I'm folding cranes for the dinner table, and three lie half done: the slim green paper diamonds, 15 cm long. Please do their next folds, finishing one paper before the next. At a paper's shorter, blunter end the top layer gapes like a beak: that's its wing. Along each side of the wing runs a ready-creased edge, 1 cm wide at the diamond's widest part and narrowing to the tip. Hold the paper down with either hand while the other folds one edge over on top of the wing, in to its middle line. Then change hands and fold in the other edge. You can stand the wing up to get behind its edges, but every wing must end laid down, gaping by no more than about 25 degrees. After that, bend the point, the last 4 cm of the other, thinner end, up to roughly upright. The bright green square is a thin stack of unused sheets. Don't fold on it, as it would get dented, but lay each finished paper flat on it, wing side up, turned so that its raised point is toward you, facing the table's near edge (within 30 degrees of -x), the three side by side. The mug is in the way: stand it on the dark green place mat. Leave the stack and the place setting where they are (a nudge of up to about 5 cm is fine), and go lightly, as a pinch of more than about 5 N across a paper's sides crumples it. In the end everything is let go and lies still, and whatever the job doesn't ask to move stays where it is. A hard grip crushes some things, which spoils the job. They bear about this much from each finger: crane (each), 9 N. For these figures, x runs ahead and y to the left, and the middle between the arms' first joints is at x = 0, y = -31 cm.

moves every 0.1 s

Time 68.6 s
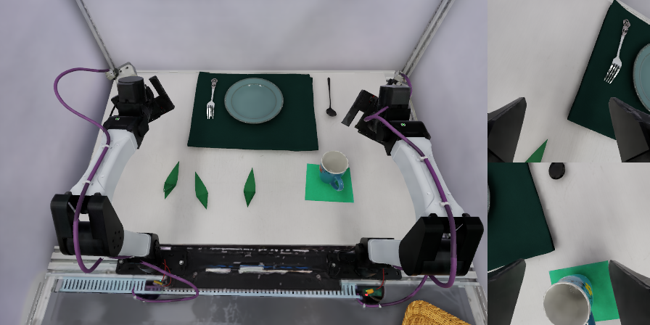C561 R579686387510568572586530460087 L430680401488550586591471529087

R493503494498497498460 L511503493496503500472
R485506489495493496460 L522507486492505501472
R478509483493490493469 L533510479487508501481
R474510479491488491495 L540510475486510501500
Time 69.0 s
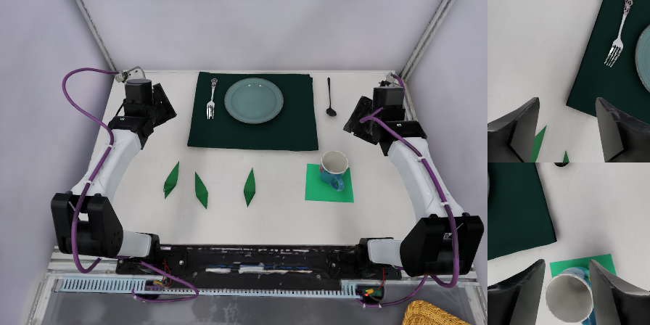C561 R574688385506571570589527464046 L436684397493558581593475526059

R478509479492489490500 L537506476487508501500
R481509478492489489500 L534506477487507501500
R482508479492490489500 L534508478487506502500
R481507479492489488500 L534511478486506502500
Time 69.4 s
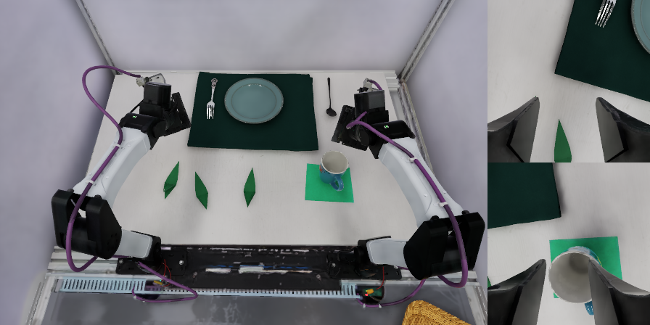C561 R565691379503577564595518474044 L448688390501569572596479519059

R482507479492489488500 L534515477486506502500
R483507481493490488500 L533515477486506502500
R483506483493490488500 L533515477487506501500
R490503489495493491500 L523507485491504501500
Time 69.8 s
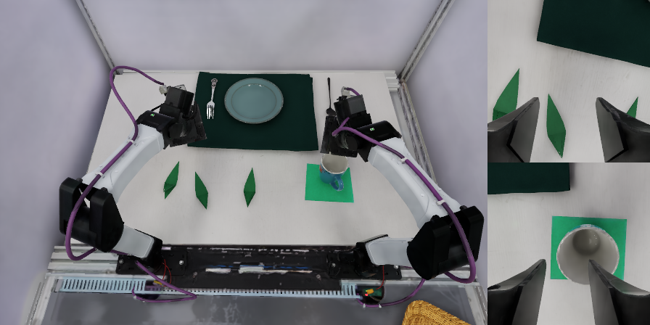C561 R558695372501582557599508485044 L458695383505580560598484512059

R493504492497495492500 L524508485492504501500
R496507494498496493500 L526509485491504500500
R492511492497495492500 L534513482489506500500
R495511494497496493500 L527509486492504500500
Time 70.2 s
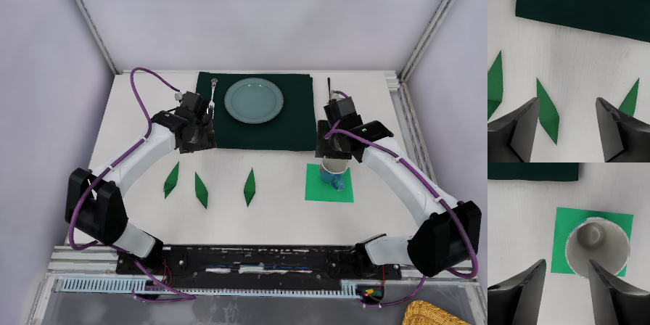C561 R554697370501584555599504491044 L466700378507586551599487508059

R499515495498498494500 L527510485491504500500
R504517496498499495500 L529510484490505499500
R504518497499499495500 L535515481488506499500
R501511501501499496500 L529511485491505499500
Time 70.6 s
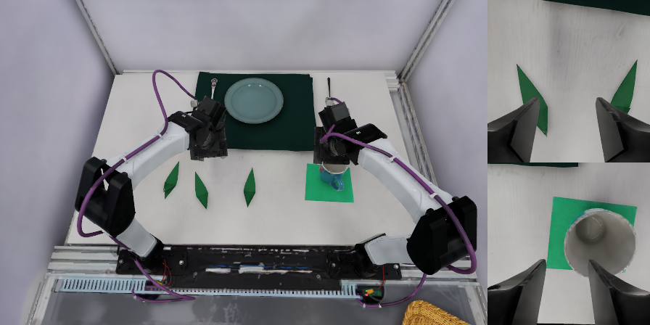C561 R554702367503586551600501492044 L474706374508591541599490503059

R500505505503499497500 L528511483490505499500
R500502506503500497500 L530510483490505499500
R501501505503500497500 L536514480488506499500
R501502504502500497500 L530511483490505499500
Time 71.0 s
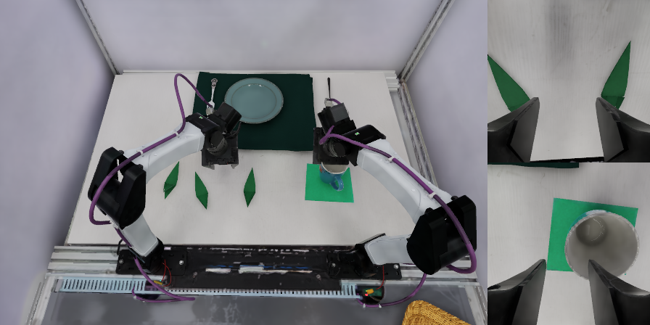C561 R554702368503586551600501492044 L481711370510594533600490498059

R501502504502500497500 L529512481489505499500
R501502503 L527509483490504499500
R501501502 L530508483490505499500
L529509482490505499500
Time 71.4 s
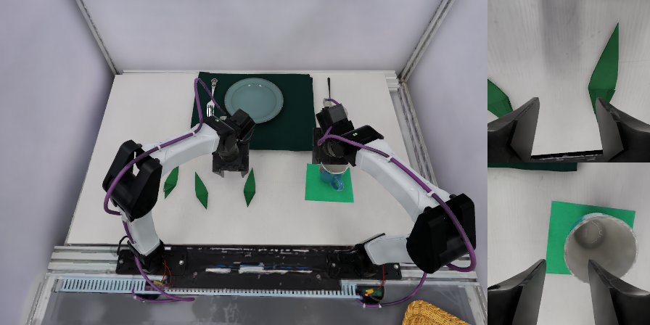C561 R554703369505585553600499492044 L489717365511597522599491493059

L520504486492503499500
L516502488493502499500
L514500490494502499500
L515500490495502499500
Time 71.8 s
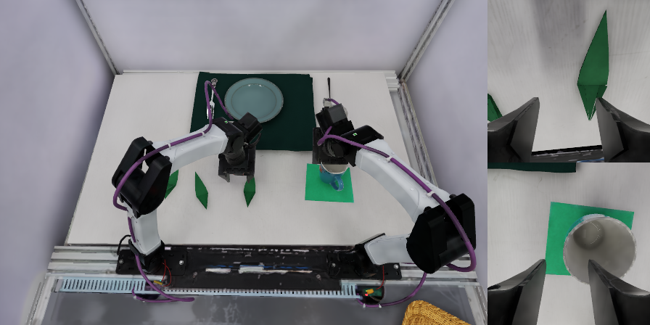C561 R554703369506585553600498492044 L493719362511598516599490490059

L515501490495502499500
L514500490495502500500
L513499492495502500500
L512499492495502500500
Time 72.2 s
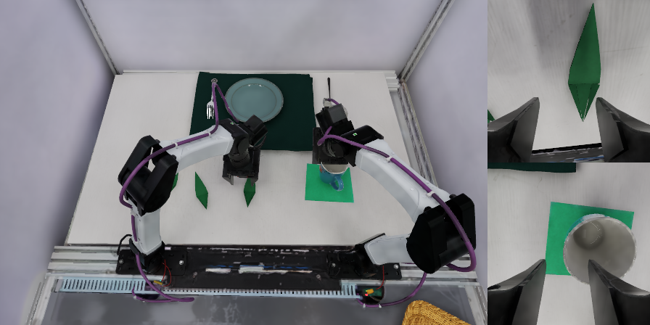C561 R554703369506585553600498492044 L496721361511599513599490488059

L511499491495502500500
L509498492496501500500
L507497494497501500500
L506496495
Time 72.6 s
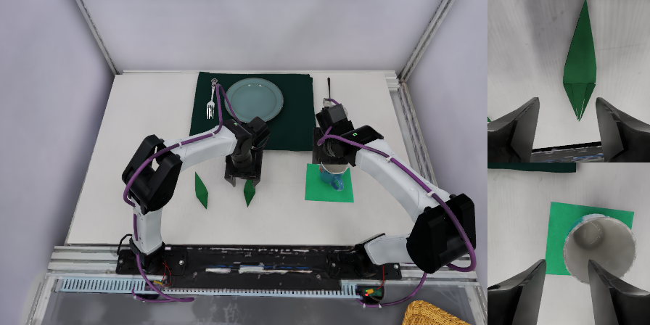C561 R554703369506585553600498492044 L497722360511599511599490487059

L505495496
L505495496
L505495496
L504496497
L502498497
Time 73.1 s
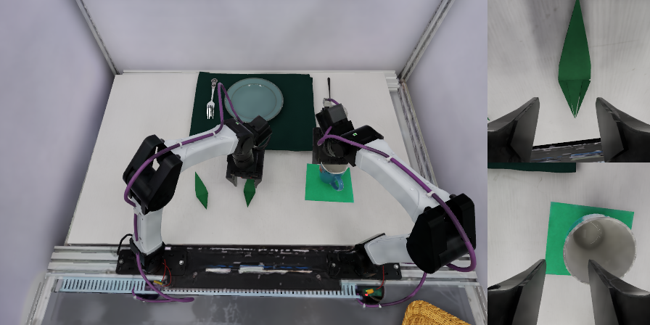C561 R554703369506585553600498492044 L499721360512599510599490487059

L500500497
hold
hold
hold
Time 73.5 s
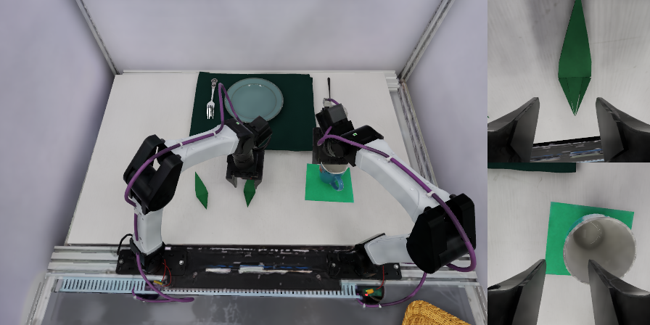C561 R554703369506585553600498492044 L499721359511599509599490487059

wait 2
R499503503
R498505506
R498511508
R497515510
R498511509
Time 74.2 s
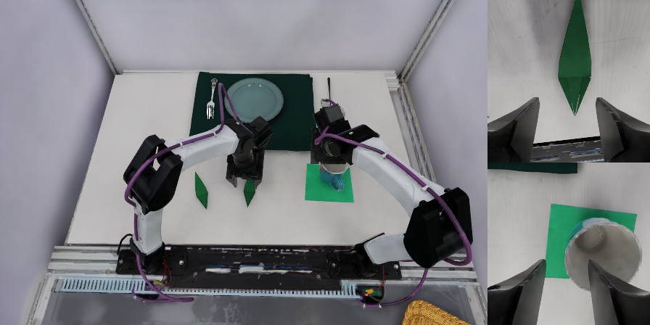C561 R554706370506585552600497492044 L499721359511599509599490487059

R499513506
R500513504
R500514504
R501514503
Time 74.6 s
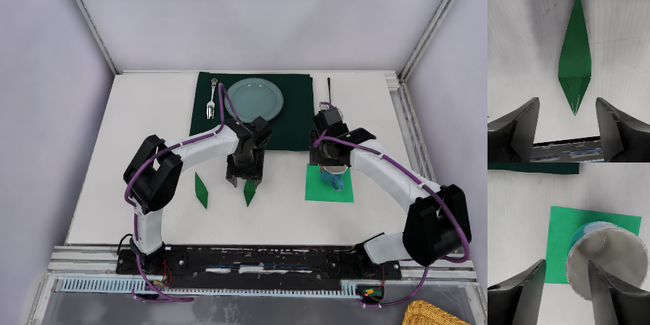C561 R554708370506585552600498492044 L499721359511599509599490487059

R500510504
R500509503
R501509503
R501511502
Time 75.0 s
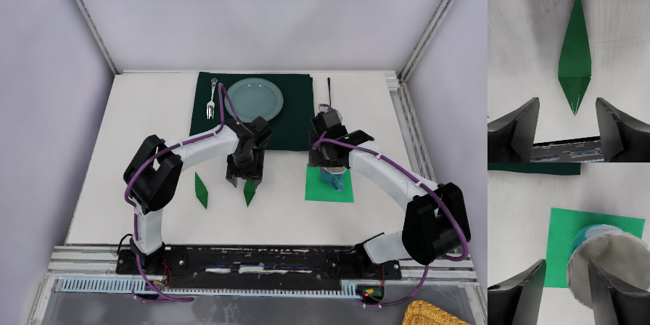C561 R553711371506585552600498493044 L499721359511599509599490487059

R501510502
R501507503
R501505503501500501460
R501504502501500501460
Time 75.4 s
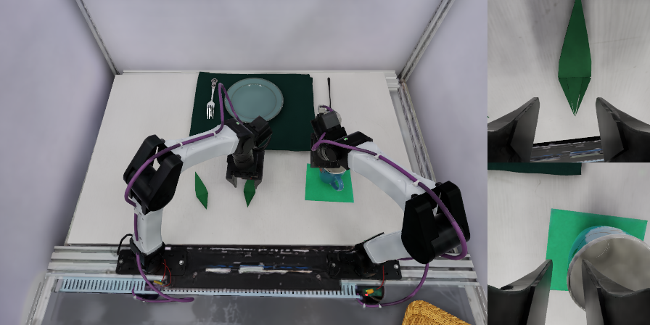C561 R553712371506585553600498493019 L499721359511599509599490487059

R502504501501500501469
R501504501501500501494
R501504501501500502495
R500504500500500502495
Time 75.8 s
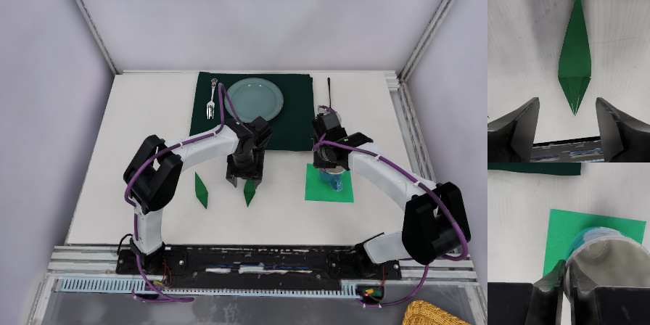C561 R553712371506585553600497494006 L499721359511599509599490487059

R499503501
R499503501
R500503501
R500503501
R500503501
R500503501
R500503501
R500503501
R500503501
R500503501
R500498501 L501501501
R500493500 L502502502499500501500
R499486505 L503504503498501501500
R498478509 L505505504498501502500
R494473522 L506506504497501503500
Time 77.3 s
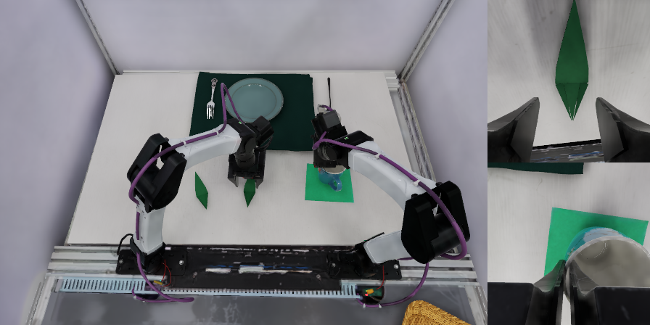C561 R553712371504585552600498494006 L500722360511599508599490487059

R491468535 L505505503497502503500
R494471533504502500495 L502503501497501503500
R494475536504501500495 L499503499497502504500
R495479537503501499495 L499504498496502504500
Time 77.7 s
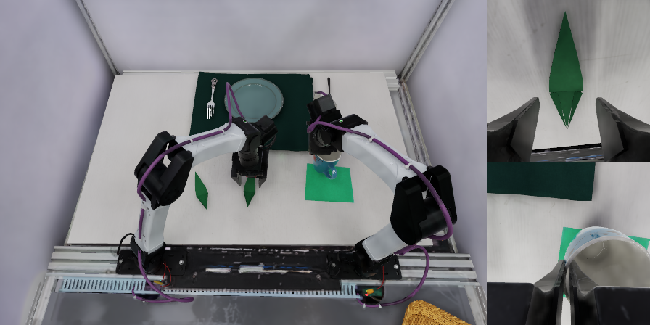C561 R549708380503586550600500494005 L502724362509599507599492487059

R495480538503501499495 L500504499496502504500
R493481544504501499495 L498509498496502504500
R493482544505500499495 L497511497495502505500
R494482541505500499495 L496510496496502504500
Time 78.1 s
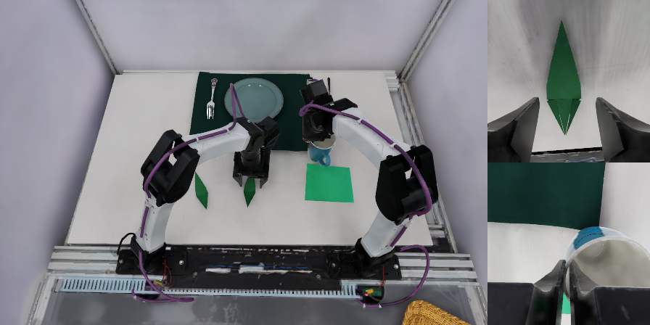C561 R546708392504587549600499494005 L503727362507600505599494487059

R493483544505500499495 L497510497496502504500
R493483545504501499495 L497509497496501504500
R494481543505501500495 L497508497497501503500
R494482544505501500495 L497507497497501503500
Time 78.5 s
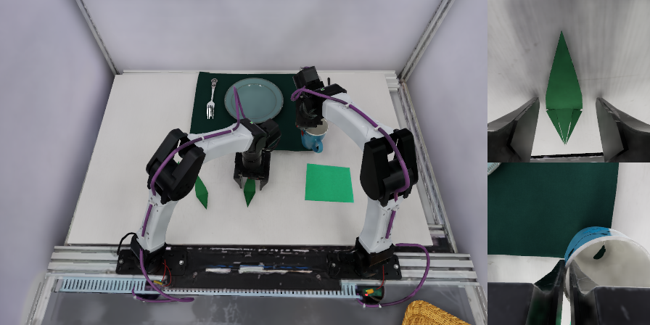C561 R542709403504587550600499494005 L503730362505600503599496487059

R495482542504500499495 L497505497497501503500
R496481540504500499495 L497504497497501503500
R495482543504500499495 L497504497498501502500
R496483539503501499495 L497503497498501502500
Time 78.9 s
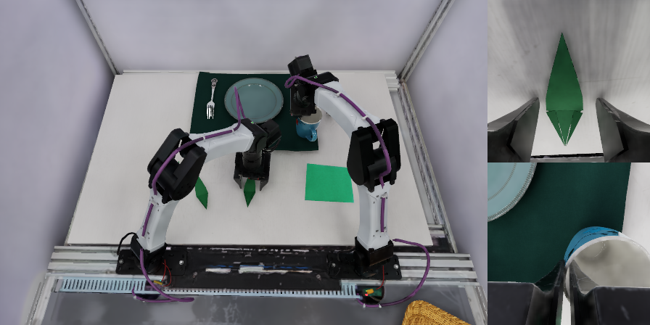C561 R538710417503586551600500494005 L503731362504600502599496487059

R498482536503501499495 L497503497
R499484532503501499495 L497503498
R501485524 L497503497
R502485520 L497503497
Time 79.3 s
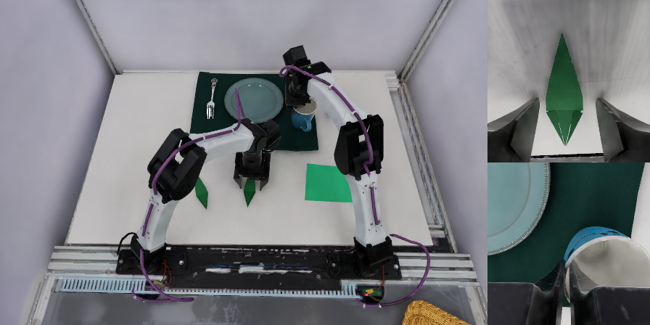C561 R536711426503586551600500493005 L503731362504600502599496487059

R504483513502500498495 L497503498
R506487508 L498503498
R507491505 L498503498
R507492504 L497503497
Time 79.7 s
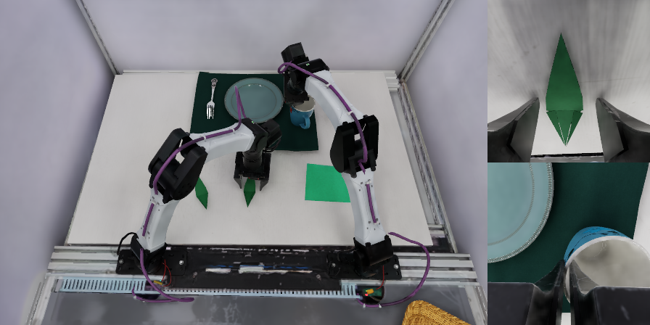C561 R535711429503586551600500494005 L503731362503600501599497486059

R507495504503501499495 L497503498
R507498504503501499495 L498503498
R507500504 L498503498
R507501505 L498503498
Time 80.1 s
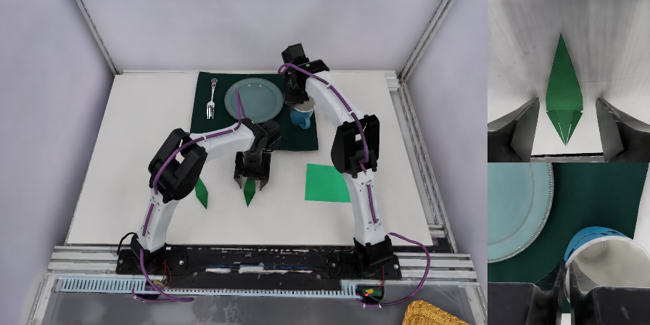C561 R535711429503586551600500494005 L503731362503600501599497486059

R507503505 L498503498
R507503505 L498503498
R507503504 L498503498
R507503504 L498503498
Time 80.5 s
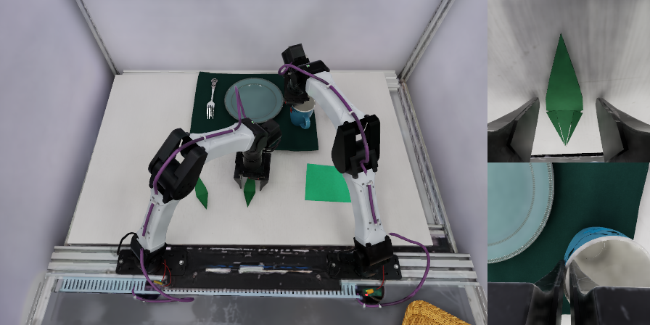C561 R535712429503585552600500494005 L503731362503600501599497486059

R507503504 L498503498
R507503504 L498503498
R507503504 L498503498
R507503504 L498503498
R507503504 L498503498
R507503504500501498529 L498503498499500501483
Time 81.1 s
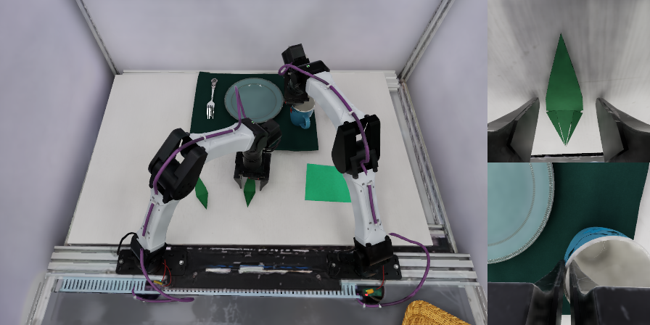C561 R535712429503585552600500494007 L503731362504600501599497486057

R507503504500501498529 L498503498499500501483
R507503504500501498525 L498503498499500501488
R507500503 L498503499
R505496502 L498503499
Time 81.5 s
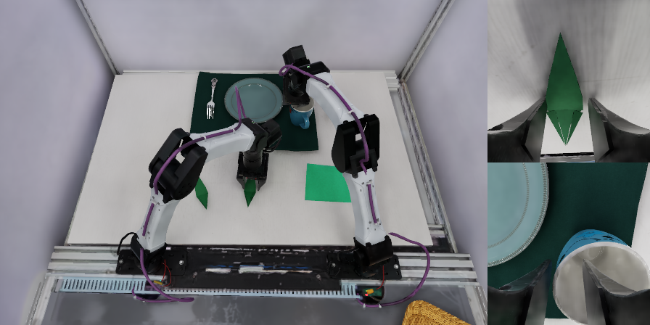C561 R536714430504586551600500494033 L503731362504600500599496486044

R502494502 L498503499
R501494501 L498503499
R500495501 L498503499
R500496500 L498503499
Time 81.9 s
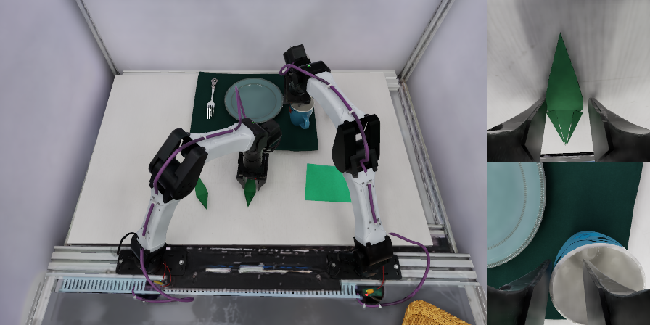C561 R537713430504585552600499493033 L503731362504600500599496486044

R499497499 L498503499500500501493
R499497499 L498503499500500501493
R499493497 L498503499500500501495
R499490496 L497503499
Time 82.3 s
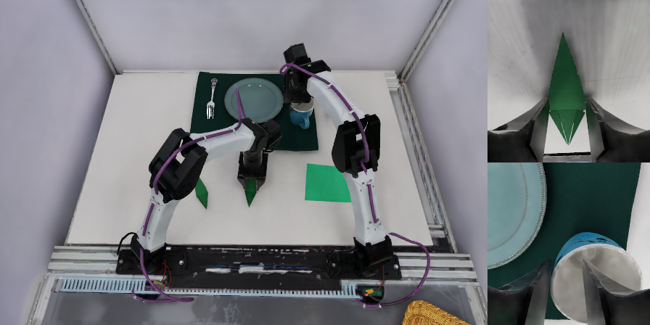C561 R537711431504585553600499493033 L503731362504600500599496486038

R500481492 L497503498
R500475490 L497502498
R501471486 L497502498
R501469482497500501500 L497502498
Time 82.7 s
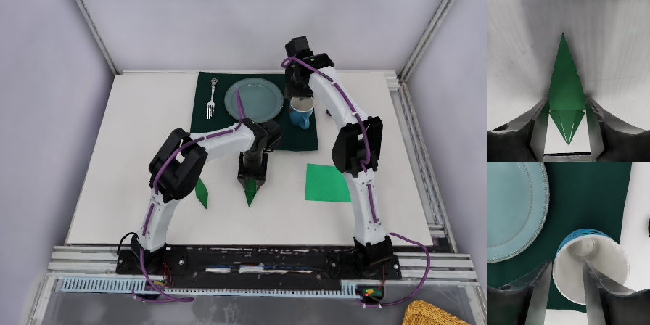C561 R537704430504584554600499493033 L503731362504600500599496486038

R505476469493498503500 L497499498
R508479457489496506500 L497496498
R509484447487494510500 L497493499
R510482443487493513500 L498489499
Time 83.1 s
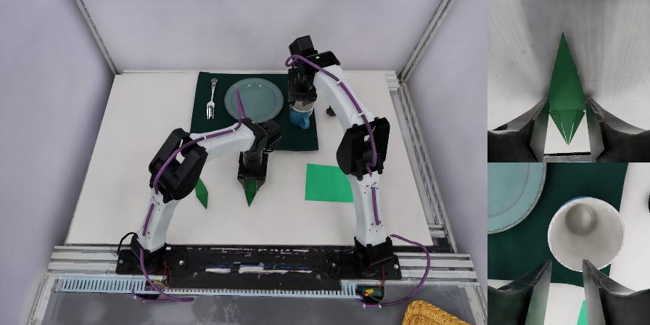C561 R539702420501589545600501496033 L503731362504600500599496486038

R510482448489493514500 L498486499
R508487450488492516500 L498484499
R506494449487491516500 L500482502
R504500452486491515500 L503482505
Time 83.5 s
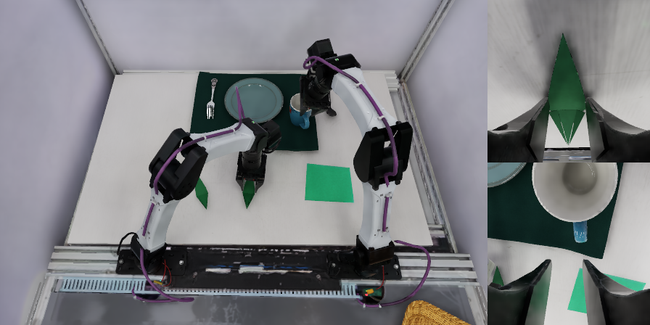C561 R545699407489593535599512499033 L502730360501600497599499486038

R506504451485490516467 L504482506503500498500
R506506452485490517467 L504483506503500498500
R505505458487491515479 L504484506503500498500
R506506457486491516500 L504485506503500497500
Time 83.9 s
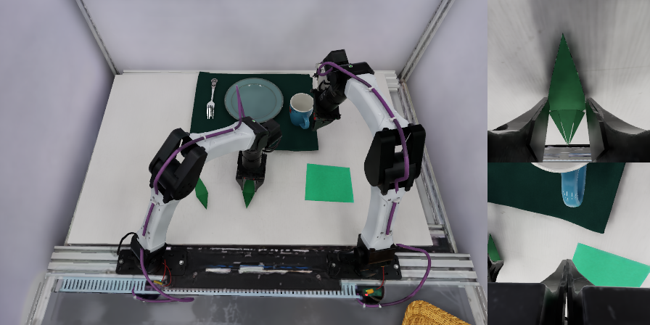C561 R550703397477595522597523502000 L502729360501600497599499486038

R504506457487490518500 L505486506503500497500
R503505459488491516500 L504486506503500497500
R503504460488491516500 L504486506503500497500
R501500464490492515500 L504487506503500497500
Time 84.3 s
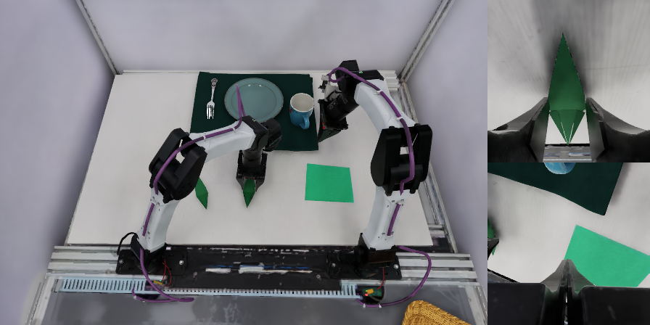C561 R554708389467594510594533505000 L502728361501600497599499485038

R499500464490492515500 L503489505503500498500
R500499466490493513500 L502490503503500498500
R497496472492494511500 L501492503
R496495475493495511500 L501493502
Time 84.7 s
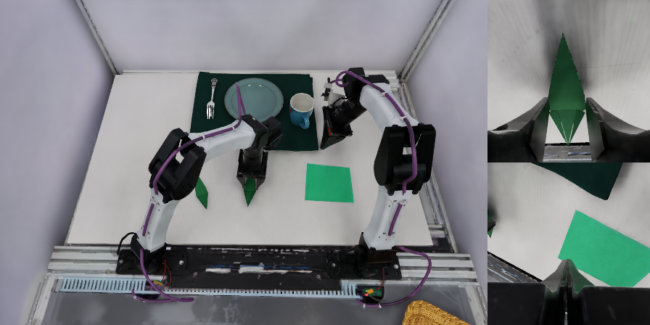C561 R556710385460592502591540508000 L503727361502600499599498485038

R495496475493496510500 L501494502
R496498475492497510500 L500496501
R497498475492498509500
R496497476492498509500
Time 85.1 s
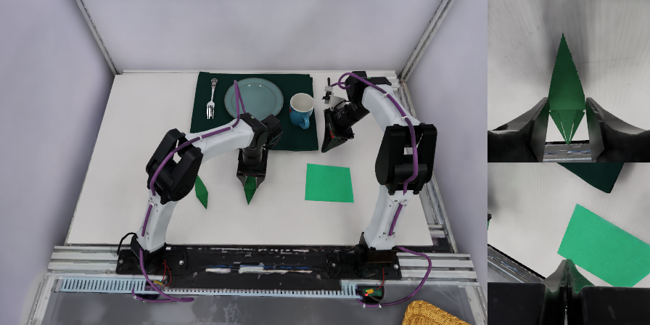C561 R557711382457590499590543509000 L503725362503600500599497485038

R496498476492498509500 L499502500
R495497478492498509500 L499502500
R495496480493498508500 L500502499
R494495482494499508500 L499502499
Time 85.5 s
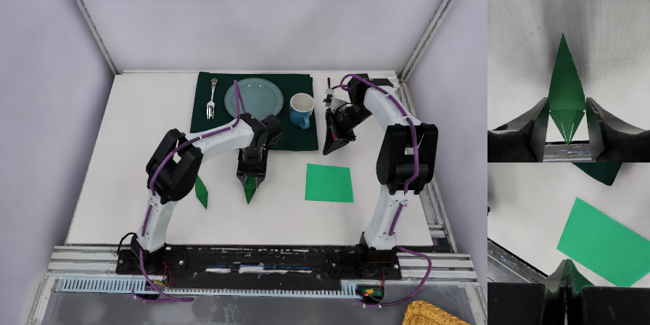C561 R558711380455589496589545510000 L503725362503600500599497485038

R493496483494500507500 L499502499
R493496484494500507500 L499502499
R493496484494500506500 L499502499
R494495487495500506500 L499502499
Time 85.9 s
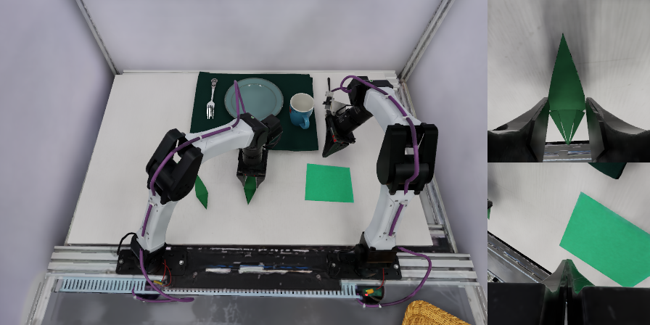C561 R557711378452588493587548508000 L503725362503600500599497485038

R495494491497500504500 L499502499
R497495495 L499502499
R498496498 L499502499
R499497500 L499502499
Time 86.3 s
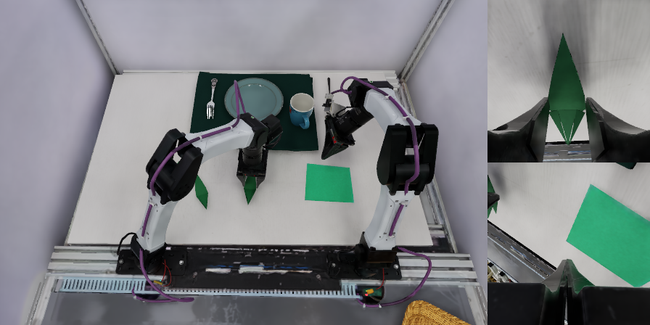C561 R556710376449586491586551507000 L503725362503600500599497485038

R500498501 L499502499
L499502499
L499502499
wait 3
L500501499499505500500
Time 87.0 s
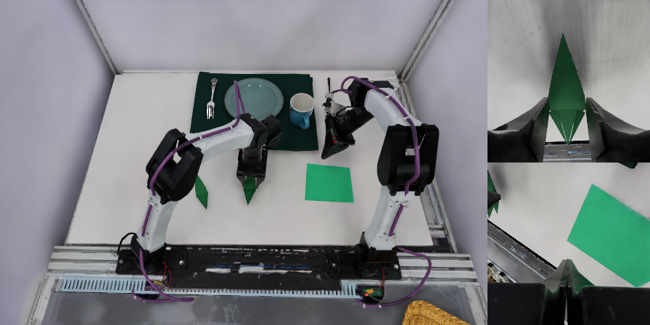C561 R556710376449586491585551507000 L503725361503600500599497485038

L500500499499510500500
L501500498499518500500
L502499498500523500500
L503499497500527500500
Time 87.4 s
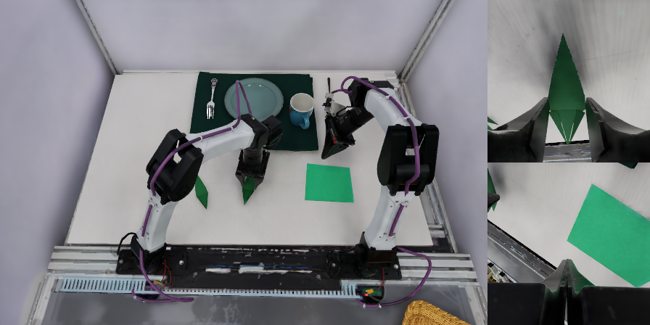C561 R556710376449586491585551507000 L502725361503600500596497471038

L504498498500529500500
L504498499500530500500
L504498501500531500500
L505499502500531499500
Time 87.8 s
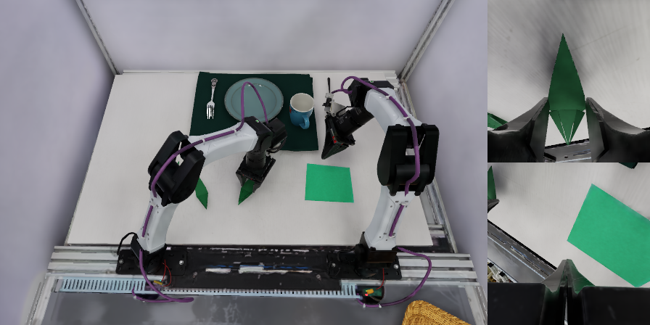C561 R556710376449586491585551507000 L502725359502600499584497446038

L505500502500531499500
L505500502500531500500
L505501501500531500500
L506501501500531500500
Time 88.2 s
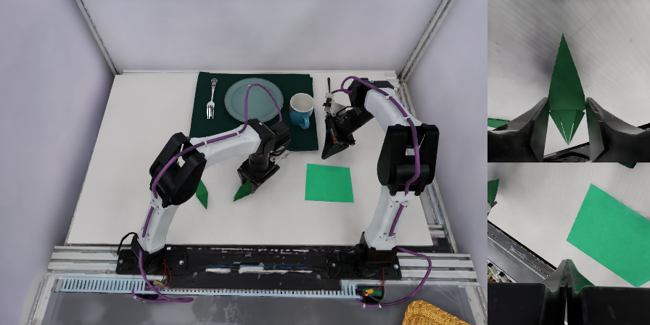C561 R556710376450586491586551507000 L503725357502600498566497425038

L506501502500531499500
L505501502500531499500
L505501502500531499500
L505501501500531500500
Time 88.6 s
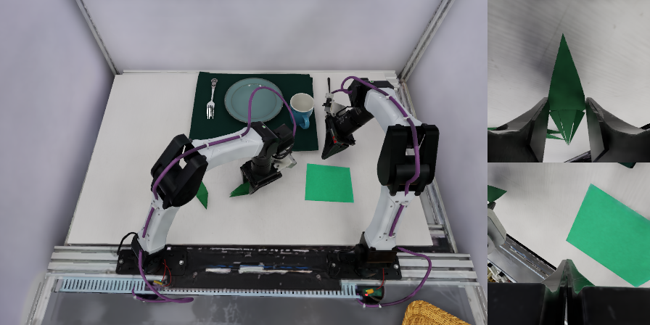C561 R556710376450586491586551507000 L503725357501600497542497409038

L505501499500532500500
L504501499500532500500
L503501498499531500500
L502501498499531500500
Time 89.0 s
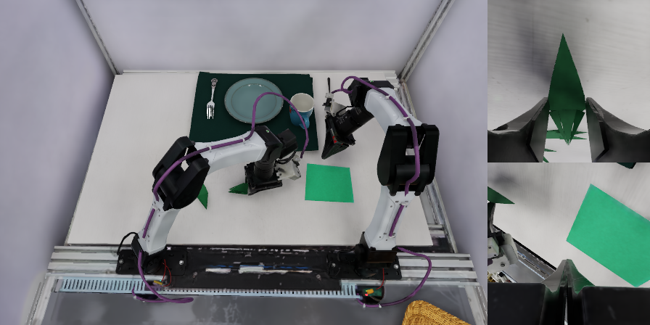C561 R556710376450586491586551507000 L503725355499600496515496401038

L503499499500531499500
L503498499500531499500
L504496499500531498500
L506494500501531496500
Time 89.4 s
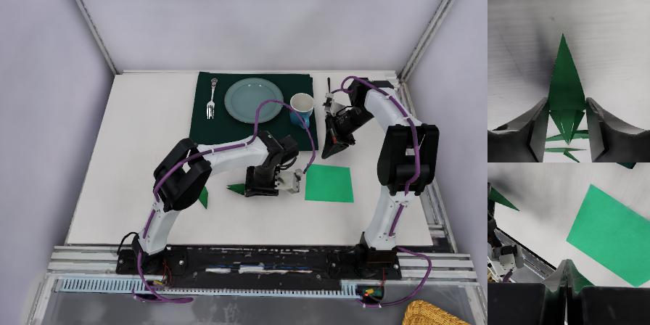C561 R556710376450586491586551507000 L502727354495600494486494401038

L507492501501531495500
L508492501501532495500
L510493502501532495500
L510494501501532496500
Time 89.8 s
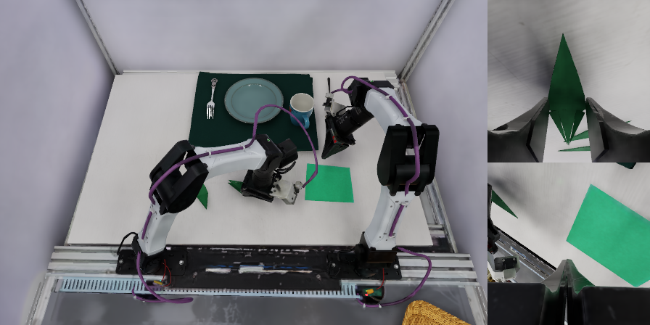C561 R556710376450586491586551507000 L501726353494600495459493409038

L509494500501531496500
L509494500501531496500
L509493500501531496500
L509493501501531495500
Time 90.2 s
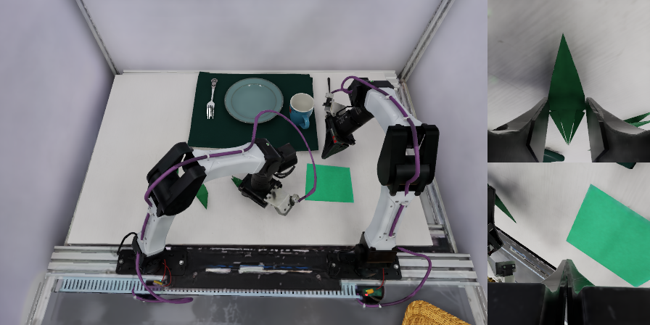C561 R556710376450586491586551507000 L501726352493600495435492424038

L509494500501531495500
L509495500501532496500
L509495500501532496500
L510495500501532496500
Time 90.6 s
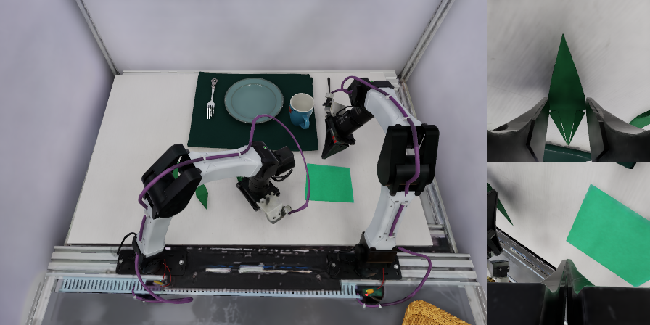C561 R556710376450586491586551507000 L501726352493600496418492443038

L509496499501532496500
L509497499501531496500
L510497499500531496500
L510499499500527496500
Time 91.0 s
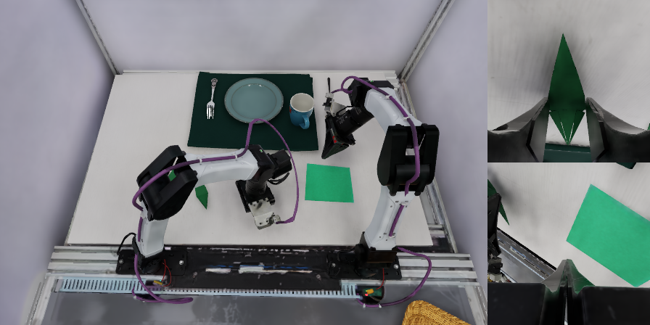C561 R556710376450586491586551507000 L500727351492600497406492468038

L510500500500523496500
L508503500500516496500
L508504500501510496500
L508501500501505496500
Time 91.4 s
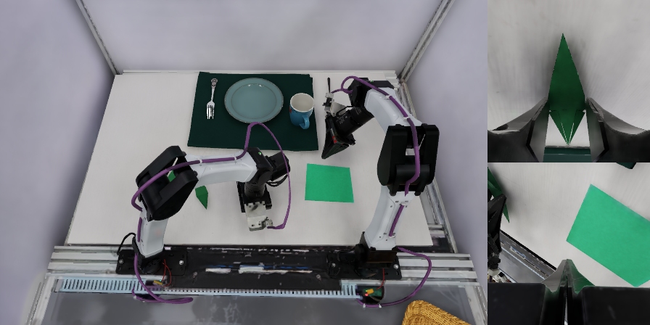C561 R556710376450586491586551507000 L501729351493600498401493485038

L508502501501503496500
L508502501501502496500
L506502500500502497500
L506503500
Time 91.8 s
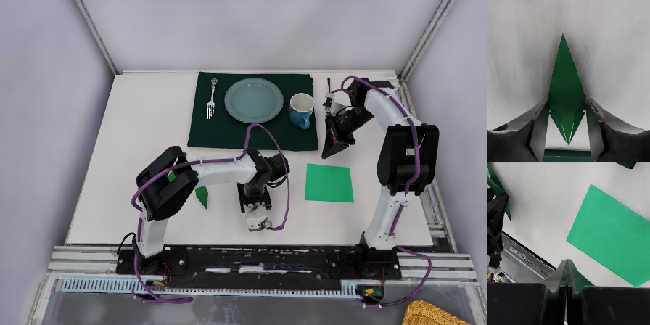C561 R556710376450586491586551507000 L501730351494600499401494487038

L506503500
L505503499
L504503499
L504503499
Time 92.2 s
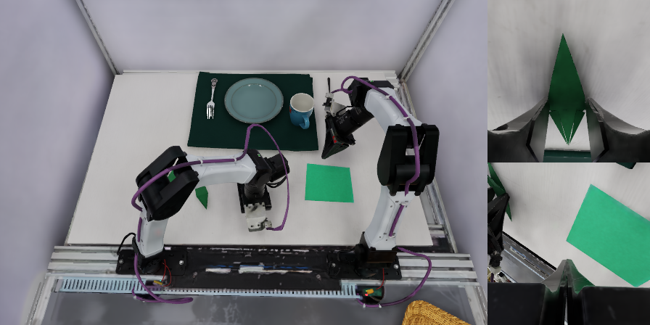C561 R556710376450586491586551507000 L501730351494600499401494487038

L504502499
L504502499
L504502499
L503502498
L503502498
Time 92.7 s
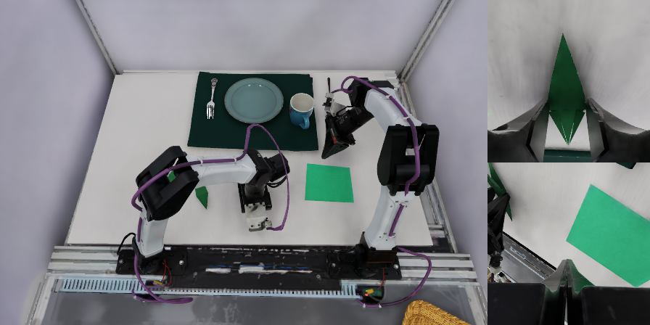C561 R556710376450586491586551507000 L501730352495600500401495487038

L502502498
L501502498
L501502498
L501502498
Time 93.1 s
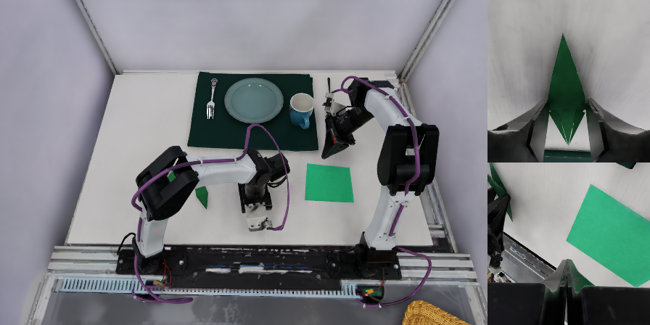C561 R556710376450586491586551507000 L502730351496600499401496488038

L500502498
hold
hold
hold
hold
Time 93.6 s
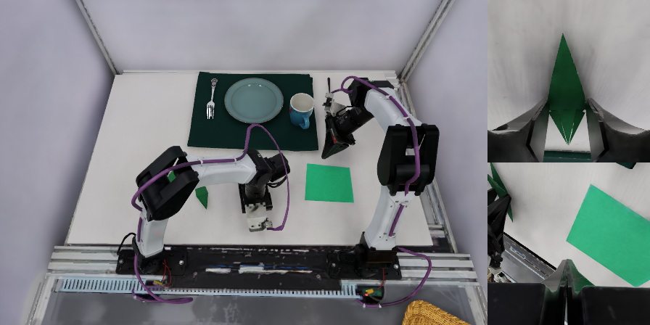C561 R556710376450586491586551507000 L502730351496600499401496488038

L499501500500500501520
L499501500500500501520
L499500500500500500515
hold
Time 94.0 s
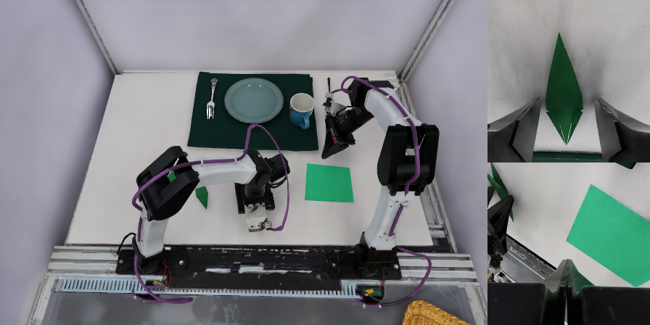C561 R556710376450586491586551507000 L502731351495600499401495488057

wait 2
L502499501
L502497501
L502492501500499499500
L502487501
L502481502500494499500
L503475503501490499500
L503471505501485499500
L502472505501482499500
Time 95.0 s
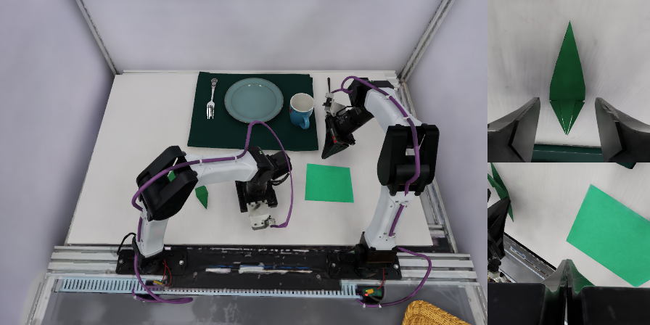C561 R556710376450586491586551507000 L503727352496600499402495482058

L499478503501462499500
L497484501500443500500
L497489500500427500500
L497493499499419501500
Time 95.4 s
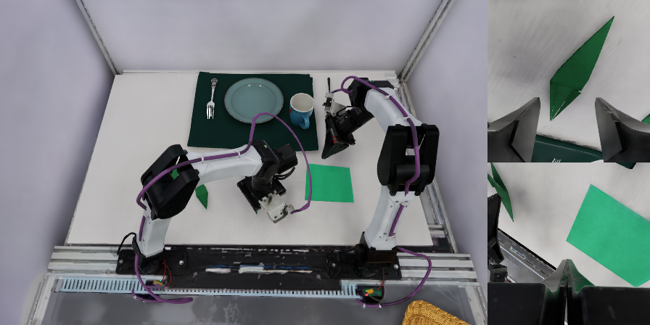C561 R556710376450586491586551507000 L504724352497600498420497440058

L496494498499414501500
L495492499500412500500
L496491499500411500500
L495491501501410500500
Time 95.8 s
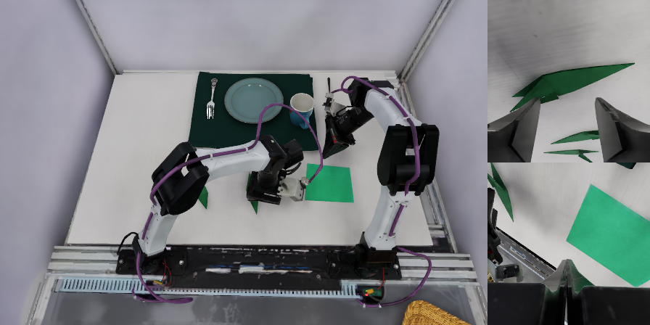C561 R556710376450586491586551507000 L506724351499600496484496401058

L497491503501409500500
L498492502501409500500
R499500500 L500492502501410500500
R498500499 L502492503501410500500
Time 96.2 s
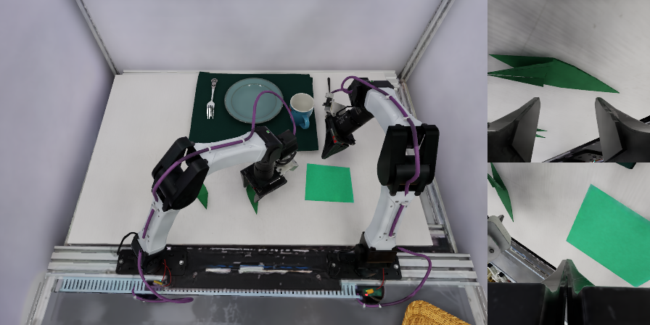C561 R556710376450586491586551507000 L505725352501600497553497415058

R492502498 L503492505502410499500
R486503497 L502492505502410500500
R475506495 L501492505503430496500
R466508492 L501488506506450492500
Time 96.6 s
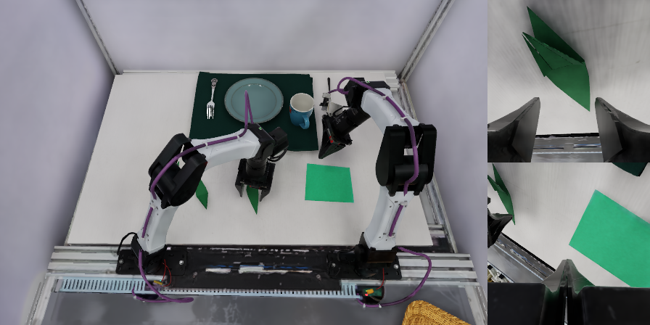C561 R553711376450586491586551508000 L503727352499600496598501482058

R462508490 L505482511512466486500
R462507492 L508479515516474481500
R463507493 L509480518519478479500
R463507494500503501500 L509483520520480478500
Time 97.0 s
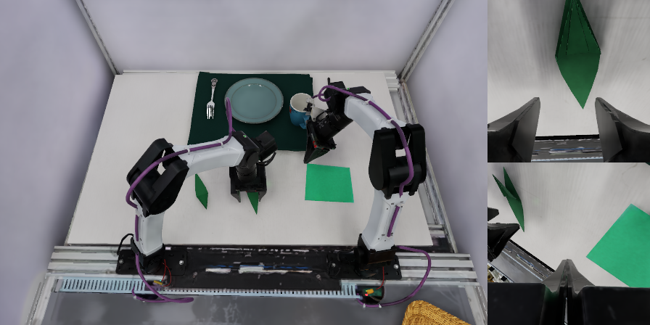C561 R541714374450586490586550509000 L501726349510599505599490503058

R460511495500503501500 L510485522521482477460
R458514497500503501500 L511486523522484476460
R456518498 L511485524523487476460
R456522499 L512483526524488476480
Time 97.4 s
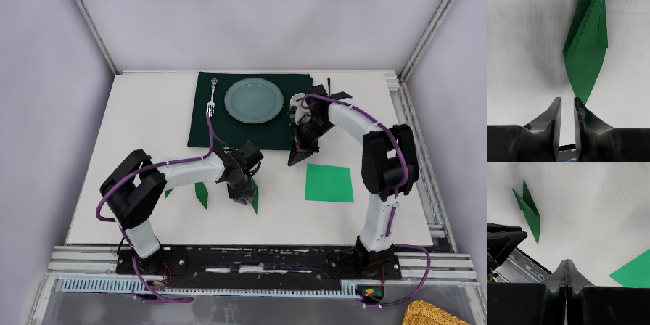C561 R530715373450586491585551510000 L499727347523596517596475511014

R466522500499503499500 L513482527522490479487
R471526500498503498500 L514481528521491481500
R476527501497503498500 L514480527520491482500
R477525501498503498500 L511481525518491484500
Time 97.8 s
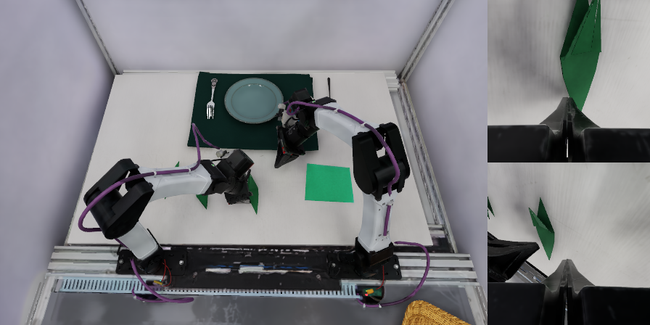C561 R519719373449585492585552509000 L499728348536588531591459511000

R479523500498502498500 L509480524517492485500
R485518501 L510478523515493487500
R487516501 L510479522514493489500
R489515503 L509479521512493490500
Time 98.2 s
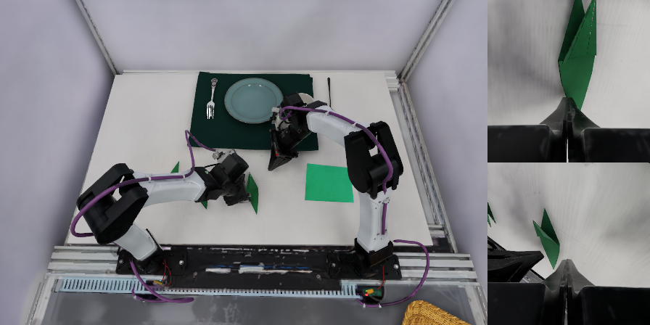C561 R515722372449586491585552508000 L499727349541583537587452510000

R489515502 L508481519512493490500
R488514502 L507481517511494490500
R488513502 L507481517511494491500
R488513503 L508480517511494491500
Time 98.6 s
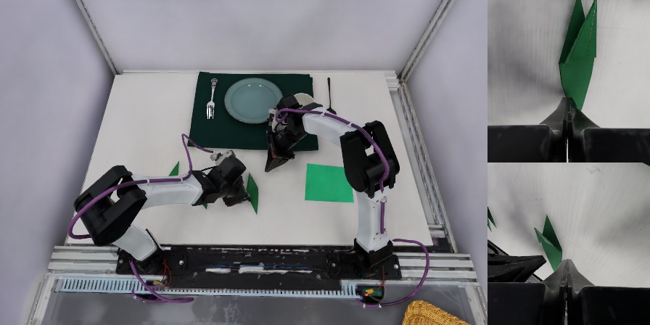C561 R512724372449586491585551507000 L498728349543580541585449510000

R489512503 L508480517511494491500
R492511503 L507481516510495492500
R494510503 L507480516509495493500
R496509503 L507480517509495493500
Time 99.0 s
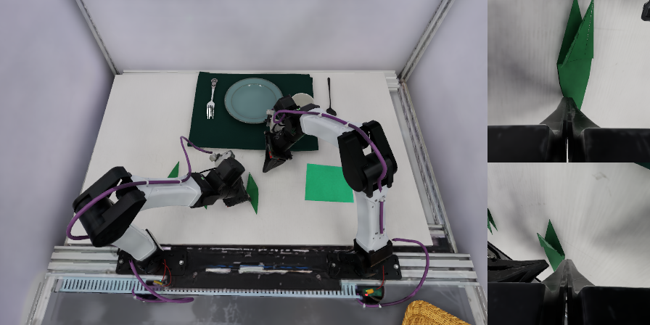C561 R511725372449586491585551507000 L499727349545578543584447509000

R496509503 L507480516508495494500
R496509502 L506483514507496495500
R496509502 L503489509505497497500
R497508501 L502495505502498498500
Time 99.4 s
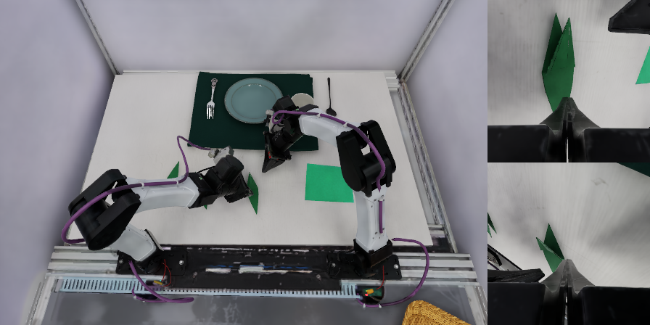C561 R510726373450586491586551507000 L500723352547573550581442509000

R498505501 L501498502
hold
hold
hold
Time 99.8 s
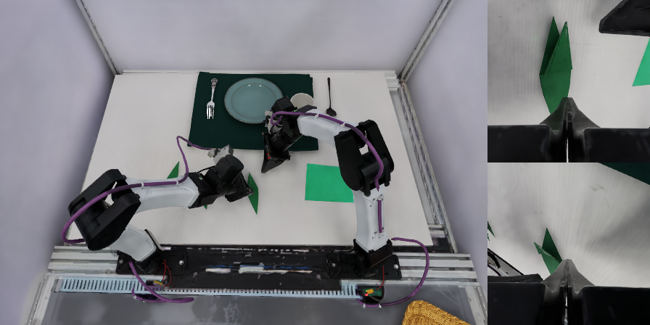C561 R510727373450586492586550507000 L500723353547573550581441509000

hold
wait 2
R497500503 L501505498
R493500506 L502508497
R488501510 L503513496
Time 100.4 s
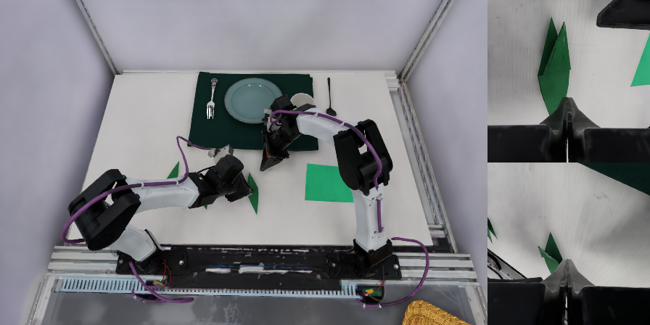C561 R508727375449586493586551508000 L501722353548572551580441509000

R486503511 L503519494
R486504508 L501522495
R487504504497500498500 L500522496
R493503499497501498500 L499516498
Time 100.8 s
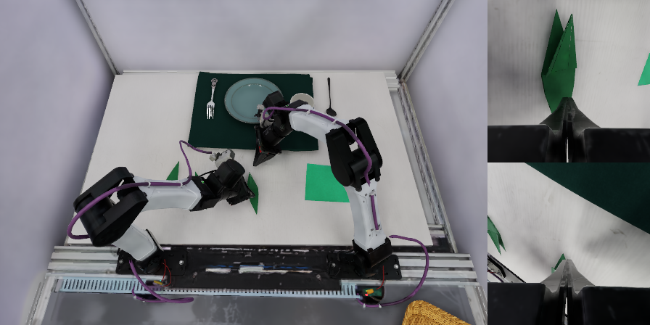C561 R503728379449586494585552509000 L501726352548572550580441509000

R494503495497501498500 L500513499
R496503493497501498500 L499513499
R497503494497501498500 L498514499
R496503494497500498500 L498514498499500503500
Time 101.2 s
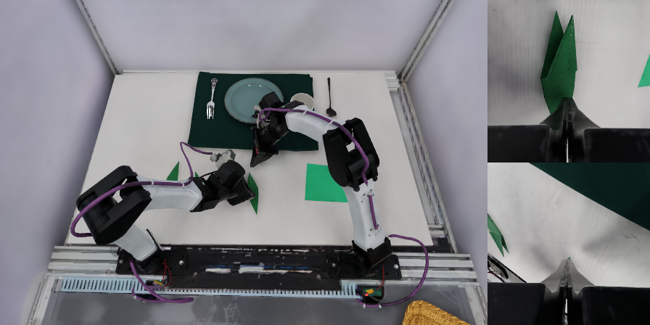C561 R500728379449586493586551508000 L502727352549571551579440508000

R495503495 L498511498
R496503495 L498510498
R496503493 L498510498
R496503493 L497510498
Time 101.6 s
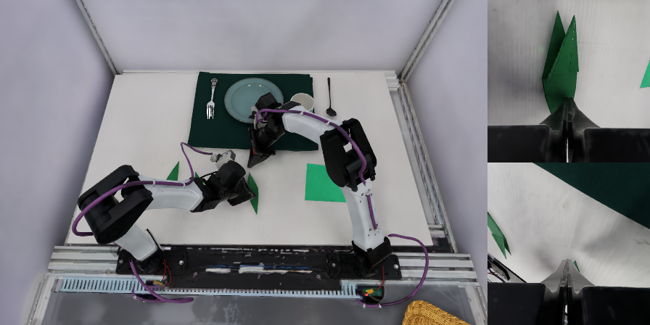C561 R498728378449586492586551508000 L502728352548572551580440508000

R498503494 L497509498
R500503496 L498506498
R502502497 L497505498
R502502498 L497505497
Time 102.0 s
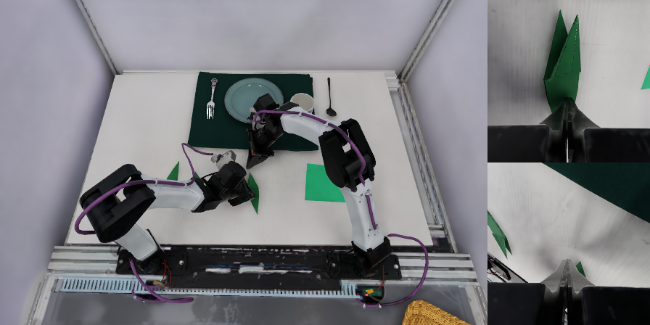C561 R497728377450586492586551508000 L502729352548571551580440508000

R503502498 L496505497
R502502498 L496505497
R502502498 L496505497
R502502498 L496505497
R502502498 L496505497
R502501498 L496505497
L496505497
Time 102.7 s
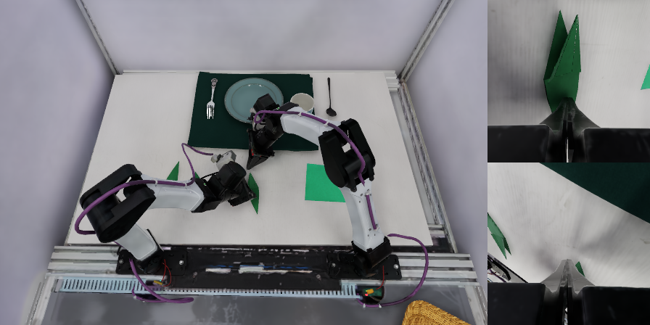C561 R497729377450586492586550507000 L502729352548571551580440508000

L496505497
L496505497
L496505497
R501501498 L496504497
R501501496 L496505497
R502501493 L496505497
R503501491 L496504497
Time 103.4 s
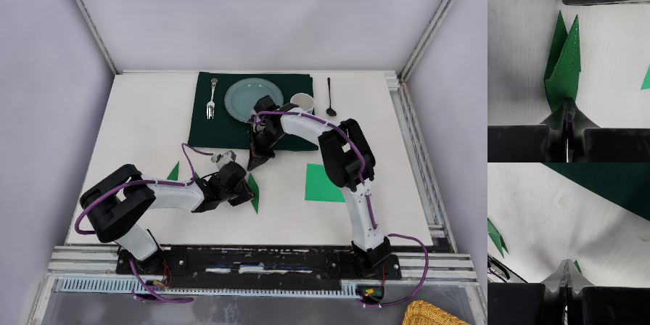C561 R498730375452587490587549506000 L502729352548571551580440508000

R502496491 L497504497
R499490493503500502500 L497504497
R499483490503500502500 L496504498
R499478487502499502500 L496505498
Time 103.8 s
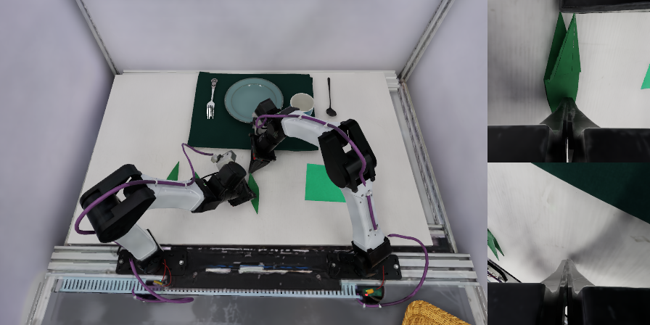C561 R499731375452587491587549505000 L502729352548571551579440508000

R500476484 L496504498
R501478481 L496504498
R503482479 L496504498
R504484480 L496504498
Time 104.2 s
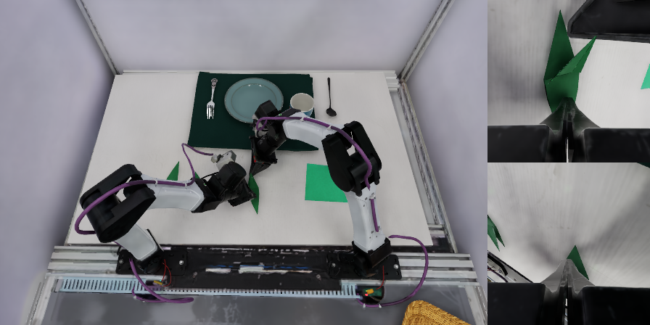C561 R500729370453587489587548506000 L502729352548571551579440508000

R504485483503500503500 L497504498
R503486486504500503500 L496504498
R503487492505500504500 L497504498
R503488497507499505500 L497504498
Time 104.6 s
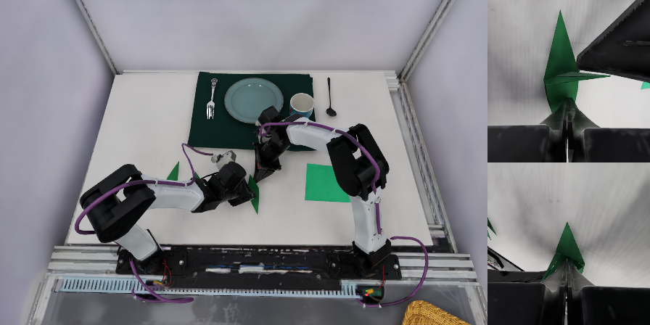C561 R503729364454588488588547504000 L502729352548571551579440508000

R506491502508499506500 L497503498
R509492504509499506500 L498503499
R508491508509499506500 L498503499
R507491510508498506500 L498503499
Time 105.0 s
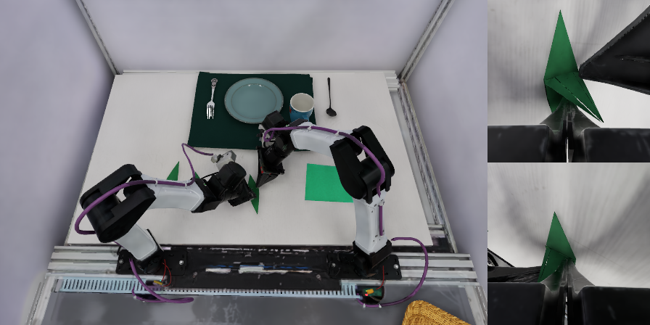C561 R506731362453588489588548505000 L502729352548571551579440508000

R504491511508498506500 L498503499
R502492509506498505500 L498503499
R501493507505498505500 L498503499
R501493506505498504500 L498503499
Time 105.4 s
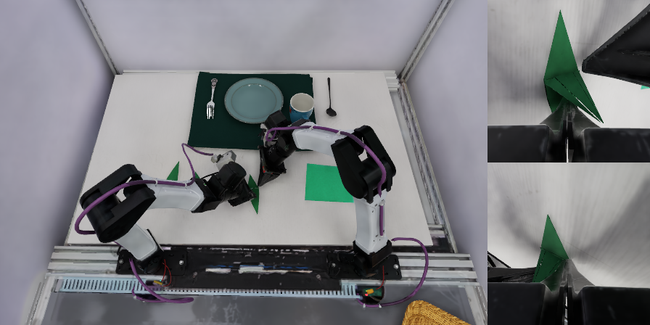C561 R507731363453587490588548506000 L502729352548571551579440508000

R501494506504499504500 L498503499
R502496506504499504500 L498503499
R502497505503499504500 L498503499
R502499505503499503500 L498503499
R502498505503499503500 L498503499
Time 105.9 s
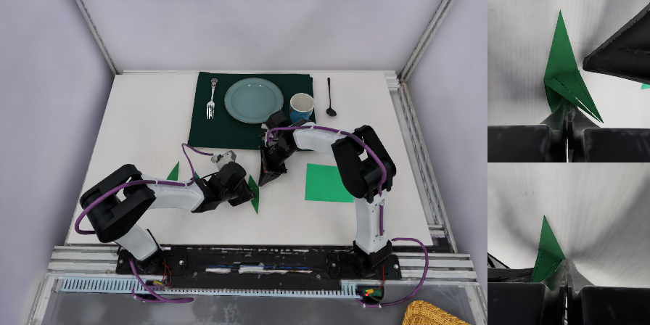C561 R507732363453587490588548505000 L502729352548571551579440508000

R501499505502499503500 L498503499
R501499504502499503500 L498503499
R501499505502499503500 L498503499
R501499504502499503500 L498503499
R501499504502499503500 L498503499
R501499503502499503500 L498503499
R500499502502498502500 L498503499
R499498501 L498503499
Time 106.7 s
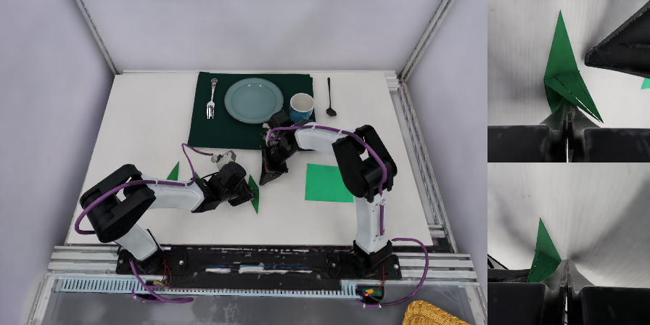C561 R508732364451587491587549506000 L502729352548571551579440508000

R498497500 L498503499
R498497500 L497503499
R499497500 L498503499
R499498500 L498503499
R499498500 L498503499
R499498500 L498503499
R499498500 L498503499
R499498500 L498503499
R499498500 L498503499
R500498501 L498503499
R500498501 L498503499
R500498501 L498503499
R500498501 L498503499
R500498501 L498503499
R500498501 L498503499
R499498500 L498503499
R499498500 L498503499
L498503499
R499498500 L498503499
R499499498 L498503499
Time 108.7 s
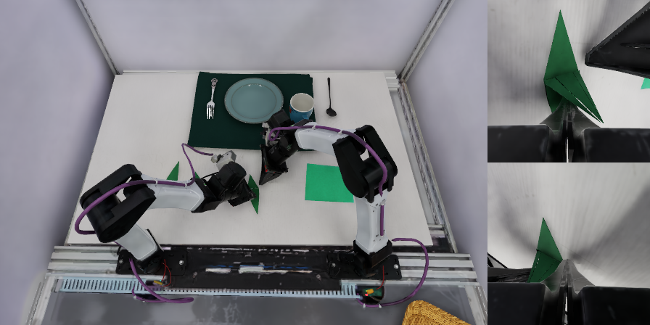C561 R508732364451587492586550507000 L502729352548571551579440508000

R498499496499499500500 L498503499
R497500493 L498503499
R496501491499498500500 L498503499
R495502488 L497503499
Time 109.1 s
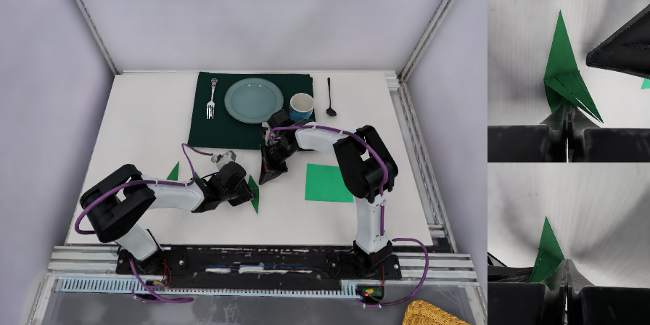C561 R507731364450586492586550508000 L502729352548571551579440508000

R495502486499497499500 L498503499
R495503485498497499500 L498503499
R496504486498497499500 L498503499
R497505485497497499500 L498503499
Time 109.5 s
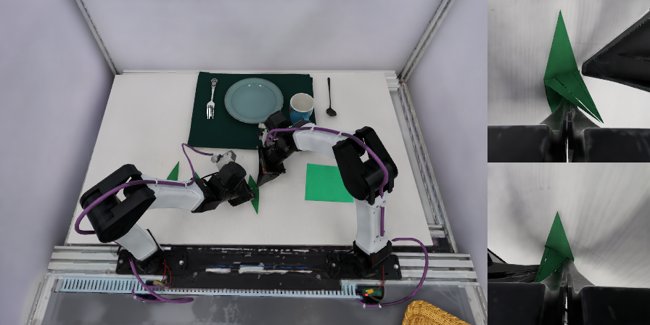C561 R506730362450586491586551511000 L502729352548571551579440508000

R497505485497497499500 L498503499
R497505484497497499500 L498503499
R498506484497497498500 L498503499
R499506484497497498500 L498503499
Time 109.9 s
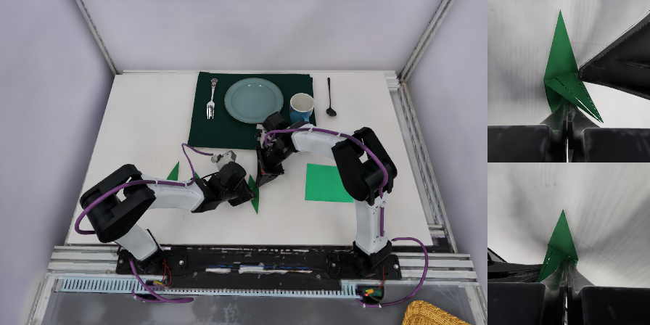C561 R505730361450586491585551512000 L502729352548571551579440508000

R499506484497498498500 L498503499
R500506485497498499500 L498503498
R500506485497498499500 L498503499
R499506485497498499500 L498503499
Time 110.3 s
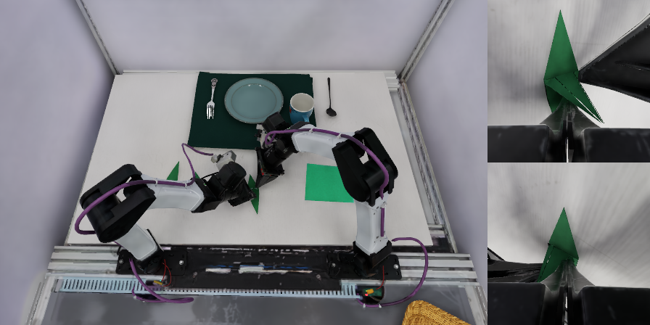C561 R505730361450586491585550513000 L502729352548571551579440508000

R499507486496498499500 L498503499
R499507486496498498500 L498503499
R499507486496498498500 L498503499
R499507487496498498500 L498503499
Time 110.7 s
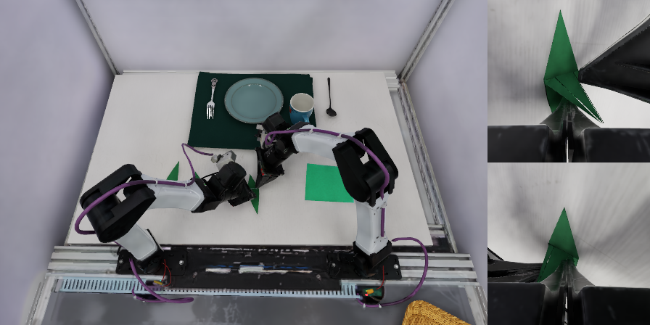C561 R505730361450586492585550513000 L502729352548571551579440508000

R500507487496498498500 L498503499
R500506487496498499500 L498503499
R500507487496498499500 L498503499
R501506488496499499500 L498503499
R502505490496499498500 L498503499
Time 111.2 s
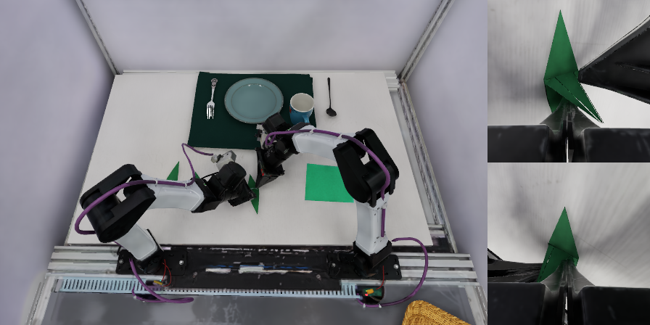C561 R505730361450586492585551513000 L502729352548571551579440508000

R504504492496500499500 L498503499
R505502495496501499500 L497503499
R507501496496501499500 L498503499
R508501498496502499500 L498503499
R508501497496502499500 L498503499
R509501497496502499500 L498503499
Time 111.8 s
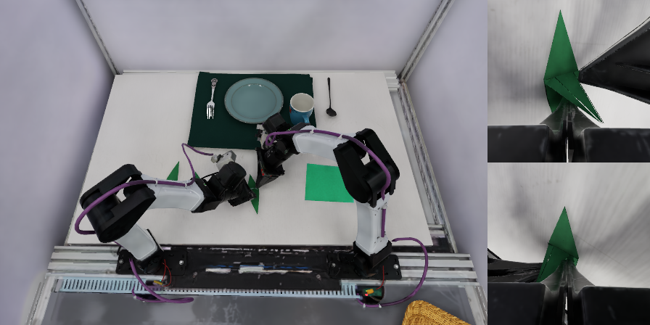C561 R505730360450586493585551514000 L502729352548571551579440508000

R508502496495502498500 L498503499
R507504495495501498500 L498503499
R507505494495501498500 L498503499
R507506493495501498500 L498503499
R507506492494501498500 L498503499
R507507491494501498500 L498503499
R507507491494501497500 L498503499
R507507491494501497500 L498503499
R507507491494501497500 L498503499
R507507492494501497500 L498503499
R507507492494501497500 L498503499
R506506492495501498500 L498503499
R506506493495500498500 L498503499
R505506493495500498500 L498503499
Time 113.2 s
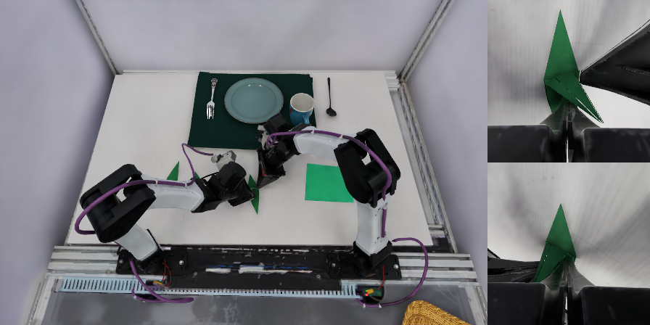C561 R506730360450586492585551513000 L502729352548571551579440508000

R504505493496500498500 L498503499
R504505494496500498500 L497503499
R504505494496500498500 L498503499
R505503496496500499500 L498503499
R505502497497501499500 L498502499
R504501499 L498502499
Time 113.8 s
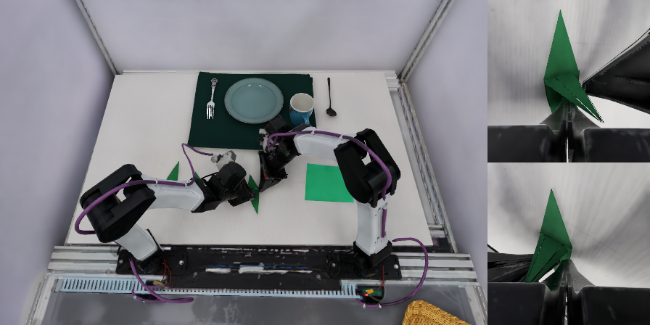C561 R507731357452587488586550510000 L502729352548571551579440508000

R501499508 L498501499
R496498514505501502500 L498501499
R495499515505501502500 L498501499
R495500515506501502500 L498501499
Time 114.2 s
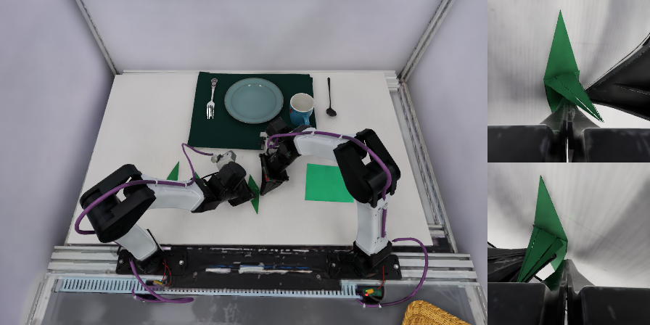C561 R508731354453587484587549508000 L502729352548571551579440508000

R494501514505501502500 L498501499
R494501515506501502500 L498501499
R494501515506501502500 L498501499
R494501515506501502500 L498501499
R494501515506501502500 L498501499
R494501515506501502500 L498501499
R494500515506501502500 L498501499
R495499514506501502500 L498501499
R496498512505501501500 L498501499
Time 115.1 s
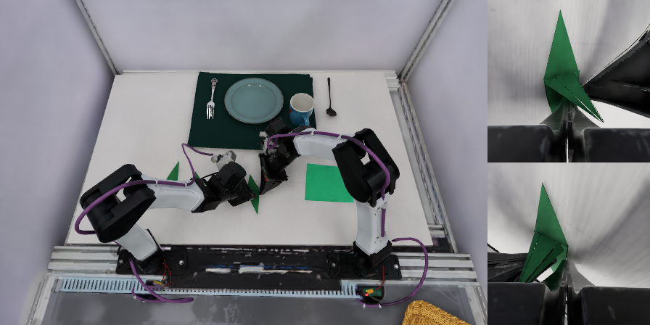C561 R508732356452586485586550509000 L502729352548571551579440508000

R497498510504501500500 L498501499
R499498508 L498501499
R499498506 L498501499
R500499503 L498501499
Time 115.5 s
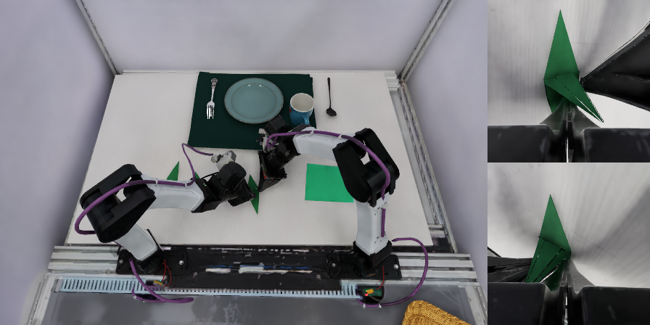C561 R507731358452587488586550510000 L502729352548571551579440508000

L498501499
L497501499
L498501499
L498501499
L498501499
L498501499
L498501499
R501500498 L498501499
R501500498 L498501499
L498501499
L498501499
L498501499
R500500498 L498501499
R498500498500499501500 L498501499
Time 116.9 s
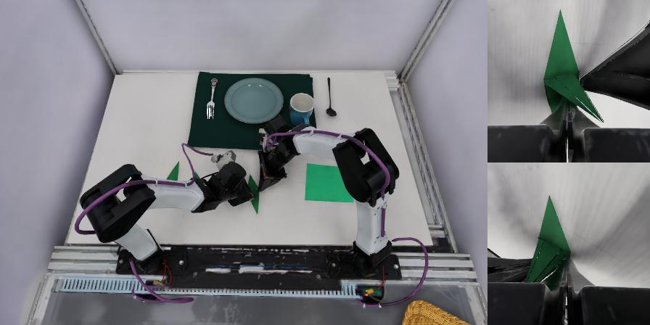C561 R507731358452587488587549510000 L502729352548571551579440508000

R496500498 L498500499
R494500497500498501500 L498500499
R493500496 L498500499
R491500496500497501500 L498500499
R492500497500497501500 L498500499
R492500497501497501500 L498500499
R492500497501497501500 L498500499
R492500497501497502500 L498500499
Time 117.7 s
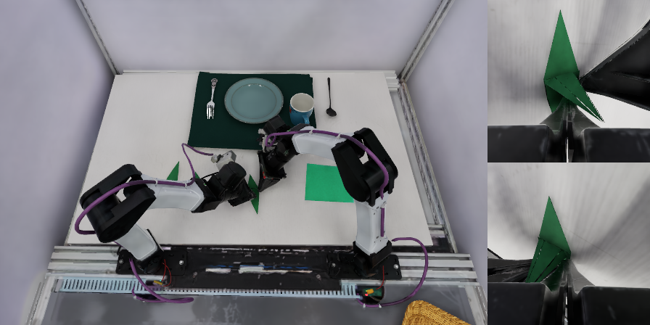C561 R507732358453587487587548510000 L502729352548571551579440508000

R492500497501497502500 L498500499
R492499497501497502500 L498500499
R492500497501497502500 L498500499
R493500497501497502500 L498500499
R494499498501498502500 L498500499
R495499500 L498500499
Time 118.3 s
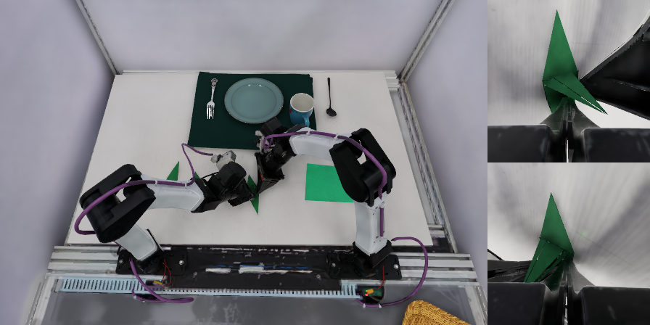C561 R505732356454588486587548512000 L502729352548571551580440508000

R497498502 L498500499
R499498504 L498500499
R501498504 L498500499
R501499503 L498500499
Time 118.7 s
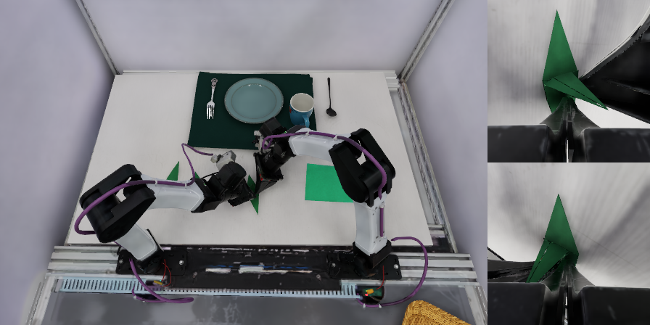C561 R504732356453587487586549513000 L502729352548571551580440508000

R501499503 L498500499
R501499502 L498500499
L498500499
L498500499
L498500499
L498500499
L498500499
L498500499
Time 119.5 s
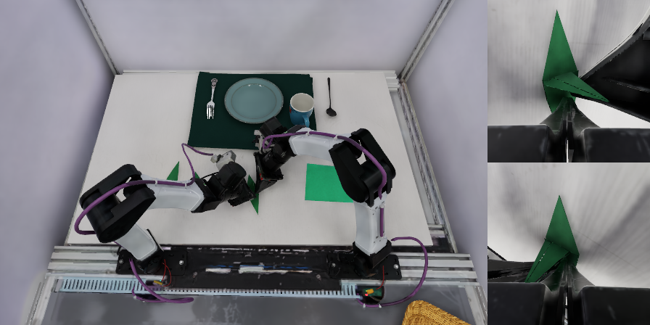C561 R504732357452587487586550513000 L502729352548571551580440508000

L498500499
L498500499
L498500499
L498500499
R500500501 L498500499
R500499502 L498500499
R499499503 L498500499
R498499505501500500500 L498500499
R497499506 L498500499
R496499507501500501500 L498500499
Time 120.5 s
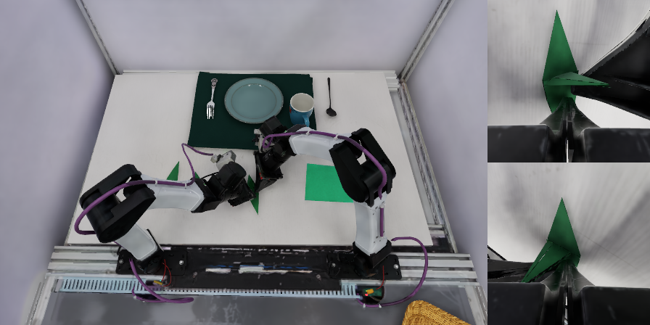C561 R504731357451586488586550513000 L502729352548571551580440508000

R496500507 L498500499
R497501506 L498500499
R498503504 L498500499
R500503502 L498500499
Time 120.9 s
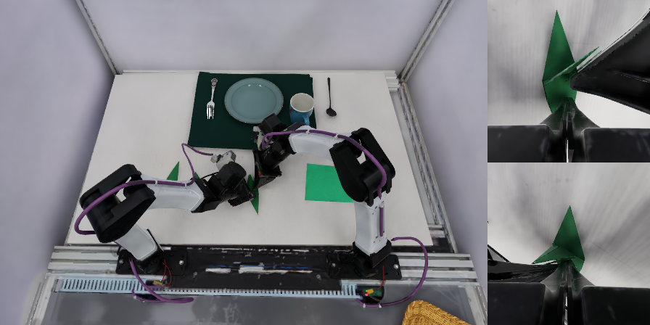C561 R503730359450586489585551514000 L502729352548571551580440508000

R500504501 L498500499
R501504500 L498500499
R501504500 L498500499
R501504500 L498500499
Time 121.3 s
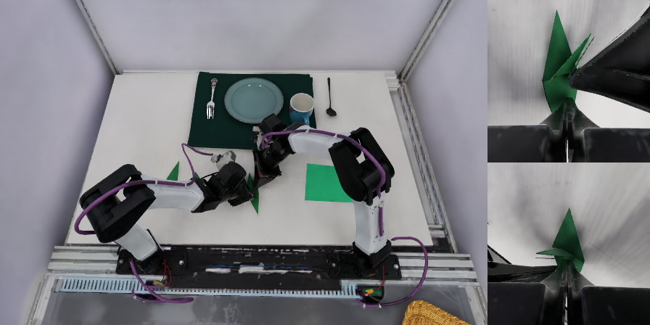C561 R503730359450586489585551514000 L502729352548571551580440508000

R501503499 L498500499
R501502499 L498500499
R502501499 L498500499
R502500499 L498500499
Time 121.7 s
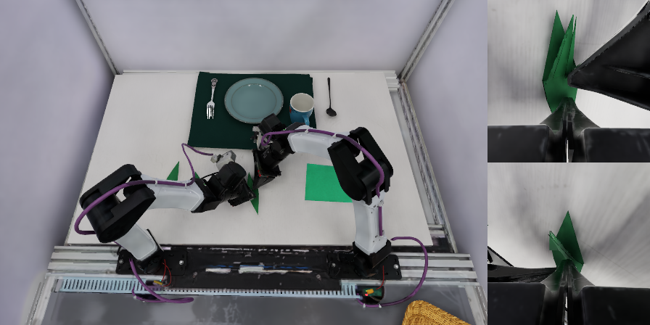C561 R502731359450586488585551514000 L502729352548571551580440508000

R502501498 L498500499
R502501499 L498500499
R501500499 L498500499
R501500499 L498500499
L498500499
L498500499
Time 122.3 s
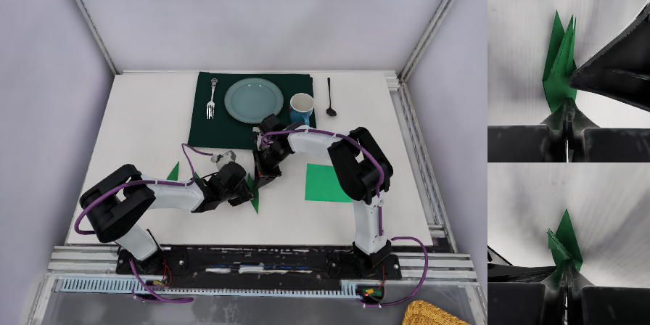C561 R503731359451586488585551513000 L502729352548571551580440508000

L498500499
L498500499
R501498498 L498496499
R503496496 L499491499
R504493494503503500500 L498485500498501501500
R505491492505505501500 L497480501497502501500
R505489491510508502500 L496478505494505499500
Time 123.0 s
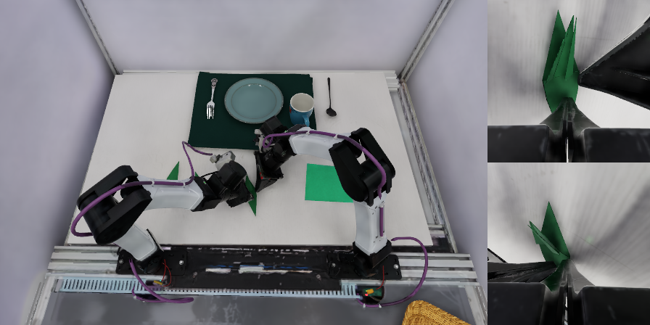C561 R504732358452587488586550513000 L501729351545575549582444510000

R501485495514511505500 L497476508492508497500
R496484500518514507500 L497475513490510494500
R492486502519514508500 L500473514490512492500
R490488503519515508500 L504472515489514490500
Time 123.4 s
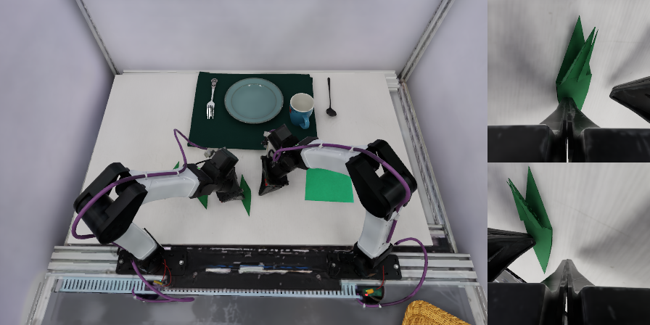C561 R507730354450586504586550510000 L493729352542585533586451516000

R490488505519516508500 L508470517490515488500
R490488505519516508500 L510469519491515487500
R490487506519516508500 L509469519492515486500
R489491506516513508500 L511471524495513486500
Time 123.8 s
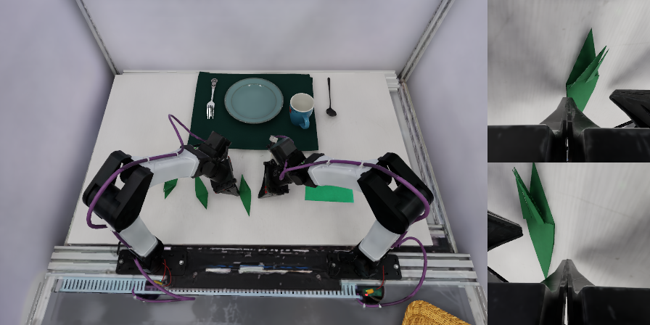C561 R507730351449583521586551507000 L489727356545588513587453517000

R488496506513511507500 L511473528498511487500
R489501507510509506500 L513475535502508488500
R490504506507506506500 L514475540505506488500
R492504505506505505500 L516477544508505488500
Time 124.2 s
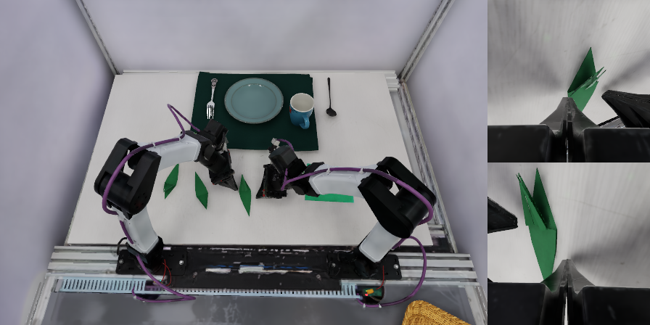C561 R506731352448580530585553506000 L488727361547588503587453516000

R493505504504503504500 L516479546509504488500
R495504502503503503500 L518483545509503489500
R495502501502502503500 L519486545510502489500
R496502499502502503500 L521488542510502489500
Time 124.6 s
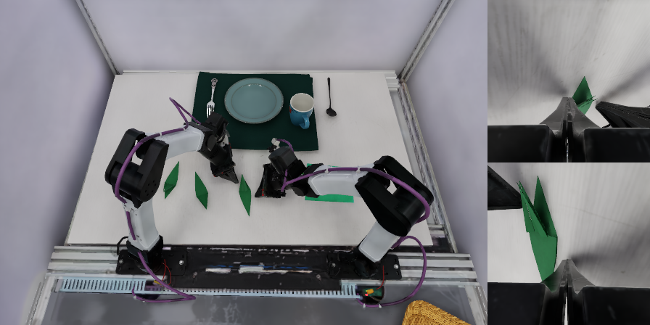C561 R505731353448579532584554506000 L489729367547588501587453515000

R497502499502502502500 L522487540511501489500
R497502498502502502500 L522483537511501488500
R498502498 L524483534512501489500
R498502498 L525484533512501489500
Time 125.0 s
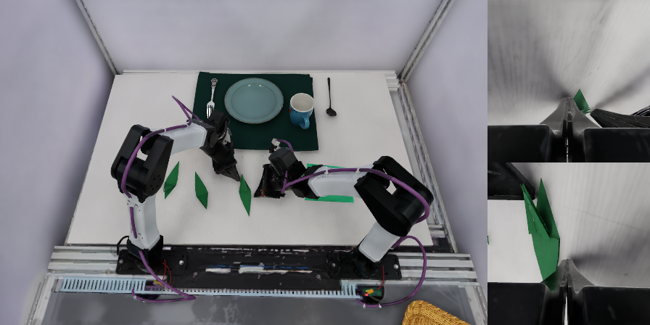C561 R504731353446577533583555506000 L490731370548588499587452516000

R500502498 L524484531512500490500
R500502498 L525484531512500490500
R501502498 L526485529513499491500
R501502497 L527485529513499491500
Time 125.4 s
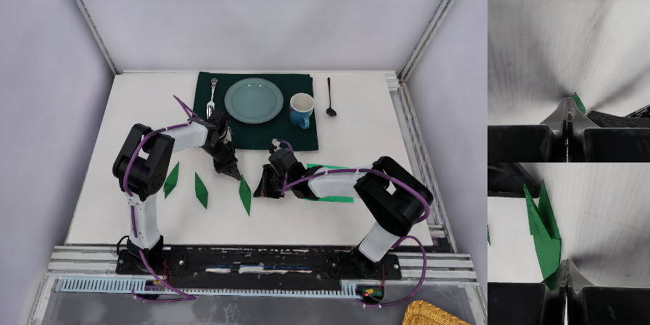C561 R504731353446577534583556506000 L491731371549587499586452516000

R501502498 L529485528513499491500
R502502497 L531486528513500491500
R502502497 L529486528513500491500
R502502498 L527486527512500491500
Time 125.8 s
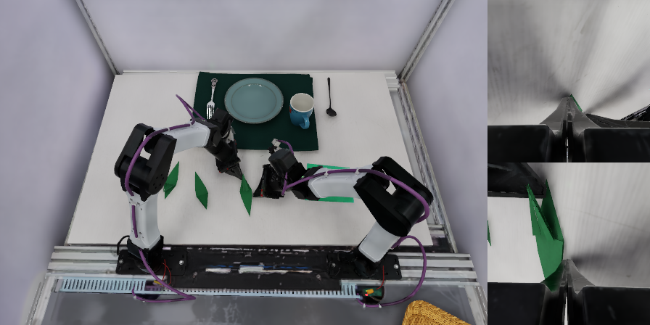C561 R504731353446577535583556506000 L493731371549587500586451515000

R502502498 L524486526512499491500
R502502498 L523486526512499491500
R502502497 L523486526512500491500
R502502497 L523486526512500491500
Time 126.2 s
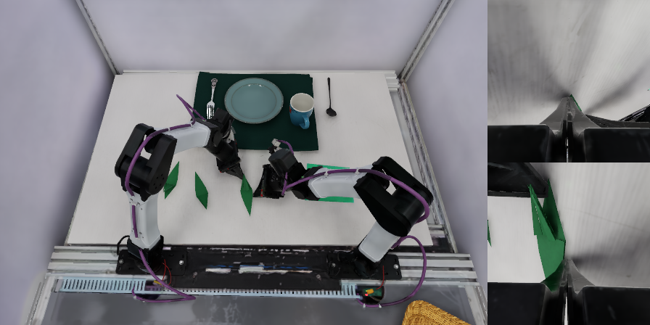C561 R504731353446577535583556506000 L493731372550587500586451515000

R502502498 L521486525511500492500
R502502498 L516487522510499493500
R502502498 L511487519508499494500
R502502498 L506489514506499495500
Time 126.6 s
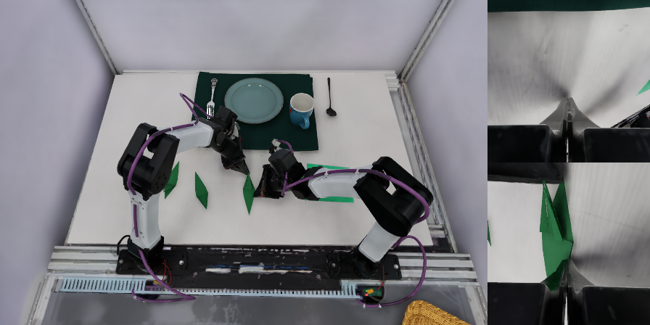C561 R504731353446577535583556506000 L498729376553584506583446512000

R502502498 L504491509504500497500
R502502498 L501493505502500498500
R502502498 L500494502
R502502498 L499496500
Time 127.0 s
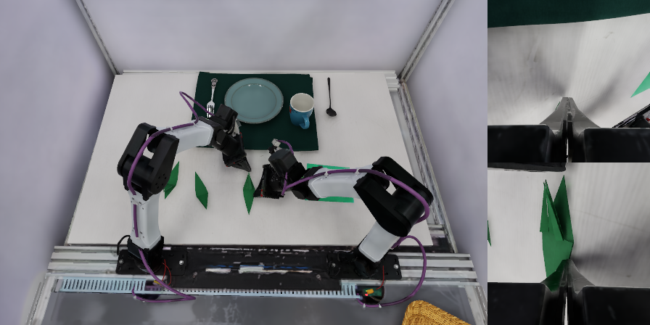C561 R504731353446577535583556506000 L499728378555583508583445510000

R502502498 L499496499
R502502498 L500496498
R502502498 L500497498
R502502498 L500497498
R502502498 L499497499
R502502498 L499497499
R502502498 L499498499
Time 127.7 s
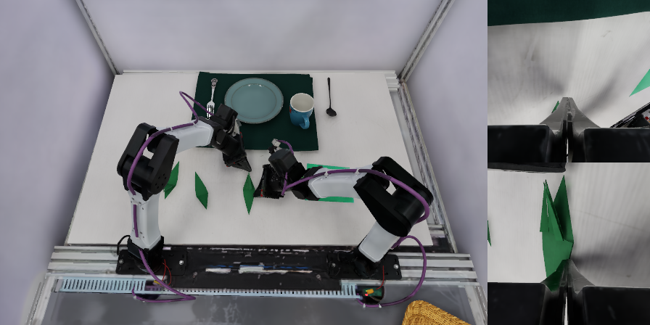C561 R504731353446577535583556506000 L499728377555583508582444510000

R502502498 L499498498
R502502498
R502502498 L499501498
R502502498 L499502498
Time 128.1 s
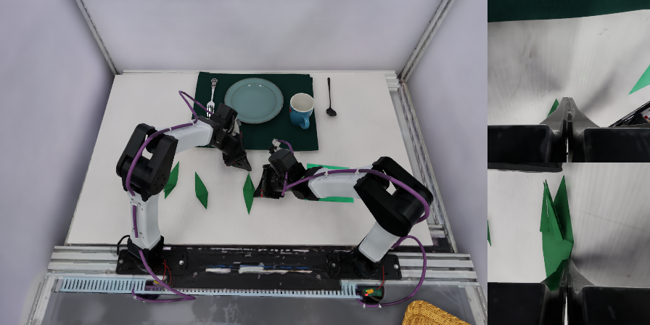C561 R504731353446577535583556506000 L499727377556583508582444510000

R502502498 L499502499
R501502498 L499502499
R501502498 L500502498
R501502498 L501502496
R501502498 L502503493
R501502499 L502503490
R501502499 L502502488
L502502487
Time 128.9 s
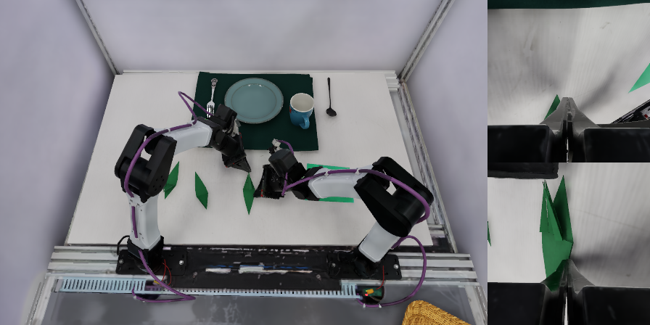C561 R504731353446577535583556506000 L499727376556583508582444511000

L503499488
L502497489
L501496487
L500496485
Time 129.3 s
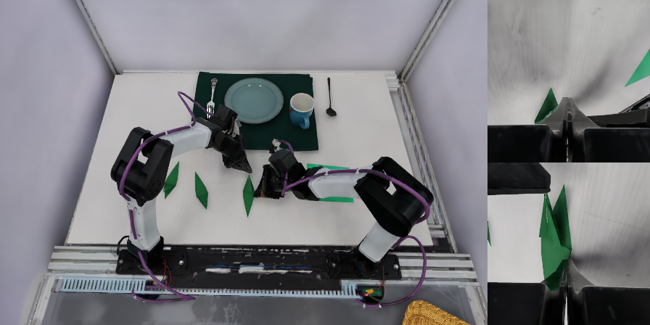C561 R504731353446577535583556506000 L500723374557582509581443510000

L499499481
L498502479
L496507478
L495510479
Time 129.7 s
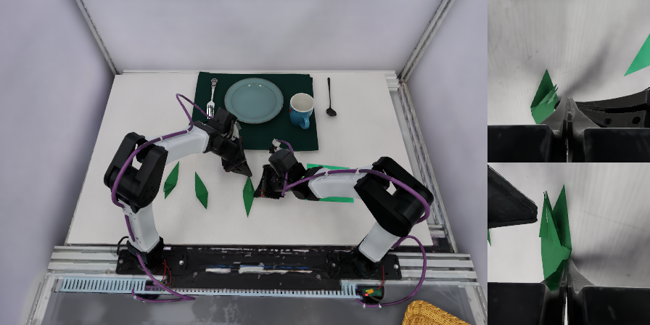C561 R504731353446577535583556506000 L499721369557582508581442509000

L492512483500499502500
L491512488502499501500
L489512493504500500500
L487511498506500499500
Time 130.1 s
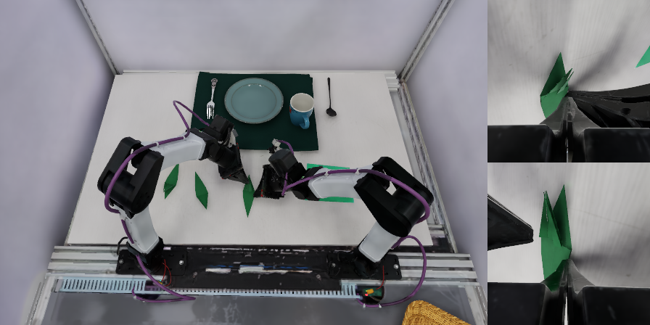C561 R504731353446577535583556506000 L497723363557582507581443510000

L487512501506500499500
L488512502505501499500
L491511505504500500500
L494511504
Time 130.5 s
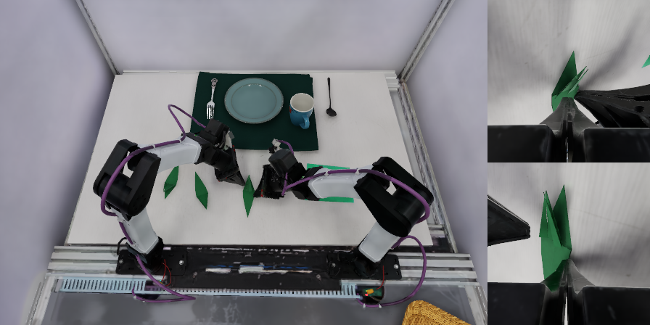C561 R504731353446577535583556506000 L494724363557581509581442509000

L495511502502501500500
L495513500501501501500
L494514500500500501500
L494515500
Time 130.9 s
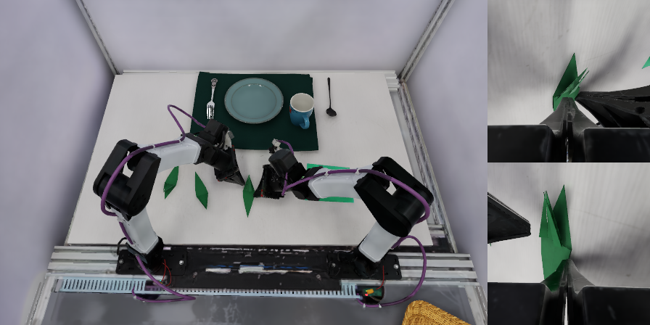C561 R504731353446577535583556506000 L494725363557581510581442508000

L494516499498500502500
L494517499
L495518499498500502500
L494519498498500502500
L494519498498500502500
L495518498498500502500
L495518498497501502500
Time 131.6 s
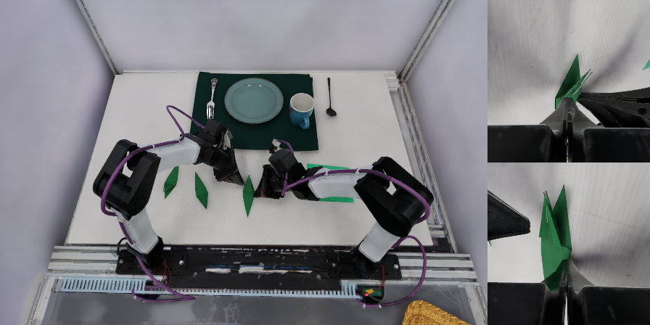C561 R504731353446577535583556506000 L493725364557581510581442509000

L495518498497501502500
L495516498498501502500
L497509498
L500502500
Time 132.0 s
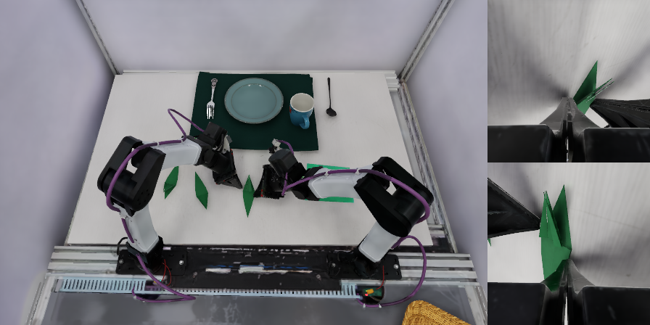C561 R504731353446577535583556506000 L492730363556583508582444510000

L501499502
L501499501
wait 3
L499496500
L497493500
L495487501
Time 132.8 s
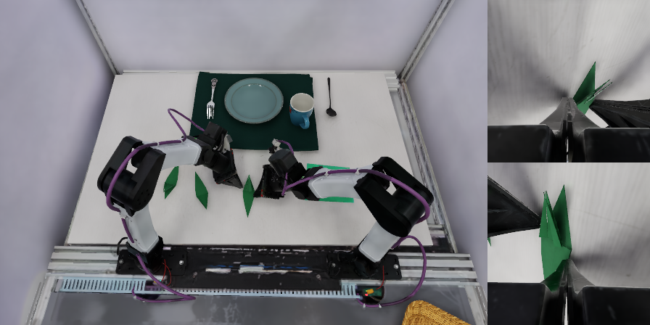C561 R504731353446577535583556506000 L492730363556582508582443509000

L493482502
L494479507
L498475514
L502477522
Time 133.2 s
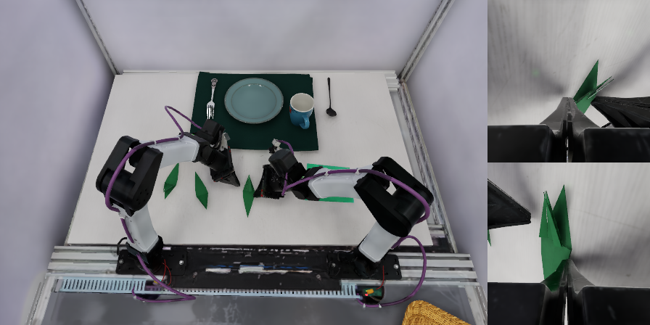C561 R504731353446577535583556506000 L490728365555583508582444510000

L503482525
L504491525
L505500523
L508504519497500501500
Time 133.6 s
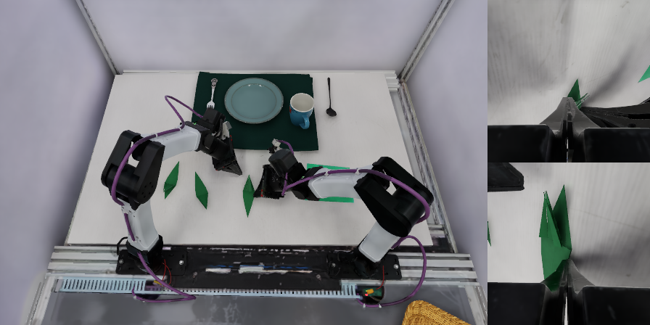C561 R504731353446577535583556506000 L492726373556582510582443509000

L510503516
L508499512
L510497507
L511497503
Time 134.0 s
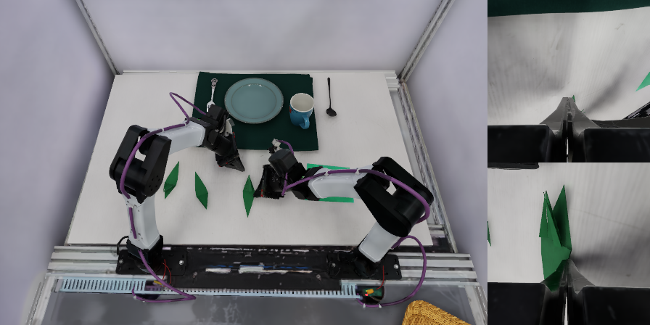C561 R504731353446577535583556506000 L493727377556582510582443509000

L510497501
L510498500
L513497499
L515497498
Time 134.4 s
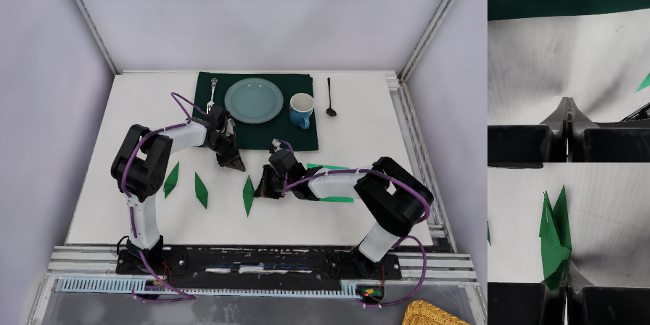C561 R504731353446577535583556506000 L495728377556582509582444509000

L516497498
L515497499
L512496502
L509496504
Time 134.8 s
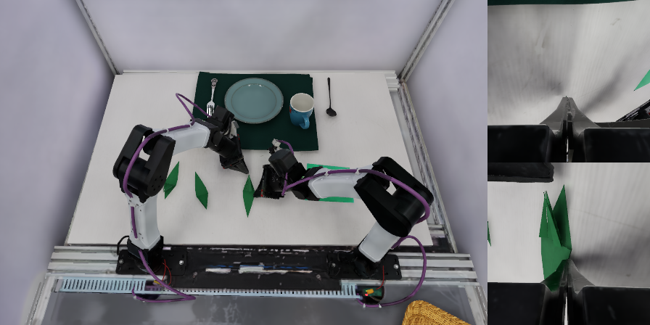C561 R504731353446577535583556506000 L497728375556583507582444509000

L508496505
L507496506
L507496506
L507496506
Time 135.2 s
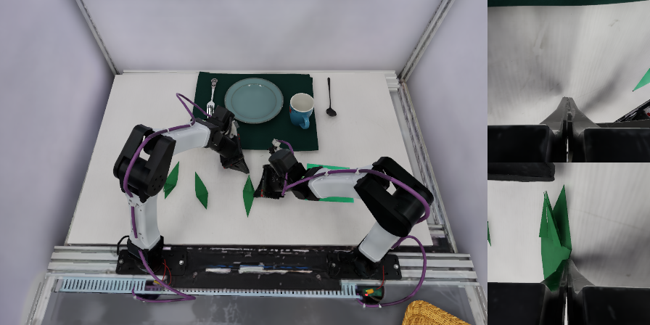C561 R504731353446577535583556506000 L497727376556582508582443510000

L506497505
L503498502
hold
hold
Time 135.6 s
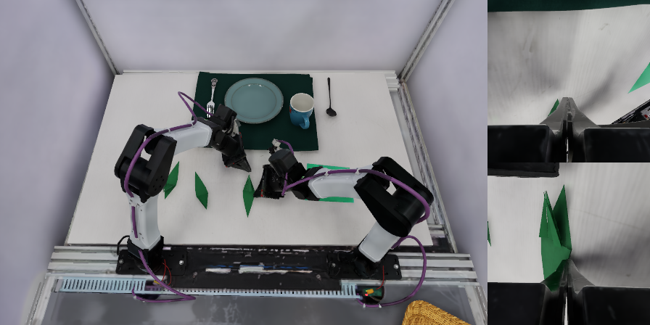C561 R504731353446577535583556506000 L499727376556582509582443510000

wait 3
L500500498
L500500496
L500501493
L499501490
L499499487
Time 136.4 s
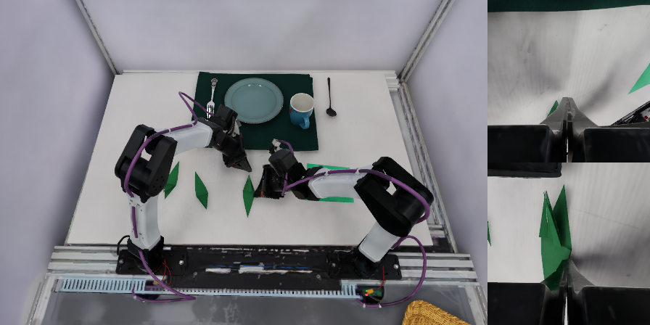C561 R504731353446577535583556506000 L499727376556583509582444510000

L497498485
L497492485
L497485487
L497481486
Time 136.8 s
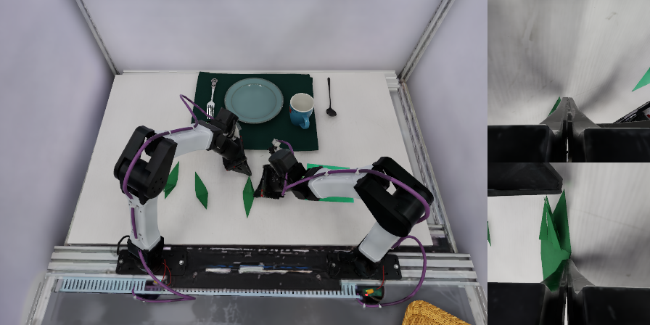C561 R504731353446577535583556506000 L499728374555583508582445511000

L496482483
L494488479
L492493476
L490497476
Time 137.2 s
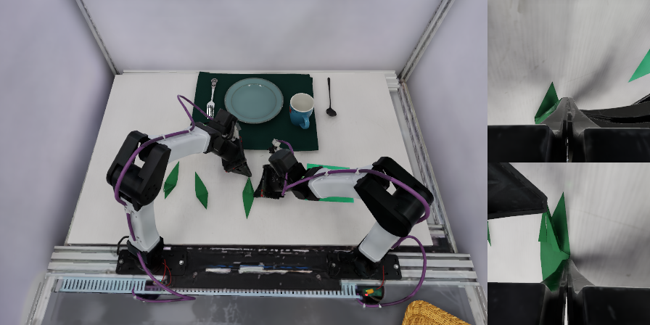C561 R504731353446577535583556506000 L499724370556582509582443510000

L490498477
L489498482
L488499485502501499500
L486500490504501498500
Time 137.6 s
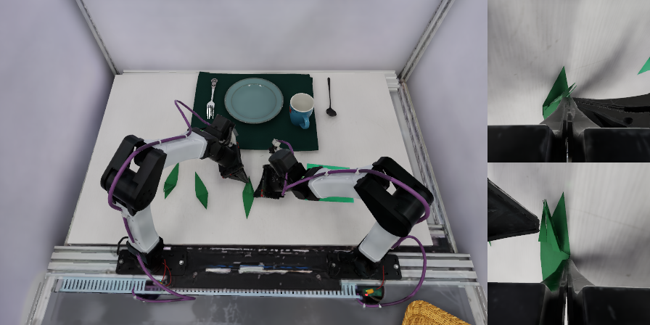C561 R504731353446577535583556506000 L496725365555583508582444511000

L483501493505501497500
L484501497505501497500
L486500499505502497500
L489500500504502497500
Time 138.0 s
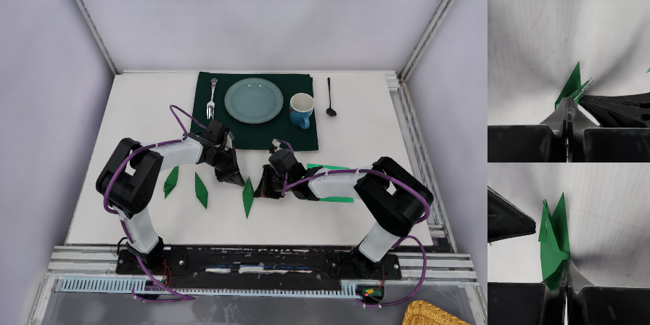C561 R504731353446577535583556506000 L493727363555583509582444510000

L491500498503502498500
L492500497501502498500
L493500496
L492502496500501498500
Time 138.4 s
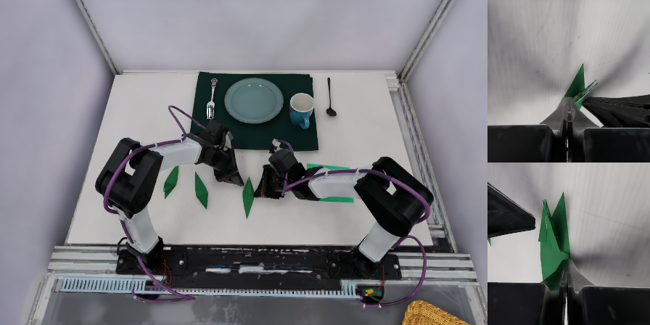C561 R504731353446577535583556506000 L493727364555583510582444509000

L492503496499501499500
L492504495
L492505494498501499500
L492506494
L492507494497501500500
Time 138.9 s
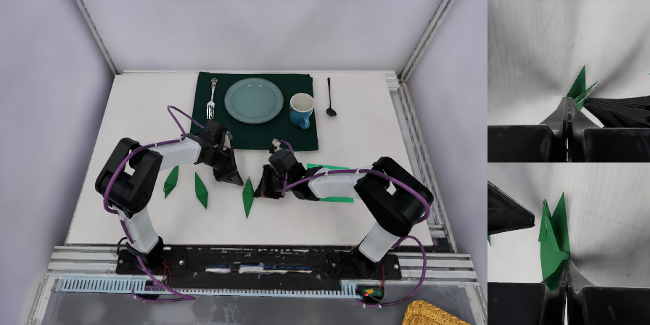C561 R504731353446577535583556506000 L492727364555583511582444509000

L493507493
L493507493
L493506493
L493506493
L493506493
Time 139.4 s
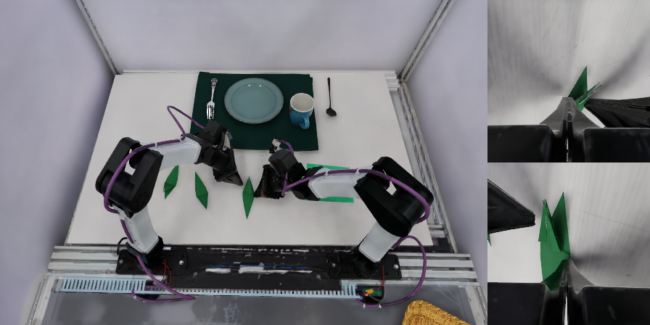C561 R504731353446577535583556506000 L492728364555583510582444509000

L494506493
L496504494
L499501496
L500500498
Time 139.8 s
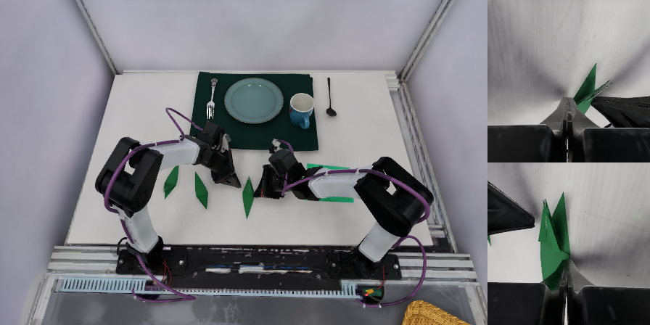C561 R504731353446577535583556506000 L490729363555583508582444510000

hold
hold
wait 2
L498497500
L497494500
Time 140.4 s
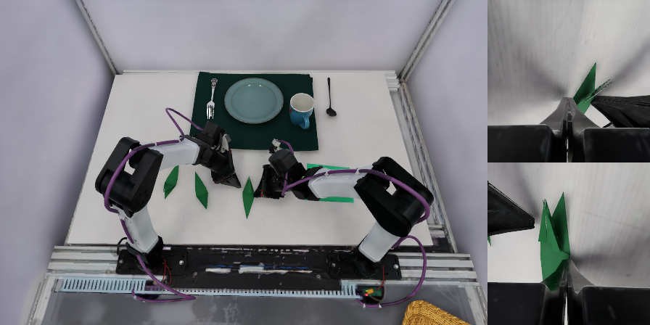C561 R504731353446577535583556506000 L490729363556583508582444509000

L496489501
L496484501
L499482507
L503479514
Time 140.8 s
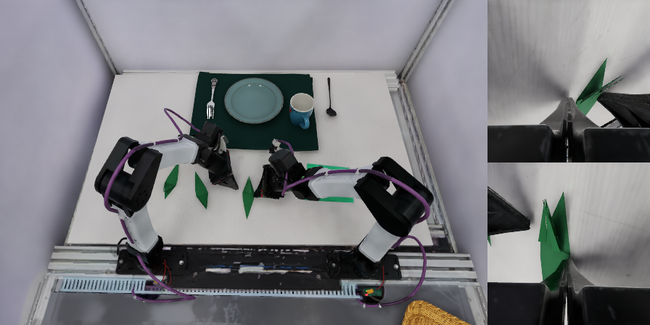C561 R504731353446577535583556506000 L488730362554584505583446512000

L507479524504500498500
L508482529504500498500
L509491529
L509498527
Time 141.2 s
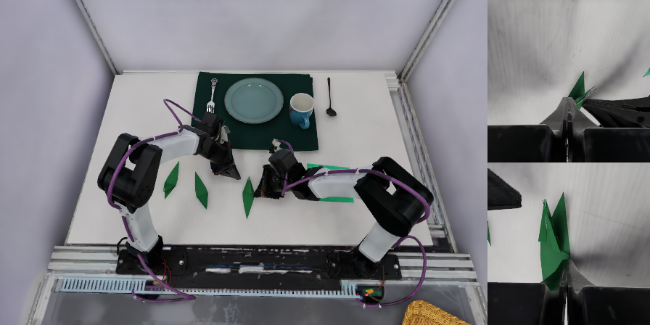C561 R504731353446577535583556506000 L490726370555583508582444510000

L512500523
L513498520
L511495516
L512494511
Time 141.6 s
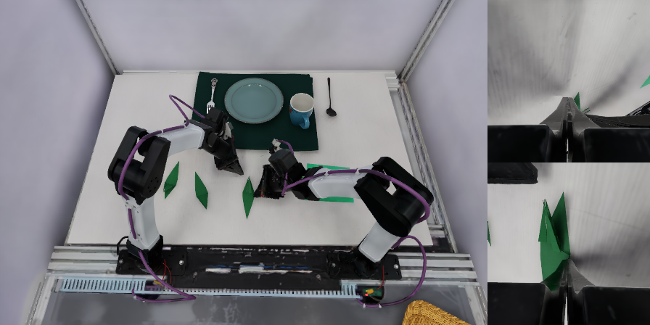C561 R504731353446577535583556506000 L493728374555583508583445511000

L514494506
L513494505
L514493505
L516493503
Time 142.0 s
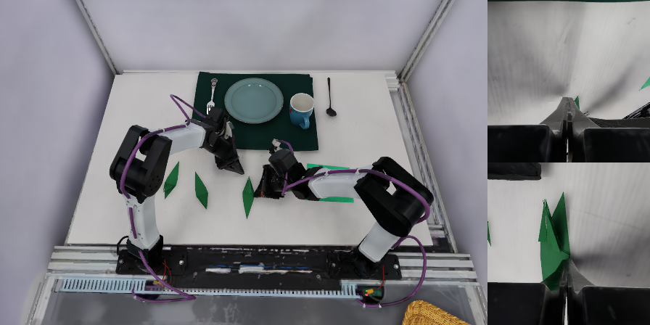C561 R504731353446577535583556506000 L493728375555583507583445511000

L518493502
L518493502
L518494504
L515494506503499499500
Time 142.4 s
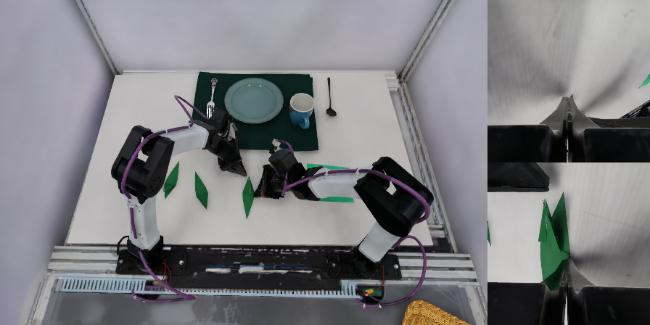C561 R504731353446577535583556506000 L496729373555583505583445511000

L513493508503499499500
L512492509503498499500
L511492509504498499500
L511492509504499499500
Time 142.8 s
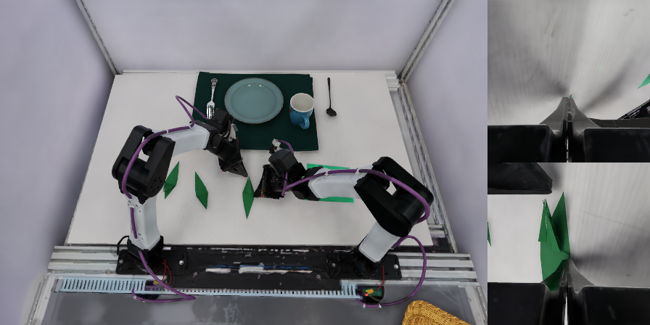C561 R504731353446577535583556506000 L496729373555583505583445511000

L511492509504499499500
L509493509504499499500
L506496507
L501500504
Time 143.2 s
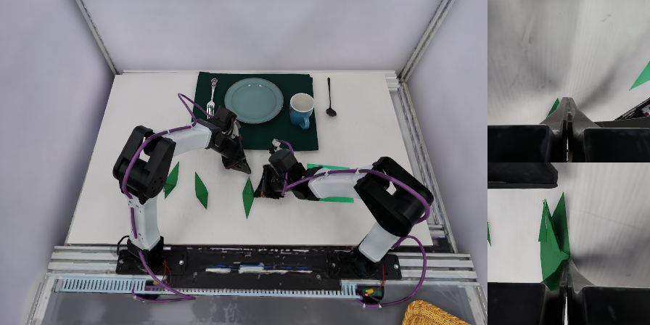C561 R504731353446577535583556506000 L499727375556582508582443510000

L499501502
hold
hold
hold
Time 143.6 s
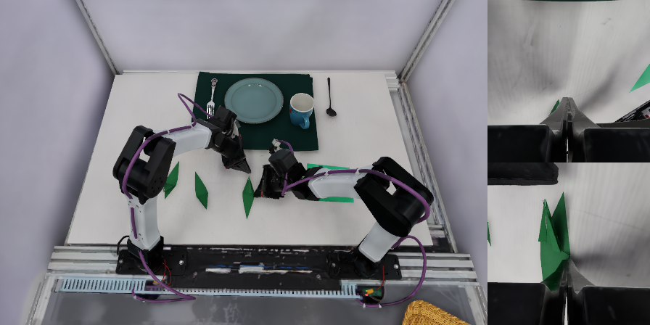C561 R504731353446577535583556506000 L499727375556582509582443510000

hold
L500500497
L500500495
L499501492
L499501489
L498499486
L496497484
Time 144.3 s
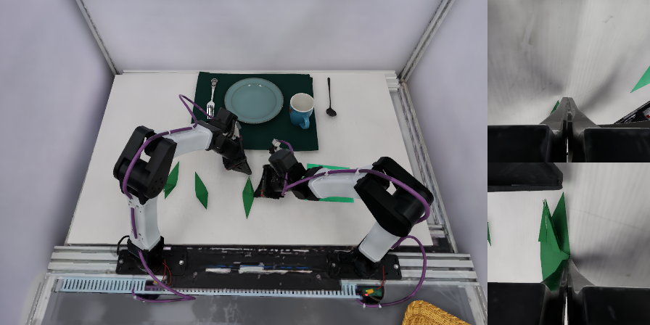C561 R504731353446577535583556506000 L499728374556583509582444510000

L496491485
L497485486
L496483485
L495484481
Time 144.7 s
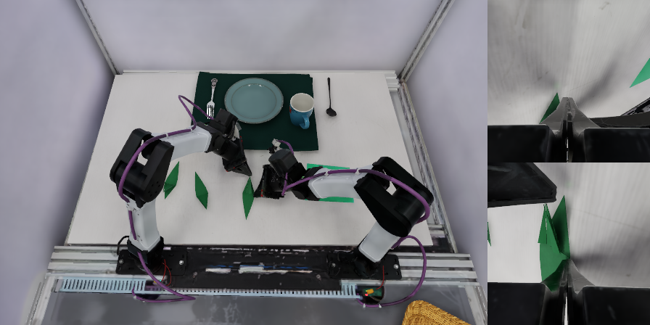C561 R504731353446577535583556506000 L499725372556582510582443510000

L493489477
L492493476
L491496475
L490498477
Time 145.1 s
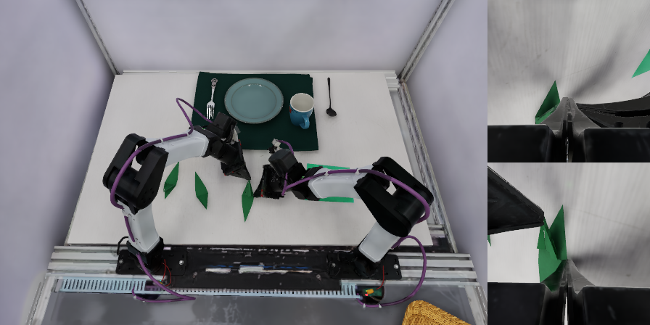C561 R504731353446577535583556506000 L498724367556582509582443510000

L488499481
L487500485501500499500
L485501489503501498500
L483501493504501497500
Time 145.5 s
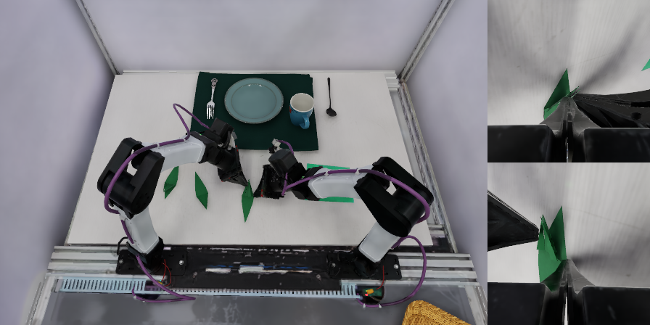C561 R504731353446577535583556506000 L496725362555583508582444510000

L484500496505501497500
L485500499505502497500
L488499499503502498500
L491500497502502498500
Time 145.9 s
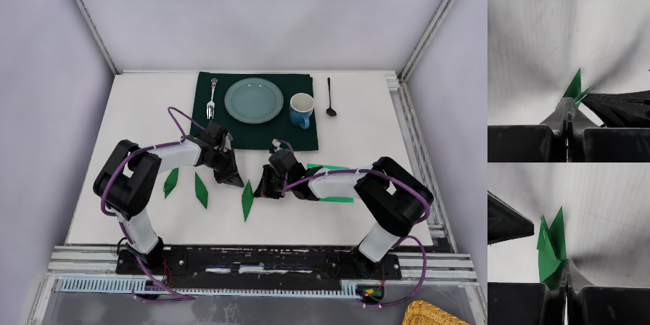C561 R504731353446577535583556506000 L493727362556582510582443509000

L493500496
L493502495499501499500
L492503495
L492504495
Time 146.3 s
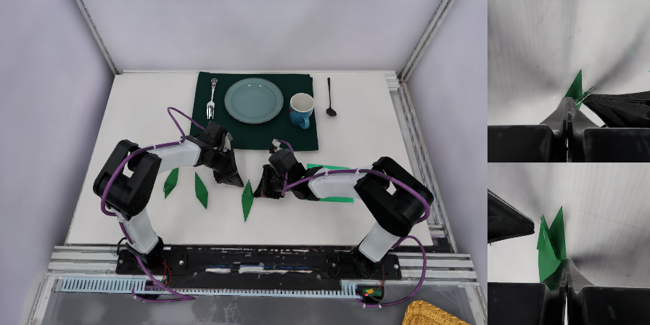C561 R504731353446577535583556506000 L493727363556582511582443508000

L492506494498501500500
L492507494497501500500
L491508493497501500500
L491509493496501500500
L491508493497501500500
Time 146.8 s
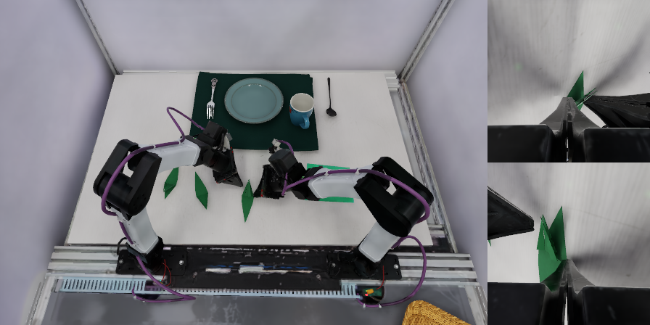C561 R504731353446577535583556506000 L492727363556582511582443509000

L492507492497501500500
L493506492497501500500
L493506492497501500500
L493506492497501500500
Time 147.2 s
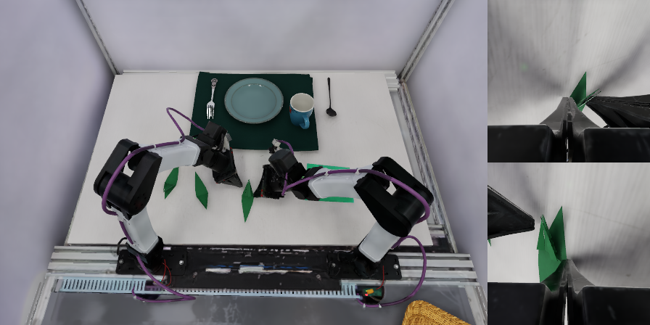C561 R504731353446577535583556506000 L491728363555583510582444510000

L494505492
L496503495
L499500497
hold
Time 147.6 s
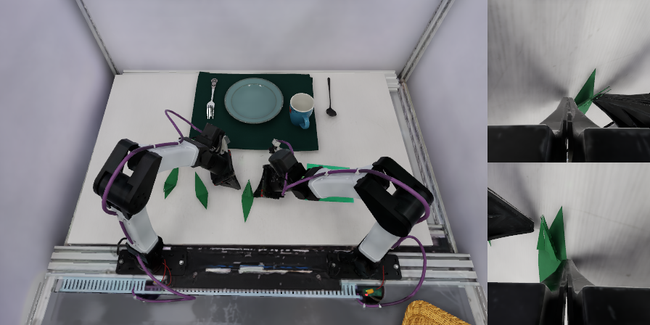C561 R504731353446577535583556506000 L490729362555583509582444510000

hold
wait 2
L498497500
L497494500
L496490501
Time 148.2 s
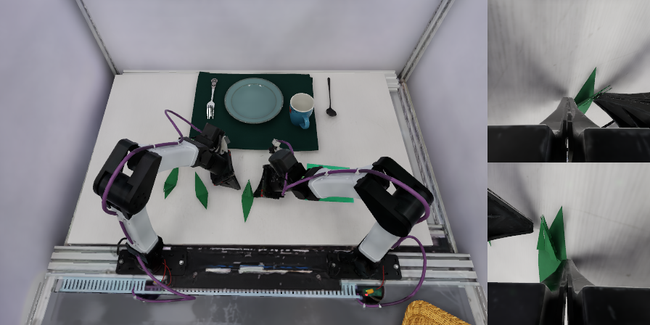C561 R504731353446577535583556506000 L490729361555583508582444510000

L496485502
L499482507
L502479513
L507479522504500498500
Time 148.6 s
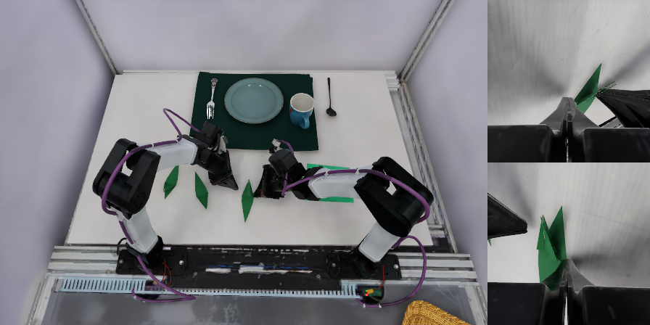C561 R504731353446577535583556506000 L489728362554584506583445511000

L509483527504500498500
L510490527
L511498526
L512501521
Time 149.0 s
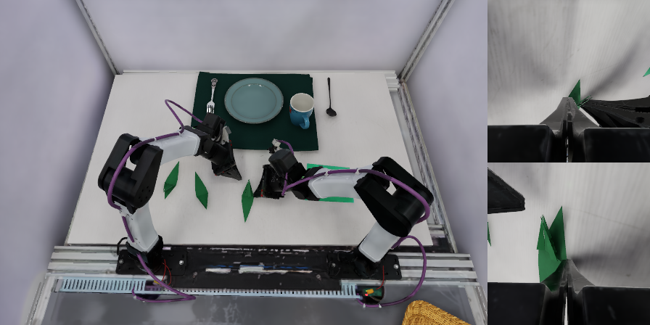C561 R504731353446577535583556506000 L491726369555583508582444510000

L513500518
L510497513
L512496508
L513496504
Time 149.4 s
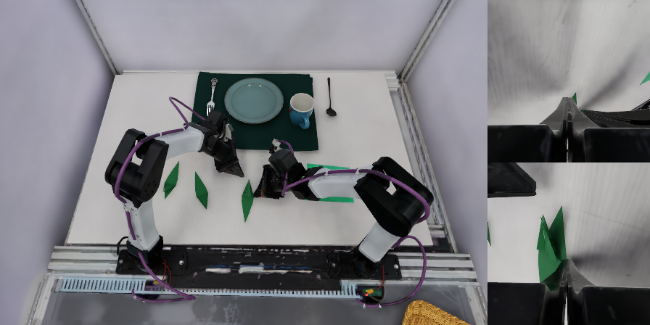C561 R504731353446577535583556506000 L493727372555583508582444510000

L512496504
L514496504
L516495503
L517495503
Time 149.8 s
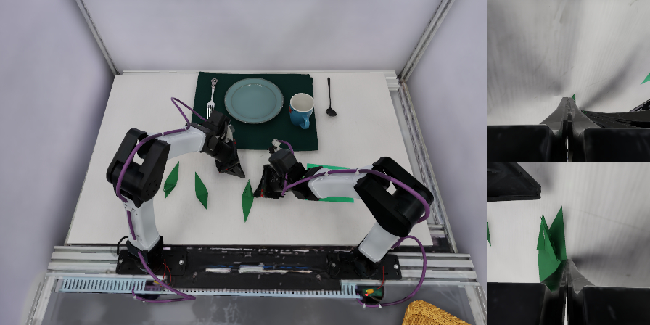C561 R504731353446577535583556506000 L494728371555583507582444510000

L517495503
L517496505
L514495507
L512495508503499499500
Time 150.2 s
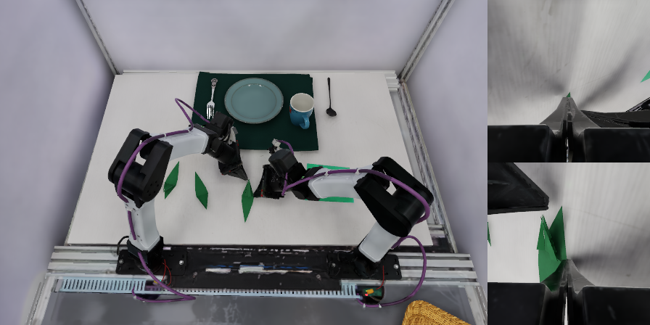C561 R504731353446577535583556506000 L496728369555583505582444511000

L511494510503498499500
L510494510503498499500
L510494510503498499500
L510494510503499499500
L509495508503499500500
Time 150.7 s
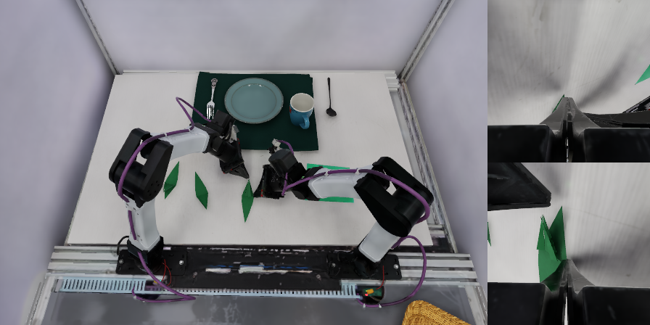C561 R504731353446577535583556506000 L498727371556582507582443511000

L506498505
L502500502
L499502501
L498501501
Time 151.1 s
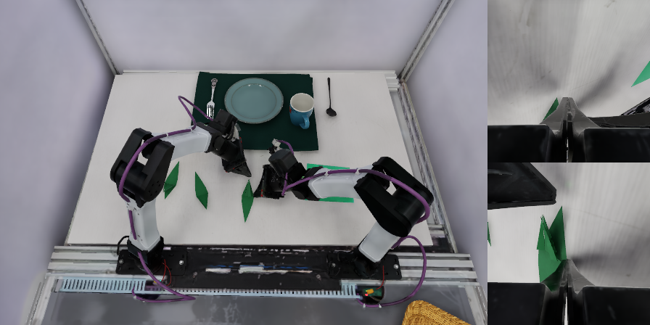C561 R504731353446577535583556506000 L499726372556583508582444510000

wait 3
L499500498
L499500496
L499500493
L498501490
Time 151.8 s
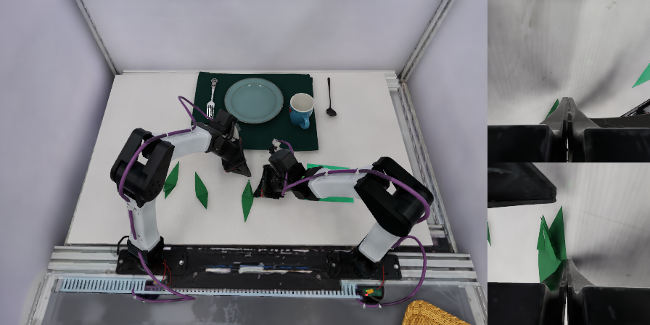C561 R504731353446577535583556506000 L499727372555583509582444511000

L498499487
L497498484
L497492484
L497486485
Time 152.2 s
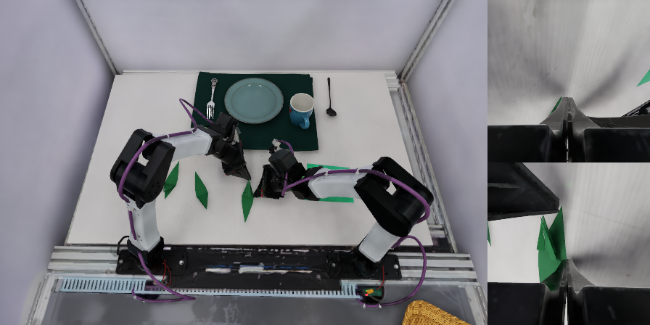C561 R504731353446577535583556506000 L499728370555583507583445511000

L497483484
L495485480
L493490476
L491495474
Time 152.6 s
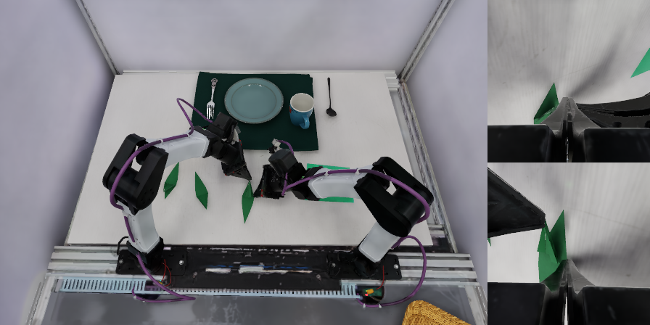C561 R504731353446577535583556506000 L499723367556582510582443510000

L490498475
L489500476
L488501481501500500500
L486501484502501499500
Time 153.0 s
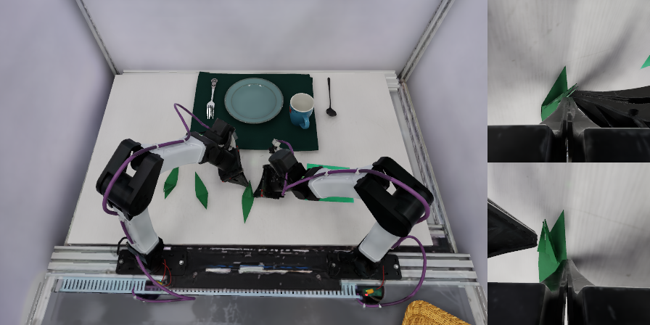C561 R504731353446577535583556506000 L497724362555583508582444511000

L485501489504501497500
L484501494505501497500
L485502496505502497500
L486501498504502497500
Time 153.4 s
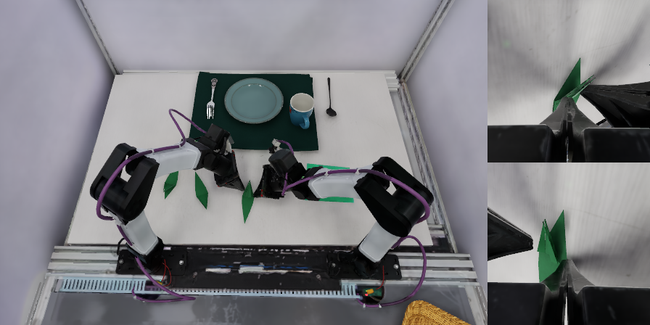C561 R504731353446577535583556506000 L493726359555583510582444510000

L490501498503502497500
L492501496501502498500
L494501495501502498500
L494501495500502498500
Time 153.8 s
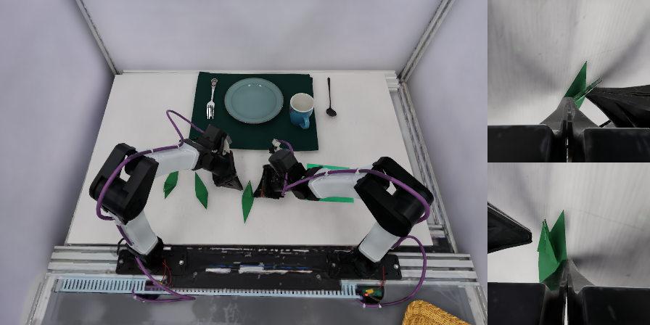C561 R504731353446577535583556506000 L492727360555582511582444509000

L493503494499502499500
L492505494
L492506493497501499500
L492507492497501499500
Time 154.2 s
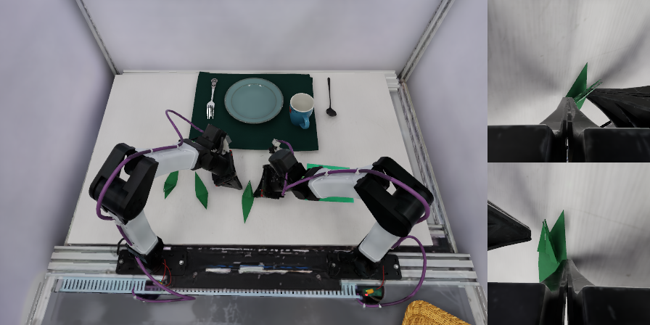C561 R504731353446577535583556506000 L492727360555582512582444509000

L493508492496501500500
L493509491496501500500
L493509491496501500500
L494507491497501499500
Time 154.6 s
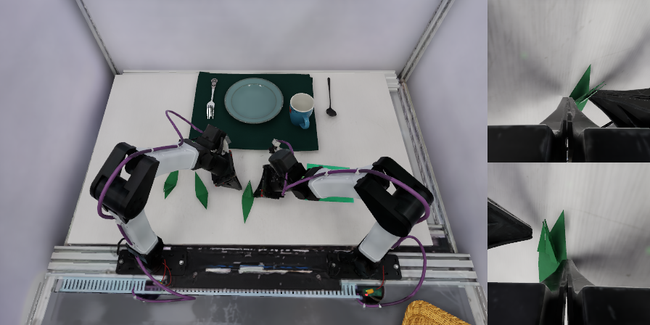C561 R504731353446577535583556506000 L491728360555583511582444509000

L494506491497502499500
L494506491497502499500
L495505493497502499500
L497503495
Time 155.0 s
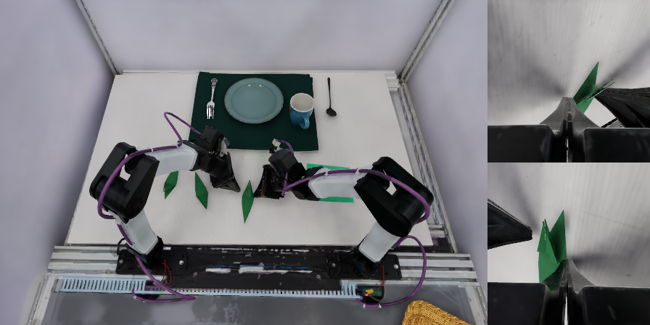C561 R504731353446577535583556506000 L490729359555583509582444510000

L499501496
L499501497
hold
hold
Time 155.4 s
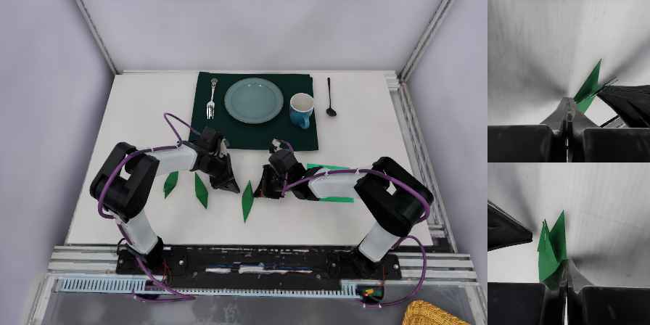C561 R504731353446577535583556506000 L490729358556582508582443509000

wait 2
L498496501
L497493500
L497488501
L497483501
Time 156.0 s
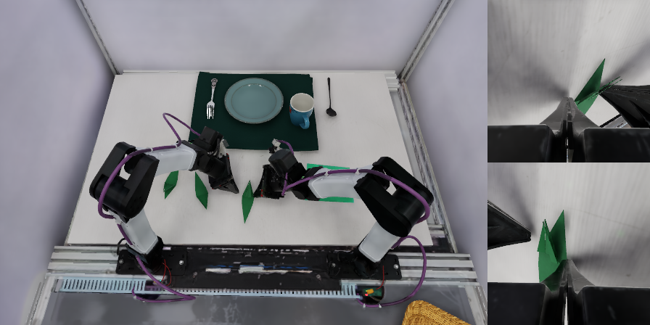C561 R504731353446577535583556506000 L488730358555583507582444511000

L501481507
L506478514
L510478525504500498500
L510482530504500498500
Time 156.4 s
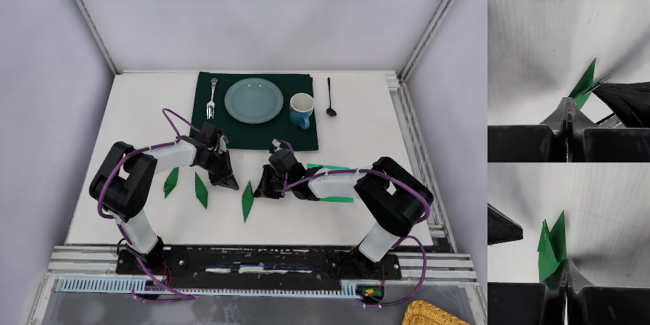C561 R504731353446577535583556506000 L489726361556583507582444510000

L510490530
L509497528
L512499523
L514498521
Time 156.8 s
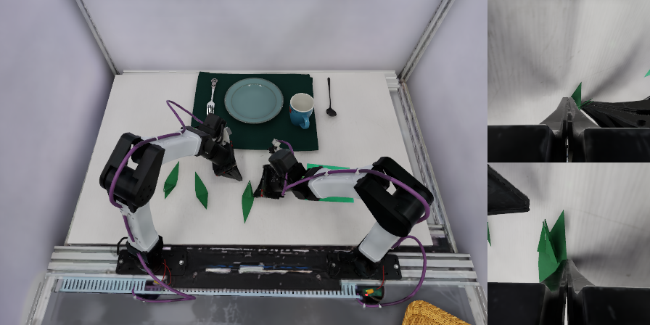C561 R504731353446577535583556506000 L492727369556583508582444510000

L512496515
L513495510
L514495506
L513494506
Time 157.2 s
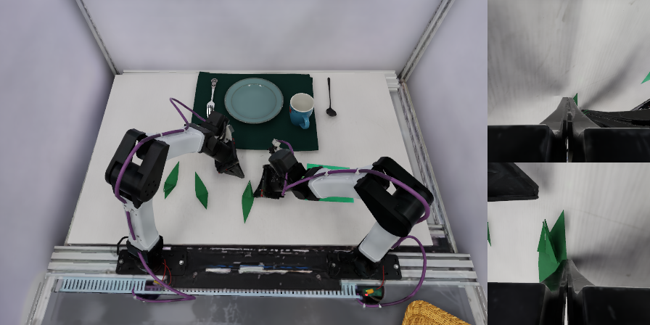C561 R504731353446577535583556506000 L493728371556583508582444511000

L514494504
L516493502
L518493501
L519494502
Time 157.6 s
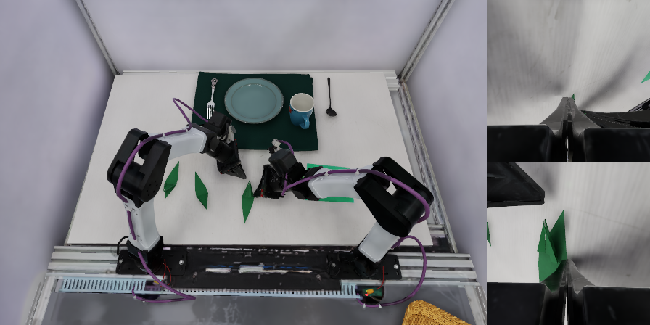C561 R504731353446577535583556506000 L495728370556583506582444510000

L518494503
L515494505502498500500
L513493508503498500500
L511493509504498500500
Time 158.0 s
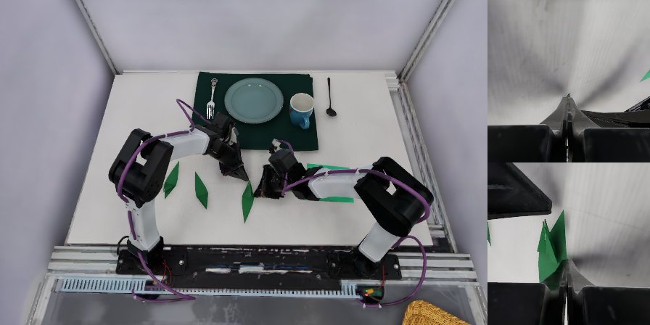C561 R504731353446577535583556506000 L497728369556583505582444511000

L510493510504498500500
L510493509504498500500
L510493509504499500500
L509494508503499500500
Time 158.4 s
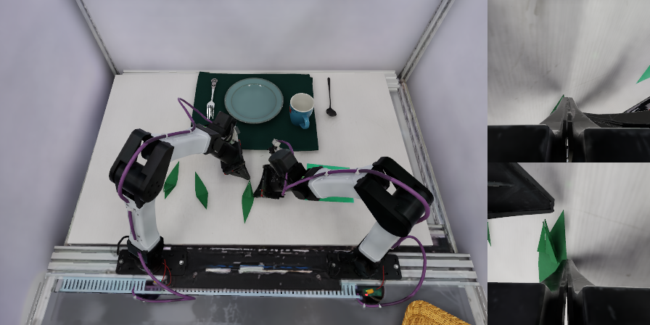C561 R504731353446577535583556506000 L499727370556583507582444510000

L505496506
L501500503
L499502501
hold
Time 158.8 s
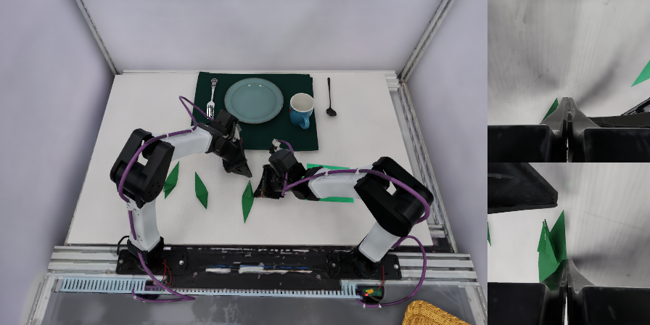C561 R504731353446577535583556506000 L499726371555583508582444510000

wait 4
L499499498
L499499496
L499500493
L498500490
L497498487
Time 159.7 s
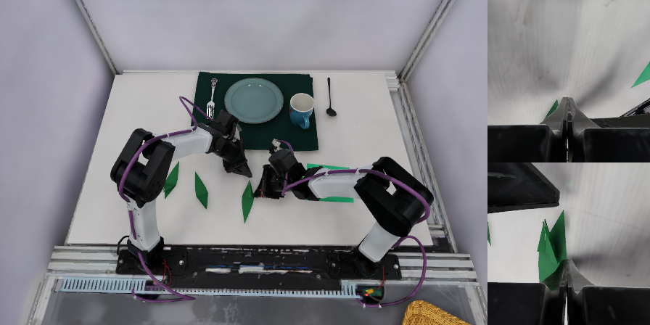C561 R504731353446577535583556506000 L500727371555583509582444510000

L496497484
L496492484
L497486485
L496484484
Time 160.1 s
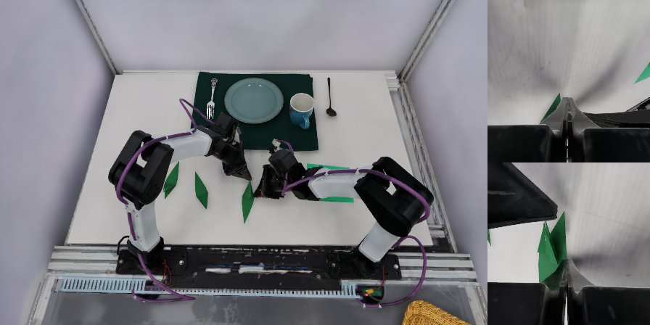C561 R504731353446577535583556506000 L499726368556583508582444510000

L495485481
L492490478
L491494476
L489499475
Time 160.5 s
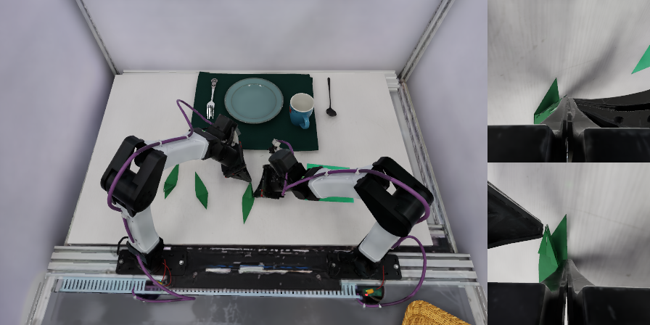C561 R504731353446577535583556506000 L499723365556582509582443510000

L489500476
L487501481501500500500
L486501485
L484502490504501498500
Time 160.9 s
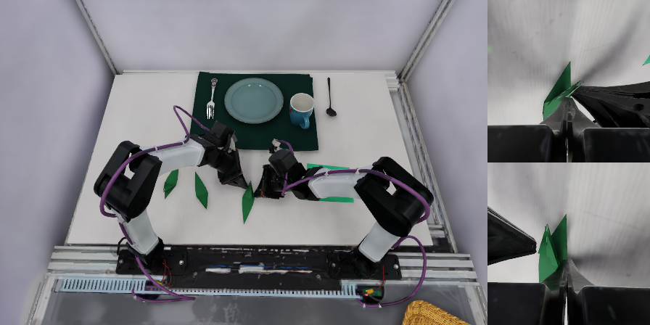C561 R504731353446577535583556506000 L496725359555583508582444510000

L483502495505501497500
L484502497505501497500
L486502499504501497500
L490500499503502498500
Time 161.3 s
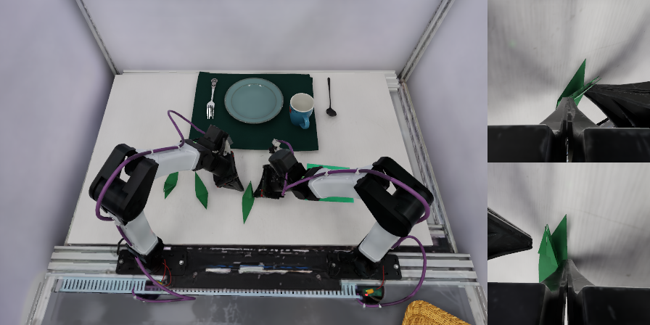C561 R504731353446577535583556506000 L493726359556582510582443510000

L493500498502502498500
L493501496
L493503495500501499500
L492505494
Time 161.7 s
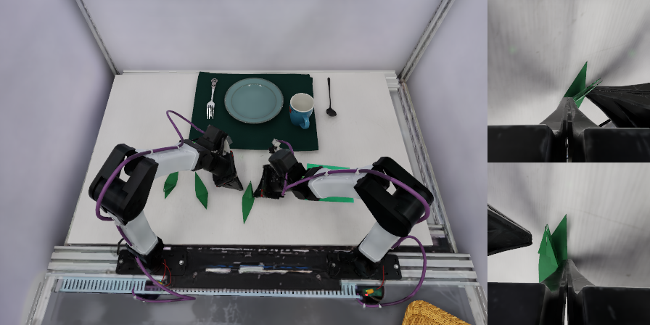C561 R504731353446577535583556506000 L492727359556582511582443508000

L492505494498501500500
L492506494
L492507494
L492508494497501500500
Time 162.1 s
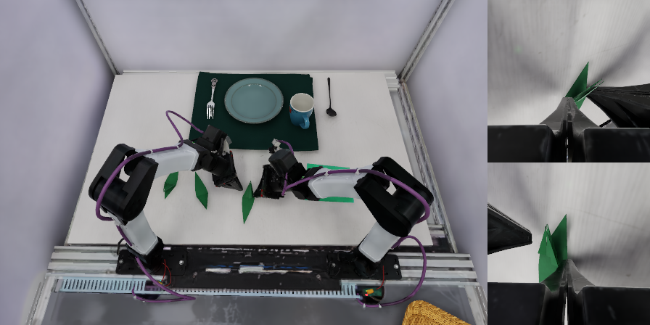C561 R504731353446577535583556506000 L492727359556582511582443509000

L492509493497501500500
L492509493497501500500
L493508493497501500500
L493507493
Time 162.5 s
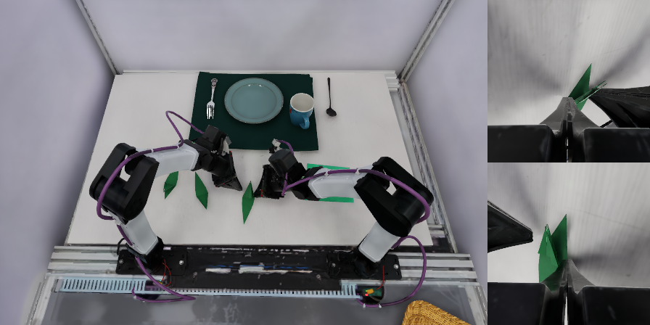C561 R504731353446577535583556506000 L492728360556582511582444509000

L493506492
L493506493
L494506492
L494505493
L497503495
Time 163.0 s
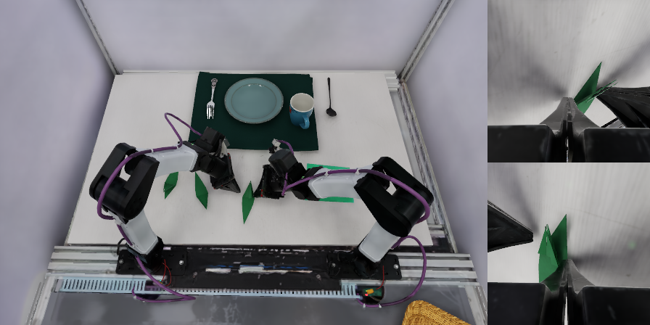C561 R504731353446577535583556506000 L490729359555583509582444510000

L499500497
hold
hold
hold
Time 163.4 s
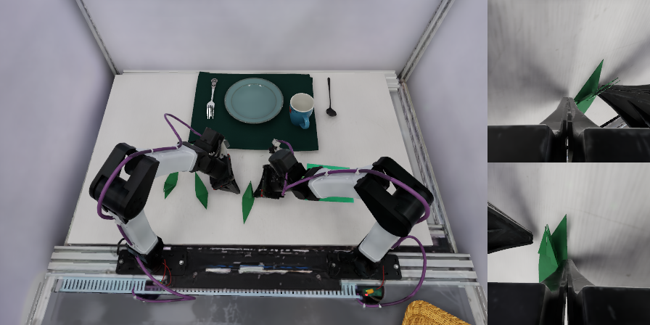C561 R504731353446577535583556506000 L490729358556583508582444510000

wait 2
L499496501
L497493501
L497488502
L497484502
L501481506
L506479512
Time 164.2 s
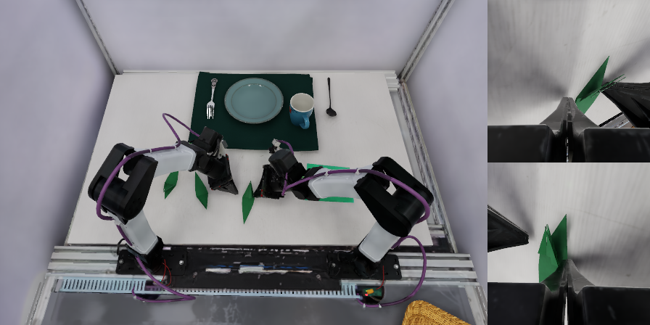C561 R504731353446577535583556506000 L488729358555583507583445511000

L510480522
L510485527
L510493528
L509500526
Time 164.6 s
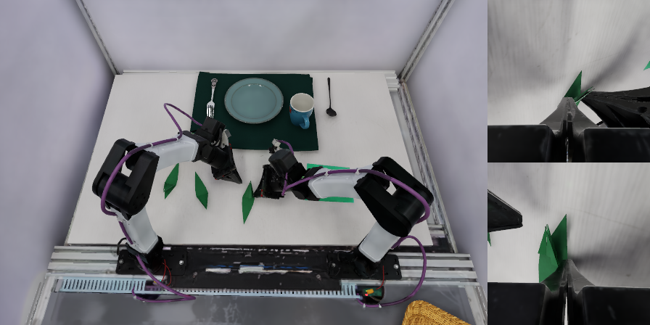C561 R504731353446577535583556506000 L492725365556582510582443510000

L511502522
L513500519
L511499514
L512498508
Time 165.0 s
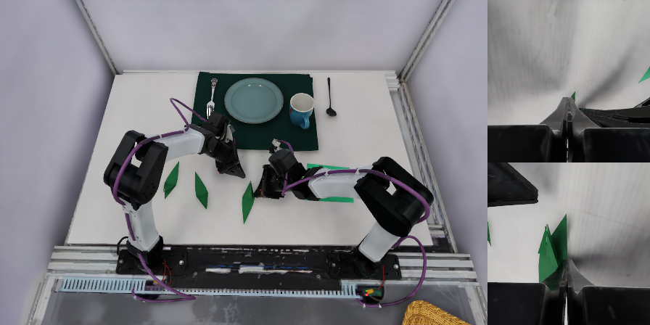C561 R504731353446577535583556506000 L494726371556582509582443510000

L513498504
L512497503
L513497502
L515497499
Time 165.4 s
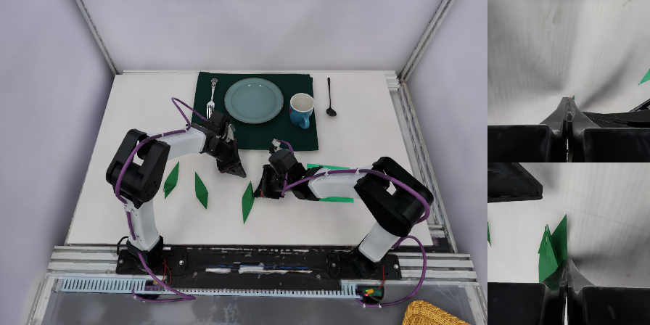C561 R504731353446577535583556506000 L495727371556583508582444510000

L517497498
L517497499
L517497501
L514497503
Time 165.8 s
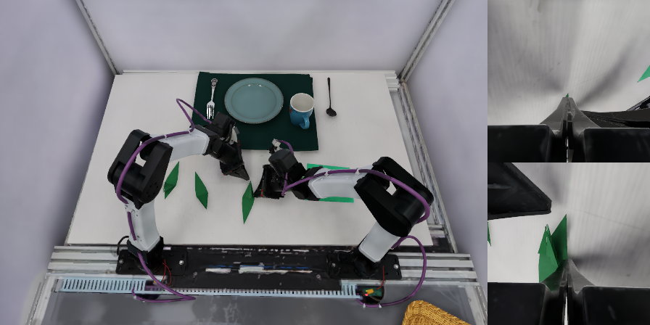C561 R504731353446577535583556506000 L497727369556583507582444510000

L511497505
L509497507
L509497507
L508497507
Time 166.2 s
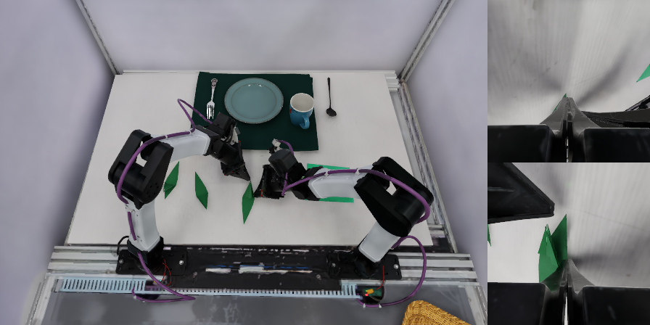C561 R504731353446577535583556506000 L498727369556582506582443510000

L508497507
L507497506
L505498505
L502499503
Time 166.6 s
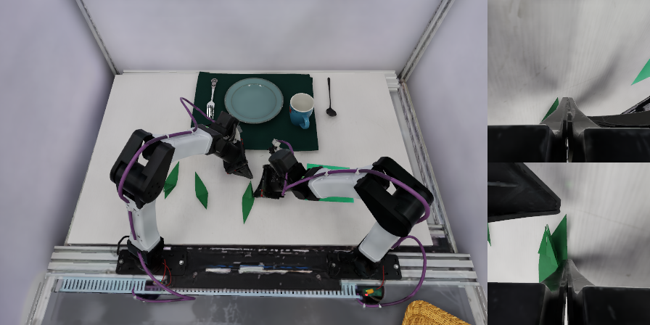C561 R504731353446577535583556506000 L500726370556582508582443510000

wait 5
L500500498
L499500496
L499500492
L498501489
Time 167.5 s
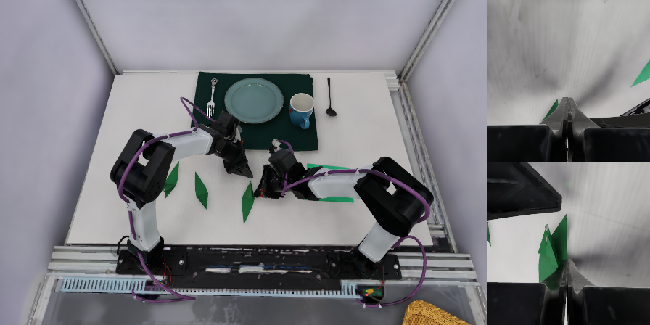C561 R504731353446577535583556506000 L500727371556583509582444510000

L497499487
L496498485
L495492485
L496486485
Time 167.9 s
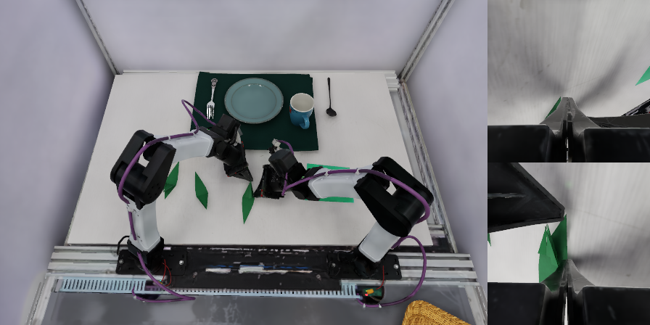C561 R504731353446577535583556506000 L500727368555583508582444511000

L495484484
L494485481
L491491477
L489495475
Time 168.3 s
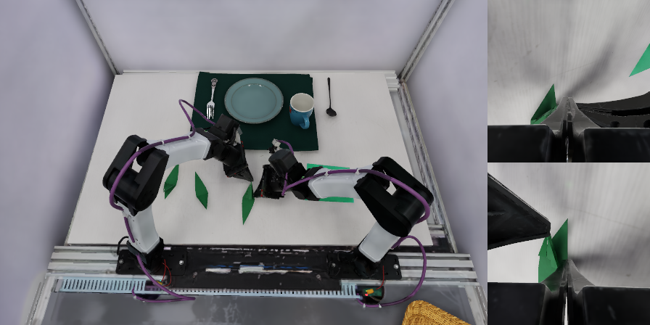C561 R504731353446577535583556506000 L500724365557582510581443509000

L487499475
L487500477
L486501481500500500500
L486501485502501499500
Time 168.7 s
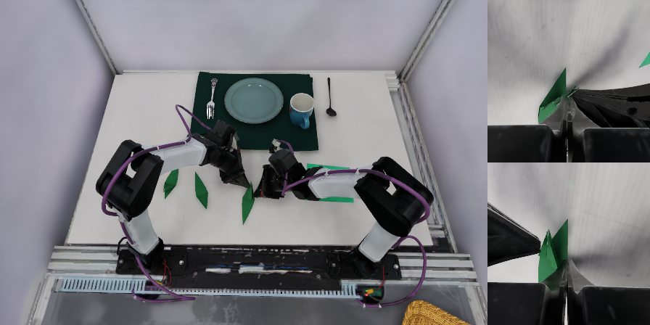C561 R504731353446577535583556506000 L498724361556583508582444510000

L484501489503501498500
L483501494505501497500
L484501496505502497500
L485501498504502497500
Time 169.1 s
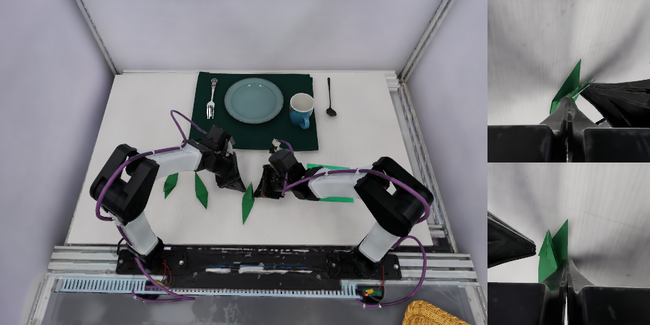C561 R504731353446577535583556506000 L494726358556582510582443509000

L489501499503502498500
L491501497
L493502495500502498500
L492503494
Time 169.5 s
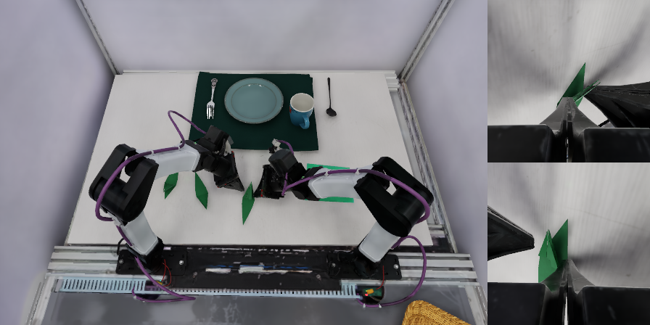C561 R504731353446577535583556506000 L493726359556582511582443508000

L492504494498501499500
L492506494
L492507493497501500500
L491509492497501500500
L491510492496501500500
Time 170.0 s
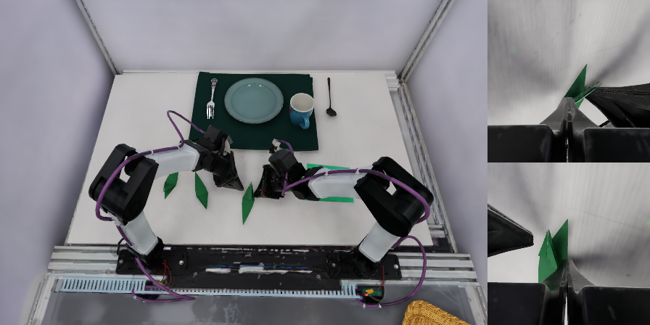C561 R504731353446577535583556506000 L493727359556582511582443509000

L491510492496501500500
L492509492496501500500
L493507491497501500500
L493506491497501500500
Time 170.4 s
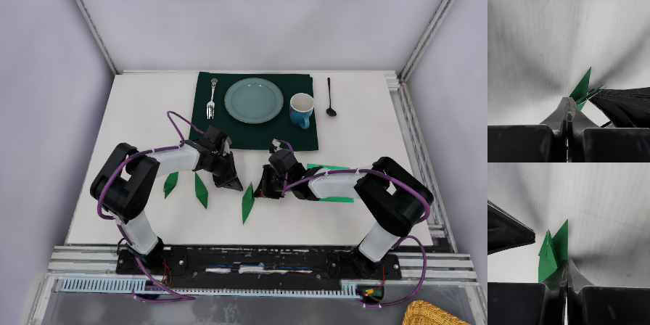C561 R504731353446577535583556506000 L492728359555583511582444510000

L493506491
L494505492
L496502495
L499500498
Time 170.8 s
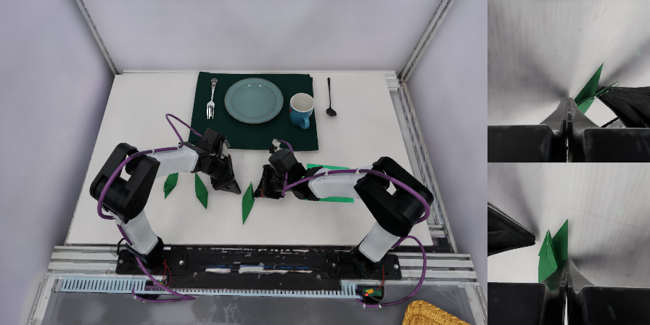C561 R504731353446577535583556506000 L490729358555583508582444511000

hold
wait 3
R501497499 L499496500
R501494499501500501500 L498493500
R502489499502500502500 L498488501500501500500
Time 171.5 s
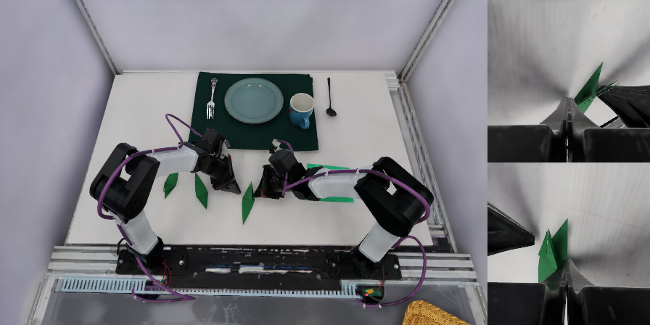C561 R504731353446577535583556505000 L490729357555583508582444510000

R502484499503500504500 L497484501
R500480500504501505500 L499481505501505499500
R496477502505503505500 L503479510502508499500
R490476502505506505500 L506481515503513498500
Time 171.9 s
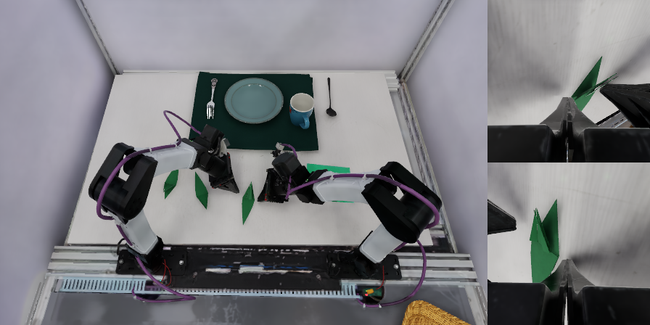C561 R507731349448578533584554504000 L489728358555583506583445509000

R485475501506510506500 L507487515502516499500
R481476501505515507500 L505496511499518500500
R479476502505518507500 L503500507498518502500
R481476508505516508500 L502499503498514501500
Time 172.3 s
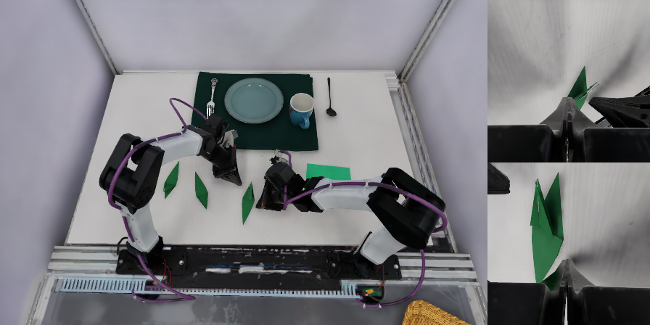C561 R506731343454581537587550498000 L492725364557582499582443493000

R481476511504516508500 L502496501498512501500
R482476512504515509500 L501496501498509500500
R480476510504515509500 L502496502498508500500
R479477509504513509500 L502497502498507500500
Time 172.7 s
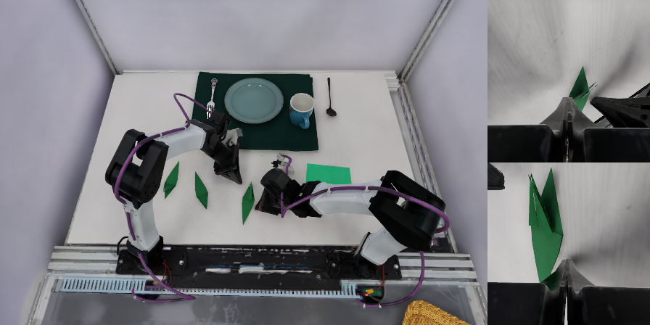C561 R505731342460581542587548489000 L492725364556583493581444486000

R478477507503512509500 L501497501498505500500
R478477506503511509500 L501497501499503500500
R477477507502510509500 L501497500
R478477509503508510500 L502496501
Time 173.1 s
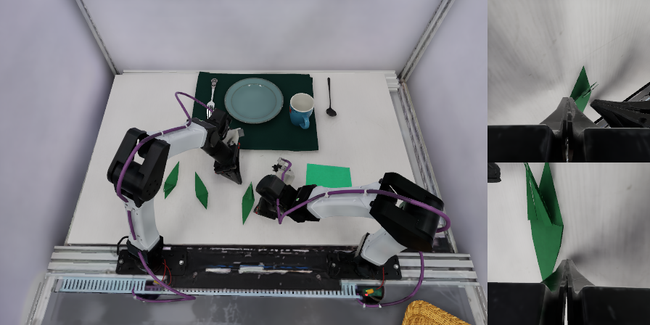C561 R504731340465582545587547483000 L492725364556583492581444484000

R479477512503507510500 L502496501
R479477515504505510500 L502497501
R479477515504504510500 L502498501
R479477515504504510500
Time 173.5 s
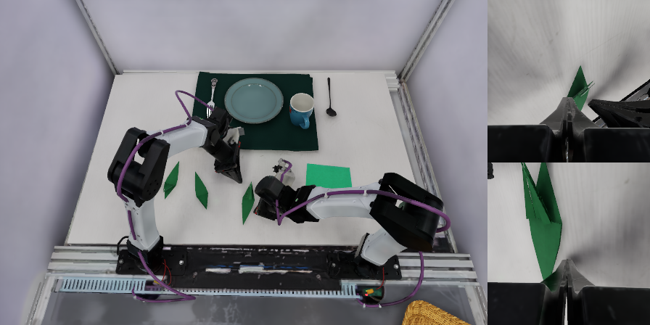C561 R504731339466583545586546480000 L493724365556582491581443484000

R479477515504503510500
R480477514505503510500
R483480513505502509500
R488486510504502507500
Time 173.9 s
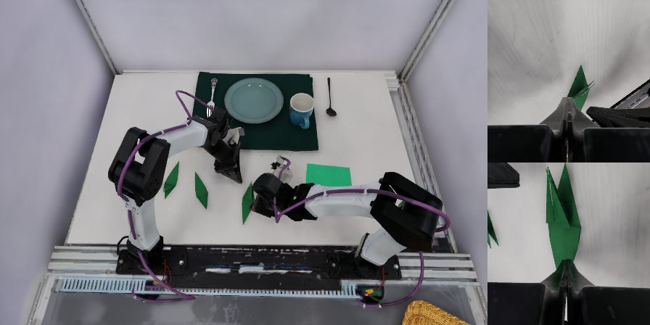C561 R501728341463580547584551479000 L493724365556583491581444484000

R492490507503501505500
R495493505502501504500
R497495503
R499497502
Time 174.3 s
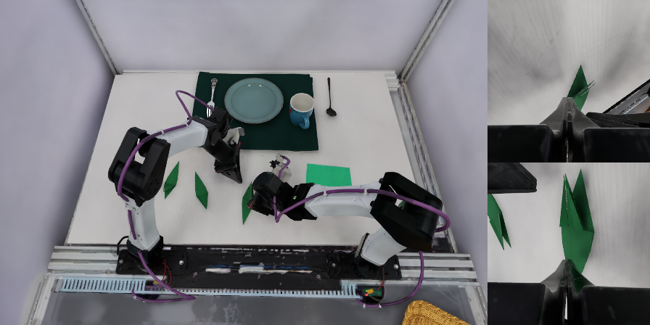C561 R499726343460578549581555480000 L493724365556582491581443484000

hold
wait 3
R501503500 L503501504
R500506500 L506501508
R499510500 L510502513
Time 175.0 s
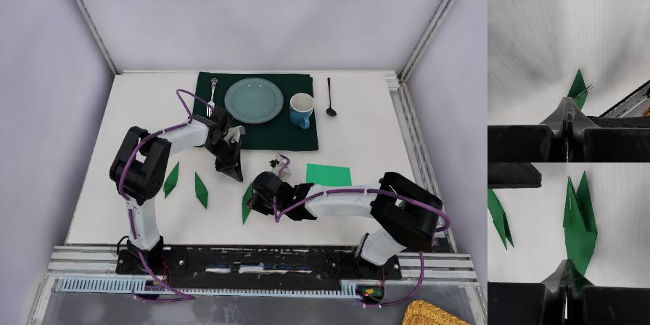C561 R499726343459577549581555480000 L493724366556582491581443484000

R499515500 L512503515
R501520499 L512503513
R504524497499500497500 L512503509
R506522496498500496500 L508503502
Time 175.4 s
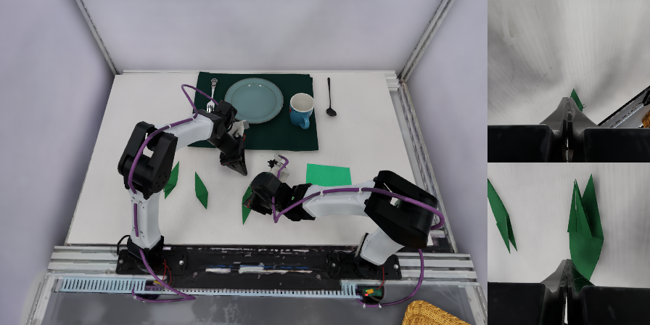C561 R497727344458575550580558481000 L497725372557582492580443483000

R506520496498500496500 L509502496497500502500
R506518497498500497500 L509502492497500502500
R506517497498500497500 L509502493
R507516497498500497500 L509502492
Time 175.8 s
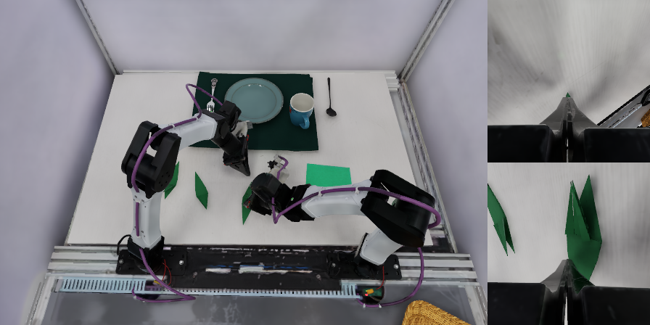C561 R497728344457575550579558481000 L499725372556582491580443483000

R508516496498500496500 L508503493
R508516495498500496500 L508503494
R508517495498500496500 L508503494
R508515496498500496500 L508503495
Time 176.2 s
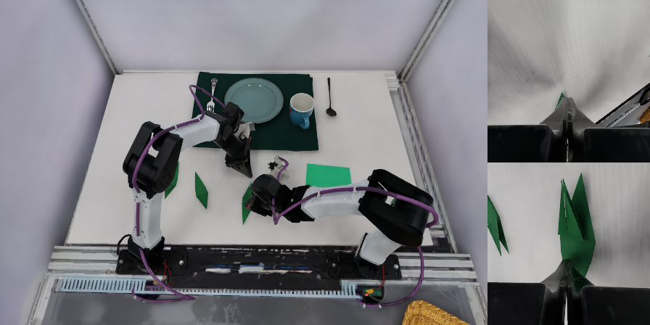C561 R498730344459576550580557480000 L501725370556582490580443483000

R505509498 L507503497
R503505498 L505504498
R503505498 L503504500
R503505498 L503503500
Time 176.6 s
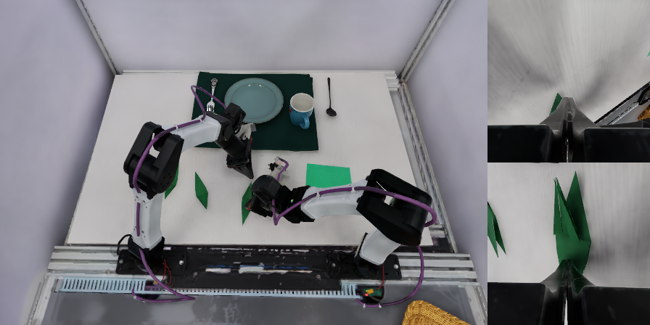C561 R498731344459576550580557480000 L502725369556582489581443484000

R504504499 L503503500
R504504499 L503503501
R504504499 L502504501
R504504498 L500503501
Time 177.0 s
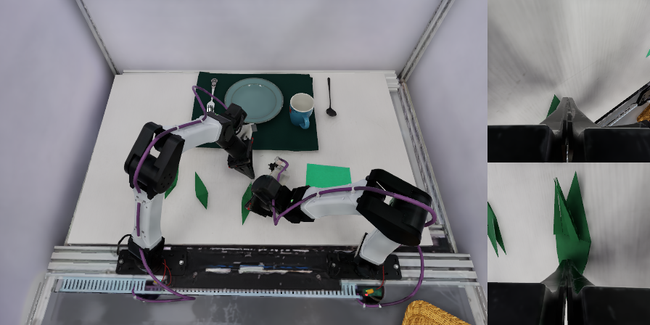C561 R498731344459576550580557480000 L503725369556582489580443484000

R503504498 L499503501
R503504498 L498502500
R503504498 L498502500
R504504499 L499501499
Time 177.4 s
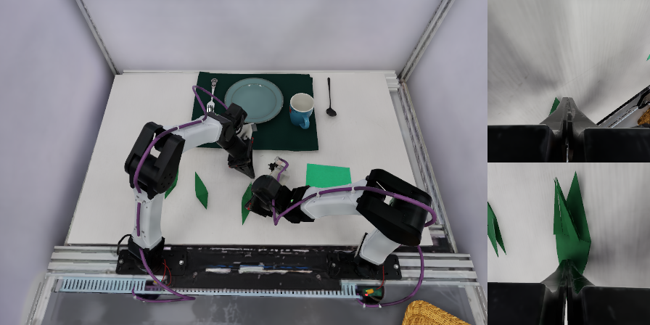C561 R498731344459576550580557480000 L503726370556582491581443484000

R504504499 L499501498
R503504499 L499501498
R503504498 L499501498
R503504498 L499501498
R503504499 L499501498
R503504499 L499501498
R503504499 L499501498
R503504498 L499501498
R503504499
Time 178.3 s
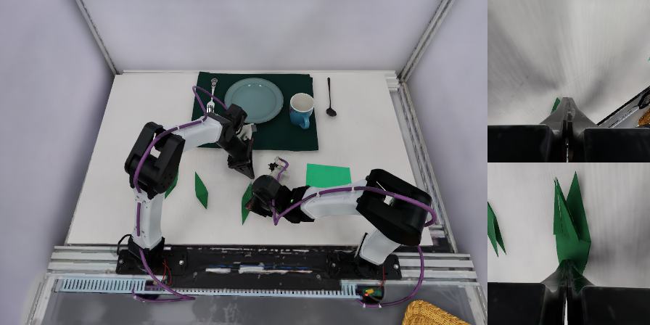C561 R498731344459576550580557480000 L502726370555583490581444484000

R504504499
R503504499
R503504498
R503504498 L500499498
R503504499 L499499496
R504504499 L499499493
R504504499 L499497492
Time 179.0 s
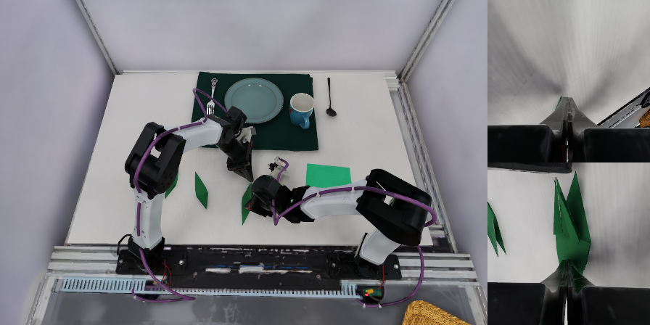C561 R498731344459576550580557480000 L502728368554583489582444485000

R504504499 L500492493
R503504498 L501486496503499498500
R503504498 L501478497504499497500
R503504498 L502474497505499497500
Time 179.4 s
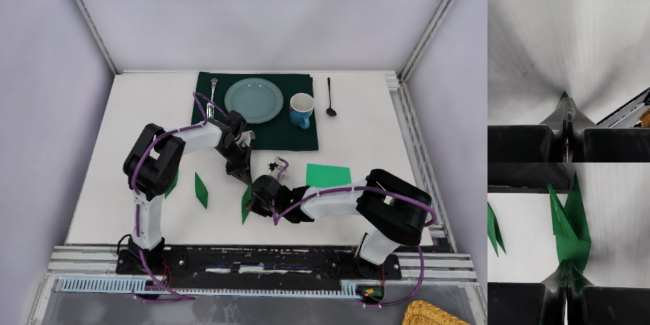C561 R498731344459576550580557480000 L501728365554583488582445486000

R503504499 L501473495504499497500
R504504499 L500475492503499498500
R504504499 L498480490
R503504499 L496484487
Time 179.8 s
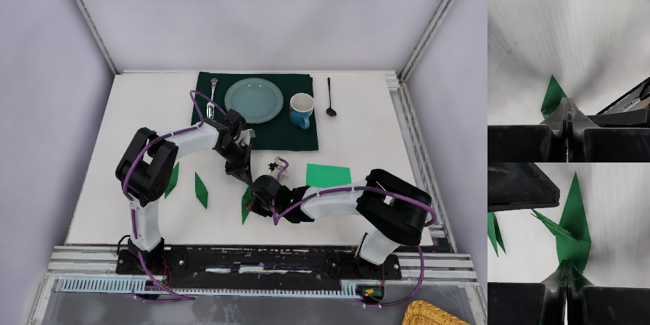C561 R498731344459576550580557480000 L501724363555583490581444485000

R503504498 L494491487
R503504498 L494494488
R504504499 L493497492503500499500
R504504499 L493498497504500498500
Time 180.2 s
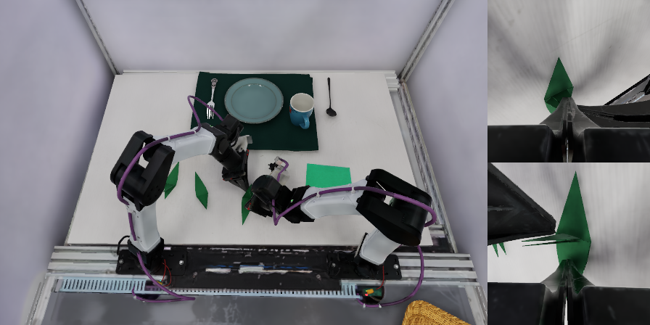C561 R498731344459576550580557480000 L498725357554583487582445486000

R504504499 L491498502506500496500
R503504498 L489497506508501495500
R503504498 L488496509508501495500
R503504498 L488495511508501495500
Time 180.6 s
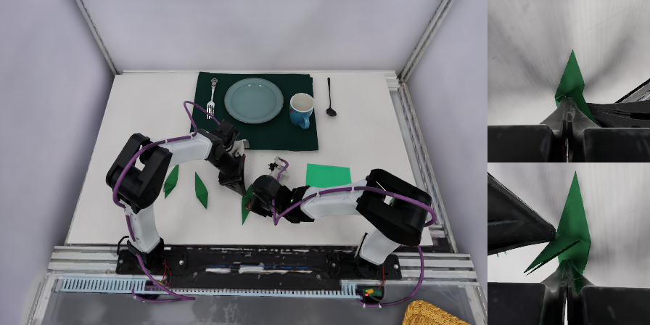C561 R498731344459576550580557480000 L495727355554583489582444484000

R504504499 L491495511506501496500
R504504499 L494495509505501497500
R504504499 L497495508504501497500
R503504498 L497496507503500497500
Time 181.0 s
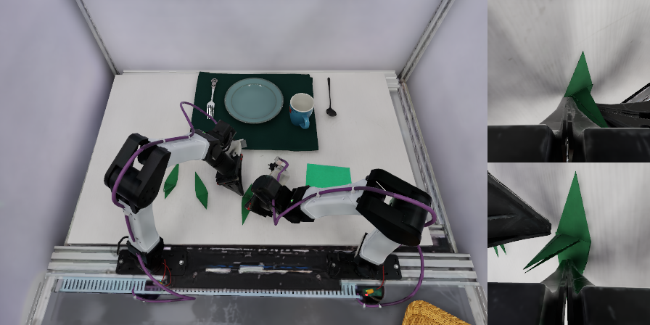C561 R498731344459576550580557480000 L494728356555583490581444483000

R503504498 L497497507502500498500
R503504498 L496499507
R504504499 L496500507501499498500
R504504499 L496501506
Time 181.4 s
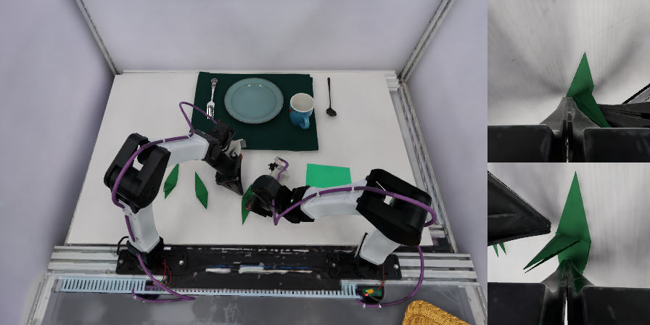C561 R498731344459576550580557480000 L493728356555583490581444483000

R504504499 L496502505500499499500
R503504498 L496503504
R503504498 L497502505
R503504498 L497502505
R504504499 L496502505
R504504499 L496501505
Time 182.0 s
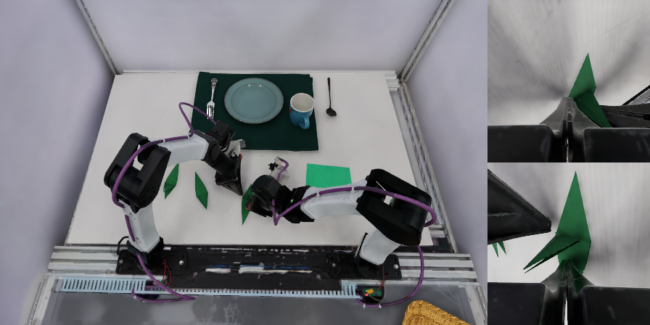C561 R498731344459576550580557480000 L493729357555583491581444484000

R504504499 L497501505
R503504498 L498501504
R503504498
R503504498
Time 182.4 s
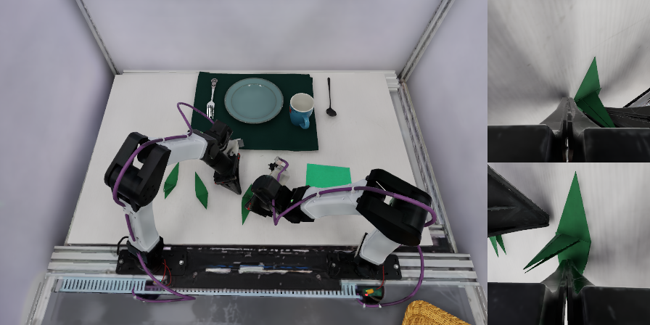C561 R498731344459576550580557480000 L492730358555583491582444484000

R504504499 L501498500
R504504499 L501498500
R504504499 L501498500
R503504498 L501498500
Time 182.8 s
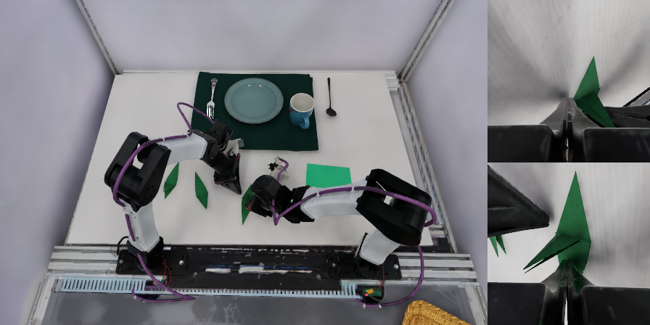C561 R498731344459576550580557480000 L492730358555583491581444484000

R503504498
R503504498 L501499499
R503504499 L501499497500501500500
R504504499 L502498495
R504504499 L502498492499502500500
R504504499 L503498490
R503504498 L503498489499503500500
R503504498 L503499487499503501500
R503504498 L505498486500504501500
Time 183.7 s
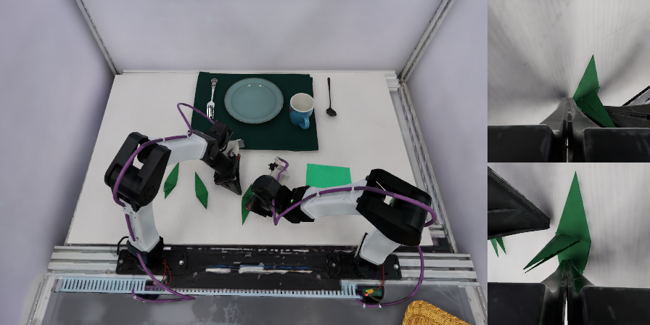C561 R498731344459576550580557480000 L492730357556582490581443484000

R504504499 L506498485500505501500
R504504499 L506497486500505500500
R504504499 L505497487500504500500
R503504498 L505497487500504500500
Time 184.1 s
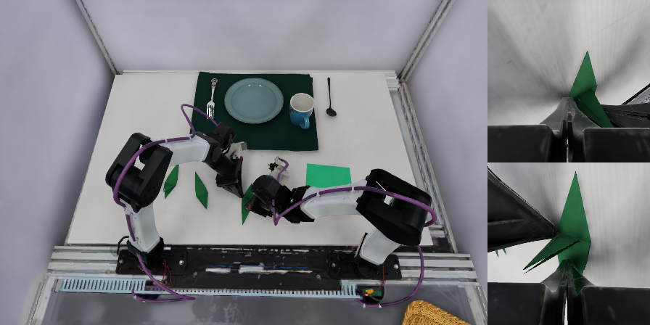C561 R498731344459576550580557480000 L494730355555583488580444482000

R503504498 L505497487500504500500
R503504498 L506496488500504500500
R504504499 L505495490501503500500
R504504499 L504496491
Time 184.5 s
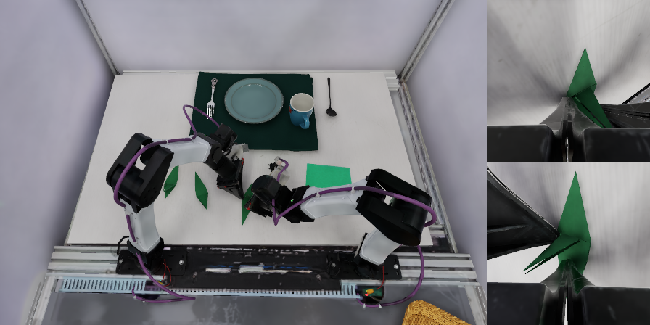C561 R498731344459576550580557480000 L494730353555583487580444481000

R503504499 L504496491
R503504498 L504496492
R503504498 L504496492
R503504499 L504496492
R504504499 L503496492
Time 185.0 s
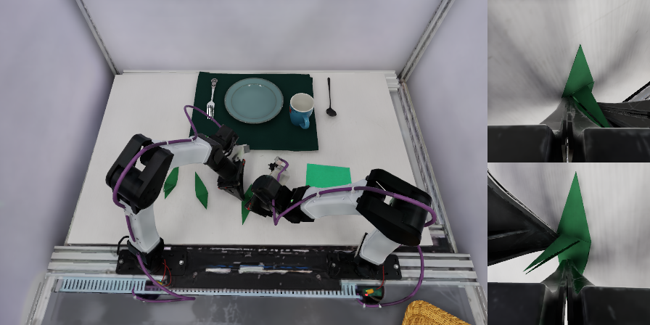C561 R498731344459576550580557480000 L495730352555583486580444479000

R504504499 L502497496
R503504499 L500497501
R503504498 L498498503
R503504498 L498498503
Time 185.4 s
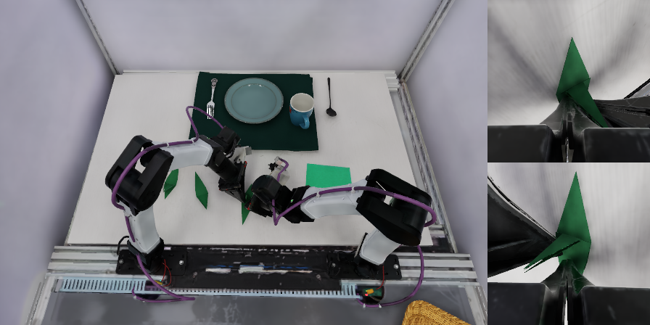C561 R498731344459576550580557480000 L496729350554583486579444477000

R503504499 L498499503
R504504499 L499499502
R504504499
R503504499
R503504498 L500500502
R503504498 L501499503
R503504498 L503499504
R504504499 L504499505
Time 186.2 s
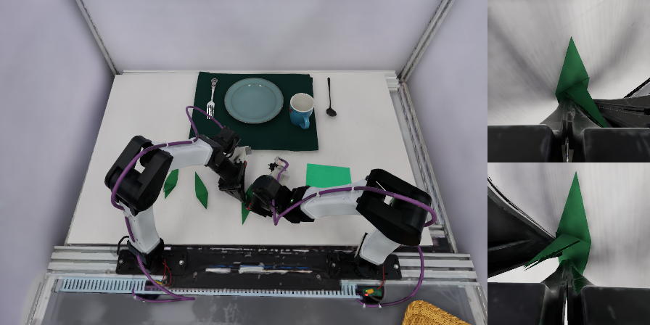C561 R498731344459576550580557480000 L496729350555583486580444478000

R504504499 L505499506501501500500
R504504499 L505499508
R503504498 L505499508
R503504498 L504500507
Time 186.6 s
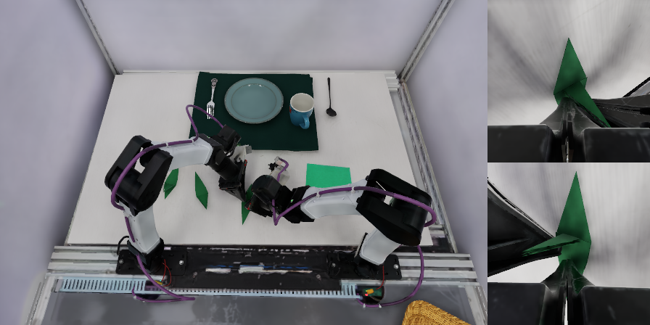C561 R498731344459576550580557480000 L496728351555583486580444478000

R503504498 L504501506
R504504499 L503502505
R504504499 L503502505
R503504499 L503503504
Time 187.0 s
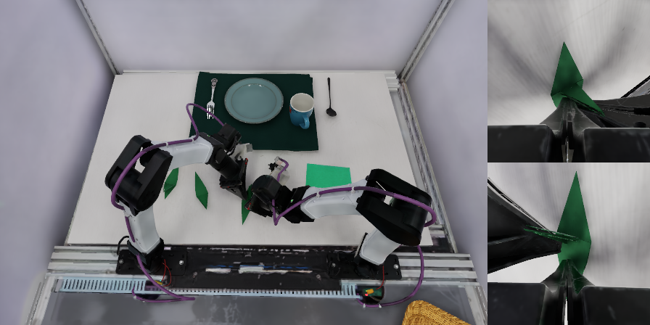C561 R498731344459576550580557480000 L497728352555582487579443477000

R503504498 L501504502
R503504498 L499505500
R503504499 L499503500
R504504499
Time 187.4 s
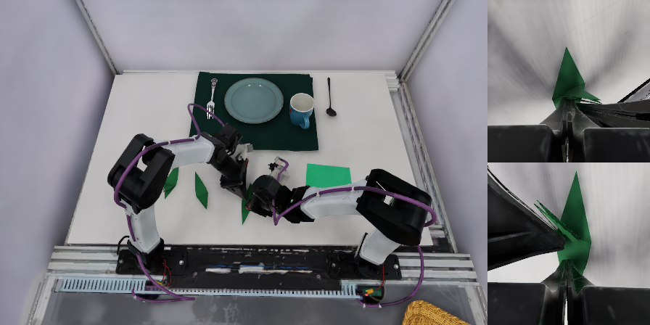C561 R498731344459576550580557480000 L497729352555583486580444478000

R503504499
R503504498
R503504498 L500498501501500499500
R503504499 L500495501502500499500
R504504499 L500491502503500498500
R504504499 L501488503504500497500
R503504498 L502486505505500497500
R503504498 L504484507505500496500
R503504498 L507484509505500496500
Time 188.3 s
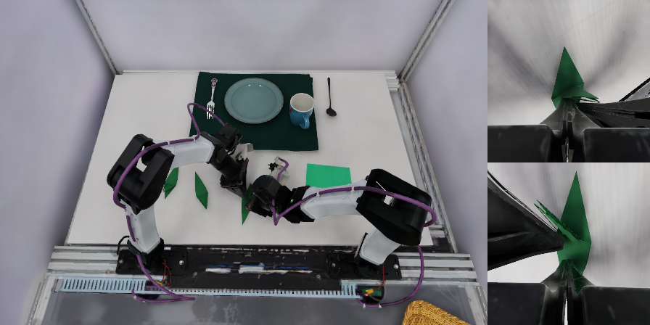C561 R498731344459576550580557480000 L497728353555582487579443477000

R504504499 L510485512505500496500
R503504499 L511487512505500496500
R503504499 L511491511504501497500
R503504498 L508496508
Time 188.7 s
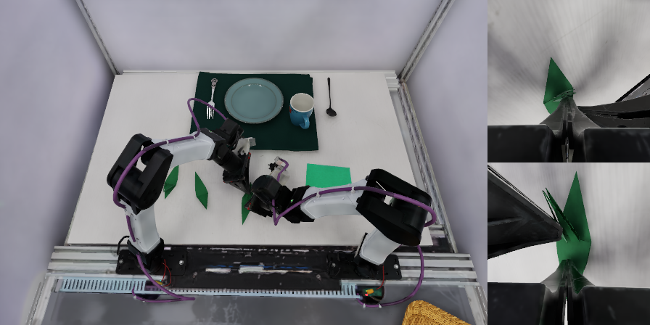C561 R498731344459576550580557480000 L500725356557581490577442474000

R503504498 L507499507
R503504499 L503504503499500500500
R504504499 L502506501
R504504499 L501506500498500501500
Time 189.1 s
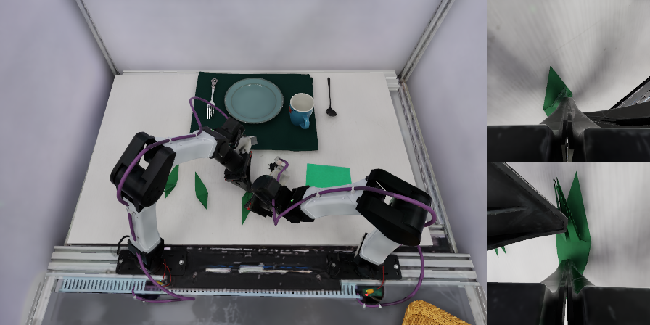C561 R498731344459576550580557480000 L500726357557581490578442474000

R503504498 L500506500
R503504498 L500505501
R503504498 L499505500499500501500
R503504499 L500505500
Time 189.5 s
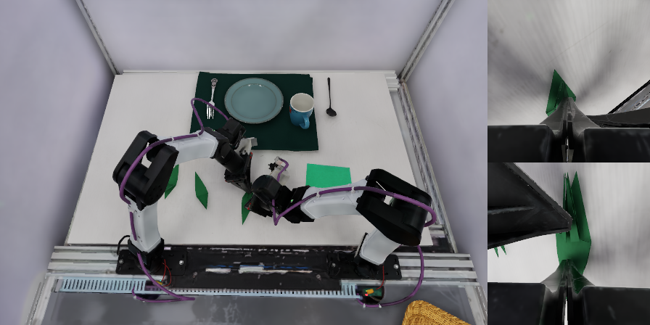C561 R498731344459576550580557480000 L500727357556582488578443475000

R504504499 L500505499499500501500
R504504499 L500504500
R503504498 L499503501
R503504498 L499503501
R503504498 L499503500
R504504499 L500503500
R503504499 L500503500
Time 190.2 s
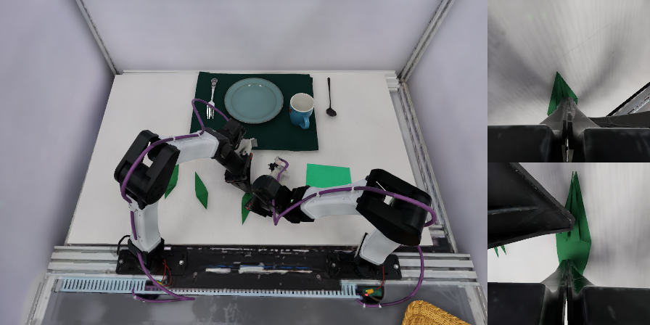C561 R498731344459576550580557480000 L500728357556582488578443476000

R503504499 L500503500
R503504498 L499503500
R503504498 L499502500
R503504498
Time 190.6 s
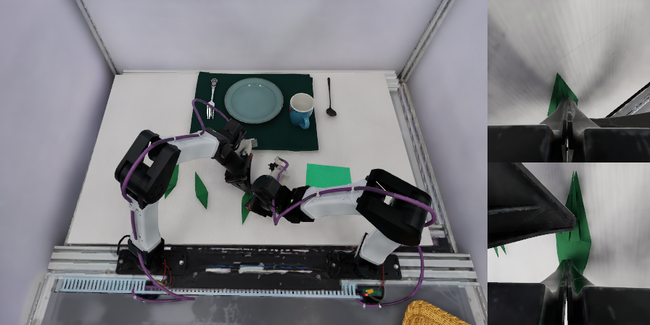C561 R498731344459576550580557480000 L500729357556582487578443476000

R504504499
R504504499
R504504499
R503504498
R503504498
R503504498
R504504499
R503504498
R503504499
R503504498
R504504499
R504504499
R504504499
R503504498
R503503498 L499496499
R503503498 L499491498
R503500499 L496484497
R503497499 L492477495
R502492499 L479470492
R501486500 L469464488
R502480501 L461463485498499498500
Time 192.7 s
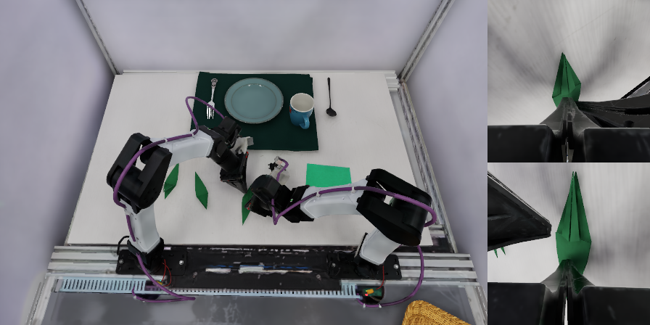C561 R498731343460577549581555479000 L495724356555583489579444475000

R503475503 L457466482497499497500
R501476504 L470475482496500497500
R498472509500499502500 L480482477496499493500
R497468515500499502500 L489485474496496488500
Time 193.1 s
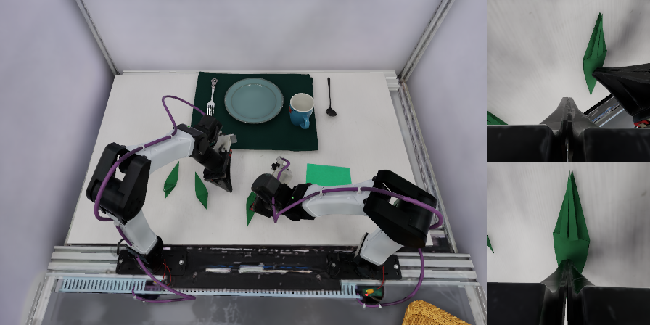C561 R501731342465581547584549477000 L485719355554584492581445477000

R494469516496497499540 L496490470495492482500
R489469514492496497540 L505489476497487476500
R483472510487494495540 L515490482499484473500
R483481505484493492519 L520490484499483471500
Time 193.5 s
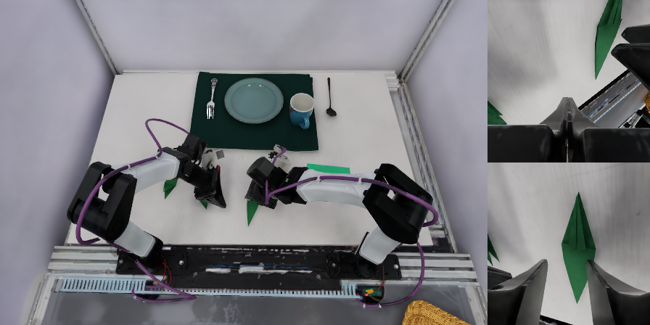C561 R502727347473587541588540473041 L480723343563577494576436488000

R489488499486494494514 L520485495500487476500
R492489496487494494506 L520481500501488477500
R493487496488495495500 L519480503502490478500
R488483501490496497500 L515483497501490479500
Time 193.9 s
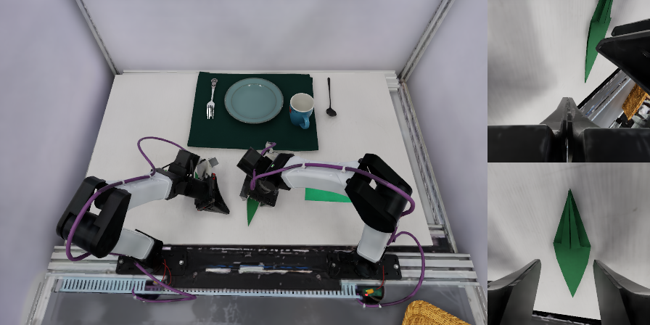C561 R501729347486596525593522471055 L481725338575566504566425499000

R486483503492496500500 L513483497500493481500
R488484502491497499500 L513482500501494482500
R488484502491497498500 L513482501501494483500
R486484504490497498500 L512483498501494484500
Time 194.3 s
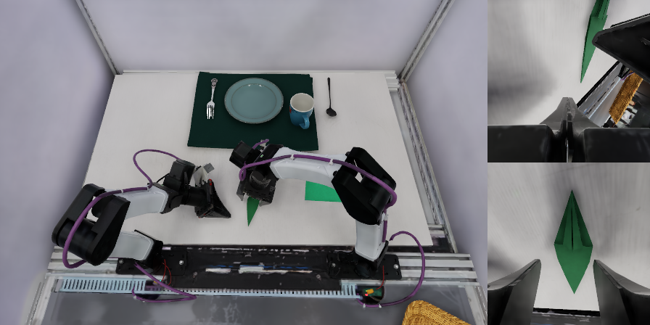C561 R501729347493598517595512471055 L482727336580559509559419503000

R487484503491497499500 L511482499501496485500
R489484502490497498500 L511481501501498487500
R490484502489497497500 L510480504502500489500
R490484502492497499500 L509482502501502491500
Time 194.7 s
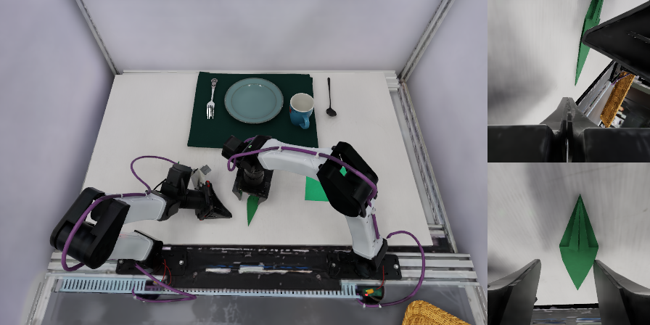C561 R499730348501600507596501472055 L482726336583554515553416507000

R491484501495498502500 L508484500501503492500
R494484499497499504500 L507485498500503493500
R491482501499499506500 L506487498500503494500
R488482504500499508500 L504490499500502496500
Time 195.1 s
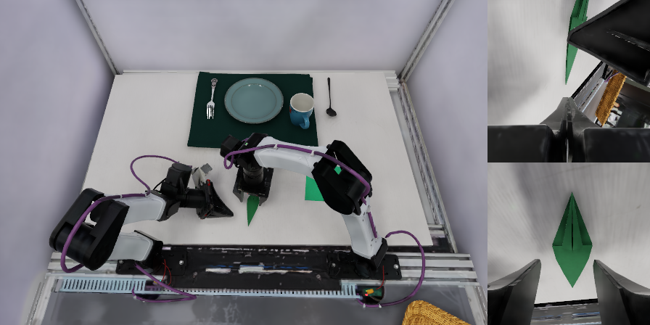C561 R500730347506600502596495473055 L484724336586549514549413506000

R486482505501499508500 L503494500
R487483506501500508500 L501497501
R490486505501500506500 L501498502
R494490503501500504500 L500499503
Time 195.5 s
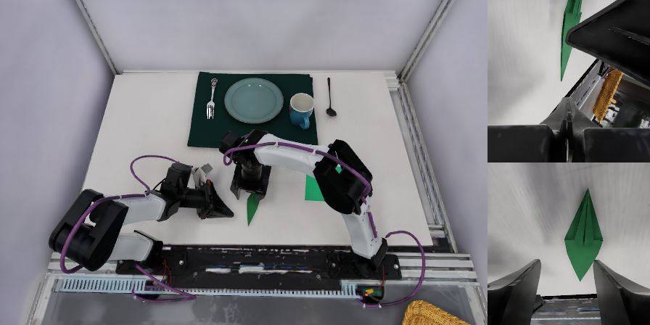C561 R498728348502600501596499474055 L484723335587548513547412506000

R497492501501500503500 L501499502
R498493501 L501499503
R499494501 L501499502
R499497501 L500499503
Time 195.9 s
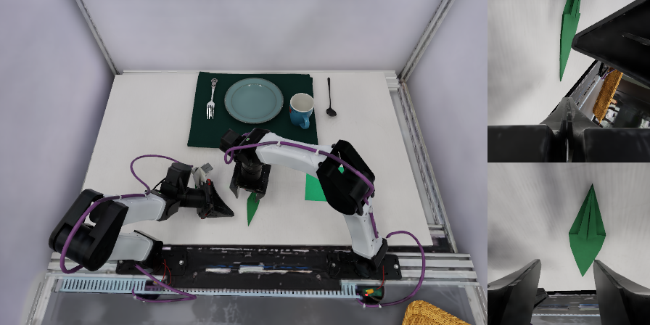C561 R497725348499600502596502474055 L484722336587548513547412506000

hold
R501503500
R501503500
R501503500
R501503500
R501503500
R501503500
R501503500
R501503500
R501503500
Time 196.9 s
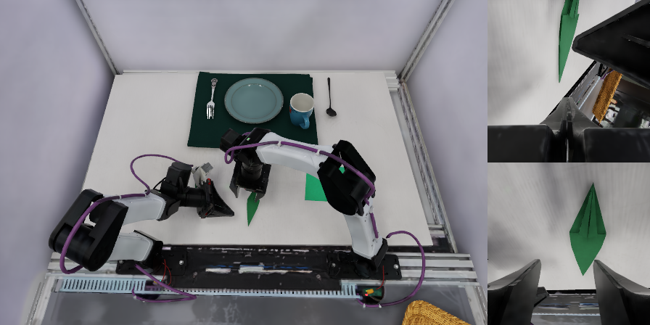C561 R497725348498600502596502474055 L484722336587547513547412505000

R501503500
R501503500
R503503499
R505504499
R507504498
R509504498
R508502498501499500500
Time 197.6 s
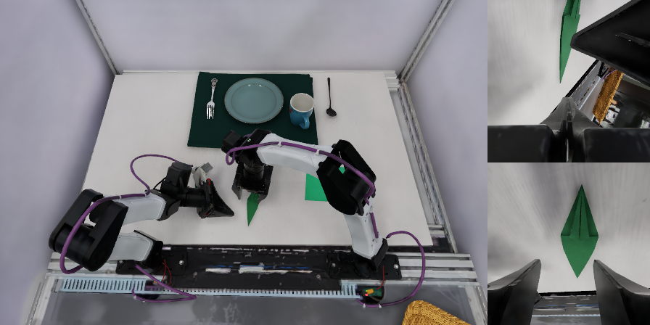C561 R499727347501600501596500473055 L484722336587548513548412506000

R507500499
R506499500502498501500
R505498501
R502501502502499501500
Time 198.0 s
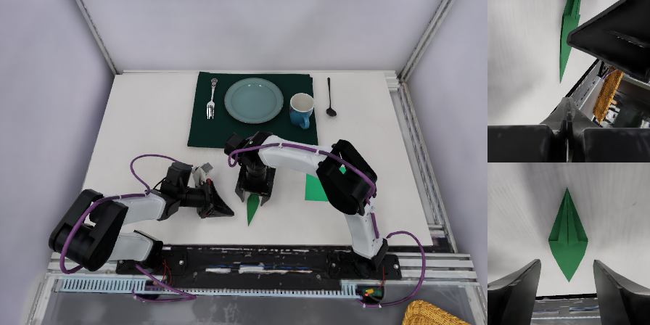C561 R501729346503600499597497474055 L484722336587548513548412506000

R501504502501499500500
R500505502
R500507502500499499500
R500510502
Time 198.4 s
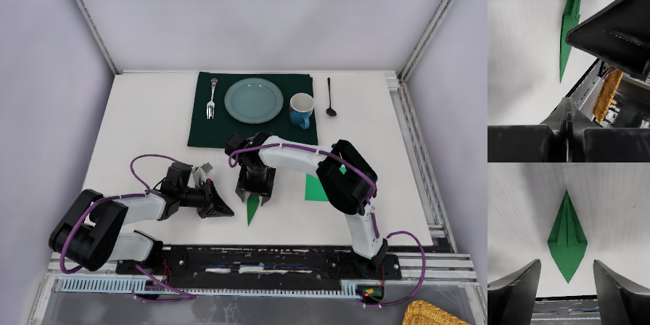C561 R502730346502600499597498475055 L484722336587548513548412506000

R501513501499500498500
R501514501
R500515501499500498500
R500512501
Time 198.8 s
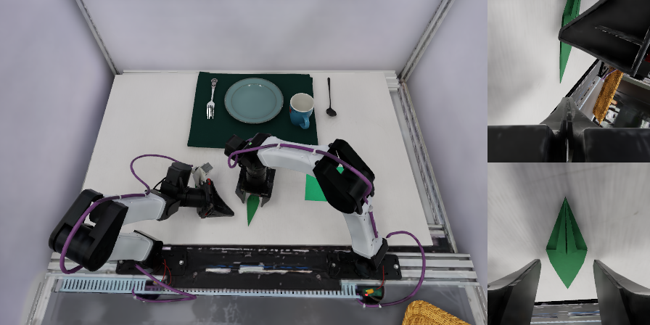C561 R502732347503600498597496475055 L484722336587548513548412506000

R500509501
R500507501
R500506501
R500506501
R500506501
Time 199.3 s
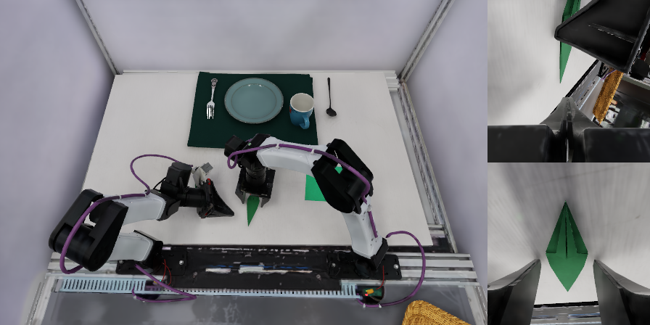C561 R501733347504600498597496475055 L484722336587548513548412506000

R501505501
R501503501
R501503501
R501502501
R501502501
R501502500
R501502500
R501502500
R501502500
R501502500
R501502500
R501502500500500499486 L501500500
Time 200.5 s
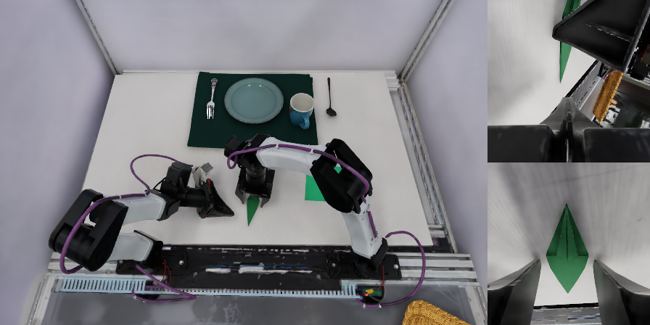C561 R501733347504600498597496475053 L484722336587548513548412506000

R501502500500500499486 L501500499
R501502500500500499484 L502500499
R501502499500500499493 L503500499
R501502499500500499495 L504499498
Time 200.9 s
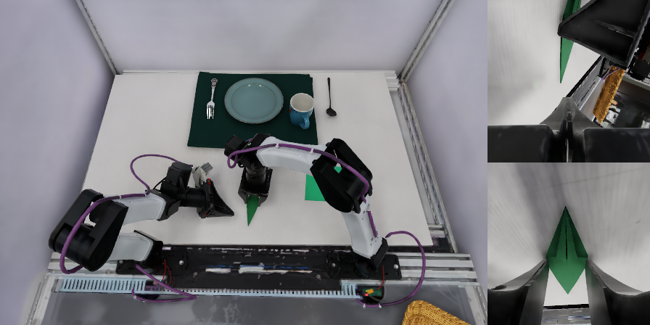C561 R502733347504600498597496475038 L484723336587548514548412505000

R501502498 L505499498
R501502498 L505499498
R501502498 L505499499
R501502498 L506499499
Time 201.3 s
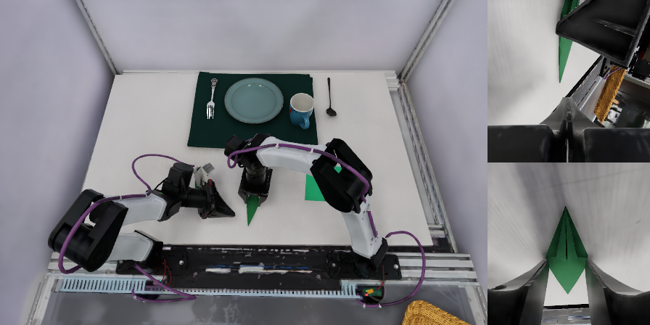C561 R502733347504600498597496475038 L485723335586549513548413505000

R501502498 L506499498
R500501499 L506499498
R501500499 L505499498
R501496498 L505499498
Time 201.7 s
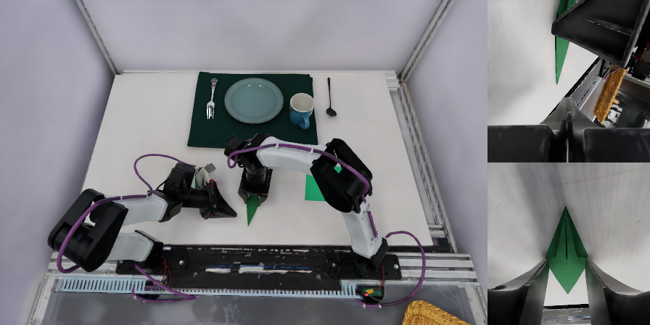C561 R502733347504600498597496475038 L487722335586548513548413504000

R501492498 L505499498
R501485498 L505499497
R500479499 L505499498
R499473499 L505499497
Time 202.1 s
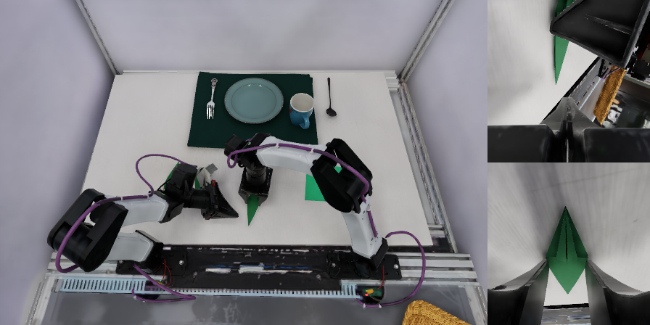C561 R502733348505600499597495475038 L488722335586549513548413505000

R498467499 L505500497
R499465497 L507501496
R500463496 L508503495
R501465495 L510504494
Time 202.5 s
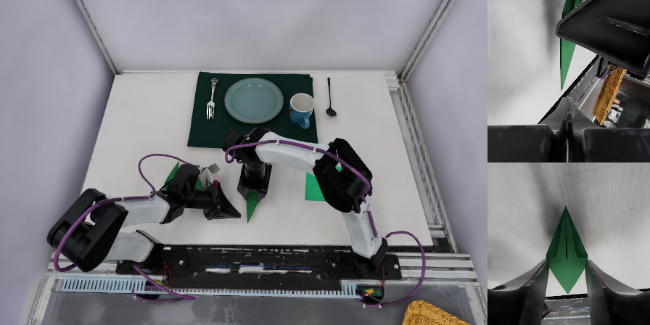C561 R501728348506600498597494475038 L490721334587548513548412503000

R500466496 L511506493
R500470495 L511507493497498500500
R500473496 L510507494497498501500
R500475496 L508507495497497501500
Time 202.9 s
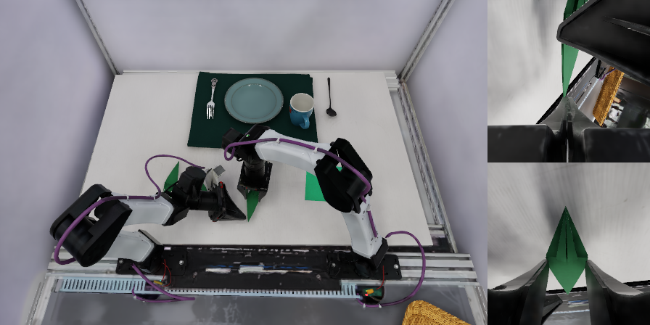C561 R502726348507600497597492475038 L494721332587548513548412503000

R499475497 L506506496498497500500
R498475497501500503500 L507505497498497500500
R497475498501500504500 L507505497498498500500
R497476498501500504500 L506506496498498500500
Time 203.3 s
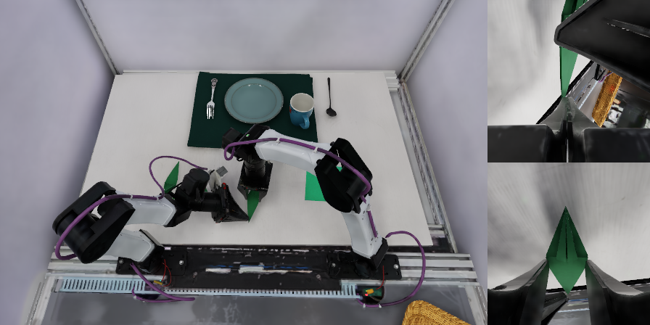C561 R502726348508600497596492475038 L496722332587547513548412503000

R497477498501500504500 L504505497
R497478498501500504500 L502503499
R497481498501500503500 L500504498
R497488498 L500505498
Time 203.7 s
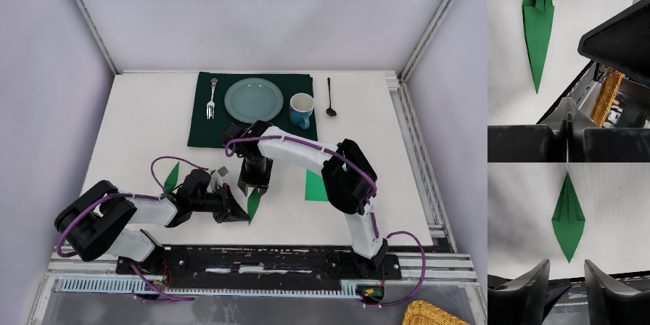C561 R501719348505600499597495475037 L497722332587547514547412503000

R499497497 L500505497
R500505496 L499505497
R500506496 L498504496
R500506497 L498504497
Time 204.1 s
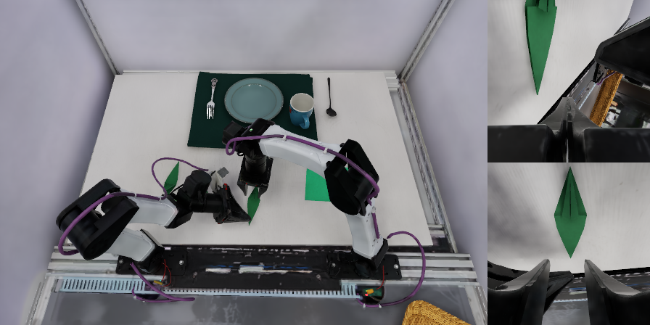C561 R501718348504600499597496475037 L497722332587547514547412505000

R501506498 L498502498
R501506499 L499501499
R501506499
R501506499
R501506499
R501506500
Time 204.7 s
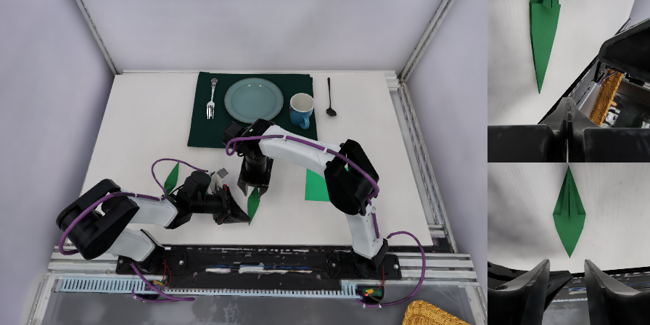C561 R501718348504600499597496475037 L497723331587547514547412505000

R500505500
R499503501
R499501501
hold
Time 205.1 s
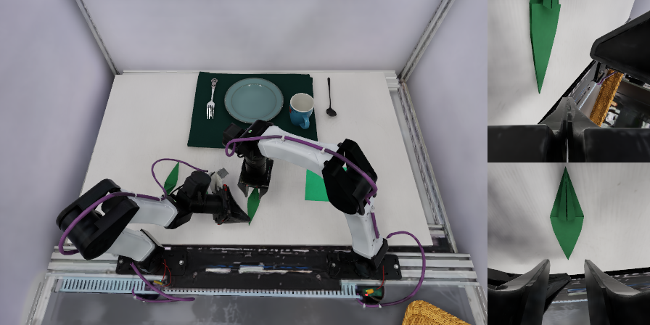C561 R502720347505600497597494475037 L497723331587547514547412505000

R499499502
hold
R499502501501500501519 L496502501
R499505501502500502519 L492504502
R500509500502500502514 L487507504
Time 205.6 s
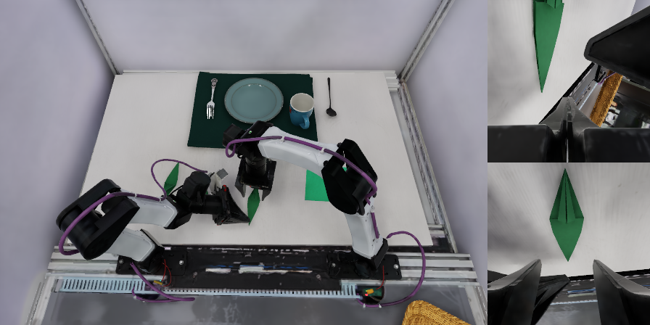C561 R502721347505600497597494475054 L496723331587548514548412506000

R500509501502500503500 L485507505
R498506503503500504500 L486507504
R497503504504499505500 L489505501501503500500
R496502504504499505500 L491504500501504499500
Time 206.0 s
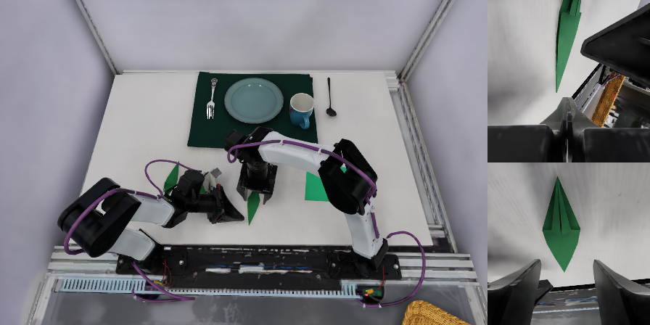C561 R503726346506600497597494475055 L492726333586548516548413507000

R496500504504499505500 L491504500501504499500
R495496505504499505500 L492504499500503500500
R496496504504499505500 L495503497500503500500
R496497504505498505500 L498501496500503499500
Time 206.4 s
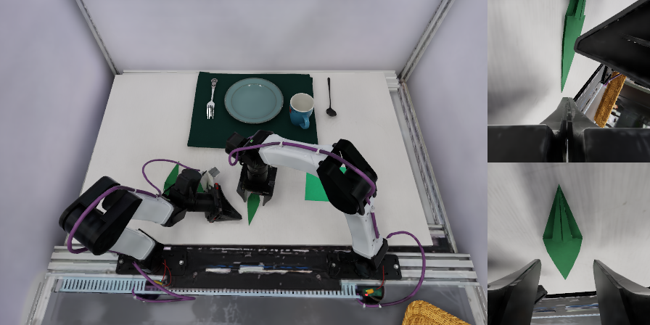C561 R503729346504600498597495475055 L490726334586548516548412506000

R497496503504498505500 L498501496
R496492504504499505500 L498501497
R495488506504499505500 L498501498
R495486505504498505500
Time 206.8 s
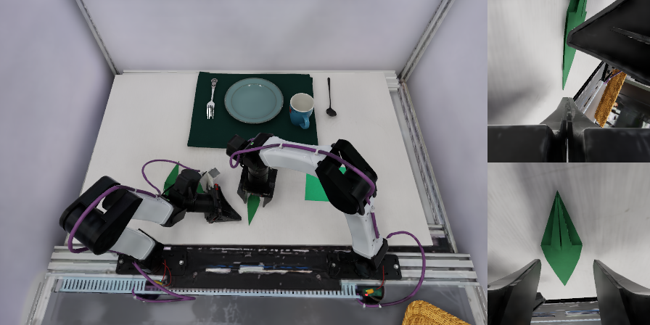C561 R503731346504600499597496475055 L489727334587548514548412506000

R497486504504498504500
R497486503503498504500
R498488503503499503500
R499493502
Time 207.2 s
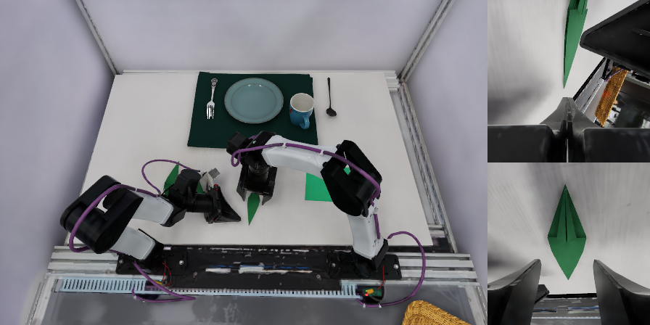C561 R502728347500600501597500475055 L489727333587548513547412505000

hold
hold
R501502500
R501502500
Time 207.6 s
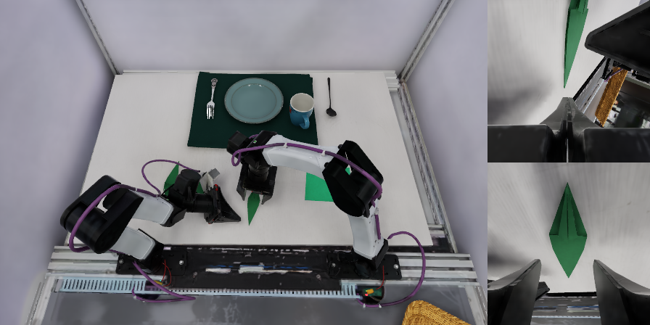C561 R502727347500600502597501475055 L489727333587548513547412505000

R501502500
R501502500
R501502500
R501502500
R501502500
R500502500
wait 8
R500505501
R500509501498500498500
R500512501498500498500
R499512501498500498500
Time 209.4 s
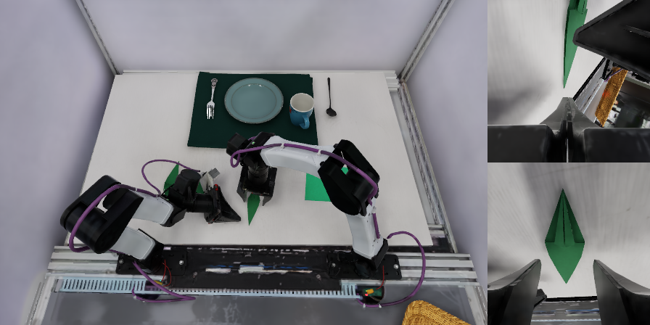C561 R503730347502600500597498476055 L489727333587547513547412505000

R498508502499500499500
R497505503499500499500
R497505504
R496503504
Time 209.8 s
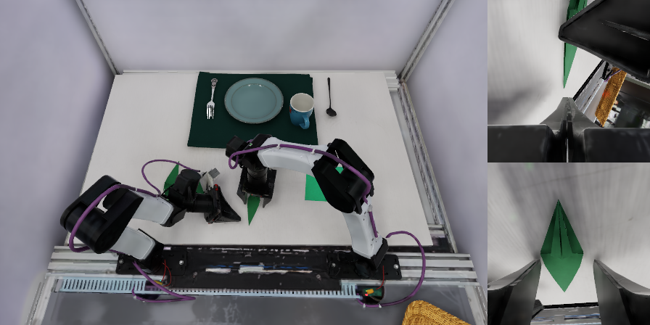C561 R503733347505600498597495476055 L489727333587547513547412505000

R496502504
R496503504500500500500
R496503504
R496503504
R496503504
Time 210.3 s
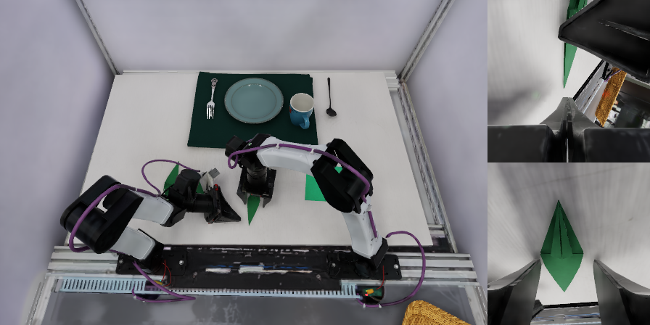C561 R503733347506600498597494476055 L489727333587547513547412505000

R496503504
R496503504
R496503504
R496503504
R496503504
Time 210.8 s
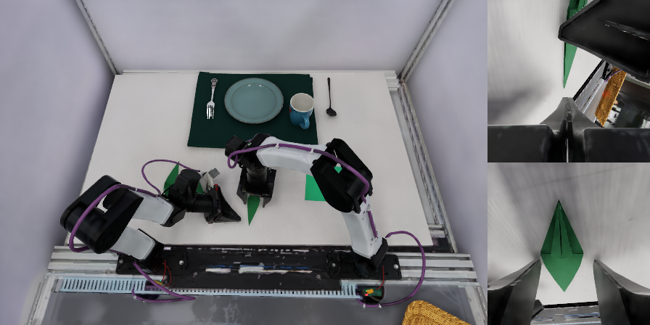C561 R503733347506600497597494476055 L489727333587547513547412505000

R496503504501500501486 L500499501
R496503504501500501486 L500498501
R497503503501500501484 L500497501
R502503502500500499493 L501496501
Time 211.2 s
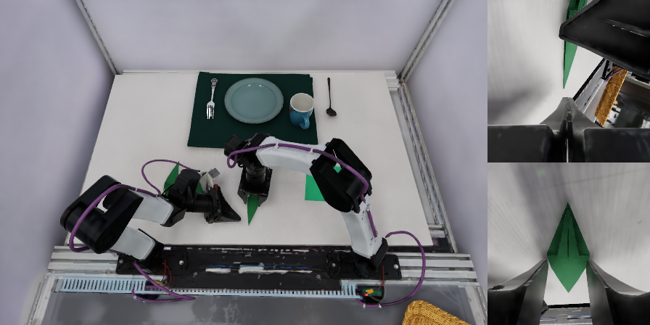C561 R501733347504600498597496476039 L489727333587547513547412505000

R502503501500500499495 L501495501
R502503501 L501494501
R502503501 L501493501
R502503501 L501493502
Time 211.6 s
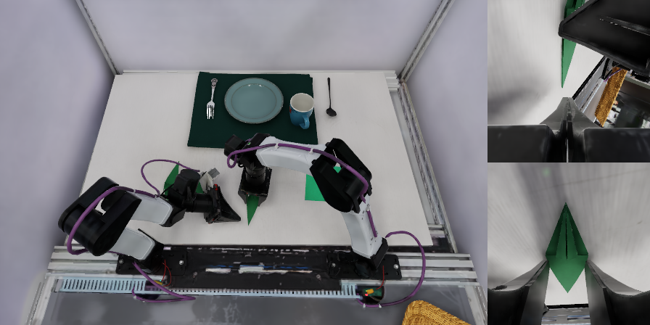C561 R501733347504600498597496476037 L489726333587547513547412505000

R502503501 L501493502
R502503501 L501493502
R502501501 L502492503
R502500501 L502491504
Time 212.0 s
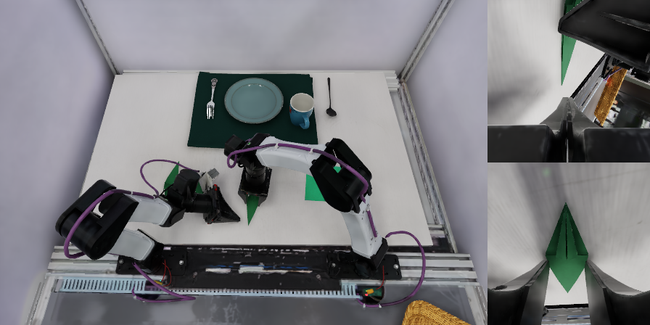C561 R501733347504600498597496476037 L489726333587548513548412506000

R502497501 L502490505
R502493501 L503490505
R502486501 L503489506
R502480501 L504488506
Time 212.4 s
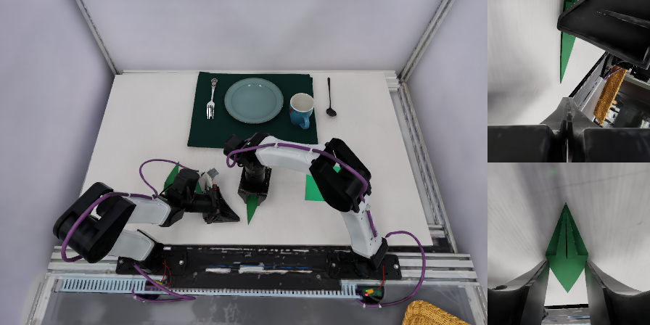C561 R501733348504600498597496476037 L489725333587548513548412506000

R502474500 L504489505
R503470498 L504489505
R505468496 L507491504
R505465496 L509492503
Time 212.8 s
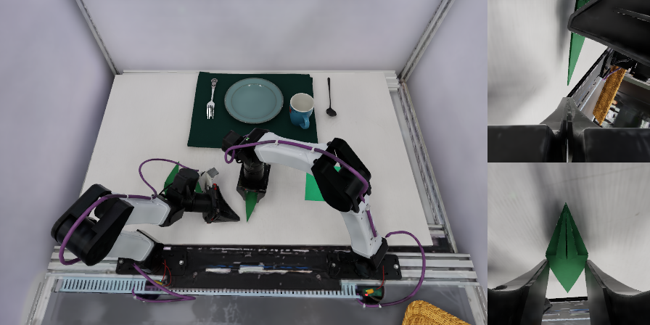C561 R500730349505600499597495476037 L489724333587548513548412506000

R505467496 L513493502
R505468496 L516493501
R505473496 L515493501
R505475496 L516492503
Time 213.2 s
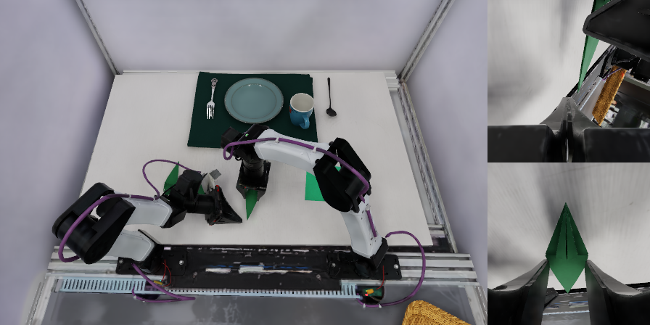C561 R501726349506600498597494476037 L490725331586549512549413508000

R504477496 L515492505503500499500
R503476497 L517492504503500499500
R502476498 L516492505503500498500
R502476498501500503500 L516491505503500498500
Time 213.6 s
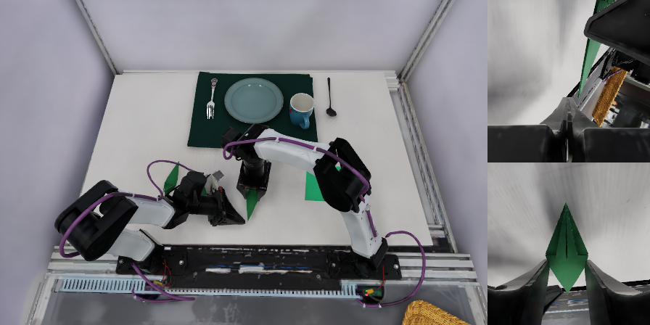C561 R501726348507600497597493476037 L493725331586550512549413508000

R502477498501500503500 L517490506503500498500
R502478498 L516489505504501498500
R502478498 L514489506504501497500
R502478498501500503500 L511490506504500497500
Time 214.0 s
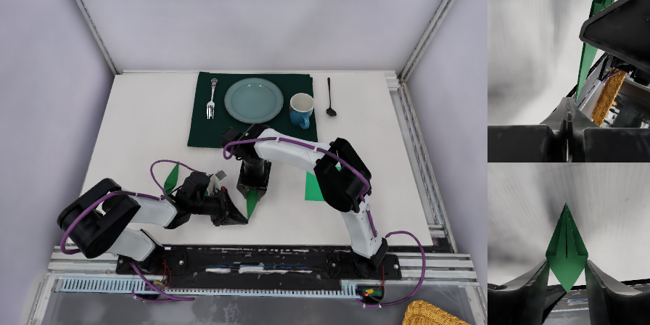C561 R501725348507600497597493476037 L495725331586550513549413508000

R502479498501500503500 L509491505503500498500
R501484499 L509491505503501498500
R500493499 L508492504503501498500
R500501498 L507492503503501498500
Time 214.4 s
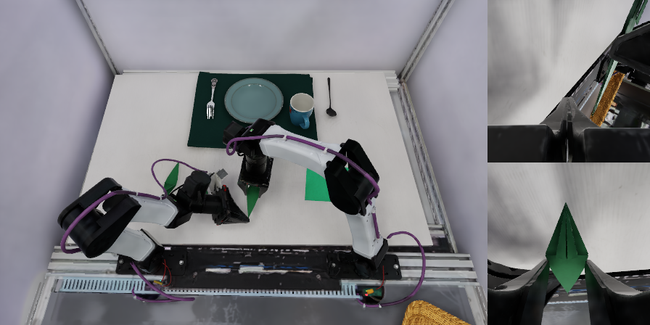C561 R502719348504600500597496476037 L496724331586549513549413507000

R500505498 L505495502
R499505498 L503497501
R499505498 L502498502
R499505499
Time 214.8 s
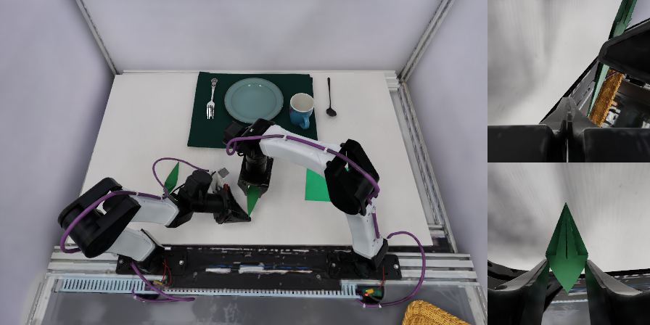C561 R502718348504600499597496476037 L497723332587548514548412505000

R499505499
R500505499
R500505499
R500505500
R500504500
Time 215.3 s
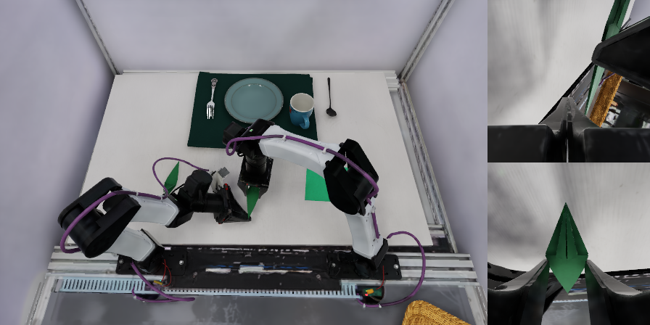C561 R502719348504600498597496476037 L497723332587548514547412505000

R500503500
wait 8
L499499500
L499497500
L499493500502500498500
L499489501503499497500
L498485502505499496500
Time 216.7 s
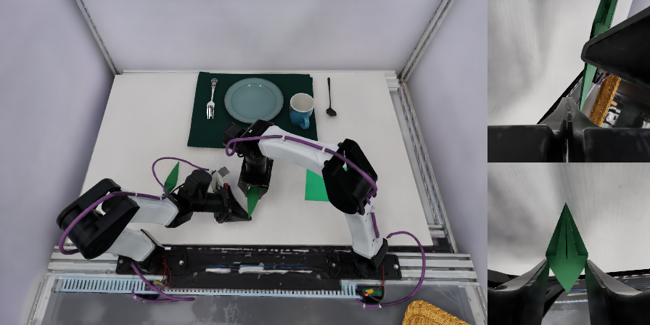C561 R502720348505600498597495476037 L497721332588546515546411503000

L498483502505499495500
L496485503505498496500
L496488502504498496500
L495493501502499498500
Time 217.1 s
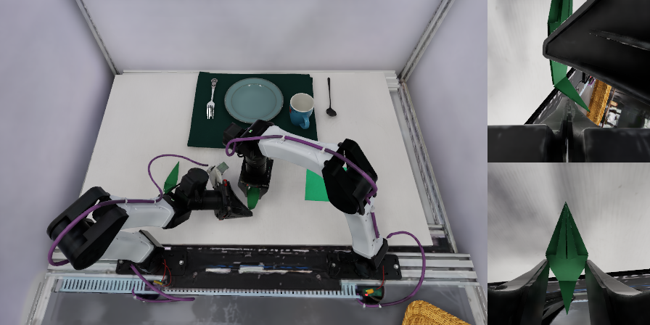C561 R502720348505600498597495476037 L498716333590540518541409498000

L495496502501498499500
L495497504501498499500
L496496505
L496496507501497499500
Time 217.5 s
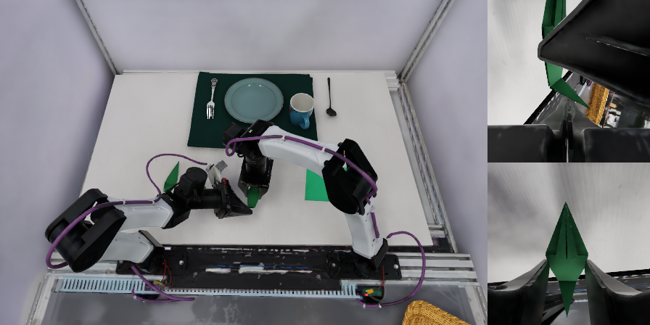C561 R502720348505600498597495476037 L498715334590539519540408497000

L497495508501497499500
L498495506
L499495506
L499495505
L499495505
L498495504
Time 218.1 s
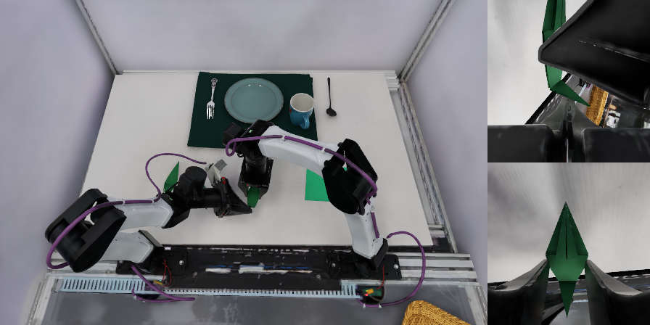C561 R502720348505600498597495476037 L497714335590539520540408498000

L498496504
L499496504
L499498502
hold
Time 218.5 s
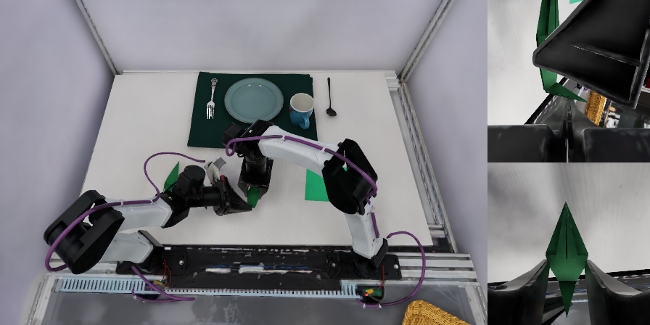C561 R502720348505600498597495476037 L497713336590537522539408497000

hold
L499502499
L499502499
L499502499
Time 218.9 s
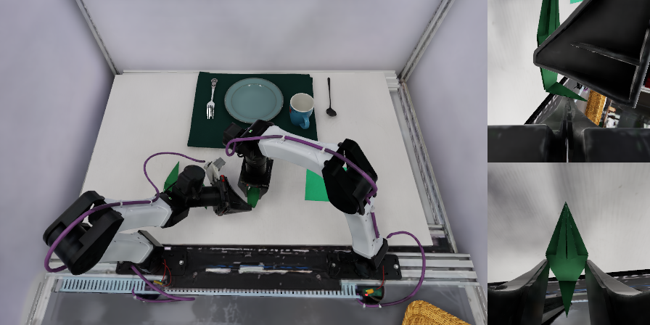C561 R502720348505600498597495476037 L497713336590538522539408497000

hold
hold
hold
R501500500 L494500498
R502500501 L488498496
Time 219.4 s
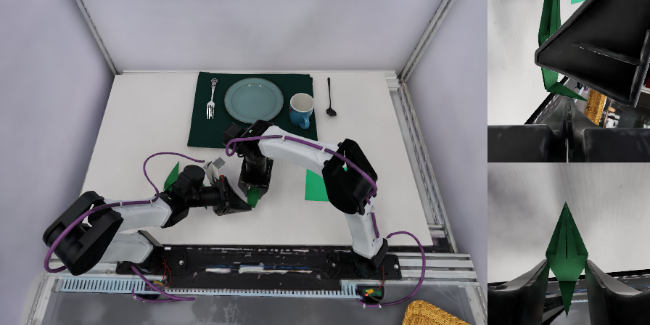C561 R502720348505600498597495476037 L496713337590538523539408497000

R512503502 L474495496
R522504505 L464495494499502502500
R534505508501499500500 L461503493496503508540
R540502512502498502500 L465511490493504513540
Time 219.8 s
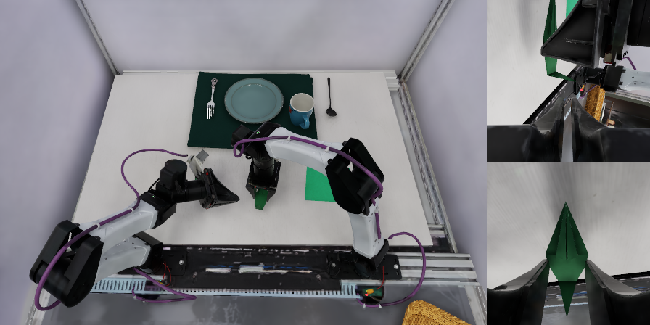C561 R510723347507600495596492475037 L486708341588537531540408497023

R538500513503497503500 L474514489491506514540
R538499513503496503500 L479512492491505516521
R538499513503495502500 L481512494491504517517
R539500512502494502500 L483512496492502518508
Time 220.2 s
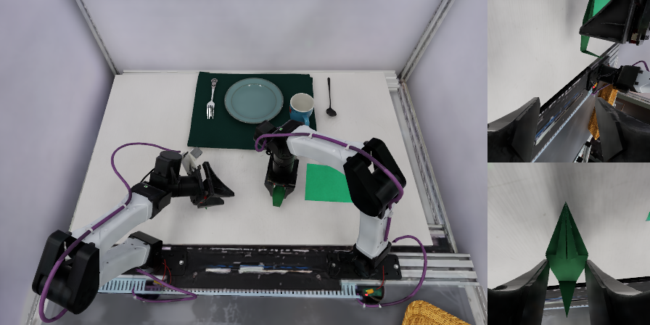C561 R523724350506600496597493475037 L481707342582550528552414502058

R541499512502494501500 L481514499492500519500
R543498512502494501500 L479515501492499521500
R542498512502494501500 L478514503492498521500
R543498511502494501500 L478513504492498521500
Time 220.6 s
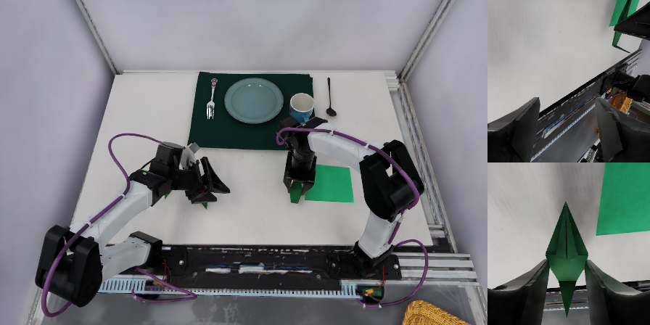C561 R537724353505600496597494476037 L477708345571564528565424508059

R544498511502493501500 L478512504492497521500
R543499510501493501500 L478512503492497521500
R544499510501493501500 L477511504492497521500
R544500510501493500500 L477511504492497522500
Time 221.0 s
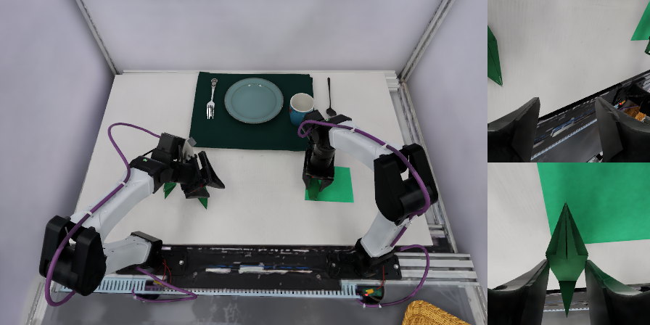C561 R549724355504600497597495477037 L473708348560575528575435514059

R543501509501493500500 L477511504492497521500
R543503509501492500500 L477512504492497522500
R543506510501492500500 L477512504492497522500
R542507509501493500500 L477513503492498521500
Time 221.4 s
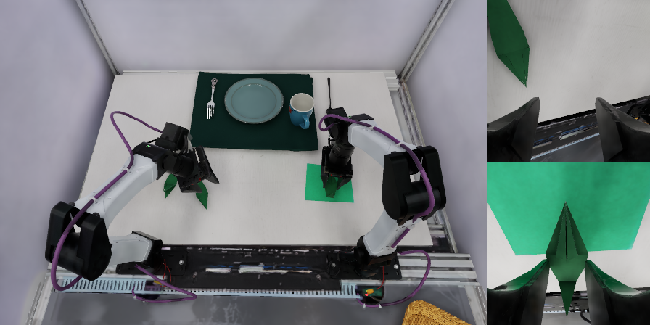C561 R563725358504600496598495479037 L468708352544586527584451522059

R528505507502493500500 L482511500493499516500
R523506507502493500500 L482516499493499516500
R520506506501494500500 L483519499493499516500
R521506507501495500500 L484521501493499517500
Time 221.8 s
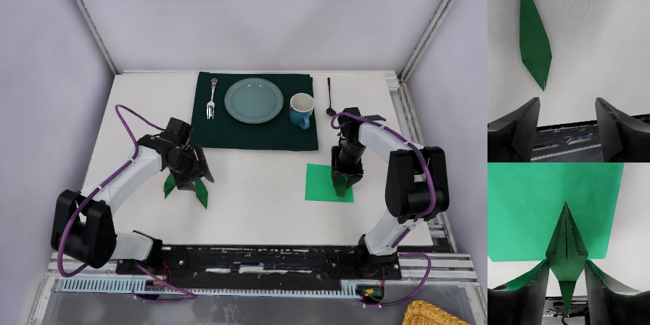C561 R571726359504600497598496482037 L465710355531592524589463527059

R520506506501497500500 L485520501494499515500
R513506504500496500500 L488517501495500513500
R506506502499496500500 L491514499496500511500
R503505501499497500500 L493513499496501509500
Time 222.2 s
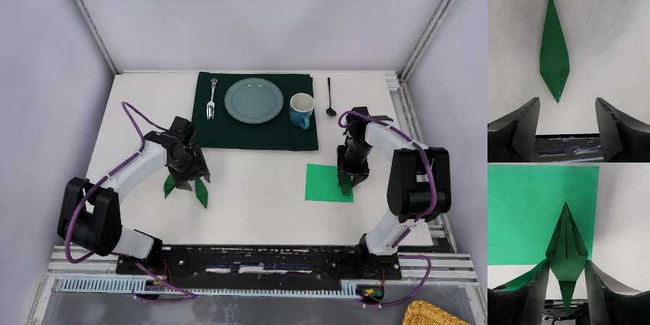C561 R575727360503600499599496483037 L461715357519596522592475531059

R502504501 L494512498496501508500
R502504501 L494512498496501508500
R502504500 L495512498496501508500
R501504500 L496511498496501507500
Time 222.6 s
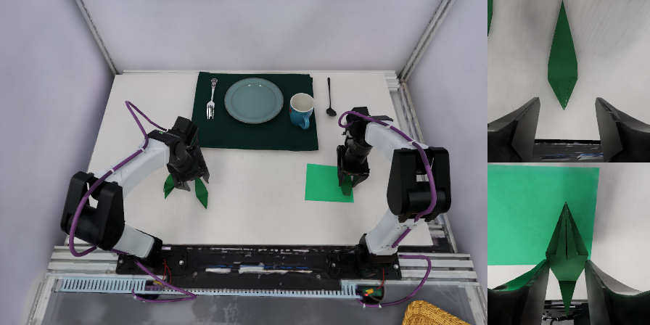C561 R576727360503600499599496485037 L460718358513597520593481532059

R501504500 L498508497497501506500
R500502500 L499506496497501504500
L500504496498501503500
L500504496498501503500
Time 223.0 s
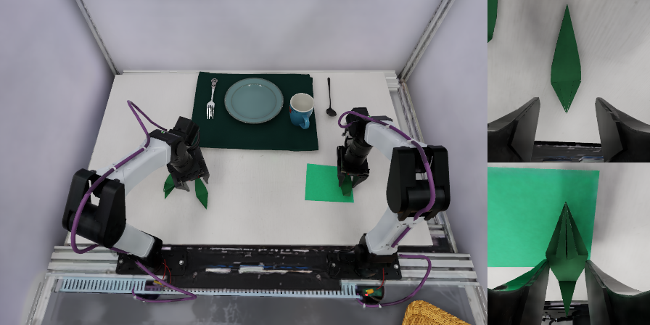C561 R576728360503600498599496485037 L459718358511597520593483532059

L501504496497501503500
L501504496497501502500
L500503496498501502500
L499502496
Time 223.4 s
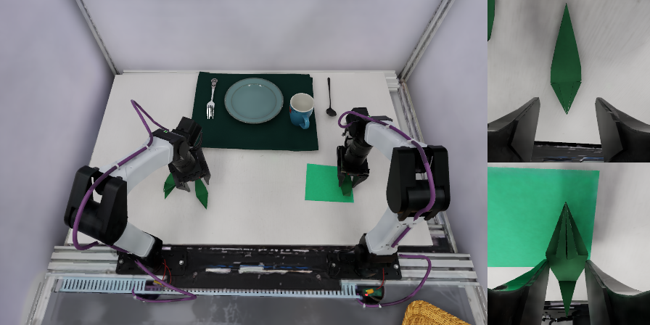C561 R576728360503600498599496485037 L460719358510598518594485532059

L499501497
L499500497
L499500498
L499500498
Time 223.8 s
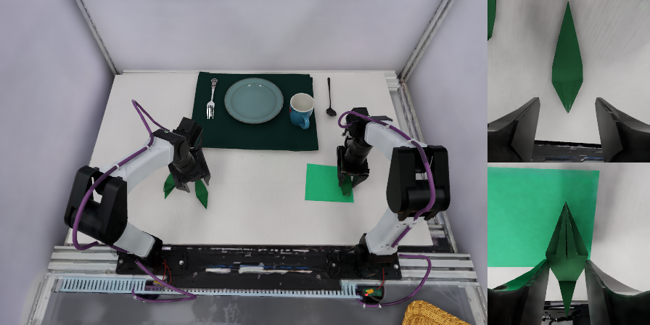C561 R576728360503600498599496485037 L460719357509598518594486532059

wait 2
R501502502 L501505500498501500500
R502505504 L502509502496502501500
R504509505 L503516502493502503500
R504511506 L504520504492503503500
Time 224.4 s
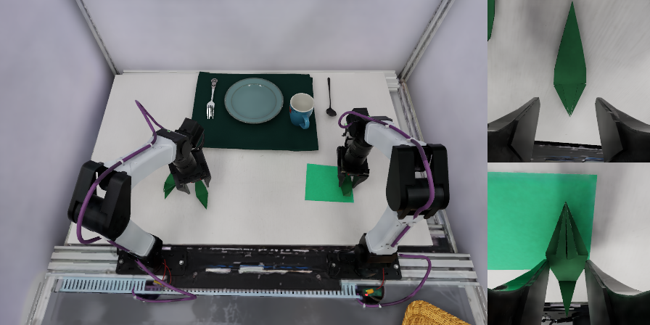C561 R576729361503600497599496484037 L460723357507599513594489532059

R503508506 L504515505494503502500
R502507504 L504511506496503501500
R501507503 L504509506497503501500
R501507502 L504509506497503501500
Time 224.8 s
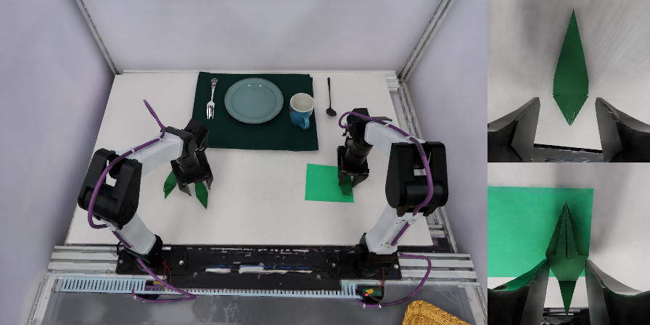C561 R577731362503600498599496484037 L460727358504600506594494532059

R501507501 L503508505497503501500
R501506500 L502507504498502500500
R501505500 L502507505498502500500
R501505499 L502507504
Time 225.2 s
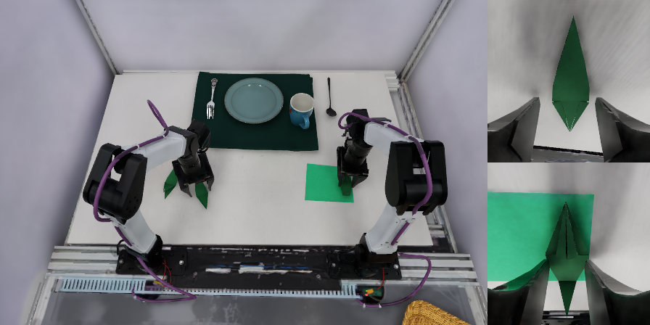C561 R577732362503600498599496484037 L460729358503600503595496532059

R501504499500499500510 L502508505498502500500
R501503499500499500510 L502507505498502500500
R501502499500499500508 L503505506
R501502500 L503503506
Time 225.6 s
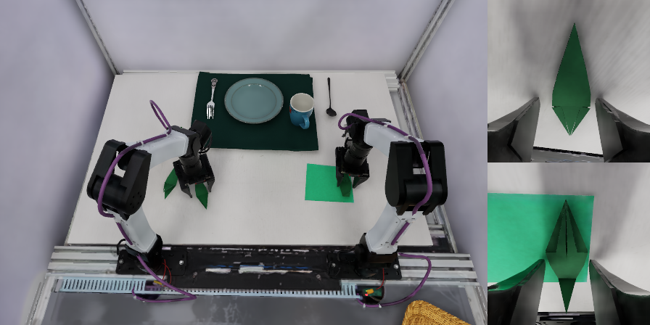C561 R577732362503600499599496485046 L460731358502600501595498532059

R500502499 L502503505
L503503505
L502503505
L502503505
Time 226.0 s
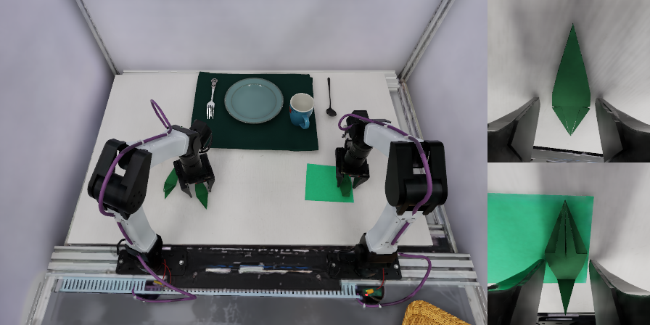C561 R577733362503600498599496485046 L460731358502600500595498531059

L502503505
L502503504
L502503504
L503503504
L502503504
L503503504
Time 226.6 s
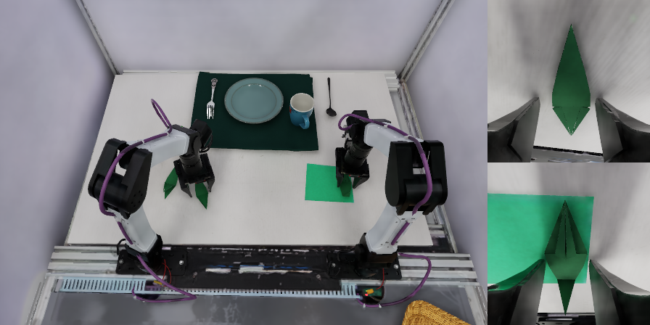C561 R577733362503600499599496485046 L460731358502600500595499530059

R500495500 L503503504501500499485
R499490500 L502503504501500499485
R499481500 L501502504501500499483
R499471502 L498502501501499501493
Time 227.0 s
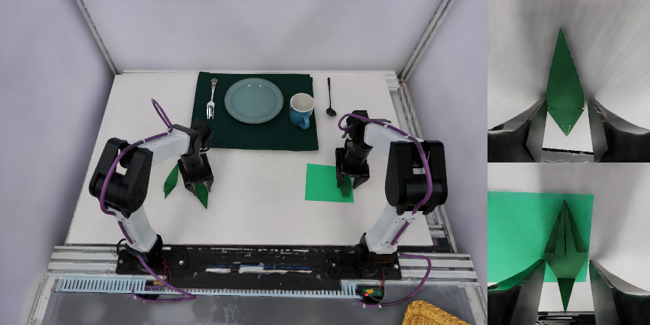C561 R577732362503600497599496485046 L462731359504600500595496530041

R498458505 L497502501501499501495
R498449507502500501500 L497502500
R494449505502501506460 L497502500
R490453502502502510460 L497502500
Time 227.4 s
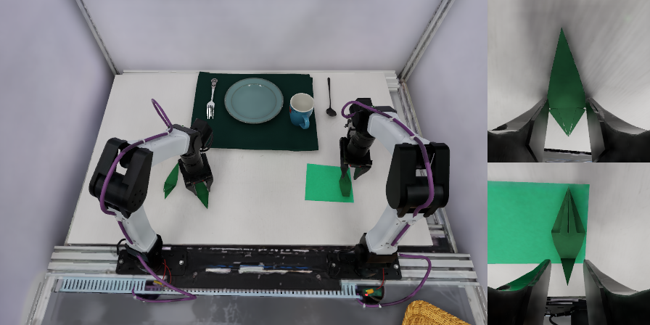C561 R577723365503600499599497485034 L462731359504600500595496530039

R483464499502502517466 L497501500
R479472498502502522494 L497501500
R476477500503503526500 L497500500
R473477503505502528500 L497499500
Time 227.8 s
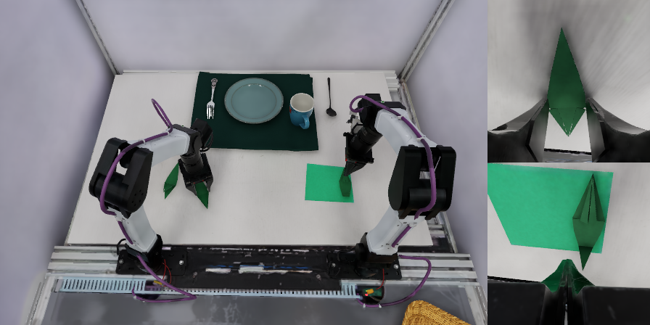C561 R573717365485599499597515481000 L462731359504600500595496530039

R471477505506502529500 L497498500
R471477506507502527500 L497497500
R475480505506501523500 L498496500
R479482504506501520500 L498493500
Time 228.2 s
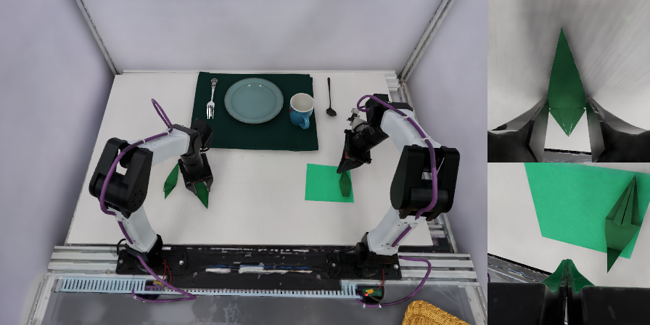C561 R567714366464593502591536479000 L462731359504600500595496530039

R482483504506501518500 L497490500
R484484504506501516500 L497488500
R487486504506501512500 L497485500
R490487503505500508500 L498482499
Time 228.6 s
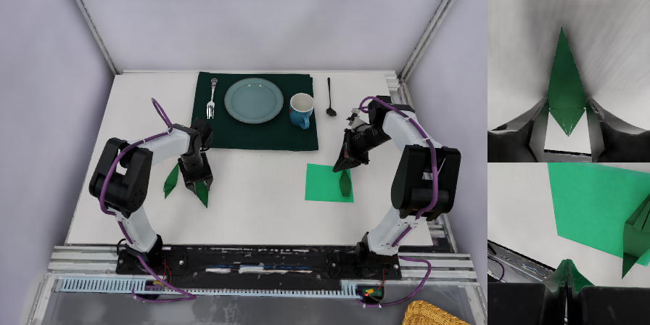C561 R565713366454589504586545478000 L461731360503600501595497530039

R493488503505500506500 L499482498
R495487503505500505500 L499483496
R495488502505500504500 L499483495
R496488502504500504500 L499484495
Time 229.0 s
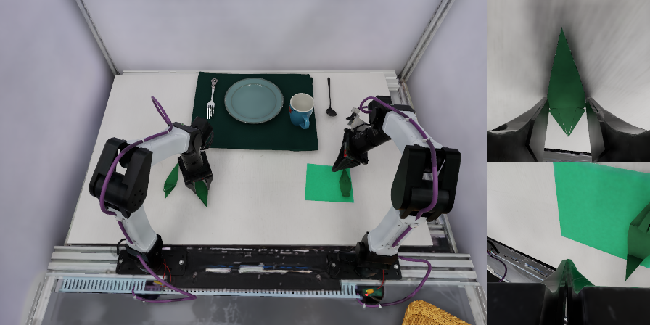C561 R564712367452587505585548479000 L461730360502600502595497530039

R497490502504500503500 L500484496
R498493501502500502500 L500485496
R499497501 L500485497
L500485497
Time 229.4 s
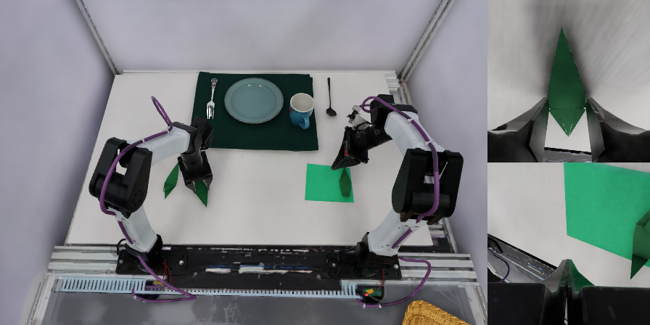C561 R563710367450586507584551480000 L461729360502600501595498530039

L500485497
L500487497
L500492497
L500497497
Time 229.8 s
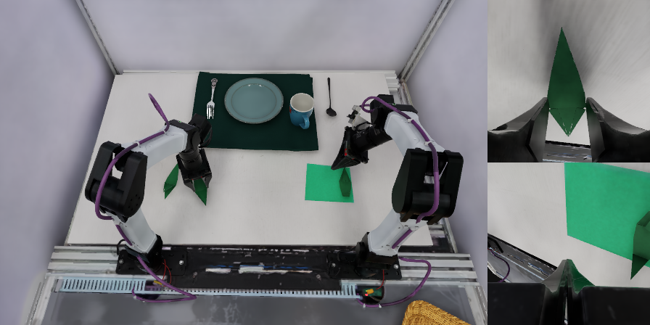C561 R563710367450586507584551480000 L461725360503600503595497530039

L501501497
L502501499
L502501500
hold
hold
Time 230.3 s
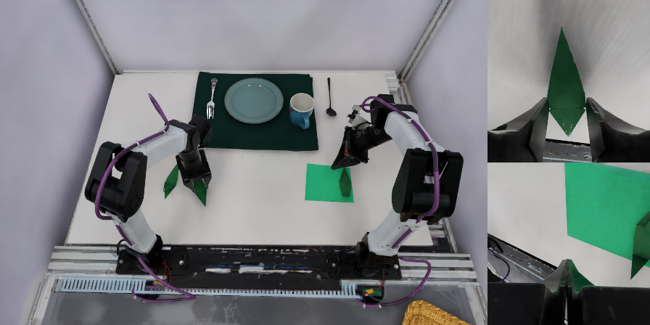C561 R563710367450586508584551480000 L461725359502600502595497530039

hold
hold
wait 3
L512496499500505501500
L524492498500509501500
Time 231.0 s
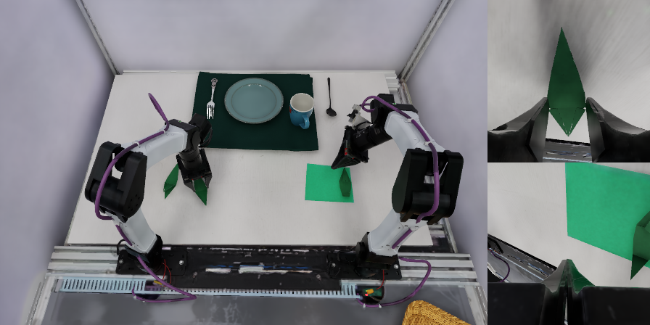C561 R563709367450586508584551480000 L462724360503600503596496529039

L537490496500513501500
L543492492498516501500
L538496489497515502500
L537500489497515503500
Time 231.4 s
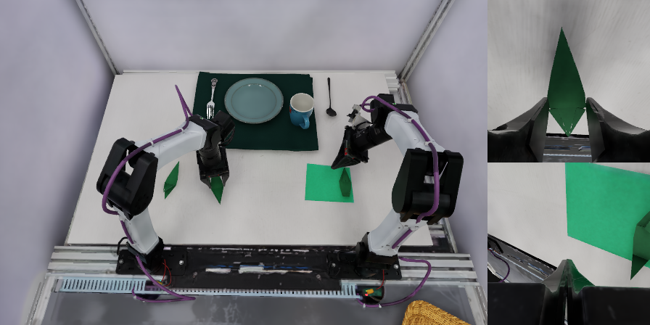C561 R563709367450586508584551480000 L475721360505600504599494515039

L537502489497515503500
L538503490497515503500
L540506490498516503500
L539508490498517503500
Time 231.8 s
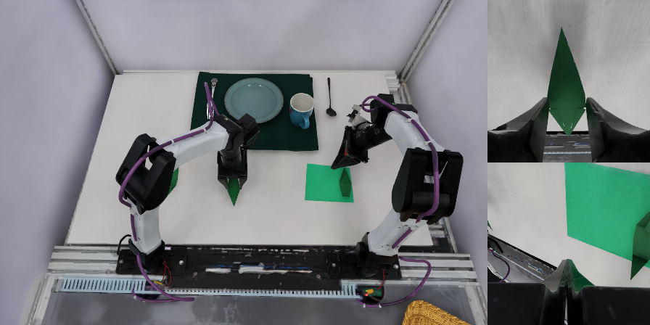C561 R563710367450586508584551480000 L491721358505600502600495498039

L536509491498516503500
L531510492498515503500
L524511493498513503500
L519511493499512503500
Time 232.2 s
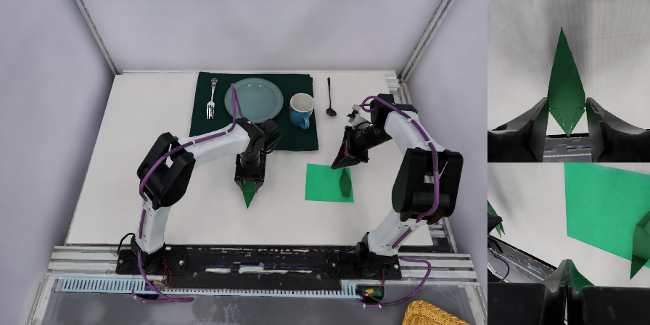C561 R563710367450586507584551480000 L503723357505600502599495486039

L511509493499510502500
L504506494499526502500
L500504496499542502500
L499504497500557502500
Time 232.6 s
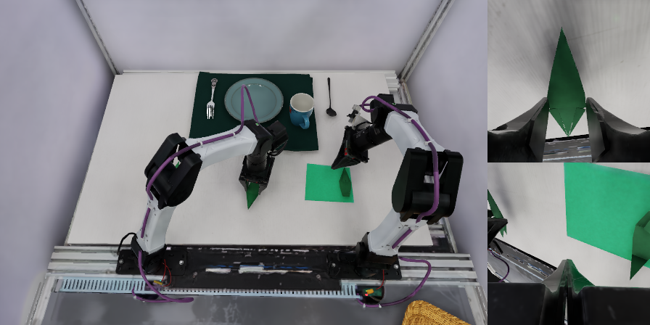C561 R563710367450586507584551480000 L506724356505600501594496465039

L498505496500565503500
L495505495499569503500
L495504498500570503500
L495504500500570503500
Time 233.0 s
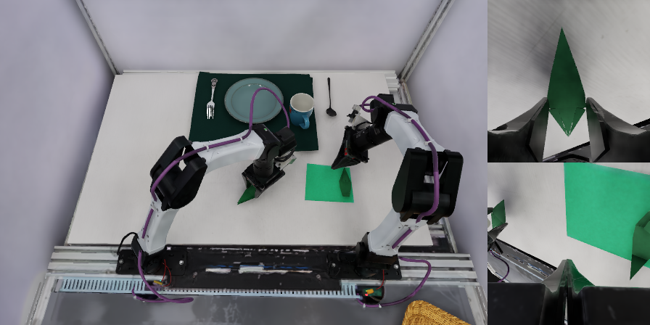C561 R563710367450586507584551480000 L506724353504600499558497418039

L496504500500571503500
L496504500500571503500
L496504499500572503500
L494504499500572503500
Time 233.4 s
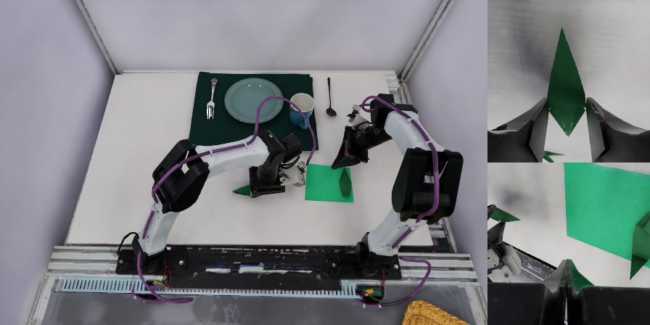C561 R563710367450586507584550480000 L506725352501600496498496400039

L493503498500572502500
L496498500501572500500
L500494502501572498500
L504493502502572497500
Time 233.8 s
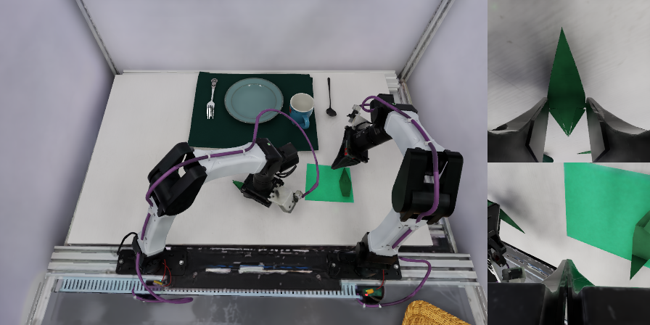C561 R563710367450586507584550480000 L502726351496600495440493421039

L504495501501572497500
L503500500501558498500
L503502499501545499500
L504505499501535499500
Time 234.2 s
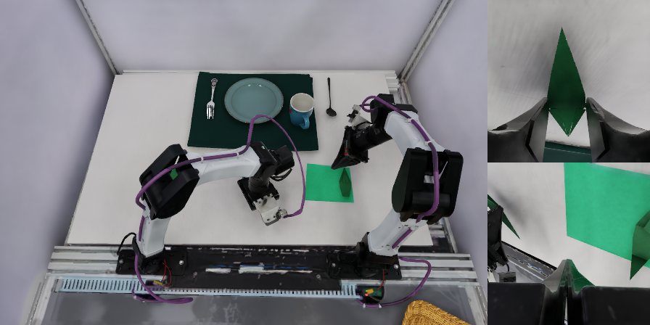C561 R563710367450586507584550480000 L502726352495600497410494457039

L502507498501531499500
L500507497501526499500
L500507497501522499500
L500506498502515499500
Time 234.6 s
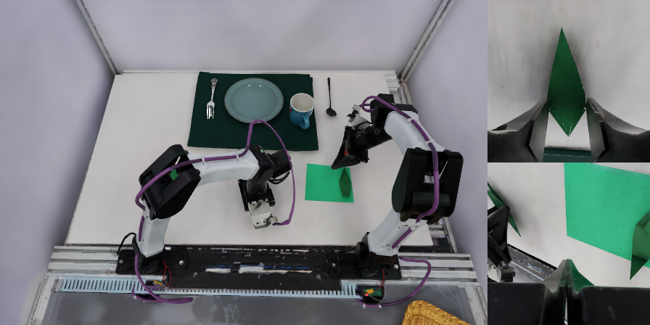C561 R563710367450586507584550480000 L502729352494600497403494479039

L500506499502511499500
L499506498502507499500
L498506498501505499500
L497504497501504500500
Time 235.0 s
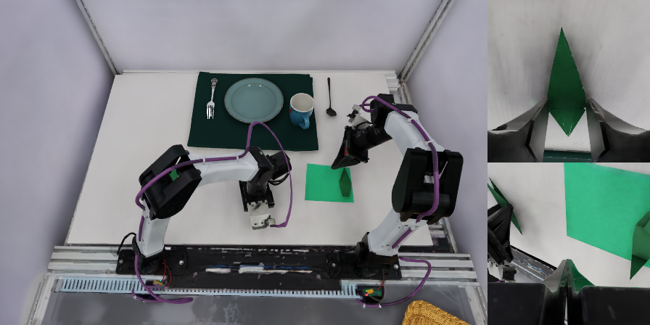C561 R563710367450586507584550480000 L503730352496600498401496484039

L496503497501504500500
L496502497501504501500
L495502497500504501500
L495502497500504501500
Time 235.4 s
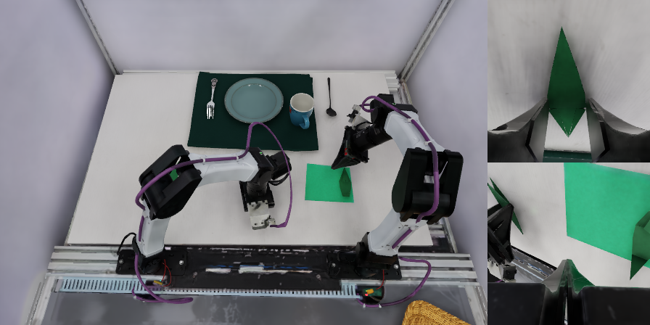C561 R563710367450586507584550480000 L503731353496600498401496484039

L495502497500504501500
L495501497500503501500
L496501497
L497501498
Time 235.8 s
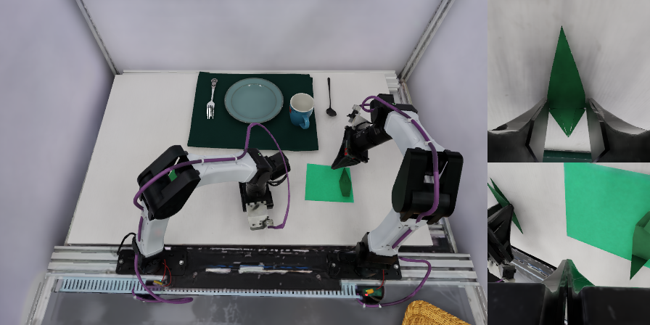C561 R563710367450586507584550480000 L503731352497600499401497487039

L497501498
L497501498
L497501498
L497501499
L498501499
L498501499
L498501499
L498501499
L498501499
L498501499
L498501499
L499501499
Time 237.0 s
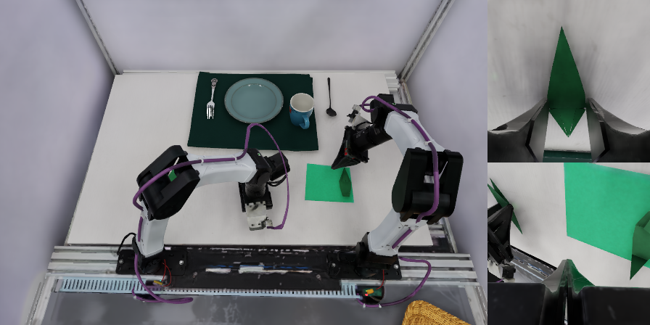C561 R563710367450586507584550480000 L502731352496600499401496488039

hold
L500501499500500500519
L500501499500500500519
L502501500500500499515
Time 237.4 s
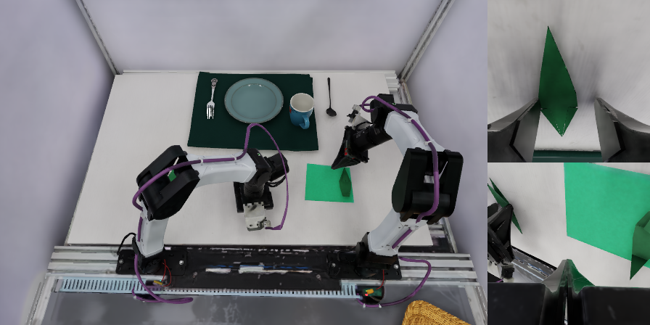C561 R563710367450586507584550480000 L500730352493600499401492488057

L507501500500500497500
L508501500500500496500
L509501501500500496500
L509502501500500496500
L509500501500500496500
L508498500500500496500
L508493500500500497500
L508488500500499497500
L508482501500495496500
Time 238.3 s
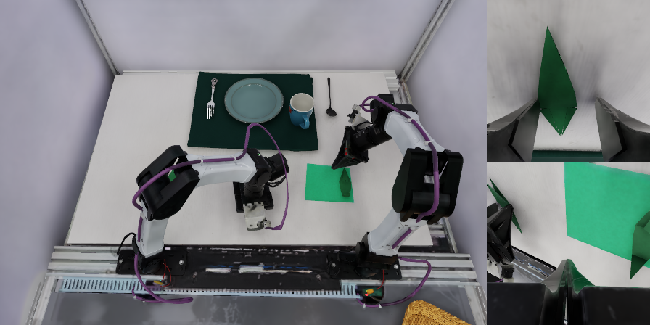C561 R563710367450586507584550480000 L500730352492600499401492487058

L509476503500491496500
L509472504501486496500
L508471506501483496500
L505477504501464497500
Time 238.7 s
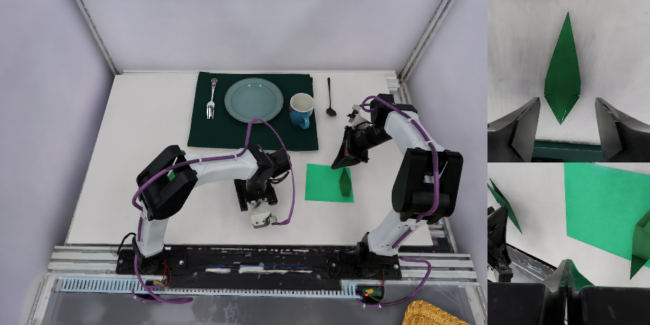C561 R563710367450586507584550480000 L501726352494600499403494475058

L504482502501445498500
L504487502501429498500
L502495500500420499500
L499500498498416500500
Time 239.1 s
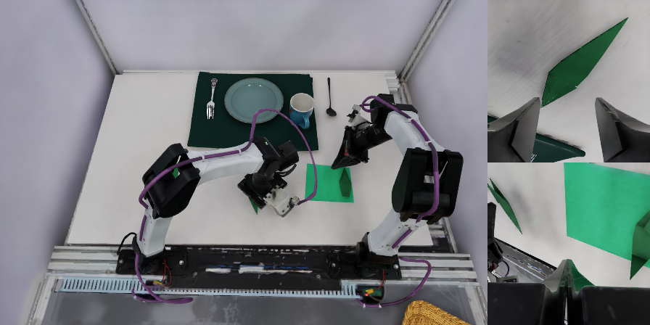C561 R563710367450586507584550480000 L504723353497600498434497425058

L498499498498414500500
L500497499499413499500
L500496501500412499500
L501497502500411499500
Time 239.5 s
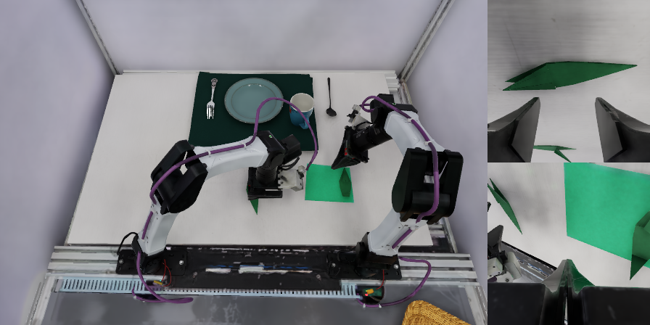C561 R563710367450586507584550480000 L504723352499600497507497400058

L502497502500411499500
R499500500 L504497503501411499500
R497500500500499500500 L506497504501412499500
R489502502500496500500 L507497505501412499500
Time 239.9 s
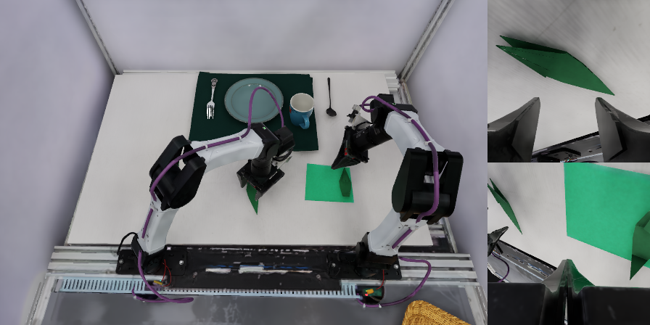C561 R563710367450586507584550480000 L504723353501600498577498436058

R481503504500494500500 L506497505501412499500
R467506506500490500500 L504497505503432495500
R458508507500488500500 L504494506506452491500
R454509510501488500500 L508488510512468485500
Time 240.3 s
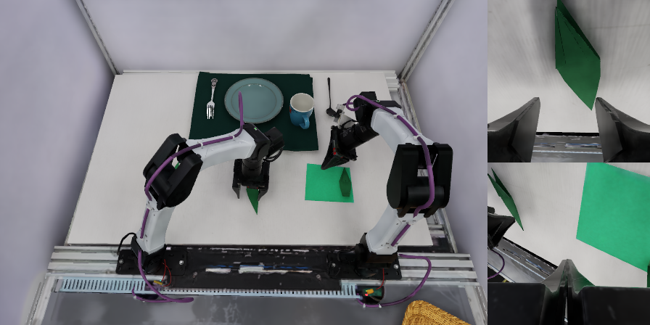C561 R554711368449586500586550490000 L501726351499600498600501492058

R454508512501488500500 L513484515516476480500
R455508514502489500500 L513485517518480478500
R455509514502489500500 L514487519519482477500
R469507510502493500500 L515489521516486482500
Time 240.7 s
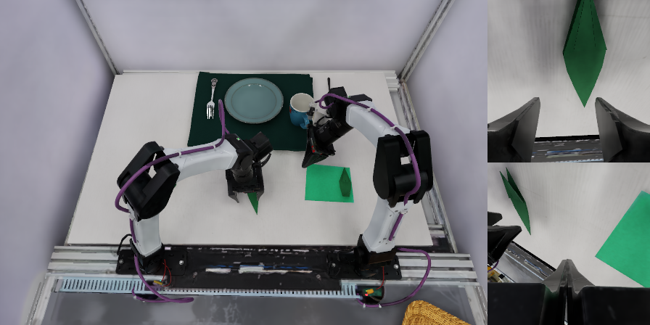C561 R540714371450586493586551503000 L499725349513599510599486508058

R468510508501495500500 L515489523517489481460
R467512506501497500500 L515490523518490480460
R471510507 L511491520516492483460
R465514505 L512487521518493482480
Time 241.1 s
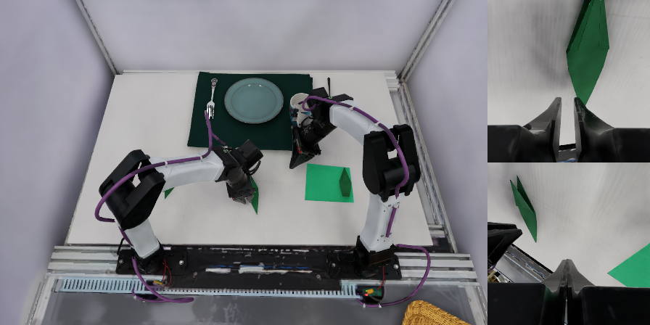C561 R531717371450586489586551507000 L499726348524595519596474513007

R464516506 L516485525521493480486
R469514508502502500500 L512487523519493483500
R468515507502502500500 L512485523519493483500
R471513508503503501500 L515483526519494483500
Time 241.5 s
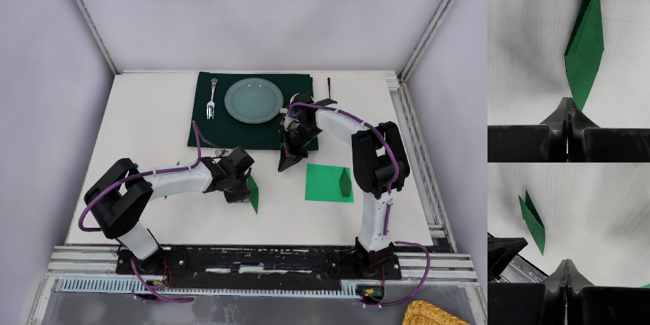C561 R522722371451586488586550508000 L498727348533589530591461513000

R472511508503503501500 L513484524518494484500
R474510508503503501500 L513483522516495486500
R481508507502502500500 L514482522514495488500
R484506507503502500500 L514481521514496489500
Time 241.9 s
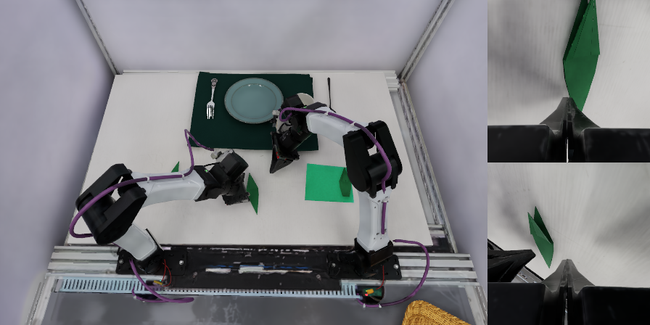C561 R516725371451586489586550507000 L498727349539584537588453512000

R486505507503502500500 L512483519513496490500
R486505506503502501500 L511484517512496490500
R485506505 L511483517511496490500
R485506505 L511483517511496491500
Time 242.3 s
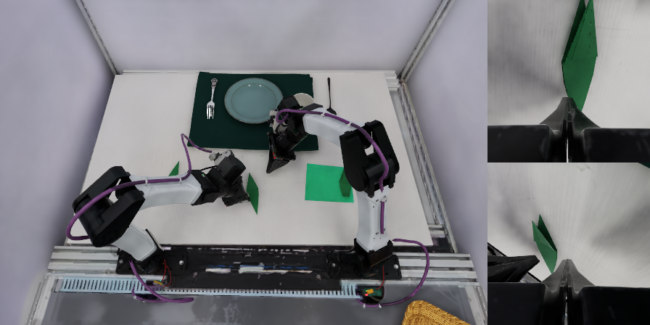C561 R514726372451586490586550507000 L498727349542581541586450512000

R485506505 L511482517511497491500
R487505505 L511482517511497491500
R489503505 L510483516510497492500
R492502505 L510483516509497493500
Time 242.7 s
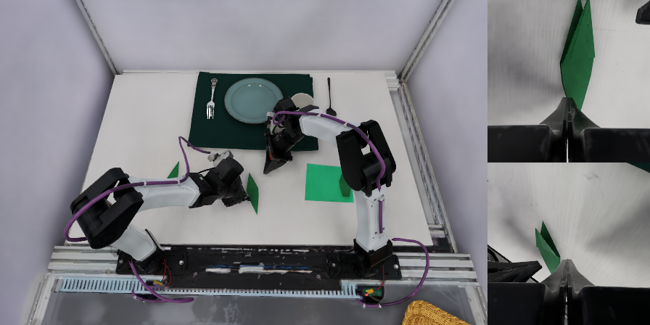C561 R511727372450586490586550507000 L498727349544579543584447511000

R494501505 L510483516509497494500
R494501504 L510483516508497494500
R494501504 L509485514507498495500
R495501503 L507489510505498496500
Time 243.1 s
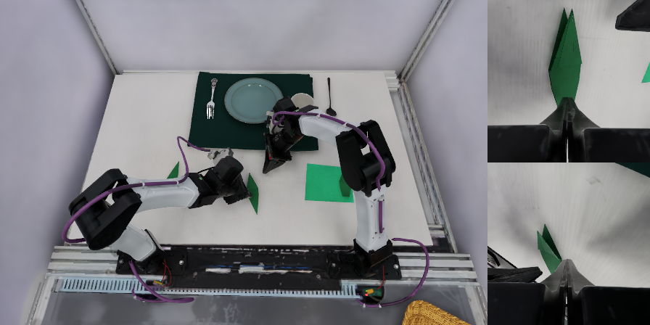C561 R511727372450586491586550507000 L499724352546575548582443509000

R496501502 L504493507503499498500
R499500502 L503495504
R500500501 L502497502
L502497501
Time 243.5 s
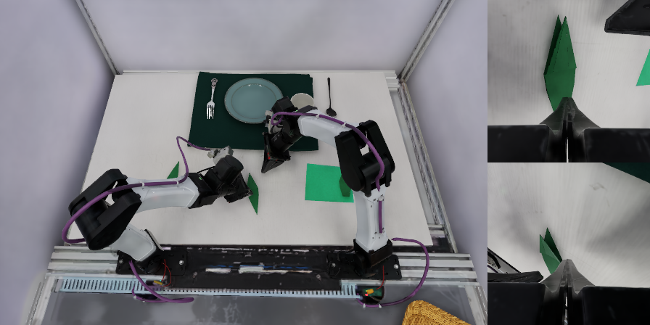C561 R510727373450586492586551507000 L500724353547573550581442509000

L502497501
L502497501
L501498500
hold
hold
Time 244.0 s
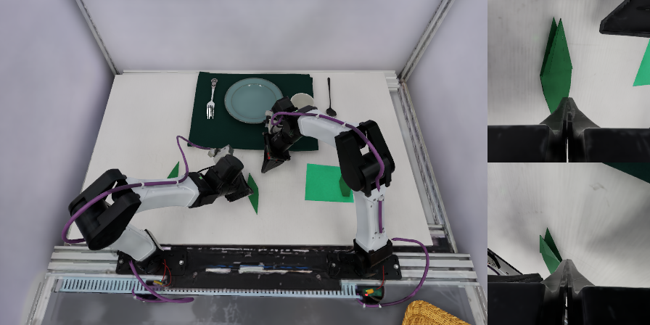C561 R510727373450586492586551507000 L500723353547573550581442509000

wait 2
R497501504 L501504498
R493502507 L502507496
R488503512 L503512495
R485505512 L503516495
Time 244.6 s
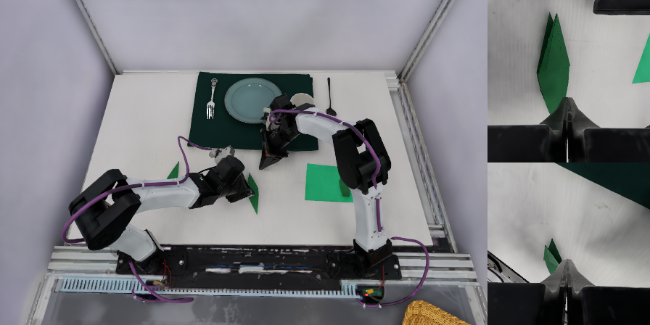C561 R507727377449586494585551508000 L501723352548572550580441508000

R484505509 L501519497
R485505505497500498500 L498523497
R491504499497500498500 L495522497
R493504496497500498500 L494521496
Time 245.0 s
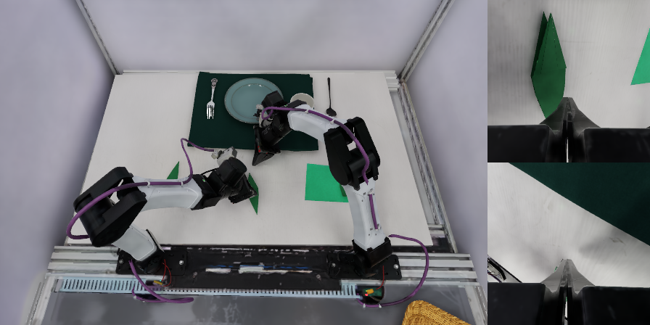C561 R502729380449586494585552509000 L503724352549571550580440507000

R495505493497500498500 L493520496
R496504493497501498500 L493520496498499502500
R495505493497501498500 L492520495498499503500
R494505493 L492519495498499503500
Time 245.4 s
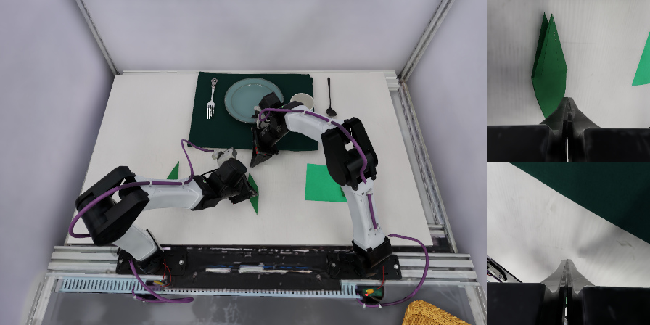C561 R500730379450586493586551508000 L503725353549571551579439507000

R494505493 L492517495498499503500
R493505494 L492517495498499503500
R493505495 L492518495498499503500
R495504497 L493516495498499503500
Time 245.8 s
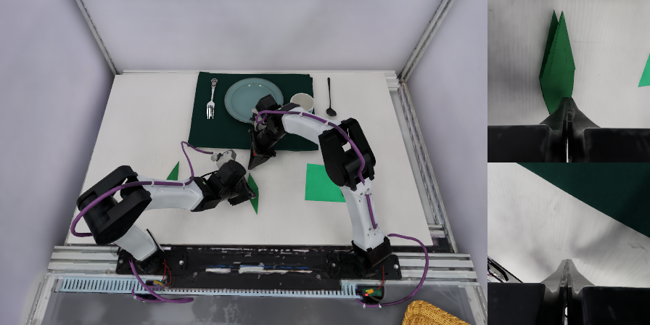C561 R499730378450586492586550507000 L502727352548571551580440508000

R497503499 L496509498
R498503499
R499503499 L499502499
R499503499 L499502499
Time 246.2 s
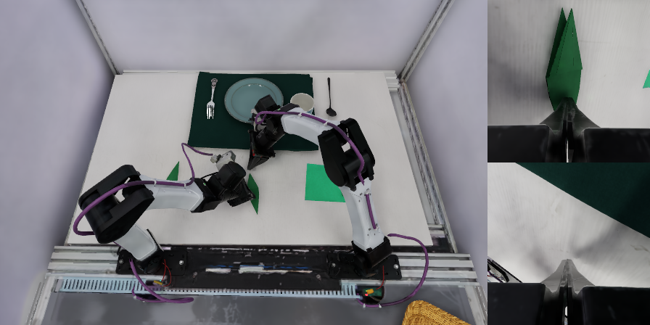C561 R498731378450586492586550507000 L502729352548572550580441508000

R499502499 L498502499
R499503499 L498502499
R500502498 L498502499
R500502499 L498502499
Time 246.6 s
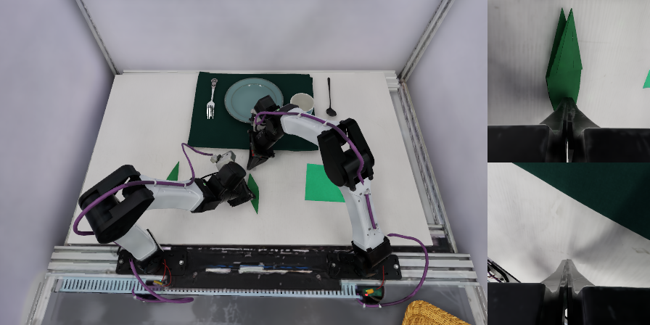C561 R498731378450586492586550507000 L502729352548572551580441508000

L498502499
L499502499
L499502499
L499502499
L499502499
L498502499
L499502499
L499502499
L499502499
L499502499
L499502499
L499502499
R501501497 L499501499
R502501495
R503500492 L499501499
R503496492 L499501499
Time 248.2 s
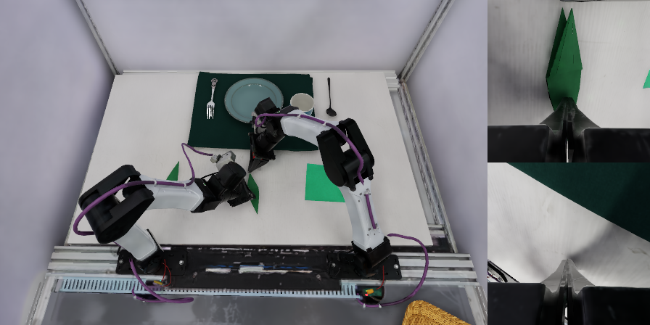C561 R499733376451587491587550506000 L502729352548572551580441509000

R502491493 L499501499
R502489491 L499502499
R502485489 L499501499
R502481488
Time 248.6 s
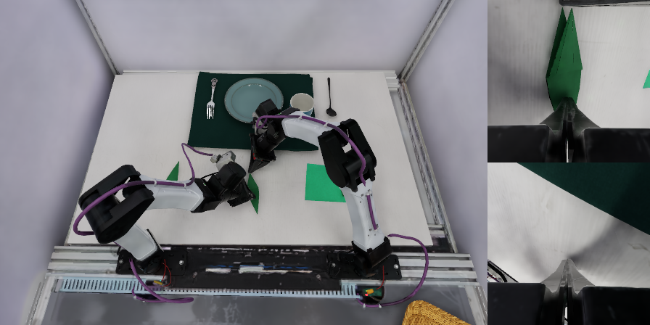C561 R499733375450586492586550506000 L502729352548572551580441509000

R502477487
R502473486 L499501499
R503471483 L499501499
R503471481
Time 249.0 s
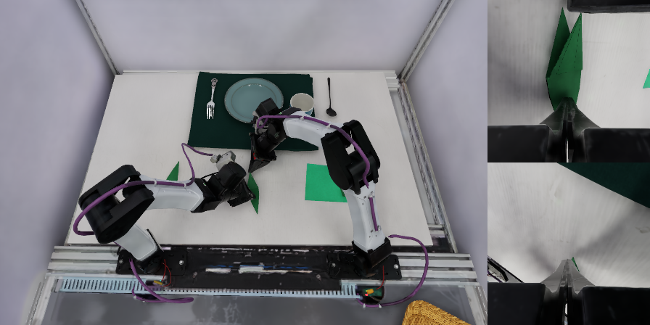C561 R499730374450587493586550506000 L502729352548572551580441509000

R504475479
R504478478
R505482481
R504483486
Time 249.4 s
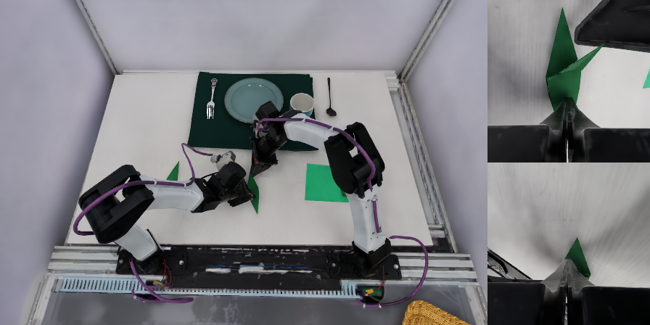C561 R500728369452587491587549506000 L502729352548572551580441509000

R504485489
R504487490502500502500
R505489493504499503500
R505490497505499504500
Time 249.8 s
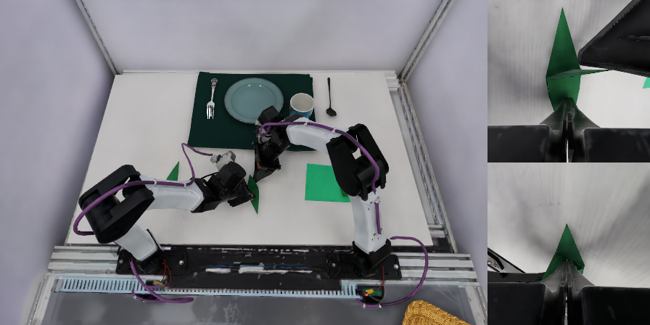C561 R503729364453588488588547504000 L502729352548572551580441509000

R507489501507499505500
R510489505508499506500
R510488507508498506500
R510488509508498506500
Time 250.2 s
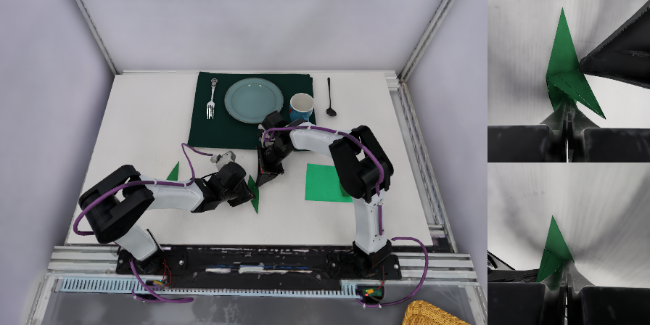C561 R505731362453588489588548505000 L502729352548572551580441509000

R507488510507498506500
R505488508506498505500
R502488507505498505500
R501488507504499505500
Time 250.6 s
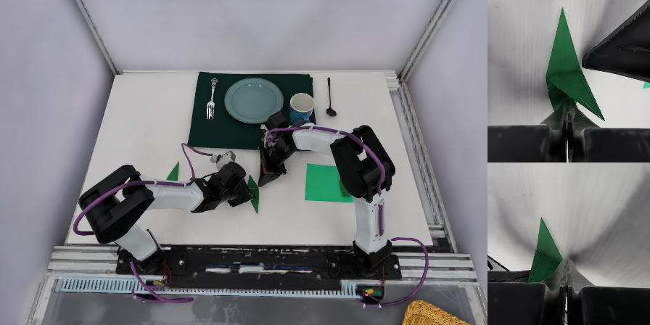C561 R507733363453588490588548506000 L502729352548572551580441509000

R502489506504499504500
R503490506503499504500
R503492505502499503500
R504493505502500503500
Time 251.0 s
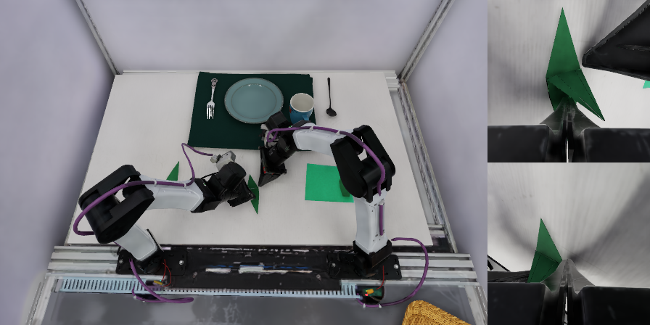C561 R507733363452587491587548506000 L502729352548572551580441509000

R504494505502500503500
R504495504
R504495504
R504495504
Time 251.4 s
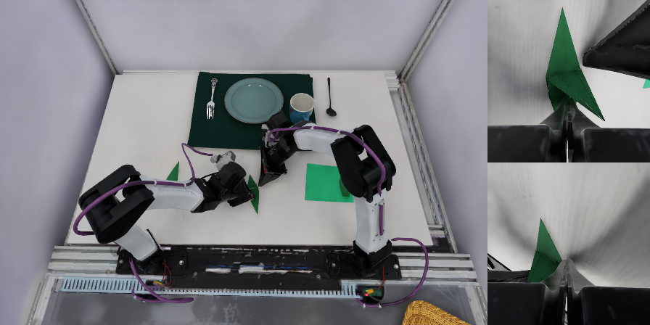C561 R507733363451587490587550506000 L502729352548572551580441509000

R504495504
R504495504
R504495504
R504496504
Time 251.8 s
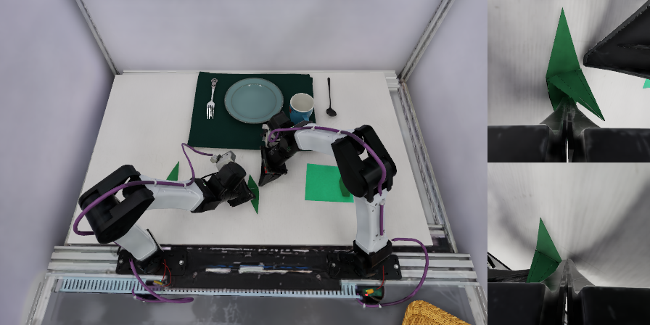C561 R508733363450586490586551506000 L502729352548572551580441509000

R503496504
R501496503
R499496502
R498496500
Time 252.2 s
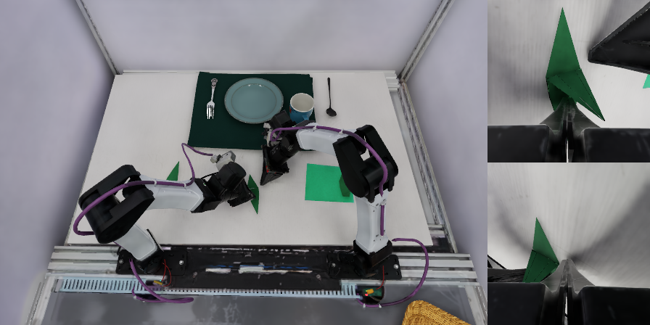C561 R509732364450586492586550507000 L502729352548572551580441509000

R498496500
R498497500
R498498499
R498499499
R498499499
R498499499
R498499499
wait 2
R499499499499500500500
R498499497
R497499494499498500500
R496499492
R495499489499497499500
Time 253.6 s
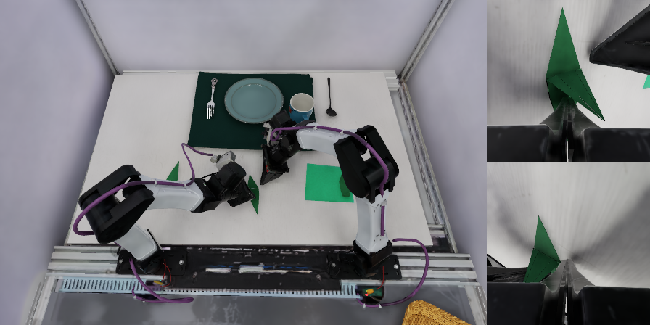C561 R509732364450586492586550508000 L502729352548572551580441509000

R494499487499497499500
R494499486499496499500
R495499487499497500500
R496500488499497499500
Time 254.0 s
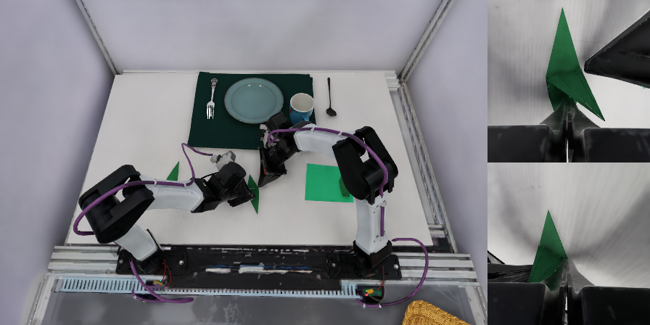C561 R507731362450586491586550510000 L502729352548572551580441509000

R496501487499497499500
R495502486498497499500
R495502486498496499500
R496502487498497499500
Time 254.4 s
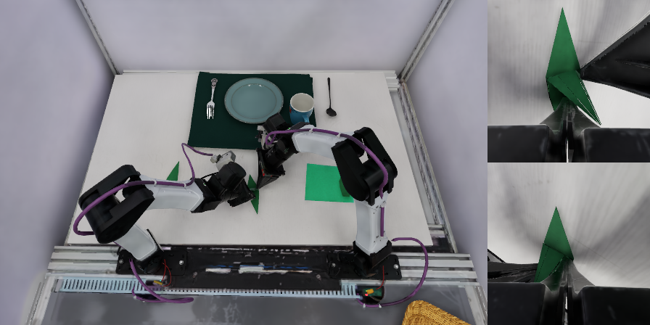C561 R506731360451586490586550512000 L502729352548572551580441509000

R496502487498497499500
R496502487498497499500
R496502487498497499500
R496502487498497500500
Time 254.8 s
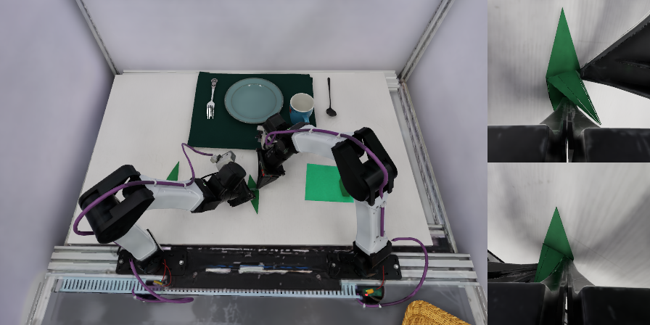C561 R506731360451587490586550512000 L502729352548572551580441509000

R497502487498497500500
R497502487498497500500
R497502487498497500500
R497502488497497500500
R497503488497498500500
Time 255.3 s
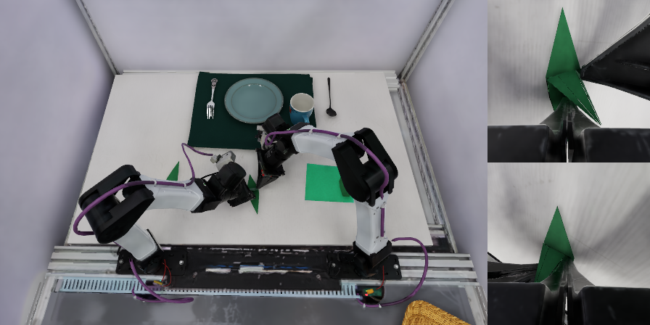C561 R505731360452587491586549513000 L502729352548572551580441509000

R497503488496498500500
R497503488496498500500
R497503488496498501500
R497503488496498501500
R499502490496498501500
R501502492496499501500
R503502493496500501500
R505502495496501501500
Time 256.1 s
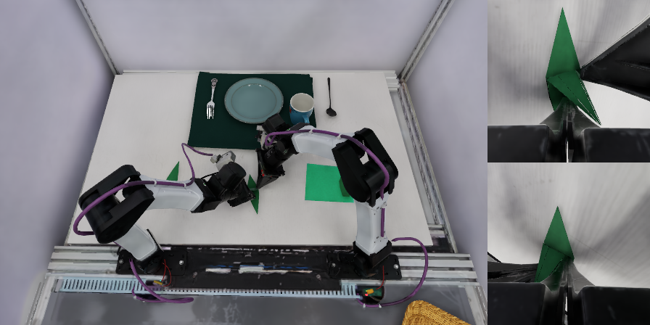C561 R505731360452587492586549513000 L502729352548572551580441509000

R505502495496501500500
R506502496495501500500
R508502496495502500500
R507502494495501500500
R507503493495501500500
R507503492494501499500
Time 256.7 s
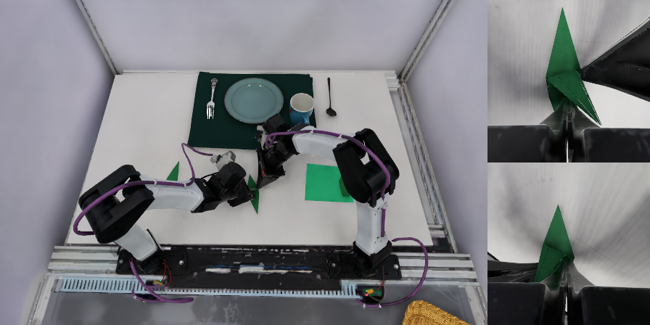C561 R506731360451587492586549514000 L502729352548572551580441509000

R506504491494500499500
R506504491494500499500
R506504492494500499500
R506504492494501499500
R506503492494501500500
R506504492494501500500
R506504492495500500500
R505504492495500499500
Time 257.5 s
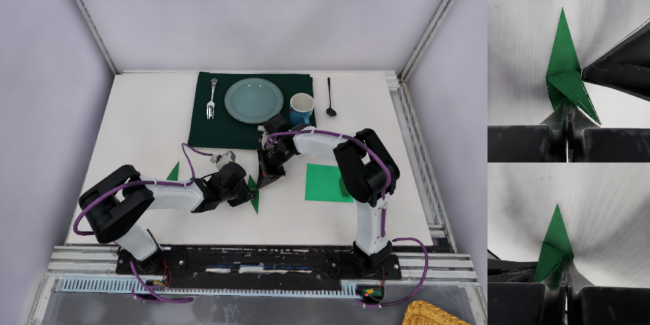C561 R506731360450586491585551513000 L502729352548572551580441509000

R505503493496500498500
R504503494497500498500
R504503494497500498500
R504503494497500498500
R503503495497500498500
R503503495497500498500
R505503496497500498500
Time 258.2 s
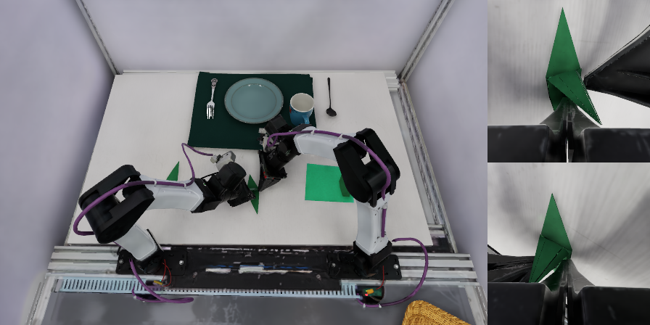C561 R507731357451586486586550510000 L502729352548572551580441509000

R504502502500501498500
R501501514505502500500
R500501518506503501500
R499501519507503501500
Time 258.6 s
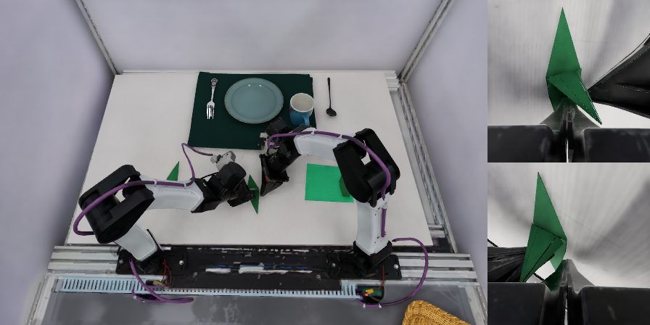C561 R509731354452586482587550508000 L502729352548572551580441509000

R498500519507502501500
R496500518508502501500
R495500518508501501500
R495500518508501501500
R495500519508502501500
R495500519508502501500
R495500519508502501500
R495500519508502501500
R495500519508502501500
R495500519508502501500
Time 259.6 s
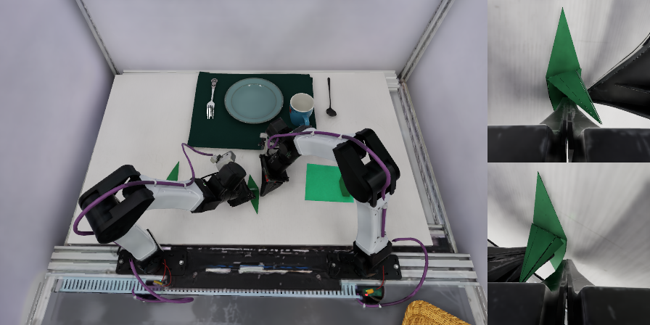C561 R508731354452586482586550508000 L502729352548572551580441509000

R496500518507501501500
R497500515506501500500
R498500511504501500500
R499501506
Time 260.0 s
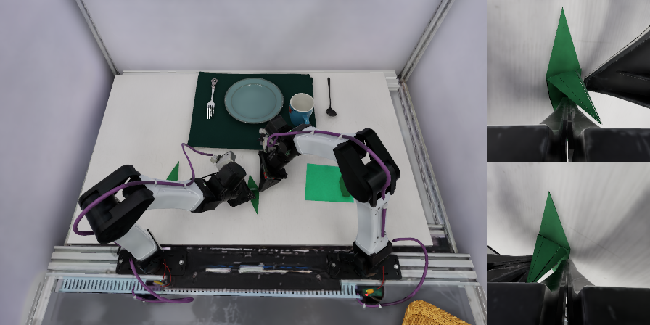C561 R507731358451586488586550511000 L502729352548572551580441509000

R501502502
hold
hold
hold
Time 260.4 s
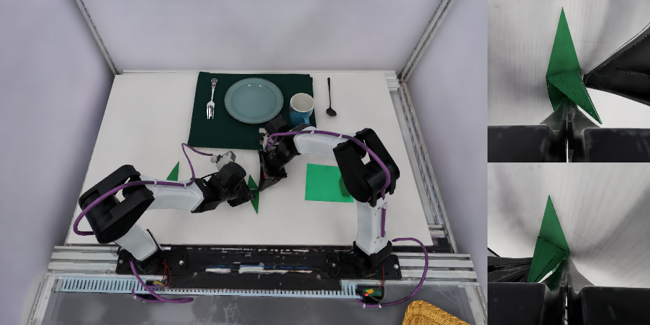C561 R507731358451587489586550511000 L502729352548572551580441509000

hold
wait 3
R499499499
R498499499
R497499499500499500500
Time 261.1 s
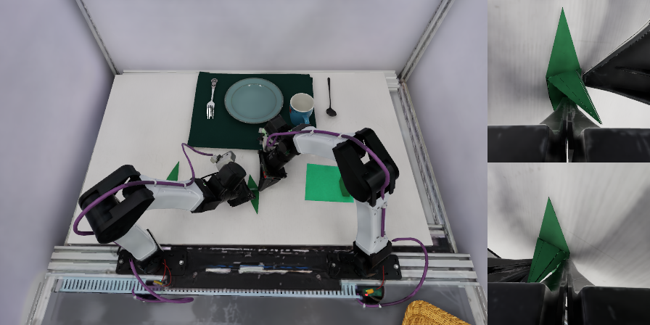C561 R507731359451587489586550511000 L502729352548572551580441509000

R495500498
R495500497500498500500
R495500496
R494500496
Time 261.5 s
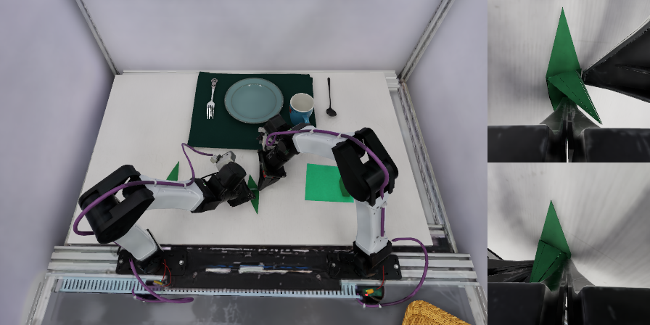C561 R506731359451587489586550511000 L502729352548572551580441509000

R493500495500497500500
R493500495
R493500495
R493500495
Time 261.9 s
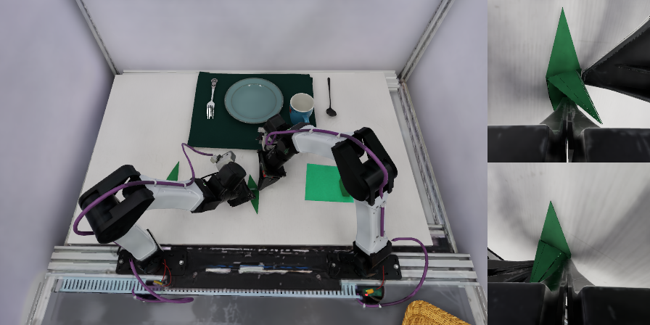C561 R506731359452587488586549511000 L502729352548572551580441509000

R493500495
R494500495
R494500496
R494500496
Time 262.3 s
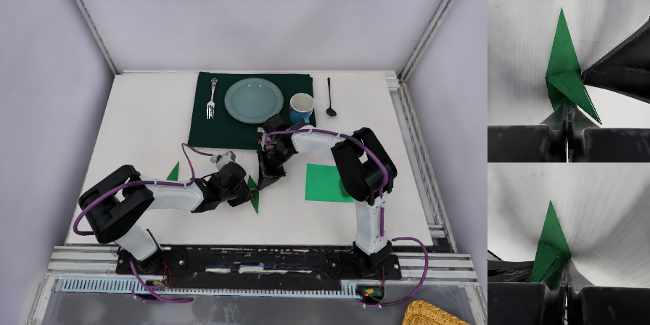C561 R506731359453587489587548511000 L502729352548572551580441509000

R495500496
R495500496
R495499496500498502500
R495498496500498503500 L500499501
R495497496501498503500
R495496496501498503500
R495494496501498503500
R495493496501498503500
R495492496502498504500
R495492496502498504500
R495492496502498504500
R495492496502498504500
R495492496502498504500
R495492496502498504500
R495492496502498504500
R495492496502498504500
R495492496502498504500
R495492496502498504500
R497492496501499504500
R500492496501500503500
R503492497501501503500
R506492497501501503500
R509493497500502503500
R511493496500502502500
R511493494
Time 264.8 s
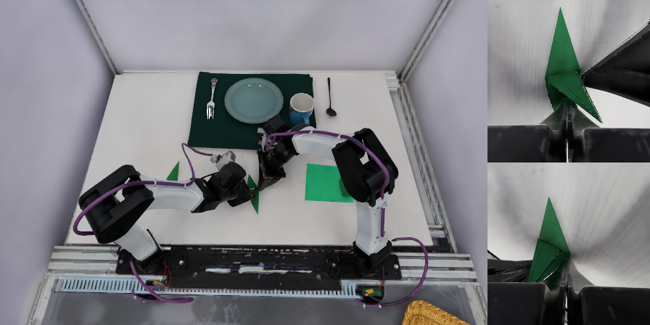C561 R507732358453587489587549512000 L502729352547572551580441509000

R510492493
R507490494500501502500
R505489494
R502489494501500502500
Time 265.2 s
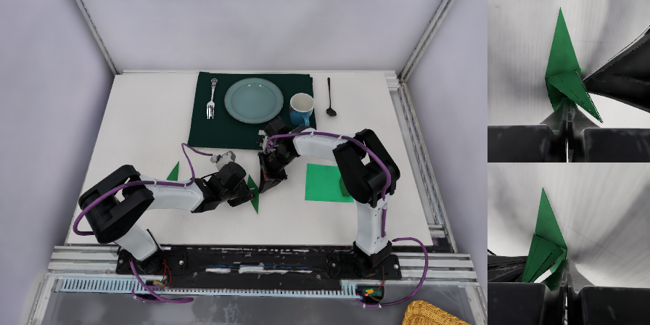C561 R507732357453587488587549512000 L502729352547572551580441509000

R501490493
R500490495501499502500
R499491497
R500491501
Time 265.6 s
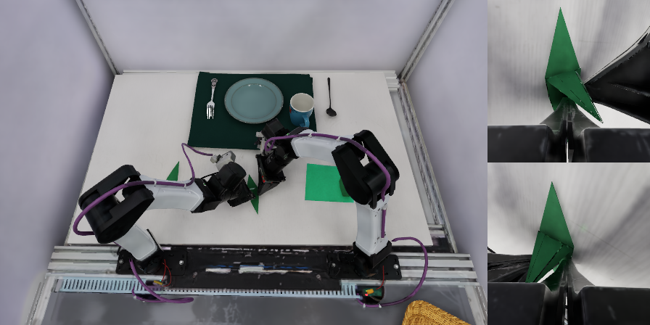C561 R506732355453587487586549514000 L502729352547572551580441509000

R499491503501500502500
R499491505
R498492507
R498493509
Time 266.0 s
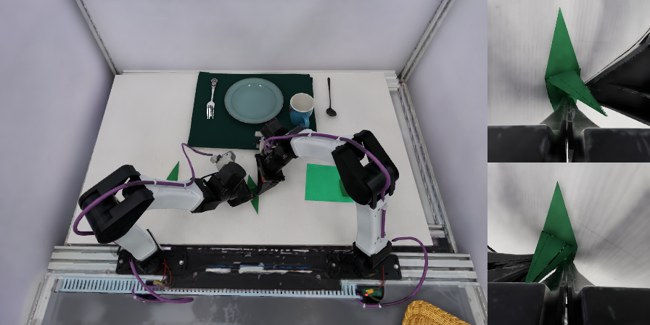C561 R505731355452587487586549514000 L502729352547572551580441509000

R498494509
R499496509
R500498507500501501500
R503499504
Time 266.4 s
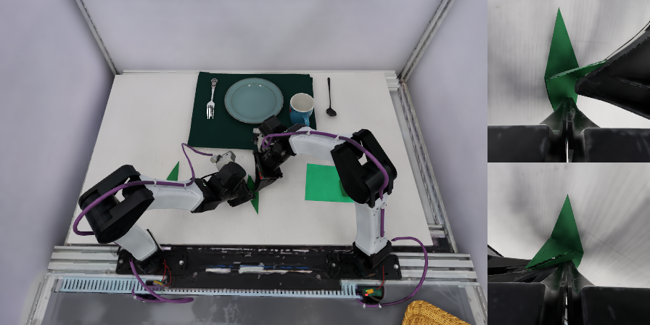C561 R504730357451587488585550515000 L502729352547572551580441509000

R504499502
R504499502
R504499503
R504499502
R504499502
R504499502
R503499501
R503499501
R503500501
R503500501
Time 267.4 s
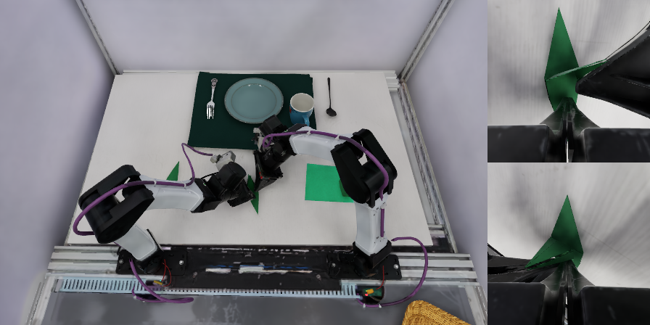C561 R504730357451586488585550515000 L502729352547572551580441509000

R502500500
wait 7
R503500499500501500500
R505500500
R508500500499502500500
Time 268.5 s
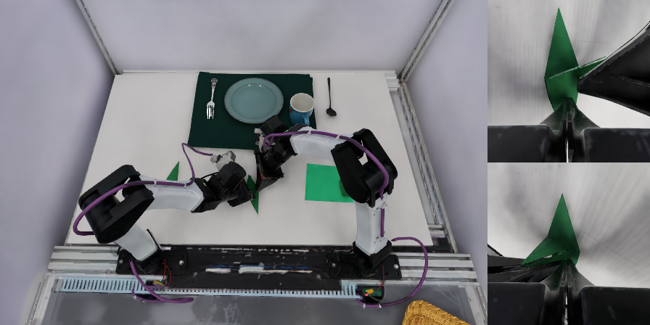C561 R505731357451586488585550514000 L502729352547572551580441509000

R509499502500503500500
R507499503
R505498503500502500500
R501497504
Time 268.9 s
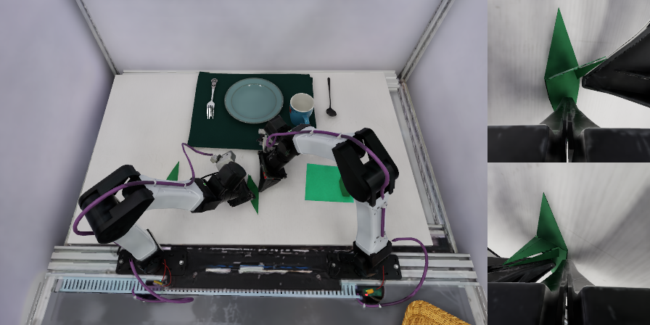C561 R507732358452587488586549511000 L502729352547572551580441509000

R500498505
R499499505
R499499506
R498499505
R498499505
R498499504
R498499504
R498499504
R498499504
R498499504
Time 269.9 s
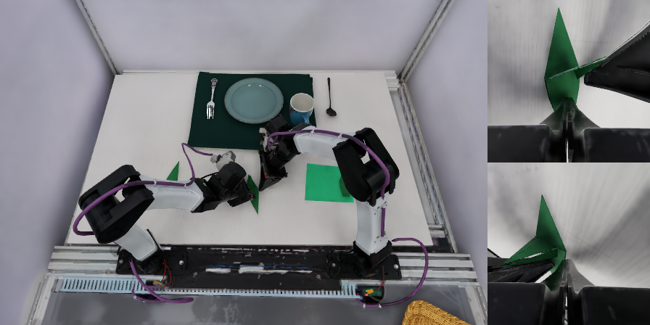C561 R507731359452587488586550511000 L502729352547572551580441509000

R498500503
R499501501
R499502500
hold
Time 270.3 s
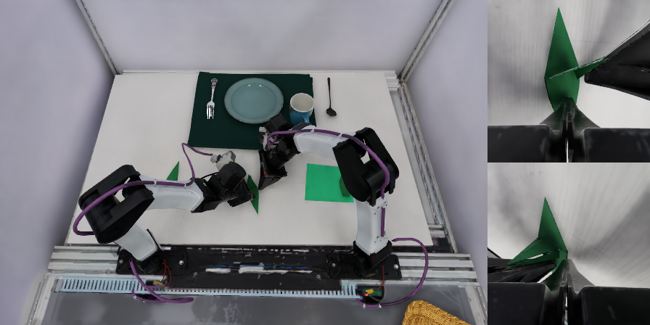C561 R507731359451587489586550511000 L502729352547572551580441509000

hold
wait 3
R498500500
R497500500
R495500499
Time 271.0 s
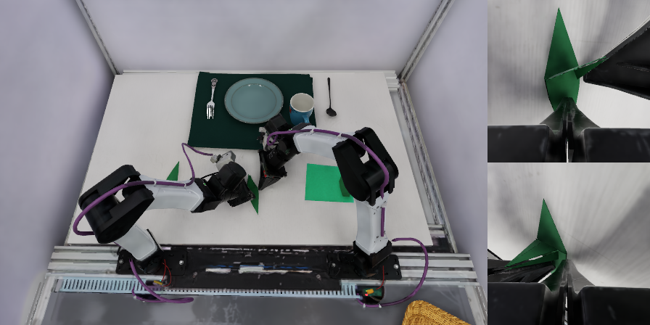C561 R507732359451587489586550511000 L502729352547572551580441509000

R493500498500499500500
R492500498
R491500498500498500500
R490499496
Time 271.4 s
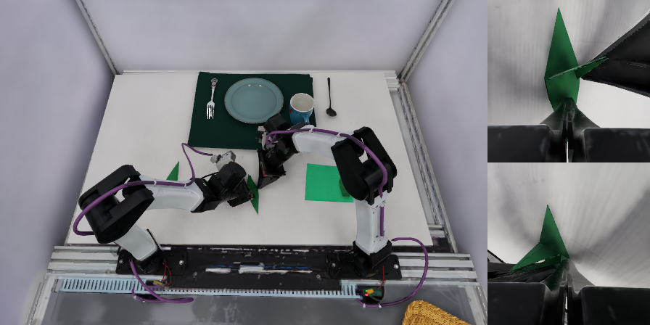C561 R506732360451586489586550512000 L502729352547572551580441509000

R490499496500498500500
R491499496
R493499497
R494499497
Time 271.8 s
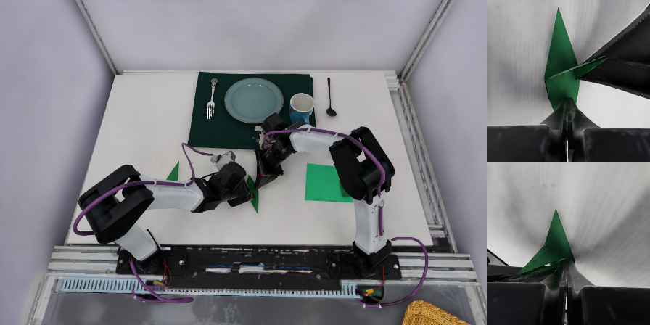C561 R504731360451586489585550513000 L502729352547572551580441509000

R495500496
R495499496
R495499496
R495499496
R495500496
R496500496
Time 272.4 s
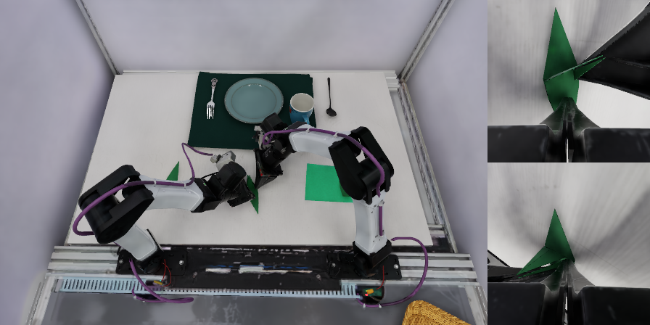C561 R504731360451587489586550513000 L501729352547572550581441509000

R497500497
R498500497
R498500497
R499500498
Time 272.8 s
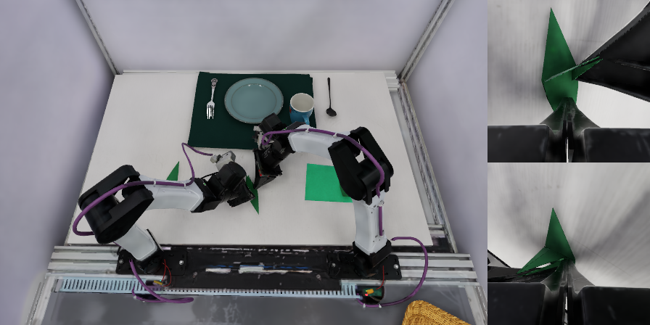C561 R503731360452587489586550514000 L501729351547572550581441509000

R499500498
hold
hold
hold
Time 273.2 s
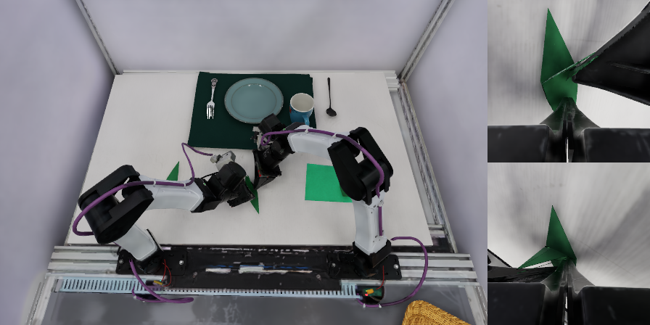C561 R503731359451587488586550513000 L501729351547572550581442509000

hold
R502501502
R504500505
R504500505
R504500505
R505500503
R506500502
R506500500
R507500499
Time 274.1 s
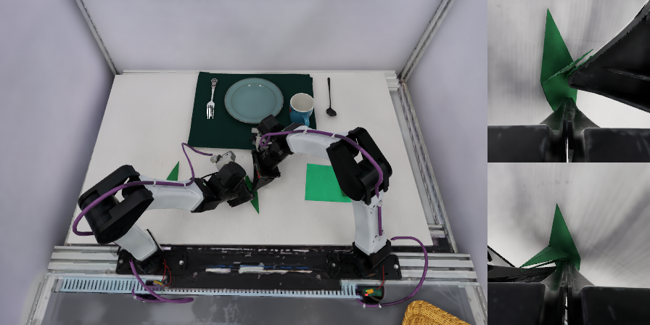C561 R502731358451586487585551514000 L501729351547572550581442509000

R506500497
R506500496501499499500
R504499496
R503498496
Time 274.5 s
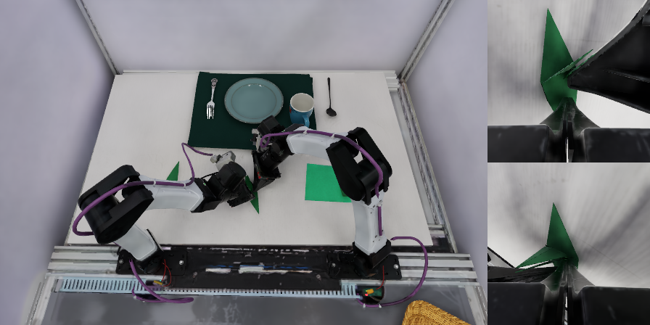C561 R502732358451586487585550513000 L501729351547572550581442509000

R503498497
R503498497
R504498498
R504498498
R504498498
R504497498
R503497499
R503497500
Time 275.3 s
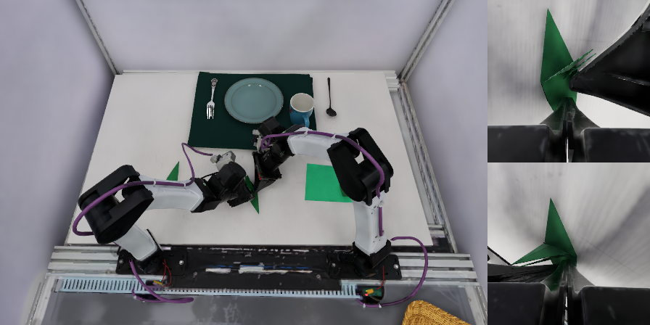C561 R503732357451586487585550513000 L501729351547572550581442509000

R501497501
hold
hold
hold
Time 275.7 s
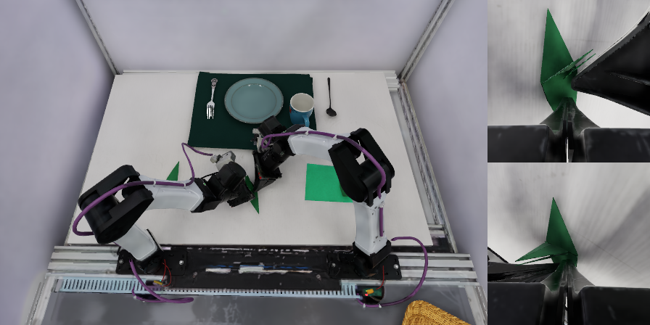C561 R503731358451586488585550514000 L501729351547572550581442509000

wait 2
R500500500
R498500501
R497500502500499501500
R495499503
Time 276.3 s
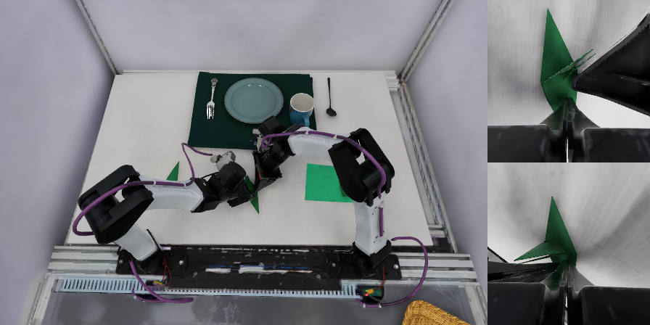C561 R503731357452587488585550515000 L501729351547572550581442509000

R494499504
R492499505
R492499505
R493500504
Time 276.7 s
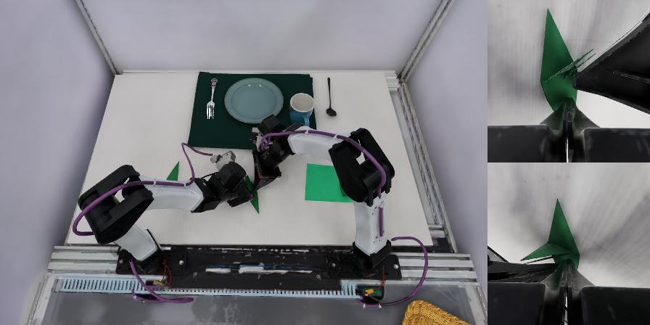C561 R503730358451586489585550515000 L501729351547572550581442509000

R495502502
R496503501
R495503501
R495503501
R496503501
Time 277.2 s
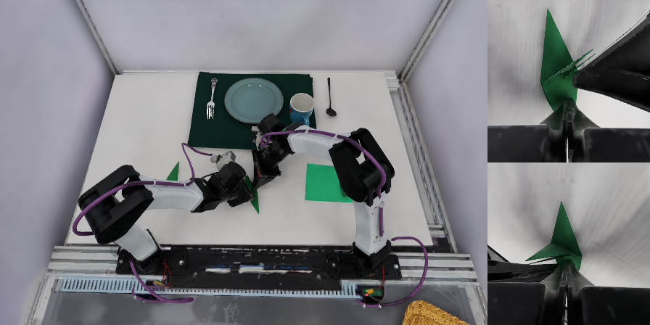C561 R502730359451586489585551516000 L501729351547572550581442509000

R497505499
R498505498
R499504497
R498501498
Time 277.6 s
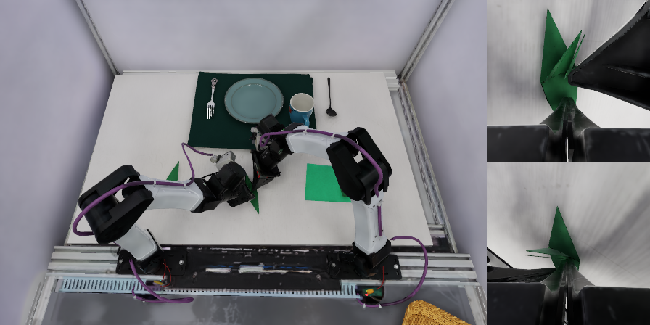C561 R502731359451587488585550515000 L501729351547572550581442509000

R498499499
R498499500
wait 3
L500497500
L500494500501500498500
R500499500 L500490500502500497500
R501498500 L500486500503500496500
R502496498 L500482499504500495500
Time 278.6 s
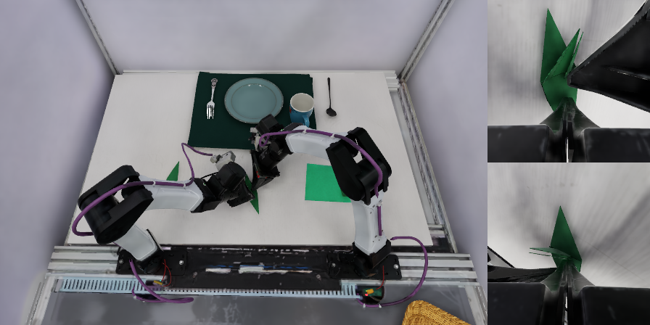C561 R501731359451586487585551515000 L501729351547573550581442509000

R504493496 L500478500505500494500
R505491495502501501500 L500475502504501493500
R506489493503502501500 L502472506503501492500
R506487492507505502500 L500472509498503492500
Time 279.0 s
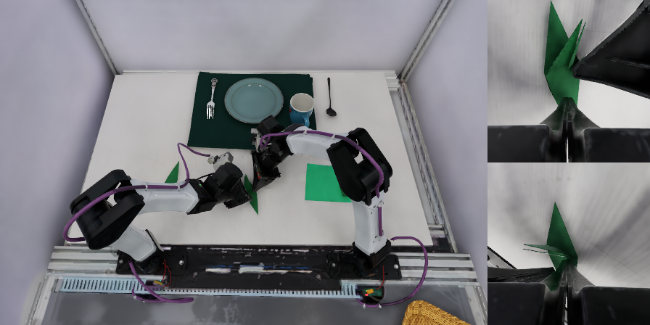C561 R502731357451586487585551515000 L499727349548573548581442508000

R504484494511508504500 L497473511494504493500
R502484498516511505500 L496473514490505494500
R500485503519514506500 L500469515489507493500
R499487507520515506500 L501470513487509493500
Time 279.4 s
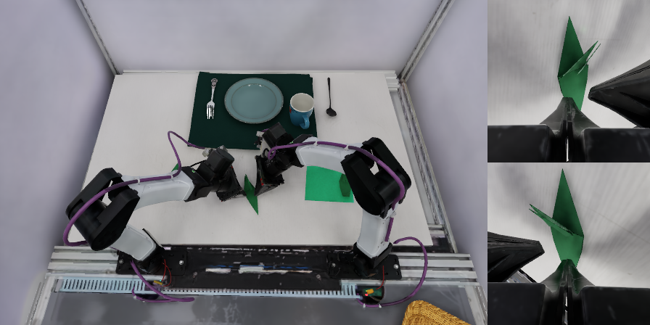C561 R504728353447585499584552515000 L494724353549579537581443514000

R499488509521516507500 L497477509485510494500
R498488511520516507500 L495483507485511496500
R498489511519516506500 L495484507486511496500
R497490511516514505500 L497485512490509495500
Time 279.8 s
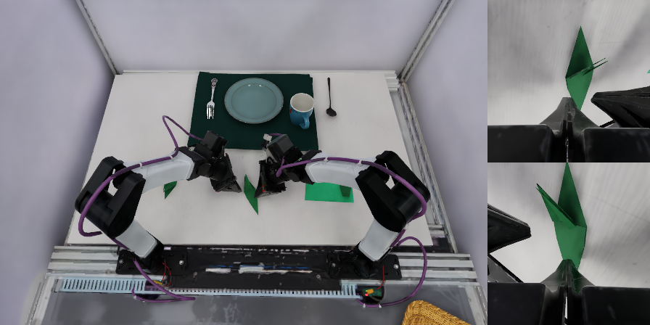C561 R504727351445582516583554514000 L490724357550585519583447519000

R497493510513511504500 L498486518494507495500
R499494510510509504500 L501487515498505494500
R501495509507507503500 L503487518502504494500
R502495508506506502500 L505487519504503494500
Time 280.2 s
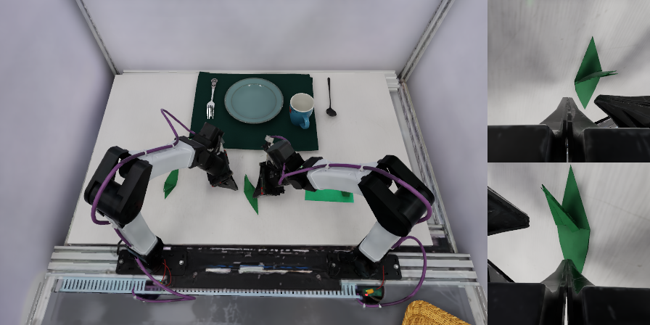C561 R503727351444580523583555513000 L488725359550586510584449520000

R501494506506505502500 L505487523505502494500
R502495505505504502500 L505487525506500494500
R502495504505504501500 L506486521506500494500
R503494505505504501500 L507485520506500494500
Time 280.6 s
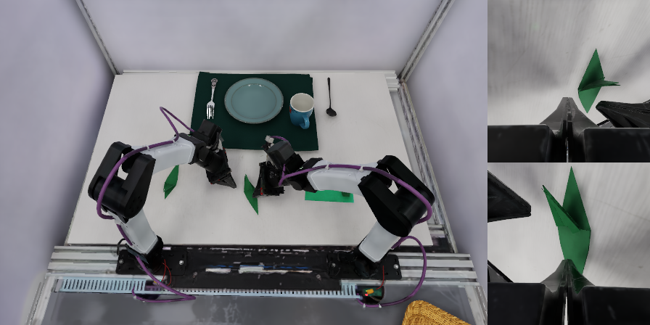C561 R503728351444579524583555513000 L487726362550586509584449520000

R502494505505504501500 L508484522506500494500
R503494505504504501500 L507485524506500494500
R503494505504504501500 L506486524506500494500
R502495505504504502500 L506485520506500495500
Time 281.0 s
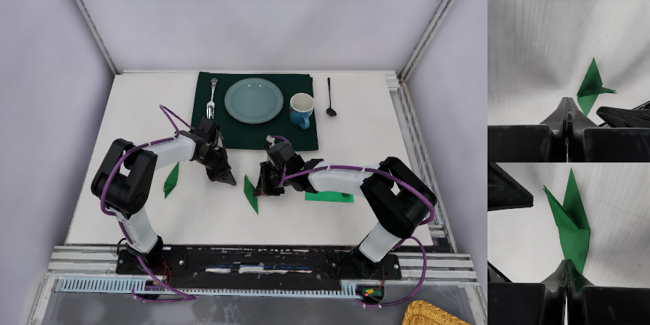C561 R503727351444579526583555513000 L487727364551586509583449520000

R501497504503503501500 L507484517506500495500
R500499503 L508483515506500494500
L508483515506500494500
L508484515506500494500
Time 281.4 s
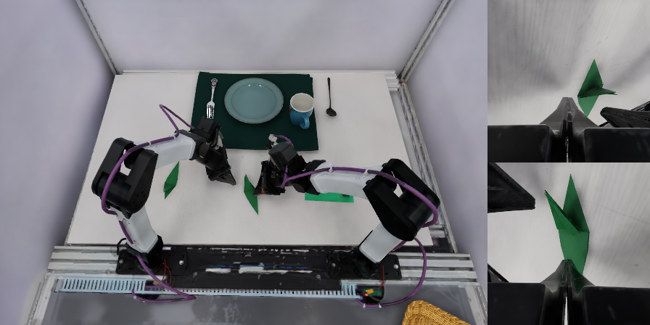C561 R504726352444577530583555512000 L486727365551586508583448519000

L508484515506499495500
L507485514506499495500
L506488511505499496500
L504491508504499497500
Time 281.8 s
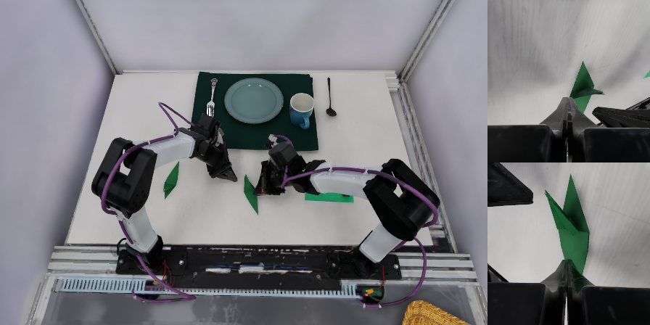C561 R504726352444577530583555512000 L487725367553584510582446518000

L503492506503499498500
L503493505503499498500
L502494503
L501496502
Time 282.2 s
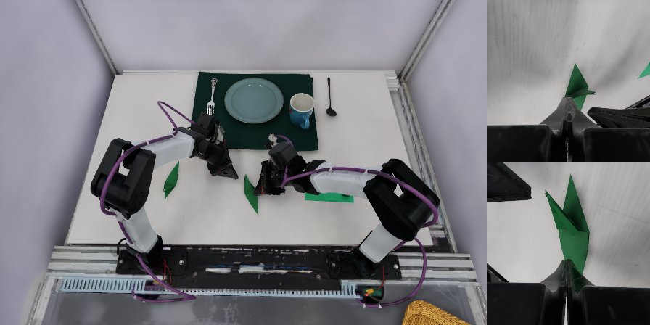C561 R504726352444577530583555512000 L488723368555583513581444516000

hold
hold
L499502498
L499502498
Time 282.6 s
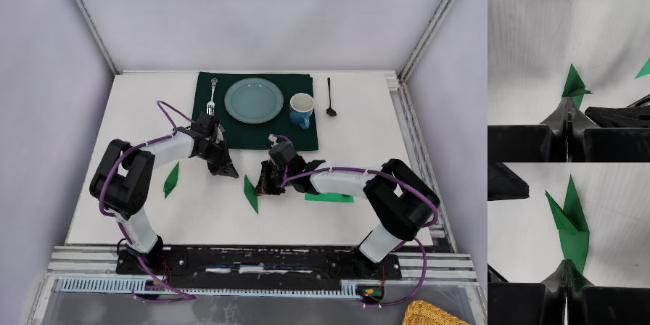C561 R504726352444577530583555512000 L488722368555582514581443516000

L499502498
L499502498
L499502498
L499502498
R501502500 L499502498
R501502499 L499502498
R501502499 L499502498
L499502498
L499502498
R500504498 L500502504
R499508497 L500502509
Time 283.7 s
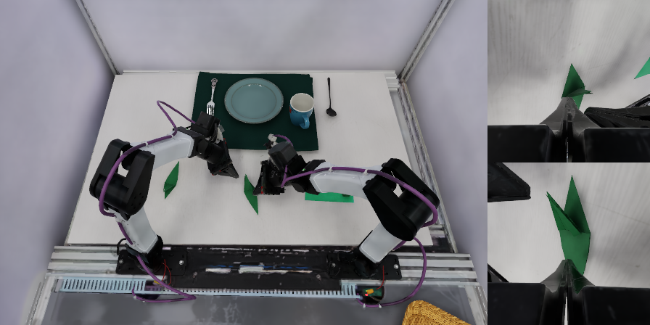C561 R503726352444577529583555512000 L488722369555582514580443517000

R498511496 L502501515
R497513497 L504501520
R498510498 L504502516
R500511498 L506504509
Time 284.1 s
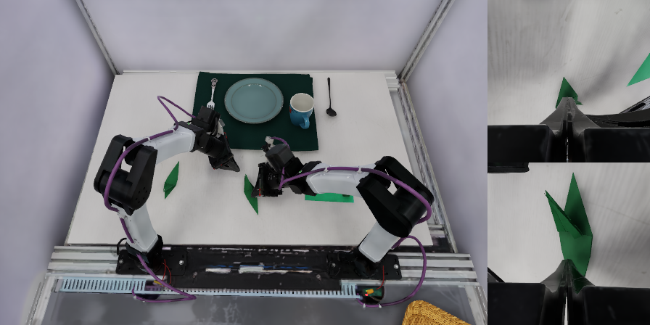C561 R502728351444578528582555513000 L489721374556582516580442517000

R502512498 L507505504498502501500
R503511498 L507505503498502501500
R504510499 L509505502498502501500
R503508499 L510505501498502501500
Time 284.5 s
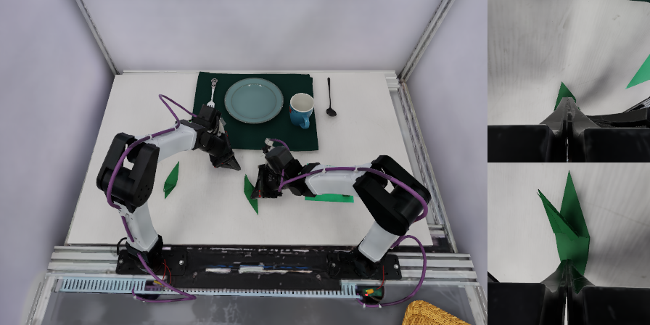C561 R501730351444578528582555513000 L490722375555582516580442517000

R503508500 L511505500
R504508499 L513505499498502501500
R504508498 L514506498
R504506498 L512505499
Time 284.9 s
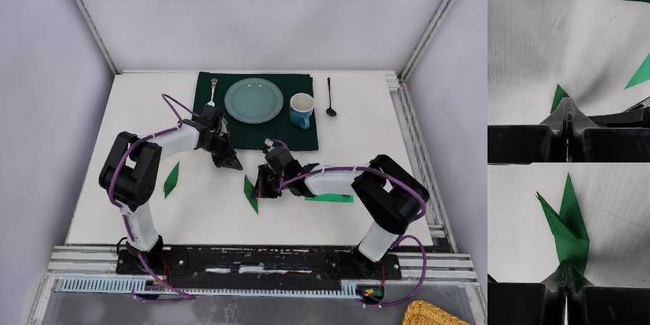C561 R501731351443577529582555513000 L492722375556582515580443517000

R504505498 L509505500
R504505498 L507504501
R505506498 L507504501
R504505498 L507504501
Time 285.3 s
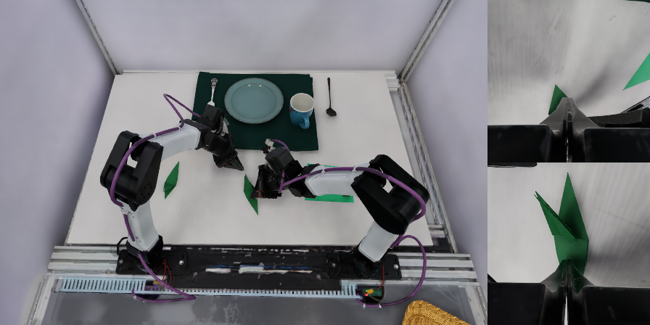C561 R501731351443577529582556513000 L493722375556582514580443517000

R504504498 L506503500
R505505498 L503503499
R505504498
R505504498
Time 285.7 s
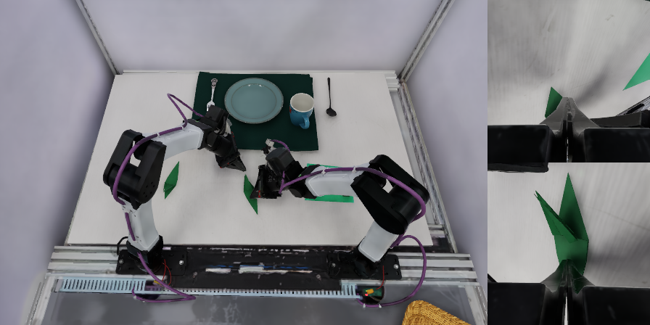C561 R501731352442576530581557513000 L494723375556582513580443517000

R505504498
R505504498
R505504498 L499501498
R505504498 L500500496
R505504498 L501500493
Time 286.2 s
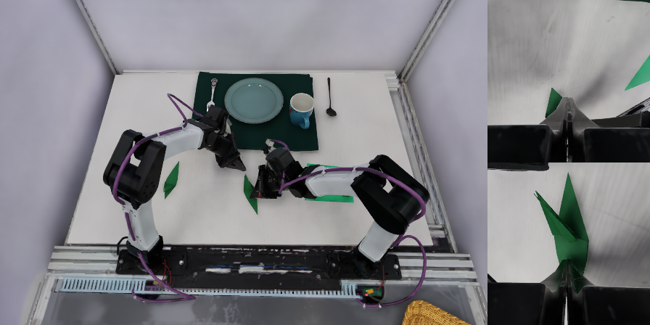C561 R501731352442576530581557513000 L494723375555582513581443517000

R505504498 L502499490
R505504498 L502497487
R505504498 L502495485
R505504498 L500492484
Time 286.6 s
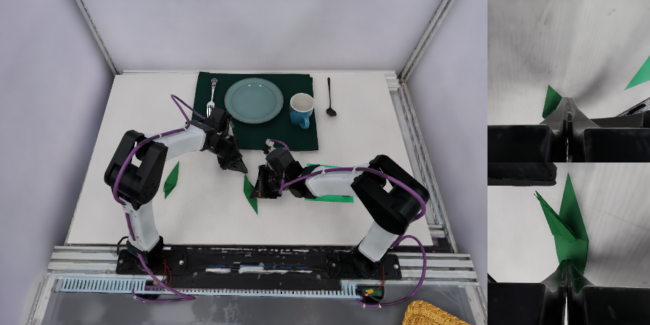C561 R501731352442576530581557513000 L496724373555583512581444517000

R505504498 L500489484
R505504498 L499488485
R505504498 L499491484
R505504498 L498496483
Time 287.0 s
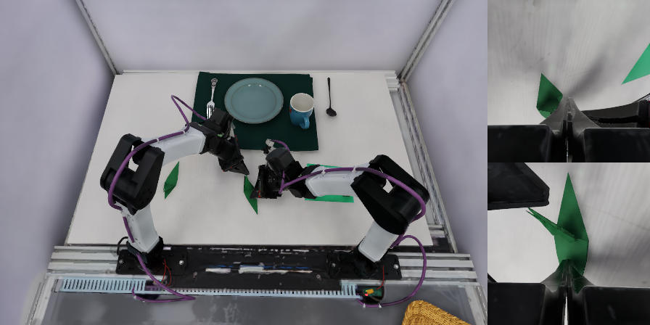C561 R501731352442576530581557513000 L497721370555582513581443517000

R505504498 L497499483
R505504498 L496500485
R505504498 L495499488
R505504498 L493499491504499498500
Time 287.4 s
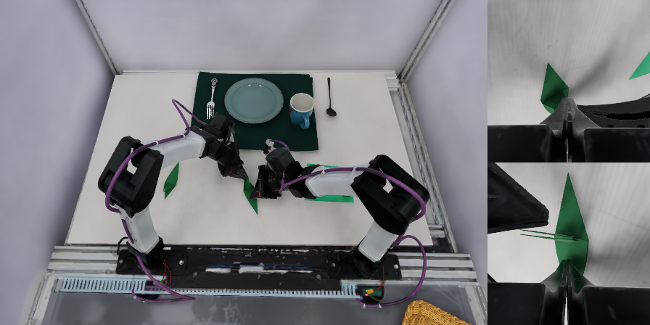C561 R501731352442576530581557513000 L496723366554584511582445518000

R505504498 L491499494505499498500
R505504498 L488499496506499497500
R505504498 L487498499507499496500
R505504498 L486499501507499496500
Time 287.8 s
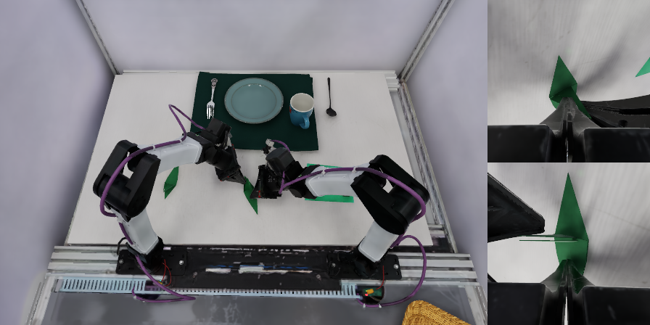C561 R501731352442576530581557513000 L494724364554583513581444518000

R505504498 L486500501507499496500
R505504498 L488500503506500497500
R505504498 L491501501505501497500
R505504498 L494501500504501498500
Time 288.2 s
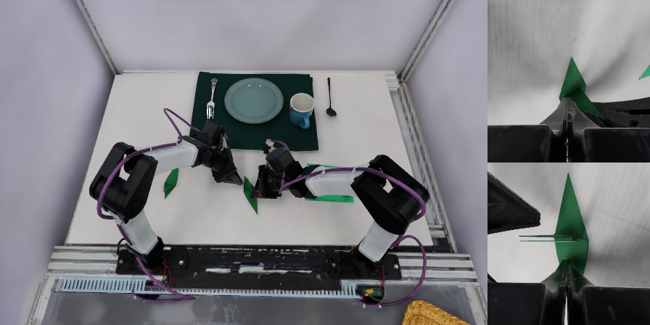C561 R501731352442576530581557513000 L492725364555582515580443518000

R505504498 L495503499503502498500
R505504498 L495504498
R505504498 L495506498501502499500
R505504498 L495508496
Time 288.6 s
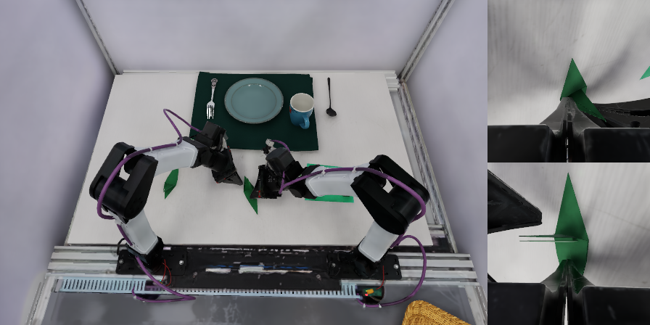C561 R501731352442576530581557513000 L492726364555582515580443517000

R505504498 L495510495499502500500
R505504498 L496511495
R505504498 L495512494498502500500
R505504498 L496510495
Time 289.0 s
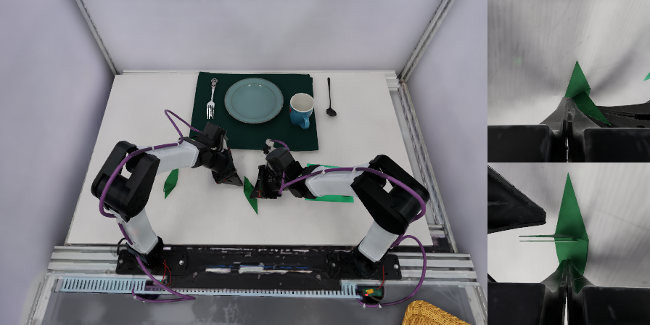C561 R501731352442576530581557513000 L491727364554583514581444518000

R505504498 L496507496
R505504498 L496505496
R505504498 L496505496
R505504498 L496505496
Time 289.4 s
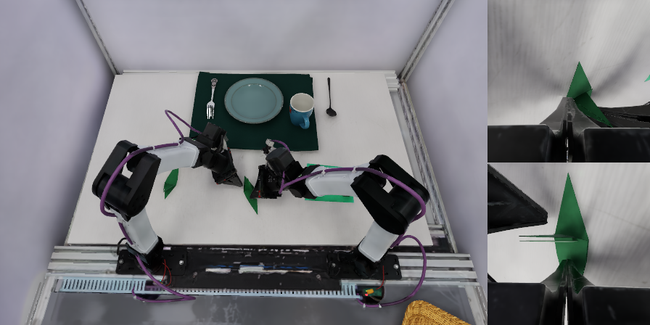C561 R501731352442576530581557513000 L491728363554583514581444518000

R505504498 L496505496
R505504498 L497504497
R505504498 L498502498
R505504498
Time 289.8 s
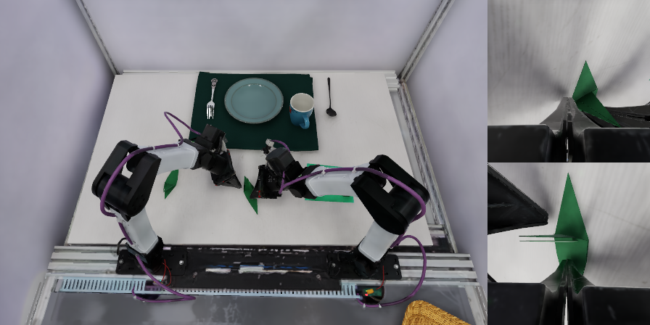C561 R501731352442576530581557513000 L491729363555583513581444517000

R505504498
R505504498
R505504498
R504504498
R504504498 L501499499
R504504498 L502499498
R504504498 L504499496500501501500
R504504498 L506500495500502501500
R504504498 L507499494500503501500
R504504498 L508499493
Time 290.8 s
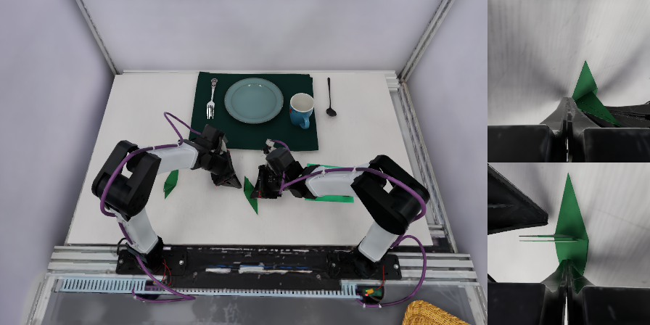C561 R501731352442576530581557513000 L491729362555582513581443516000

R503503498 L509499491500504501500
R503503499 L510499491500504501500
R502503499 L509499491500504501500
R502503499 L509499491500504501500
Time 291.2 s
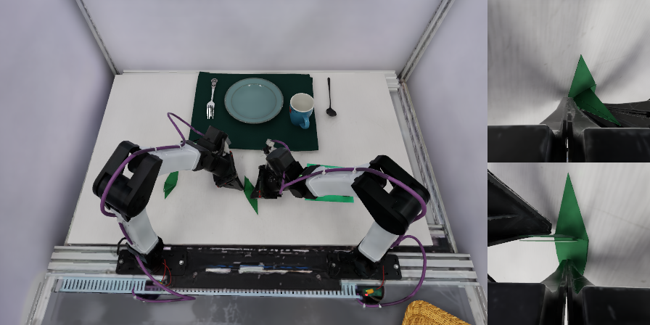C561 R501731352442576530581557513000 L493729361556582511581443514000

R502503499 L509499491500504501500
R502503499 L509499491500504501500
R502503499 L509499491500504500500
R502503499 L510499491500504500500
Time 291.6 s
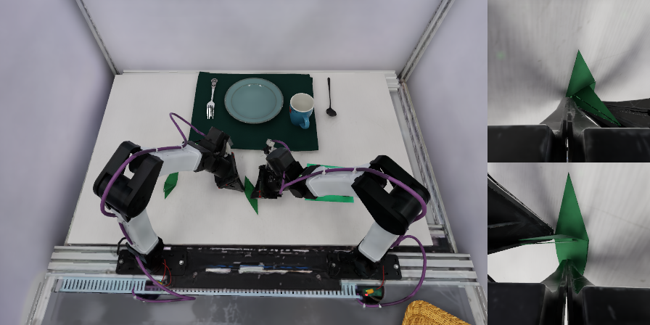C561 R501731352443576530582557513000 L494729359556582510581443512000

R502503499 L509499492500503500500
R502503499 L507499494
R502503499 L505499496
R502503499 L505499496
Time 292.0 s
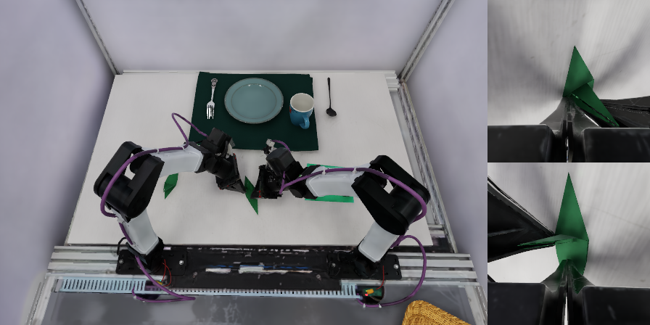C561 R501731352443576530582556513000 L495729358556582509582443511000

R502503499 L505499497
R502503499 L504499497
R502503499 L503499499
R502503499
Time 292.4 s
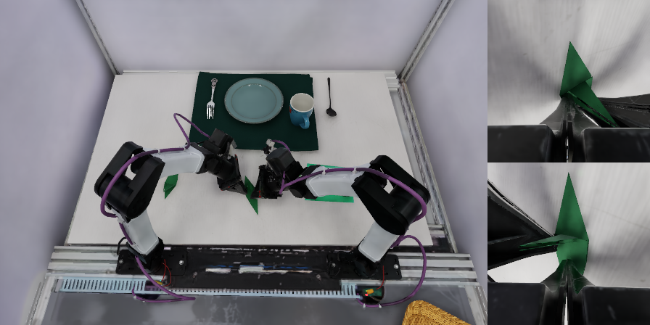C561 R501731352443576530582556513000 L496729357556582508582443509000

R502503499
R502503499
R502503499 L502499501
R502503499 L503499500
R502503498 L504499501500501500500
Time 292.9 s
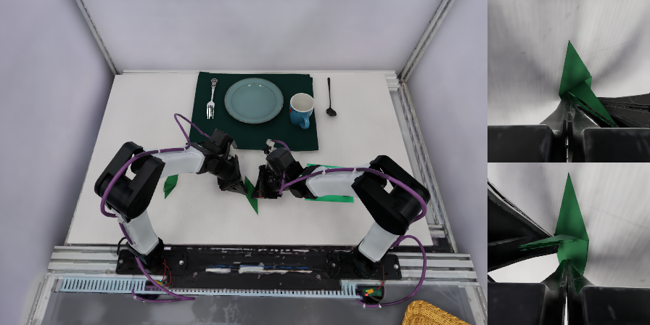C561 R501731352443576530582556513000 L496729357556582508582443510000

R502503499 L504499502
R502503499 L504499504
R502503499 L504498507
R502503499 L504497508
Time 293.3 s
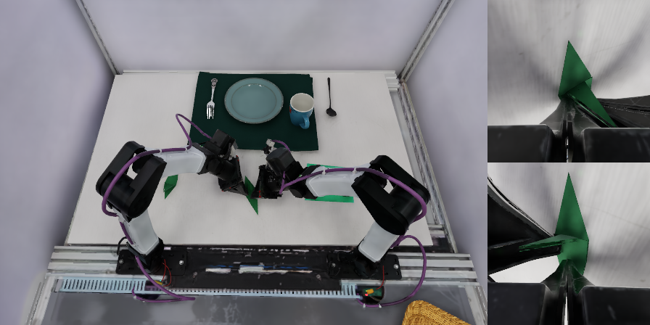C561 R501731352443576530582556513000 L497730357556583507582444510000

R502503499 L504496509502500500500
R502503499 L503496508
R502503499 L502496507
R502503499 L502496507
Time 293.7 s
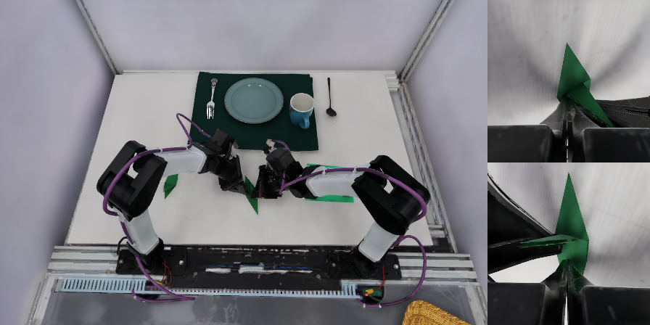C561 R501731352443576530582556513000 L497730357556583507582444510000

R502503499 L502496507
R502503499 L502496507
R502503498 L502497507
R501503498 L501498506
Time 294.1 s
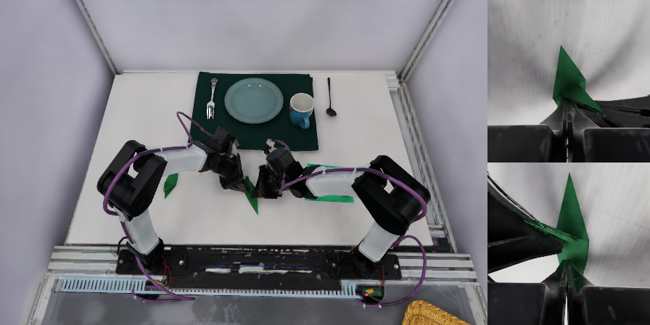C561 R502731352443576530582556513000 L498728358556582508582443509000

R501503498 L500500503
R501503498 L498503500
R501503499 L497503499
R501503499 L498502499
R501503498 L498502499
R501503499 L498502499
R501503498 L498502499
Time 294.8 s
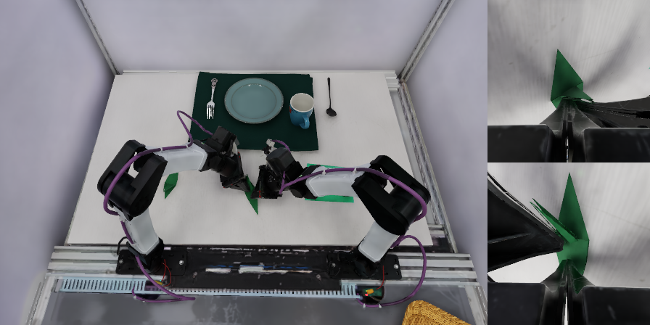C561 R502731352443576530582556513000 L498728359556582509582443509000

R501503498 L498501499
R501503499 L498501499
R501503499 L499501499
R501503498 L499501499
R501503498 L499501498
R501503498 L499501499
R501503498 L499501499
R501503499 L499501499
R501503498 L499501498
R501503499 L499501498
R501503498 L499501498
R501503498 L499499499500499499500
R501503498 L499496501
R501503498 L499491503502499498500
R501503498 L501486505504499497500
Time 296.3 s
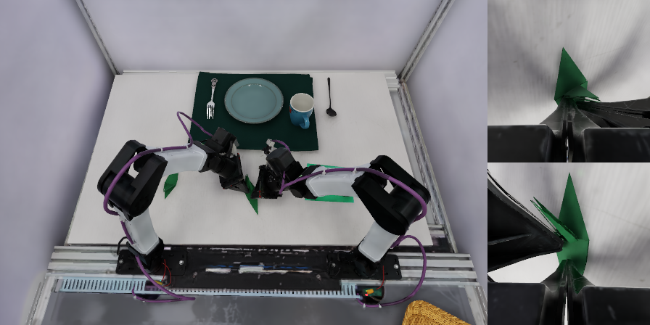C561 R502731352443576530582556513000 L497729358556583508582444509000

R501503498 L502484507505499496500
R501503499 L502482509505499496500
R501503499 L504483513505498496500
R501503499 L505485516505498496500
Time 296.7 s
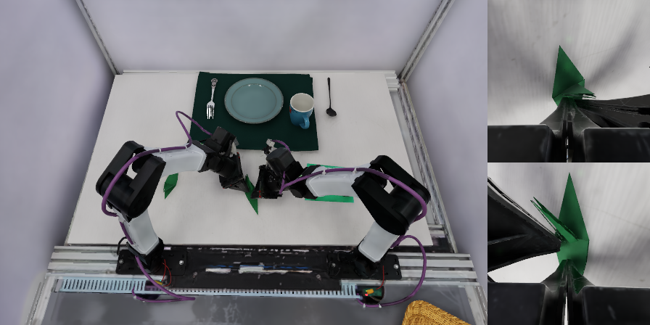C561 R502731352443576530582556513000 L497728359556582509582443509000

R501503499 L507486519504498497500
R501503499 L509486522505498496500
R501503498 L510487523504498497500
R501503498 L508492520503498498500
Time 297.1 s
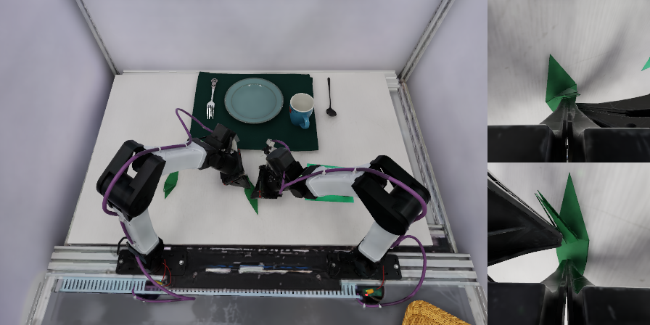C561 R502731352443576530582556513000 L498727361557581511581442508000

R501503498 L505497516
R501503499 L504498512501499499500
R501503499 L503498511
R501503498 L503499510501499499500
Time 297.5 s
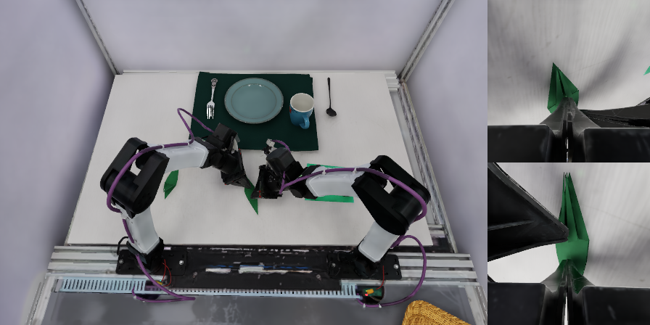C561 R502731352443576530582556513000 L498728362556582510582443509000

R501503498 L503498510
R501503499 L503498510501499499500
R501503499 L503499510
R501503498 L503500509500499499500
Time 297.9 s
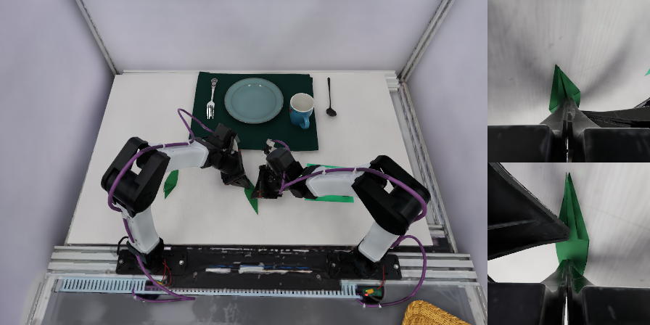C561 R502731352443576530582556513000 L498729362556582510581443510000

R501503499 L503500509
R501503498 L503501509
R501503498 L503501509
R501503498 L503501509
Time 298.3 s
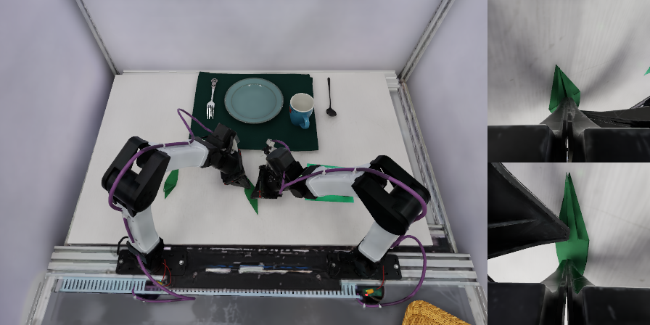C561 R502731352443576530582556513000 L498729362557582509581442510000

R501503499 L503501509
R501503498 L503501509
R501503498 L503501509
R501503498 L503501509
R501503498 L503501509
R501503499 L503501509
R501503498 L502498508
R501503498 L502495507503499500500
R501503499 L502490506504499499500
R501503498 L501485504505499498500
R501500499 L499480501506499497500
R501498499500499500500 L497475499507499497500
R501494499501499501500 L491472493507500496500
R501489499502499502500 L486471490506500496500
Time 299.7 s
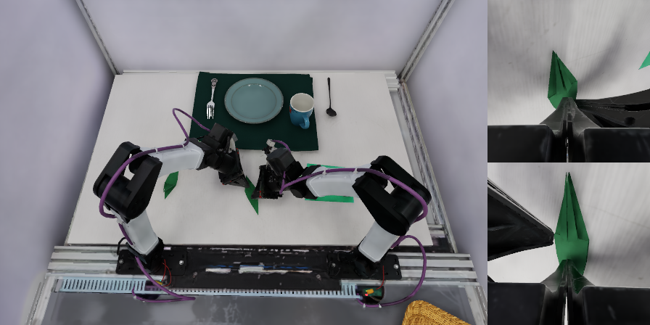C561 R502731351443576530582556512000 L497725361558581512580441508000

R500485499503499504500 L477474482504500497500
R497481501504499505500 L470476479
R493477503504498505500 L473481476501498496500
R490473506504497505500 L479485474500496494500
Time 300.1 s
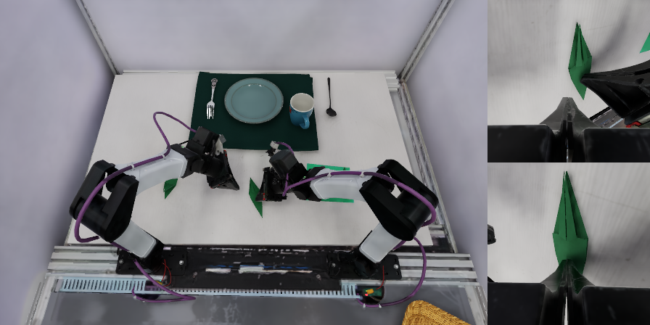C561 R506731349447579530584553511000 L488719355559579518579439507000

R487469509502496501500 L494494473500492489500
R484465512501495498500 L506498475501489484500
R482462516499493493500 L517500481503484479500
R480463517498492490500 L526497488505482475500
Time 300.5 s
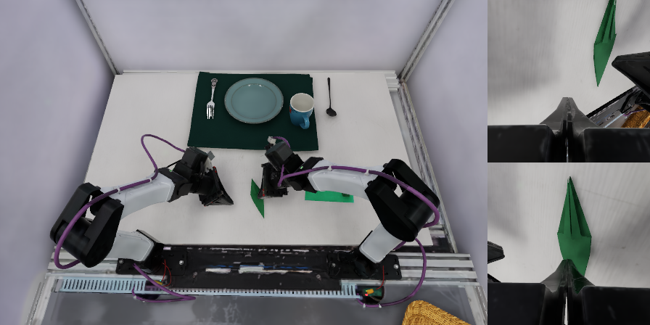C561 R507727350454585527589545510000 L484723345562575522574435514000

R482472513495492487500 L531493493508481473500
R486480507494492486500 L531489500509479473500
R489485503495493491500 L526482509509482477500
R488489503496494492540 L525478513509483478500
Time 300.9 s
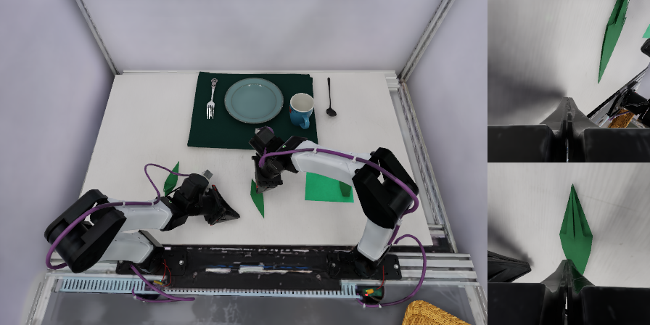C561 R506724352472595516596526511003 L489729337570563533559422523000

R485490505497494493540 L523477515509484479500
R479488509499495497540 L518483510507488483500
R476490510499494497519 L513483509505491487500
R477492509499494497514 L512478514506493489500
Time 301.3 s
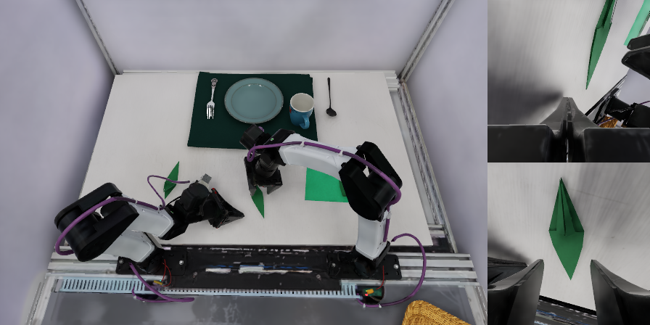C561 R506725352486599510598513514052 L491729337572555542549416525000

R476491510500495499507 L510479512505495491500
R476493510500495499500 L508484507504497493500
R478494509499495497500 L507487505502498494500
R476493511500496499500 L506490504502499496500
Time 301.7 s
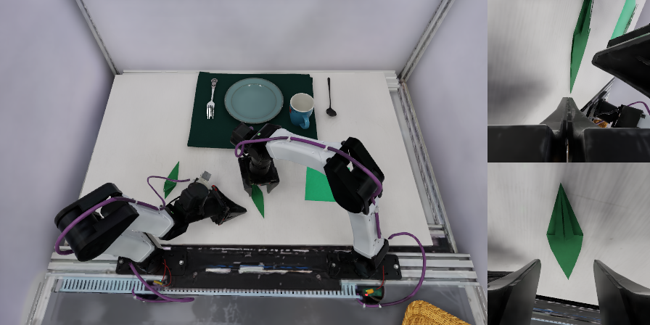C561 R505726353497600505599502517055 L493726339574550546544413524000

R476495510500496499500 L503493502
R478495507500496499500 L502496501
R478493508501497502500 L501497501
R478492508502498505500 L501498500
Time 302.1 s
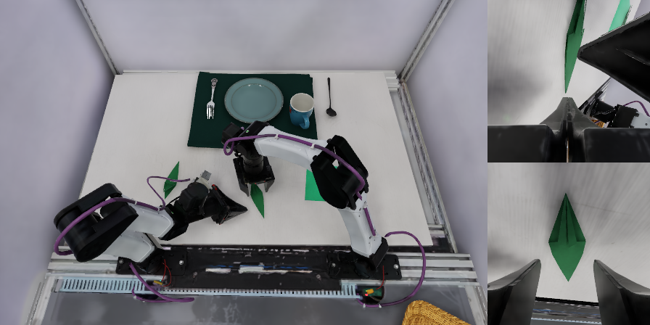C561 R504728353506600502598494520055 L493725339574548546542412523000

R480492507502499507500
R478491509503499509500
R475491510503499510500
R474491511504499511500
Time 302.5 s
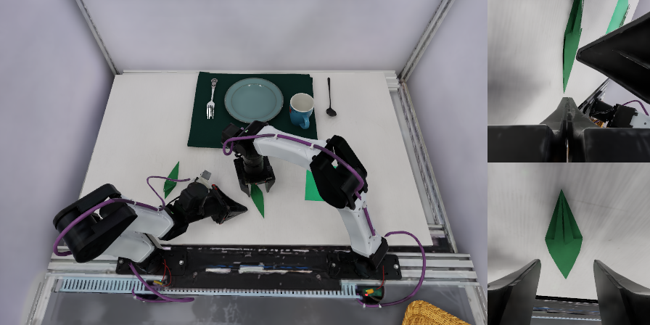C561 R504727354507600502598493520055 L493725339575548546542412523000

R476492509503499510500
R482496505501499508500
R487499502500499506500
R492500501500500504500
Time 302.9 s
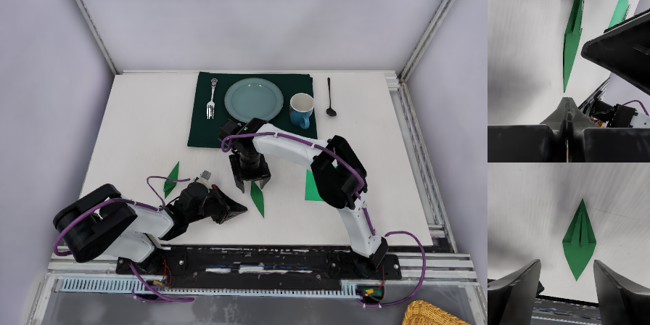C561 R500725355500600504598499521055 L493725339575548546542412523000

R496501500
hold
hold
R502501500
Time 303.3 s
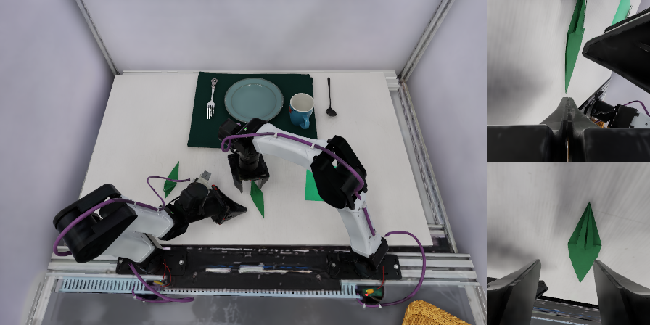C561 R499725355498600504598501521055 L493725339574548546542413524000

R502501499 L501499501
R502501499
R502501499
R502501499
R502501499
R502501499
R502501499
R502501499
R502501499
R502501500
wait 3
R503501499
R505501498
R507502497
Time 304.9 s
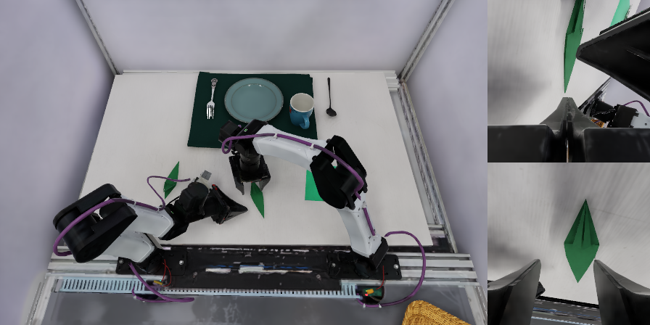C561 R500726354500600503598500521055 L493725339574548546542413523000

R507499498
R506496499
R505492500503500503500
R503489502504500503500
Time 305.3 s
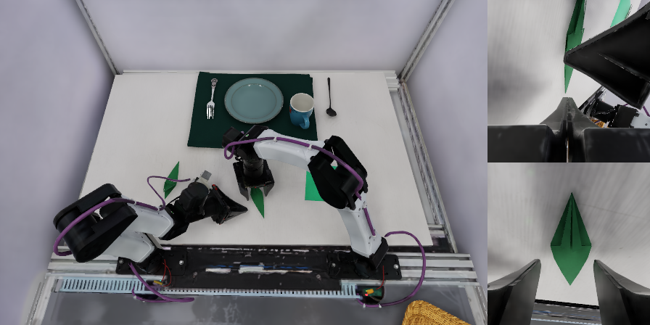C561 R504731351504600500598496521055 L493725339574549546543413524000

R502488504504501504500
R501493505503501503500
R501497505502501502500
R499497506
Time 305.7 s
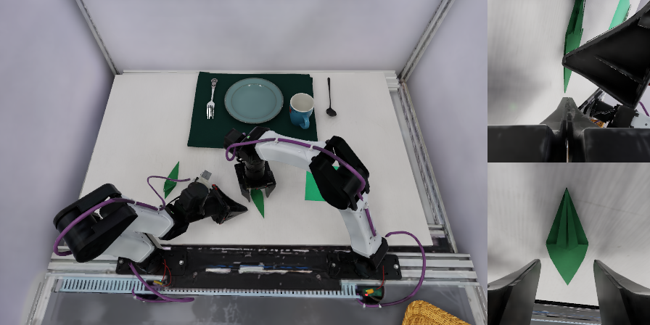C561 R505731350504600500598496521055 L493725339574548546542412523000

R498499506502500502500
R499502506501500501500
R500504506500501500500
R500504505
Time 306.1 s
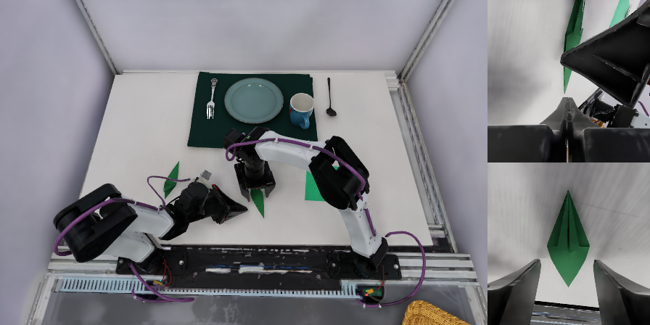C561 R504732351504600500598496521055 L493725339574548546542412523000

R499506505
R499505505500500499500
R498503506
R498502506
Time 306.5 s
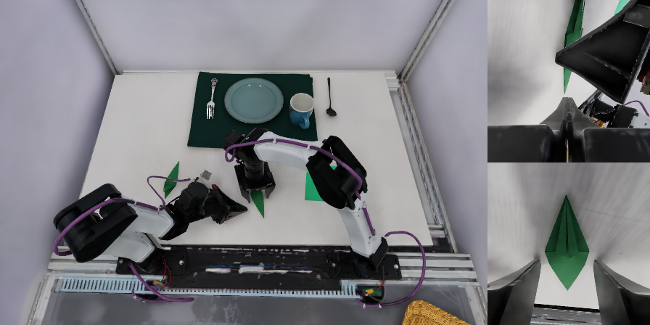C561 R505733350505600499598495521055 L493725339574548546542412523000

R498501507
R499501507
R499501507
R499501506
R498501506
R498501505
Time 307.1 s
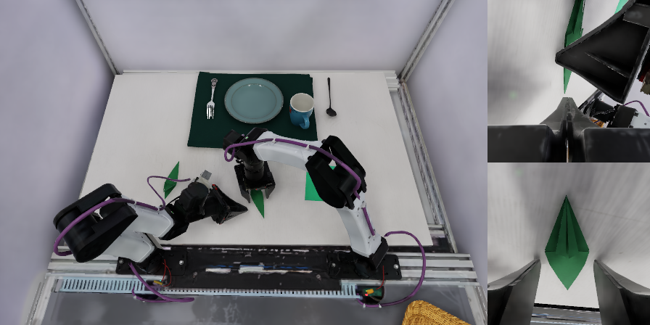C561 R505733350506600498598495521055 L493725339574548546542412523000

R498501505
R498501505
R498501505
R498501505
R498494505503500503500
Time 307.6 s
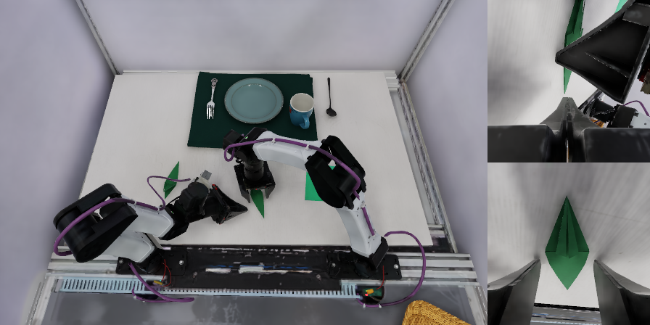C561 R505733350506600498598494521055 L493725339574548546542412523000

R497488504504501504500
R497480504505501506500
R497472505507501508500
R498471504507501508500
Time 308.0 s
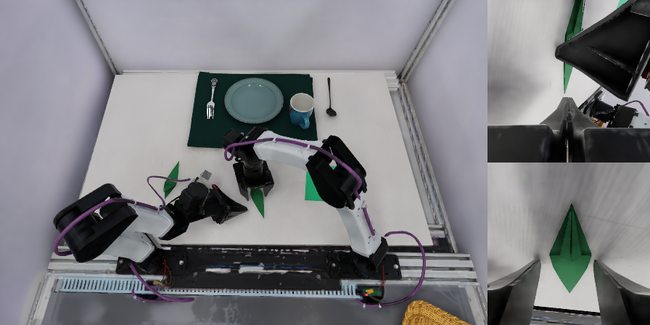C561 R503733352504600501598496521055 L493725339574548546542412523000

R503470500504501506500
R505476496502500503500
R507484494
R508490493498500499500
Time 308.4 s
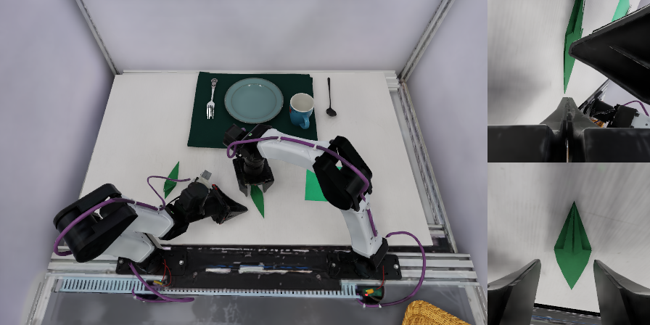C561 R502729354499600506598500521055 L493725339574548546542412523000

R508494493497500499500
R508498493496500498500
R507502493496500497500
R507505492495500496500
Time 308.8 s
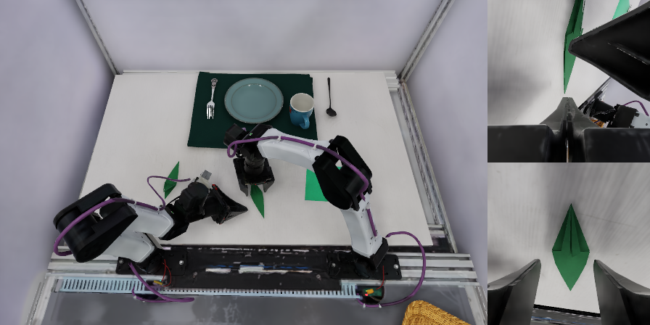C561 R503730354500600505598499520055 L493725339574548546542412523000

R506506491495500496500
R505504492495500497500
R504500493496500498500
R503499494497500498500
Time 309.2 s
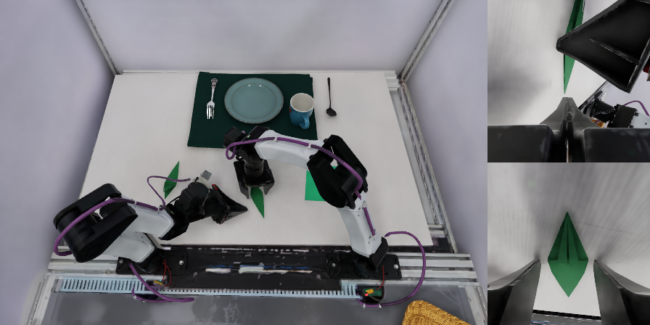C561 R504733354503600503598497520055 L493725339574548546542412523000

R503501494496500498500
R503501494496500498500
R503501494497500498500
R503501494497500499500
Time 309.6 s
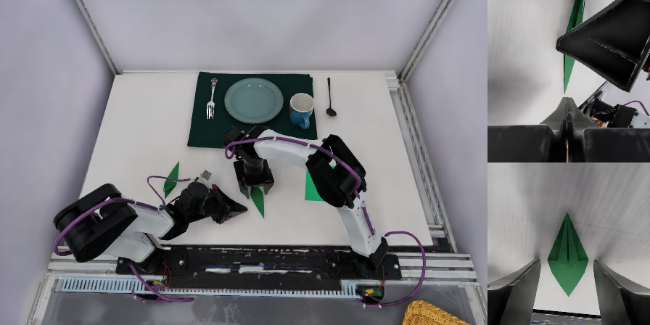C561 R504733354504600502598496520055 L493725339574548546542412523000

R503501494497500499500
R503501494497500499500
R503501494497500499500
R503501494497500499500
R503501494
R503501494
R503501494
R503501494
R503501495
R503501495
R503501496499500499486 L501500500
R503501496499500499486 L502500499
R502501496499500499484 L503500498
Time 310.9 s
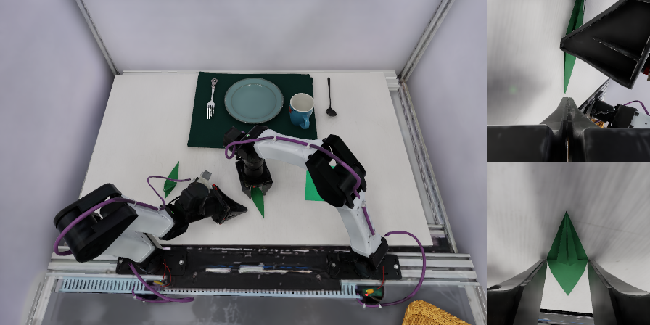C561 R504733354504600501598496521042 L493725339574548546543413523000

R501500497499500499493 L505499498
R501500498499500499495 L506499498
R501500498 L506499499
R501500498 L505498499
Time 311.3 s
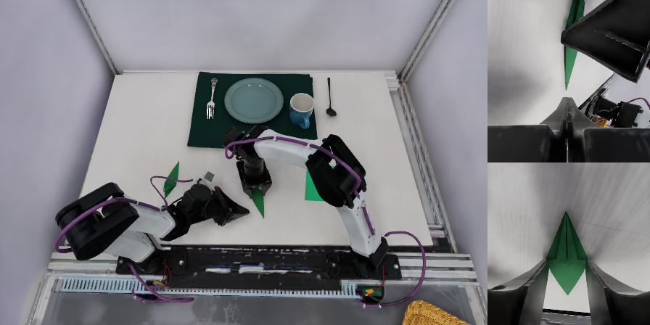C561 R504733353504600501598496521039 L495725337575549545544413522000

R501500498 L505498500499497498500
R501500498 L506497501499497498500
R501500498 L506497501499497498500
R501499498 L506497501499497498500
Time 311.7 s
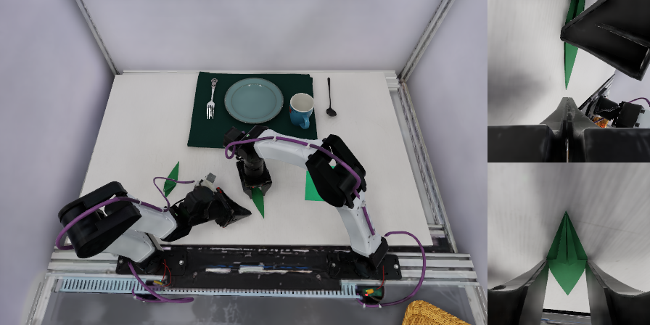C561 R504733353504600501598496521039 L496726336575549545544413522000

R501499498 L506496500500497498500
R501498498 L506497500499497498500
R501497498 L506497500499497498500
R501492498 L506497501499497498500
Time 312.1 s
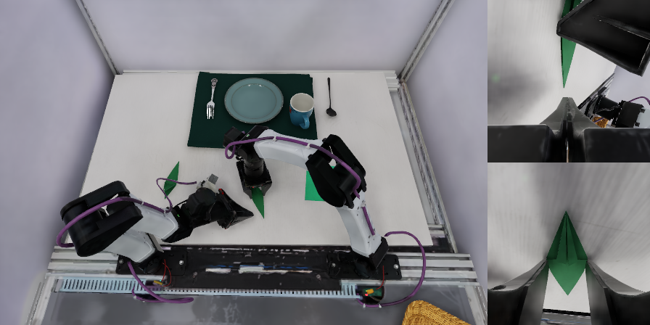C561 R504733353504600501598496521039 L498725335575549545544413521000

R501488498 L506497501499497498500
R501482498 L506497501499497498500
R501475499 L506497501499497498500
R499470501 L508499501499497499500
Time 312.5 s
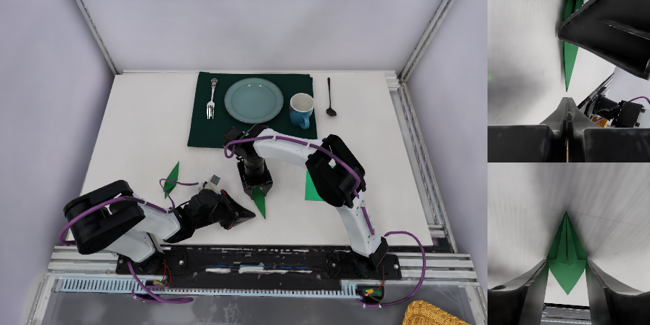C561 R505732352506600498598494521039 L500725334575549545544413521000

R497466502502500502500 L509500501499497499500
R497468503503500502500 L511500503499497498500
R497469503503500503500 L512499504499497498500
R497473503503500503500 L510498505500497498500
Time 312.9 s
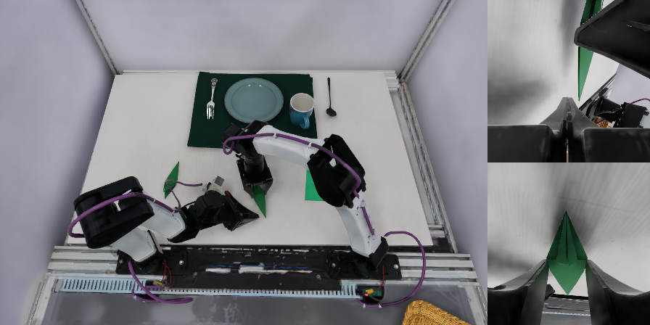C561 R505729352507600496598494521039 L503727334575550544545413522000

R496475503504500503500 L510496505500497497500
R496476504504500504500 L509496505500497497500
R495477504504500504500 L510497505499497498500
R495477505505500504500 L509497504499497498500
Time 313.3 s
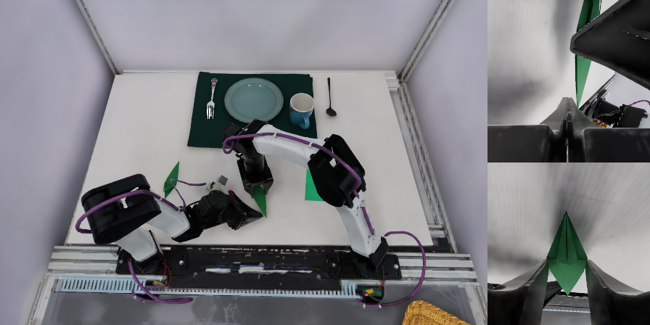C561 R505728352508600496598493521039 L506726335575549545544413521000

R494477505505500504500 L509496504499497498500
R495479505505500504500 L508498504499497499500
R497482504504500503500 L506499504499497499500
R499488503503501502500 L504500503499497499500
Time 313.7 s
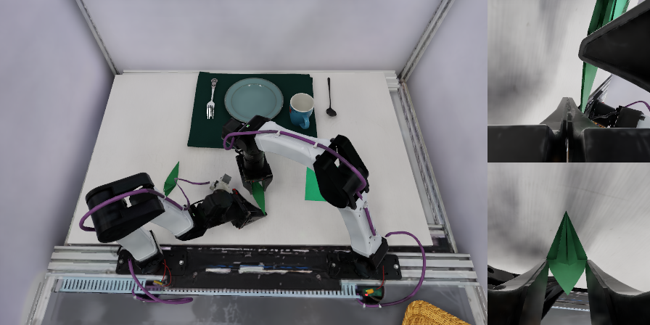C561 R504722353504600499598496521039 L508726336575548546543412521000

R500496502 L501501502498498499500
R501502501
R501505500
R501504500 L501498502
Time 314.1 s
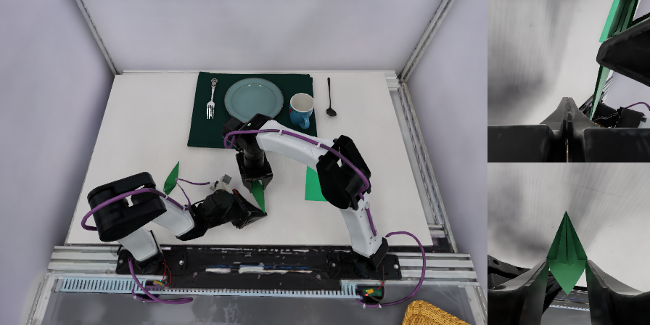C561 R504721353504600500598497520039 L508726336575548546543412521000

R501504500 L500499502
R501504500
R501504500
R501504500
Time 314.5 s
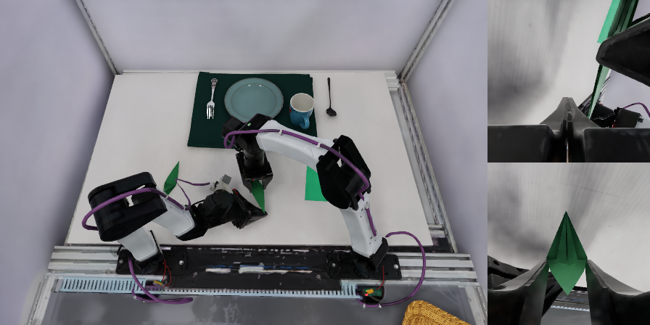C561 R504721353504600501598496520039 L508726336575548546542412523000

R501504499
R501504499
R500504499
R501504499
R501503499
R501503499
R500502500
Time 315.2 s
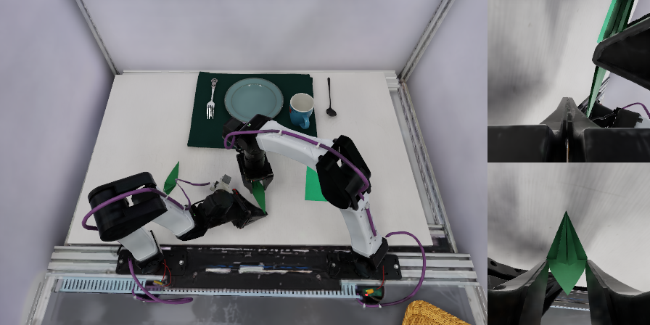C561 R504722353505600500598496520039 L508726336575548546542412523000

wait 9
L500499499
L500498499
L500495499501500499500
L499492500
L499488500502499497500
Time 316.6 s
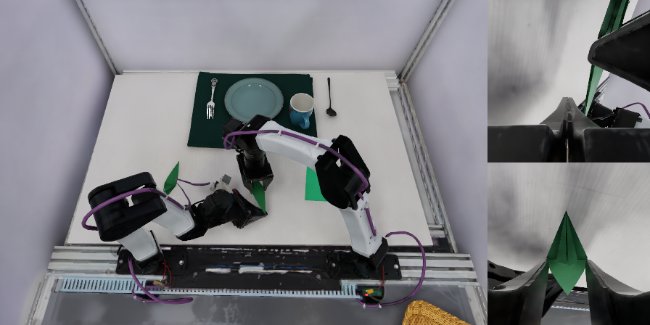C561 R505722353505600500598495520039 L509726336575548546542412523000

L498484500503499496500
L497484500503499496500
L495485500503499496500
L493486501502498496500
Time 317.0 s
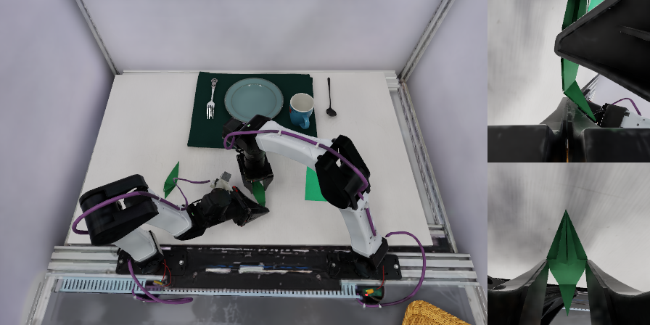C561 R505722353505600500598495520039 L509720336578542547536409520000

L491489502502498497500
L491494501
L492496502501498499500
L491498504500497500500
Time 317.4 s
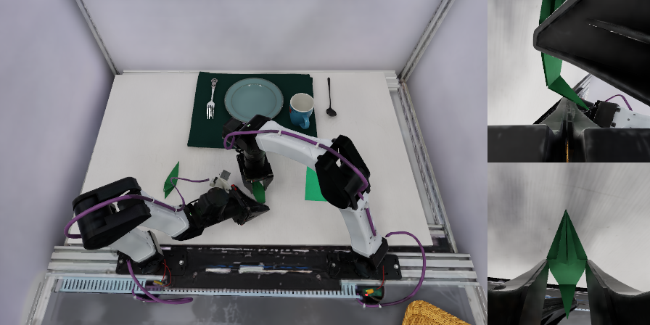C561 R505722353505600500598495520038 L509717337579538548533408518000

L490498505500497500500
L490498506500496500500
L490500507500496500500
L491503504500497501500
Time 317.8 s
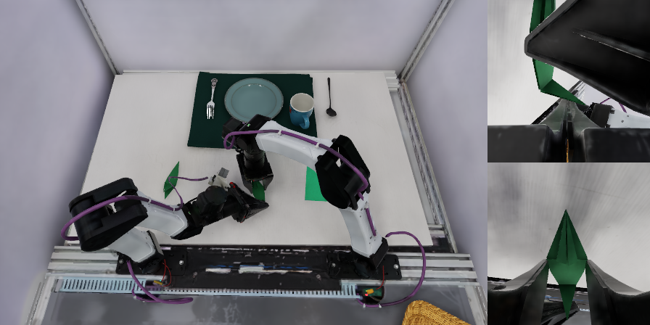C561 R504722353505600500598495520038 L509715338579536550531407518000

L491504503499497501500
L492504501
L492504501
L492504501
L492504501
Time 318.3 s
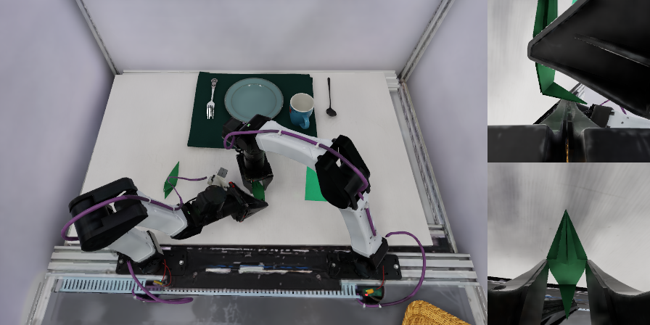C561 R504722353505600500598495520038 L508716339578537551532407519000

L493503500
L496501501
L498500501
L499502501
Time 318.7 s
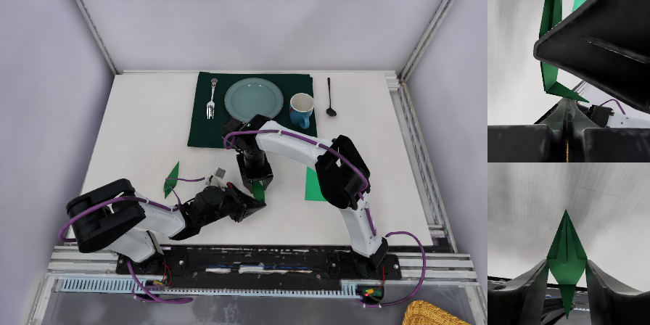C561 R504722353505600500598495520038 L507716339577536552531407519000

L499502500
L499502500
L499502499
hold
hold
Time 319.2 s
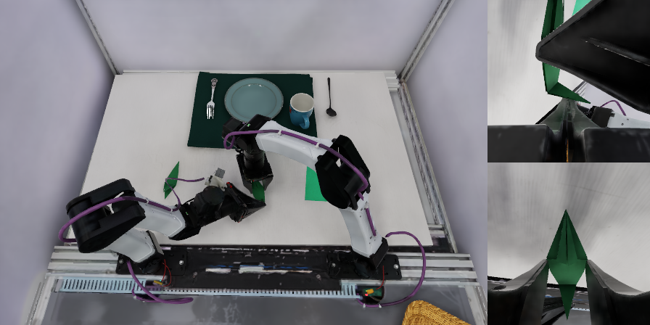C561 R504722353505600500598495520038 L507716339577537552531407519000

hold
hold
hold
R501500500 L496498495
R502500500 L492497491
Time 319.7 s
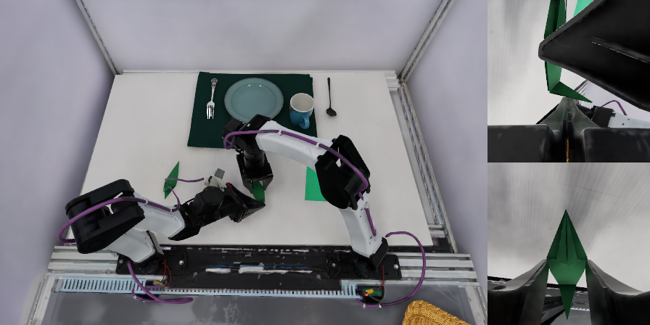C561 R504722353505600500598495520038 L506716338577537552532407519000

R512502502500501500500 L479492487500501501500
R521503504500503500500 L469490486500501502500
R535504506500505500500 L463493491499503507540
R545500510501507501500 L461501496498506512540
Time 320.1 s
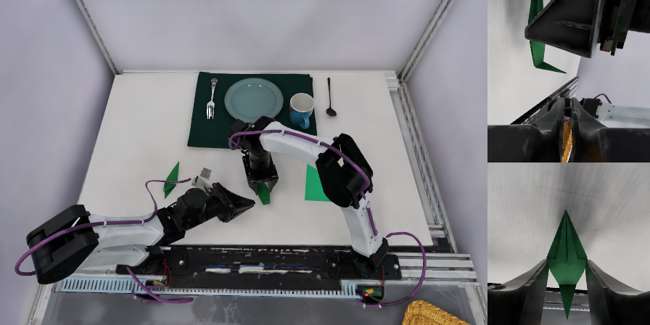C561 R511725353508600497598493516038 L496708337577531556527405517023

R541494511503506503500 L465514497496509518540
R540491512504505504500 L469522496494513522521
R540493511503504503500 L474518496494516523517
R541496509502504502500 L477509499495517520508
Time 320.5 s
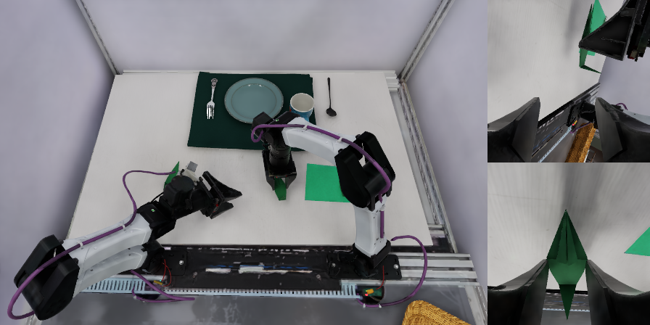C561 R524724357506600497600494507038 L485711341570547553543412520058

R544497509502504502500 L477504499496518519500
R545497509502504502500 L477504498496520519500
R543496507502504502500 L477504498496520518500
R543496508502504502500 L477502499497520518500
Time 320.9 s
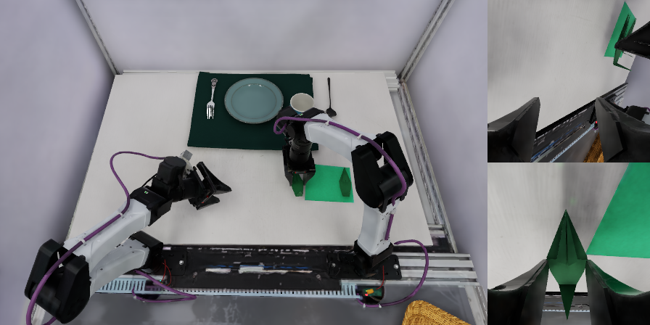C561 R536724360506600497600494500038 L478711346565560547558421519058

R544498508502504501500 L476500500497519518500
R543499506502503501500 L477499501498518517500
R544502506502503501500 L475498503497518517500
R544504506502503501500 L473499504497518517500
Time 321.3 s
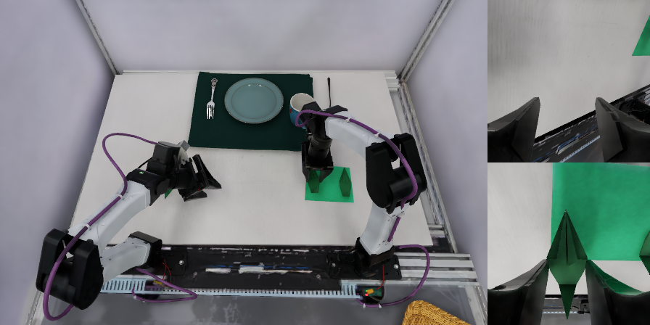C561 R549724363505600497600495492038 L470711349557572539573434514058

R541505506502503501500 L474498504497517515500
R539508506502502501500 L470498507497518517500
R537510505502502501500 L466499509496518520500
R525507502 L460499514496519523500
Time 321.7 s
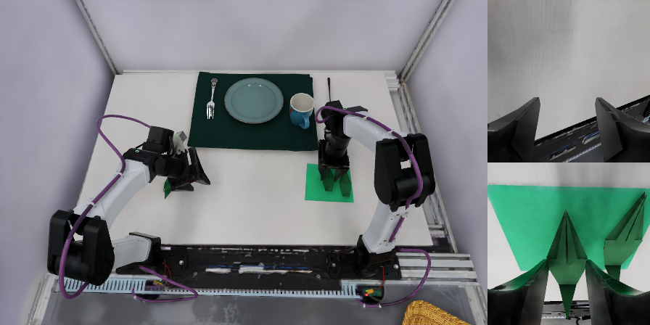C561 R563727366504600496599495484038 L461710355547583530586450506058

R514503500 L456500515496519525500
R503501499502497501500 L454504514496519526500
R500500497501497500500 L454507513496518526500
R500500496 L466507507496515520500
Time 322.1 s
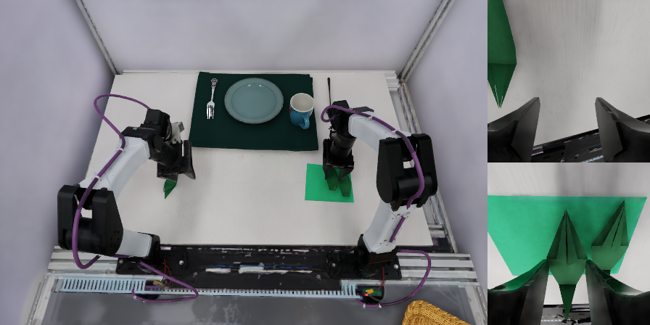C561 R566728367504600497598496483038 L449711361529593523596471495058

R500500496 L470509506496513517500
R500500496 L474510507497512515500
R500499498 L475511510497510514500
R499498499 L478510511498509512500
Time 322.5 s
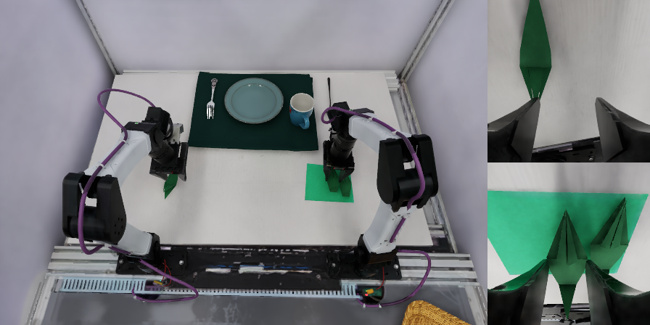C561 R566728366504600497599496484038 L443715362517597518598486487058

R499498501 L484505509499507509500
L487503510500506507500
L490502511500506506500
L490503512500505505500
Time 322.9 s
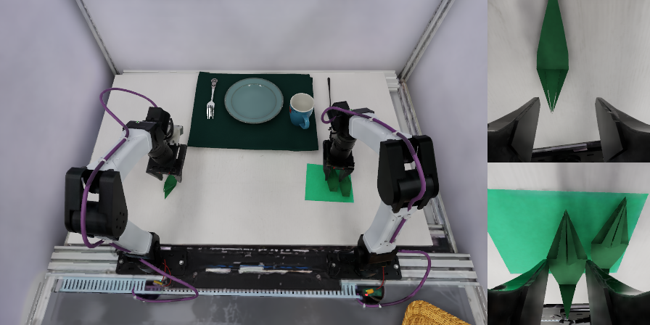C561 R566728366504600498599496485038 L439717363510598515598492483058

L491504513500505505500
L491503513501505504500
L492503513501505504500
L493502513501504504500
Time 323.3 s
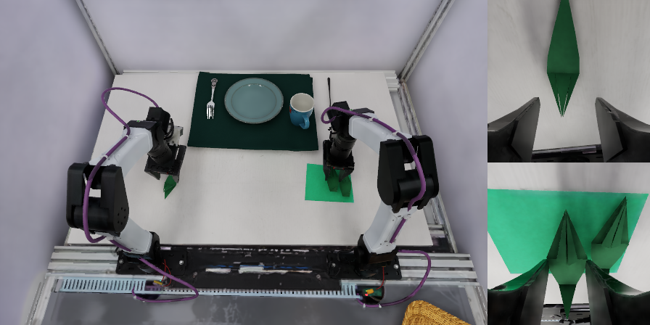C561 R566728366504600498599496485038 L437719364507599515598496480058

L495501512501503503500
L497500511501503502500
L499498511
L500498510
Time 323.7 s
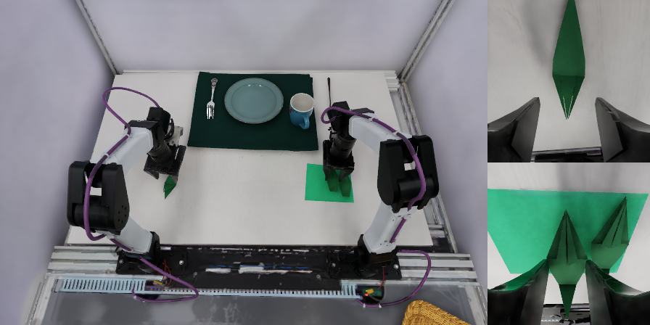C561 R566728366504600498599496485038 L436720364505599515598499479058

L500498509
L500498509
L500499507
L500500504
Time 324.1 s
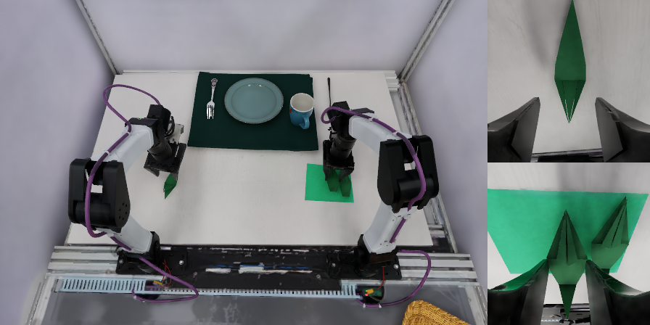C561 R566728366504600498599496485038 L436719366505599515597499477058

hold
hold
hold
hold
R499504498 L502504501498500500500
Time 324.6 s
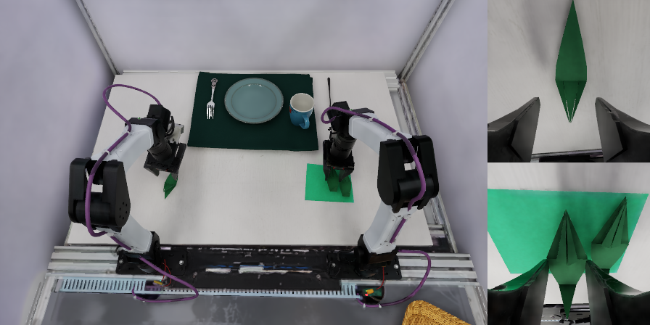C561 R566728366504600498599496485038 L436719366504599515597499477058

R498507497 L502509502497501500500
R498511496 L503516502494501500500
R498514495 L503519501493502500500
R499513495 L503514501494502500500
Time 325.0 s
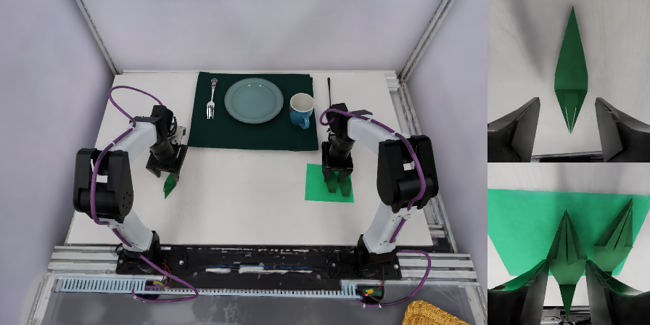C561 R565729365504600498599496486038 L436724367504600509597498476058

R499512497 L503512501495502500500
R500511498 L503509501496501500500
R500511498 L503510500496501500500
R500510497 L503508498497501500500
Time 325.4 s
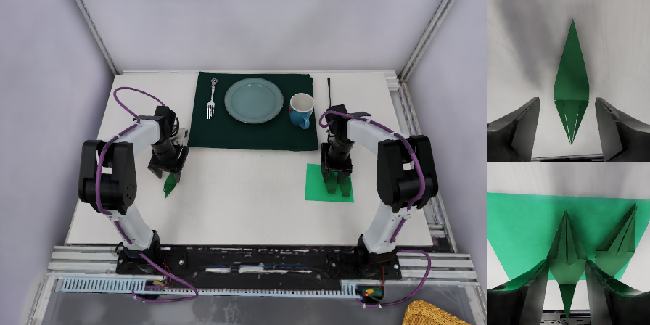C561 R565730365504600499599496486038 L436728368503600504597498476058

R501509497 L503507498497501500500
R501508496 L503507498497501500500
R501508496 L502507498496501500500
R501507496499501500509 L503508497496501500500
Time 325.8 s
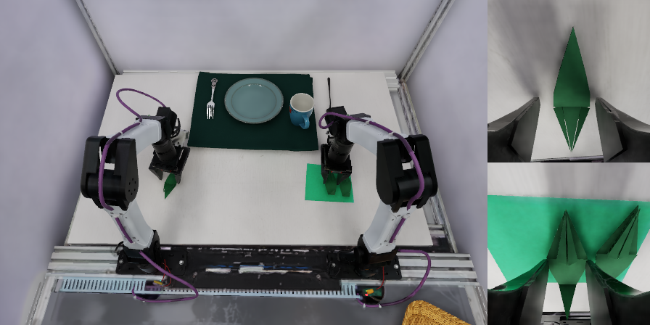C561 R565732365504600499599496486038 L436730369503600502597497476058

R500504498500501500508 L503507498496501500500
R500501500500501500507 L503504497
L502503497
L502502497
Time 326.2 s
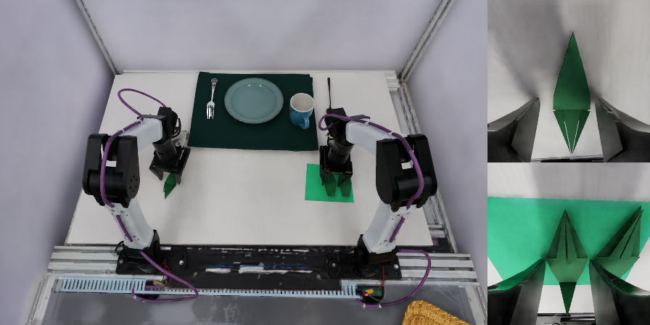C561 R565733364504600498599496485046 L436731369503600500597497476058

L503502497
L503502497
L503502497
L502502497
L501502498
L501502498
L501502498
R500495501 L501502498499500500484
R500490501 L501502498499500500484
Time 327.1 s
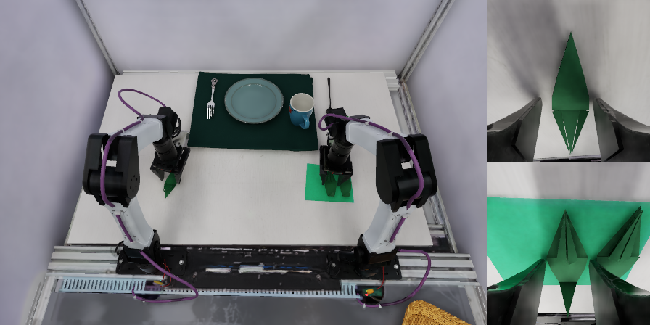C561 R565733364504600498599496485046 L436731369504600500597496476049

R500481502 L500502498499500501483
R500474500 L500502497499500501493
R501464499 L500502497499500501495
R501457499500499501500 L500502497
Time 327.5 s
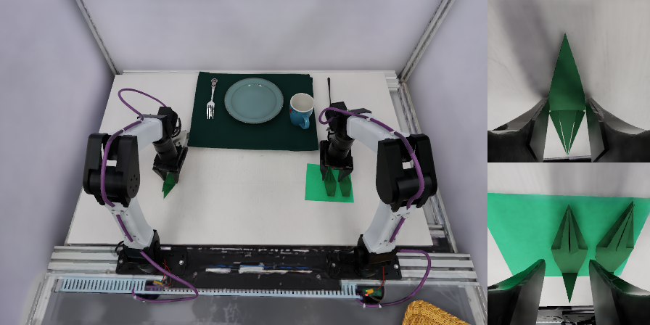C561 R565727366504600498599496485046 L436731369504600500597496476038

R501463497 L500502497
R501465496500497505500 L500502497
R501469493499496507500 L500502497
R500475493498495507500 L500502497
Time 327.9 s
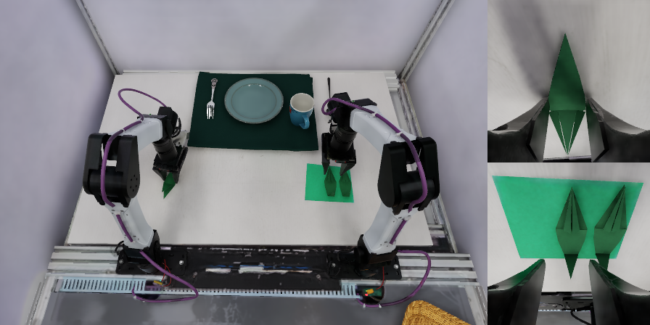C561 R564719367502600498599498486046 L436731369504600500597496476038

R499478495499493512460 L500501497
R498481496499490517460 L500501497
R497483496499488522466 L500500497
R496482498500486524495 L500500497
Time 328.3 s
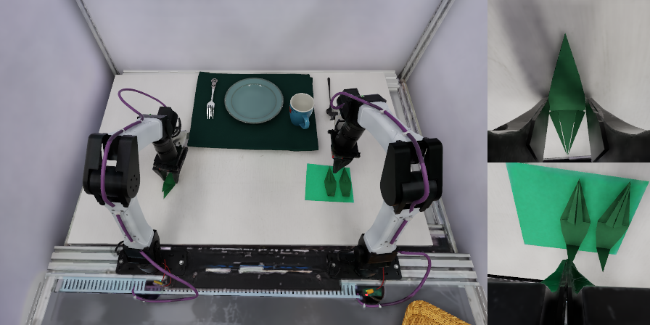C561 R565716367490599496599510491000 L436731369504600500597496476038

R493483498500484526500 L500498497
R491485497500483526500 L500497497
R490488497499484526500 L500494497
R490491495498485524500 L500491497
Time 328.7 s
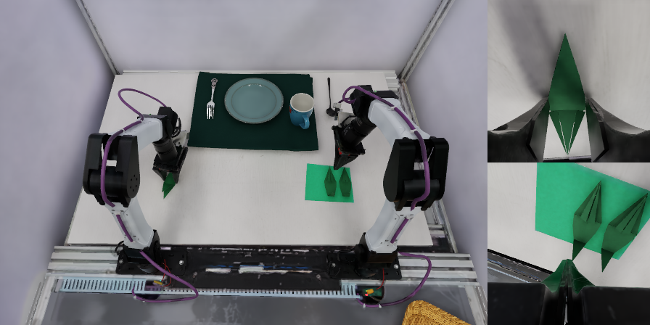C561 R565713368470595494595530503000 L436731369504600500597496476038

R491491495499487521500 L500488497
R491490496499488520500 L500486498
R492488496500489519500 L500483499
R493490497500492516500 L500484499
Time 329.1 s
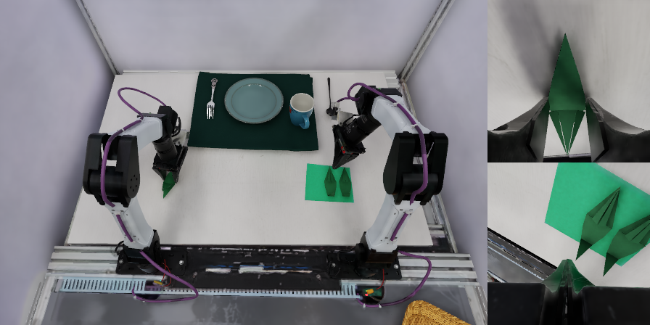C561 R564712368458590489590543511000 L436730369504600499597496476038

R494492495500494512500 L500485498
R495493495500496509500 L500486498
R496493496500497507500 L500487498
R496494497500498506500 L500487499
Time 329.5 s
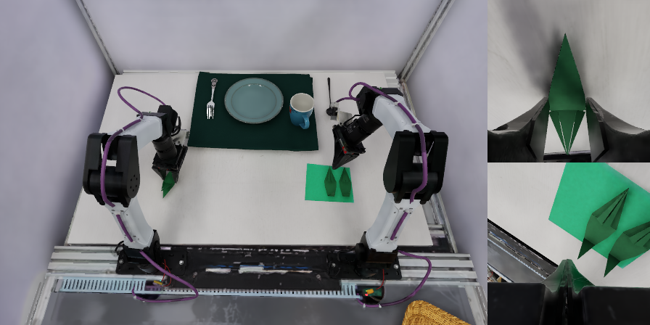C561 R563711368455588488587547514000 L436729369504600498597496476038

R497494497500499506500 L500487499
R497495498500499505500 L500487500
R498496499500500504500 L500488500
R499498499 L500490500
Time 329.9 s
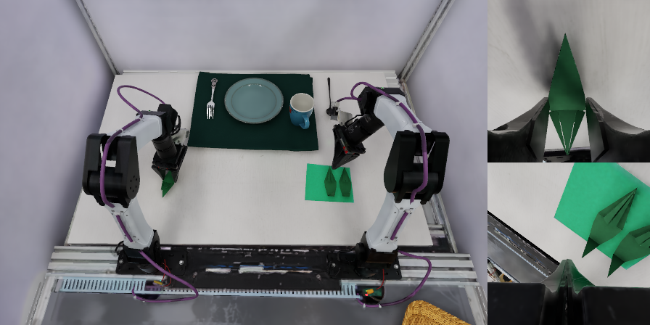C561 R563710367451586487585551515000 L436727368503600498597496476038

L500493500
L500497500
hold
hold
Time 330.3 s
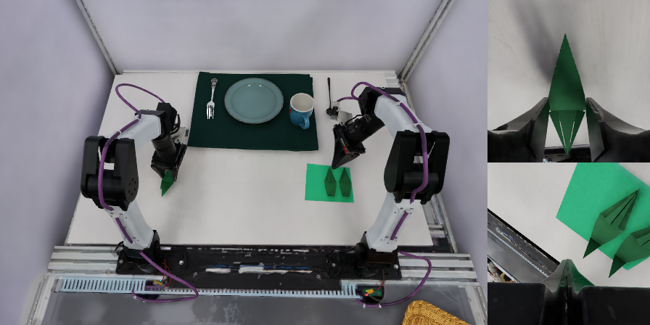C561 R562709367450586488584552515000 L436726368503600499597497475038

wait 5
L514497498500504500500
L527493494500509500500
L540490492500514499500
L544488490500515499500
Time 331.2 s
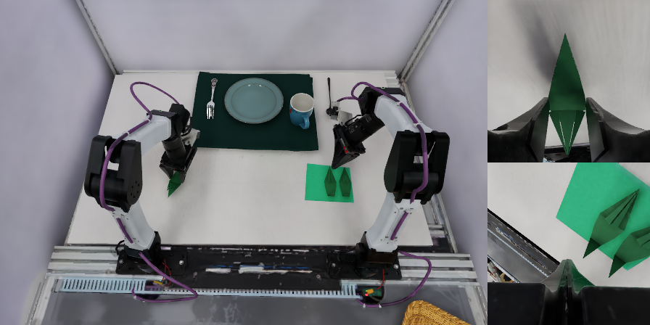C561 R562709367450586488584552515000 L443725367502600499594497467038

L543486490501515499500
L542489489500514499500
L542492489500514499500
L542495489499514500500
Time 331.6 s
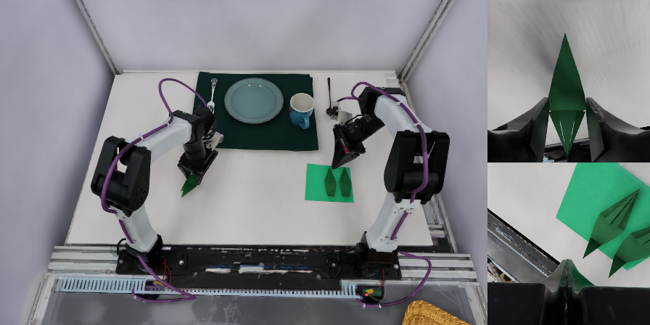C561 R563710367450586488584552515000 L460722363503600500586497448038

L529498492499509500500
L529501491498510500500
L530505490497510501500
L538506488497513501500
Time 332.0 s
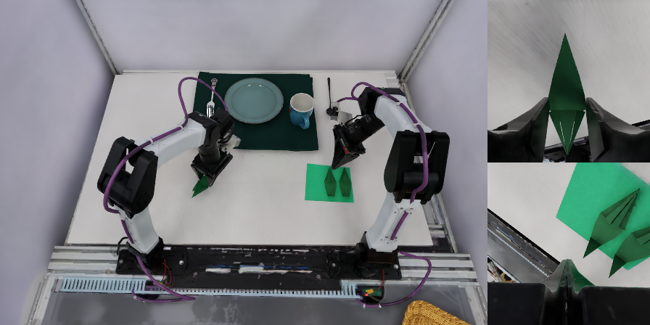C561 R562710367450585487584552515000 L469720361504600501580497440038

L531506490497511501500
L530506490497511501500
L530506492497511502500
L538506491497513502500
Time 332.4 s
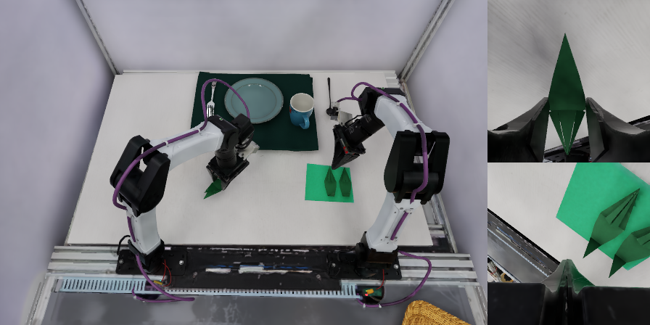C561 R563710367450585487584552515000 L482720358504600500569497428038

L530507490497511502500
L529509489497511502500
L528510490497512502500
L535511491497514502500
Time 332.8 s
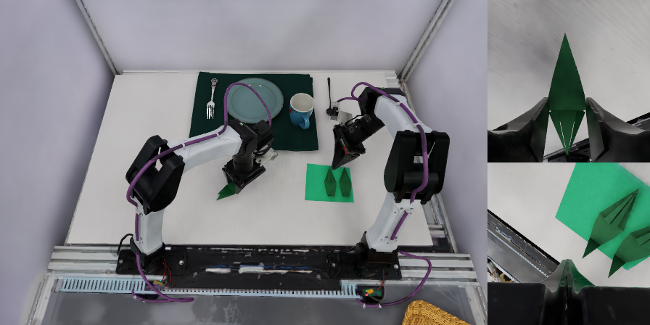C561 R563710367450586487584552515000 L491720356503600499561497421038

L528511492498512502500
L523512491497511502500
L517512493497510502500
L518512496498510502500
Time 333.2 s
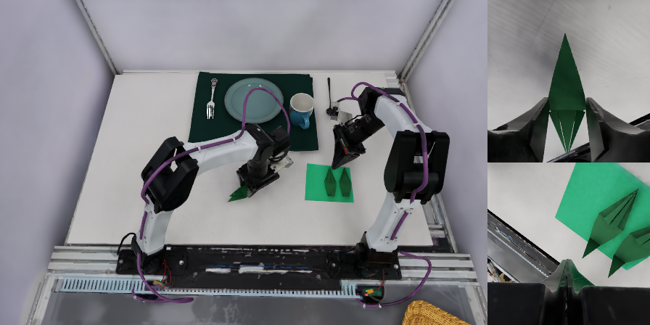C561 R563710367450586487584551515000 L502722353503600499552497414038

L516512495498509502500
L508510496498527503500
L501508498498544503500
L498507500498560503500
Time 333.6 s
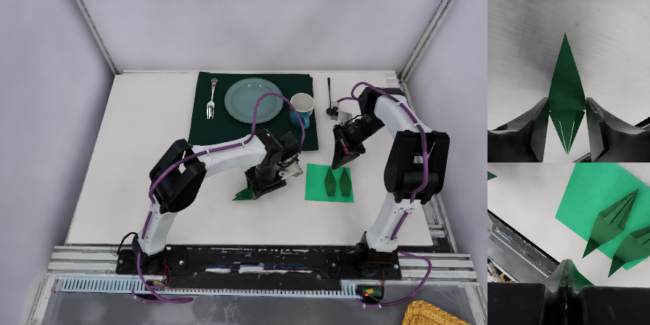C561 R563710367450586487584551515000 L506723351503600499530498405038

L497507501499569503500
L496507501499573503500
L493507500499575503500
L495503502499575501500
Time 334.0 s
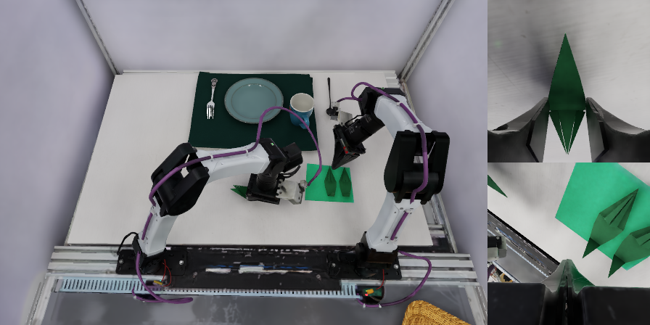C561 R563710367450586487584551515000 L504726349496600496466495406038

L499498504500576498500
L502497505500576497500
L503499503500577498500
L503503502500562499500
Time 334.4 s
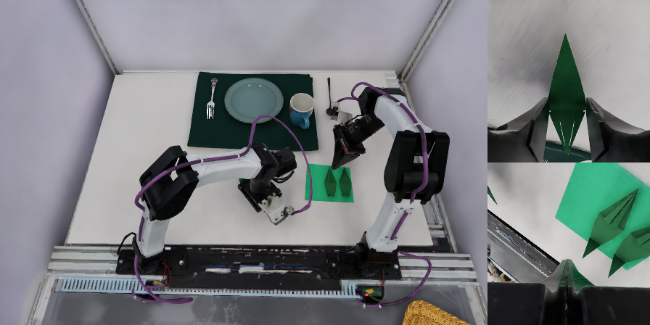C561 R563710367450586487584551515000 L502724350496600497419495441038

L503506501500547499500
L503509500500535499500
L501510500499530499500
L500510499499525499500
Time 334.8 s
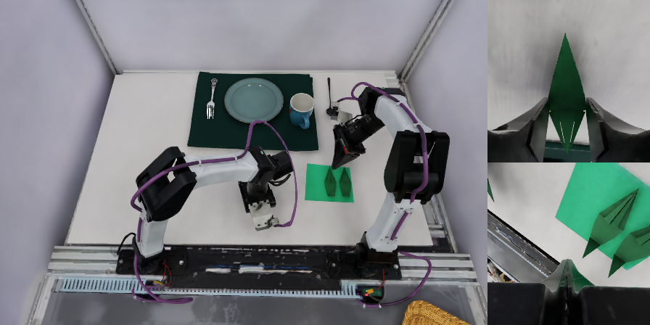C561 R563710367450586488584551515000 L502727350495600499402495479038

L499510499500521499500
L498510500500514499500
L498510500500509499500
L498509500500505499500
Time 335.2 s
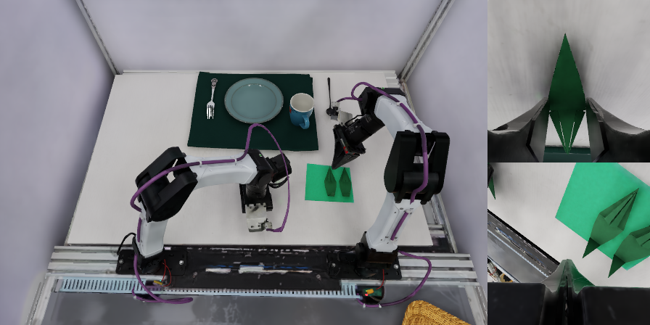C561 R563710367450586488584551515000 L503729350495600500400495491038

L497510500499504500500
L495509499499503501500
L494508499
L494508498
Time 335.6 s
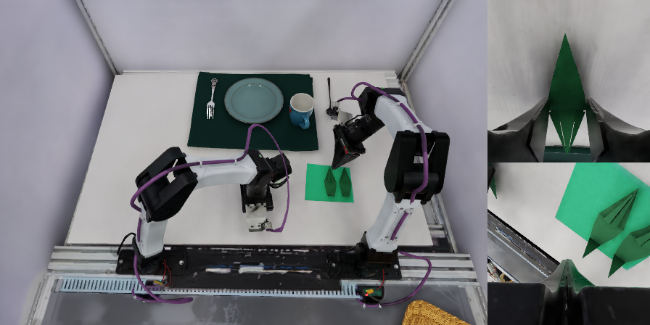C561 R563710367450586488584551515000 L504729351497600500400497493038

L493508498
L493508498
L493508498
L494507498
L496505499
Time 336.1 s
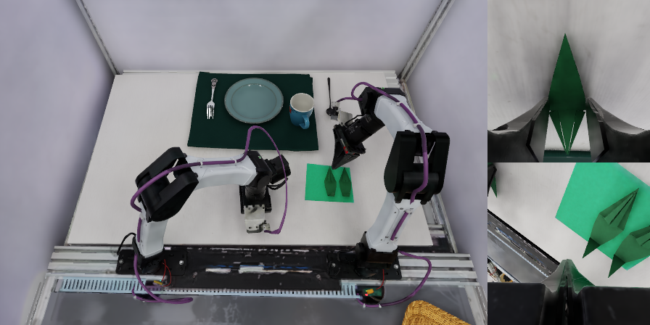C561 R563710367450586488584551515000 L502730350495600500400495495038

L498503500
L499502500
hold
L500501500499499500520
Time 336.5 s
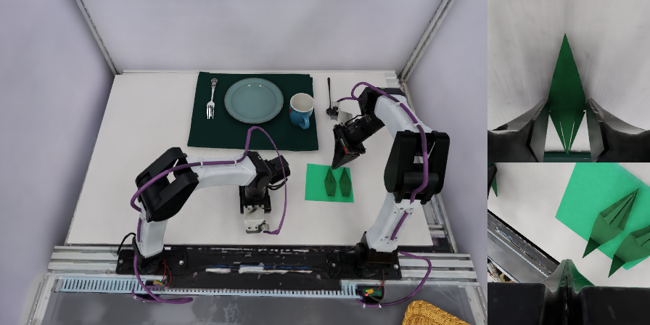C561 R563710367450586488584551515000 L502731350495600500400495496041

L499501499499499500520
L499501499499499500515
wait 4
L500499500
L500498500
L500492500
L501487501
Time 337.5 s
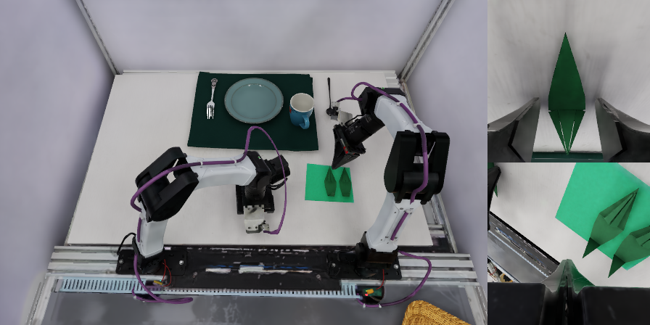C561 R563710367450586488584551515000 L502731350495600499400495496058

L501481501500494500500
L501475503500490499500
L502472504501485499500
L502473505501483499500
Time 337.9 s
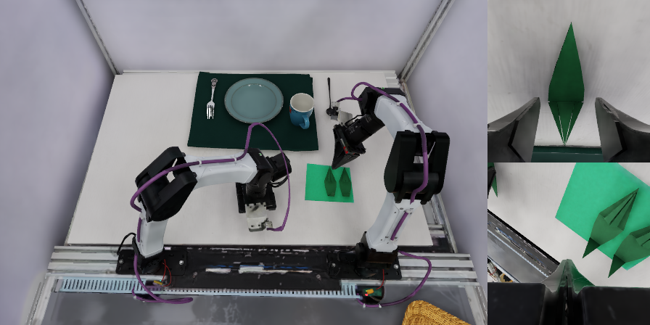C561 R563710367450586488584551515000 L503727350495600499401495488058

L500478503501463499500
L500483502501444499500
L499488501500428500500
L499494499499420500500
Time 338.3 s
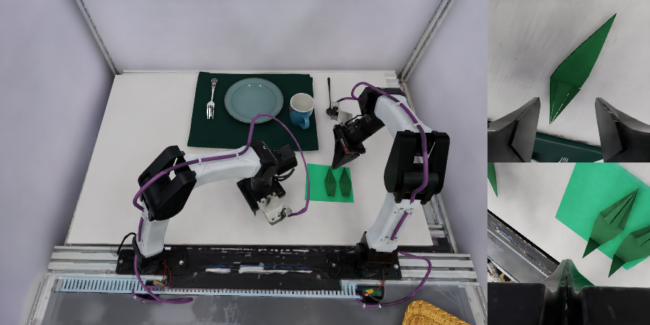C561 R563710367450586488584551515000 L504723352498600499417498445058

L496498497498416501500
L495498496499414501500
L498496496499413501500
L500495496500412500500
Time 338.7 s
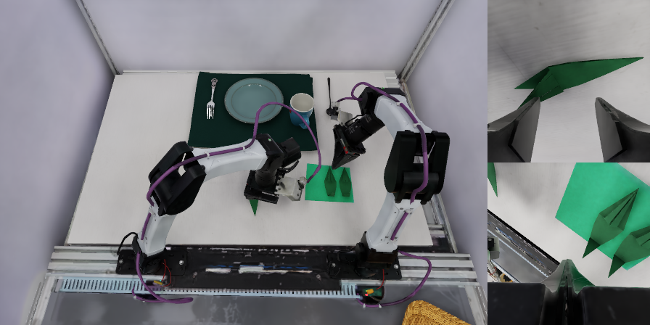C561 R563710367450586488584551515000 L505724352500600497480497402058

L501495496500412500500
L502496496500412500500
R498500500 L504496497500413500500
R497500500 L506496498500413500500
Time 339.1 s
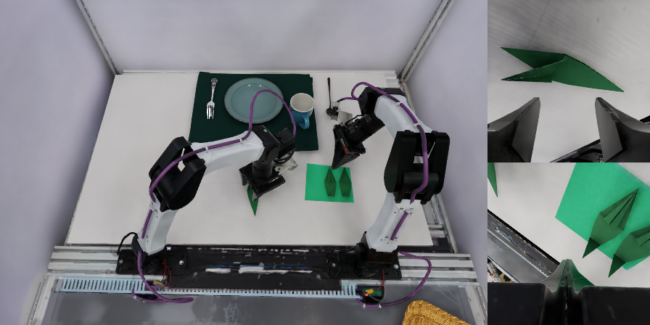C561 R563710367450586488584551515000 L504724353502600498558497419058

R489502501500502500500 L507496499500413500500
R481503502500503500500 L507496499500413500500
R469505504500505500500 L506496499502434497500
R458506507501505500500 L505495499504454493500
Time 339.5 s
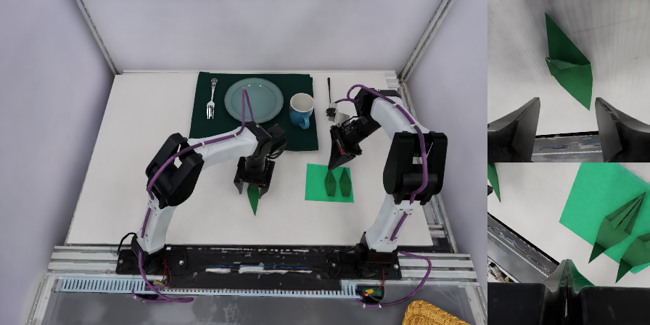C561 R559711367451586488586551511000 L502726353500600497598499478058

R452507508501506501500 L507489503510470487500
R451507510501508501500 L511484508514477482500
R451507511502510502500 L513483513517481479500
R450506512502510502500 L514486515518483477500
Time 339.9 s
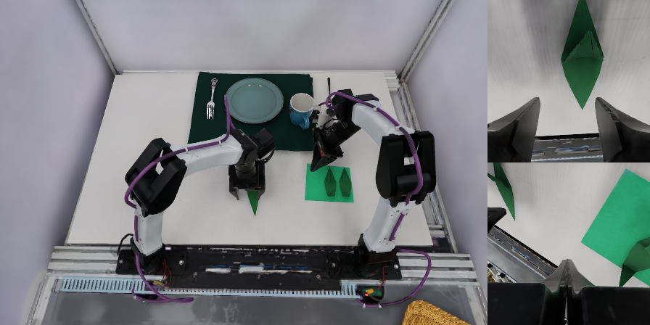C561 R546714367452587489587549506000 L500725350511599506599489499058

R449508512502509502500 L514489516519486476460
R448510513503507502500 L514490516520488476460
R461510511502505502500 L517488518517491480460
R463516510501504501500 L518486519518493480480
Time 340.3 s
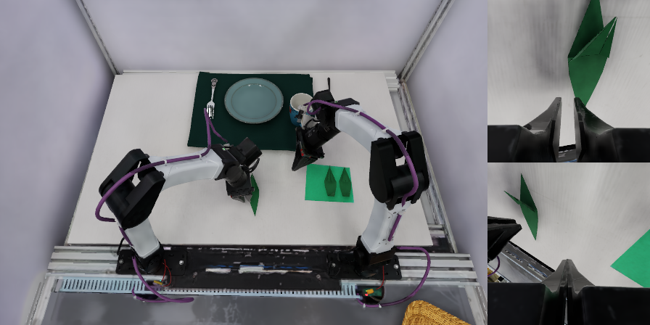C561 R533715368450586494586550503000 L498726349523596517597475506014

R463522510500503501500 L518486519519493479487
R467524508 L513488516517494482500
R465525506 L514485516516495482500
R469522508 L517482519517495482500
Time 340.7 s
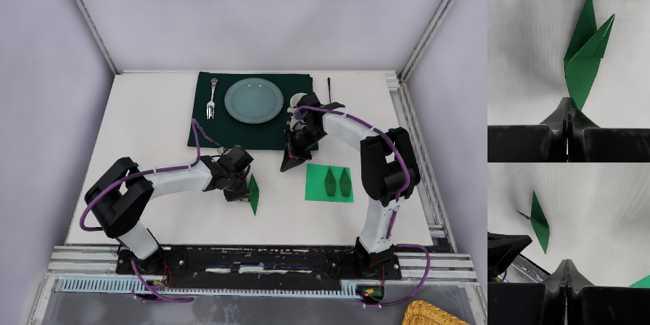C561 R525719369449586494586551501000 L498726349535590527592462507000

R471520508 L515484517516495484500
R473519508 L513484516515495485500
R479514509 L514482517513496488500
R481512510 L513482517512496489500
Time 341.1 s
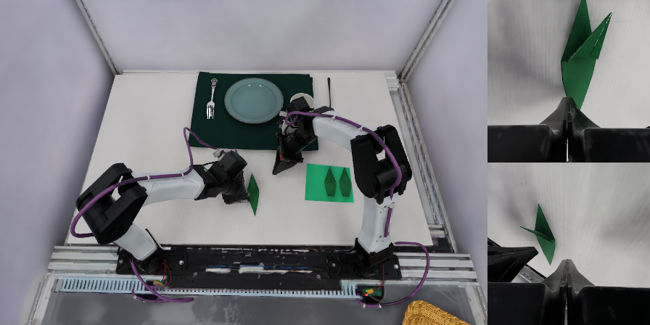C561 R519723369450586493586551500000 L498727349542584534588453506000

R483510510 L512483516511497490500
R482510510 L510485514511497491500
R481510509 L509485513511497491500
R481510509503499500500 L509484514511496491500
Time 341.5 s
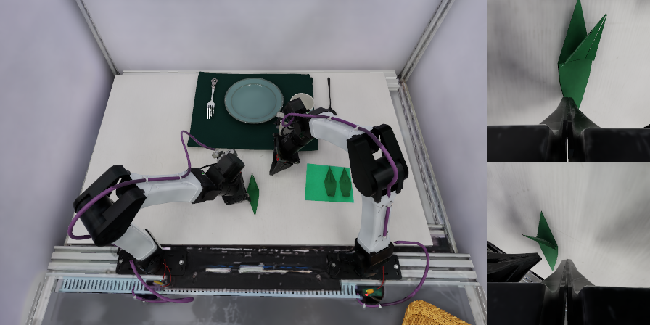C561 R516725370450586493586550499000 L498727349546580537586449505000

R481509510503500500500 L509484514511496491500
R483509510503500500500 L510483514510496492500
R486507509503499500500 L510484514509497493500
R488506509503499500500 L509484514509497494500
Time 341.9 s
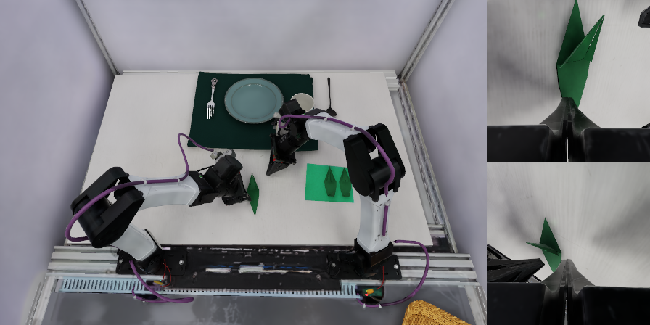C561 R514726370450586494587550499000 L499726349548578540584446504000

R490506508 L508484513508497495500
R490506508 L507487510507497496500
R490506507 L505491508504498497500
R490506507 L503496504
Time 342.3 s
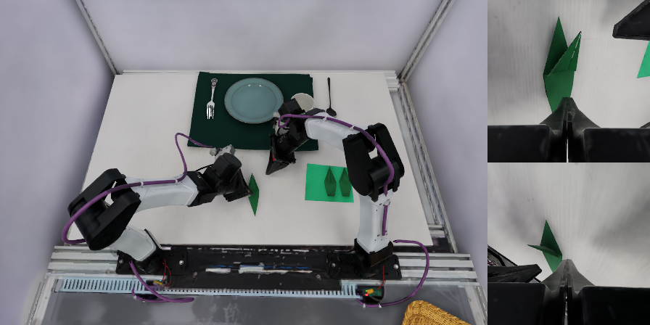C561 R513726371450586494587550499000 L500723352550573546581442503000

R492505506
R495503504
R498500503
R499499502
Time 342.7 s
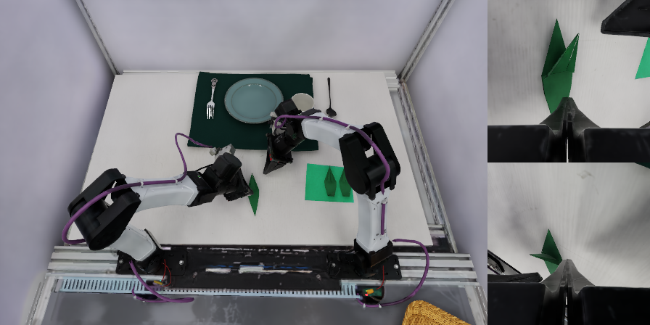C561 R511727372450587495587550501000 L500723353550573547581442503000

hold
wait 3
R497499502 L501504497
R492497506 L502506496
R487495509 L503510494
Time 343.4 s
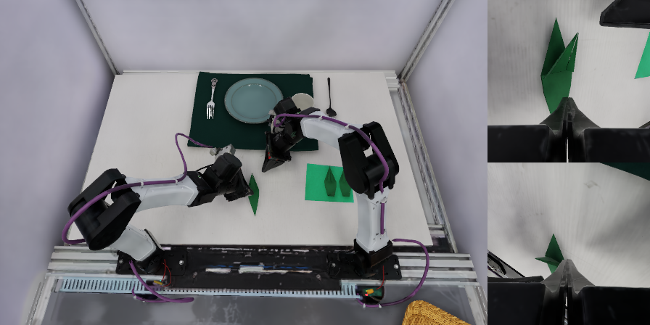C561 R510727373450586496586551501000 L500723353551573547581441503000

R485494508 L503514494
R491497502 L501515494
R492499497496500498500 L499517496
R494501494496501498500 L499515497
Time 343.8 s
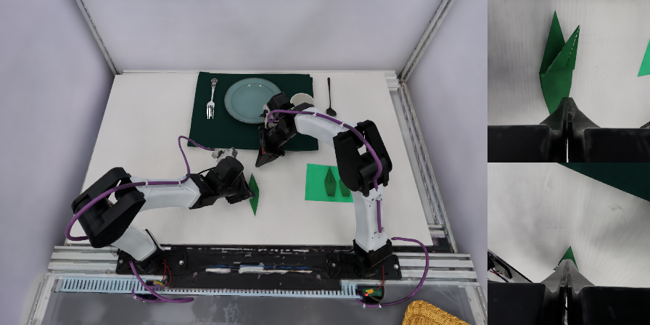C561 R505725377448586498586552503000 L501725351551572546581441503000

R496502494496501498500 L499513498
R496502494497501498500 L498512498
R495502494 L498511498
R495502495 L497511498
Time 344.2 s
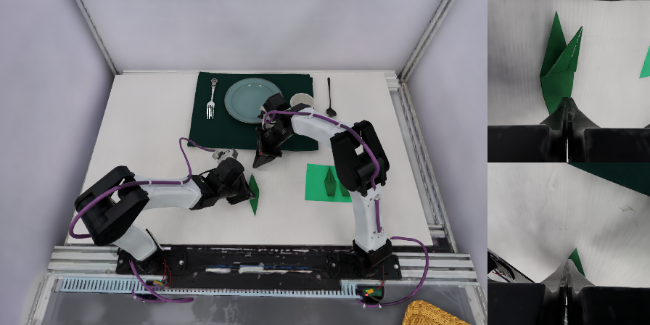C561 R503725376449586497586551502000 L502726351552572546580441503000

R494502494 L497511498
R493502495 L496510497
R496502497 L497509498
R498501499 L497508498
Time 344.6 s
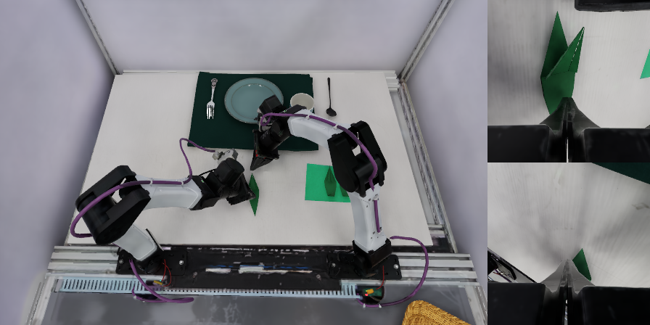C561 R501725374450586495586550501000 L502727351552572547580440503000

L497509497
L497508497
L498505498
hold
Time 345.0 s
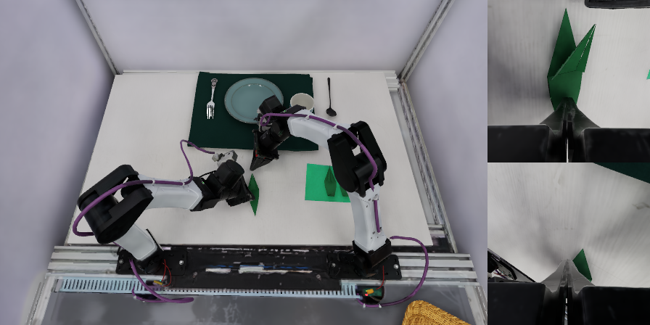C561 R501726374450586495587550501000 L501729351551573546581441503000

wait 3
L499502499
L499503499
L499504499
L499504499
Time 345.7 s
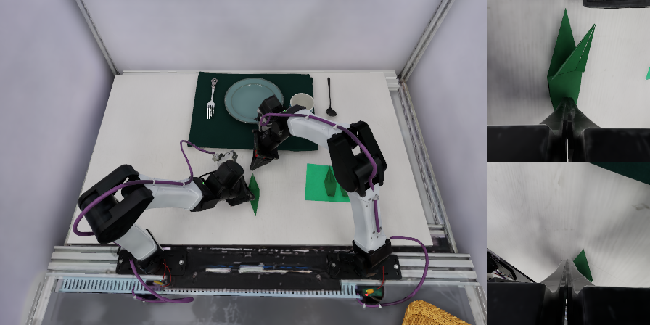C561 R501726374450587495587550501000 L502729351551572547580441503000

R500500499 L498504499
R501500496 L498504499
R501501493 L497504498
R502500490 L497503498
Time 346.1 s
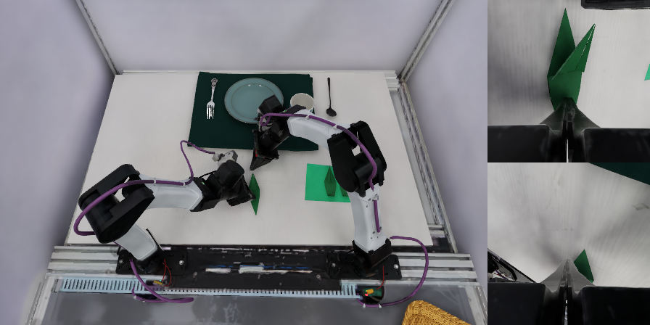C561 R501726374450587495587550500000 L502729351552572547580440503000

R502499487 L497504498
R502494484 L497503498
R500487485 L497503498
R500482485503499502500 L497503498
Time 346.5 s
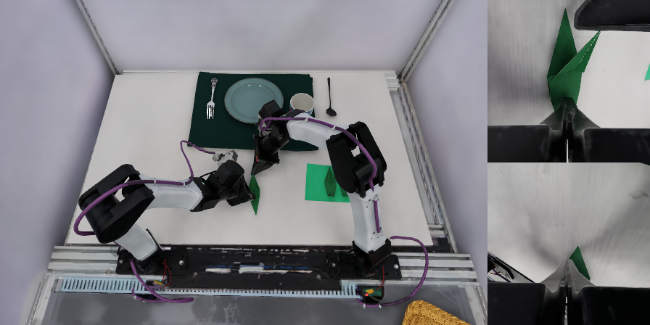C561 R501728371452587493588548499000 L502729351552572547580440503000

R499479486503499503500 L497503498
R500482486503499502500 L497503498
R501487486502499502500 L497503498
R502492486 L498503498
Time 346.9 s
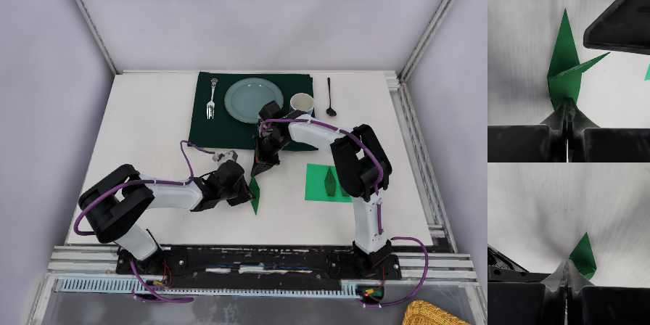C561 R501725368451587494587549500000 L502729351552572547580440503000

R503494486 L498503498
R504493489503500502500 L498503498
R504492491504500503500 L498503498
R507492495505500503500 L498503498
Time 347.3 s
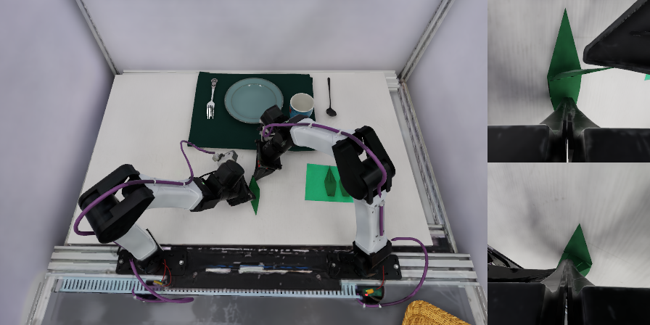C561 R503726365452587493587549499000 L502729351552572547580440503000

R509493498505500504500 L498503498
R511494501506500504500 L498503498
R513495502506500504500 L498503498
R514495504506499504500 L498503499
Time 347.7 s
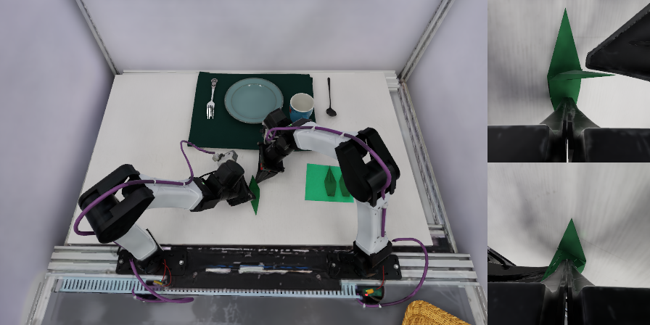C561 R505728364451587495587549499000 L502729351552572547580440503000

R515494505507499504500 L498503498
R512495503506498504500 L498503499
R509496501505498503500 L498503499
R506497500504497503500 L498503499
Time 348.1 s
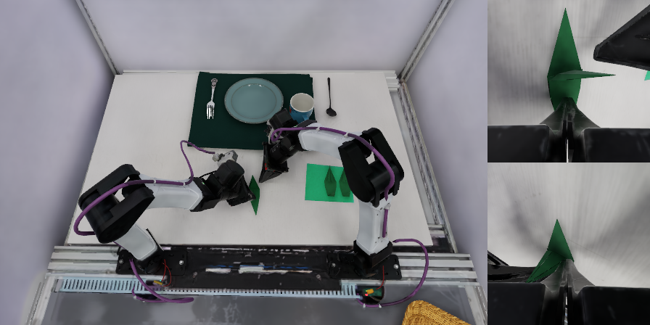C561 R508729365450587497587550499000 L502729351552572547580440503000

R504498498503497503500 L498503498
R505501497502498502500 L498503498
R505502496500498501500 L498502499
R505503496 L498502499
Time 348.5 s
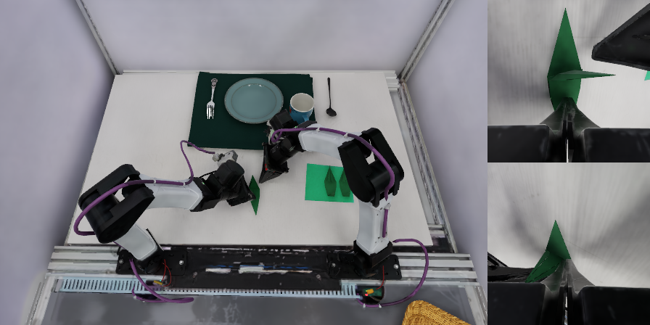C561 R508729365450587497587550500000 L502729351552572547580440503000

R504505496499498501500 L498503499
R505506495 L498503499
R505508495 L498502498
R505507495 L498502498
R505507495 L498503499
R505506495 L498502499
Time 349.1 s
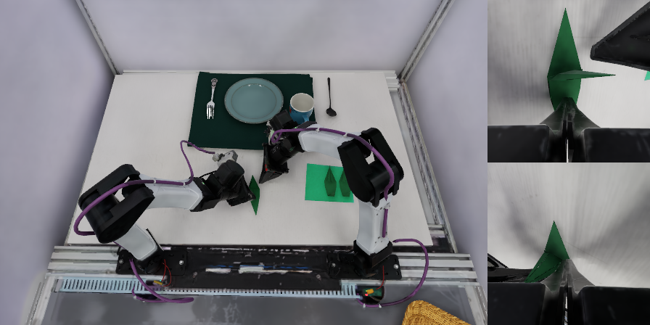C561 R508730365450587497587550500000 L502729351552572547580440503000

R504505495 L498502498
R504506495 L498503498
R504504496 L498503499
R502502498 L498503499
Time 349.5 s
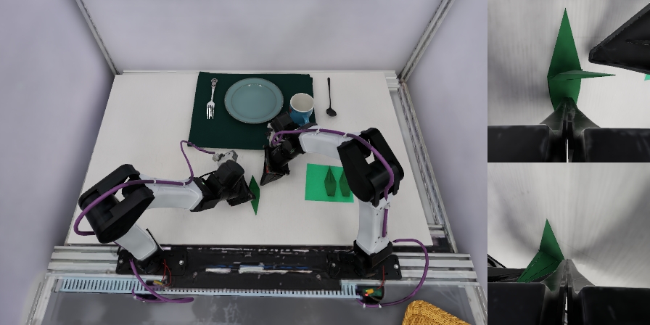C561 R509731364450587496587550500000 L502729351552572547580440503000

L498503499
L498502499
L498503498
L498502499
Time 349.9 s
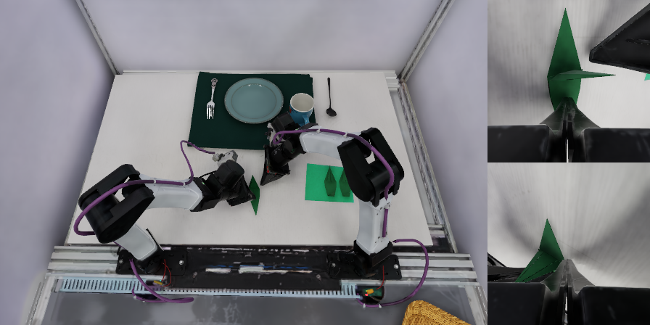C561 R509731364449586496586551501000 L502729351552572547580440503000

L498503499
R500500498499500499500 L498502499
R500500496 L498502498
R499500494499499499500 L498502498
R499500492 L498503499
R498500491499498499500 L498503499
R498499491 L498503498
R496498490499497499500 L498502498
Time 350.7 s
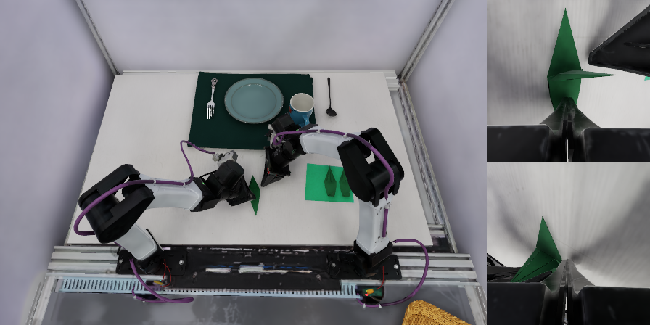C561 R510732363450586495586550501000 L502729351552572547580440503000

R495498488499497499500 L498503499
R495497487500496499500 L498503499
R495497487500496499500 L498503499
R495497487500497499500 L498502498
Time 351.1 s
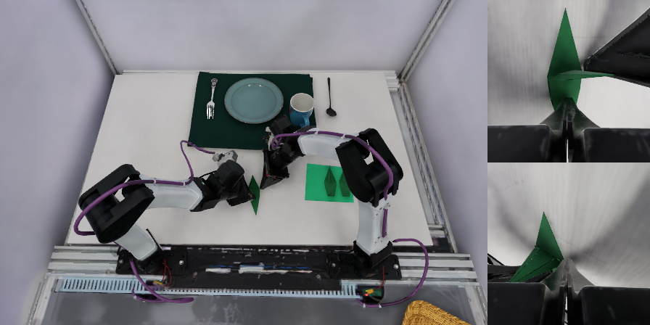C561 R509732361450586493587550502000 L502729351552572547580440503000

R495496489500497499500 L498502499
R494495490500497500500 L498502499
R492495490501496500500 L498502499
R491495489501496500500 L498503499
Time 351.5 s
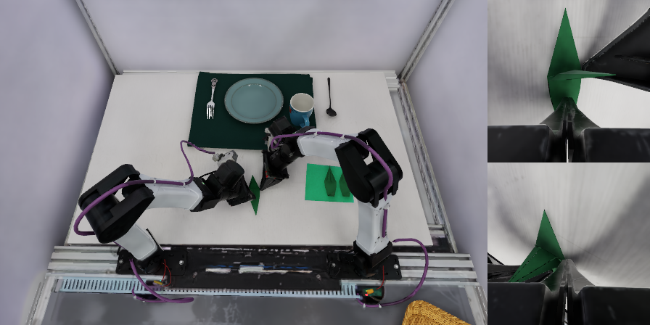C561 R508733360450587492587550503000 L502729351552572547580440503000

R490495489501496500500 L498503498
R491495489500496500500 L498502498
R492495492 L498502498
R493495493 L498502499
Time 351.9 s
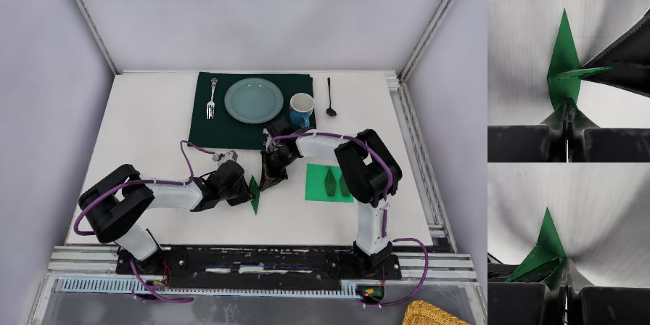C561 R508733359451587492587550505000 L502729351552572547580440503000

R493495493 L498503499
R493495492 L498502499
R493495493 L498503498
R493495493 L498502499
R493495493 L498502499
R493495493 L498502499
R495494494 L498503498
R496493495500499501500 L498503499
R498491497501500501500 L498502499
R500490499 L498502499
R500490499 L498502498
R502489500501501501500 L498502499
R503488501 L498503499
R503489501 L498503499
R504489501 L498502499
R503490501 L498502499
R503491500 L498502498
R503492500500502501500 L498502499
R503493500 L498502499
R503493500 L498502499
R503493500 L498503498
R503493500 L498503499
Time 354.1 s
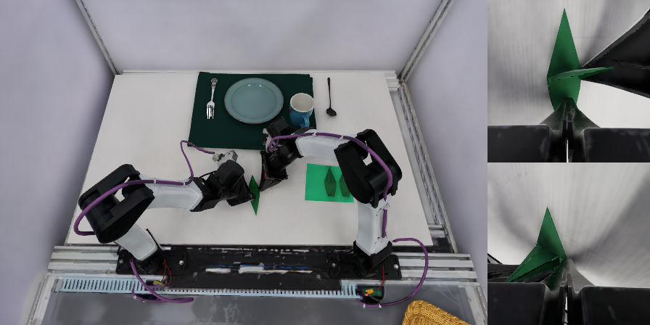C561 R508733359451587492587549505000 L502729351552572547580440503000

R503493500 L498502499
R502493501 L498502499
R501493503 L498502499
R501496502 L498502499
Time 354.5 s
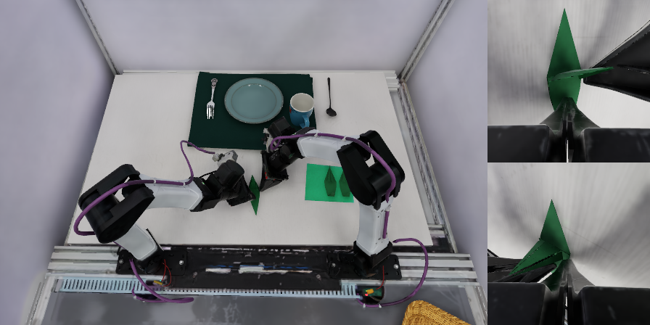C561 R508731358450586493586550505000 L502729351552572547580440503000

R501499501 L498502499
L498502499
L498503499
L498503498
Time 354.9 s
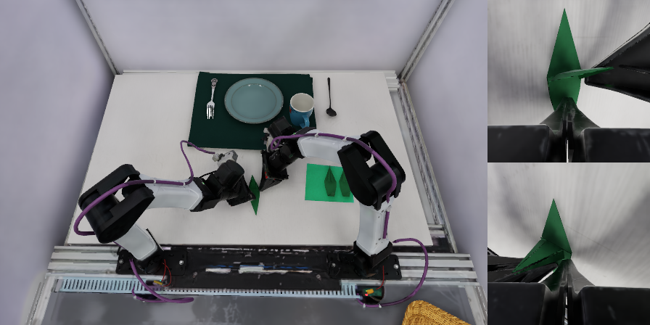C561 R508731358450586493586550504000 L502729351552572547580440503000

L498503499
L498502499
R500501501 L498502498
R498501501500499499500 L498502499
R496501500 L498503499
R495502500500498500500 L498503499
R493502500 L498502499
R491502500501497500500 L498502499
R491502500501497500500 L498502499
R490502499501497500500 L498502499
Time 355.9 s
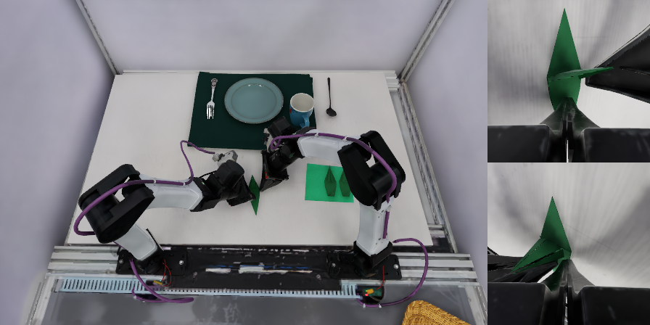C561 R508731358450586492586550504000 L502729351552572547580440503000

R491502499501497500500 L498502499
R491503499501497500500 L498502499
R492503500 L498502499
R492503500 L498502499
R493503500 L498502499
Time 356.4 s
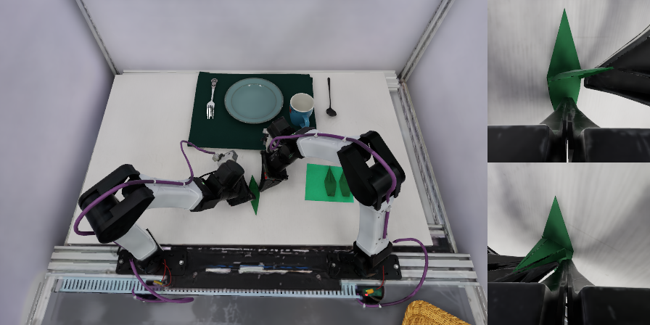C561 R507730357450586492586550505000 L502729351552572547580440503000

R493503500 L498503499
R494503500 L498502499
R496504501 L498502499
R498503501 L498502499
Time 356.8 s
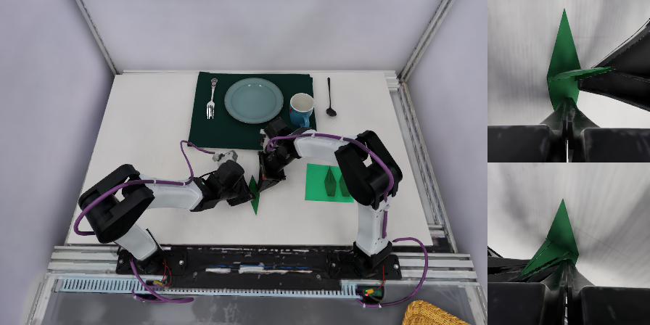C561 R506731357451586491586550506000 L502729351552572547580440503000

R499501502 L498503499
R499500502 L498503498
R499499502 L498502498
R500500502 L498503499
R500500502 L498503499
L498503499
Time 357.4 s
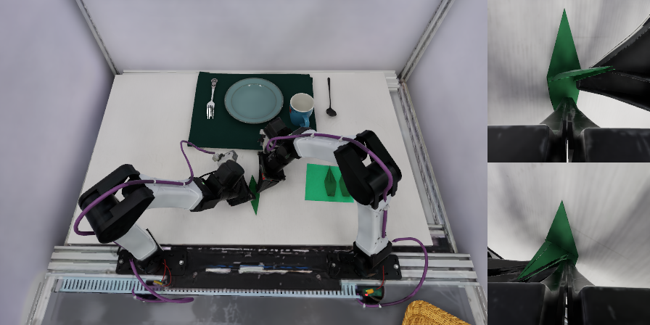C561 R506731357451586491586550506000 L502729351552572547580440503000

L498502498
L498502499
L498503499
L498503498
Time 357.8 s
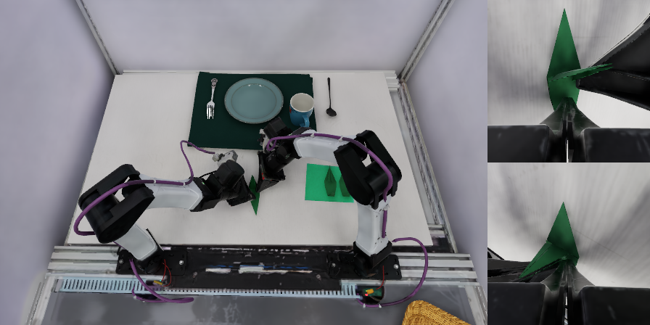C561 R505731357450586491586550506000 L502729351552572547580440503000

L498502499
L498502499
L498502499
L498503499
L498502499
R500500500 L498502499
R499499501 L498502499
R498499501 L498502499
R497499502 L498503498
R496499502 L498502499
R496499502 L498502499
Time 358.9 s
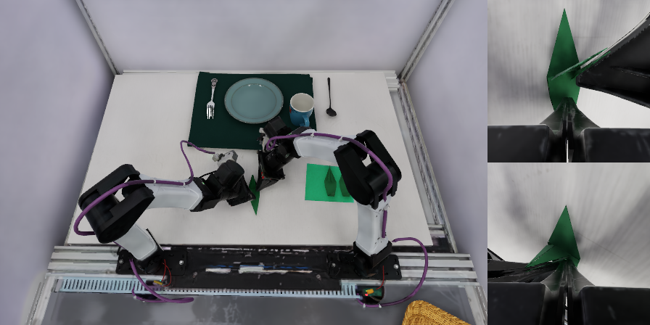C561 R505731358450586492586550507000 L502729351552572547580440503000

R497500501 L498502499
R498501499 L498502498
R498501498 L498502499
R499502498 L498502499
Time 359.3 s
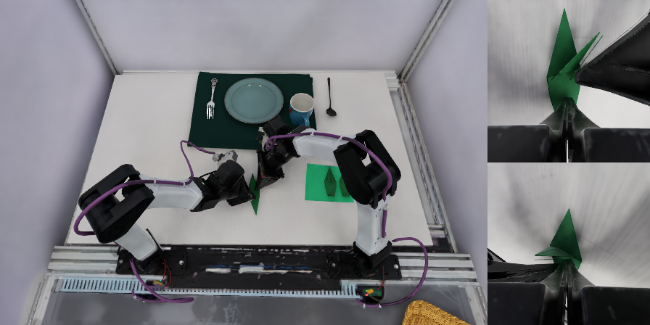C561 R504731359450586493586551508000 L502729351552572547580440503000

R499502498 L498503499
R499502498 L498502499
R500501497 L498502499
R500501497 L498502499
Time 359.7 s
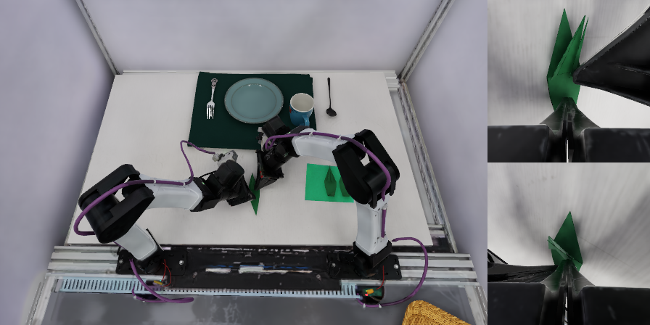C561 R504731359450586492586550508000 L502729351552572547580440503000

R501500498 L498502499
R501500498 L498502499
L498502499
L498502499
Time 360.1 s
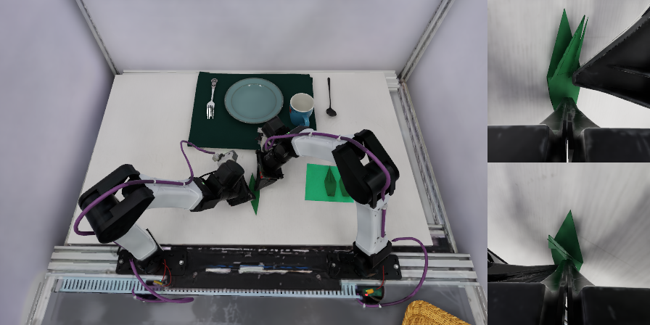C561 R504731358450586492586550508000 L502729351552572547580440503000

L498503499
L498502499
L498502499
R501499500 L499500499500500500500
R502498500 L500496500
R504496500 L501492501502500499500
R505494500 L502487502503500497500
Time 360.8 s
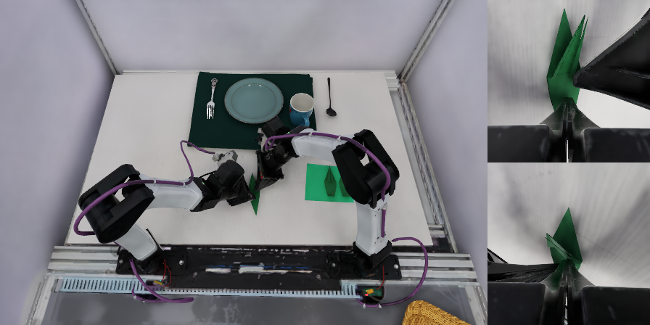C561 R504731358451587491587550507000 L502729351552572547580440503000

R506492500 L503483502504500496500
R506491500 L504478503504501495500
R506489500502499502500 L504475506503502495500
R507487500503499502500 L506472509501503494500
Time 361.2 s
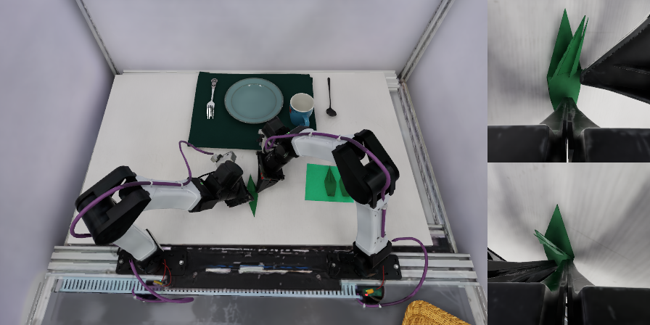C561 R505731357452587490587549506000 L500729350550573546581442504000

R506485500505502503500 L504470513497506494500
R506484499508504503500 L503469516493509494500
R505485498512508504500 L501467519490512494500
R501486501516512505500 L504466518489514493500
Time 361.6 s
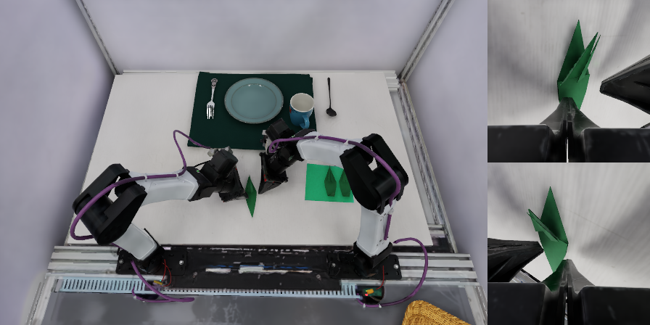C561 R508729355451587495587549505000 L496727353549580534583445508000

R498487504519515506500 L504469515488516493500
R493486505521516506500 L503471512487517494500
R490486508523517507500 L502473514488517494500
R490485510523518507500 L502473516489516493500
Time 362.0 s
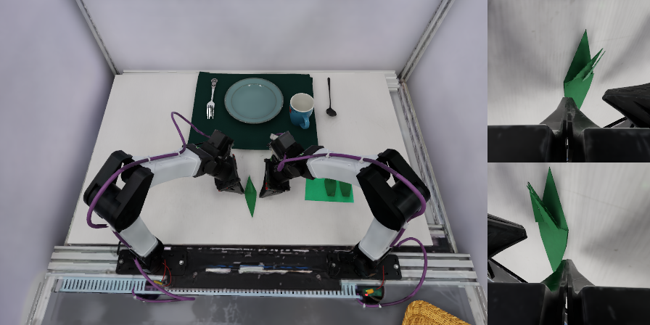C561 R508728351451586513587550501000 L493725356549586513586449509000

R491486512522517507500 L504477521493513492500
R491486513520515507500 L506480525497510491500
R492488514516512506500 L509480522501507491500
R493490513512509506500 L511480525505505490500
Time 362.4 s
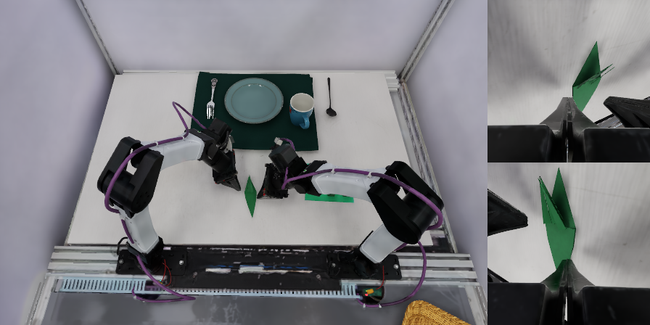C561 R506727350451582529586551499000 L491726359548588500587452509000

R495491512509506505500 L513479527507503490500
R496492509508504504500 L514480532508502489500
R496492506507503504500 L514480533508502490500
R496493505506502504500 L513479530508502490500
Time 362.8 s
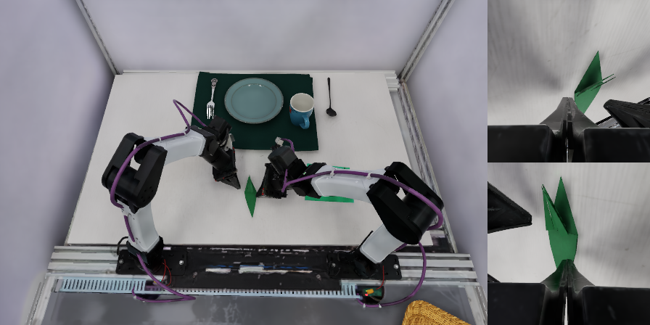C561 R506727351451581533585552498000 L491728362548587498587452508000

R497493504506502504500 L514478529509501490500
R497493505506502504500 L513478529509501489500
R497493504506502503500 L513480530509501490500
R496493503505501503500 L514480532509501490500
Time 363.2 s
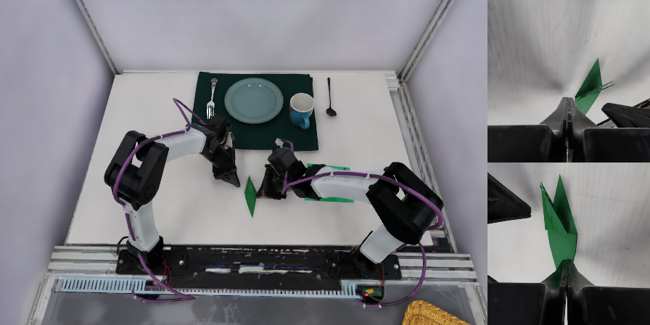C561 R506728351452581534585552497000 L490728364548587498587452508000

R496492504505501504500 L514479529509501490500
R497492505505501504500 L514477526509501490500
R497492505505501504500 L513477524509501490500
R498493505505501503500 L513476524509500490500
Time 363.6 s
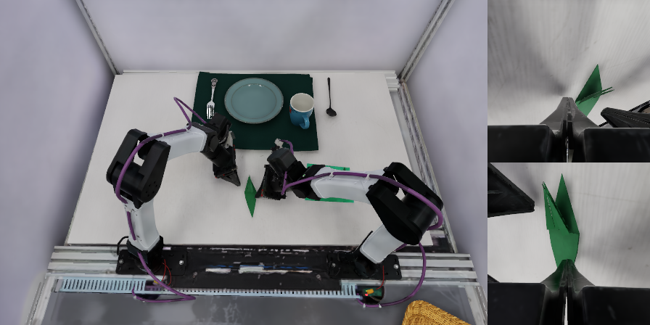C561 R505727351451580534585553497000 L491729365548588498587452507000

R498493505505501503500 L514476524509500489500
R498493505505501503500 L514476524509500489500
R498493504504501502500 L513479522508500491500
R498495503503501502500 L510483517507501493500
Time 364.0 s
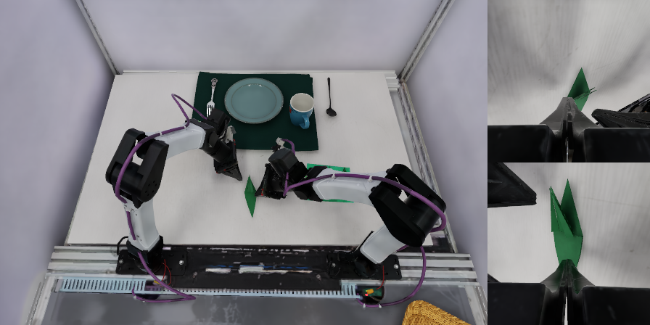C561 R505726352450578538584555499000 L492725369553585501584447506000

R499499501 L507489510505501495500
L504494504503501497500
R501502499 L501497501
L500498500
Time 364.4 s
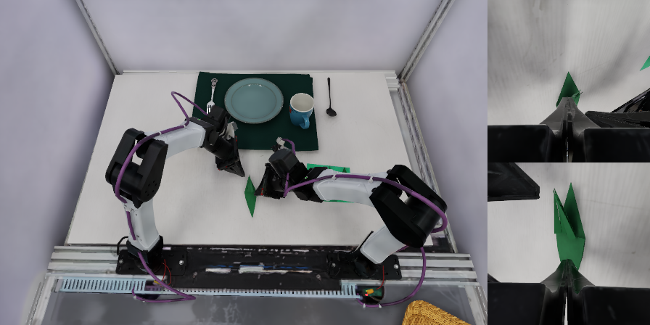C561 R505725352449577539583556499000 L494723370556583503582444504000

L499498499
L499498499
L499499499
L498500499
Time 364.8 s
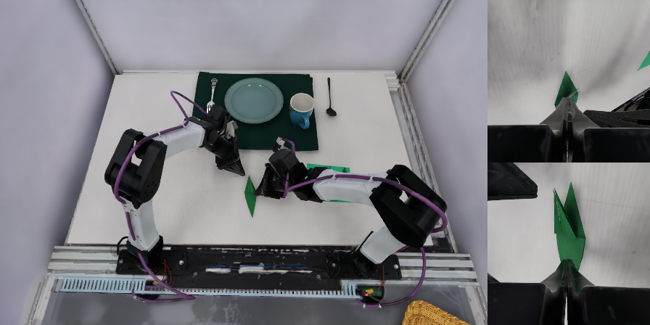C561 R505725352449577539583556499000 L494723371557582503582443503000

L498502498
L498502498
L498502498
L498502498
L499502498
L498502498
L499502498
L499502498
L499502498
R499502499 L499503504
R498502498 L499504509
R497504497 L500506515
R496505496 L502507519
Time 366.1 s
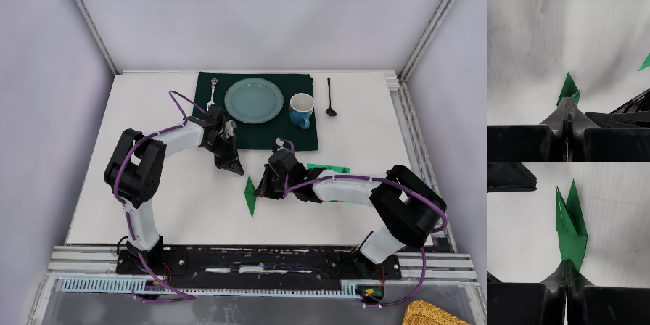C561 R504725351449577538583556499000 L493723372557582504582443503000

R495506497 L507509517
R495507497 L510510511
R495509498 L512510504
R495509499 L515508503
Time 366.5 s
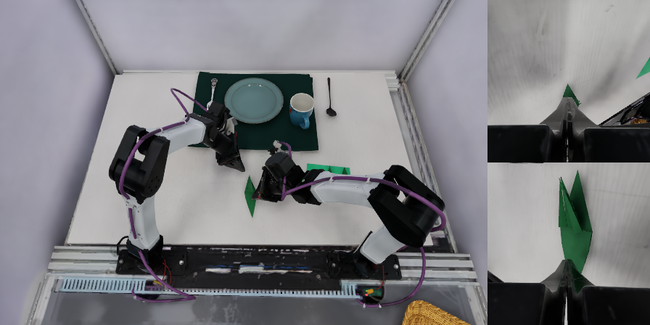C561 R503726349449577538583555499000 L494724375557582505582443503000

R496508501 L513506504
R497509502 L515506503
R498510502 L516506502
R498511502 L515507502
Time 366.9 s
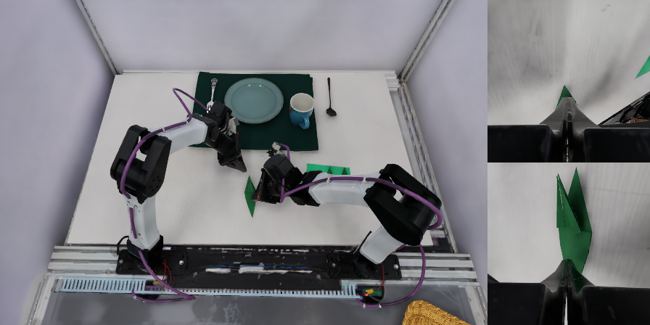C561 R502728349449578538583555499000 L495724375557582504582443503000

R498512502 L513507503
R498511503 L511506505
R498510504 L510506506
R498507503 L509506506
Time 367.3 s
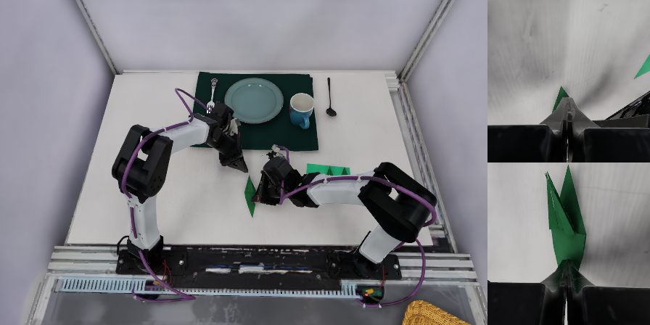C561 R502731348450578538584555499000 L497724375557582503582443503000

R498504503 L508506505
R499503503 L505504503
R499504503 L502501502
R499504502 L501499502
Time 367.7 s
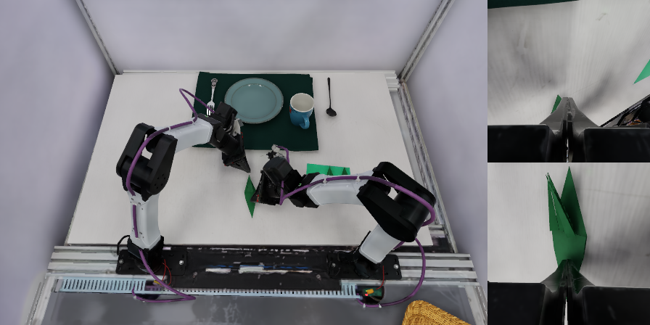C561 R501731349449577538583555499000 L499726376556583503582444504000

R500504502
R501503501
R502503500
R502503500
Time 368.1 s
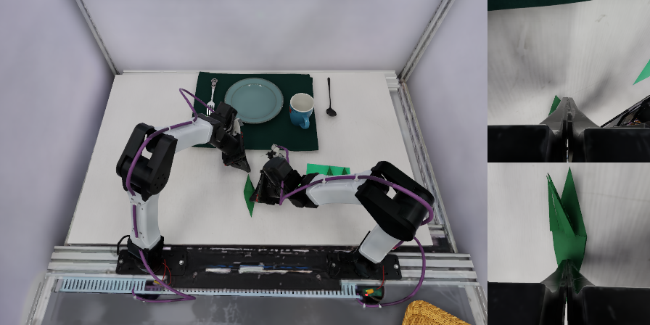C561 R501731349448576539583556499000 L499726376556583504582444504000

R502503500
R502503499
R503503499
R503503499
R503503499
R503503499
R503503499
R503503499
R502503499
R502503499
R502503499
R502503499
R502503499
R502503499
R502503499 L499500498
R502502499 L499500495
R502503499 L498500493
R502503499 L498499490
R502503499 L497496487
R502503499 L497492485
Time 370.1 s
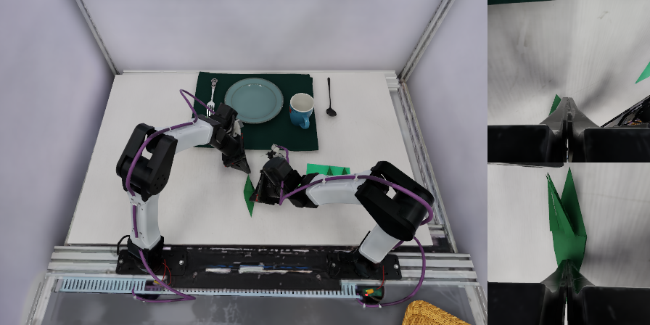C561 R501731349448576539583556499000 L499726375556583503583444504000

R502502499 L498487485
R502503499 L498485484
R502503499 L497488482
R502502499 L495491480
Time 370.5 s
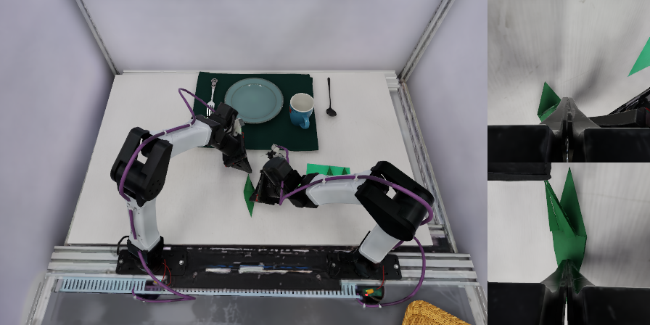C561 R501731349448576539583556499000 L500722373558582505582442502000

R502503499 L494496479498499502500
R502503499 L493499479497499502500
R502503499 L492502479497499502500
R502503499 L493503482498499502500
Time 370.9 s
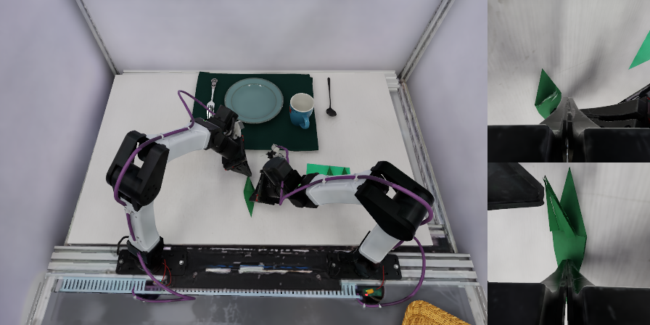C561 R501731349448576539583556499000 L499721369558582505582442502000

R502503499 L492504484
R502503499 L492503487
R502503499 L489503491501499500500
R502503499 L487503494503498499500
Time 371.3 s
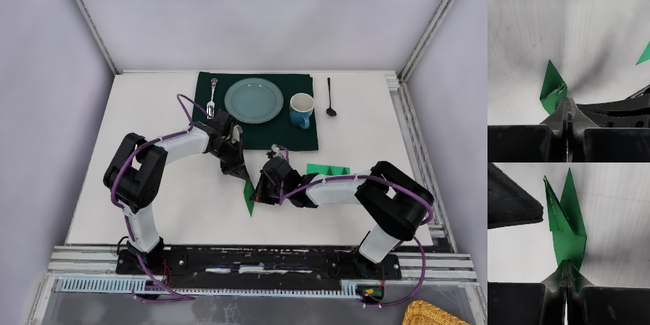C561 R501731349448576539583556499000 L498722365556583503582444503000

R502503499 L484503496504498498500
R502503499 L483503499504498498500
R502503499 L483503502505499498500
R502502499 L482504503505499498500
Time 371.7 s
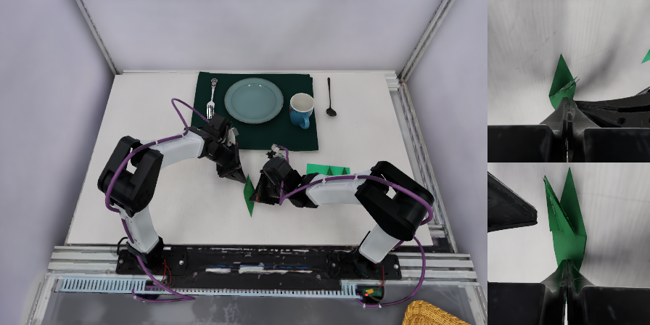C561 R501731349448576539583556499000 L495723364557582506582443503000

R502502499 L485505501503500498500
R502503499 L488506498
R502503499 L492506498501501499500
R502503499 L493507495
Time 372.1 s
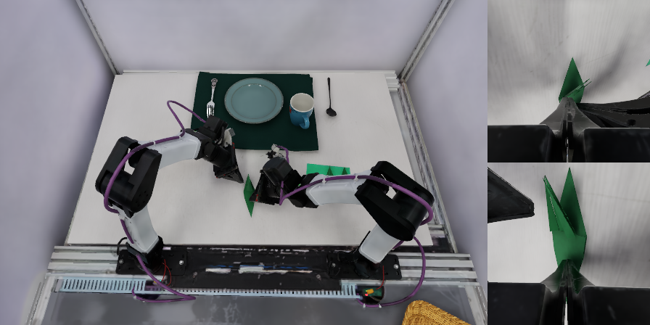C561 R501731349448576539583556499000 L493724365557582508582442502000

R502503499 L494509494499502500500
R502502499 L494511493498501501500
R502503499 L494512493497501501500
R502503499 L494514492496501501500
R502502499 L493515492495501502500
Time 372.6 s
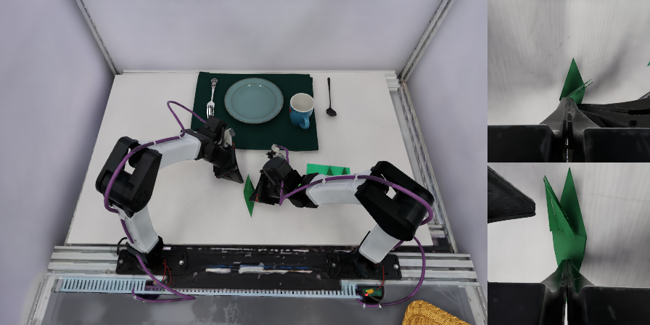C561 R501731349448576539583556499000 L493725365557582508582442502000

R502502499 L494516492495501502500
R502503499 L494514492496501501500
R502503499 L494511493497501501500
R502503499 L494509493497501501500
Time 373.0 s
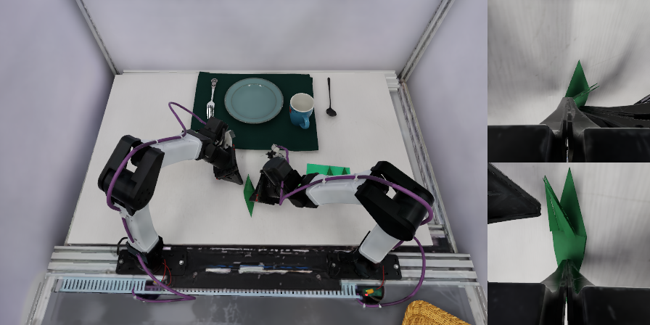C561 R501731349448576539583556499000 L492727365557582506582443503000

R502502499 L495509493497501501500
R502502499 L494509493497501501500
R502503499 L494509493497501501500
R502503499 L495509493497501500500
R502503499 L495507494
R502502499 L497504497
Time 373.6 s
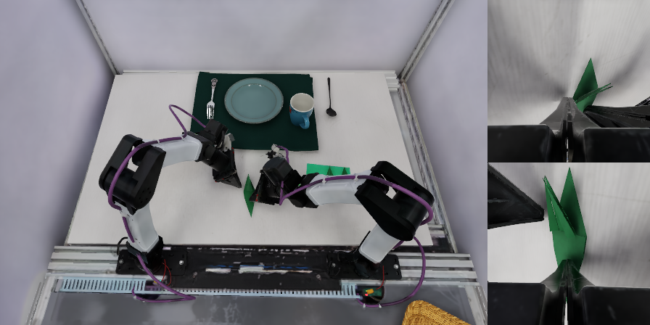C561 R501731349448576539583556499000 L491729363555583504583444504000

R502503499
R502503499 L501498501
R502503499 L501499501
R502502499
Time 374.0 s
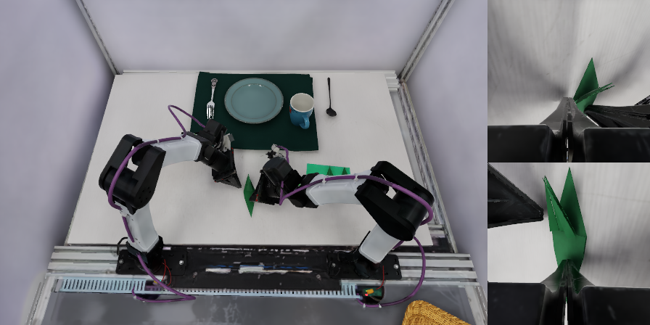C561 R501731349448576539583556499000 L491729363556583503583444504000

R502502499
R502502499
R502503499
R502503499 L500497501
R502503499 L500494503
R502503499 L499490507
R502503499 L499487511
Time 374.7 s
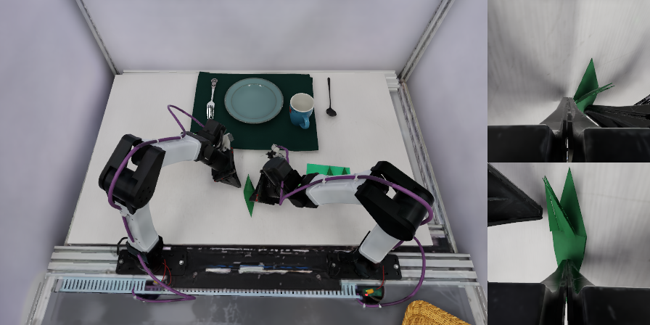C561 R501731349448576539583556499000 L491729364557582504582443504000

R502502499 L499486518
R502502499 L500487522
R502503499 L502490523
R502503499 L503492522
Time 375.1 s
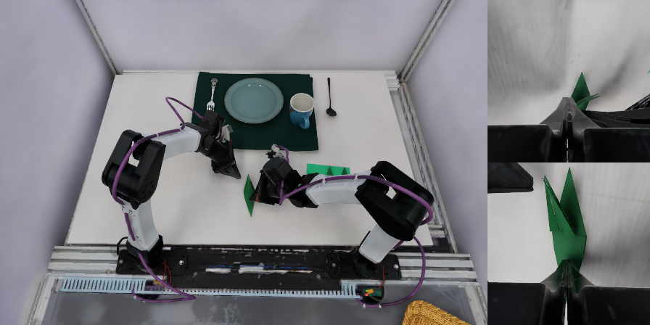C561 R501731349448576539583556499000 L491726370557582505582443504000

R502502499 L506492520
R502502499 L508492517
R502502499 L506492510
R502503499 L508493505
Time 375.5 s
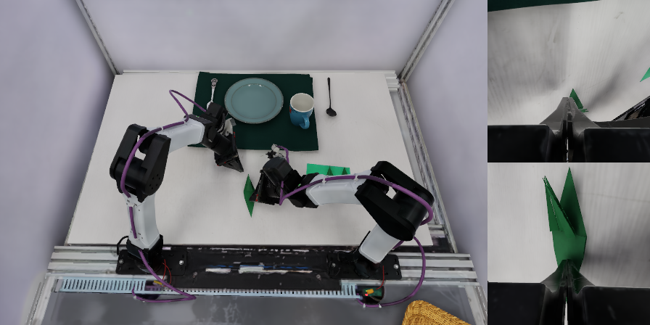C561 R501731349448576539583556499000 L493726376557582505582443504000

R502503499 L509494501
R502503499 L509494500
R502502499 L510495500
R502503499 L512495499
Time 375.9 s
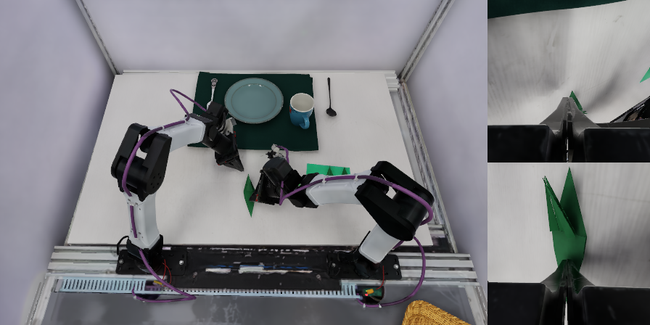C561 R501731349448576539583556499000 L493726377557582504582443504000

R502503499 L514494498
R502502499 L516494498
R502503499 L516494499
R502503499 L513494501
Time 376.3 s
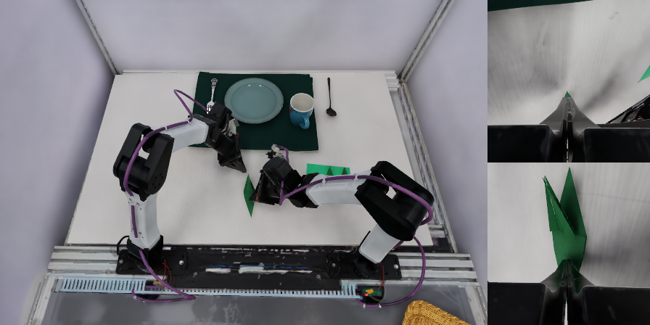C561 R501731349448576539583556499000 L495726376557582503582443504000

R502502499 L510494502
R502502499 L508494502
R502503499 L508494503
R502503499 L508494503
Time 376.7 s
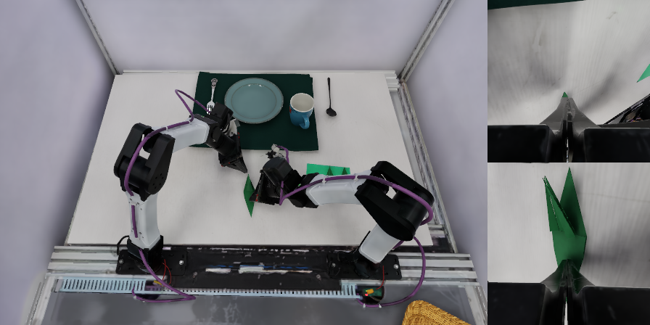C561 R501731349448576539583556499000 L496726376557582503582443504000

R502503499 L507495502
R502503499 L504497501
R502502499
R502502499 L498501501
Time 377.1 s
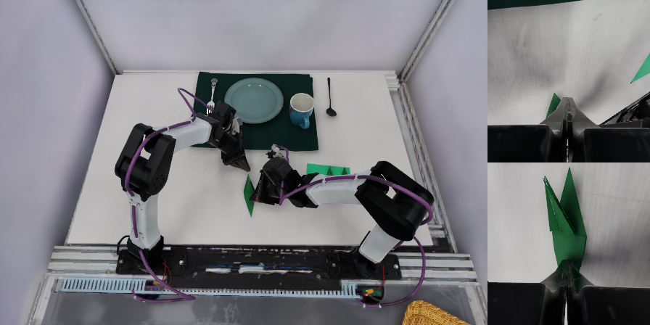C561 R501731349448576539583556499000 L498725376557582504582443504000

R502502499 L497501500
R502503499 L498501500
R502502499 L498501499
R502503499
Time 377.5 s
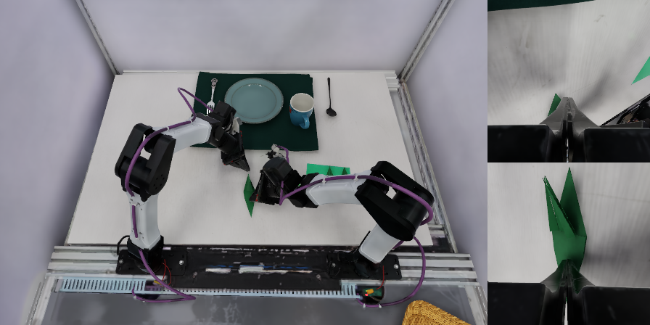C561 R501731349448576539583556499000 L498725376557582504582443504000

R502502499
R502502499
R502503499 L499500498
R502503499 L499501497
R502502499 L500501495
R502503499 L499502492
R502503499 L499502490
R502502499 L499502488
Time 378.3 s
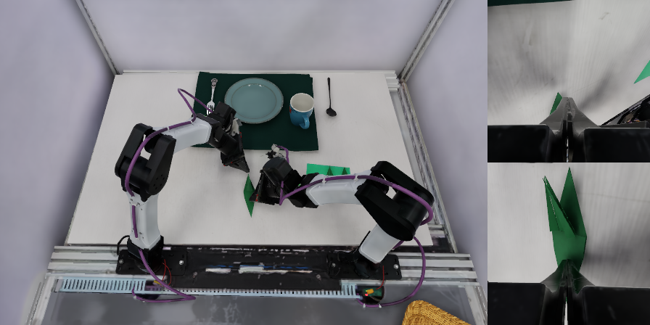C561 R501731349448576539583556499000 L497726375556583503583444505000

R502502499 L500499488
R502503499 L502494489
R502503499 L502488490503500499500
R502502499 L502484491504500498500
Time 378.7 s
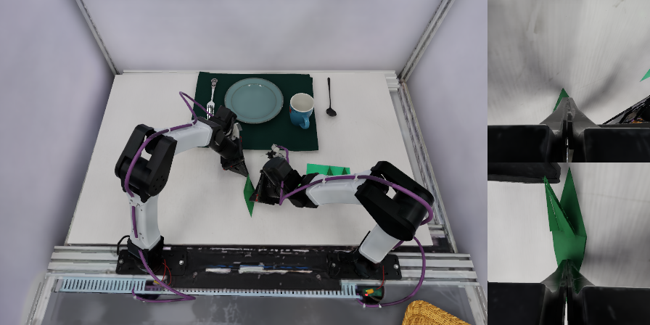C561 R501731349448576539583556499000 L497727372555584501584445506000

R502502499 L502481490504500498500
R502502499 L501482487503500498500
R502502499 L501486485
R502503499 L500489483
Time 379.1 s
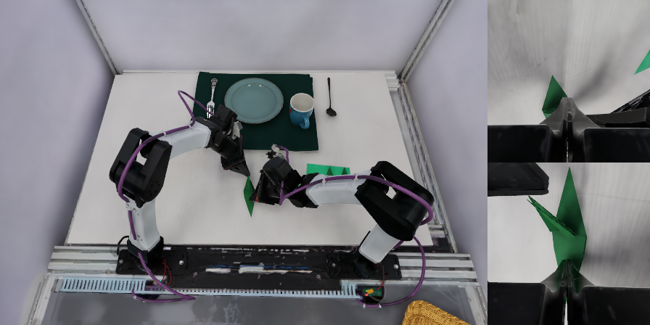C561 R501731349448576539583556499000 L498723371556583503583444504000

R502502499 L499493483
R502502499 L498495484
R502502499 L497496487
R502503499 L496497490503500498500
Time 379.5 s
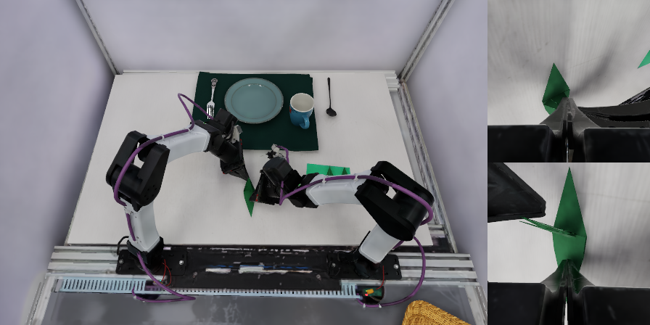C561 R501731349448576539583556499000 L498723366555584502583445505000

R502502499 L493497493504500498500
R502502499 L491497496505500497500
R502502499 L489497500507500496500
R502502499 L487497503508499496500
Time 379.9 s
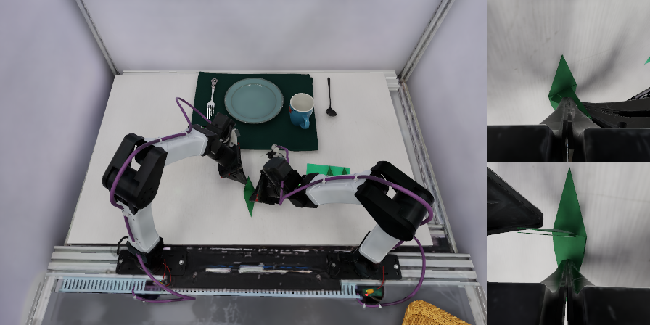C561 R501731349448576539583556499000 L496724364555584502583445505000

R502503499 L487498504508500496500
R502503499 L486498506508500495500
R502502499 L490499505507501496500
R502502499 L492500503506501496500
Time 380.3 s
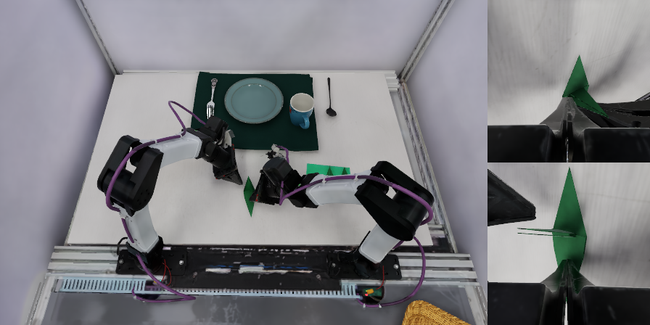C561 R501731349448576539583556499000 L492726364555583505583444505000

R502502499 L496499501504502497500
R502503499 L498500500503502497500
R502503499 L498502499502502498500
R502503499 L498504499501502498500
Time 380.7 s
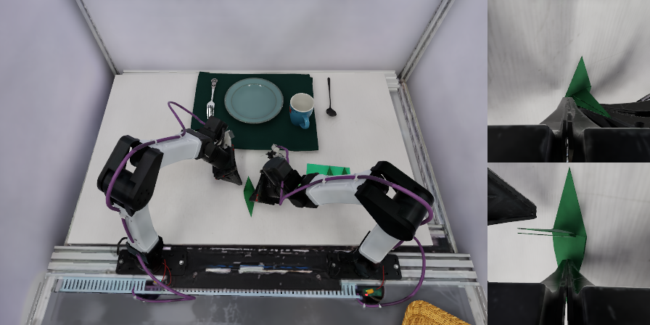C561 R501731349448576539583556499000 L492726364555583505583444504000

R502502499 L498506498
R502502499 L498508497500502499500
R502503499 L498510497
R502503499 L497511496
R502502499 L498509496
R502502499 L498507496
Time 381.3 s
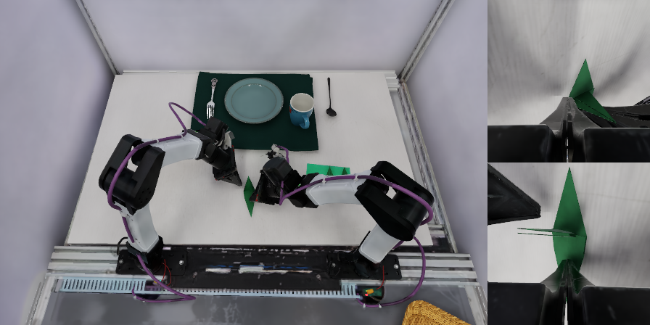C561 R501731349448576539583556499000 L492728364555583505583445504000

R502503499 L498506497
R502503499 L498505497
R502502499 L498505497
R502502499 L498505497
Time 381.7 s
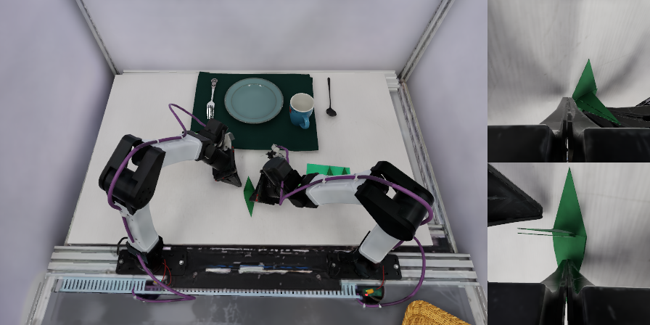C561 R501731349448576539583556499000 L491729363555583505583445503000

R502503499 L499502498
R502503499
R502503499
R502503499
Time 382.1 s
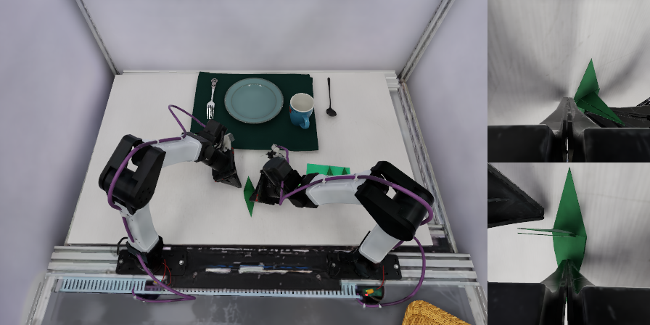C561 R501731349448576539583556499000 L491729363556583505583444502000

R502502499
R502502499
R502503499
R502503499 L500500498499500500500
R502502499 L502500497
R502503499 L503500495499502500500
R502502499 L505500493
R502502499 L506500491499503500500
R502503499 L507500491499503501500
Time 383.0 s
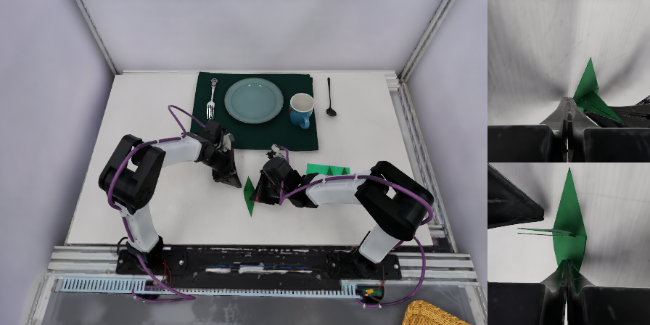C561 R501731349448576539583556499000 L491729363557582504582443502000

R502503499 L508500489499504501500
R502502499 L509500488499505501500
R502503499 L509500488499505501500
R502502499 L508500488499504501500
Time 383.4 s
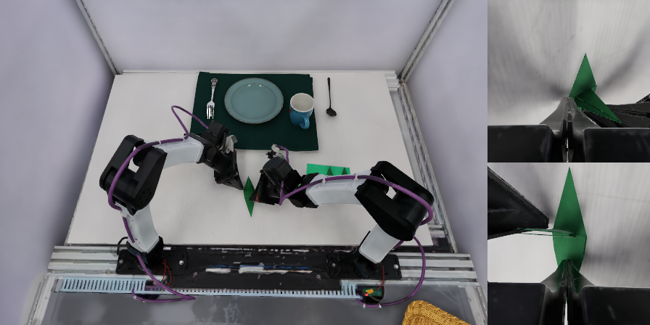C561 R501731349448576539583556499000 L493729361557582502582443500000

R502502499 L508500488499504501500
R502502499 L508499487499504501500
R502503499 L508500488499504501500
R502503499 L508500488499504501500
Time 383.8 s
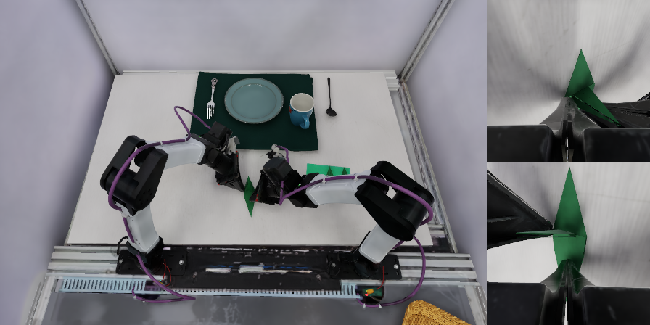C561 R501731349448576539583556499000 L494729359557582501582443498000

R502502499 L507499489499504501500
R502502499 L505499492
R502502499 L503499494
R502502499 L503499494
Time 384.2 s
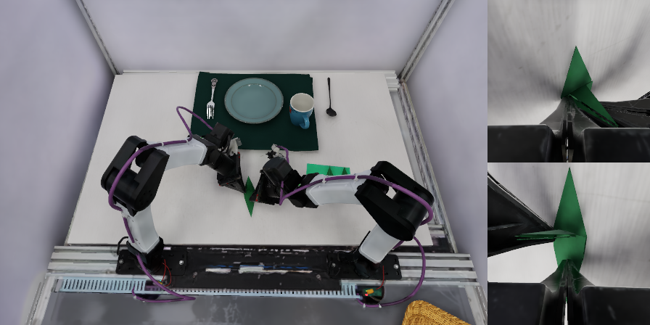C561 R501731349448576539583556499000 L495729359557582500582443497000

R502503499 L503499494
R502502499 L503499494
R502503499 L502499494
R502503499 L502499496
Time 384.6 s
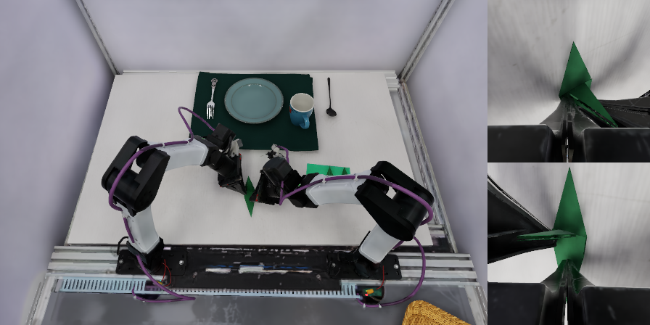C561 R501731349448576539583556499000 L496729357556583498583444496000

R502503499
R502502499
R502502499 L500499502
R502503499 L501499503
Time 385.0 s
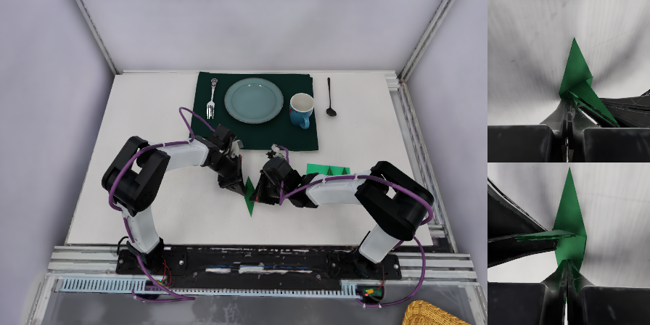C561 R501731349448576539583556499000 L496729356556583498583444496000

R502503499 L501499503
R502502499 L501499503
R502503499 L501499503
R502503499 L501499503
R502503499 L501499503
R502503499 L501499503
R502503499 L500499502
R502503499
R502502499
R502502499
R502503499 L501500502
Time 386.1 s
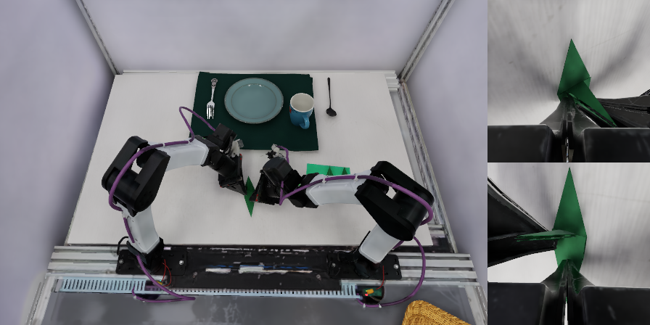C561 R501731349448576539583556499000 L496729357556583498583444496000

R502502499 L501500502
R502503499 L503500503501500499500
R502503499 L503500504
R502502499 L504501504
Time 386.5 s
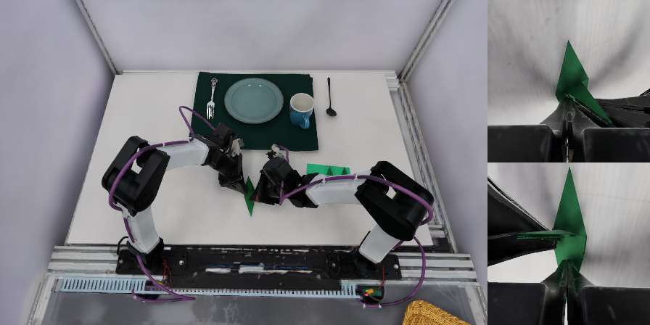C561 R501731350448576539582557499000 L496729357556583498583444496000

R502503499 L504500504
R502503499 L504500503
R502502499 L503501502
R502502499 L502502501
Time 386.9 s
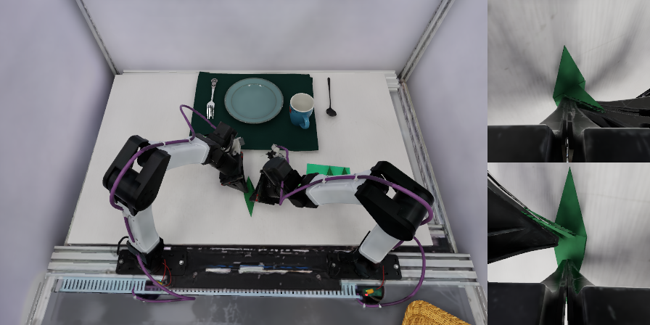C561 R501731350448576539582557499000 L497728358557582499582443496000

R502503499 L502502500
R502503499 L501502500
R502502499
R502503499
R502503499
R502503499
R502502499
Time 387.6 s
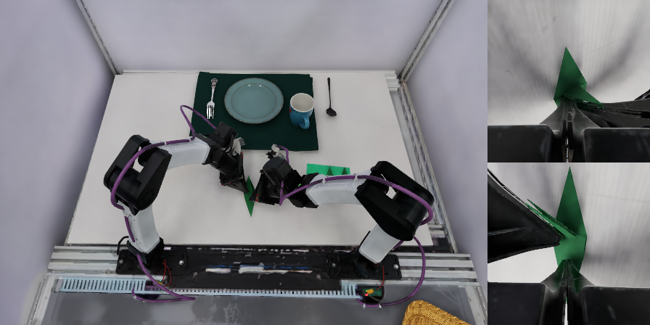C561 R501731350448576539582557499000 L497729358556583499582444496000

R502502499
R502502499
R502502499
R502503499
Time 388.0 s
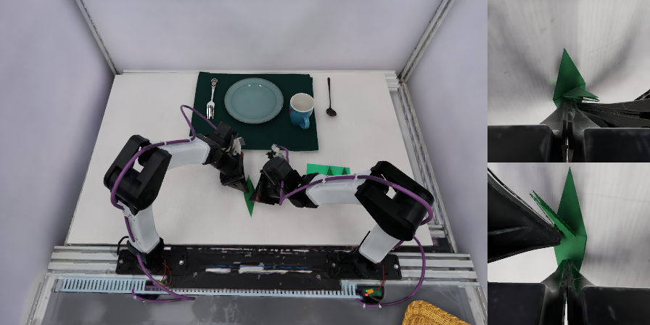C561 R501731350448576539582557499000 L497729359557582499582443495000

R502503499
R502503499
R502502499
R502503499 L500498500501500500500
R502503499 L500496500
R502503499 L500493500502500499500
R502502499 L499490501503500498500
R502502499 L499487502504499498500
R502503499 L499484503504499497500
R502503499 L500483504505499497500
R502503499 L500484505504499497500
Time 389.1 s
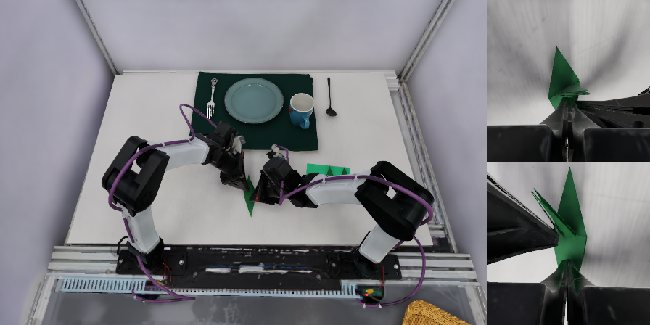C561 R501731350448576539582557499000 L498727359558582501581442494000

R502502499 L501488508504499498500
R502502499 L503490510503499498500
R502502499 L504490513503499498500
R502503499 L505490516503499498500
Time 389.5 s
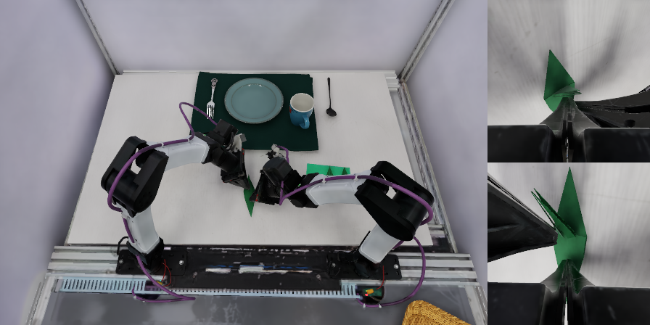C561 R501731350448576539582557499000 L499725361559581502581441493000

R502503499 L505493515502499499500
R502502499 L503498512
R502503499 L500502508
R502502499 L498503506
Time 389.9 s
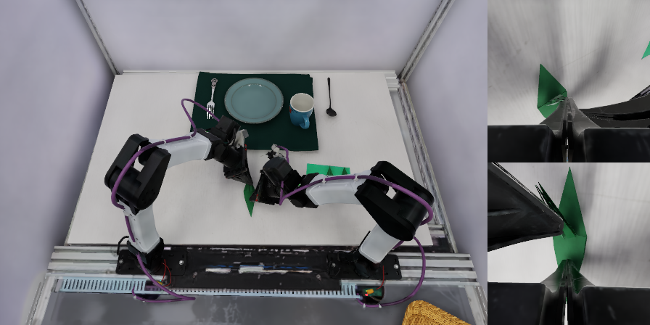C561 R501731350448576539582557499000 L501725363560580503580441492000

R502503499 L497504504499498501500
R502503499 L497505504499498501500
R502503499 L497505504498498501500
R502502499 L497506504
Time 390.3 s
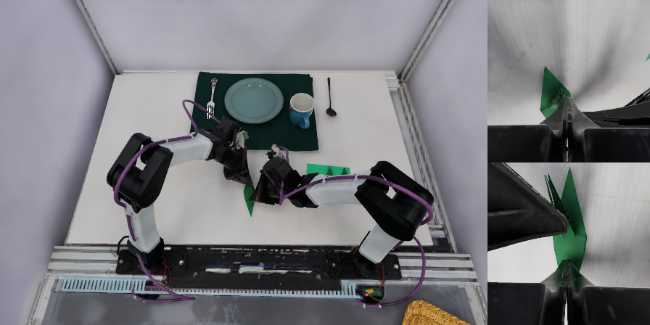C561 R501731350448576539582557499000 L500727363559581502581442493000

R502503499 L497505504
R502503499 L497504504499499501500
R502502499 L497503504
R502502499 L497504504499498501500
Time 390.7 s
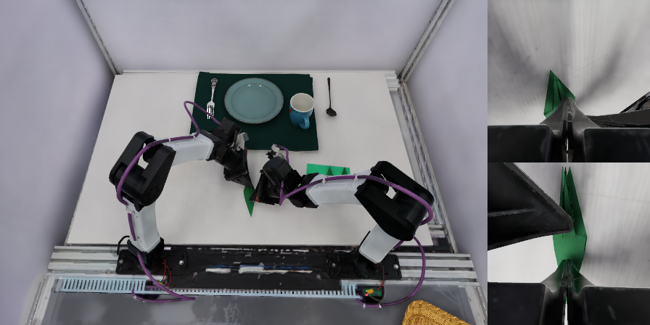C561 R501731350448576539582557499000 L500728363558581501581442494000

R502503499 L497503504
R502503499 L497502504499498501500
R502502499 L496502504
R502503499 L496502504
R502503499 L496502504
R502502499 L496502504
R502502499 L496502504
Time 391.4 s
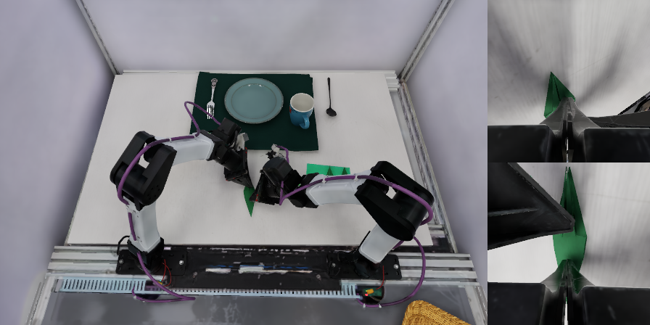C561 R501731350448576539582557499000 L501729363558581500581442494000

R502502499 L497502503
R502503499 L497501502
R502503499 L496501501
R502503499 L496501501
R502502499 L496501501
R502502499 L497501501
R502503499 L497501500
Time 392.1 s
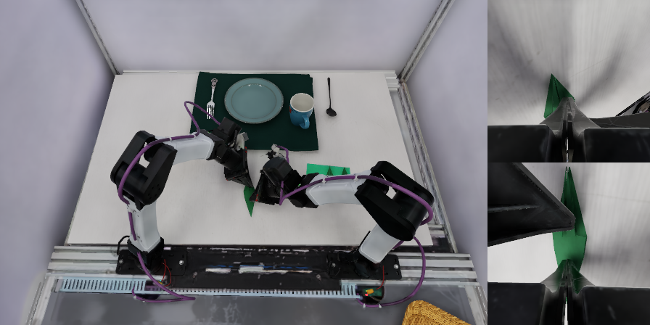C561 R501731350448576539582557499000 L500729363558581500581442495000

R502503499 L498501500
R502503499 L498501499
R502502499 L498501499
R502503499 L498501499
R502503499
R502502499 L499501499
R502502499
R502503499
R502503499
R502503499
R502502499
R502502499
R502503499
R502503499 L499499499
R502503499 L499497499501500499500
R502502499 L499494500
R502502499 L499491500502500499500
R502502499 L498490500503500498500
R502503499 L497489500503500498500
R502503499 L496488500503500498500
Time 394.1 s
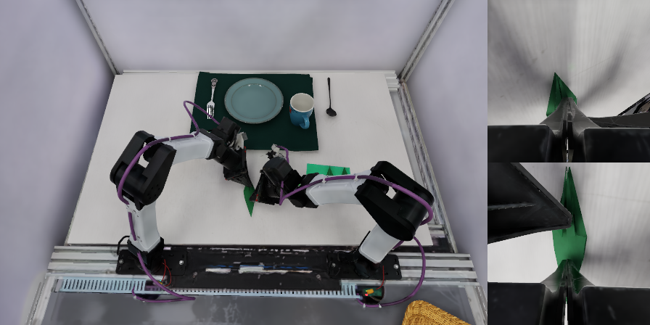C561 R501731350448576539582557499000 L500729364557582501582443496000

R502503499 L497488500503500497500
R502502499 L497489500503500497500
R502503499 L497490499503500497500
R502503499 L498491499503500497500
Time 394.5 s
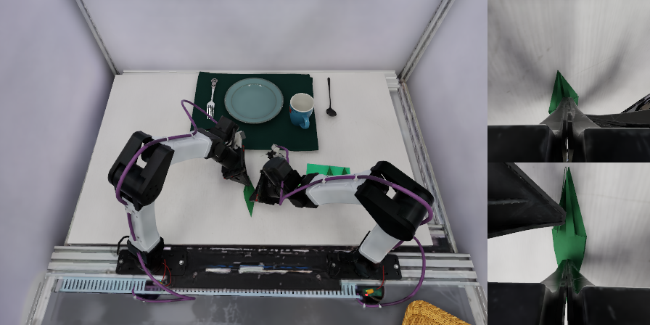C561 R501731350448576539582557499000 L499728364557582502582443497000

R503503499 L499491498503500497500
R502503499 L500491498503501497500
R502503499 L501492497502501497500
R502503499 L501492497502501497500
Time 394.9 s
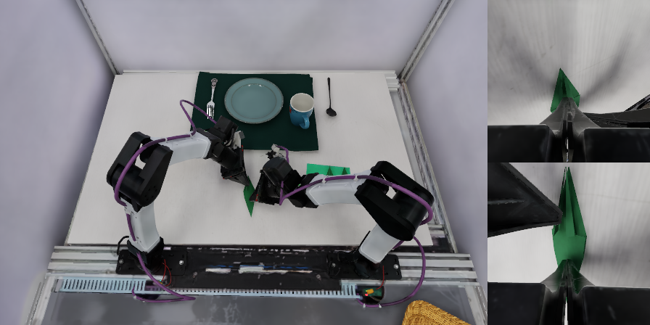C561 R501731350448576539582557499000 L498728364556583503583444497000

R502502499 L502492498502501497500
R502502499 L503493500502501497500
R503503499 L504494501502501497500
R502502499 L504496501501501497500
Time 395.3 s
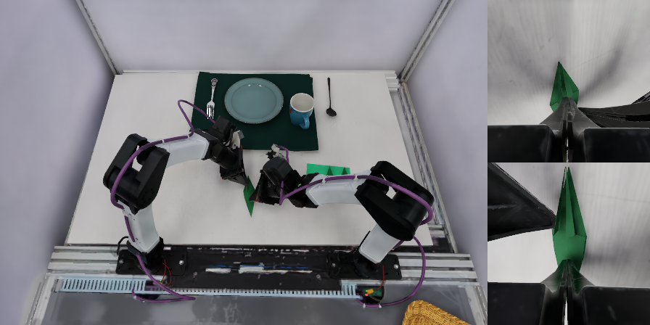C561 R501731350448576539582557499000 L497726363557582503582443496000

R502502499 L504498501
R502503499 L504498501
R502502499 L504498501
R502503499 L503499501
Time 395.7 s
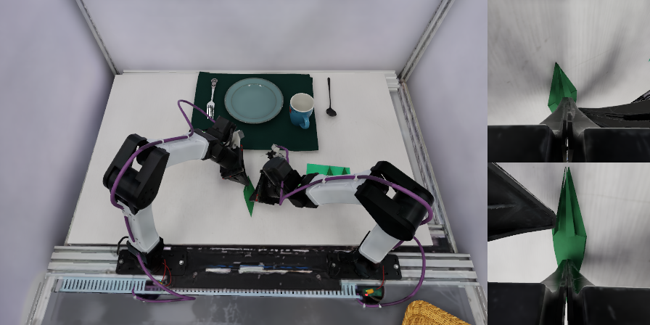C561 R501731350448576539582557499000 L498726364558581504582442495000

R502503499 L502499500
R502502499
R502503499
R502502499
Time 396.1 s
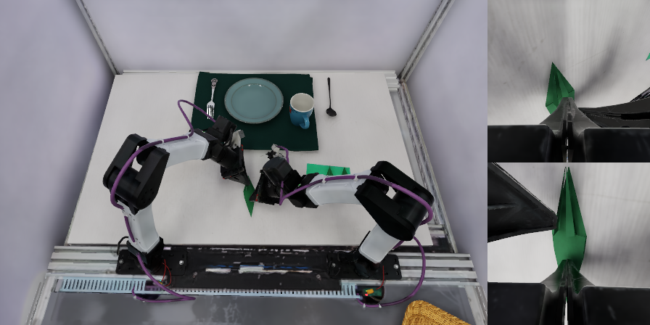C561 R501731350448576539582557499000 L498726364559581504581441495000

R502502499
R502502499 L498501500
R502502499 L495500500500498501500
R502503499 L492500500
R503503499 L490499500500497501500
R503502499 L489497501500496500500
R502502499 L489497501500496500500
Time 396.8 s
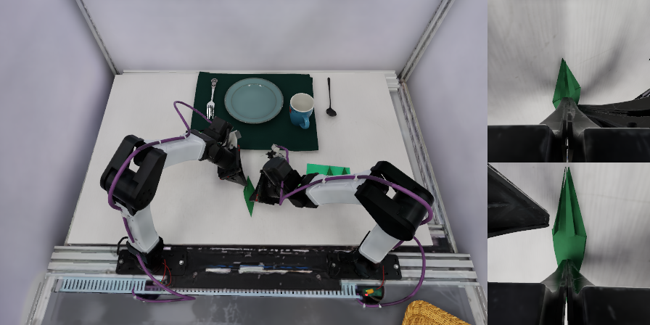C561 R501731350448576539582557499000 L495726363559581504581441497000

R502503499 L491499501
R502502499 L494501501
R502502499 L496503500499499501500
R502502499 L498504499
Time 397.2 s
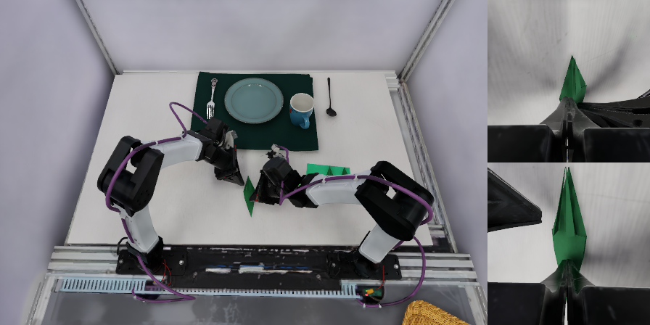C561 R501731350448576539582557499000 L493726364558581505581442499000

R502503499 L498504499498499501500
R502502499 L498506499
R502502499 L498507499498499502500
R502502499 L498508498497499502500
R503503499 L498508498497500502500
R502503499 L498508498497499502500
R502503499 L498508498497499502500
R502502499 L498508498497499502500
R503503499 L498508498497499502500
R503503499 L498508498497500502500
R502502499 L498506499
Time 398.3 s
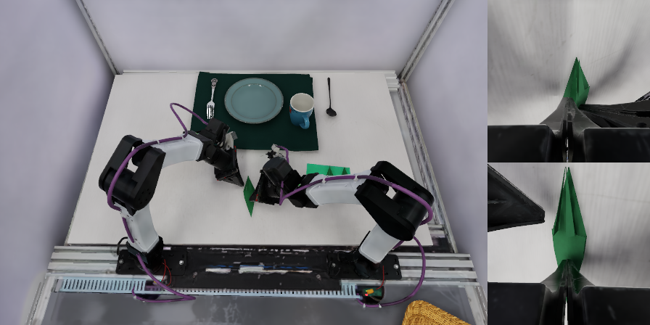C561 R501731350448576539582557499000 L493728363558582504582442500000

R502502499 L499503499
R502503499
R502502499
R502502499
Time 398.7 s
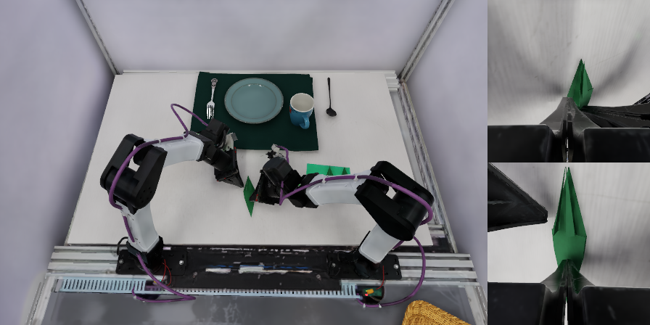C561 R501731350448576539582557499000 L493728363557582503582443501000

R503503499 L500498501
R502503499 L500498501
R502502499 L501498502
R502502499 L501498502
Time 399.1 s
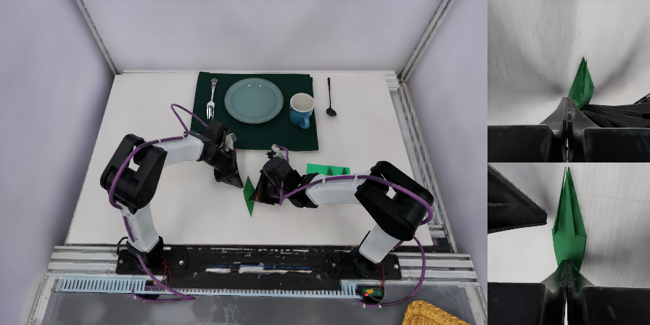C561 R501731350448576539582557499000 L493729363557582503582443501000

R502503499 L501498503
R502503499 L501498503
R503503499 L501498502
R502502499
R502502499
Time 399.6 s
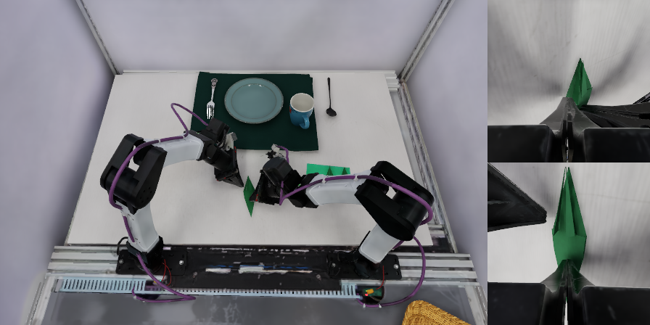C561 R501731350448576539582557499000 L493728363557582503582443501000

R502503499
R503503499 L501500500
R502502499 L503500499
R502502499 L504500499501501500500
R503503499 L506500498
R502502499 L508500498501502500500
R502503499 L509500499
R502502499 L511500498501503500500
R502502499 L511501496501503500500
R503503499 L511502495500503500500
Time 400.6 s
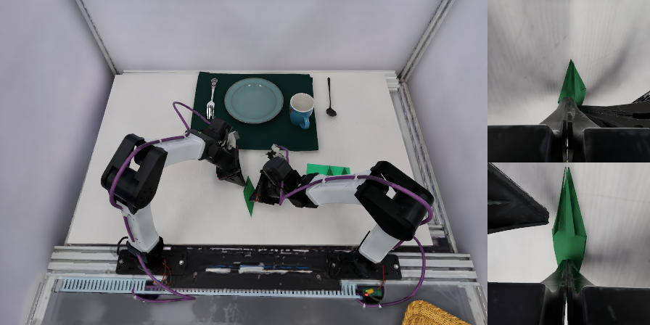C561 R501731350448576539582557499000 L495727363558582503582442499000

R502503499 L510503495500503500500
R502503499 L510503496500503500500
R502502499 L510503496500503500500
R502502499 L508503496
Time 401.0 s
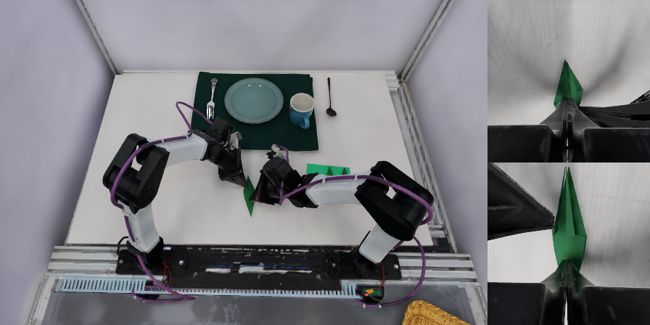C561 R501731350448576539582557499000 L496727363558582502582442497000

R503503499 L507502496
R502502499 L505503497
R502502499 L505503497
R502502499 L505502497
R502502499 L505502497
R502503499 L505502497
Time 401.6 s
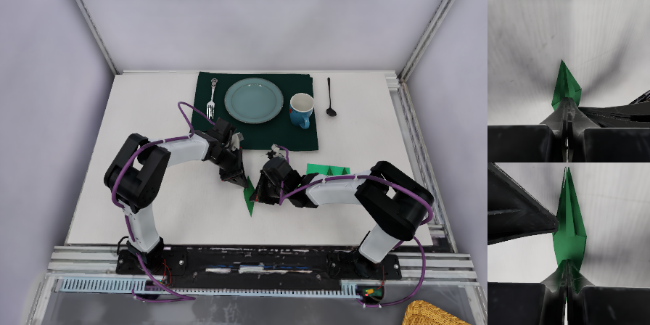C561 R501731350448576539582557499000 L497727362558582501582442496000

R503503499 L503502499
R503503499 L502501500
R502502499
R502502499
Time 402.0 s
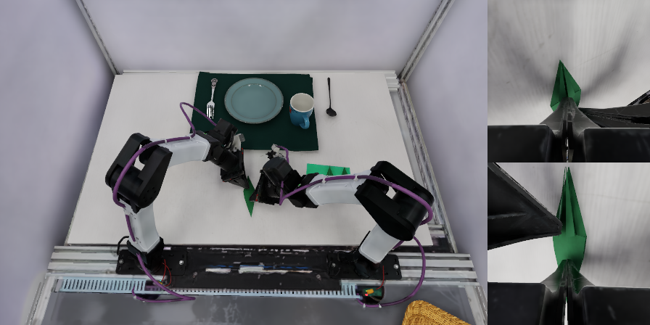C561 R501731350448576539582557499000 L498728362557582500582443496000

R502502499
R503503499
R502502499
R502502499 L501500501
R502503499 L501501501
R502503499 L501502500
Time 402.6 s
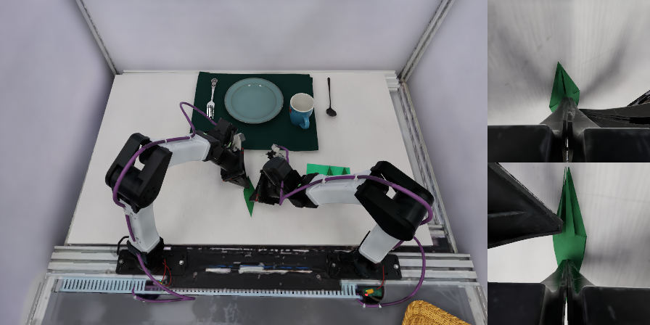C561 R501731350448576539582557499000 L498728362558582501581442496000

R502502499 L501504499499500501500
R502502499 L501504499
R502503499 L501504499
R502502499 L501503499
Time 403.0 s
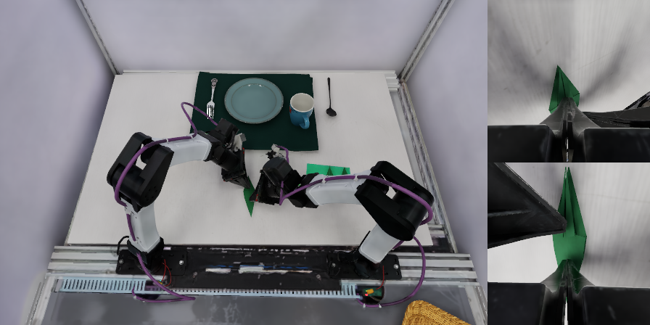C561 R501731350448576539582557499000 L499729362558582501582442495000

R503503499 L500502499
R502502499
R502503499
R502502499
R502502499
R503502499
R502503499
R502502499
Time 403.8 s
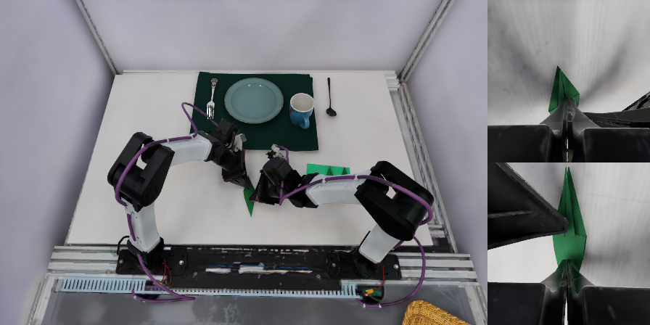C561 R501731350448576539582557499000 L499729362558582501582443496000

R502502499
R502502499 L499498499501501500500
R502501499 L499495500
R502499499 L499490499503501499500
R502498499 L500485500504500498500
R502497499500499500500 L498480498505500497500
R501496500 L496476497506501496500
R501494500 L487473492505501496500
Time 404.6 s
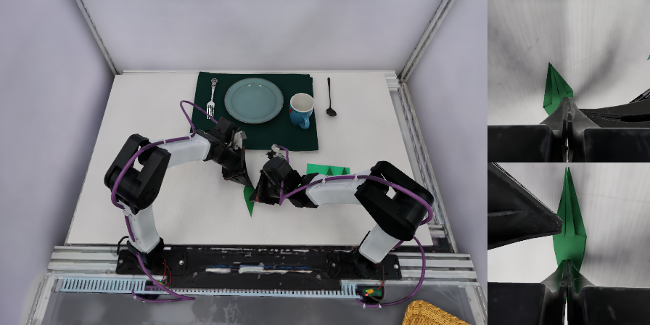C561 R501731350448576539582557499000 L499725363559581504581441494000

R501493500501499501500 L478476486503501497500
R501491500 L465480479
R501489500 L458482474
R501486500502499502500 L460486472499499497500
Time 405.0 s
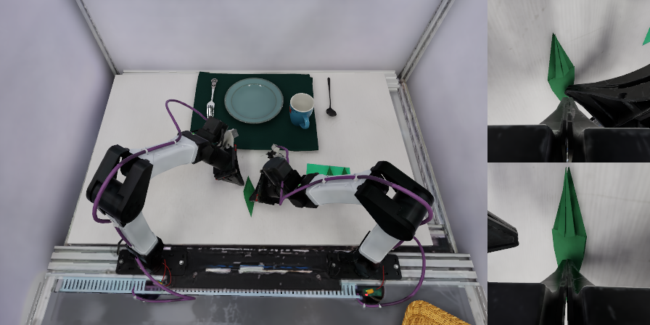C561 R501731350448576539583556499000 L492719360560580508580440492000

R501482500503499503500 L467490468498497494500
R500478500503499504500 L483499465498494488500
R498474501504499505500 L496504468498490483500
R495471504502498501500 L507507473499486478500
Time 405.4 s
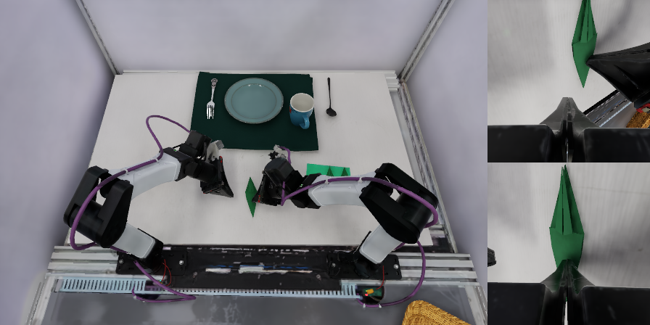C561 R503731348451578539584554497000 L485721349564576511576436499000

R492467507500497499500 L514505480501483475500
R489463511496495493500 L518500485503482473500
R488461513493494490500 L521496487504482472500
R491470509495495492500 L519489495505487477500
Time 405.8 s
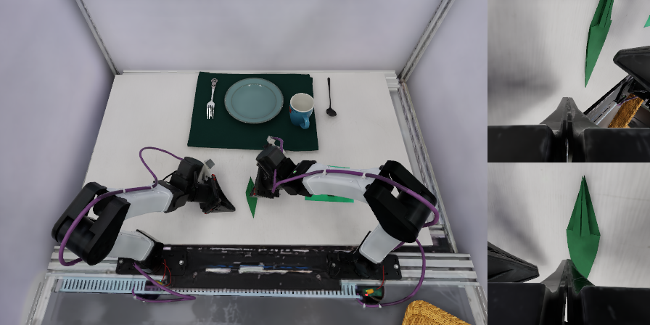C561 R500724351457584534589546497000 L486727340574564521563424514000

R498482504492495488500 L517487499505488479500
R504488500489495485500 L516485503507488481500
R499487505488495484540 L510490501506491485500
R496485507490494485540 L505493501504493490500
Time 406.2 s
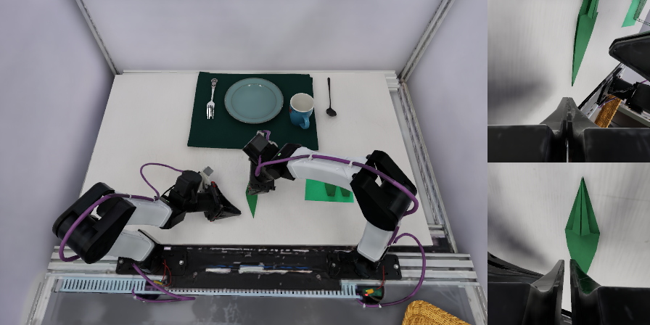C561 R499724352472593523595530496022 L489727338580553529550415518000

R499491505490495485540 L503491506504495493500
R501495502490495486518 L501491505504497495500
R501494501493496491514 L499496501503499497500
R499492501494496492507 L498499498
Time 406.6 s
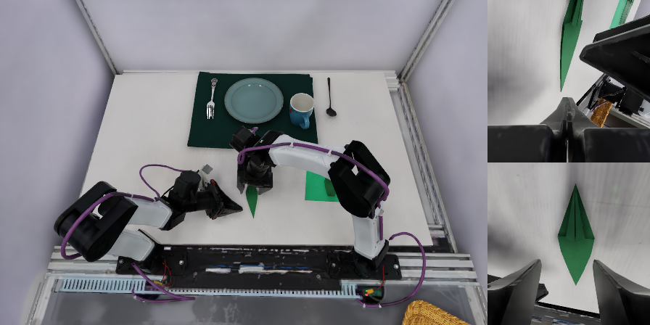C561 R500727353488599512599513496055 L490725340581549533546413517000

R497490502494496493500 L498500498
R492488505495496495500 L498500499
R493490505495496495500
R496491502495496494500
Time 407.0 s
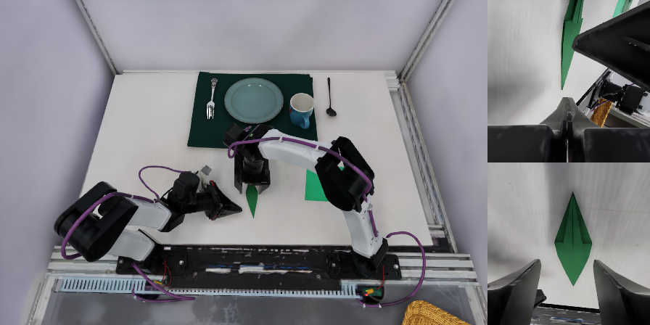C561 R499728354497600506600503498055 L490725339581548533545412516000

R495488502497497497500
R495486502
R495485500
R493483501501498504500
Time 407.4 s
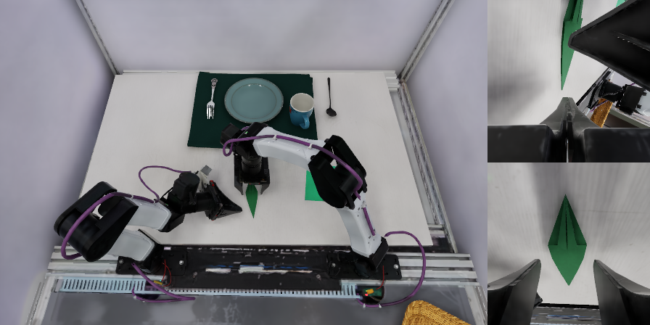C561 R500729354503600503600497499055 L489725339581548533545412516000

R490483503501498505500
R489484503501498505500
R490485503501498505500
R493490500500499504500
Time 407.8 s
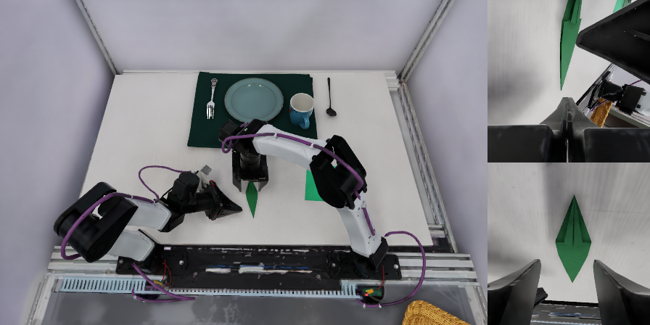C561 R499727356501600504600499500055 L490725339581547533545412516000

R497494497
R497495497
R498496499
R498496500
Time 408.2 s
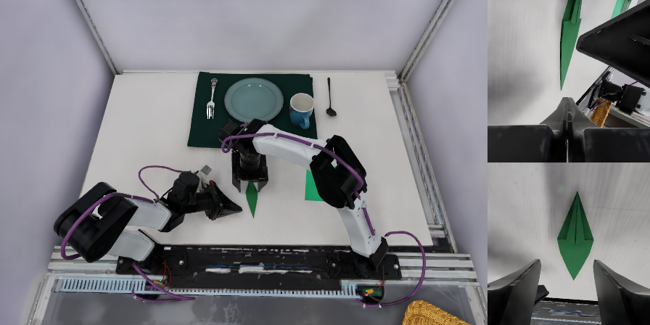C561 R498726355500600503600500500055 L490725339581547533545412516000

R499496500
R499496501
R499496501
R499497501
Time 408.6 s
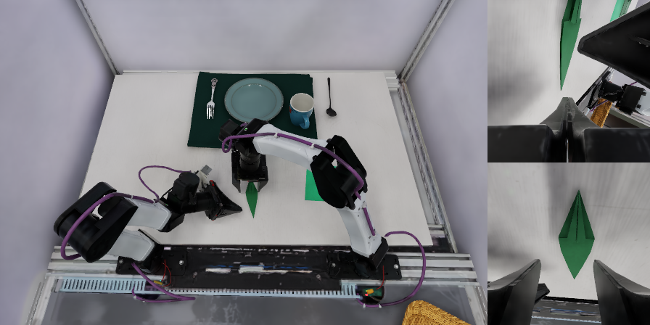C561 R498726355499600503600501500055 L490725339582547533545412516000

R500498501
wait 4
R501502499
R503502499
R504503498
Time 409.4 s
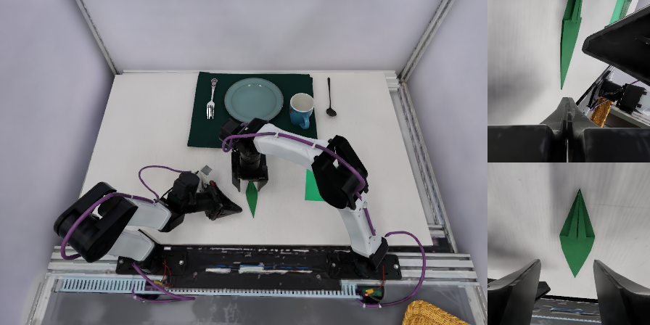C561 R498725355499600503600501500055 L490725339582548533545412516000

R505504497
R506504497
R505505498
R504506499500500499500
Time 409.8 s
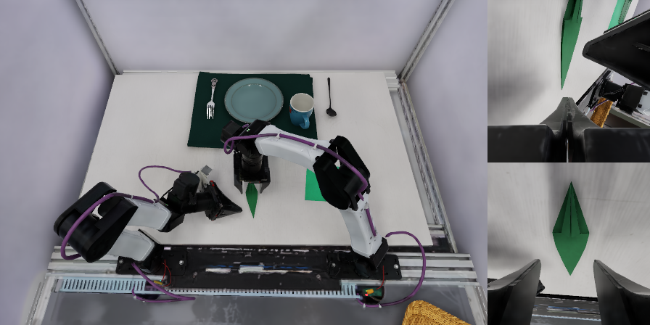C561 R500726354500600502600500500055 L489725339582548533545412516000

R503509500
R502513501499500498500
R502517501498500497500
R501517502498500497500
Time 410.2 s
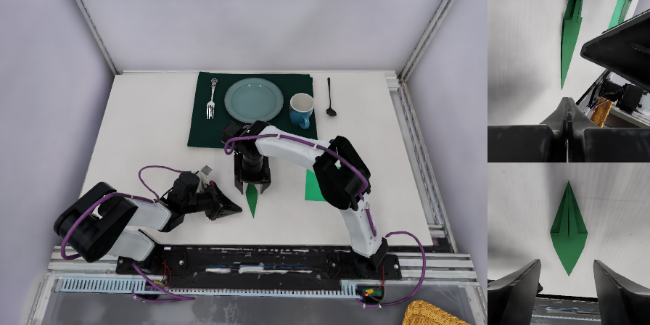C561 R500726353501600502600499500055 L489725339582548533545412516000

R501520502498500497500
R501523502498500496500
R501525502497500496500
R501526502497500496500
R501525502497500496500
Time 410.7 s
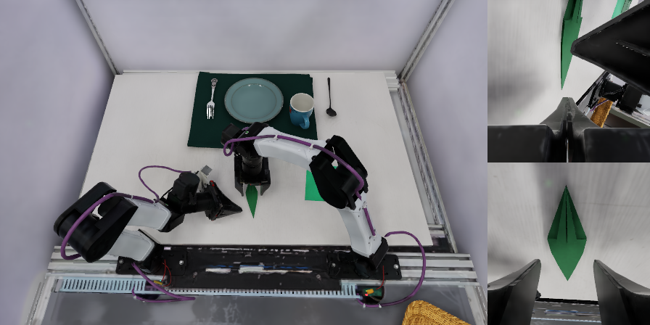C561 R500729353502600500600498500055 L489725339582548533545412516000

R500521503498500497500
R500518503
R499515503
R499514503
R500514503
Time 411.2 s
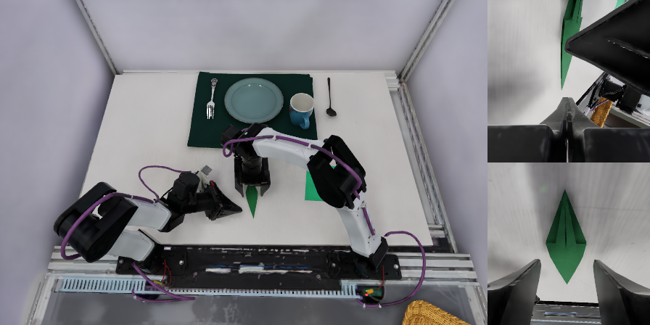C561 R501730353503600500600497500055 L489725339582548533545412516000

R500514503
R500513503
R499508503
R499502503
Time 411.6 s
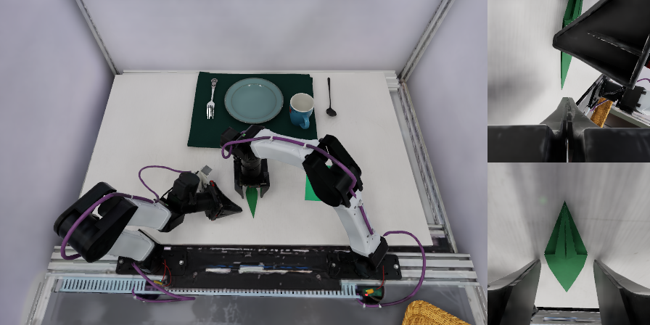C561 R500733353505600498600495501055 L489725339582548533545412516000

R500501503
R500501502
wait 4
R500502501
R500502500
R501503500
R501503500
R501503501
R501503500
R501503500
R500503500
R500503500
R501503500
R501503500
R501503500
R501503500500500500485
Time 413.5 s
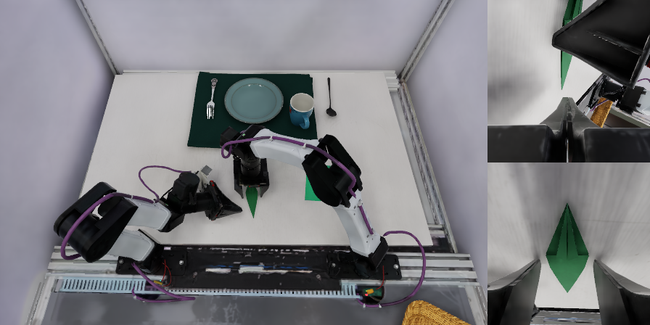C561 R500733353504600499600496501054 L489725339582548533545412516000

R501503500500500500485 L501500499
R502503500500500499489
R501503499 L501500499
R501503499500501499494 L501501500
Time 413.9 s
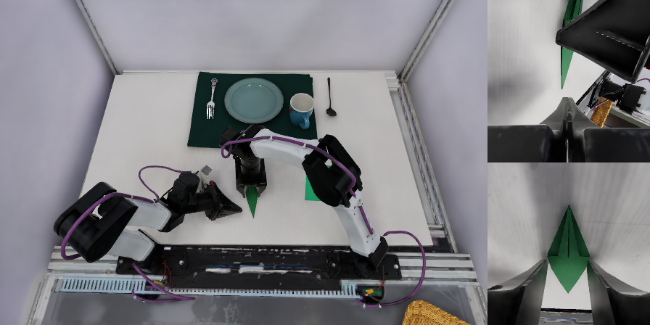C561 R500733354504600499600496501041 L489725339582548533545412516000

R502503499500501499494 L502501500
R502503499500501499495 L502500500
R502503499 L503500500
R502502498 L503500500
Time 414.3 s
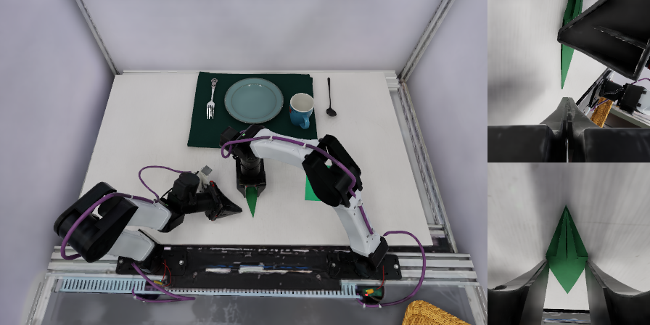C561 R500733354504600499600496501038 L490725339582548533545412516000

R502501499 L504501500
R502500499 L504501500
R502500499 L504501501
R502499499 L503501501
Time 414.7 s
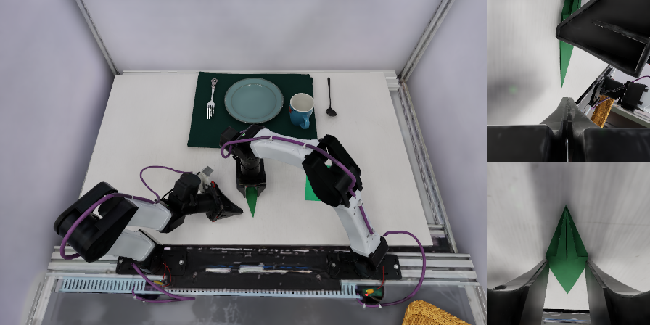C561 R500733354504600499600496501038 L490725338582548532545412515000

R502498498 L503501502
R502494499 L503501502
R502491499 L503501502
R502485499 L504502502
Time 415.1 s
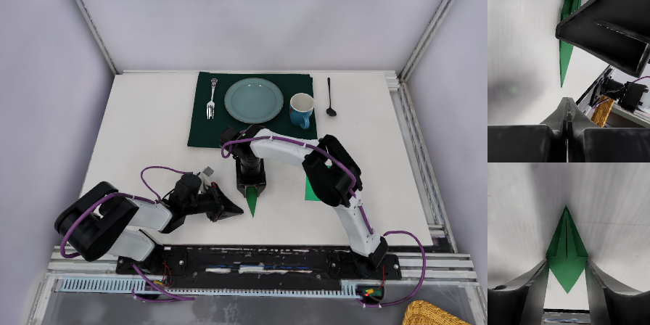C561 R500733354504600499600496501038 L491725338582548532545412515000

R502479499 L504502502
R502473499 L506502501
R501468498 L508501501
R503469496 L511501500
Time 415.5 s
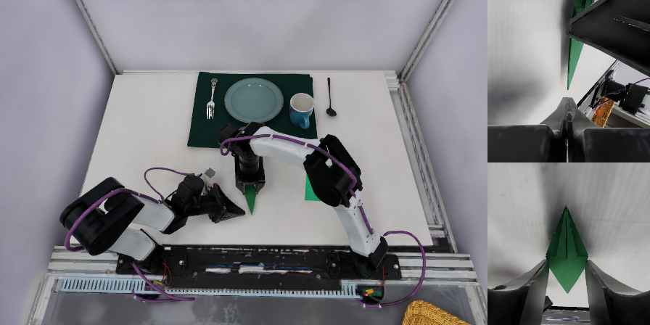C561 R499731355504600501600496501038 L492727337581549532546413516000

R505470494 L513500501
R506475494 L511498504
R505477494 L512496506501498499500
R504478495 L512494508502497498500
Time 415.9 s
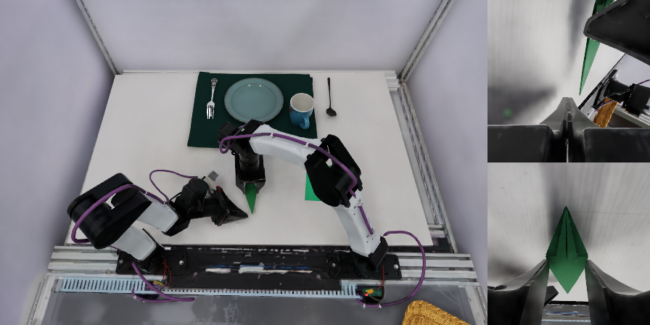C561 R499729355505600500600495501038 L494729336581550531547414517000

R503477495 L515492508502498498500
R503478496 L515491510503498498500
R503478496 L516490511503498497500
R502479496 L516490511503498497500
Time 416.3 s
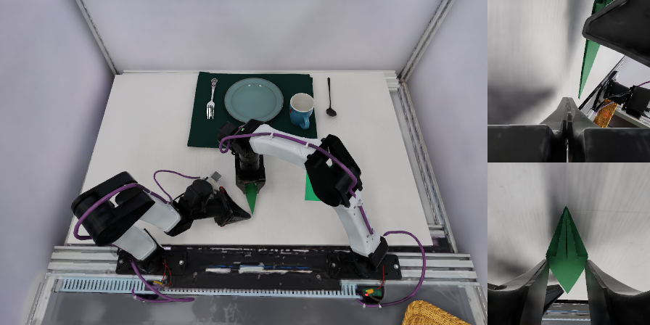C561 R500728355505600500600495501038 L496729335580550532547414517000

R502479496 L514492510502499498500
R502480496 L512491510502499497500
R502483497 L510490510503499497500
R501487497 L508492508502499498500
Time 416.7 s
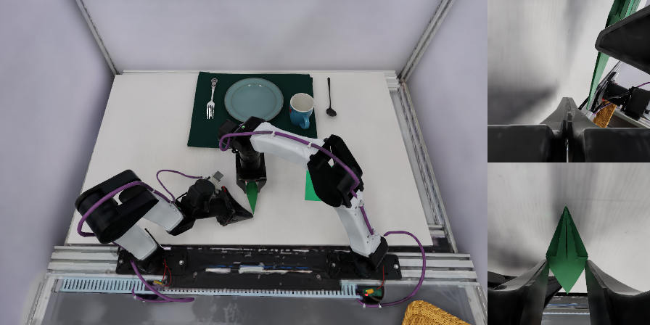C561 R500725354506600499600494500038 L498729336581550532547414517000

R499491499 L507492508502499498500
R499497499 L508492507502499498500
L507493506
R499503499 L504495504
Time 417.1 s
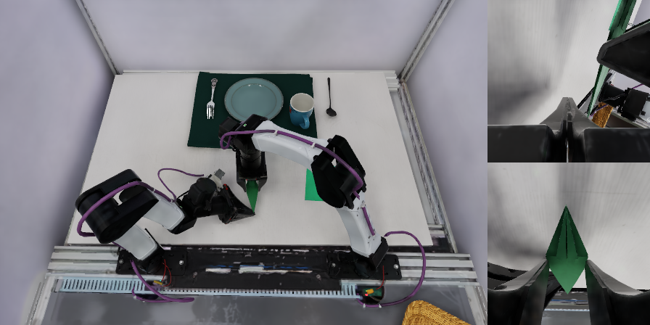C561 R500723354505600500600495500038 L500727337581548533546413516000

R498503499 L501498502
R499503500
R499503500
R499503500
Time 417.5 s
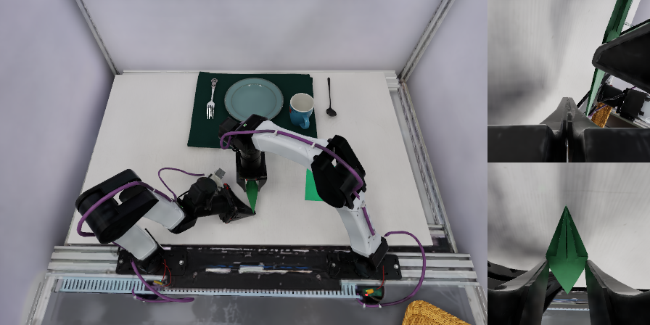C561 R500723354505600499600495500038 L500727337581548533545412516000

R499503500
R500503501
R500503501
R500503500
R500503499
R500502500
R501502500
R501502500
R501502500
R500502500
R500502500
R500502500
R500502500
R500502500
R500502500 L500497500501500499500
R500502500 L499494500502500498500
R500502500 L499490500503499497500
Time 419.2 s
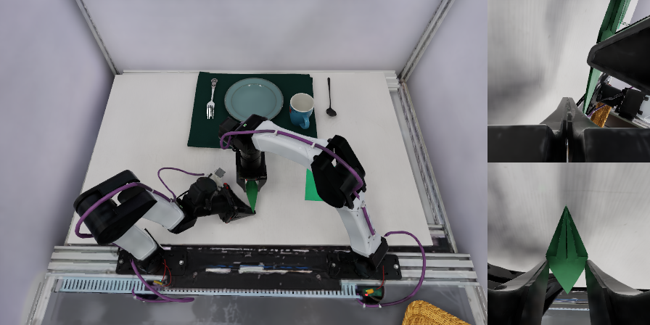C561 R500723354505600499600495500038 L500725338582547533544412515000

L498488500504499496500
L497489500503499496500
L495490500503499497500
L494491500503499497500
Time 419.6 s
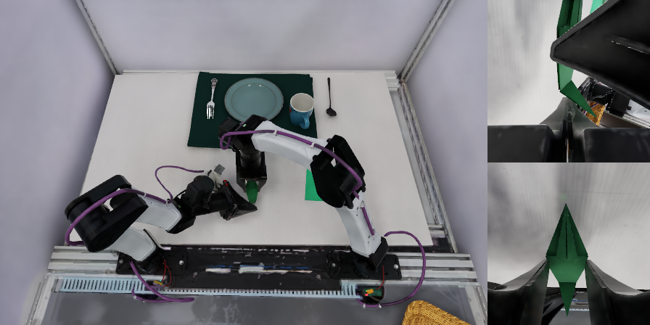C561 R500723354505600499600495500038 L501720339584541536539409511000

L493492500503498497500
L491497502502497498500
L491500504501497499500
L492501506500497500500
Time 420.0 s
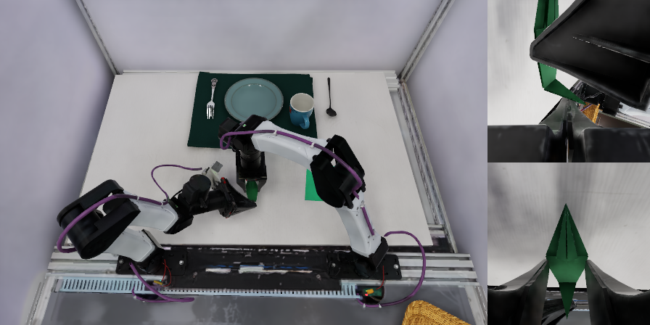C561 R500723354505600499600495500038 L500717340585537539536407509000

L493500507500497500500
L495501504
L496503502
L497504500
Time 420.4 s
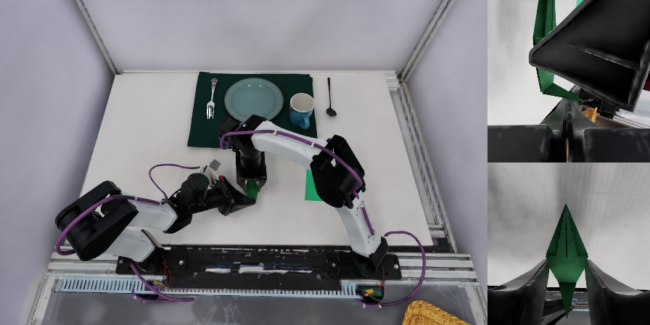C561 R500723354505600499600495500038 L499716341584536541536407509000

L497504500
L497504500
L497504500
L497504500
L497504499
L498504499
L498504498
L498504498
L498504498
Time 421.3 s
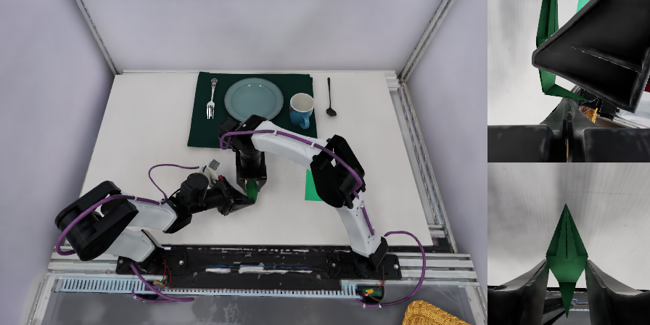C561 R500723354505600499600495500038 L499716341584536541536407509000

L499503499
hold
hold
hold
hold
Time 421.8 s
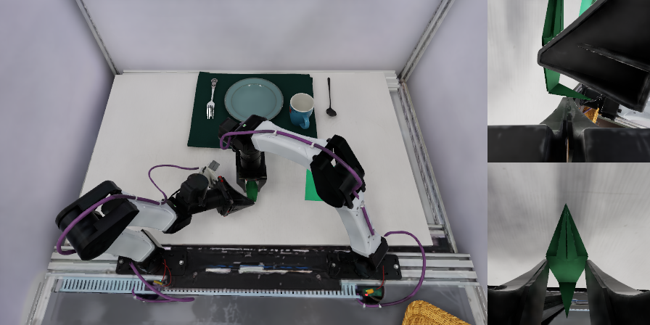C561 R500723354505600499600495500038 L498717341583537541536407510000

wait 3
R501500500 L496497497
R502500500 L491496493
R513500502 L479491491
R523501504500501500500 L469486490
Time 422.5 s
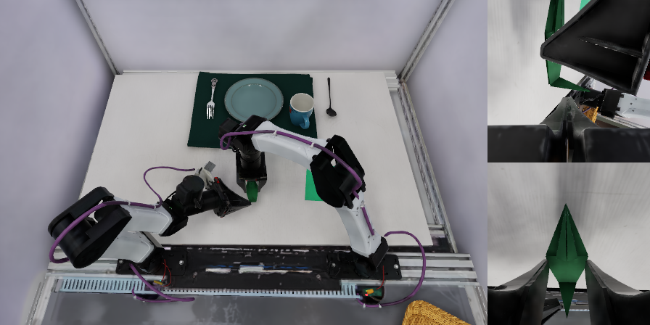C561 R501725353506600498600494500038 L495715341583535543535407510000

R536500507500502500500 L461488494500503505500
R543492513502503502500 L459496495497506510500
R540486515504503504500 L462507493493509514500
R539485515505502505500 L466508495491512517500
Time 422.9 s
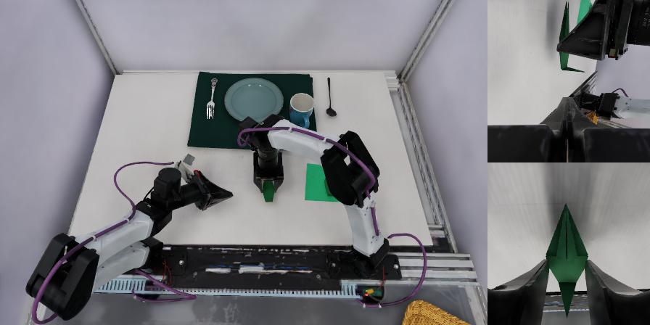C561 R515726355508600495599492495038 L481710345579538548539408509000

R539488514504501504500 L468504496492515518500
R540491512503501503500 L469500498493516518500
R542493513503501503500 L468501498493516518500
R543493513503500503500 L467502496493516518500
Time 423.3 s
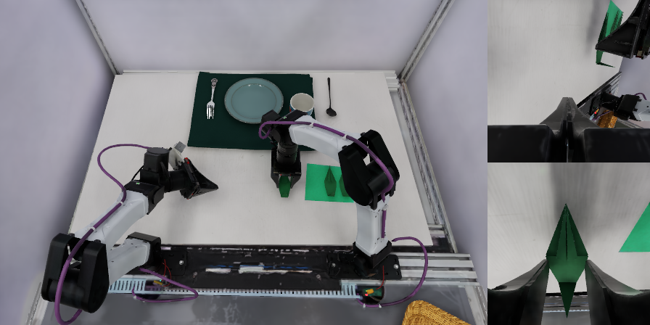C561 R526726358507600495599493490038 L472709351574552543553416510000

R542493512503500503500 L467500496493516517500
R542495512504500503500 L466497497494515517500
R543498511504500502500 L466495499494515516500
R540500510503499502500 L468495499495514516500
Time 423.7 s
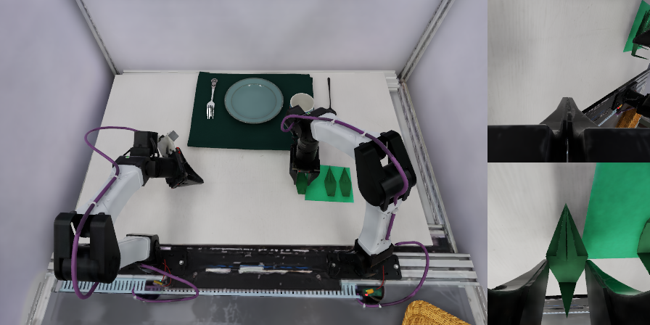C561 R542726362506600495599494486038 L460709357566567534569428508000

R535502510503499502500 L464495501494513517500
R531504510504499502500 L462496502494513519500
R525504508504498502500 L463495502494511518500
R516500506504498502500 L464495502494511517500
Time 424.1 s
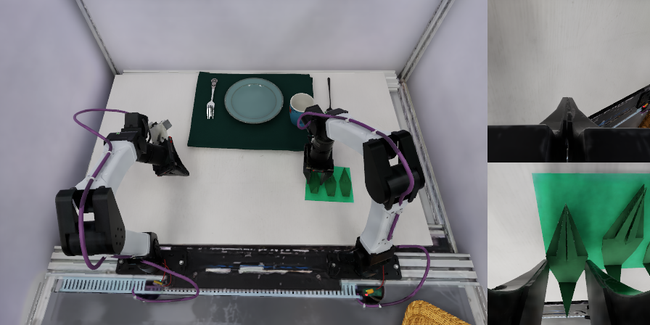C561 R552729364505600494598494483038 L450707363556578528581441504000

R507496506504497502500 L467495499494510516500
R501494504504497501500 L470495499494509514500
R501494502503498501500 L475495498495508513500
R501493502503498501500 L483495494495506509500
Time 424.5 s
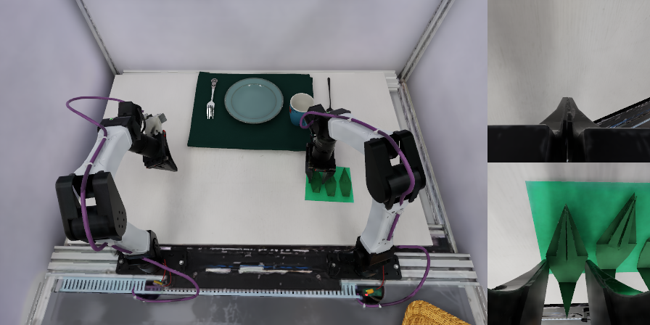C561 R553729364505600495599494484038 L442707366546586523588453500000

R501493501503498501500 L487494494495505507500
R500494501503499501500 L488494495495504506500
R500496501 L489493496496504505500
L489493497496504505500
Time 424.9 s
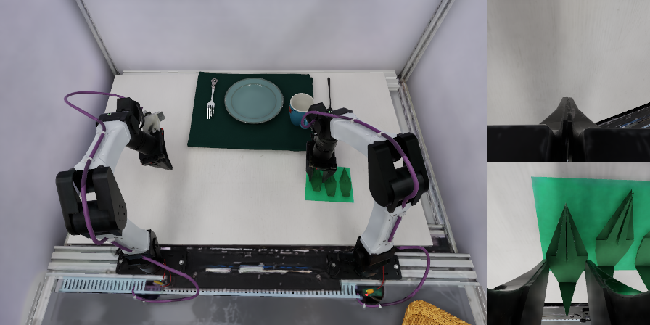C561 R553727365504600498599496485038 L438707368541589521591458498000

R501502499 L491493496496504505500
R501502499 L491493496496504504500
R501502499 L491493496496503504500
L493493494496503503500
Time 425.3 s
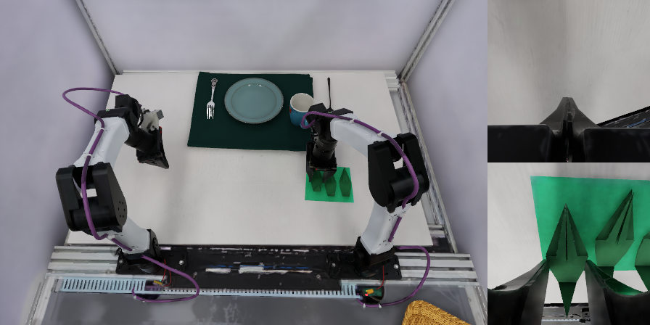C561 R553728365504600498599496486038 L436707369538590520593462497000

L496493494496502502500
L499493493496502501500
L500493492496502500500
L501493492496502500500
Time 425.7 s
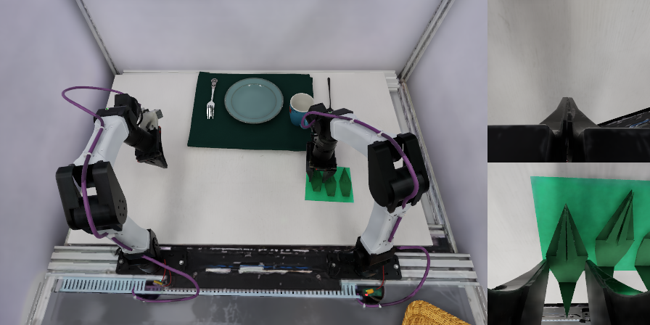C561 R553728365504600498599496486038 L435707369536591519593464496000

L501493493497502500500
L501494494497501500500
L501497494497501500500
L501499495
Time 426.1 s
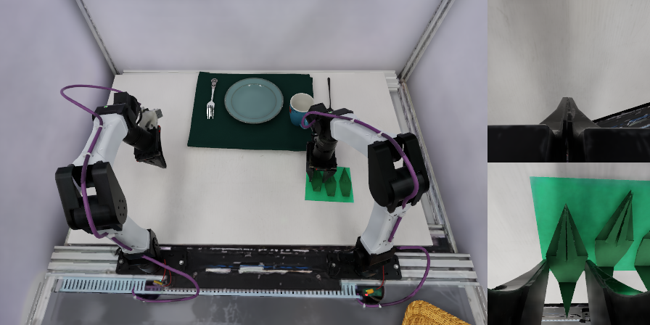C561 R553728365504600498599496485038 L435705368536592517593464496000

L501500497
hold
hold
hold
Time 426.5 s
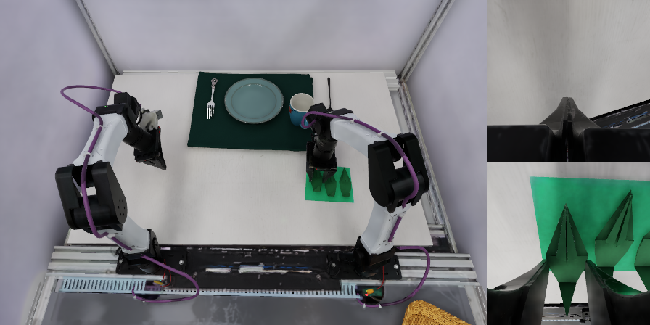C561 R553728365504600498599496485038 L435705367536592516593464497000

hold
R500504499
R500507498
R500507497
R500508497
R499508498
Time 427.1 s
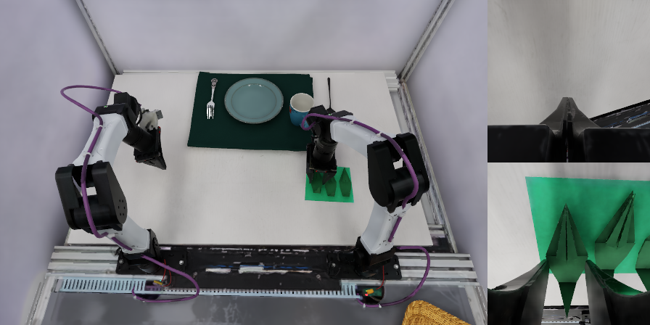C561 R553729364504600498599496485038 L435705367536592516593464497000

R499510498
R499510499
R499510499
R498508500
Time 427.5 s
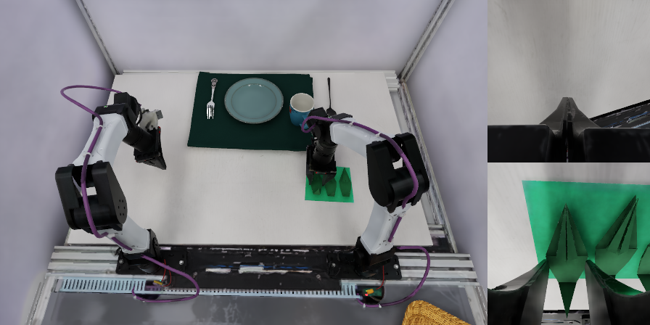C561 R553731364504600499599496485038 L435705367536592516593464497000

R499506500
R499505499499500499509
R499504499499500499509
R499504499499500499508
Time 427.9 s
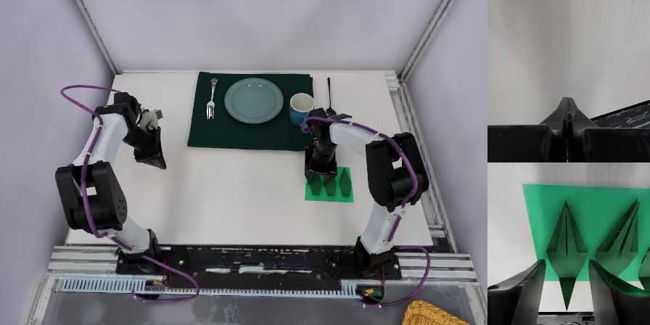C561 R553732364504600499599496485045 L435705367536592516593464496000

R499503499
R499503499
hold
hold
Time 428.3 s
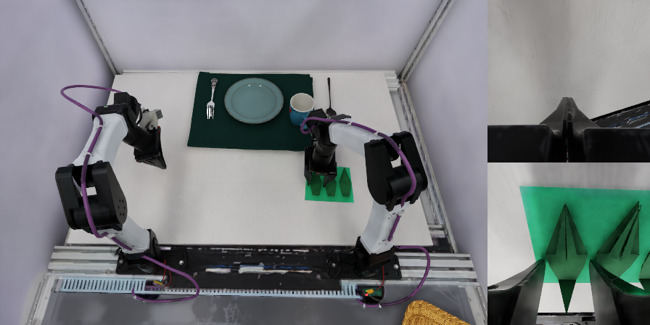C561 R553733364504600498599496485046 L435705368536592516593464496000

hold
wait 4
R500495500
R500491499
R500482500
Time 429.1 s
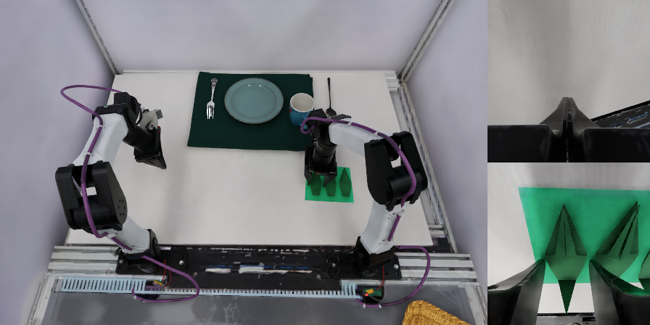C561 R553733364504600498599495485046 L435705368536592516593464496000

R499473501
R500460503
R502451504
R512445504504499501500
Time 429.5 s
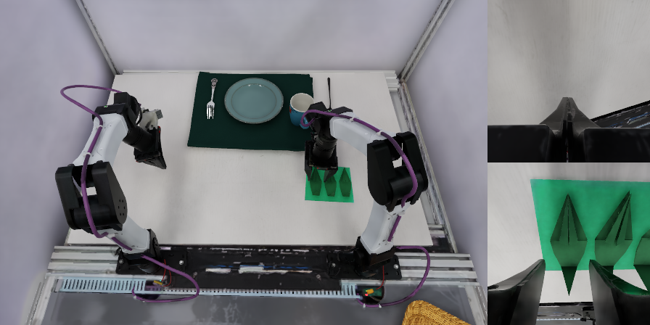C561 R553727365505600498599495485046 L435705368536592516593464496000

R522443503506498501500
R539446502510496500500
R552450504512495499500
R554456505513494498500
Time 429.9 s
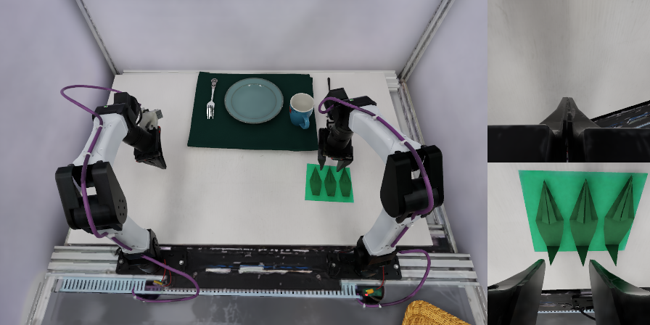C561 R562712368503600508599498483046 L435705368536592516593464496000

R551462505513492498500
R543469504511491498500
R539471505511491498500
R535473505511491499500
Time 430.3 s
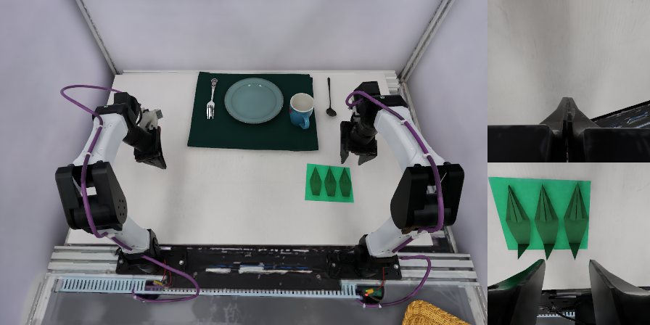C561 R576705369505598517599497485046 L435705368536592516593464496000

R531473505511492499500
R525474506511492500500
R516478506509493500500
R512479507509493501500
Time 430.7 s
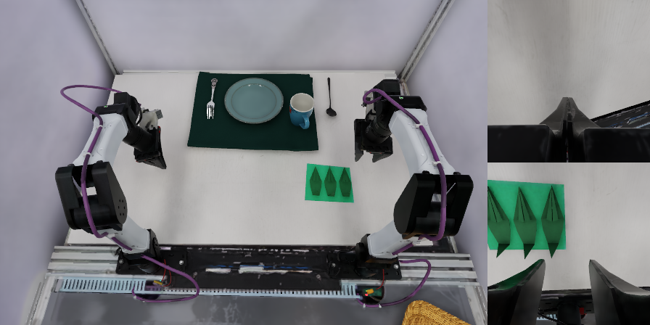C561 R584701369507597522599496488046 L435705368536592516593464496000

R510480507509494501500
R510480507510494501500
R510479508511495501500
R508479508511495501500
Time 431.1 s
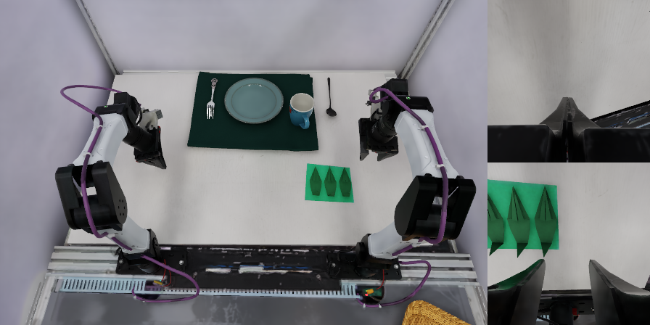C561 R587700369506597525599496490046 L435705368536592516593464496000

R506481509510496501500
R506482509509496501500
R507482510508496501500
R506482510508496501500
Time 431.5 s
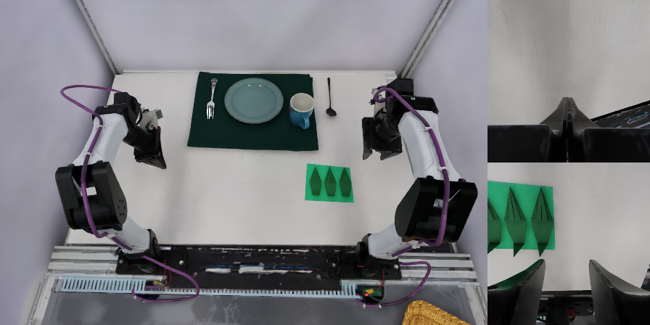C561 R589699369506596526599496490046 L435705368536592516593464496000

R504483509508497501500
R501486507506497502500
R500487506506497502500
R500487506506497501500
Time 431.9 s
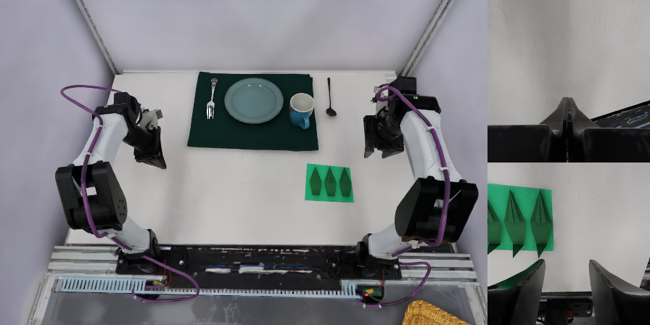C561 R590697370506596528600497491046 L435705368536592516593464496000

R501488506506497501500
R501489505505497501500
R500491504504498501500
R500494503503499500500
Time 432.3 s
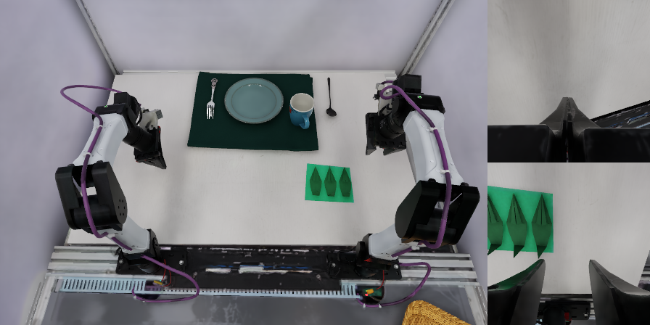C561 R590695371504595532600498493046 L435705368536592516593464496000

R499498502
hold
hold
hold
L500500500500500500540
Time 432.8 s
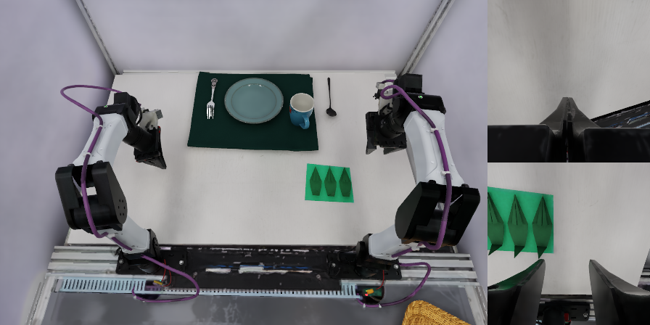C561 R590694371504594533600498493046 L435705368536592516593464496004

L500500500500500500540
L500500500500500500540
L500500500500500500512
L500500500500500500508
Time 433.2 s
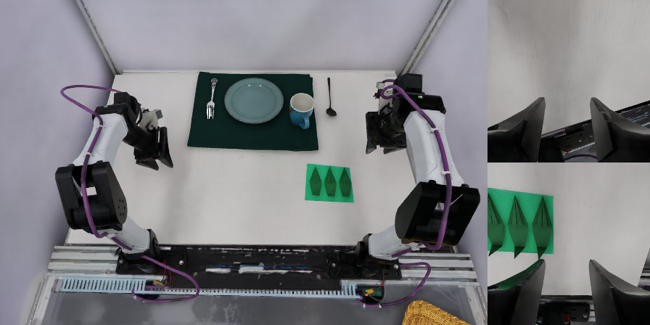C561 R590694371504594533600498493046 L435705368536592516593464496048

hold
hold
hold
hold
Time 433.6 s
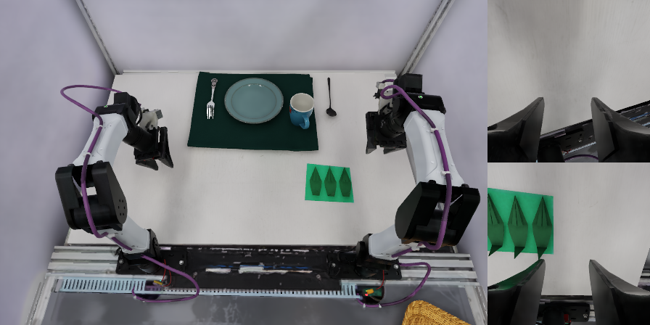C561 R590694371504594533600498493046 L435705368536592516593464496050

hold
hold
hold
hold
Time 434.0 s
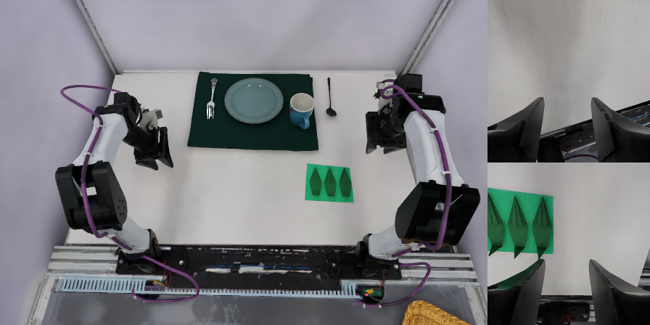C561 R590694371504594533600498493046 L435705368536592516593464496050

hold
hold
hold
hold
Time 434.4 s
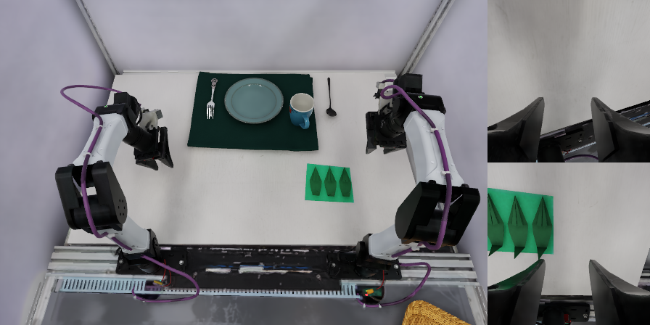C561 R590694371504594533600498493046 L435705368536592516593464496050

done
